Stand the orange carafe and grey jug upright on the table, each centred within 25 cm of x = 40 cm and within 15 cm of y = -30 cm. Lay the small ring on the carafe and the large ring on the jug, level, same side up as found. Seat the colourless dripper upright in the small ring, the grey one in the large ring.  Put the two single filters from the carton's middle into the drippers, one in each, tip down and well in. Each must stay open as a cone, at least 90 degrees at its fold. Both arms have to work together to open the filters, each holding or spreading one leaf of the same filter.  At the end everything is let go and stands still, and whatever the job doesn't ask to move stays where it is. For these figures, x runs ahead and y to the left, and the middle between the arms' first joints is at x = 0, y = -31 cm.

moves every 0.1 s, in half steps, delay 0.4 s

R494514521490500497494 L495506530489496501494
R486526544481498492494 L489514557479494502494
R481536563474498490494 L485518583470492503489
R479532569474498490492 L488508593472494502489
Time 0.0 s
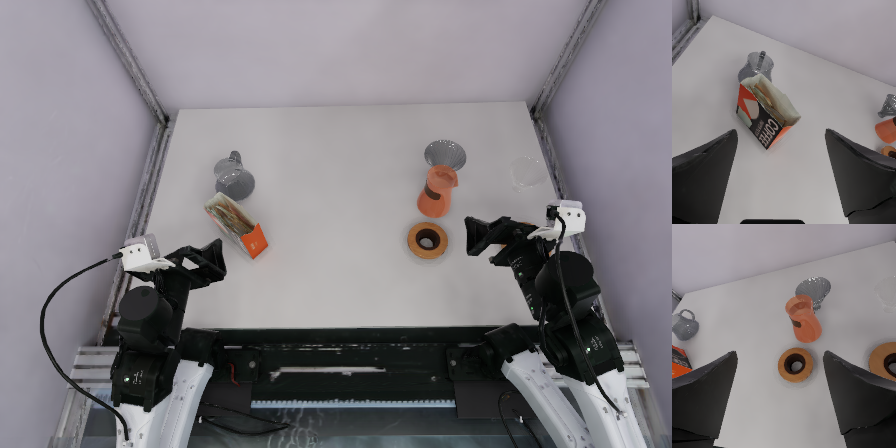C560 R564665345487511599594532509083 L424674341499508600593464504083

R477512566482496490494 L496486593482498503489
R479494567490496493495 L494460592491498503489
R481482569494496494492 L489452597494496505489
R481482574494496494494 L486456600494494506489
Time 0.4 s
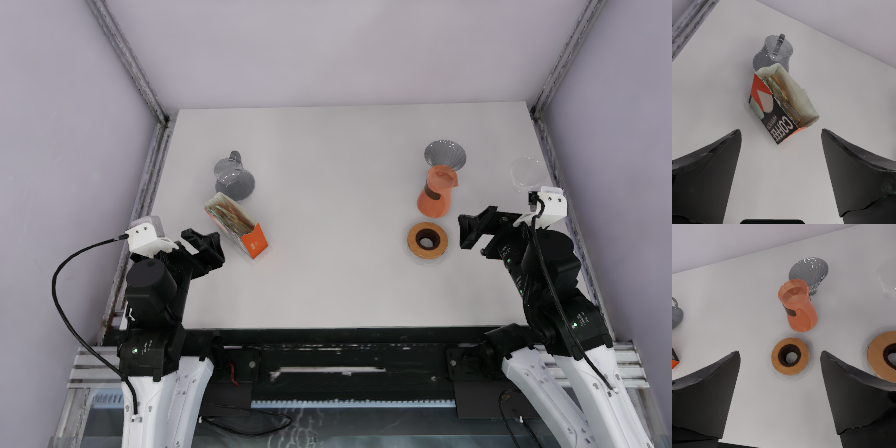C560 R561675353489530595596527503074 L420685350491531595592467520070

R480486573492496493494 L481468601491492508489
R485476554 L484464572500492506489
R485476554499498496494 L480466573500490508489
R486476559497498495493 L477472575496490507489
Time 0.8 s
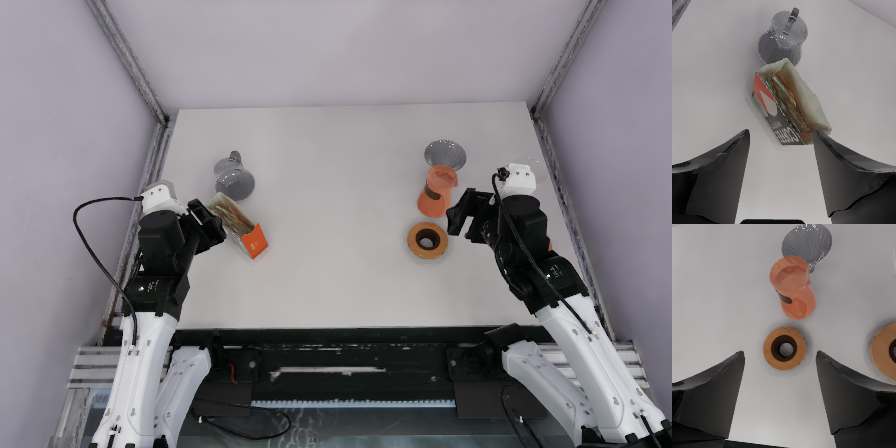C560 R558682362490546588598522500064 L421687363491547588592471525056

R481484574492498491494 L474474592491488508492
R487488557494498494500 L478476573496490507500
R488494551492498493493 L477496566491490508500
R488492553490498493494 L478494564491488508500
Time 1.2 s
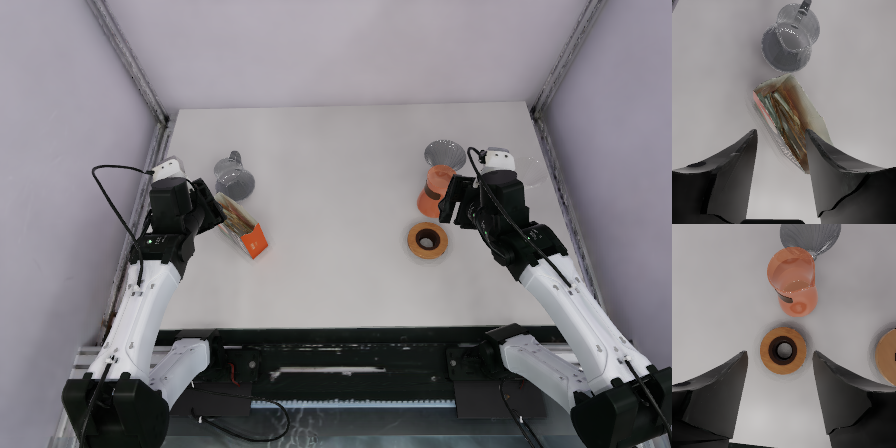C560 R556686369490555583598518500060 L420691372489557582592476530042

R486498567486498491495 L474494584487486509500
R490500551488498492500 L477496566489488507500
R493506544486498491494 L478508558486488506500
R493502544486498491494 L477510556484488505500
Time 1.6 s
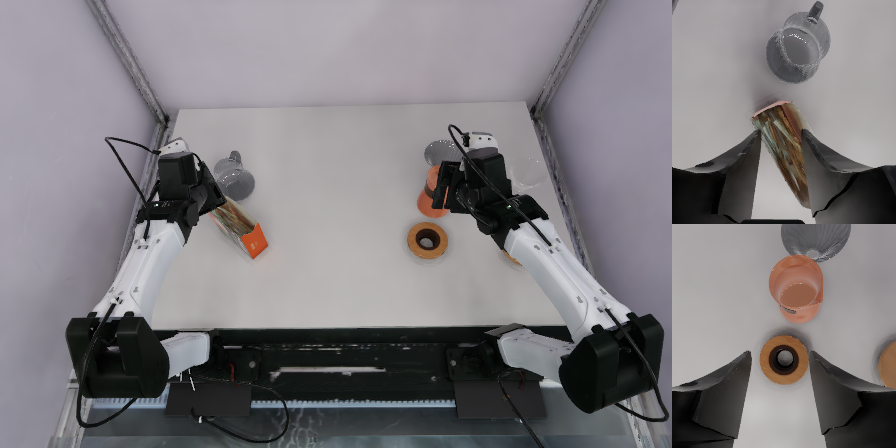C560 R553689377492563577599514499052 L418695383485565575592481535037

R489502557484498491494 L474508571482486505500
R492504548486498491500 L477510562484486505500
R495506536486498491492 L478512545484488505500
R497500529488498492493 L481504534486488504500
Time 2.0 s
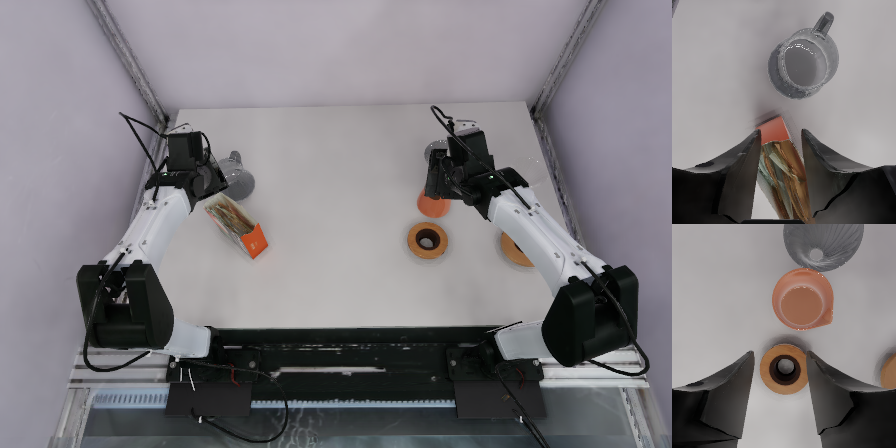C560 R550694387494572569600509499045 L416699395481572566591488540037

R497492530490498493495 L481496536490488505500
R497494529492498493500 L481496534492488506500
R500494519492498493500 L482498526492490506500
R502492515494500494500 L483494520494490505500
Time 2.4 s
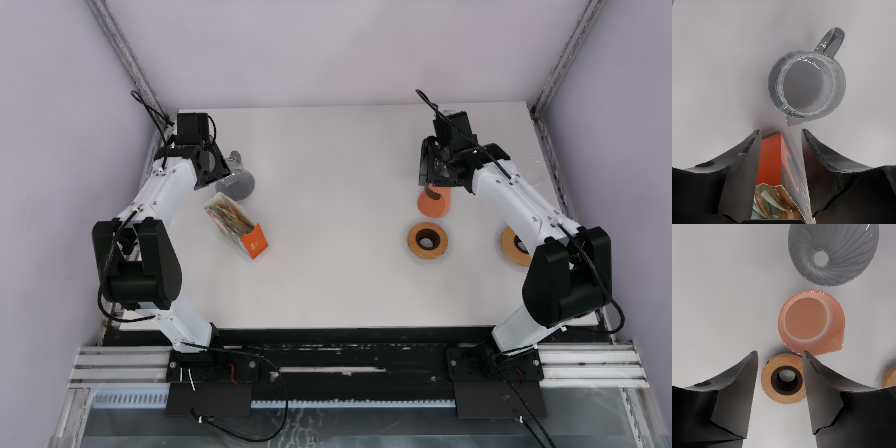C560 R548697393496578563600506499039 L414704403478578558590493543037

R502488513495500494500 L484490518494492505500
R502488513 L484488518497492503500
R502488513497500495500 L484488518496492505500
R502488515 L484490518496492505500
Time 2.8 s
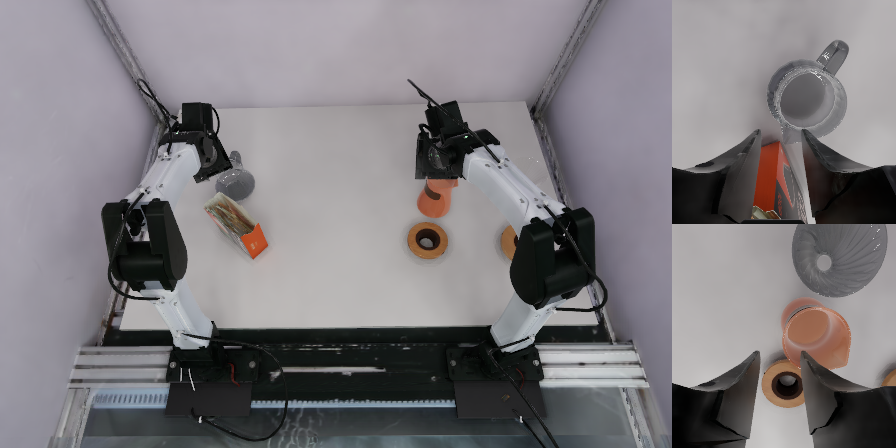C560 R547700398498582558600503499037 L413708408476582552589497545037

R502486515499500496500 L485488514498492506500
R503484509 L487486509499492504500
R505482504 L488482505501492503500
R505480504 L488478505503494503500
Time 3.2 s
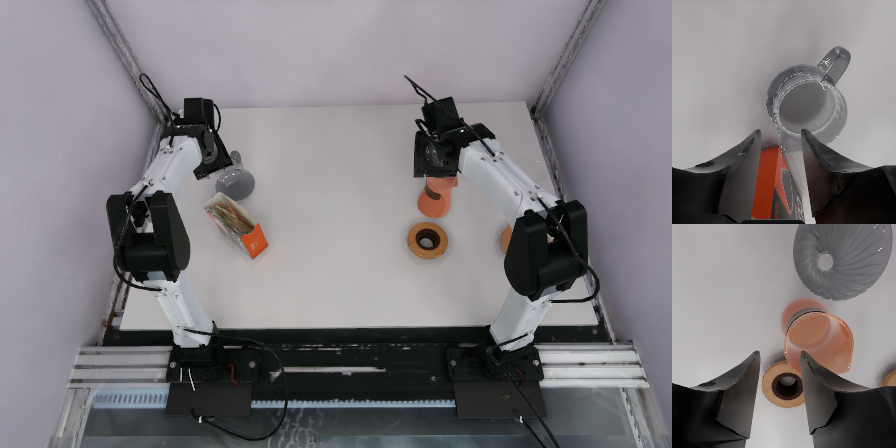C560 R546701399499583555600502499037 L413709411475583549589499546037

R505480506 L487478507503494503500
R505478506 L487480507503494503500
R505480506 L489482507503494503500
R505488504 L492490504
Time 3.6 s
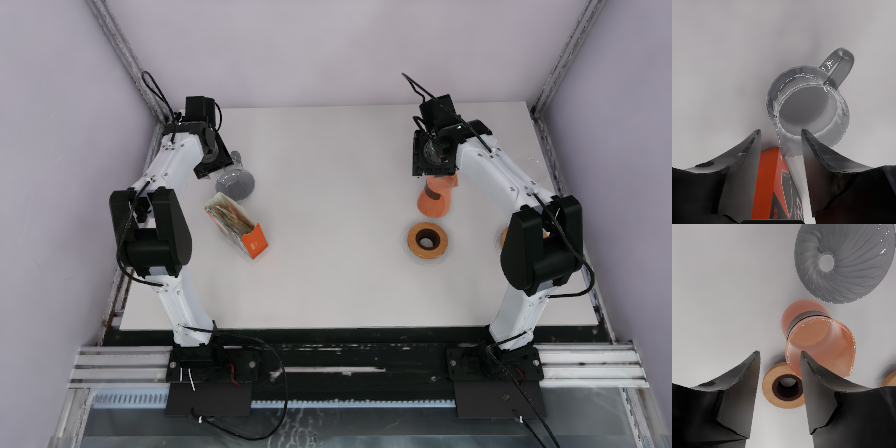C560 R546701400499584554600502499037 L413710411475584548588500547037

R506494500 L496498499
R504496499
R502496501
hold
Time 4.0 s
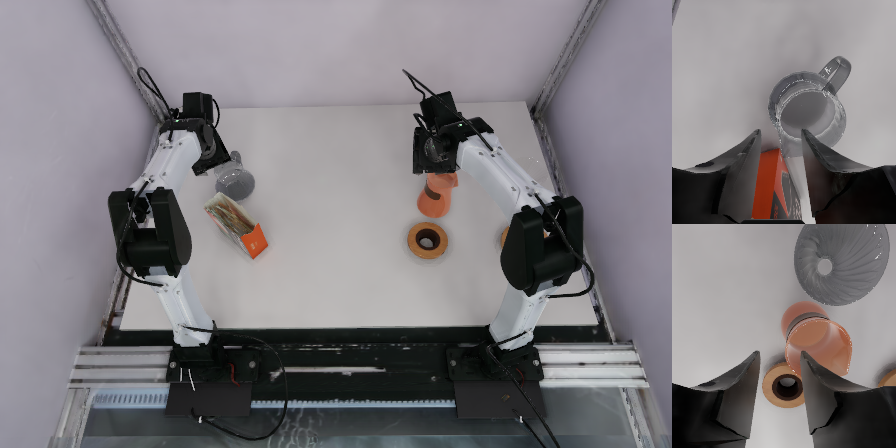C560 R546699401499584555600501500037 L411707412473583549587500549037

hold
hold
hold
R504514499 L499514504
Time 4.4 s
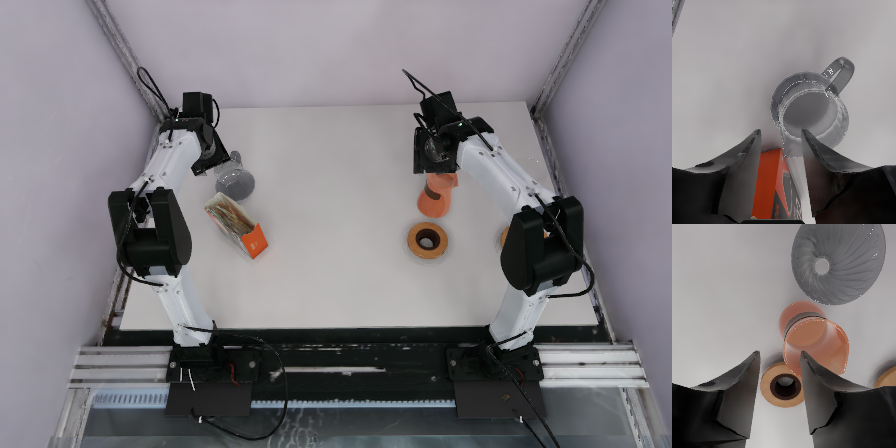C560 R547699401500584555600500499037 L411707412472583548587501550037

R506528500 L496526507
R507538498 L493536508
R509544497 L493540508
R507538498 L495540503
R504528501 L500538500
R501526503 L503536499
R500526500 L503534499
R503528499 L503536497
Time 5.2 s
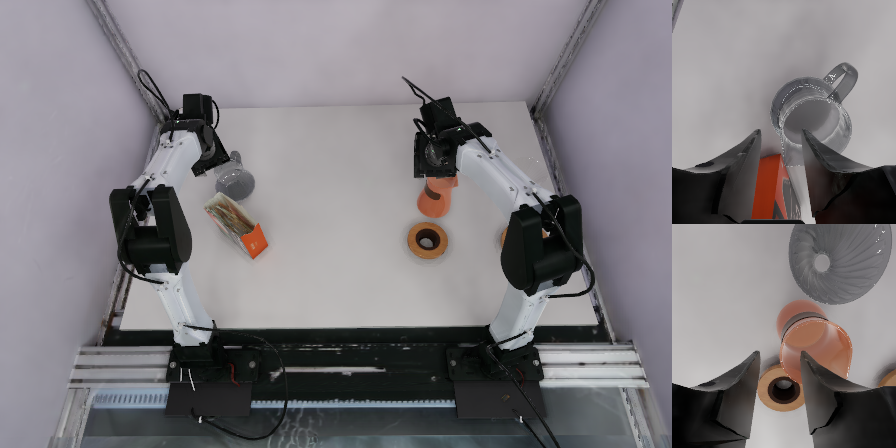C560 R548704400501584554600500499037 L410710413472583548586500550037

R503528499 L503534497
R501522498501498503494 L501530496500504500494
R501518498501498503494 L501524496500504500494
R501516496499500502489 L501520496500504500489
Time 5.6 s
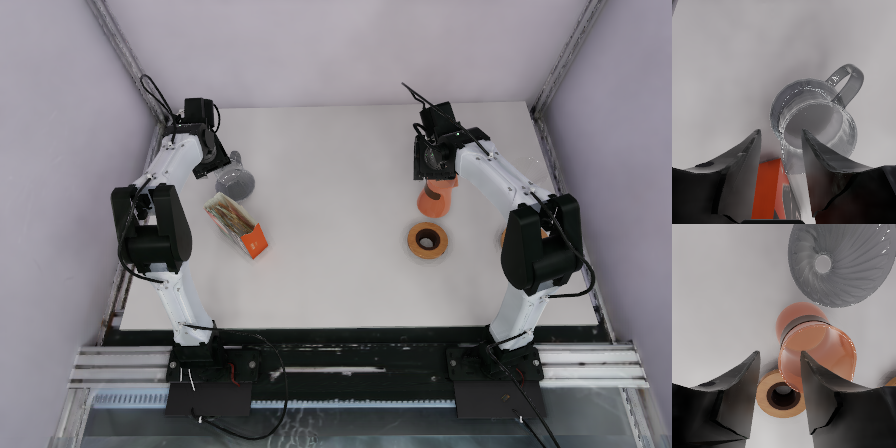C560 R548706400501584555600500499037 L410712413472583548586500551037

R502514494499500502489 L503516497500504500489
R502514494499500502489 L501516496500502500489
R502514494499500502489 L502516494498502499489
R502512494499500502489 L502514494498502499489
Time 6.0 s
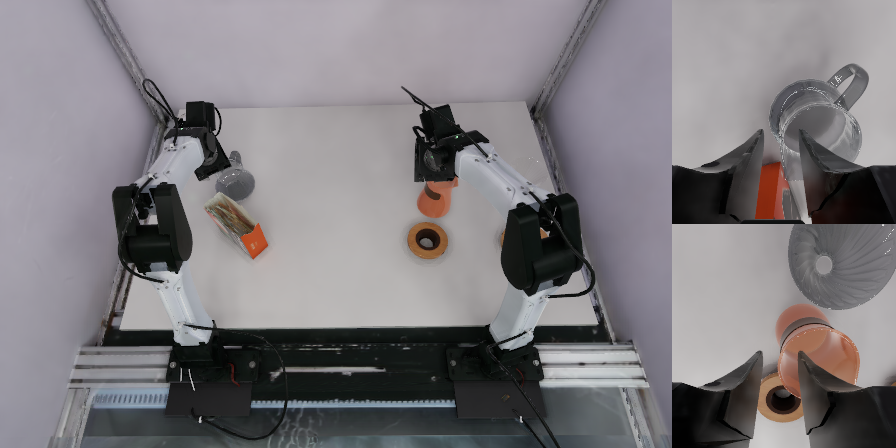C560 R548707401501583555600500499030 L410714413472583548586500551030

R499504497499498502491 L503506497500502500491
R497496501501498503493 L503504499500502500493
R496498499499498502495 L501502498500502500495
R497498497499500502495 L503498499500502500495
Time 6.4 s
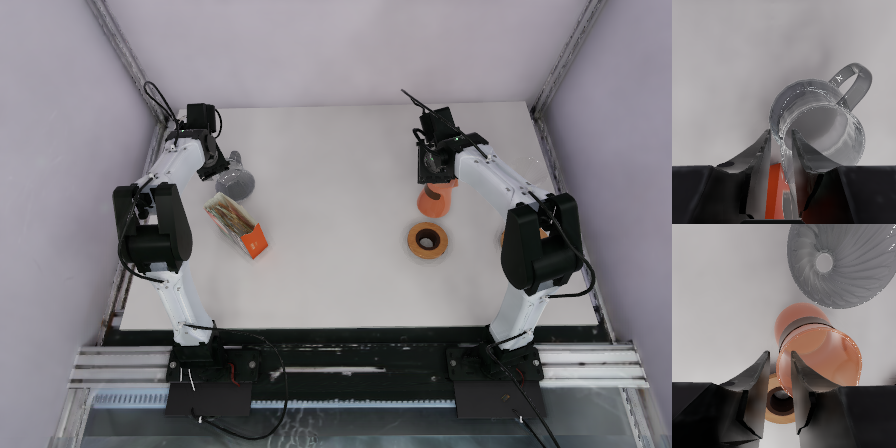C560 R548709400501584555600500499015 L410716413472583548586500551015

R499498497499500502495 L503498499498502499495
R499498497500500500495
R499498497500500500504 L503498499498502499504
hold
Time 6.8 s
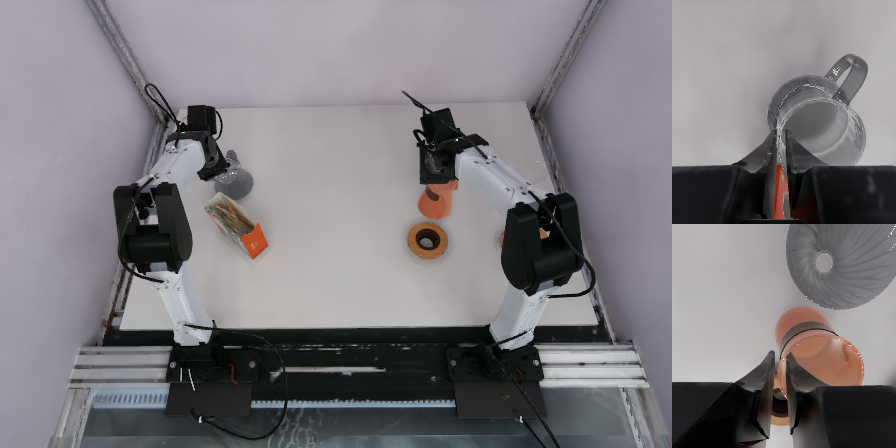C560 R548710400501583555600500499007 L410717413472583548587500550005

hold
hold
hold
hold
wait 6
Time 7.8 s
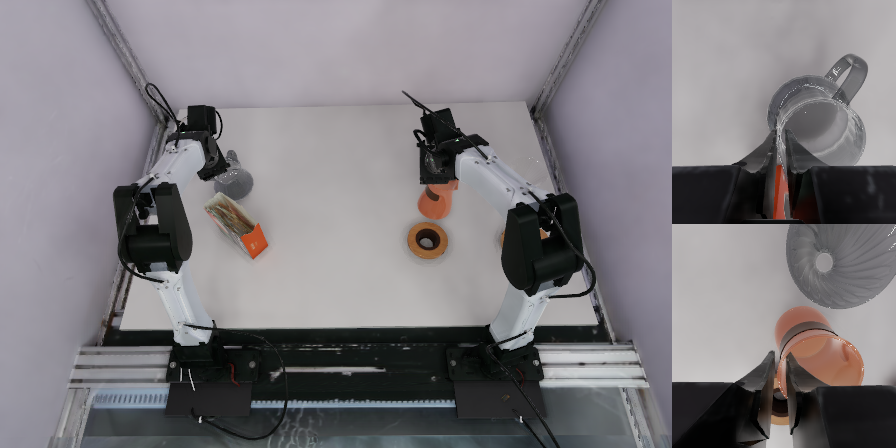C560 R548710400500583555600500499007 L410717413472583548587501549005

hold
L499498504
L499498504
L499498504
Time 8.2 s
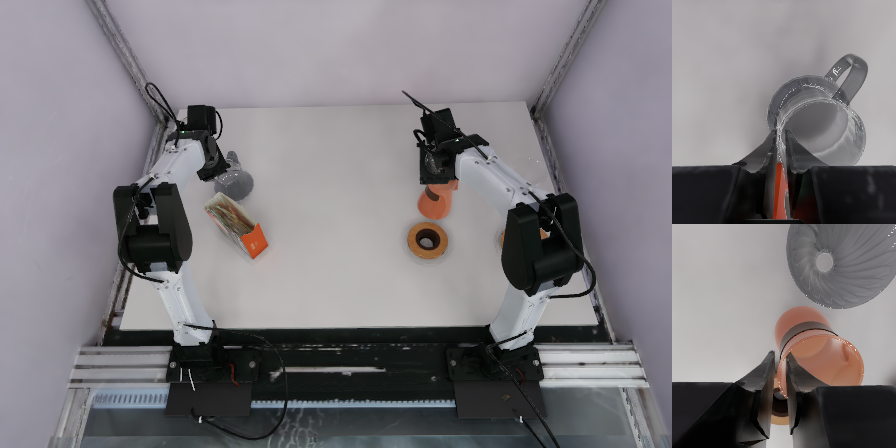C560 R548710400500583555600500499007 L410717412472584547587501549005

L501498504
L501498504
L499498504
L499498504
L499498504
L501498504
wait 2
R488470498 L514468510502502501500
R475440499 L528438519502504501500
R448440499500502500500 L553440531504510501500
R419446504506504502500 L577454536504514499500
R406472505506506500500 L592484528500516500500
R408498499501510498500 L596506502496518501500
R415512505499514496500 L590508480496518501500
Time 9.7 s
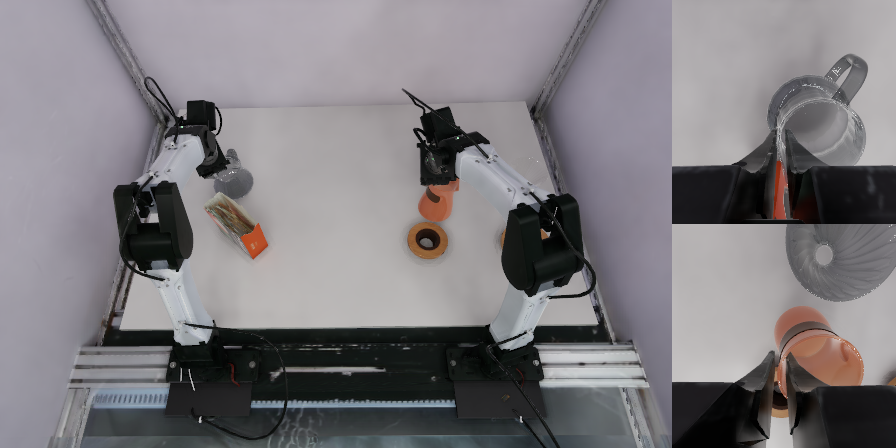C560 R547707399500585553600500500007 L411713414472584547587501549005

R421514511499516496500 L583498467500518500500
R429514512502514494500 L581492456502520501500
R437510514502514494500 L579484447504520499500
R443510514504514495500 L581466448511522497500
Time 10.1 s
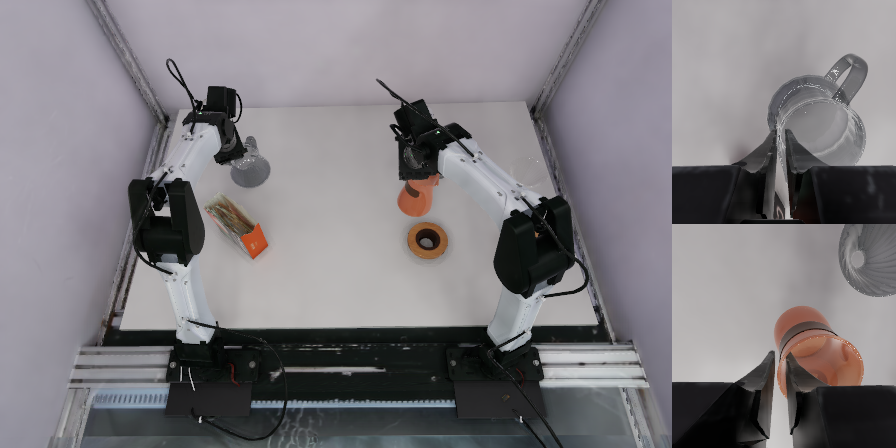C560 R531700397497584555600502501007 L426710419478583551593501538005

R462510515504512495500 L563452467516516496500
R475520513504510495500 L564450469518518495500
R485528514504508493500 L566458468516518496500
R488534517504508493500 L575470452511522497500
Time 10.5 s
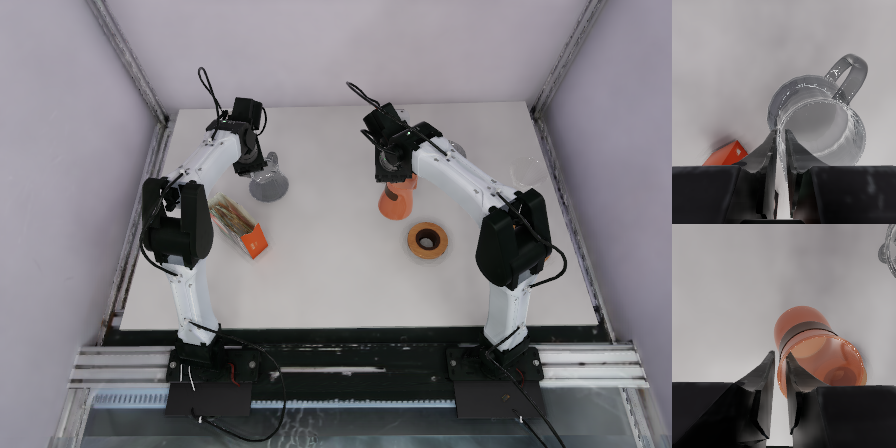C560 R521701396499584554600502499007 L436715412482587547596504529005

R488534517504506493500 L562472461509518497500
R488542517504506495500 L564472461511520497500
R490546518504506495500 L557470465512518495500
R493550517504504495500 L555472463512518495500
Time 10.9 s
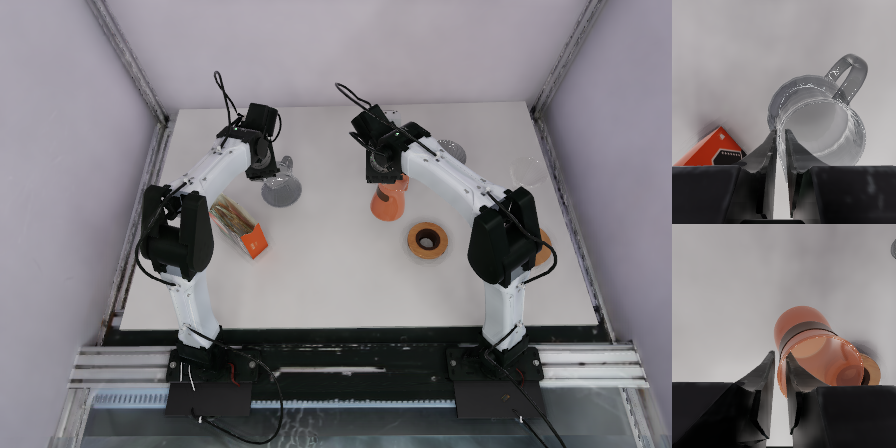C560 R517702396500584554600502497007 L446713407487585550598503520005

R495548517504504493500 L552470468512518495500
R494540519504504493517 L541482477512512495500
R492530519504504495517 L528492485512508495500
R492526519504504495514 L519498487511504497500
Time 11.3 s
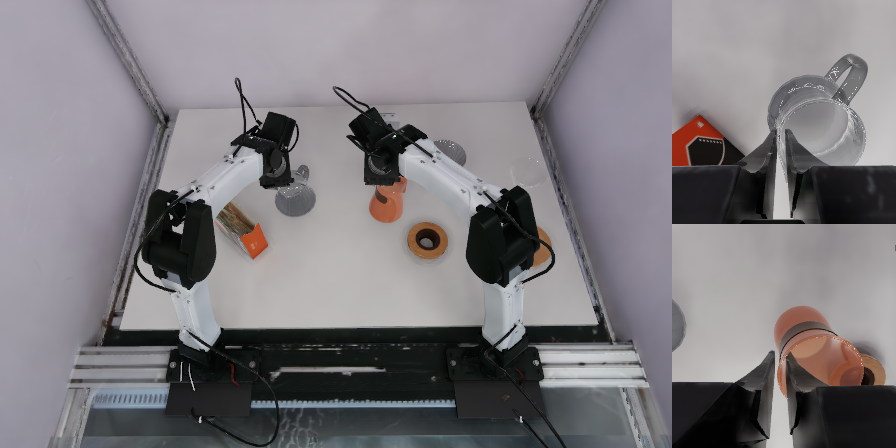C560 R516704396500584554600502496007 L455713401492586551599503510005

R493528515502504494500 L516494490511502497500
R493528515502504494500 L512490495512502495500
R495526511 L508488500514500496500
R495516509 L504492499512500495500
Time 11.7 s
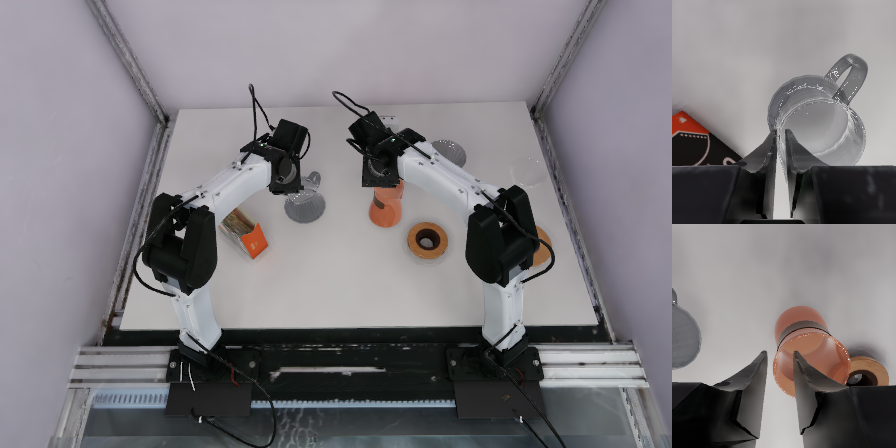C560 R516706396501584554600502495022 L461714397496586551600502504005

R496502505 L504496499511500497500
R499494504 L503500497509500497500
R499494502 L502500494509500499500
R497494501 L501498490506500500519
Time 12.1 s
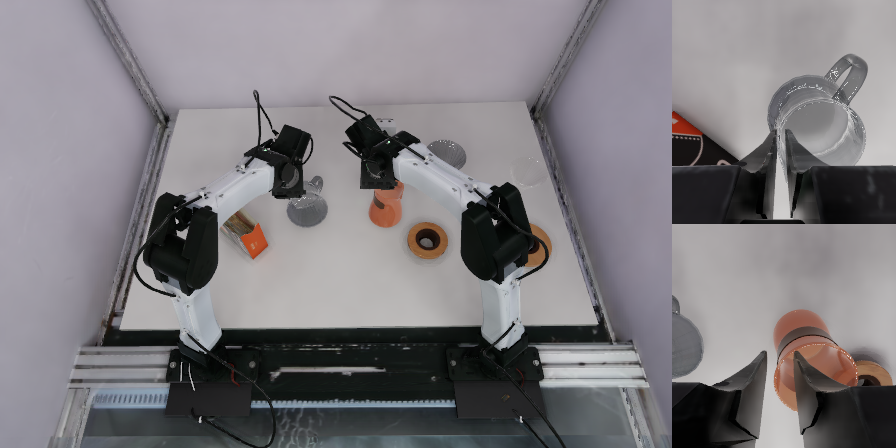C560 R516710397504584554600499494023 L462716397497585552600502503005

R498496499 L500498487504500499519
R498496499 L498498487504500501516
R498496499 L498498487
R500496500 L498498487
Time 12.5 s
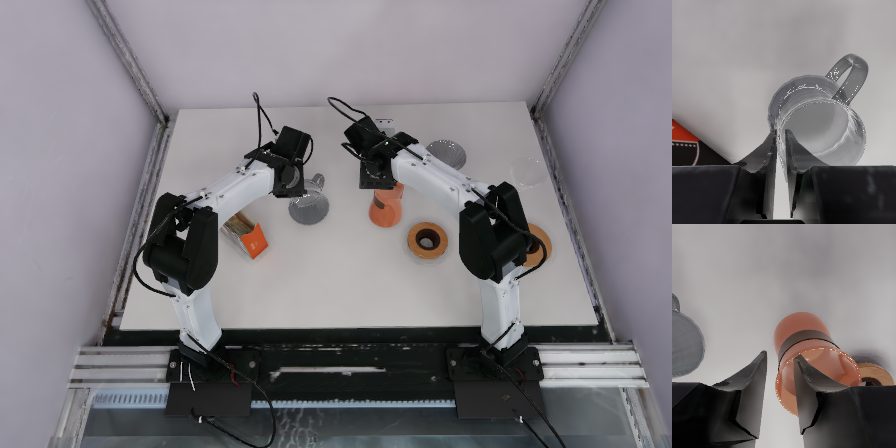C560 R516710398504583555600499493023 L463717398498584555600500503007

R500496500 L498494487
L499490496
L497488501
L497494503
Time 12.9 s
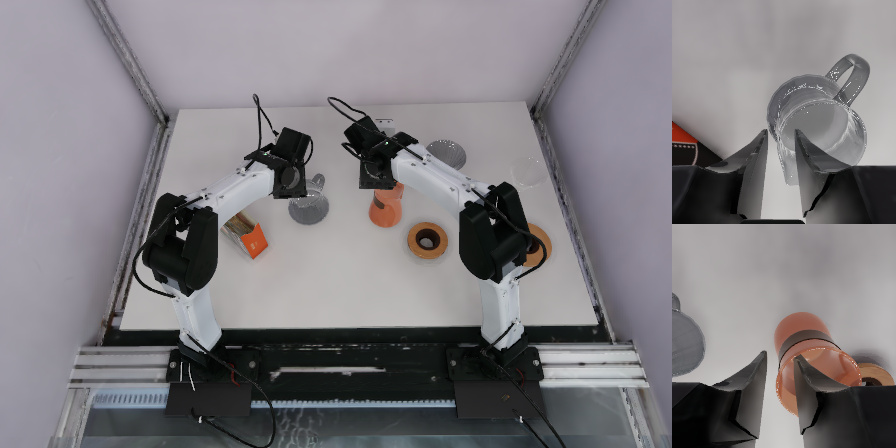C560 R515710398504583555600499493023 L463717397498584555600500503023

L496502501
L496504499
L498506499
L498504499
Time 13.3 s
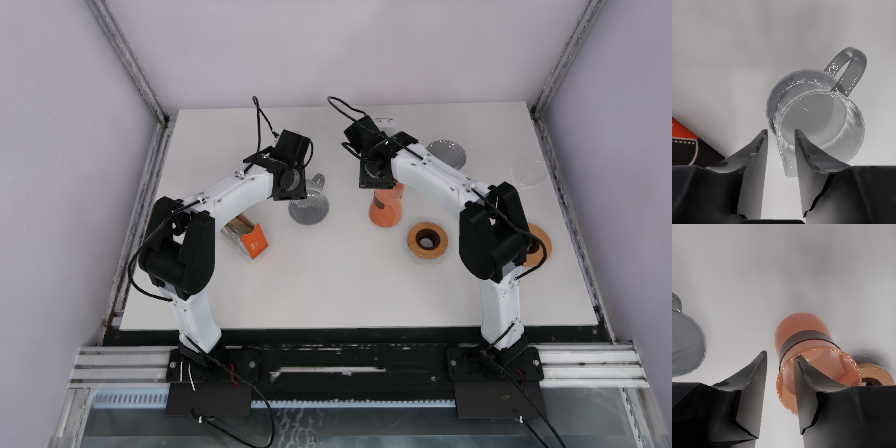C560 R515710398504583555600500493023 L463716396498583556600500503023

L499504497
L501504498
L501504498
L501504498
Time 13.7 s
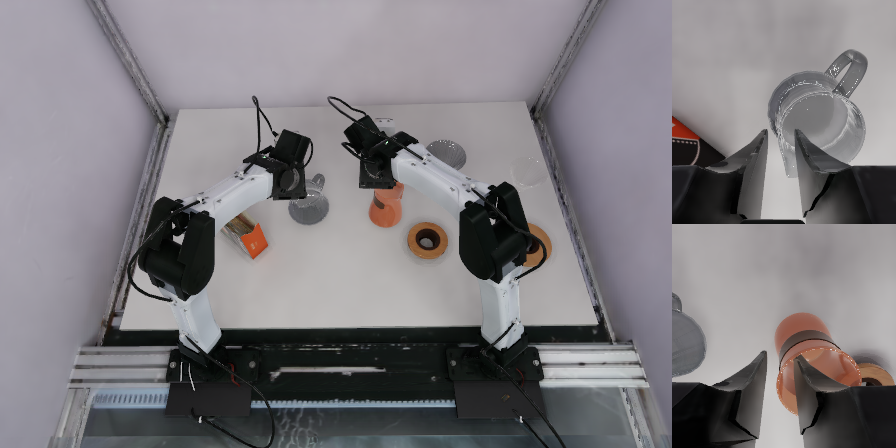C560 R515710398504583555600500494023 L463716396498582557600500503023

L498504499
L498504499
L501504498
L501504498
L498504499
L500504500
L500504500
L501504498
hold
R503456499 L499464497498498499500
R508414496 L497424497
R531402489502496501520 L488410490491490495500
R558420474503494499520 L483404488490482493500
R581452456497490495514 L472422477484476491500
R598470455498490493516 L462440461476472489500
R600482460499490496516 L456446459474470488500
R588494464501488496511 L462450461475470486500
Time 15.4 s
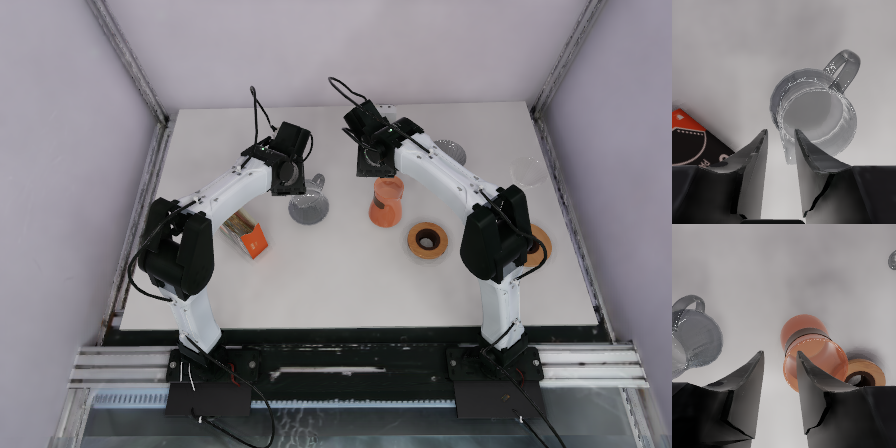C560 R515698399501582558600502495035 L463710396497584555600501505023

R580510470503488499500 L466454460475472486500
R577522475506486500500 L469462457474472484500
R574532477506486500500 L467470456473472485500
R575538479508486500500 L465480456473472485500
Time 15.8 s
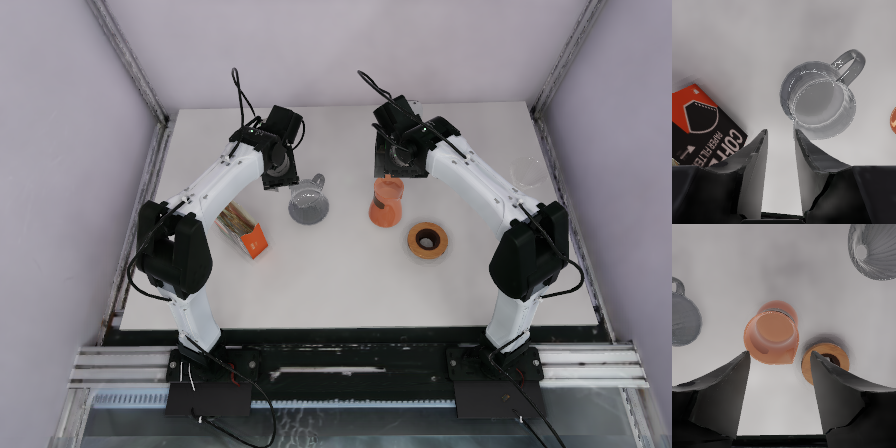C560 R530691391501582557600501498057 L457701393492589546598499520023

R572536484512486502500 L465486456473472485500
R572540484512484502500 L465490456473472485500
R572542484512484502500 L465490456474472484494
R569542486512484502500 L465490458476472484494
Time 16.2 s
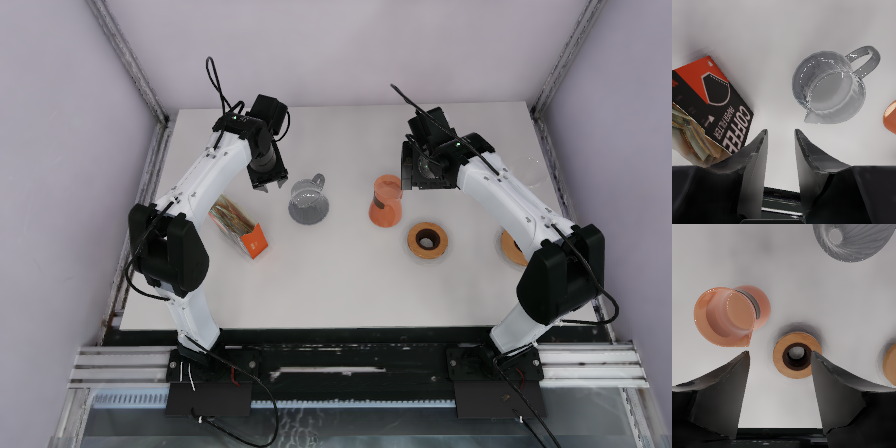C560 R542693385499582557600500501057 L452697389491592537595496532023

R570542484512482502500 L465492458476472484495
R544530493510484501500 L479490466481480486500
R546530493510484501500 L478490464481480486500
R549534492512484502500 L476492461481480486500
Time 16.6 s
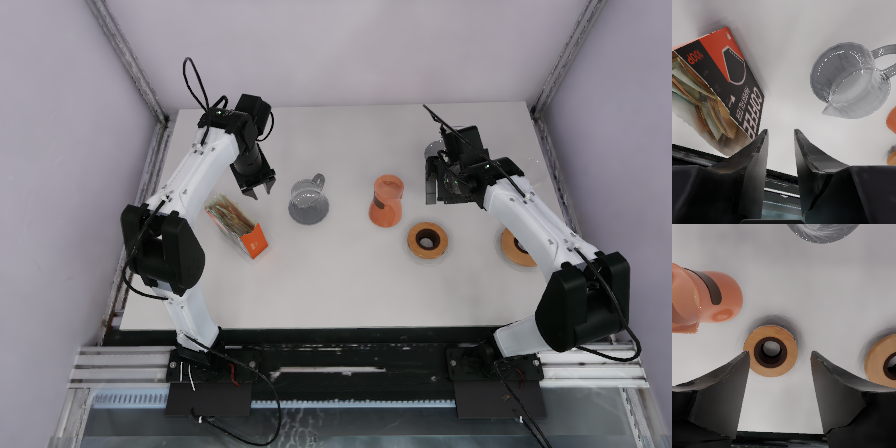C560 R554699380497581559600501505057 L446697384490596525589497546020

R563546480510484503500 L467494456478476485500
R575548475510484501500 L463494451476474484494
R570544478510482501500 L462496446473472485494
R567544479512478502500 L466498441471472485500
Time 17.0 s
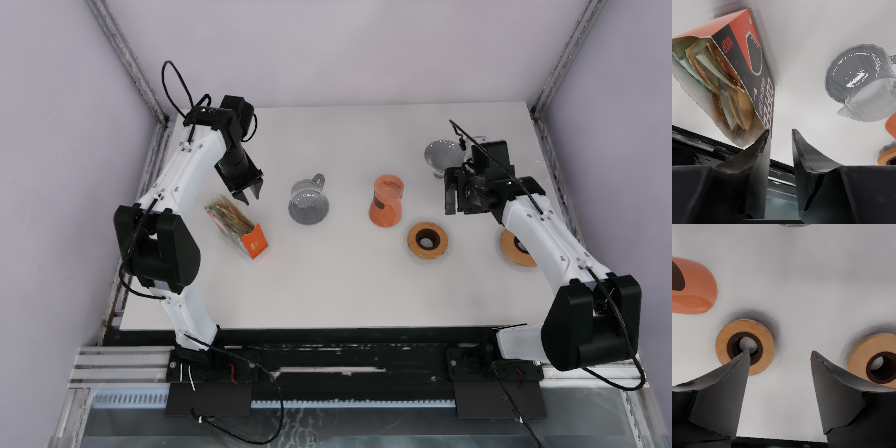C560 R565704377493578562600501510057 L440697380492599515582498557018

R565546478512478502500 L482496450477480487500
R566548476512476502500 L493494460483488488500
R559544478512476502500 L505492470488494490500
R538534486510478501500 L508492473492498491500
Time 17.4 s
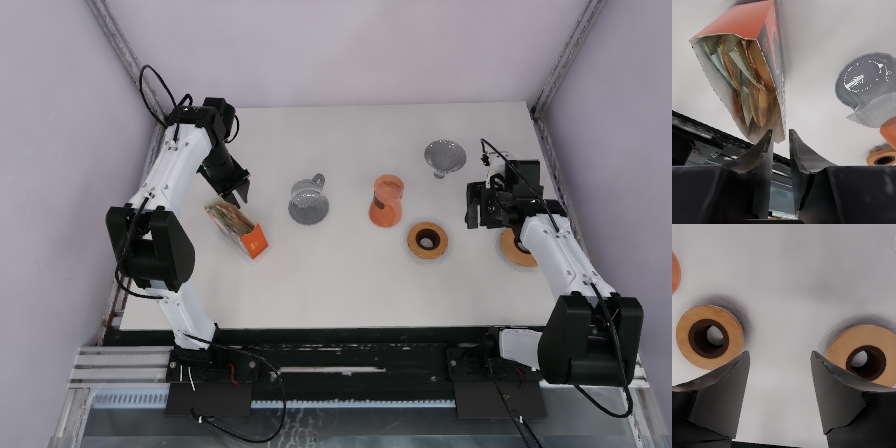C560 R577709372492578563599502510057 L434698378495600508575499566012

R526530491510478501500 L508492475492498493500
R519532491508480502500 L507492477494498494500
R521538488505482504500 L506488481495498494500
R522542484503488503500 L502488486
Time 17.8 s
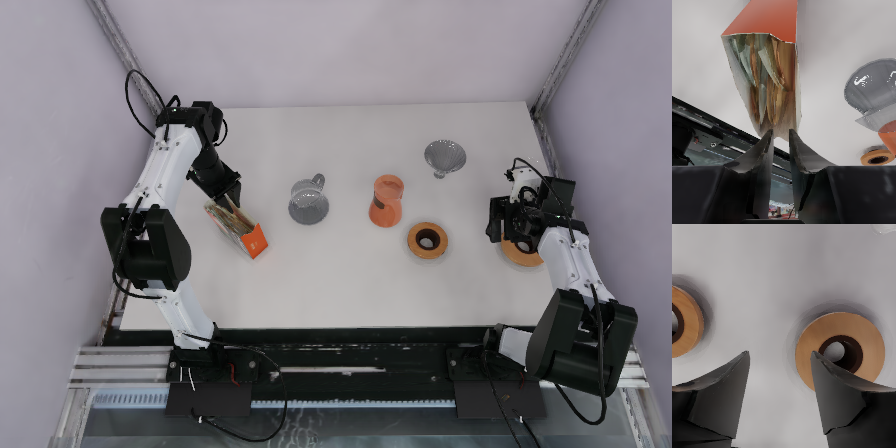C560 R589715368489576564599502514057 L431698375497600502570501571012

R512540487501486504500 L500492492
R507536490501488504500 L499496496
R507532492501488504500
R507530492503490505500
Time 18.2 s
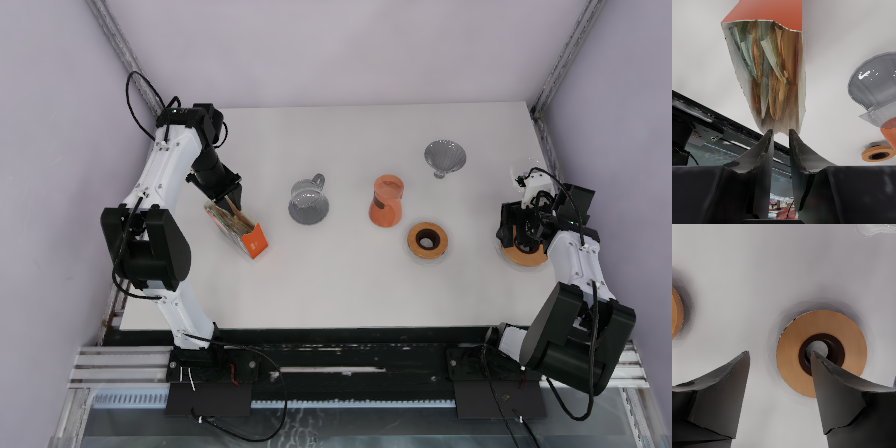C560 R596717366487573567598500519057 L432698373499600499570501572012

R507528492503492505500
R505530491503492505500
R499530491500492506500
R494528492500492506500
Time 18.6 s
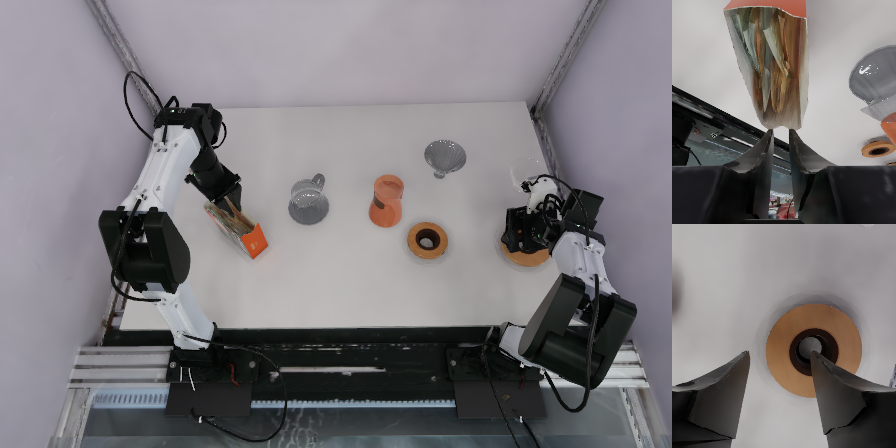C560 R598718365485573566598500522057 L432697372500600499570501572012

R490528493500494506500
R490526493500494506500
R490526493500496508500
R490524493498496508500
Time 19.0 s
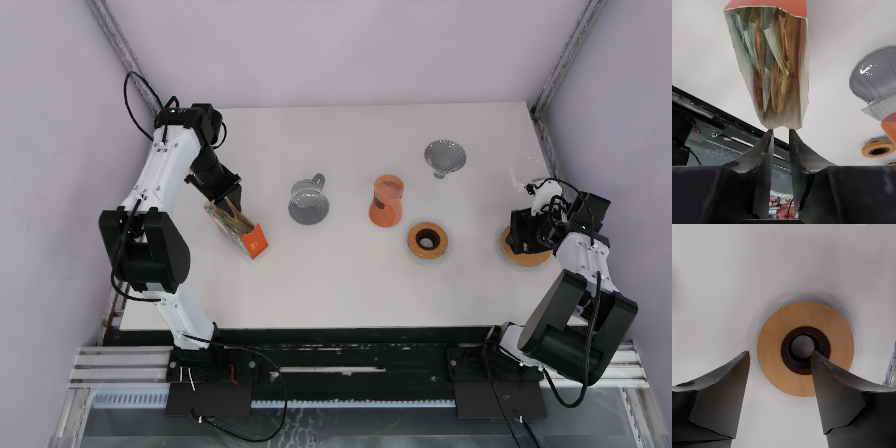C560 R600719365485572567597499523057 L432697372500600499570501572012

R492522493498496506500
R493512496
R496504499
hold
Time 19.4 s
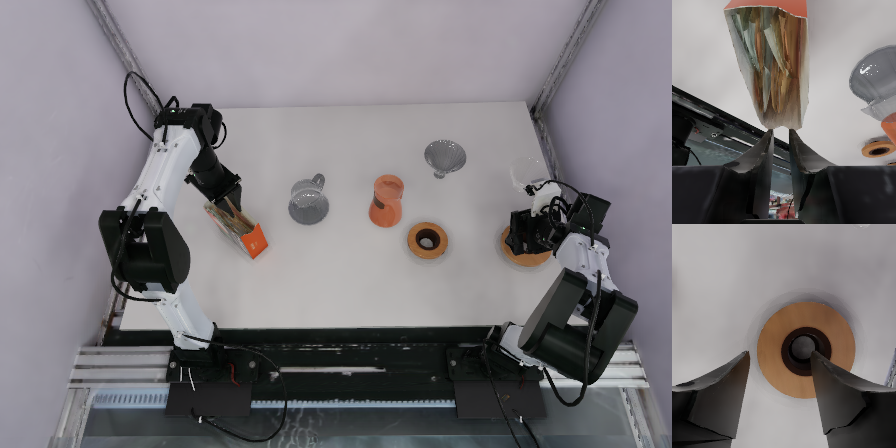C560 R600721364483572567597501524057 L432697372500600499570501572012

hold
hold
hold
hold
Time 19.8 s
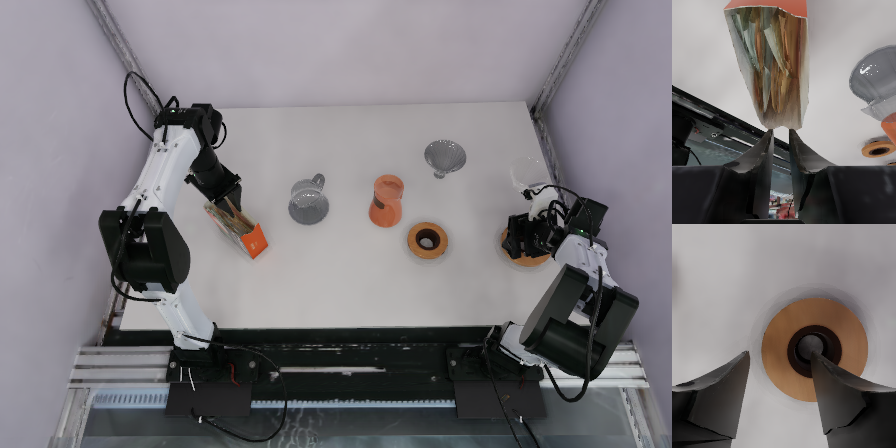C560 R599722364481572566597502526057 L432697372500600499570501572012

R498522499
R494544500
R492558500
R495558503
R503530509503502499494
R506510514505502497494
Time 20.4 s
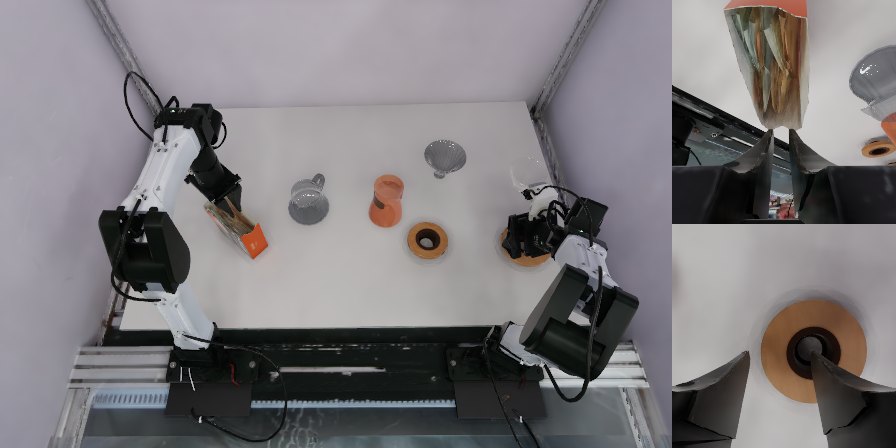C560 R599724364481572567597502526057 L432697372500600499570501572012

R501502509503502499489
R499502504500502500489
R497504501498502499489
R496504501497502501489
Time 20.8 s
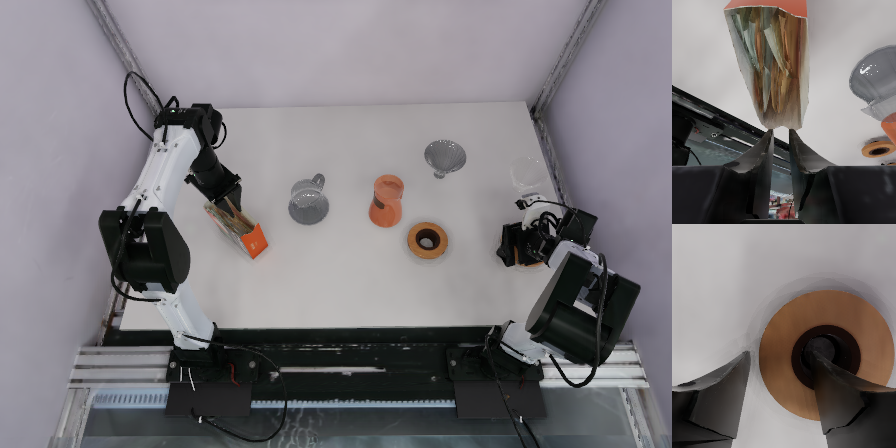C560 R598731363480572566596503526054 L432697372500600499570501572012

R496504499497502501489
R496506499497502501489
R496504499497502501494
R497506497497502501494
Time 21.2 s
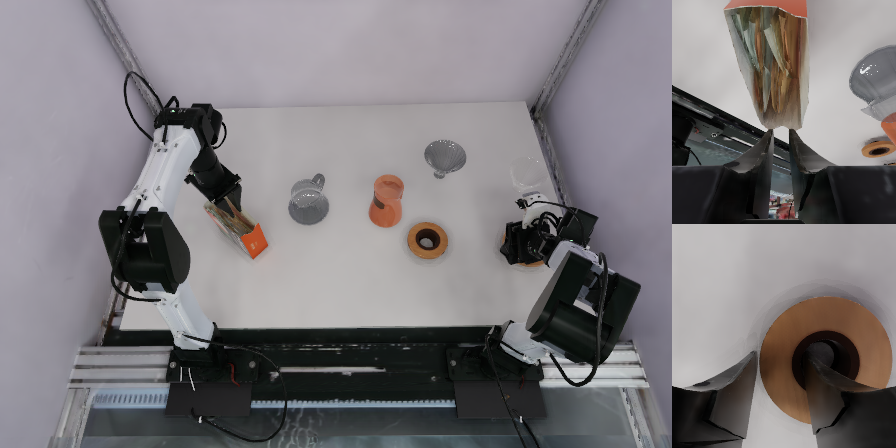C560 R599731364481571568597501526041 L432697372500600499570501572012

R490464497497500501494
R482422499497498501504
R446398504497486501500
R421380520503474497500
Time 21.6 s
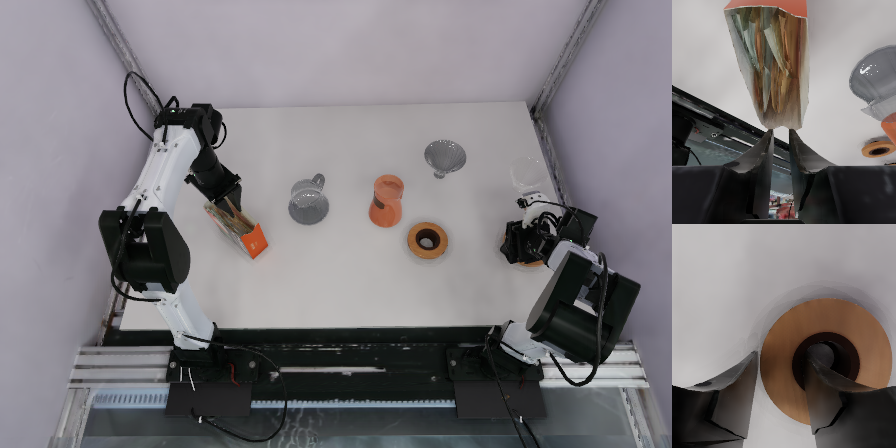C560 R599731365482571568597501525040 L432697372500600499570501572012

R397384527505466497500
R387400520501466498500
R388406516500468500500
R392402519503468499500
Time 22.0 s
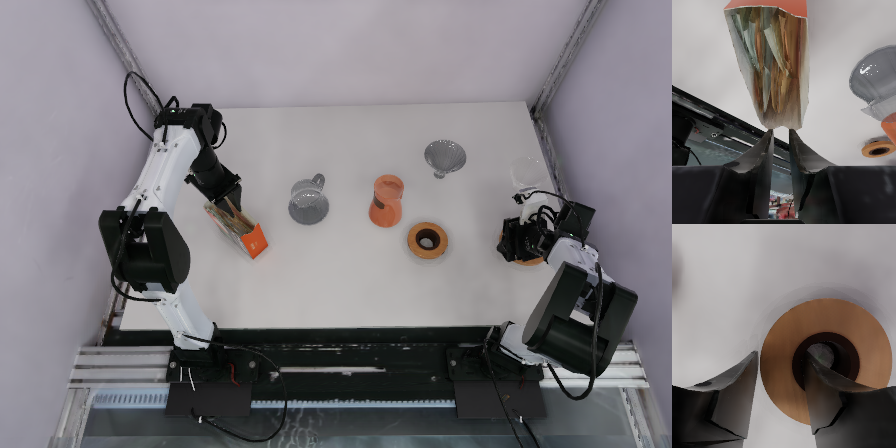C560 R592722365477572565595503531040 L432697372500600499570501572012

R392396523505468497500
R392394525507468498500
R390398525507470498500
R392406525504470499500
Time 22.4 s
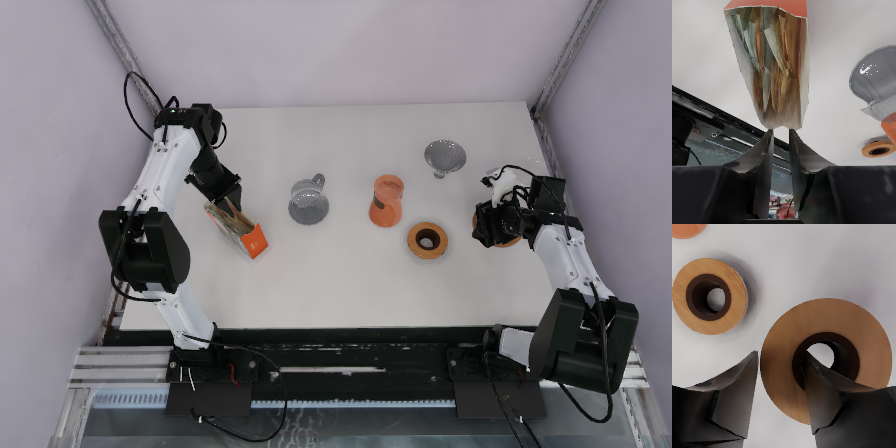C560 R574713368464573558587505549040 L432697372500600499570501572012

R392410523503470499500
R392406525503468499500
R403412522505472497500
R414420520506474500500
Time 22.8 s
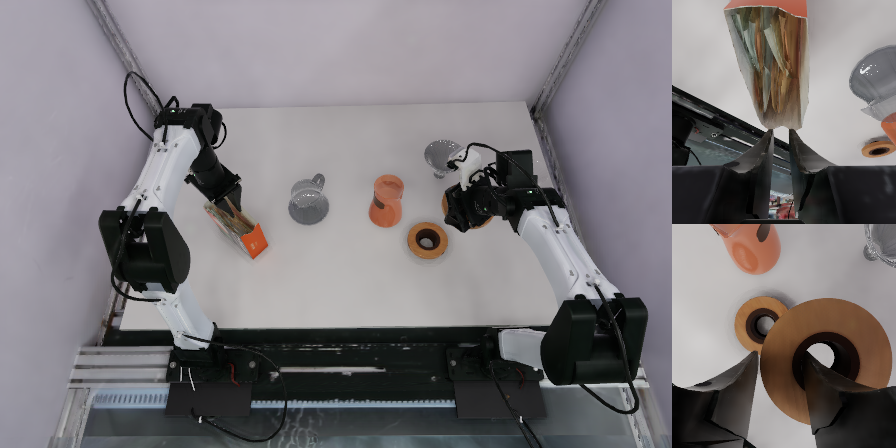C560 R552698371451572549573503568040 L432697372500600499570501572012

R428430516504478499500
R428438516504478499500
R421442518506476500500
R426450515508476500500
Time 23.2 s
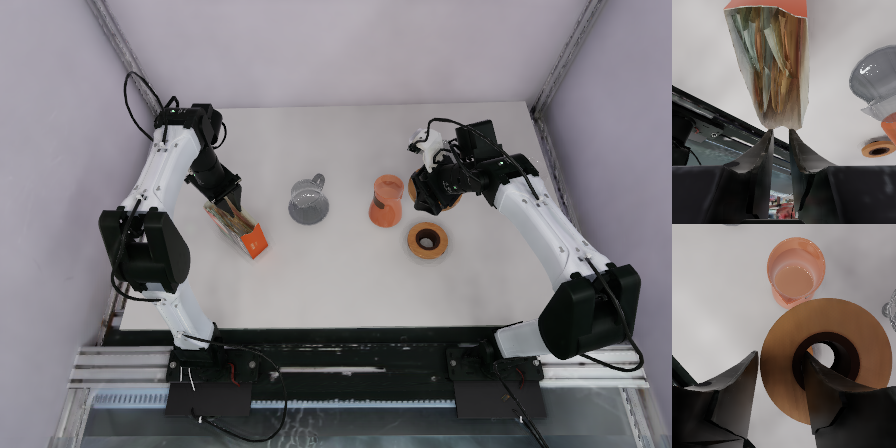C560 R536689375444573540562504579040 L432697372500600499570501572012

R424460514508474500500
R423468518508474502500
R427470519510474503500
R423482518510472503500
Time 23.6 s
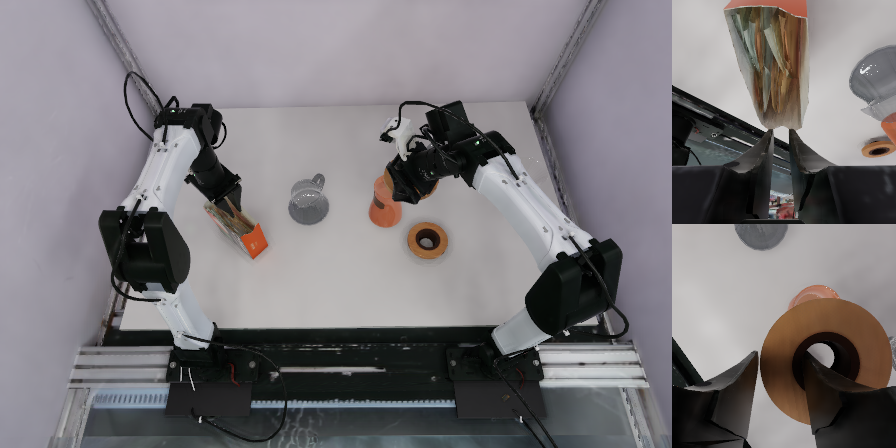C560 R521684377440574531550505586040 L432697372500600499570501572012

R422490516511470505500
R420490515510468507500
R417498516512468508500
R414500520514468510500
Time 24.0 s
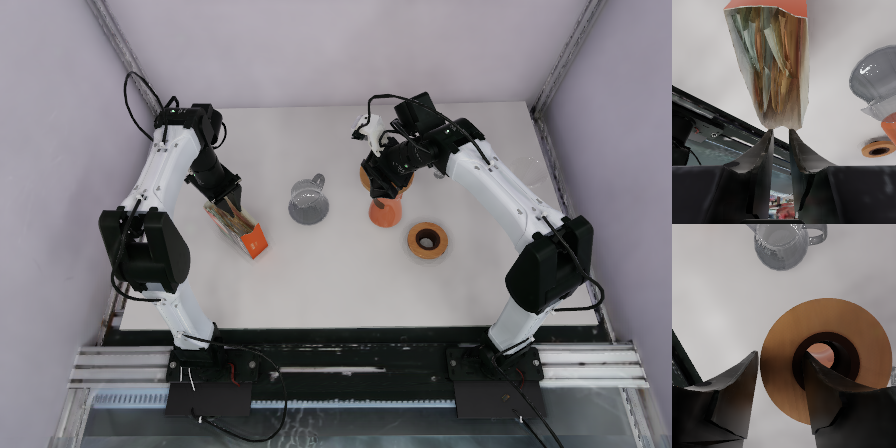C560 R510685379438575523541506591040 L432697372500600499570501572012

R418498521514468510500
R433486521515474513500
R440478523517476514500
R449474522517478514500
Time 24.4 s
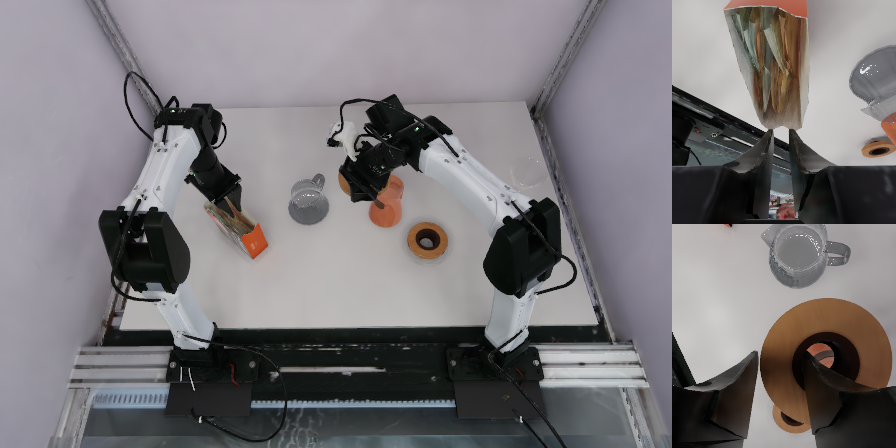C560 R499692380437577514530507595040 L432697372500600499570501572012

R449470522517480514500
R450472518515480513500
R458472514513482512500
R464468516513484512500
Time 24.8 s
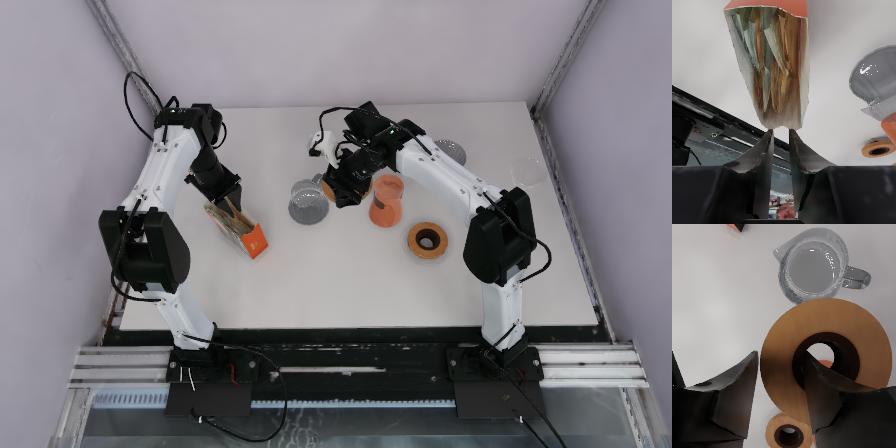C560 R492697381436577508522508597040 L432697372500600499570501572012

R469466513513486512500
R471466512513486512500
R470468510511486512500
R467468513511486512500
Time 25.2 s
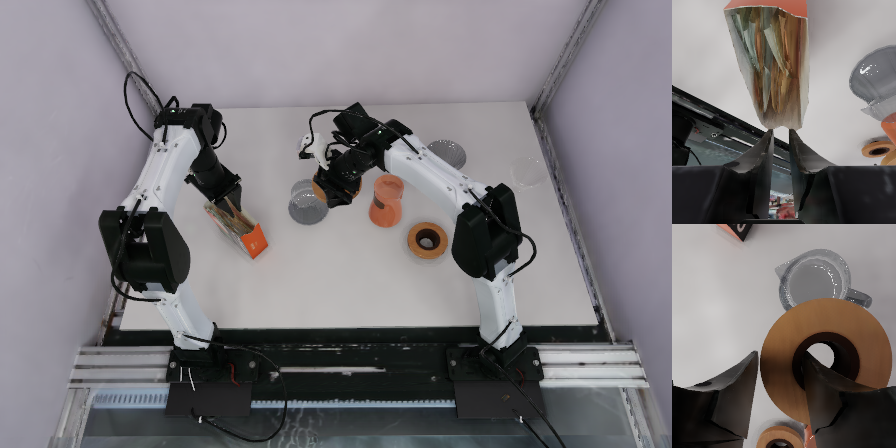C560 R487699383435576505516507598040 L432697372500600499570501572012

R473464513511488512500
R481462509511488512500
R487460507509490511500
R488458505509490511500
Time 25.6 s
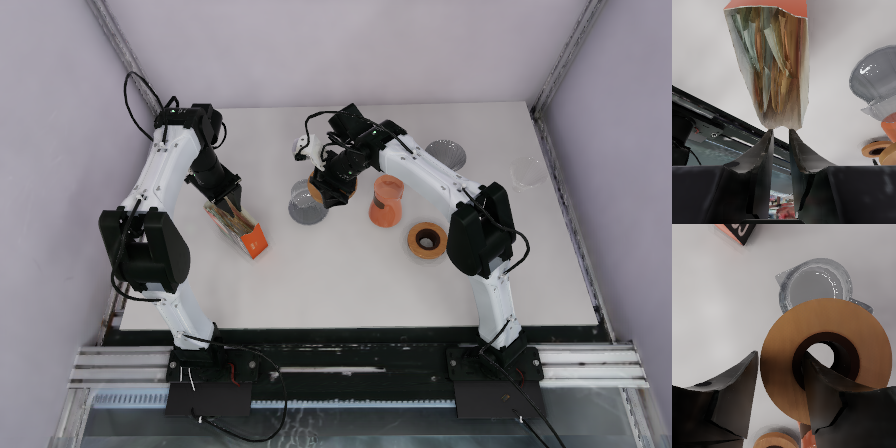C560 R484701383435576504514507599040 L432697372500600499570501572012

R487458507509492511500
R489460507509492511500
R490464505510494509500
R495476503506494506500
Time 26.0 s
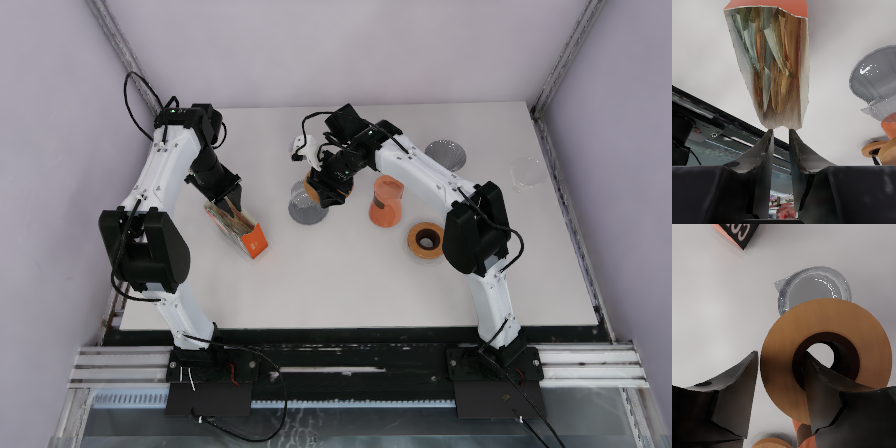C560 R483701384435576503512506599040 L432697372500600499570501572012

R499484502505498504500
R499484502
R501488503
R501488503
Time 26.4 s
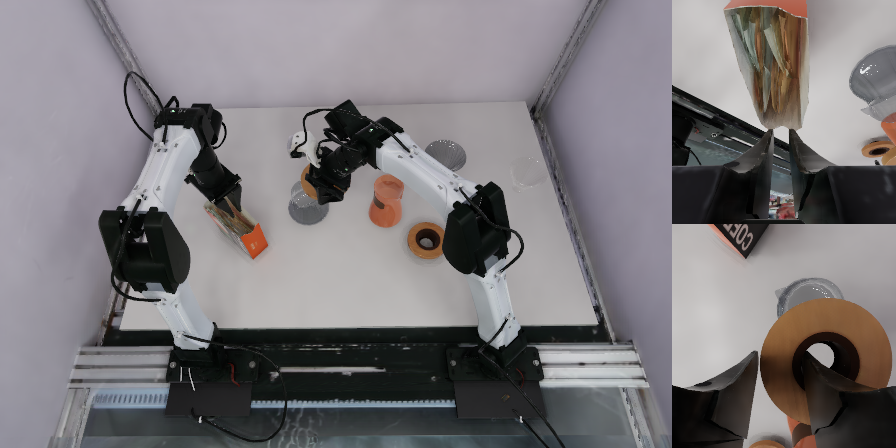C560 R481698384432573503509504600040 L432697372500600499570501572012

R501488503
R501488503
R501488503
R501490503
R501490503
R501490503
R501492503
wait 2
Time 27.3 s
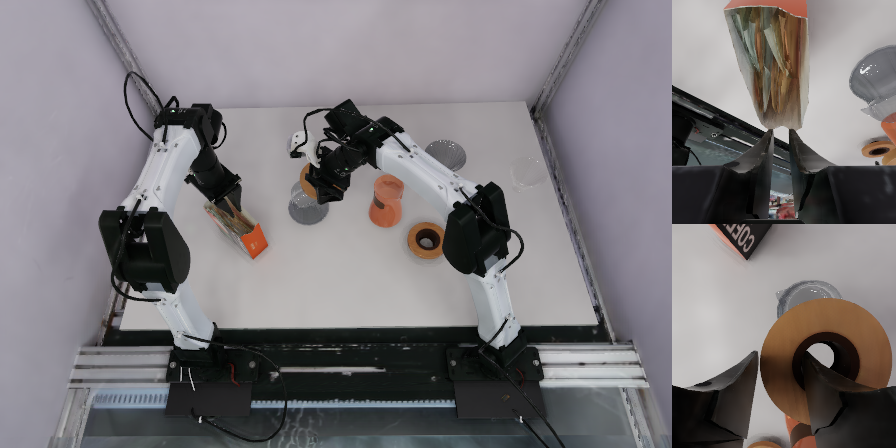C560 R481697384431573503508503600040 L432697372500600499570501572012

R502504501
R502506501
R502504501
R500504500
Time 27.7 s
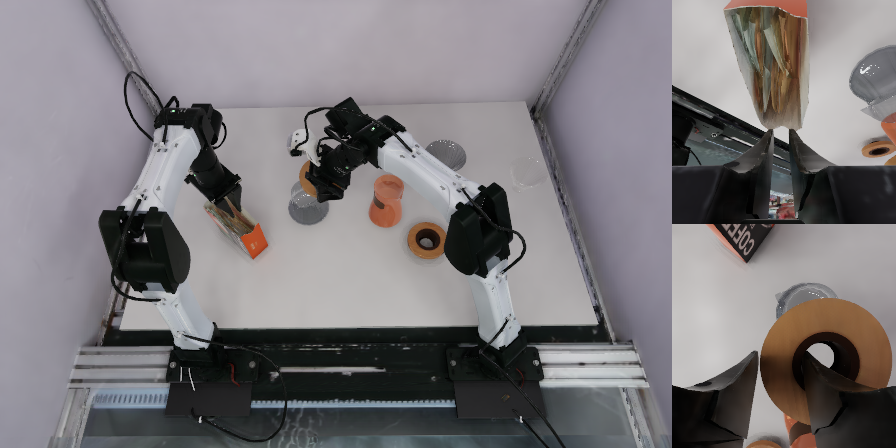C560 R481696384431572504508502600040 L432697372500600499570501572012

R501506498
R501506498
R502506501
R502506501
R479514502
R453522502
R434530505
R417542506
R436554503495500496500
R456568505492502493500
R475570507494502494500
R480554511
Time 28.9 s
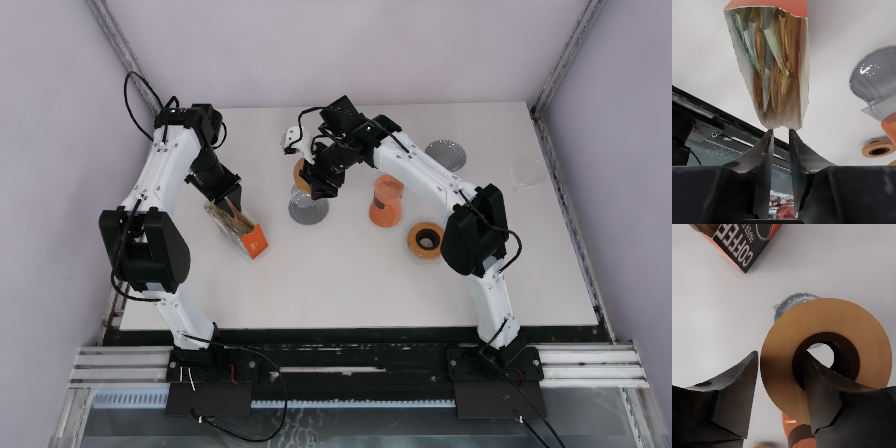C560 R476694385429570506508500600040 L432697372500600499570501572012

R482556509
R486564504
R490574499494500494500
R493574496492500493500
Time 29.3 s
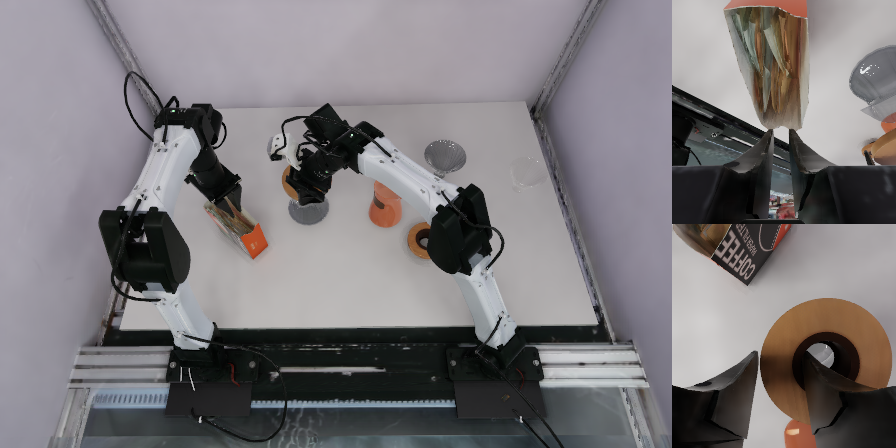C560 R470699385430571505508501600040 L432697372500600499570501572012

R493568496494500494500
R490562497495500494500
R492562498495500494500
R493560496495500494500
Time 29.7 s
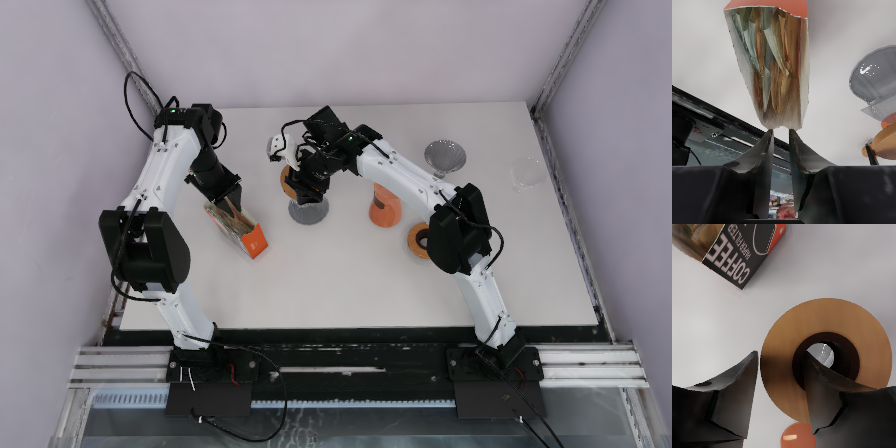C560 R469702386429570506508500600040 L432697372500600499570501572012

R493560496494500494500
R493556496494500494514
R493548496495500494514
R494548494494500494512
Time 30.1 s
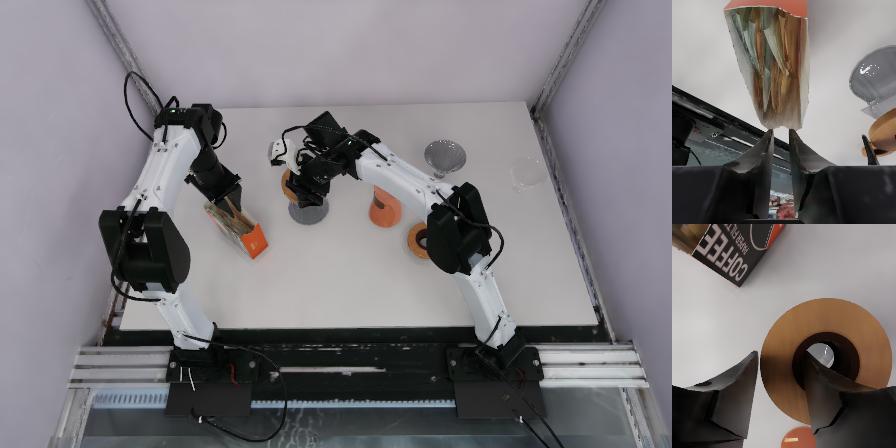C560 R469705386429570506508500600040 L432697372500600499570501572012

R497552491492500491500
R499552489490500491500
R500554487490500491500
R500552487490500491500
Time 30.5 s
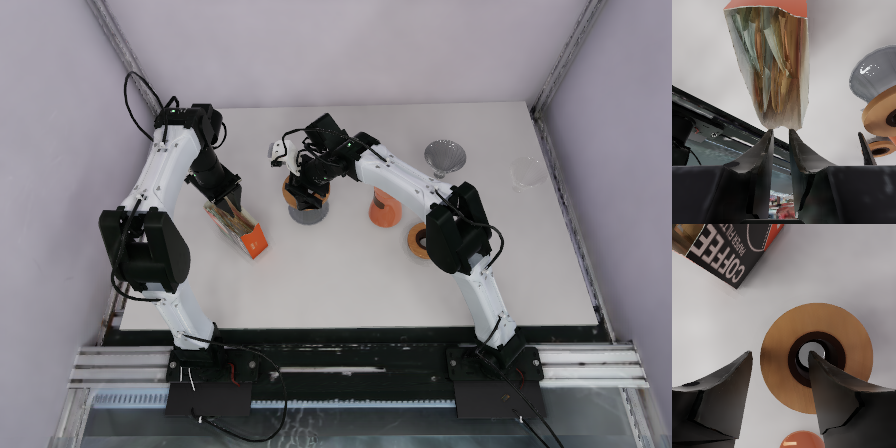C560 R468705387428569507508499600053 L432697372500600499570501572012

R501548490492500491500
R502532494494500494500
R503510499
R502494501
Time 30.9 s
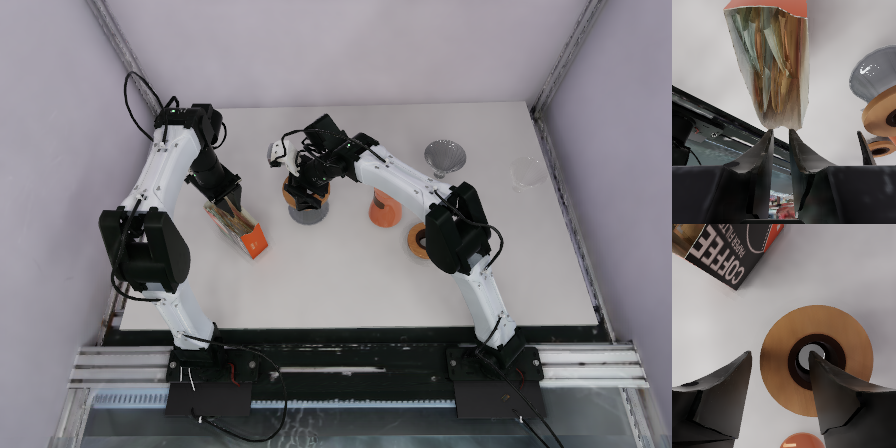C560 R468708386429570506508500600053 L432697372500600499570501572012

R502490501
R502490501
R502490501
R502492501
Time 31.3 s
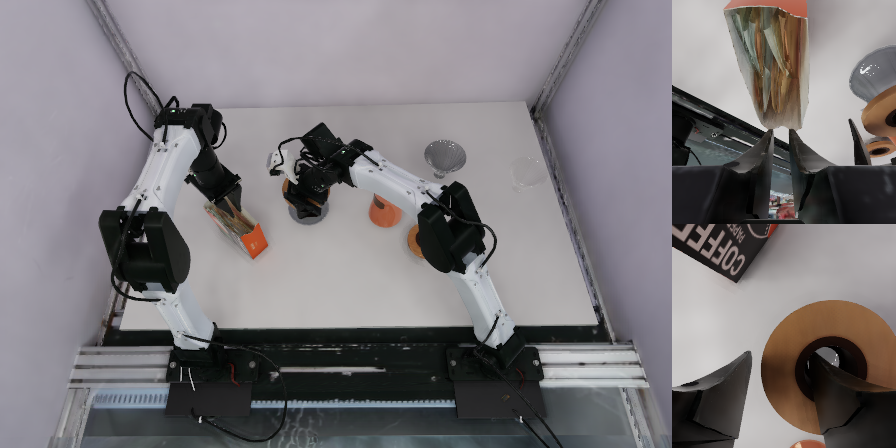C560 R468713385431573504508502600053 L432697372500600499570501572012

R502490501
R502492501
R502492501
R501492503
R501492503
R499492502
R497492501
R501450498
R504406495
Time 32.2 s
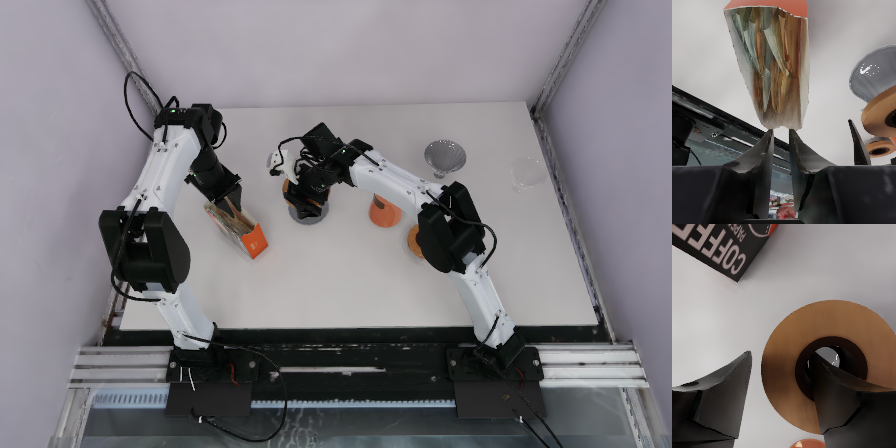C560 R468713385432573503508503600053 L432697372500600499570501572012

R516396474502502501500
R532414449
R553446424496504492500
R543466436496504492500
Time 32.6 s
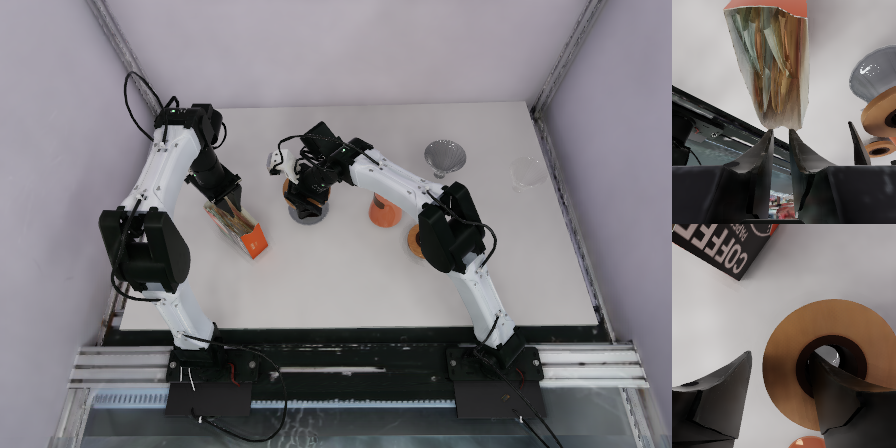C560 R468710385432573503508503600053 L432697372500600499570501572012

R545470441500504494494
R551480443502506494494
R559492443500506494495
R565496457503506497500
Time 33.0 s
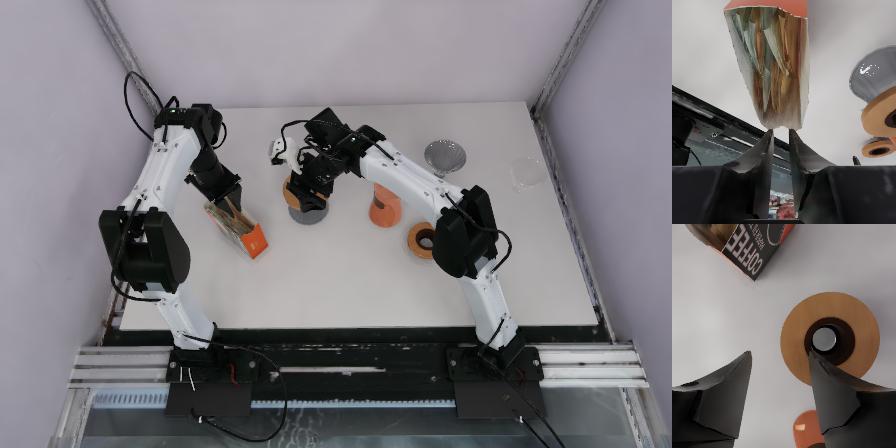C560 R472697380432573504509503600053 L432697372500600499570501572012

R567502473507506498500
R572518483507508498500
R579530495508508496500
R582536504508508496500
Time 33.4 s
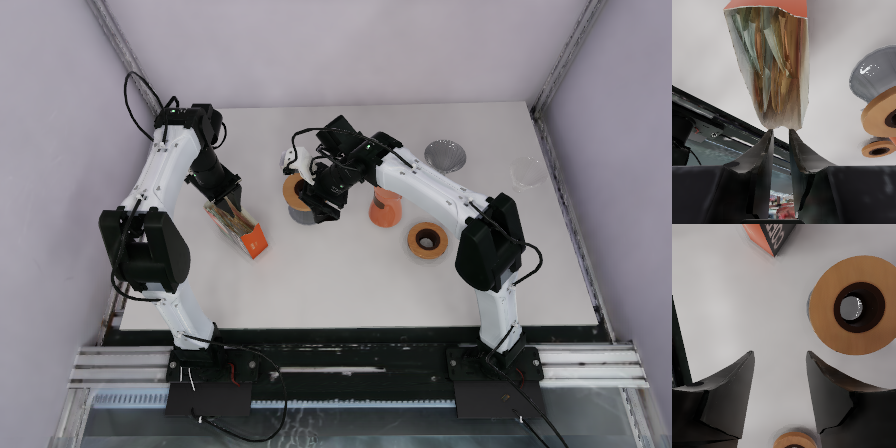C560 R482694369435576503511505599048 L432697372500600499570501572012

R585538509509506497500
R560528508511502499500
R561528506511502499500
R561528504511500499500
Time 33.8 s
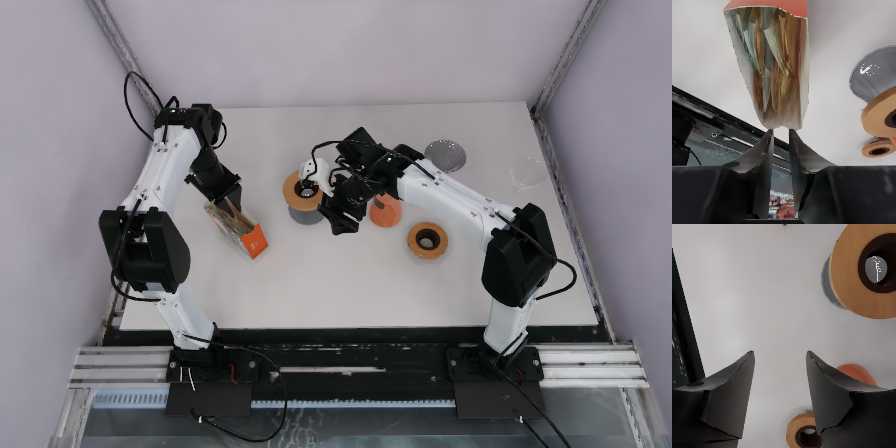C560 R492698364437578504515507599048 L432697372500600499570501572012

R578538499509502499500
R563530500508500500500
R561530500508500500500
R559532497508498500500
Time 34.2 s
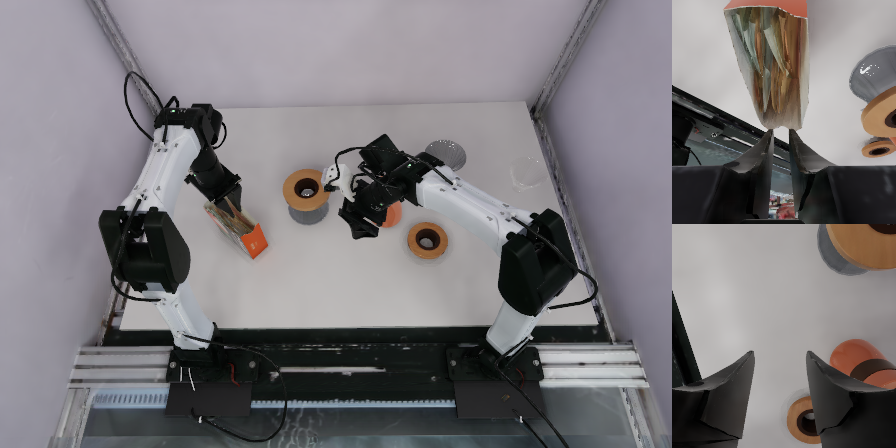C560 R502703364439579506519507598048 L432697372500600499570501572012

R573542493506498500500
R558532495506498500500
R558532495506496500500
R559534493508496500500
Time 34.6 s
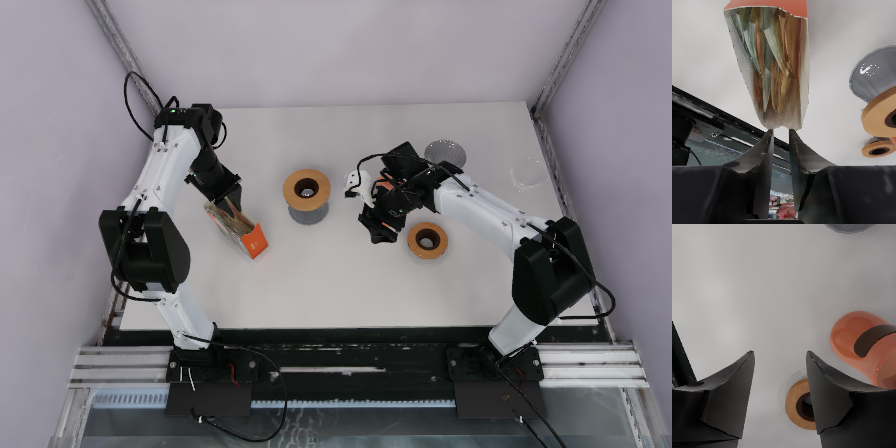C560 R514708364442581509523505597048 L432697372500600499570501572012

R571542488506498500500
R559536491
R546528493506496502500
R535526494506494502500
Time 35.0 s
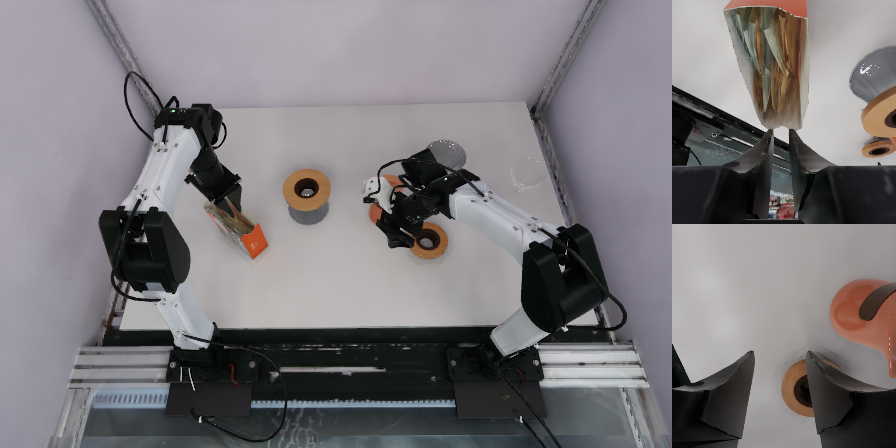C560 R523713363444582511525505597048 L432697372500600499570501572012

R536526490504494501500
R535526490504494501500
R528522490503494503500
R522518490503494503500
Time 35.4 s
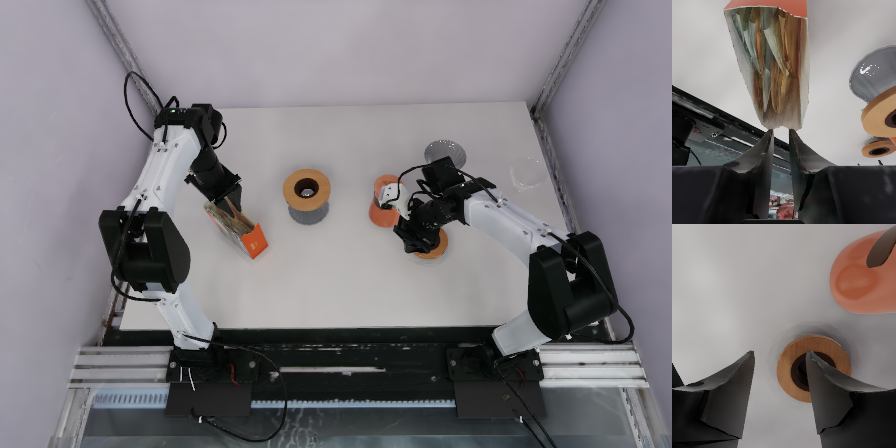C560 R534718362446583513528504596048 L432697372500600499570501572012

R518516491503494503500
R516516490503496503500
R516518488
R516518488
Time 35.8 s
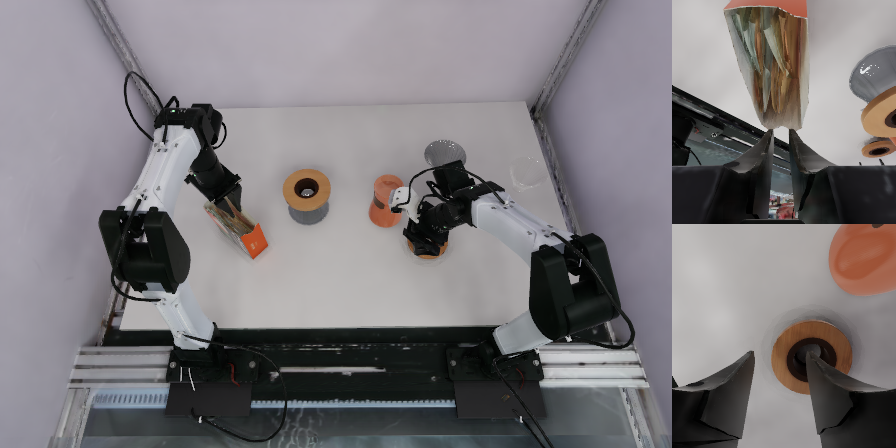C560 R539720362446583513528503596048 L432697372500600499570501572012

R511514491
R507510492501494503500
R501508490501494503500
R501508490
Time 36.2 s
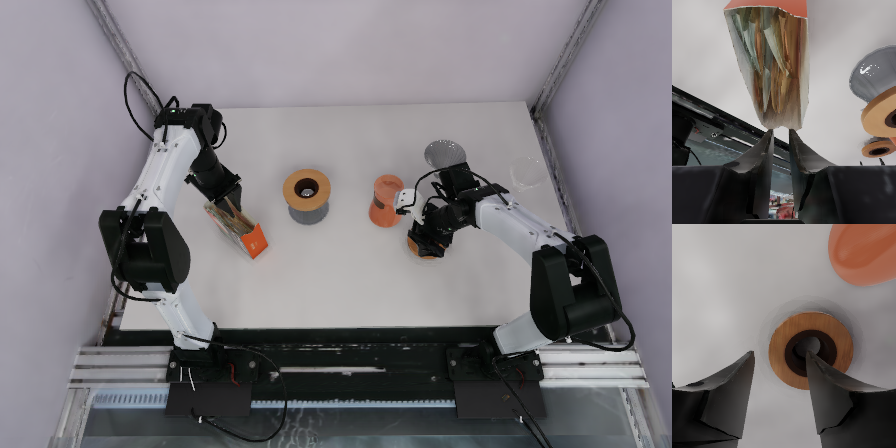C560 R541721362447584513529503596048 L432697372500600499570501572012

R501510490
R501510490
R501508490
R500504494
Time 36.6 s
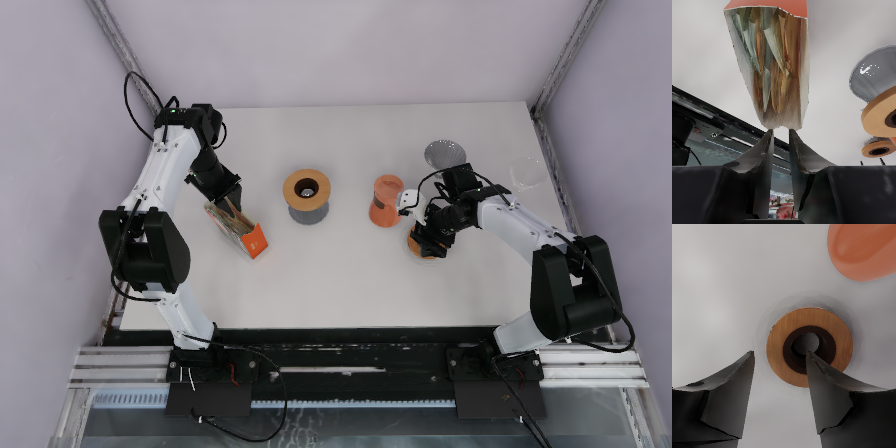C560 R542722362447584514528502596048 L432697372500600499570501572012

hold
hold
hold
hold
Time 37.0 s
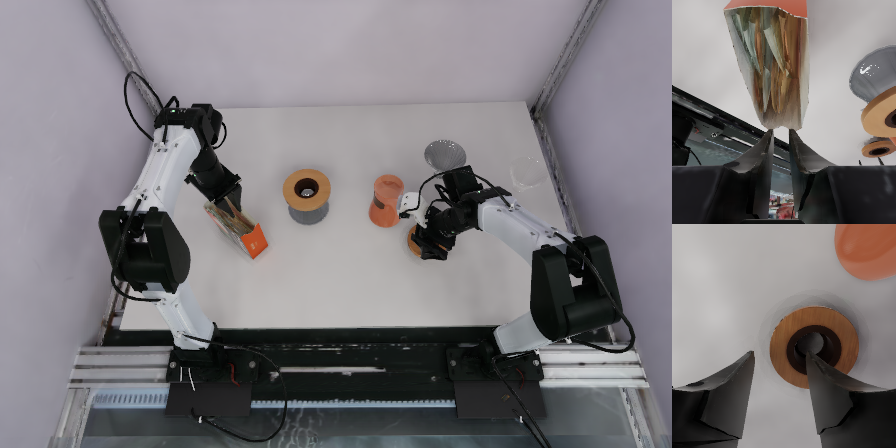C560 R542723360446583512527503596048 L432697372500600499570501572012

hold
R504524499
R508548500
R506560500
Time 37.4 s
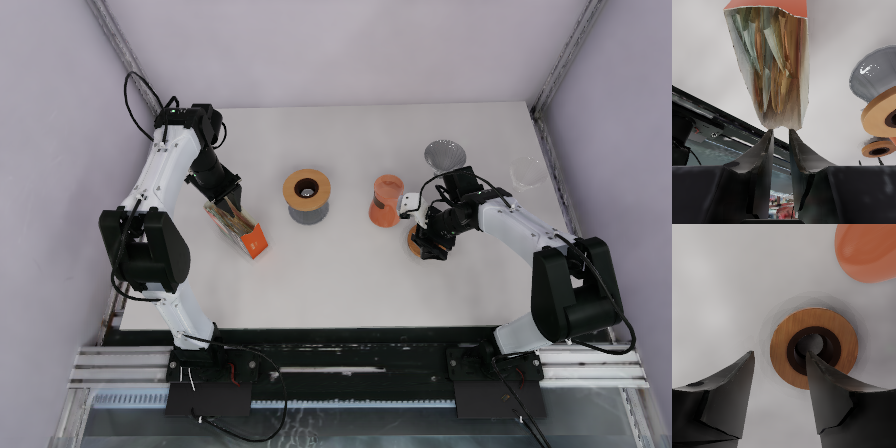C560 R542723360445583513526502597048 L432697372500600499570501572012

R503562505
R498544508500500500494
R497526510502500501494
R497512510502500501489
R498510506500500500489
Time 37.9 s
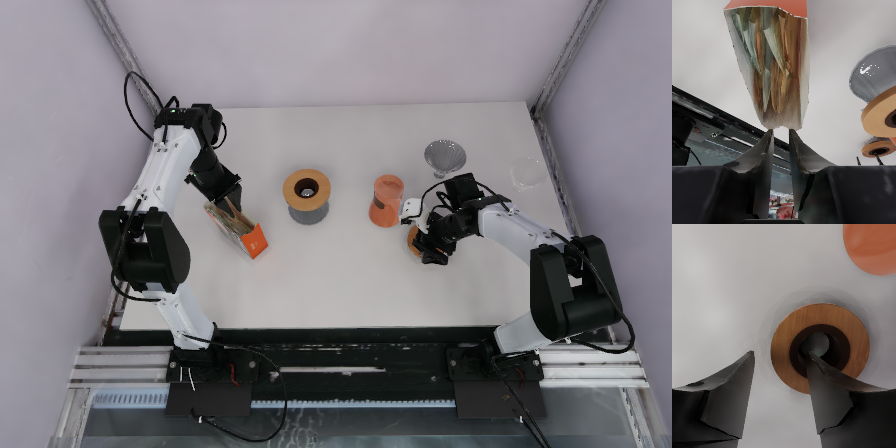C560 R543729359445583513527503596048 L432697372500600499570501572012

R499510502496500499489
R500510500496500499489
R501510498496500499489
R501508498496500499489
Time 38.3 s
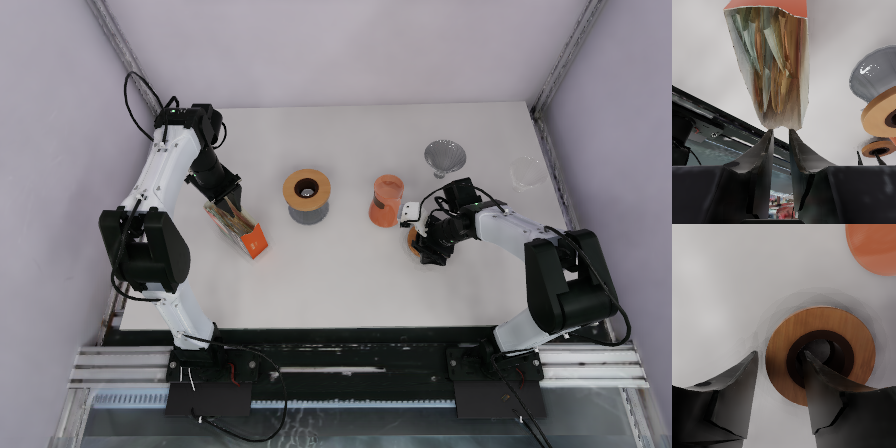C560 R543731360445582514527501596038 L432697372500600499570501572012

R501508498496500499494
R501508498496500499494
R504466499496500499494
R506422502497500497504
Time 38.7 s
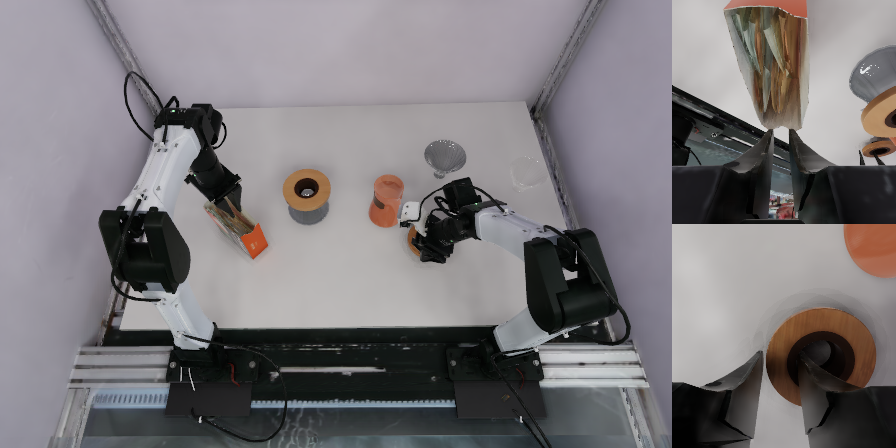C560 R543731361445582514526501596030 L432697372500600499570501572012

R515384513
R522352530
R531340535
R534342525
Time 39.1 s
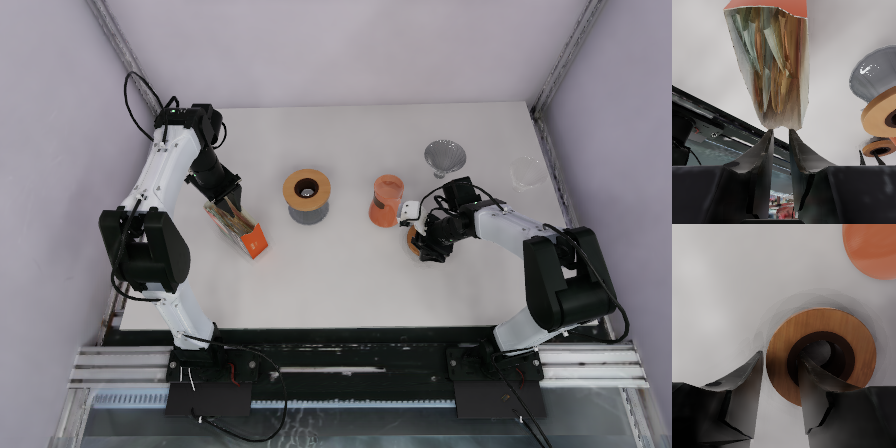C560 R543731361445582513526503596030 L432697372500600499570501572012

R531348516498494499500
R528358511494492500500
R510384507489492501500
R493404502489492501500
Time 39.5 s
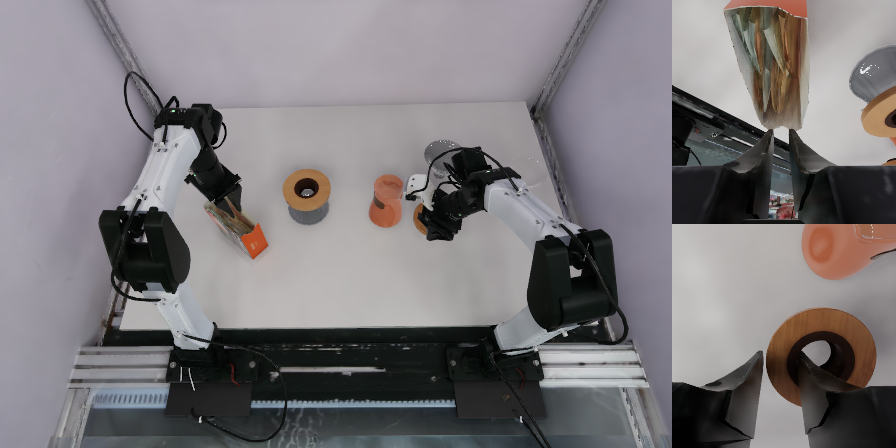C560 R546713369446583515528501596030 L432697372500600499570501572012

R459434498489492501500
R437454500493490502500
R432470496493492502500
R434480496496494501500
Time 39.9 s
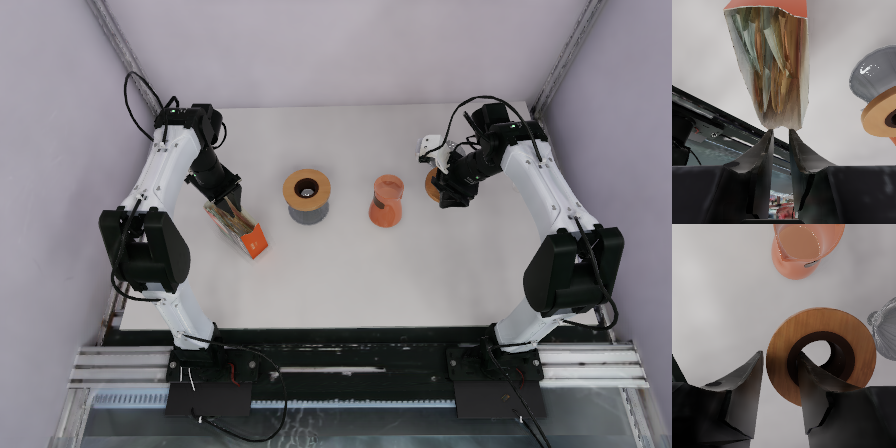C560 R550691378446583516527499596030 L432697372500600499570501572012

R448480501
R455478503
R461476505
R466476508506502500500
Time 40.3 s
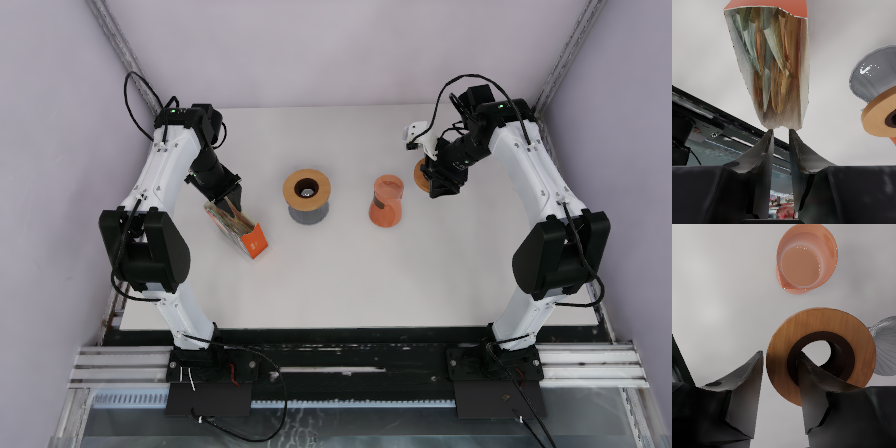C560 R542688380445583510522502598030 L432697372500600499570501572012

R472474510508502500500
R476474511508502500500
R477474512509502499500
R476474511509500499500
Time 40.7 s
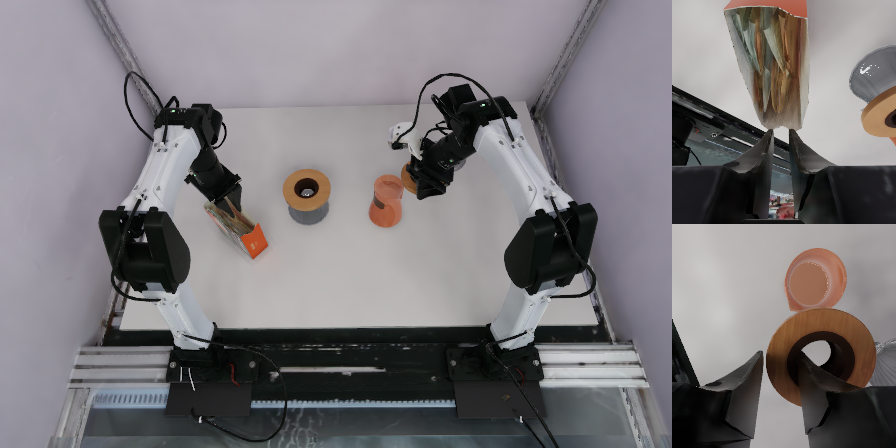C560 R535690380444583506520506598030 L432697372500600499570501572012

R476474509511500499500
R481474507511500499500
R488474505511502499500
R492474504509502499500
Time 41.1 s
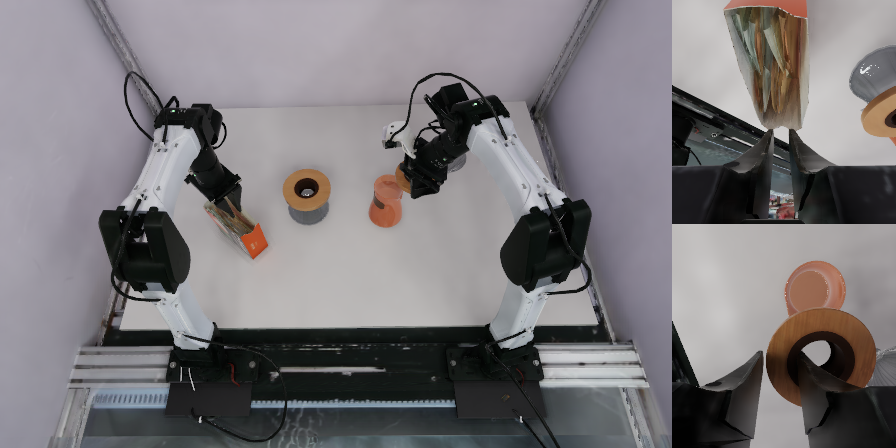C560 R533690381444583506520507598030 L432697372500600499570501572012

R494474505509502499500
R495474503509502499500
R495474503509502499500
R495474503508502500500
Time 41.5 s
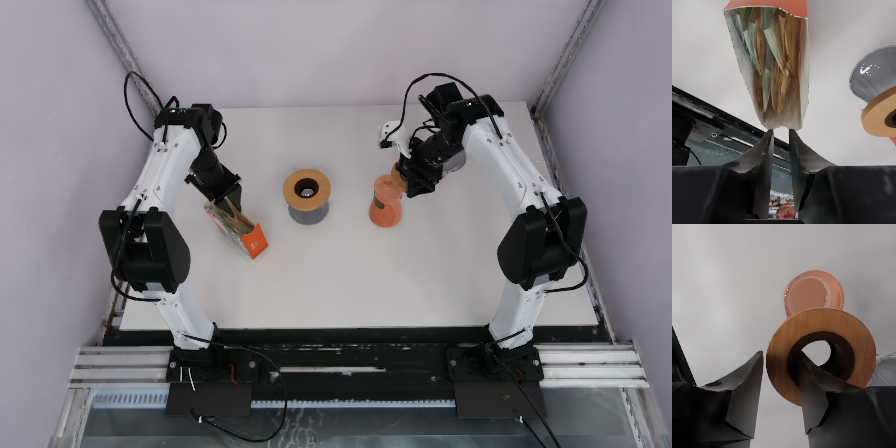C560 R531690381444583506519506598030 L432697372500600499570501572012

R496478501506502500500
R500482500
R501486498
R501488498
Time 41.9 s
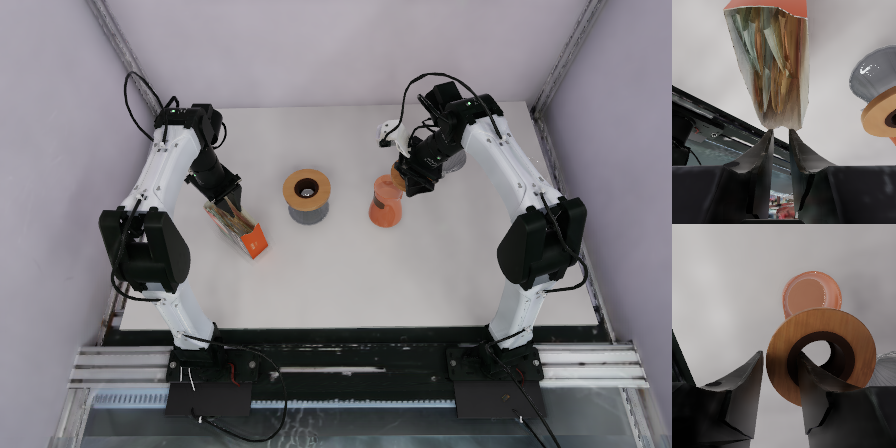C560 R531689382445583507520505598030 L432697372500600499570501572012

R501488498
R501490498
R501490498
R501496498
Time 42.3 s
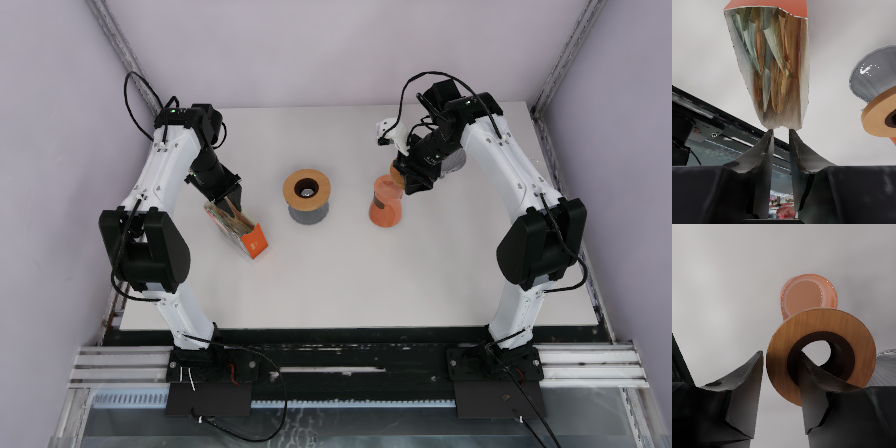C560 R530688382445583508521504598030 L432697372500600499570501572012

hold
hold
hold
hold
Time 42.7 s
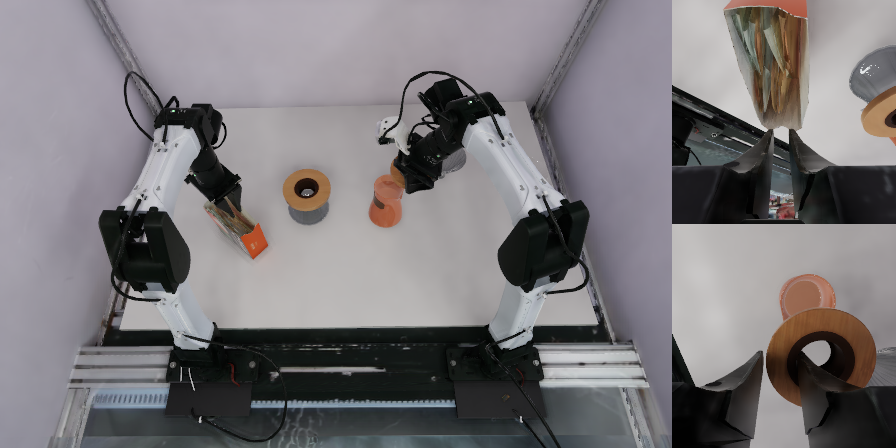C560 R530687382445583510521502598030 L432697372500600499570501572012

R478514504
R456524507
R438534512
R432546517
R454548519
R473562521494506498500
R486572519493506496500
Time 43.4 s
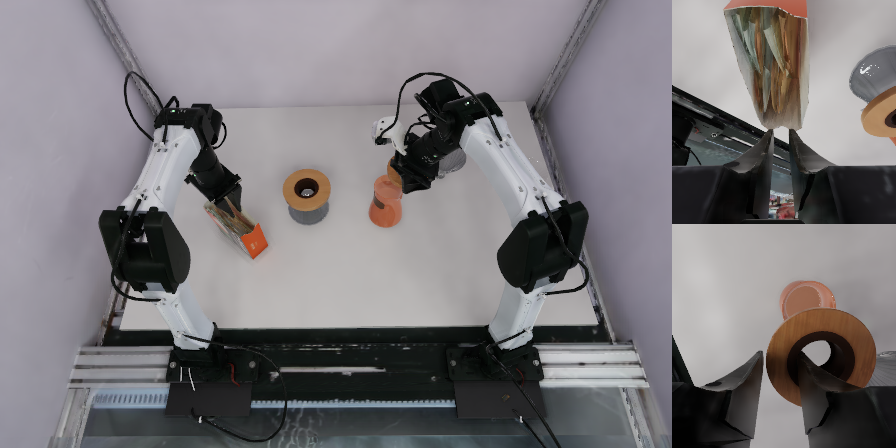C560 R527686381444583510519501598030 L432697372500600499570501572012

R493566515493504496500
R495568509493502496500
R495566509493502496500
R496570505493502496500
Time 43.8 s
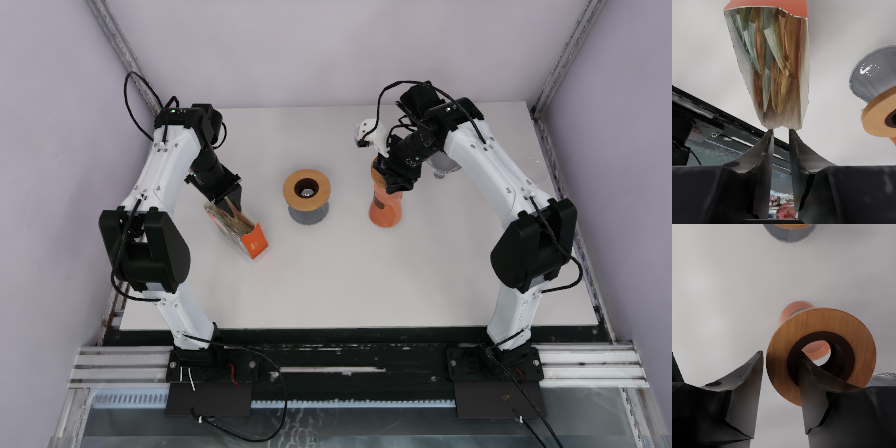C560 R519688382443581511519500598030 L432697372500600499570501572012

R499560504493502496500
R498554506493502496500
R499552504495502496500
R499554504493502496500
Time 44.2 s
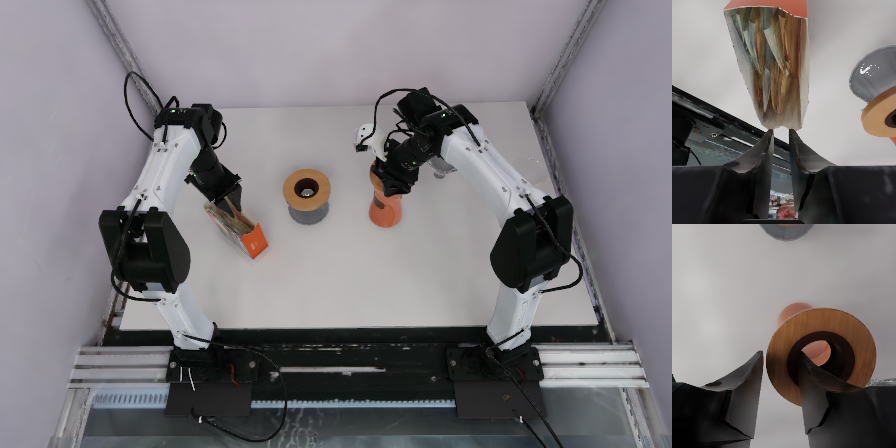C560 R519693383443582511520500598030 L432697372500600499570501572012

R500560500493502496500
R500554500493502496500
R500550500493500496514
R500542500493500496514
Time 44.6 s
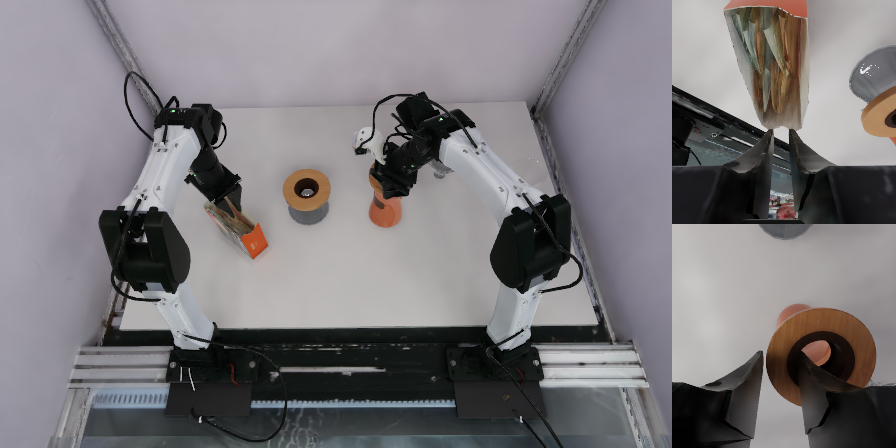C560 R519696384443582512520500598030 L432697372500600499570501572012

R500538500494500498512
R501538498493500496500
R501538496493500496500
R502538494491500495500
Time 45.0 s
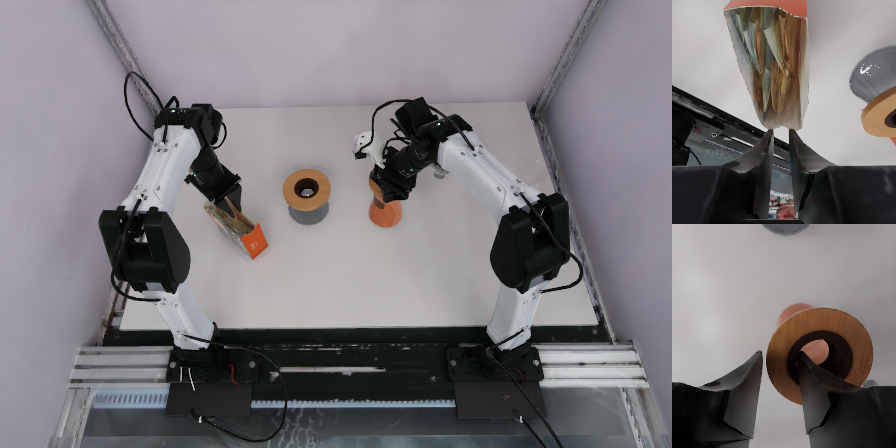C560 R519698384444582512520500598037 L432697372500600499570501572012

R502536494491500495500
R501530496493500496500
R503522499
R502510501
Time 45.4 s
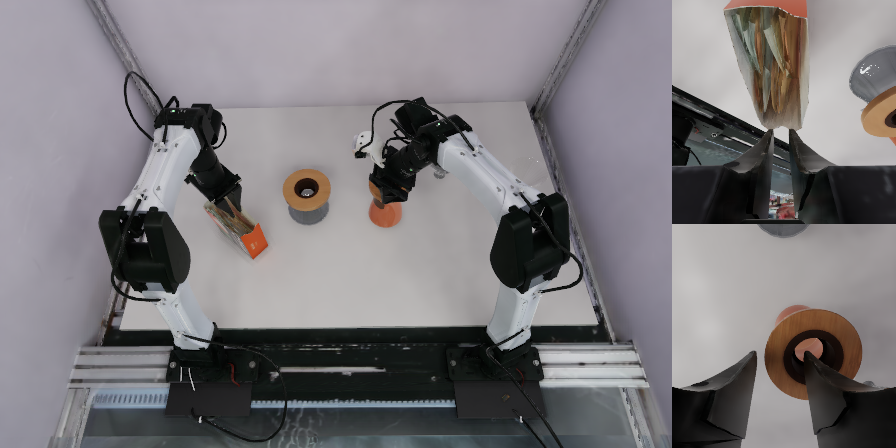C560 R518699384443582512520499598043 L432697372500600499570501572012

hold
hold
hold
hold
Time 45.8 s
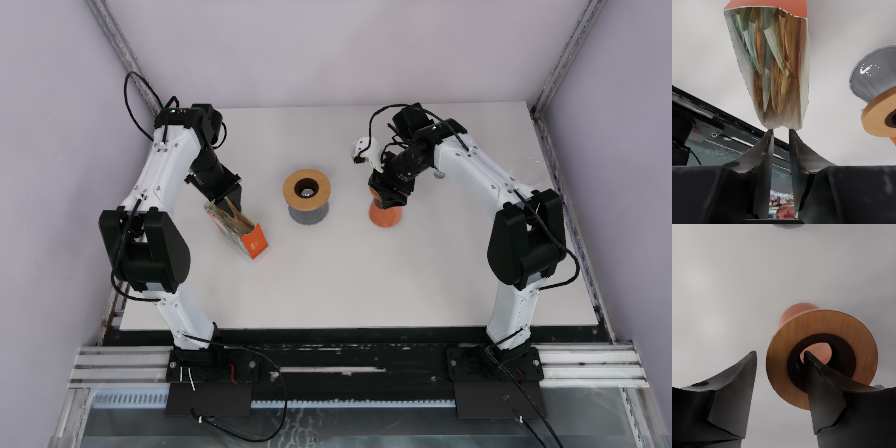C560 R519703384445583509520502598043 L432697372500600499570501572012

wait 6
R503456503
R508414502
R537412509504508495494
R572434505505516489494
R597474497501520484495
R615488500504524480500
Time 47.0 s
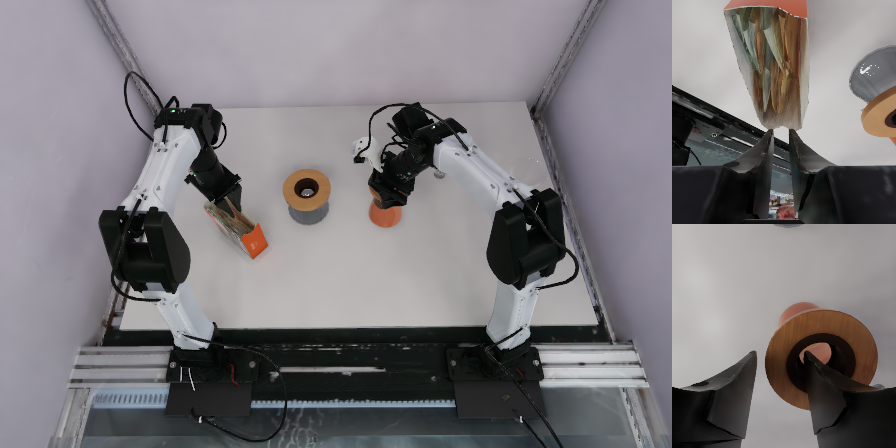C560 R518699385445583510520502598043 L432697372500600499570501572012

R615486500510522482500
R609486500512520481500
R606494503514518481500
R603504511516518482500
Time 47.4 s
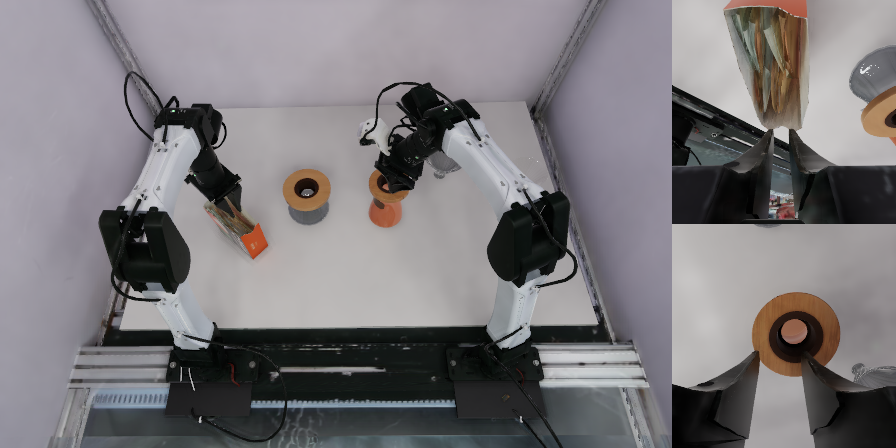C560 R527693389450585516528498596038 L432697372500600499570501572012

R605514513516518482500
R604514517518520483500
R602510521520520483500
R600508522522518484500
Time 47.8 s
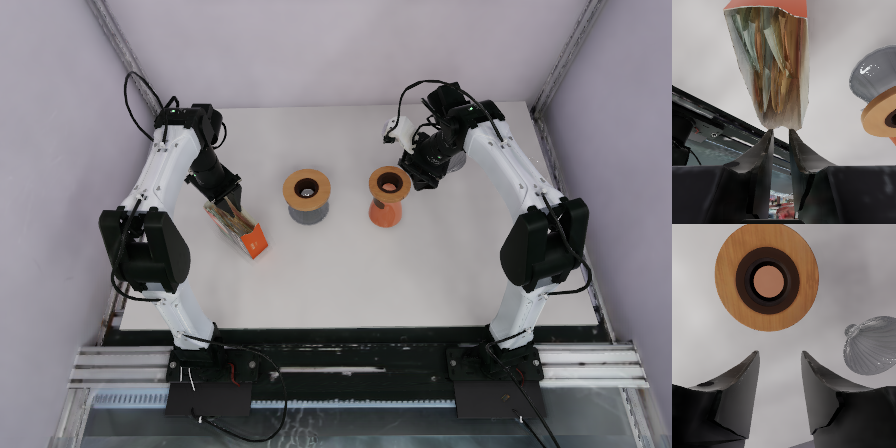C560 R541695389459588523537493593038 L432697372500600499570501572012

R601506525524518482500
R601508525524518482500
R601508525522518482500
R601506525522518482500
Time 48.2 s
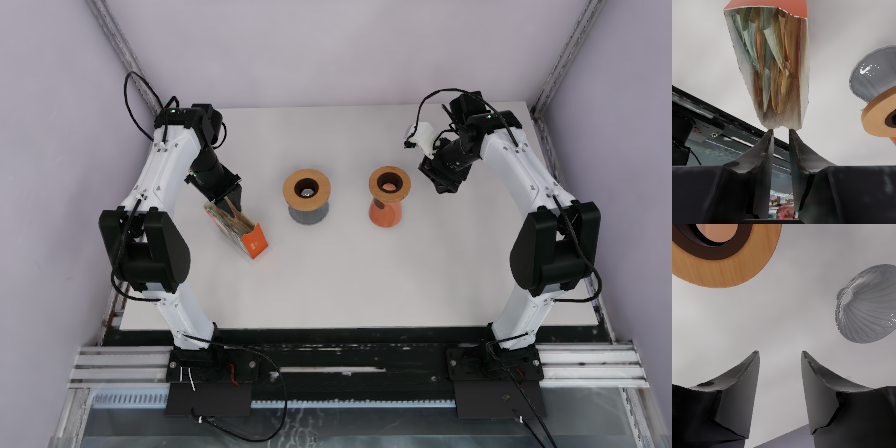C560 R554700391468590529545487589038 L432697372500600499570501572012

R601506525523520480500
R602508523523520480500
R602508523523520480500
R603504526523520480500
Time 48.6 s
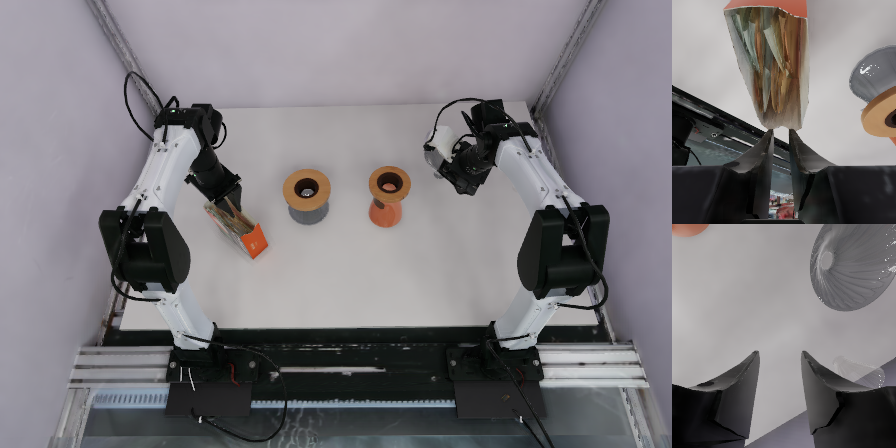C560 R569705394480590538553478582038 L432697372500600499570501572012

R599502524523518480500
R576498519520512483500
R564502516515510486500
R557502513512510487500
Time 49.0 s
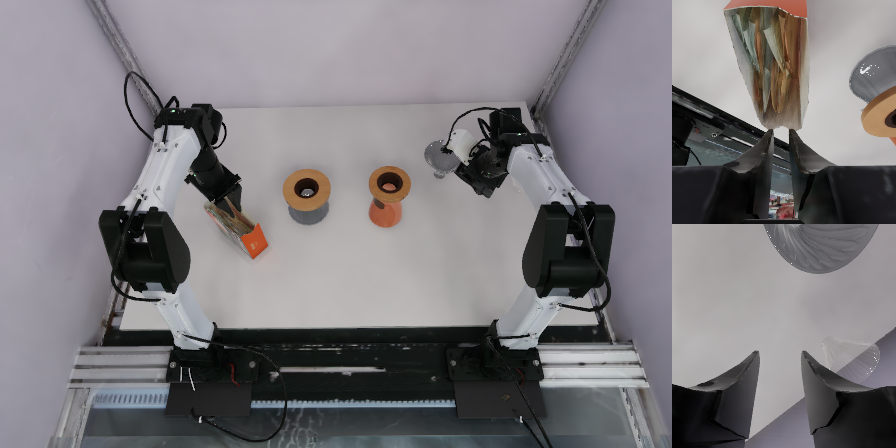C560 R583710397491589544558469575038 L432697372500600499570501572012

R555504513512510489500
R552512508507510490500
R545516503505508491500
R539516502504506493500
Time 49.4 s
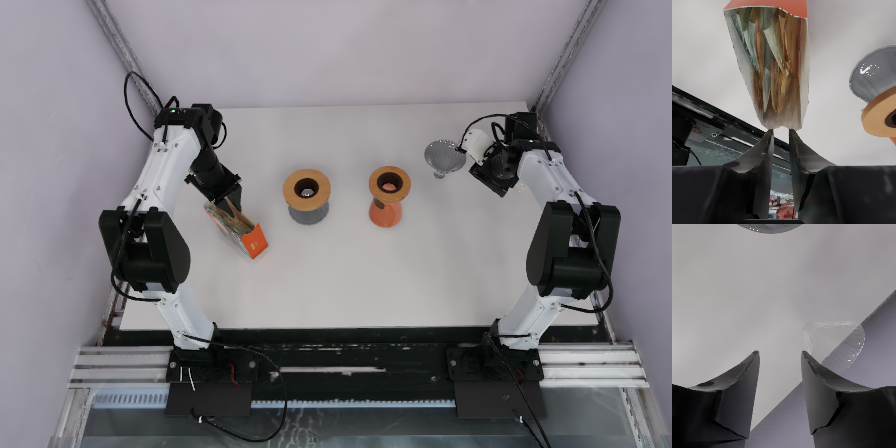C560 R592711400499586551561460569038 L432697372500600499570501572012

R535516500504506493500
R534514500502506492500
R534514500502506492500
R532514499502506492500
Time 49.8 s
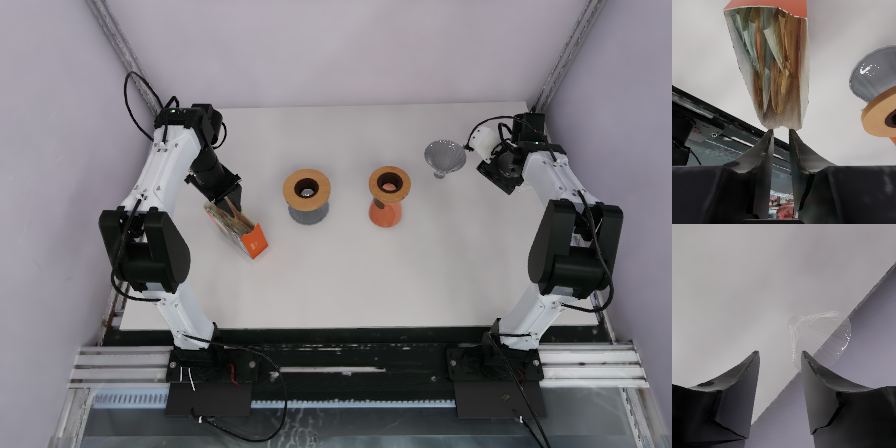C560 R597712401504584554562456565038 L432697372500600499570501572012

R528512496502506494500
R525510495501504496500
R519508493
R517510493
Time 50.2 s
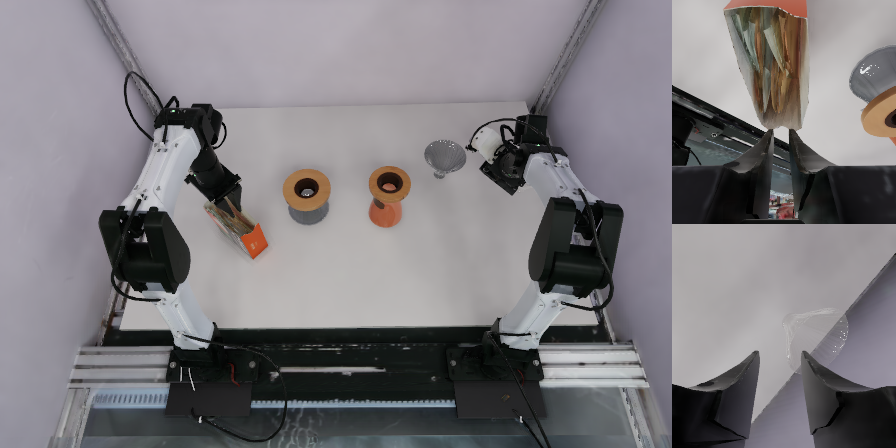C560 R599713402506584555562454564038 L432697372500600499570501572012

R515510492
R515510492
R513508493
R509502497
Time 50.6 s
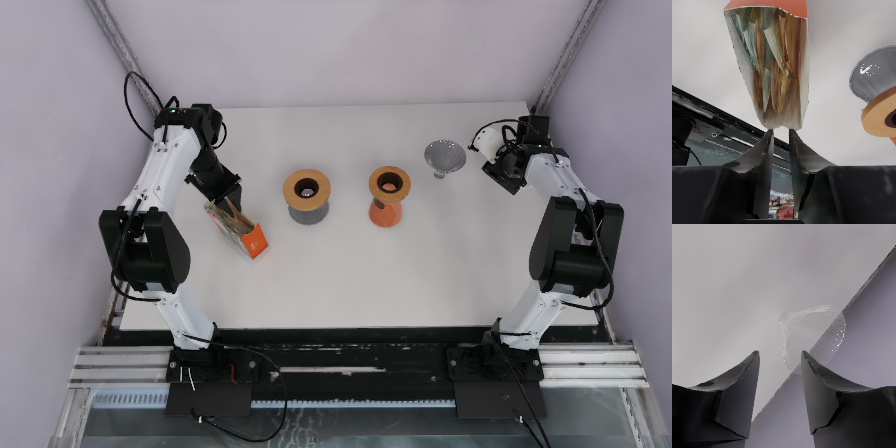C560 R601713402507583555562453563038 L432697372500600499570501572012

R504498501
hold
hold
hold
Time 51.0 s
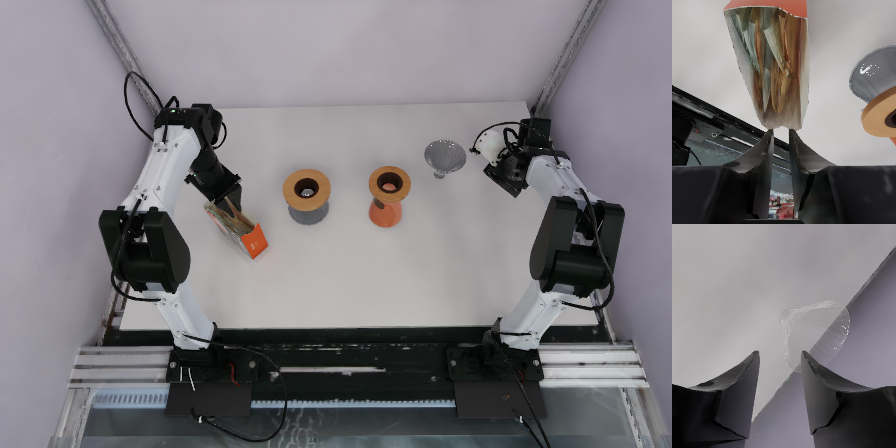C560 R603714401508583555562453562038 L432697372500600499570501572012

R516516503
R534530506
R536544511
R531552516
R508534515501496503494
R495514515503494503494
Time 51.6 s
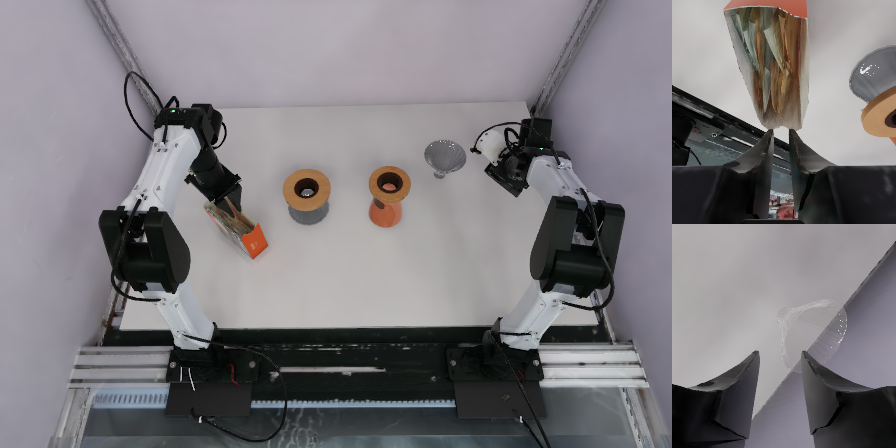C560 R604714402509583555562452562038 L432697372500600499570501572012

R492498512505496504489
R493494510505496504489
R491496508503496503489
R492496506503496503489
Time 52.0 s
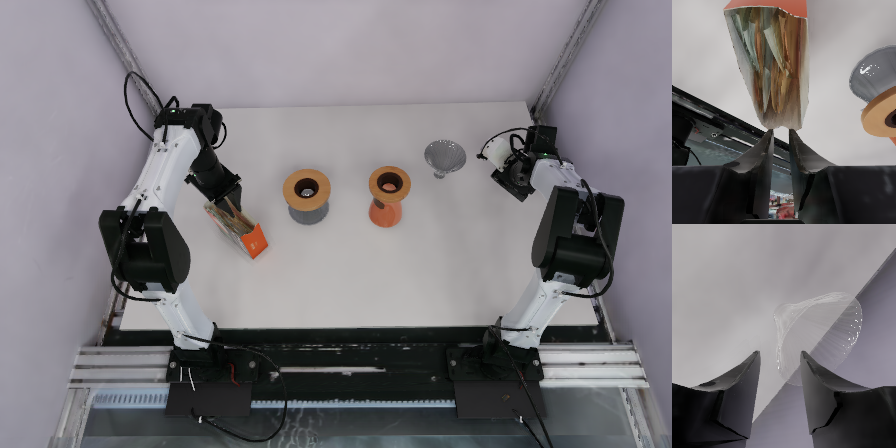C560 R609722402511584553563453562033 L432697372500600499570501572012

R492498504501498503489
R492498504501498503490
R495498503499500502492
R497498501500500500494
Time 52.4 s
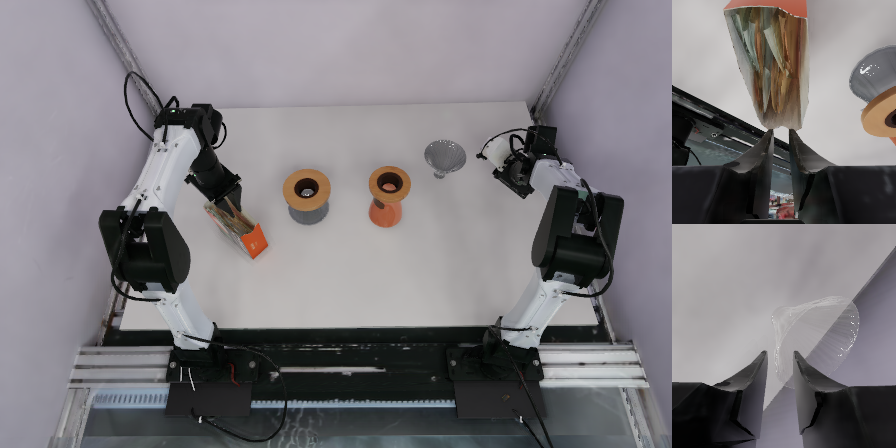C560 R609722403510583554562452562020 L432697372500600499570501572012

R497498501500500500495
R499498502500500500495
hold
hold
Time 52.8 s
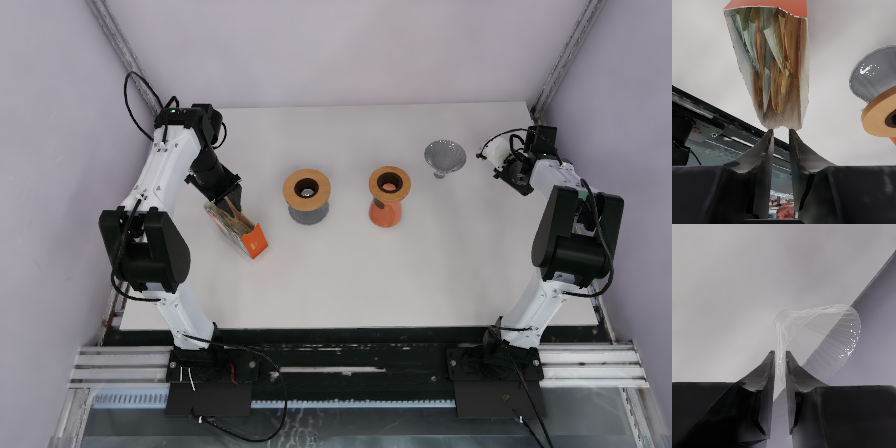C560 R609722404509583555562452562005 L432697372500600499570501572012

R494456500500500500504
R490416499
R459388491503490499500
R428368488507480498500
R398364477507472498500
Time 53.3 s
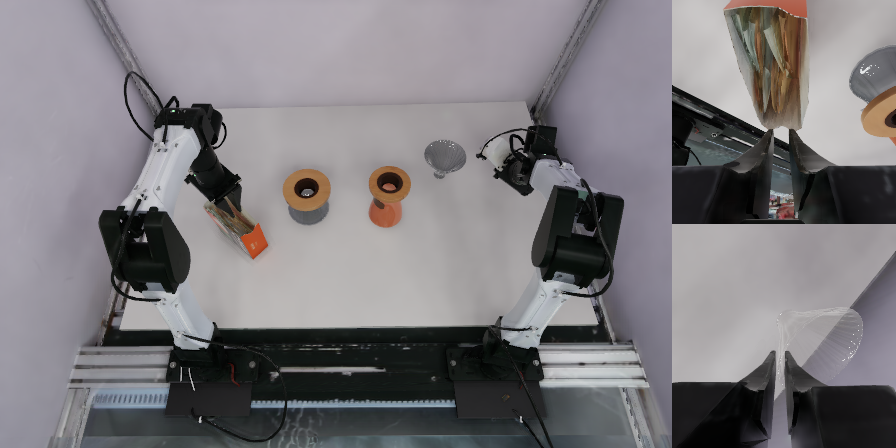C560 R609722403509583554562453562005 L432697372500600499570501572012

R385366473507468498500
R385374473506468500500
R389384468504468499500
R390388464503468499500
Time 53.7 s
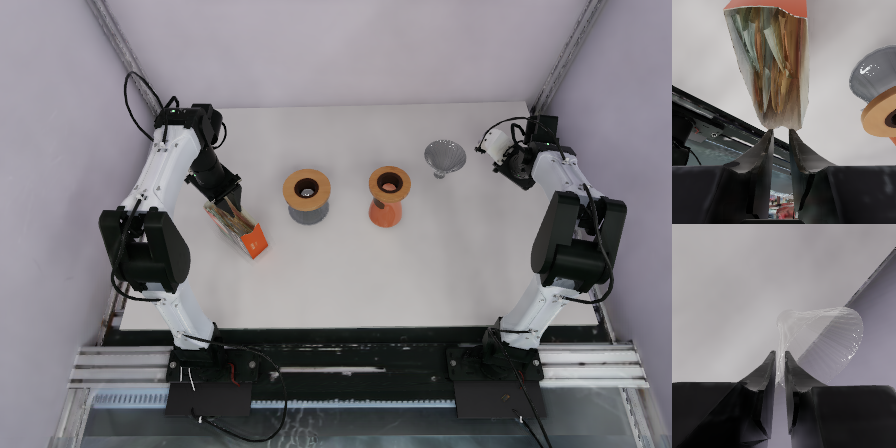C560 R603712402506585553560455566005 L432697372500600499570501572012

R390388464504468499500
R398398464504470499500
R409410463504474499500
R421422465504478499500
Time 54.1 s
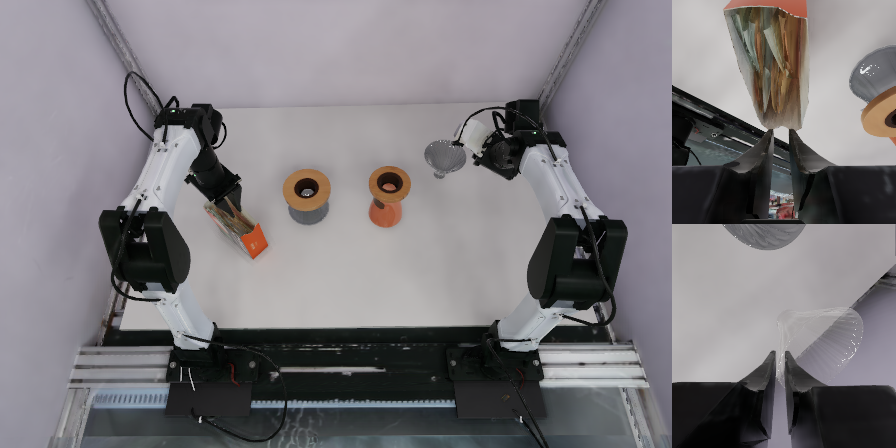C560 R585697399497584554548454574005 L432697372500600499570501572012

R423432466504478499500
R420436467506478500500
R422436468508478500500
R420438469508478500500
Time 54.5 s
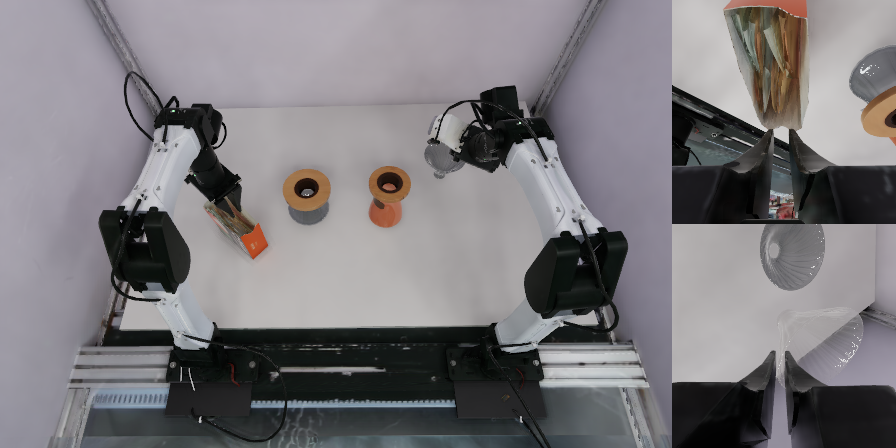C560 R569686396488584553536454581005 L432697372500600499570501572012

R420440469510478501500
R421444471510478501500
R419452471508478500500
R419456471508480500500
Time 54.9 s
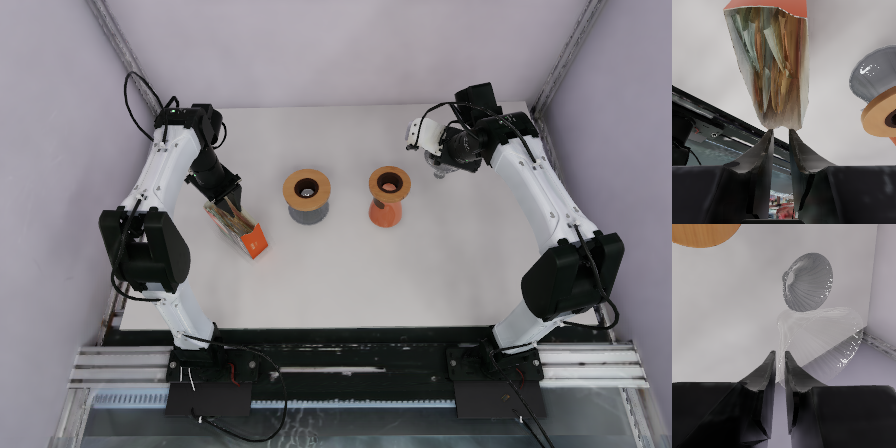C560 R556682392482585549525456586005 L432697372500600499570501572012

R424460475508482502500
R445470483508488502500
R457478489506492502500
R463480493504494499500
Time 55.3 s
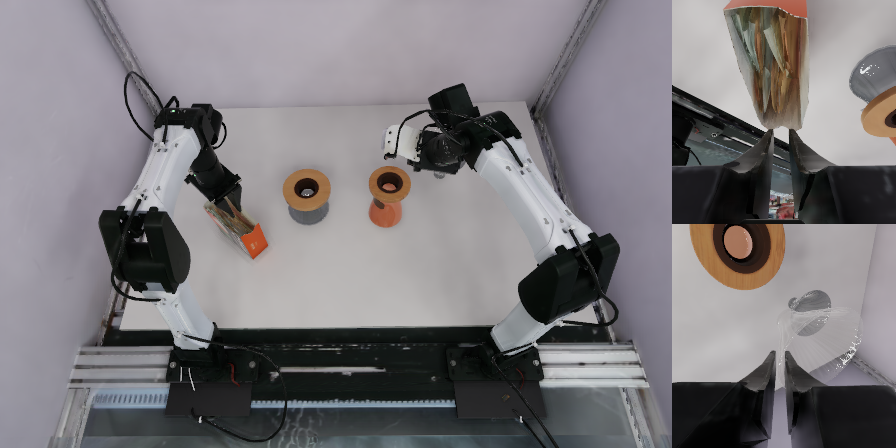C560 R542678388474585547512455588005 L432697372500600499570501572012

R460480494504492499500
R462480495504494501500
R470484495504496501500
R478484497504498501500
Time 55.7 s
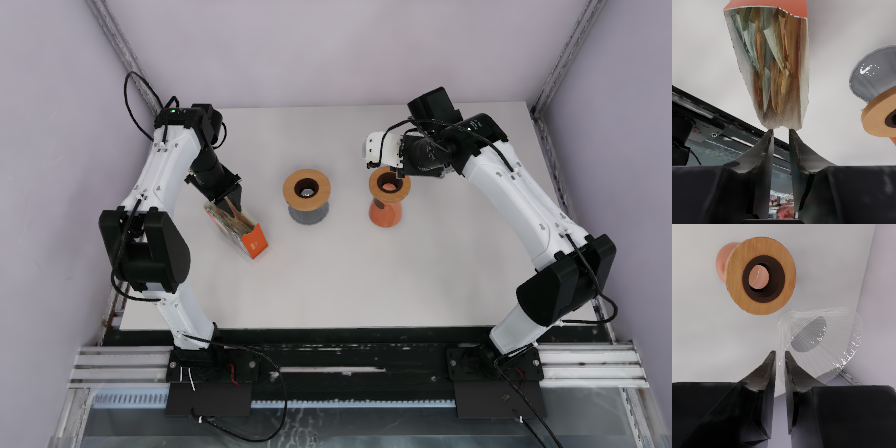C560 R532676384469584545504454589005 L432697372500600499570501572012

R480482498506498502500
R479482500506498502500
R479482500506498502500
R479482500
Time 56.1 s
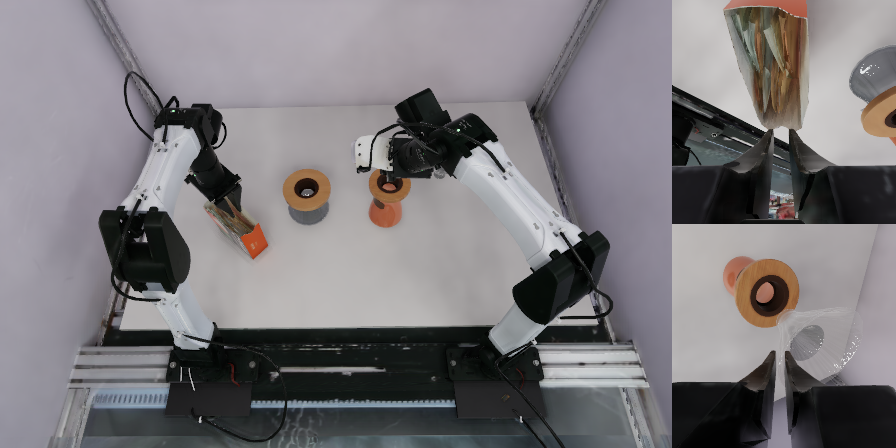C560 R527675383467584543500454589005 L432697372500600499570501572012

R483482501
R489482503
R494482506
R496482507
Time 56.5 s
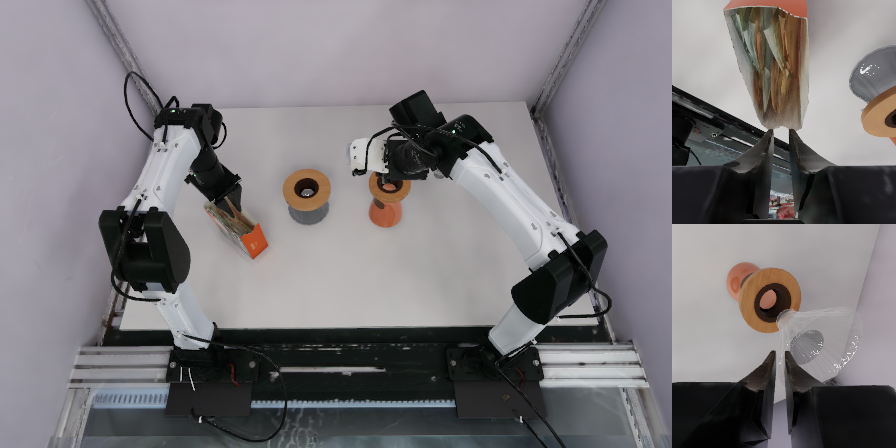C560 R524675382466584542497454589005 L432697372500600499570501572012

R496482507
R496482505
R496484505
R497490501
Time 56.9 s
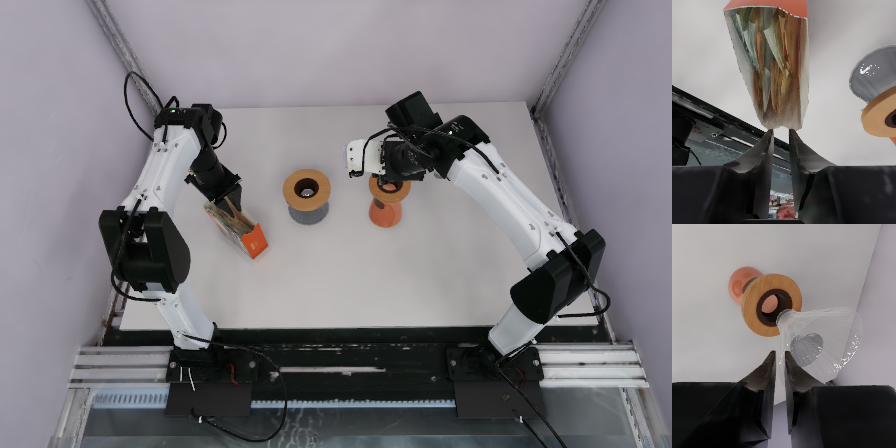C560 R523675381465584542497454589005 L432697372500600499570501572012

R499496502
hold
hold
hold
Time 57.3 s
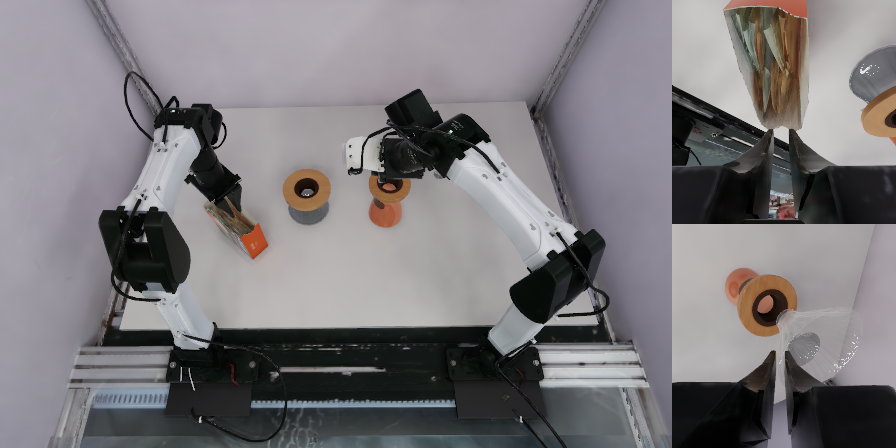C560 R523673382465583544498453588005 L432697372500600499570501572012

hold
R497520501496498492500
R492544504491498487500
R492560504490498484500
R495568503490498486500
R503562499492498491500
R505560497495500494500
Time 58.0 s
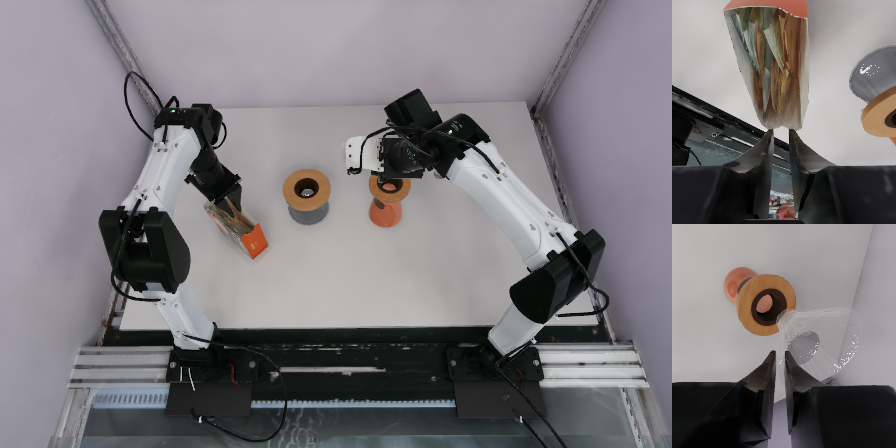C560 R523674382466583544498453588005 L432697372500600499570501572012

R504546499
R502538501
R501530503
R502534501
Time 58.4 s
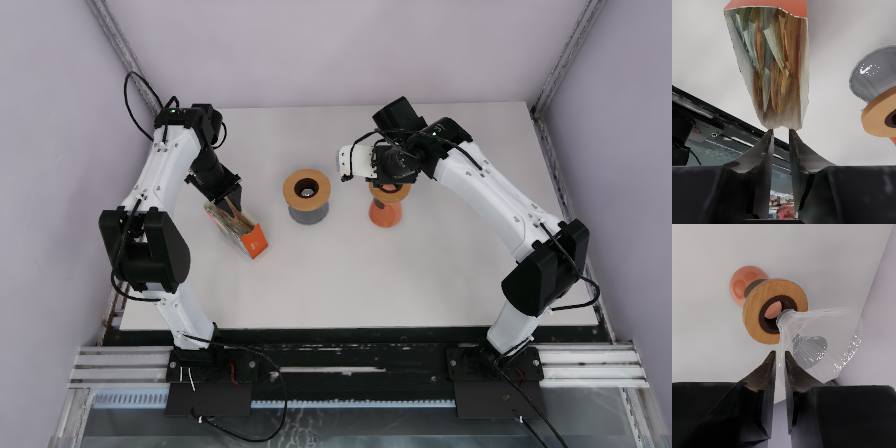C560 R521682383471587540495457590005 L432697372500600499570501572012

R503528497
R505522497
R503520497
R506524495
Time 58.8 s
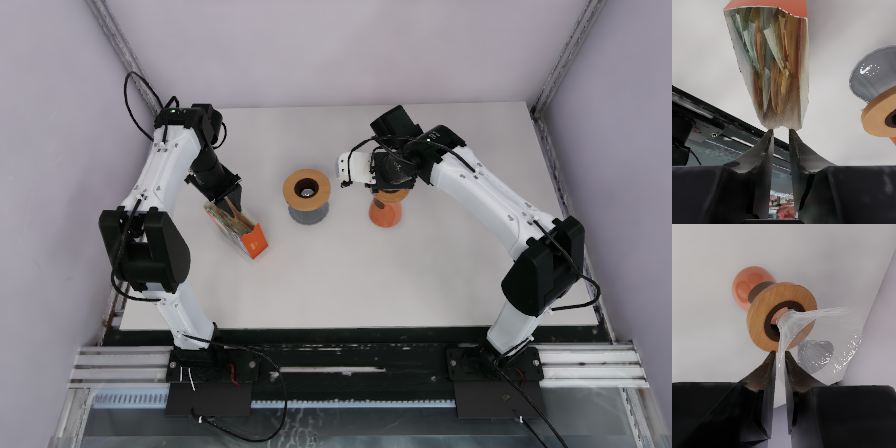C560 R521688383472588539495458591005 L432697372500600499570501572012

R506524494
R506520494
R504510495502498501518
R504504495502498501518
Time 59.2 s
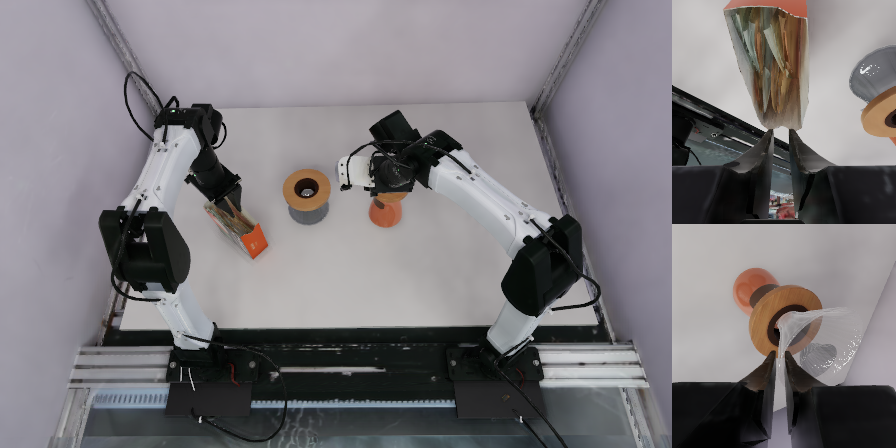C560 R521690383472588539495458591005 L432697372500600499570501572012

R507504492502498501514
R508508488
R510508486
R510506486
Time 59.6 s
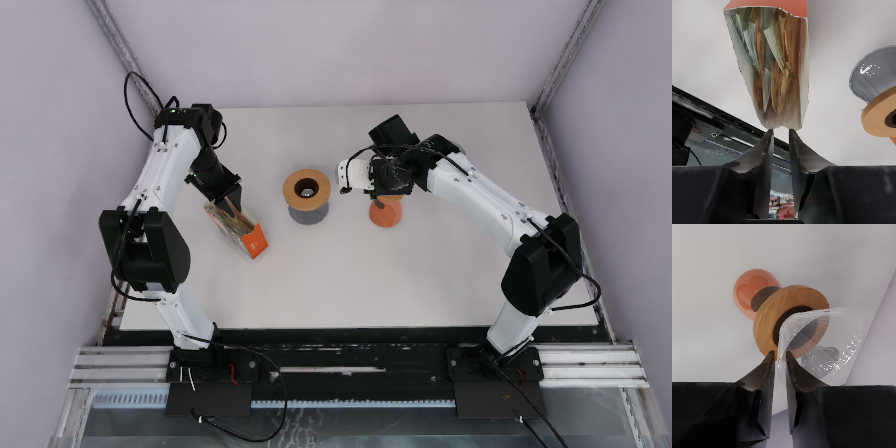C560 R521692384472587540495457590014 L432697372500600499570501572012

R505500491
R504498495
hold
hold
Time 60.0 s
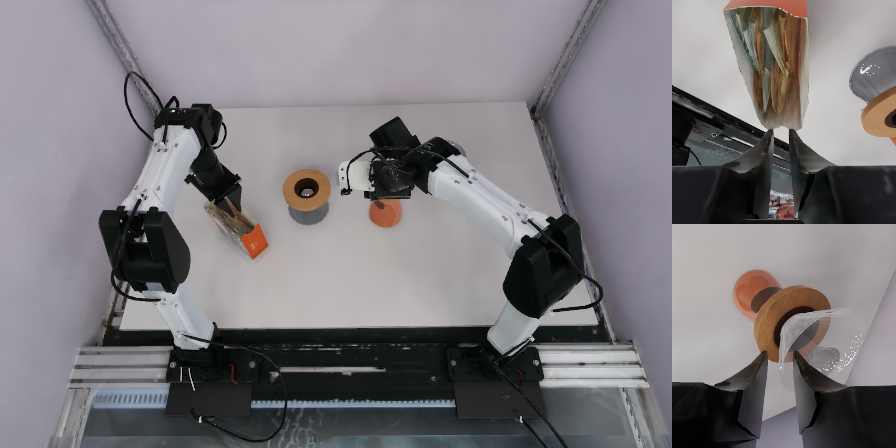C560 R521693383472587540495457590022 L432697372500600499570501572012

R500504500
hold
hold
R506462479
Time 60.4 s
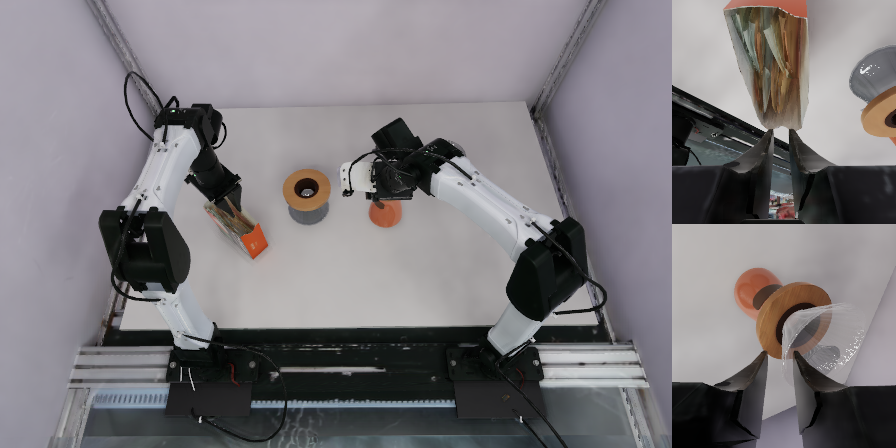C560 R522693383471587540495457590022 L432697372500600499570501572012

R514424456
R538410451499500504509
R557402457501500509509
R578420465501500511507
R561454477496500507500
R561488498493496508500
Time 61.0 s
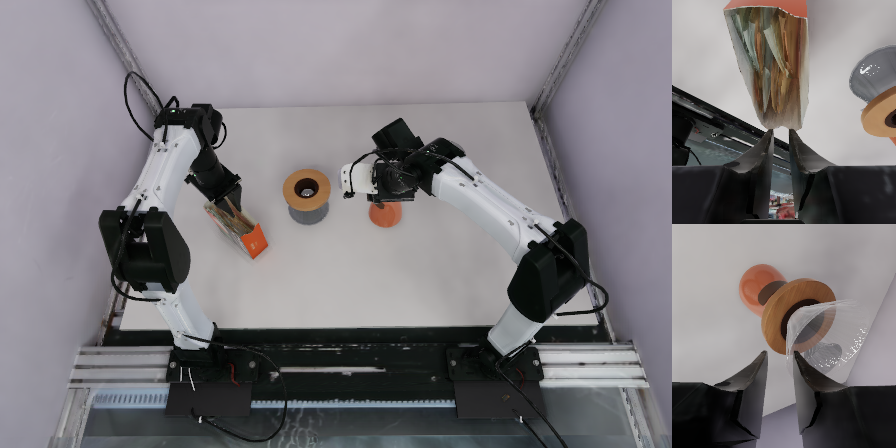C560 R523690380472588539493457590023 L432697372500600499570501572012

R559512512495492511500
R550518513495492511500
R546532527496492511500
R524538539502488515500
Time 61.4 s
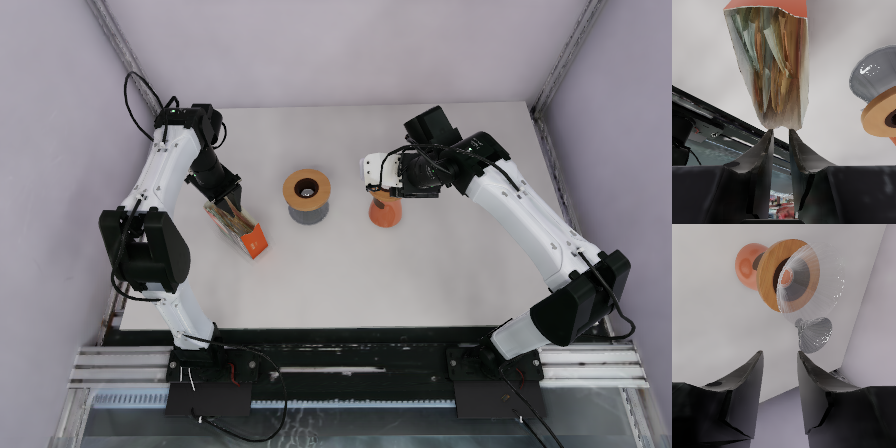C560 R532677376469584543497453588030 L432697372500600499570501572012

R521552553500486519500
R519546548501490517500
R515546555503490518500
R511556558501488517500
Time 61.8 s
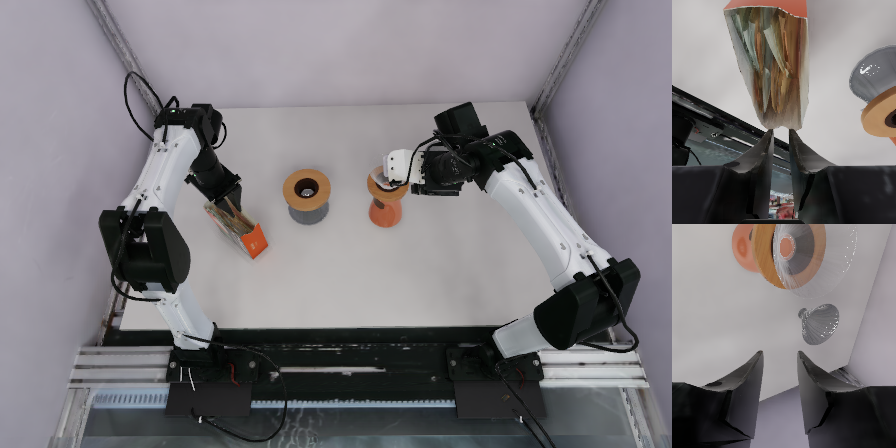C560 R542681379465584541497455589030 L432697372500600499570501572012

R520570565499490518500
R520562556497492516500
R518560556499492516500
R516558555503490518500
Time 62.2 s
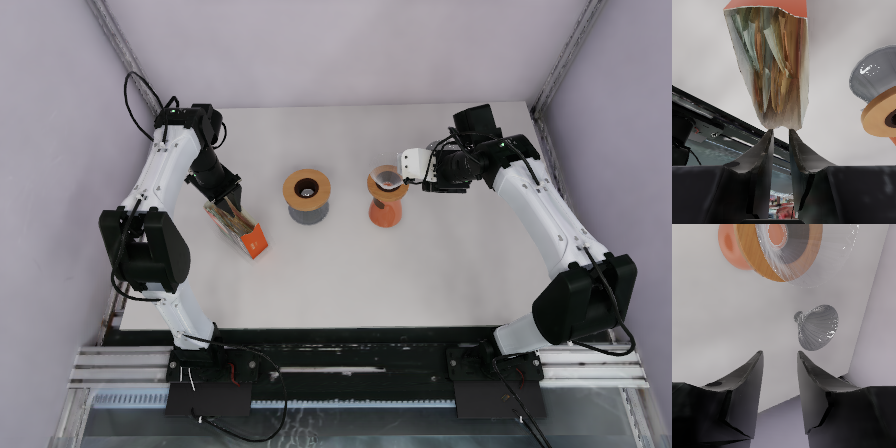C560 R547686384460582542498453589030 L432697372500600499570501572012

R522564559502490520500
R520560550499492516500
R516554545499492516500
R509544538500490515500
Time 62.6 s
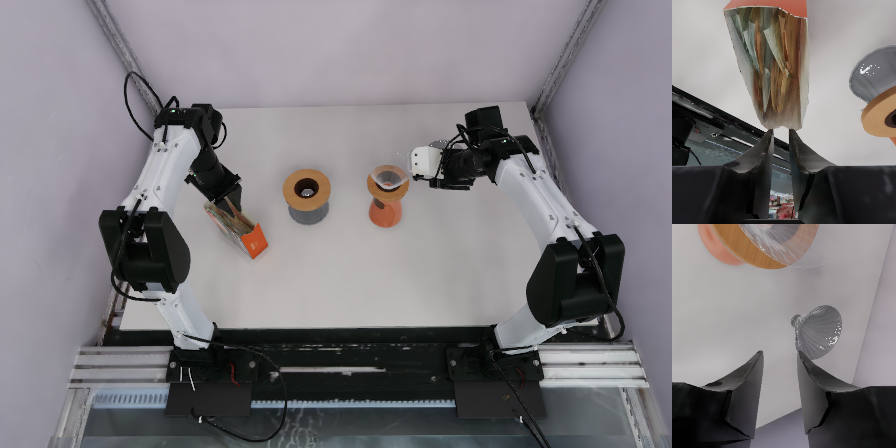C560 R553695393455579542499453588030 L432697372500600499570501572012

R508540536500492515500
R510540530498494514500
R506532527498494514500
R505524525498494512500
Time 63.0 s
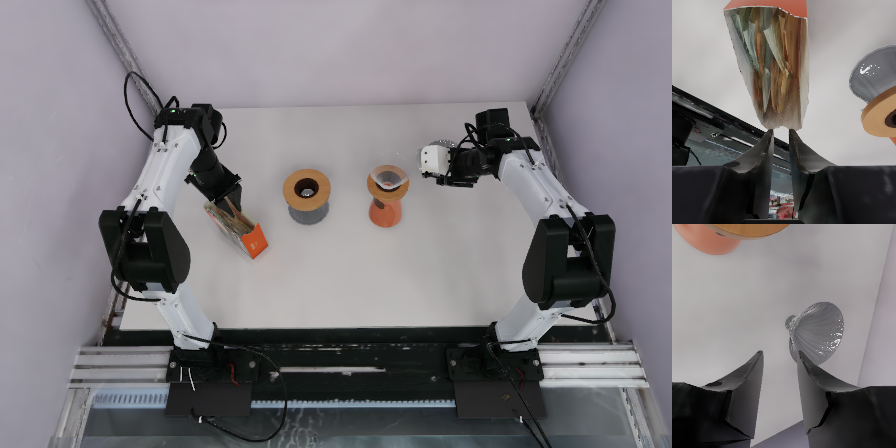C560 R557702399452577542500452588030 L432697372500600499570501572012

R504520522498496512500
R504518522498496512500
R503514524500496513500
R505514525500496513500
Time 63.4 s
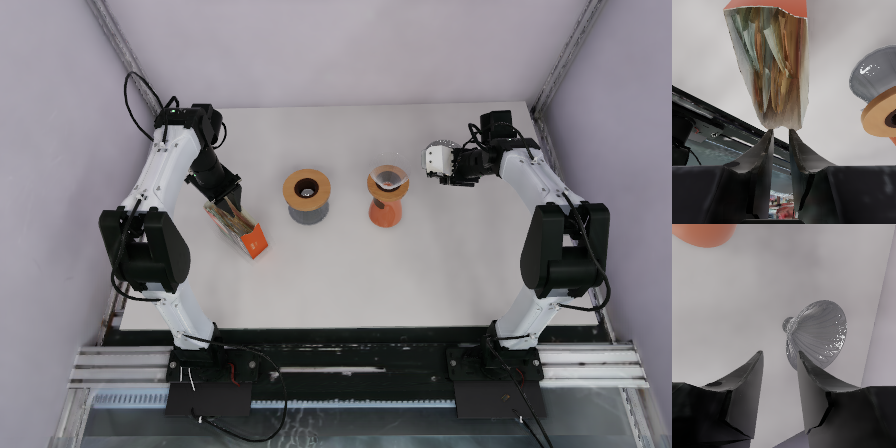C560 R559707403448575541499452588030 L432697372500600499570501572012

R504510522501498511500
R500506519499498510500
R497500516500498508500
R498500514500498508500
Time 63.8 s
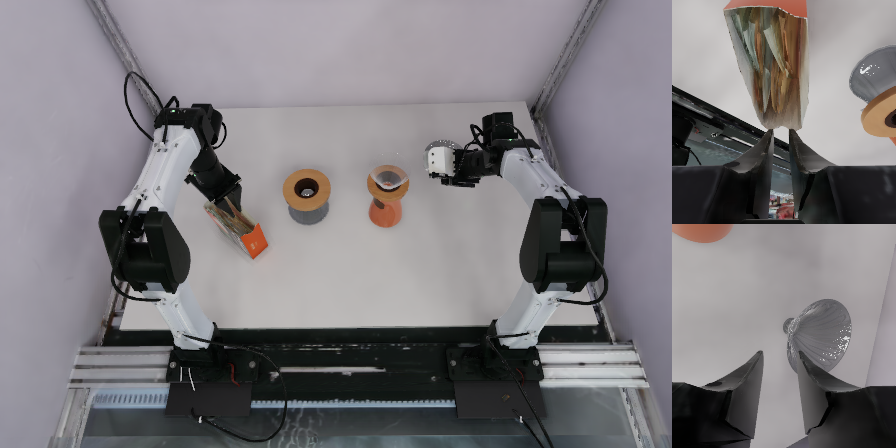C560 R560710404447575540499453588030 L432697372500600499570501572012

R498502514500498508500
R498502514500498508500
R499502510500498508500
R498500506498500506500
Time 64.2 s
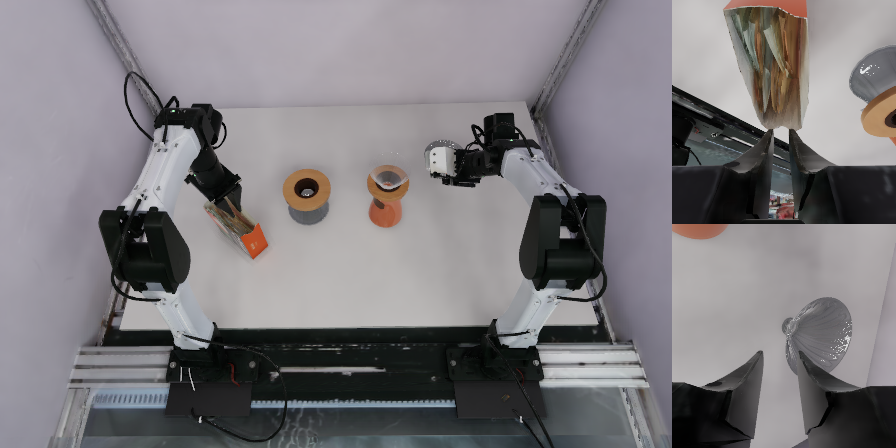C560 R561710405446574540499452588030 L432697372500600499570501572012

hold
R497498501
hold
R499504496
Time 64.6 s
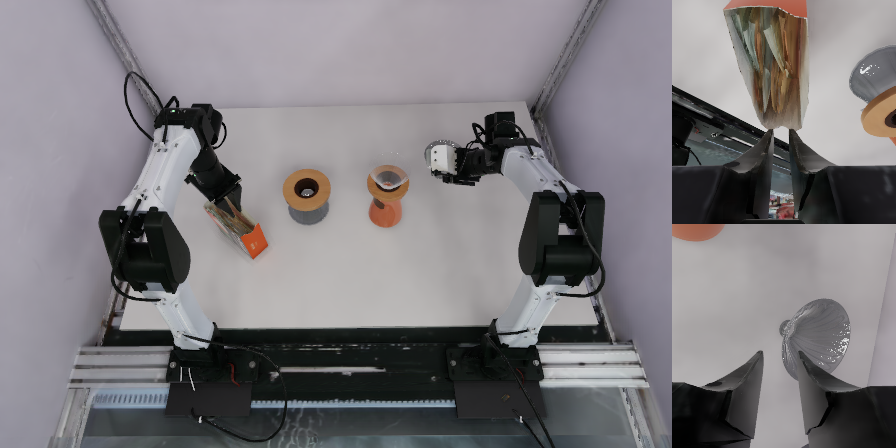C560 R561711406444573540501453588030 L432697372500600499570501572012

R499504496
R499504496
R501504496
R499504496
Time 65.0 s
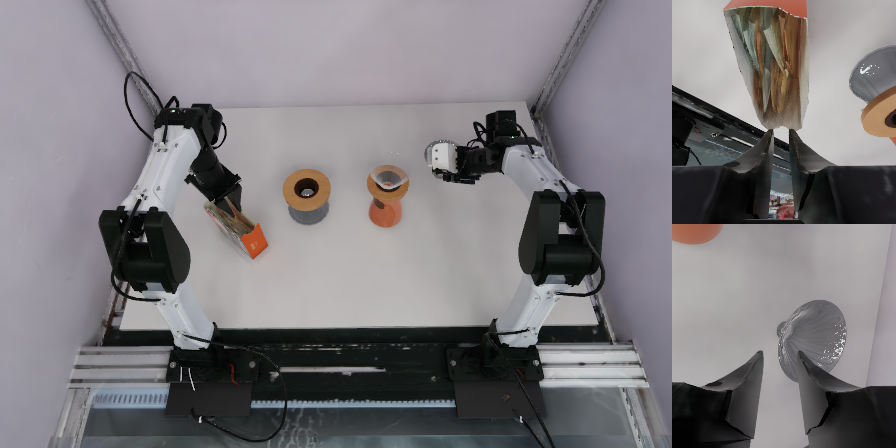C560 R560710407443572540501452588030 L432697372500600499570501572012

R499504496
R500522506
R501540517
R501552523
R501550530
R501528523504500499494
R500506519506500500494
R500494513506500500489
R501492511506500500489
R501494509504500499489
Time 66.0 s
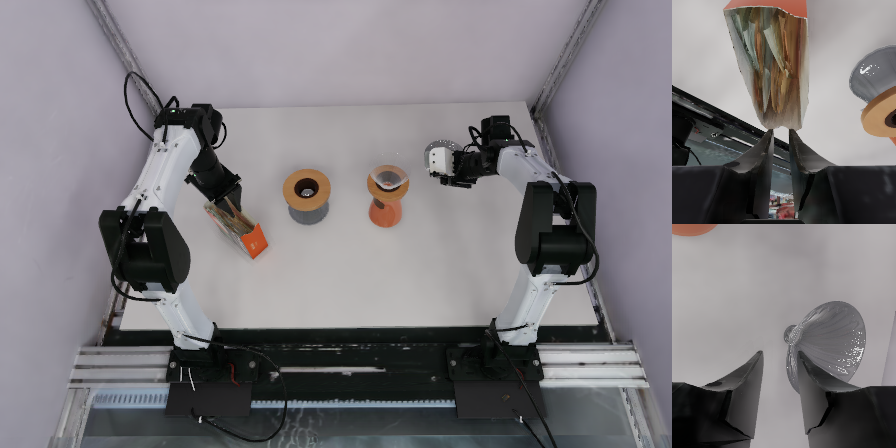C560 R560719409443573537501455589029 L432697372500600499570501572012

R501494509504500499490
R500496506504500499492
R501496504503500499494
R501496503503500499495
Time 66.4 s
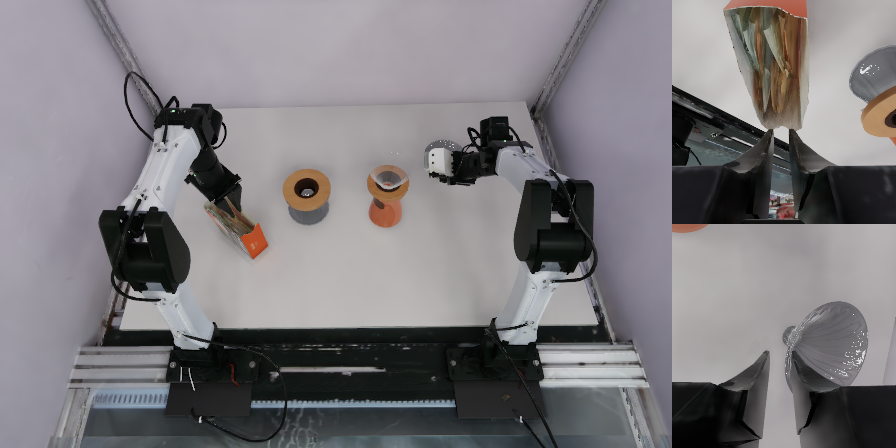C560 R560719410443573538501454589016 L432697372500600499570501572012

hold
hold
hold
R502458492500500500504
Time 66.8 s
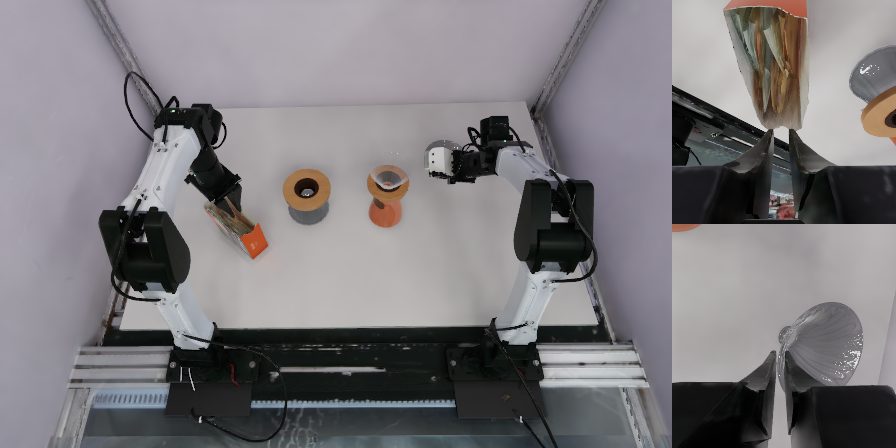C560 R560719411443572539501453588004 L432697372500600499570501572012

R505418485
R511408457
R516404436
R520412414508498500500
R522432400506496500500
R520456395
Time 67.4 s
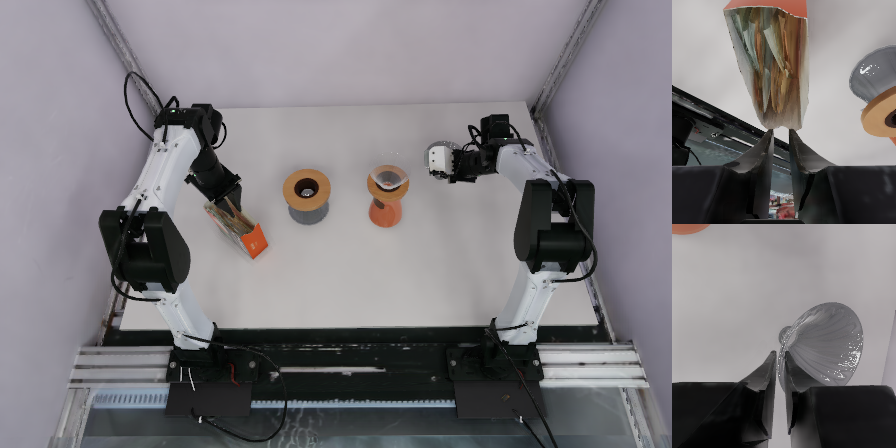C560 R560717410443573537501455590004 L432697372500600499570501572012

R516466394497494501500
R506476420499492504500
R504472420501492504500
R503470415501492504500
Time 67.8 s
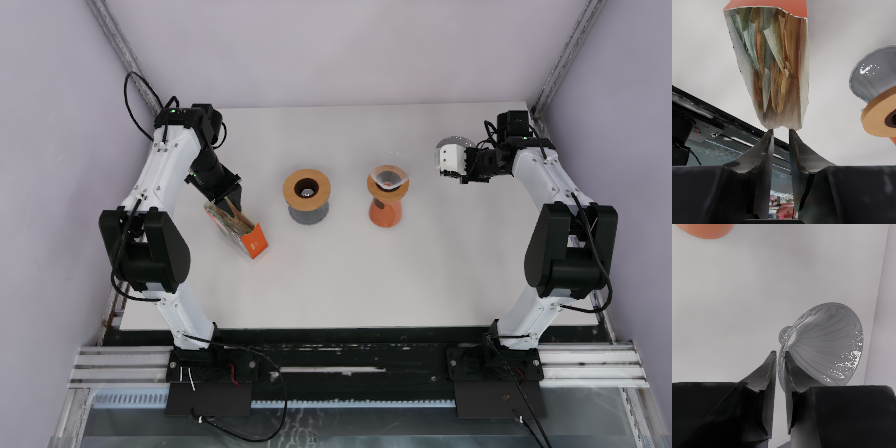C560 R564704400445573541501452588004 L432697372500600499570501572012

R506470399499492504500
R501472421501492504500
R491470420501492504500
R482474415498492506500
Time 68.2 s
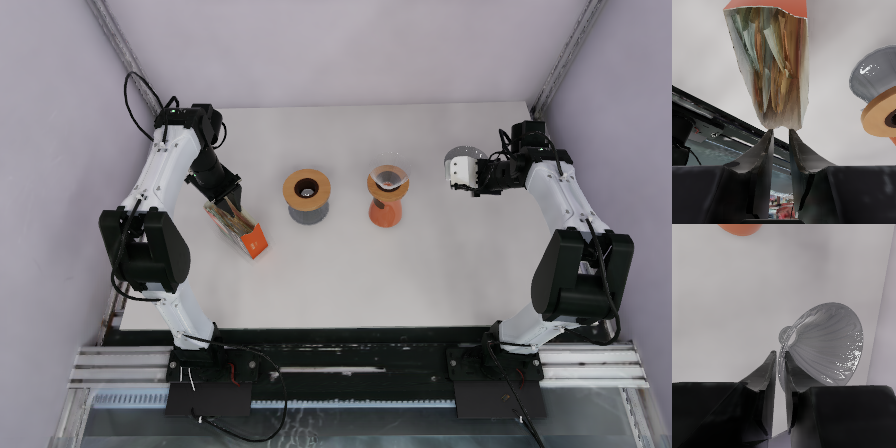C560 R567701389445573540500453588004 L432697372500600499570501572012

R479478412496492505500
R468468408498488506500
R456466411498484506500
R455476423496484507500
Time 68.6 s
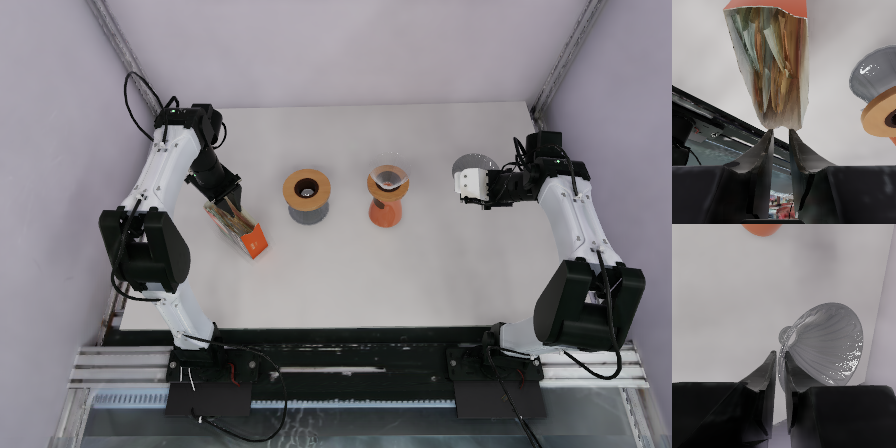C560 R568696377445573540499452588004 L432697372500600499570501572012

R439480427494478506500
R425480431494474506500
R421480438494472506500
R417474443496474507500
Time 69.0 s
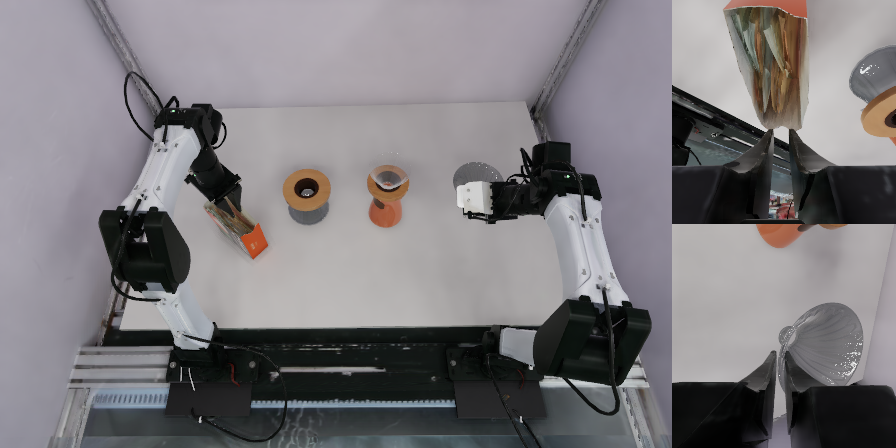C560 R567690368444573540497450587004 L432697372500600499570501572012

R417470451496478505500
R410464458496478505500
R438466470499488504500
R443464476499490502500
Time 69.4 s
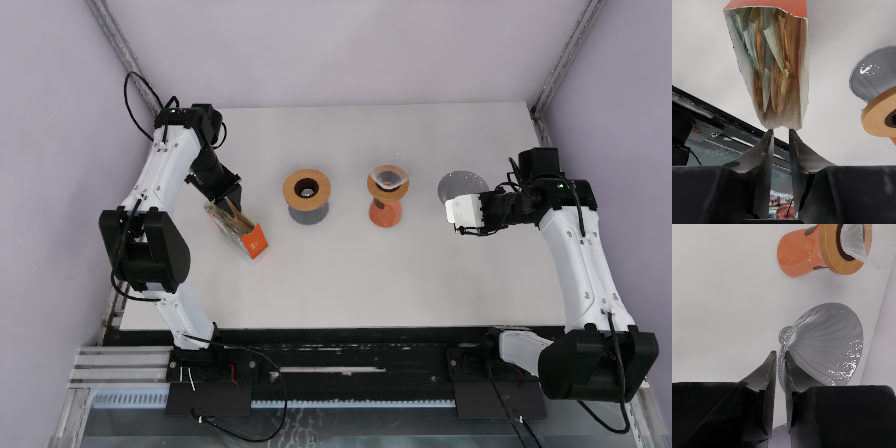C560 R556686359439573531485451586004 L432697372500600499570501572012

R443466476500492500500
R425460473503486499500
R441466480504490501500
R443466487504492501500
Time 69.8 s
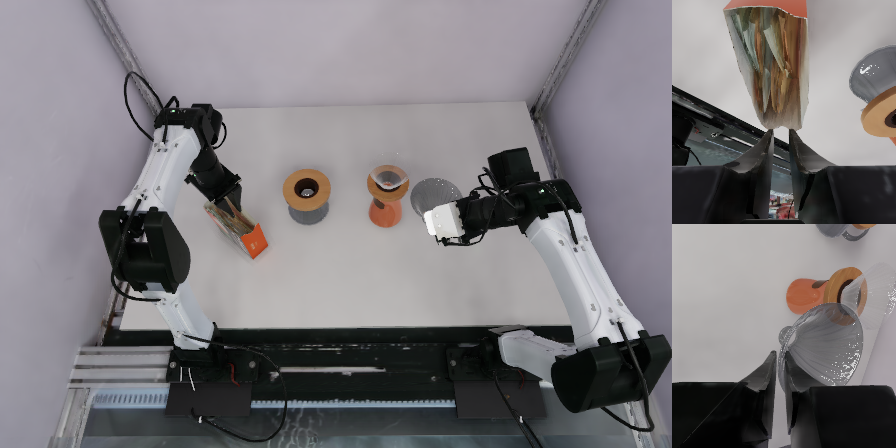C560 R543683354434572521476453585004 L432697372500600499570501572012

R442468491504492501500
R422460488506488500500
R435466493506490502500
R439468496506492502500
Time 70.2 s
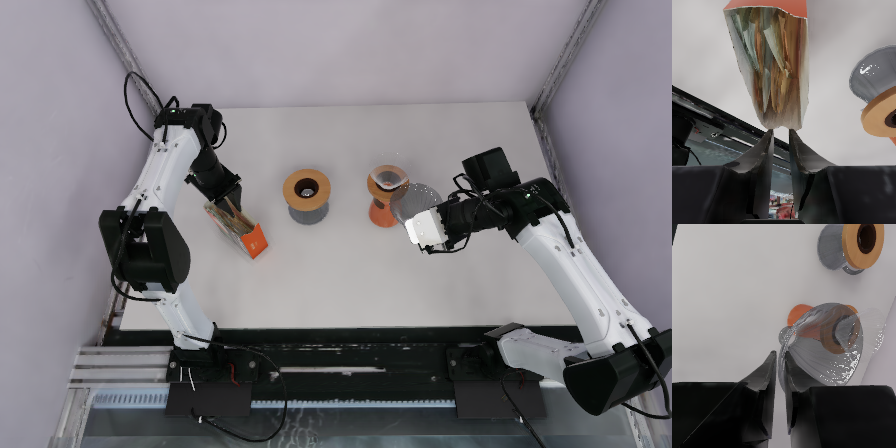C560 R533680349433573514468454583004 L432697372500600499570501572012

R436468497506492502500
R421462492506488502500
R435466495505490504500
R434468505505490504500
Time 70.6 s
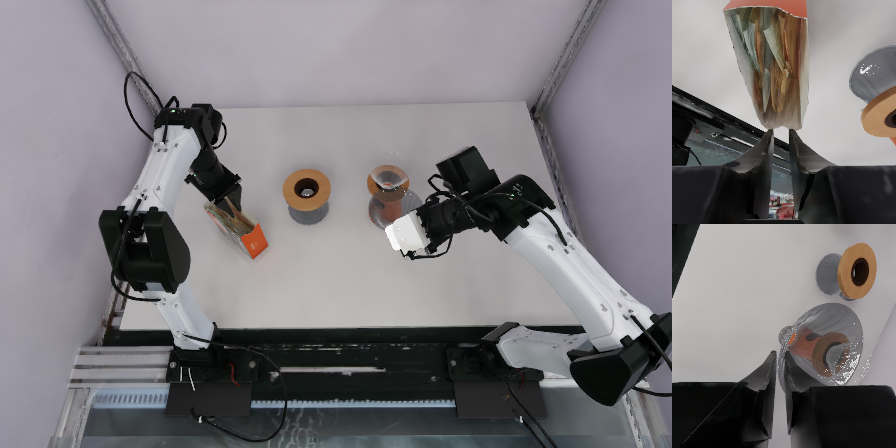C560 R523676345432573508461454580004 L432697372500600499570501572012

R431470512506488502500
R427470511508484502500
R419478517506482502500
R425486527506484502500
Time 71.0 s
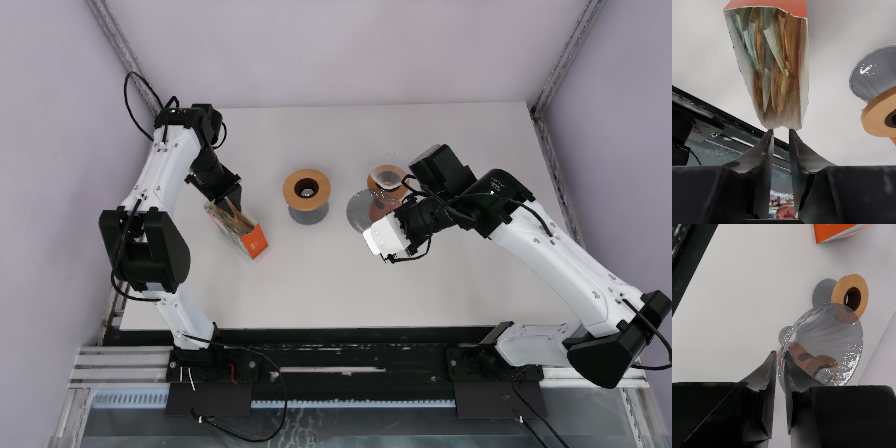C560 R513673342432573502454455577004 L432697372500600499570501572012

R439484527505488504500
R442494539505490504500
R444496547505492504500
R445492548506492506500
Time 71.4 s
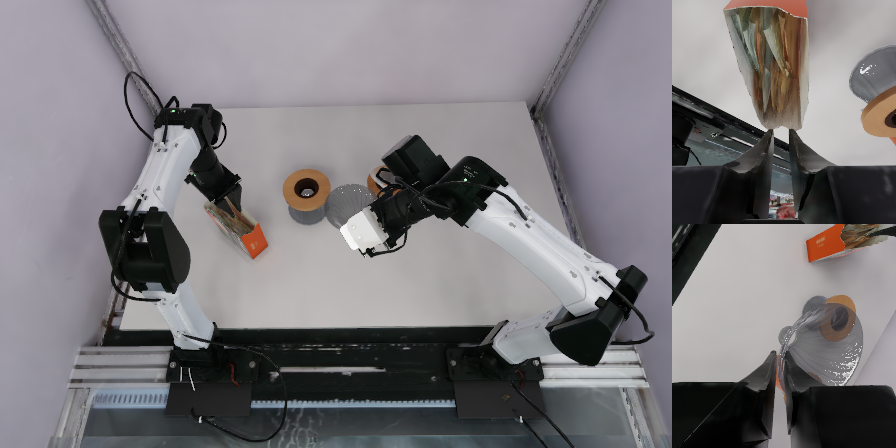C560 R503671345432573498449455573004 L432697372500600499570501572012

R448500559506492506500
R457506566505492506500
R455502578506492508500
R470498562506494508500
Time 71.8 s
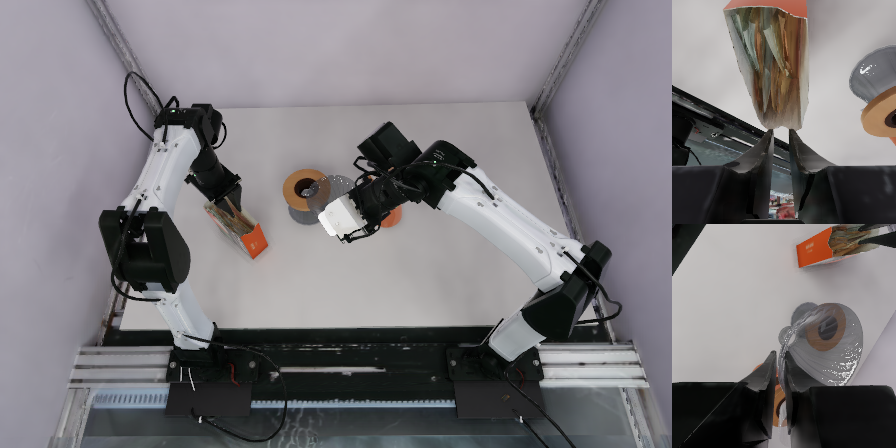C560 R494672351433574496447455572004 L432697372500600499570501572012

R474504557505494506500
R472502556503492505500
R464498568504492508500
R473504559503494505500
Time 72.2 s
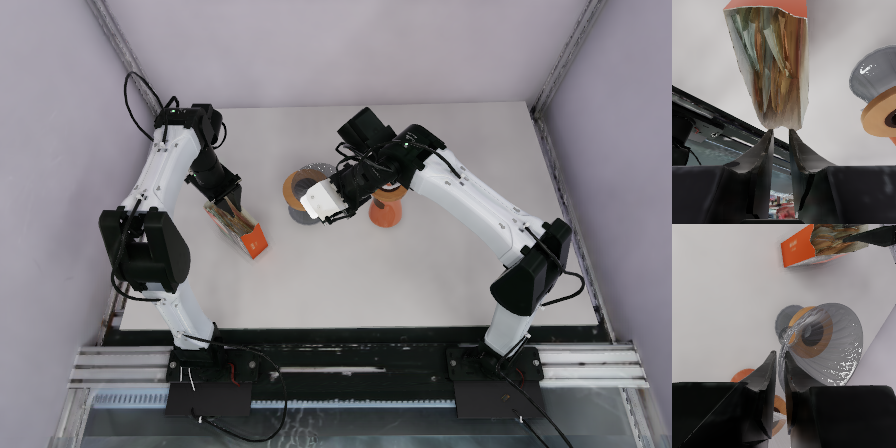C560 R487675362433574495446455571004 L432697372500600499570501572012

R483512547501494503500
R486504533499494502500
R482496532501492504500
R484496531500494506500
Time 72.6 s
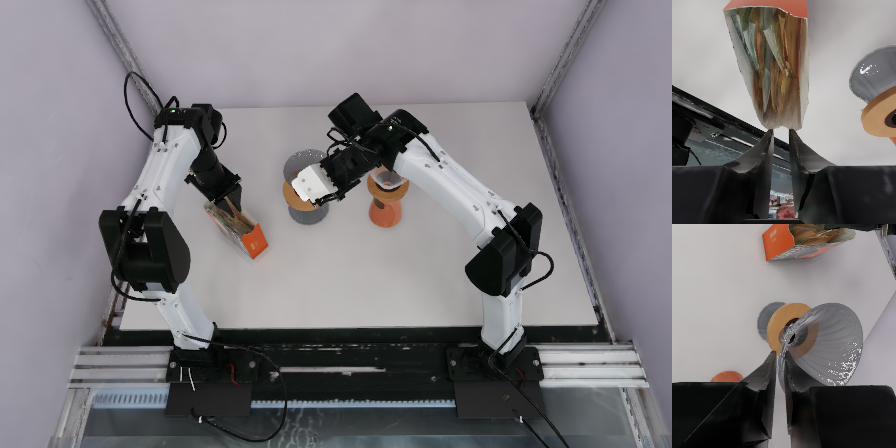C560 R482677372432573496446453570004 L432697372500600499570501572012

R491500522499494504500
R495500515499494504500
R494496513501494504500
R494494513501494504500
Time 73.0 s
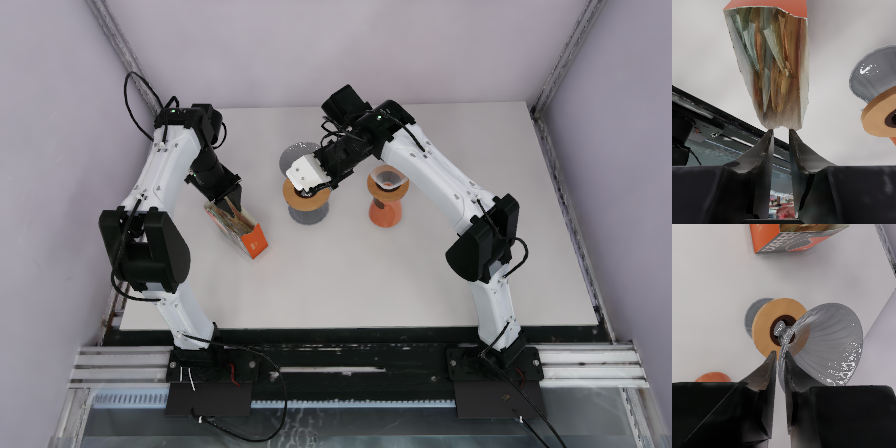C560 R479679379432573496445453569004 L432697372500600499570501572012

R493494515
R493496517
R497498510
hold
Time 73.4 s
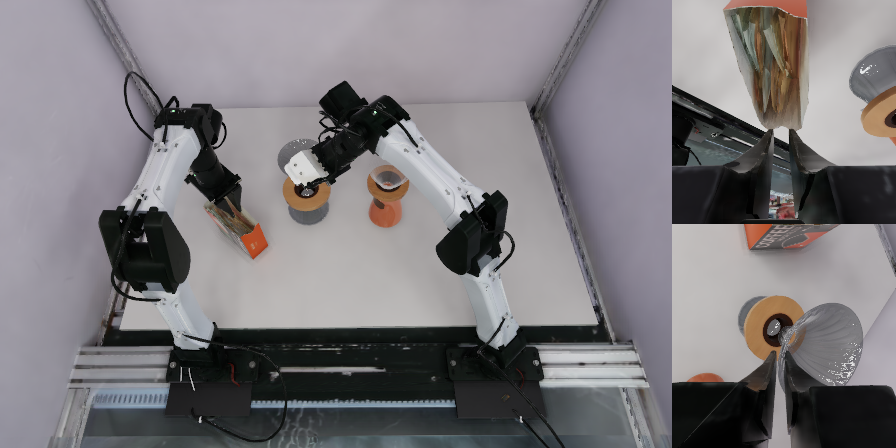C560 R478680382432574495444454569004 L432697372500600499570501572012

R501494496
R501490496
R501488498
R501490498
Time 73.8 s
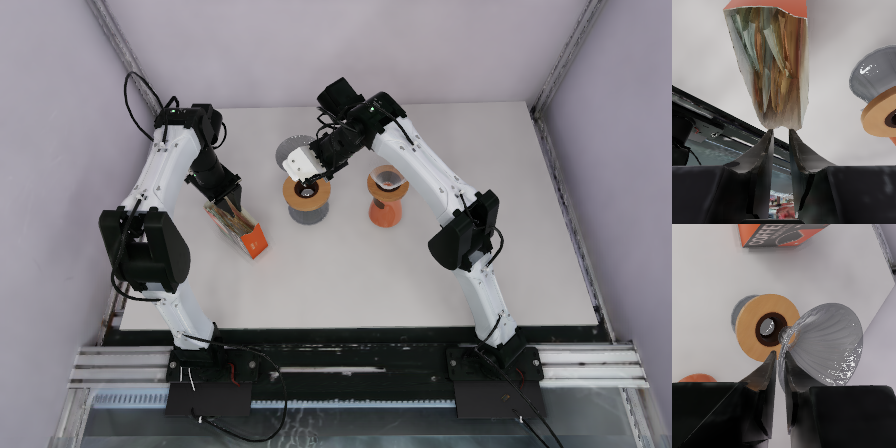C560 R477681385432573495444453569004 L432697372500600499570501572012

R500490500
R500492500
R498494499
hold
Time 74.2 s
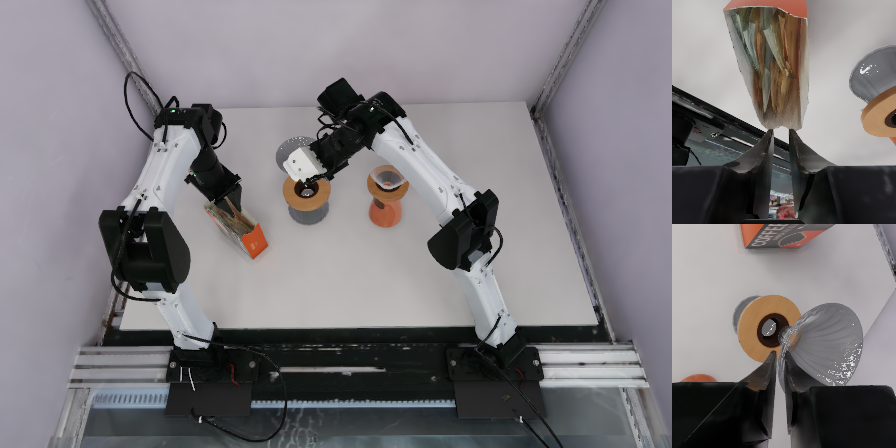C560 R477681385432573494444453568004 L432697372500600499570501572012

hold
hold
R499520502497502497500
R499542504496502492500
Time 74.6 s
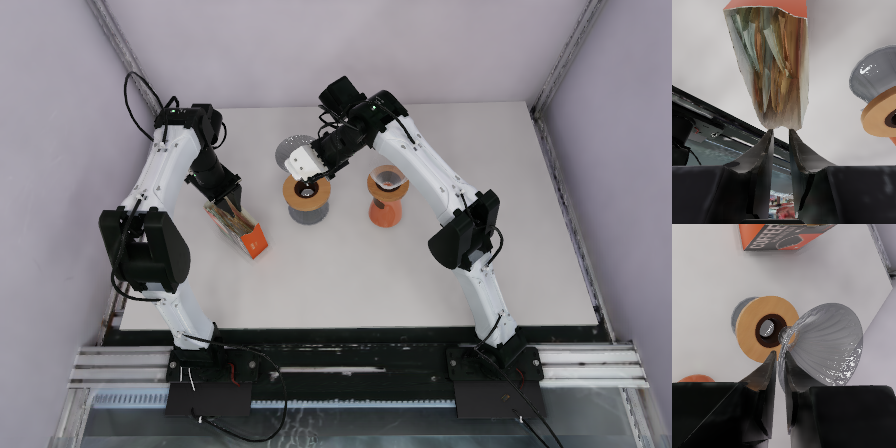C560 R477680385431572493444452568004 L432697372500600499570501572012

R498558506496502492500
R498570506496502492500
R498564506
R498542508
R497520510511502505500
R498504508511502505500
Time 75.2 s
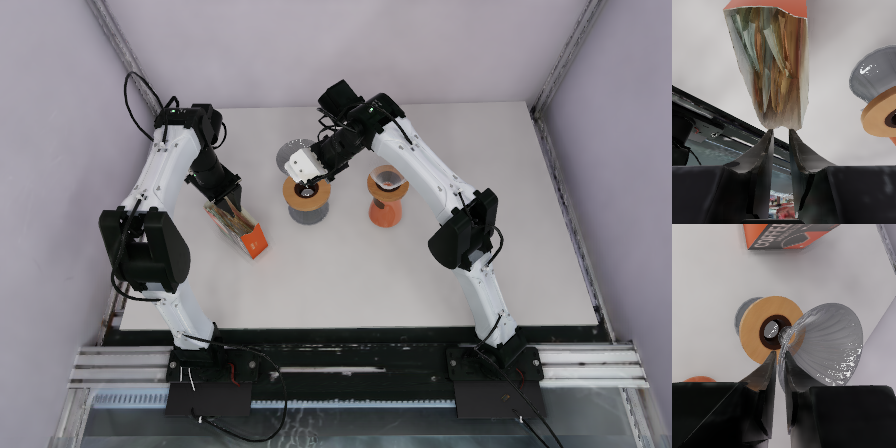C560 R477685384433574491443456569004 L432697372500600499570501572012

R498490506513502506500
R500488506511502505500
R501492503510502503500
R504498501506502502500
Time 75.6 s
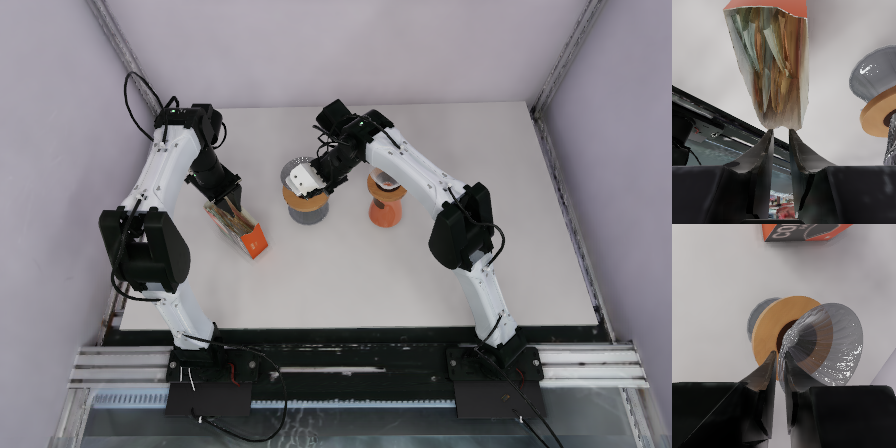C560 R477698385435575488441460570004 L432697372500600499570501572012

R504502501506502502500
R504508499
R507510498
R507508498503502499518
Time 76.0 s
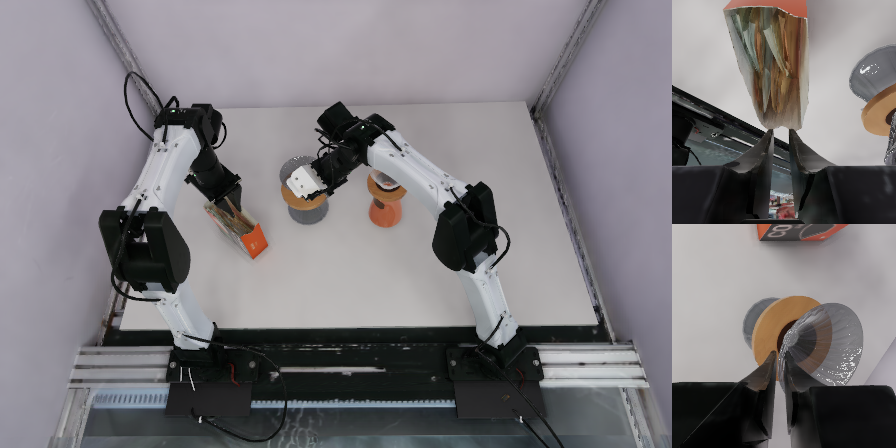C560 R477698385434574490442457569004 L432697372500600499570501572012

R507508498501502496518
R508506496501502496515
R510508495
R510508495
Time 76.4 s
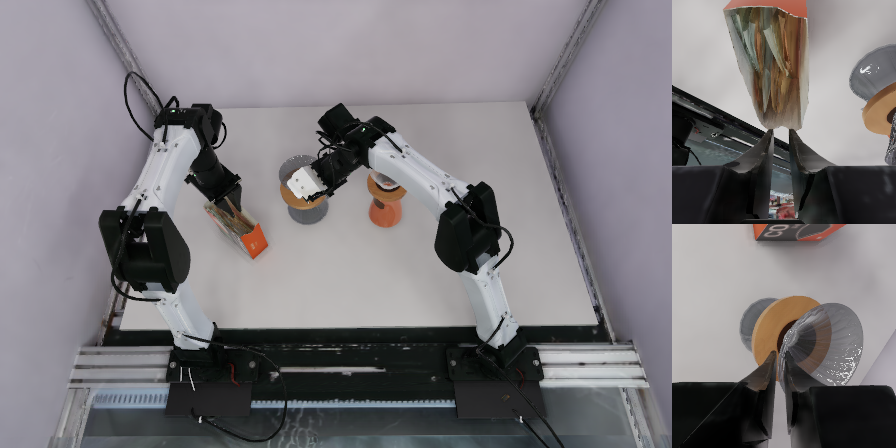C560 R476698386432573491442455568005 L432697372500600499570501572012

R510506495
R508496496
R504490499
R504490501
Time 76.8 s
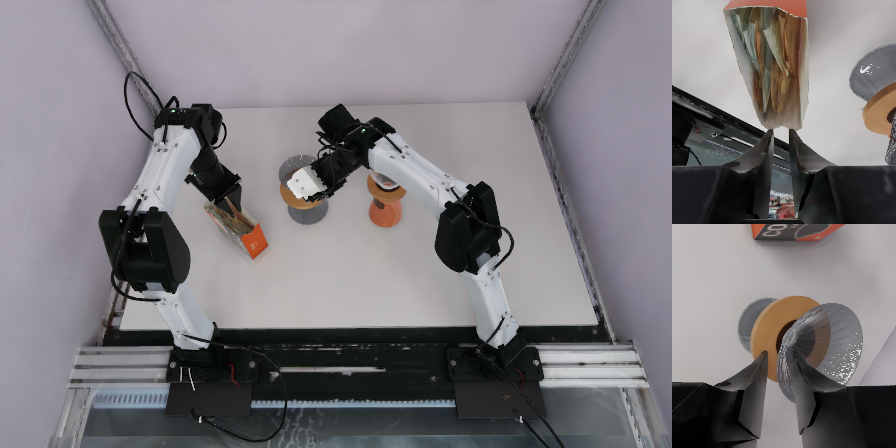C560 R476699386432573491442455568021 L432697372500600499570501572012

R502496501
R500504500
R500508500
R501508498
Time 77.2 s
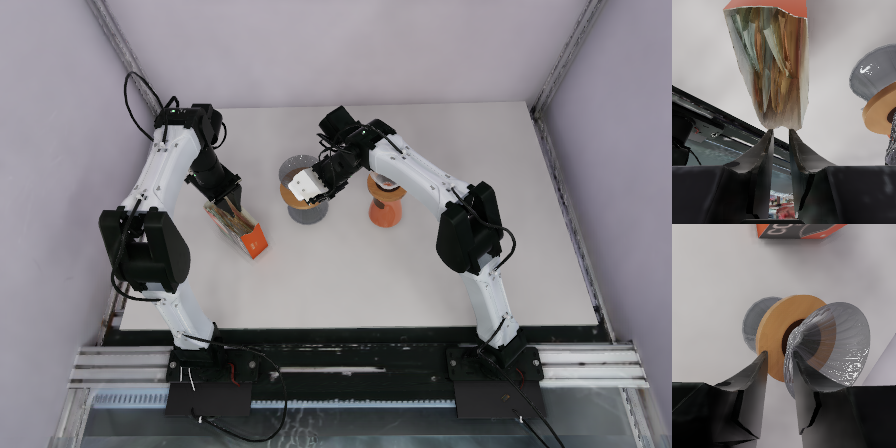C560 R477699385433574492442455568021 L432697372500600499570501572012

R500506500
R500506500
R498504499
hold
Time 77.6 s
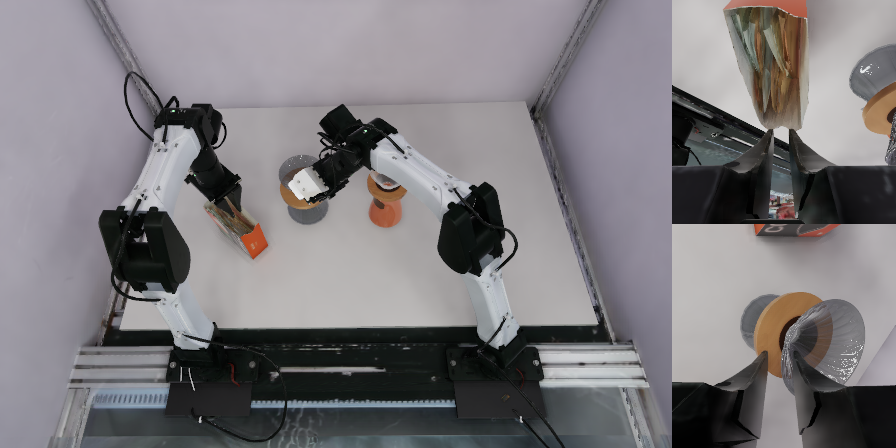C560 R477698386433574493442454568021 L432697372500600499570501572012

R498504499
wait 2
R516466482497502501500
R532430464
R549416444490508512500
R560410428483514520500
R557426432480516523500
R547436441480520531506
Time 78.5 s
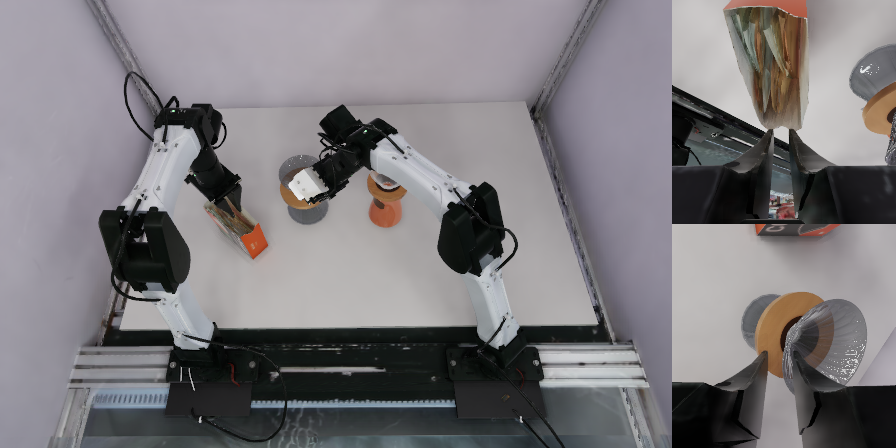C560 R478698385434574493442455568021 L432697372500600499570501572012

R539446447479520535506
R534460452477518533500
R534448452478518537500
R534442450479518540500
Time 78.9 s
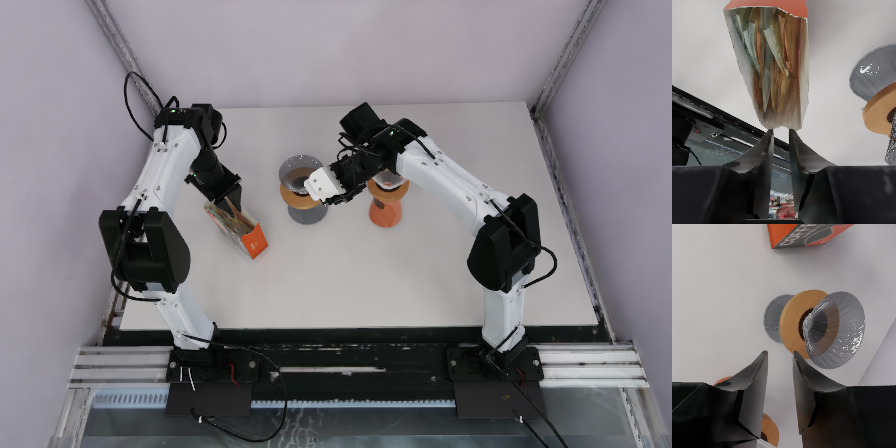C560 R488686374428569494451455575023 L432697372500600499570501572012

R529454453481516534500
R532452449481516536500
R533456447479518540500
R531470453479514533500
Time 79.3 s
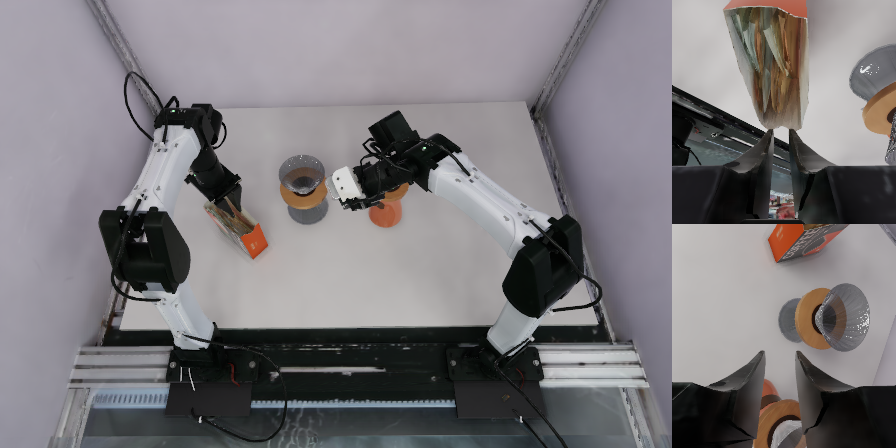C560 R496682366419559496466459584026 L432697372500600499570501572012

R536468450479516535500
R536466450480516538500
R533480454480514531500
R536478450479514533500
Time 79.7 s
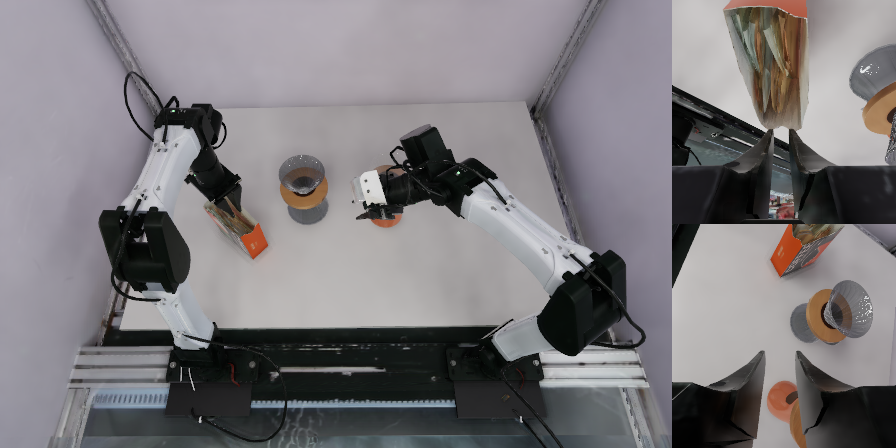C560 R504678357412547501481463591026 L432697372500600499570501572012

R530476457482512532500
R534488458480512530500
R521488471485508522500
R515486478487506521500
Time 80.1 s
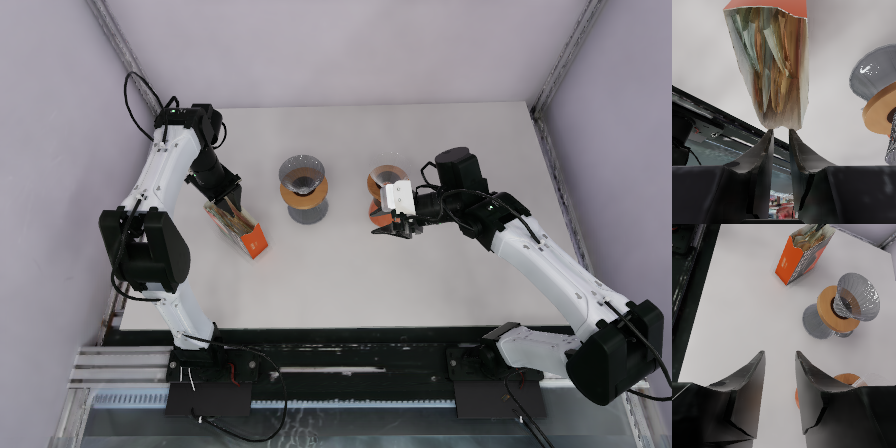C560 R510675350407536506494468595026 L432697372500600499570501572012

R512492481488504517500
R517500480487504515500
R514496481490504514500
R511496485492502512500
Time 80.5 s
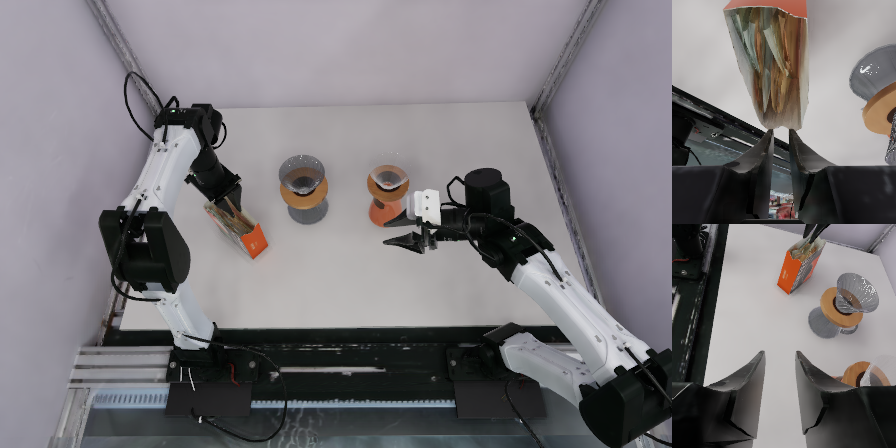C560 R515673344404524511505474597026 L432697372500600499570501572012

R510500488491502510500
R509502490491502510500
R511502491491504510500
R509502490493502508500
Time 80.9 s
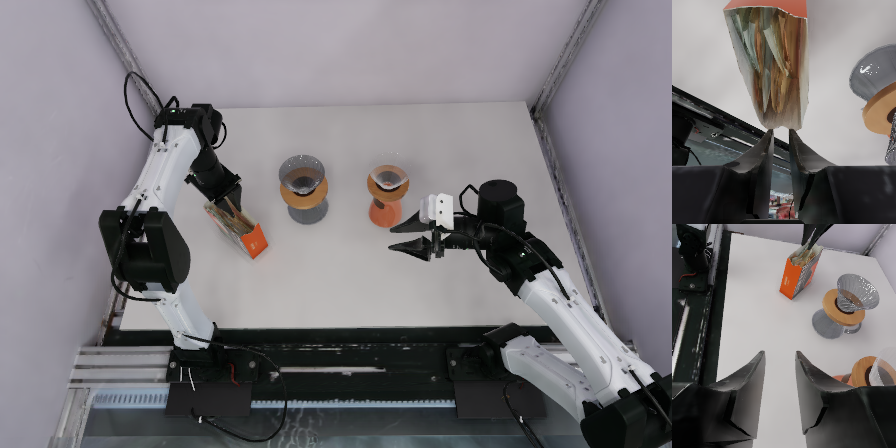C560 R518673340403518514510479597026 L432697372500600499570501572012

R506500495496502507500
hold
R499504504
R499508504
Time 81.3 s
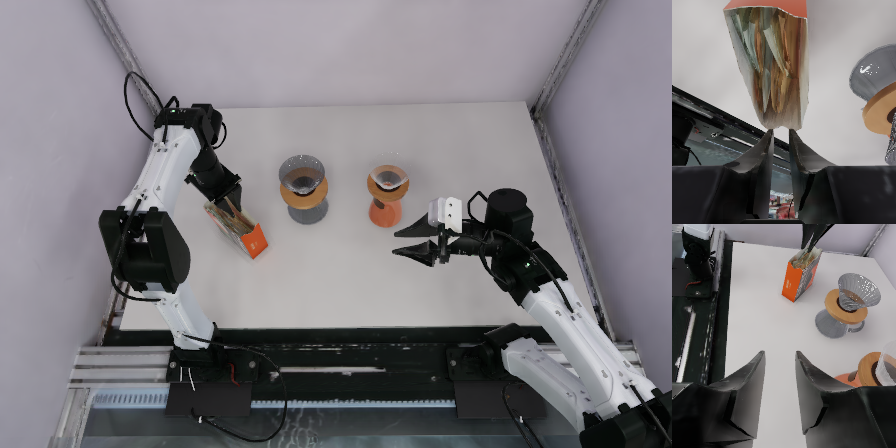C560 R520673338402515516513483598026 L432697372500600499570501572012

R499508504
R499508504
R499504504
R499502504
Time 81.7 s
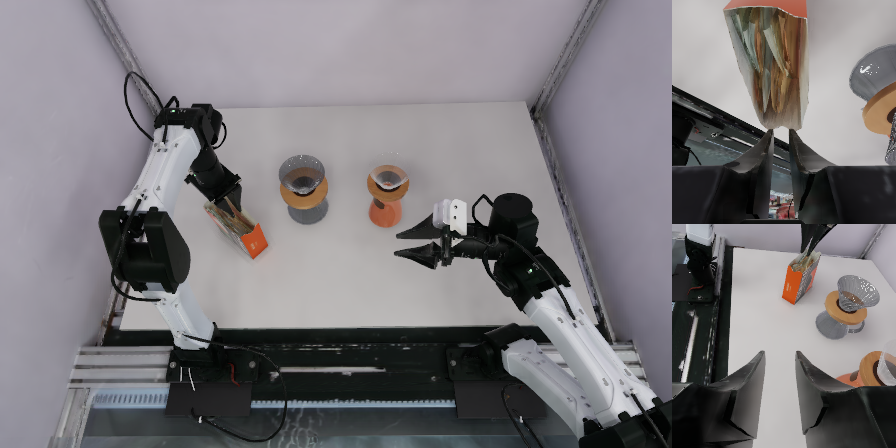C560 R520672337402512516514484598026 L432697372500600499570501572012

hold
hold
hold
hold
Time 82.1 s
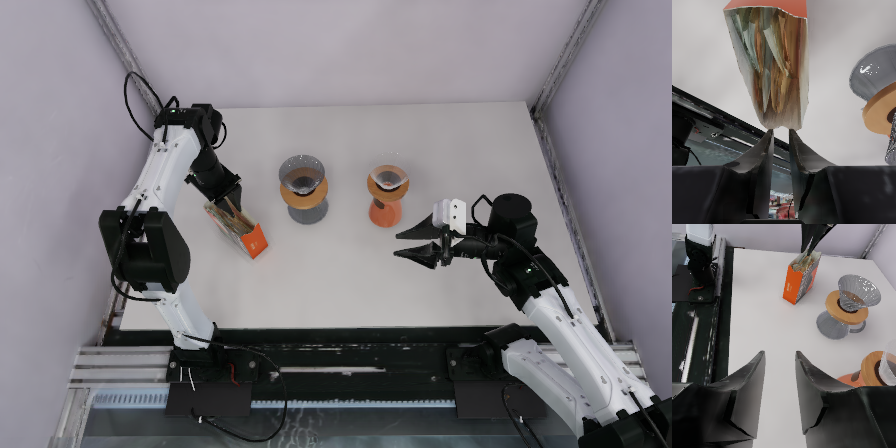C560 R520673338402512516514484598026 L432697372500600499570501572012

L504514495
L505526491500498500500
L507534485500496500500
L504522489
L506512495506494500500
L507504498508494500500
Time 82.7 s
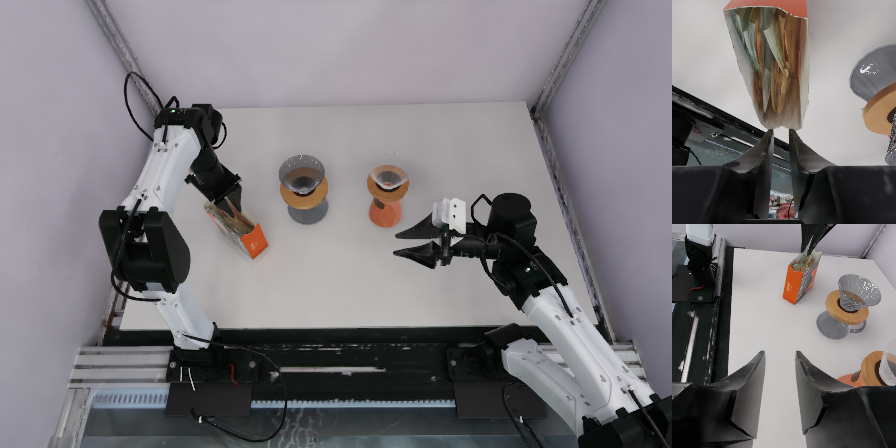C560 R520673338402512516514485598026 L432699371500600498570502572012

L506508494506494500500
L507510492504496499500
L507512492
L509510492504496499500
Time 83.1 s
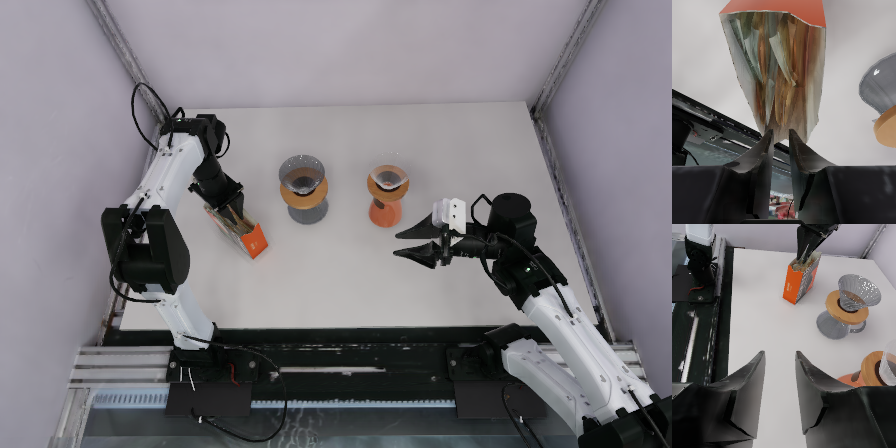C560 R520673338402512516514485598026 L432703370500600497568502573012

L509506492504496499500
L508500496506496500500
L508494496
L508492496
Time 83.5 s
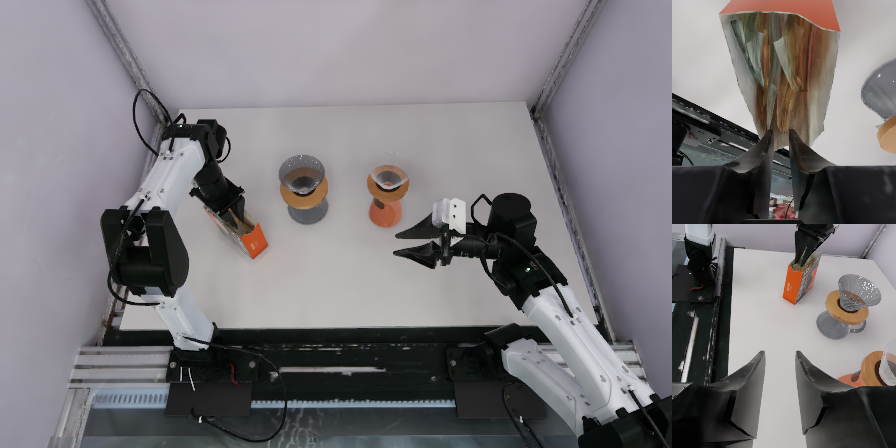C560 R520673338402512516514485598026 L432706369500600496568503574012

L508492496
L508494494
L506496494
L504498495
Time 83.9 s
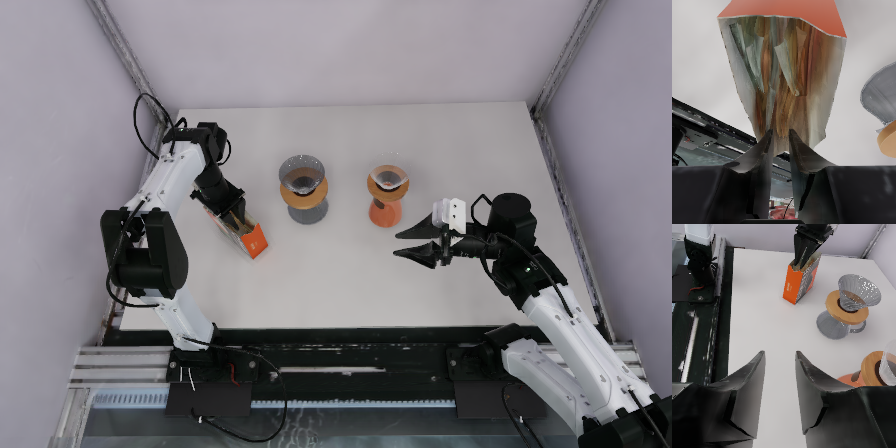C560 R520673338402512516514485598026 L432707369500600497567502575012

hold
hold
hold
hold
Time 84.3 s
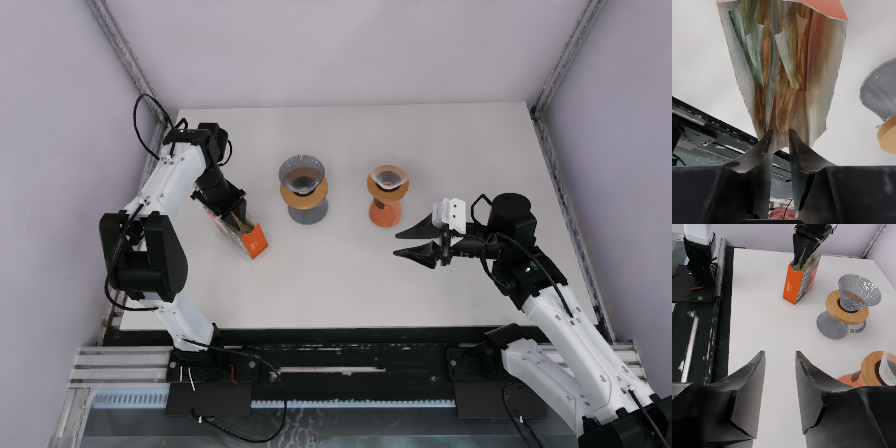C560 R520673338402512516514485598026 L433706368500600499566501575012

L499500502498504499500
L501498504
L501498504
L500498506
L500498508
L500498508
L500498508
L498500506
hold
L499504497
hold
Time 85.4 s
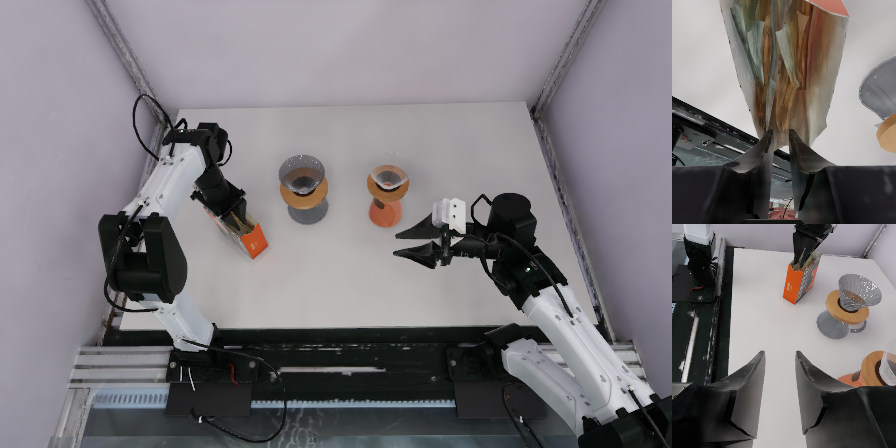C560 R520673338402512516514485598026 L433706369500600500566500575012

hold
hold
L501498496
L502498492
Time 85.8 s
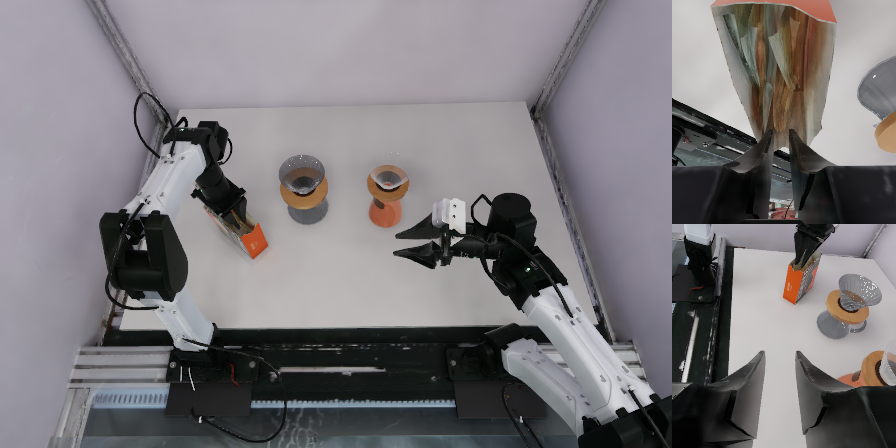C560 R520673338402512516514485598026 L433706369500600499567500574012

L502498492
L502498494
L502498494
L502498494
L502498494
L502498494
L502498494
L501498496
L501498496
L499498496
L499498496
L499498496
L499498496
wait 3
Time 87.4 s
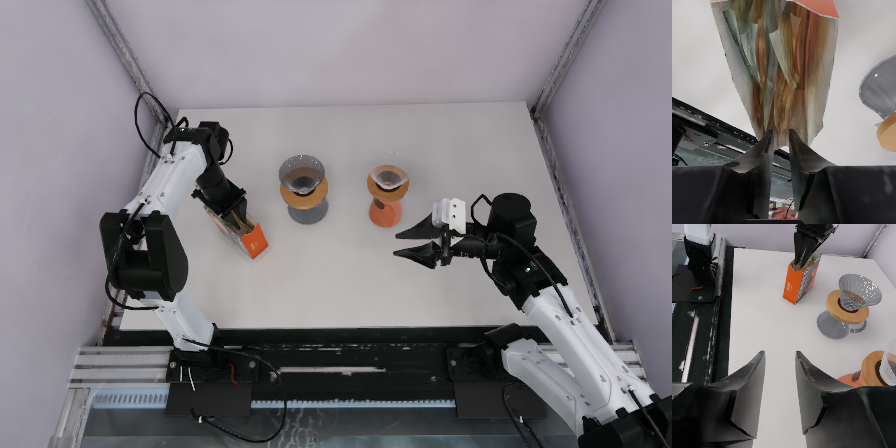C560 R520673338402512516514485598026 L434706369500600499568501574012

hold
hold
hold
L499508502
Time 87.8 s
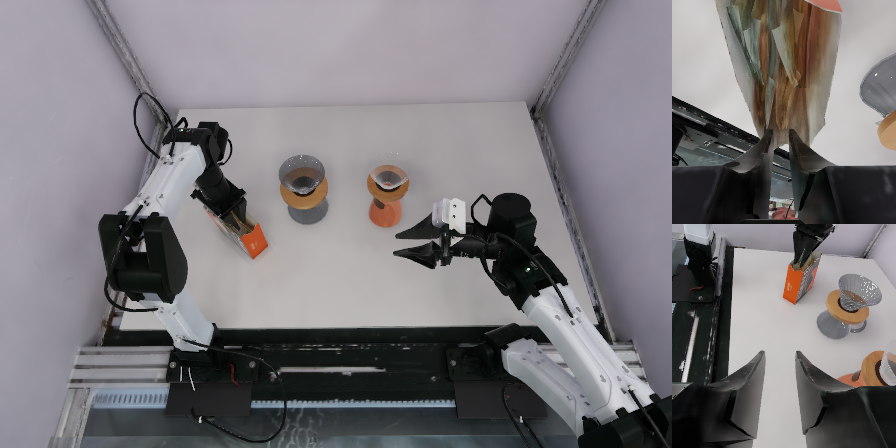C560 R520673338402512516514485598026 L434706368500600499568501574012

L499514502
L501514503
L500516506
L500518513
L502518513
L500516513
L500514515
L500514515
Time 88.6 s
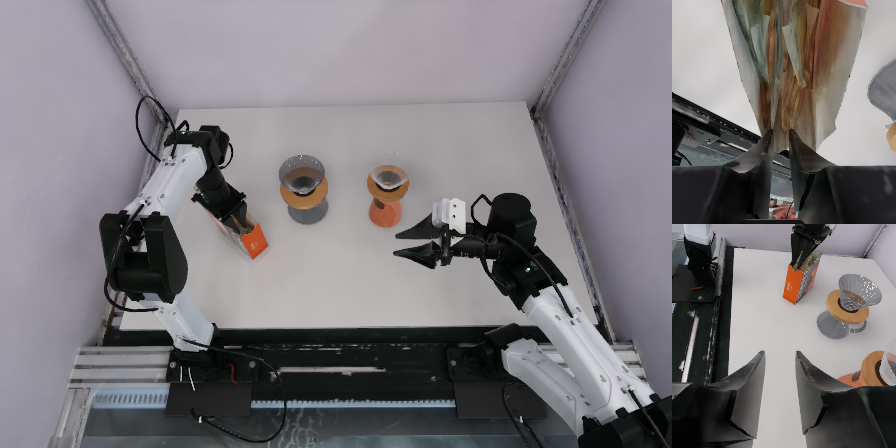C560 R520673338402512516514485598026 L434707366500600496568503574012

L498514514
L498514514
L498514512
L497512510
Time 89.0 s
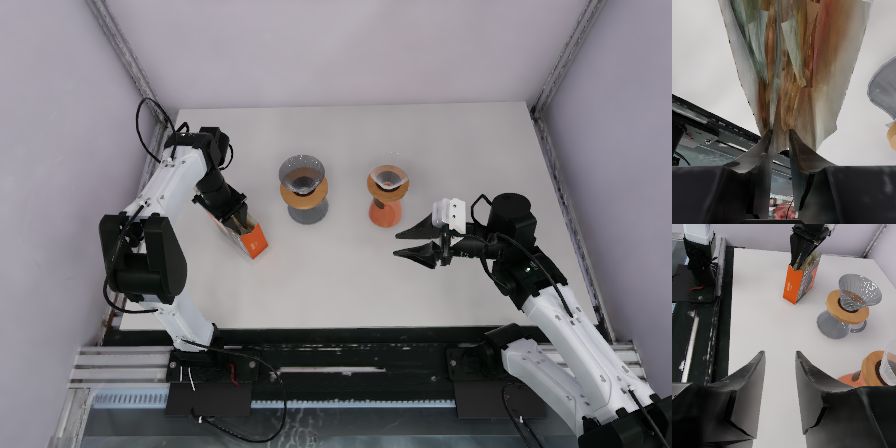C560 R520673338402512516514485598026 L434707366501600497568502574012

L496512505
L497512503
L495512503
L495510503
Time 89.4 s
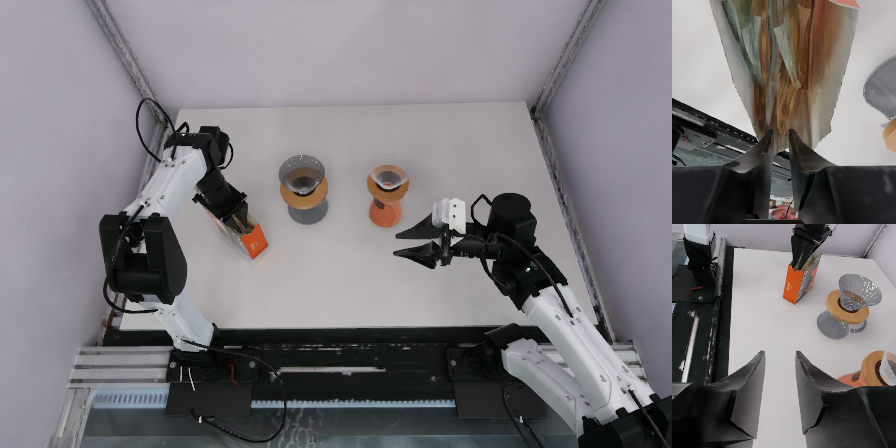C560 R520673338402512516514485598026 L434708367502600499567500574012

L494510500
L494510500498500506500
L492510500498500506500
L492510500496500505500
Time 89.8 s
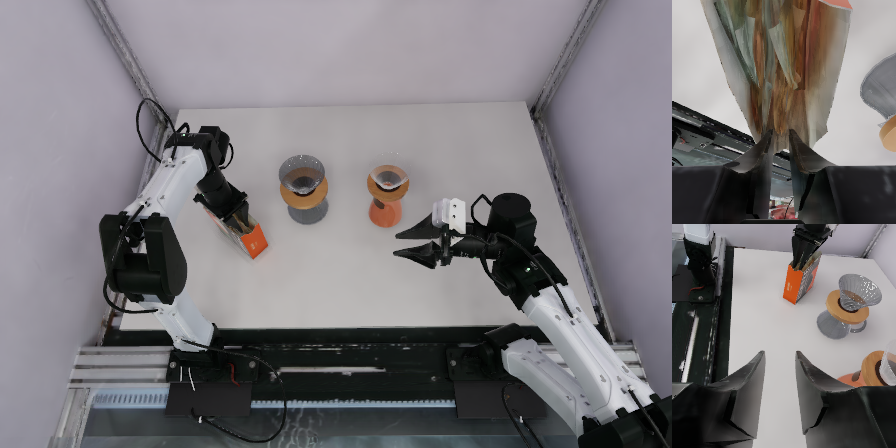C560 R520673338402512516514485598026 L435708368503600499567499574012

L490510497496502507500
L490510497496502507500
L489510496496500507500
L489494495496500507500
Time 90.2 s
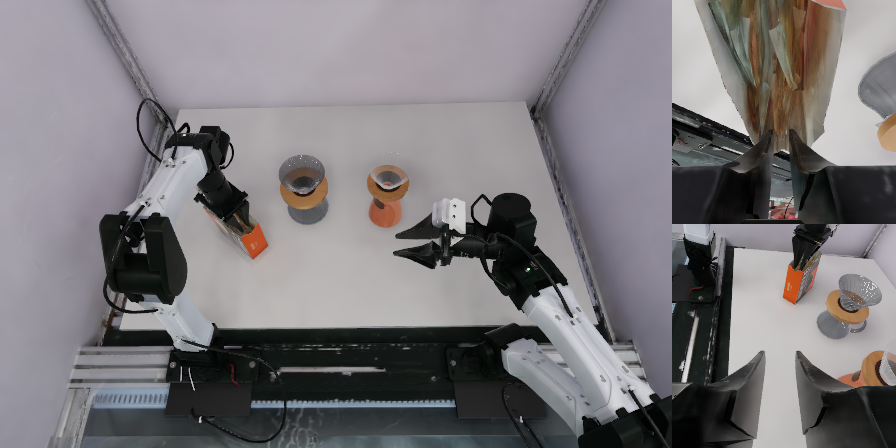C560 R520673338402512516514485598026 L435708368503600500567498574012

L489480495496500507500
L489480495496500507500
L489482496496500507500
L490482499
L492484500
L493484502
L493484502
L495484503
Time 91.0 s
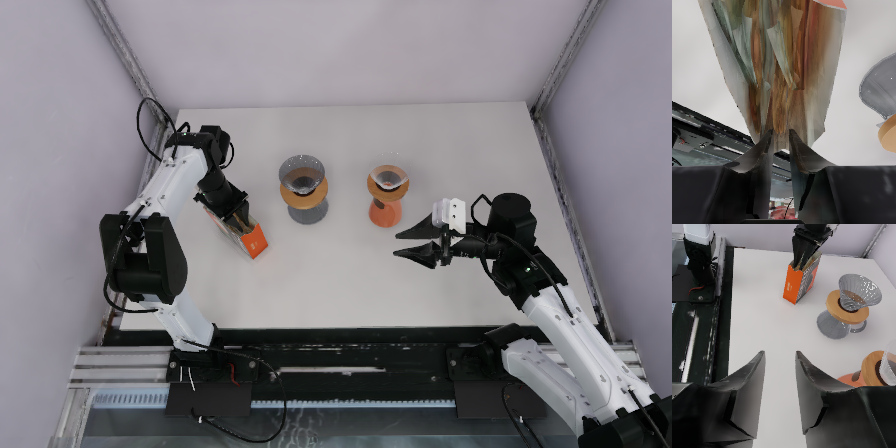C560 R520673338402512516514485598026 L435708368502600499567499574012

L497486501
L503488499
L505490497
L506492500
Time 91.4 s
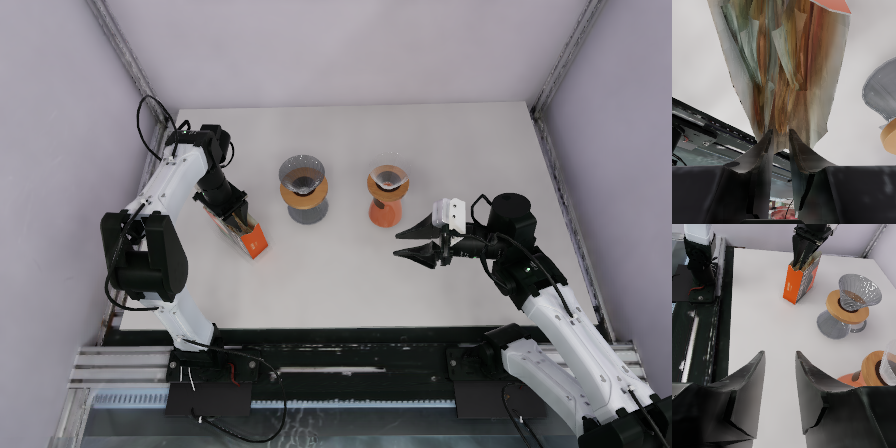C560 R520673338402512516514485598026 L434707368500600498567502574012

L506492500
L506494500
L506496500
L506496500
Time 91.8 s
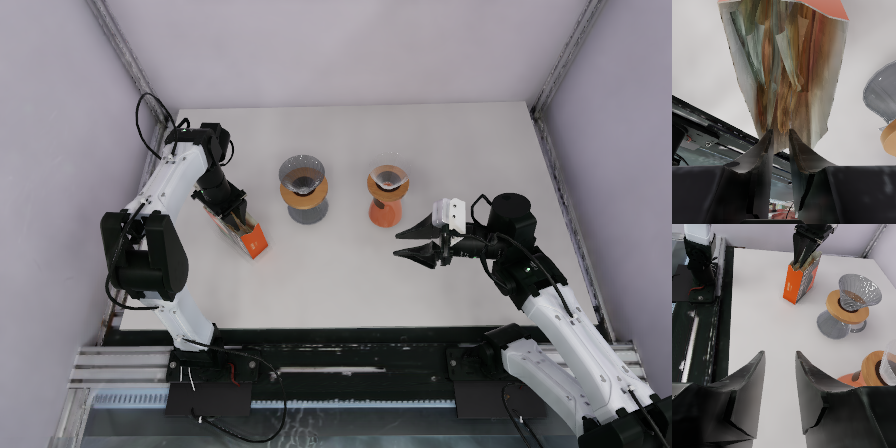C560 R520673338402512516514485598026 L433707368498600498567503574012

L504496499
L503496499
L502498501
hold
hold
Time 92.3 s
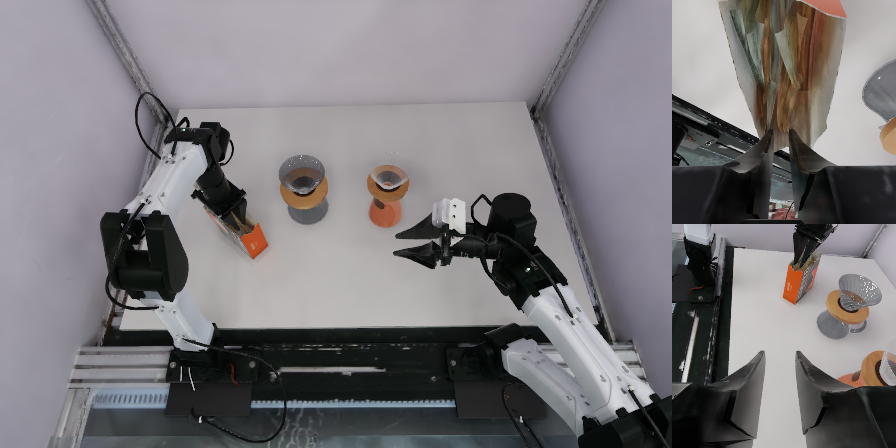C560 R520673338402512516514485598026 L433706368498600498567503574012

hold
L500504500
L500510500
L500510500
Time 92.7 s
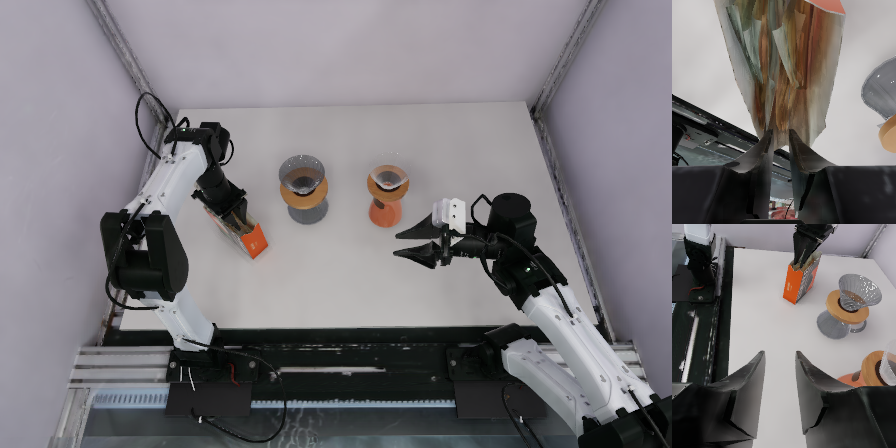C560 R520673338402512516514485598026 L434706368499600498567502574012

L500518500
L501524498
L499524497
L499520497
L500516500
L499514497
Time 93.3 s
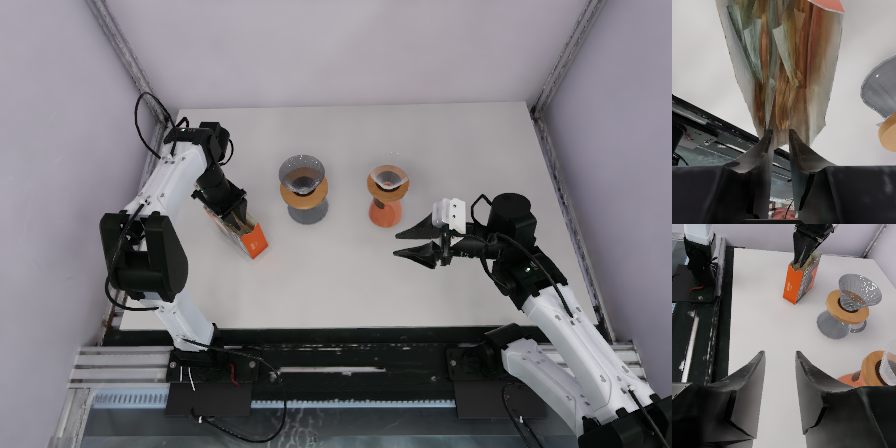C560 R520673338402512516514485598026 L434706368499600498567502574012

L499514496
L499512496
L499510497
L499510497
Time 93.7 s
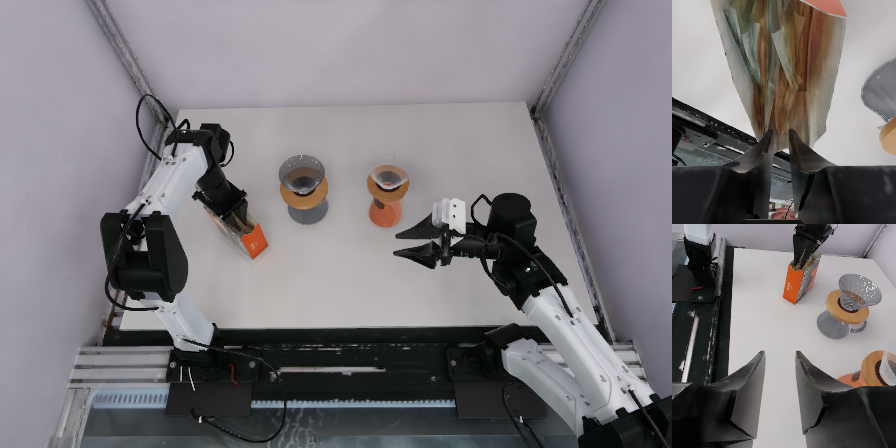C560 R520673338402512516514485598026 L434707368499600498567501574012

L499510497
L499508497
L497508497
L497508497
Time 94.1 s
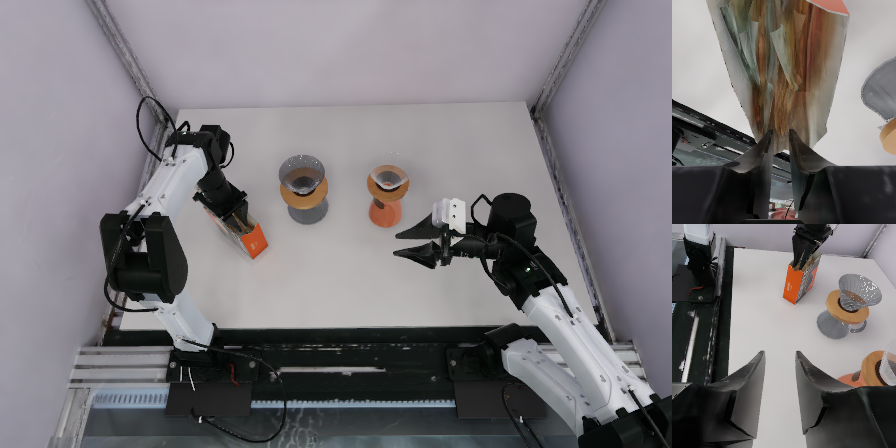C560 R520673338402512516514485598026 L434708368500600499567500574012

L497506497
L497506497
L499506497
L499506497
L497506497
L499506497
L498504499
L498504499
L498504499
L498504499
L498504499
L498506499499500502495
L498504499499500502495
L498504499499500502495
L498504499497500501495
L499504497
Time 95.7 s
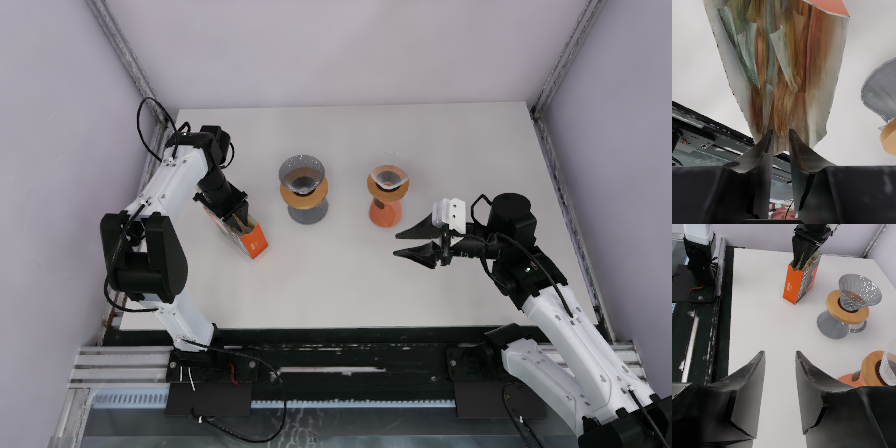C560 R520673338402512516514485598026 L434708368501600499567500574011

L499504497
L498504499
L498504499
L498504499499500502507
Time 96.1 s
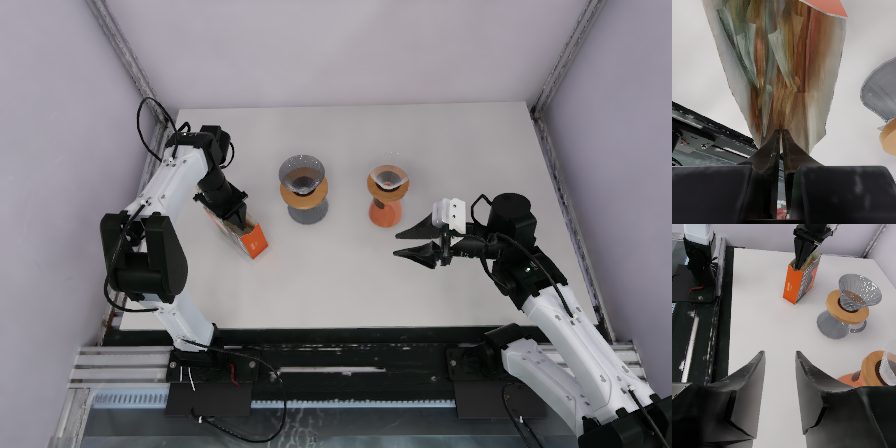C560 R520673338402512516514485598026 L434708368501600499567500574000

L498504499
L498504499
L498504499
L499504497
L497504497
L497504497
L499504497
L499504497
L497504497
L497504497
L499504497
L497504497
L496492499
L496482499
L498466499501502504500
L502450501505502506500
L507430498509500511500
L513412498517500514500
L511422499516500509500
L504434499515498505500
L497446501514496502500
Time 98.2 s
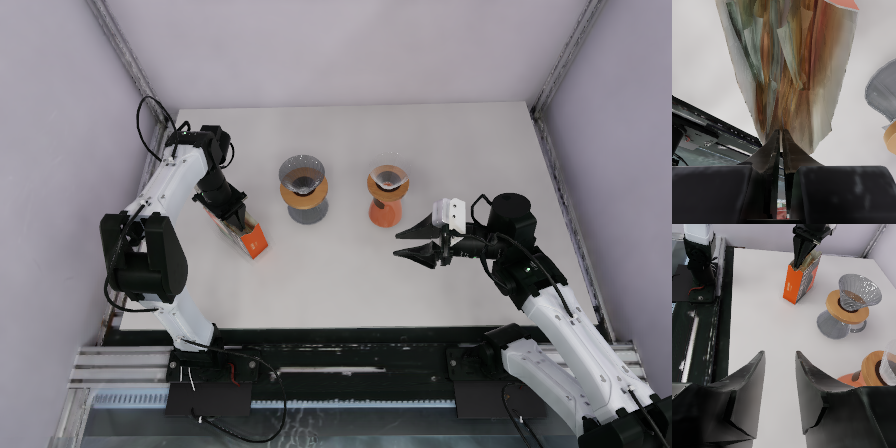C560 R520673338402512516514485598026 L434707367499600498567503574000

L498454506512498502500
L500456508513498500500
L501456511513498500500
L501462509513500500500
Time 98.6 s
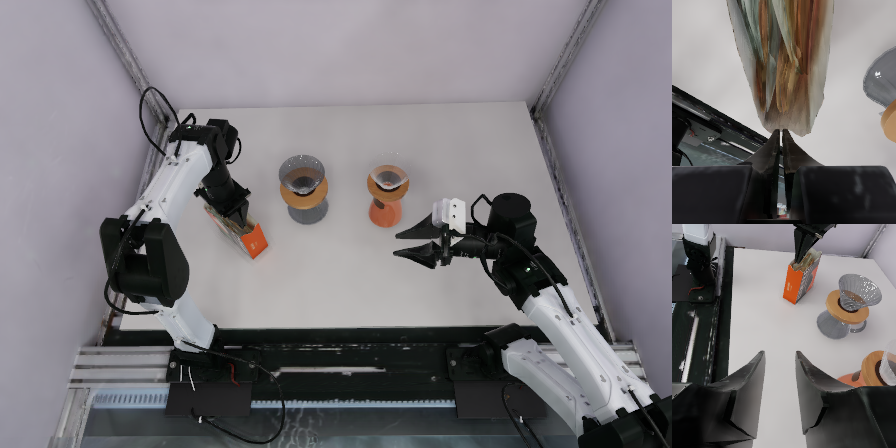C560 R520673338402512516514485598026 L436702366494600499568505573000

L501474504509500499500
L501488498
hold
L501504503
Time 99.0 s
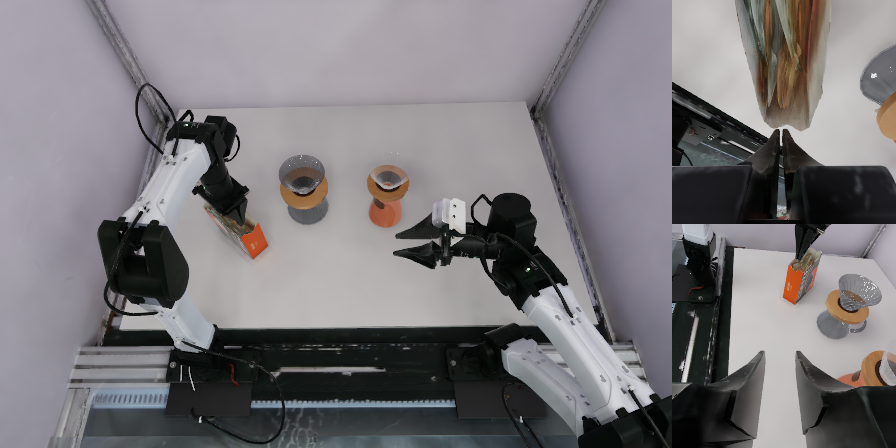C560 R520673338402512516514485598026 L435698367493600503567502574000

L503504503
L503504503
L503504505
L503504505
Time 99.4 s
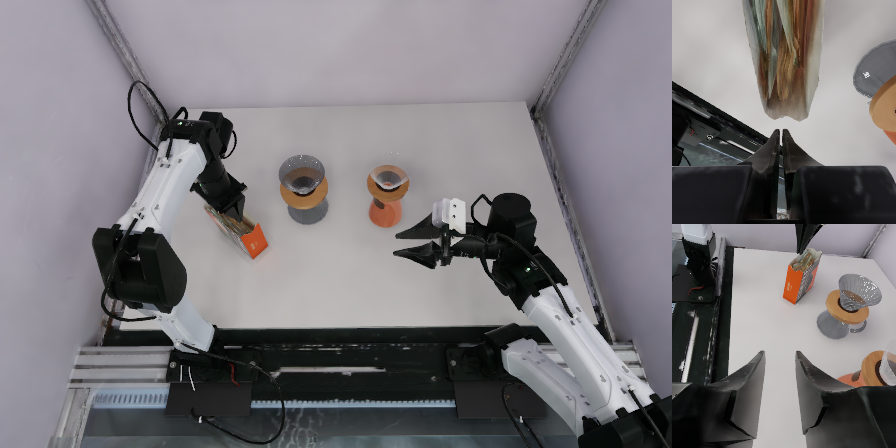C560 R520673338402512516514485598026 L435696367494600505567501574000

L501504504
L501504503
L501506503
L501506503
L499522504497500497514
L496534505494500494508
L492542504492500493505
L494540500492500493500
L492538498492502493505
L493534496494502494506
L493534496494502494505
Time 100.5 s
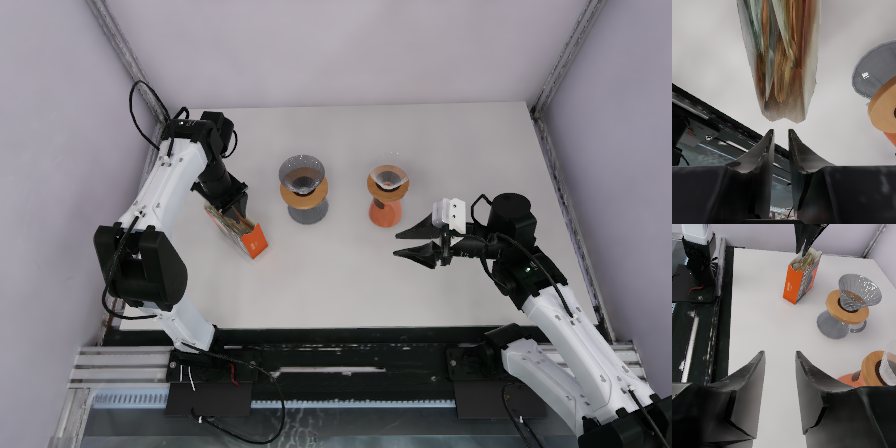C560 R520673338402512516514485598026 L436697368494600504567501574009

L494536494494502494500
L493534496494502494500
L494534494492502493500
L494530494494502494500
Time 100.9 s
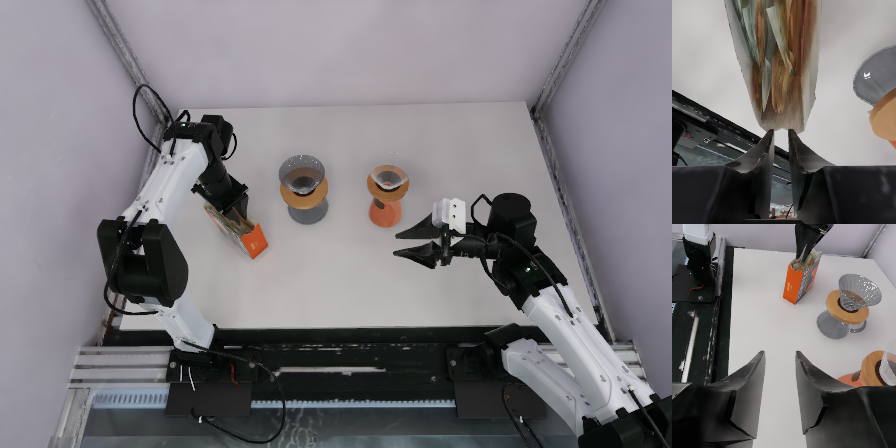C560 R520673338402512516514485598026 L435701368496600502567501574011

L494526492493500496500
L495520490495500496500
L497516491495500496500
L497516491495500496500
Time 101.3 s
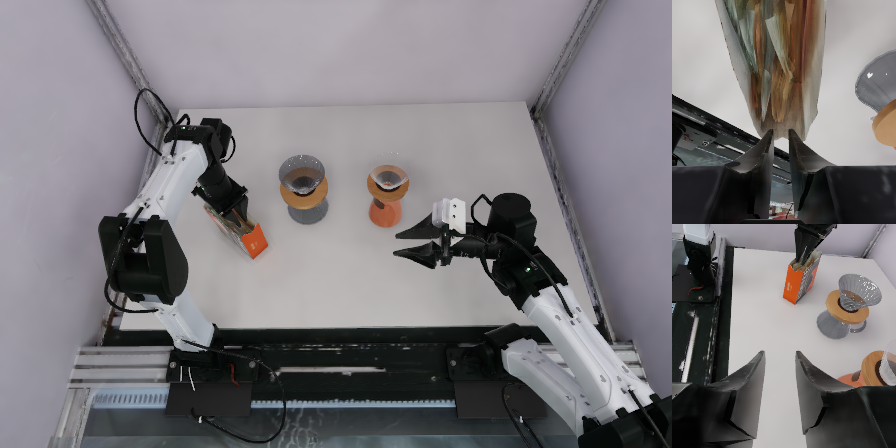C560 R520673338402512516514485598026 L434704369498600501568501574011

L495516488494502498500
L495514490
L497508495
hold
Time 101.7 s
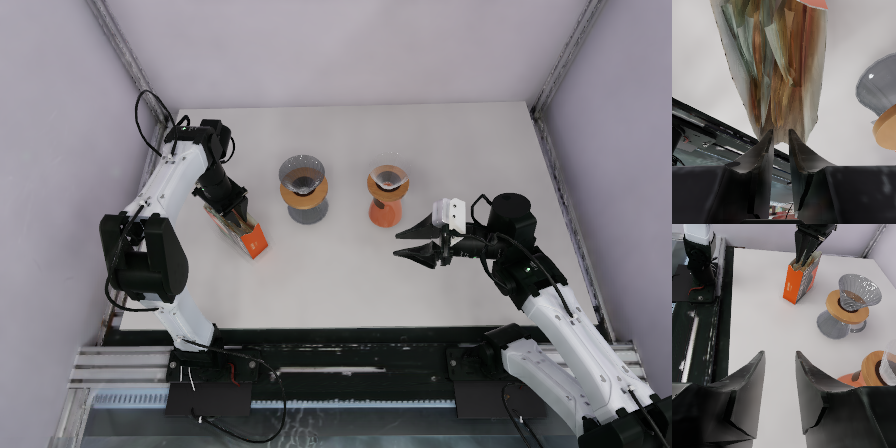C560 R520673338402512516514485598026 L434705369499600501567500574011

hold
hold
hold
hold
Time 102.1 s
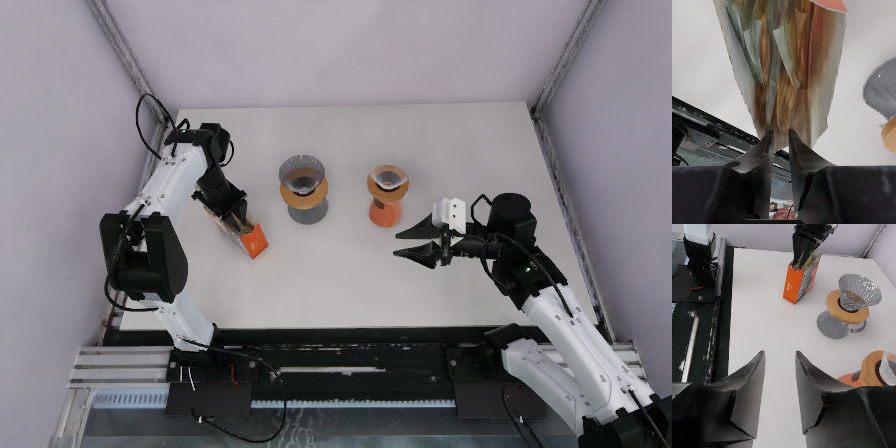C560 R520673338402512516514485598026 L434707368499600498568502573011

L500502500
L501504498
L501506498
L500510500
L500510500
L499508502
L499504502
hold
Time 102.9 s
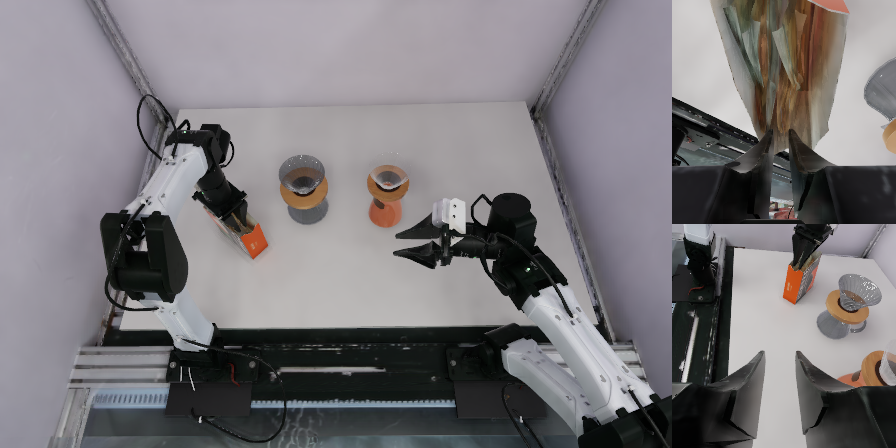C560 R520673338402512516514485598026 L434707368499600498568502573011

hold
L499500502500498500508
L499500502500498500508
L500500500500498500505
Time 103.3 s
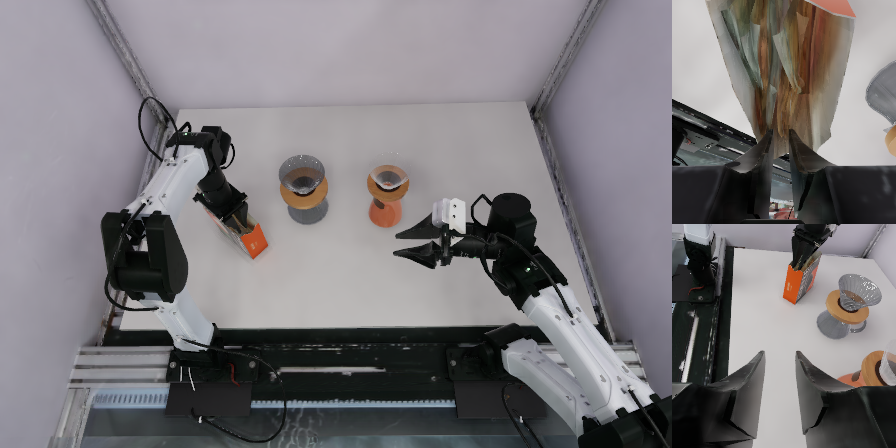C560 R520673338402512516514485598026 L434708368499600498568502573011

hold
hold
hold
hold
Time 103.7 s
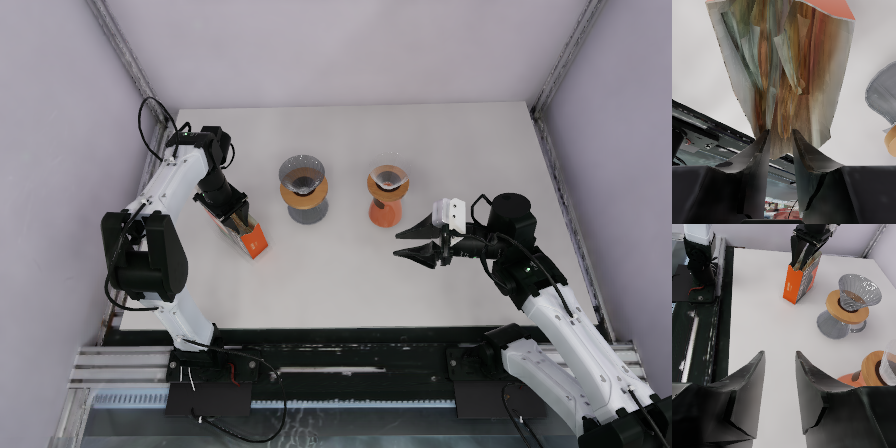C560 R520673338402512516514485598026 L433709368499600498568502573019

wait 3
R478518510495502494500
R454534519493506489500
R437548529490510486500
R429552535490514484500
R432548544492520485500
R434538545497522489500
R431530546499522489500
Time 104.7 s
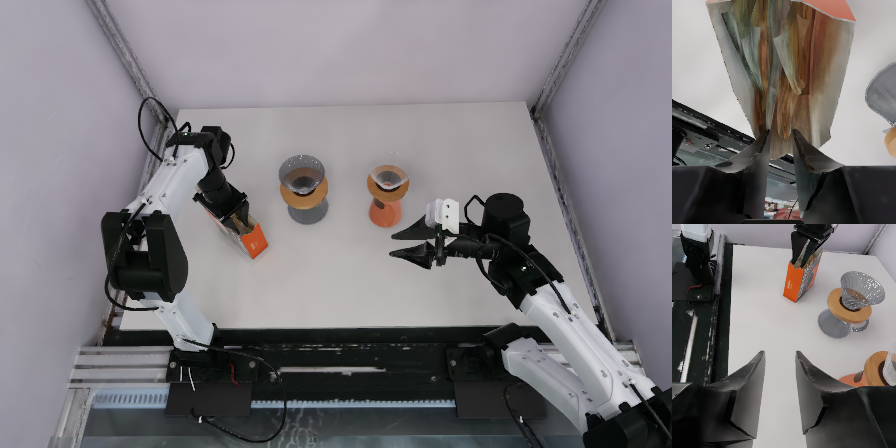C560 R517675338402516515513486598026 L433709368499600498568502573019

R430530550499522491500
R429528547499520491500
R429528547498520493500
R426528544498520493500
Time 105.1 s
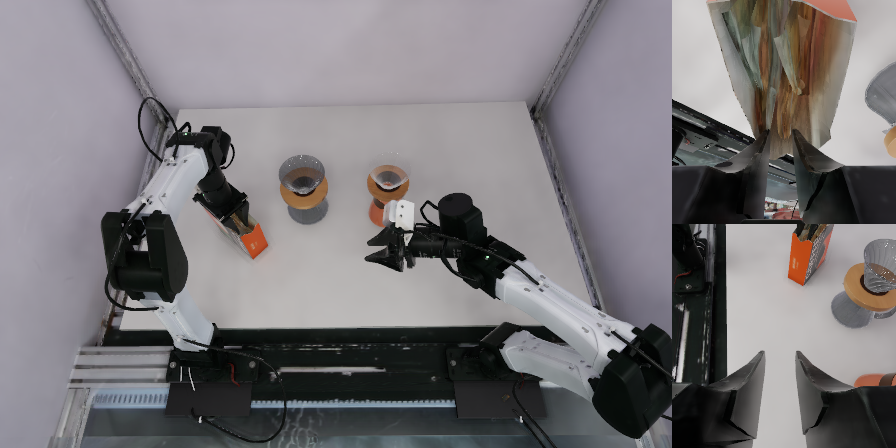C560 R505689343406530518517494598026 L434709368499600498568502574019

R424526542498518493500
R422526541496518492500
R422528541496518492500
R425528540495518494500
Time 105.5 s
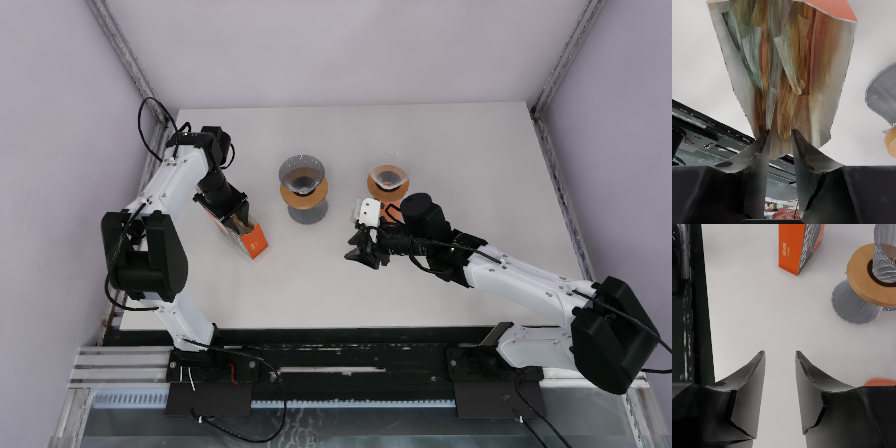C560 R496696347410539522523496597026 L434709368499600498568502574019

R426532536494518494500
R425534533494518492500
R427530532494516494500
R445520521495512494500
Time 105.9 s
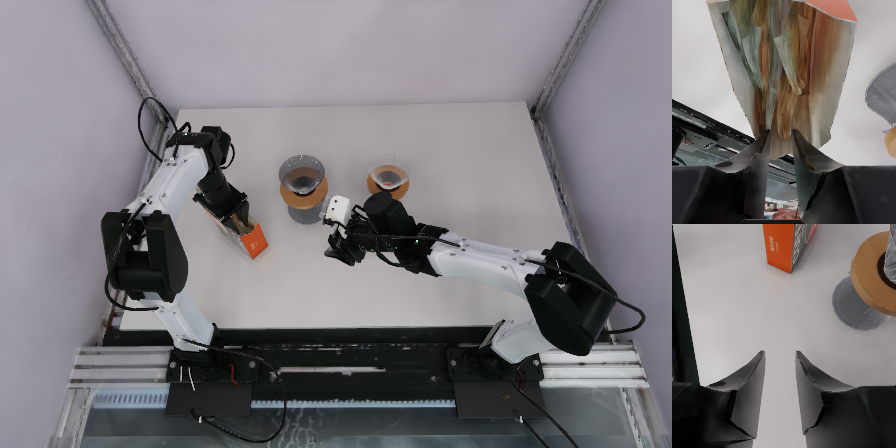C560 R484704353416547526529498596026 L434709368499600498568502574019

R460522515494510494500
R468520509494510494500
R466520508494508494500
R468522503494508494500
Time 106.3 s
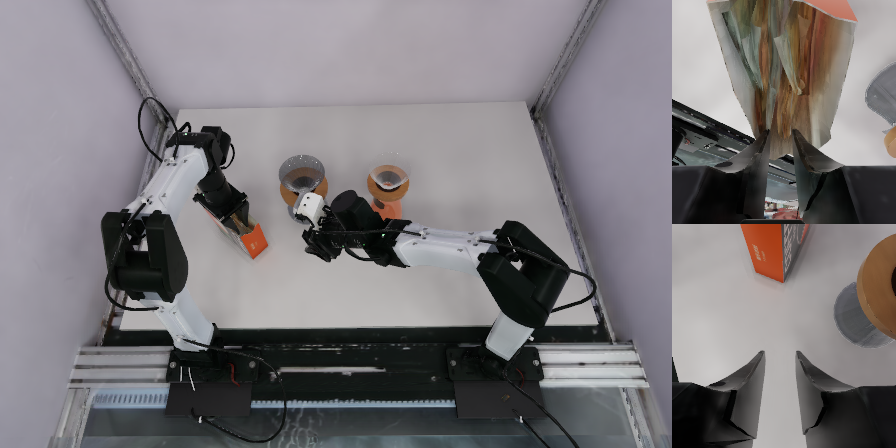C560 R473710358420552530535499594026 L434709368499600498568502574019

R475520501495506494500
R479516500495506496500
R482514499495504496500
R479512500497504497500
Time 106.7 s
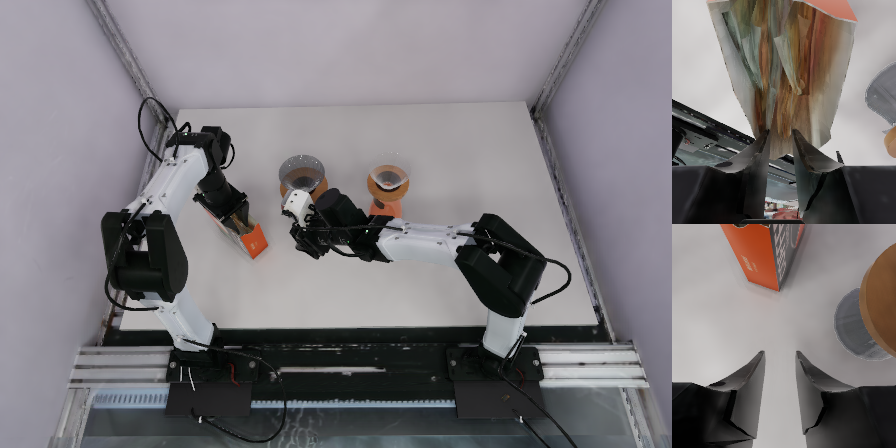C560 R468713361423555532538500592026 L434709368499600498568502574019

R480512498
R480512496497502497500
R485508493
R487504494
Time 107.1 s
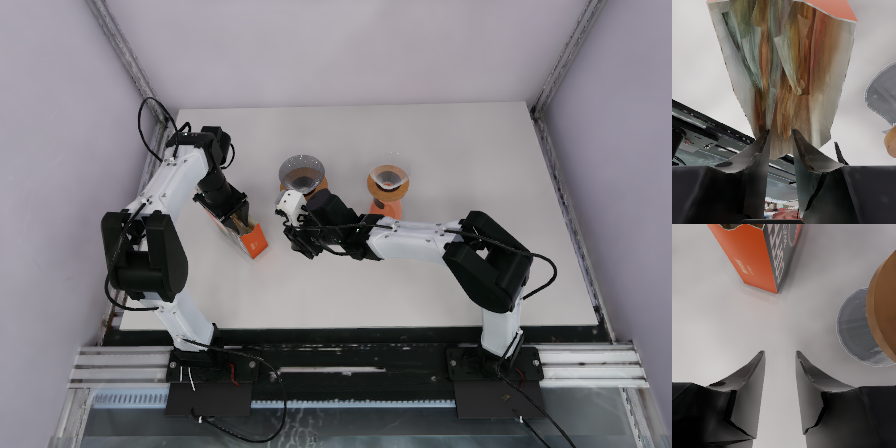C560 R465716363426558533541500591026 L434709368499600498568502574019

R492502491
R492500491
R492502491
R492502491
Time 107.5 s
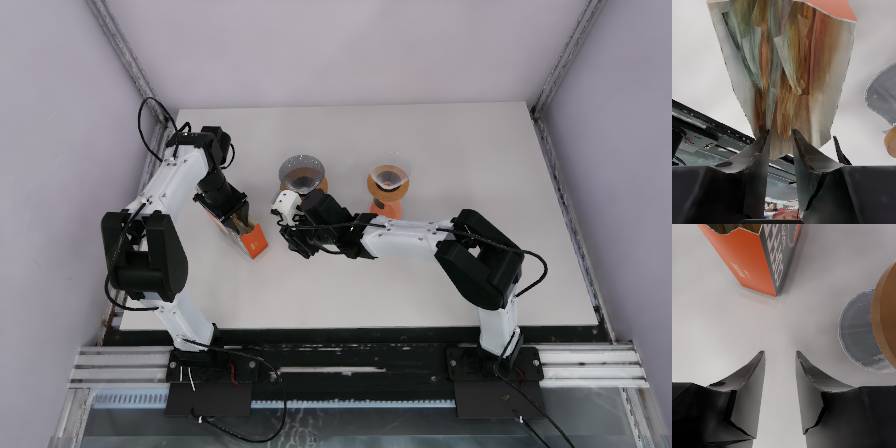C560 R464717363427559533541500591026 L434709368499600498568502574019

R492500491
R495500494
hold
hold
hold
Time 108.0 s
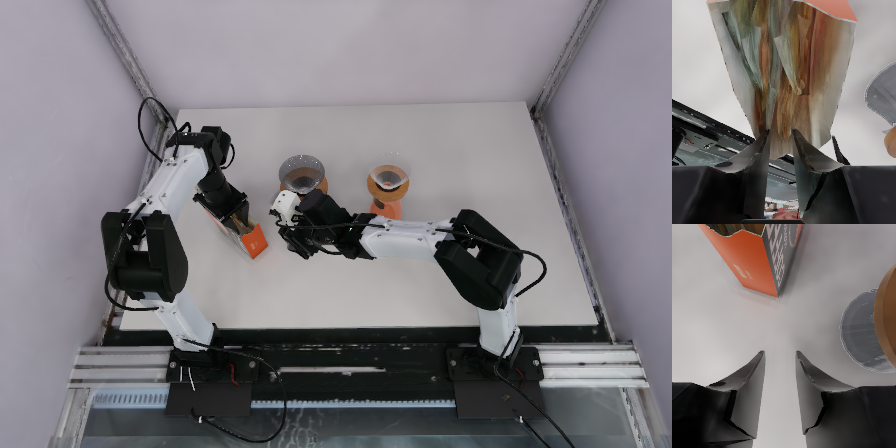C560 R463718363427559533541501591026 L434709368499600498568502574019

L501492503
L499486502
L501486503
L501486504
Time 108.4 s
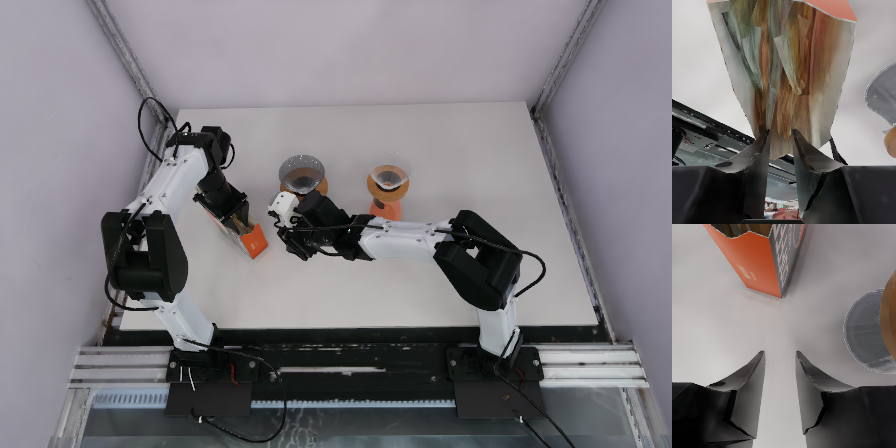C560 R463717362427560533542501591026 L434709368499600498568502574019

L498486506503500499495
L496486505503500499495
L496486505503500499494
L494486506503502499495
L496486507502502501495
L496486505
L498486506
L498486506
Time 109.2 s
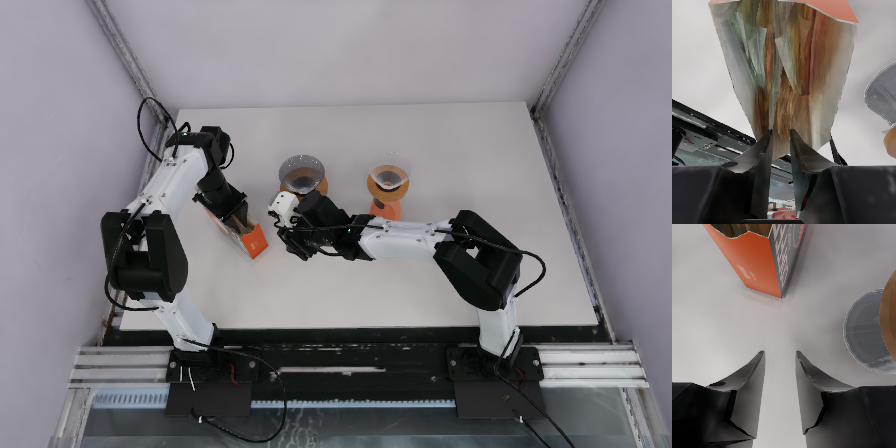C560 R463717362427560533542501591026 L433709368500600498567502574013

L498486506
L499488504
L499494502
hold
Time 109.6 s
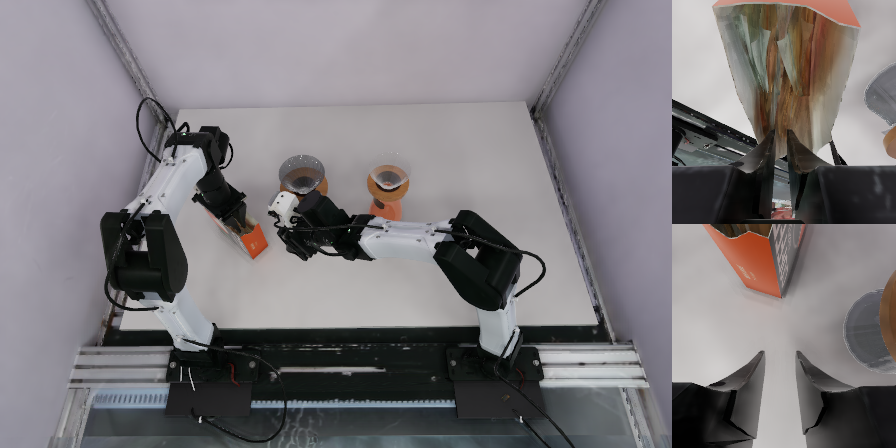C560 R463717362427560533542501591026 L433708368500600498567502574008

hold
hold
hold
hold
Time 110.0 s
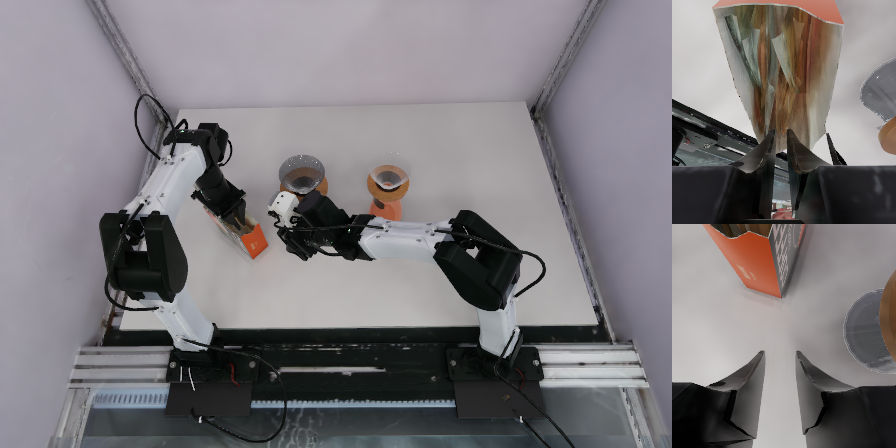C560 R463717362427560533542501591026 L433707369500600499568501574008

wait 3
L499506502
L500508500
L500510500
L499514502
L500518500
L500520500
L501520498
L499520496
L499520496
L500520494
L499516496
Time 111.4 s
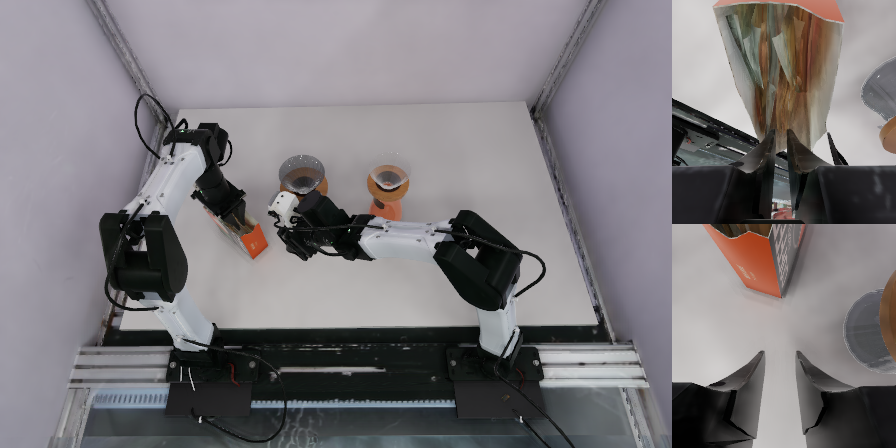C560 R463717362427560533542501591026 L433707369500600499568501573008

L499510497
L500506500
hold
hold
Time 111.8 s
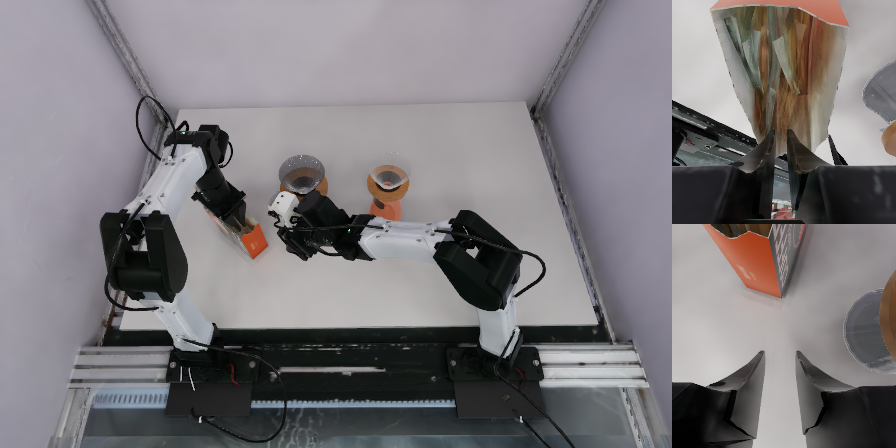C560 R463717362427560533542501591026 L433708368500600498568501573008

hold
hold
L500500500500500500508
L500500500500500500508
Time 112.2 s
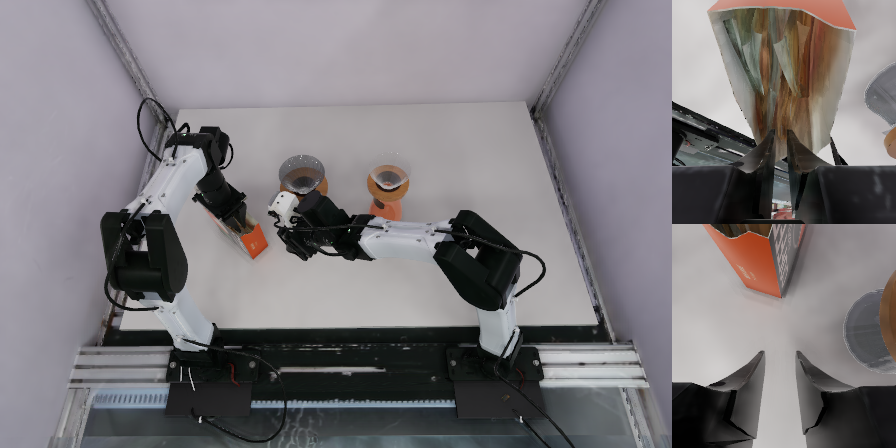C560 R463717362427560533542501591026 L433709368500600498568501573008

L500500500500500500506
hold
hold
hold
hold
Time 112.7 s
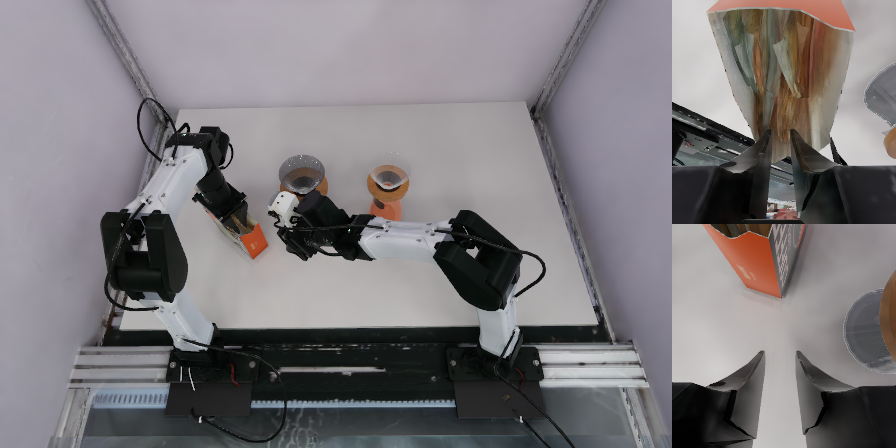C560 R463717362427560533542501591026 L433709368500600499568501573015

hold
L500492500
L500484500
L500484500
L499486502
L499486502
L499486502
L499486502
L499486502
L499486502
L499488504
L499490502
L499494502
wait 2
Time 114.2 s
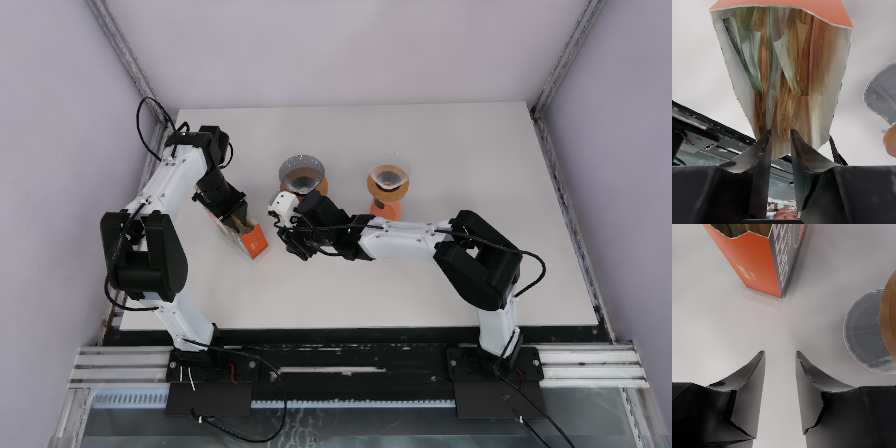C560 R463717362427560533542501591026 L433708368500600499568501573015

hold
hold
hold
L500500500
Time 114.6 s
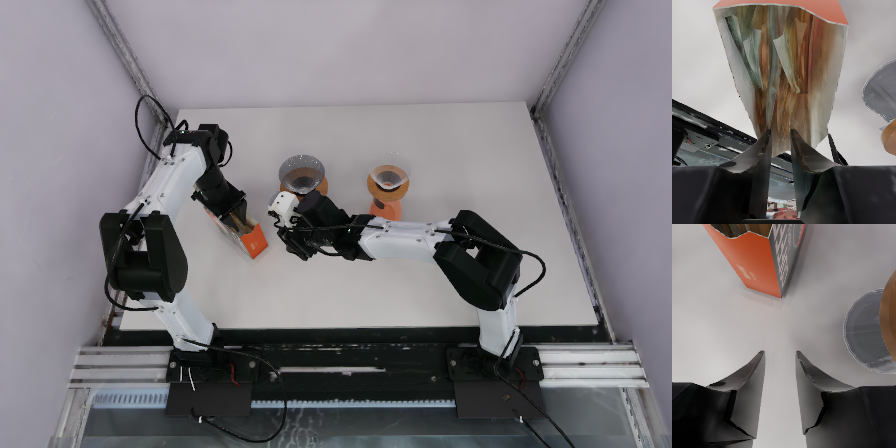C560 R463717362427560533542501591026 L433707368500600499568501573015

L498500499500500500495
L499500497500500500495
L499504497500500500495
L499506497
L499510497
L499514497
L501518498
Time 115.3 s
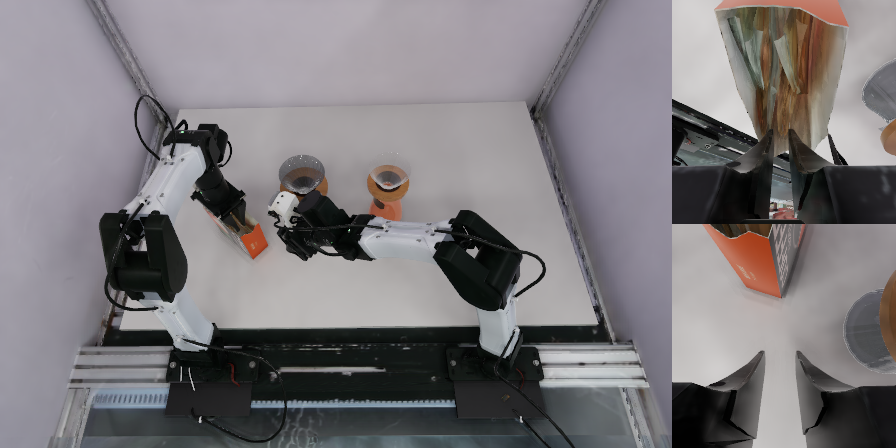C560 R463717362427560533542501591026 L433707368500600499568501573010

L501522498
L500522494
L500520494
L500518494
L500516494
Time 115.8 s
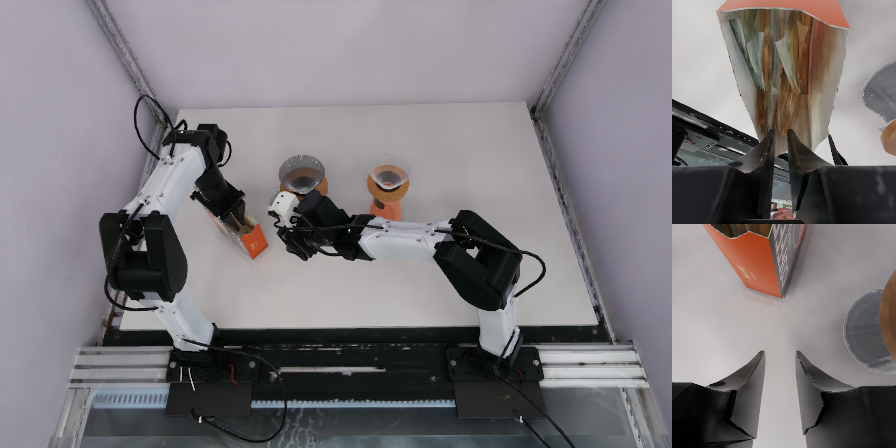C560 R463717362427560533542501591026 L433707369500600499568501574009

L500516494
L500516494
L500512494
L501508496
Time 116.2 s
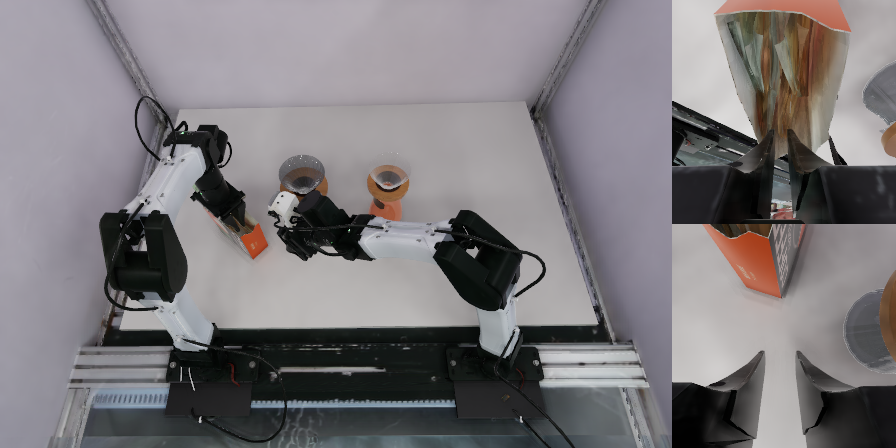C560 R463717362427560533542501591026 L433708369500600499568501573009

L501504496
L501504496
L501504496
L501504498
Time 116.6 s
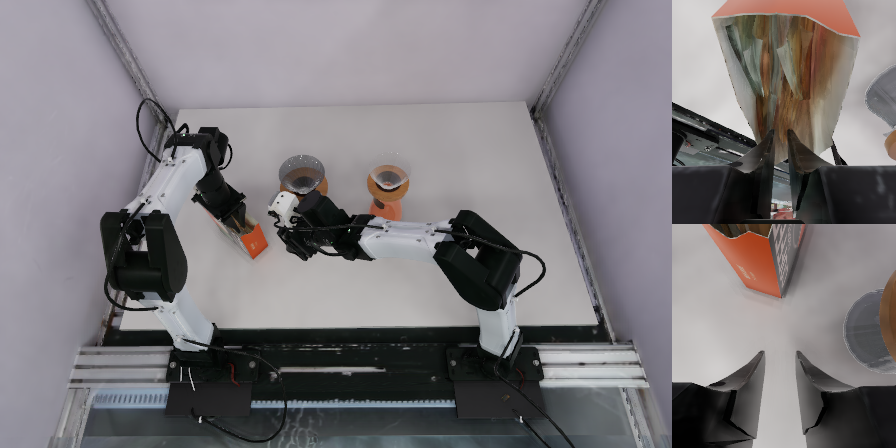C560 R463717362427560533542501591026 L433709368500600498568501573009

L501504498
L501504498
L499504497
L499504497
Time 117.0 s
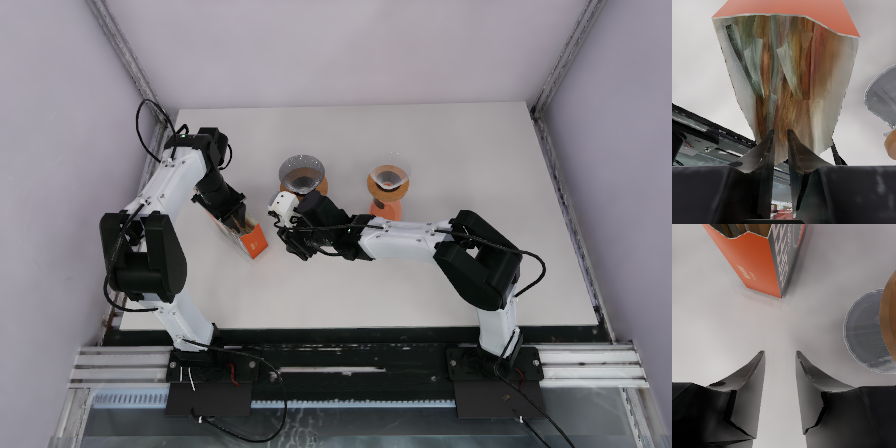C560 R463717362427560533542501591026 L433709368500600499568501573009

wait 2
L503502499498500499495
L504500501498500499495
L504500501498500499495
hold
L501502504
L501502504
L501502504500498500507
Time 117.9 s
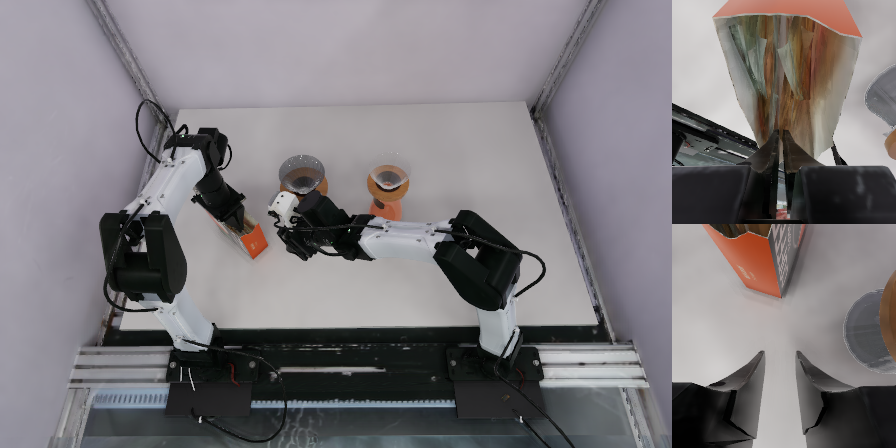C560 R463717362427560533542501591026 L433709368500600499568501574000

L501500504
L501500504
L501500504
L501500504
L501500504
L499500504
L499500504
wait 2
L499500504
L499490502
L500478500
L503464497503500503500
L504448493506500506500
L509430490511500512500
L512414487516500515500
L507422490517498514500
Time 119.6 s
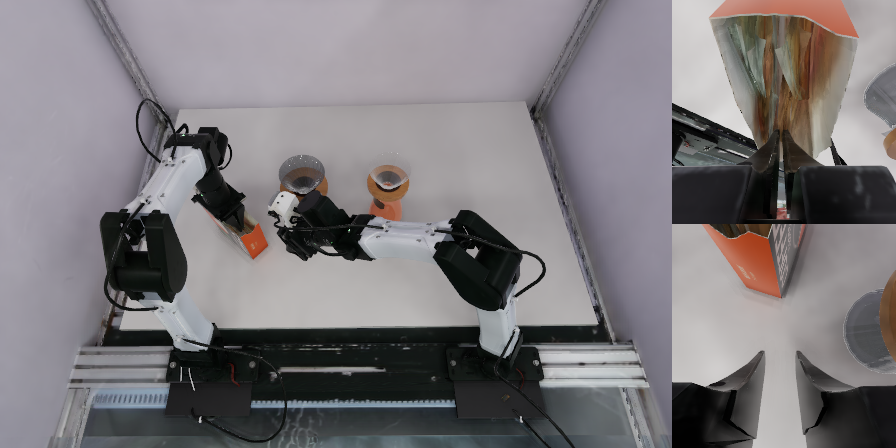C560 R463717362427560533542501591026 L433709368501600498568501574000

L501434490516496509500
L492450491513496506500
L493460496511496505500
L494462498511498504500
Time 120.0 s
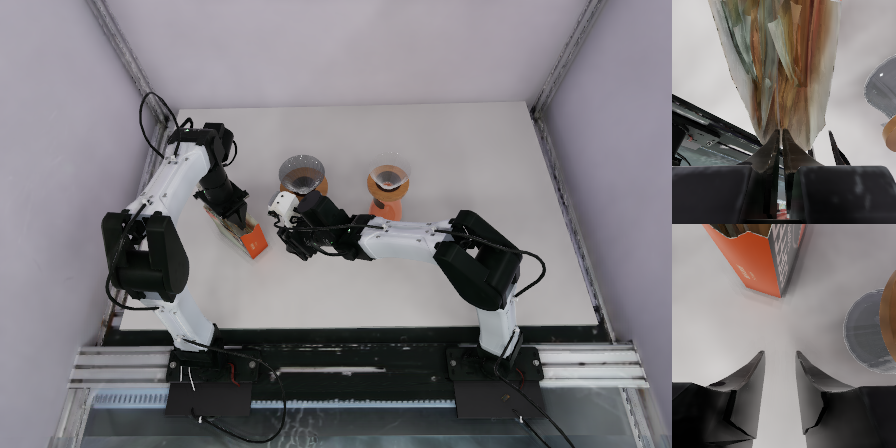C560 R463717362427560533542501591026 L435704367497600499569503572000

L496462501511498504500
L496464501511498504500
L498472499510498503500
L499488497
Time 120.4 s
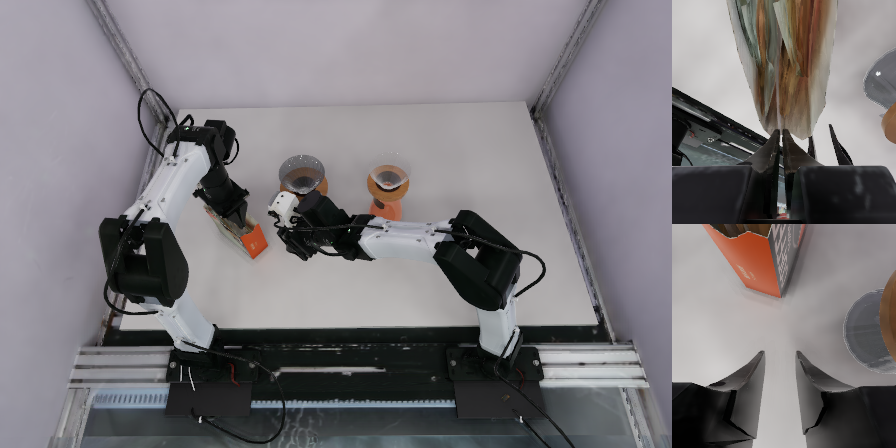C560 R463717362427560533542501591026 L435703367495600499568504573000

hold
L502508501
L501508503
L501508503
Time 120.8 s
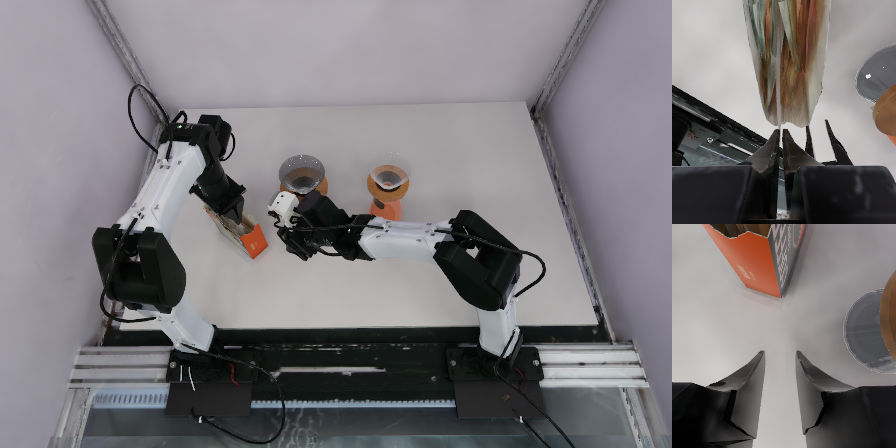C560 R463717362427560533542501591026 L434697366494600506567500574000

L501508503
L501508503
L501508503
L501506503
L502506501
L502506501
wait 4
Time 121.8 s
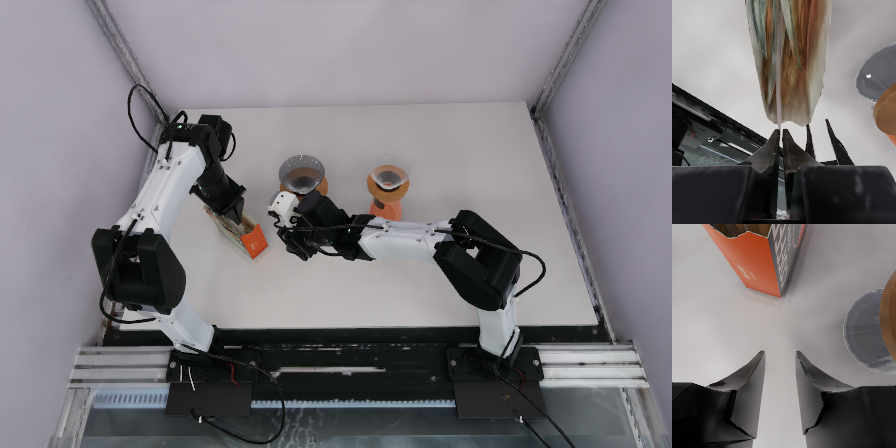C560 R463717362427560533542501591026 L434697366493600505567501574000

R533476487504496508500 L504468493506500506500
R567450473510490514500 L510436488514500515500
R596426459514486521500 L514412481527500521500
R603390458520482529500 L511394476539498524500
R583380469525480535500 L500400466544494522500
R570400469522478532500 L492412466542490519500
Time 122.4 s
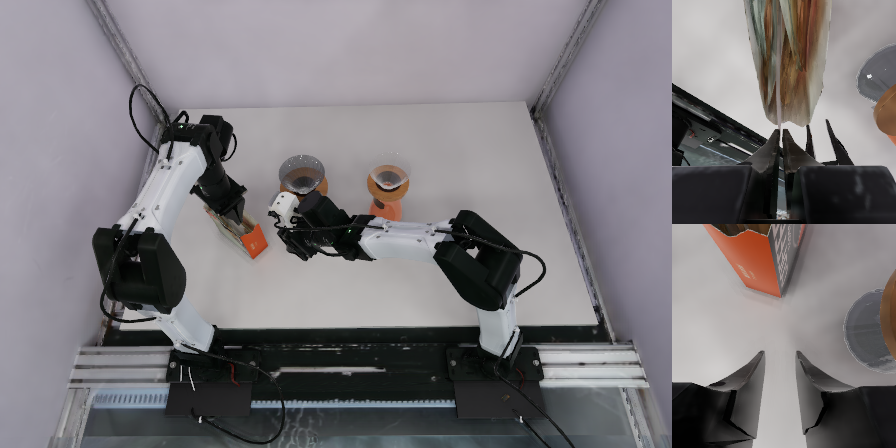C560 R465718361427560532541501591026 L435697366492600505568502574000

R563430465518478524500 L485428472541488517500
R564446461513478519500 L488448479538488518500
R567448460514480517500 L488460484538490518500
R567442458516480517500 L490470486538490518500
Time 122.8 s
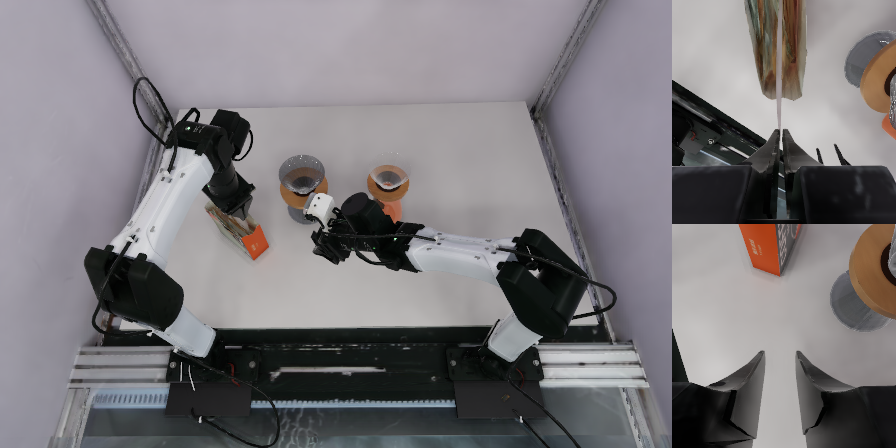C560 R481705355419549533537499593026 L440686363484597520570497571000

R570446457514480517500 L492470493534500513500
R573456453510478514500 L494468500531508509500
R573466453507478511500 L497468503527514508500
R572472449507478511500 L504472501522522509500
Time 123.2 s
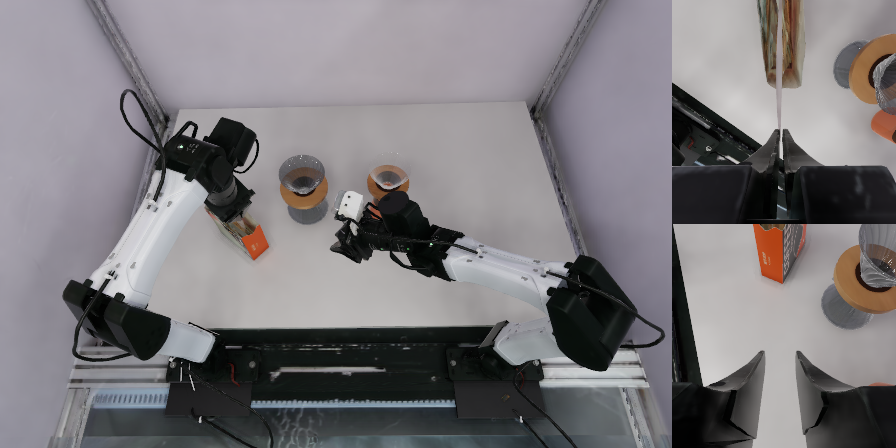C560 R491695352413538531531496595026 L440678358476590535570490571000

R572474445505476510500 L509476499518530510500
R570478444505476510500 L511476499516534509500
R570476444503476509500 L513478500514538509500
R568478443503476509500 L515478498514540509500
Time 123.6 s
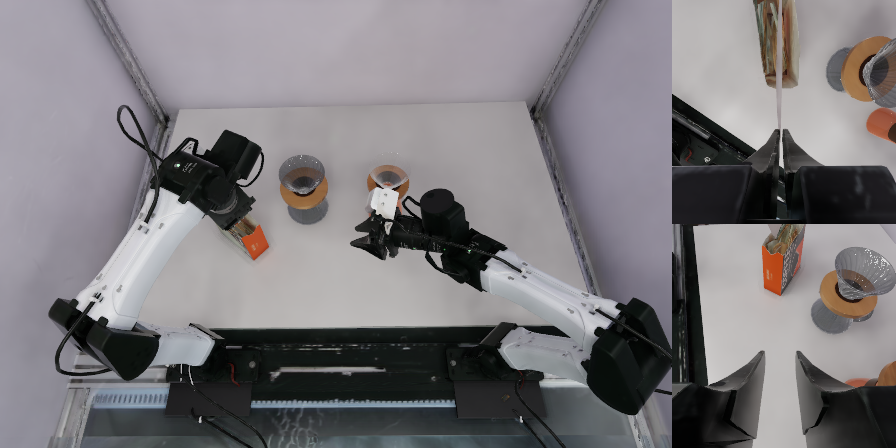C560 R503682348407524529527489596026 L441675356475584548574484566000

R566482441501474509500 L519480500515540507500
R541498450499476504500 L528482498515546507500
R517516459494478500500 L534484498515552505500
R499526468490482497500 L539484497515558505500
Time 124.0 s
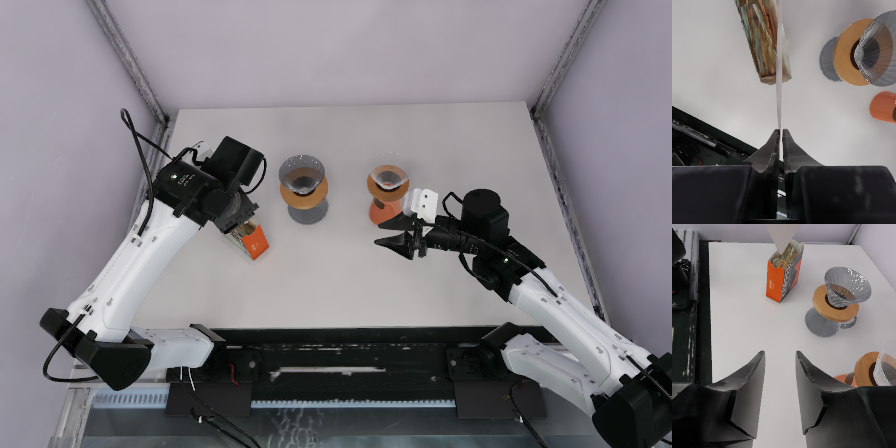C560 R514674345405516526524484596026 L443673355480582554583484554000

R496524478490488497500 L542484498513560504500
R498524485490492497500 L544482499514562502500
R498522487492494498500 L546484500514564502500
R499520489492494498500 L547486498516564503500
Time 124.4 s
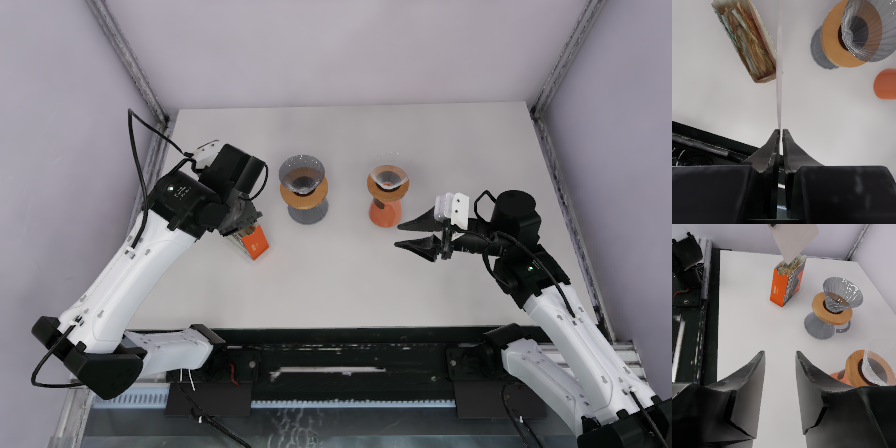C560 R521670340403511521519481596026 L447672353489579560592486536000

R500518494494496498500 L547482496516566503500
R499514496 L549480496516566501500
R500508500 L551480499516566501500
L551482499516566501500
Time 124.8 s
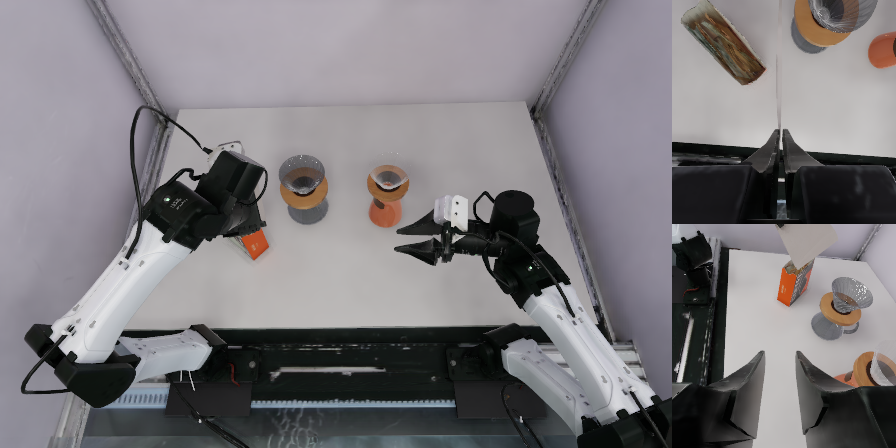C560 R521671339402512518515483597026 L451671352502578563599489510000

L551480497516566501500
L552478495519568500500
L552478495520568498500
L552478493520568496500
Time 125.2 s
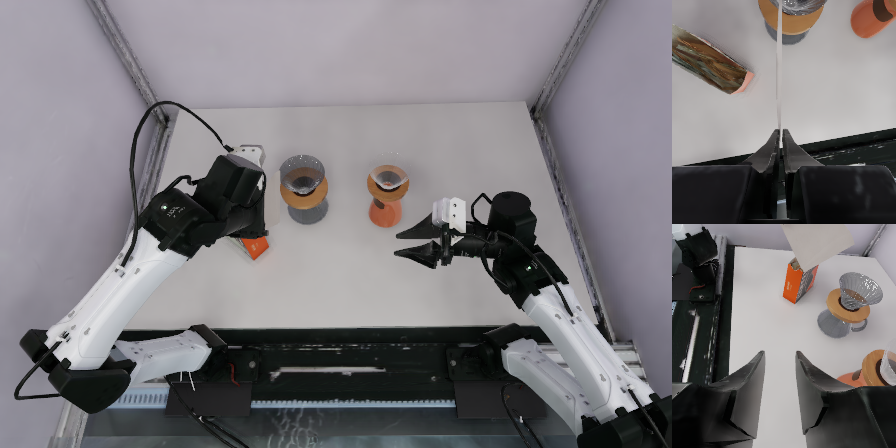C560 R521673338402513516514485598026 L456671350518576562598492482000

L552476493521568494500
L554476494521568494500
L554474494521568494500
L552474493521568494500
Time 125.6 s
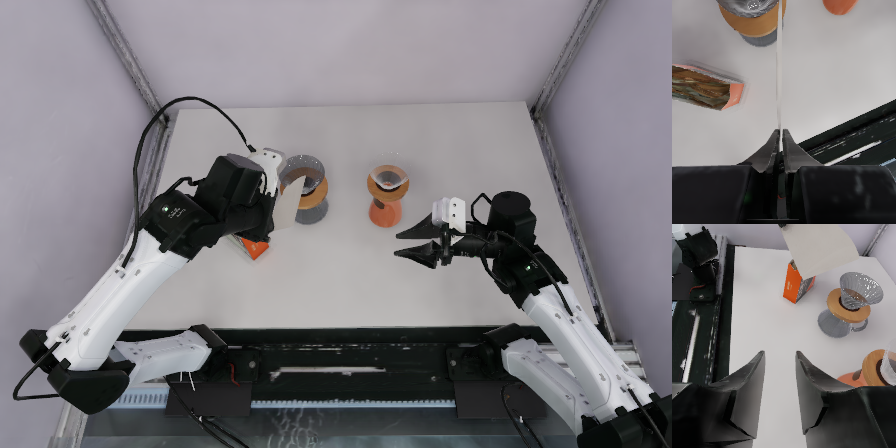C560 R521673338402513516514485598026 L461670349532575557590496456000

L554476496521568494500
L554474496521568492500
L555472498521568492500
L555466498522568490500
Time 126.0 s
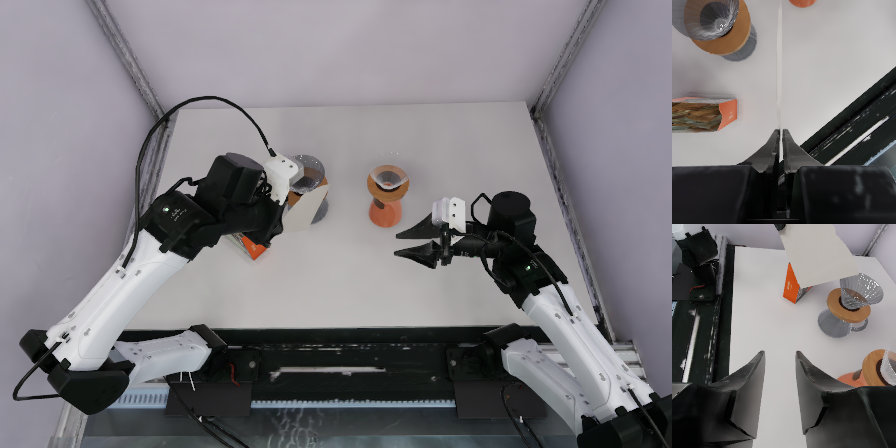C560 R521673338402513516514486598026 L467670347548574548571499430000

L556460496524568489500
L554456496523568488500
L551458491523568488500
L547460489520566489500
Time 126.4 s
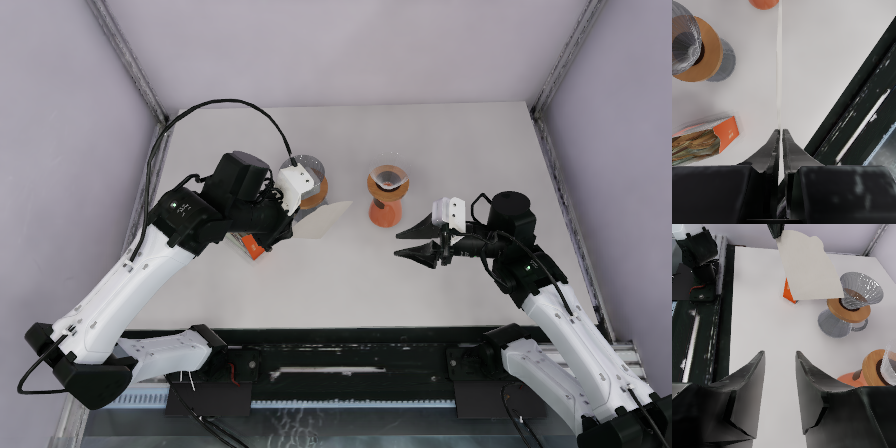C560 R521673338402513516514486598026 L472671345557574536551502414000

L540468487518560491500
L533468487516552490500
L531470487514548490500
L529468486512546489500
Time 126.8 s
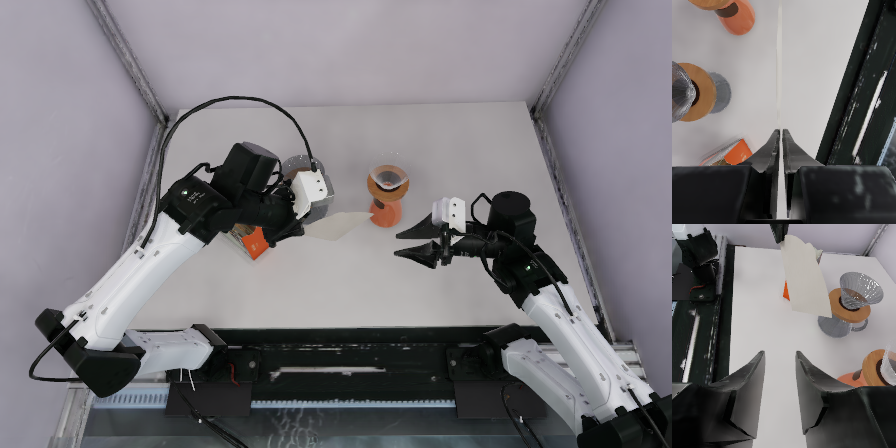C560 R521673338402513516514486598026 L479669344566572521522507403000

L532468485512544489500
L528470485510540488500
L521474486508530488500
L517474486505522489500
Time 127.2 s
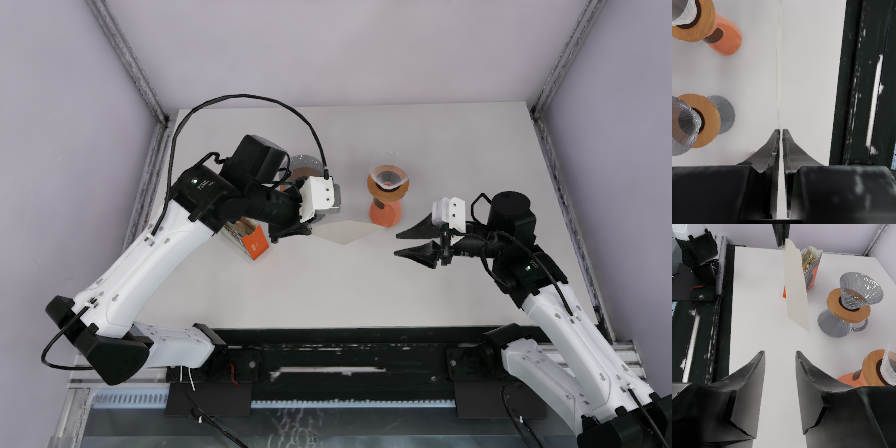C560 R521673338402513516514485598026 L482669344569572510503511401000

L516474488505516489500
L516472490504514487500
L515472492504512487500
L513476493504510489500
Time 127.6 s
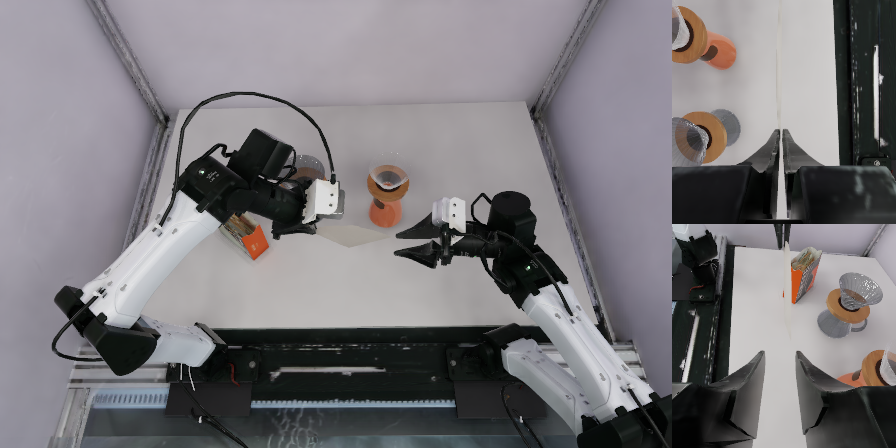C560 R521673338402513516514485598026 L483669343569572504491513401000

L509482497502506492500
L505490497
L502496501
hold
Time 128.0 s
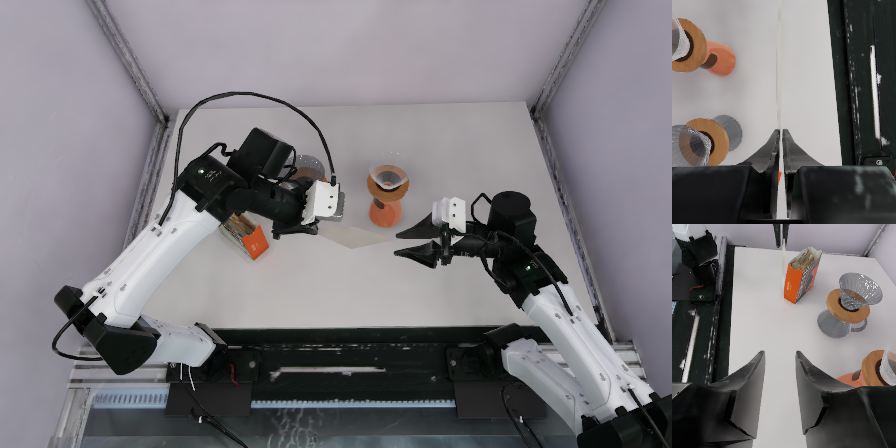C560 R521673338402513516514485598026 L485667342571570501488514402000

hold
hold
hold
R494490500
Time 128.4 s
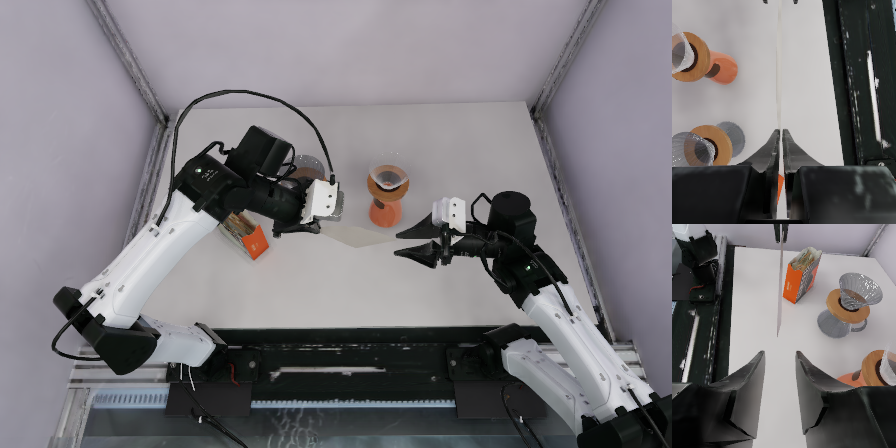C560 R521673338402513516514485598026 L486665342573568500486515402000

R486482498501502503500
R482474499501502504495
R478468497501502504495
R485470502501504504494
R491478503499504502494
R497488503499504502494
R497492501
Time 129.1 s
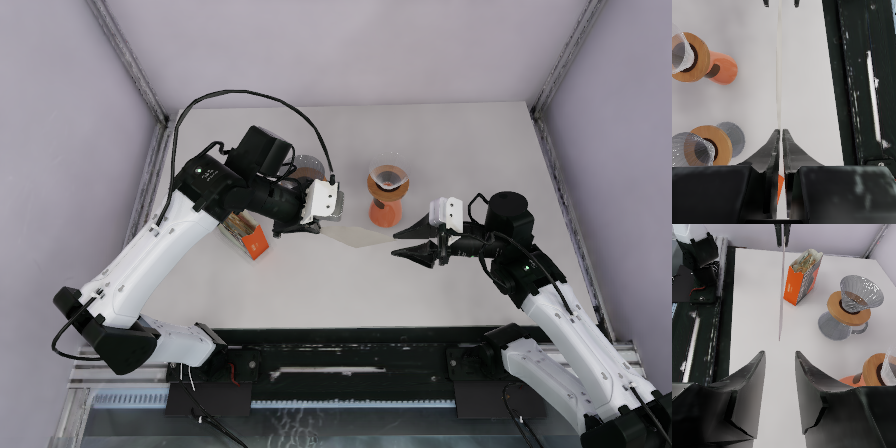C560 R518671337402512515513485598023 L486665342573568500486515402000

R498494499
R496494499
R498494499
R498494499
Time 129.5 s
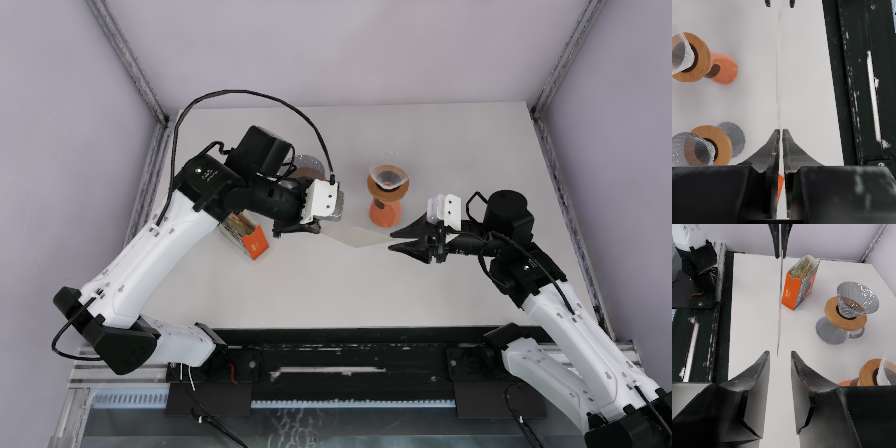C560 R518670338402512516514484598017 L486665342573568500486515402000

R500494500
R500494500
hold
hold
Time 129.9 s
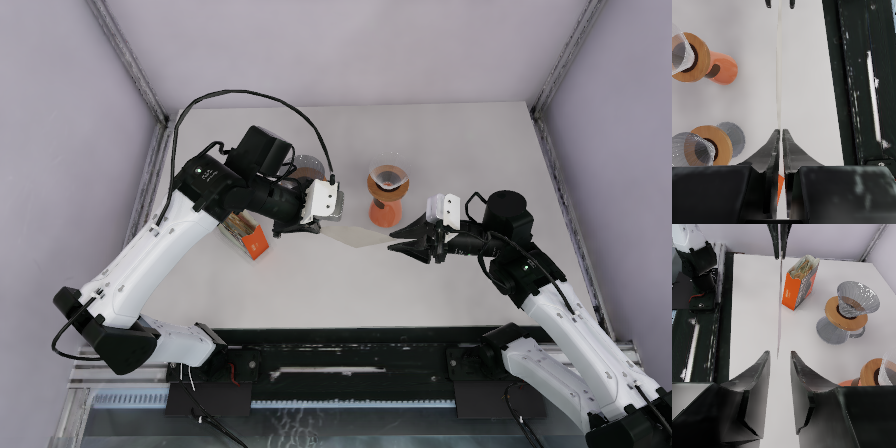C560 R517669338402512517515485598016 L486665342573568500486515402000

hold
hold
R498500499499500497500
R496500499
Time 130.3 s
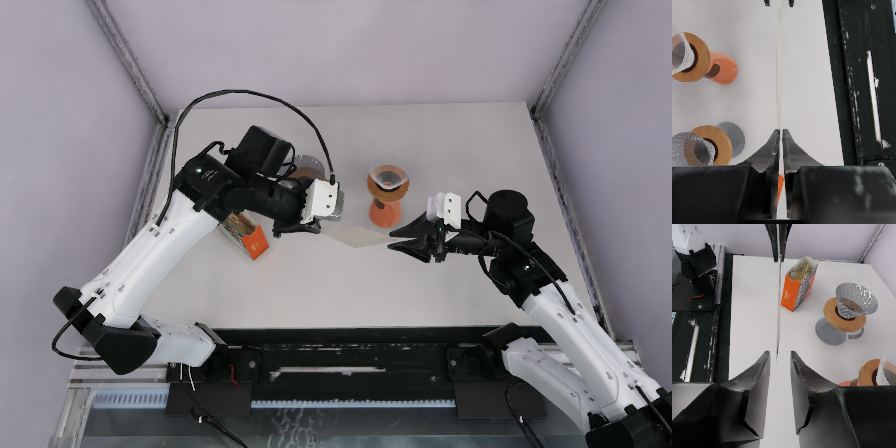C560 R517669338402511517515485598016 L486665342573568500486515402000

hold
R500508500
R502512501495500494500
R502512501495500494500
R502512501
R501510503
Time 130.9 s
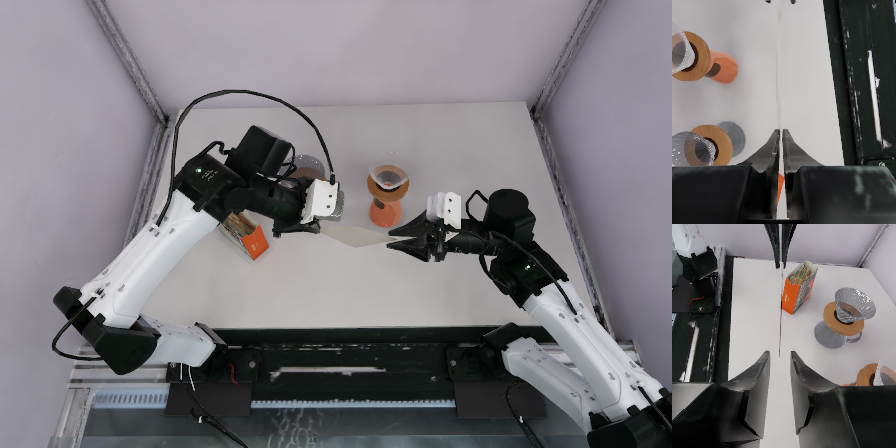C560 R517667338402510516515484598016 L486665342573569500486515402000

R502506501
hold
hold
hold
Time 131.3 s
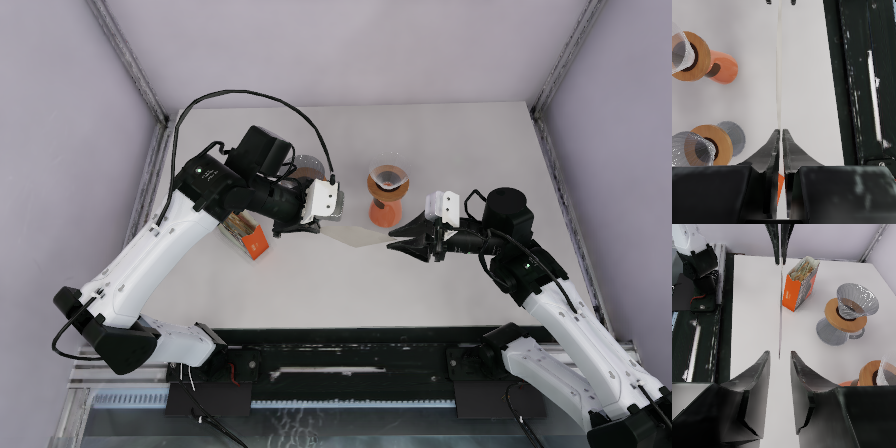C560 R517668338402513517515486598016 L486665342573569500486515402000

hold
R499498502
R498496499
R498496499
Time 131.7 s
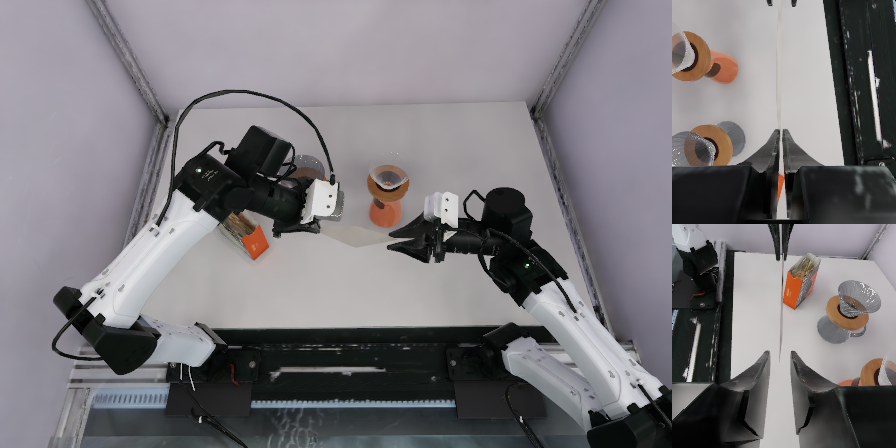C560 R517669338402514516514486598016 L486665342573569500486515402000

R499496502
R500496500
R500496500
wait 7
R502502501
hold
hold
hold
hold
R503504499
R505506497
R505506497
R503506497
R501506496
R501506496
R501506496
R501508498
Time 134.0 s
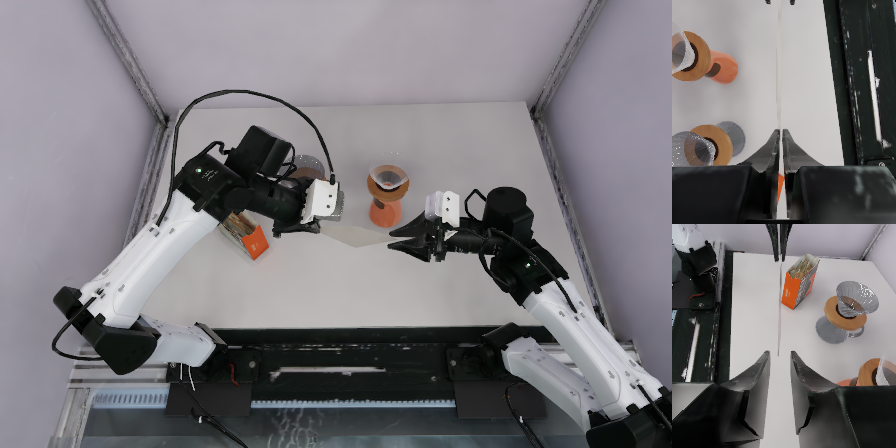C560 R517668338402513517515485598016 L486665342573569500486515402000

R500508500
R502508501
R501506503
hold
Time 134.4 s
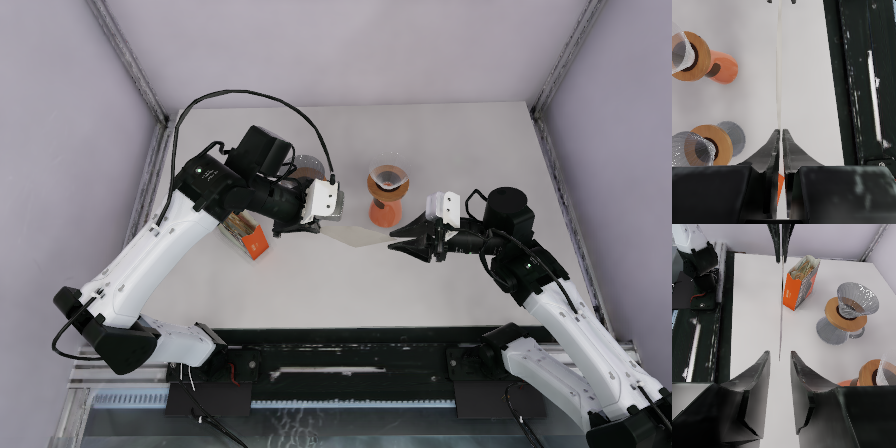C560 R517668338402513516514485598016 L486665342573569500486515402000

hold
hold
hold
hold
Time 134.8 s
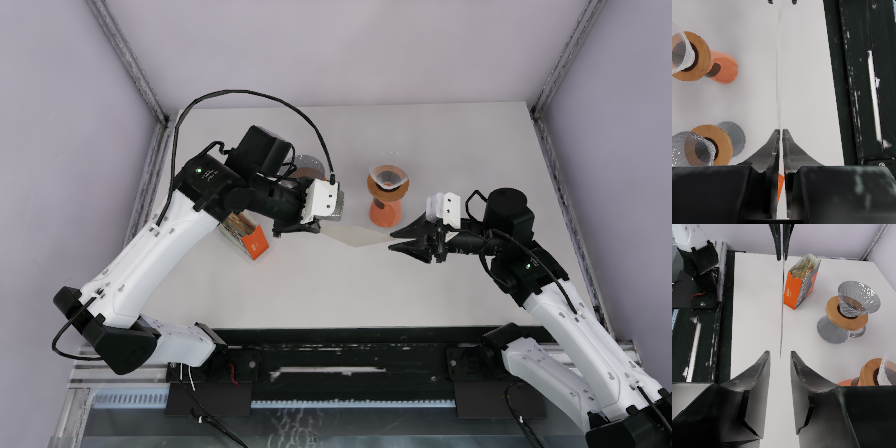C560 R517669337402513516514485598016 L486665342573569500486515402000

R498500499500500500495
R498500499500500500495
R498500499500500500494
R500500500500500500495
R500500500500500500495
R500500500500502500495
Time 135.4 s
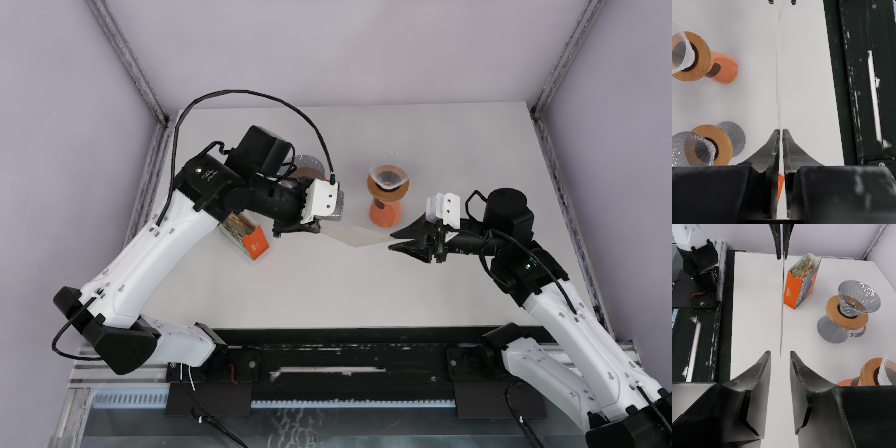C560 R517669338402513516514485598012 L486665342573569500486515402000

R500500500500500500495
hold
hold
hold
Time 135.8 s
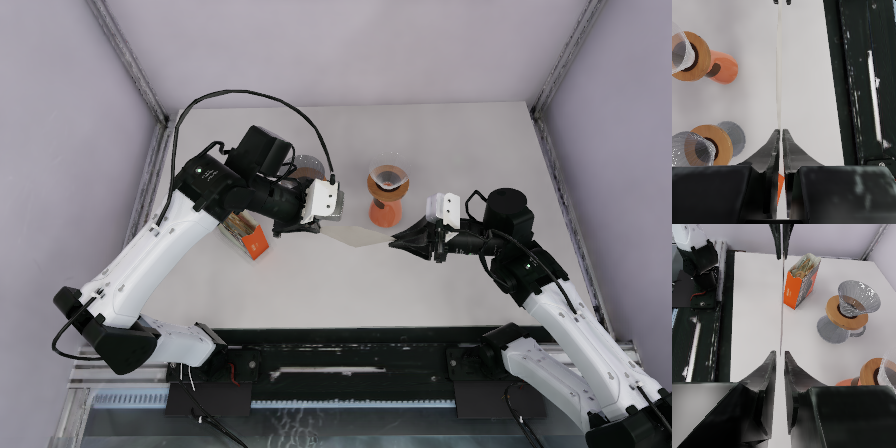C560 R517669338402513516514485598003 L486665342573569500486515402000

hold
R500500500500500500507
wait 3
L501500498500500500540
L501500498500500500540
L500500500500500500534
L498500499500500500506
hold
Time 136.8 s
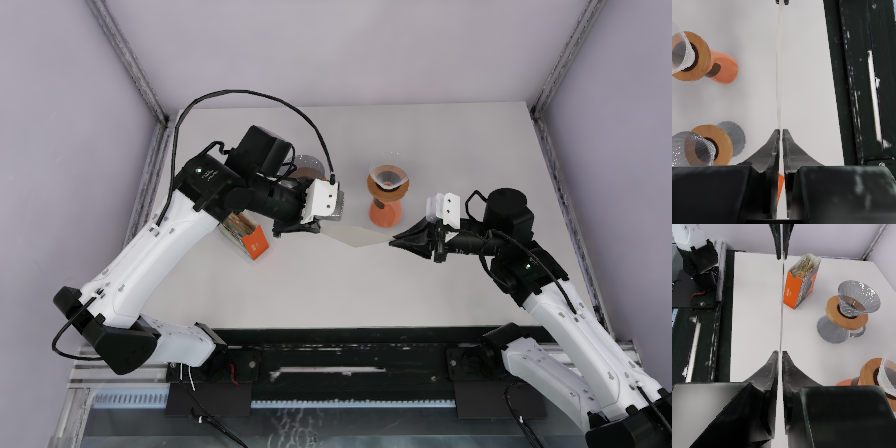C560 R517669338402513516514485598000 L486665342573569500486515402005

hold
hold
hold
hold
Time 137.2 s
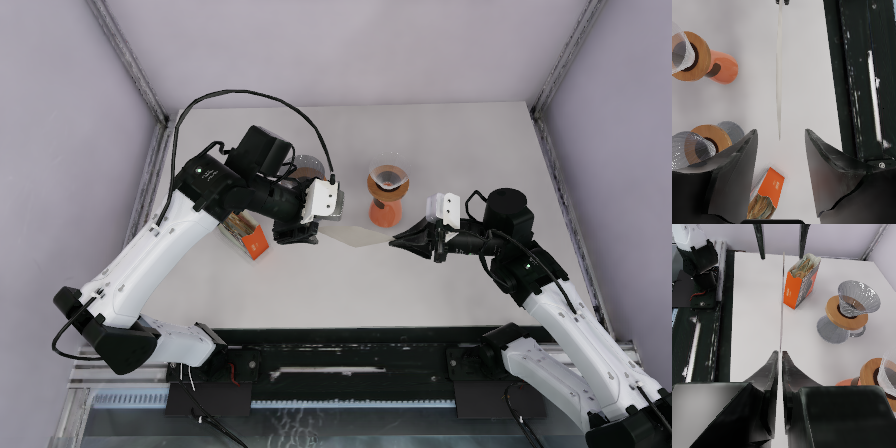C560 R517669338402513516514485598000 L486665342573569500486515402043

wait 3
R500500500497504501500 L501504484503498499500
R500500500493508502500 L503508471507494498500
R499498502489514503500 L502514461511488499500
R499496502486518504500 L503516457515484500500
R499494502479524506500 L506510475521474500500
R501496504475530507500 L509508492525466501500
R500496506479524506500 L491490501520468502500
R502496507484518504500 L472470504514474502500
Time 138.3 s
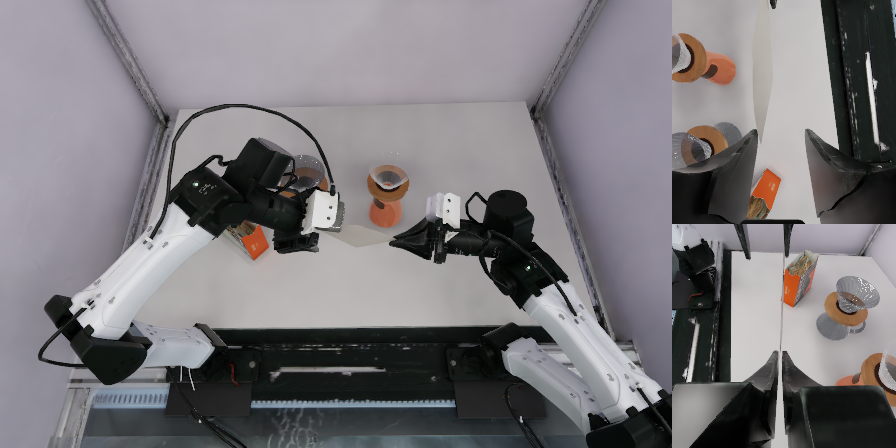C560 R518669338403513520518488598000 L486666336573568504487519403043

R502500507489512501500 L482468503520484510500
R501500504493508502500 L502468492528496517500
R499500502496504501500 L524478484536504526495
L531494489541504531495
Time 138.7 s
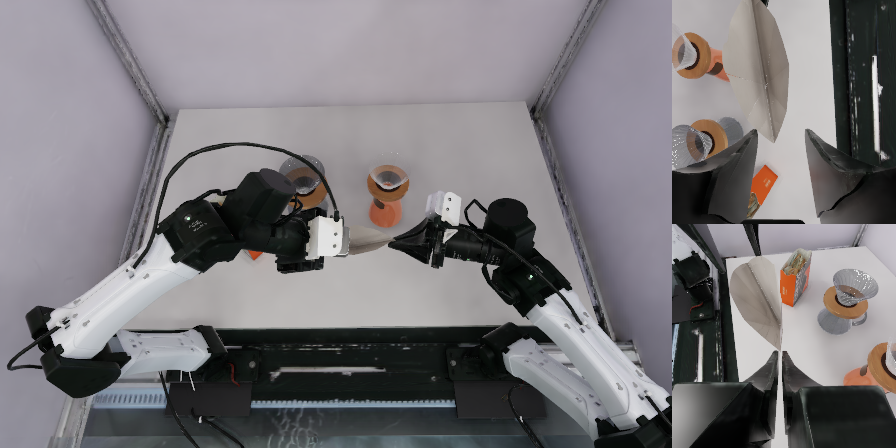C560 R517669337405513528527496596000 L486665332572567517496529404043

L524522510533498529494
L515538528525494520500
L509552538517492512500
L514564538512494508500
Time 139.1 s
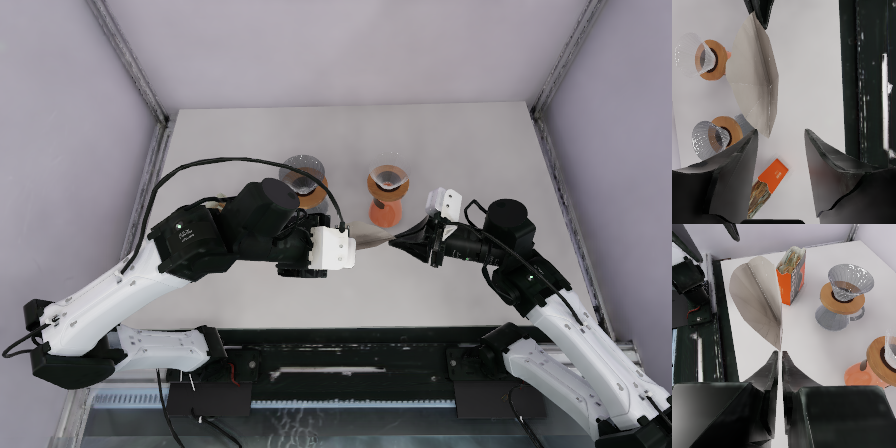C560 R518669338406513530530498595000 L489660328570568522491539408041

R501498498496506501500 L516562517523494507500
R500498500489512501500 L516546501534492504500
R502498501485518502500 L518534489546490506500
R503498503481524500500 L519522487551486503500
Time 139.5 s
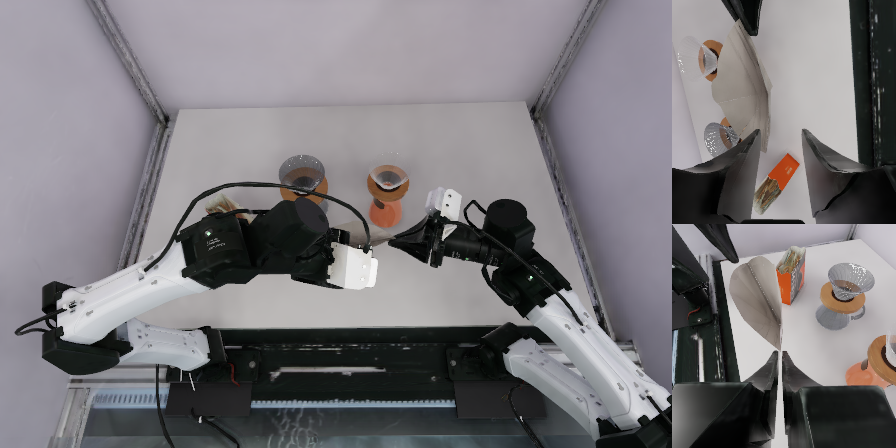C560 R518669338406514530531499595000 L492665328563572528486546412037

R506496508481530500500 L516516501553476504500
R506494508479534500500 L515518511555470506500
R509488513481538500500 L520520517553466510500
R510482516481540500500 L522528517552464516500
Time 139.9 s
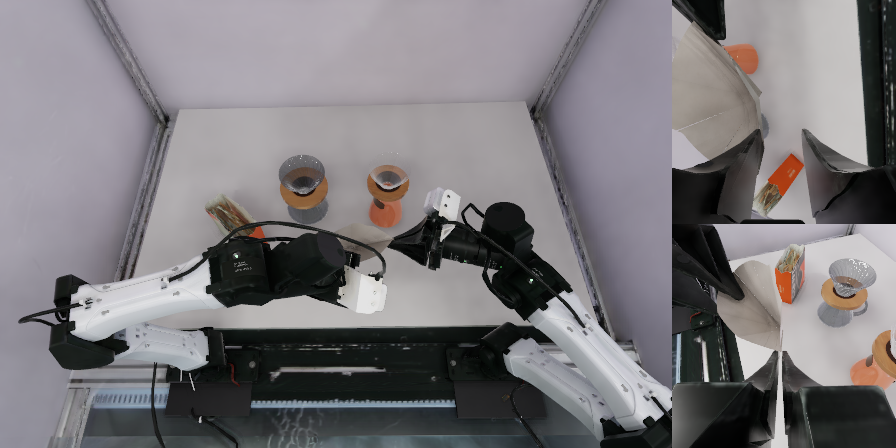C560 R517670337407515534535505593000 L495676325559572538481558420037

R512478516489534501500 L511520518541470510500
R514478517493524502500 L499506518530476505500
R512478516499516502500 L490490518520482498500
R510476514501510503500 L489488515514486496500
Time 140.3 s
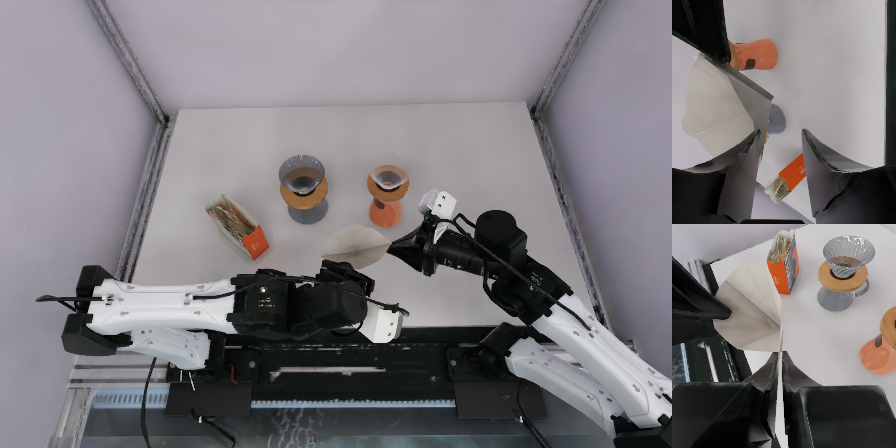C560 R516672336413522544547514587000 L500679323551564557483573434037

R506472508505506504500 L490474499511490497500
R504472508505506504500 L490458484509492499500
R503476505505504504500 L493460483509494499500
R503484505 L490460478506494500500
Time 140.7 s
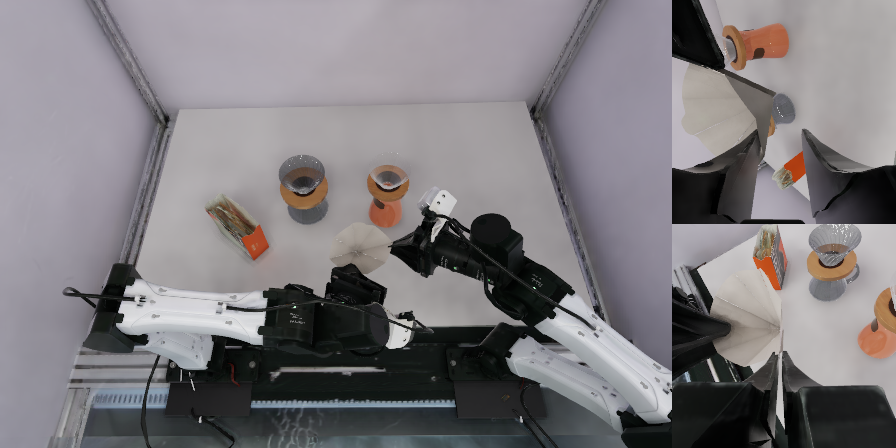C560 R517673337417525550555517582000 L501681325545560566484578439037

R499494502 L483472482507492504500
L481476480506494506500
L483478480506494506500
L483480486506494506500
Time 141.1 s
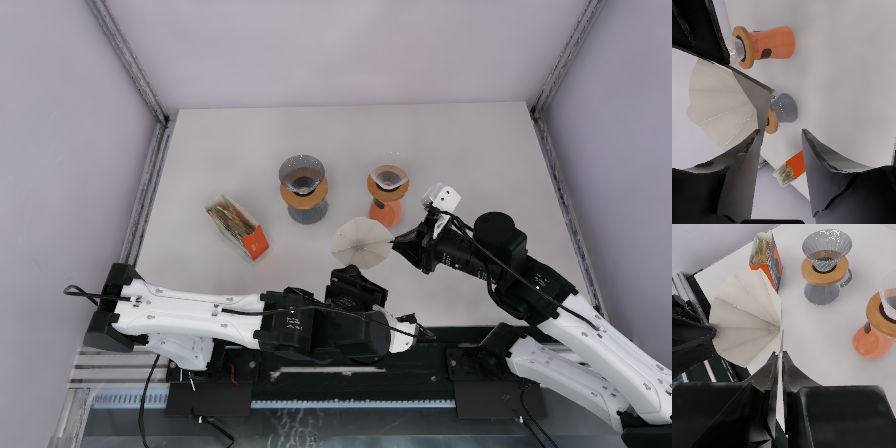C560 R518670338418523553557517581000 L501676322547558567488579440037

L485482489508494507500
L484484491508494507500
L486484491509494505500
L486484491507494504500
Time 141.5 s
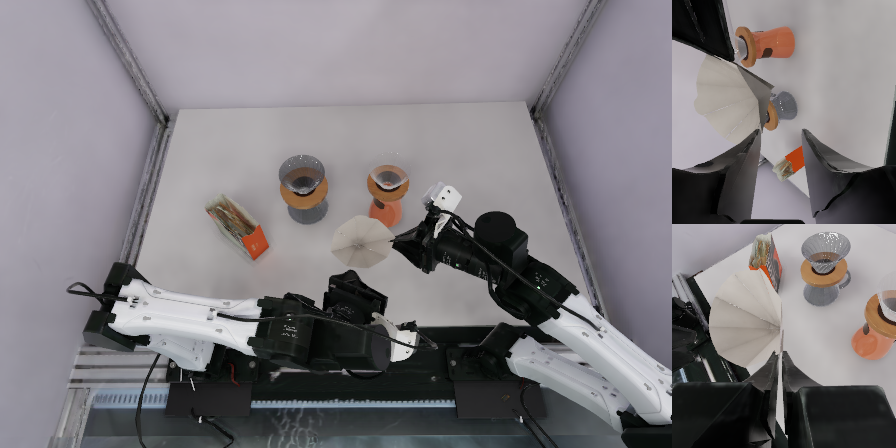C560 R518670338418523553557517581000 L501673317547558567488579440037

L487484496507494504500
L487488500507494504500
L488490505509496505500
L490492505509496505500
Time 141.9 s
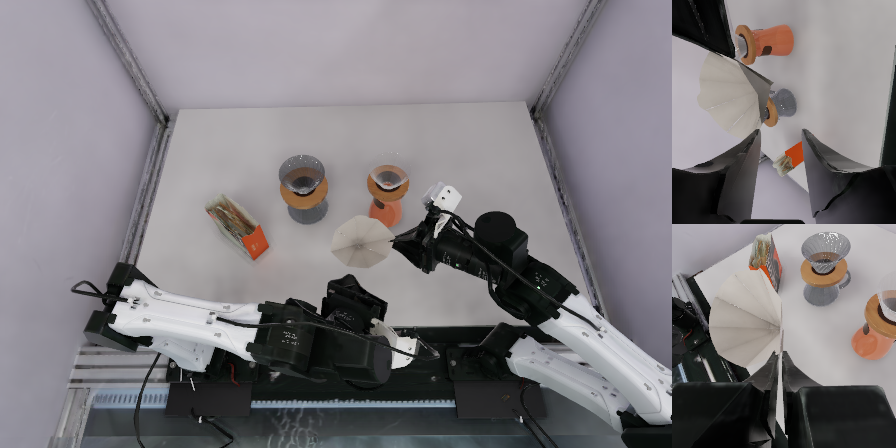C560 R518670338418523553557517581000 L500671315546558567487579440037

L492492506509496505500
L492492504509496505500
L494494505508498502500
L497494503
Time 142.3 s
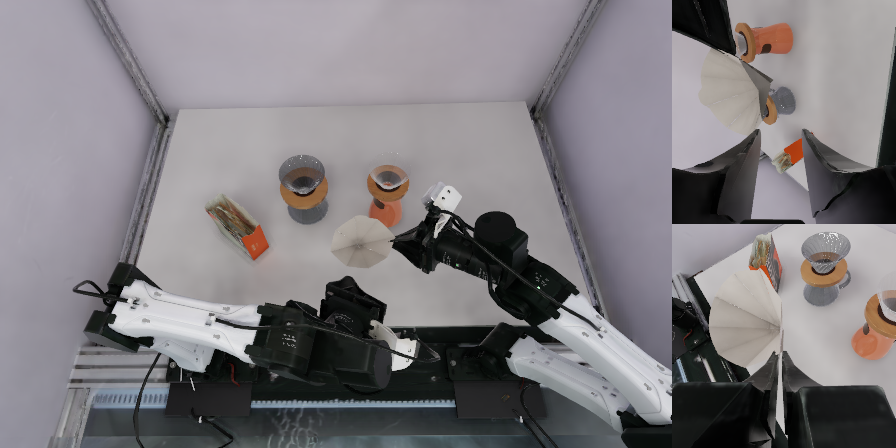C560 R518670338418523553557517581000 L499671314545559567488579439037

L497496503
hold
hold
hold
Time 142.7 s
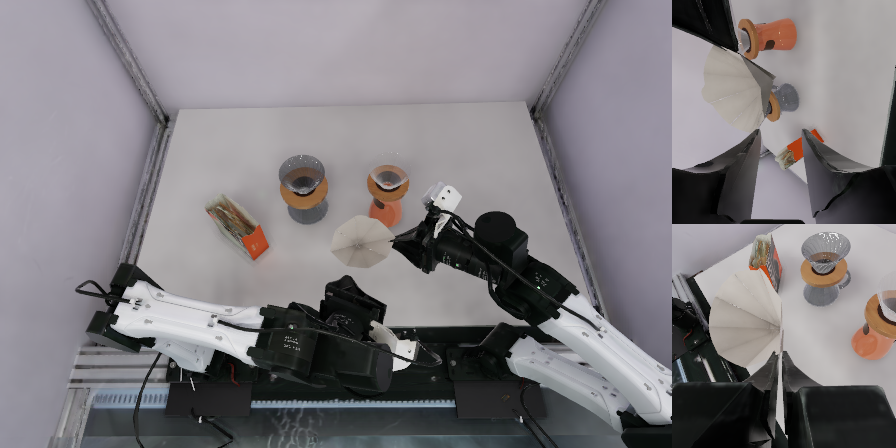C560 R518669338418523553557516581000 L499670314544557570487580442037

hold
R510496528492504500500 L473492500
R518490556485510500500 L448484501
R527480575480514502500 L424476502
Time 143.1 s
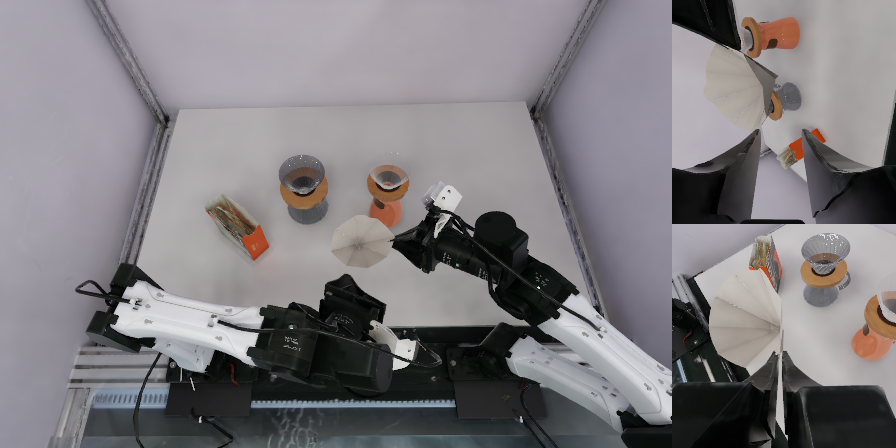C560 R518669339418523553557516581000 L499670315543556570488581443037

R525482577475514501500 L420482509496492499500
R521488567472510502500 L427494513494484500500
R521488561472508504500 L439508515493478502500
R525484562472510504500 L448518520491472501500
R526488565470510503500 L450516526488466498500
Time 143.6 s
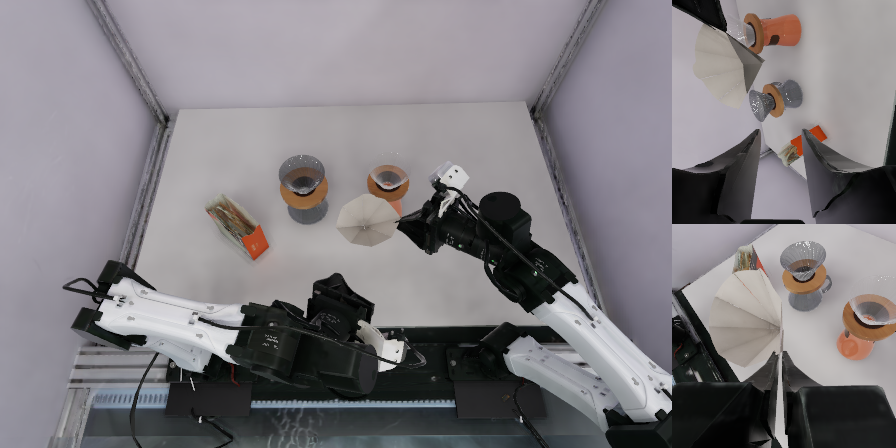C560 R521667349423525559564520574000 L493666314546556569489581442037

R525490562468510503500 L451516531487462494500
R525492562466510502500 L454516534485460493495
R525494560465512504500 L461518530484462491495
R526494558465512504500 L466518527482462490500
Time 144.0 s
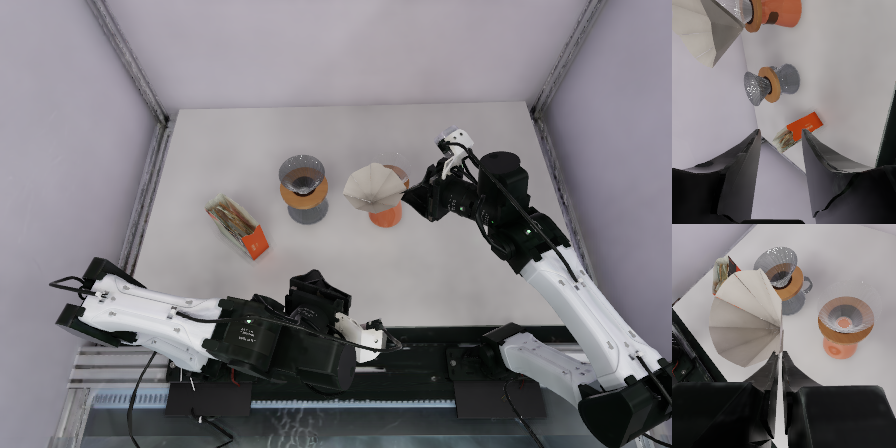C560 R525664363429531563570528566000 L485665316540558571493579439037

R528498559463514503500 L470520524480462490500
R529500561461516503500 L470524522478460489500
R526502550465514504500 L476526516478466491500
R522530532470510503500 L476530518475462492500
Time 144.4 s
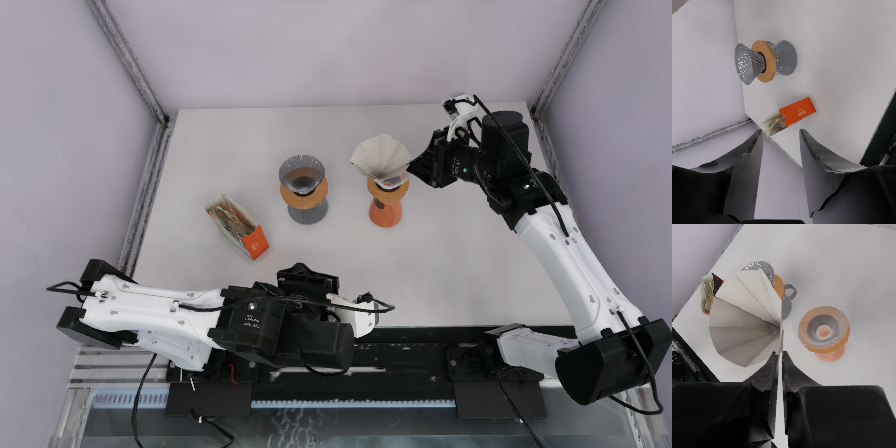C560 R529660378434538565575537555000 L478667322527560576509576436033

R517556514476506503500 L473532521474458490500
R511576497480502502500 L469532526472452489495
R507594492485500502500 L467534525471450487495
R503578490489500503500 L468534524471450487495
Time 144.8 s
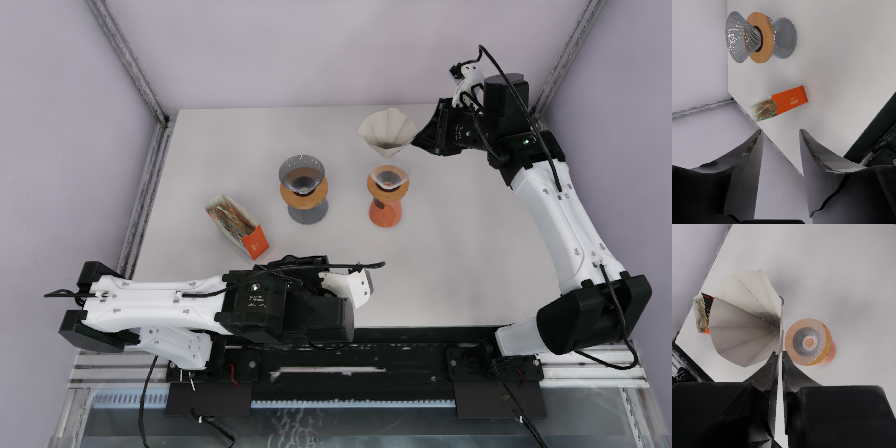C560 R533658390439545565579543544000 L474669326516563576525572435033

R502542492495498503500 L470536522471450487500
R501502496 L470536522471450487500
R501492496 L471536520471450485500
R502496492 L471534520469450484500
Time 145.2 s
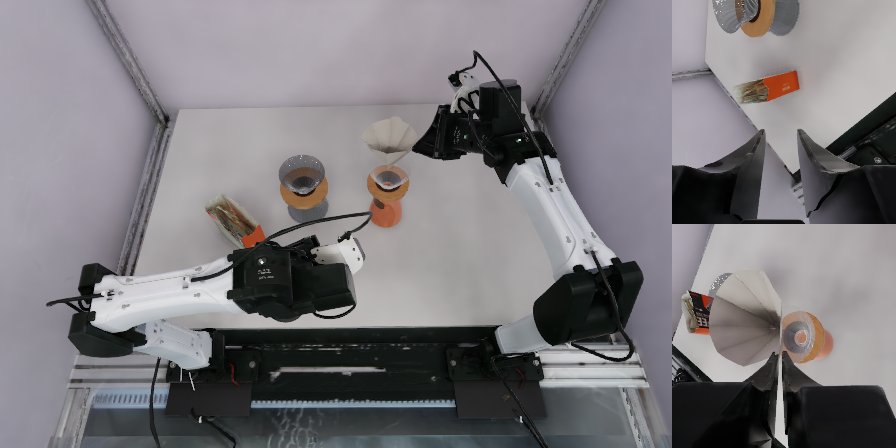C560 R534668391441550563580545539000 L469672332503569573543565437028

R503498490 L473532521469450484500
R503500490 L475532521469450484495
R501500490 L475534520469450484495
R499500489 L476534518472450481500
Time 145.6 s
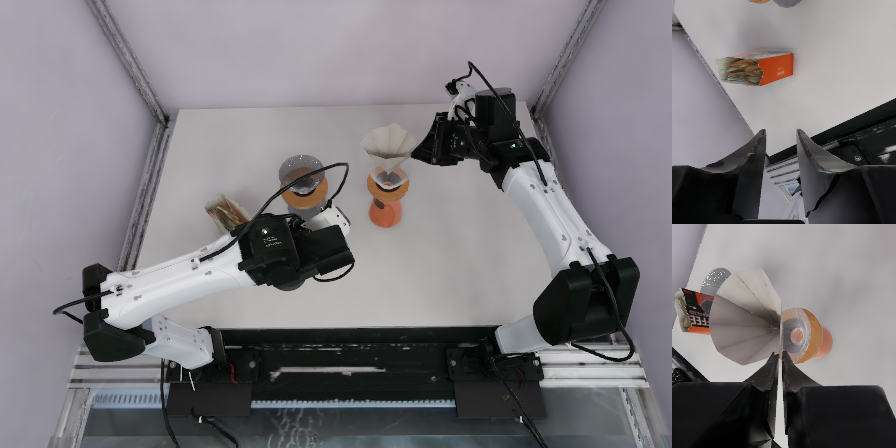C560 R534671391441550563580546539000 L463676338489575565562556445027

R500500492 L476532518475450478500
R500500494 L478530518479450475500
R501502496 L481530521479450473500
R501506498 L484530524482450471500
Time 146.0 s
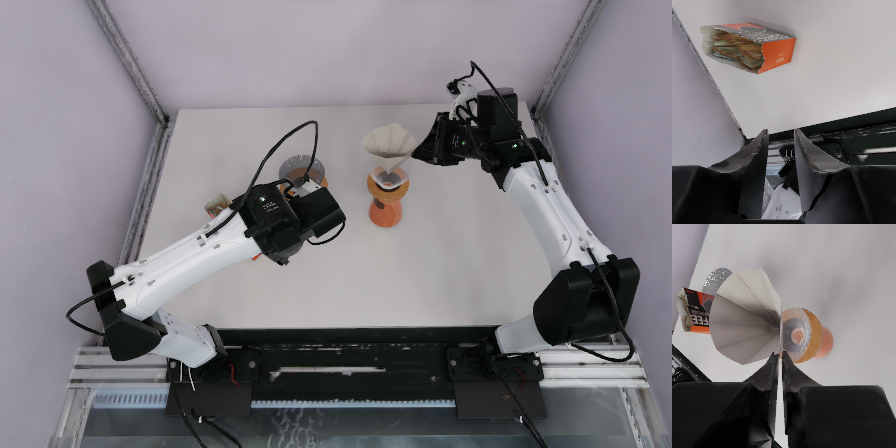C560 R534671391440550562579546540000 L457680344477583551580546461022

R501506498 L487530527484450470500
R501504498 L491530529485450468500
L492530531487450469500
L494530534487450467500
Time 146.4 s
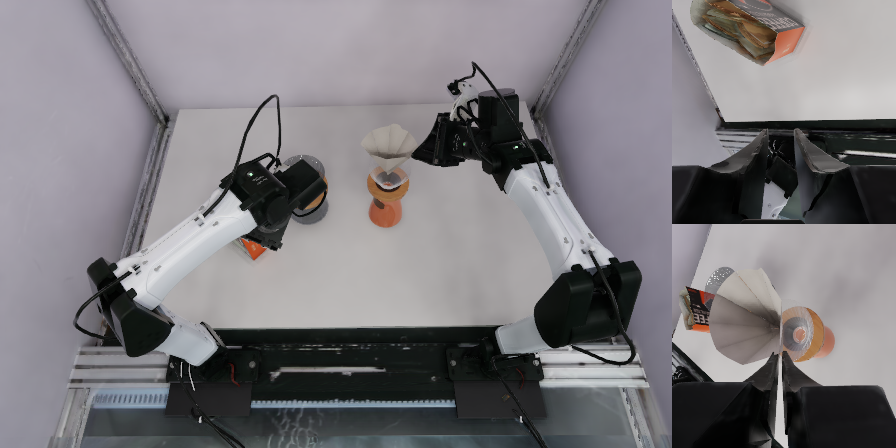C560 R534671390439549562579547540000 L450683349472588538591537480022

L493530536487450467500
L493528536487450467500
L495526536487448467500
L495526536489448467500
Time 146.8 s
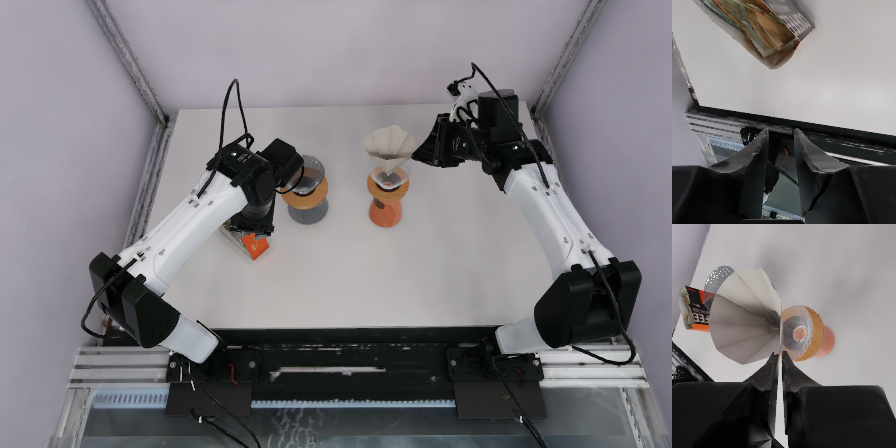C560 R534671390439550562579547540000 L445686353472592528596529500022

L495526538489448467500
L493526537490448465500
L492524539490448465500
L502518528494462473500
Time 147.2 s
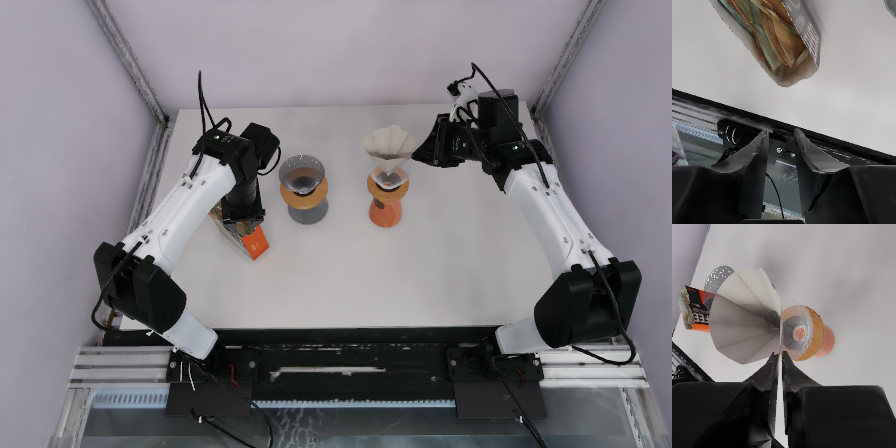C560 R534671390439550562579547540000 L440690358476596517595520524022

L506514527494466473500
L507512523495468475500
L504512526493468475500
L502512520494474479500
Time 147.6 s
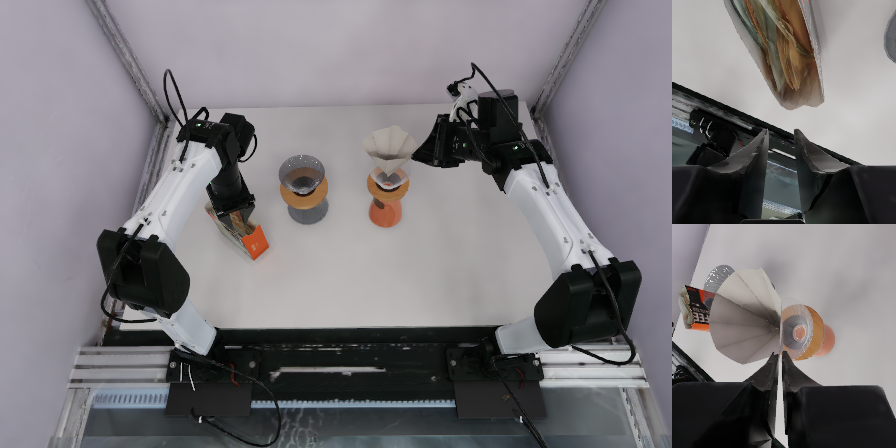C560 R534671390439550562579547540000 L435694363483598507587512547022

L505512518494478479500
L508508515496480480500
L507508517496478480500
L505510518495478482500
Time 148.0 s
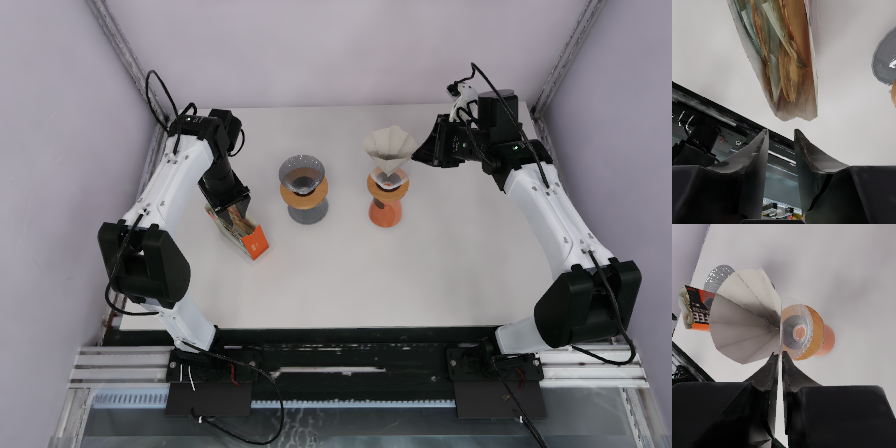C560 R534671390439550562579547540000 L434695367488599503580508559022

L502510520495478482500
L505508516495480482500
L509506513496486484500
L512502510498490485500
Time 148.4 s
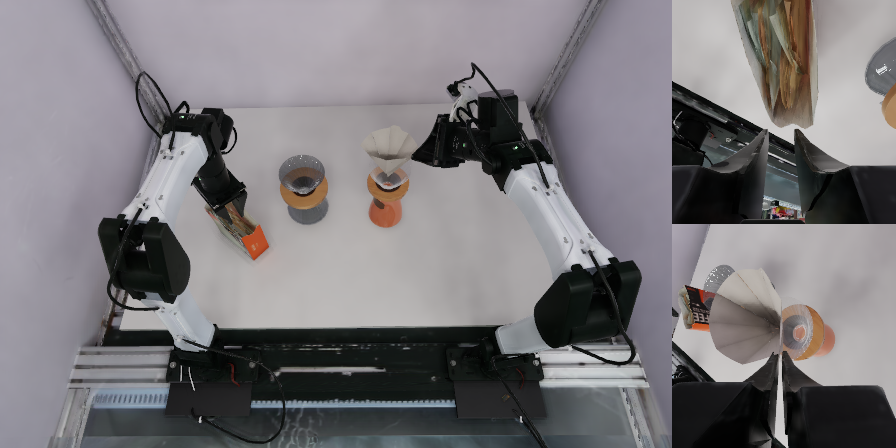C560 R534671390439550562579547540000 L433697368492600501575506566022

L513502506500494487500
L513500506500494487500
L511500505499496489500
L509500505499496489500
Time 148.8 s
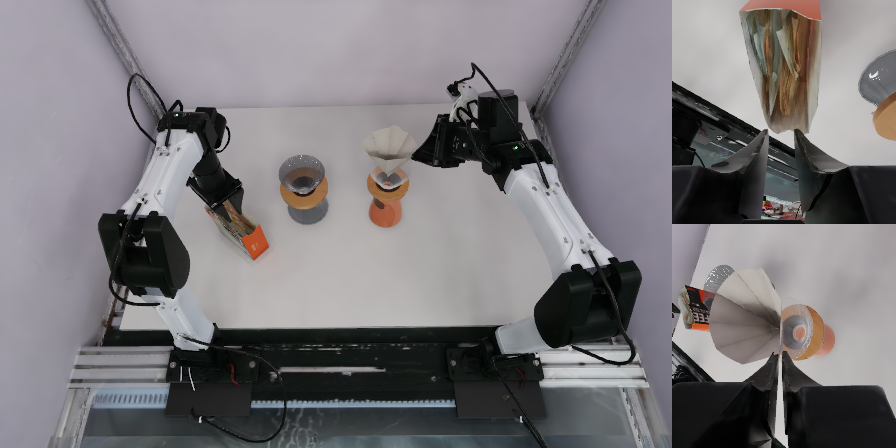C560 R534671390439550562579547540000 L431698370494600499570505571022

L507502504498498493500
L504502501
hold
hold
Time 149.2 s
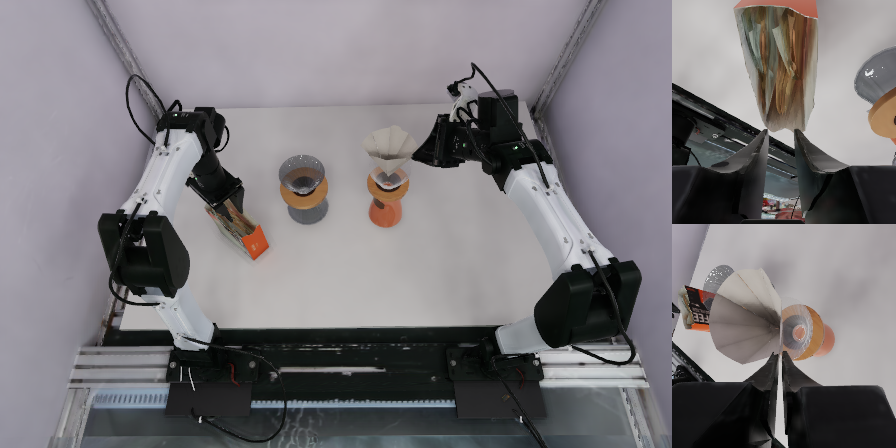C560 R535671390440550562579547539000 L432698370498600499569502573022

hold
hold
R504518501
R508532502
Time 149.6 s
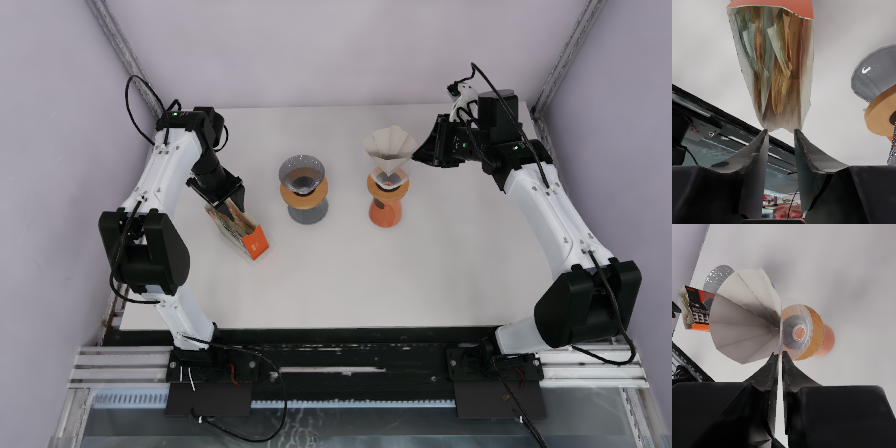C560 R535671390440550562579547539000 L433698371500600498568501573022

R508536502
R508534507
R505524510
R503522511506500502500
R501516509506498502500
R501512509506498502500
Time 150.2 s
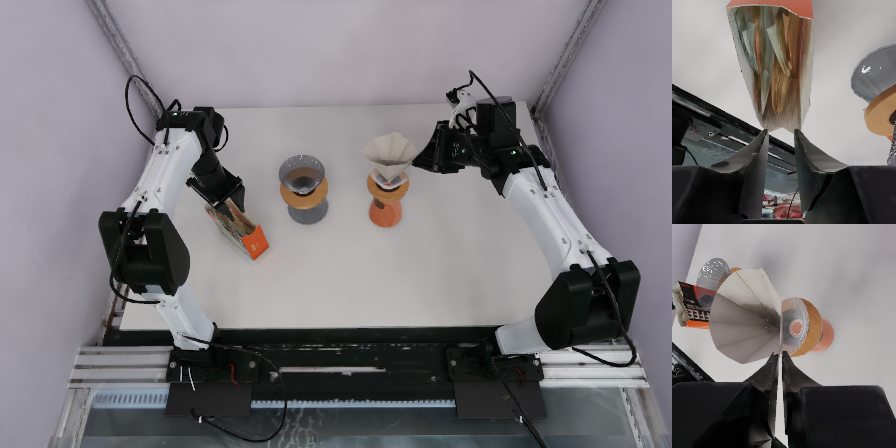C560 R535676389440552561580547538000 L433698371500600498568501573022

R501512509506498502500
R501516509506498502500
R502518507
R500514506
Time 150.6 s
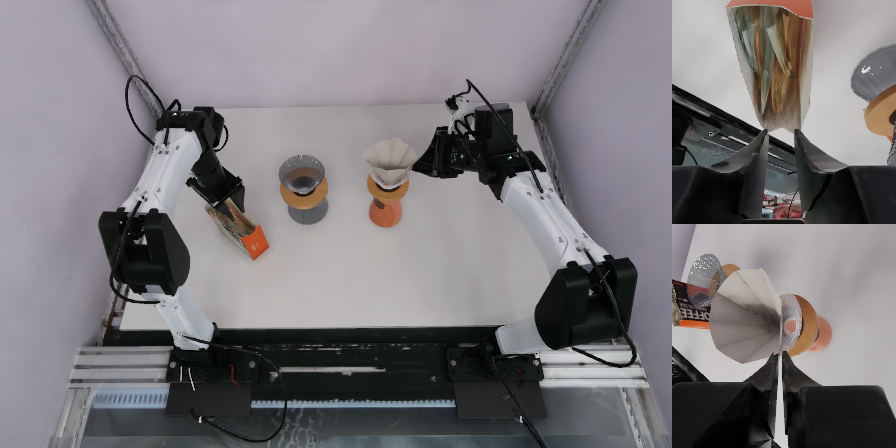C560 R536680389440552561580547537000 L433698371500600498568501573022

R500506506506498502514
R501504504504498501512
R501502504504498501509
R501500504
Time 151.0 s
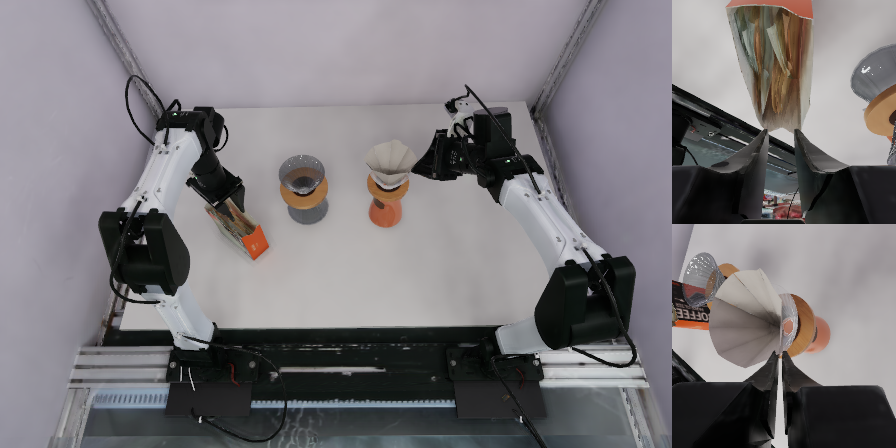C560 R536682389440552561580547538000 L433698371500600498568501573022

R501500504
hold
hold
hold
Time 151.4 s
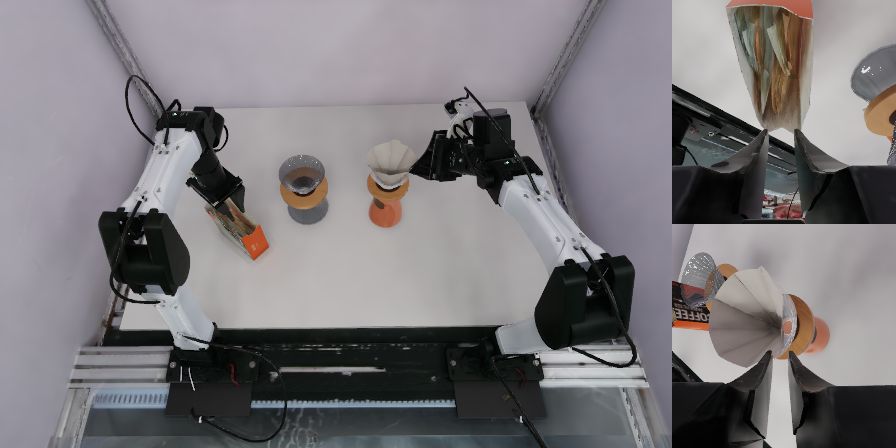C560 R536682390440551562580547538012 L433698371500600498568501573022

hold
hold
hold
hold
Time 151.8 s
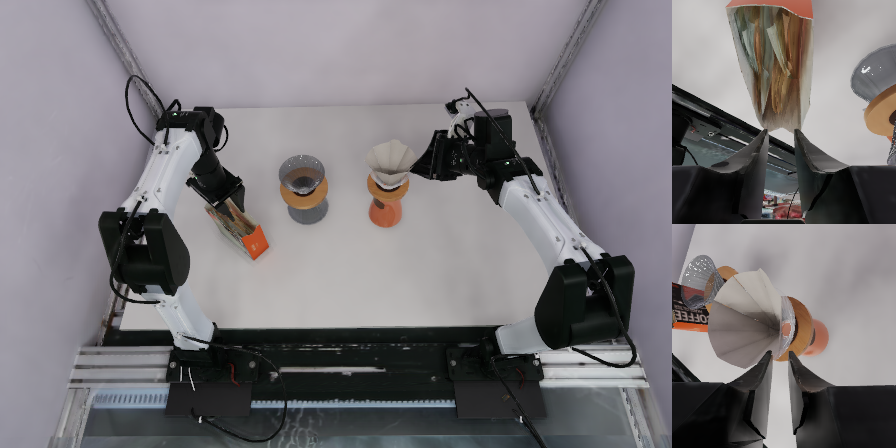C560 R536682390440550562579547538012 L433698371500600498568501573022

hold
R515494486
R528486471
R543474455
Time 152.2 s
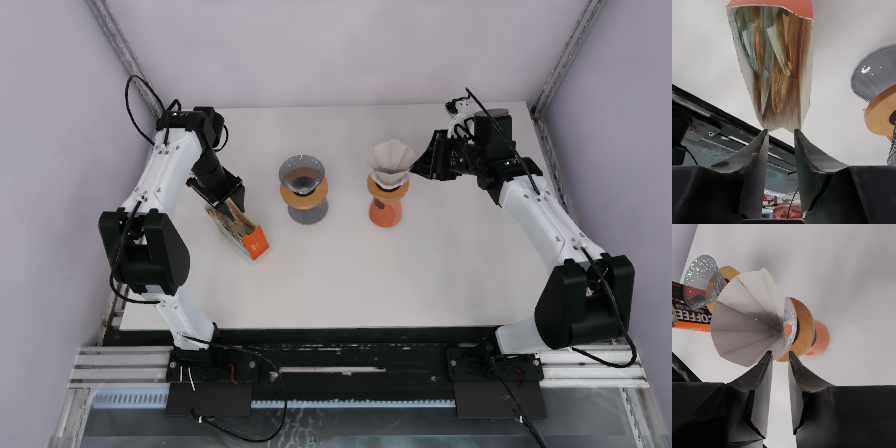C560 R536682390439550562579547539012 L433698371500600498568501573022

R548462439
R555450425
R561446412492496500500
R547454416496488499500
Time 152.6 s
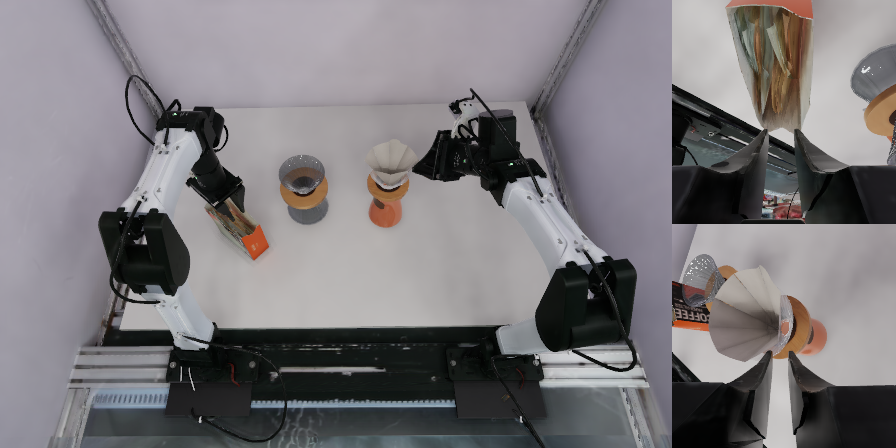C560 R539680388440549564579546539012 L433698371500600498568501573022

R525456424503478499500
R493468429512464495500
R475480432518456495500
R461486438525452493500
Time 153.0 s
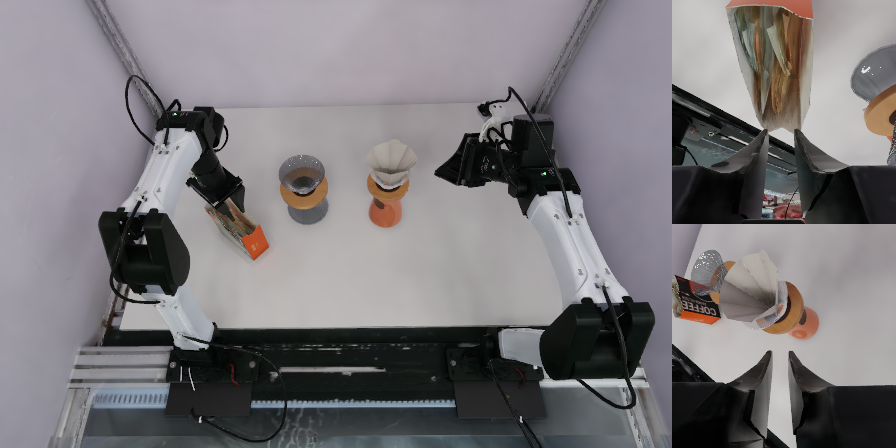C560 R550672379442548566580545538012 L433698371500600498568501573022

R455494442527450494500
R452508445527448494505
R451514449525448493505
R446514450525446493506
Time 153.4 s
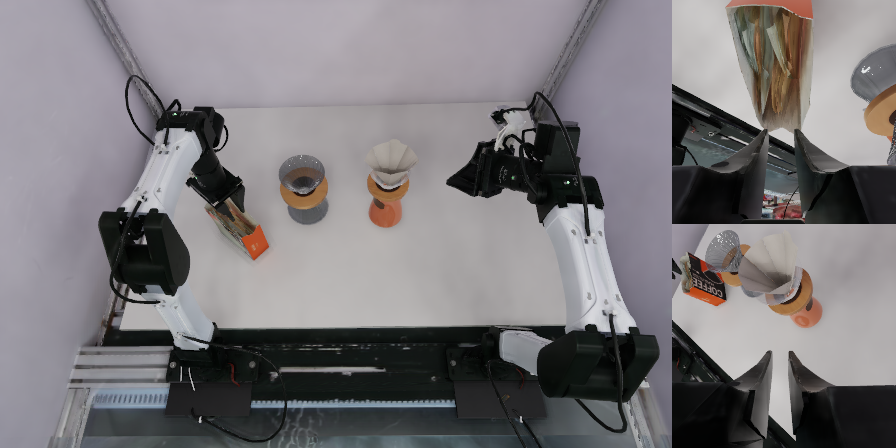C560 R550667370433543560574538556012 L433698371500600498568501573022

R446508450527446494500
R447508448529446494500
R448510444527446494500
R448514444527448494500
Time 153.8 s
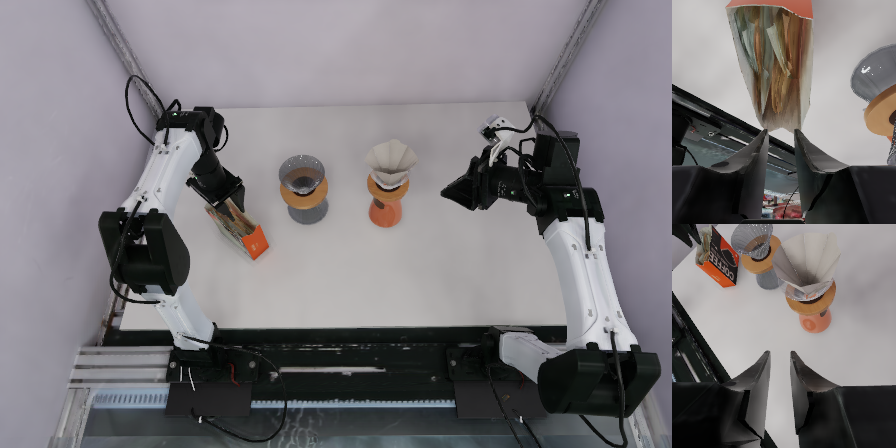C560 R545668365424538552563527573016 L433698371500600498568501573022

R448512444525448493500
R451514443525448493505
R453514444525448493505
R453514444525448493505
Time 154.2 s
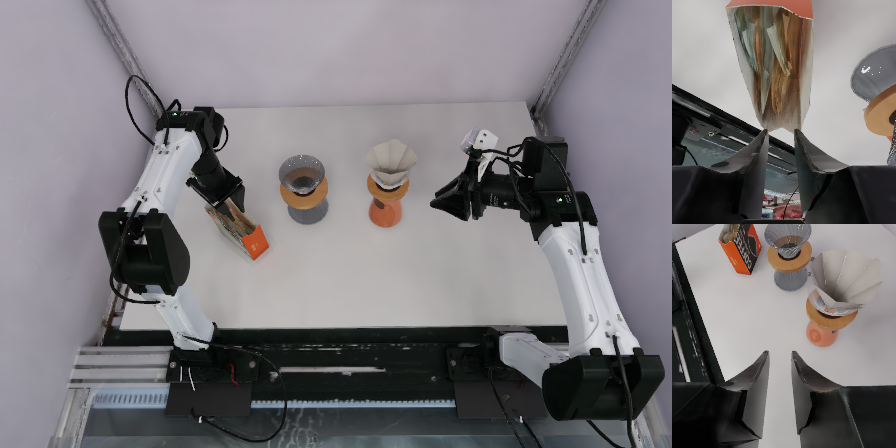C560 R538668359413533537542507591018 L433698371500600498568501573022

R453514444523448493500
R453512444523448493500
R456510447523448493500
R468502461516462495500
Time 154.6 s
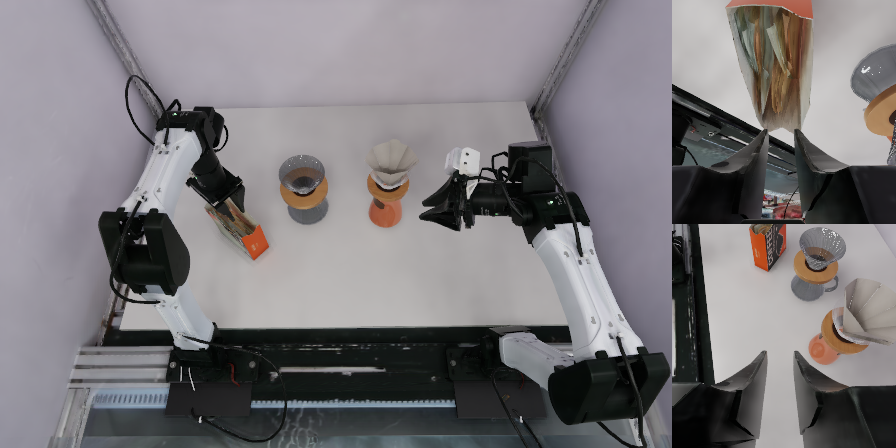C560 R533668353408532524522491597023 L433698371500600498568501573022

R470498461514464496500
R472498462511468497500
R470498461509466497500
R476500468503474497500
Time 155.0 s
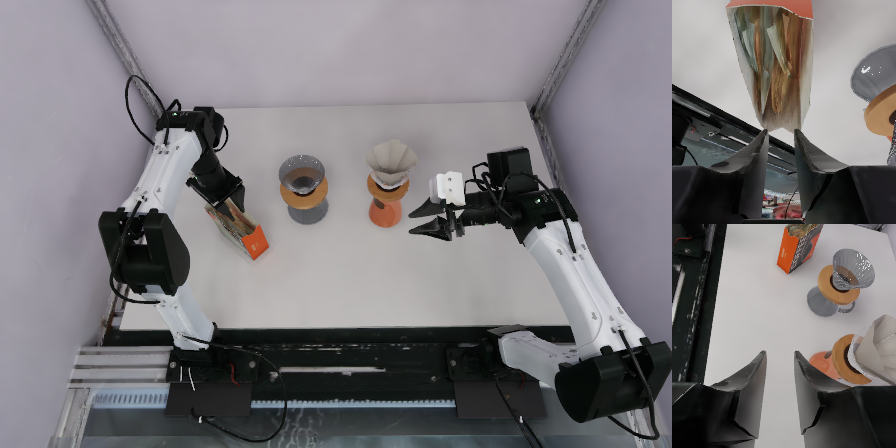C560 R526671347406535506496474596024 L433698371500600498568501573022

R481498473501478498506
R481498473501480498506
R480498471501478496500
R478498470501478496500
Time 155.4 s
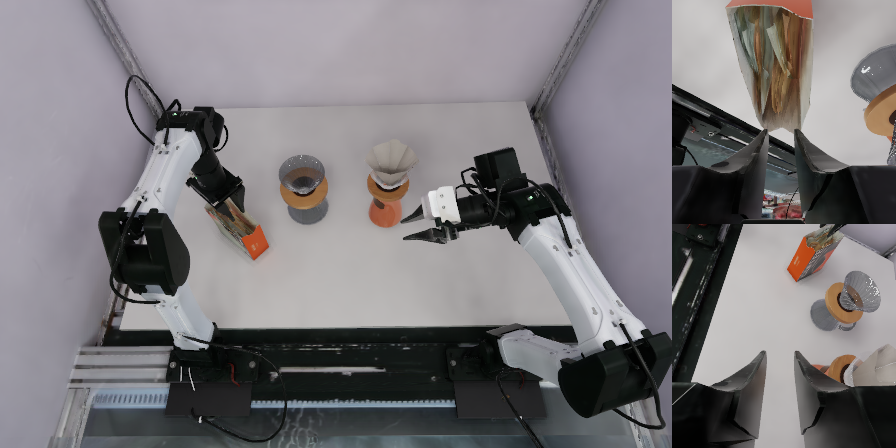C560 R523671343407537497483464592024 L433698371500600498568501573022

R480500471501478496500
R485502474497484495500
R489500480495488496500
R494500486491492495500
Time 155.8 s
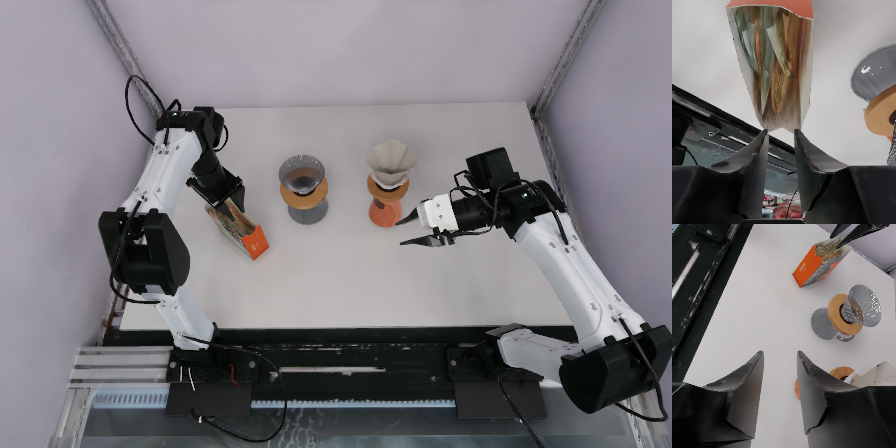C560 R521671342408538493476460588029 L433698371500600498568501573022

R495500488489496495500
R495500488489496496500
R496500486489496496500
R497502489489498496500
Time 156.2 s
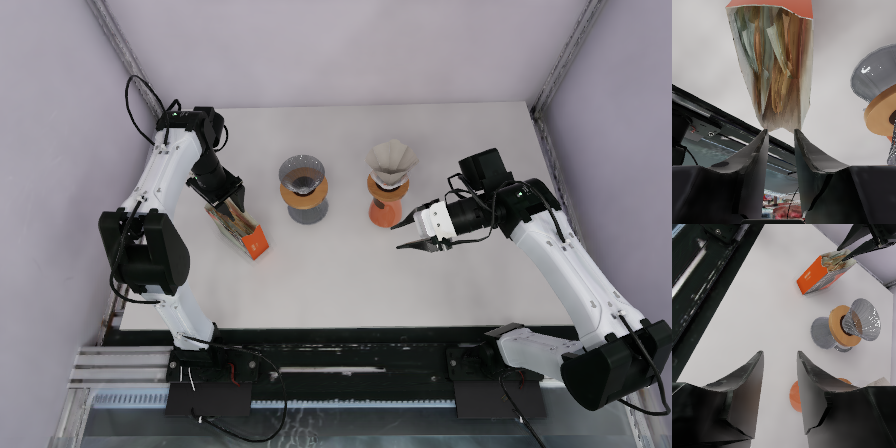C560 R519671340408538488470455585029 L433698371500600498568501573022

R499502491490498497500
R500502494494500498500
R499500496
hold
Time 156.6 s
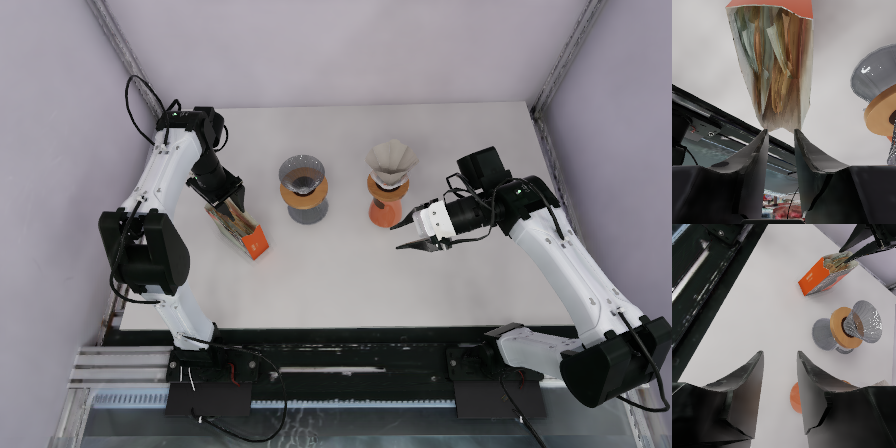C560 R519671339409539486469458585029 L433698371500600498568501573022

hold
hold
hold
L503518499
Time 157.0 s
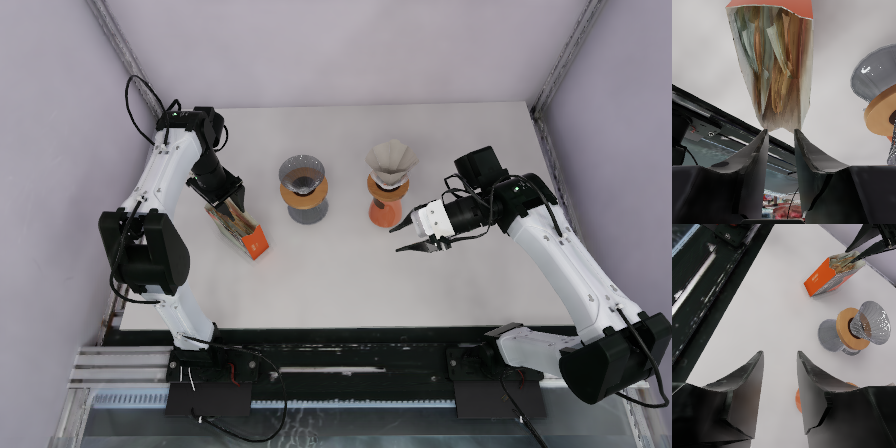C560 R519671338410540484468460586029 L433698371500600498568501573022

L505534497
L506544495
L503540490498498499500
L502532492
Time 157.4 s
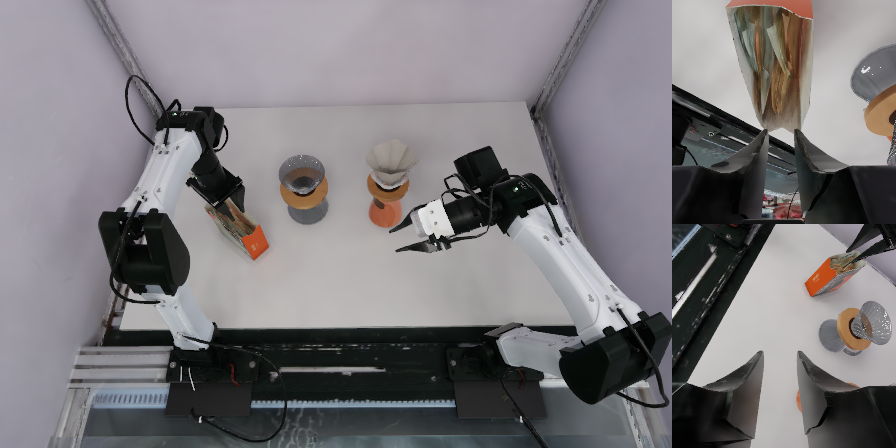C560 R519671338410540484468461586029 L433698371500600498568501573022

L504528495
L504528493
R502504501 L502528492
R502504501 L503528490
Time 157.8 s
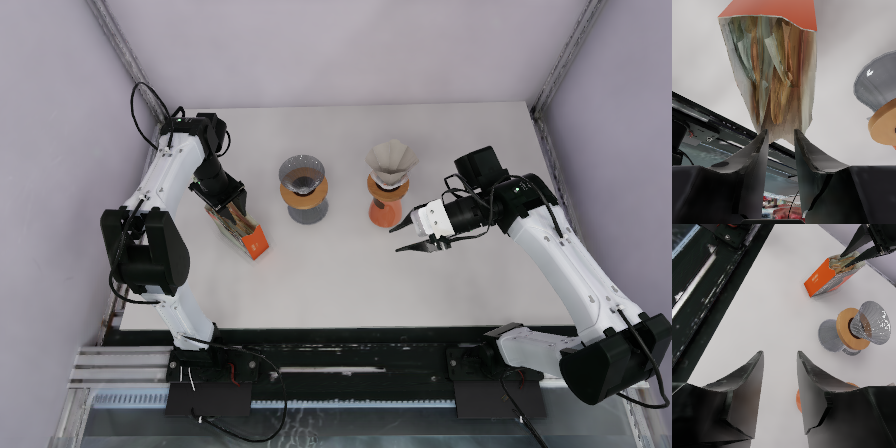C560 R519671338409539485468460586029 L433703371500600498568501573022

R502504501 L503524490
R502504501 L503522490
L503522490
R502504501 L504522489
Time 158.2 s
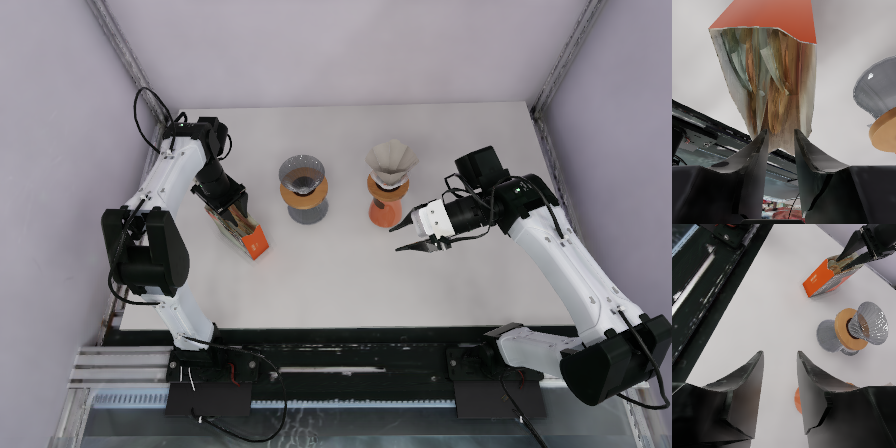C560 R519671338409539485468459586029 L433705371500600499568500573022

R502504501 L502518486
L502512488
L504510489
R501504498 L502510486
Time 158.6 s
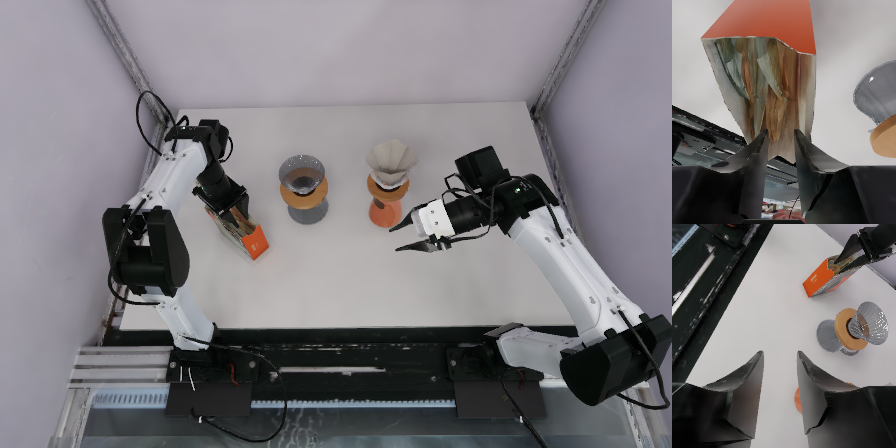C560 R519671338409539485468459586029 L433708372500600500568500573022

R501504498 L502510486
L502508486
L503506490
L502504492
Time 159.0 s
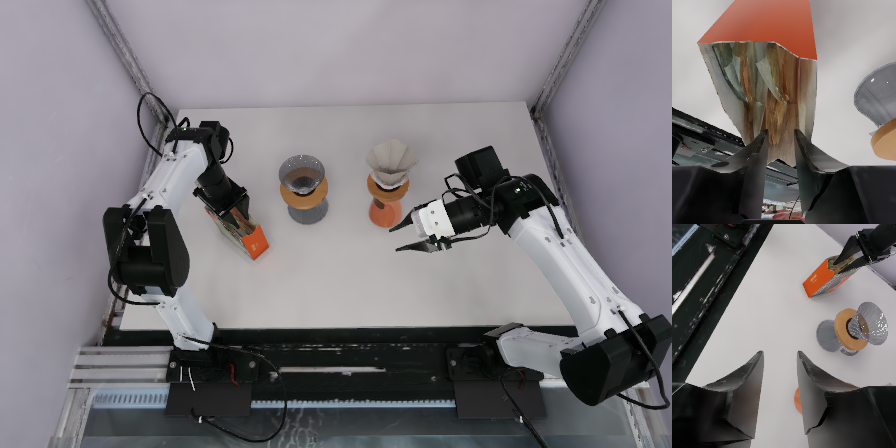C560 R519671338409539485468459586029 L433709372500600500568500573022

L502504494
L502502494
L502502494
L501502496
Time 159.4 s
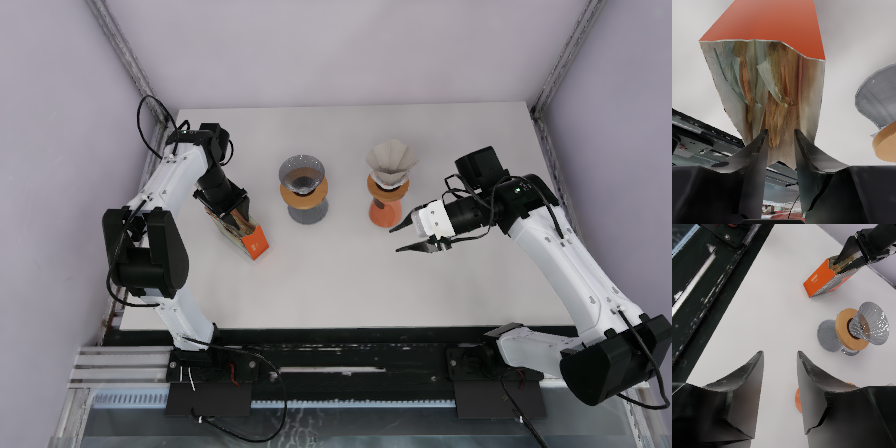C560 R519671338409539485468460586029 L433709371500600500567500574022

L501502496
L501502496
L501502496
L501502496
L501502496
L501502496
L501502496
L505504491
L508506488
L508506488498500499495
L505506491497500501495
L502508494496498501494
L501508496496498501494
L501508496496498501494
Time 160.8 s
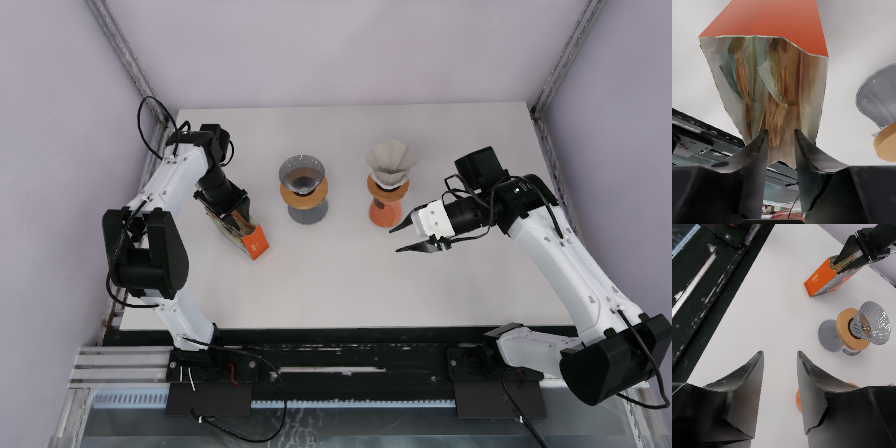C560 R519671338409539484468460586029 L434709370500600501567499574021

L501508496496498501495
L501508496496500501495
L501508496496500501495
L499508496496500501495
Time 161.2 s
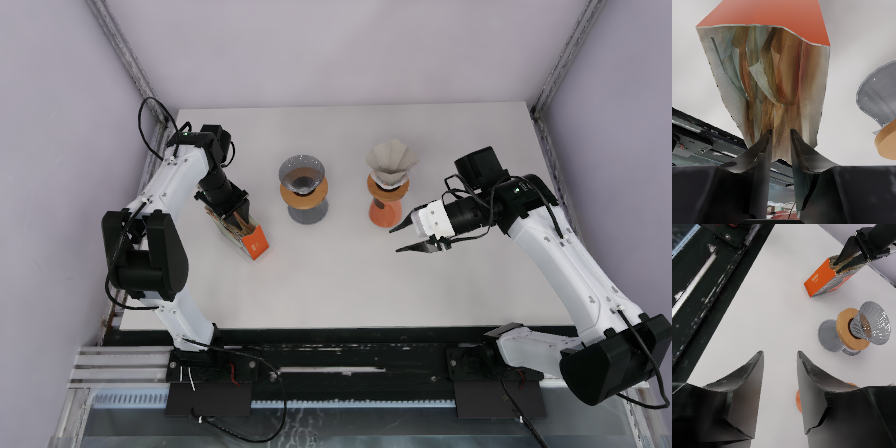C560 R519671338409539484468460586029 L434709370500600501567499574012

L499508496496500501495
L499506497
L500506500
L500506500
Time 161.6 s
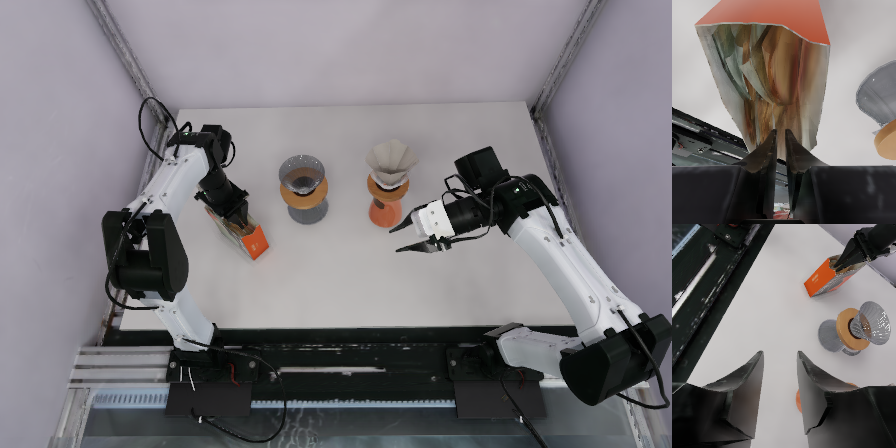C560 R519671338409539484468460586029 L434709370500600500567500574002

L500506500
L500506500498500499507
L500506500
L500506500
L500506500
L500506500
L500506500
L500506500
L500506500
L500506500
L500506500
L500506500
L500506500
L500506500
L500492500498504499500
L501478498498506499500
L504460495503508505500
L507440492508508509500
L512414495517508514500
L512392502528504517500
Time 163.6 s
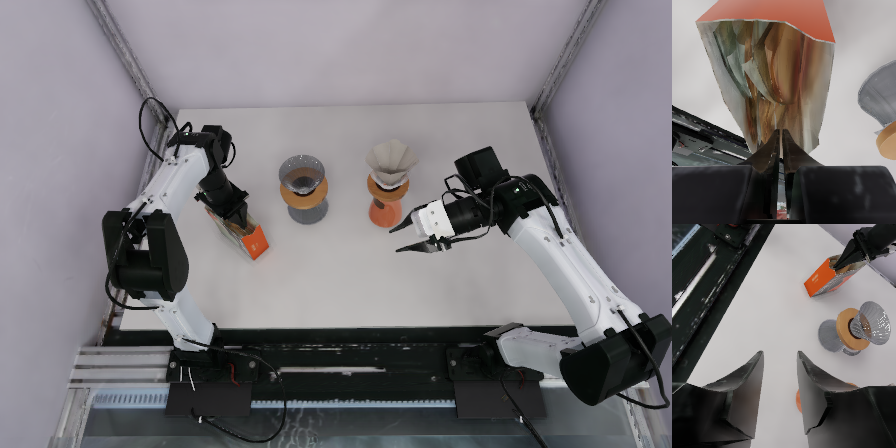C560 R519671338409539484468460586029 L434709369500600499567500574000

L509368505540500521500
L506356500545498524500
L503358490555494525500
L499370483562492523500
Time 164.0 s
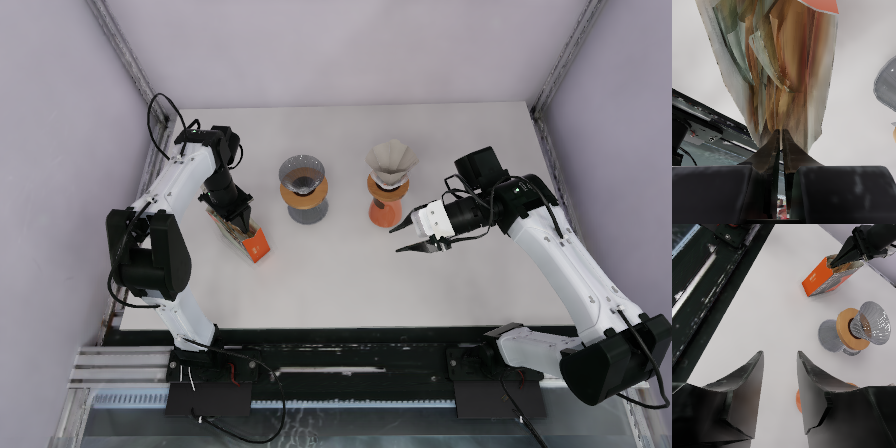C560 R519671338409539484468460586029 L437705365495600494571507570000

L493386475566490523500
L491396476571488520500
L491416481569490519500
L495428488567492519500
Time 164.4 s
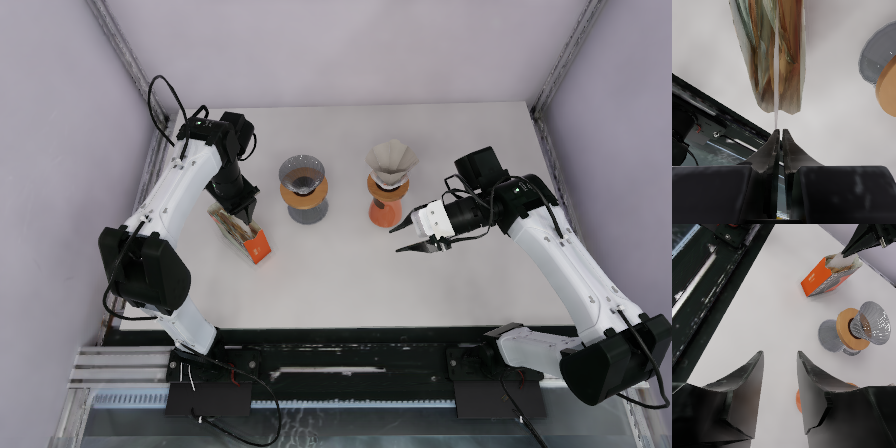C560 R519671338409539484468460586029 L441690363484598511572504569000

L501434496556508515500
L508436502548522513500
L516440503540532512500
L523446499536540513500
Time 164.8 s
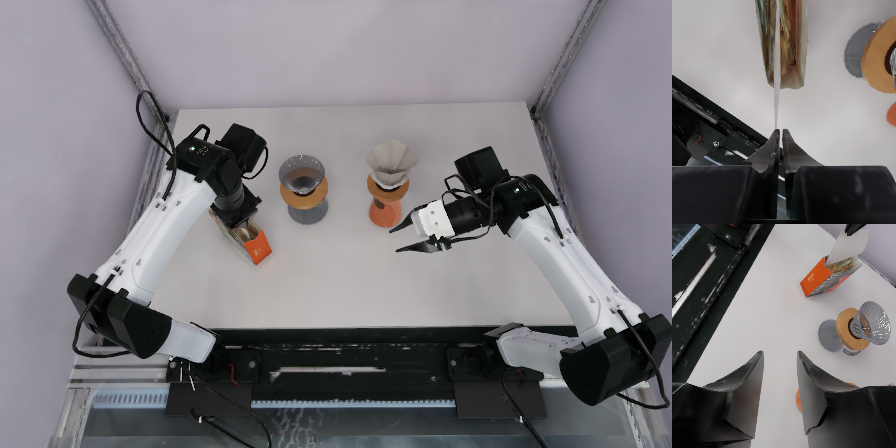C560 R519671338409539484468460586029 L443681354475591534574495567000

L530450497532546512500
L530454499530550511500
L530456499531550509500
L532456499531552509500
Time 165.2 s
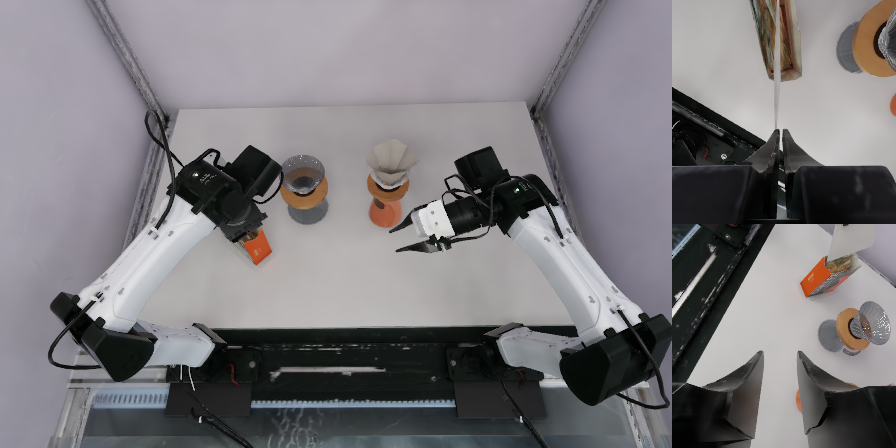C560 R519671338409539484468460586029 L447677349475584548584494553000

L534454500531552509500
L535454500529552507500
L537454501529552507500
L537454501529552507500
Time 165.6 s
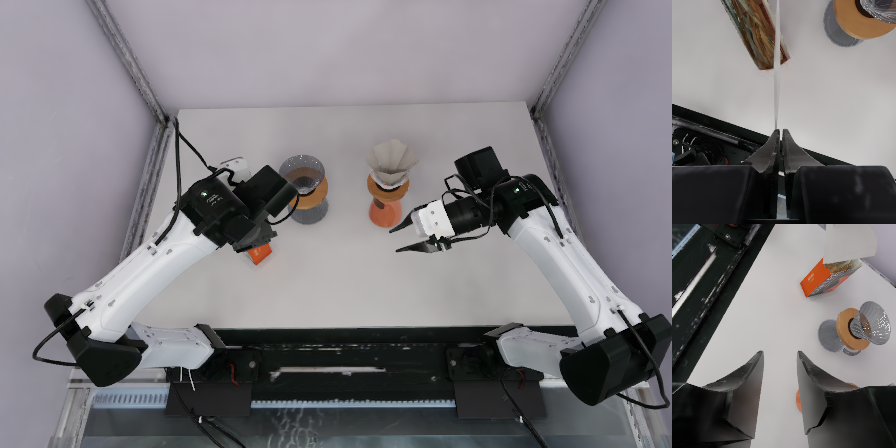C560 R519671338409539484468460586029 L451677345482581556595500532000

L540454500530552505500
L542454500528552504500
L542454498527552502500
L544452499527552502500
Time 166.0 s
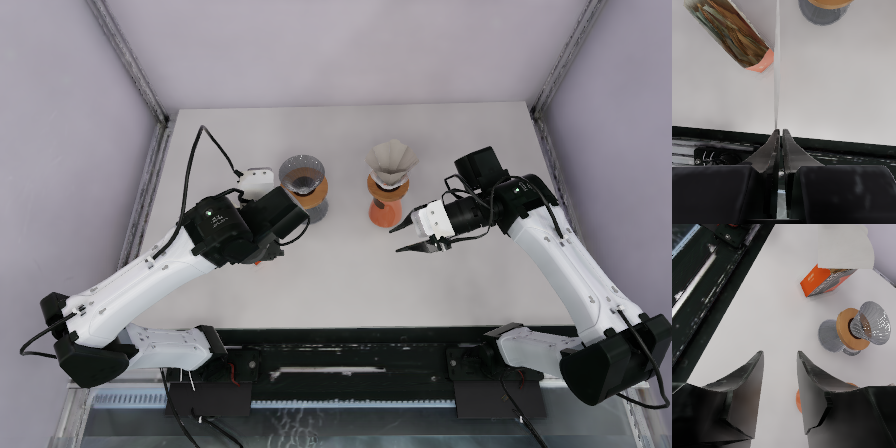C560 R519671338409539484468460586029 L457676341492578562600507504000

L545452497527552502500
L545452495525552499500
L547452496525552499500
L548452494523552499500
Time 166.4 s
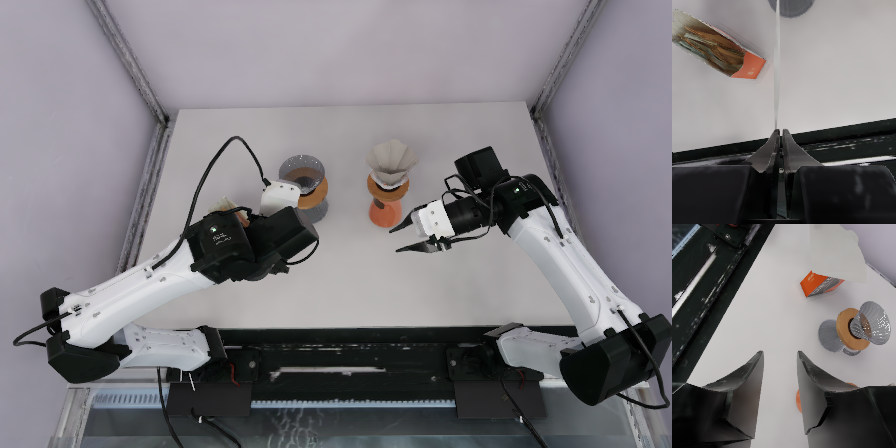C560 R519671338409539484468460586029 L462676337503576565596516477000

L550452493521554498500
L554452489520554498500
L554454487518556497500
L558456482516556496500
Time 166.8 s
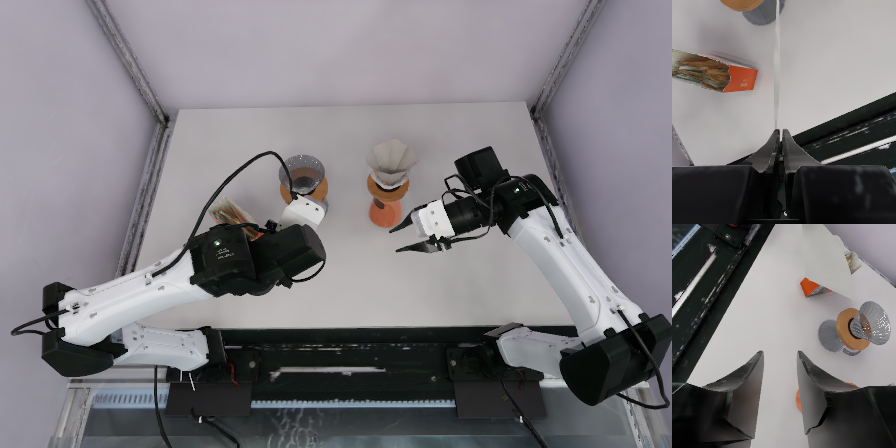C560 R519671338409539484468460586029 L468675333516574565582526450000

L549458492513542491500
L549458492512540489500
L548460494510536488500
L549460490510536488500
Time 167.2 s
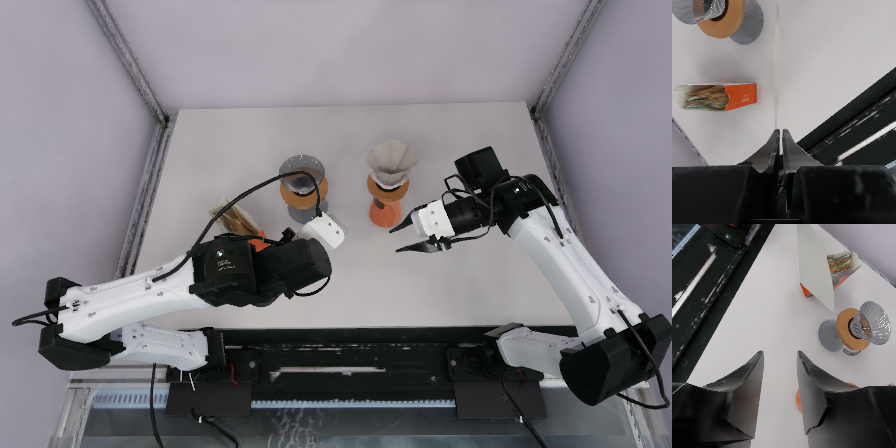C560 R519671338409539484468460586029 L473675330525573563566535434000

L544460495509528486500
L543460497509524484500
L540458498507524483500
L544456495507526483500
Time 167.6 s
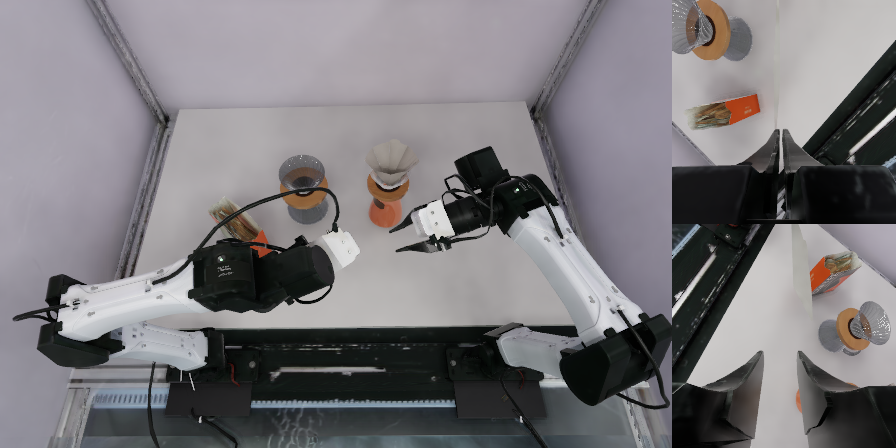C560 R519671338409539484468460586029 L476674327532574559550539423000

L545456495507526483500
L546454493508526481500
L542452498506520479500
L537450501505514476500
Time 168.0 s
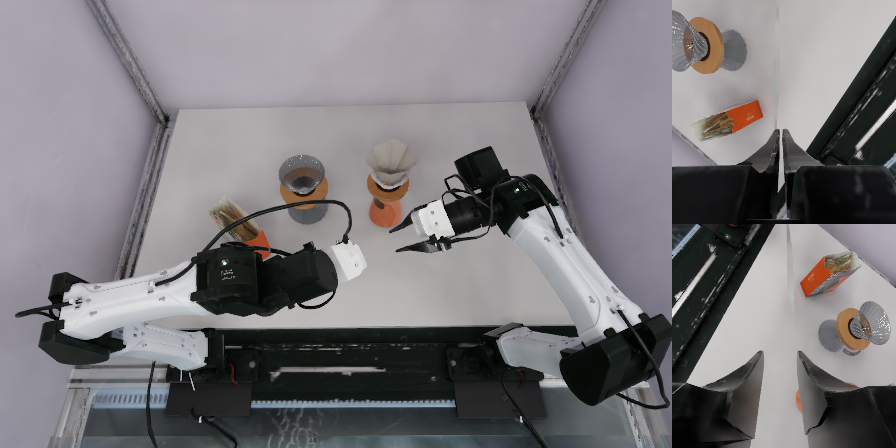C560 R519671338409539484468460586029 L478675325535576555538542418000

L534450504506508475500
L534448506504506472500
L534448506504504472500
L534448506504504472500
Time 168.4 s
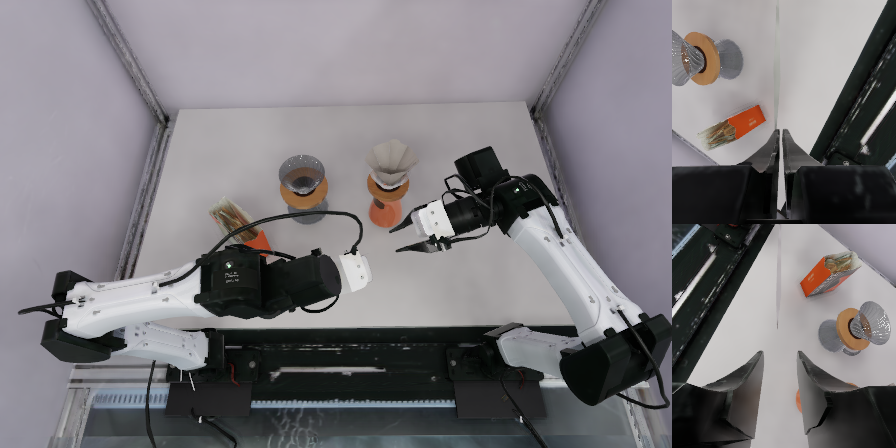C560 R519671338409539484468460586029 L480675324537577552529544415000

L529450507504502472500
L523456507505500476500
L513470506503500484500
L505484504501500490500
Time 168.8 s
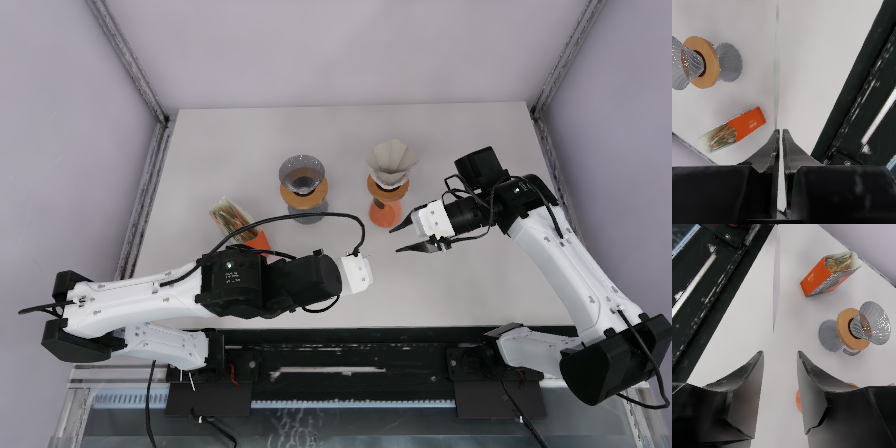C560 R519671338409539484468460586029 L481675323539577551528544414000

L501494503
hold
L498506499
L498506499
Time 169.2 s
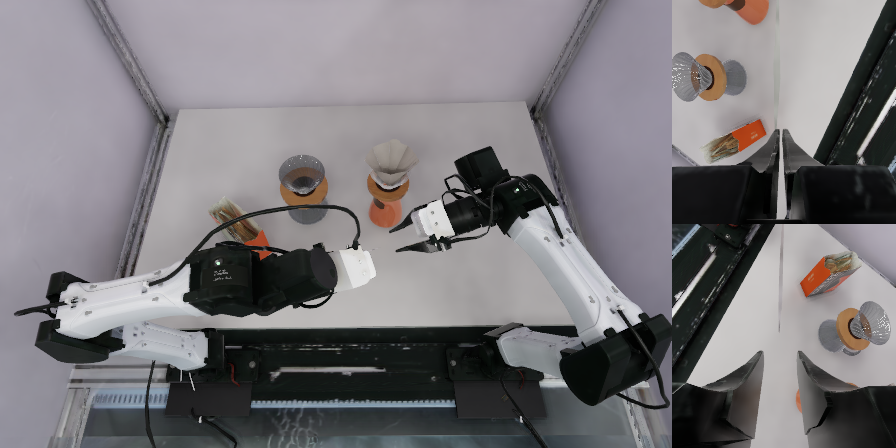C560 R519671338409539484468460586029 L484669324547571552531542415000

L497506501
L496506501
L496506501
L498506499
L498506499
L498506499
R487502496501500498500 L498506499
R476502490501502496500 L498506499
R468504488502502494500 L498506499
R478498491502504494500 L498506499
R484494497504508495500 L498506499
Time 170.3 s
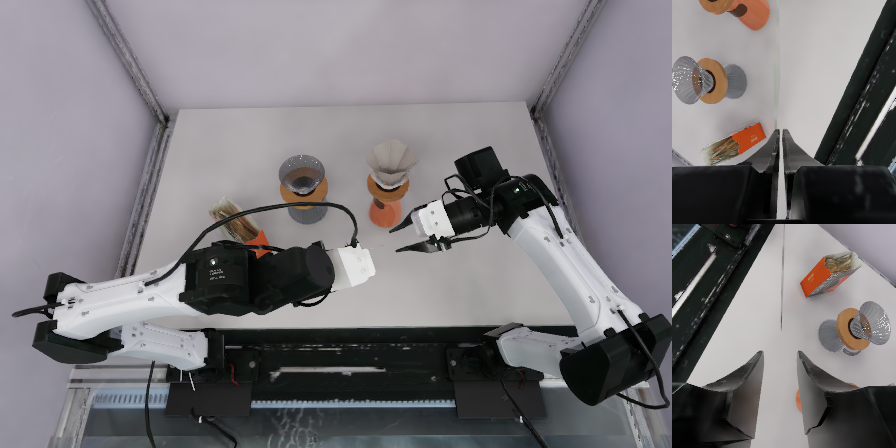C560 R519671338409539484468460586029 L485668324549570552531541415000

R487496500504508495500 L498506499
R485498495504506495500 L498506499
R483498495504506495500 L498504499
R482498497504506495500
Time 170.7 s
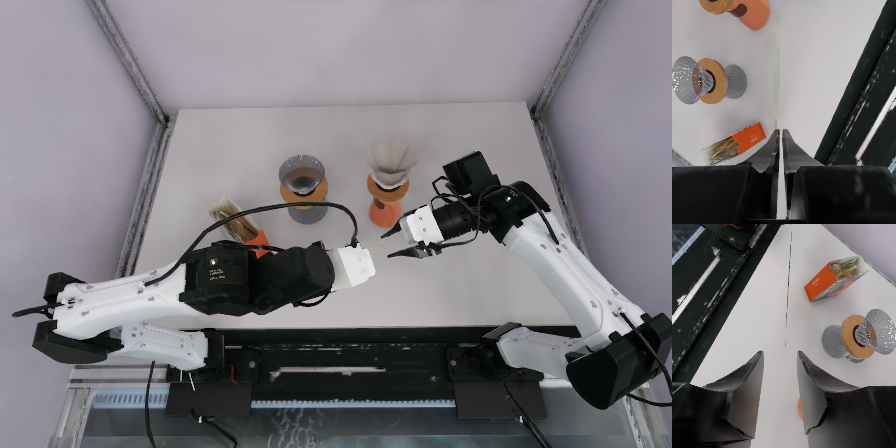C560 R515672336410541483466461585029 L485668324549570552531541415000

R484496497504508495500
R490496499503506497495
R496494501503506499495
R499494502503506499494
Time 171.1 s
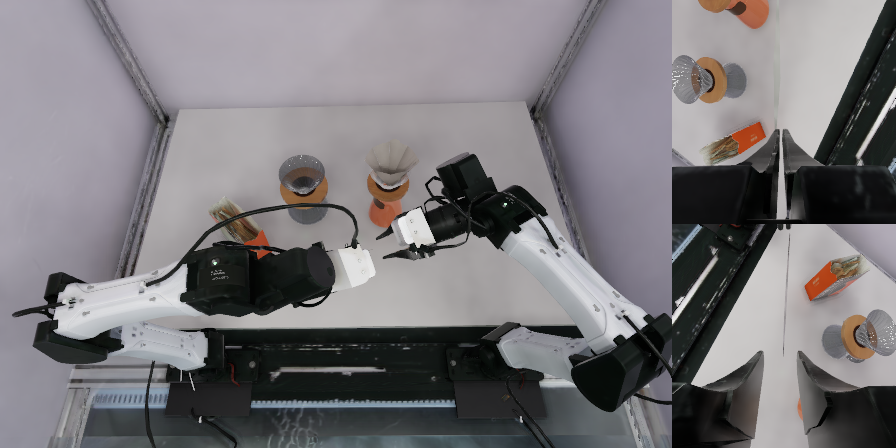C560 R512673335411544484465461585029 L485669324548570552531542415000

R501494503502504501494
R500494500504504501495
R500494500504502501494
R500494500504502501494
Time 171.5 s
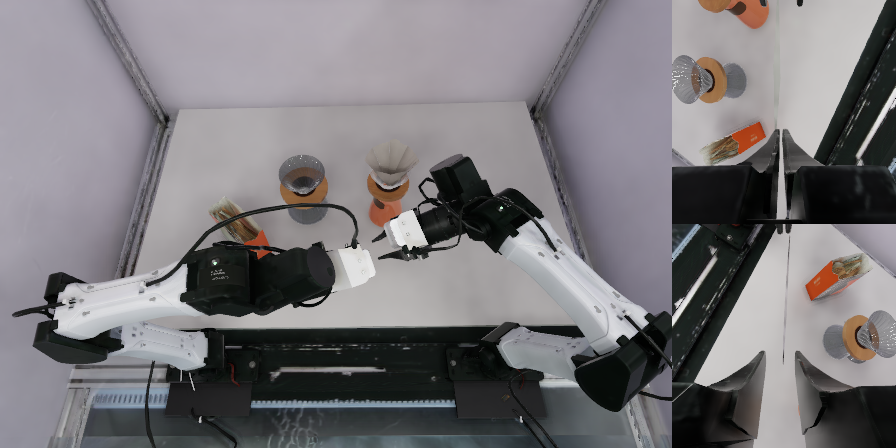C560 R510673335412545485466462586025 L485669324548570552531542415000

R500496500502502501494
R500498500502502501494
R500500500500500500494
R500500500500500500495
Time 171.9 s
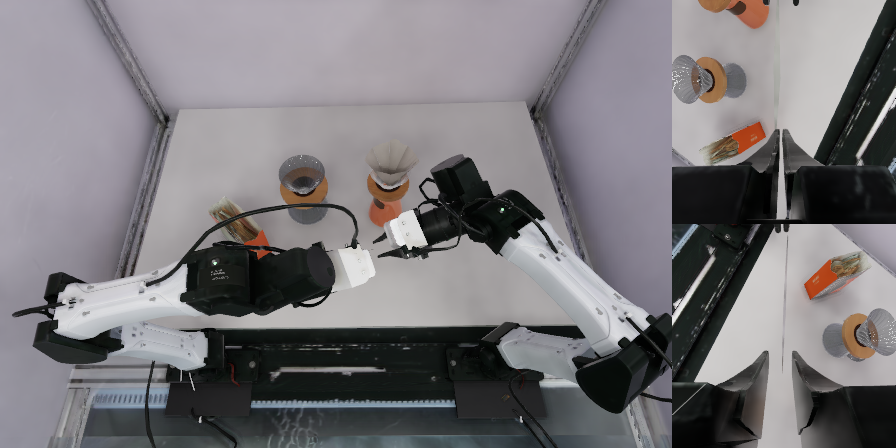C560 R511673335412545486467461586018 L485669324548571552531542415000

R500502500500500500495
R500502500500500500495
R500502500500500500495
hold
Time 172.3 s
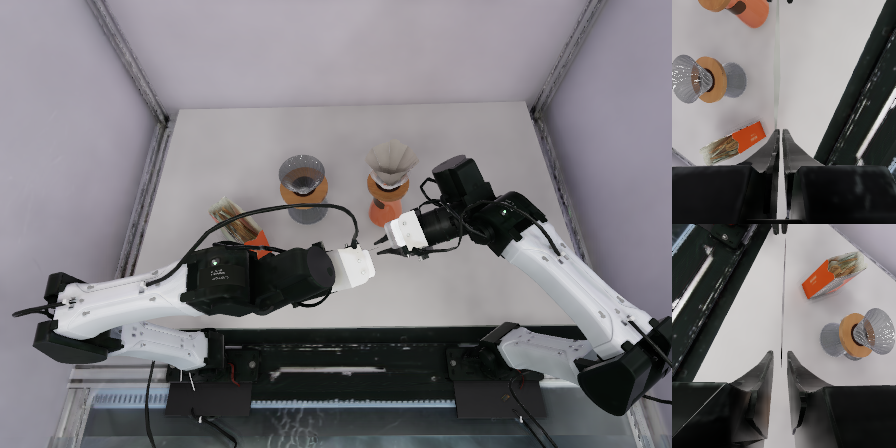C560 R511672335411545487468460586008 L484669324548571552531542414000

hold
hold
R499500502500500500507
hold
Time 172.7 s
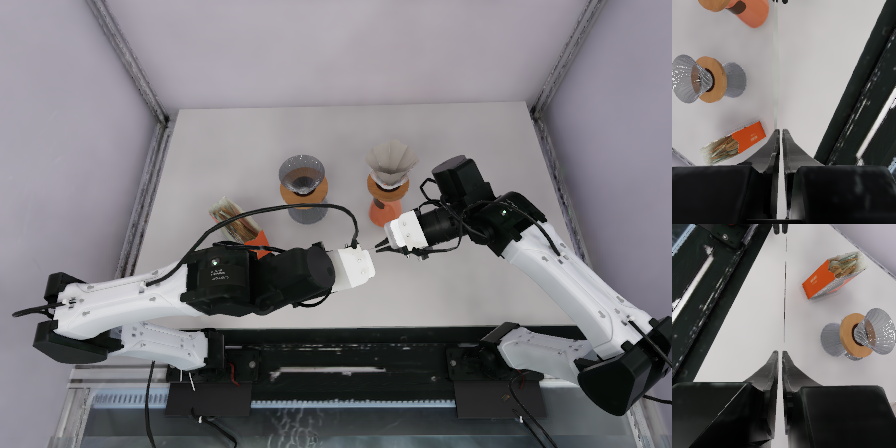C560 R511672335411545487468461586000 L484669324548571552531542414000

hold
hold
L500498500500498500520
L500498500500498500520
L500498500500498500516
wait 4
L499498504506506487500
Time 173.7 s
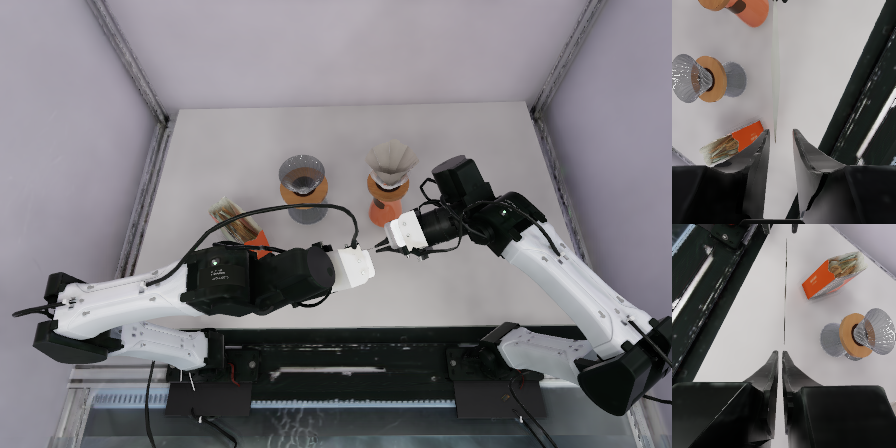C560 R511672335411545487468460586000 L484669324548571552531542414020

L498500506510512474500
L496504505516518461500
L501498504519522453500
L513488504520526448500
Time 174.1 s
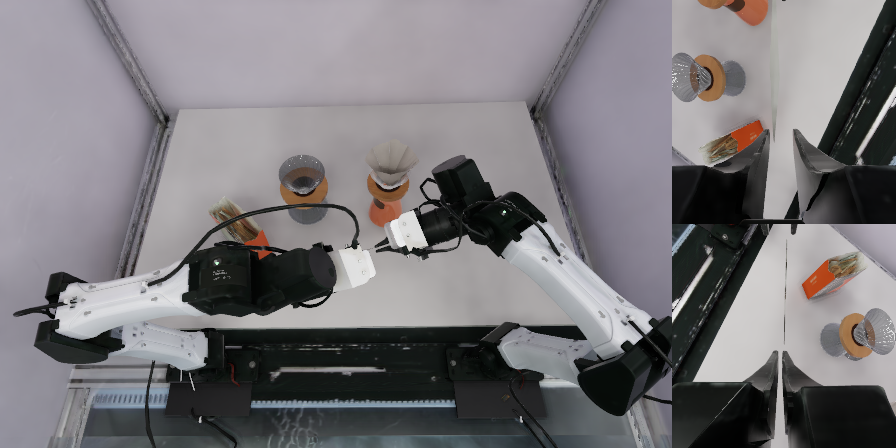C560 R511672335411545487468460586000 L484670324547571552531541414020

L524486503520530448500
L529488501520532450500
L530486499520534450500
L530482497520534448500
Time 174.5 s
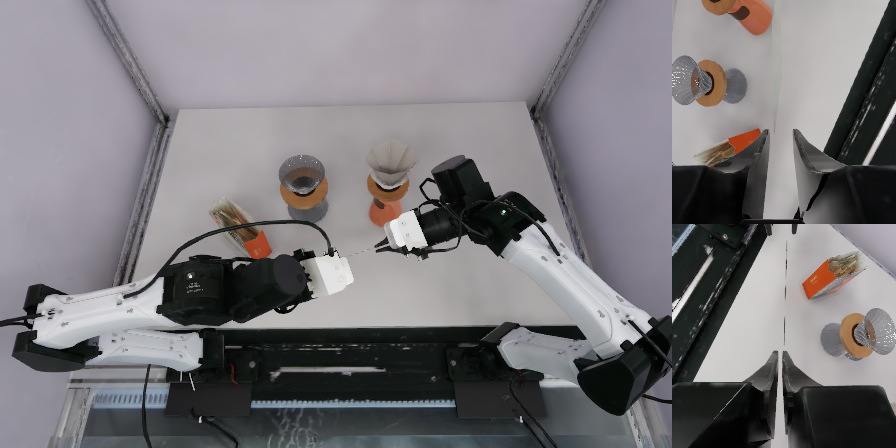C560 R510672335411545487468461586000 L479673325561559553534542416020

L529480494523534446500
L530474490519530458500
L531468487515526471500
L531468487512522483500
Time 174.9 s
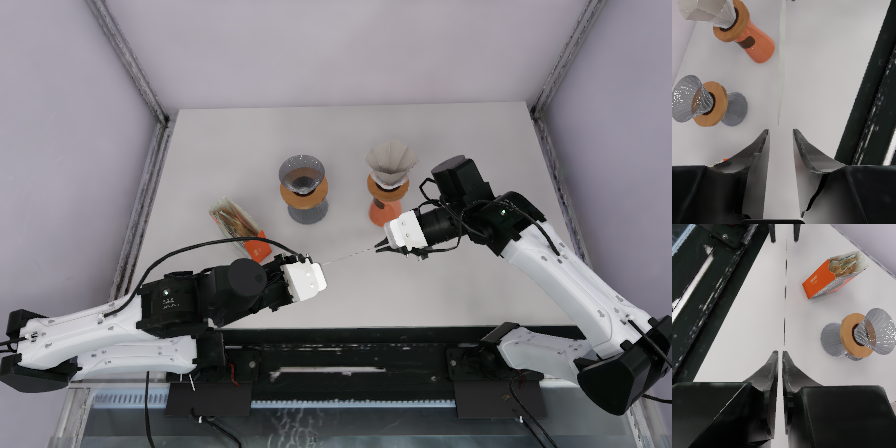C560 R510672335411545487468461586000 L478676326575541551535540416020

L527476487510516488500
L522484490509514490500
L518488491509512492500
L515492492506510494500
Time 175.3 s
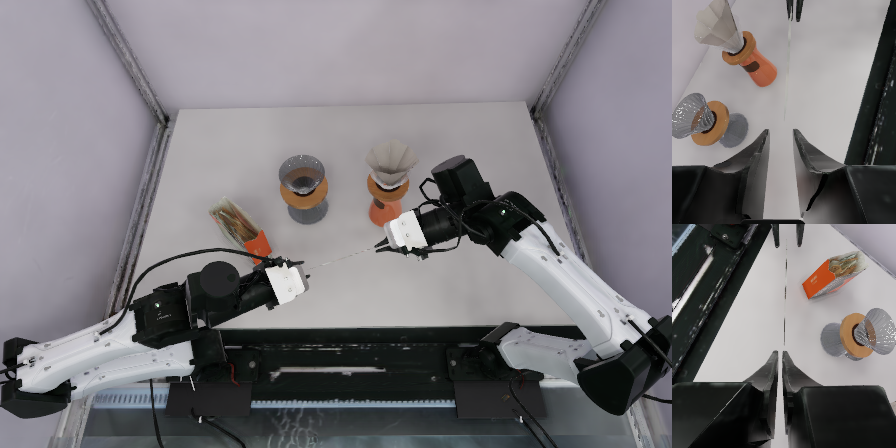C560 R510672335411545487468461586000 L479675327583527548536539415020

L508494494503506497500
L505494497
hold
hold
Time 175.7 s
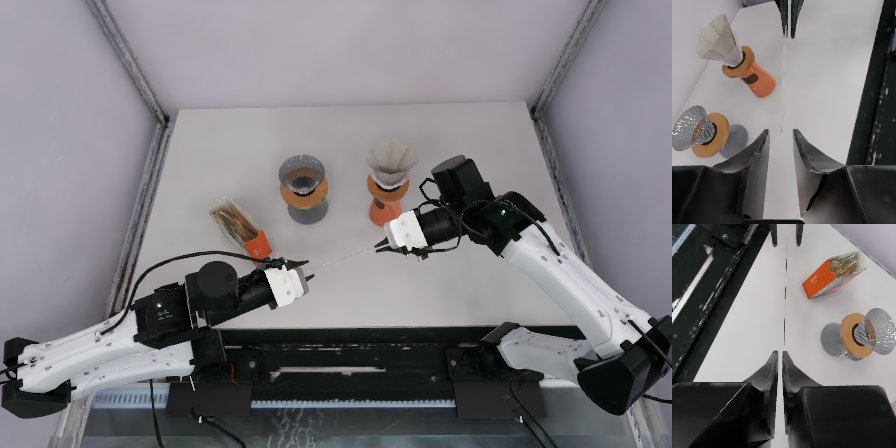C560 R510672335411545487468461586000 L481673326586523545533541415020

hold
hold
hold
L497504501
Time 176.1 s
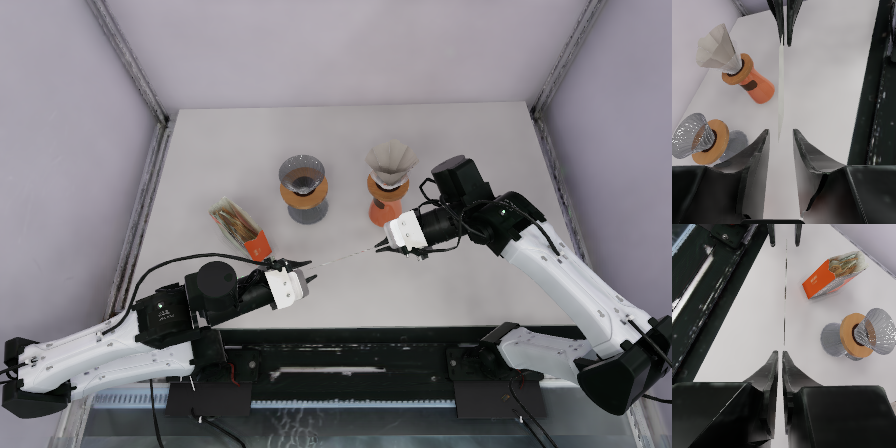C560 R510672335411545487468461586000 L482672326587521544533541415020

L497506501
L497508503
L497510503
L497510503
L497508501
L497504501
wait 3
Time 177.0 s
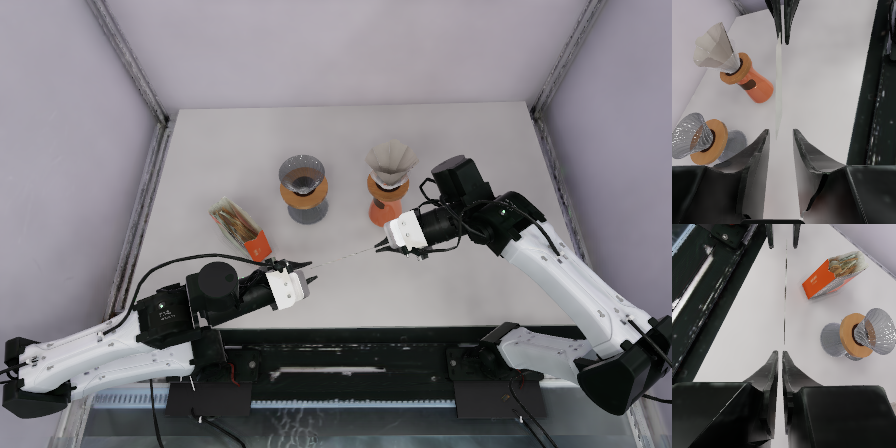C560 R510672335411545487468461586000 L482673325588522543532541415020

hold
hold
hold
hold
L500498500500500500495
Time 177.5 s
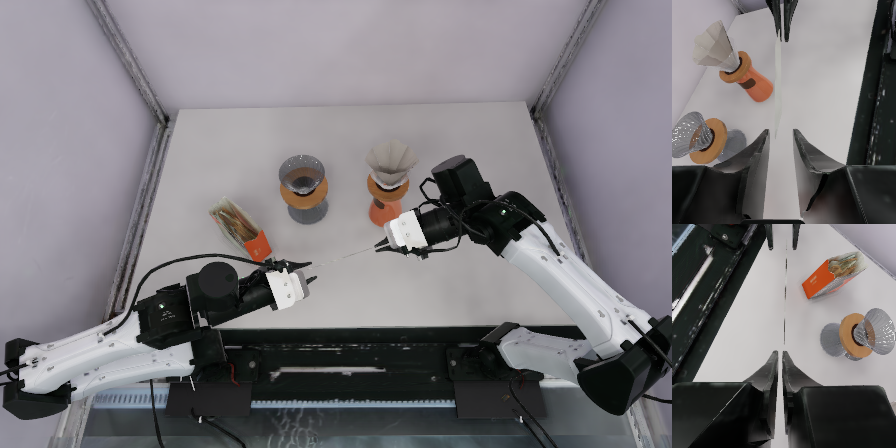C560 R510672335411545487468460586000 L482673326587522543532541415020

L500498500500500500495
L500498500500500500494
L500498500500500500494
L500498500500500500495
L500498500500500500495
L500498500500500500495
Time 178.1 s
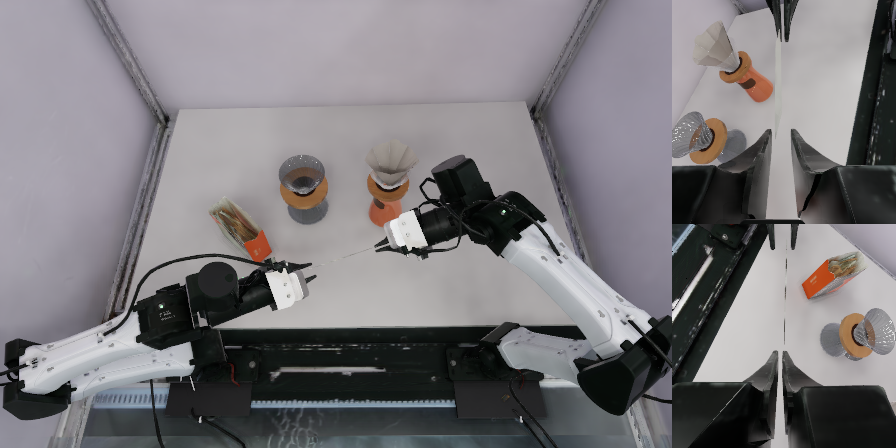C560 R510672335411545487468460586000 L482673326587522543532541415015

L500498500500500500495
hold
hold
hold
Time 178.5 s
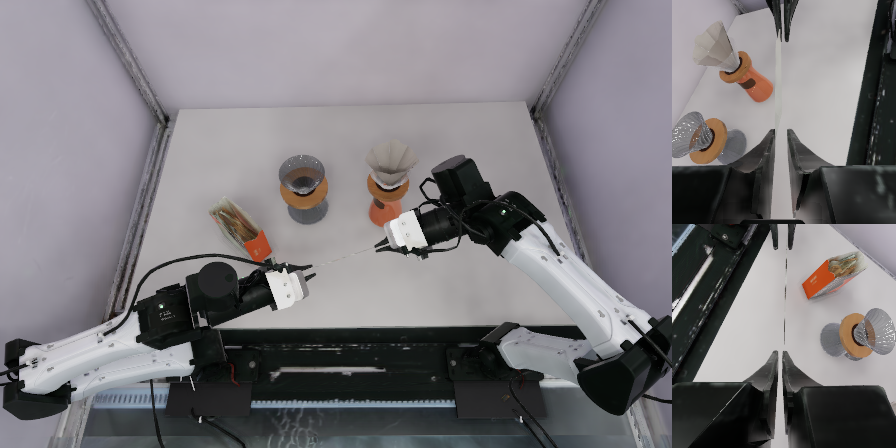C560 R510672335411545487468461586000 L482673326587522543532541415004

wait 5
R501500498500500500540
R501500498500500500540
R501500498500500500540
R500500500500500500514
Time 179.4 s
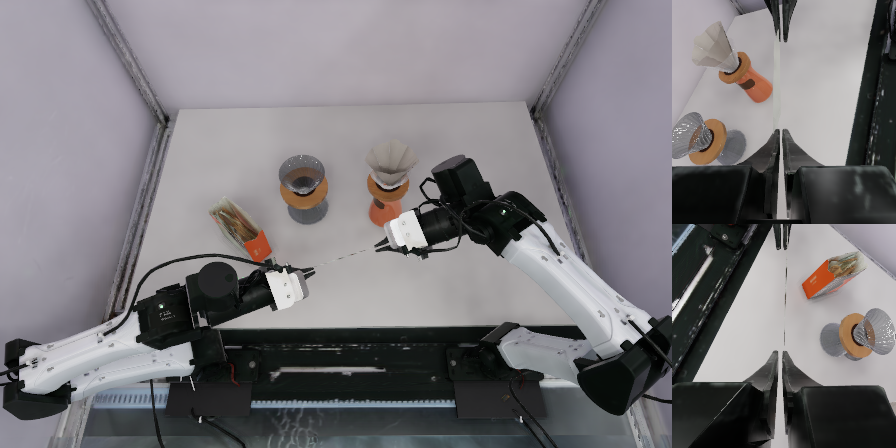C560 R510672335411545487468460586000 L482673325588522543532541414000

R500500500500500500509
hold
hold
hold
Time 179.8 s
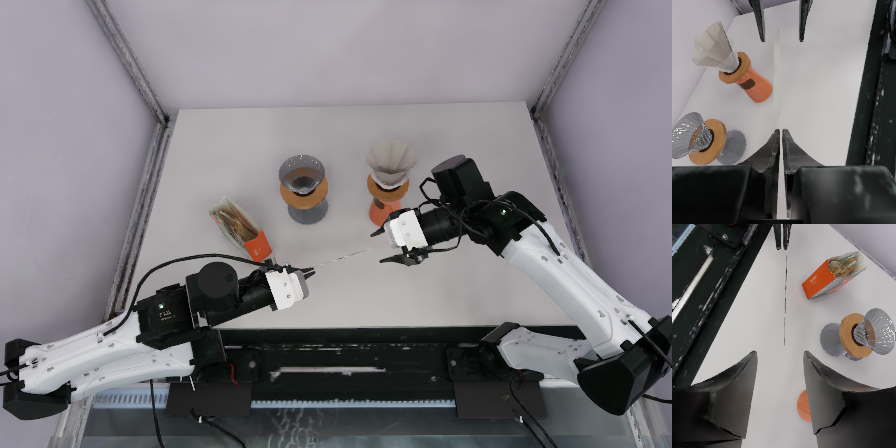C560 R510672335411545487468461586046 L482673325588522543532541414000

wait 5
R491500508 L500500500506510506500
R482500517 L501500498514522517500
R476500522501502503500 L501502496518532524500
R474498523 L505506489520540529500
R478498510507506504500 L508512481521546534500
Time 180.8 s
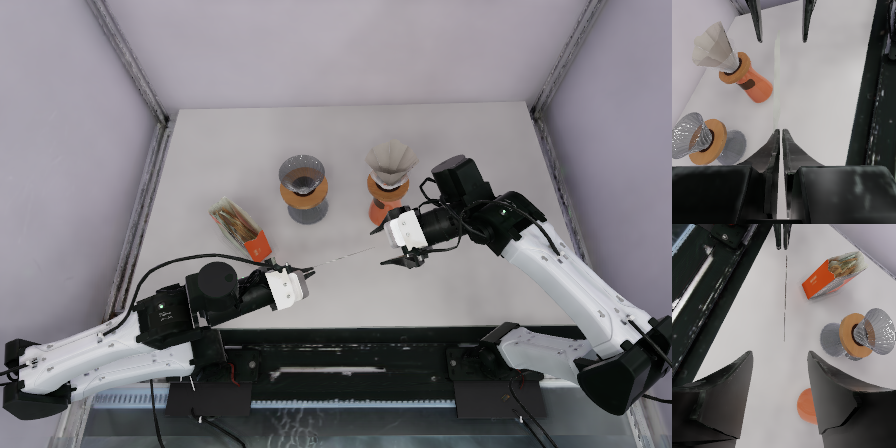C560 R510672335411545487468461586051 L482673326588522543532541415000

R483500501508506502500 L507518477520550536500
R487506494506508500500 L506516475519548535500
R495512490504510499500 L504516474517548533500
R498512493504510499500 L502516473513540527500
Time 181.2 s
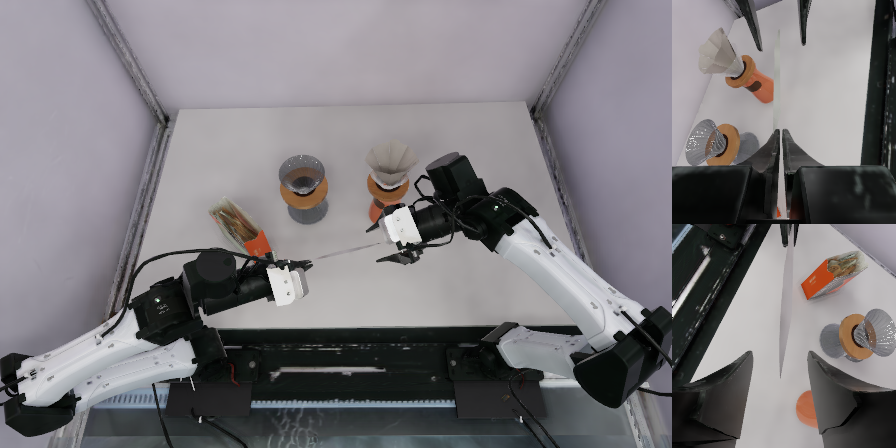C560 R508673337411544487468461586051 L481672328589528536518552416000

R498514493504510499500 L499518475511538526500
R495514494505510497500 L499518477511536526500
R495514494503508497500 L498516479509532526500
R496510499503508499500 L498516480507526519500
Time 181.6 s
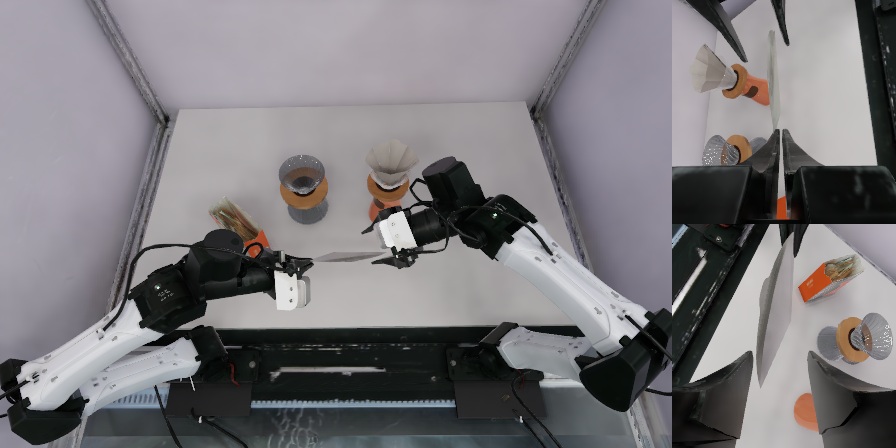C560 R507673335411544489469459586051 L482672328589538525498560420000

R499508504503508499500 L496516480503518511500
R499508504502506501500 L495516482500512506500
R499508504 L496512484497510503500
R499508504 L496508484497508503500
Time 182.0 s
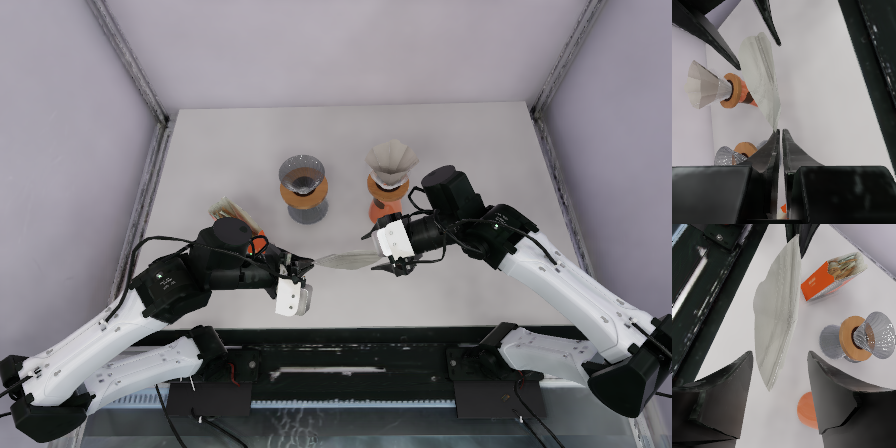C560 R506674333411546491470459586051 L482672327587546516480563425000

R499506502 L496508484495508503500
R499504502 L498508487496506501500
L499504491
L500502494
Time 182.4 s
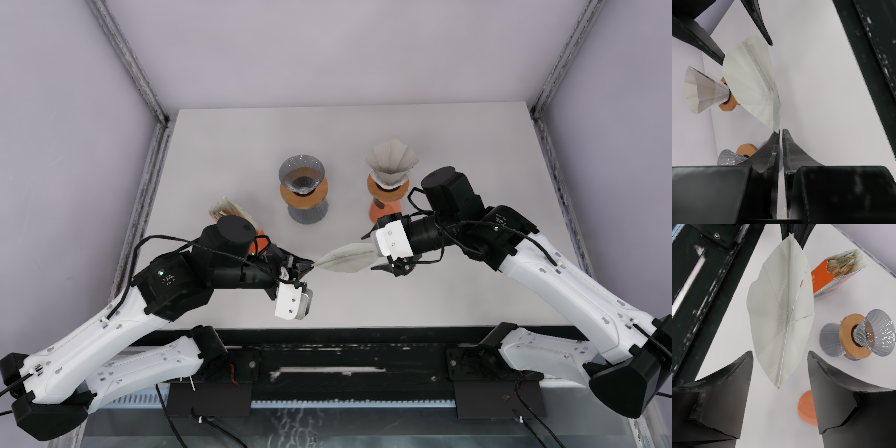C560 R506674333411546492471459586051 L482673326586549514475564427000

hold
L500504500
L500504500
L500504500
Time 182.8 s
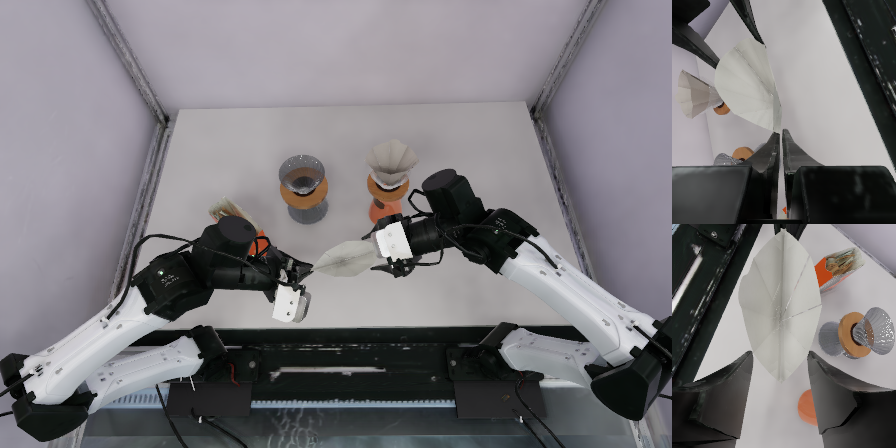C560 R506675334411545494472458586051 L482674325586550511473562427000

L500504500
L499504502
L499504502
L499504502
L500504500
R524484497 L499504502
R545468495 L499504502
R541458496492506491500 L499504502
R525444495486510485500
R499446491477512478495
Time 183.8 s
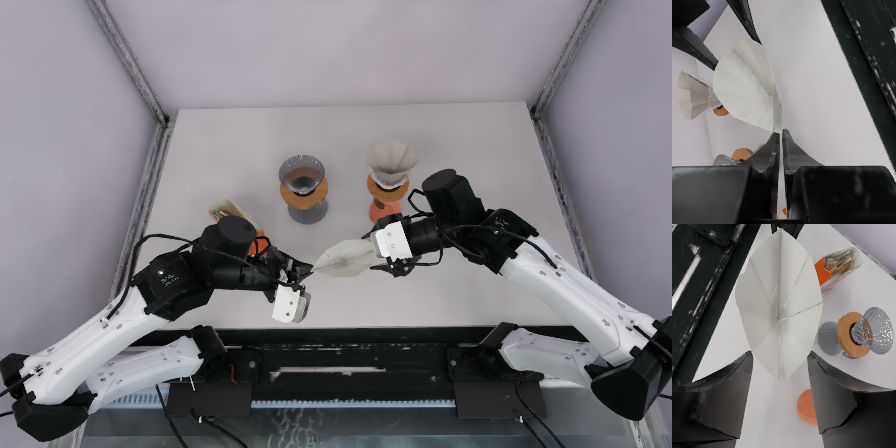C560 R506675334411546494473458586051 L482674325586550510473562427000

R489468495468518469495
R489486496459524462494
R492488498458528460494
R489506501468526469494
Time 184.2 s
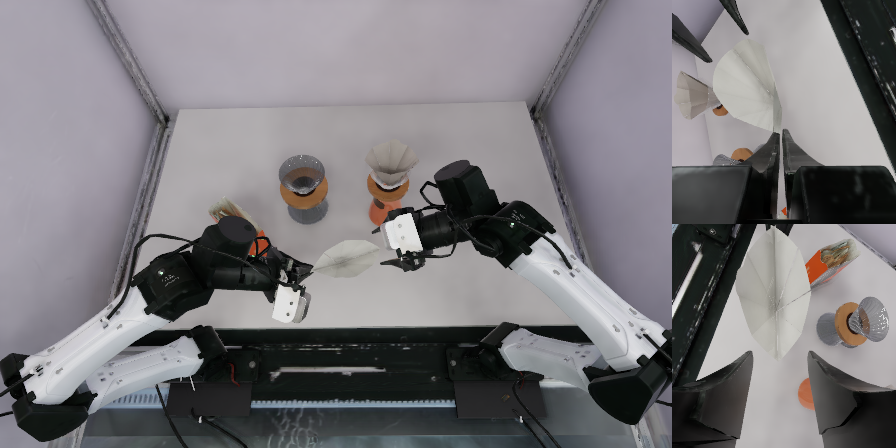C560 R510667334413548496475461588050 L482674325586550510472562426000

R487524502476520476494
R484550505484514483494
R475560513489510488500
R473552534490510493500 L499500502504506508500
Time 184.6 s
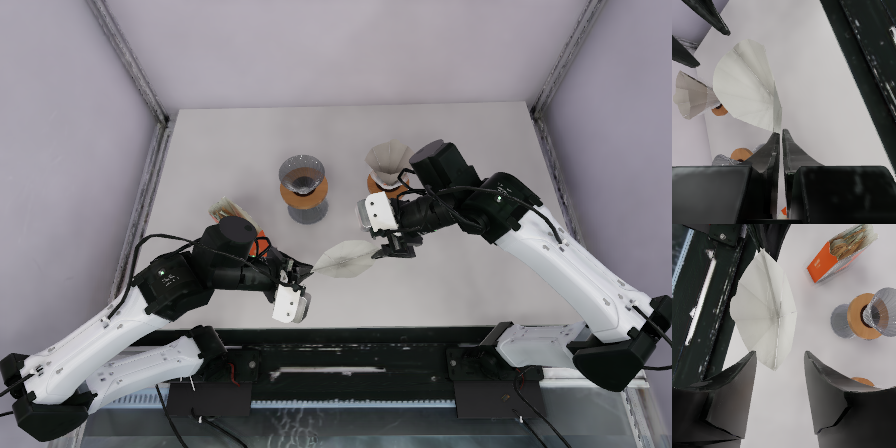C560 R506664334420559494477477595043 L482674325586550510472562426000

R471532552489512496500 L499500502507514517500
R472510556490514499500 L498500499513524525500
R477498554489514501500 L499492497516530530500
R481484542488514505500 L497490495517536533500
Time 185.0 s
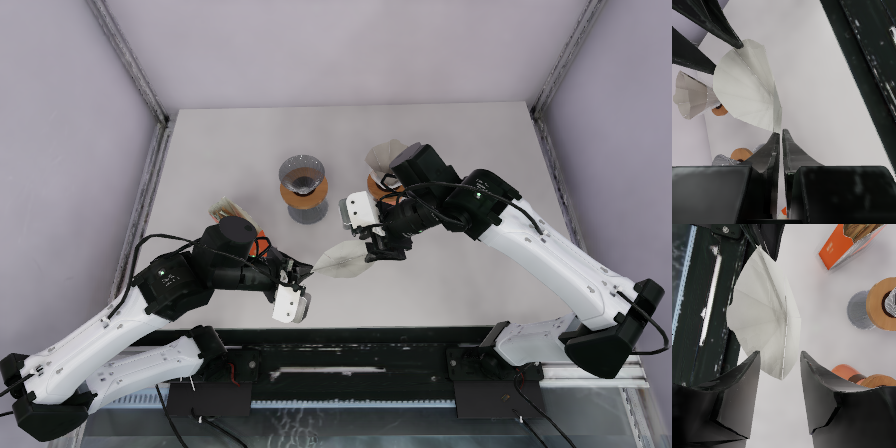C560 R503672334425566493481489598036 L482674325586550510472562426000

R482482530487514507500 L495490490517540534500
R483486520486516506500 L491492489514542536500
R483492516484514505500 L490494486514542538500
R481490515486514504500 L486496485511540539500
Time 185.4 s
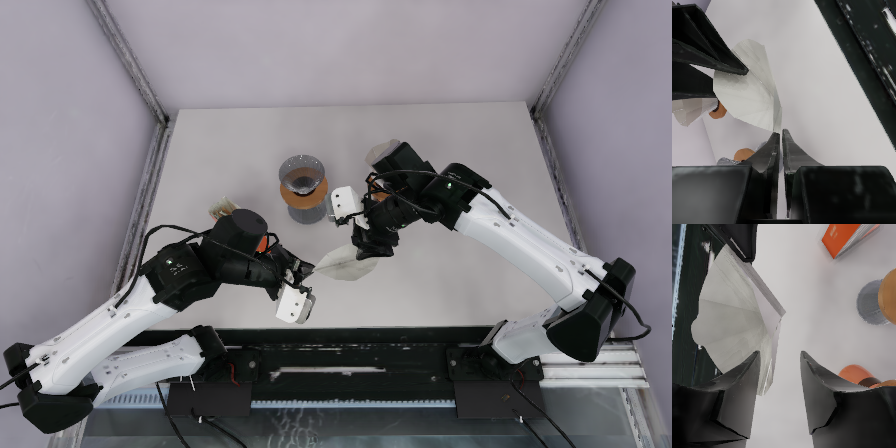C560 R500676339428569492485496599036 L482675326580559506460561431000

R478492516486514504500 L484498485511538539500
R481486515492510506500 L484496483508530528500
R485482514496506507500 L484496485505522518500
R490478512500504506500 L484496485503514509500
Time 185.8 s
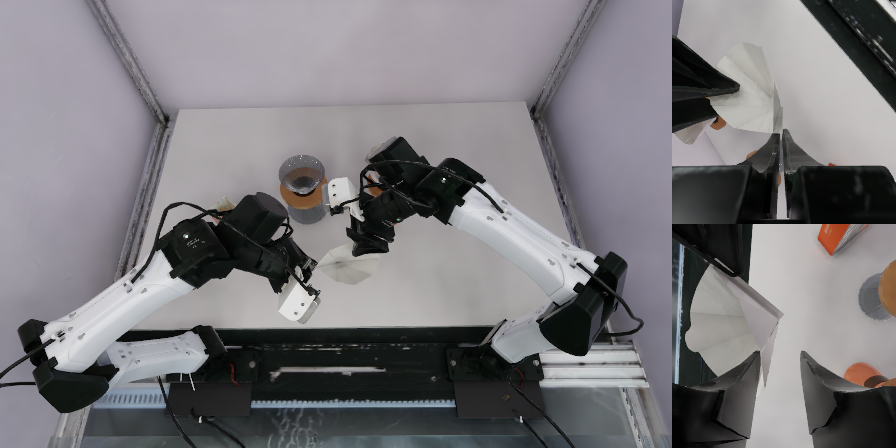C560 R498677341428569492493503600036 L483676327567574496437554444000

R491478508500502506500 L489492488503510505500
R501460498502502507500 L493490489503508503500
R510446488502502507500 L495488490503508503500
R510446488502500507500 L496490492502506501500
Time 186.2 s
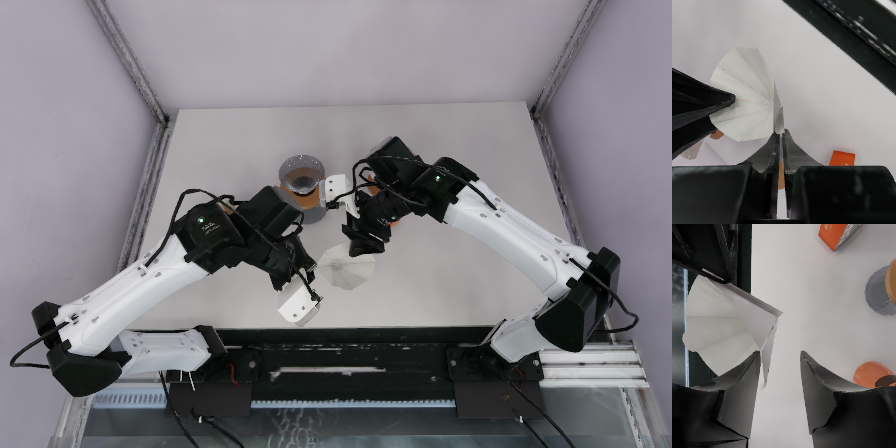C560 R497678341428569492497508600036 L482676326558581492427548452000

R518438489503500505500 L497492495
R523438493 L497500495
R525438495
R524446497
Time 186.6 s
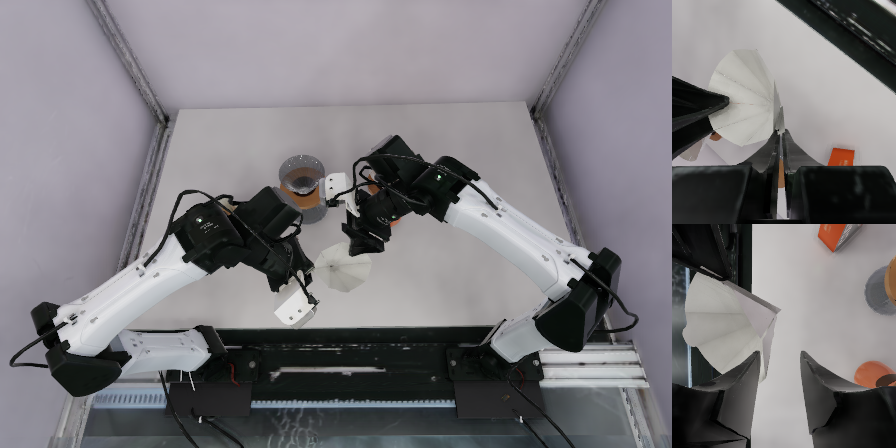C560 R498676341427568493498508600036 L481675325558581492425548454000

R523456499
R523462501 L504498499
R519464500 L504498499
R517466499 L504498499
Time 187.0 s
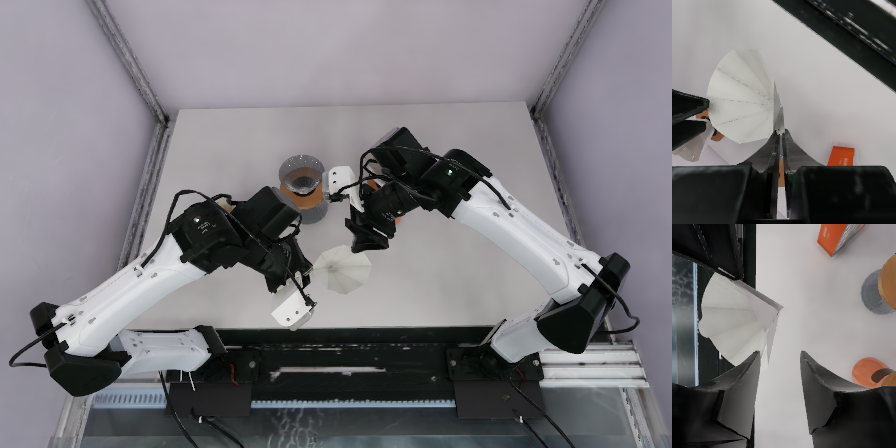C560 R499670340427568493498508600036 L481675325556582491424547455000

R515466500501496504500
R513472500
R510476501
R506482500
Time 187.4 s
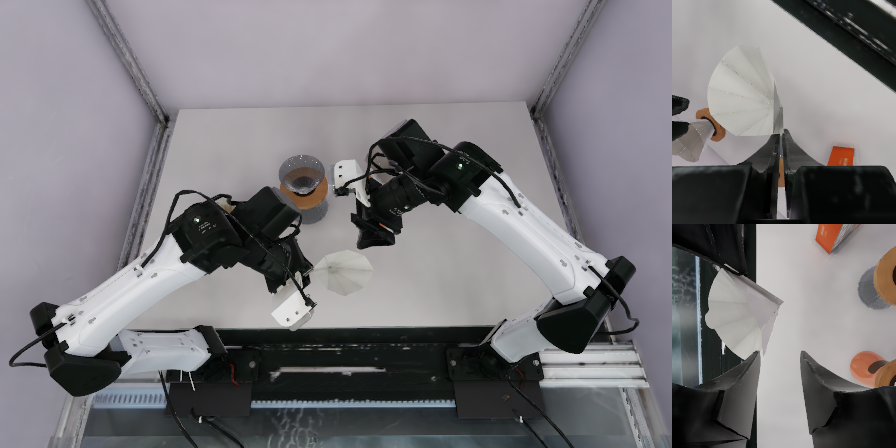C560 R501666340427568494499507600036 L481675325556582491424547455000

R506484502
R503484503
R503484503
R503484503
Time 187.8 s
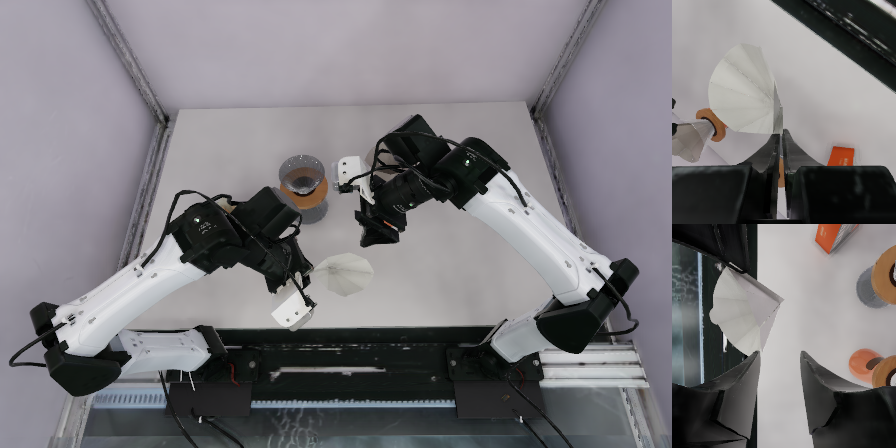C560 R503664339427568494499507600036 L481675325556582491424547455000

R501486504
R499494502
hold
hold
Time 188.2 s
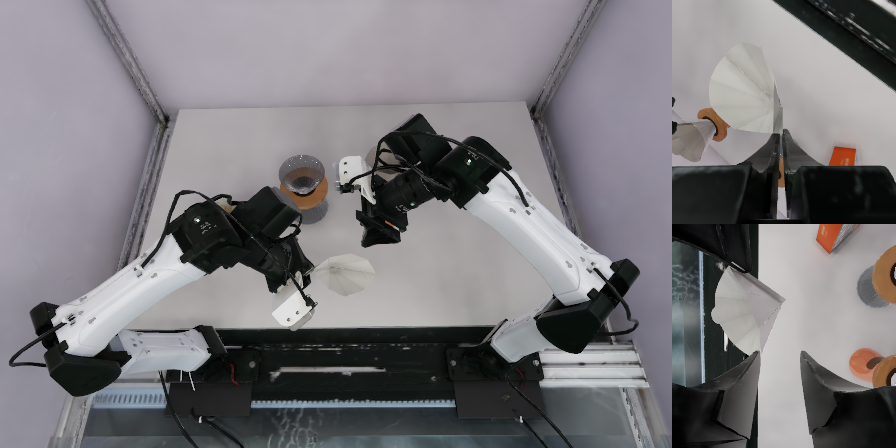C560 R503663339427568494498507600036 L481675325557582491424548455000

hold
hold
hold
hold
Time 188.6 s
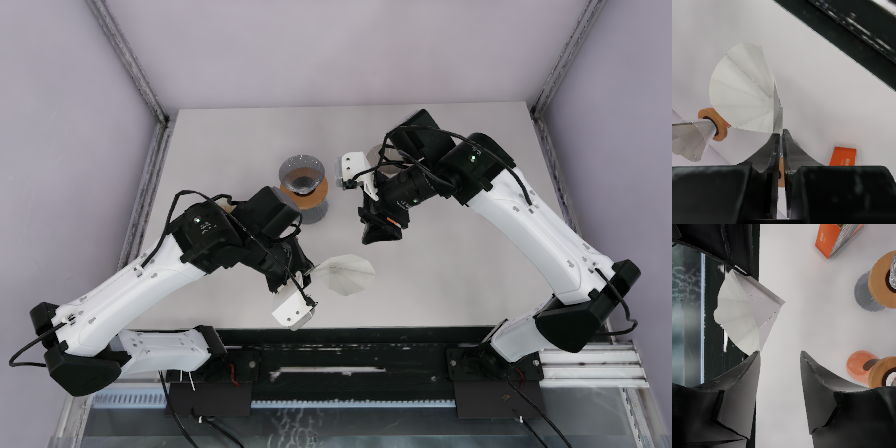C560 R503662340426567493497507600036 L481675325557582491425548455000

R531494501500510500500 L490498526495490494500
R560490502500518500500 L479494554491480487500
R571488499500520500500 L476492564492476485500
R585484489500522500500 L475492574491476481500
R589484482500520500500 L480492571492480479500
R581494483498518499500 L484496564491484481500
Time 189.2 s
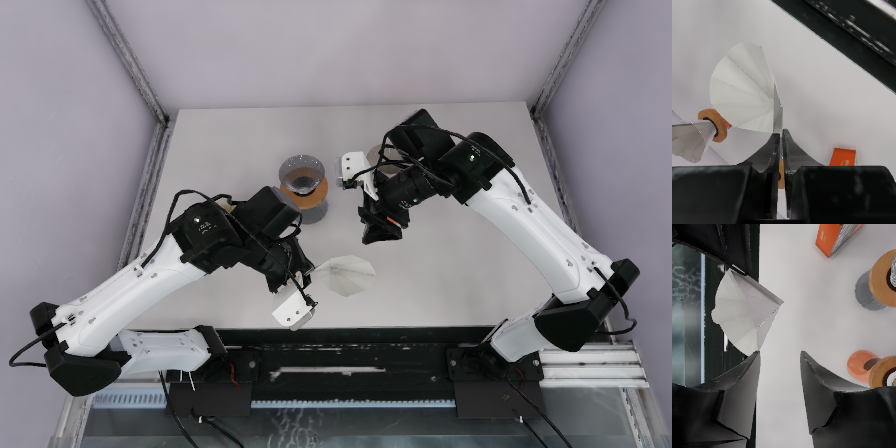C560 R505662341426567495500507600036 L480675327559580491428548451000

R583496484497518497500 L482498572491480481500
R583498482495518496500 L484496572490480478500
R577500482494516498500 L486494565492482479500
R550502480496510499500 L481492574492478479500
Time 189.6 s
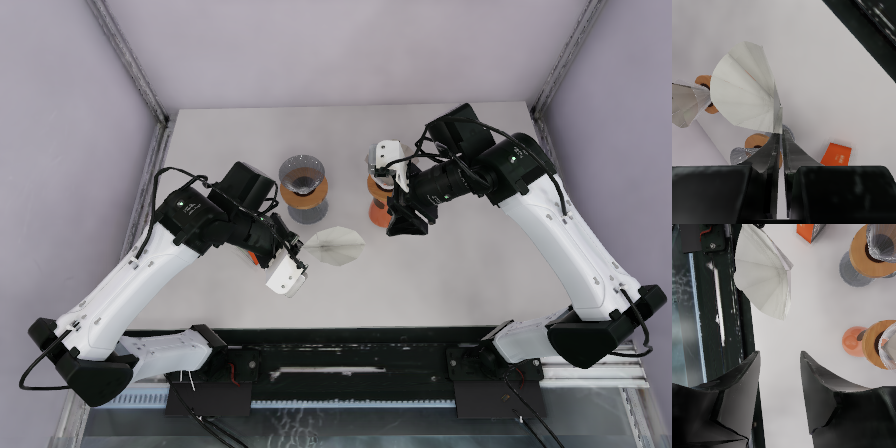C560 R517658342425566505512505599036 L476673337567575498441552438000

R522502477 L482490578491478476500
R505506478 L485488571492480479500
R501508484496496499500 L480486578491476476500
R500508485 L480484580489474476500
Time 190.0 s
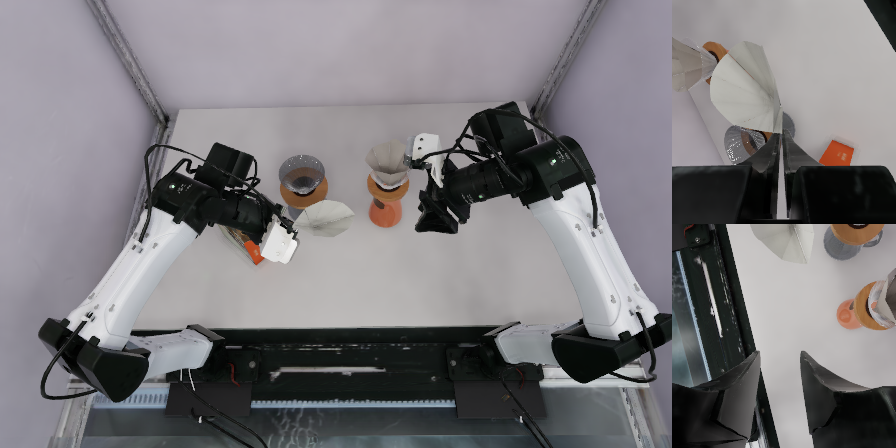C560 R530656343427566515525506597036 L471673350573568506457553427000

R500508485 L483484570490476478500
R499506489 L478486577489474476500
R499504491 L477486581489472476500
R498502493 L480486573491474476500
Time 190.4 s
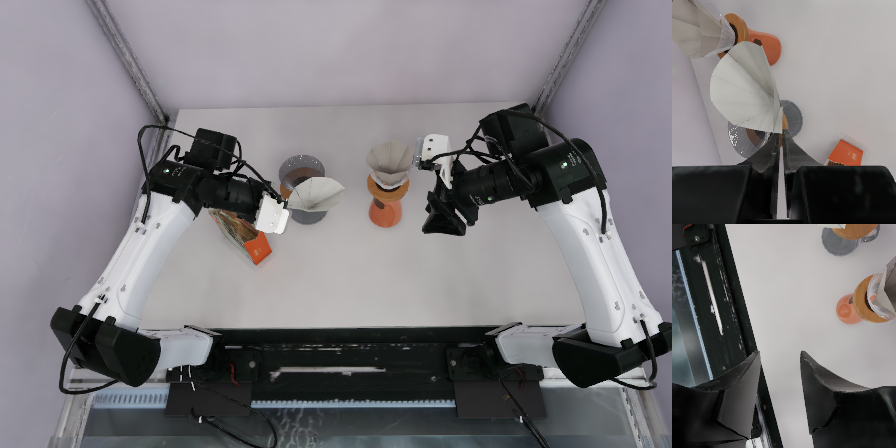C560 R531656342427566515525506597036 L468672359578562511469553421000

R499500496 L475486580489470476500
L475486582489470476500
L478488571490474478500
L481508561493478481500
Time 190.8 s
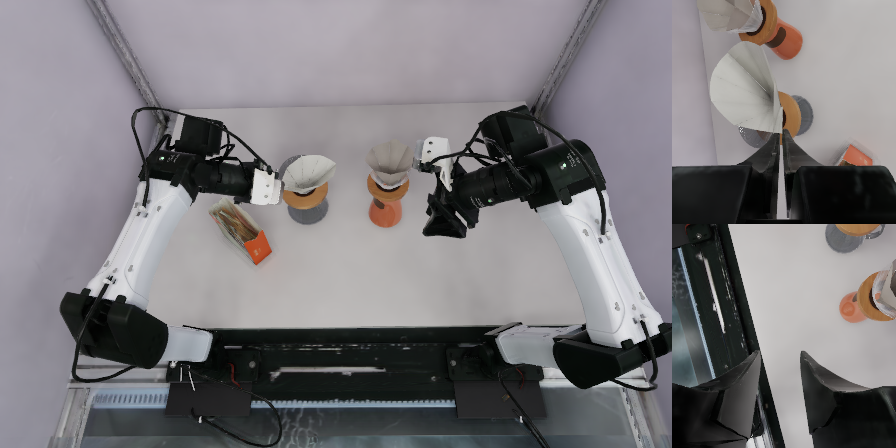C560 R531657341427567513524507597036 L464671372582553521488551415000

L486524544496486486500
L490532532495490490500
L490548520494494494500
L491550514493496496500
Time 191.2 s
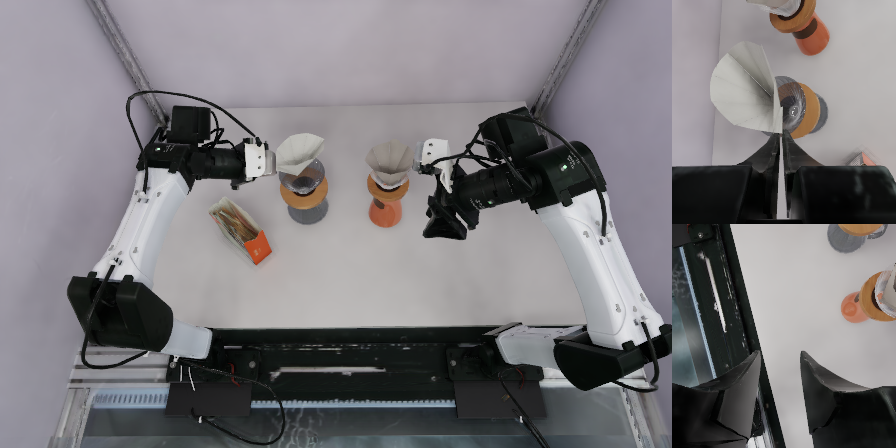C560 R531657340427567513524507597036 L461670382583547530505547412000

L491550508494496498500
L492544506494498498500
L492540504
L492540504
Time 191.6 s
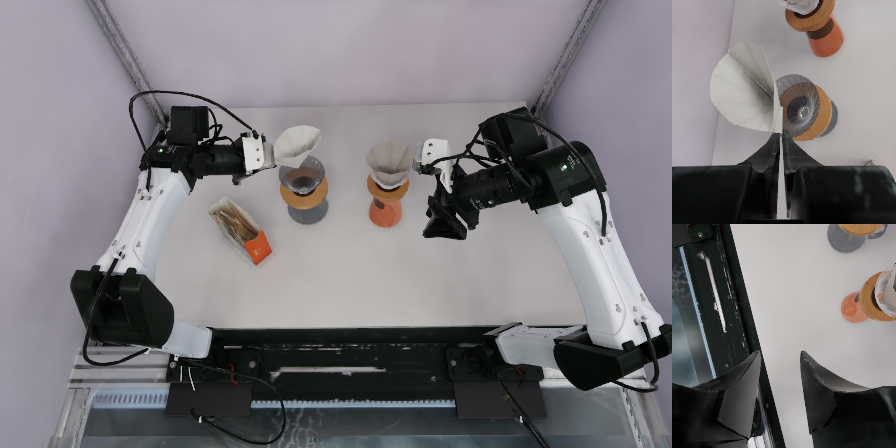C560 R531657340427567513524507597036 L461672385584544532509547412000

L491542501
L491542501
L491536501
L491528501
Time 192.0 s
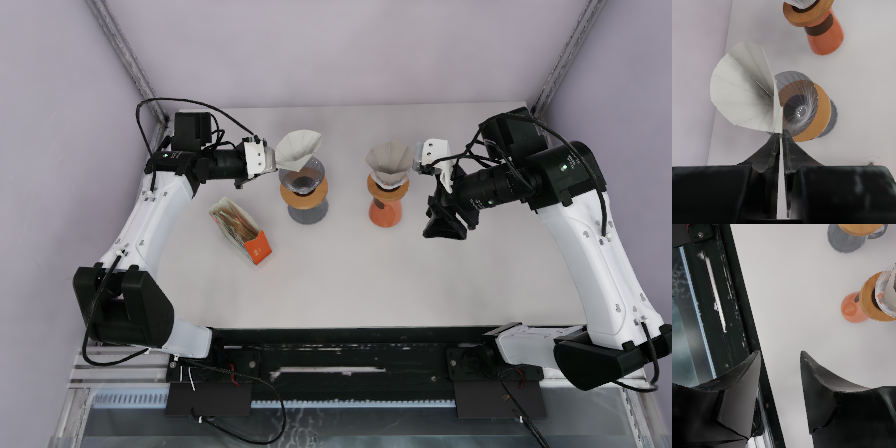C560 R531657340427567513524507597036 L461675386584543532509547412000

L491524501
L491524501
L490524499494498498500
L490524499494498500500
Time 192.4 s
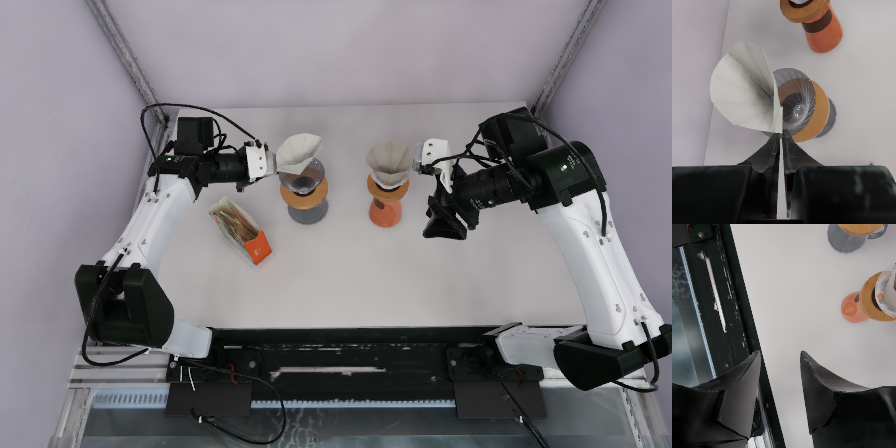C560 R531657340427567513524507597036 L461678386584543532509547412000

L492522500494498500500
L496514499
L498510499
L500506500
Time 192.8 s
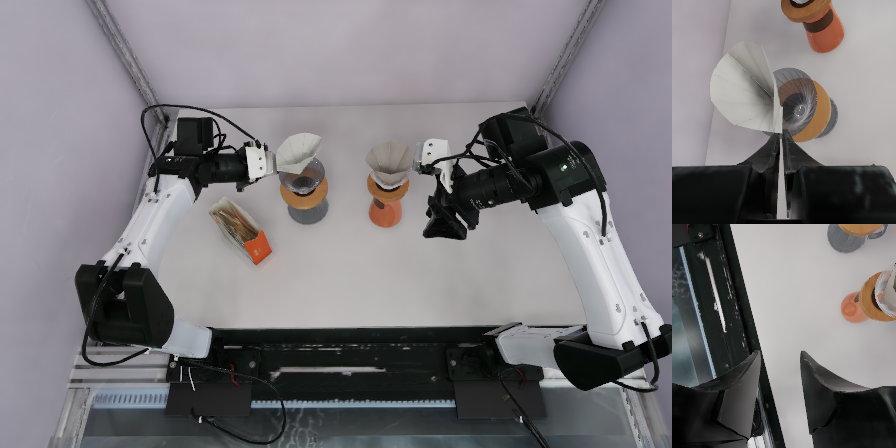C560 R531657340427567513524507597036 L461679386584543532510547412000

hold
hold
hold
hold
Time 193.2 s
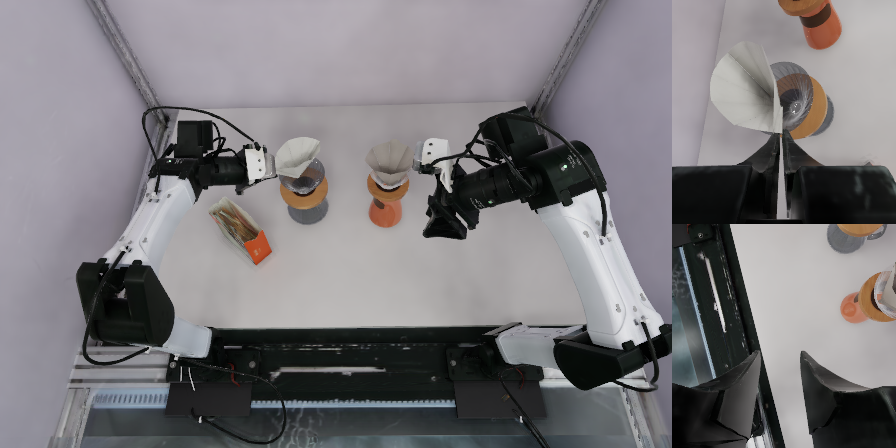C560 R531657340427567513524507597036 L460681386584544532511545411000

L503514497500500492500
L506528495501500484500
L506528495501500484500
L504514499504498487500
L505494506509500490500
L503496503509500492500
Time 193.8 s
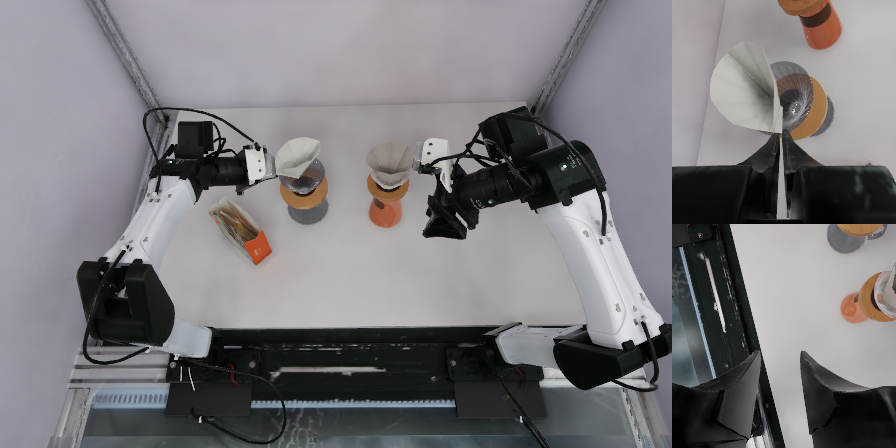C560 R531657340427567513524507597036 L460684385585542531511543410000

L502496501508500496500
L499498502507498498500
L499500502
L500504500
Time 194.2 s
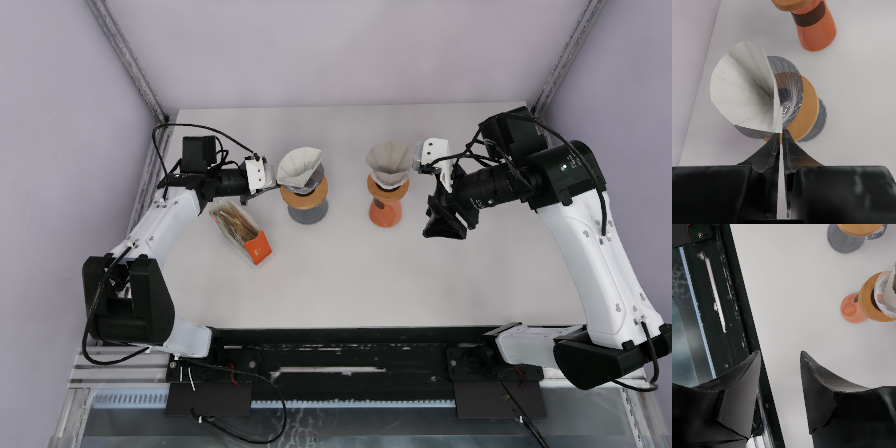C560 R531657340427567513524507597036 L461689385587538531514542410000

L500506500
L498502499502498501512
L498498499500498500512
L498498499500498500510
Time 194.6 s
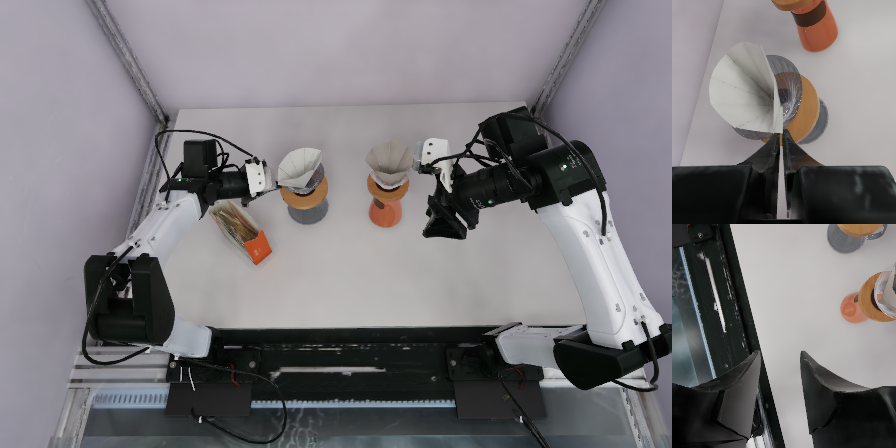C560 R531657340427567513524507597036 L461691385588537531514543411000

hold
hold
L499496497
L499496497
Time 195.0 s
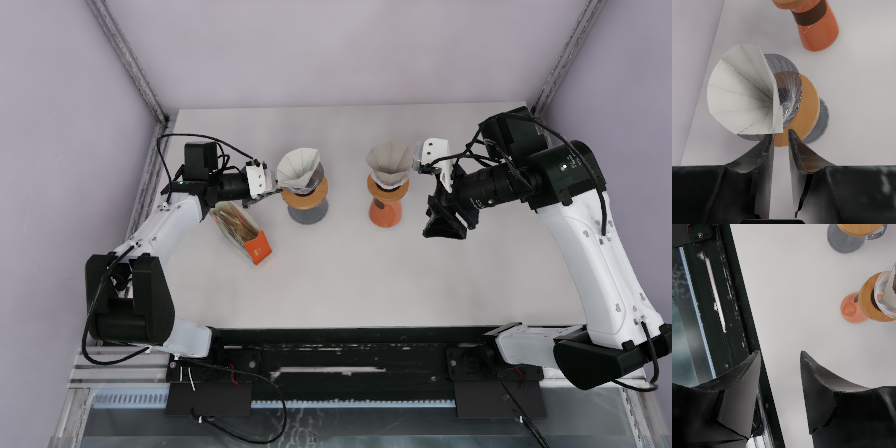C560 R531657340427567513524507597036 L461692385588536532514544411011

L498496499
L498494499
L498494499
L498494499
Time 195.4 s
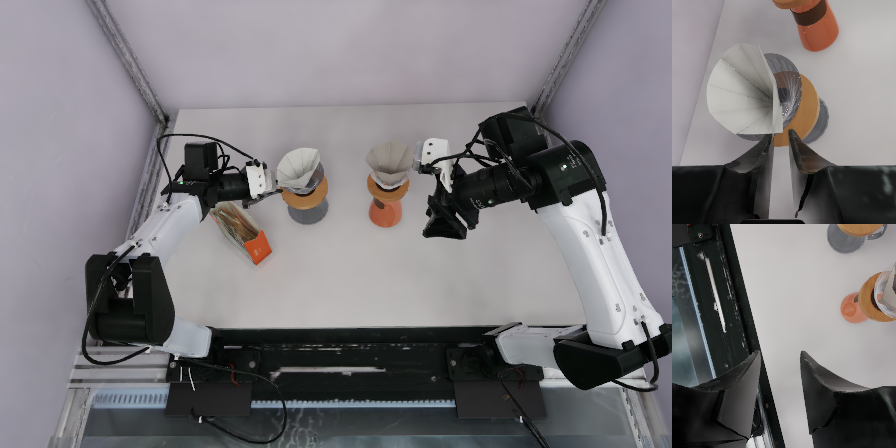C560 R531657340427567513524507597036 L461692385588536532514543411012

L498494499
hold
hold
hold
hold
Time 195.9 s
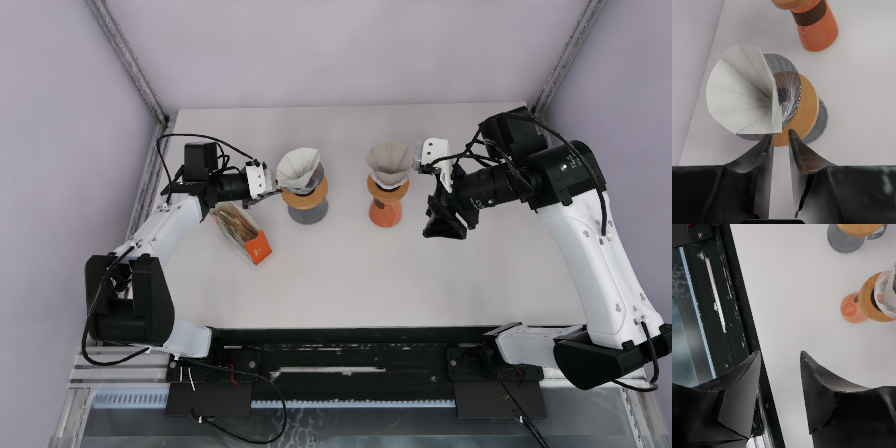C560 R531657340427567513524507597036 L461692385588536532515543411012

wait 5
L489498496
L475492492
L464484487
L462472480
L463454476503506499500
L464434474505510497500
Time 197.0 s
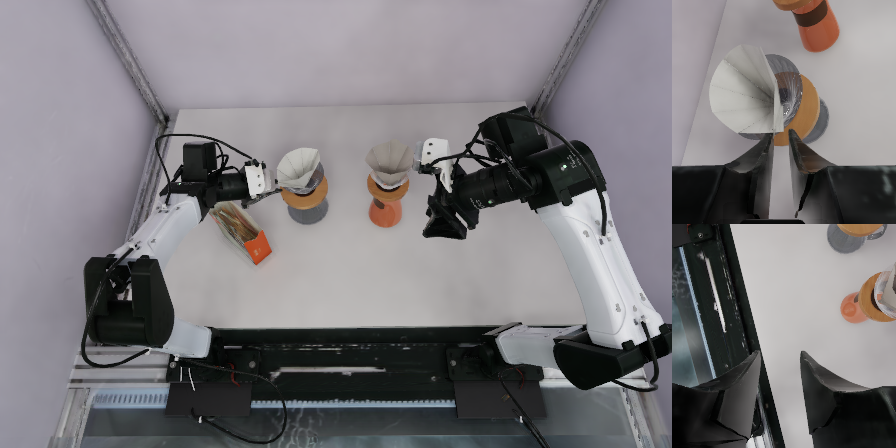C560 R531657340427567513524507597036 L460691385587536533515544411012

L479440479506512495500
L496456480506512495500
L512476481502512494500
L517482486502512494500
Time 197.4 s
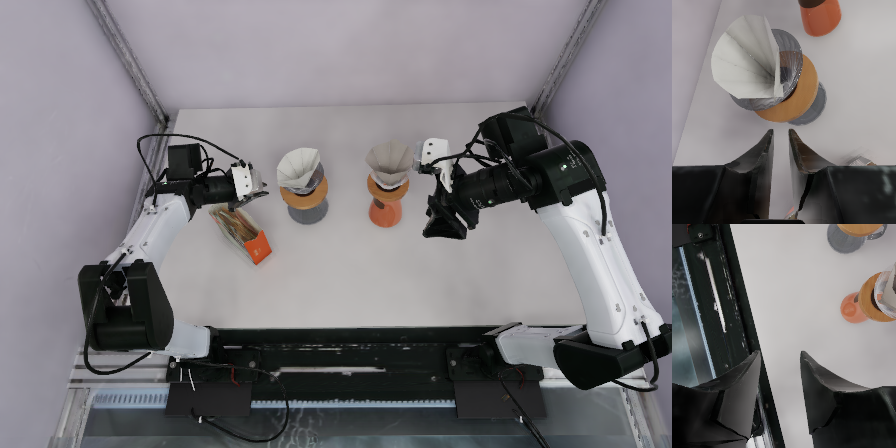C560 R531657340427567513524507597036 L451689383585539536519542411012

L516480490504510493500
L514478494504510493500
L513478498506508495500
L509482499505506497500
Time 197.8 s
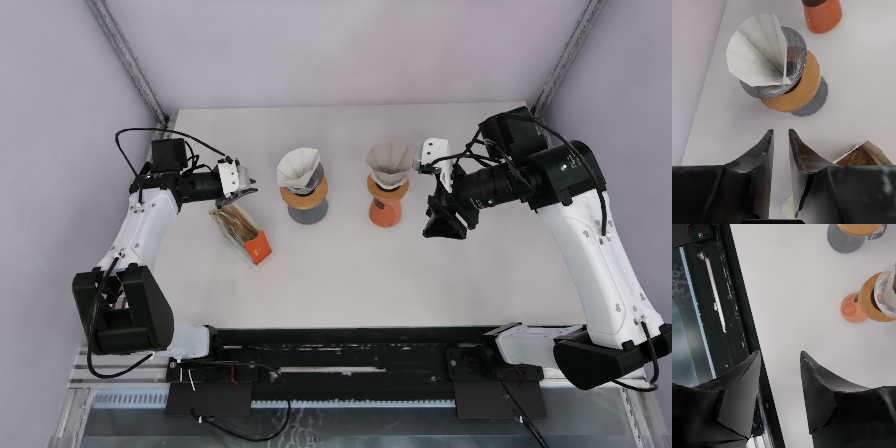C560 R531657340427567513524507597036 L448686382585539536518542411012

L506490500
L504500499
hold
hold
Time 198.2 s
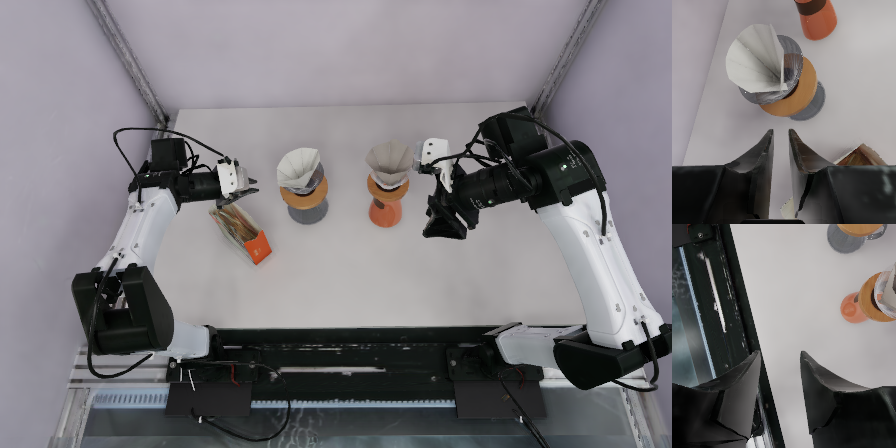C560 R531657340427567513524507597036 L449684382587537534516544411012

hold
hold
L509494511488488505500
L521488521478476510500
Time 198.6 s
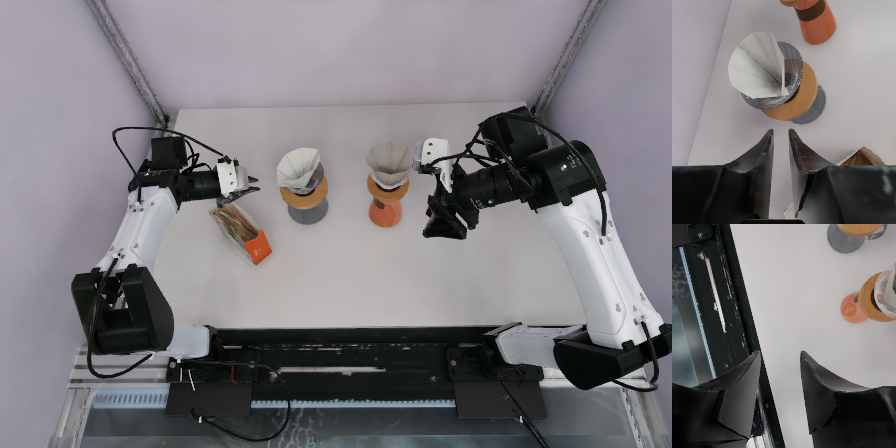C560 R531657340427567513524507597036 L450683381587536533515544411012

L529480530470464516500
L523478541466454521500
L513480546463446524500
L506488550459442523500
L502506547453440523500
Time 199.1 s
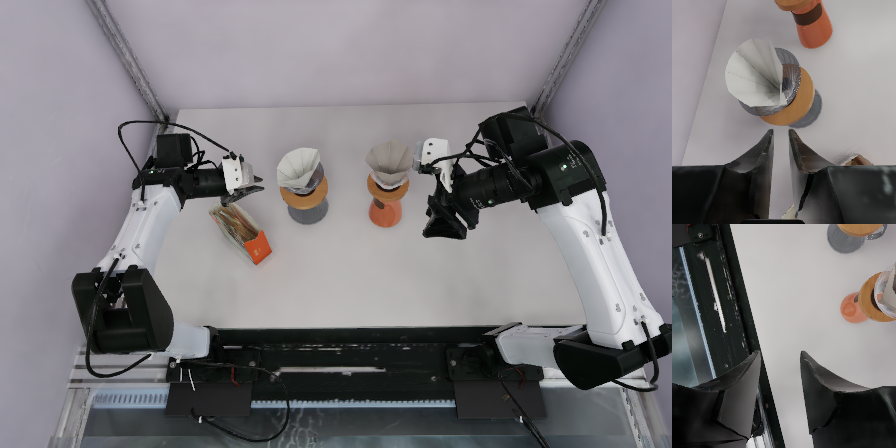C560 R531657340427567513524507597036 L455682381586540531516538409012

L502522542449440524500
L501528538448440526506
L503526537452440527506
L502526534454440528510
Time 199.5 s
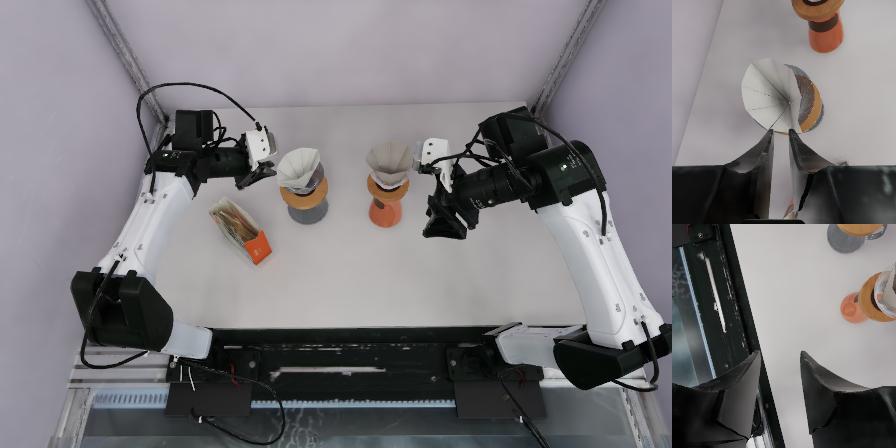C560 R531657340427567513524507597036 L461674386578550539526531408012

L503528532454440528506
L491530522464450522500
L488532519468454522506
L483532514470456522506
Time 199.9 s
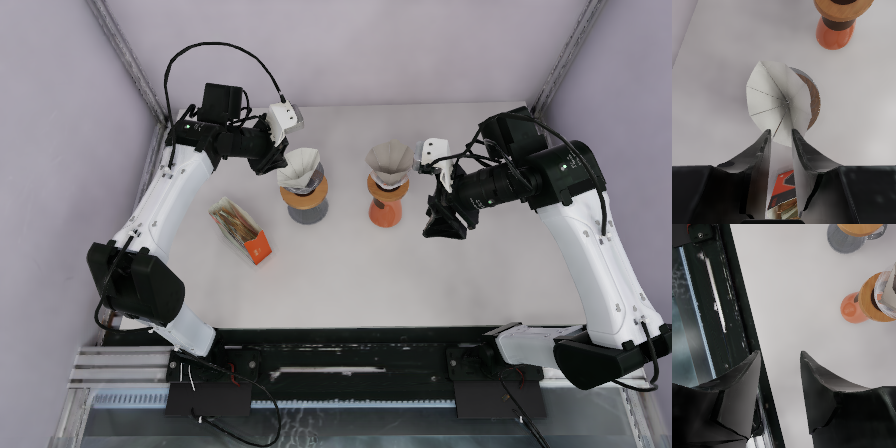C560 R531657340427567513524507597036 L467674392563567541544514411019

L492522520473460521500
L492520519480468517500
L488524513480470517506
L484524510480470517506
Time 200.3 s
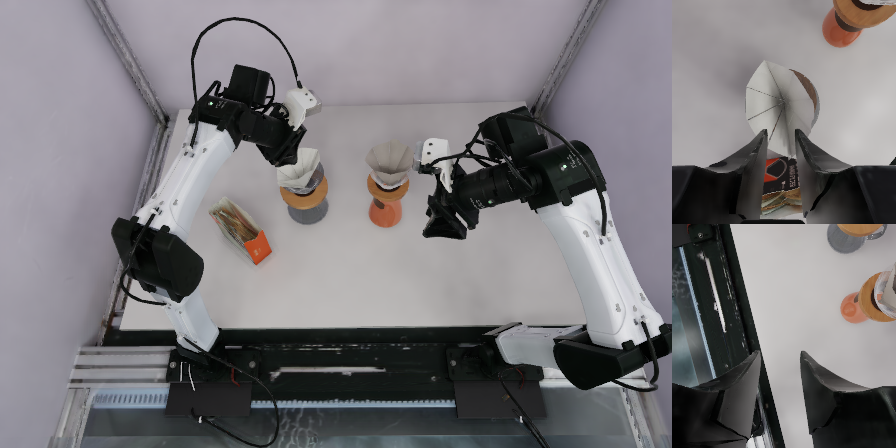C560 R531657340427567513524507597036 L469675395551576539556505417026

L489518515483470516500
L495520517483472516500
L492524512482472517500
L489524509485478516500
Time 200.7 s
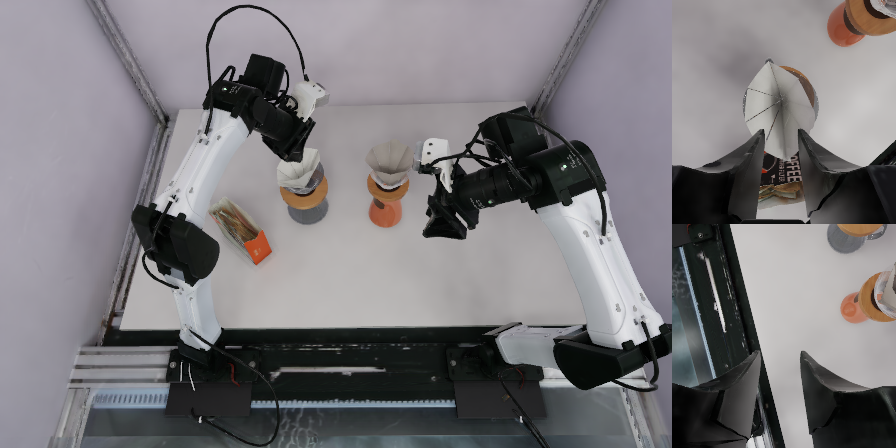C560 R531657340427567513524507597036 L471676397543583536565500424033

L482524503489482515500
L479522500492484512500
L480516504496486511500
L482514509499488510500
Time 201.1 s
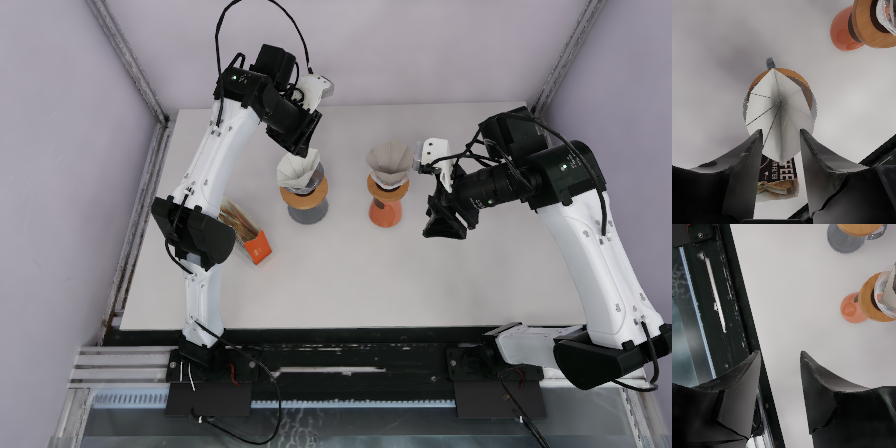C560 R531657340427567513524507597036 L474676400538586534570497429034

L482514509499490510500
L486512510500492508500
L491510510501494504500
L495508509
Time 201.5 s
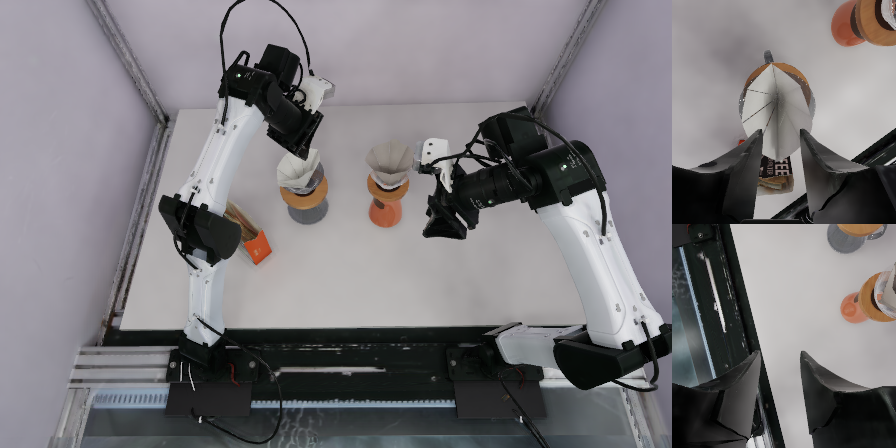C560 R531657340427567513524507597036 L473677398535588532572496431034

L498502506
L501502504
L501502504
hold
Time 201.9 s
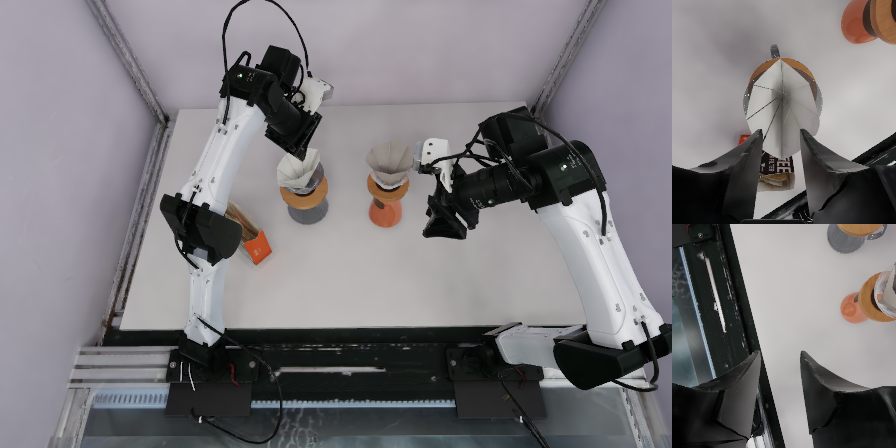C560 R531657340427567513524507597036 L471678399531589533575499434034

hold
L500496500
L500494500
L499492497
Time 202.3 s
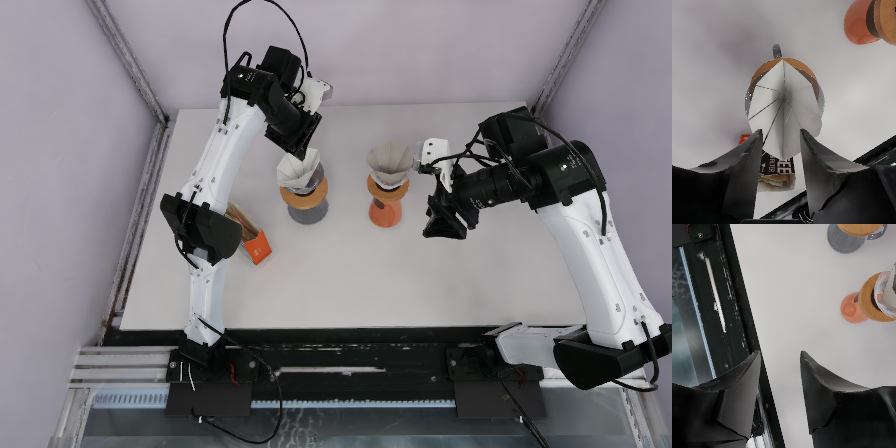C560 R531657340427567513524507597036 L471679399530590533575499434034

L499490497
L499490497
L501506498
L503522497
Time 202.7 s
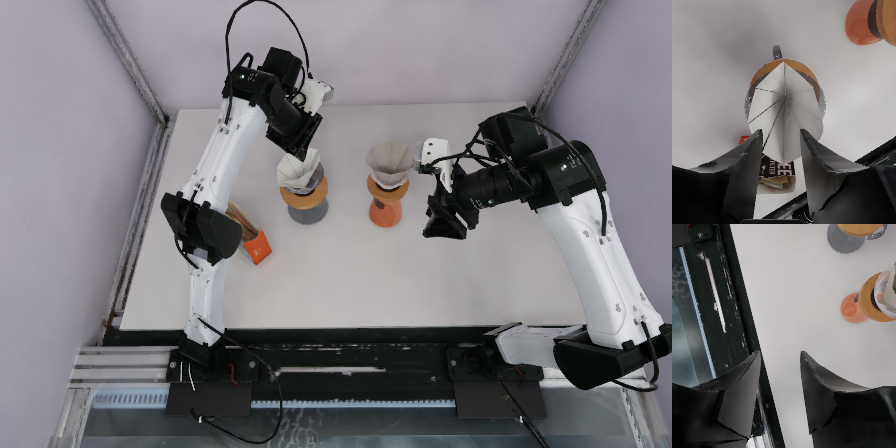C560 R531657340427567513524507597036 L471680400530590533575499434034

L503532497
L506524502
L508512509509500497500
L508500509509500497500
L508498507508500496500
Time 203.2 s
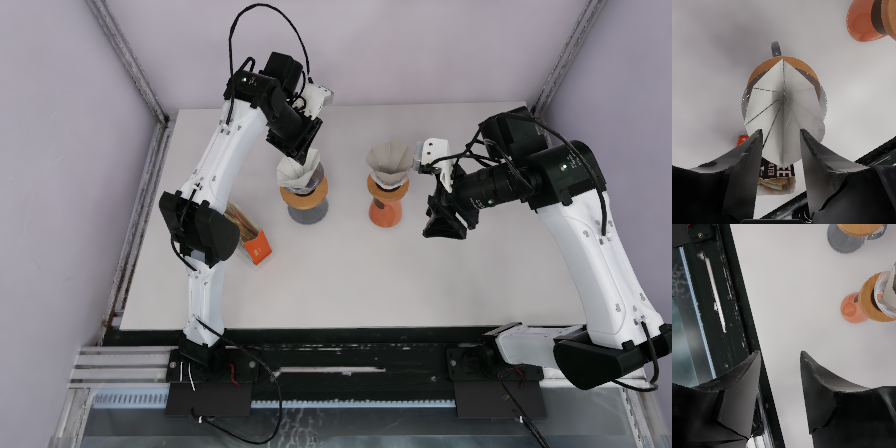C560 R531657340427567513524507597036 L470685398529591530575498434034

L507500504507500498500
L506506500
L504508499
L506506500
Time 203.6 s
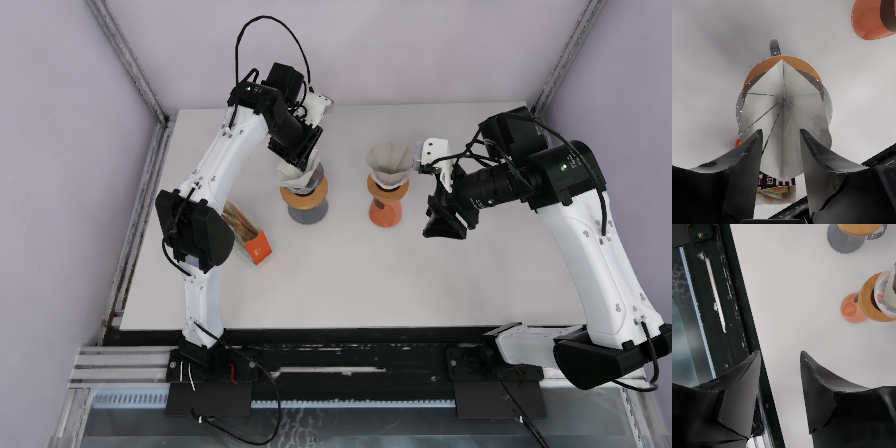C560 R531657340427567513524507597036 L471688399529590531575498434034

L506500500
L506494500
L504490499
L505488497504500499514
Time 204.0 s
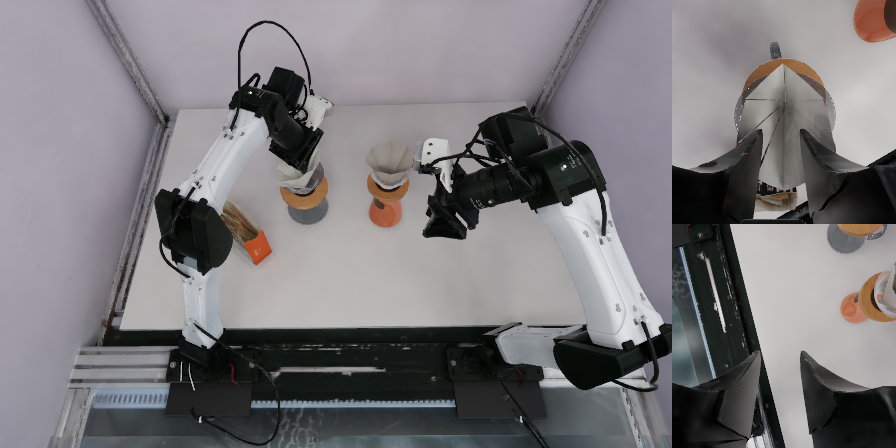C560 R531657340427567513524507597036 L471691399530590531575498434034

L504488495503500499514
L504490495503500499510
L503494497
hold
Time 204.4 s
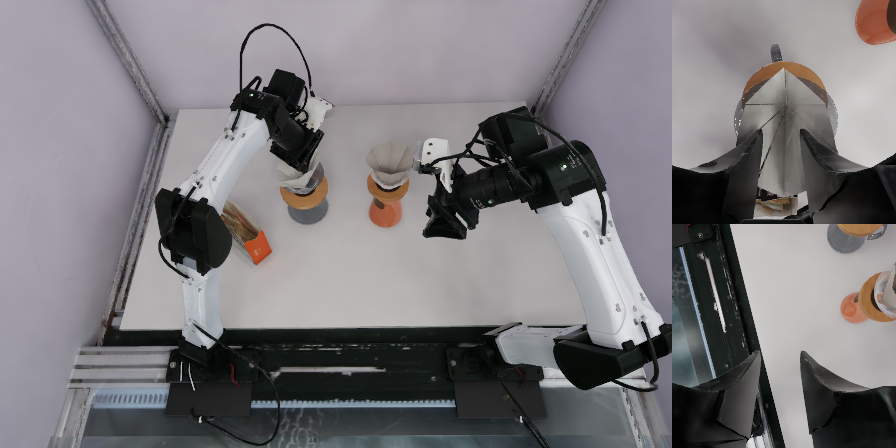C560 R531657340427567513524507597036 L471691400530590532575499434037

hold
L500504500499500502508
L498504499499500502508
L498504499499500502506
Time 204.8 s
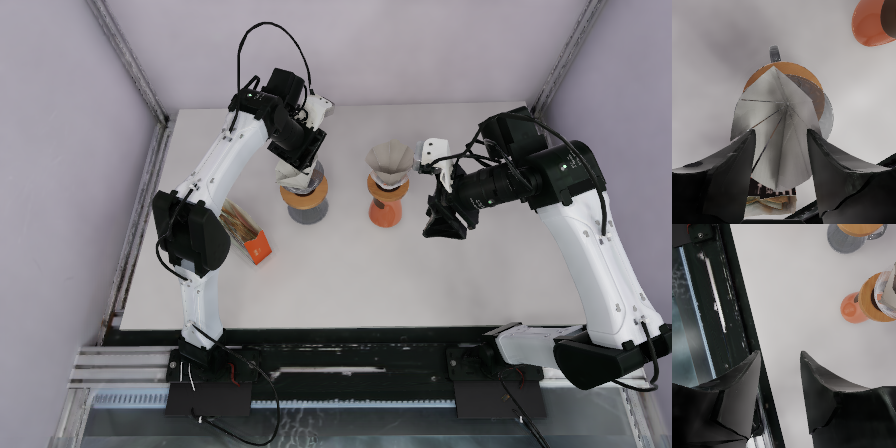C560 R531657340427567513524507597036 L472690399531589534575499434047

L500504500
hold
hold
L500502500498500499505
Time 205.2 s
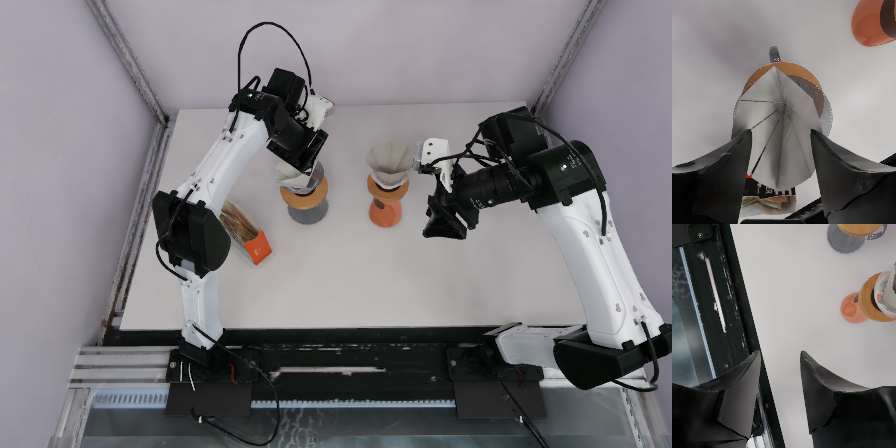C560 R531657340427567513524507597036 L472690399531589534575499434055

L500502500498500499505
hold
hold
hold
hold
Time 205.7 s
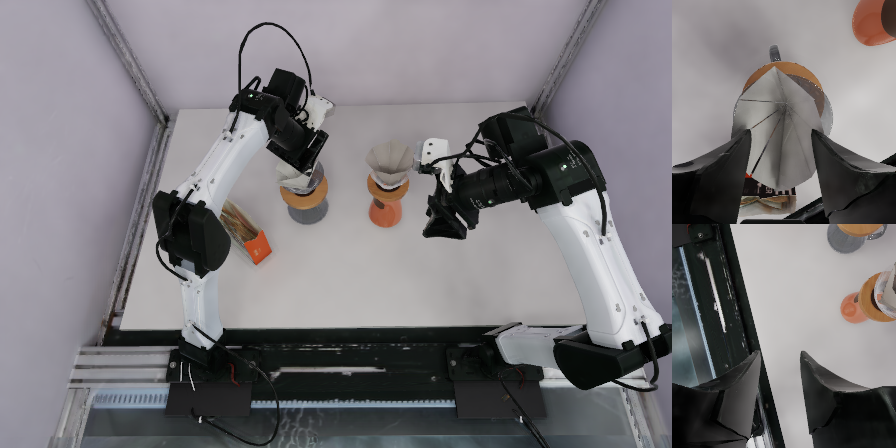C560 R531657340427567513524507597036 L472690399530589534575500434059

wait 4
L500502500500500500506
L500502500500500500506
hold
hold
hold
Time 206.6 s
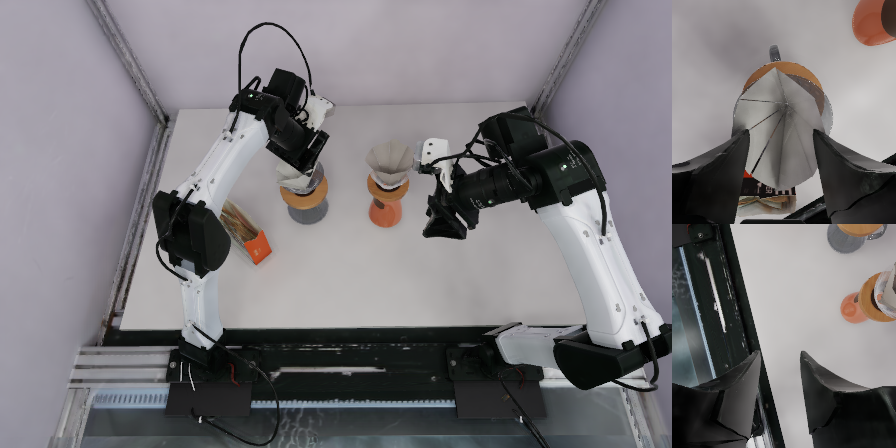C560 R531657340427567513524507597036 L472690399530589534575500434060

hold
L500502500500500500506
L500502500500500500506
hold
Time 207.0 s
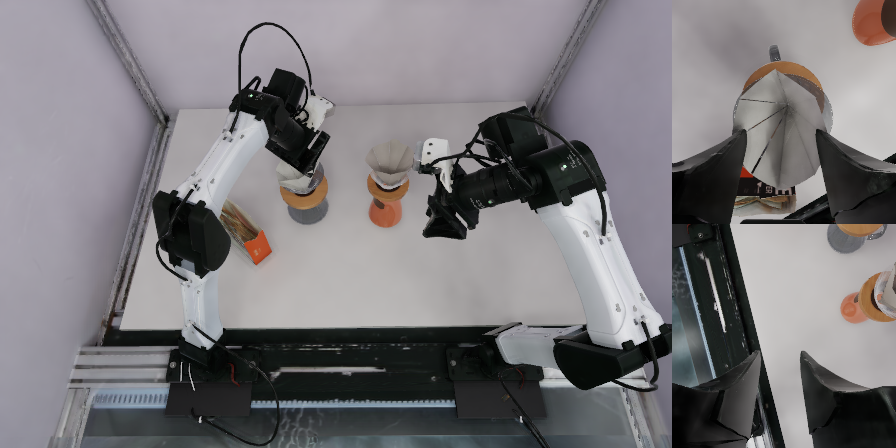C560 R531657340427567513524507597036 L472690399530589534575500434065

hold
hold
hold
L500506500
L502512501
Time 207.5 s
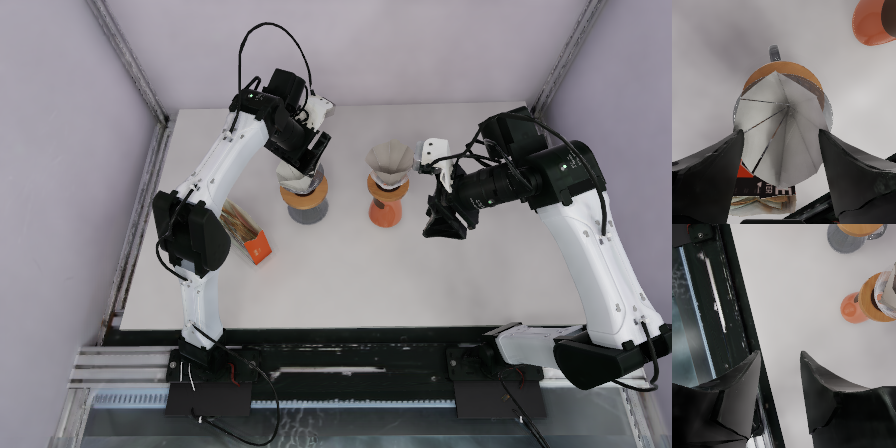C560 R531657340427567513524507597036 L472690399530589534575500434070

L502518501
L503518499
L502510501
hold
L503490503
L503488503
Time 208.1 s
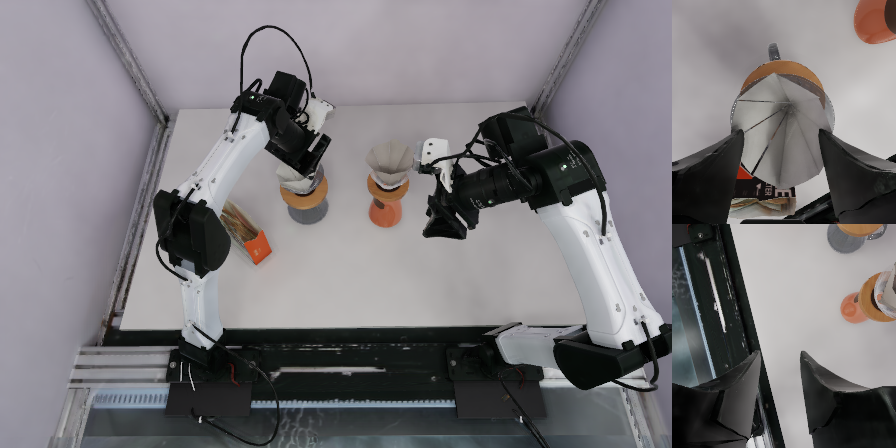C560 R531657340427567513524507597036 L472692399530590533575499434070

L502488501
L502490501
L501490498
L501490498
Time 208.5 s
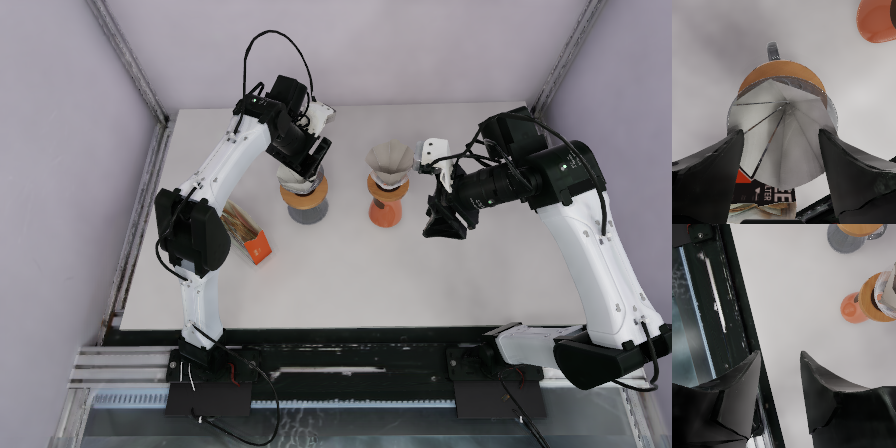C560 R531657340427567513524507597036 L472694399530590532575499434070

L501490498
L501490498
L501496498
hold
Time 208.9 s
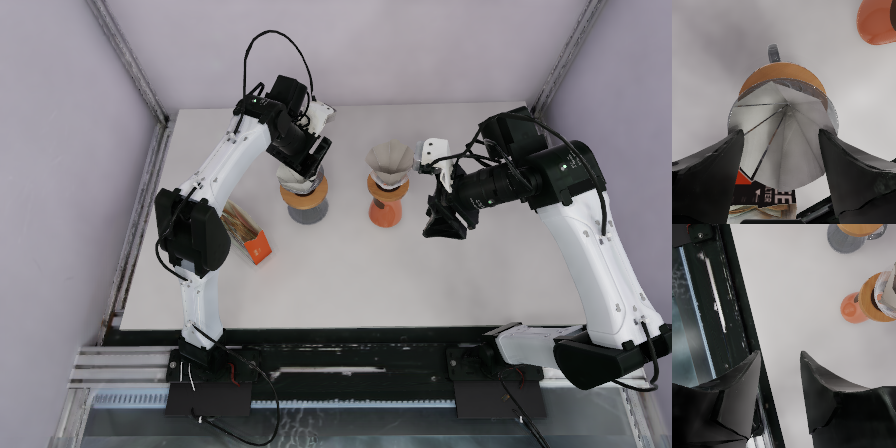C560 R531657340427567513524507597036 L472694399530590533575499434070

hold
hold
hold
R476520503500504500500 L500502500498500499495
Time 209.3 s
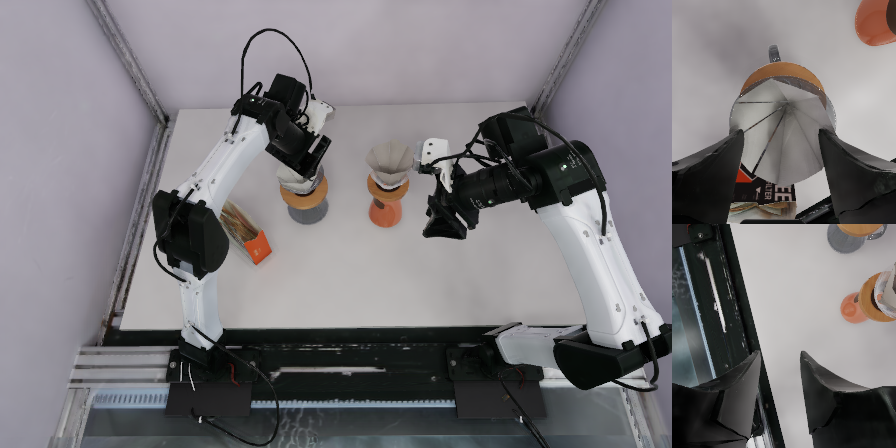C560 R531657340427567513524507597036 L472693399530589534575499434070

R454538507500508500500 L500500500500500500495
R433556513502514501500 L500500500500500500494
R448546520504518499500 L500500500500500500495
R448538534510524503500 L500500500500500500495
R444536539511528504500 L500498500500500500494
R434548536511528504500 L500498500500500500494
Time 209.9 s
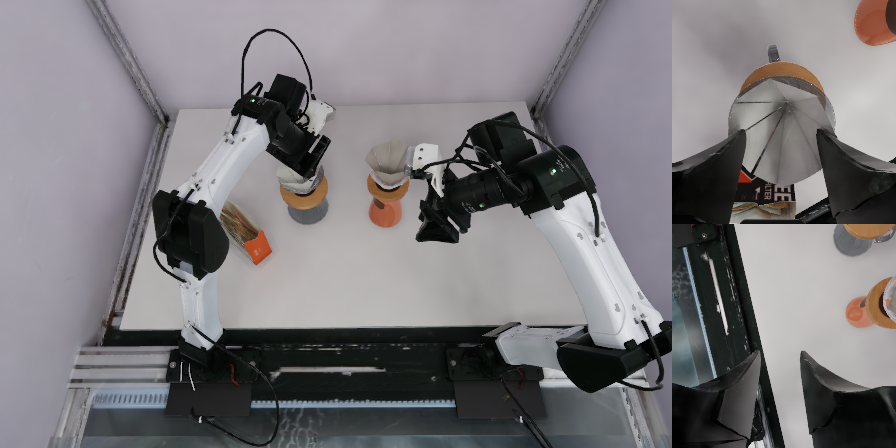C560 R527661339427567510522509597036 L472693399530589534575499434066

R446538533510524503500 L500498500500500500494
R444534539511526504500 L500496500500500500494
R441536542511528505500 L500494500500500500494
R429552541510528503500 L500492500500500500494
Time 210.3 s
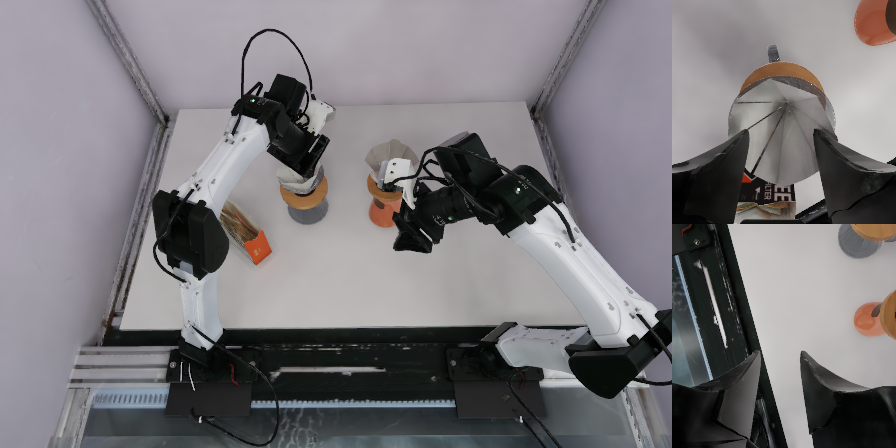C560 R517670339428568513526509596036 L472693399530589534575499434058

R441550536506526502500 L500492500500500500494
R440548540508526502500 L498480499501500498494
R437544541509528505500 L497468497503500497494
R427550538511528505500 L497456497503500497494
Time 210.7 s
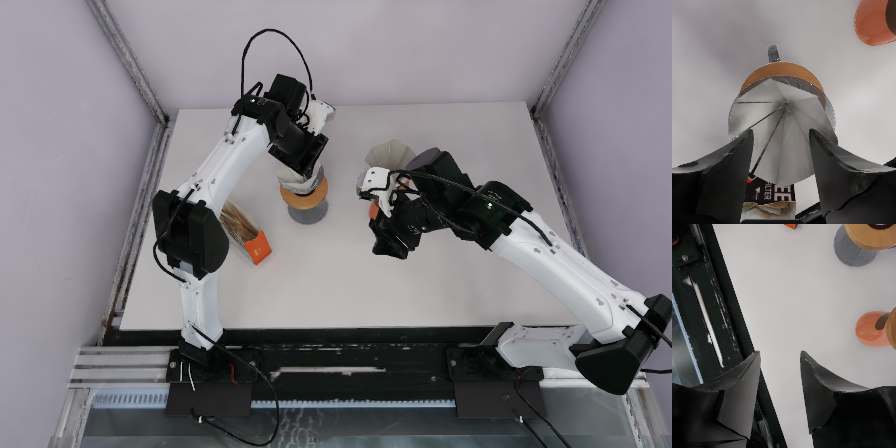C560 R508677341429568520533507594036 L472693399530589534575499434050

R441546534509524505500 L497458497
R441546536509526505495 L494446494504500495500
R438542537508526507495 L488444490504500495500
R426550536510526507500 L485438487504500493500
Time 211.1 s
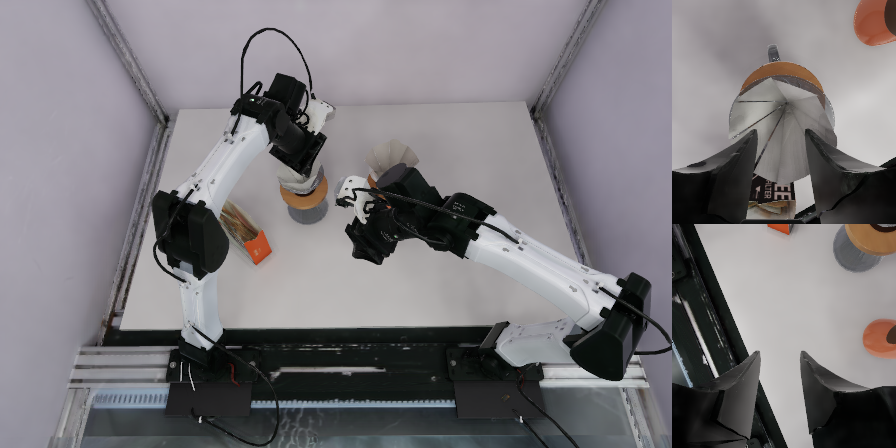C560 R500683343431568524539506592036 L472692399530589534575500434043

R441546530509524505500 L485444489504500495500
R442548530509524505500 L471448485506494494500
R439542534508526507500 L457458483506488494500
R429548535510526507500 L443464480506482495500
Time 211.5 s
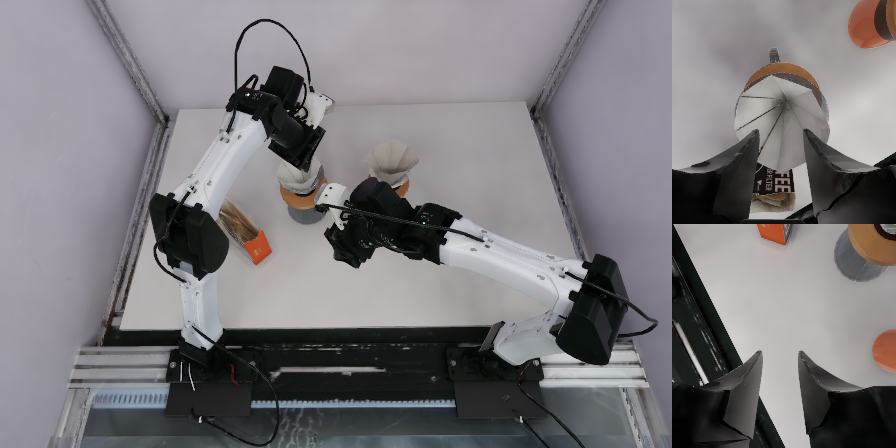C560 R489692345433568530545505589032 L472686398532588536575500434040

R442540530508524507500 L450476487506484495500
R438532531510524507500 L444484493508480496500
R432520536513526512500 L435496495508476496500
R419524540513528512500 L419498492509470499500
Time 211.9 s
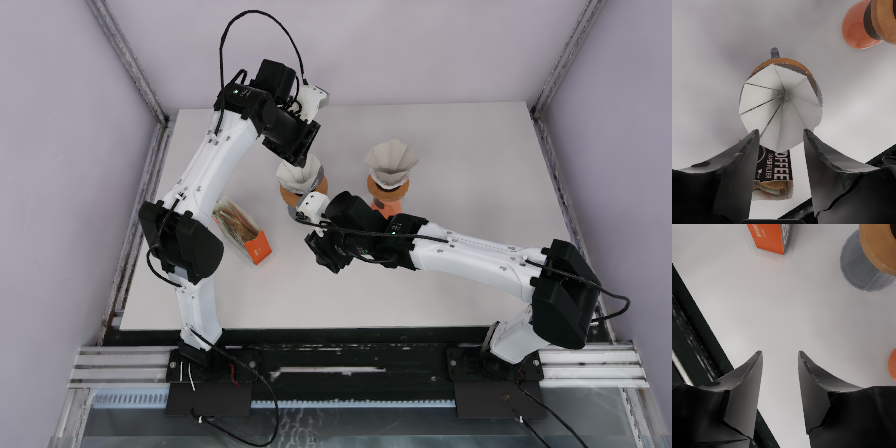C560 R482700346436569534550504587032 L469679396533586539576500435040

R431518535513524512500 L429492501509472499500
R431518535513524512500 L430486502513472498500
R430516537513526512500 L428488503513472498500
R417520539513526512500 L416498495511468499500
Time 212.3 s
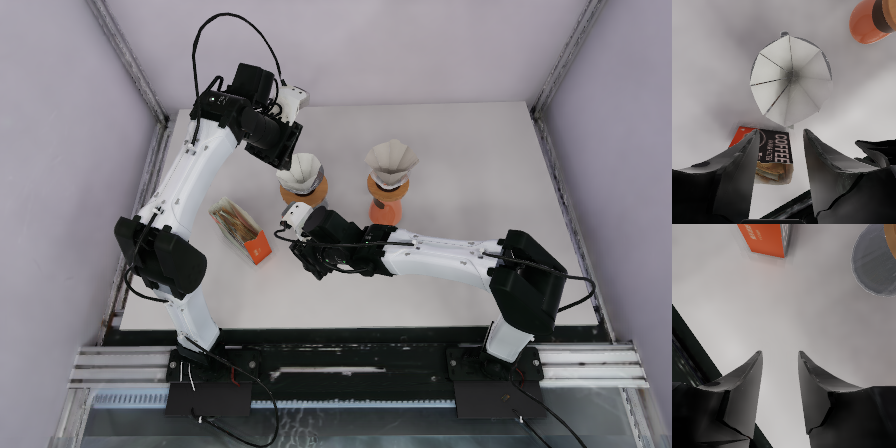C560 R474710347439570538555503583032 L461677392532584543581499442040

R431516533513524512500 L429496501510472501500
R436522531512524510500 L427492500511472499500
R434522530512526510500 L427494500511472499500
R420526536513526512500 L416500495511468499500
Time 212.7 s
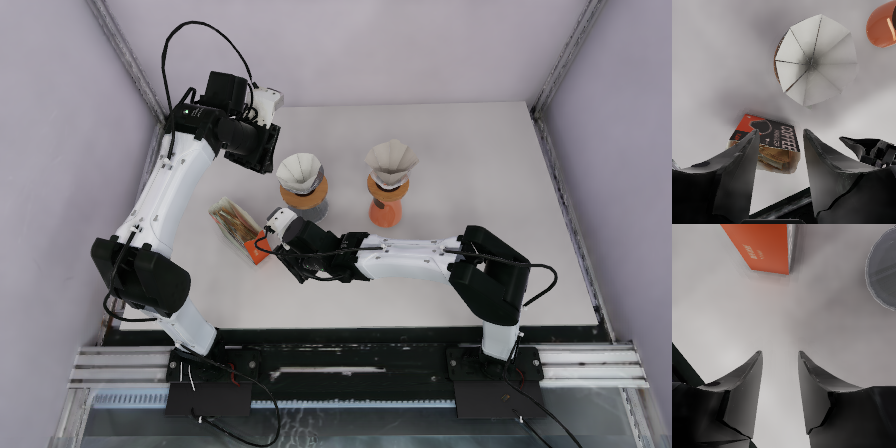C560 R463718350442569543561502579032 L450675388527582551589499454040

R434522530512524510500 L427498498508472500500
R463508524510520509500 L423494497510472501500
R485488522510516509500 L421494499510470501500
R489474522510514509500 L414500494508468500500
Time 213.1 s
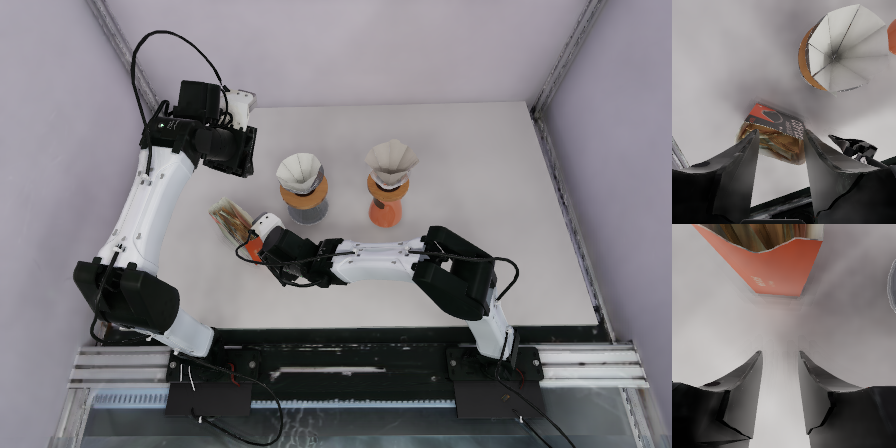C560 R453726352445568548566501575032 L439674386521579557594499466040

R489472522510512509500 L430500497508474500500
R490474520510512509500 L439498500508478500500
R490476520510512509500 L449502503506482502500
R493478517508510507500 L451504504504482501500
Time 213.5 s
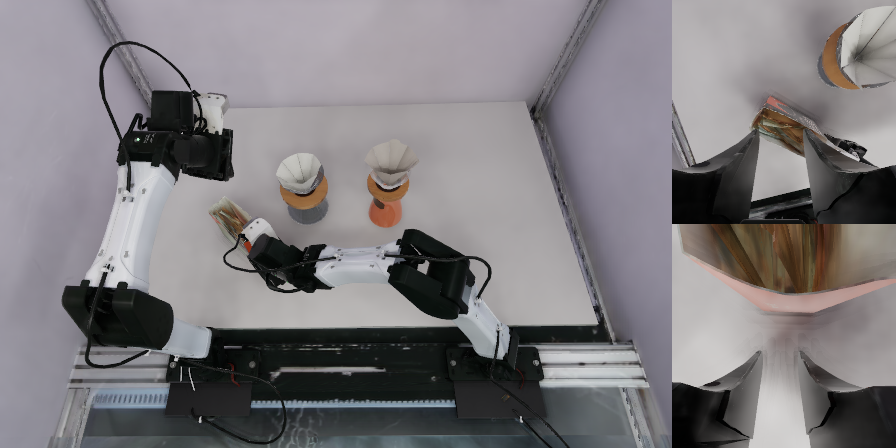C560 R450730352447568550569501573032 L430672383515576563597499477040

R492482512506506506500 L453504504504482501500
R494488506505502504500 L459504504504484501500
R497494501 L463504505504486501500
L467504506504488501500
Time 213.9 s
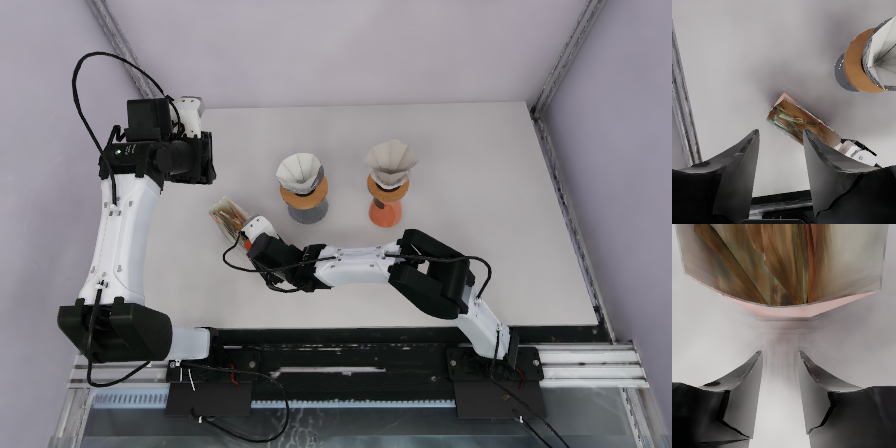C560 R449729354447566553571500570032 L422671381509574566599499487040

L467504506504488501500
R501502496 L469506505502490501500
R503502497 L471504506502490501500
R503502497 L477504507502492501500
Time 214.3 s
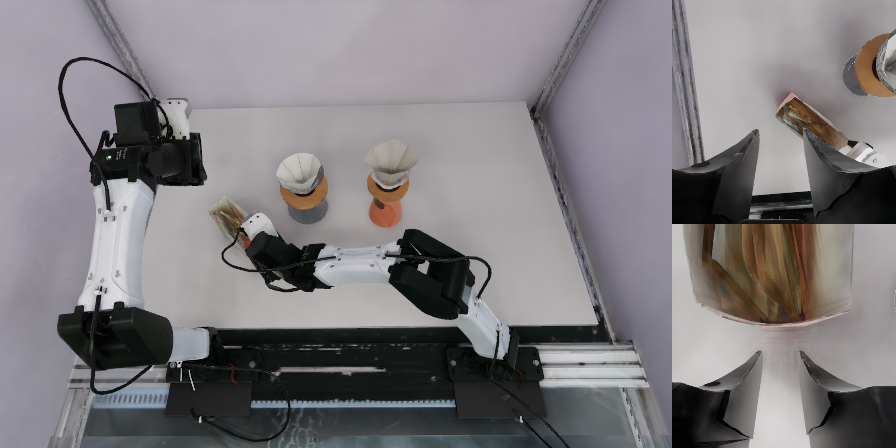C560 R448727355447563556573500569032 L417670380505573568600499494040

L482506509
R503502499 L487508509
L486508510
L489508509
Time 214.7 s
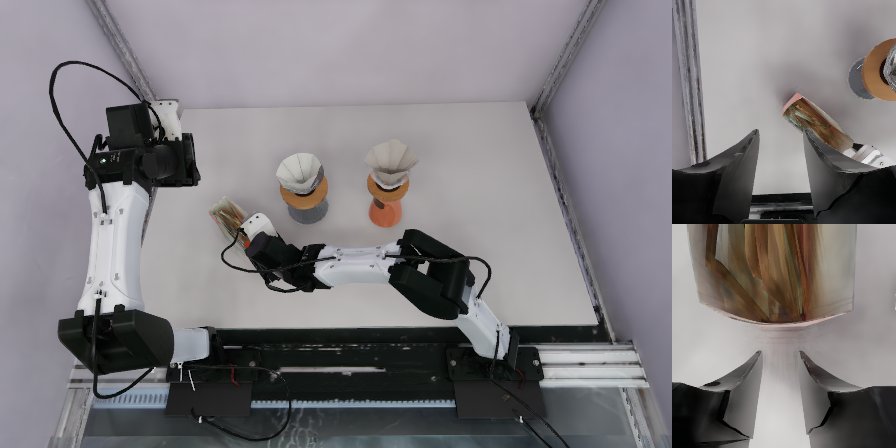C560 R448727355447563556573500569032 L414670380503572569600499497040

L488506511
L491506510
L493506508
L494506505
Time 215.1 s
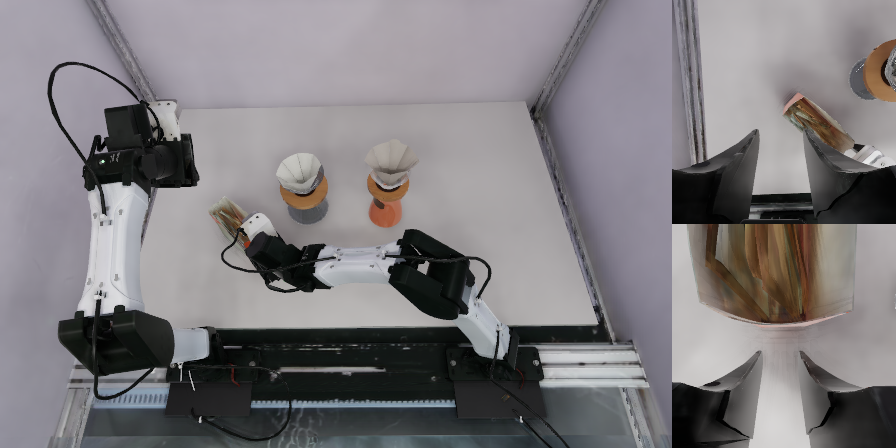C560 R448727355447563556573500569032 L413670380502572569600499498040

L497508503
L497508503
L499508502
L499506502
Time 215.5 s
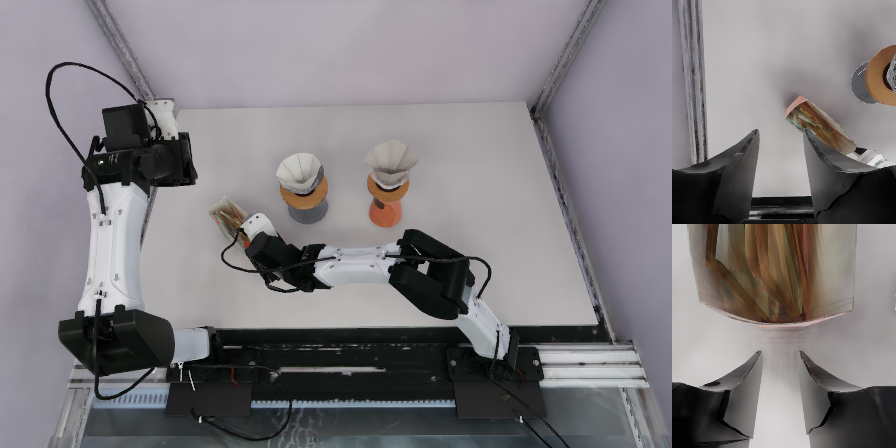C560 R448727355447563556573500569032 L413670380501571570600499499040

hold
hold
hold
hold
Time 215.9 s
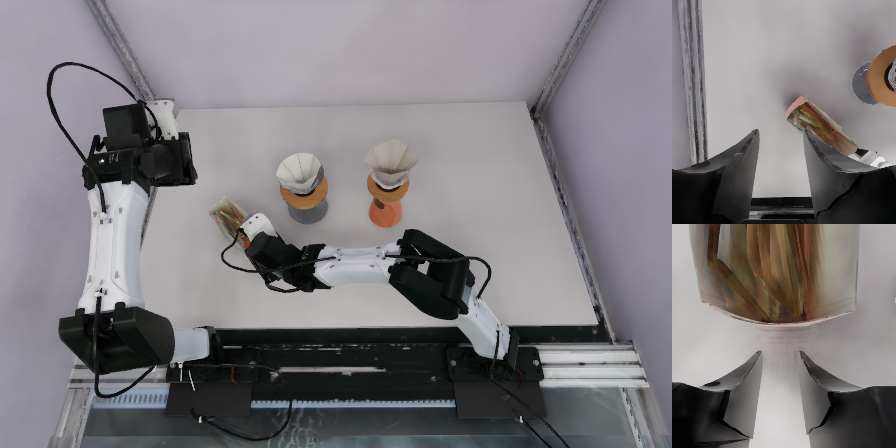C560 R448727355446563556572500569032 L412671381501572570600499499040

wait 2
R491498510
R481500519
R475498526
R471500533
R477512528
R487526527495502494500
R494530527496504492500
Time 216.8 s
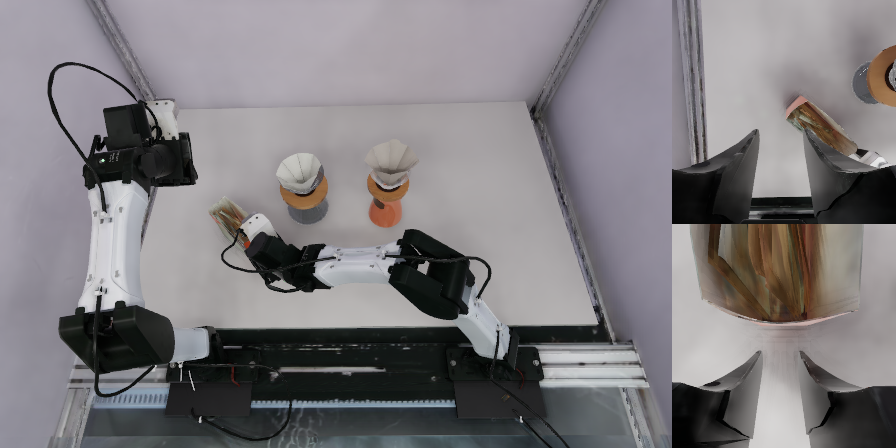C560 R447725355445563556572501570032 L412671381501572570600499499040

R493526529496504492500
R491522529497504495500
R491520529
R491520529
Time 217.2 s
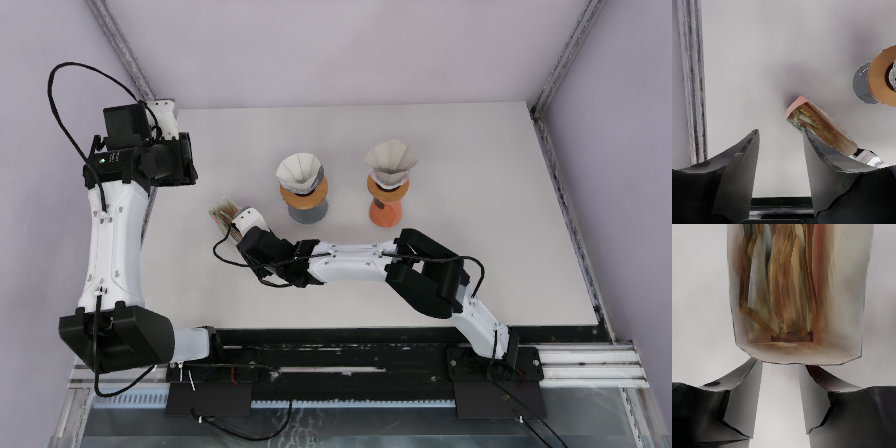C560 R443724357444562555571501570032 L412671381501572570600499499040

R491520529
R492520525
R495520522
R499520518
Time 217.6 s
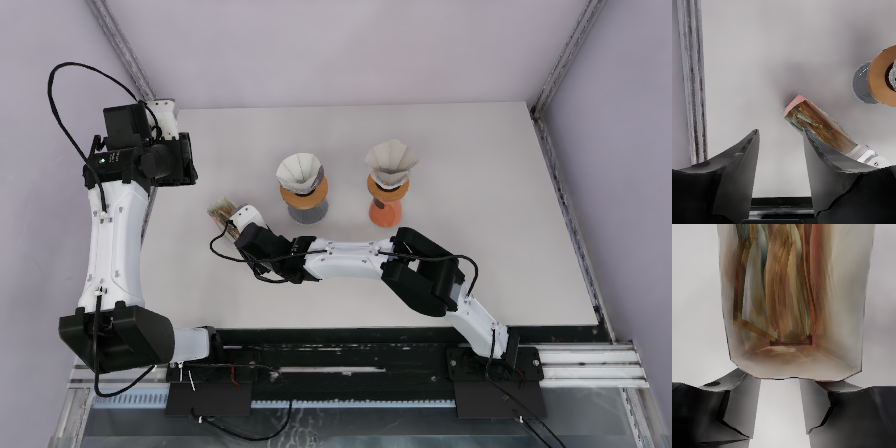C560 R442724359445562555571501570032 L412671381501572570600499499040

R499520518
R499520518
R499520518
R502520515
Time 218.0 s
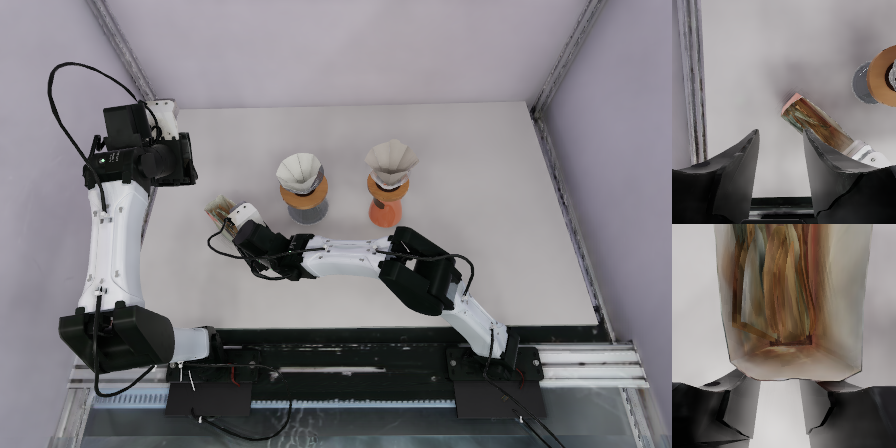C560 R441724360445562555572501570032 L412671381501572570600499499040

R504514508
R501504503
R498496499
R496494499
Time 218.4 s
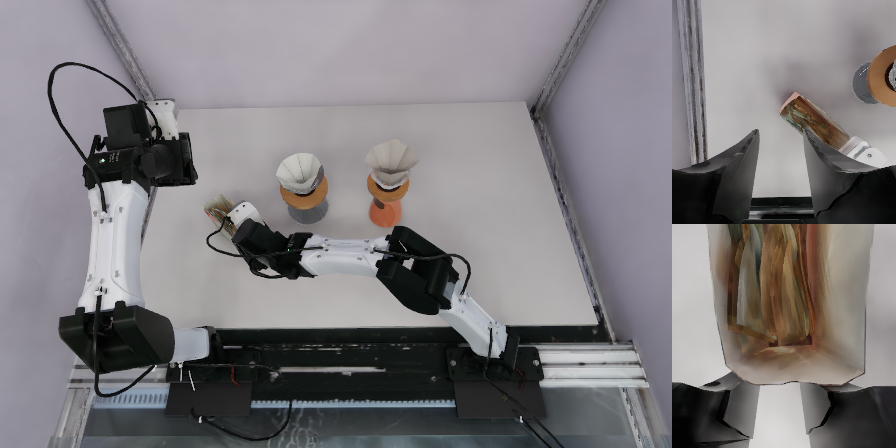C560 R440726361446563555572501569032 L412671381501572570600499499040

hold
hold
hold
R514492483
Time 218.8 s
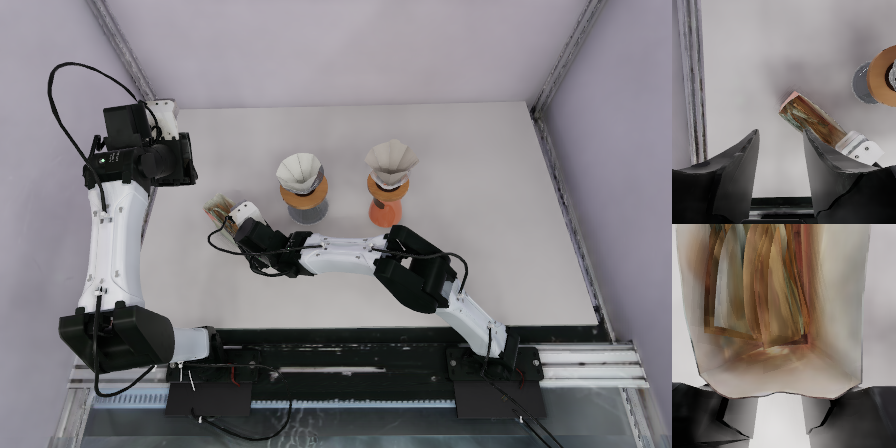C560 R441727362447564555573501569032 L412671381501572570600499499040

R526486468
R542472459
R551446455
R543392461505500510500
R542360467507500513500
R551350472505502510500
R565360472503502505500
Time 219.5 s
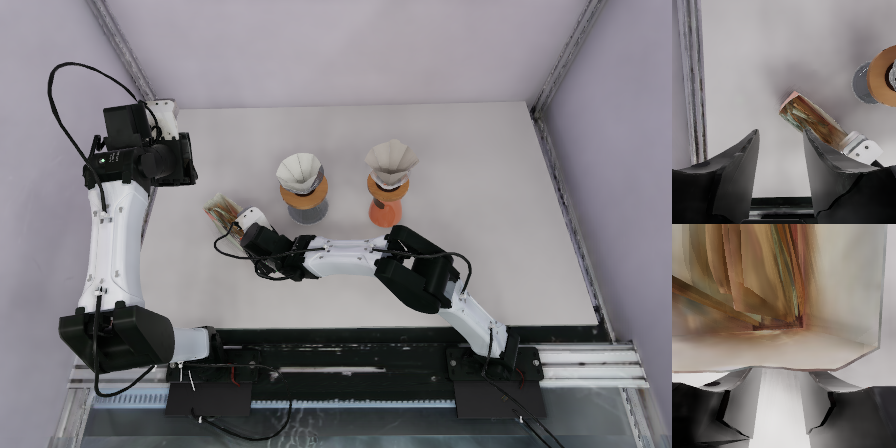C560 R446731360450568554572498569032 L412671381501572570600499499040

R556414473
R544462478497502495500
R533502483496502492500
R526520485497502491500
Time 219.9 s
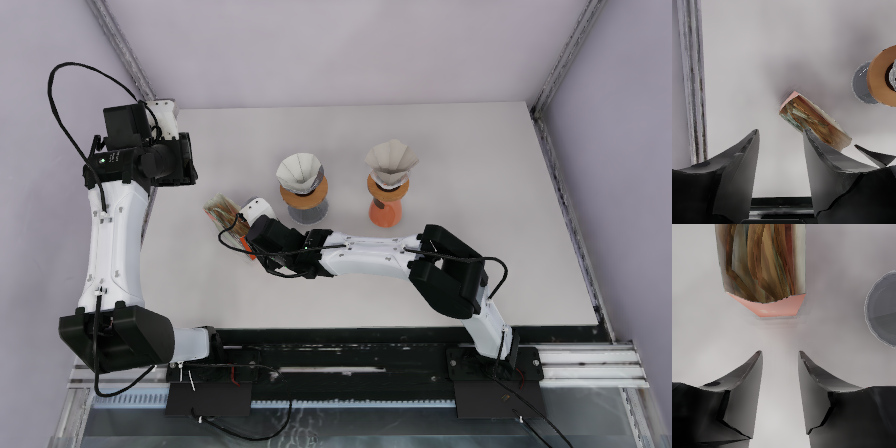C560 R451712357445563555572501570032 L412671381501572570600499499040

R521514488498502493500
R518510489
R514504490
R509494492
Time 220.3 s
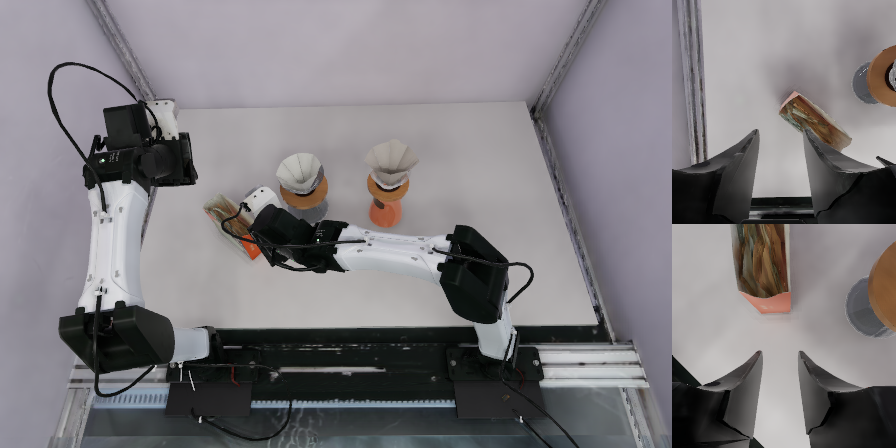C560 R455703355445562556572502570032 L412671381501572570600499499040

R502484494
R499480497503502505500
R497484501
R499494502
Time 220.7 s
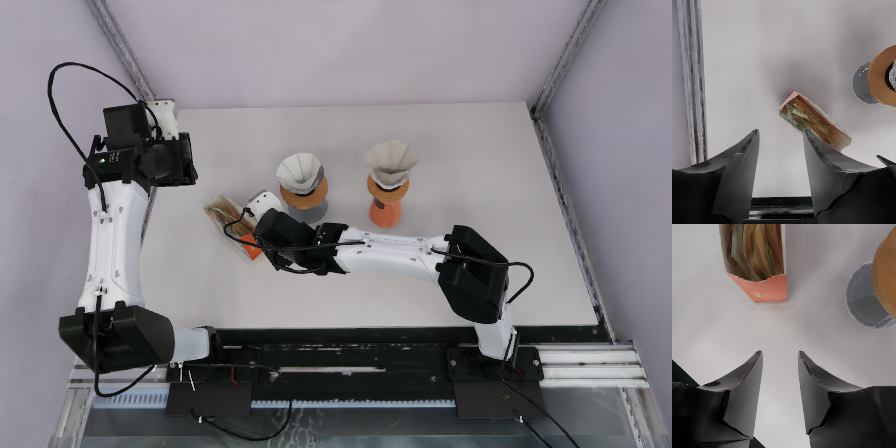C560 R457707354448566555572499570032 L412671381501572569600499499040

hold
R497504501
R497504501
R497504501
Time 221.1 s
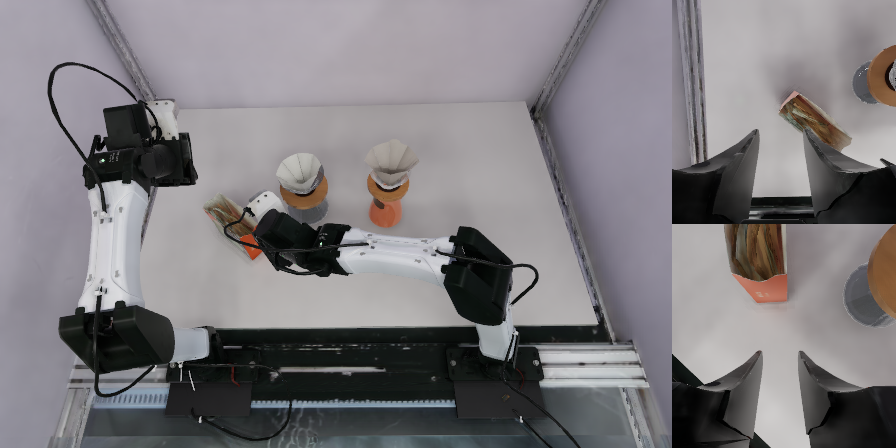C560 R457704353447564556572500569032 L412671381501572569600499499040

R497504501
R497504501
R497504501
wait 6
R500504500
R500504500
R500504500
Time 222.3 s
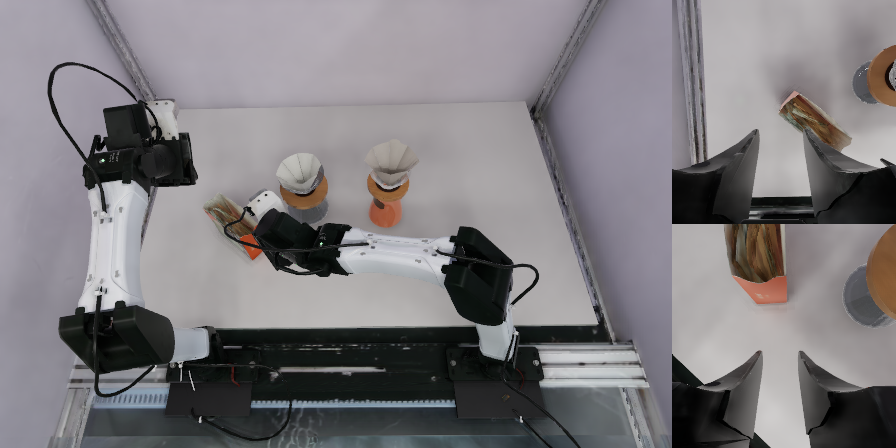C560 R457704354447563556573500569032 L412671381501572569600499499040

R500504500
R500504500
R500504500
R500504500
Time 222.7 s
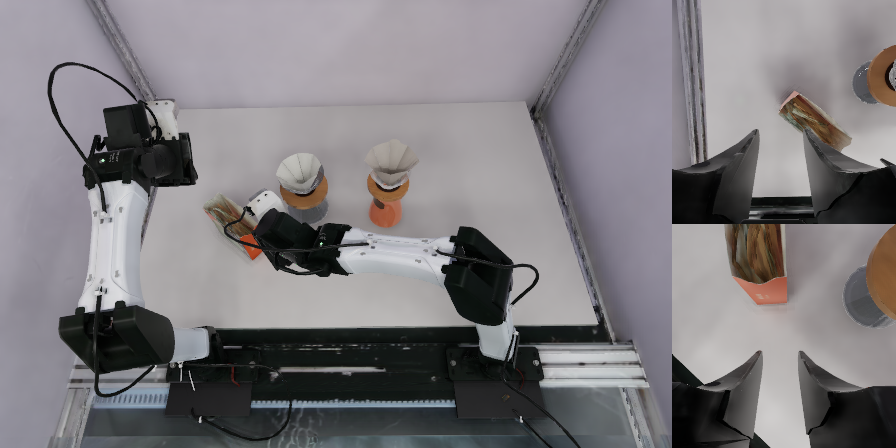C560 R457704354447563556573500569032 L412671381501572569600499499040

done
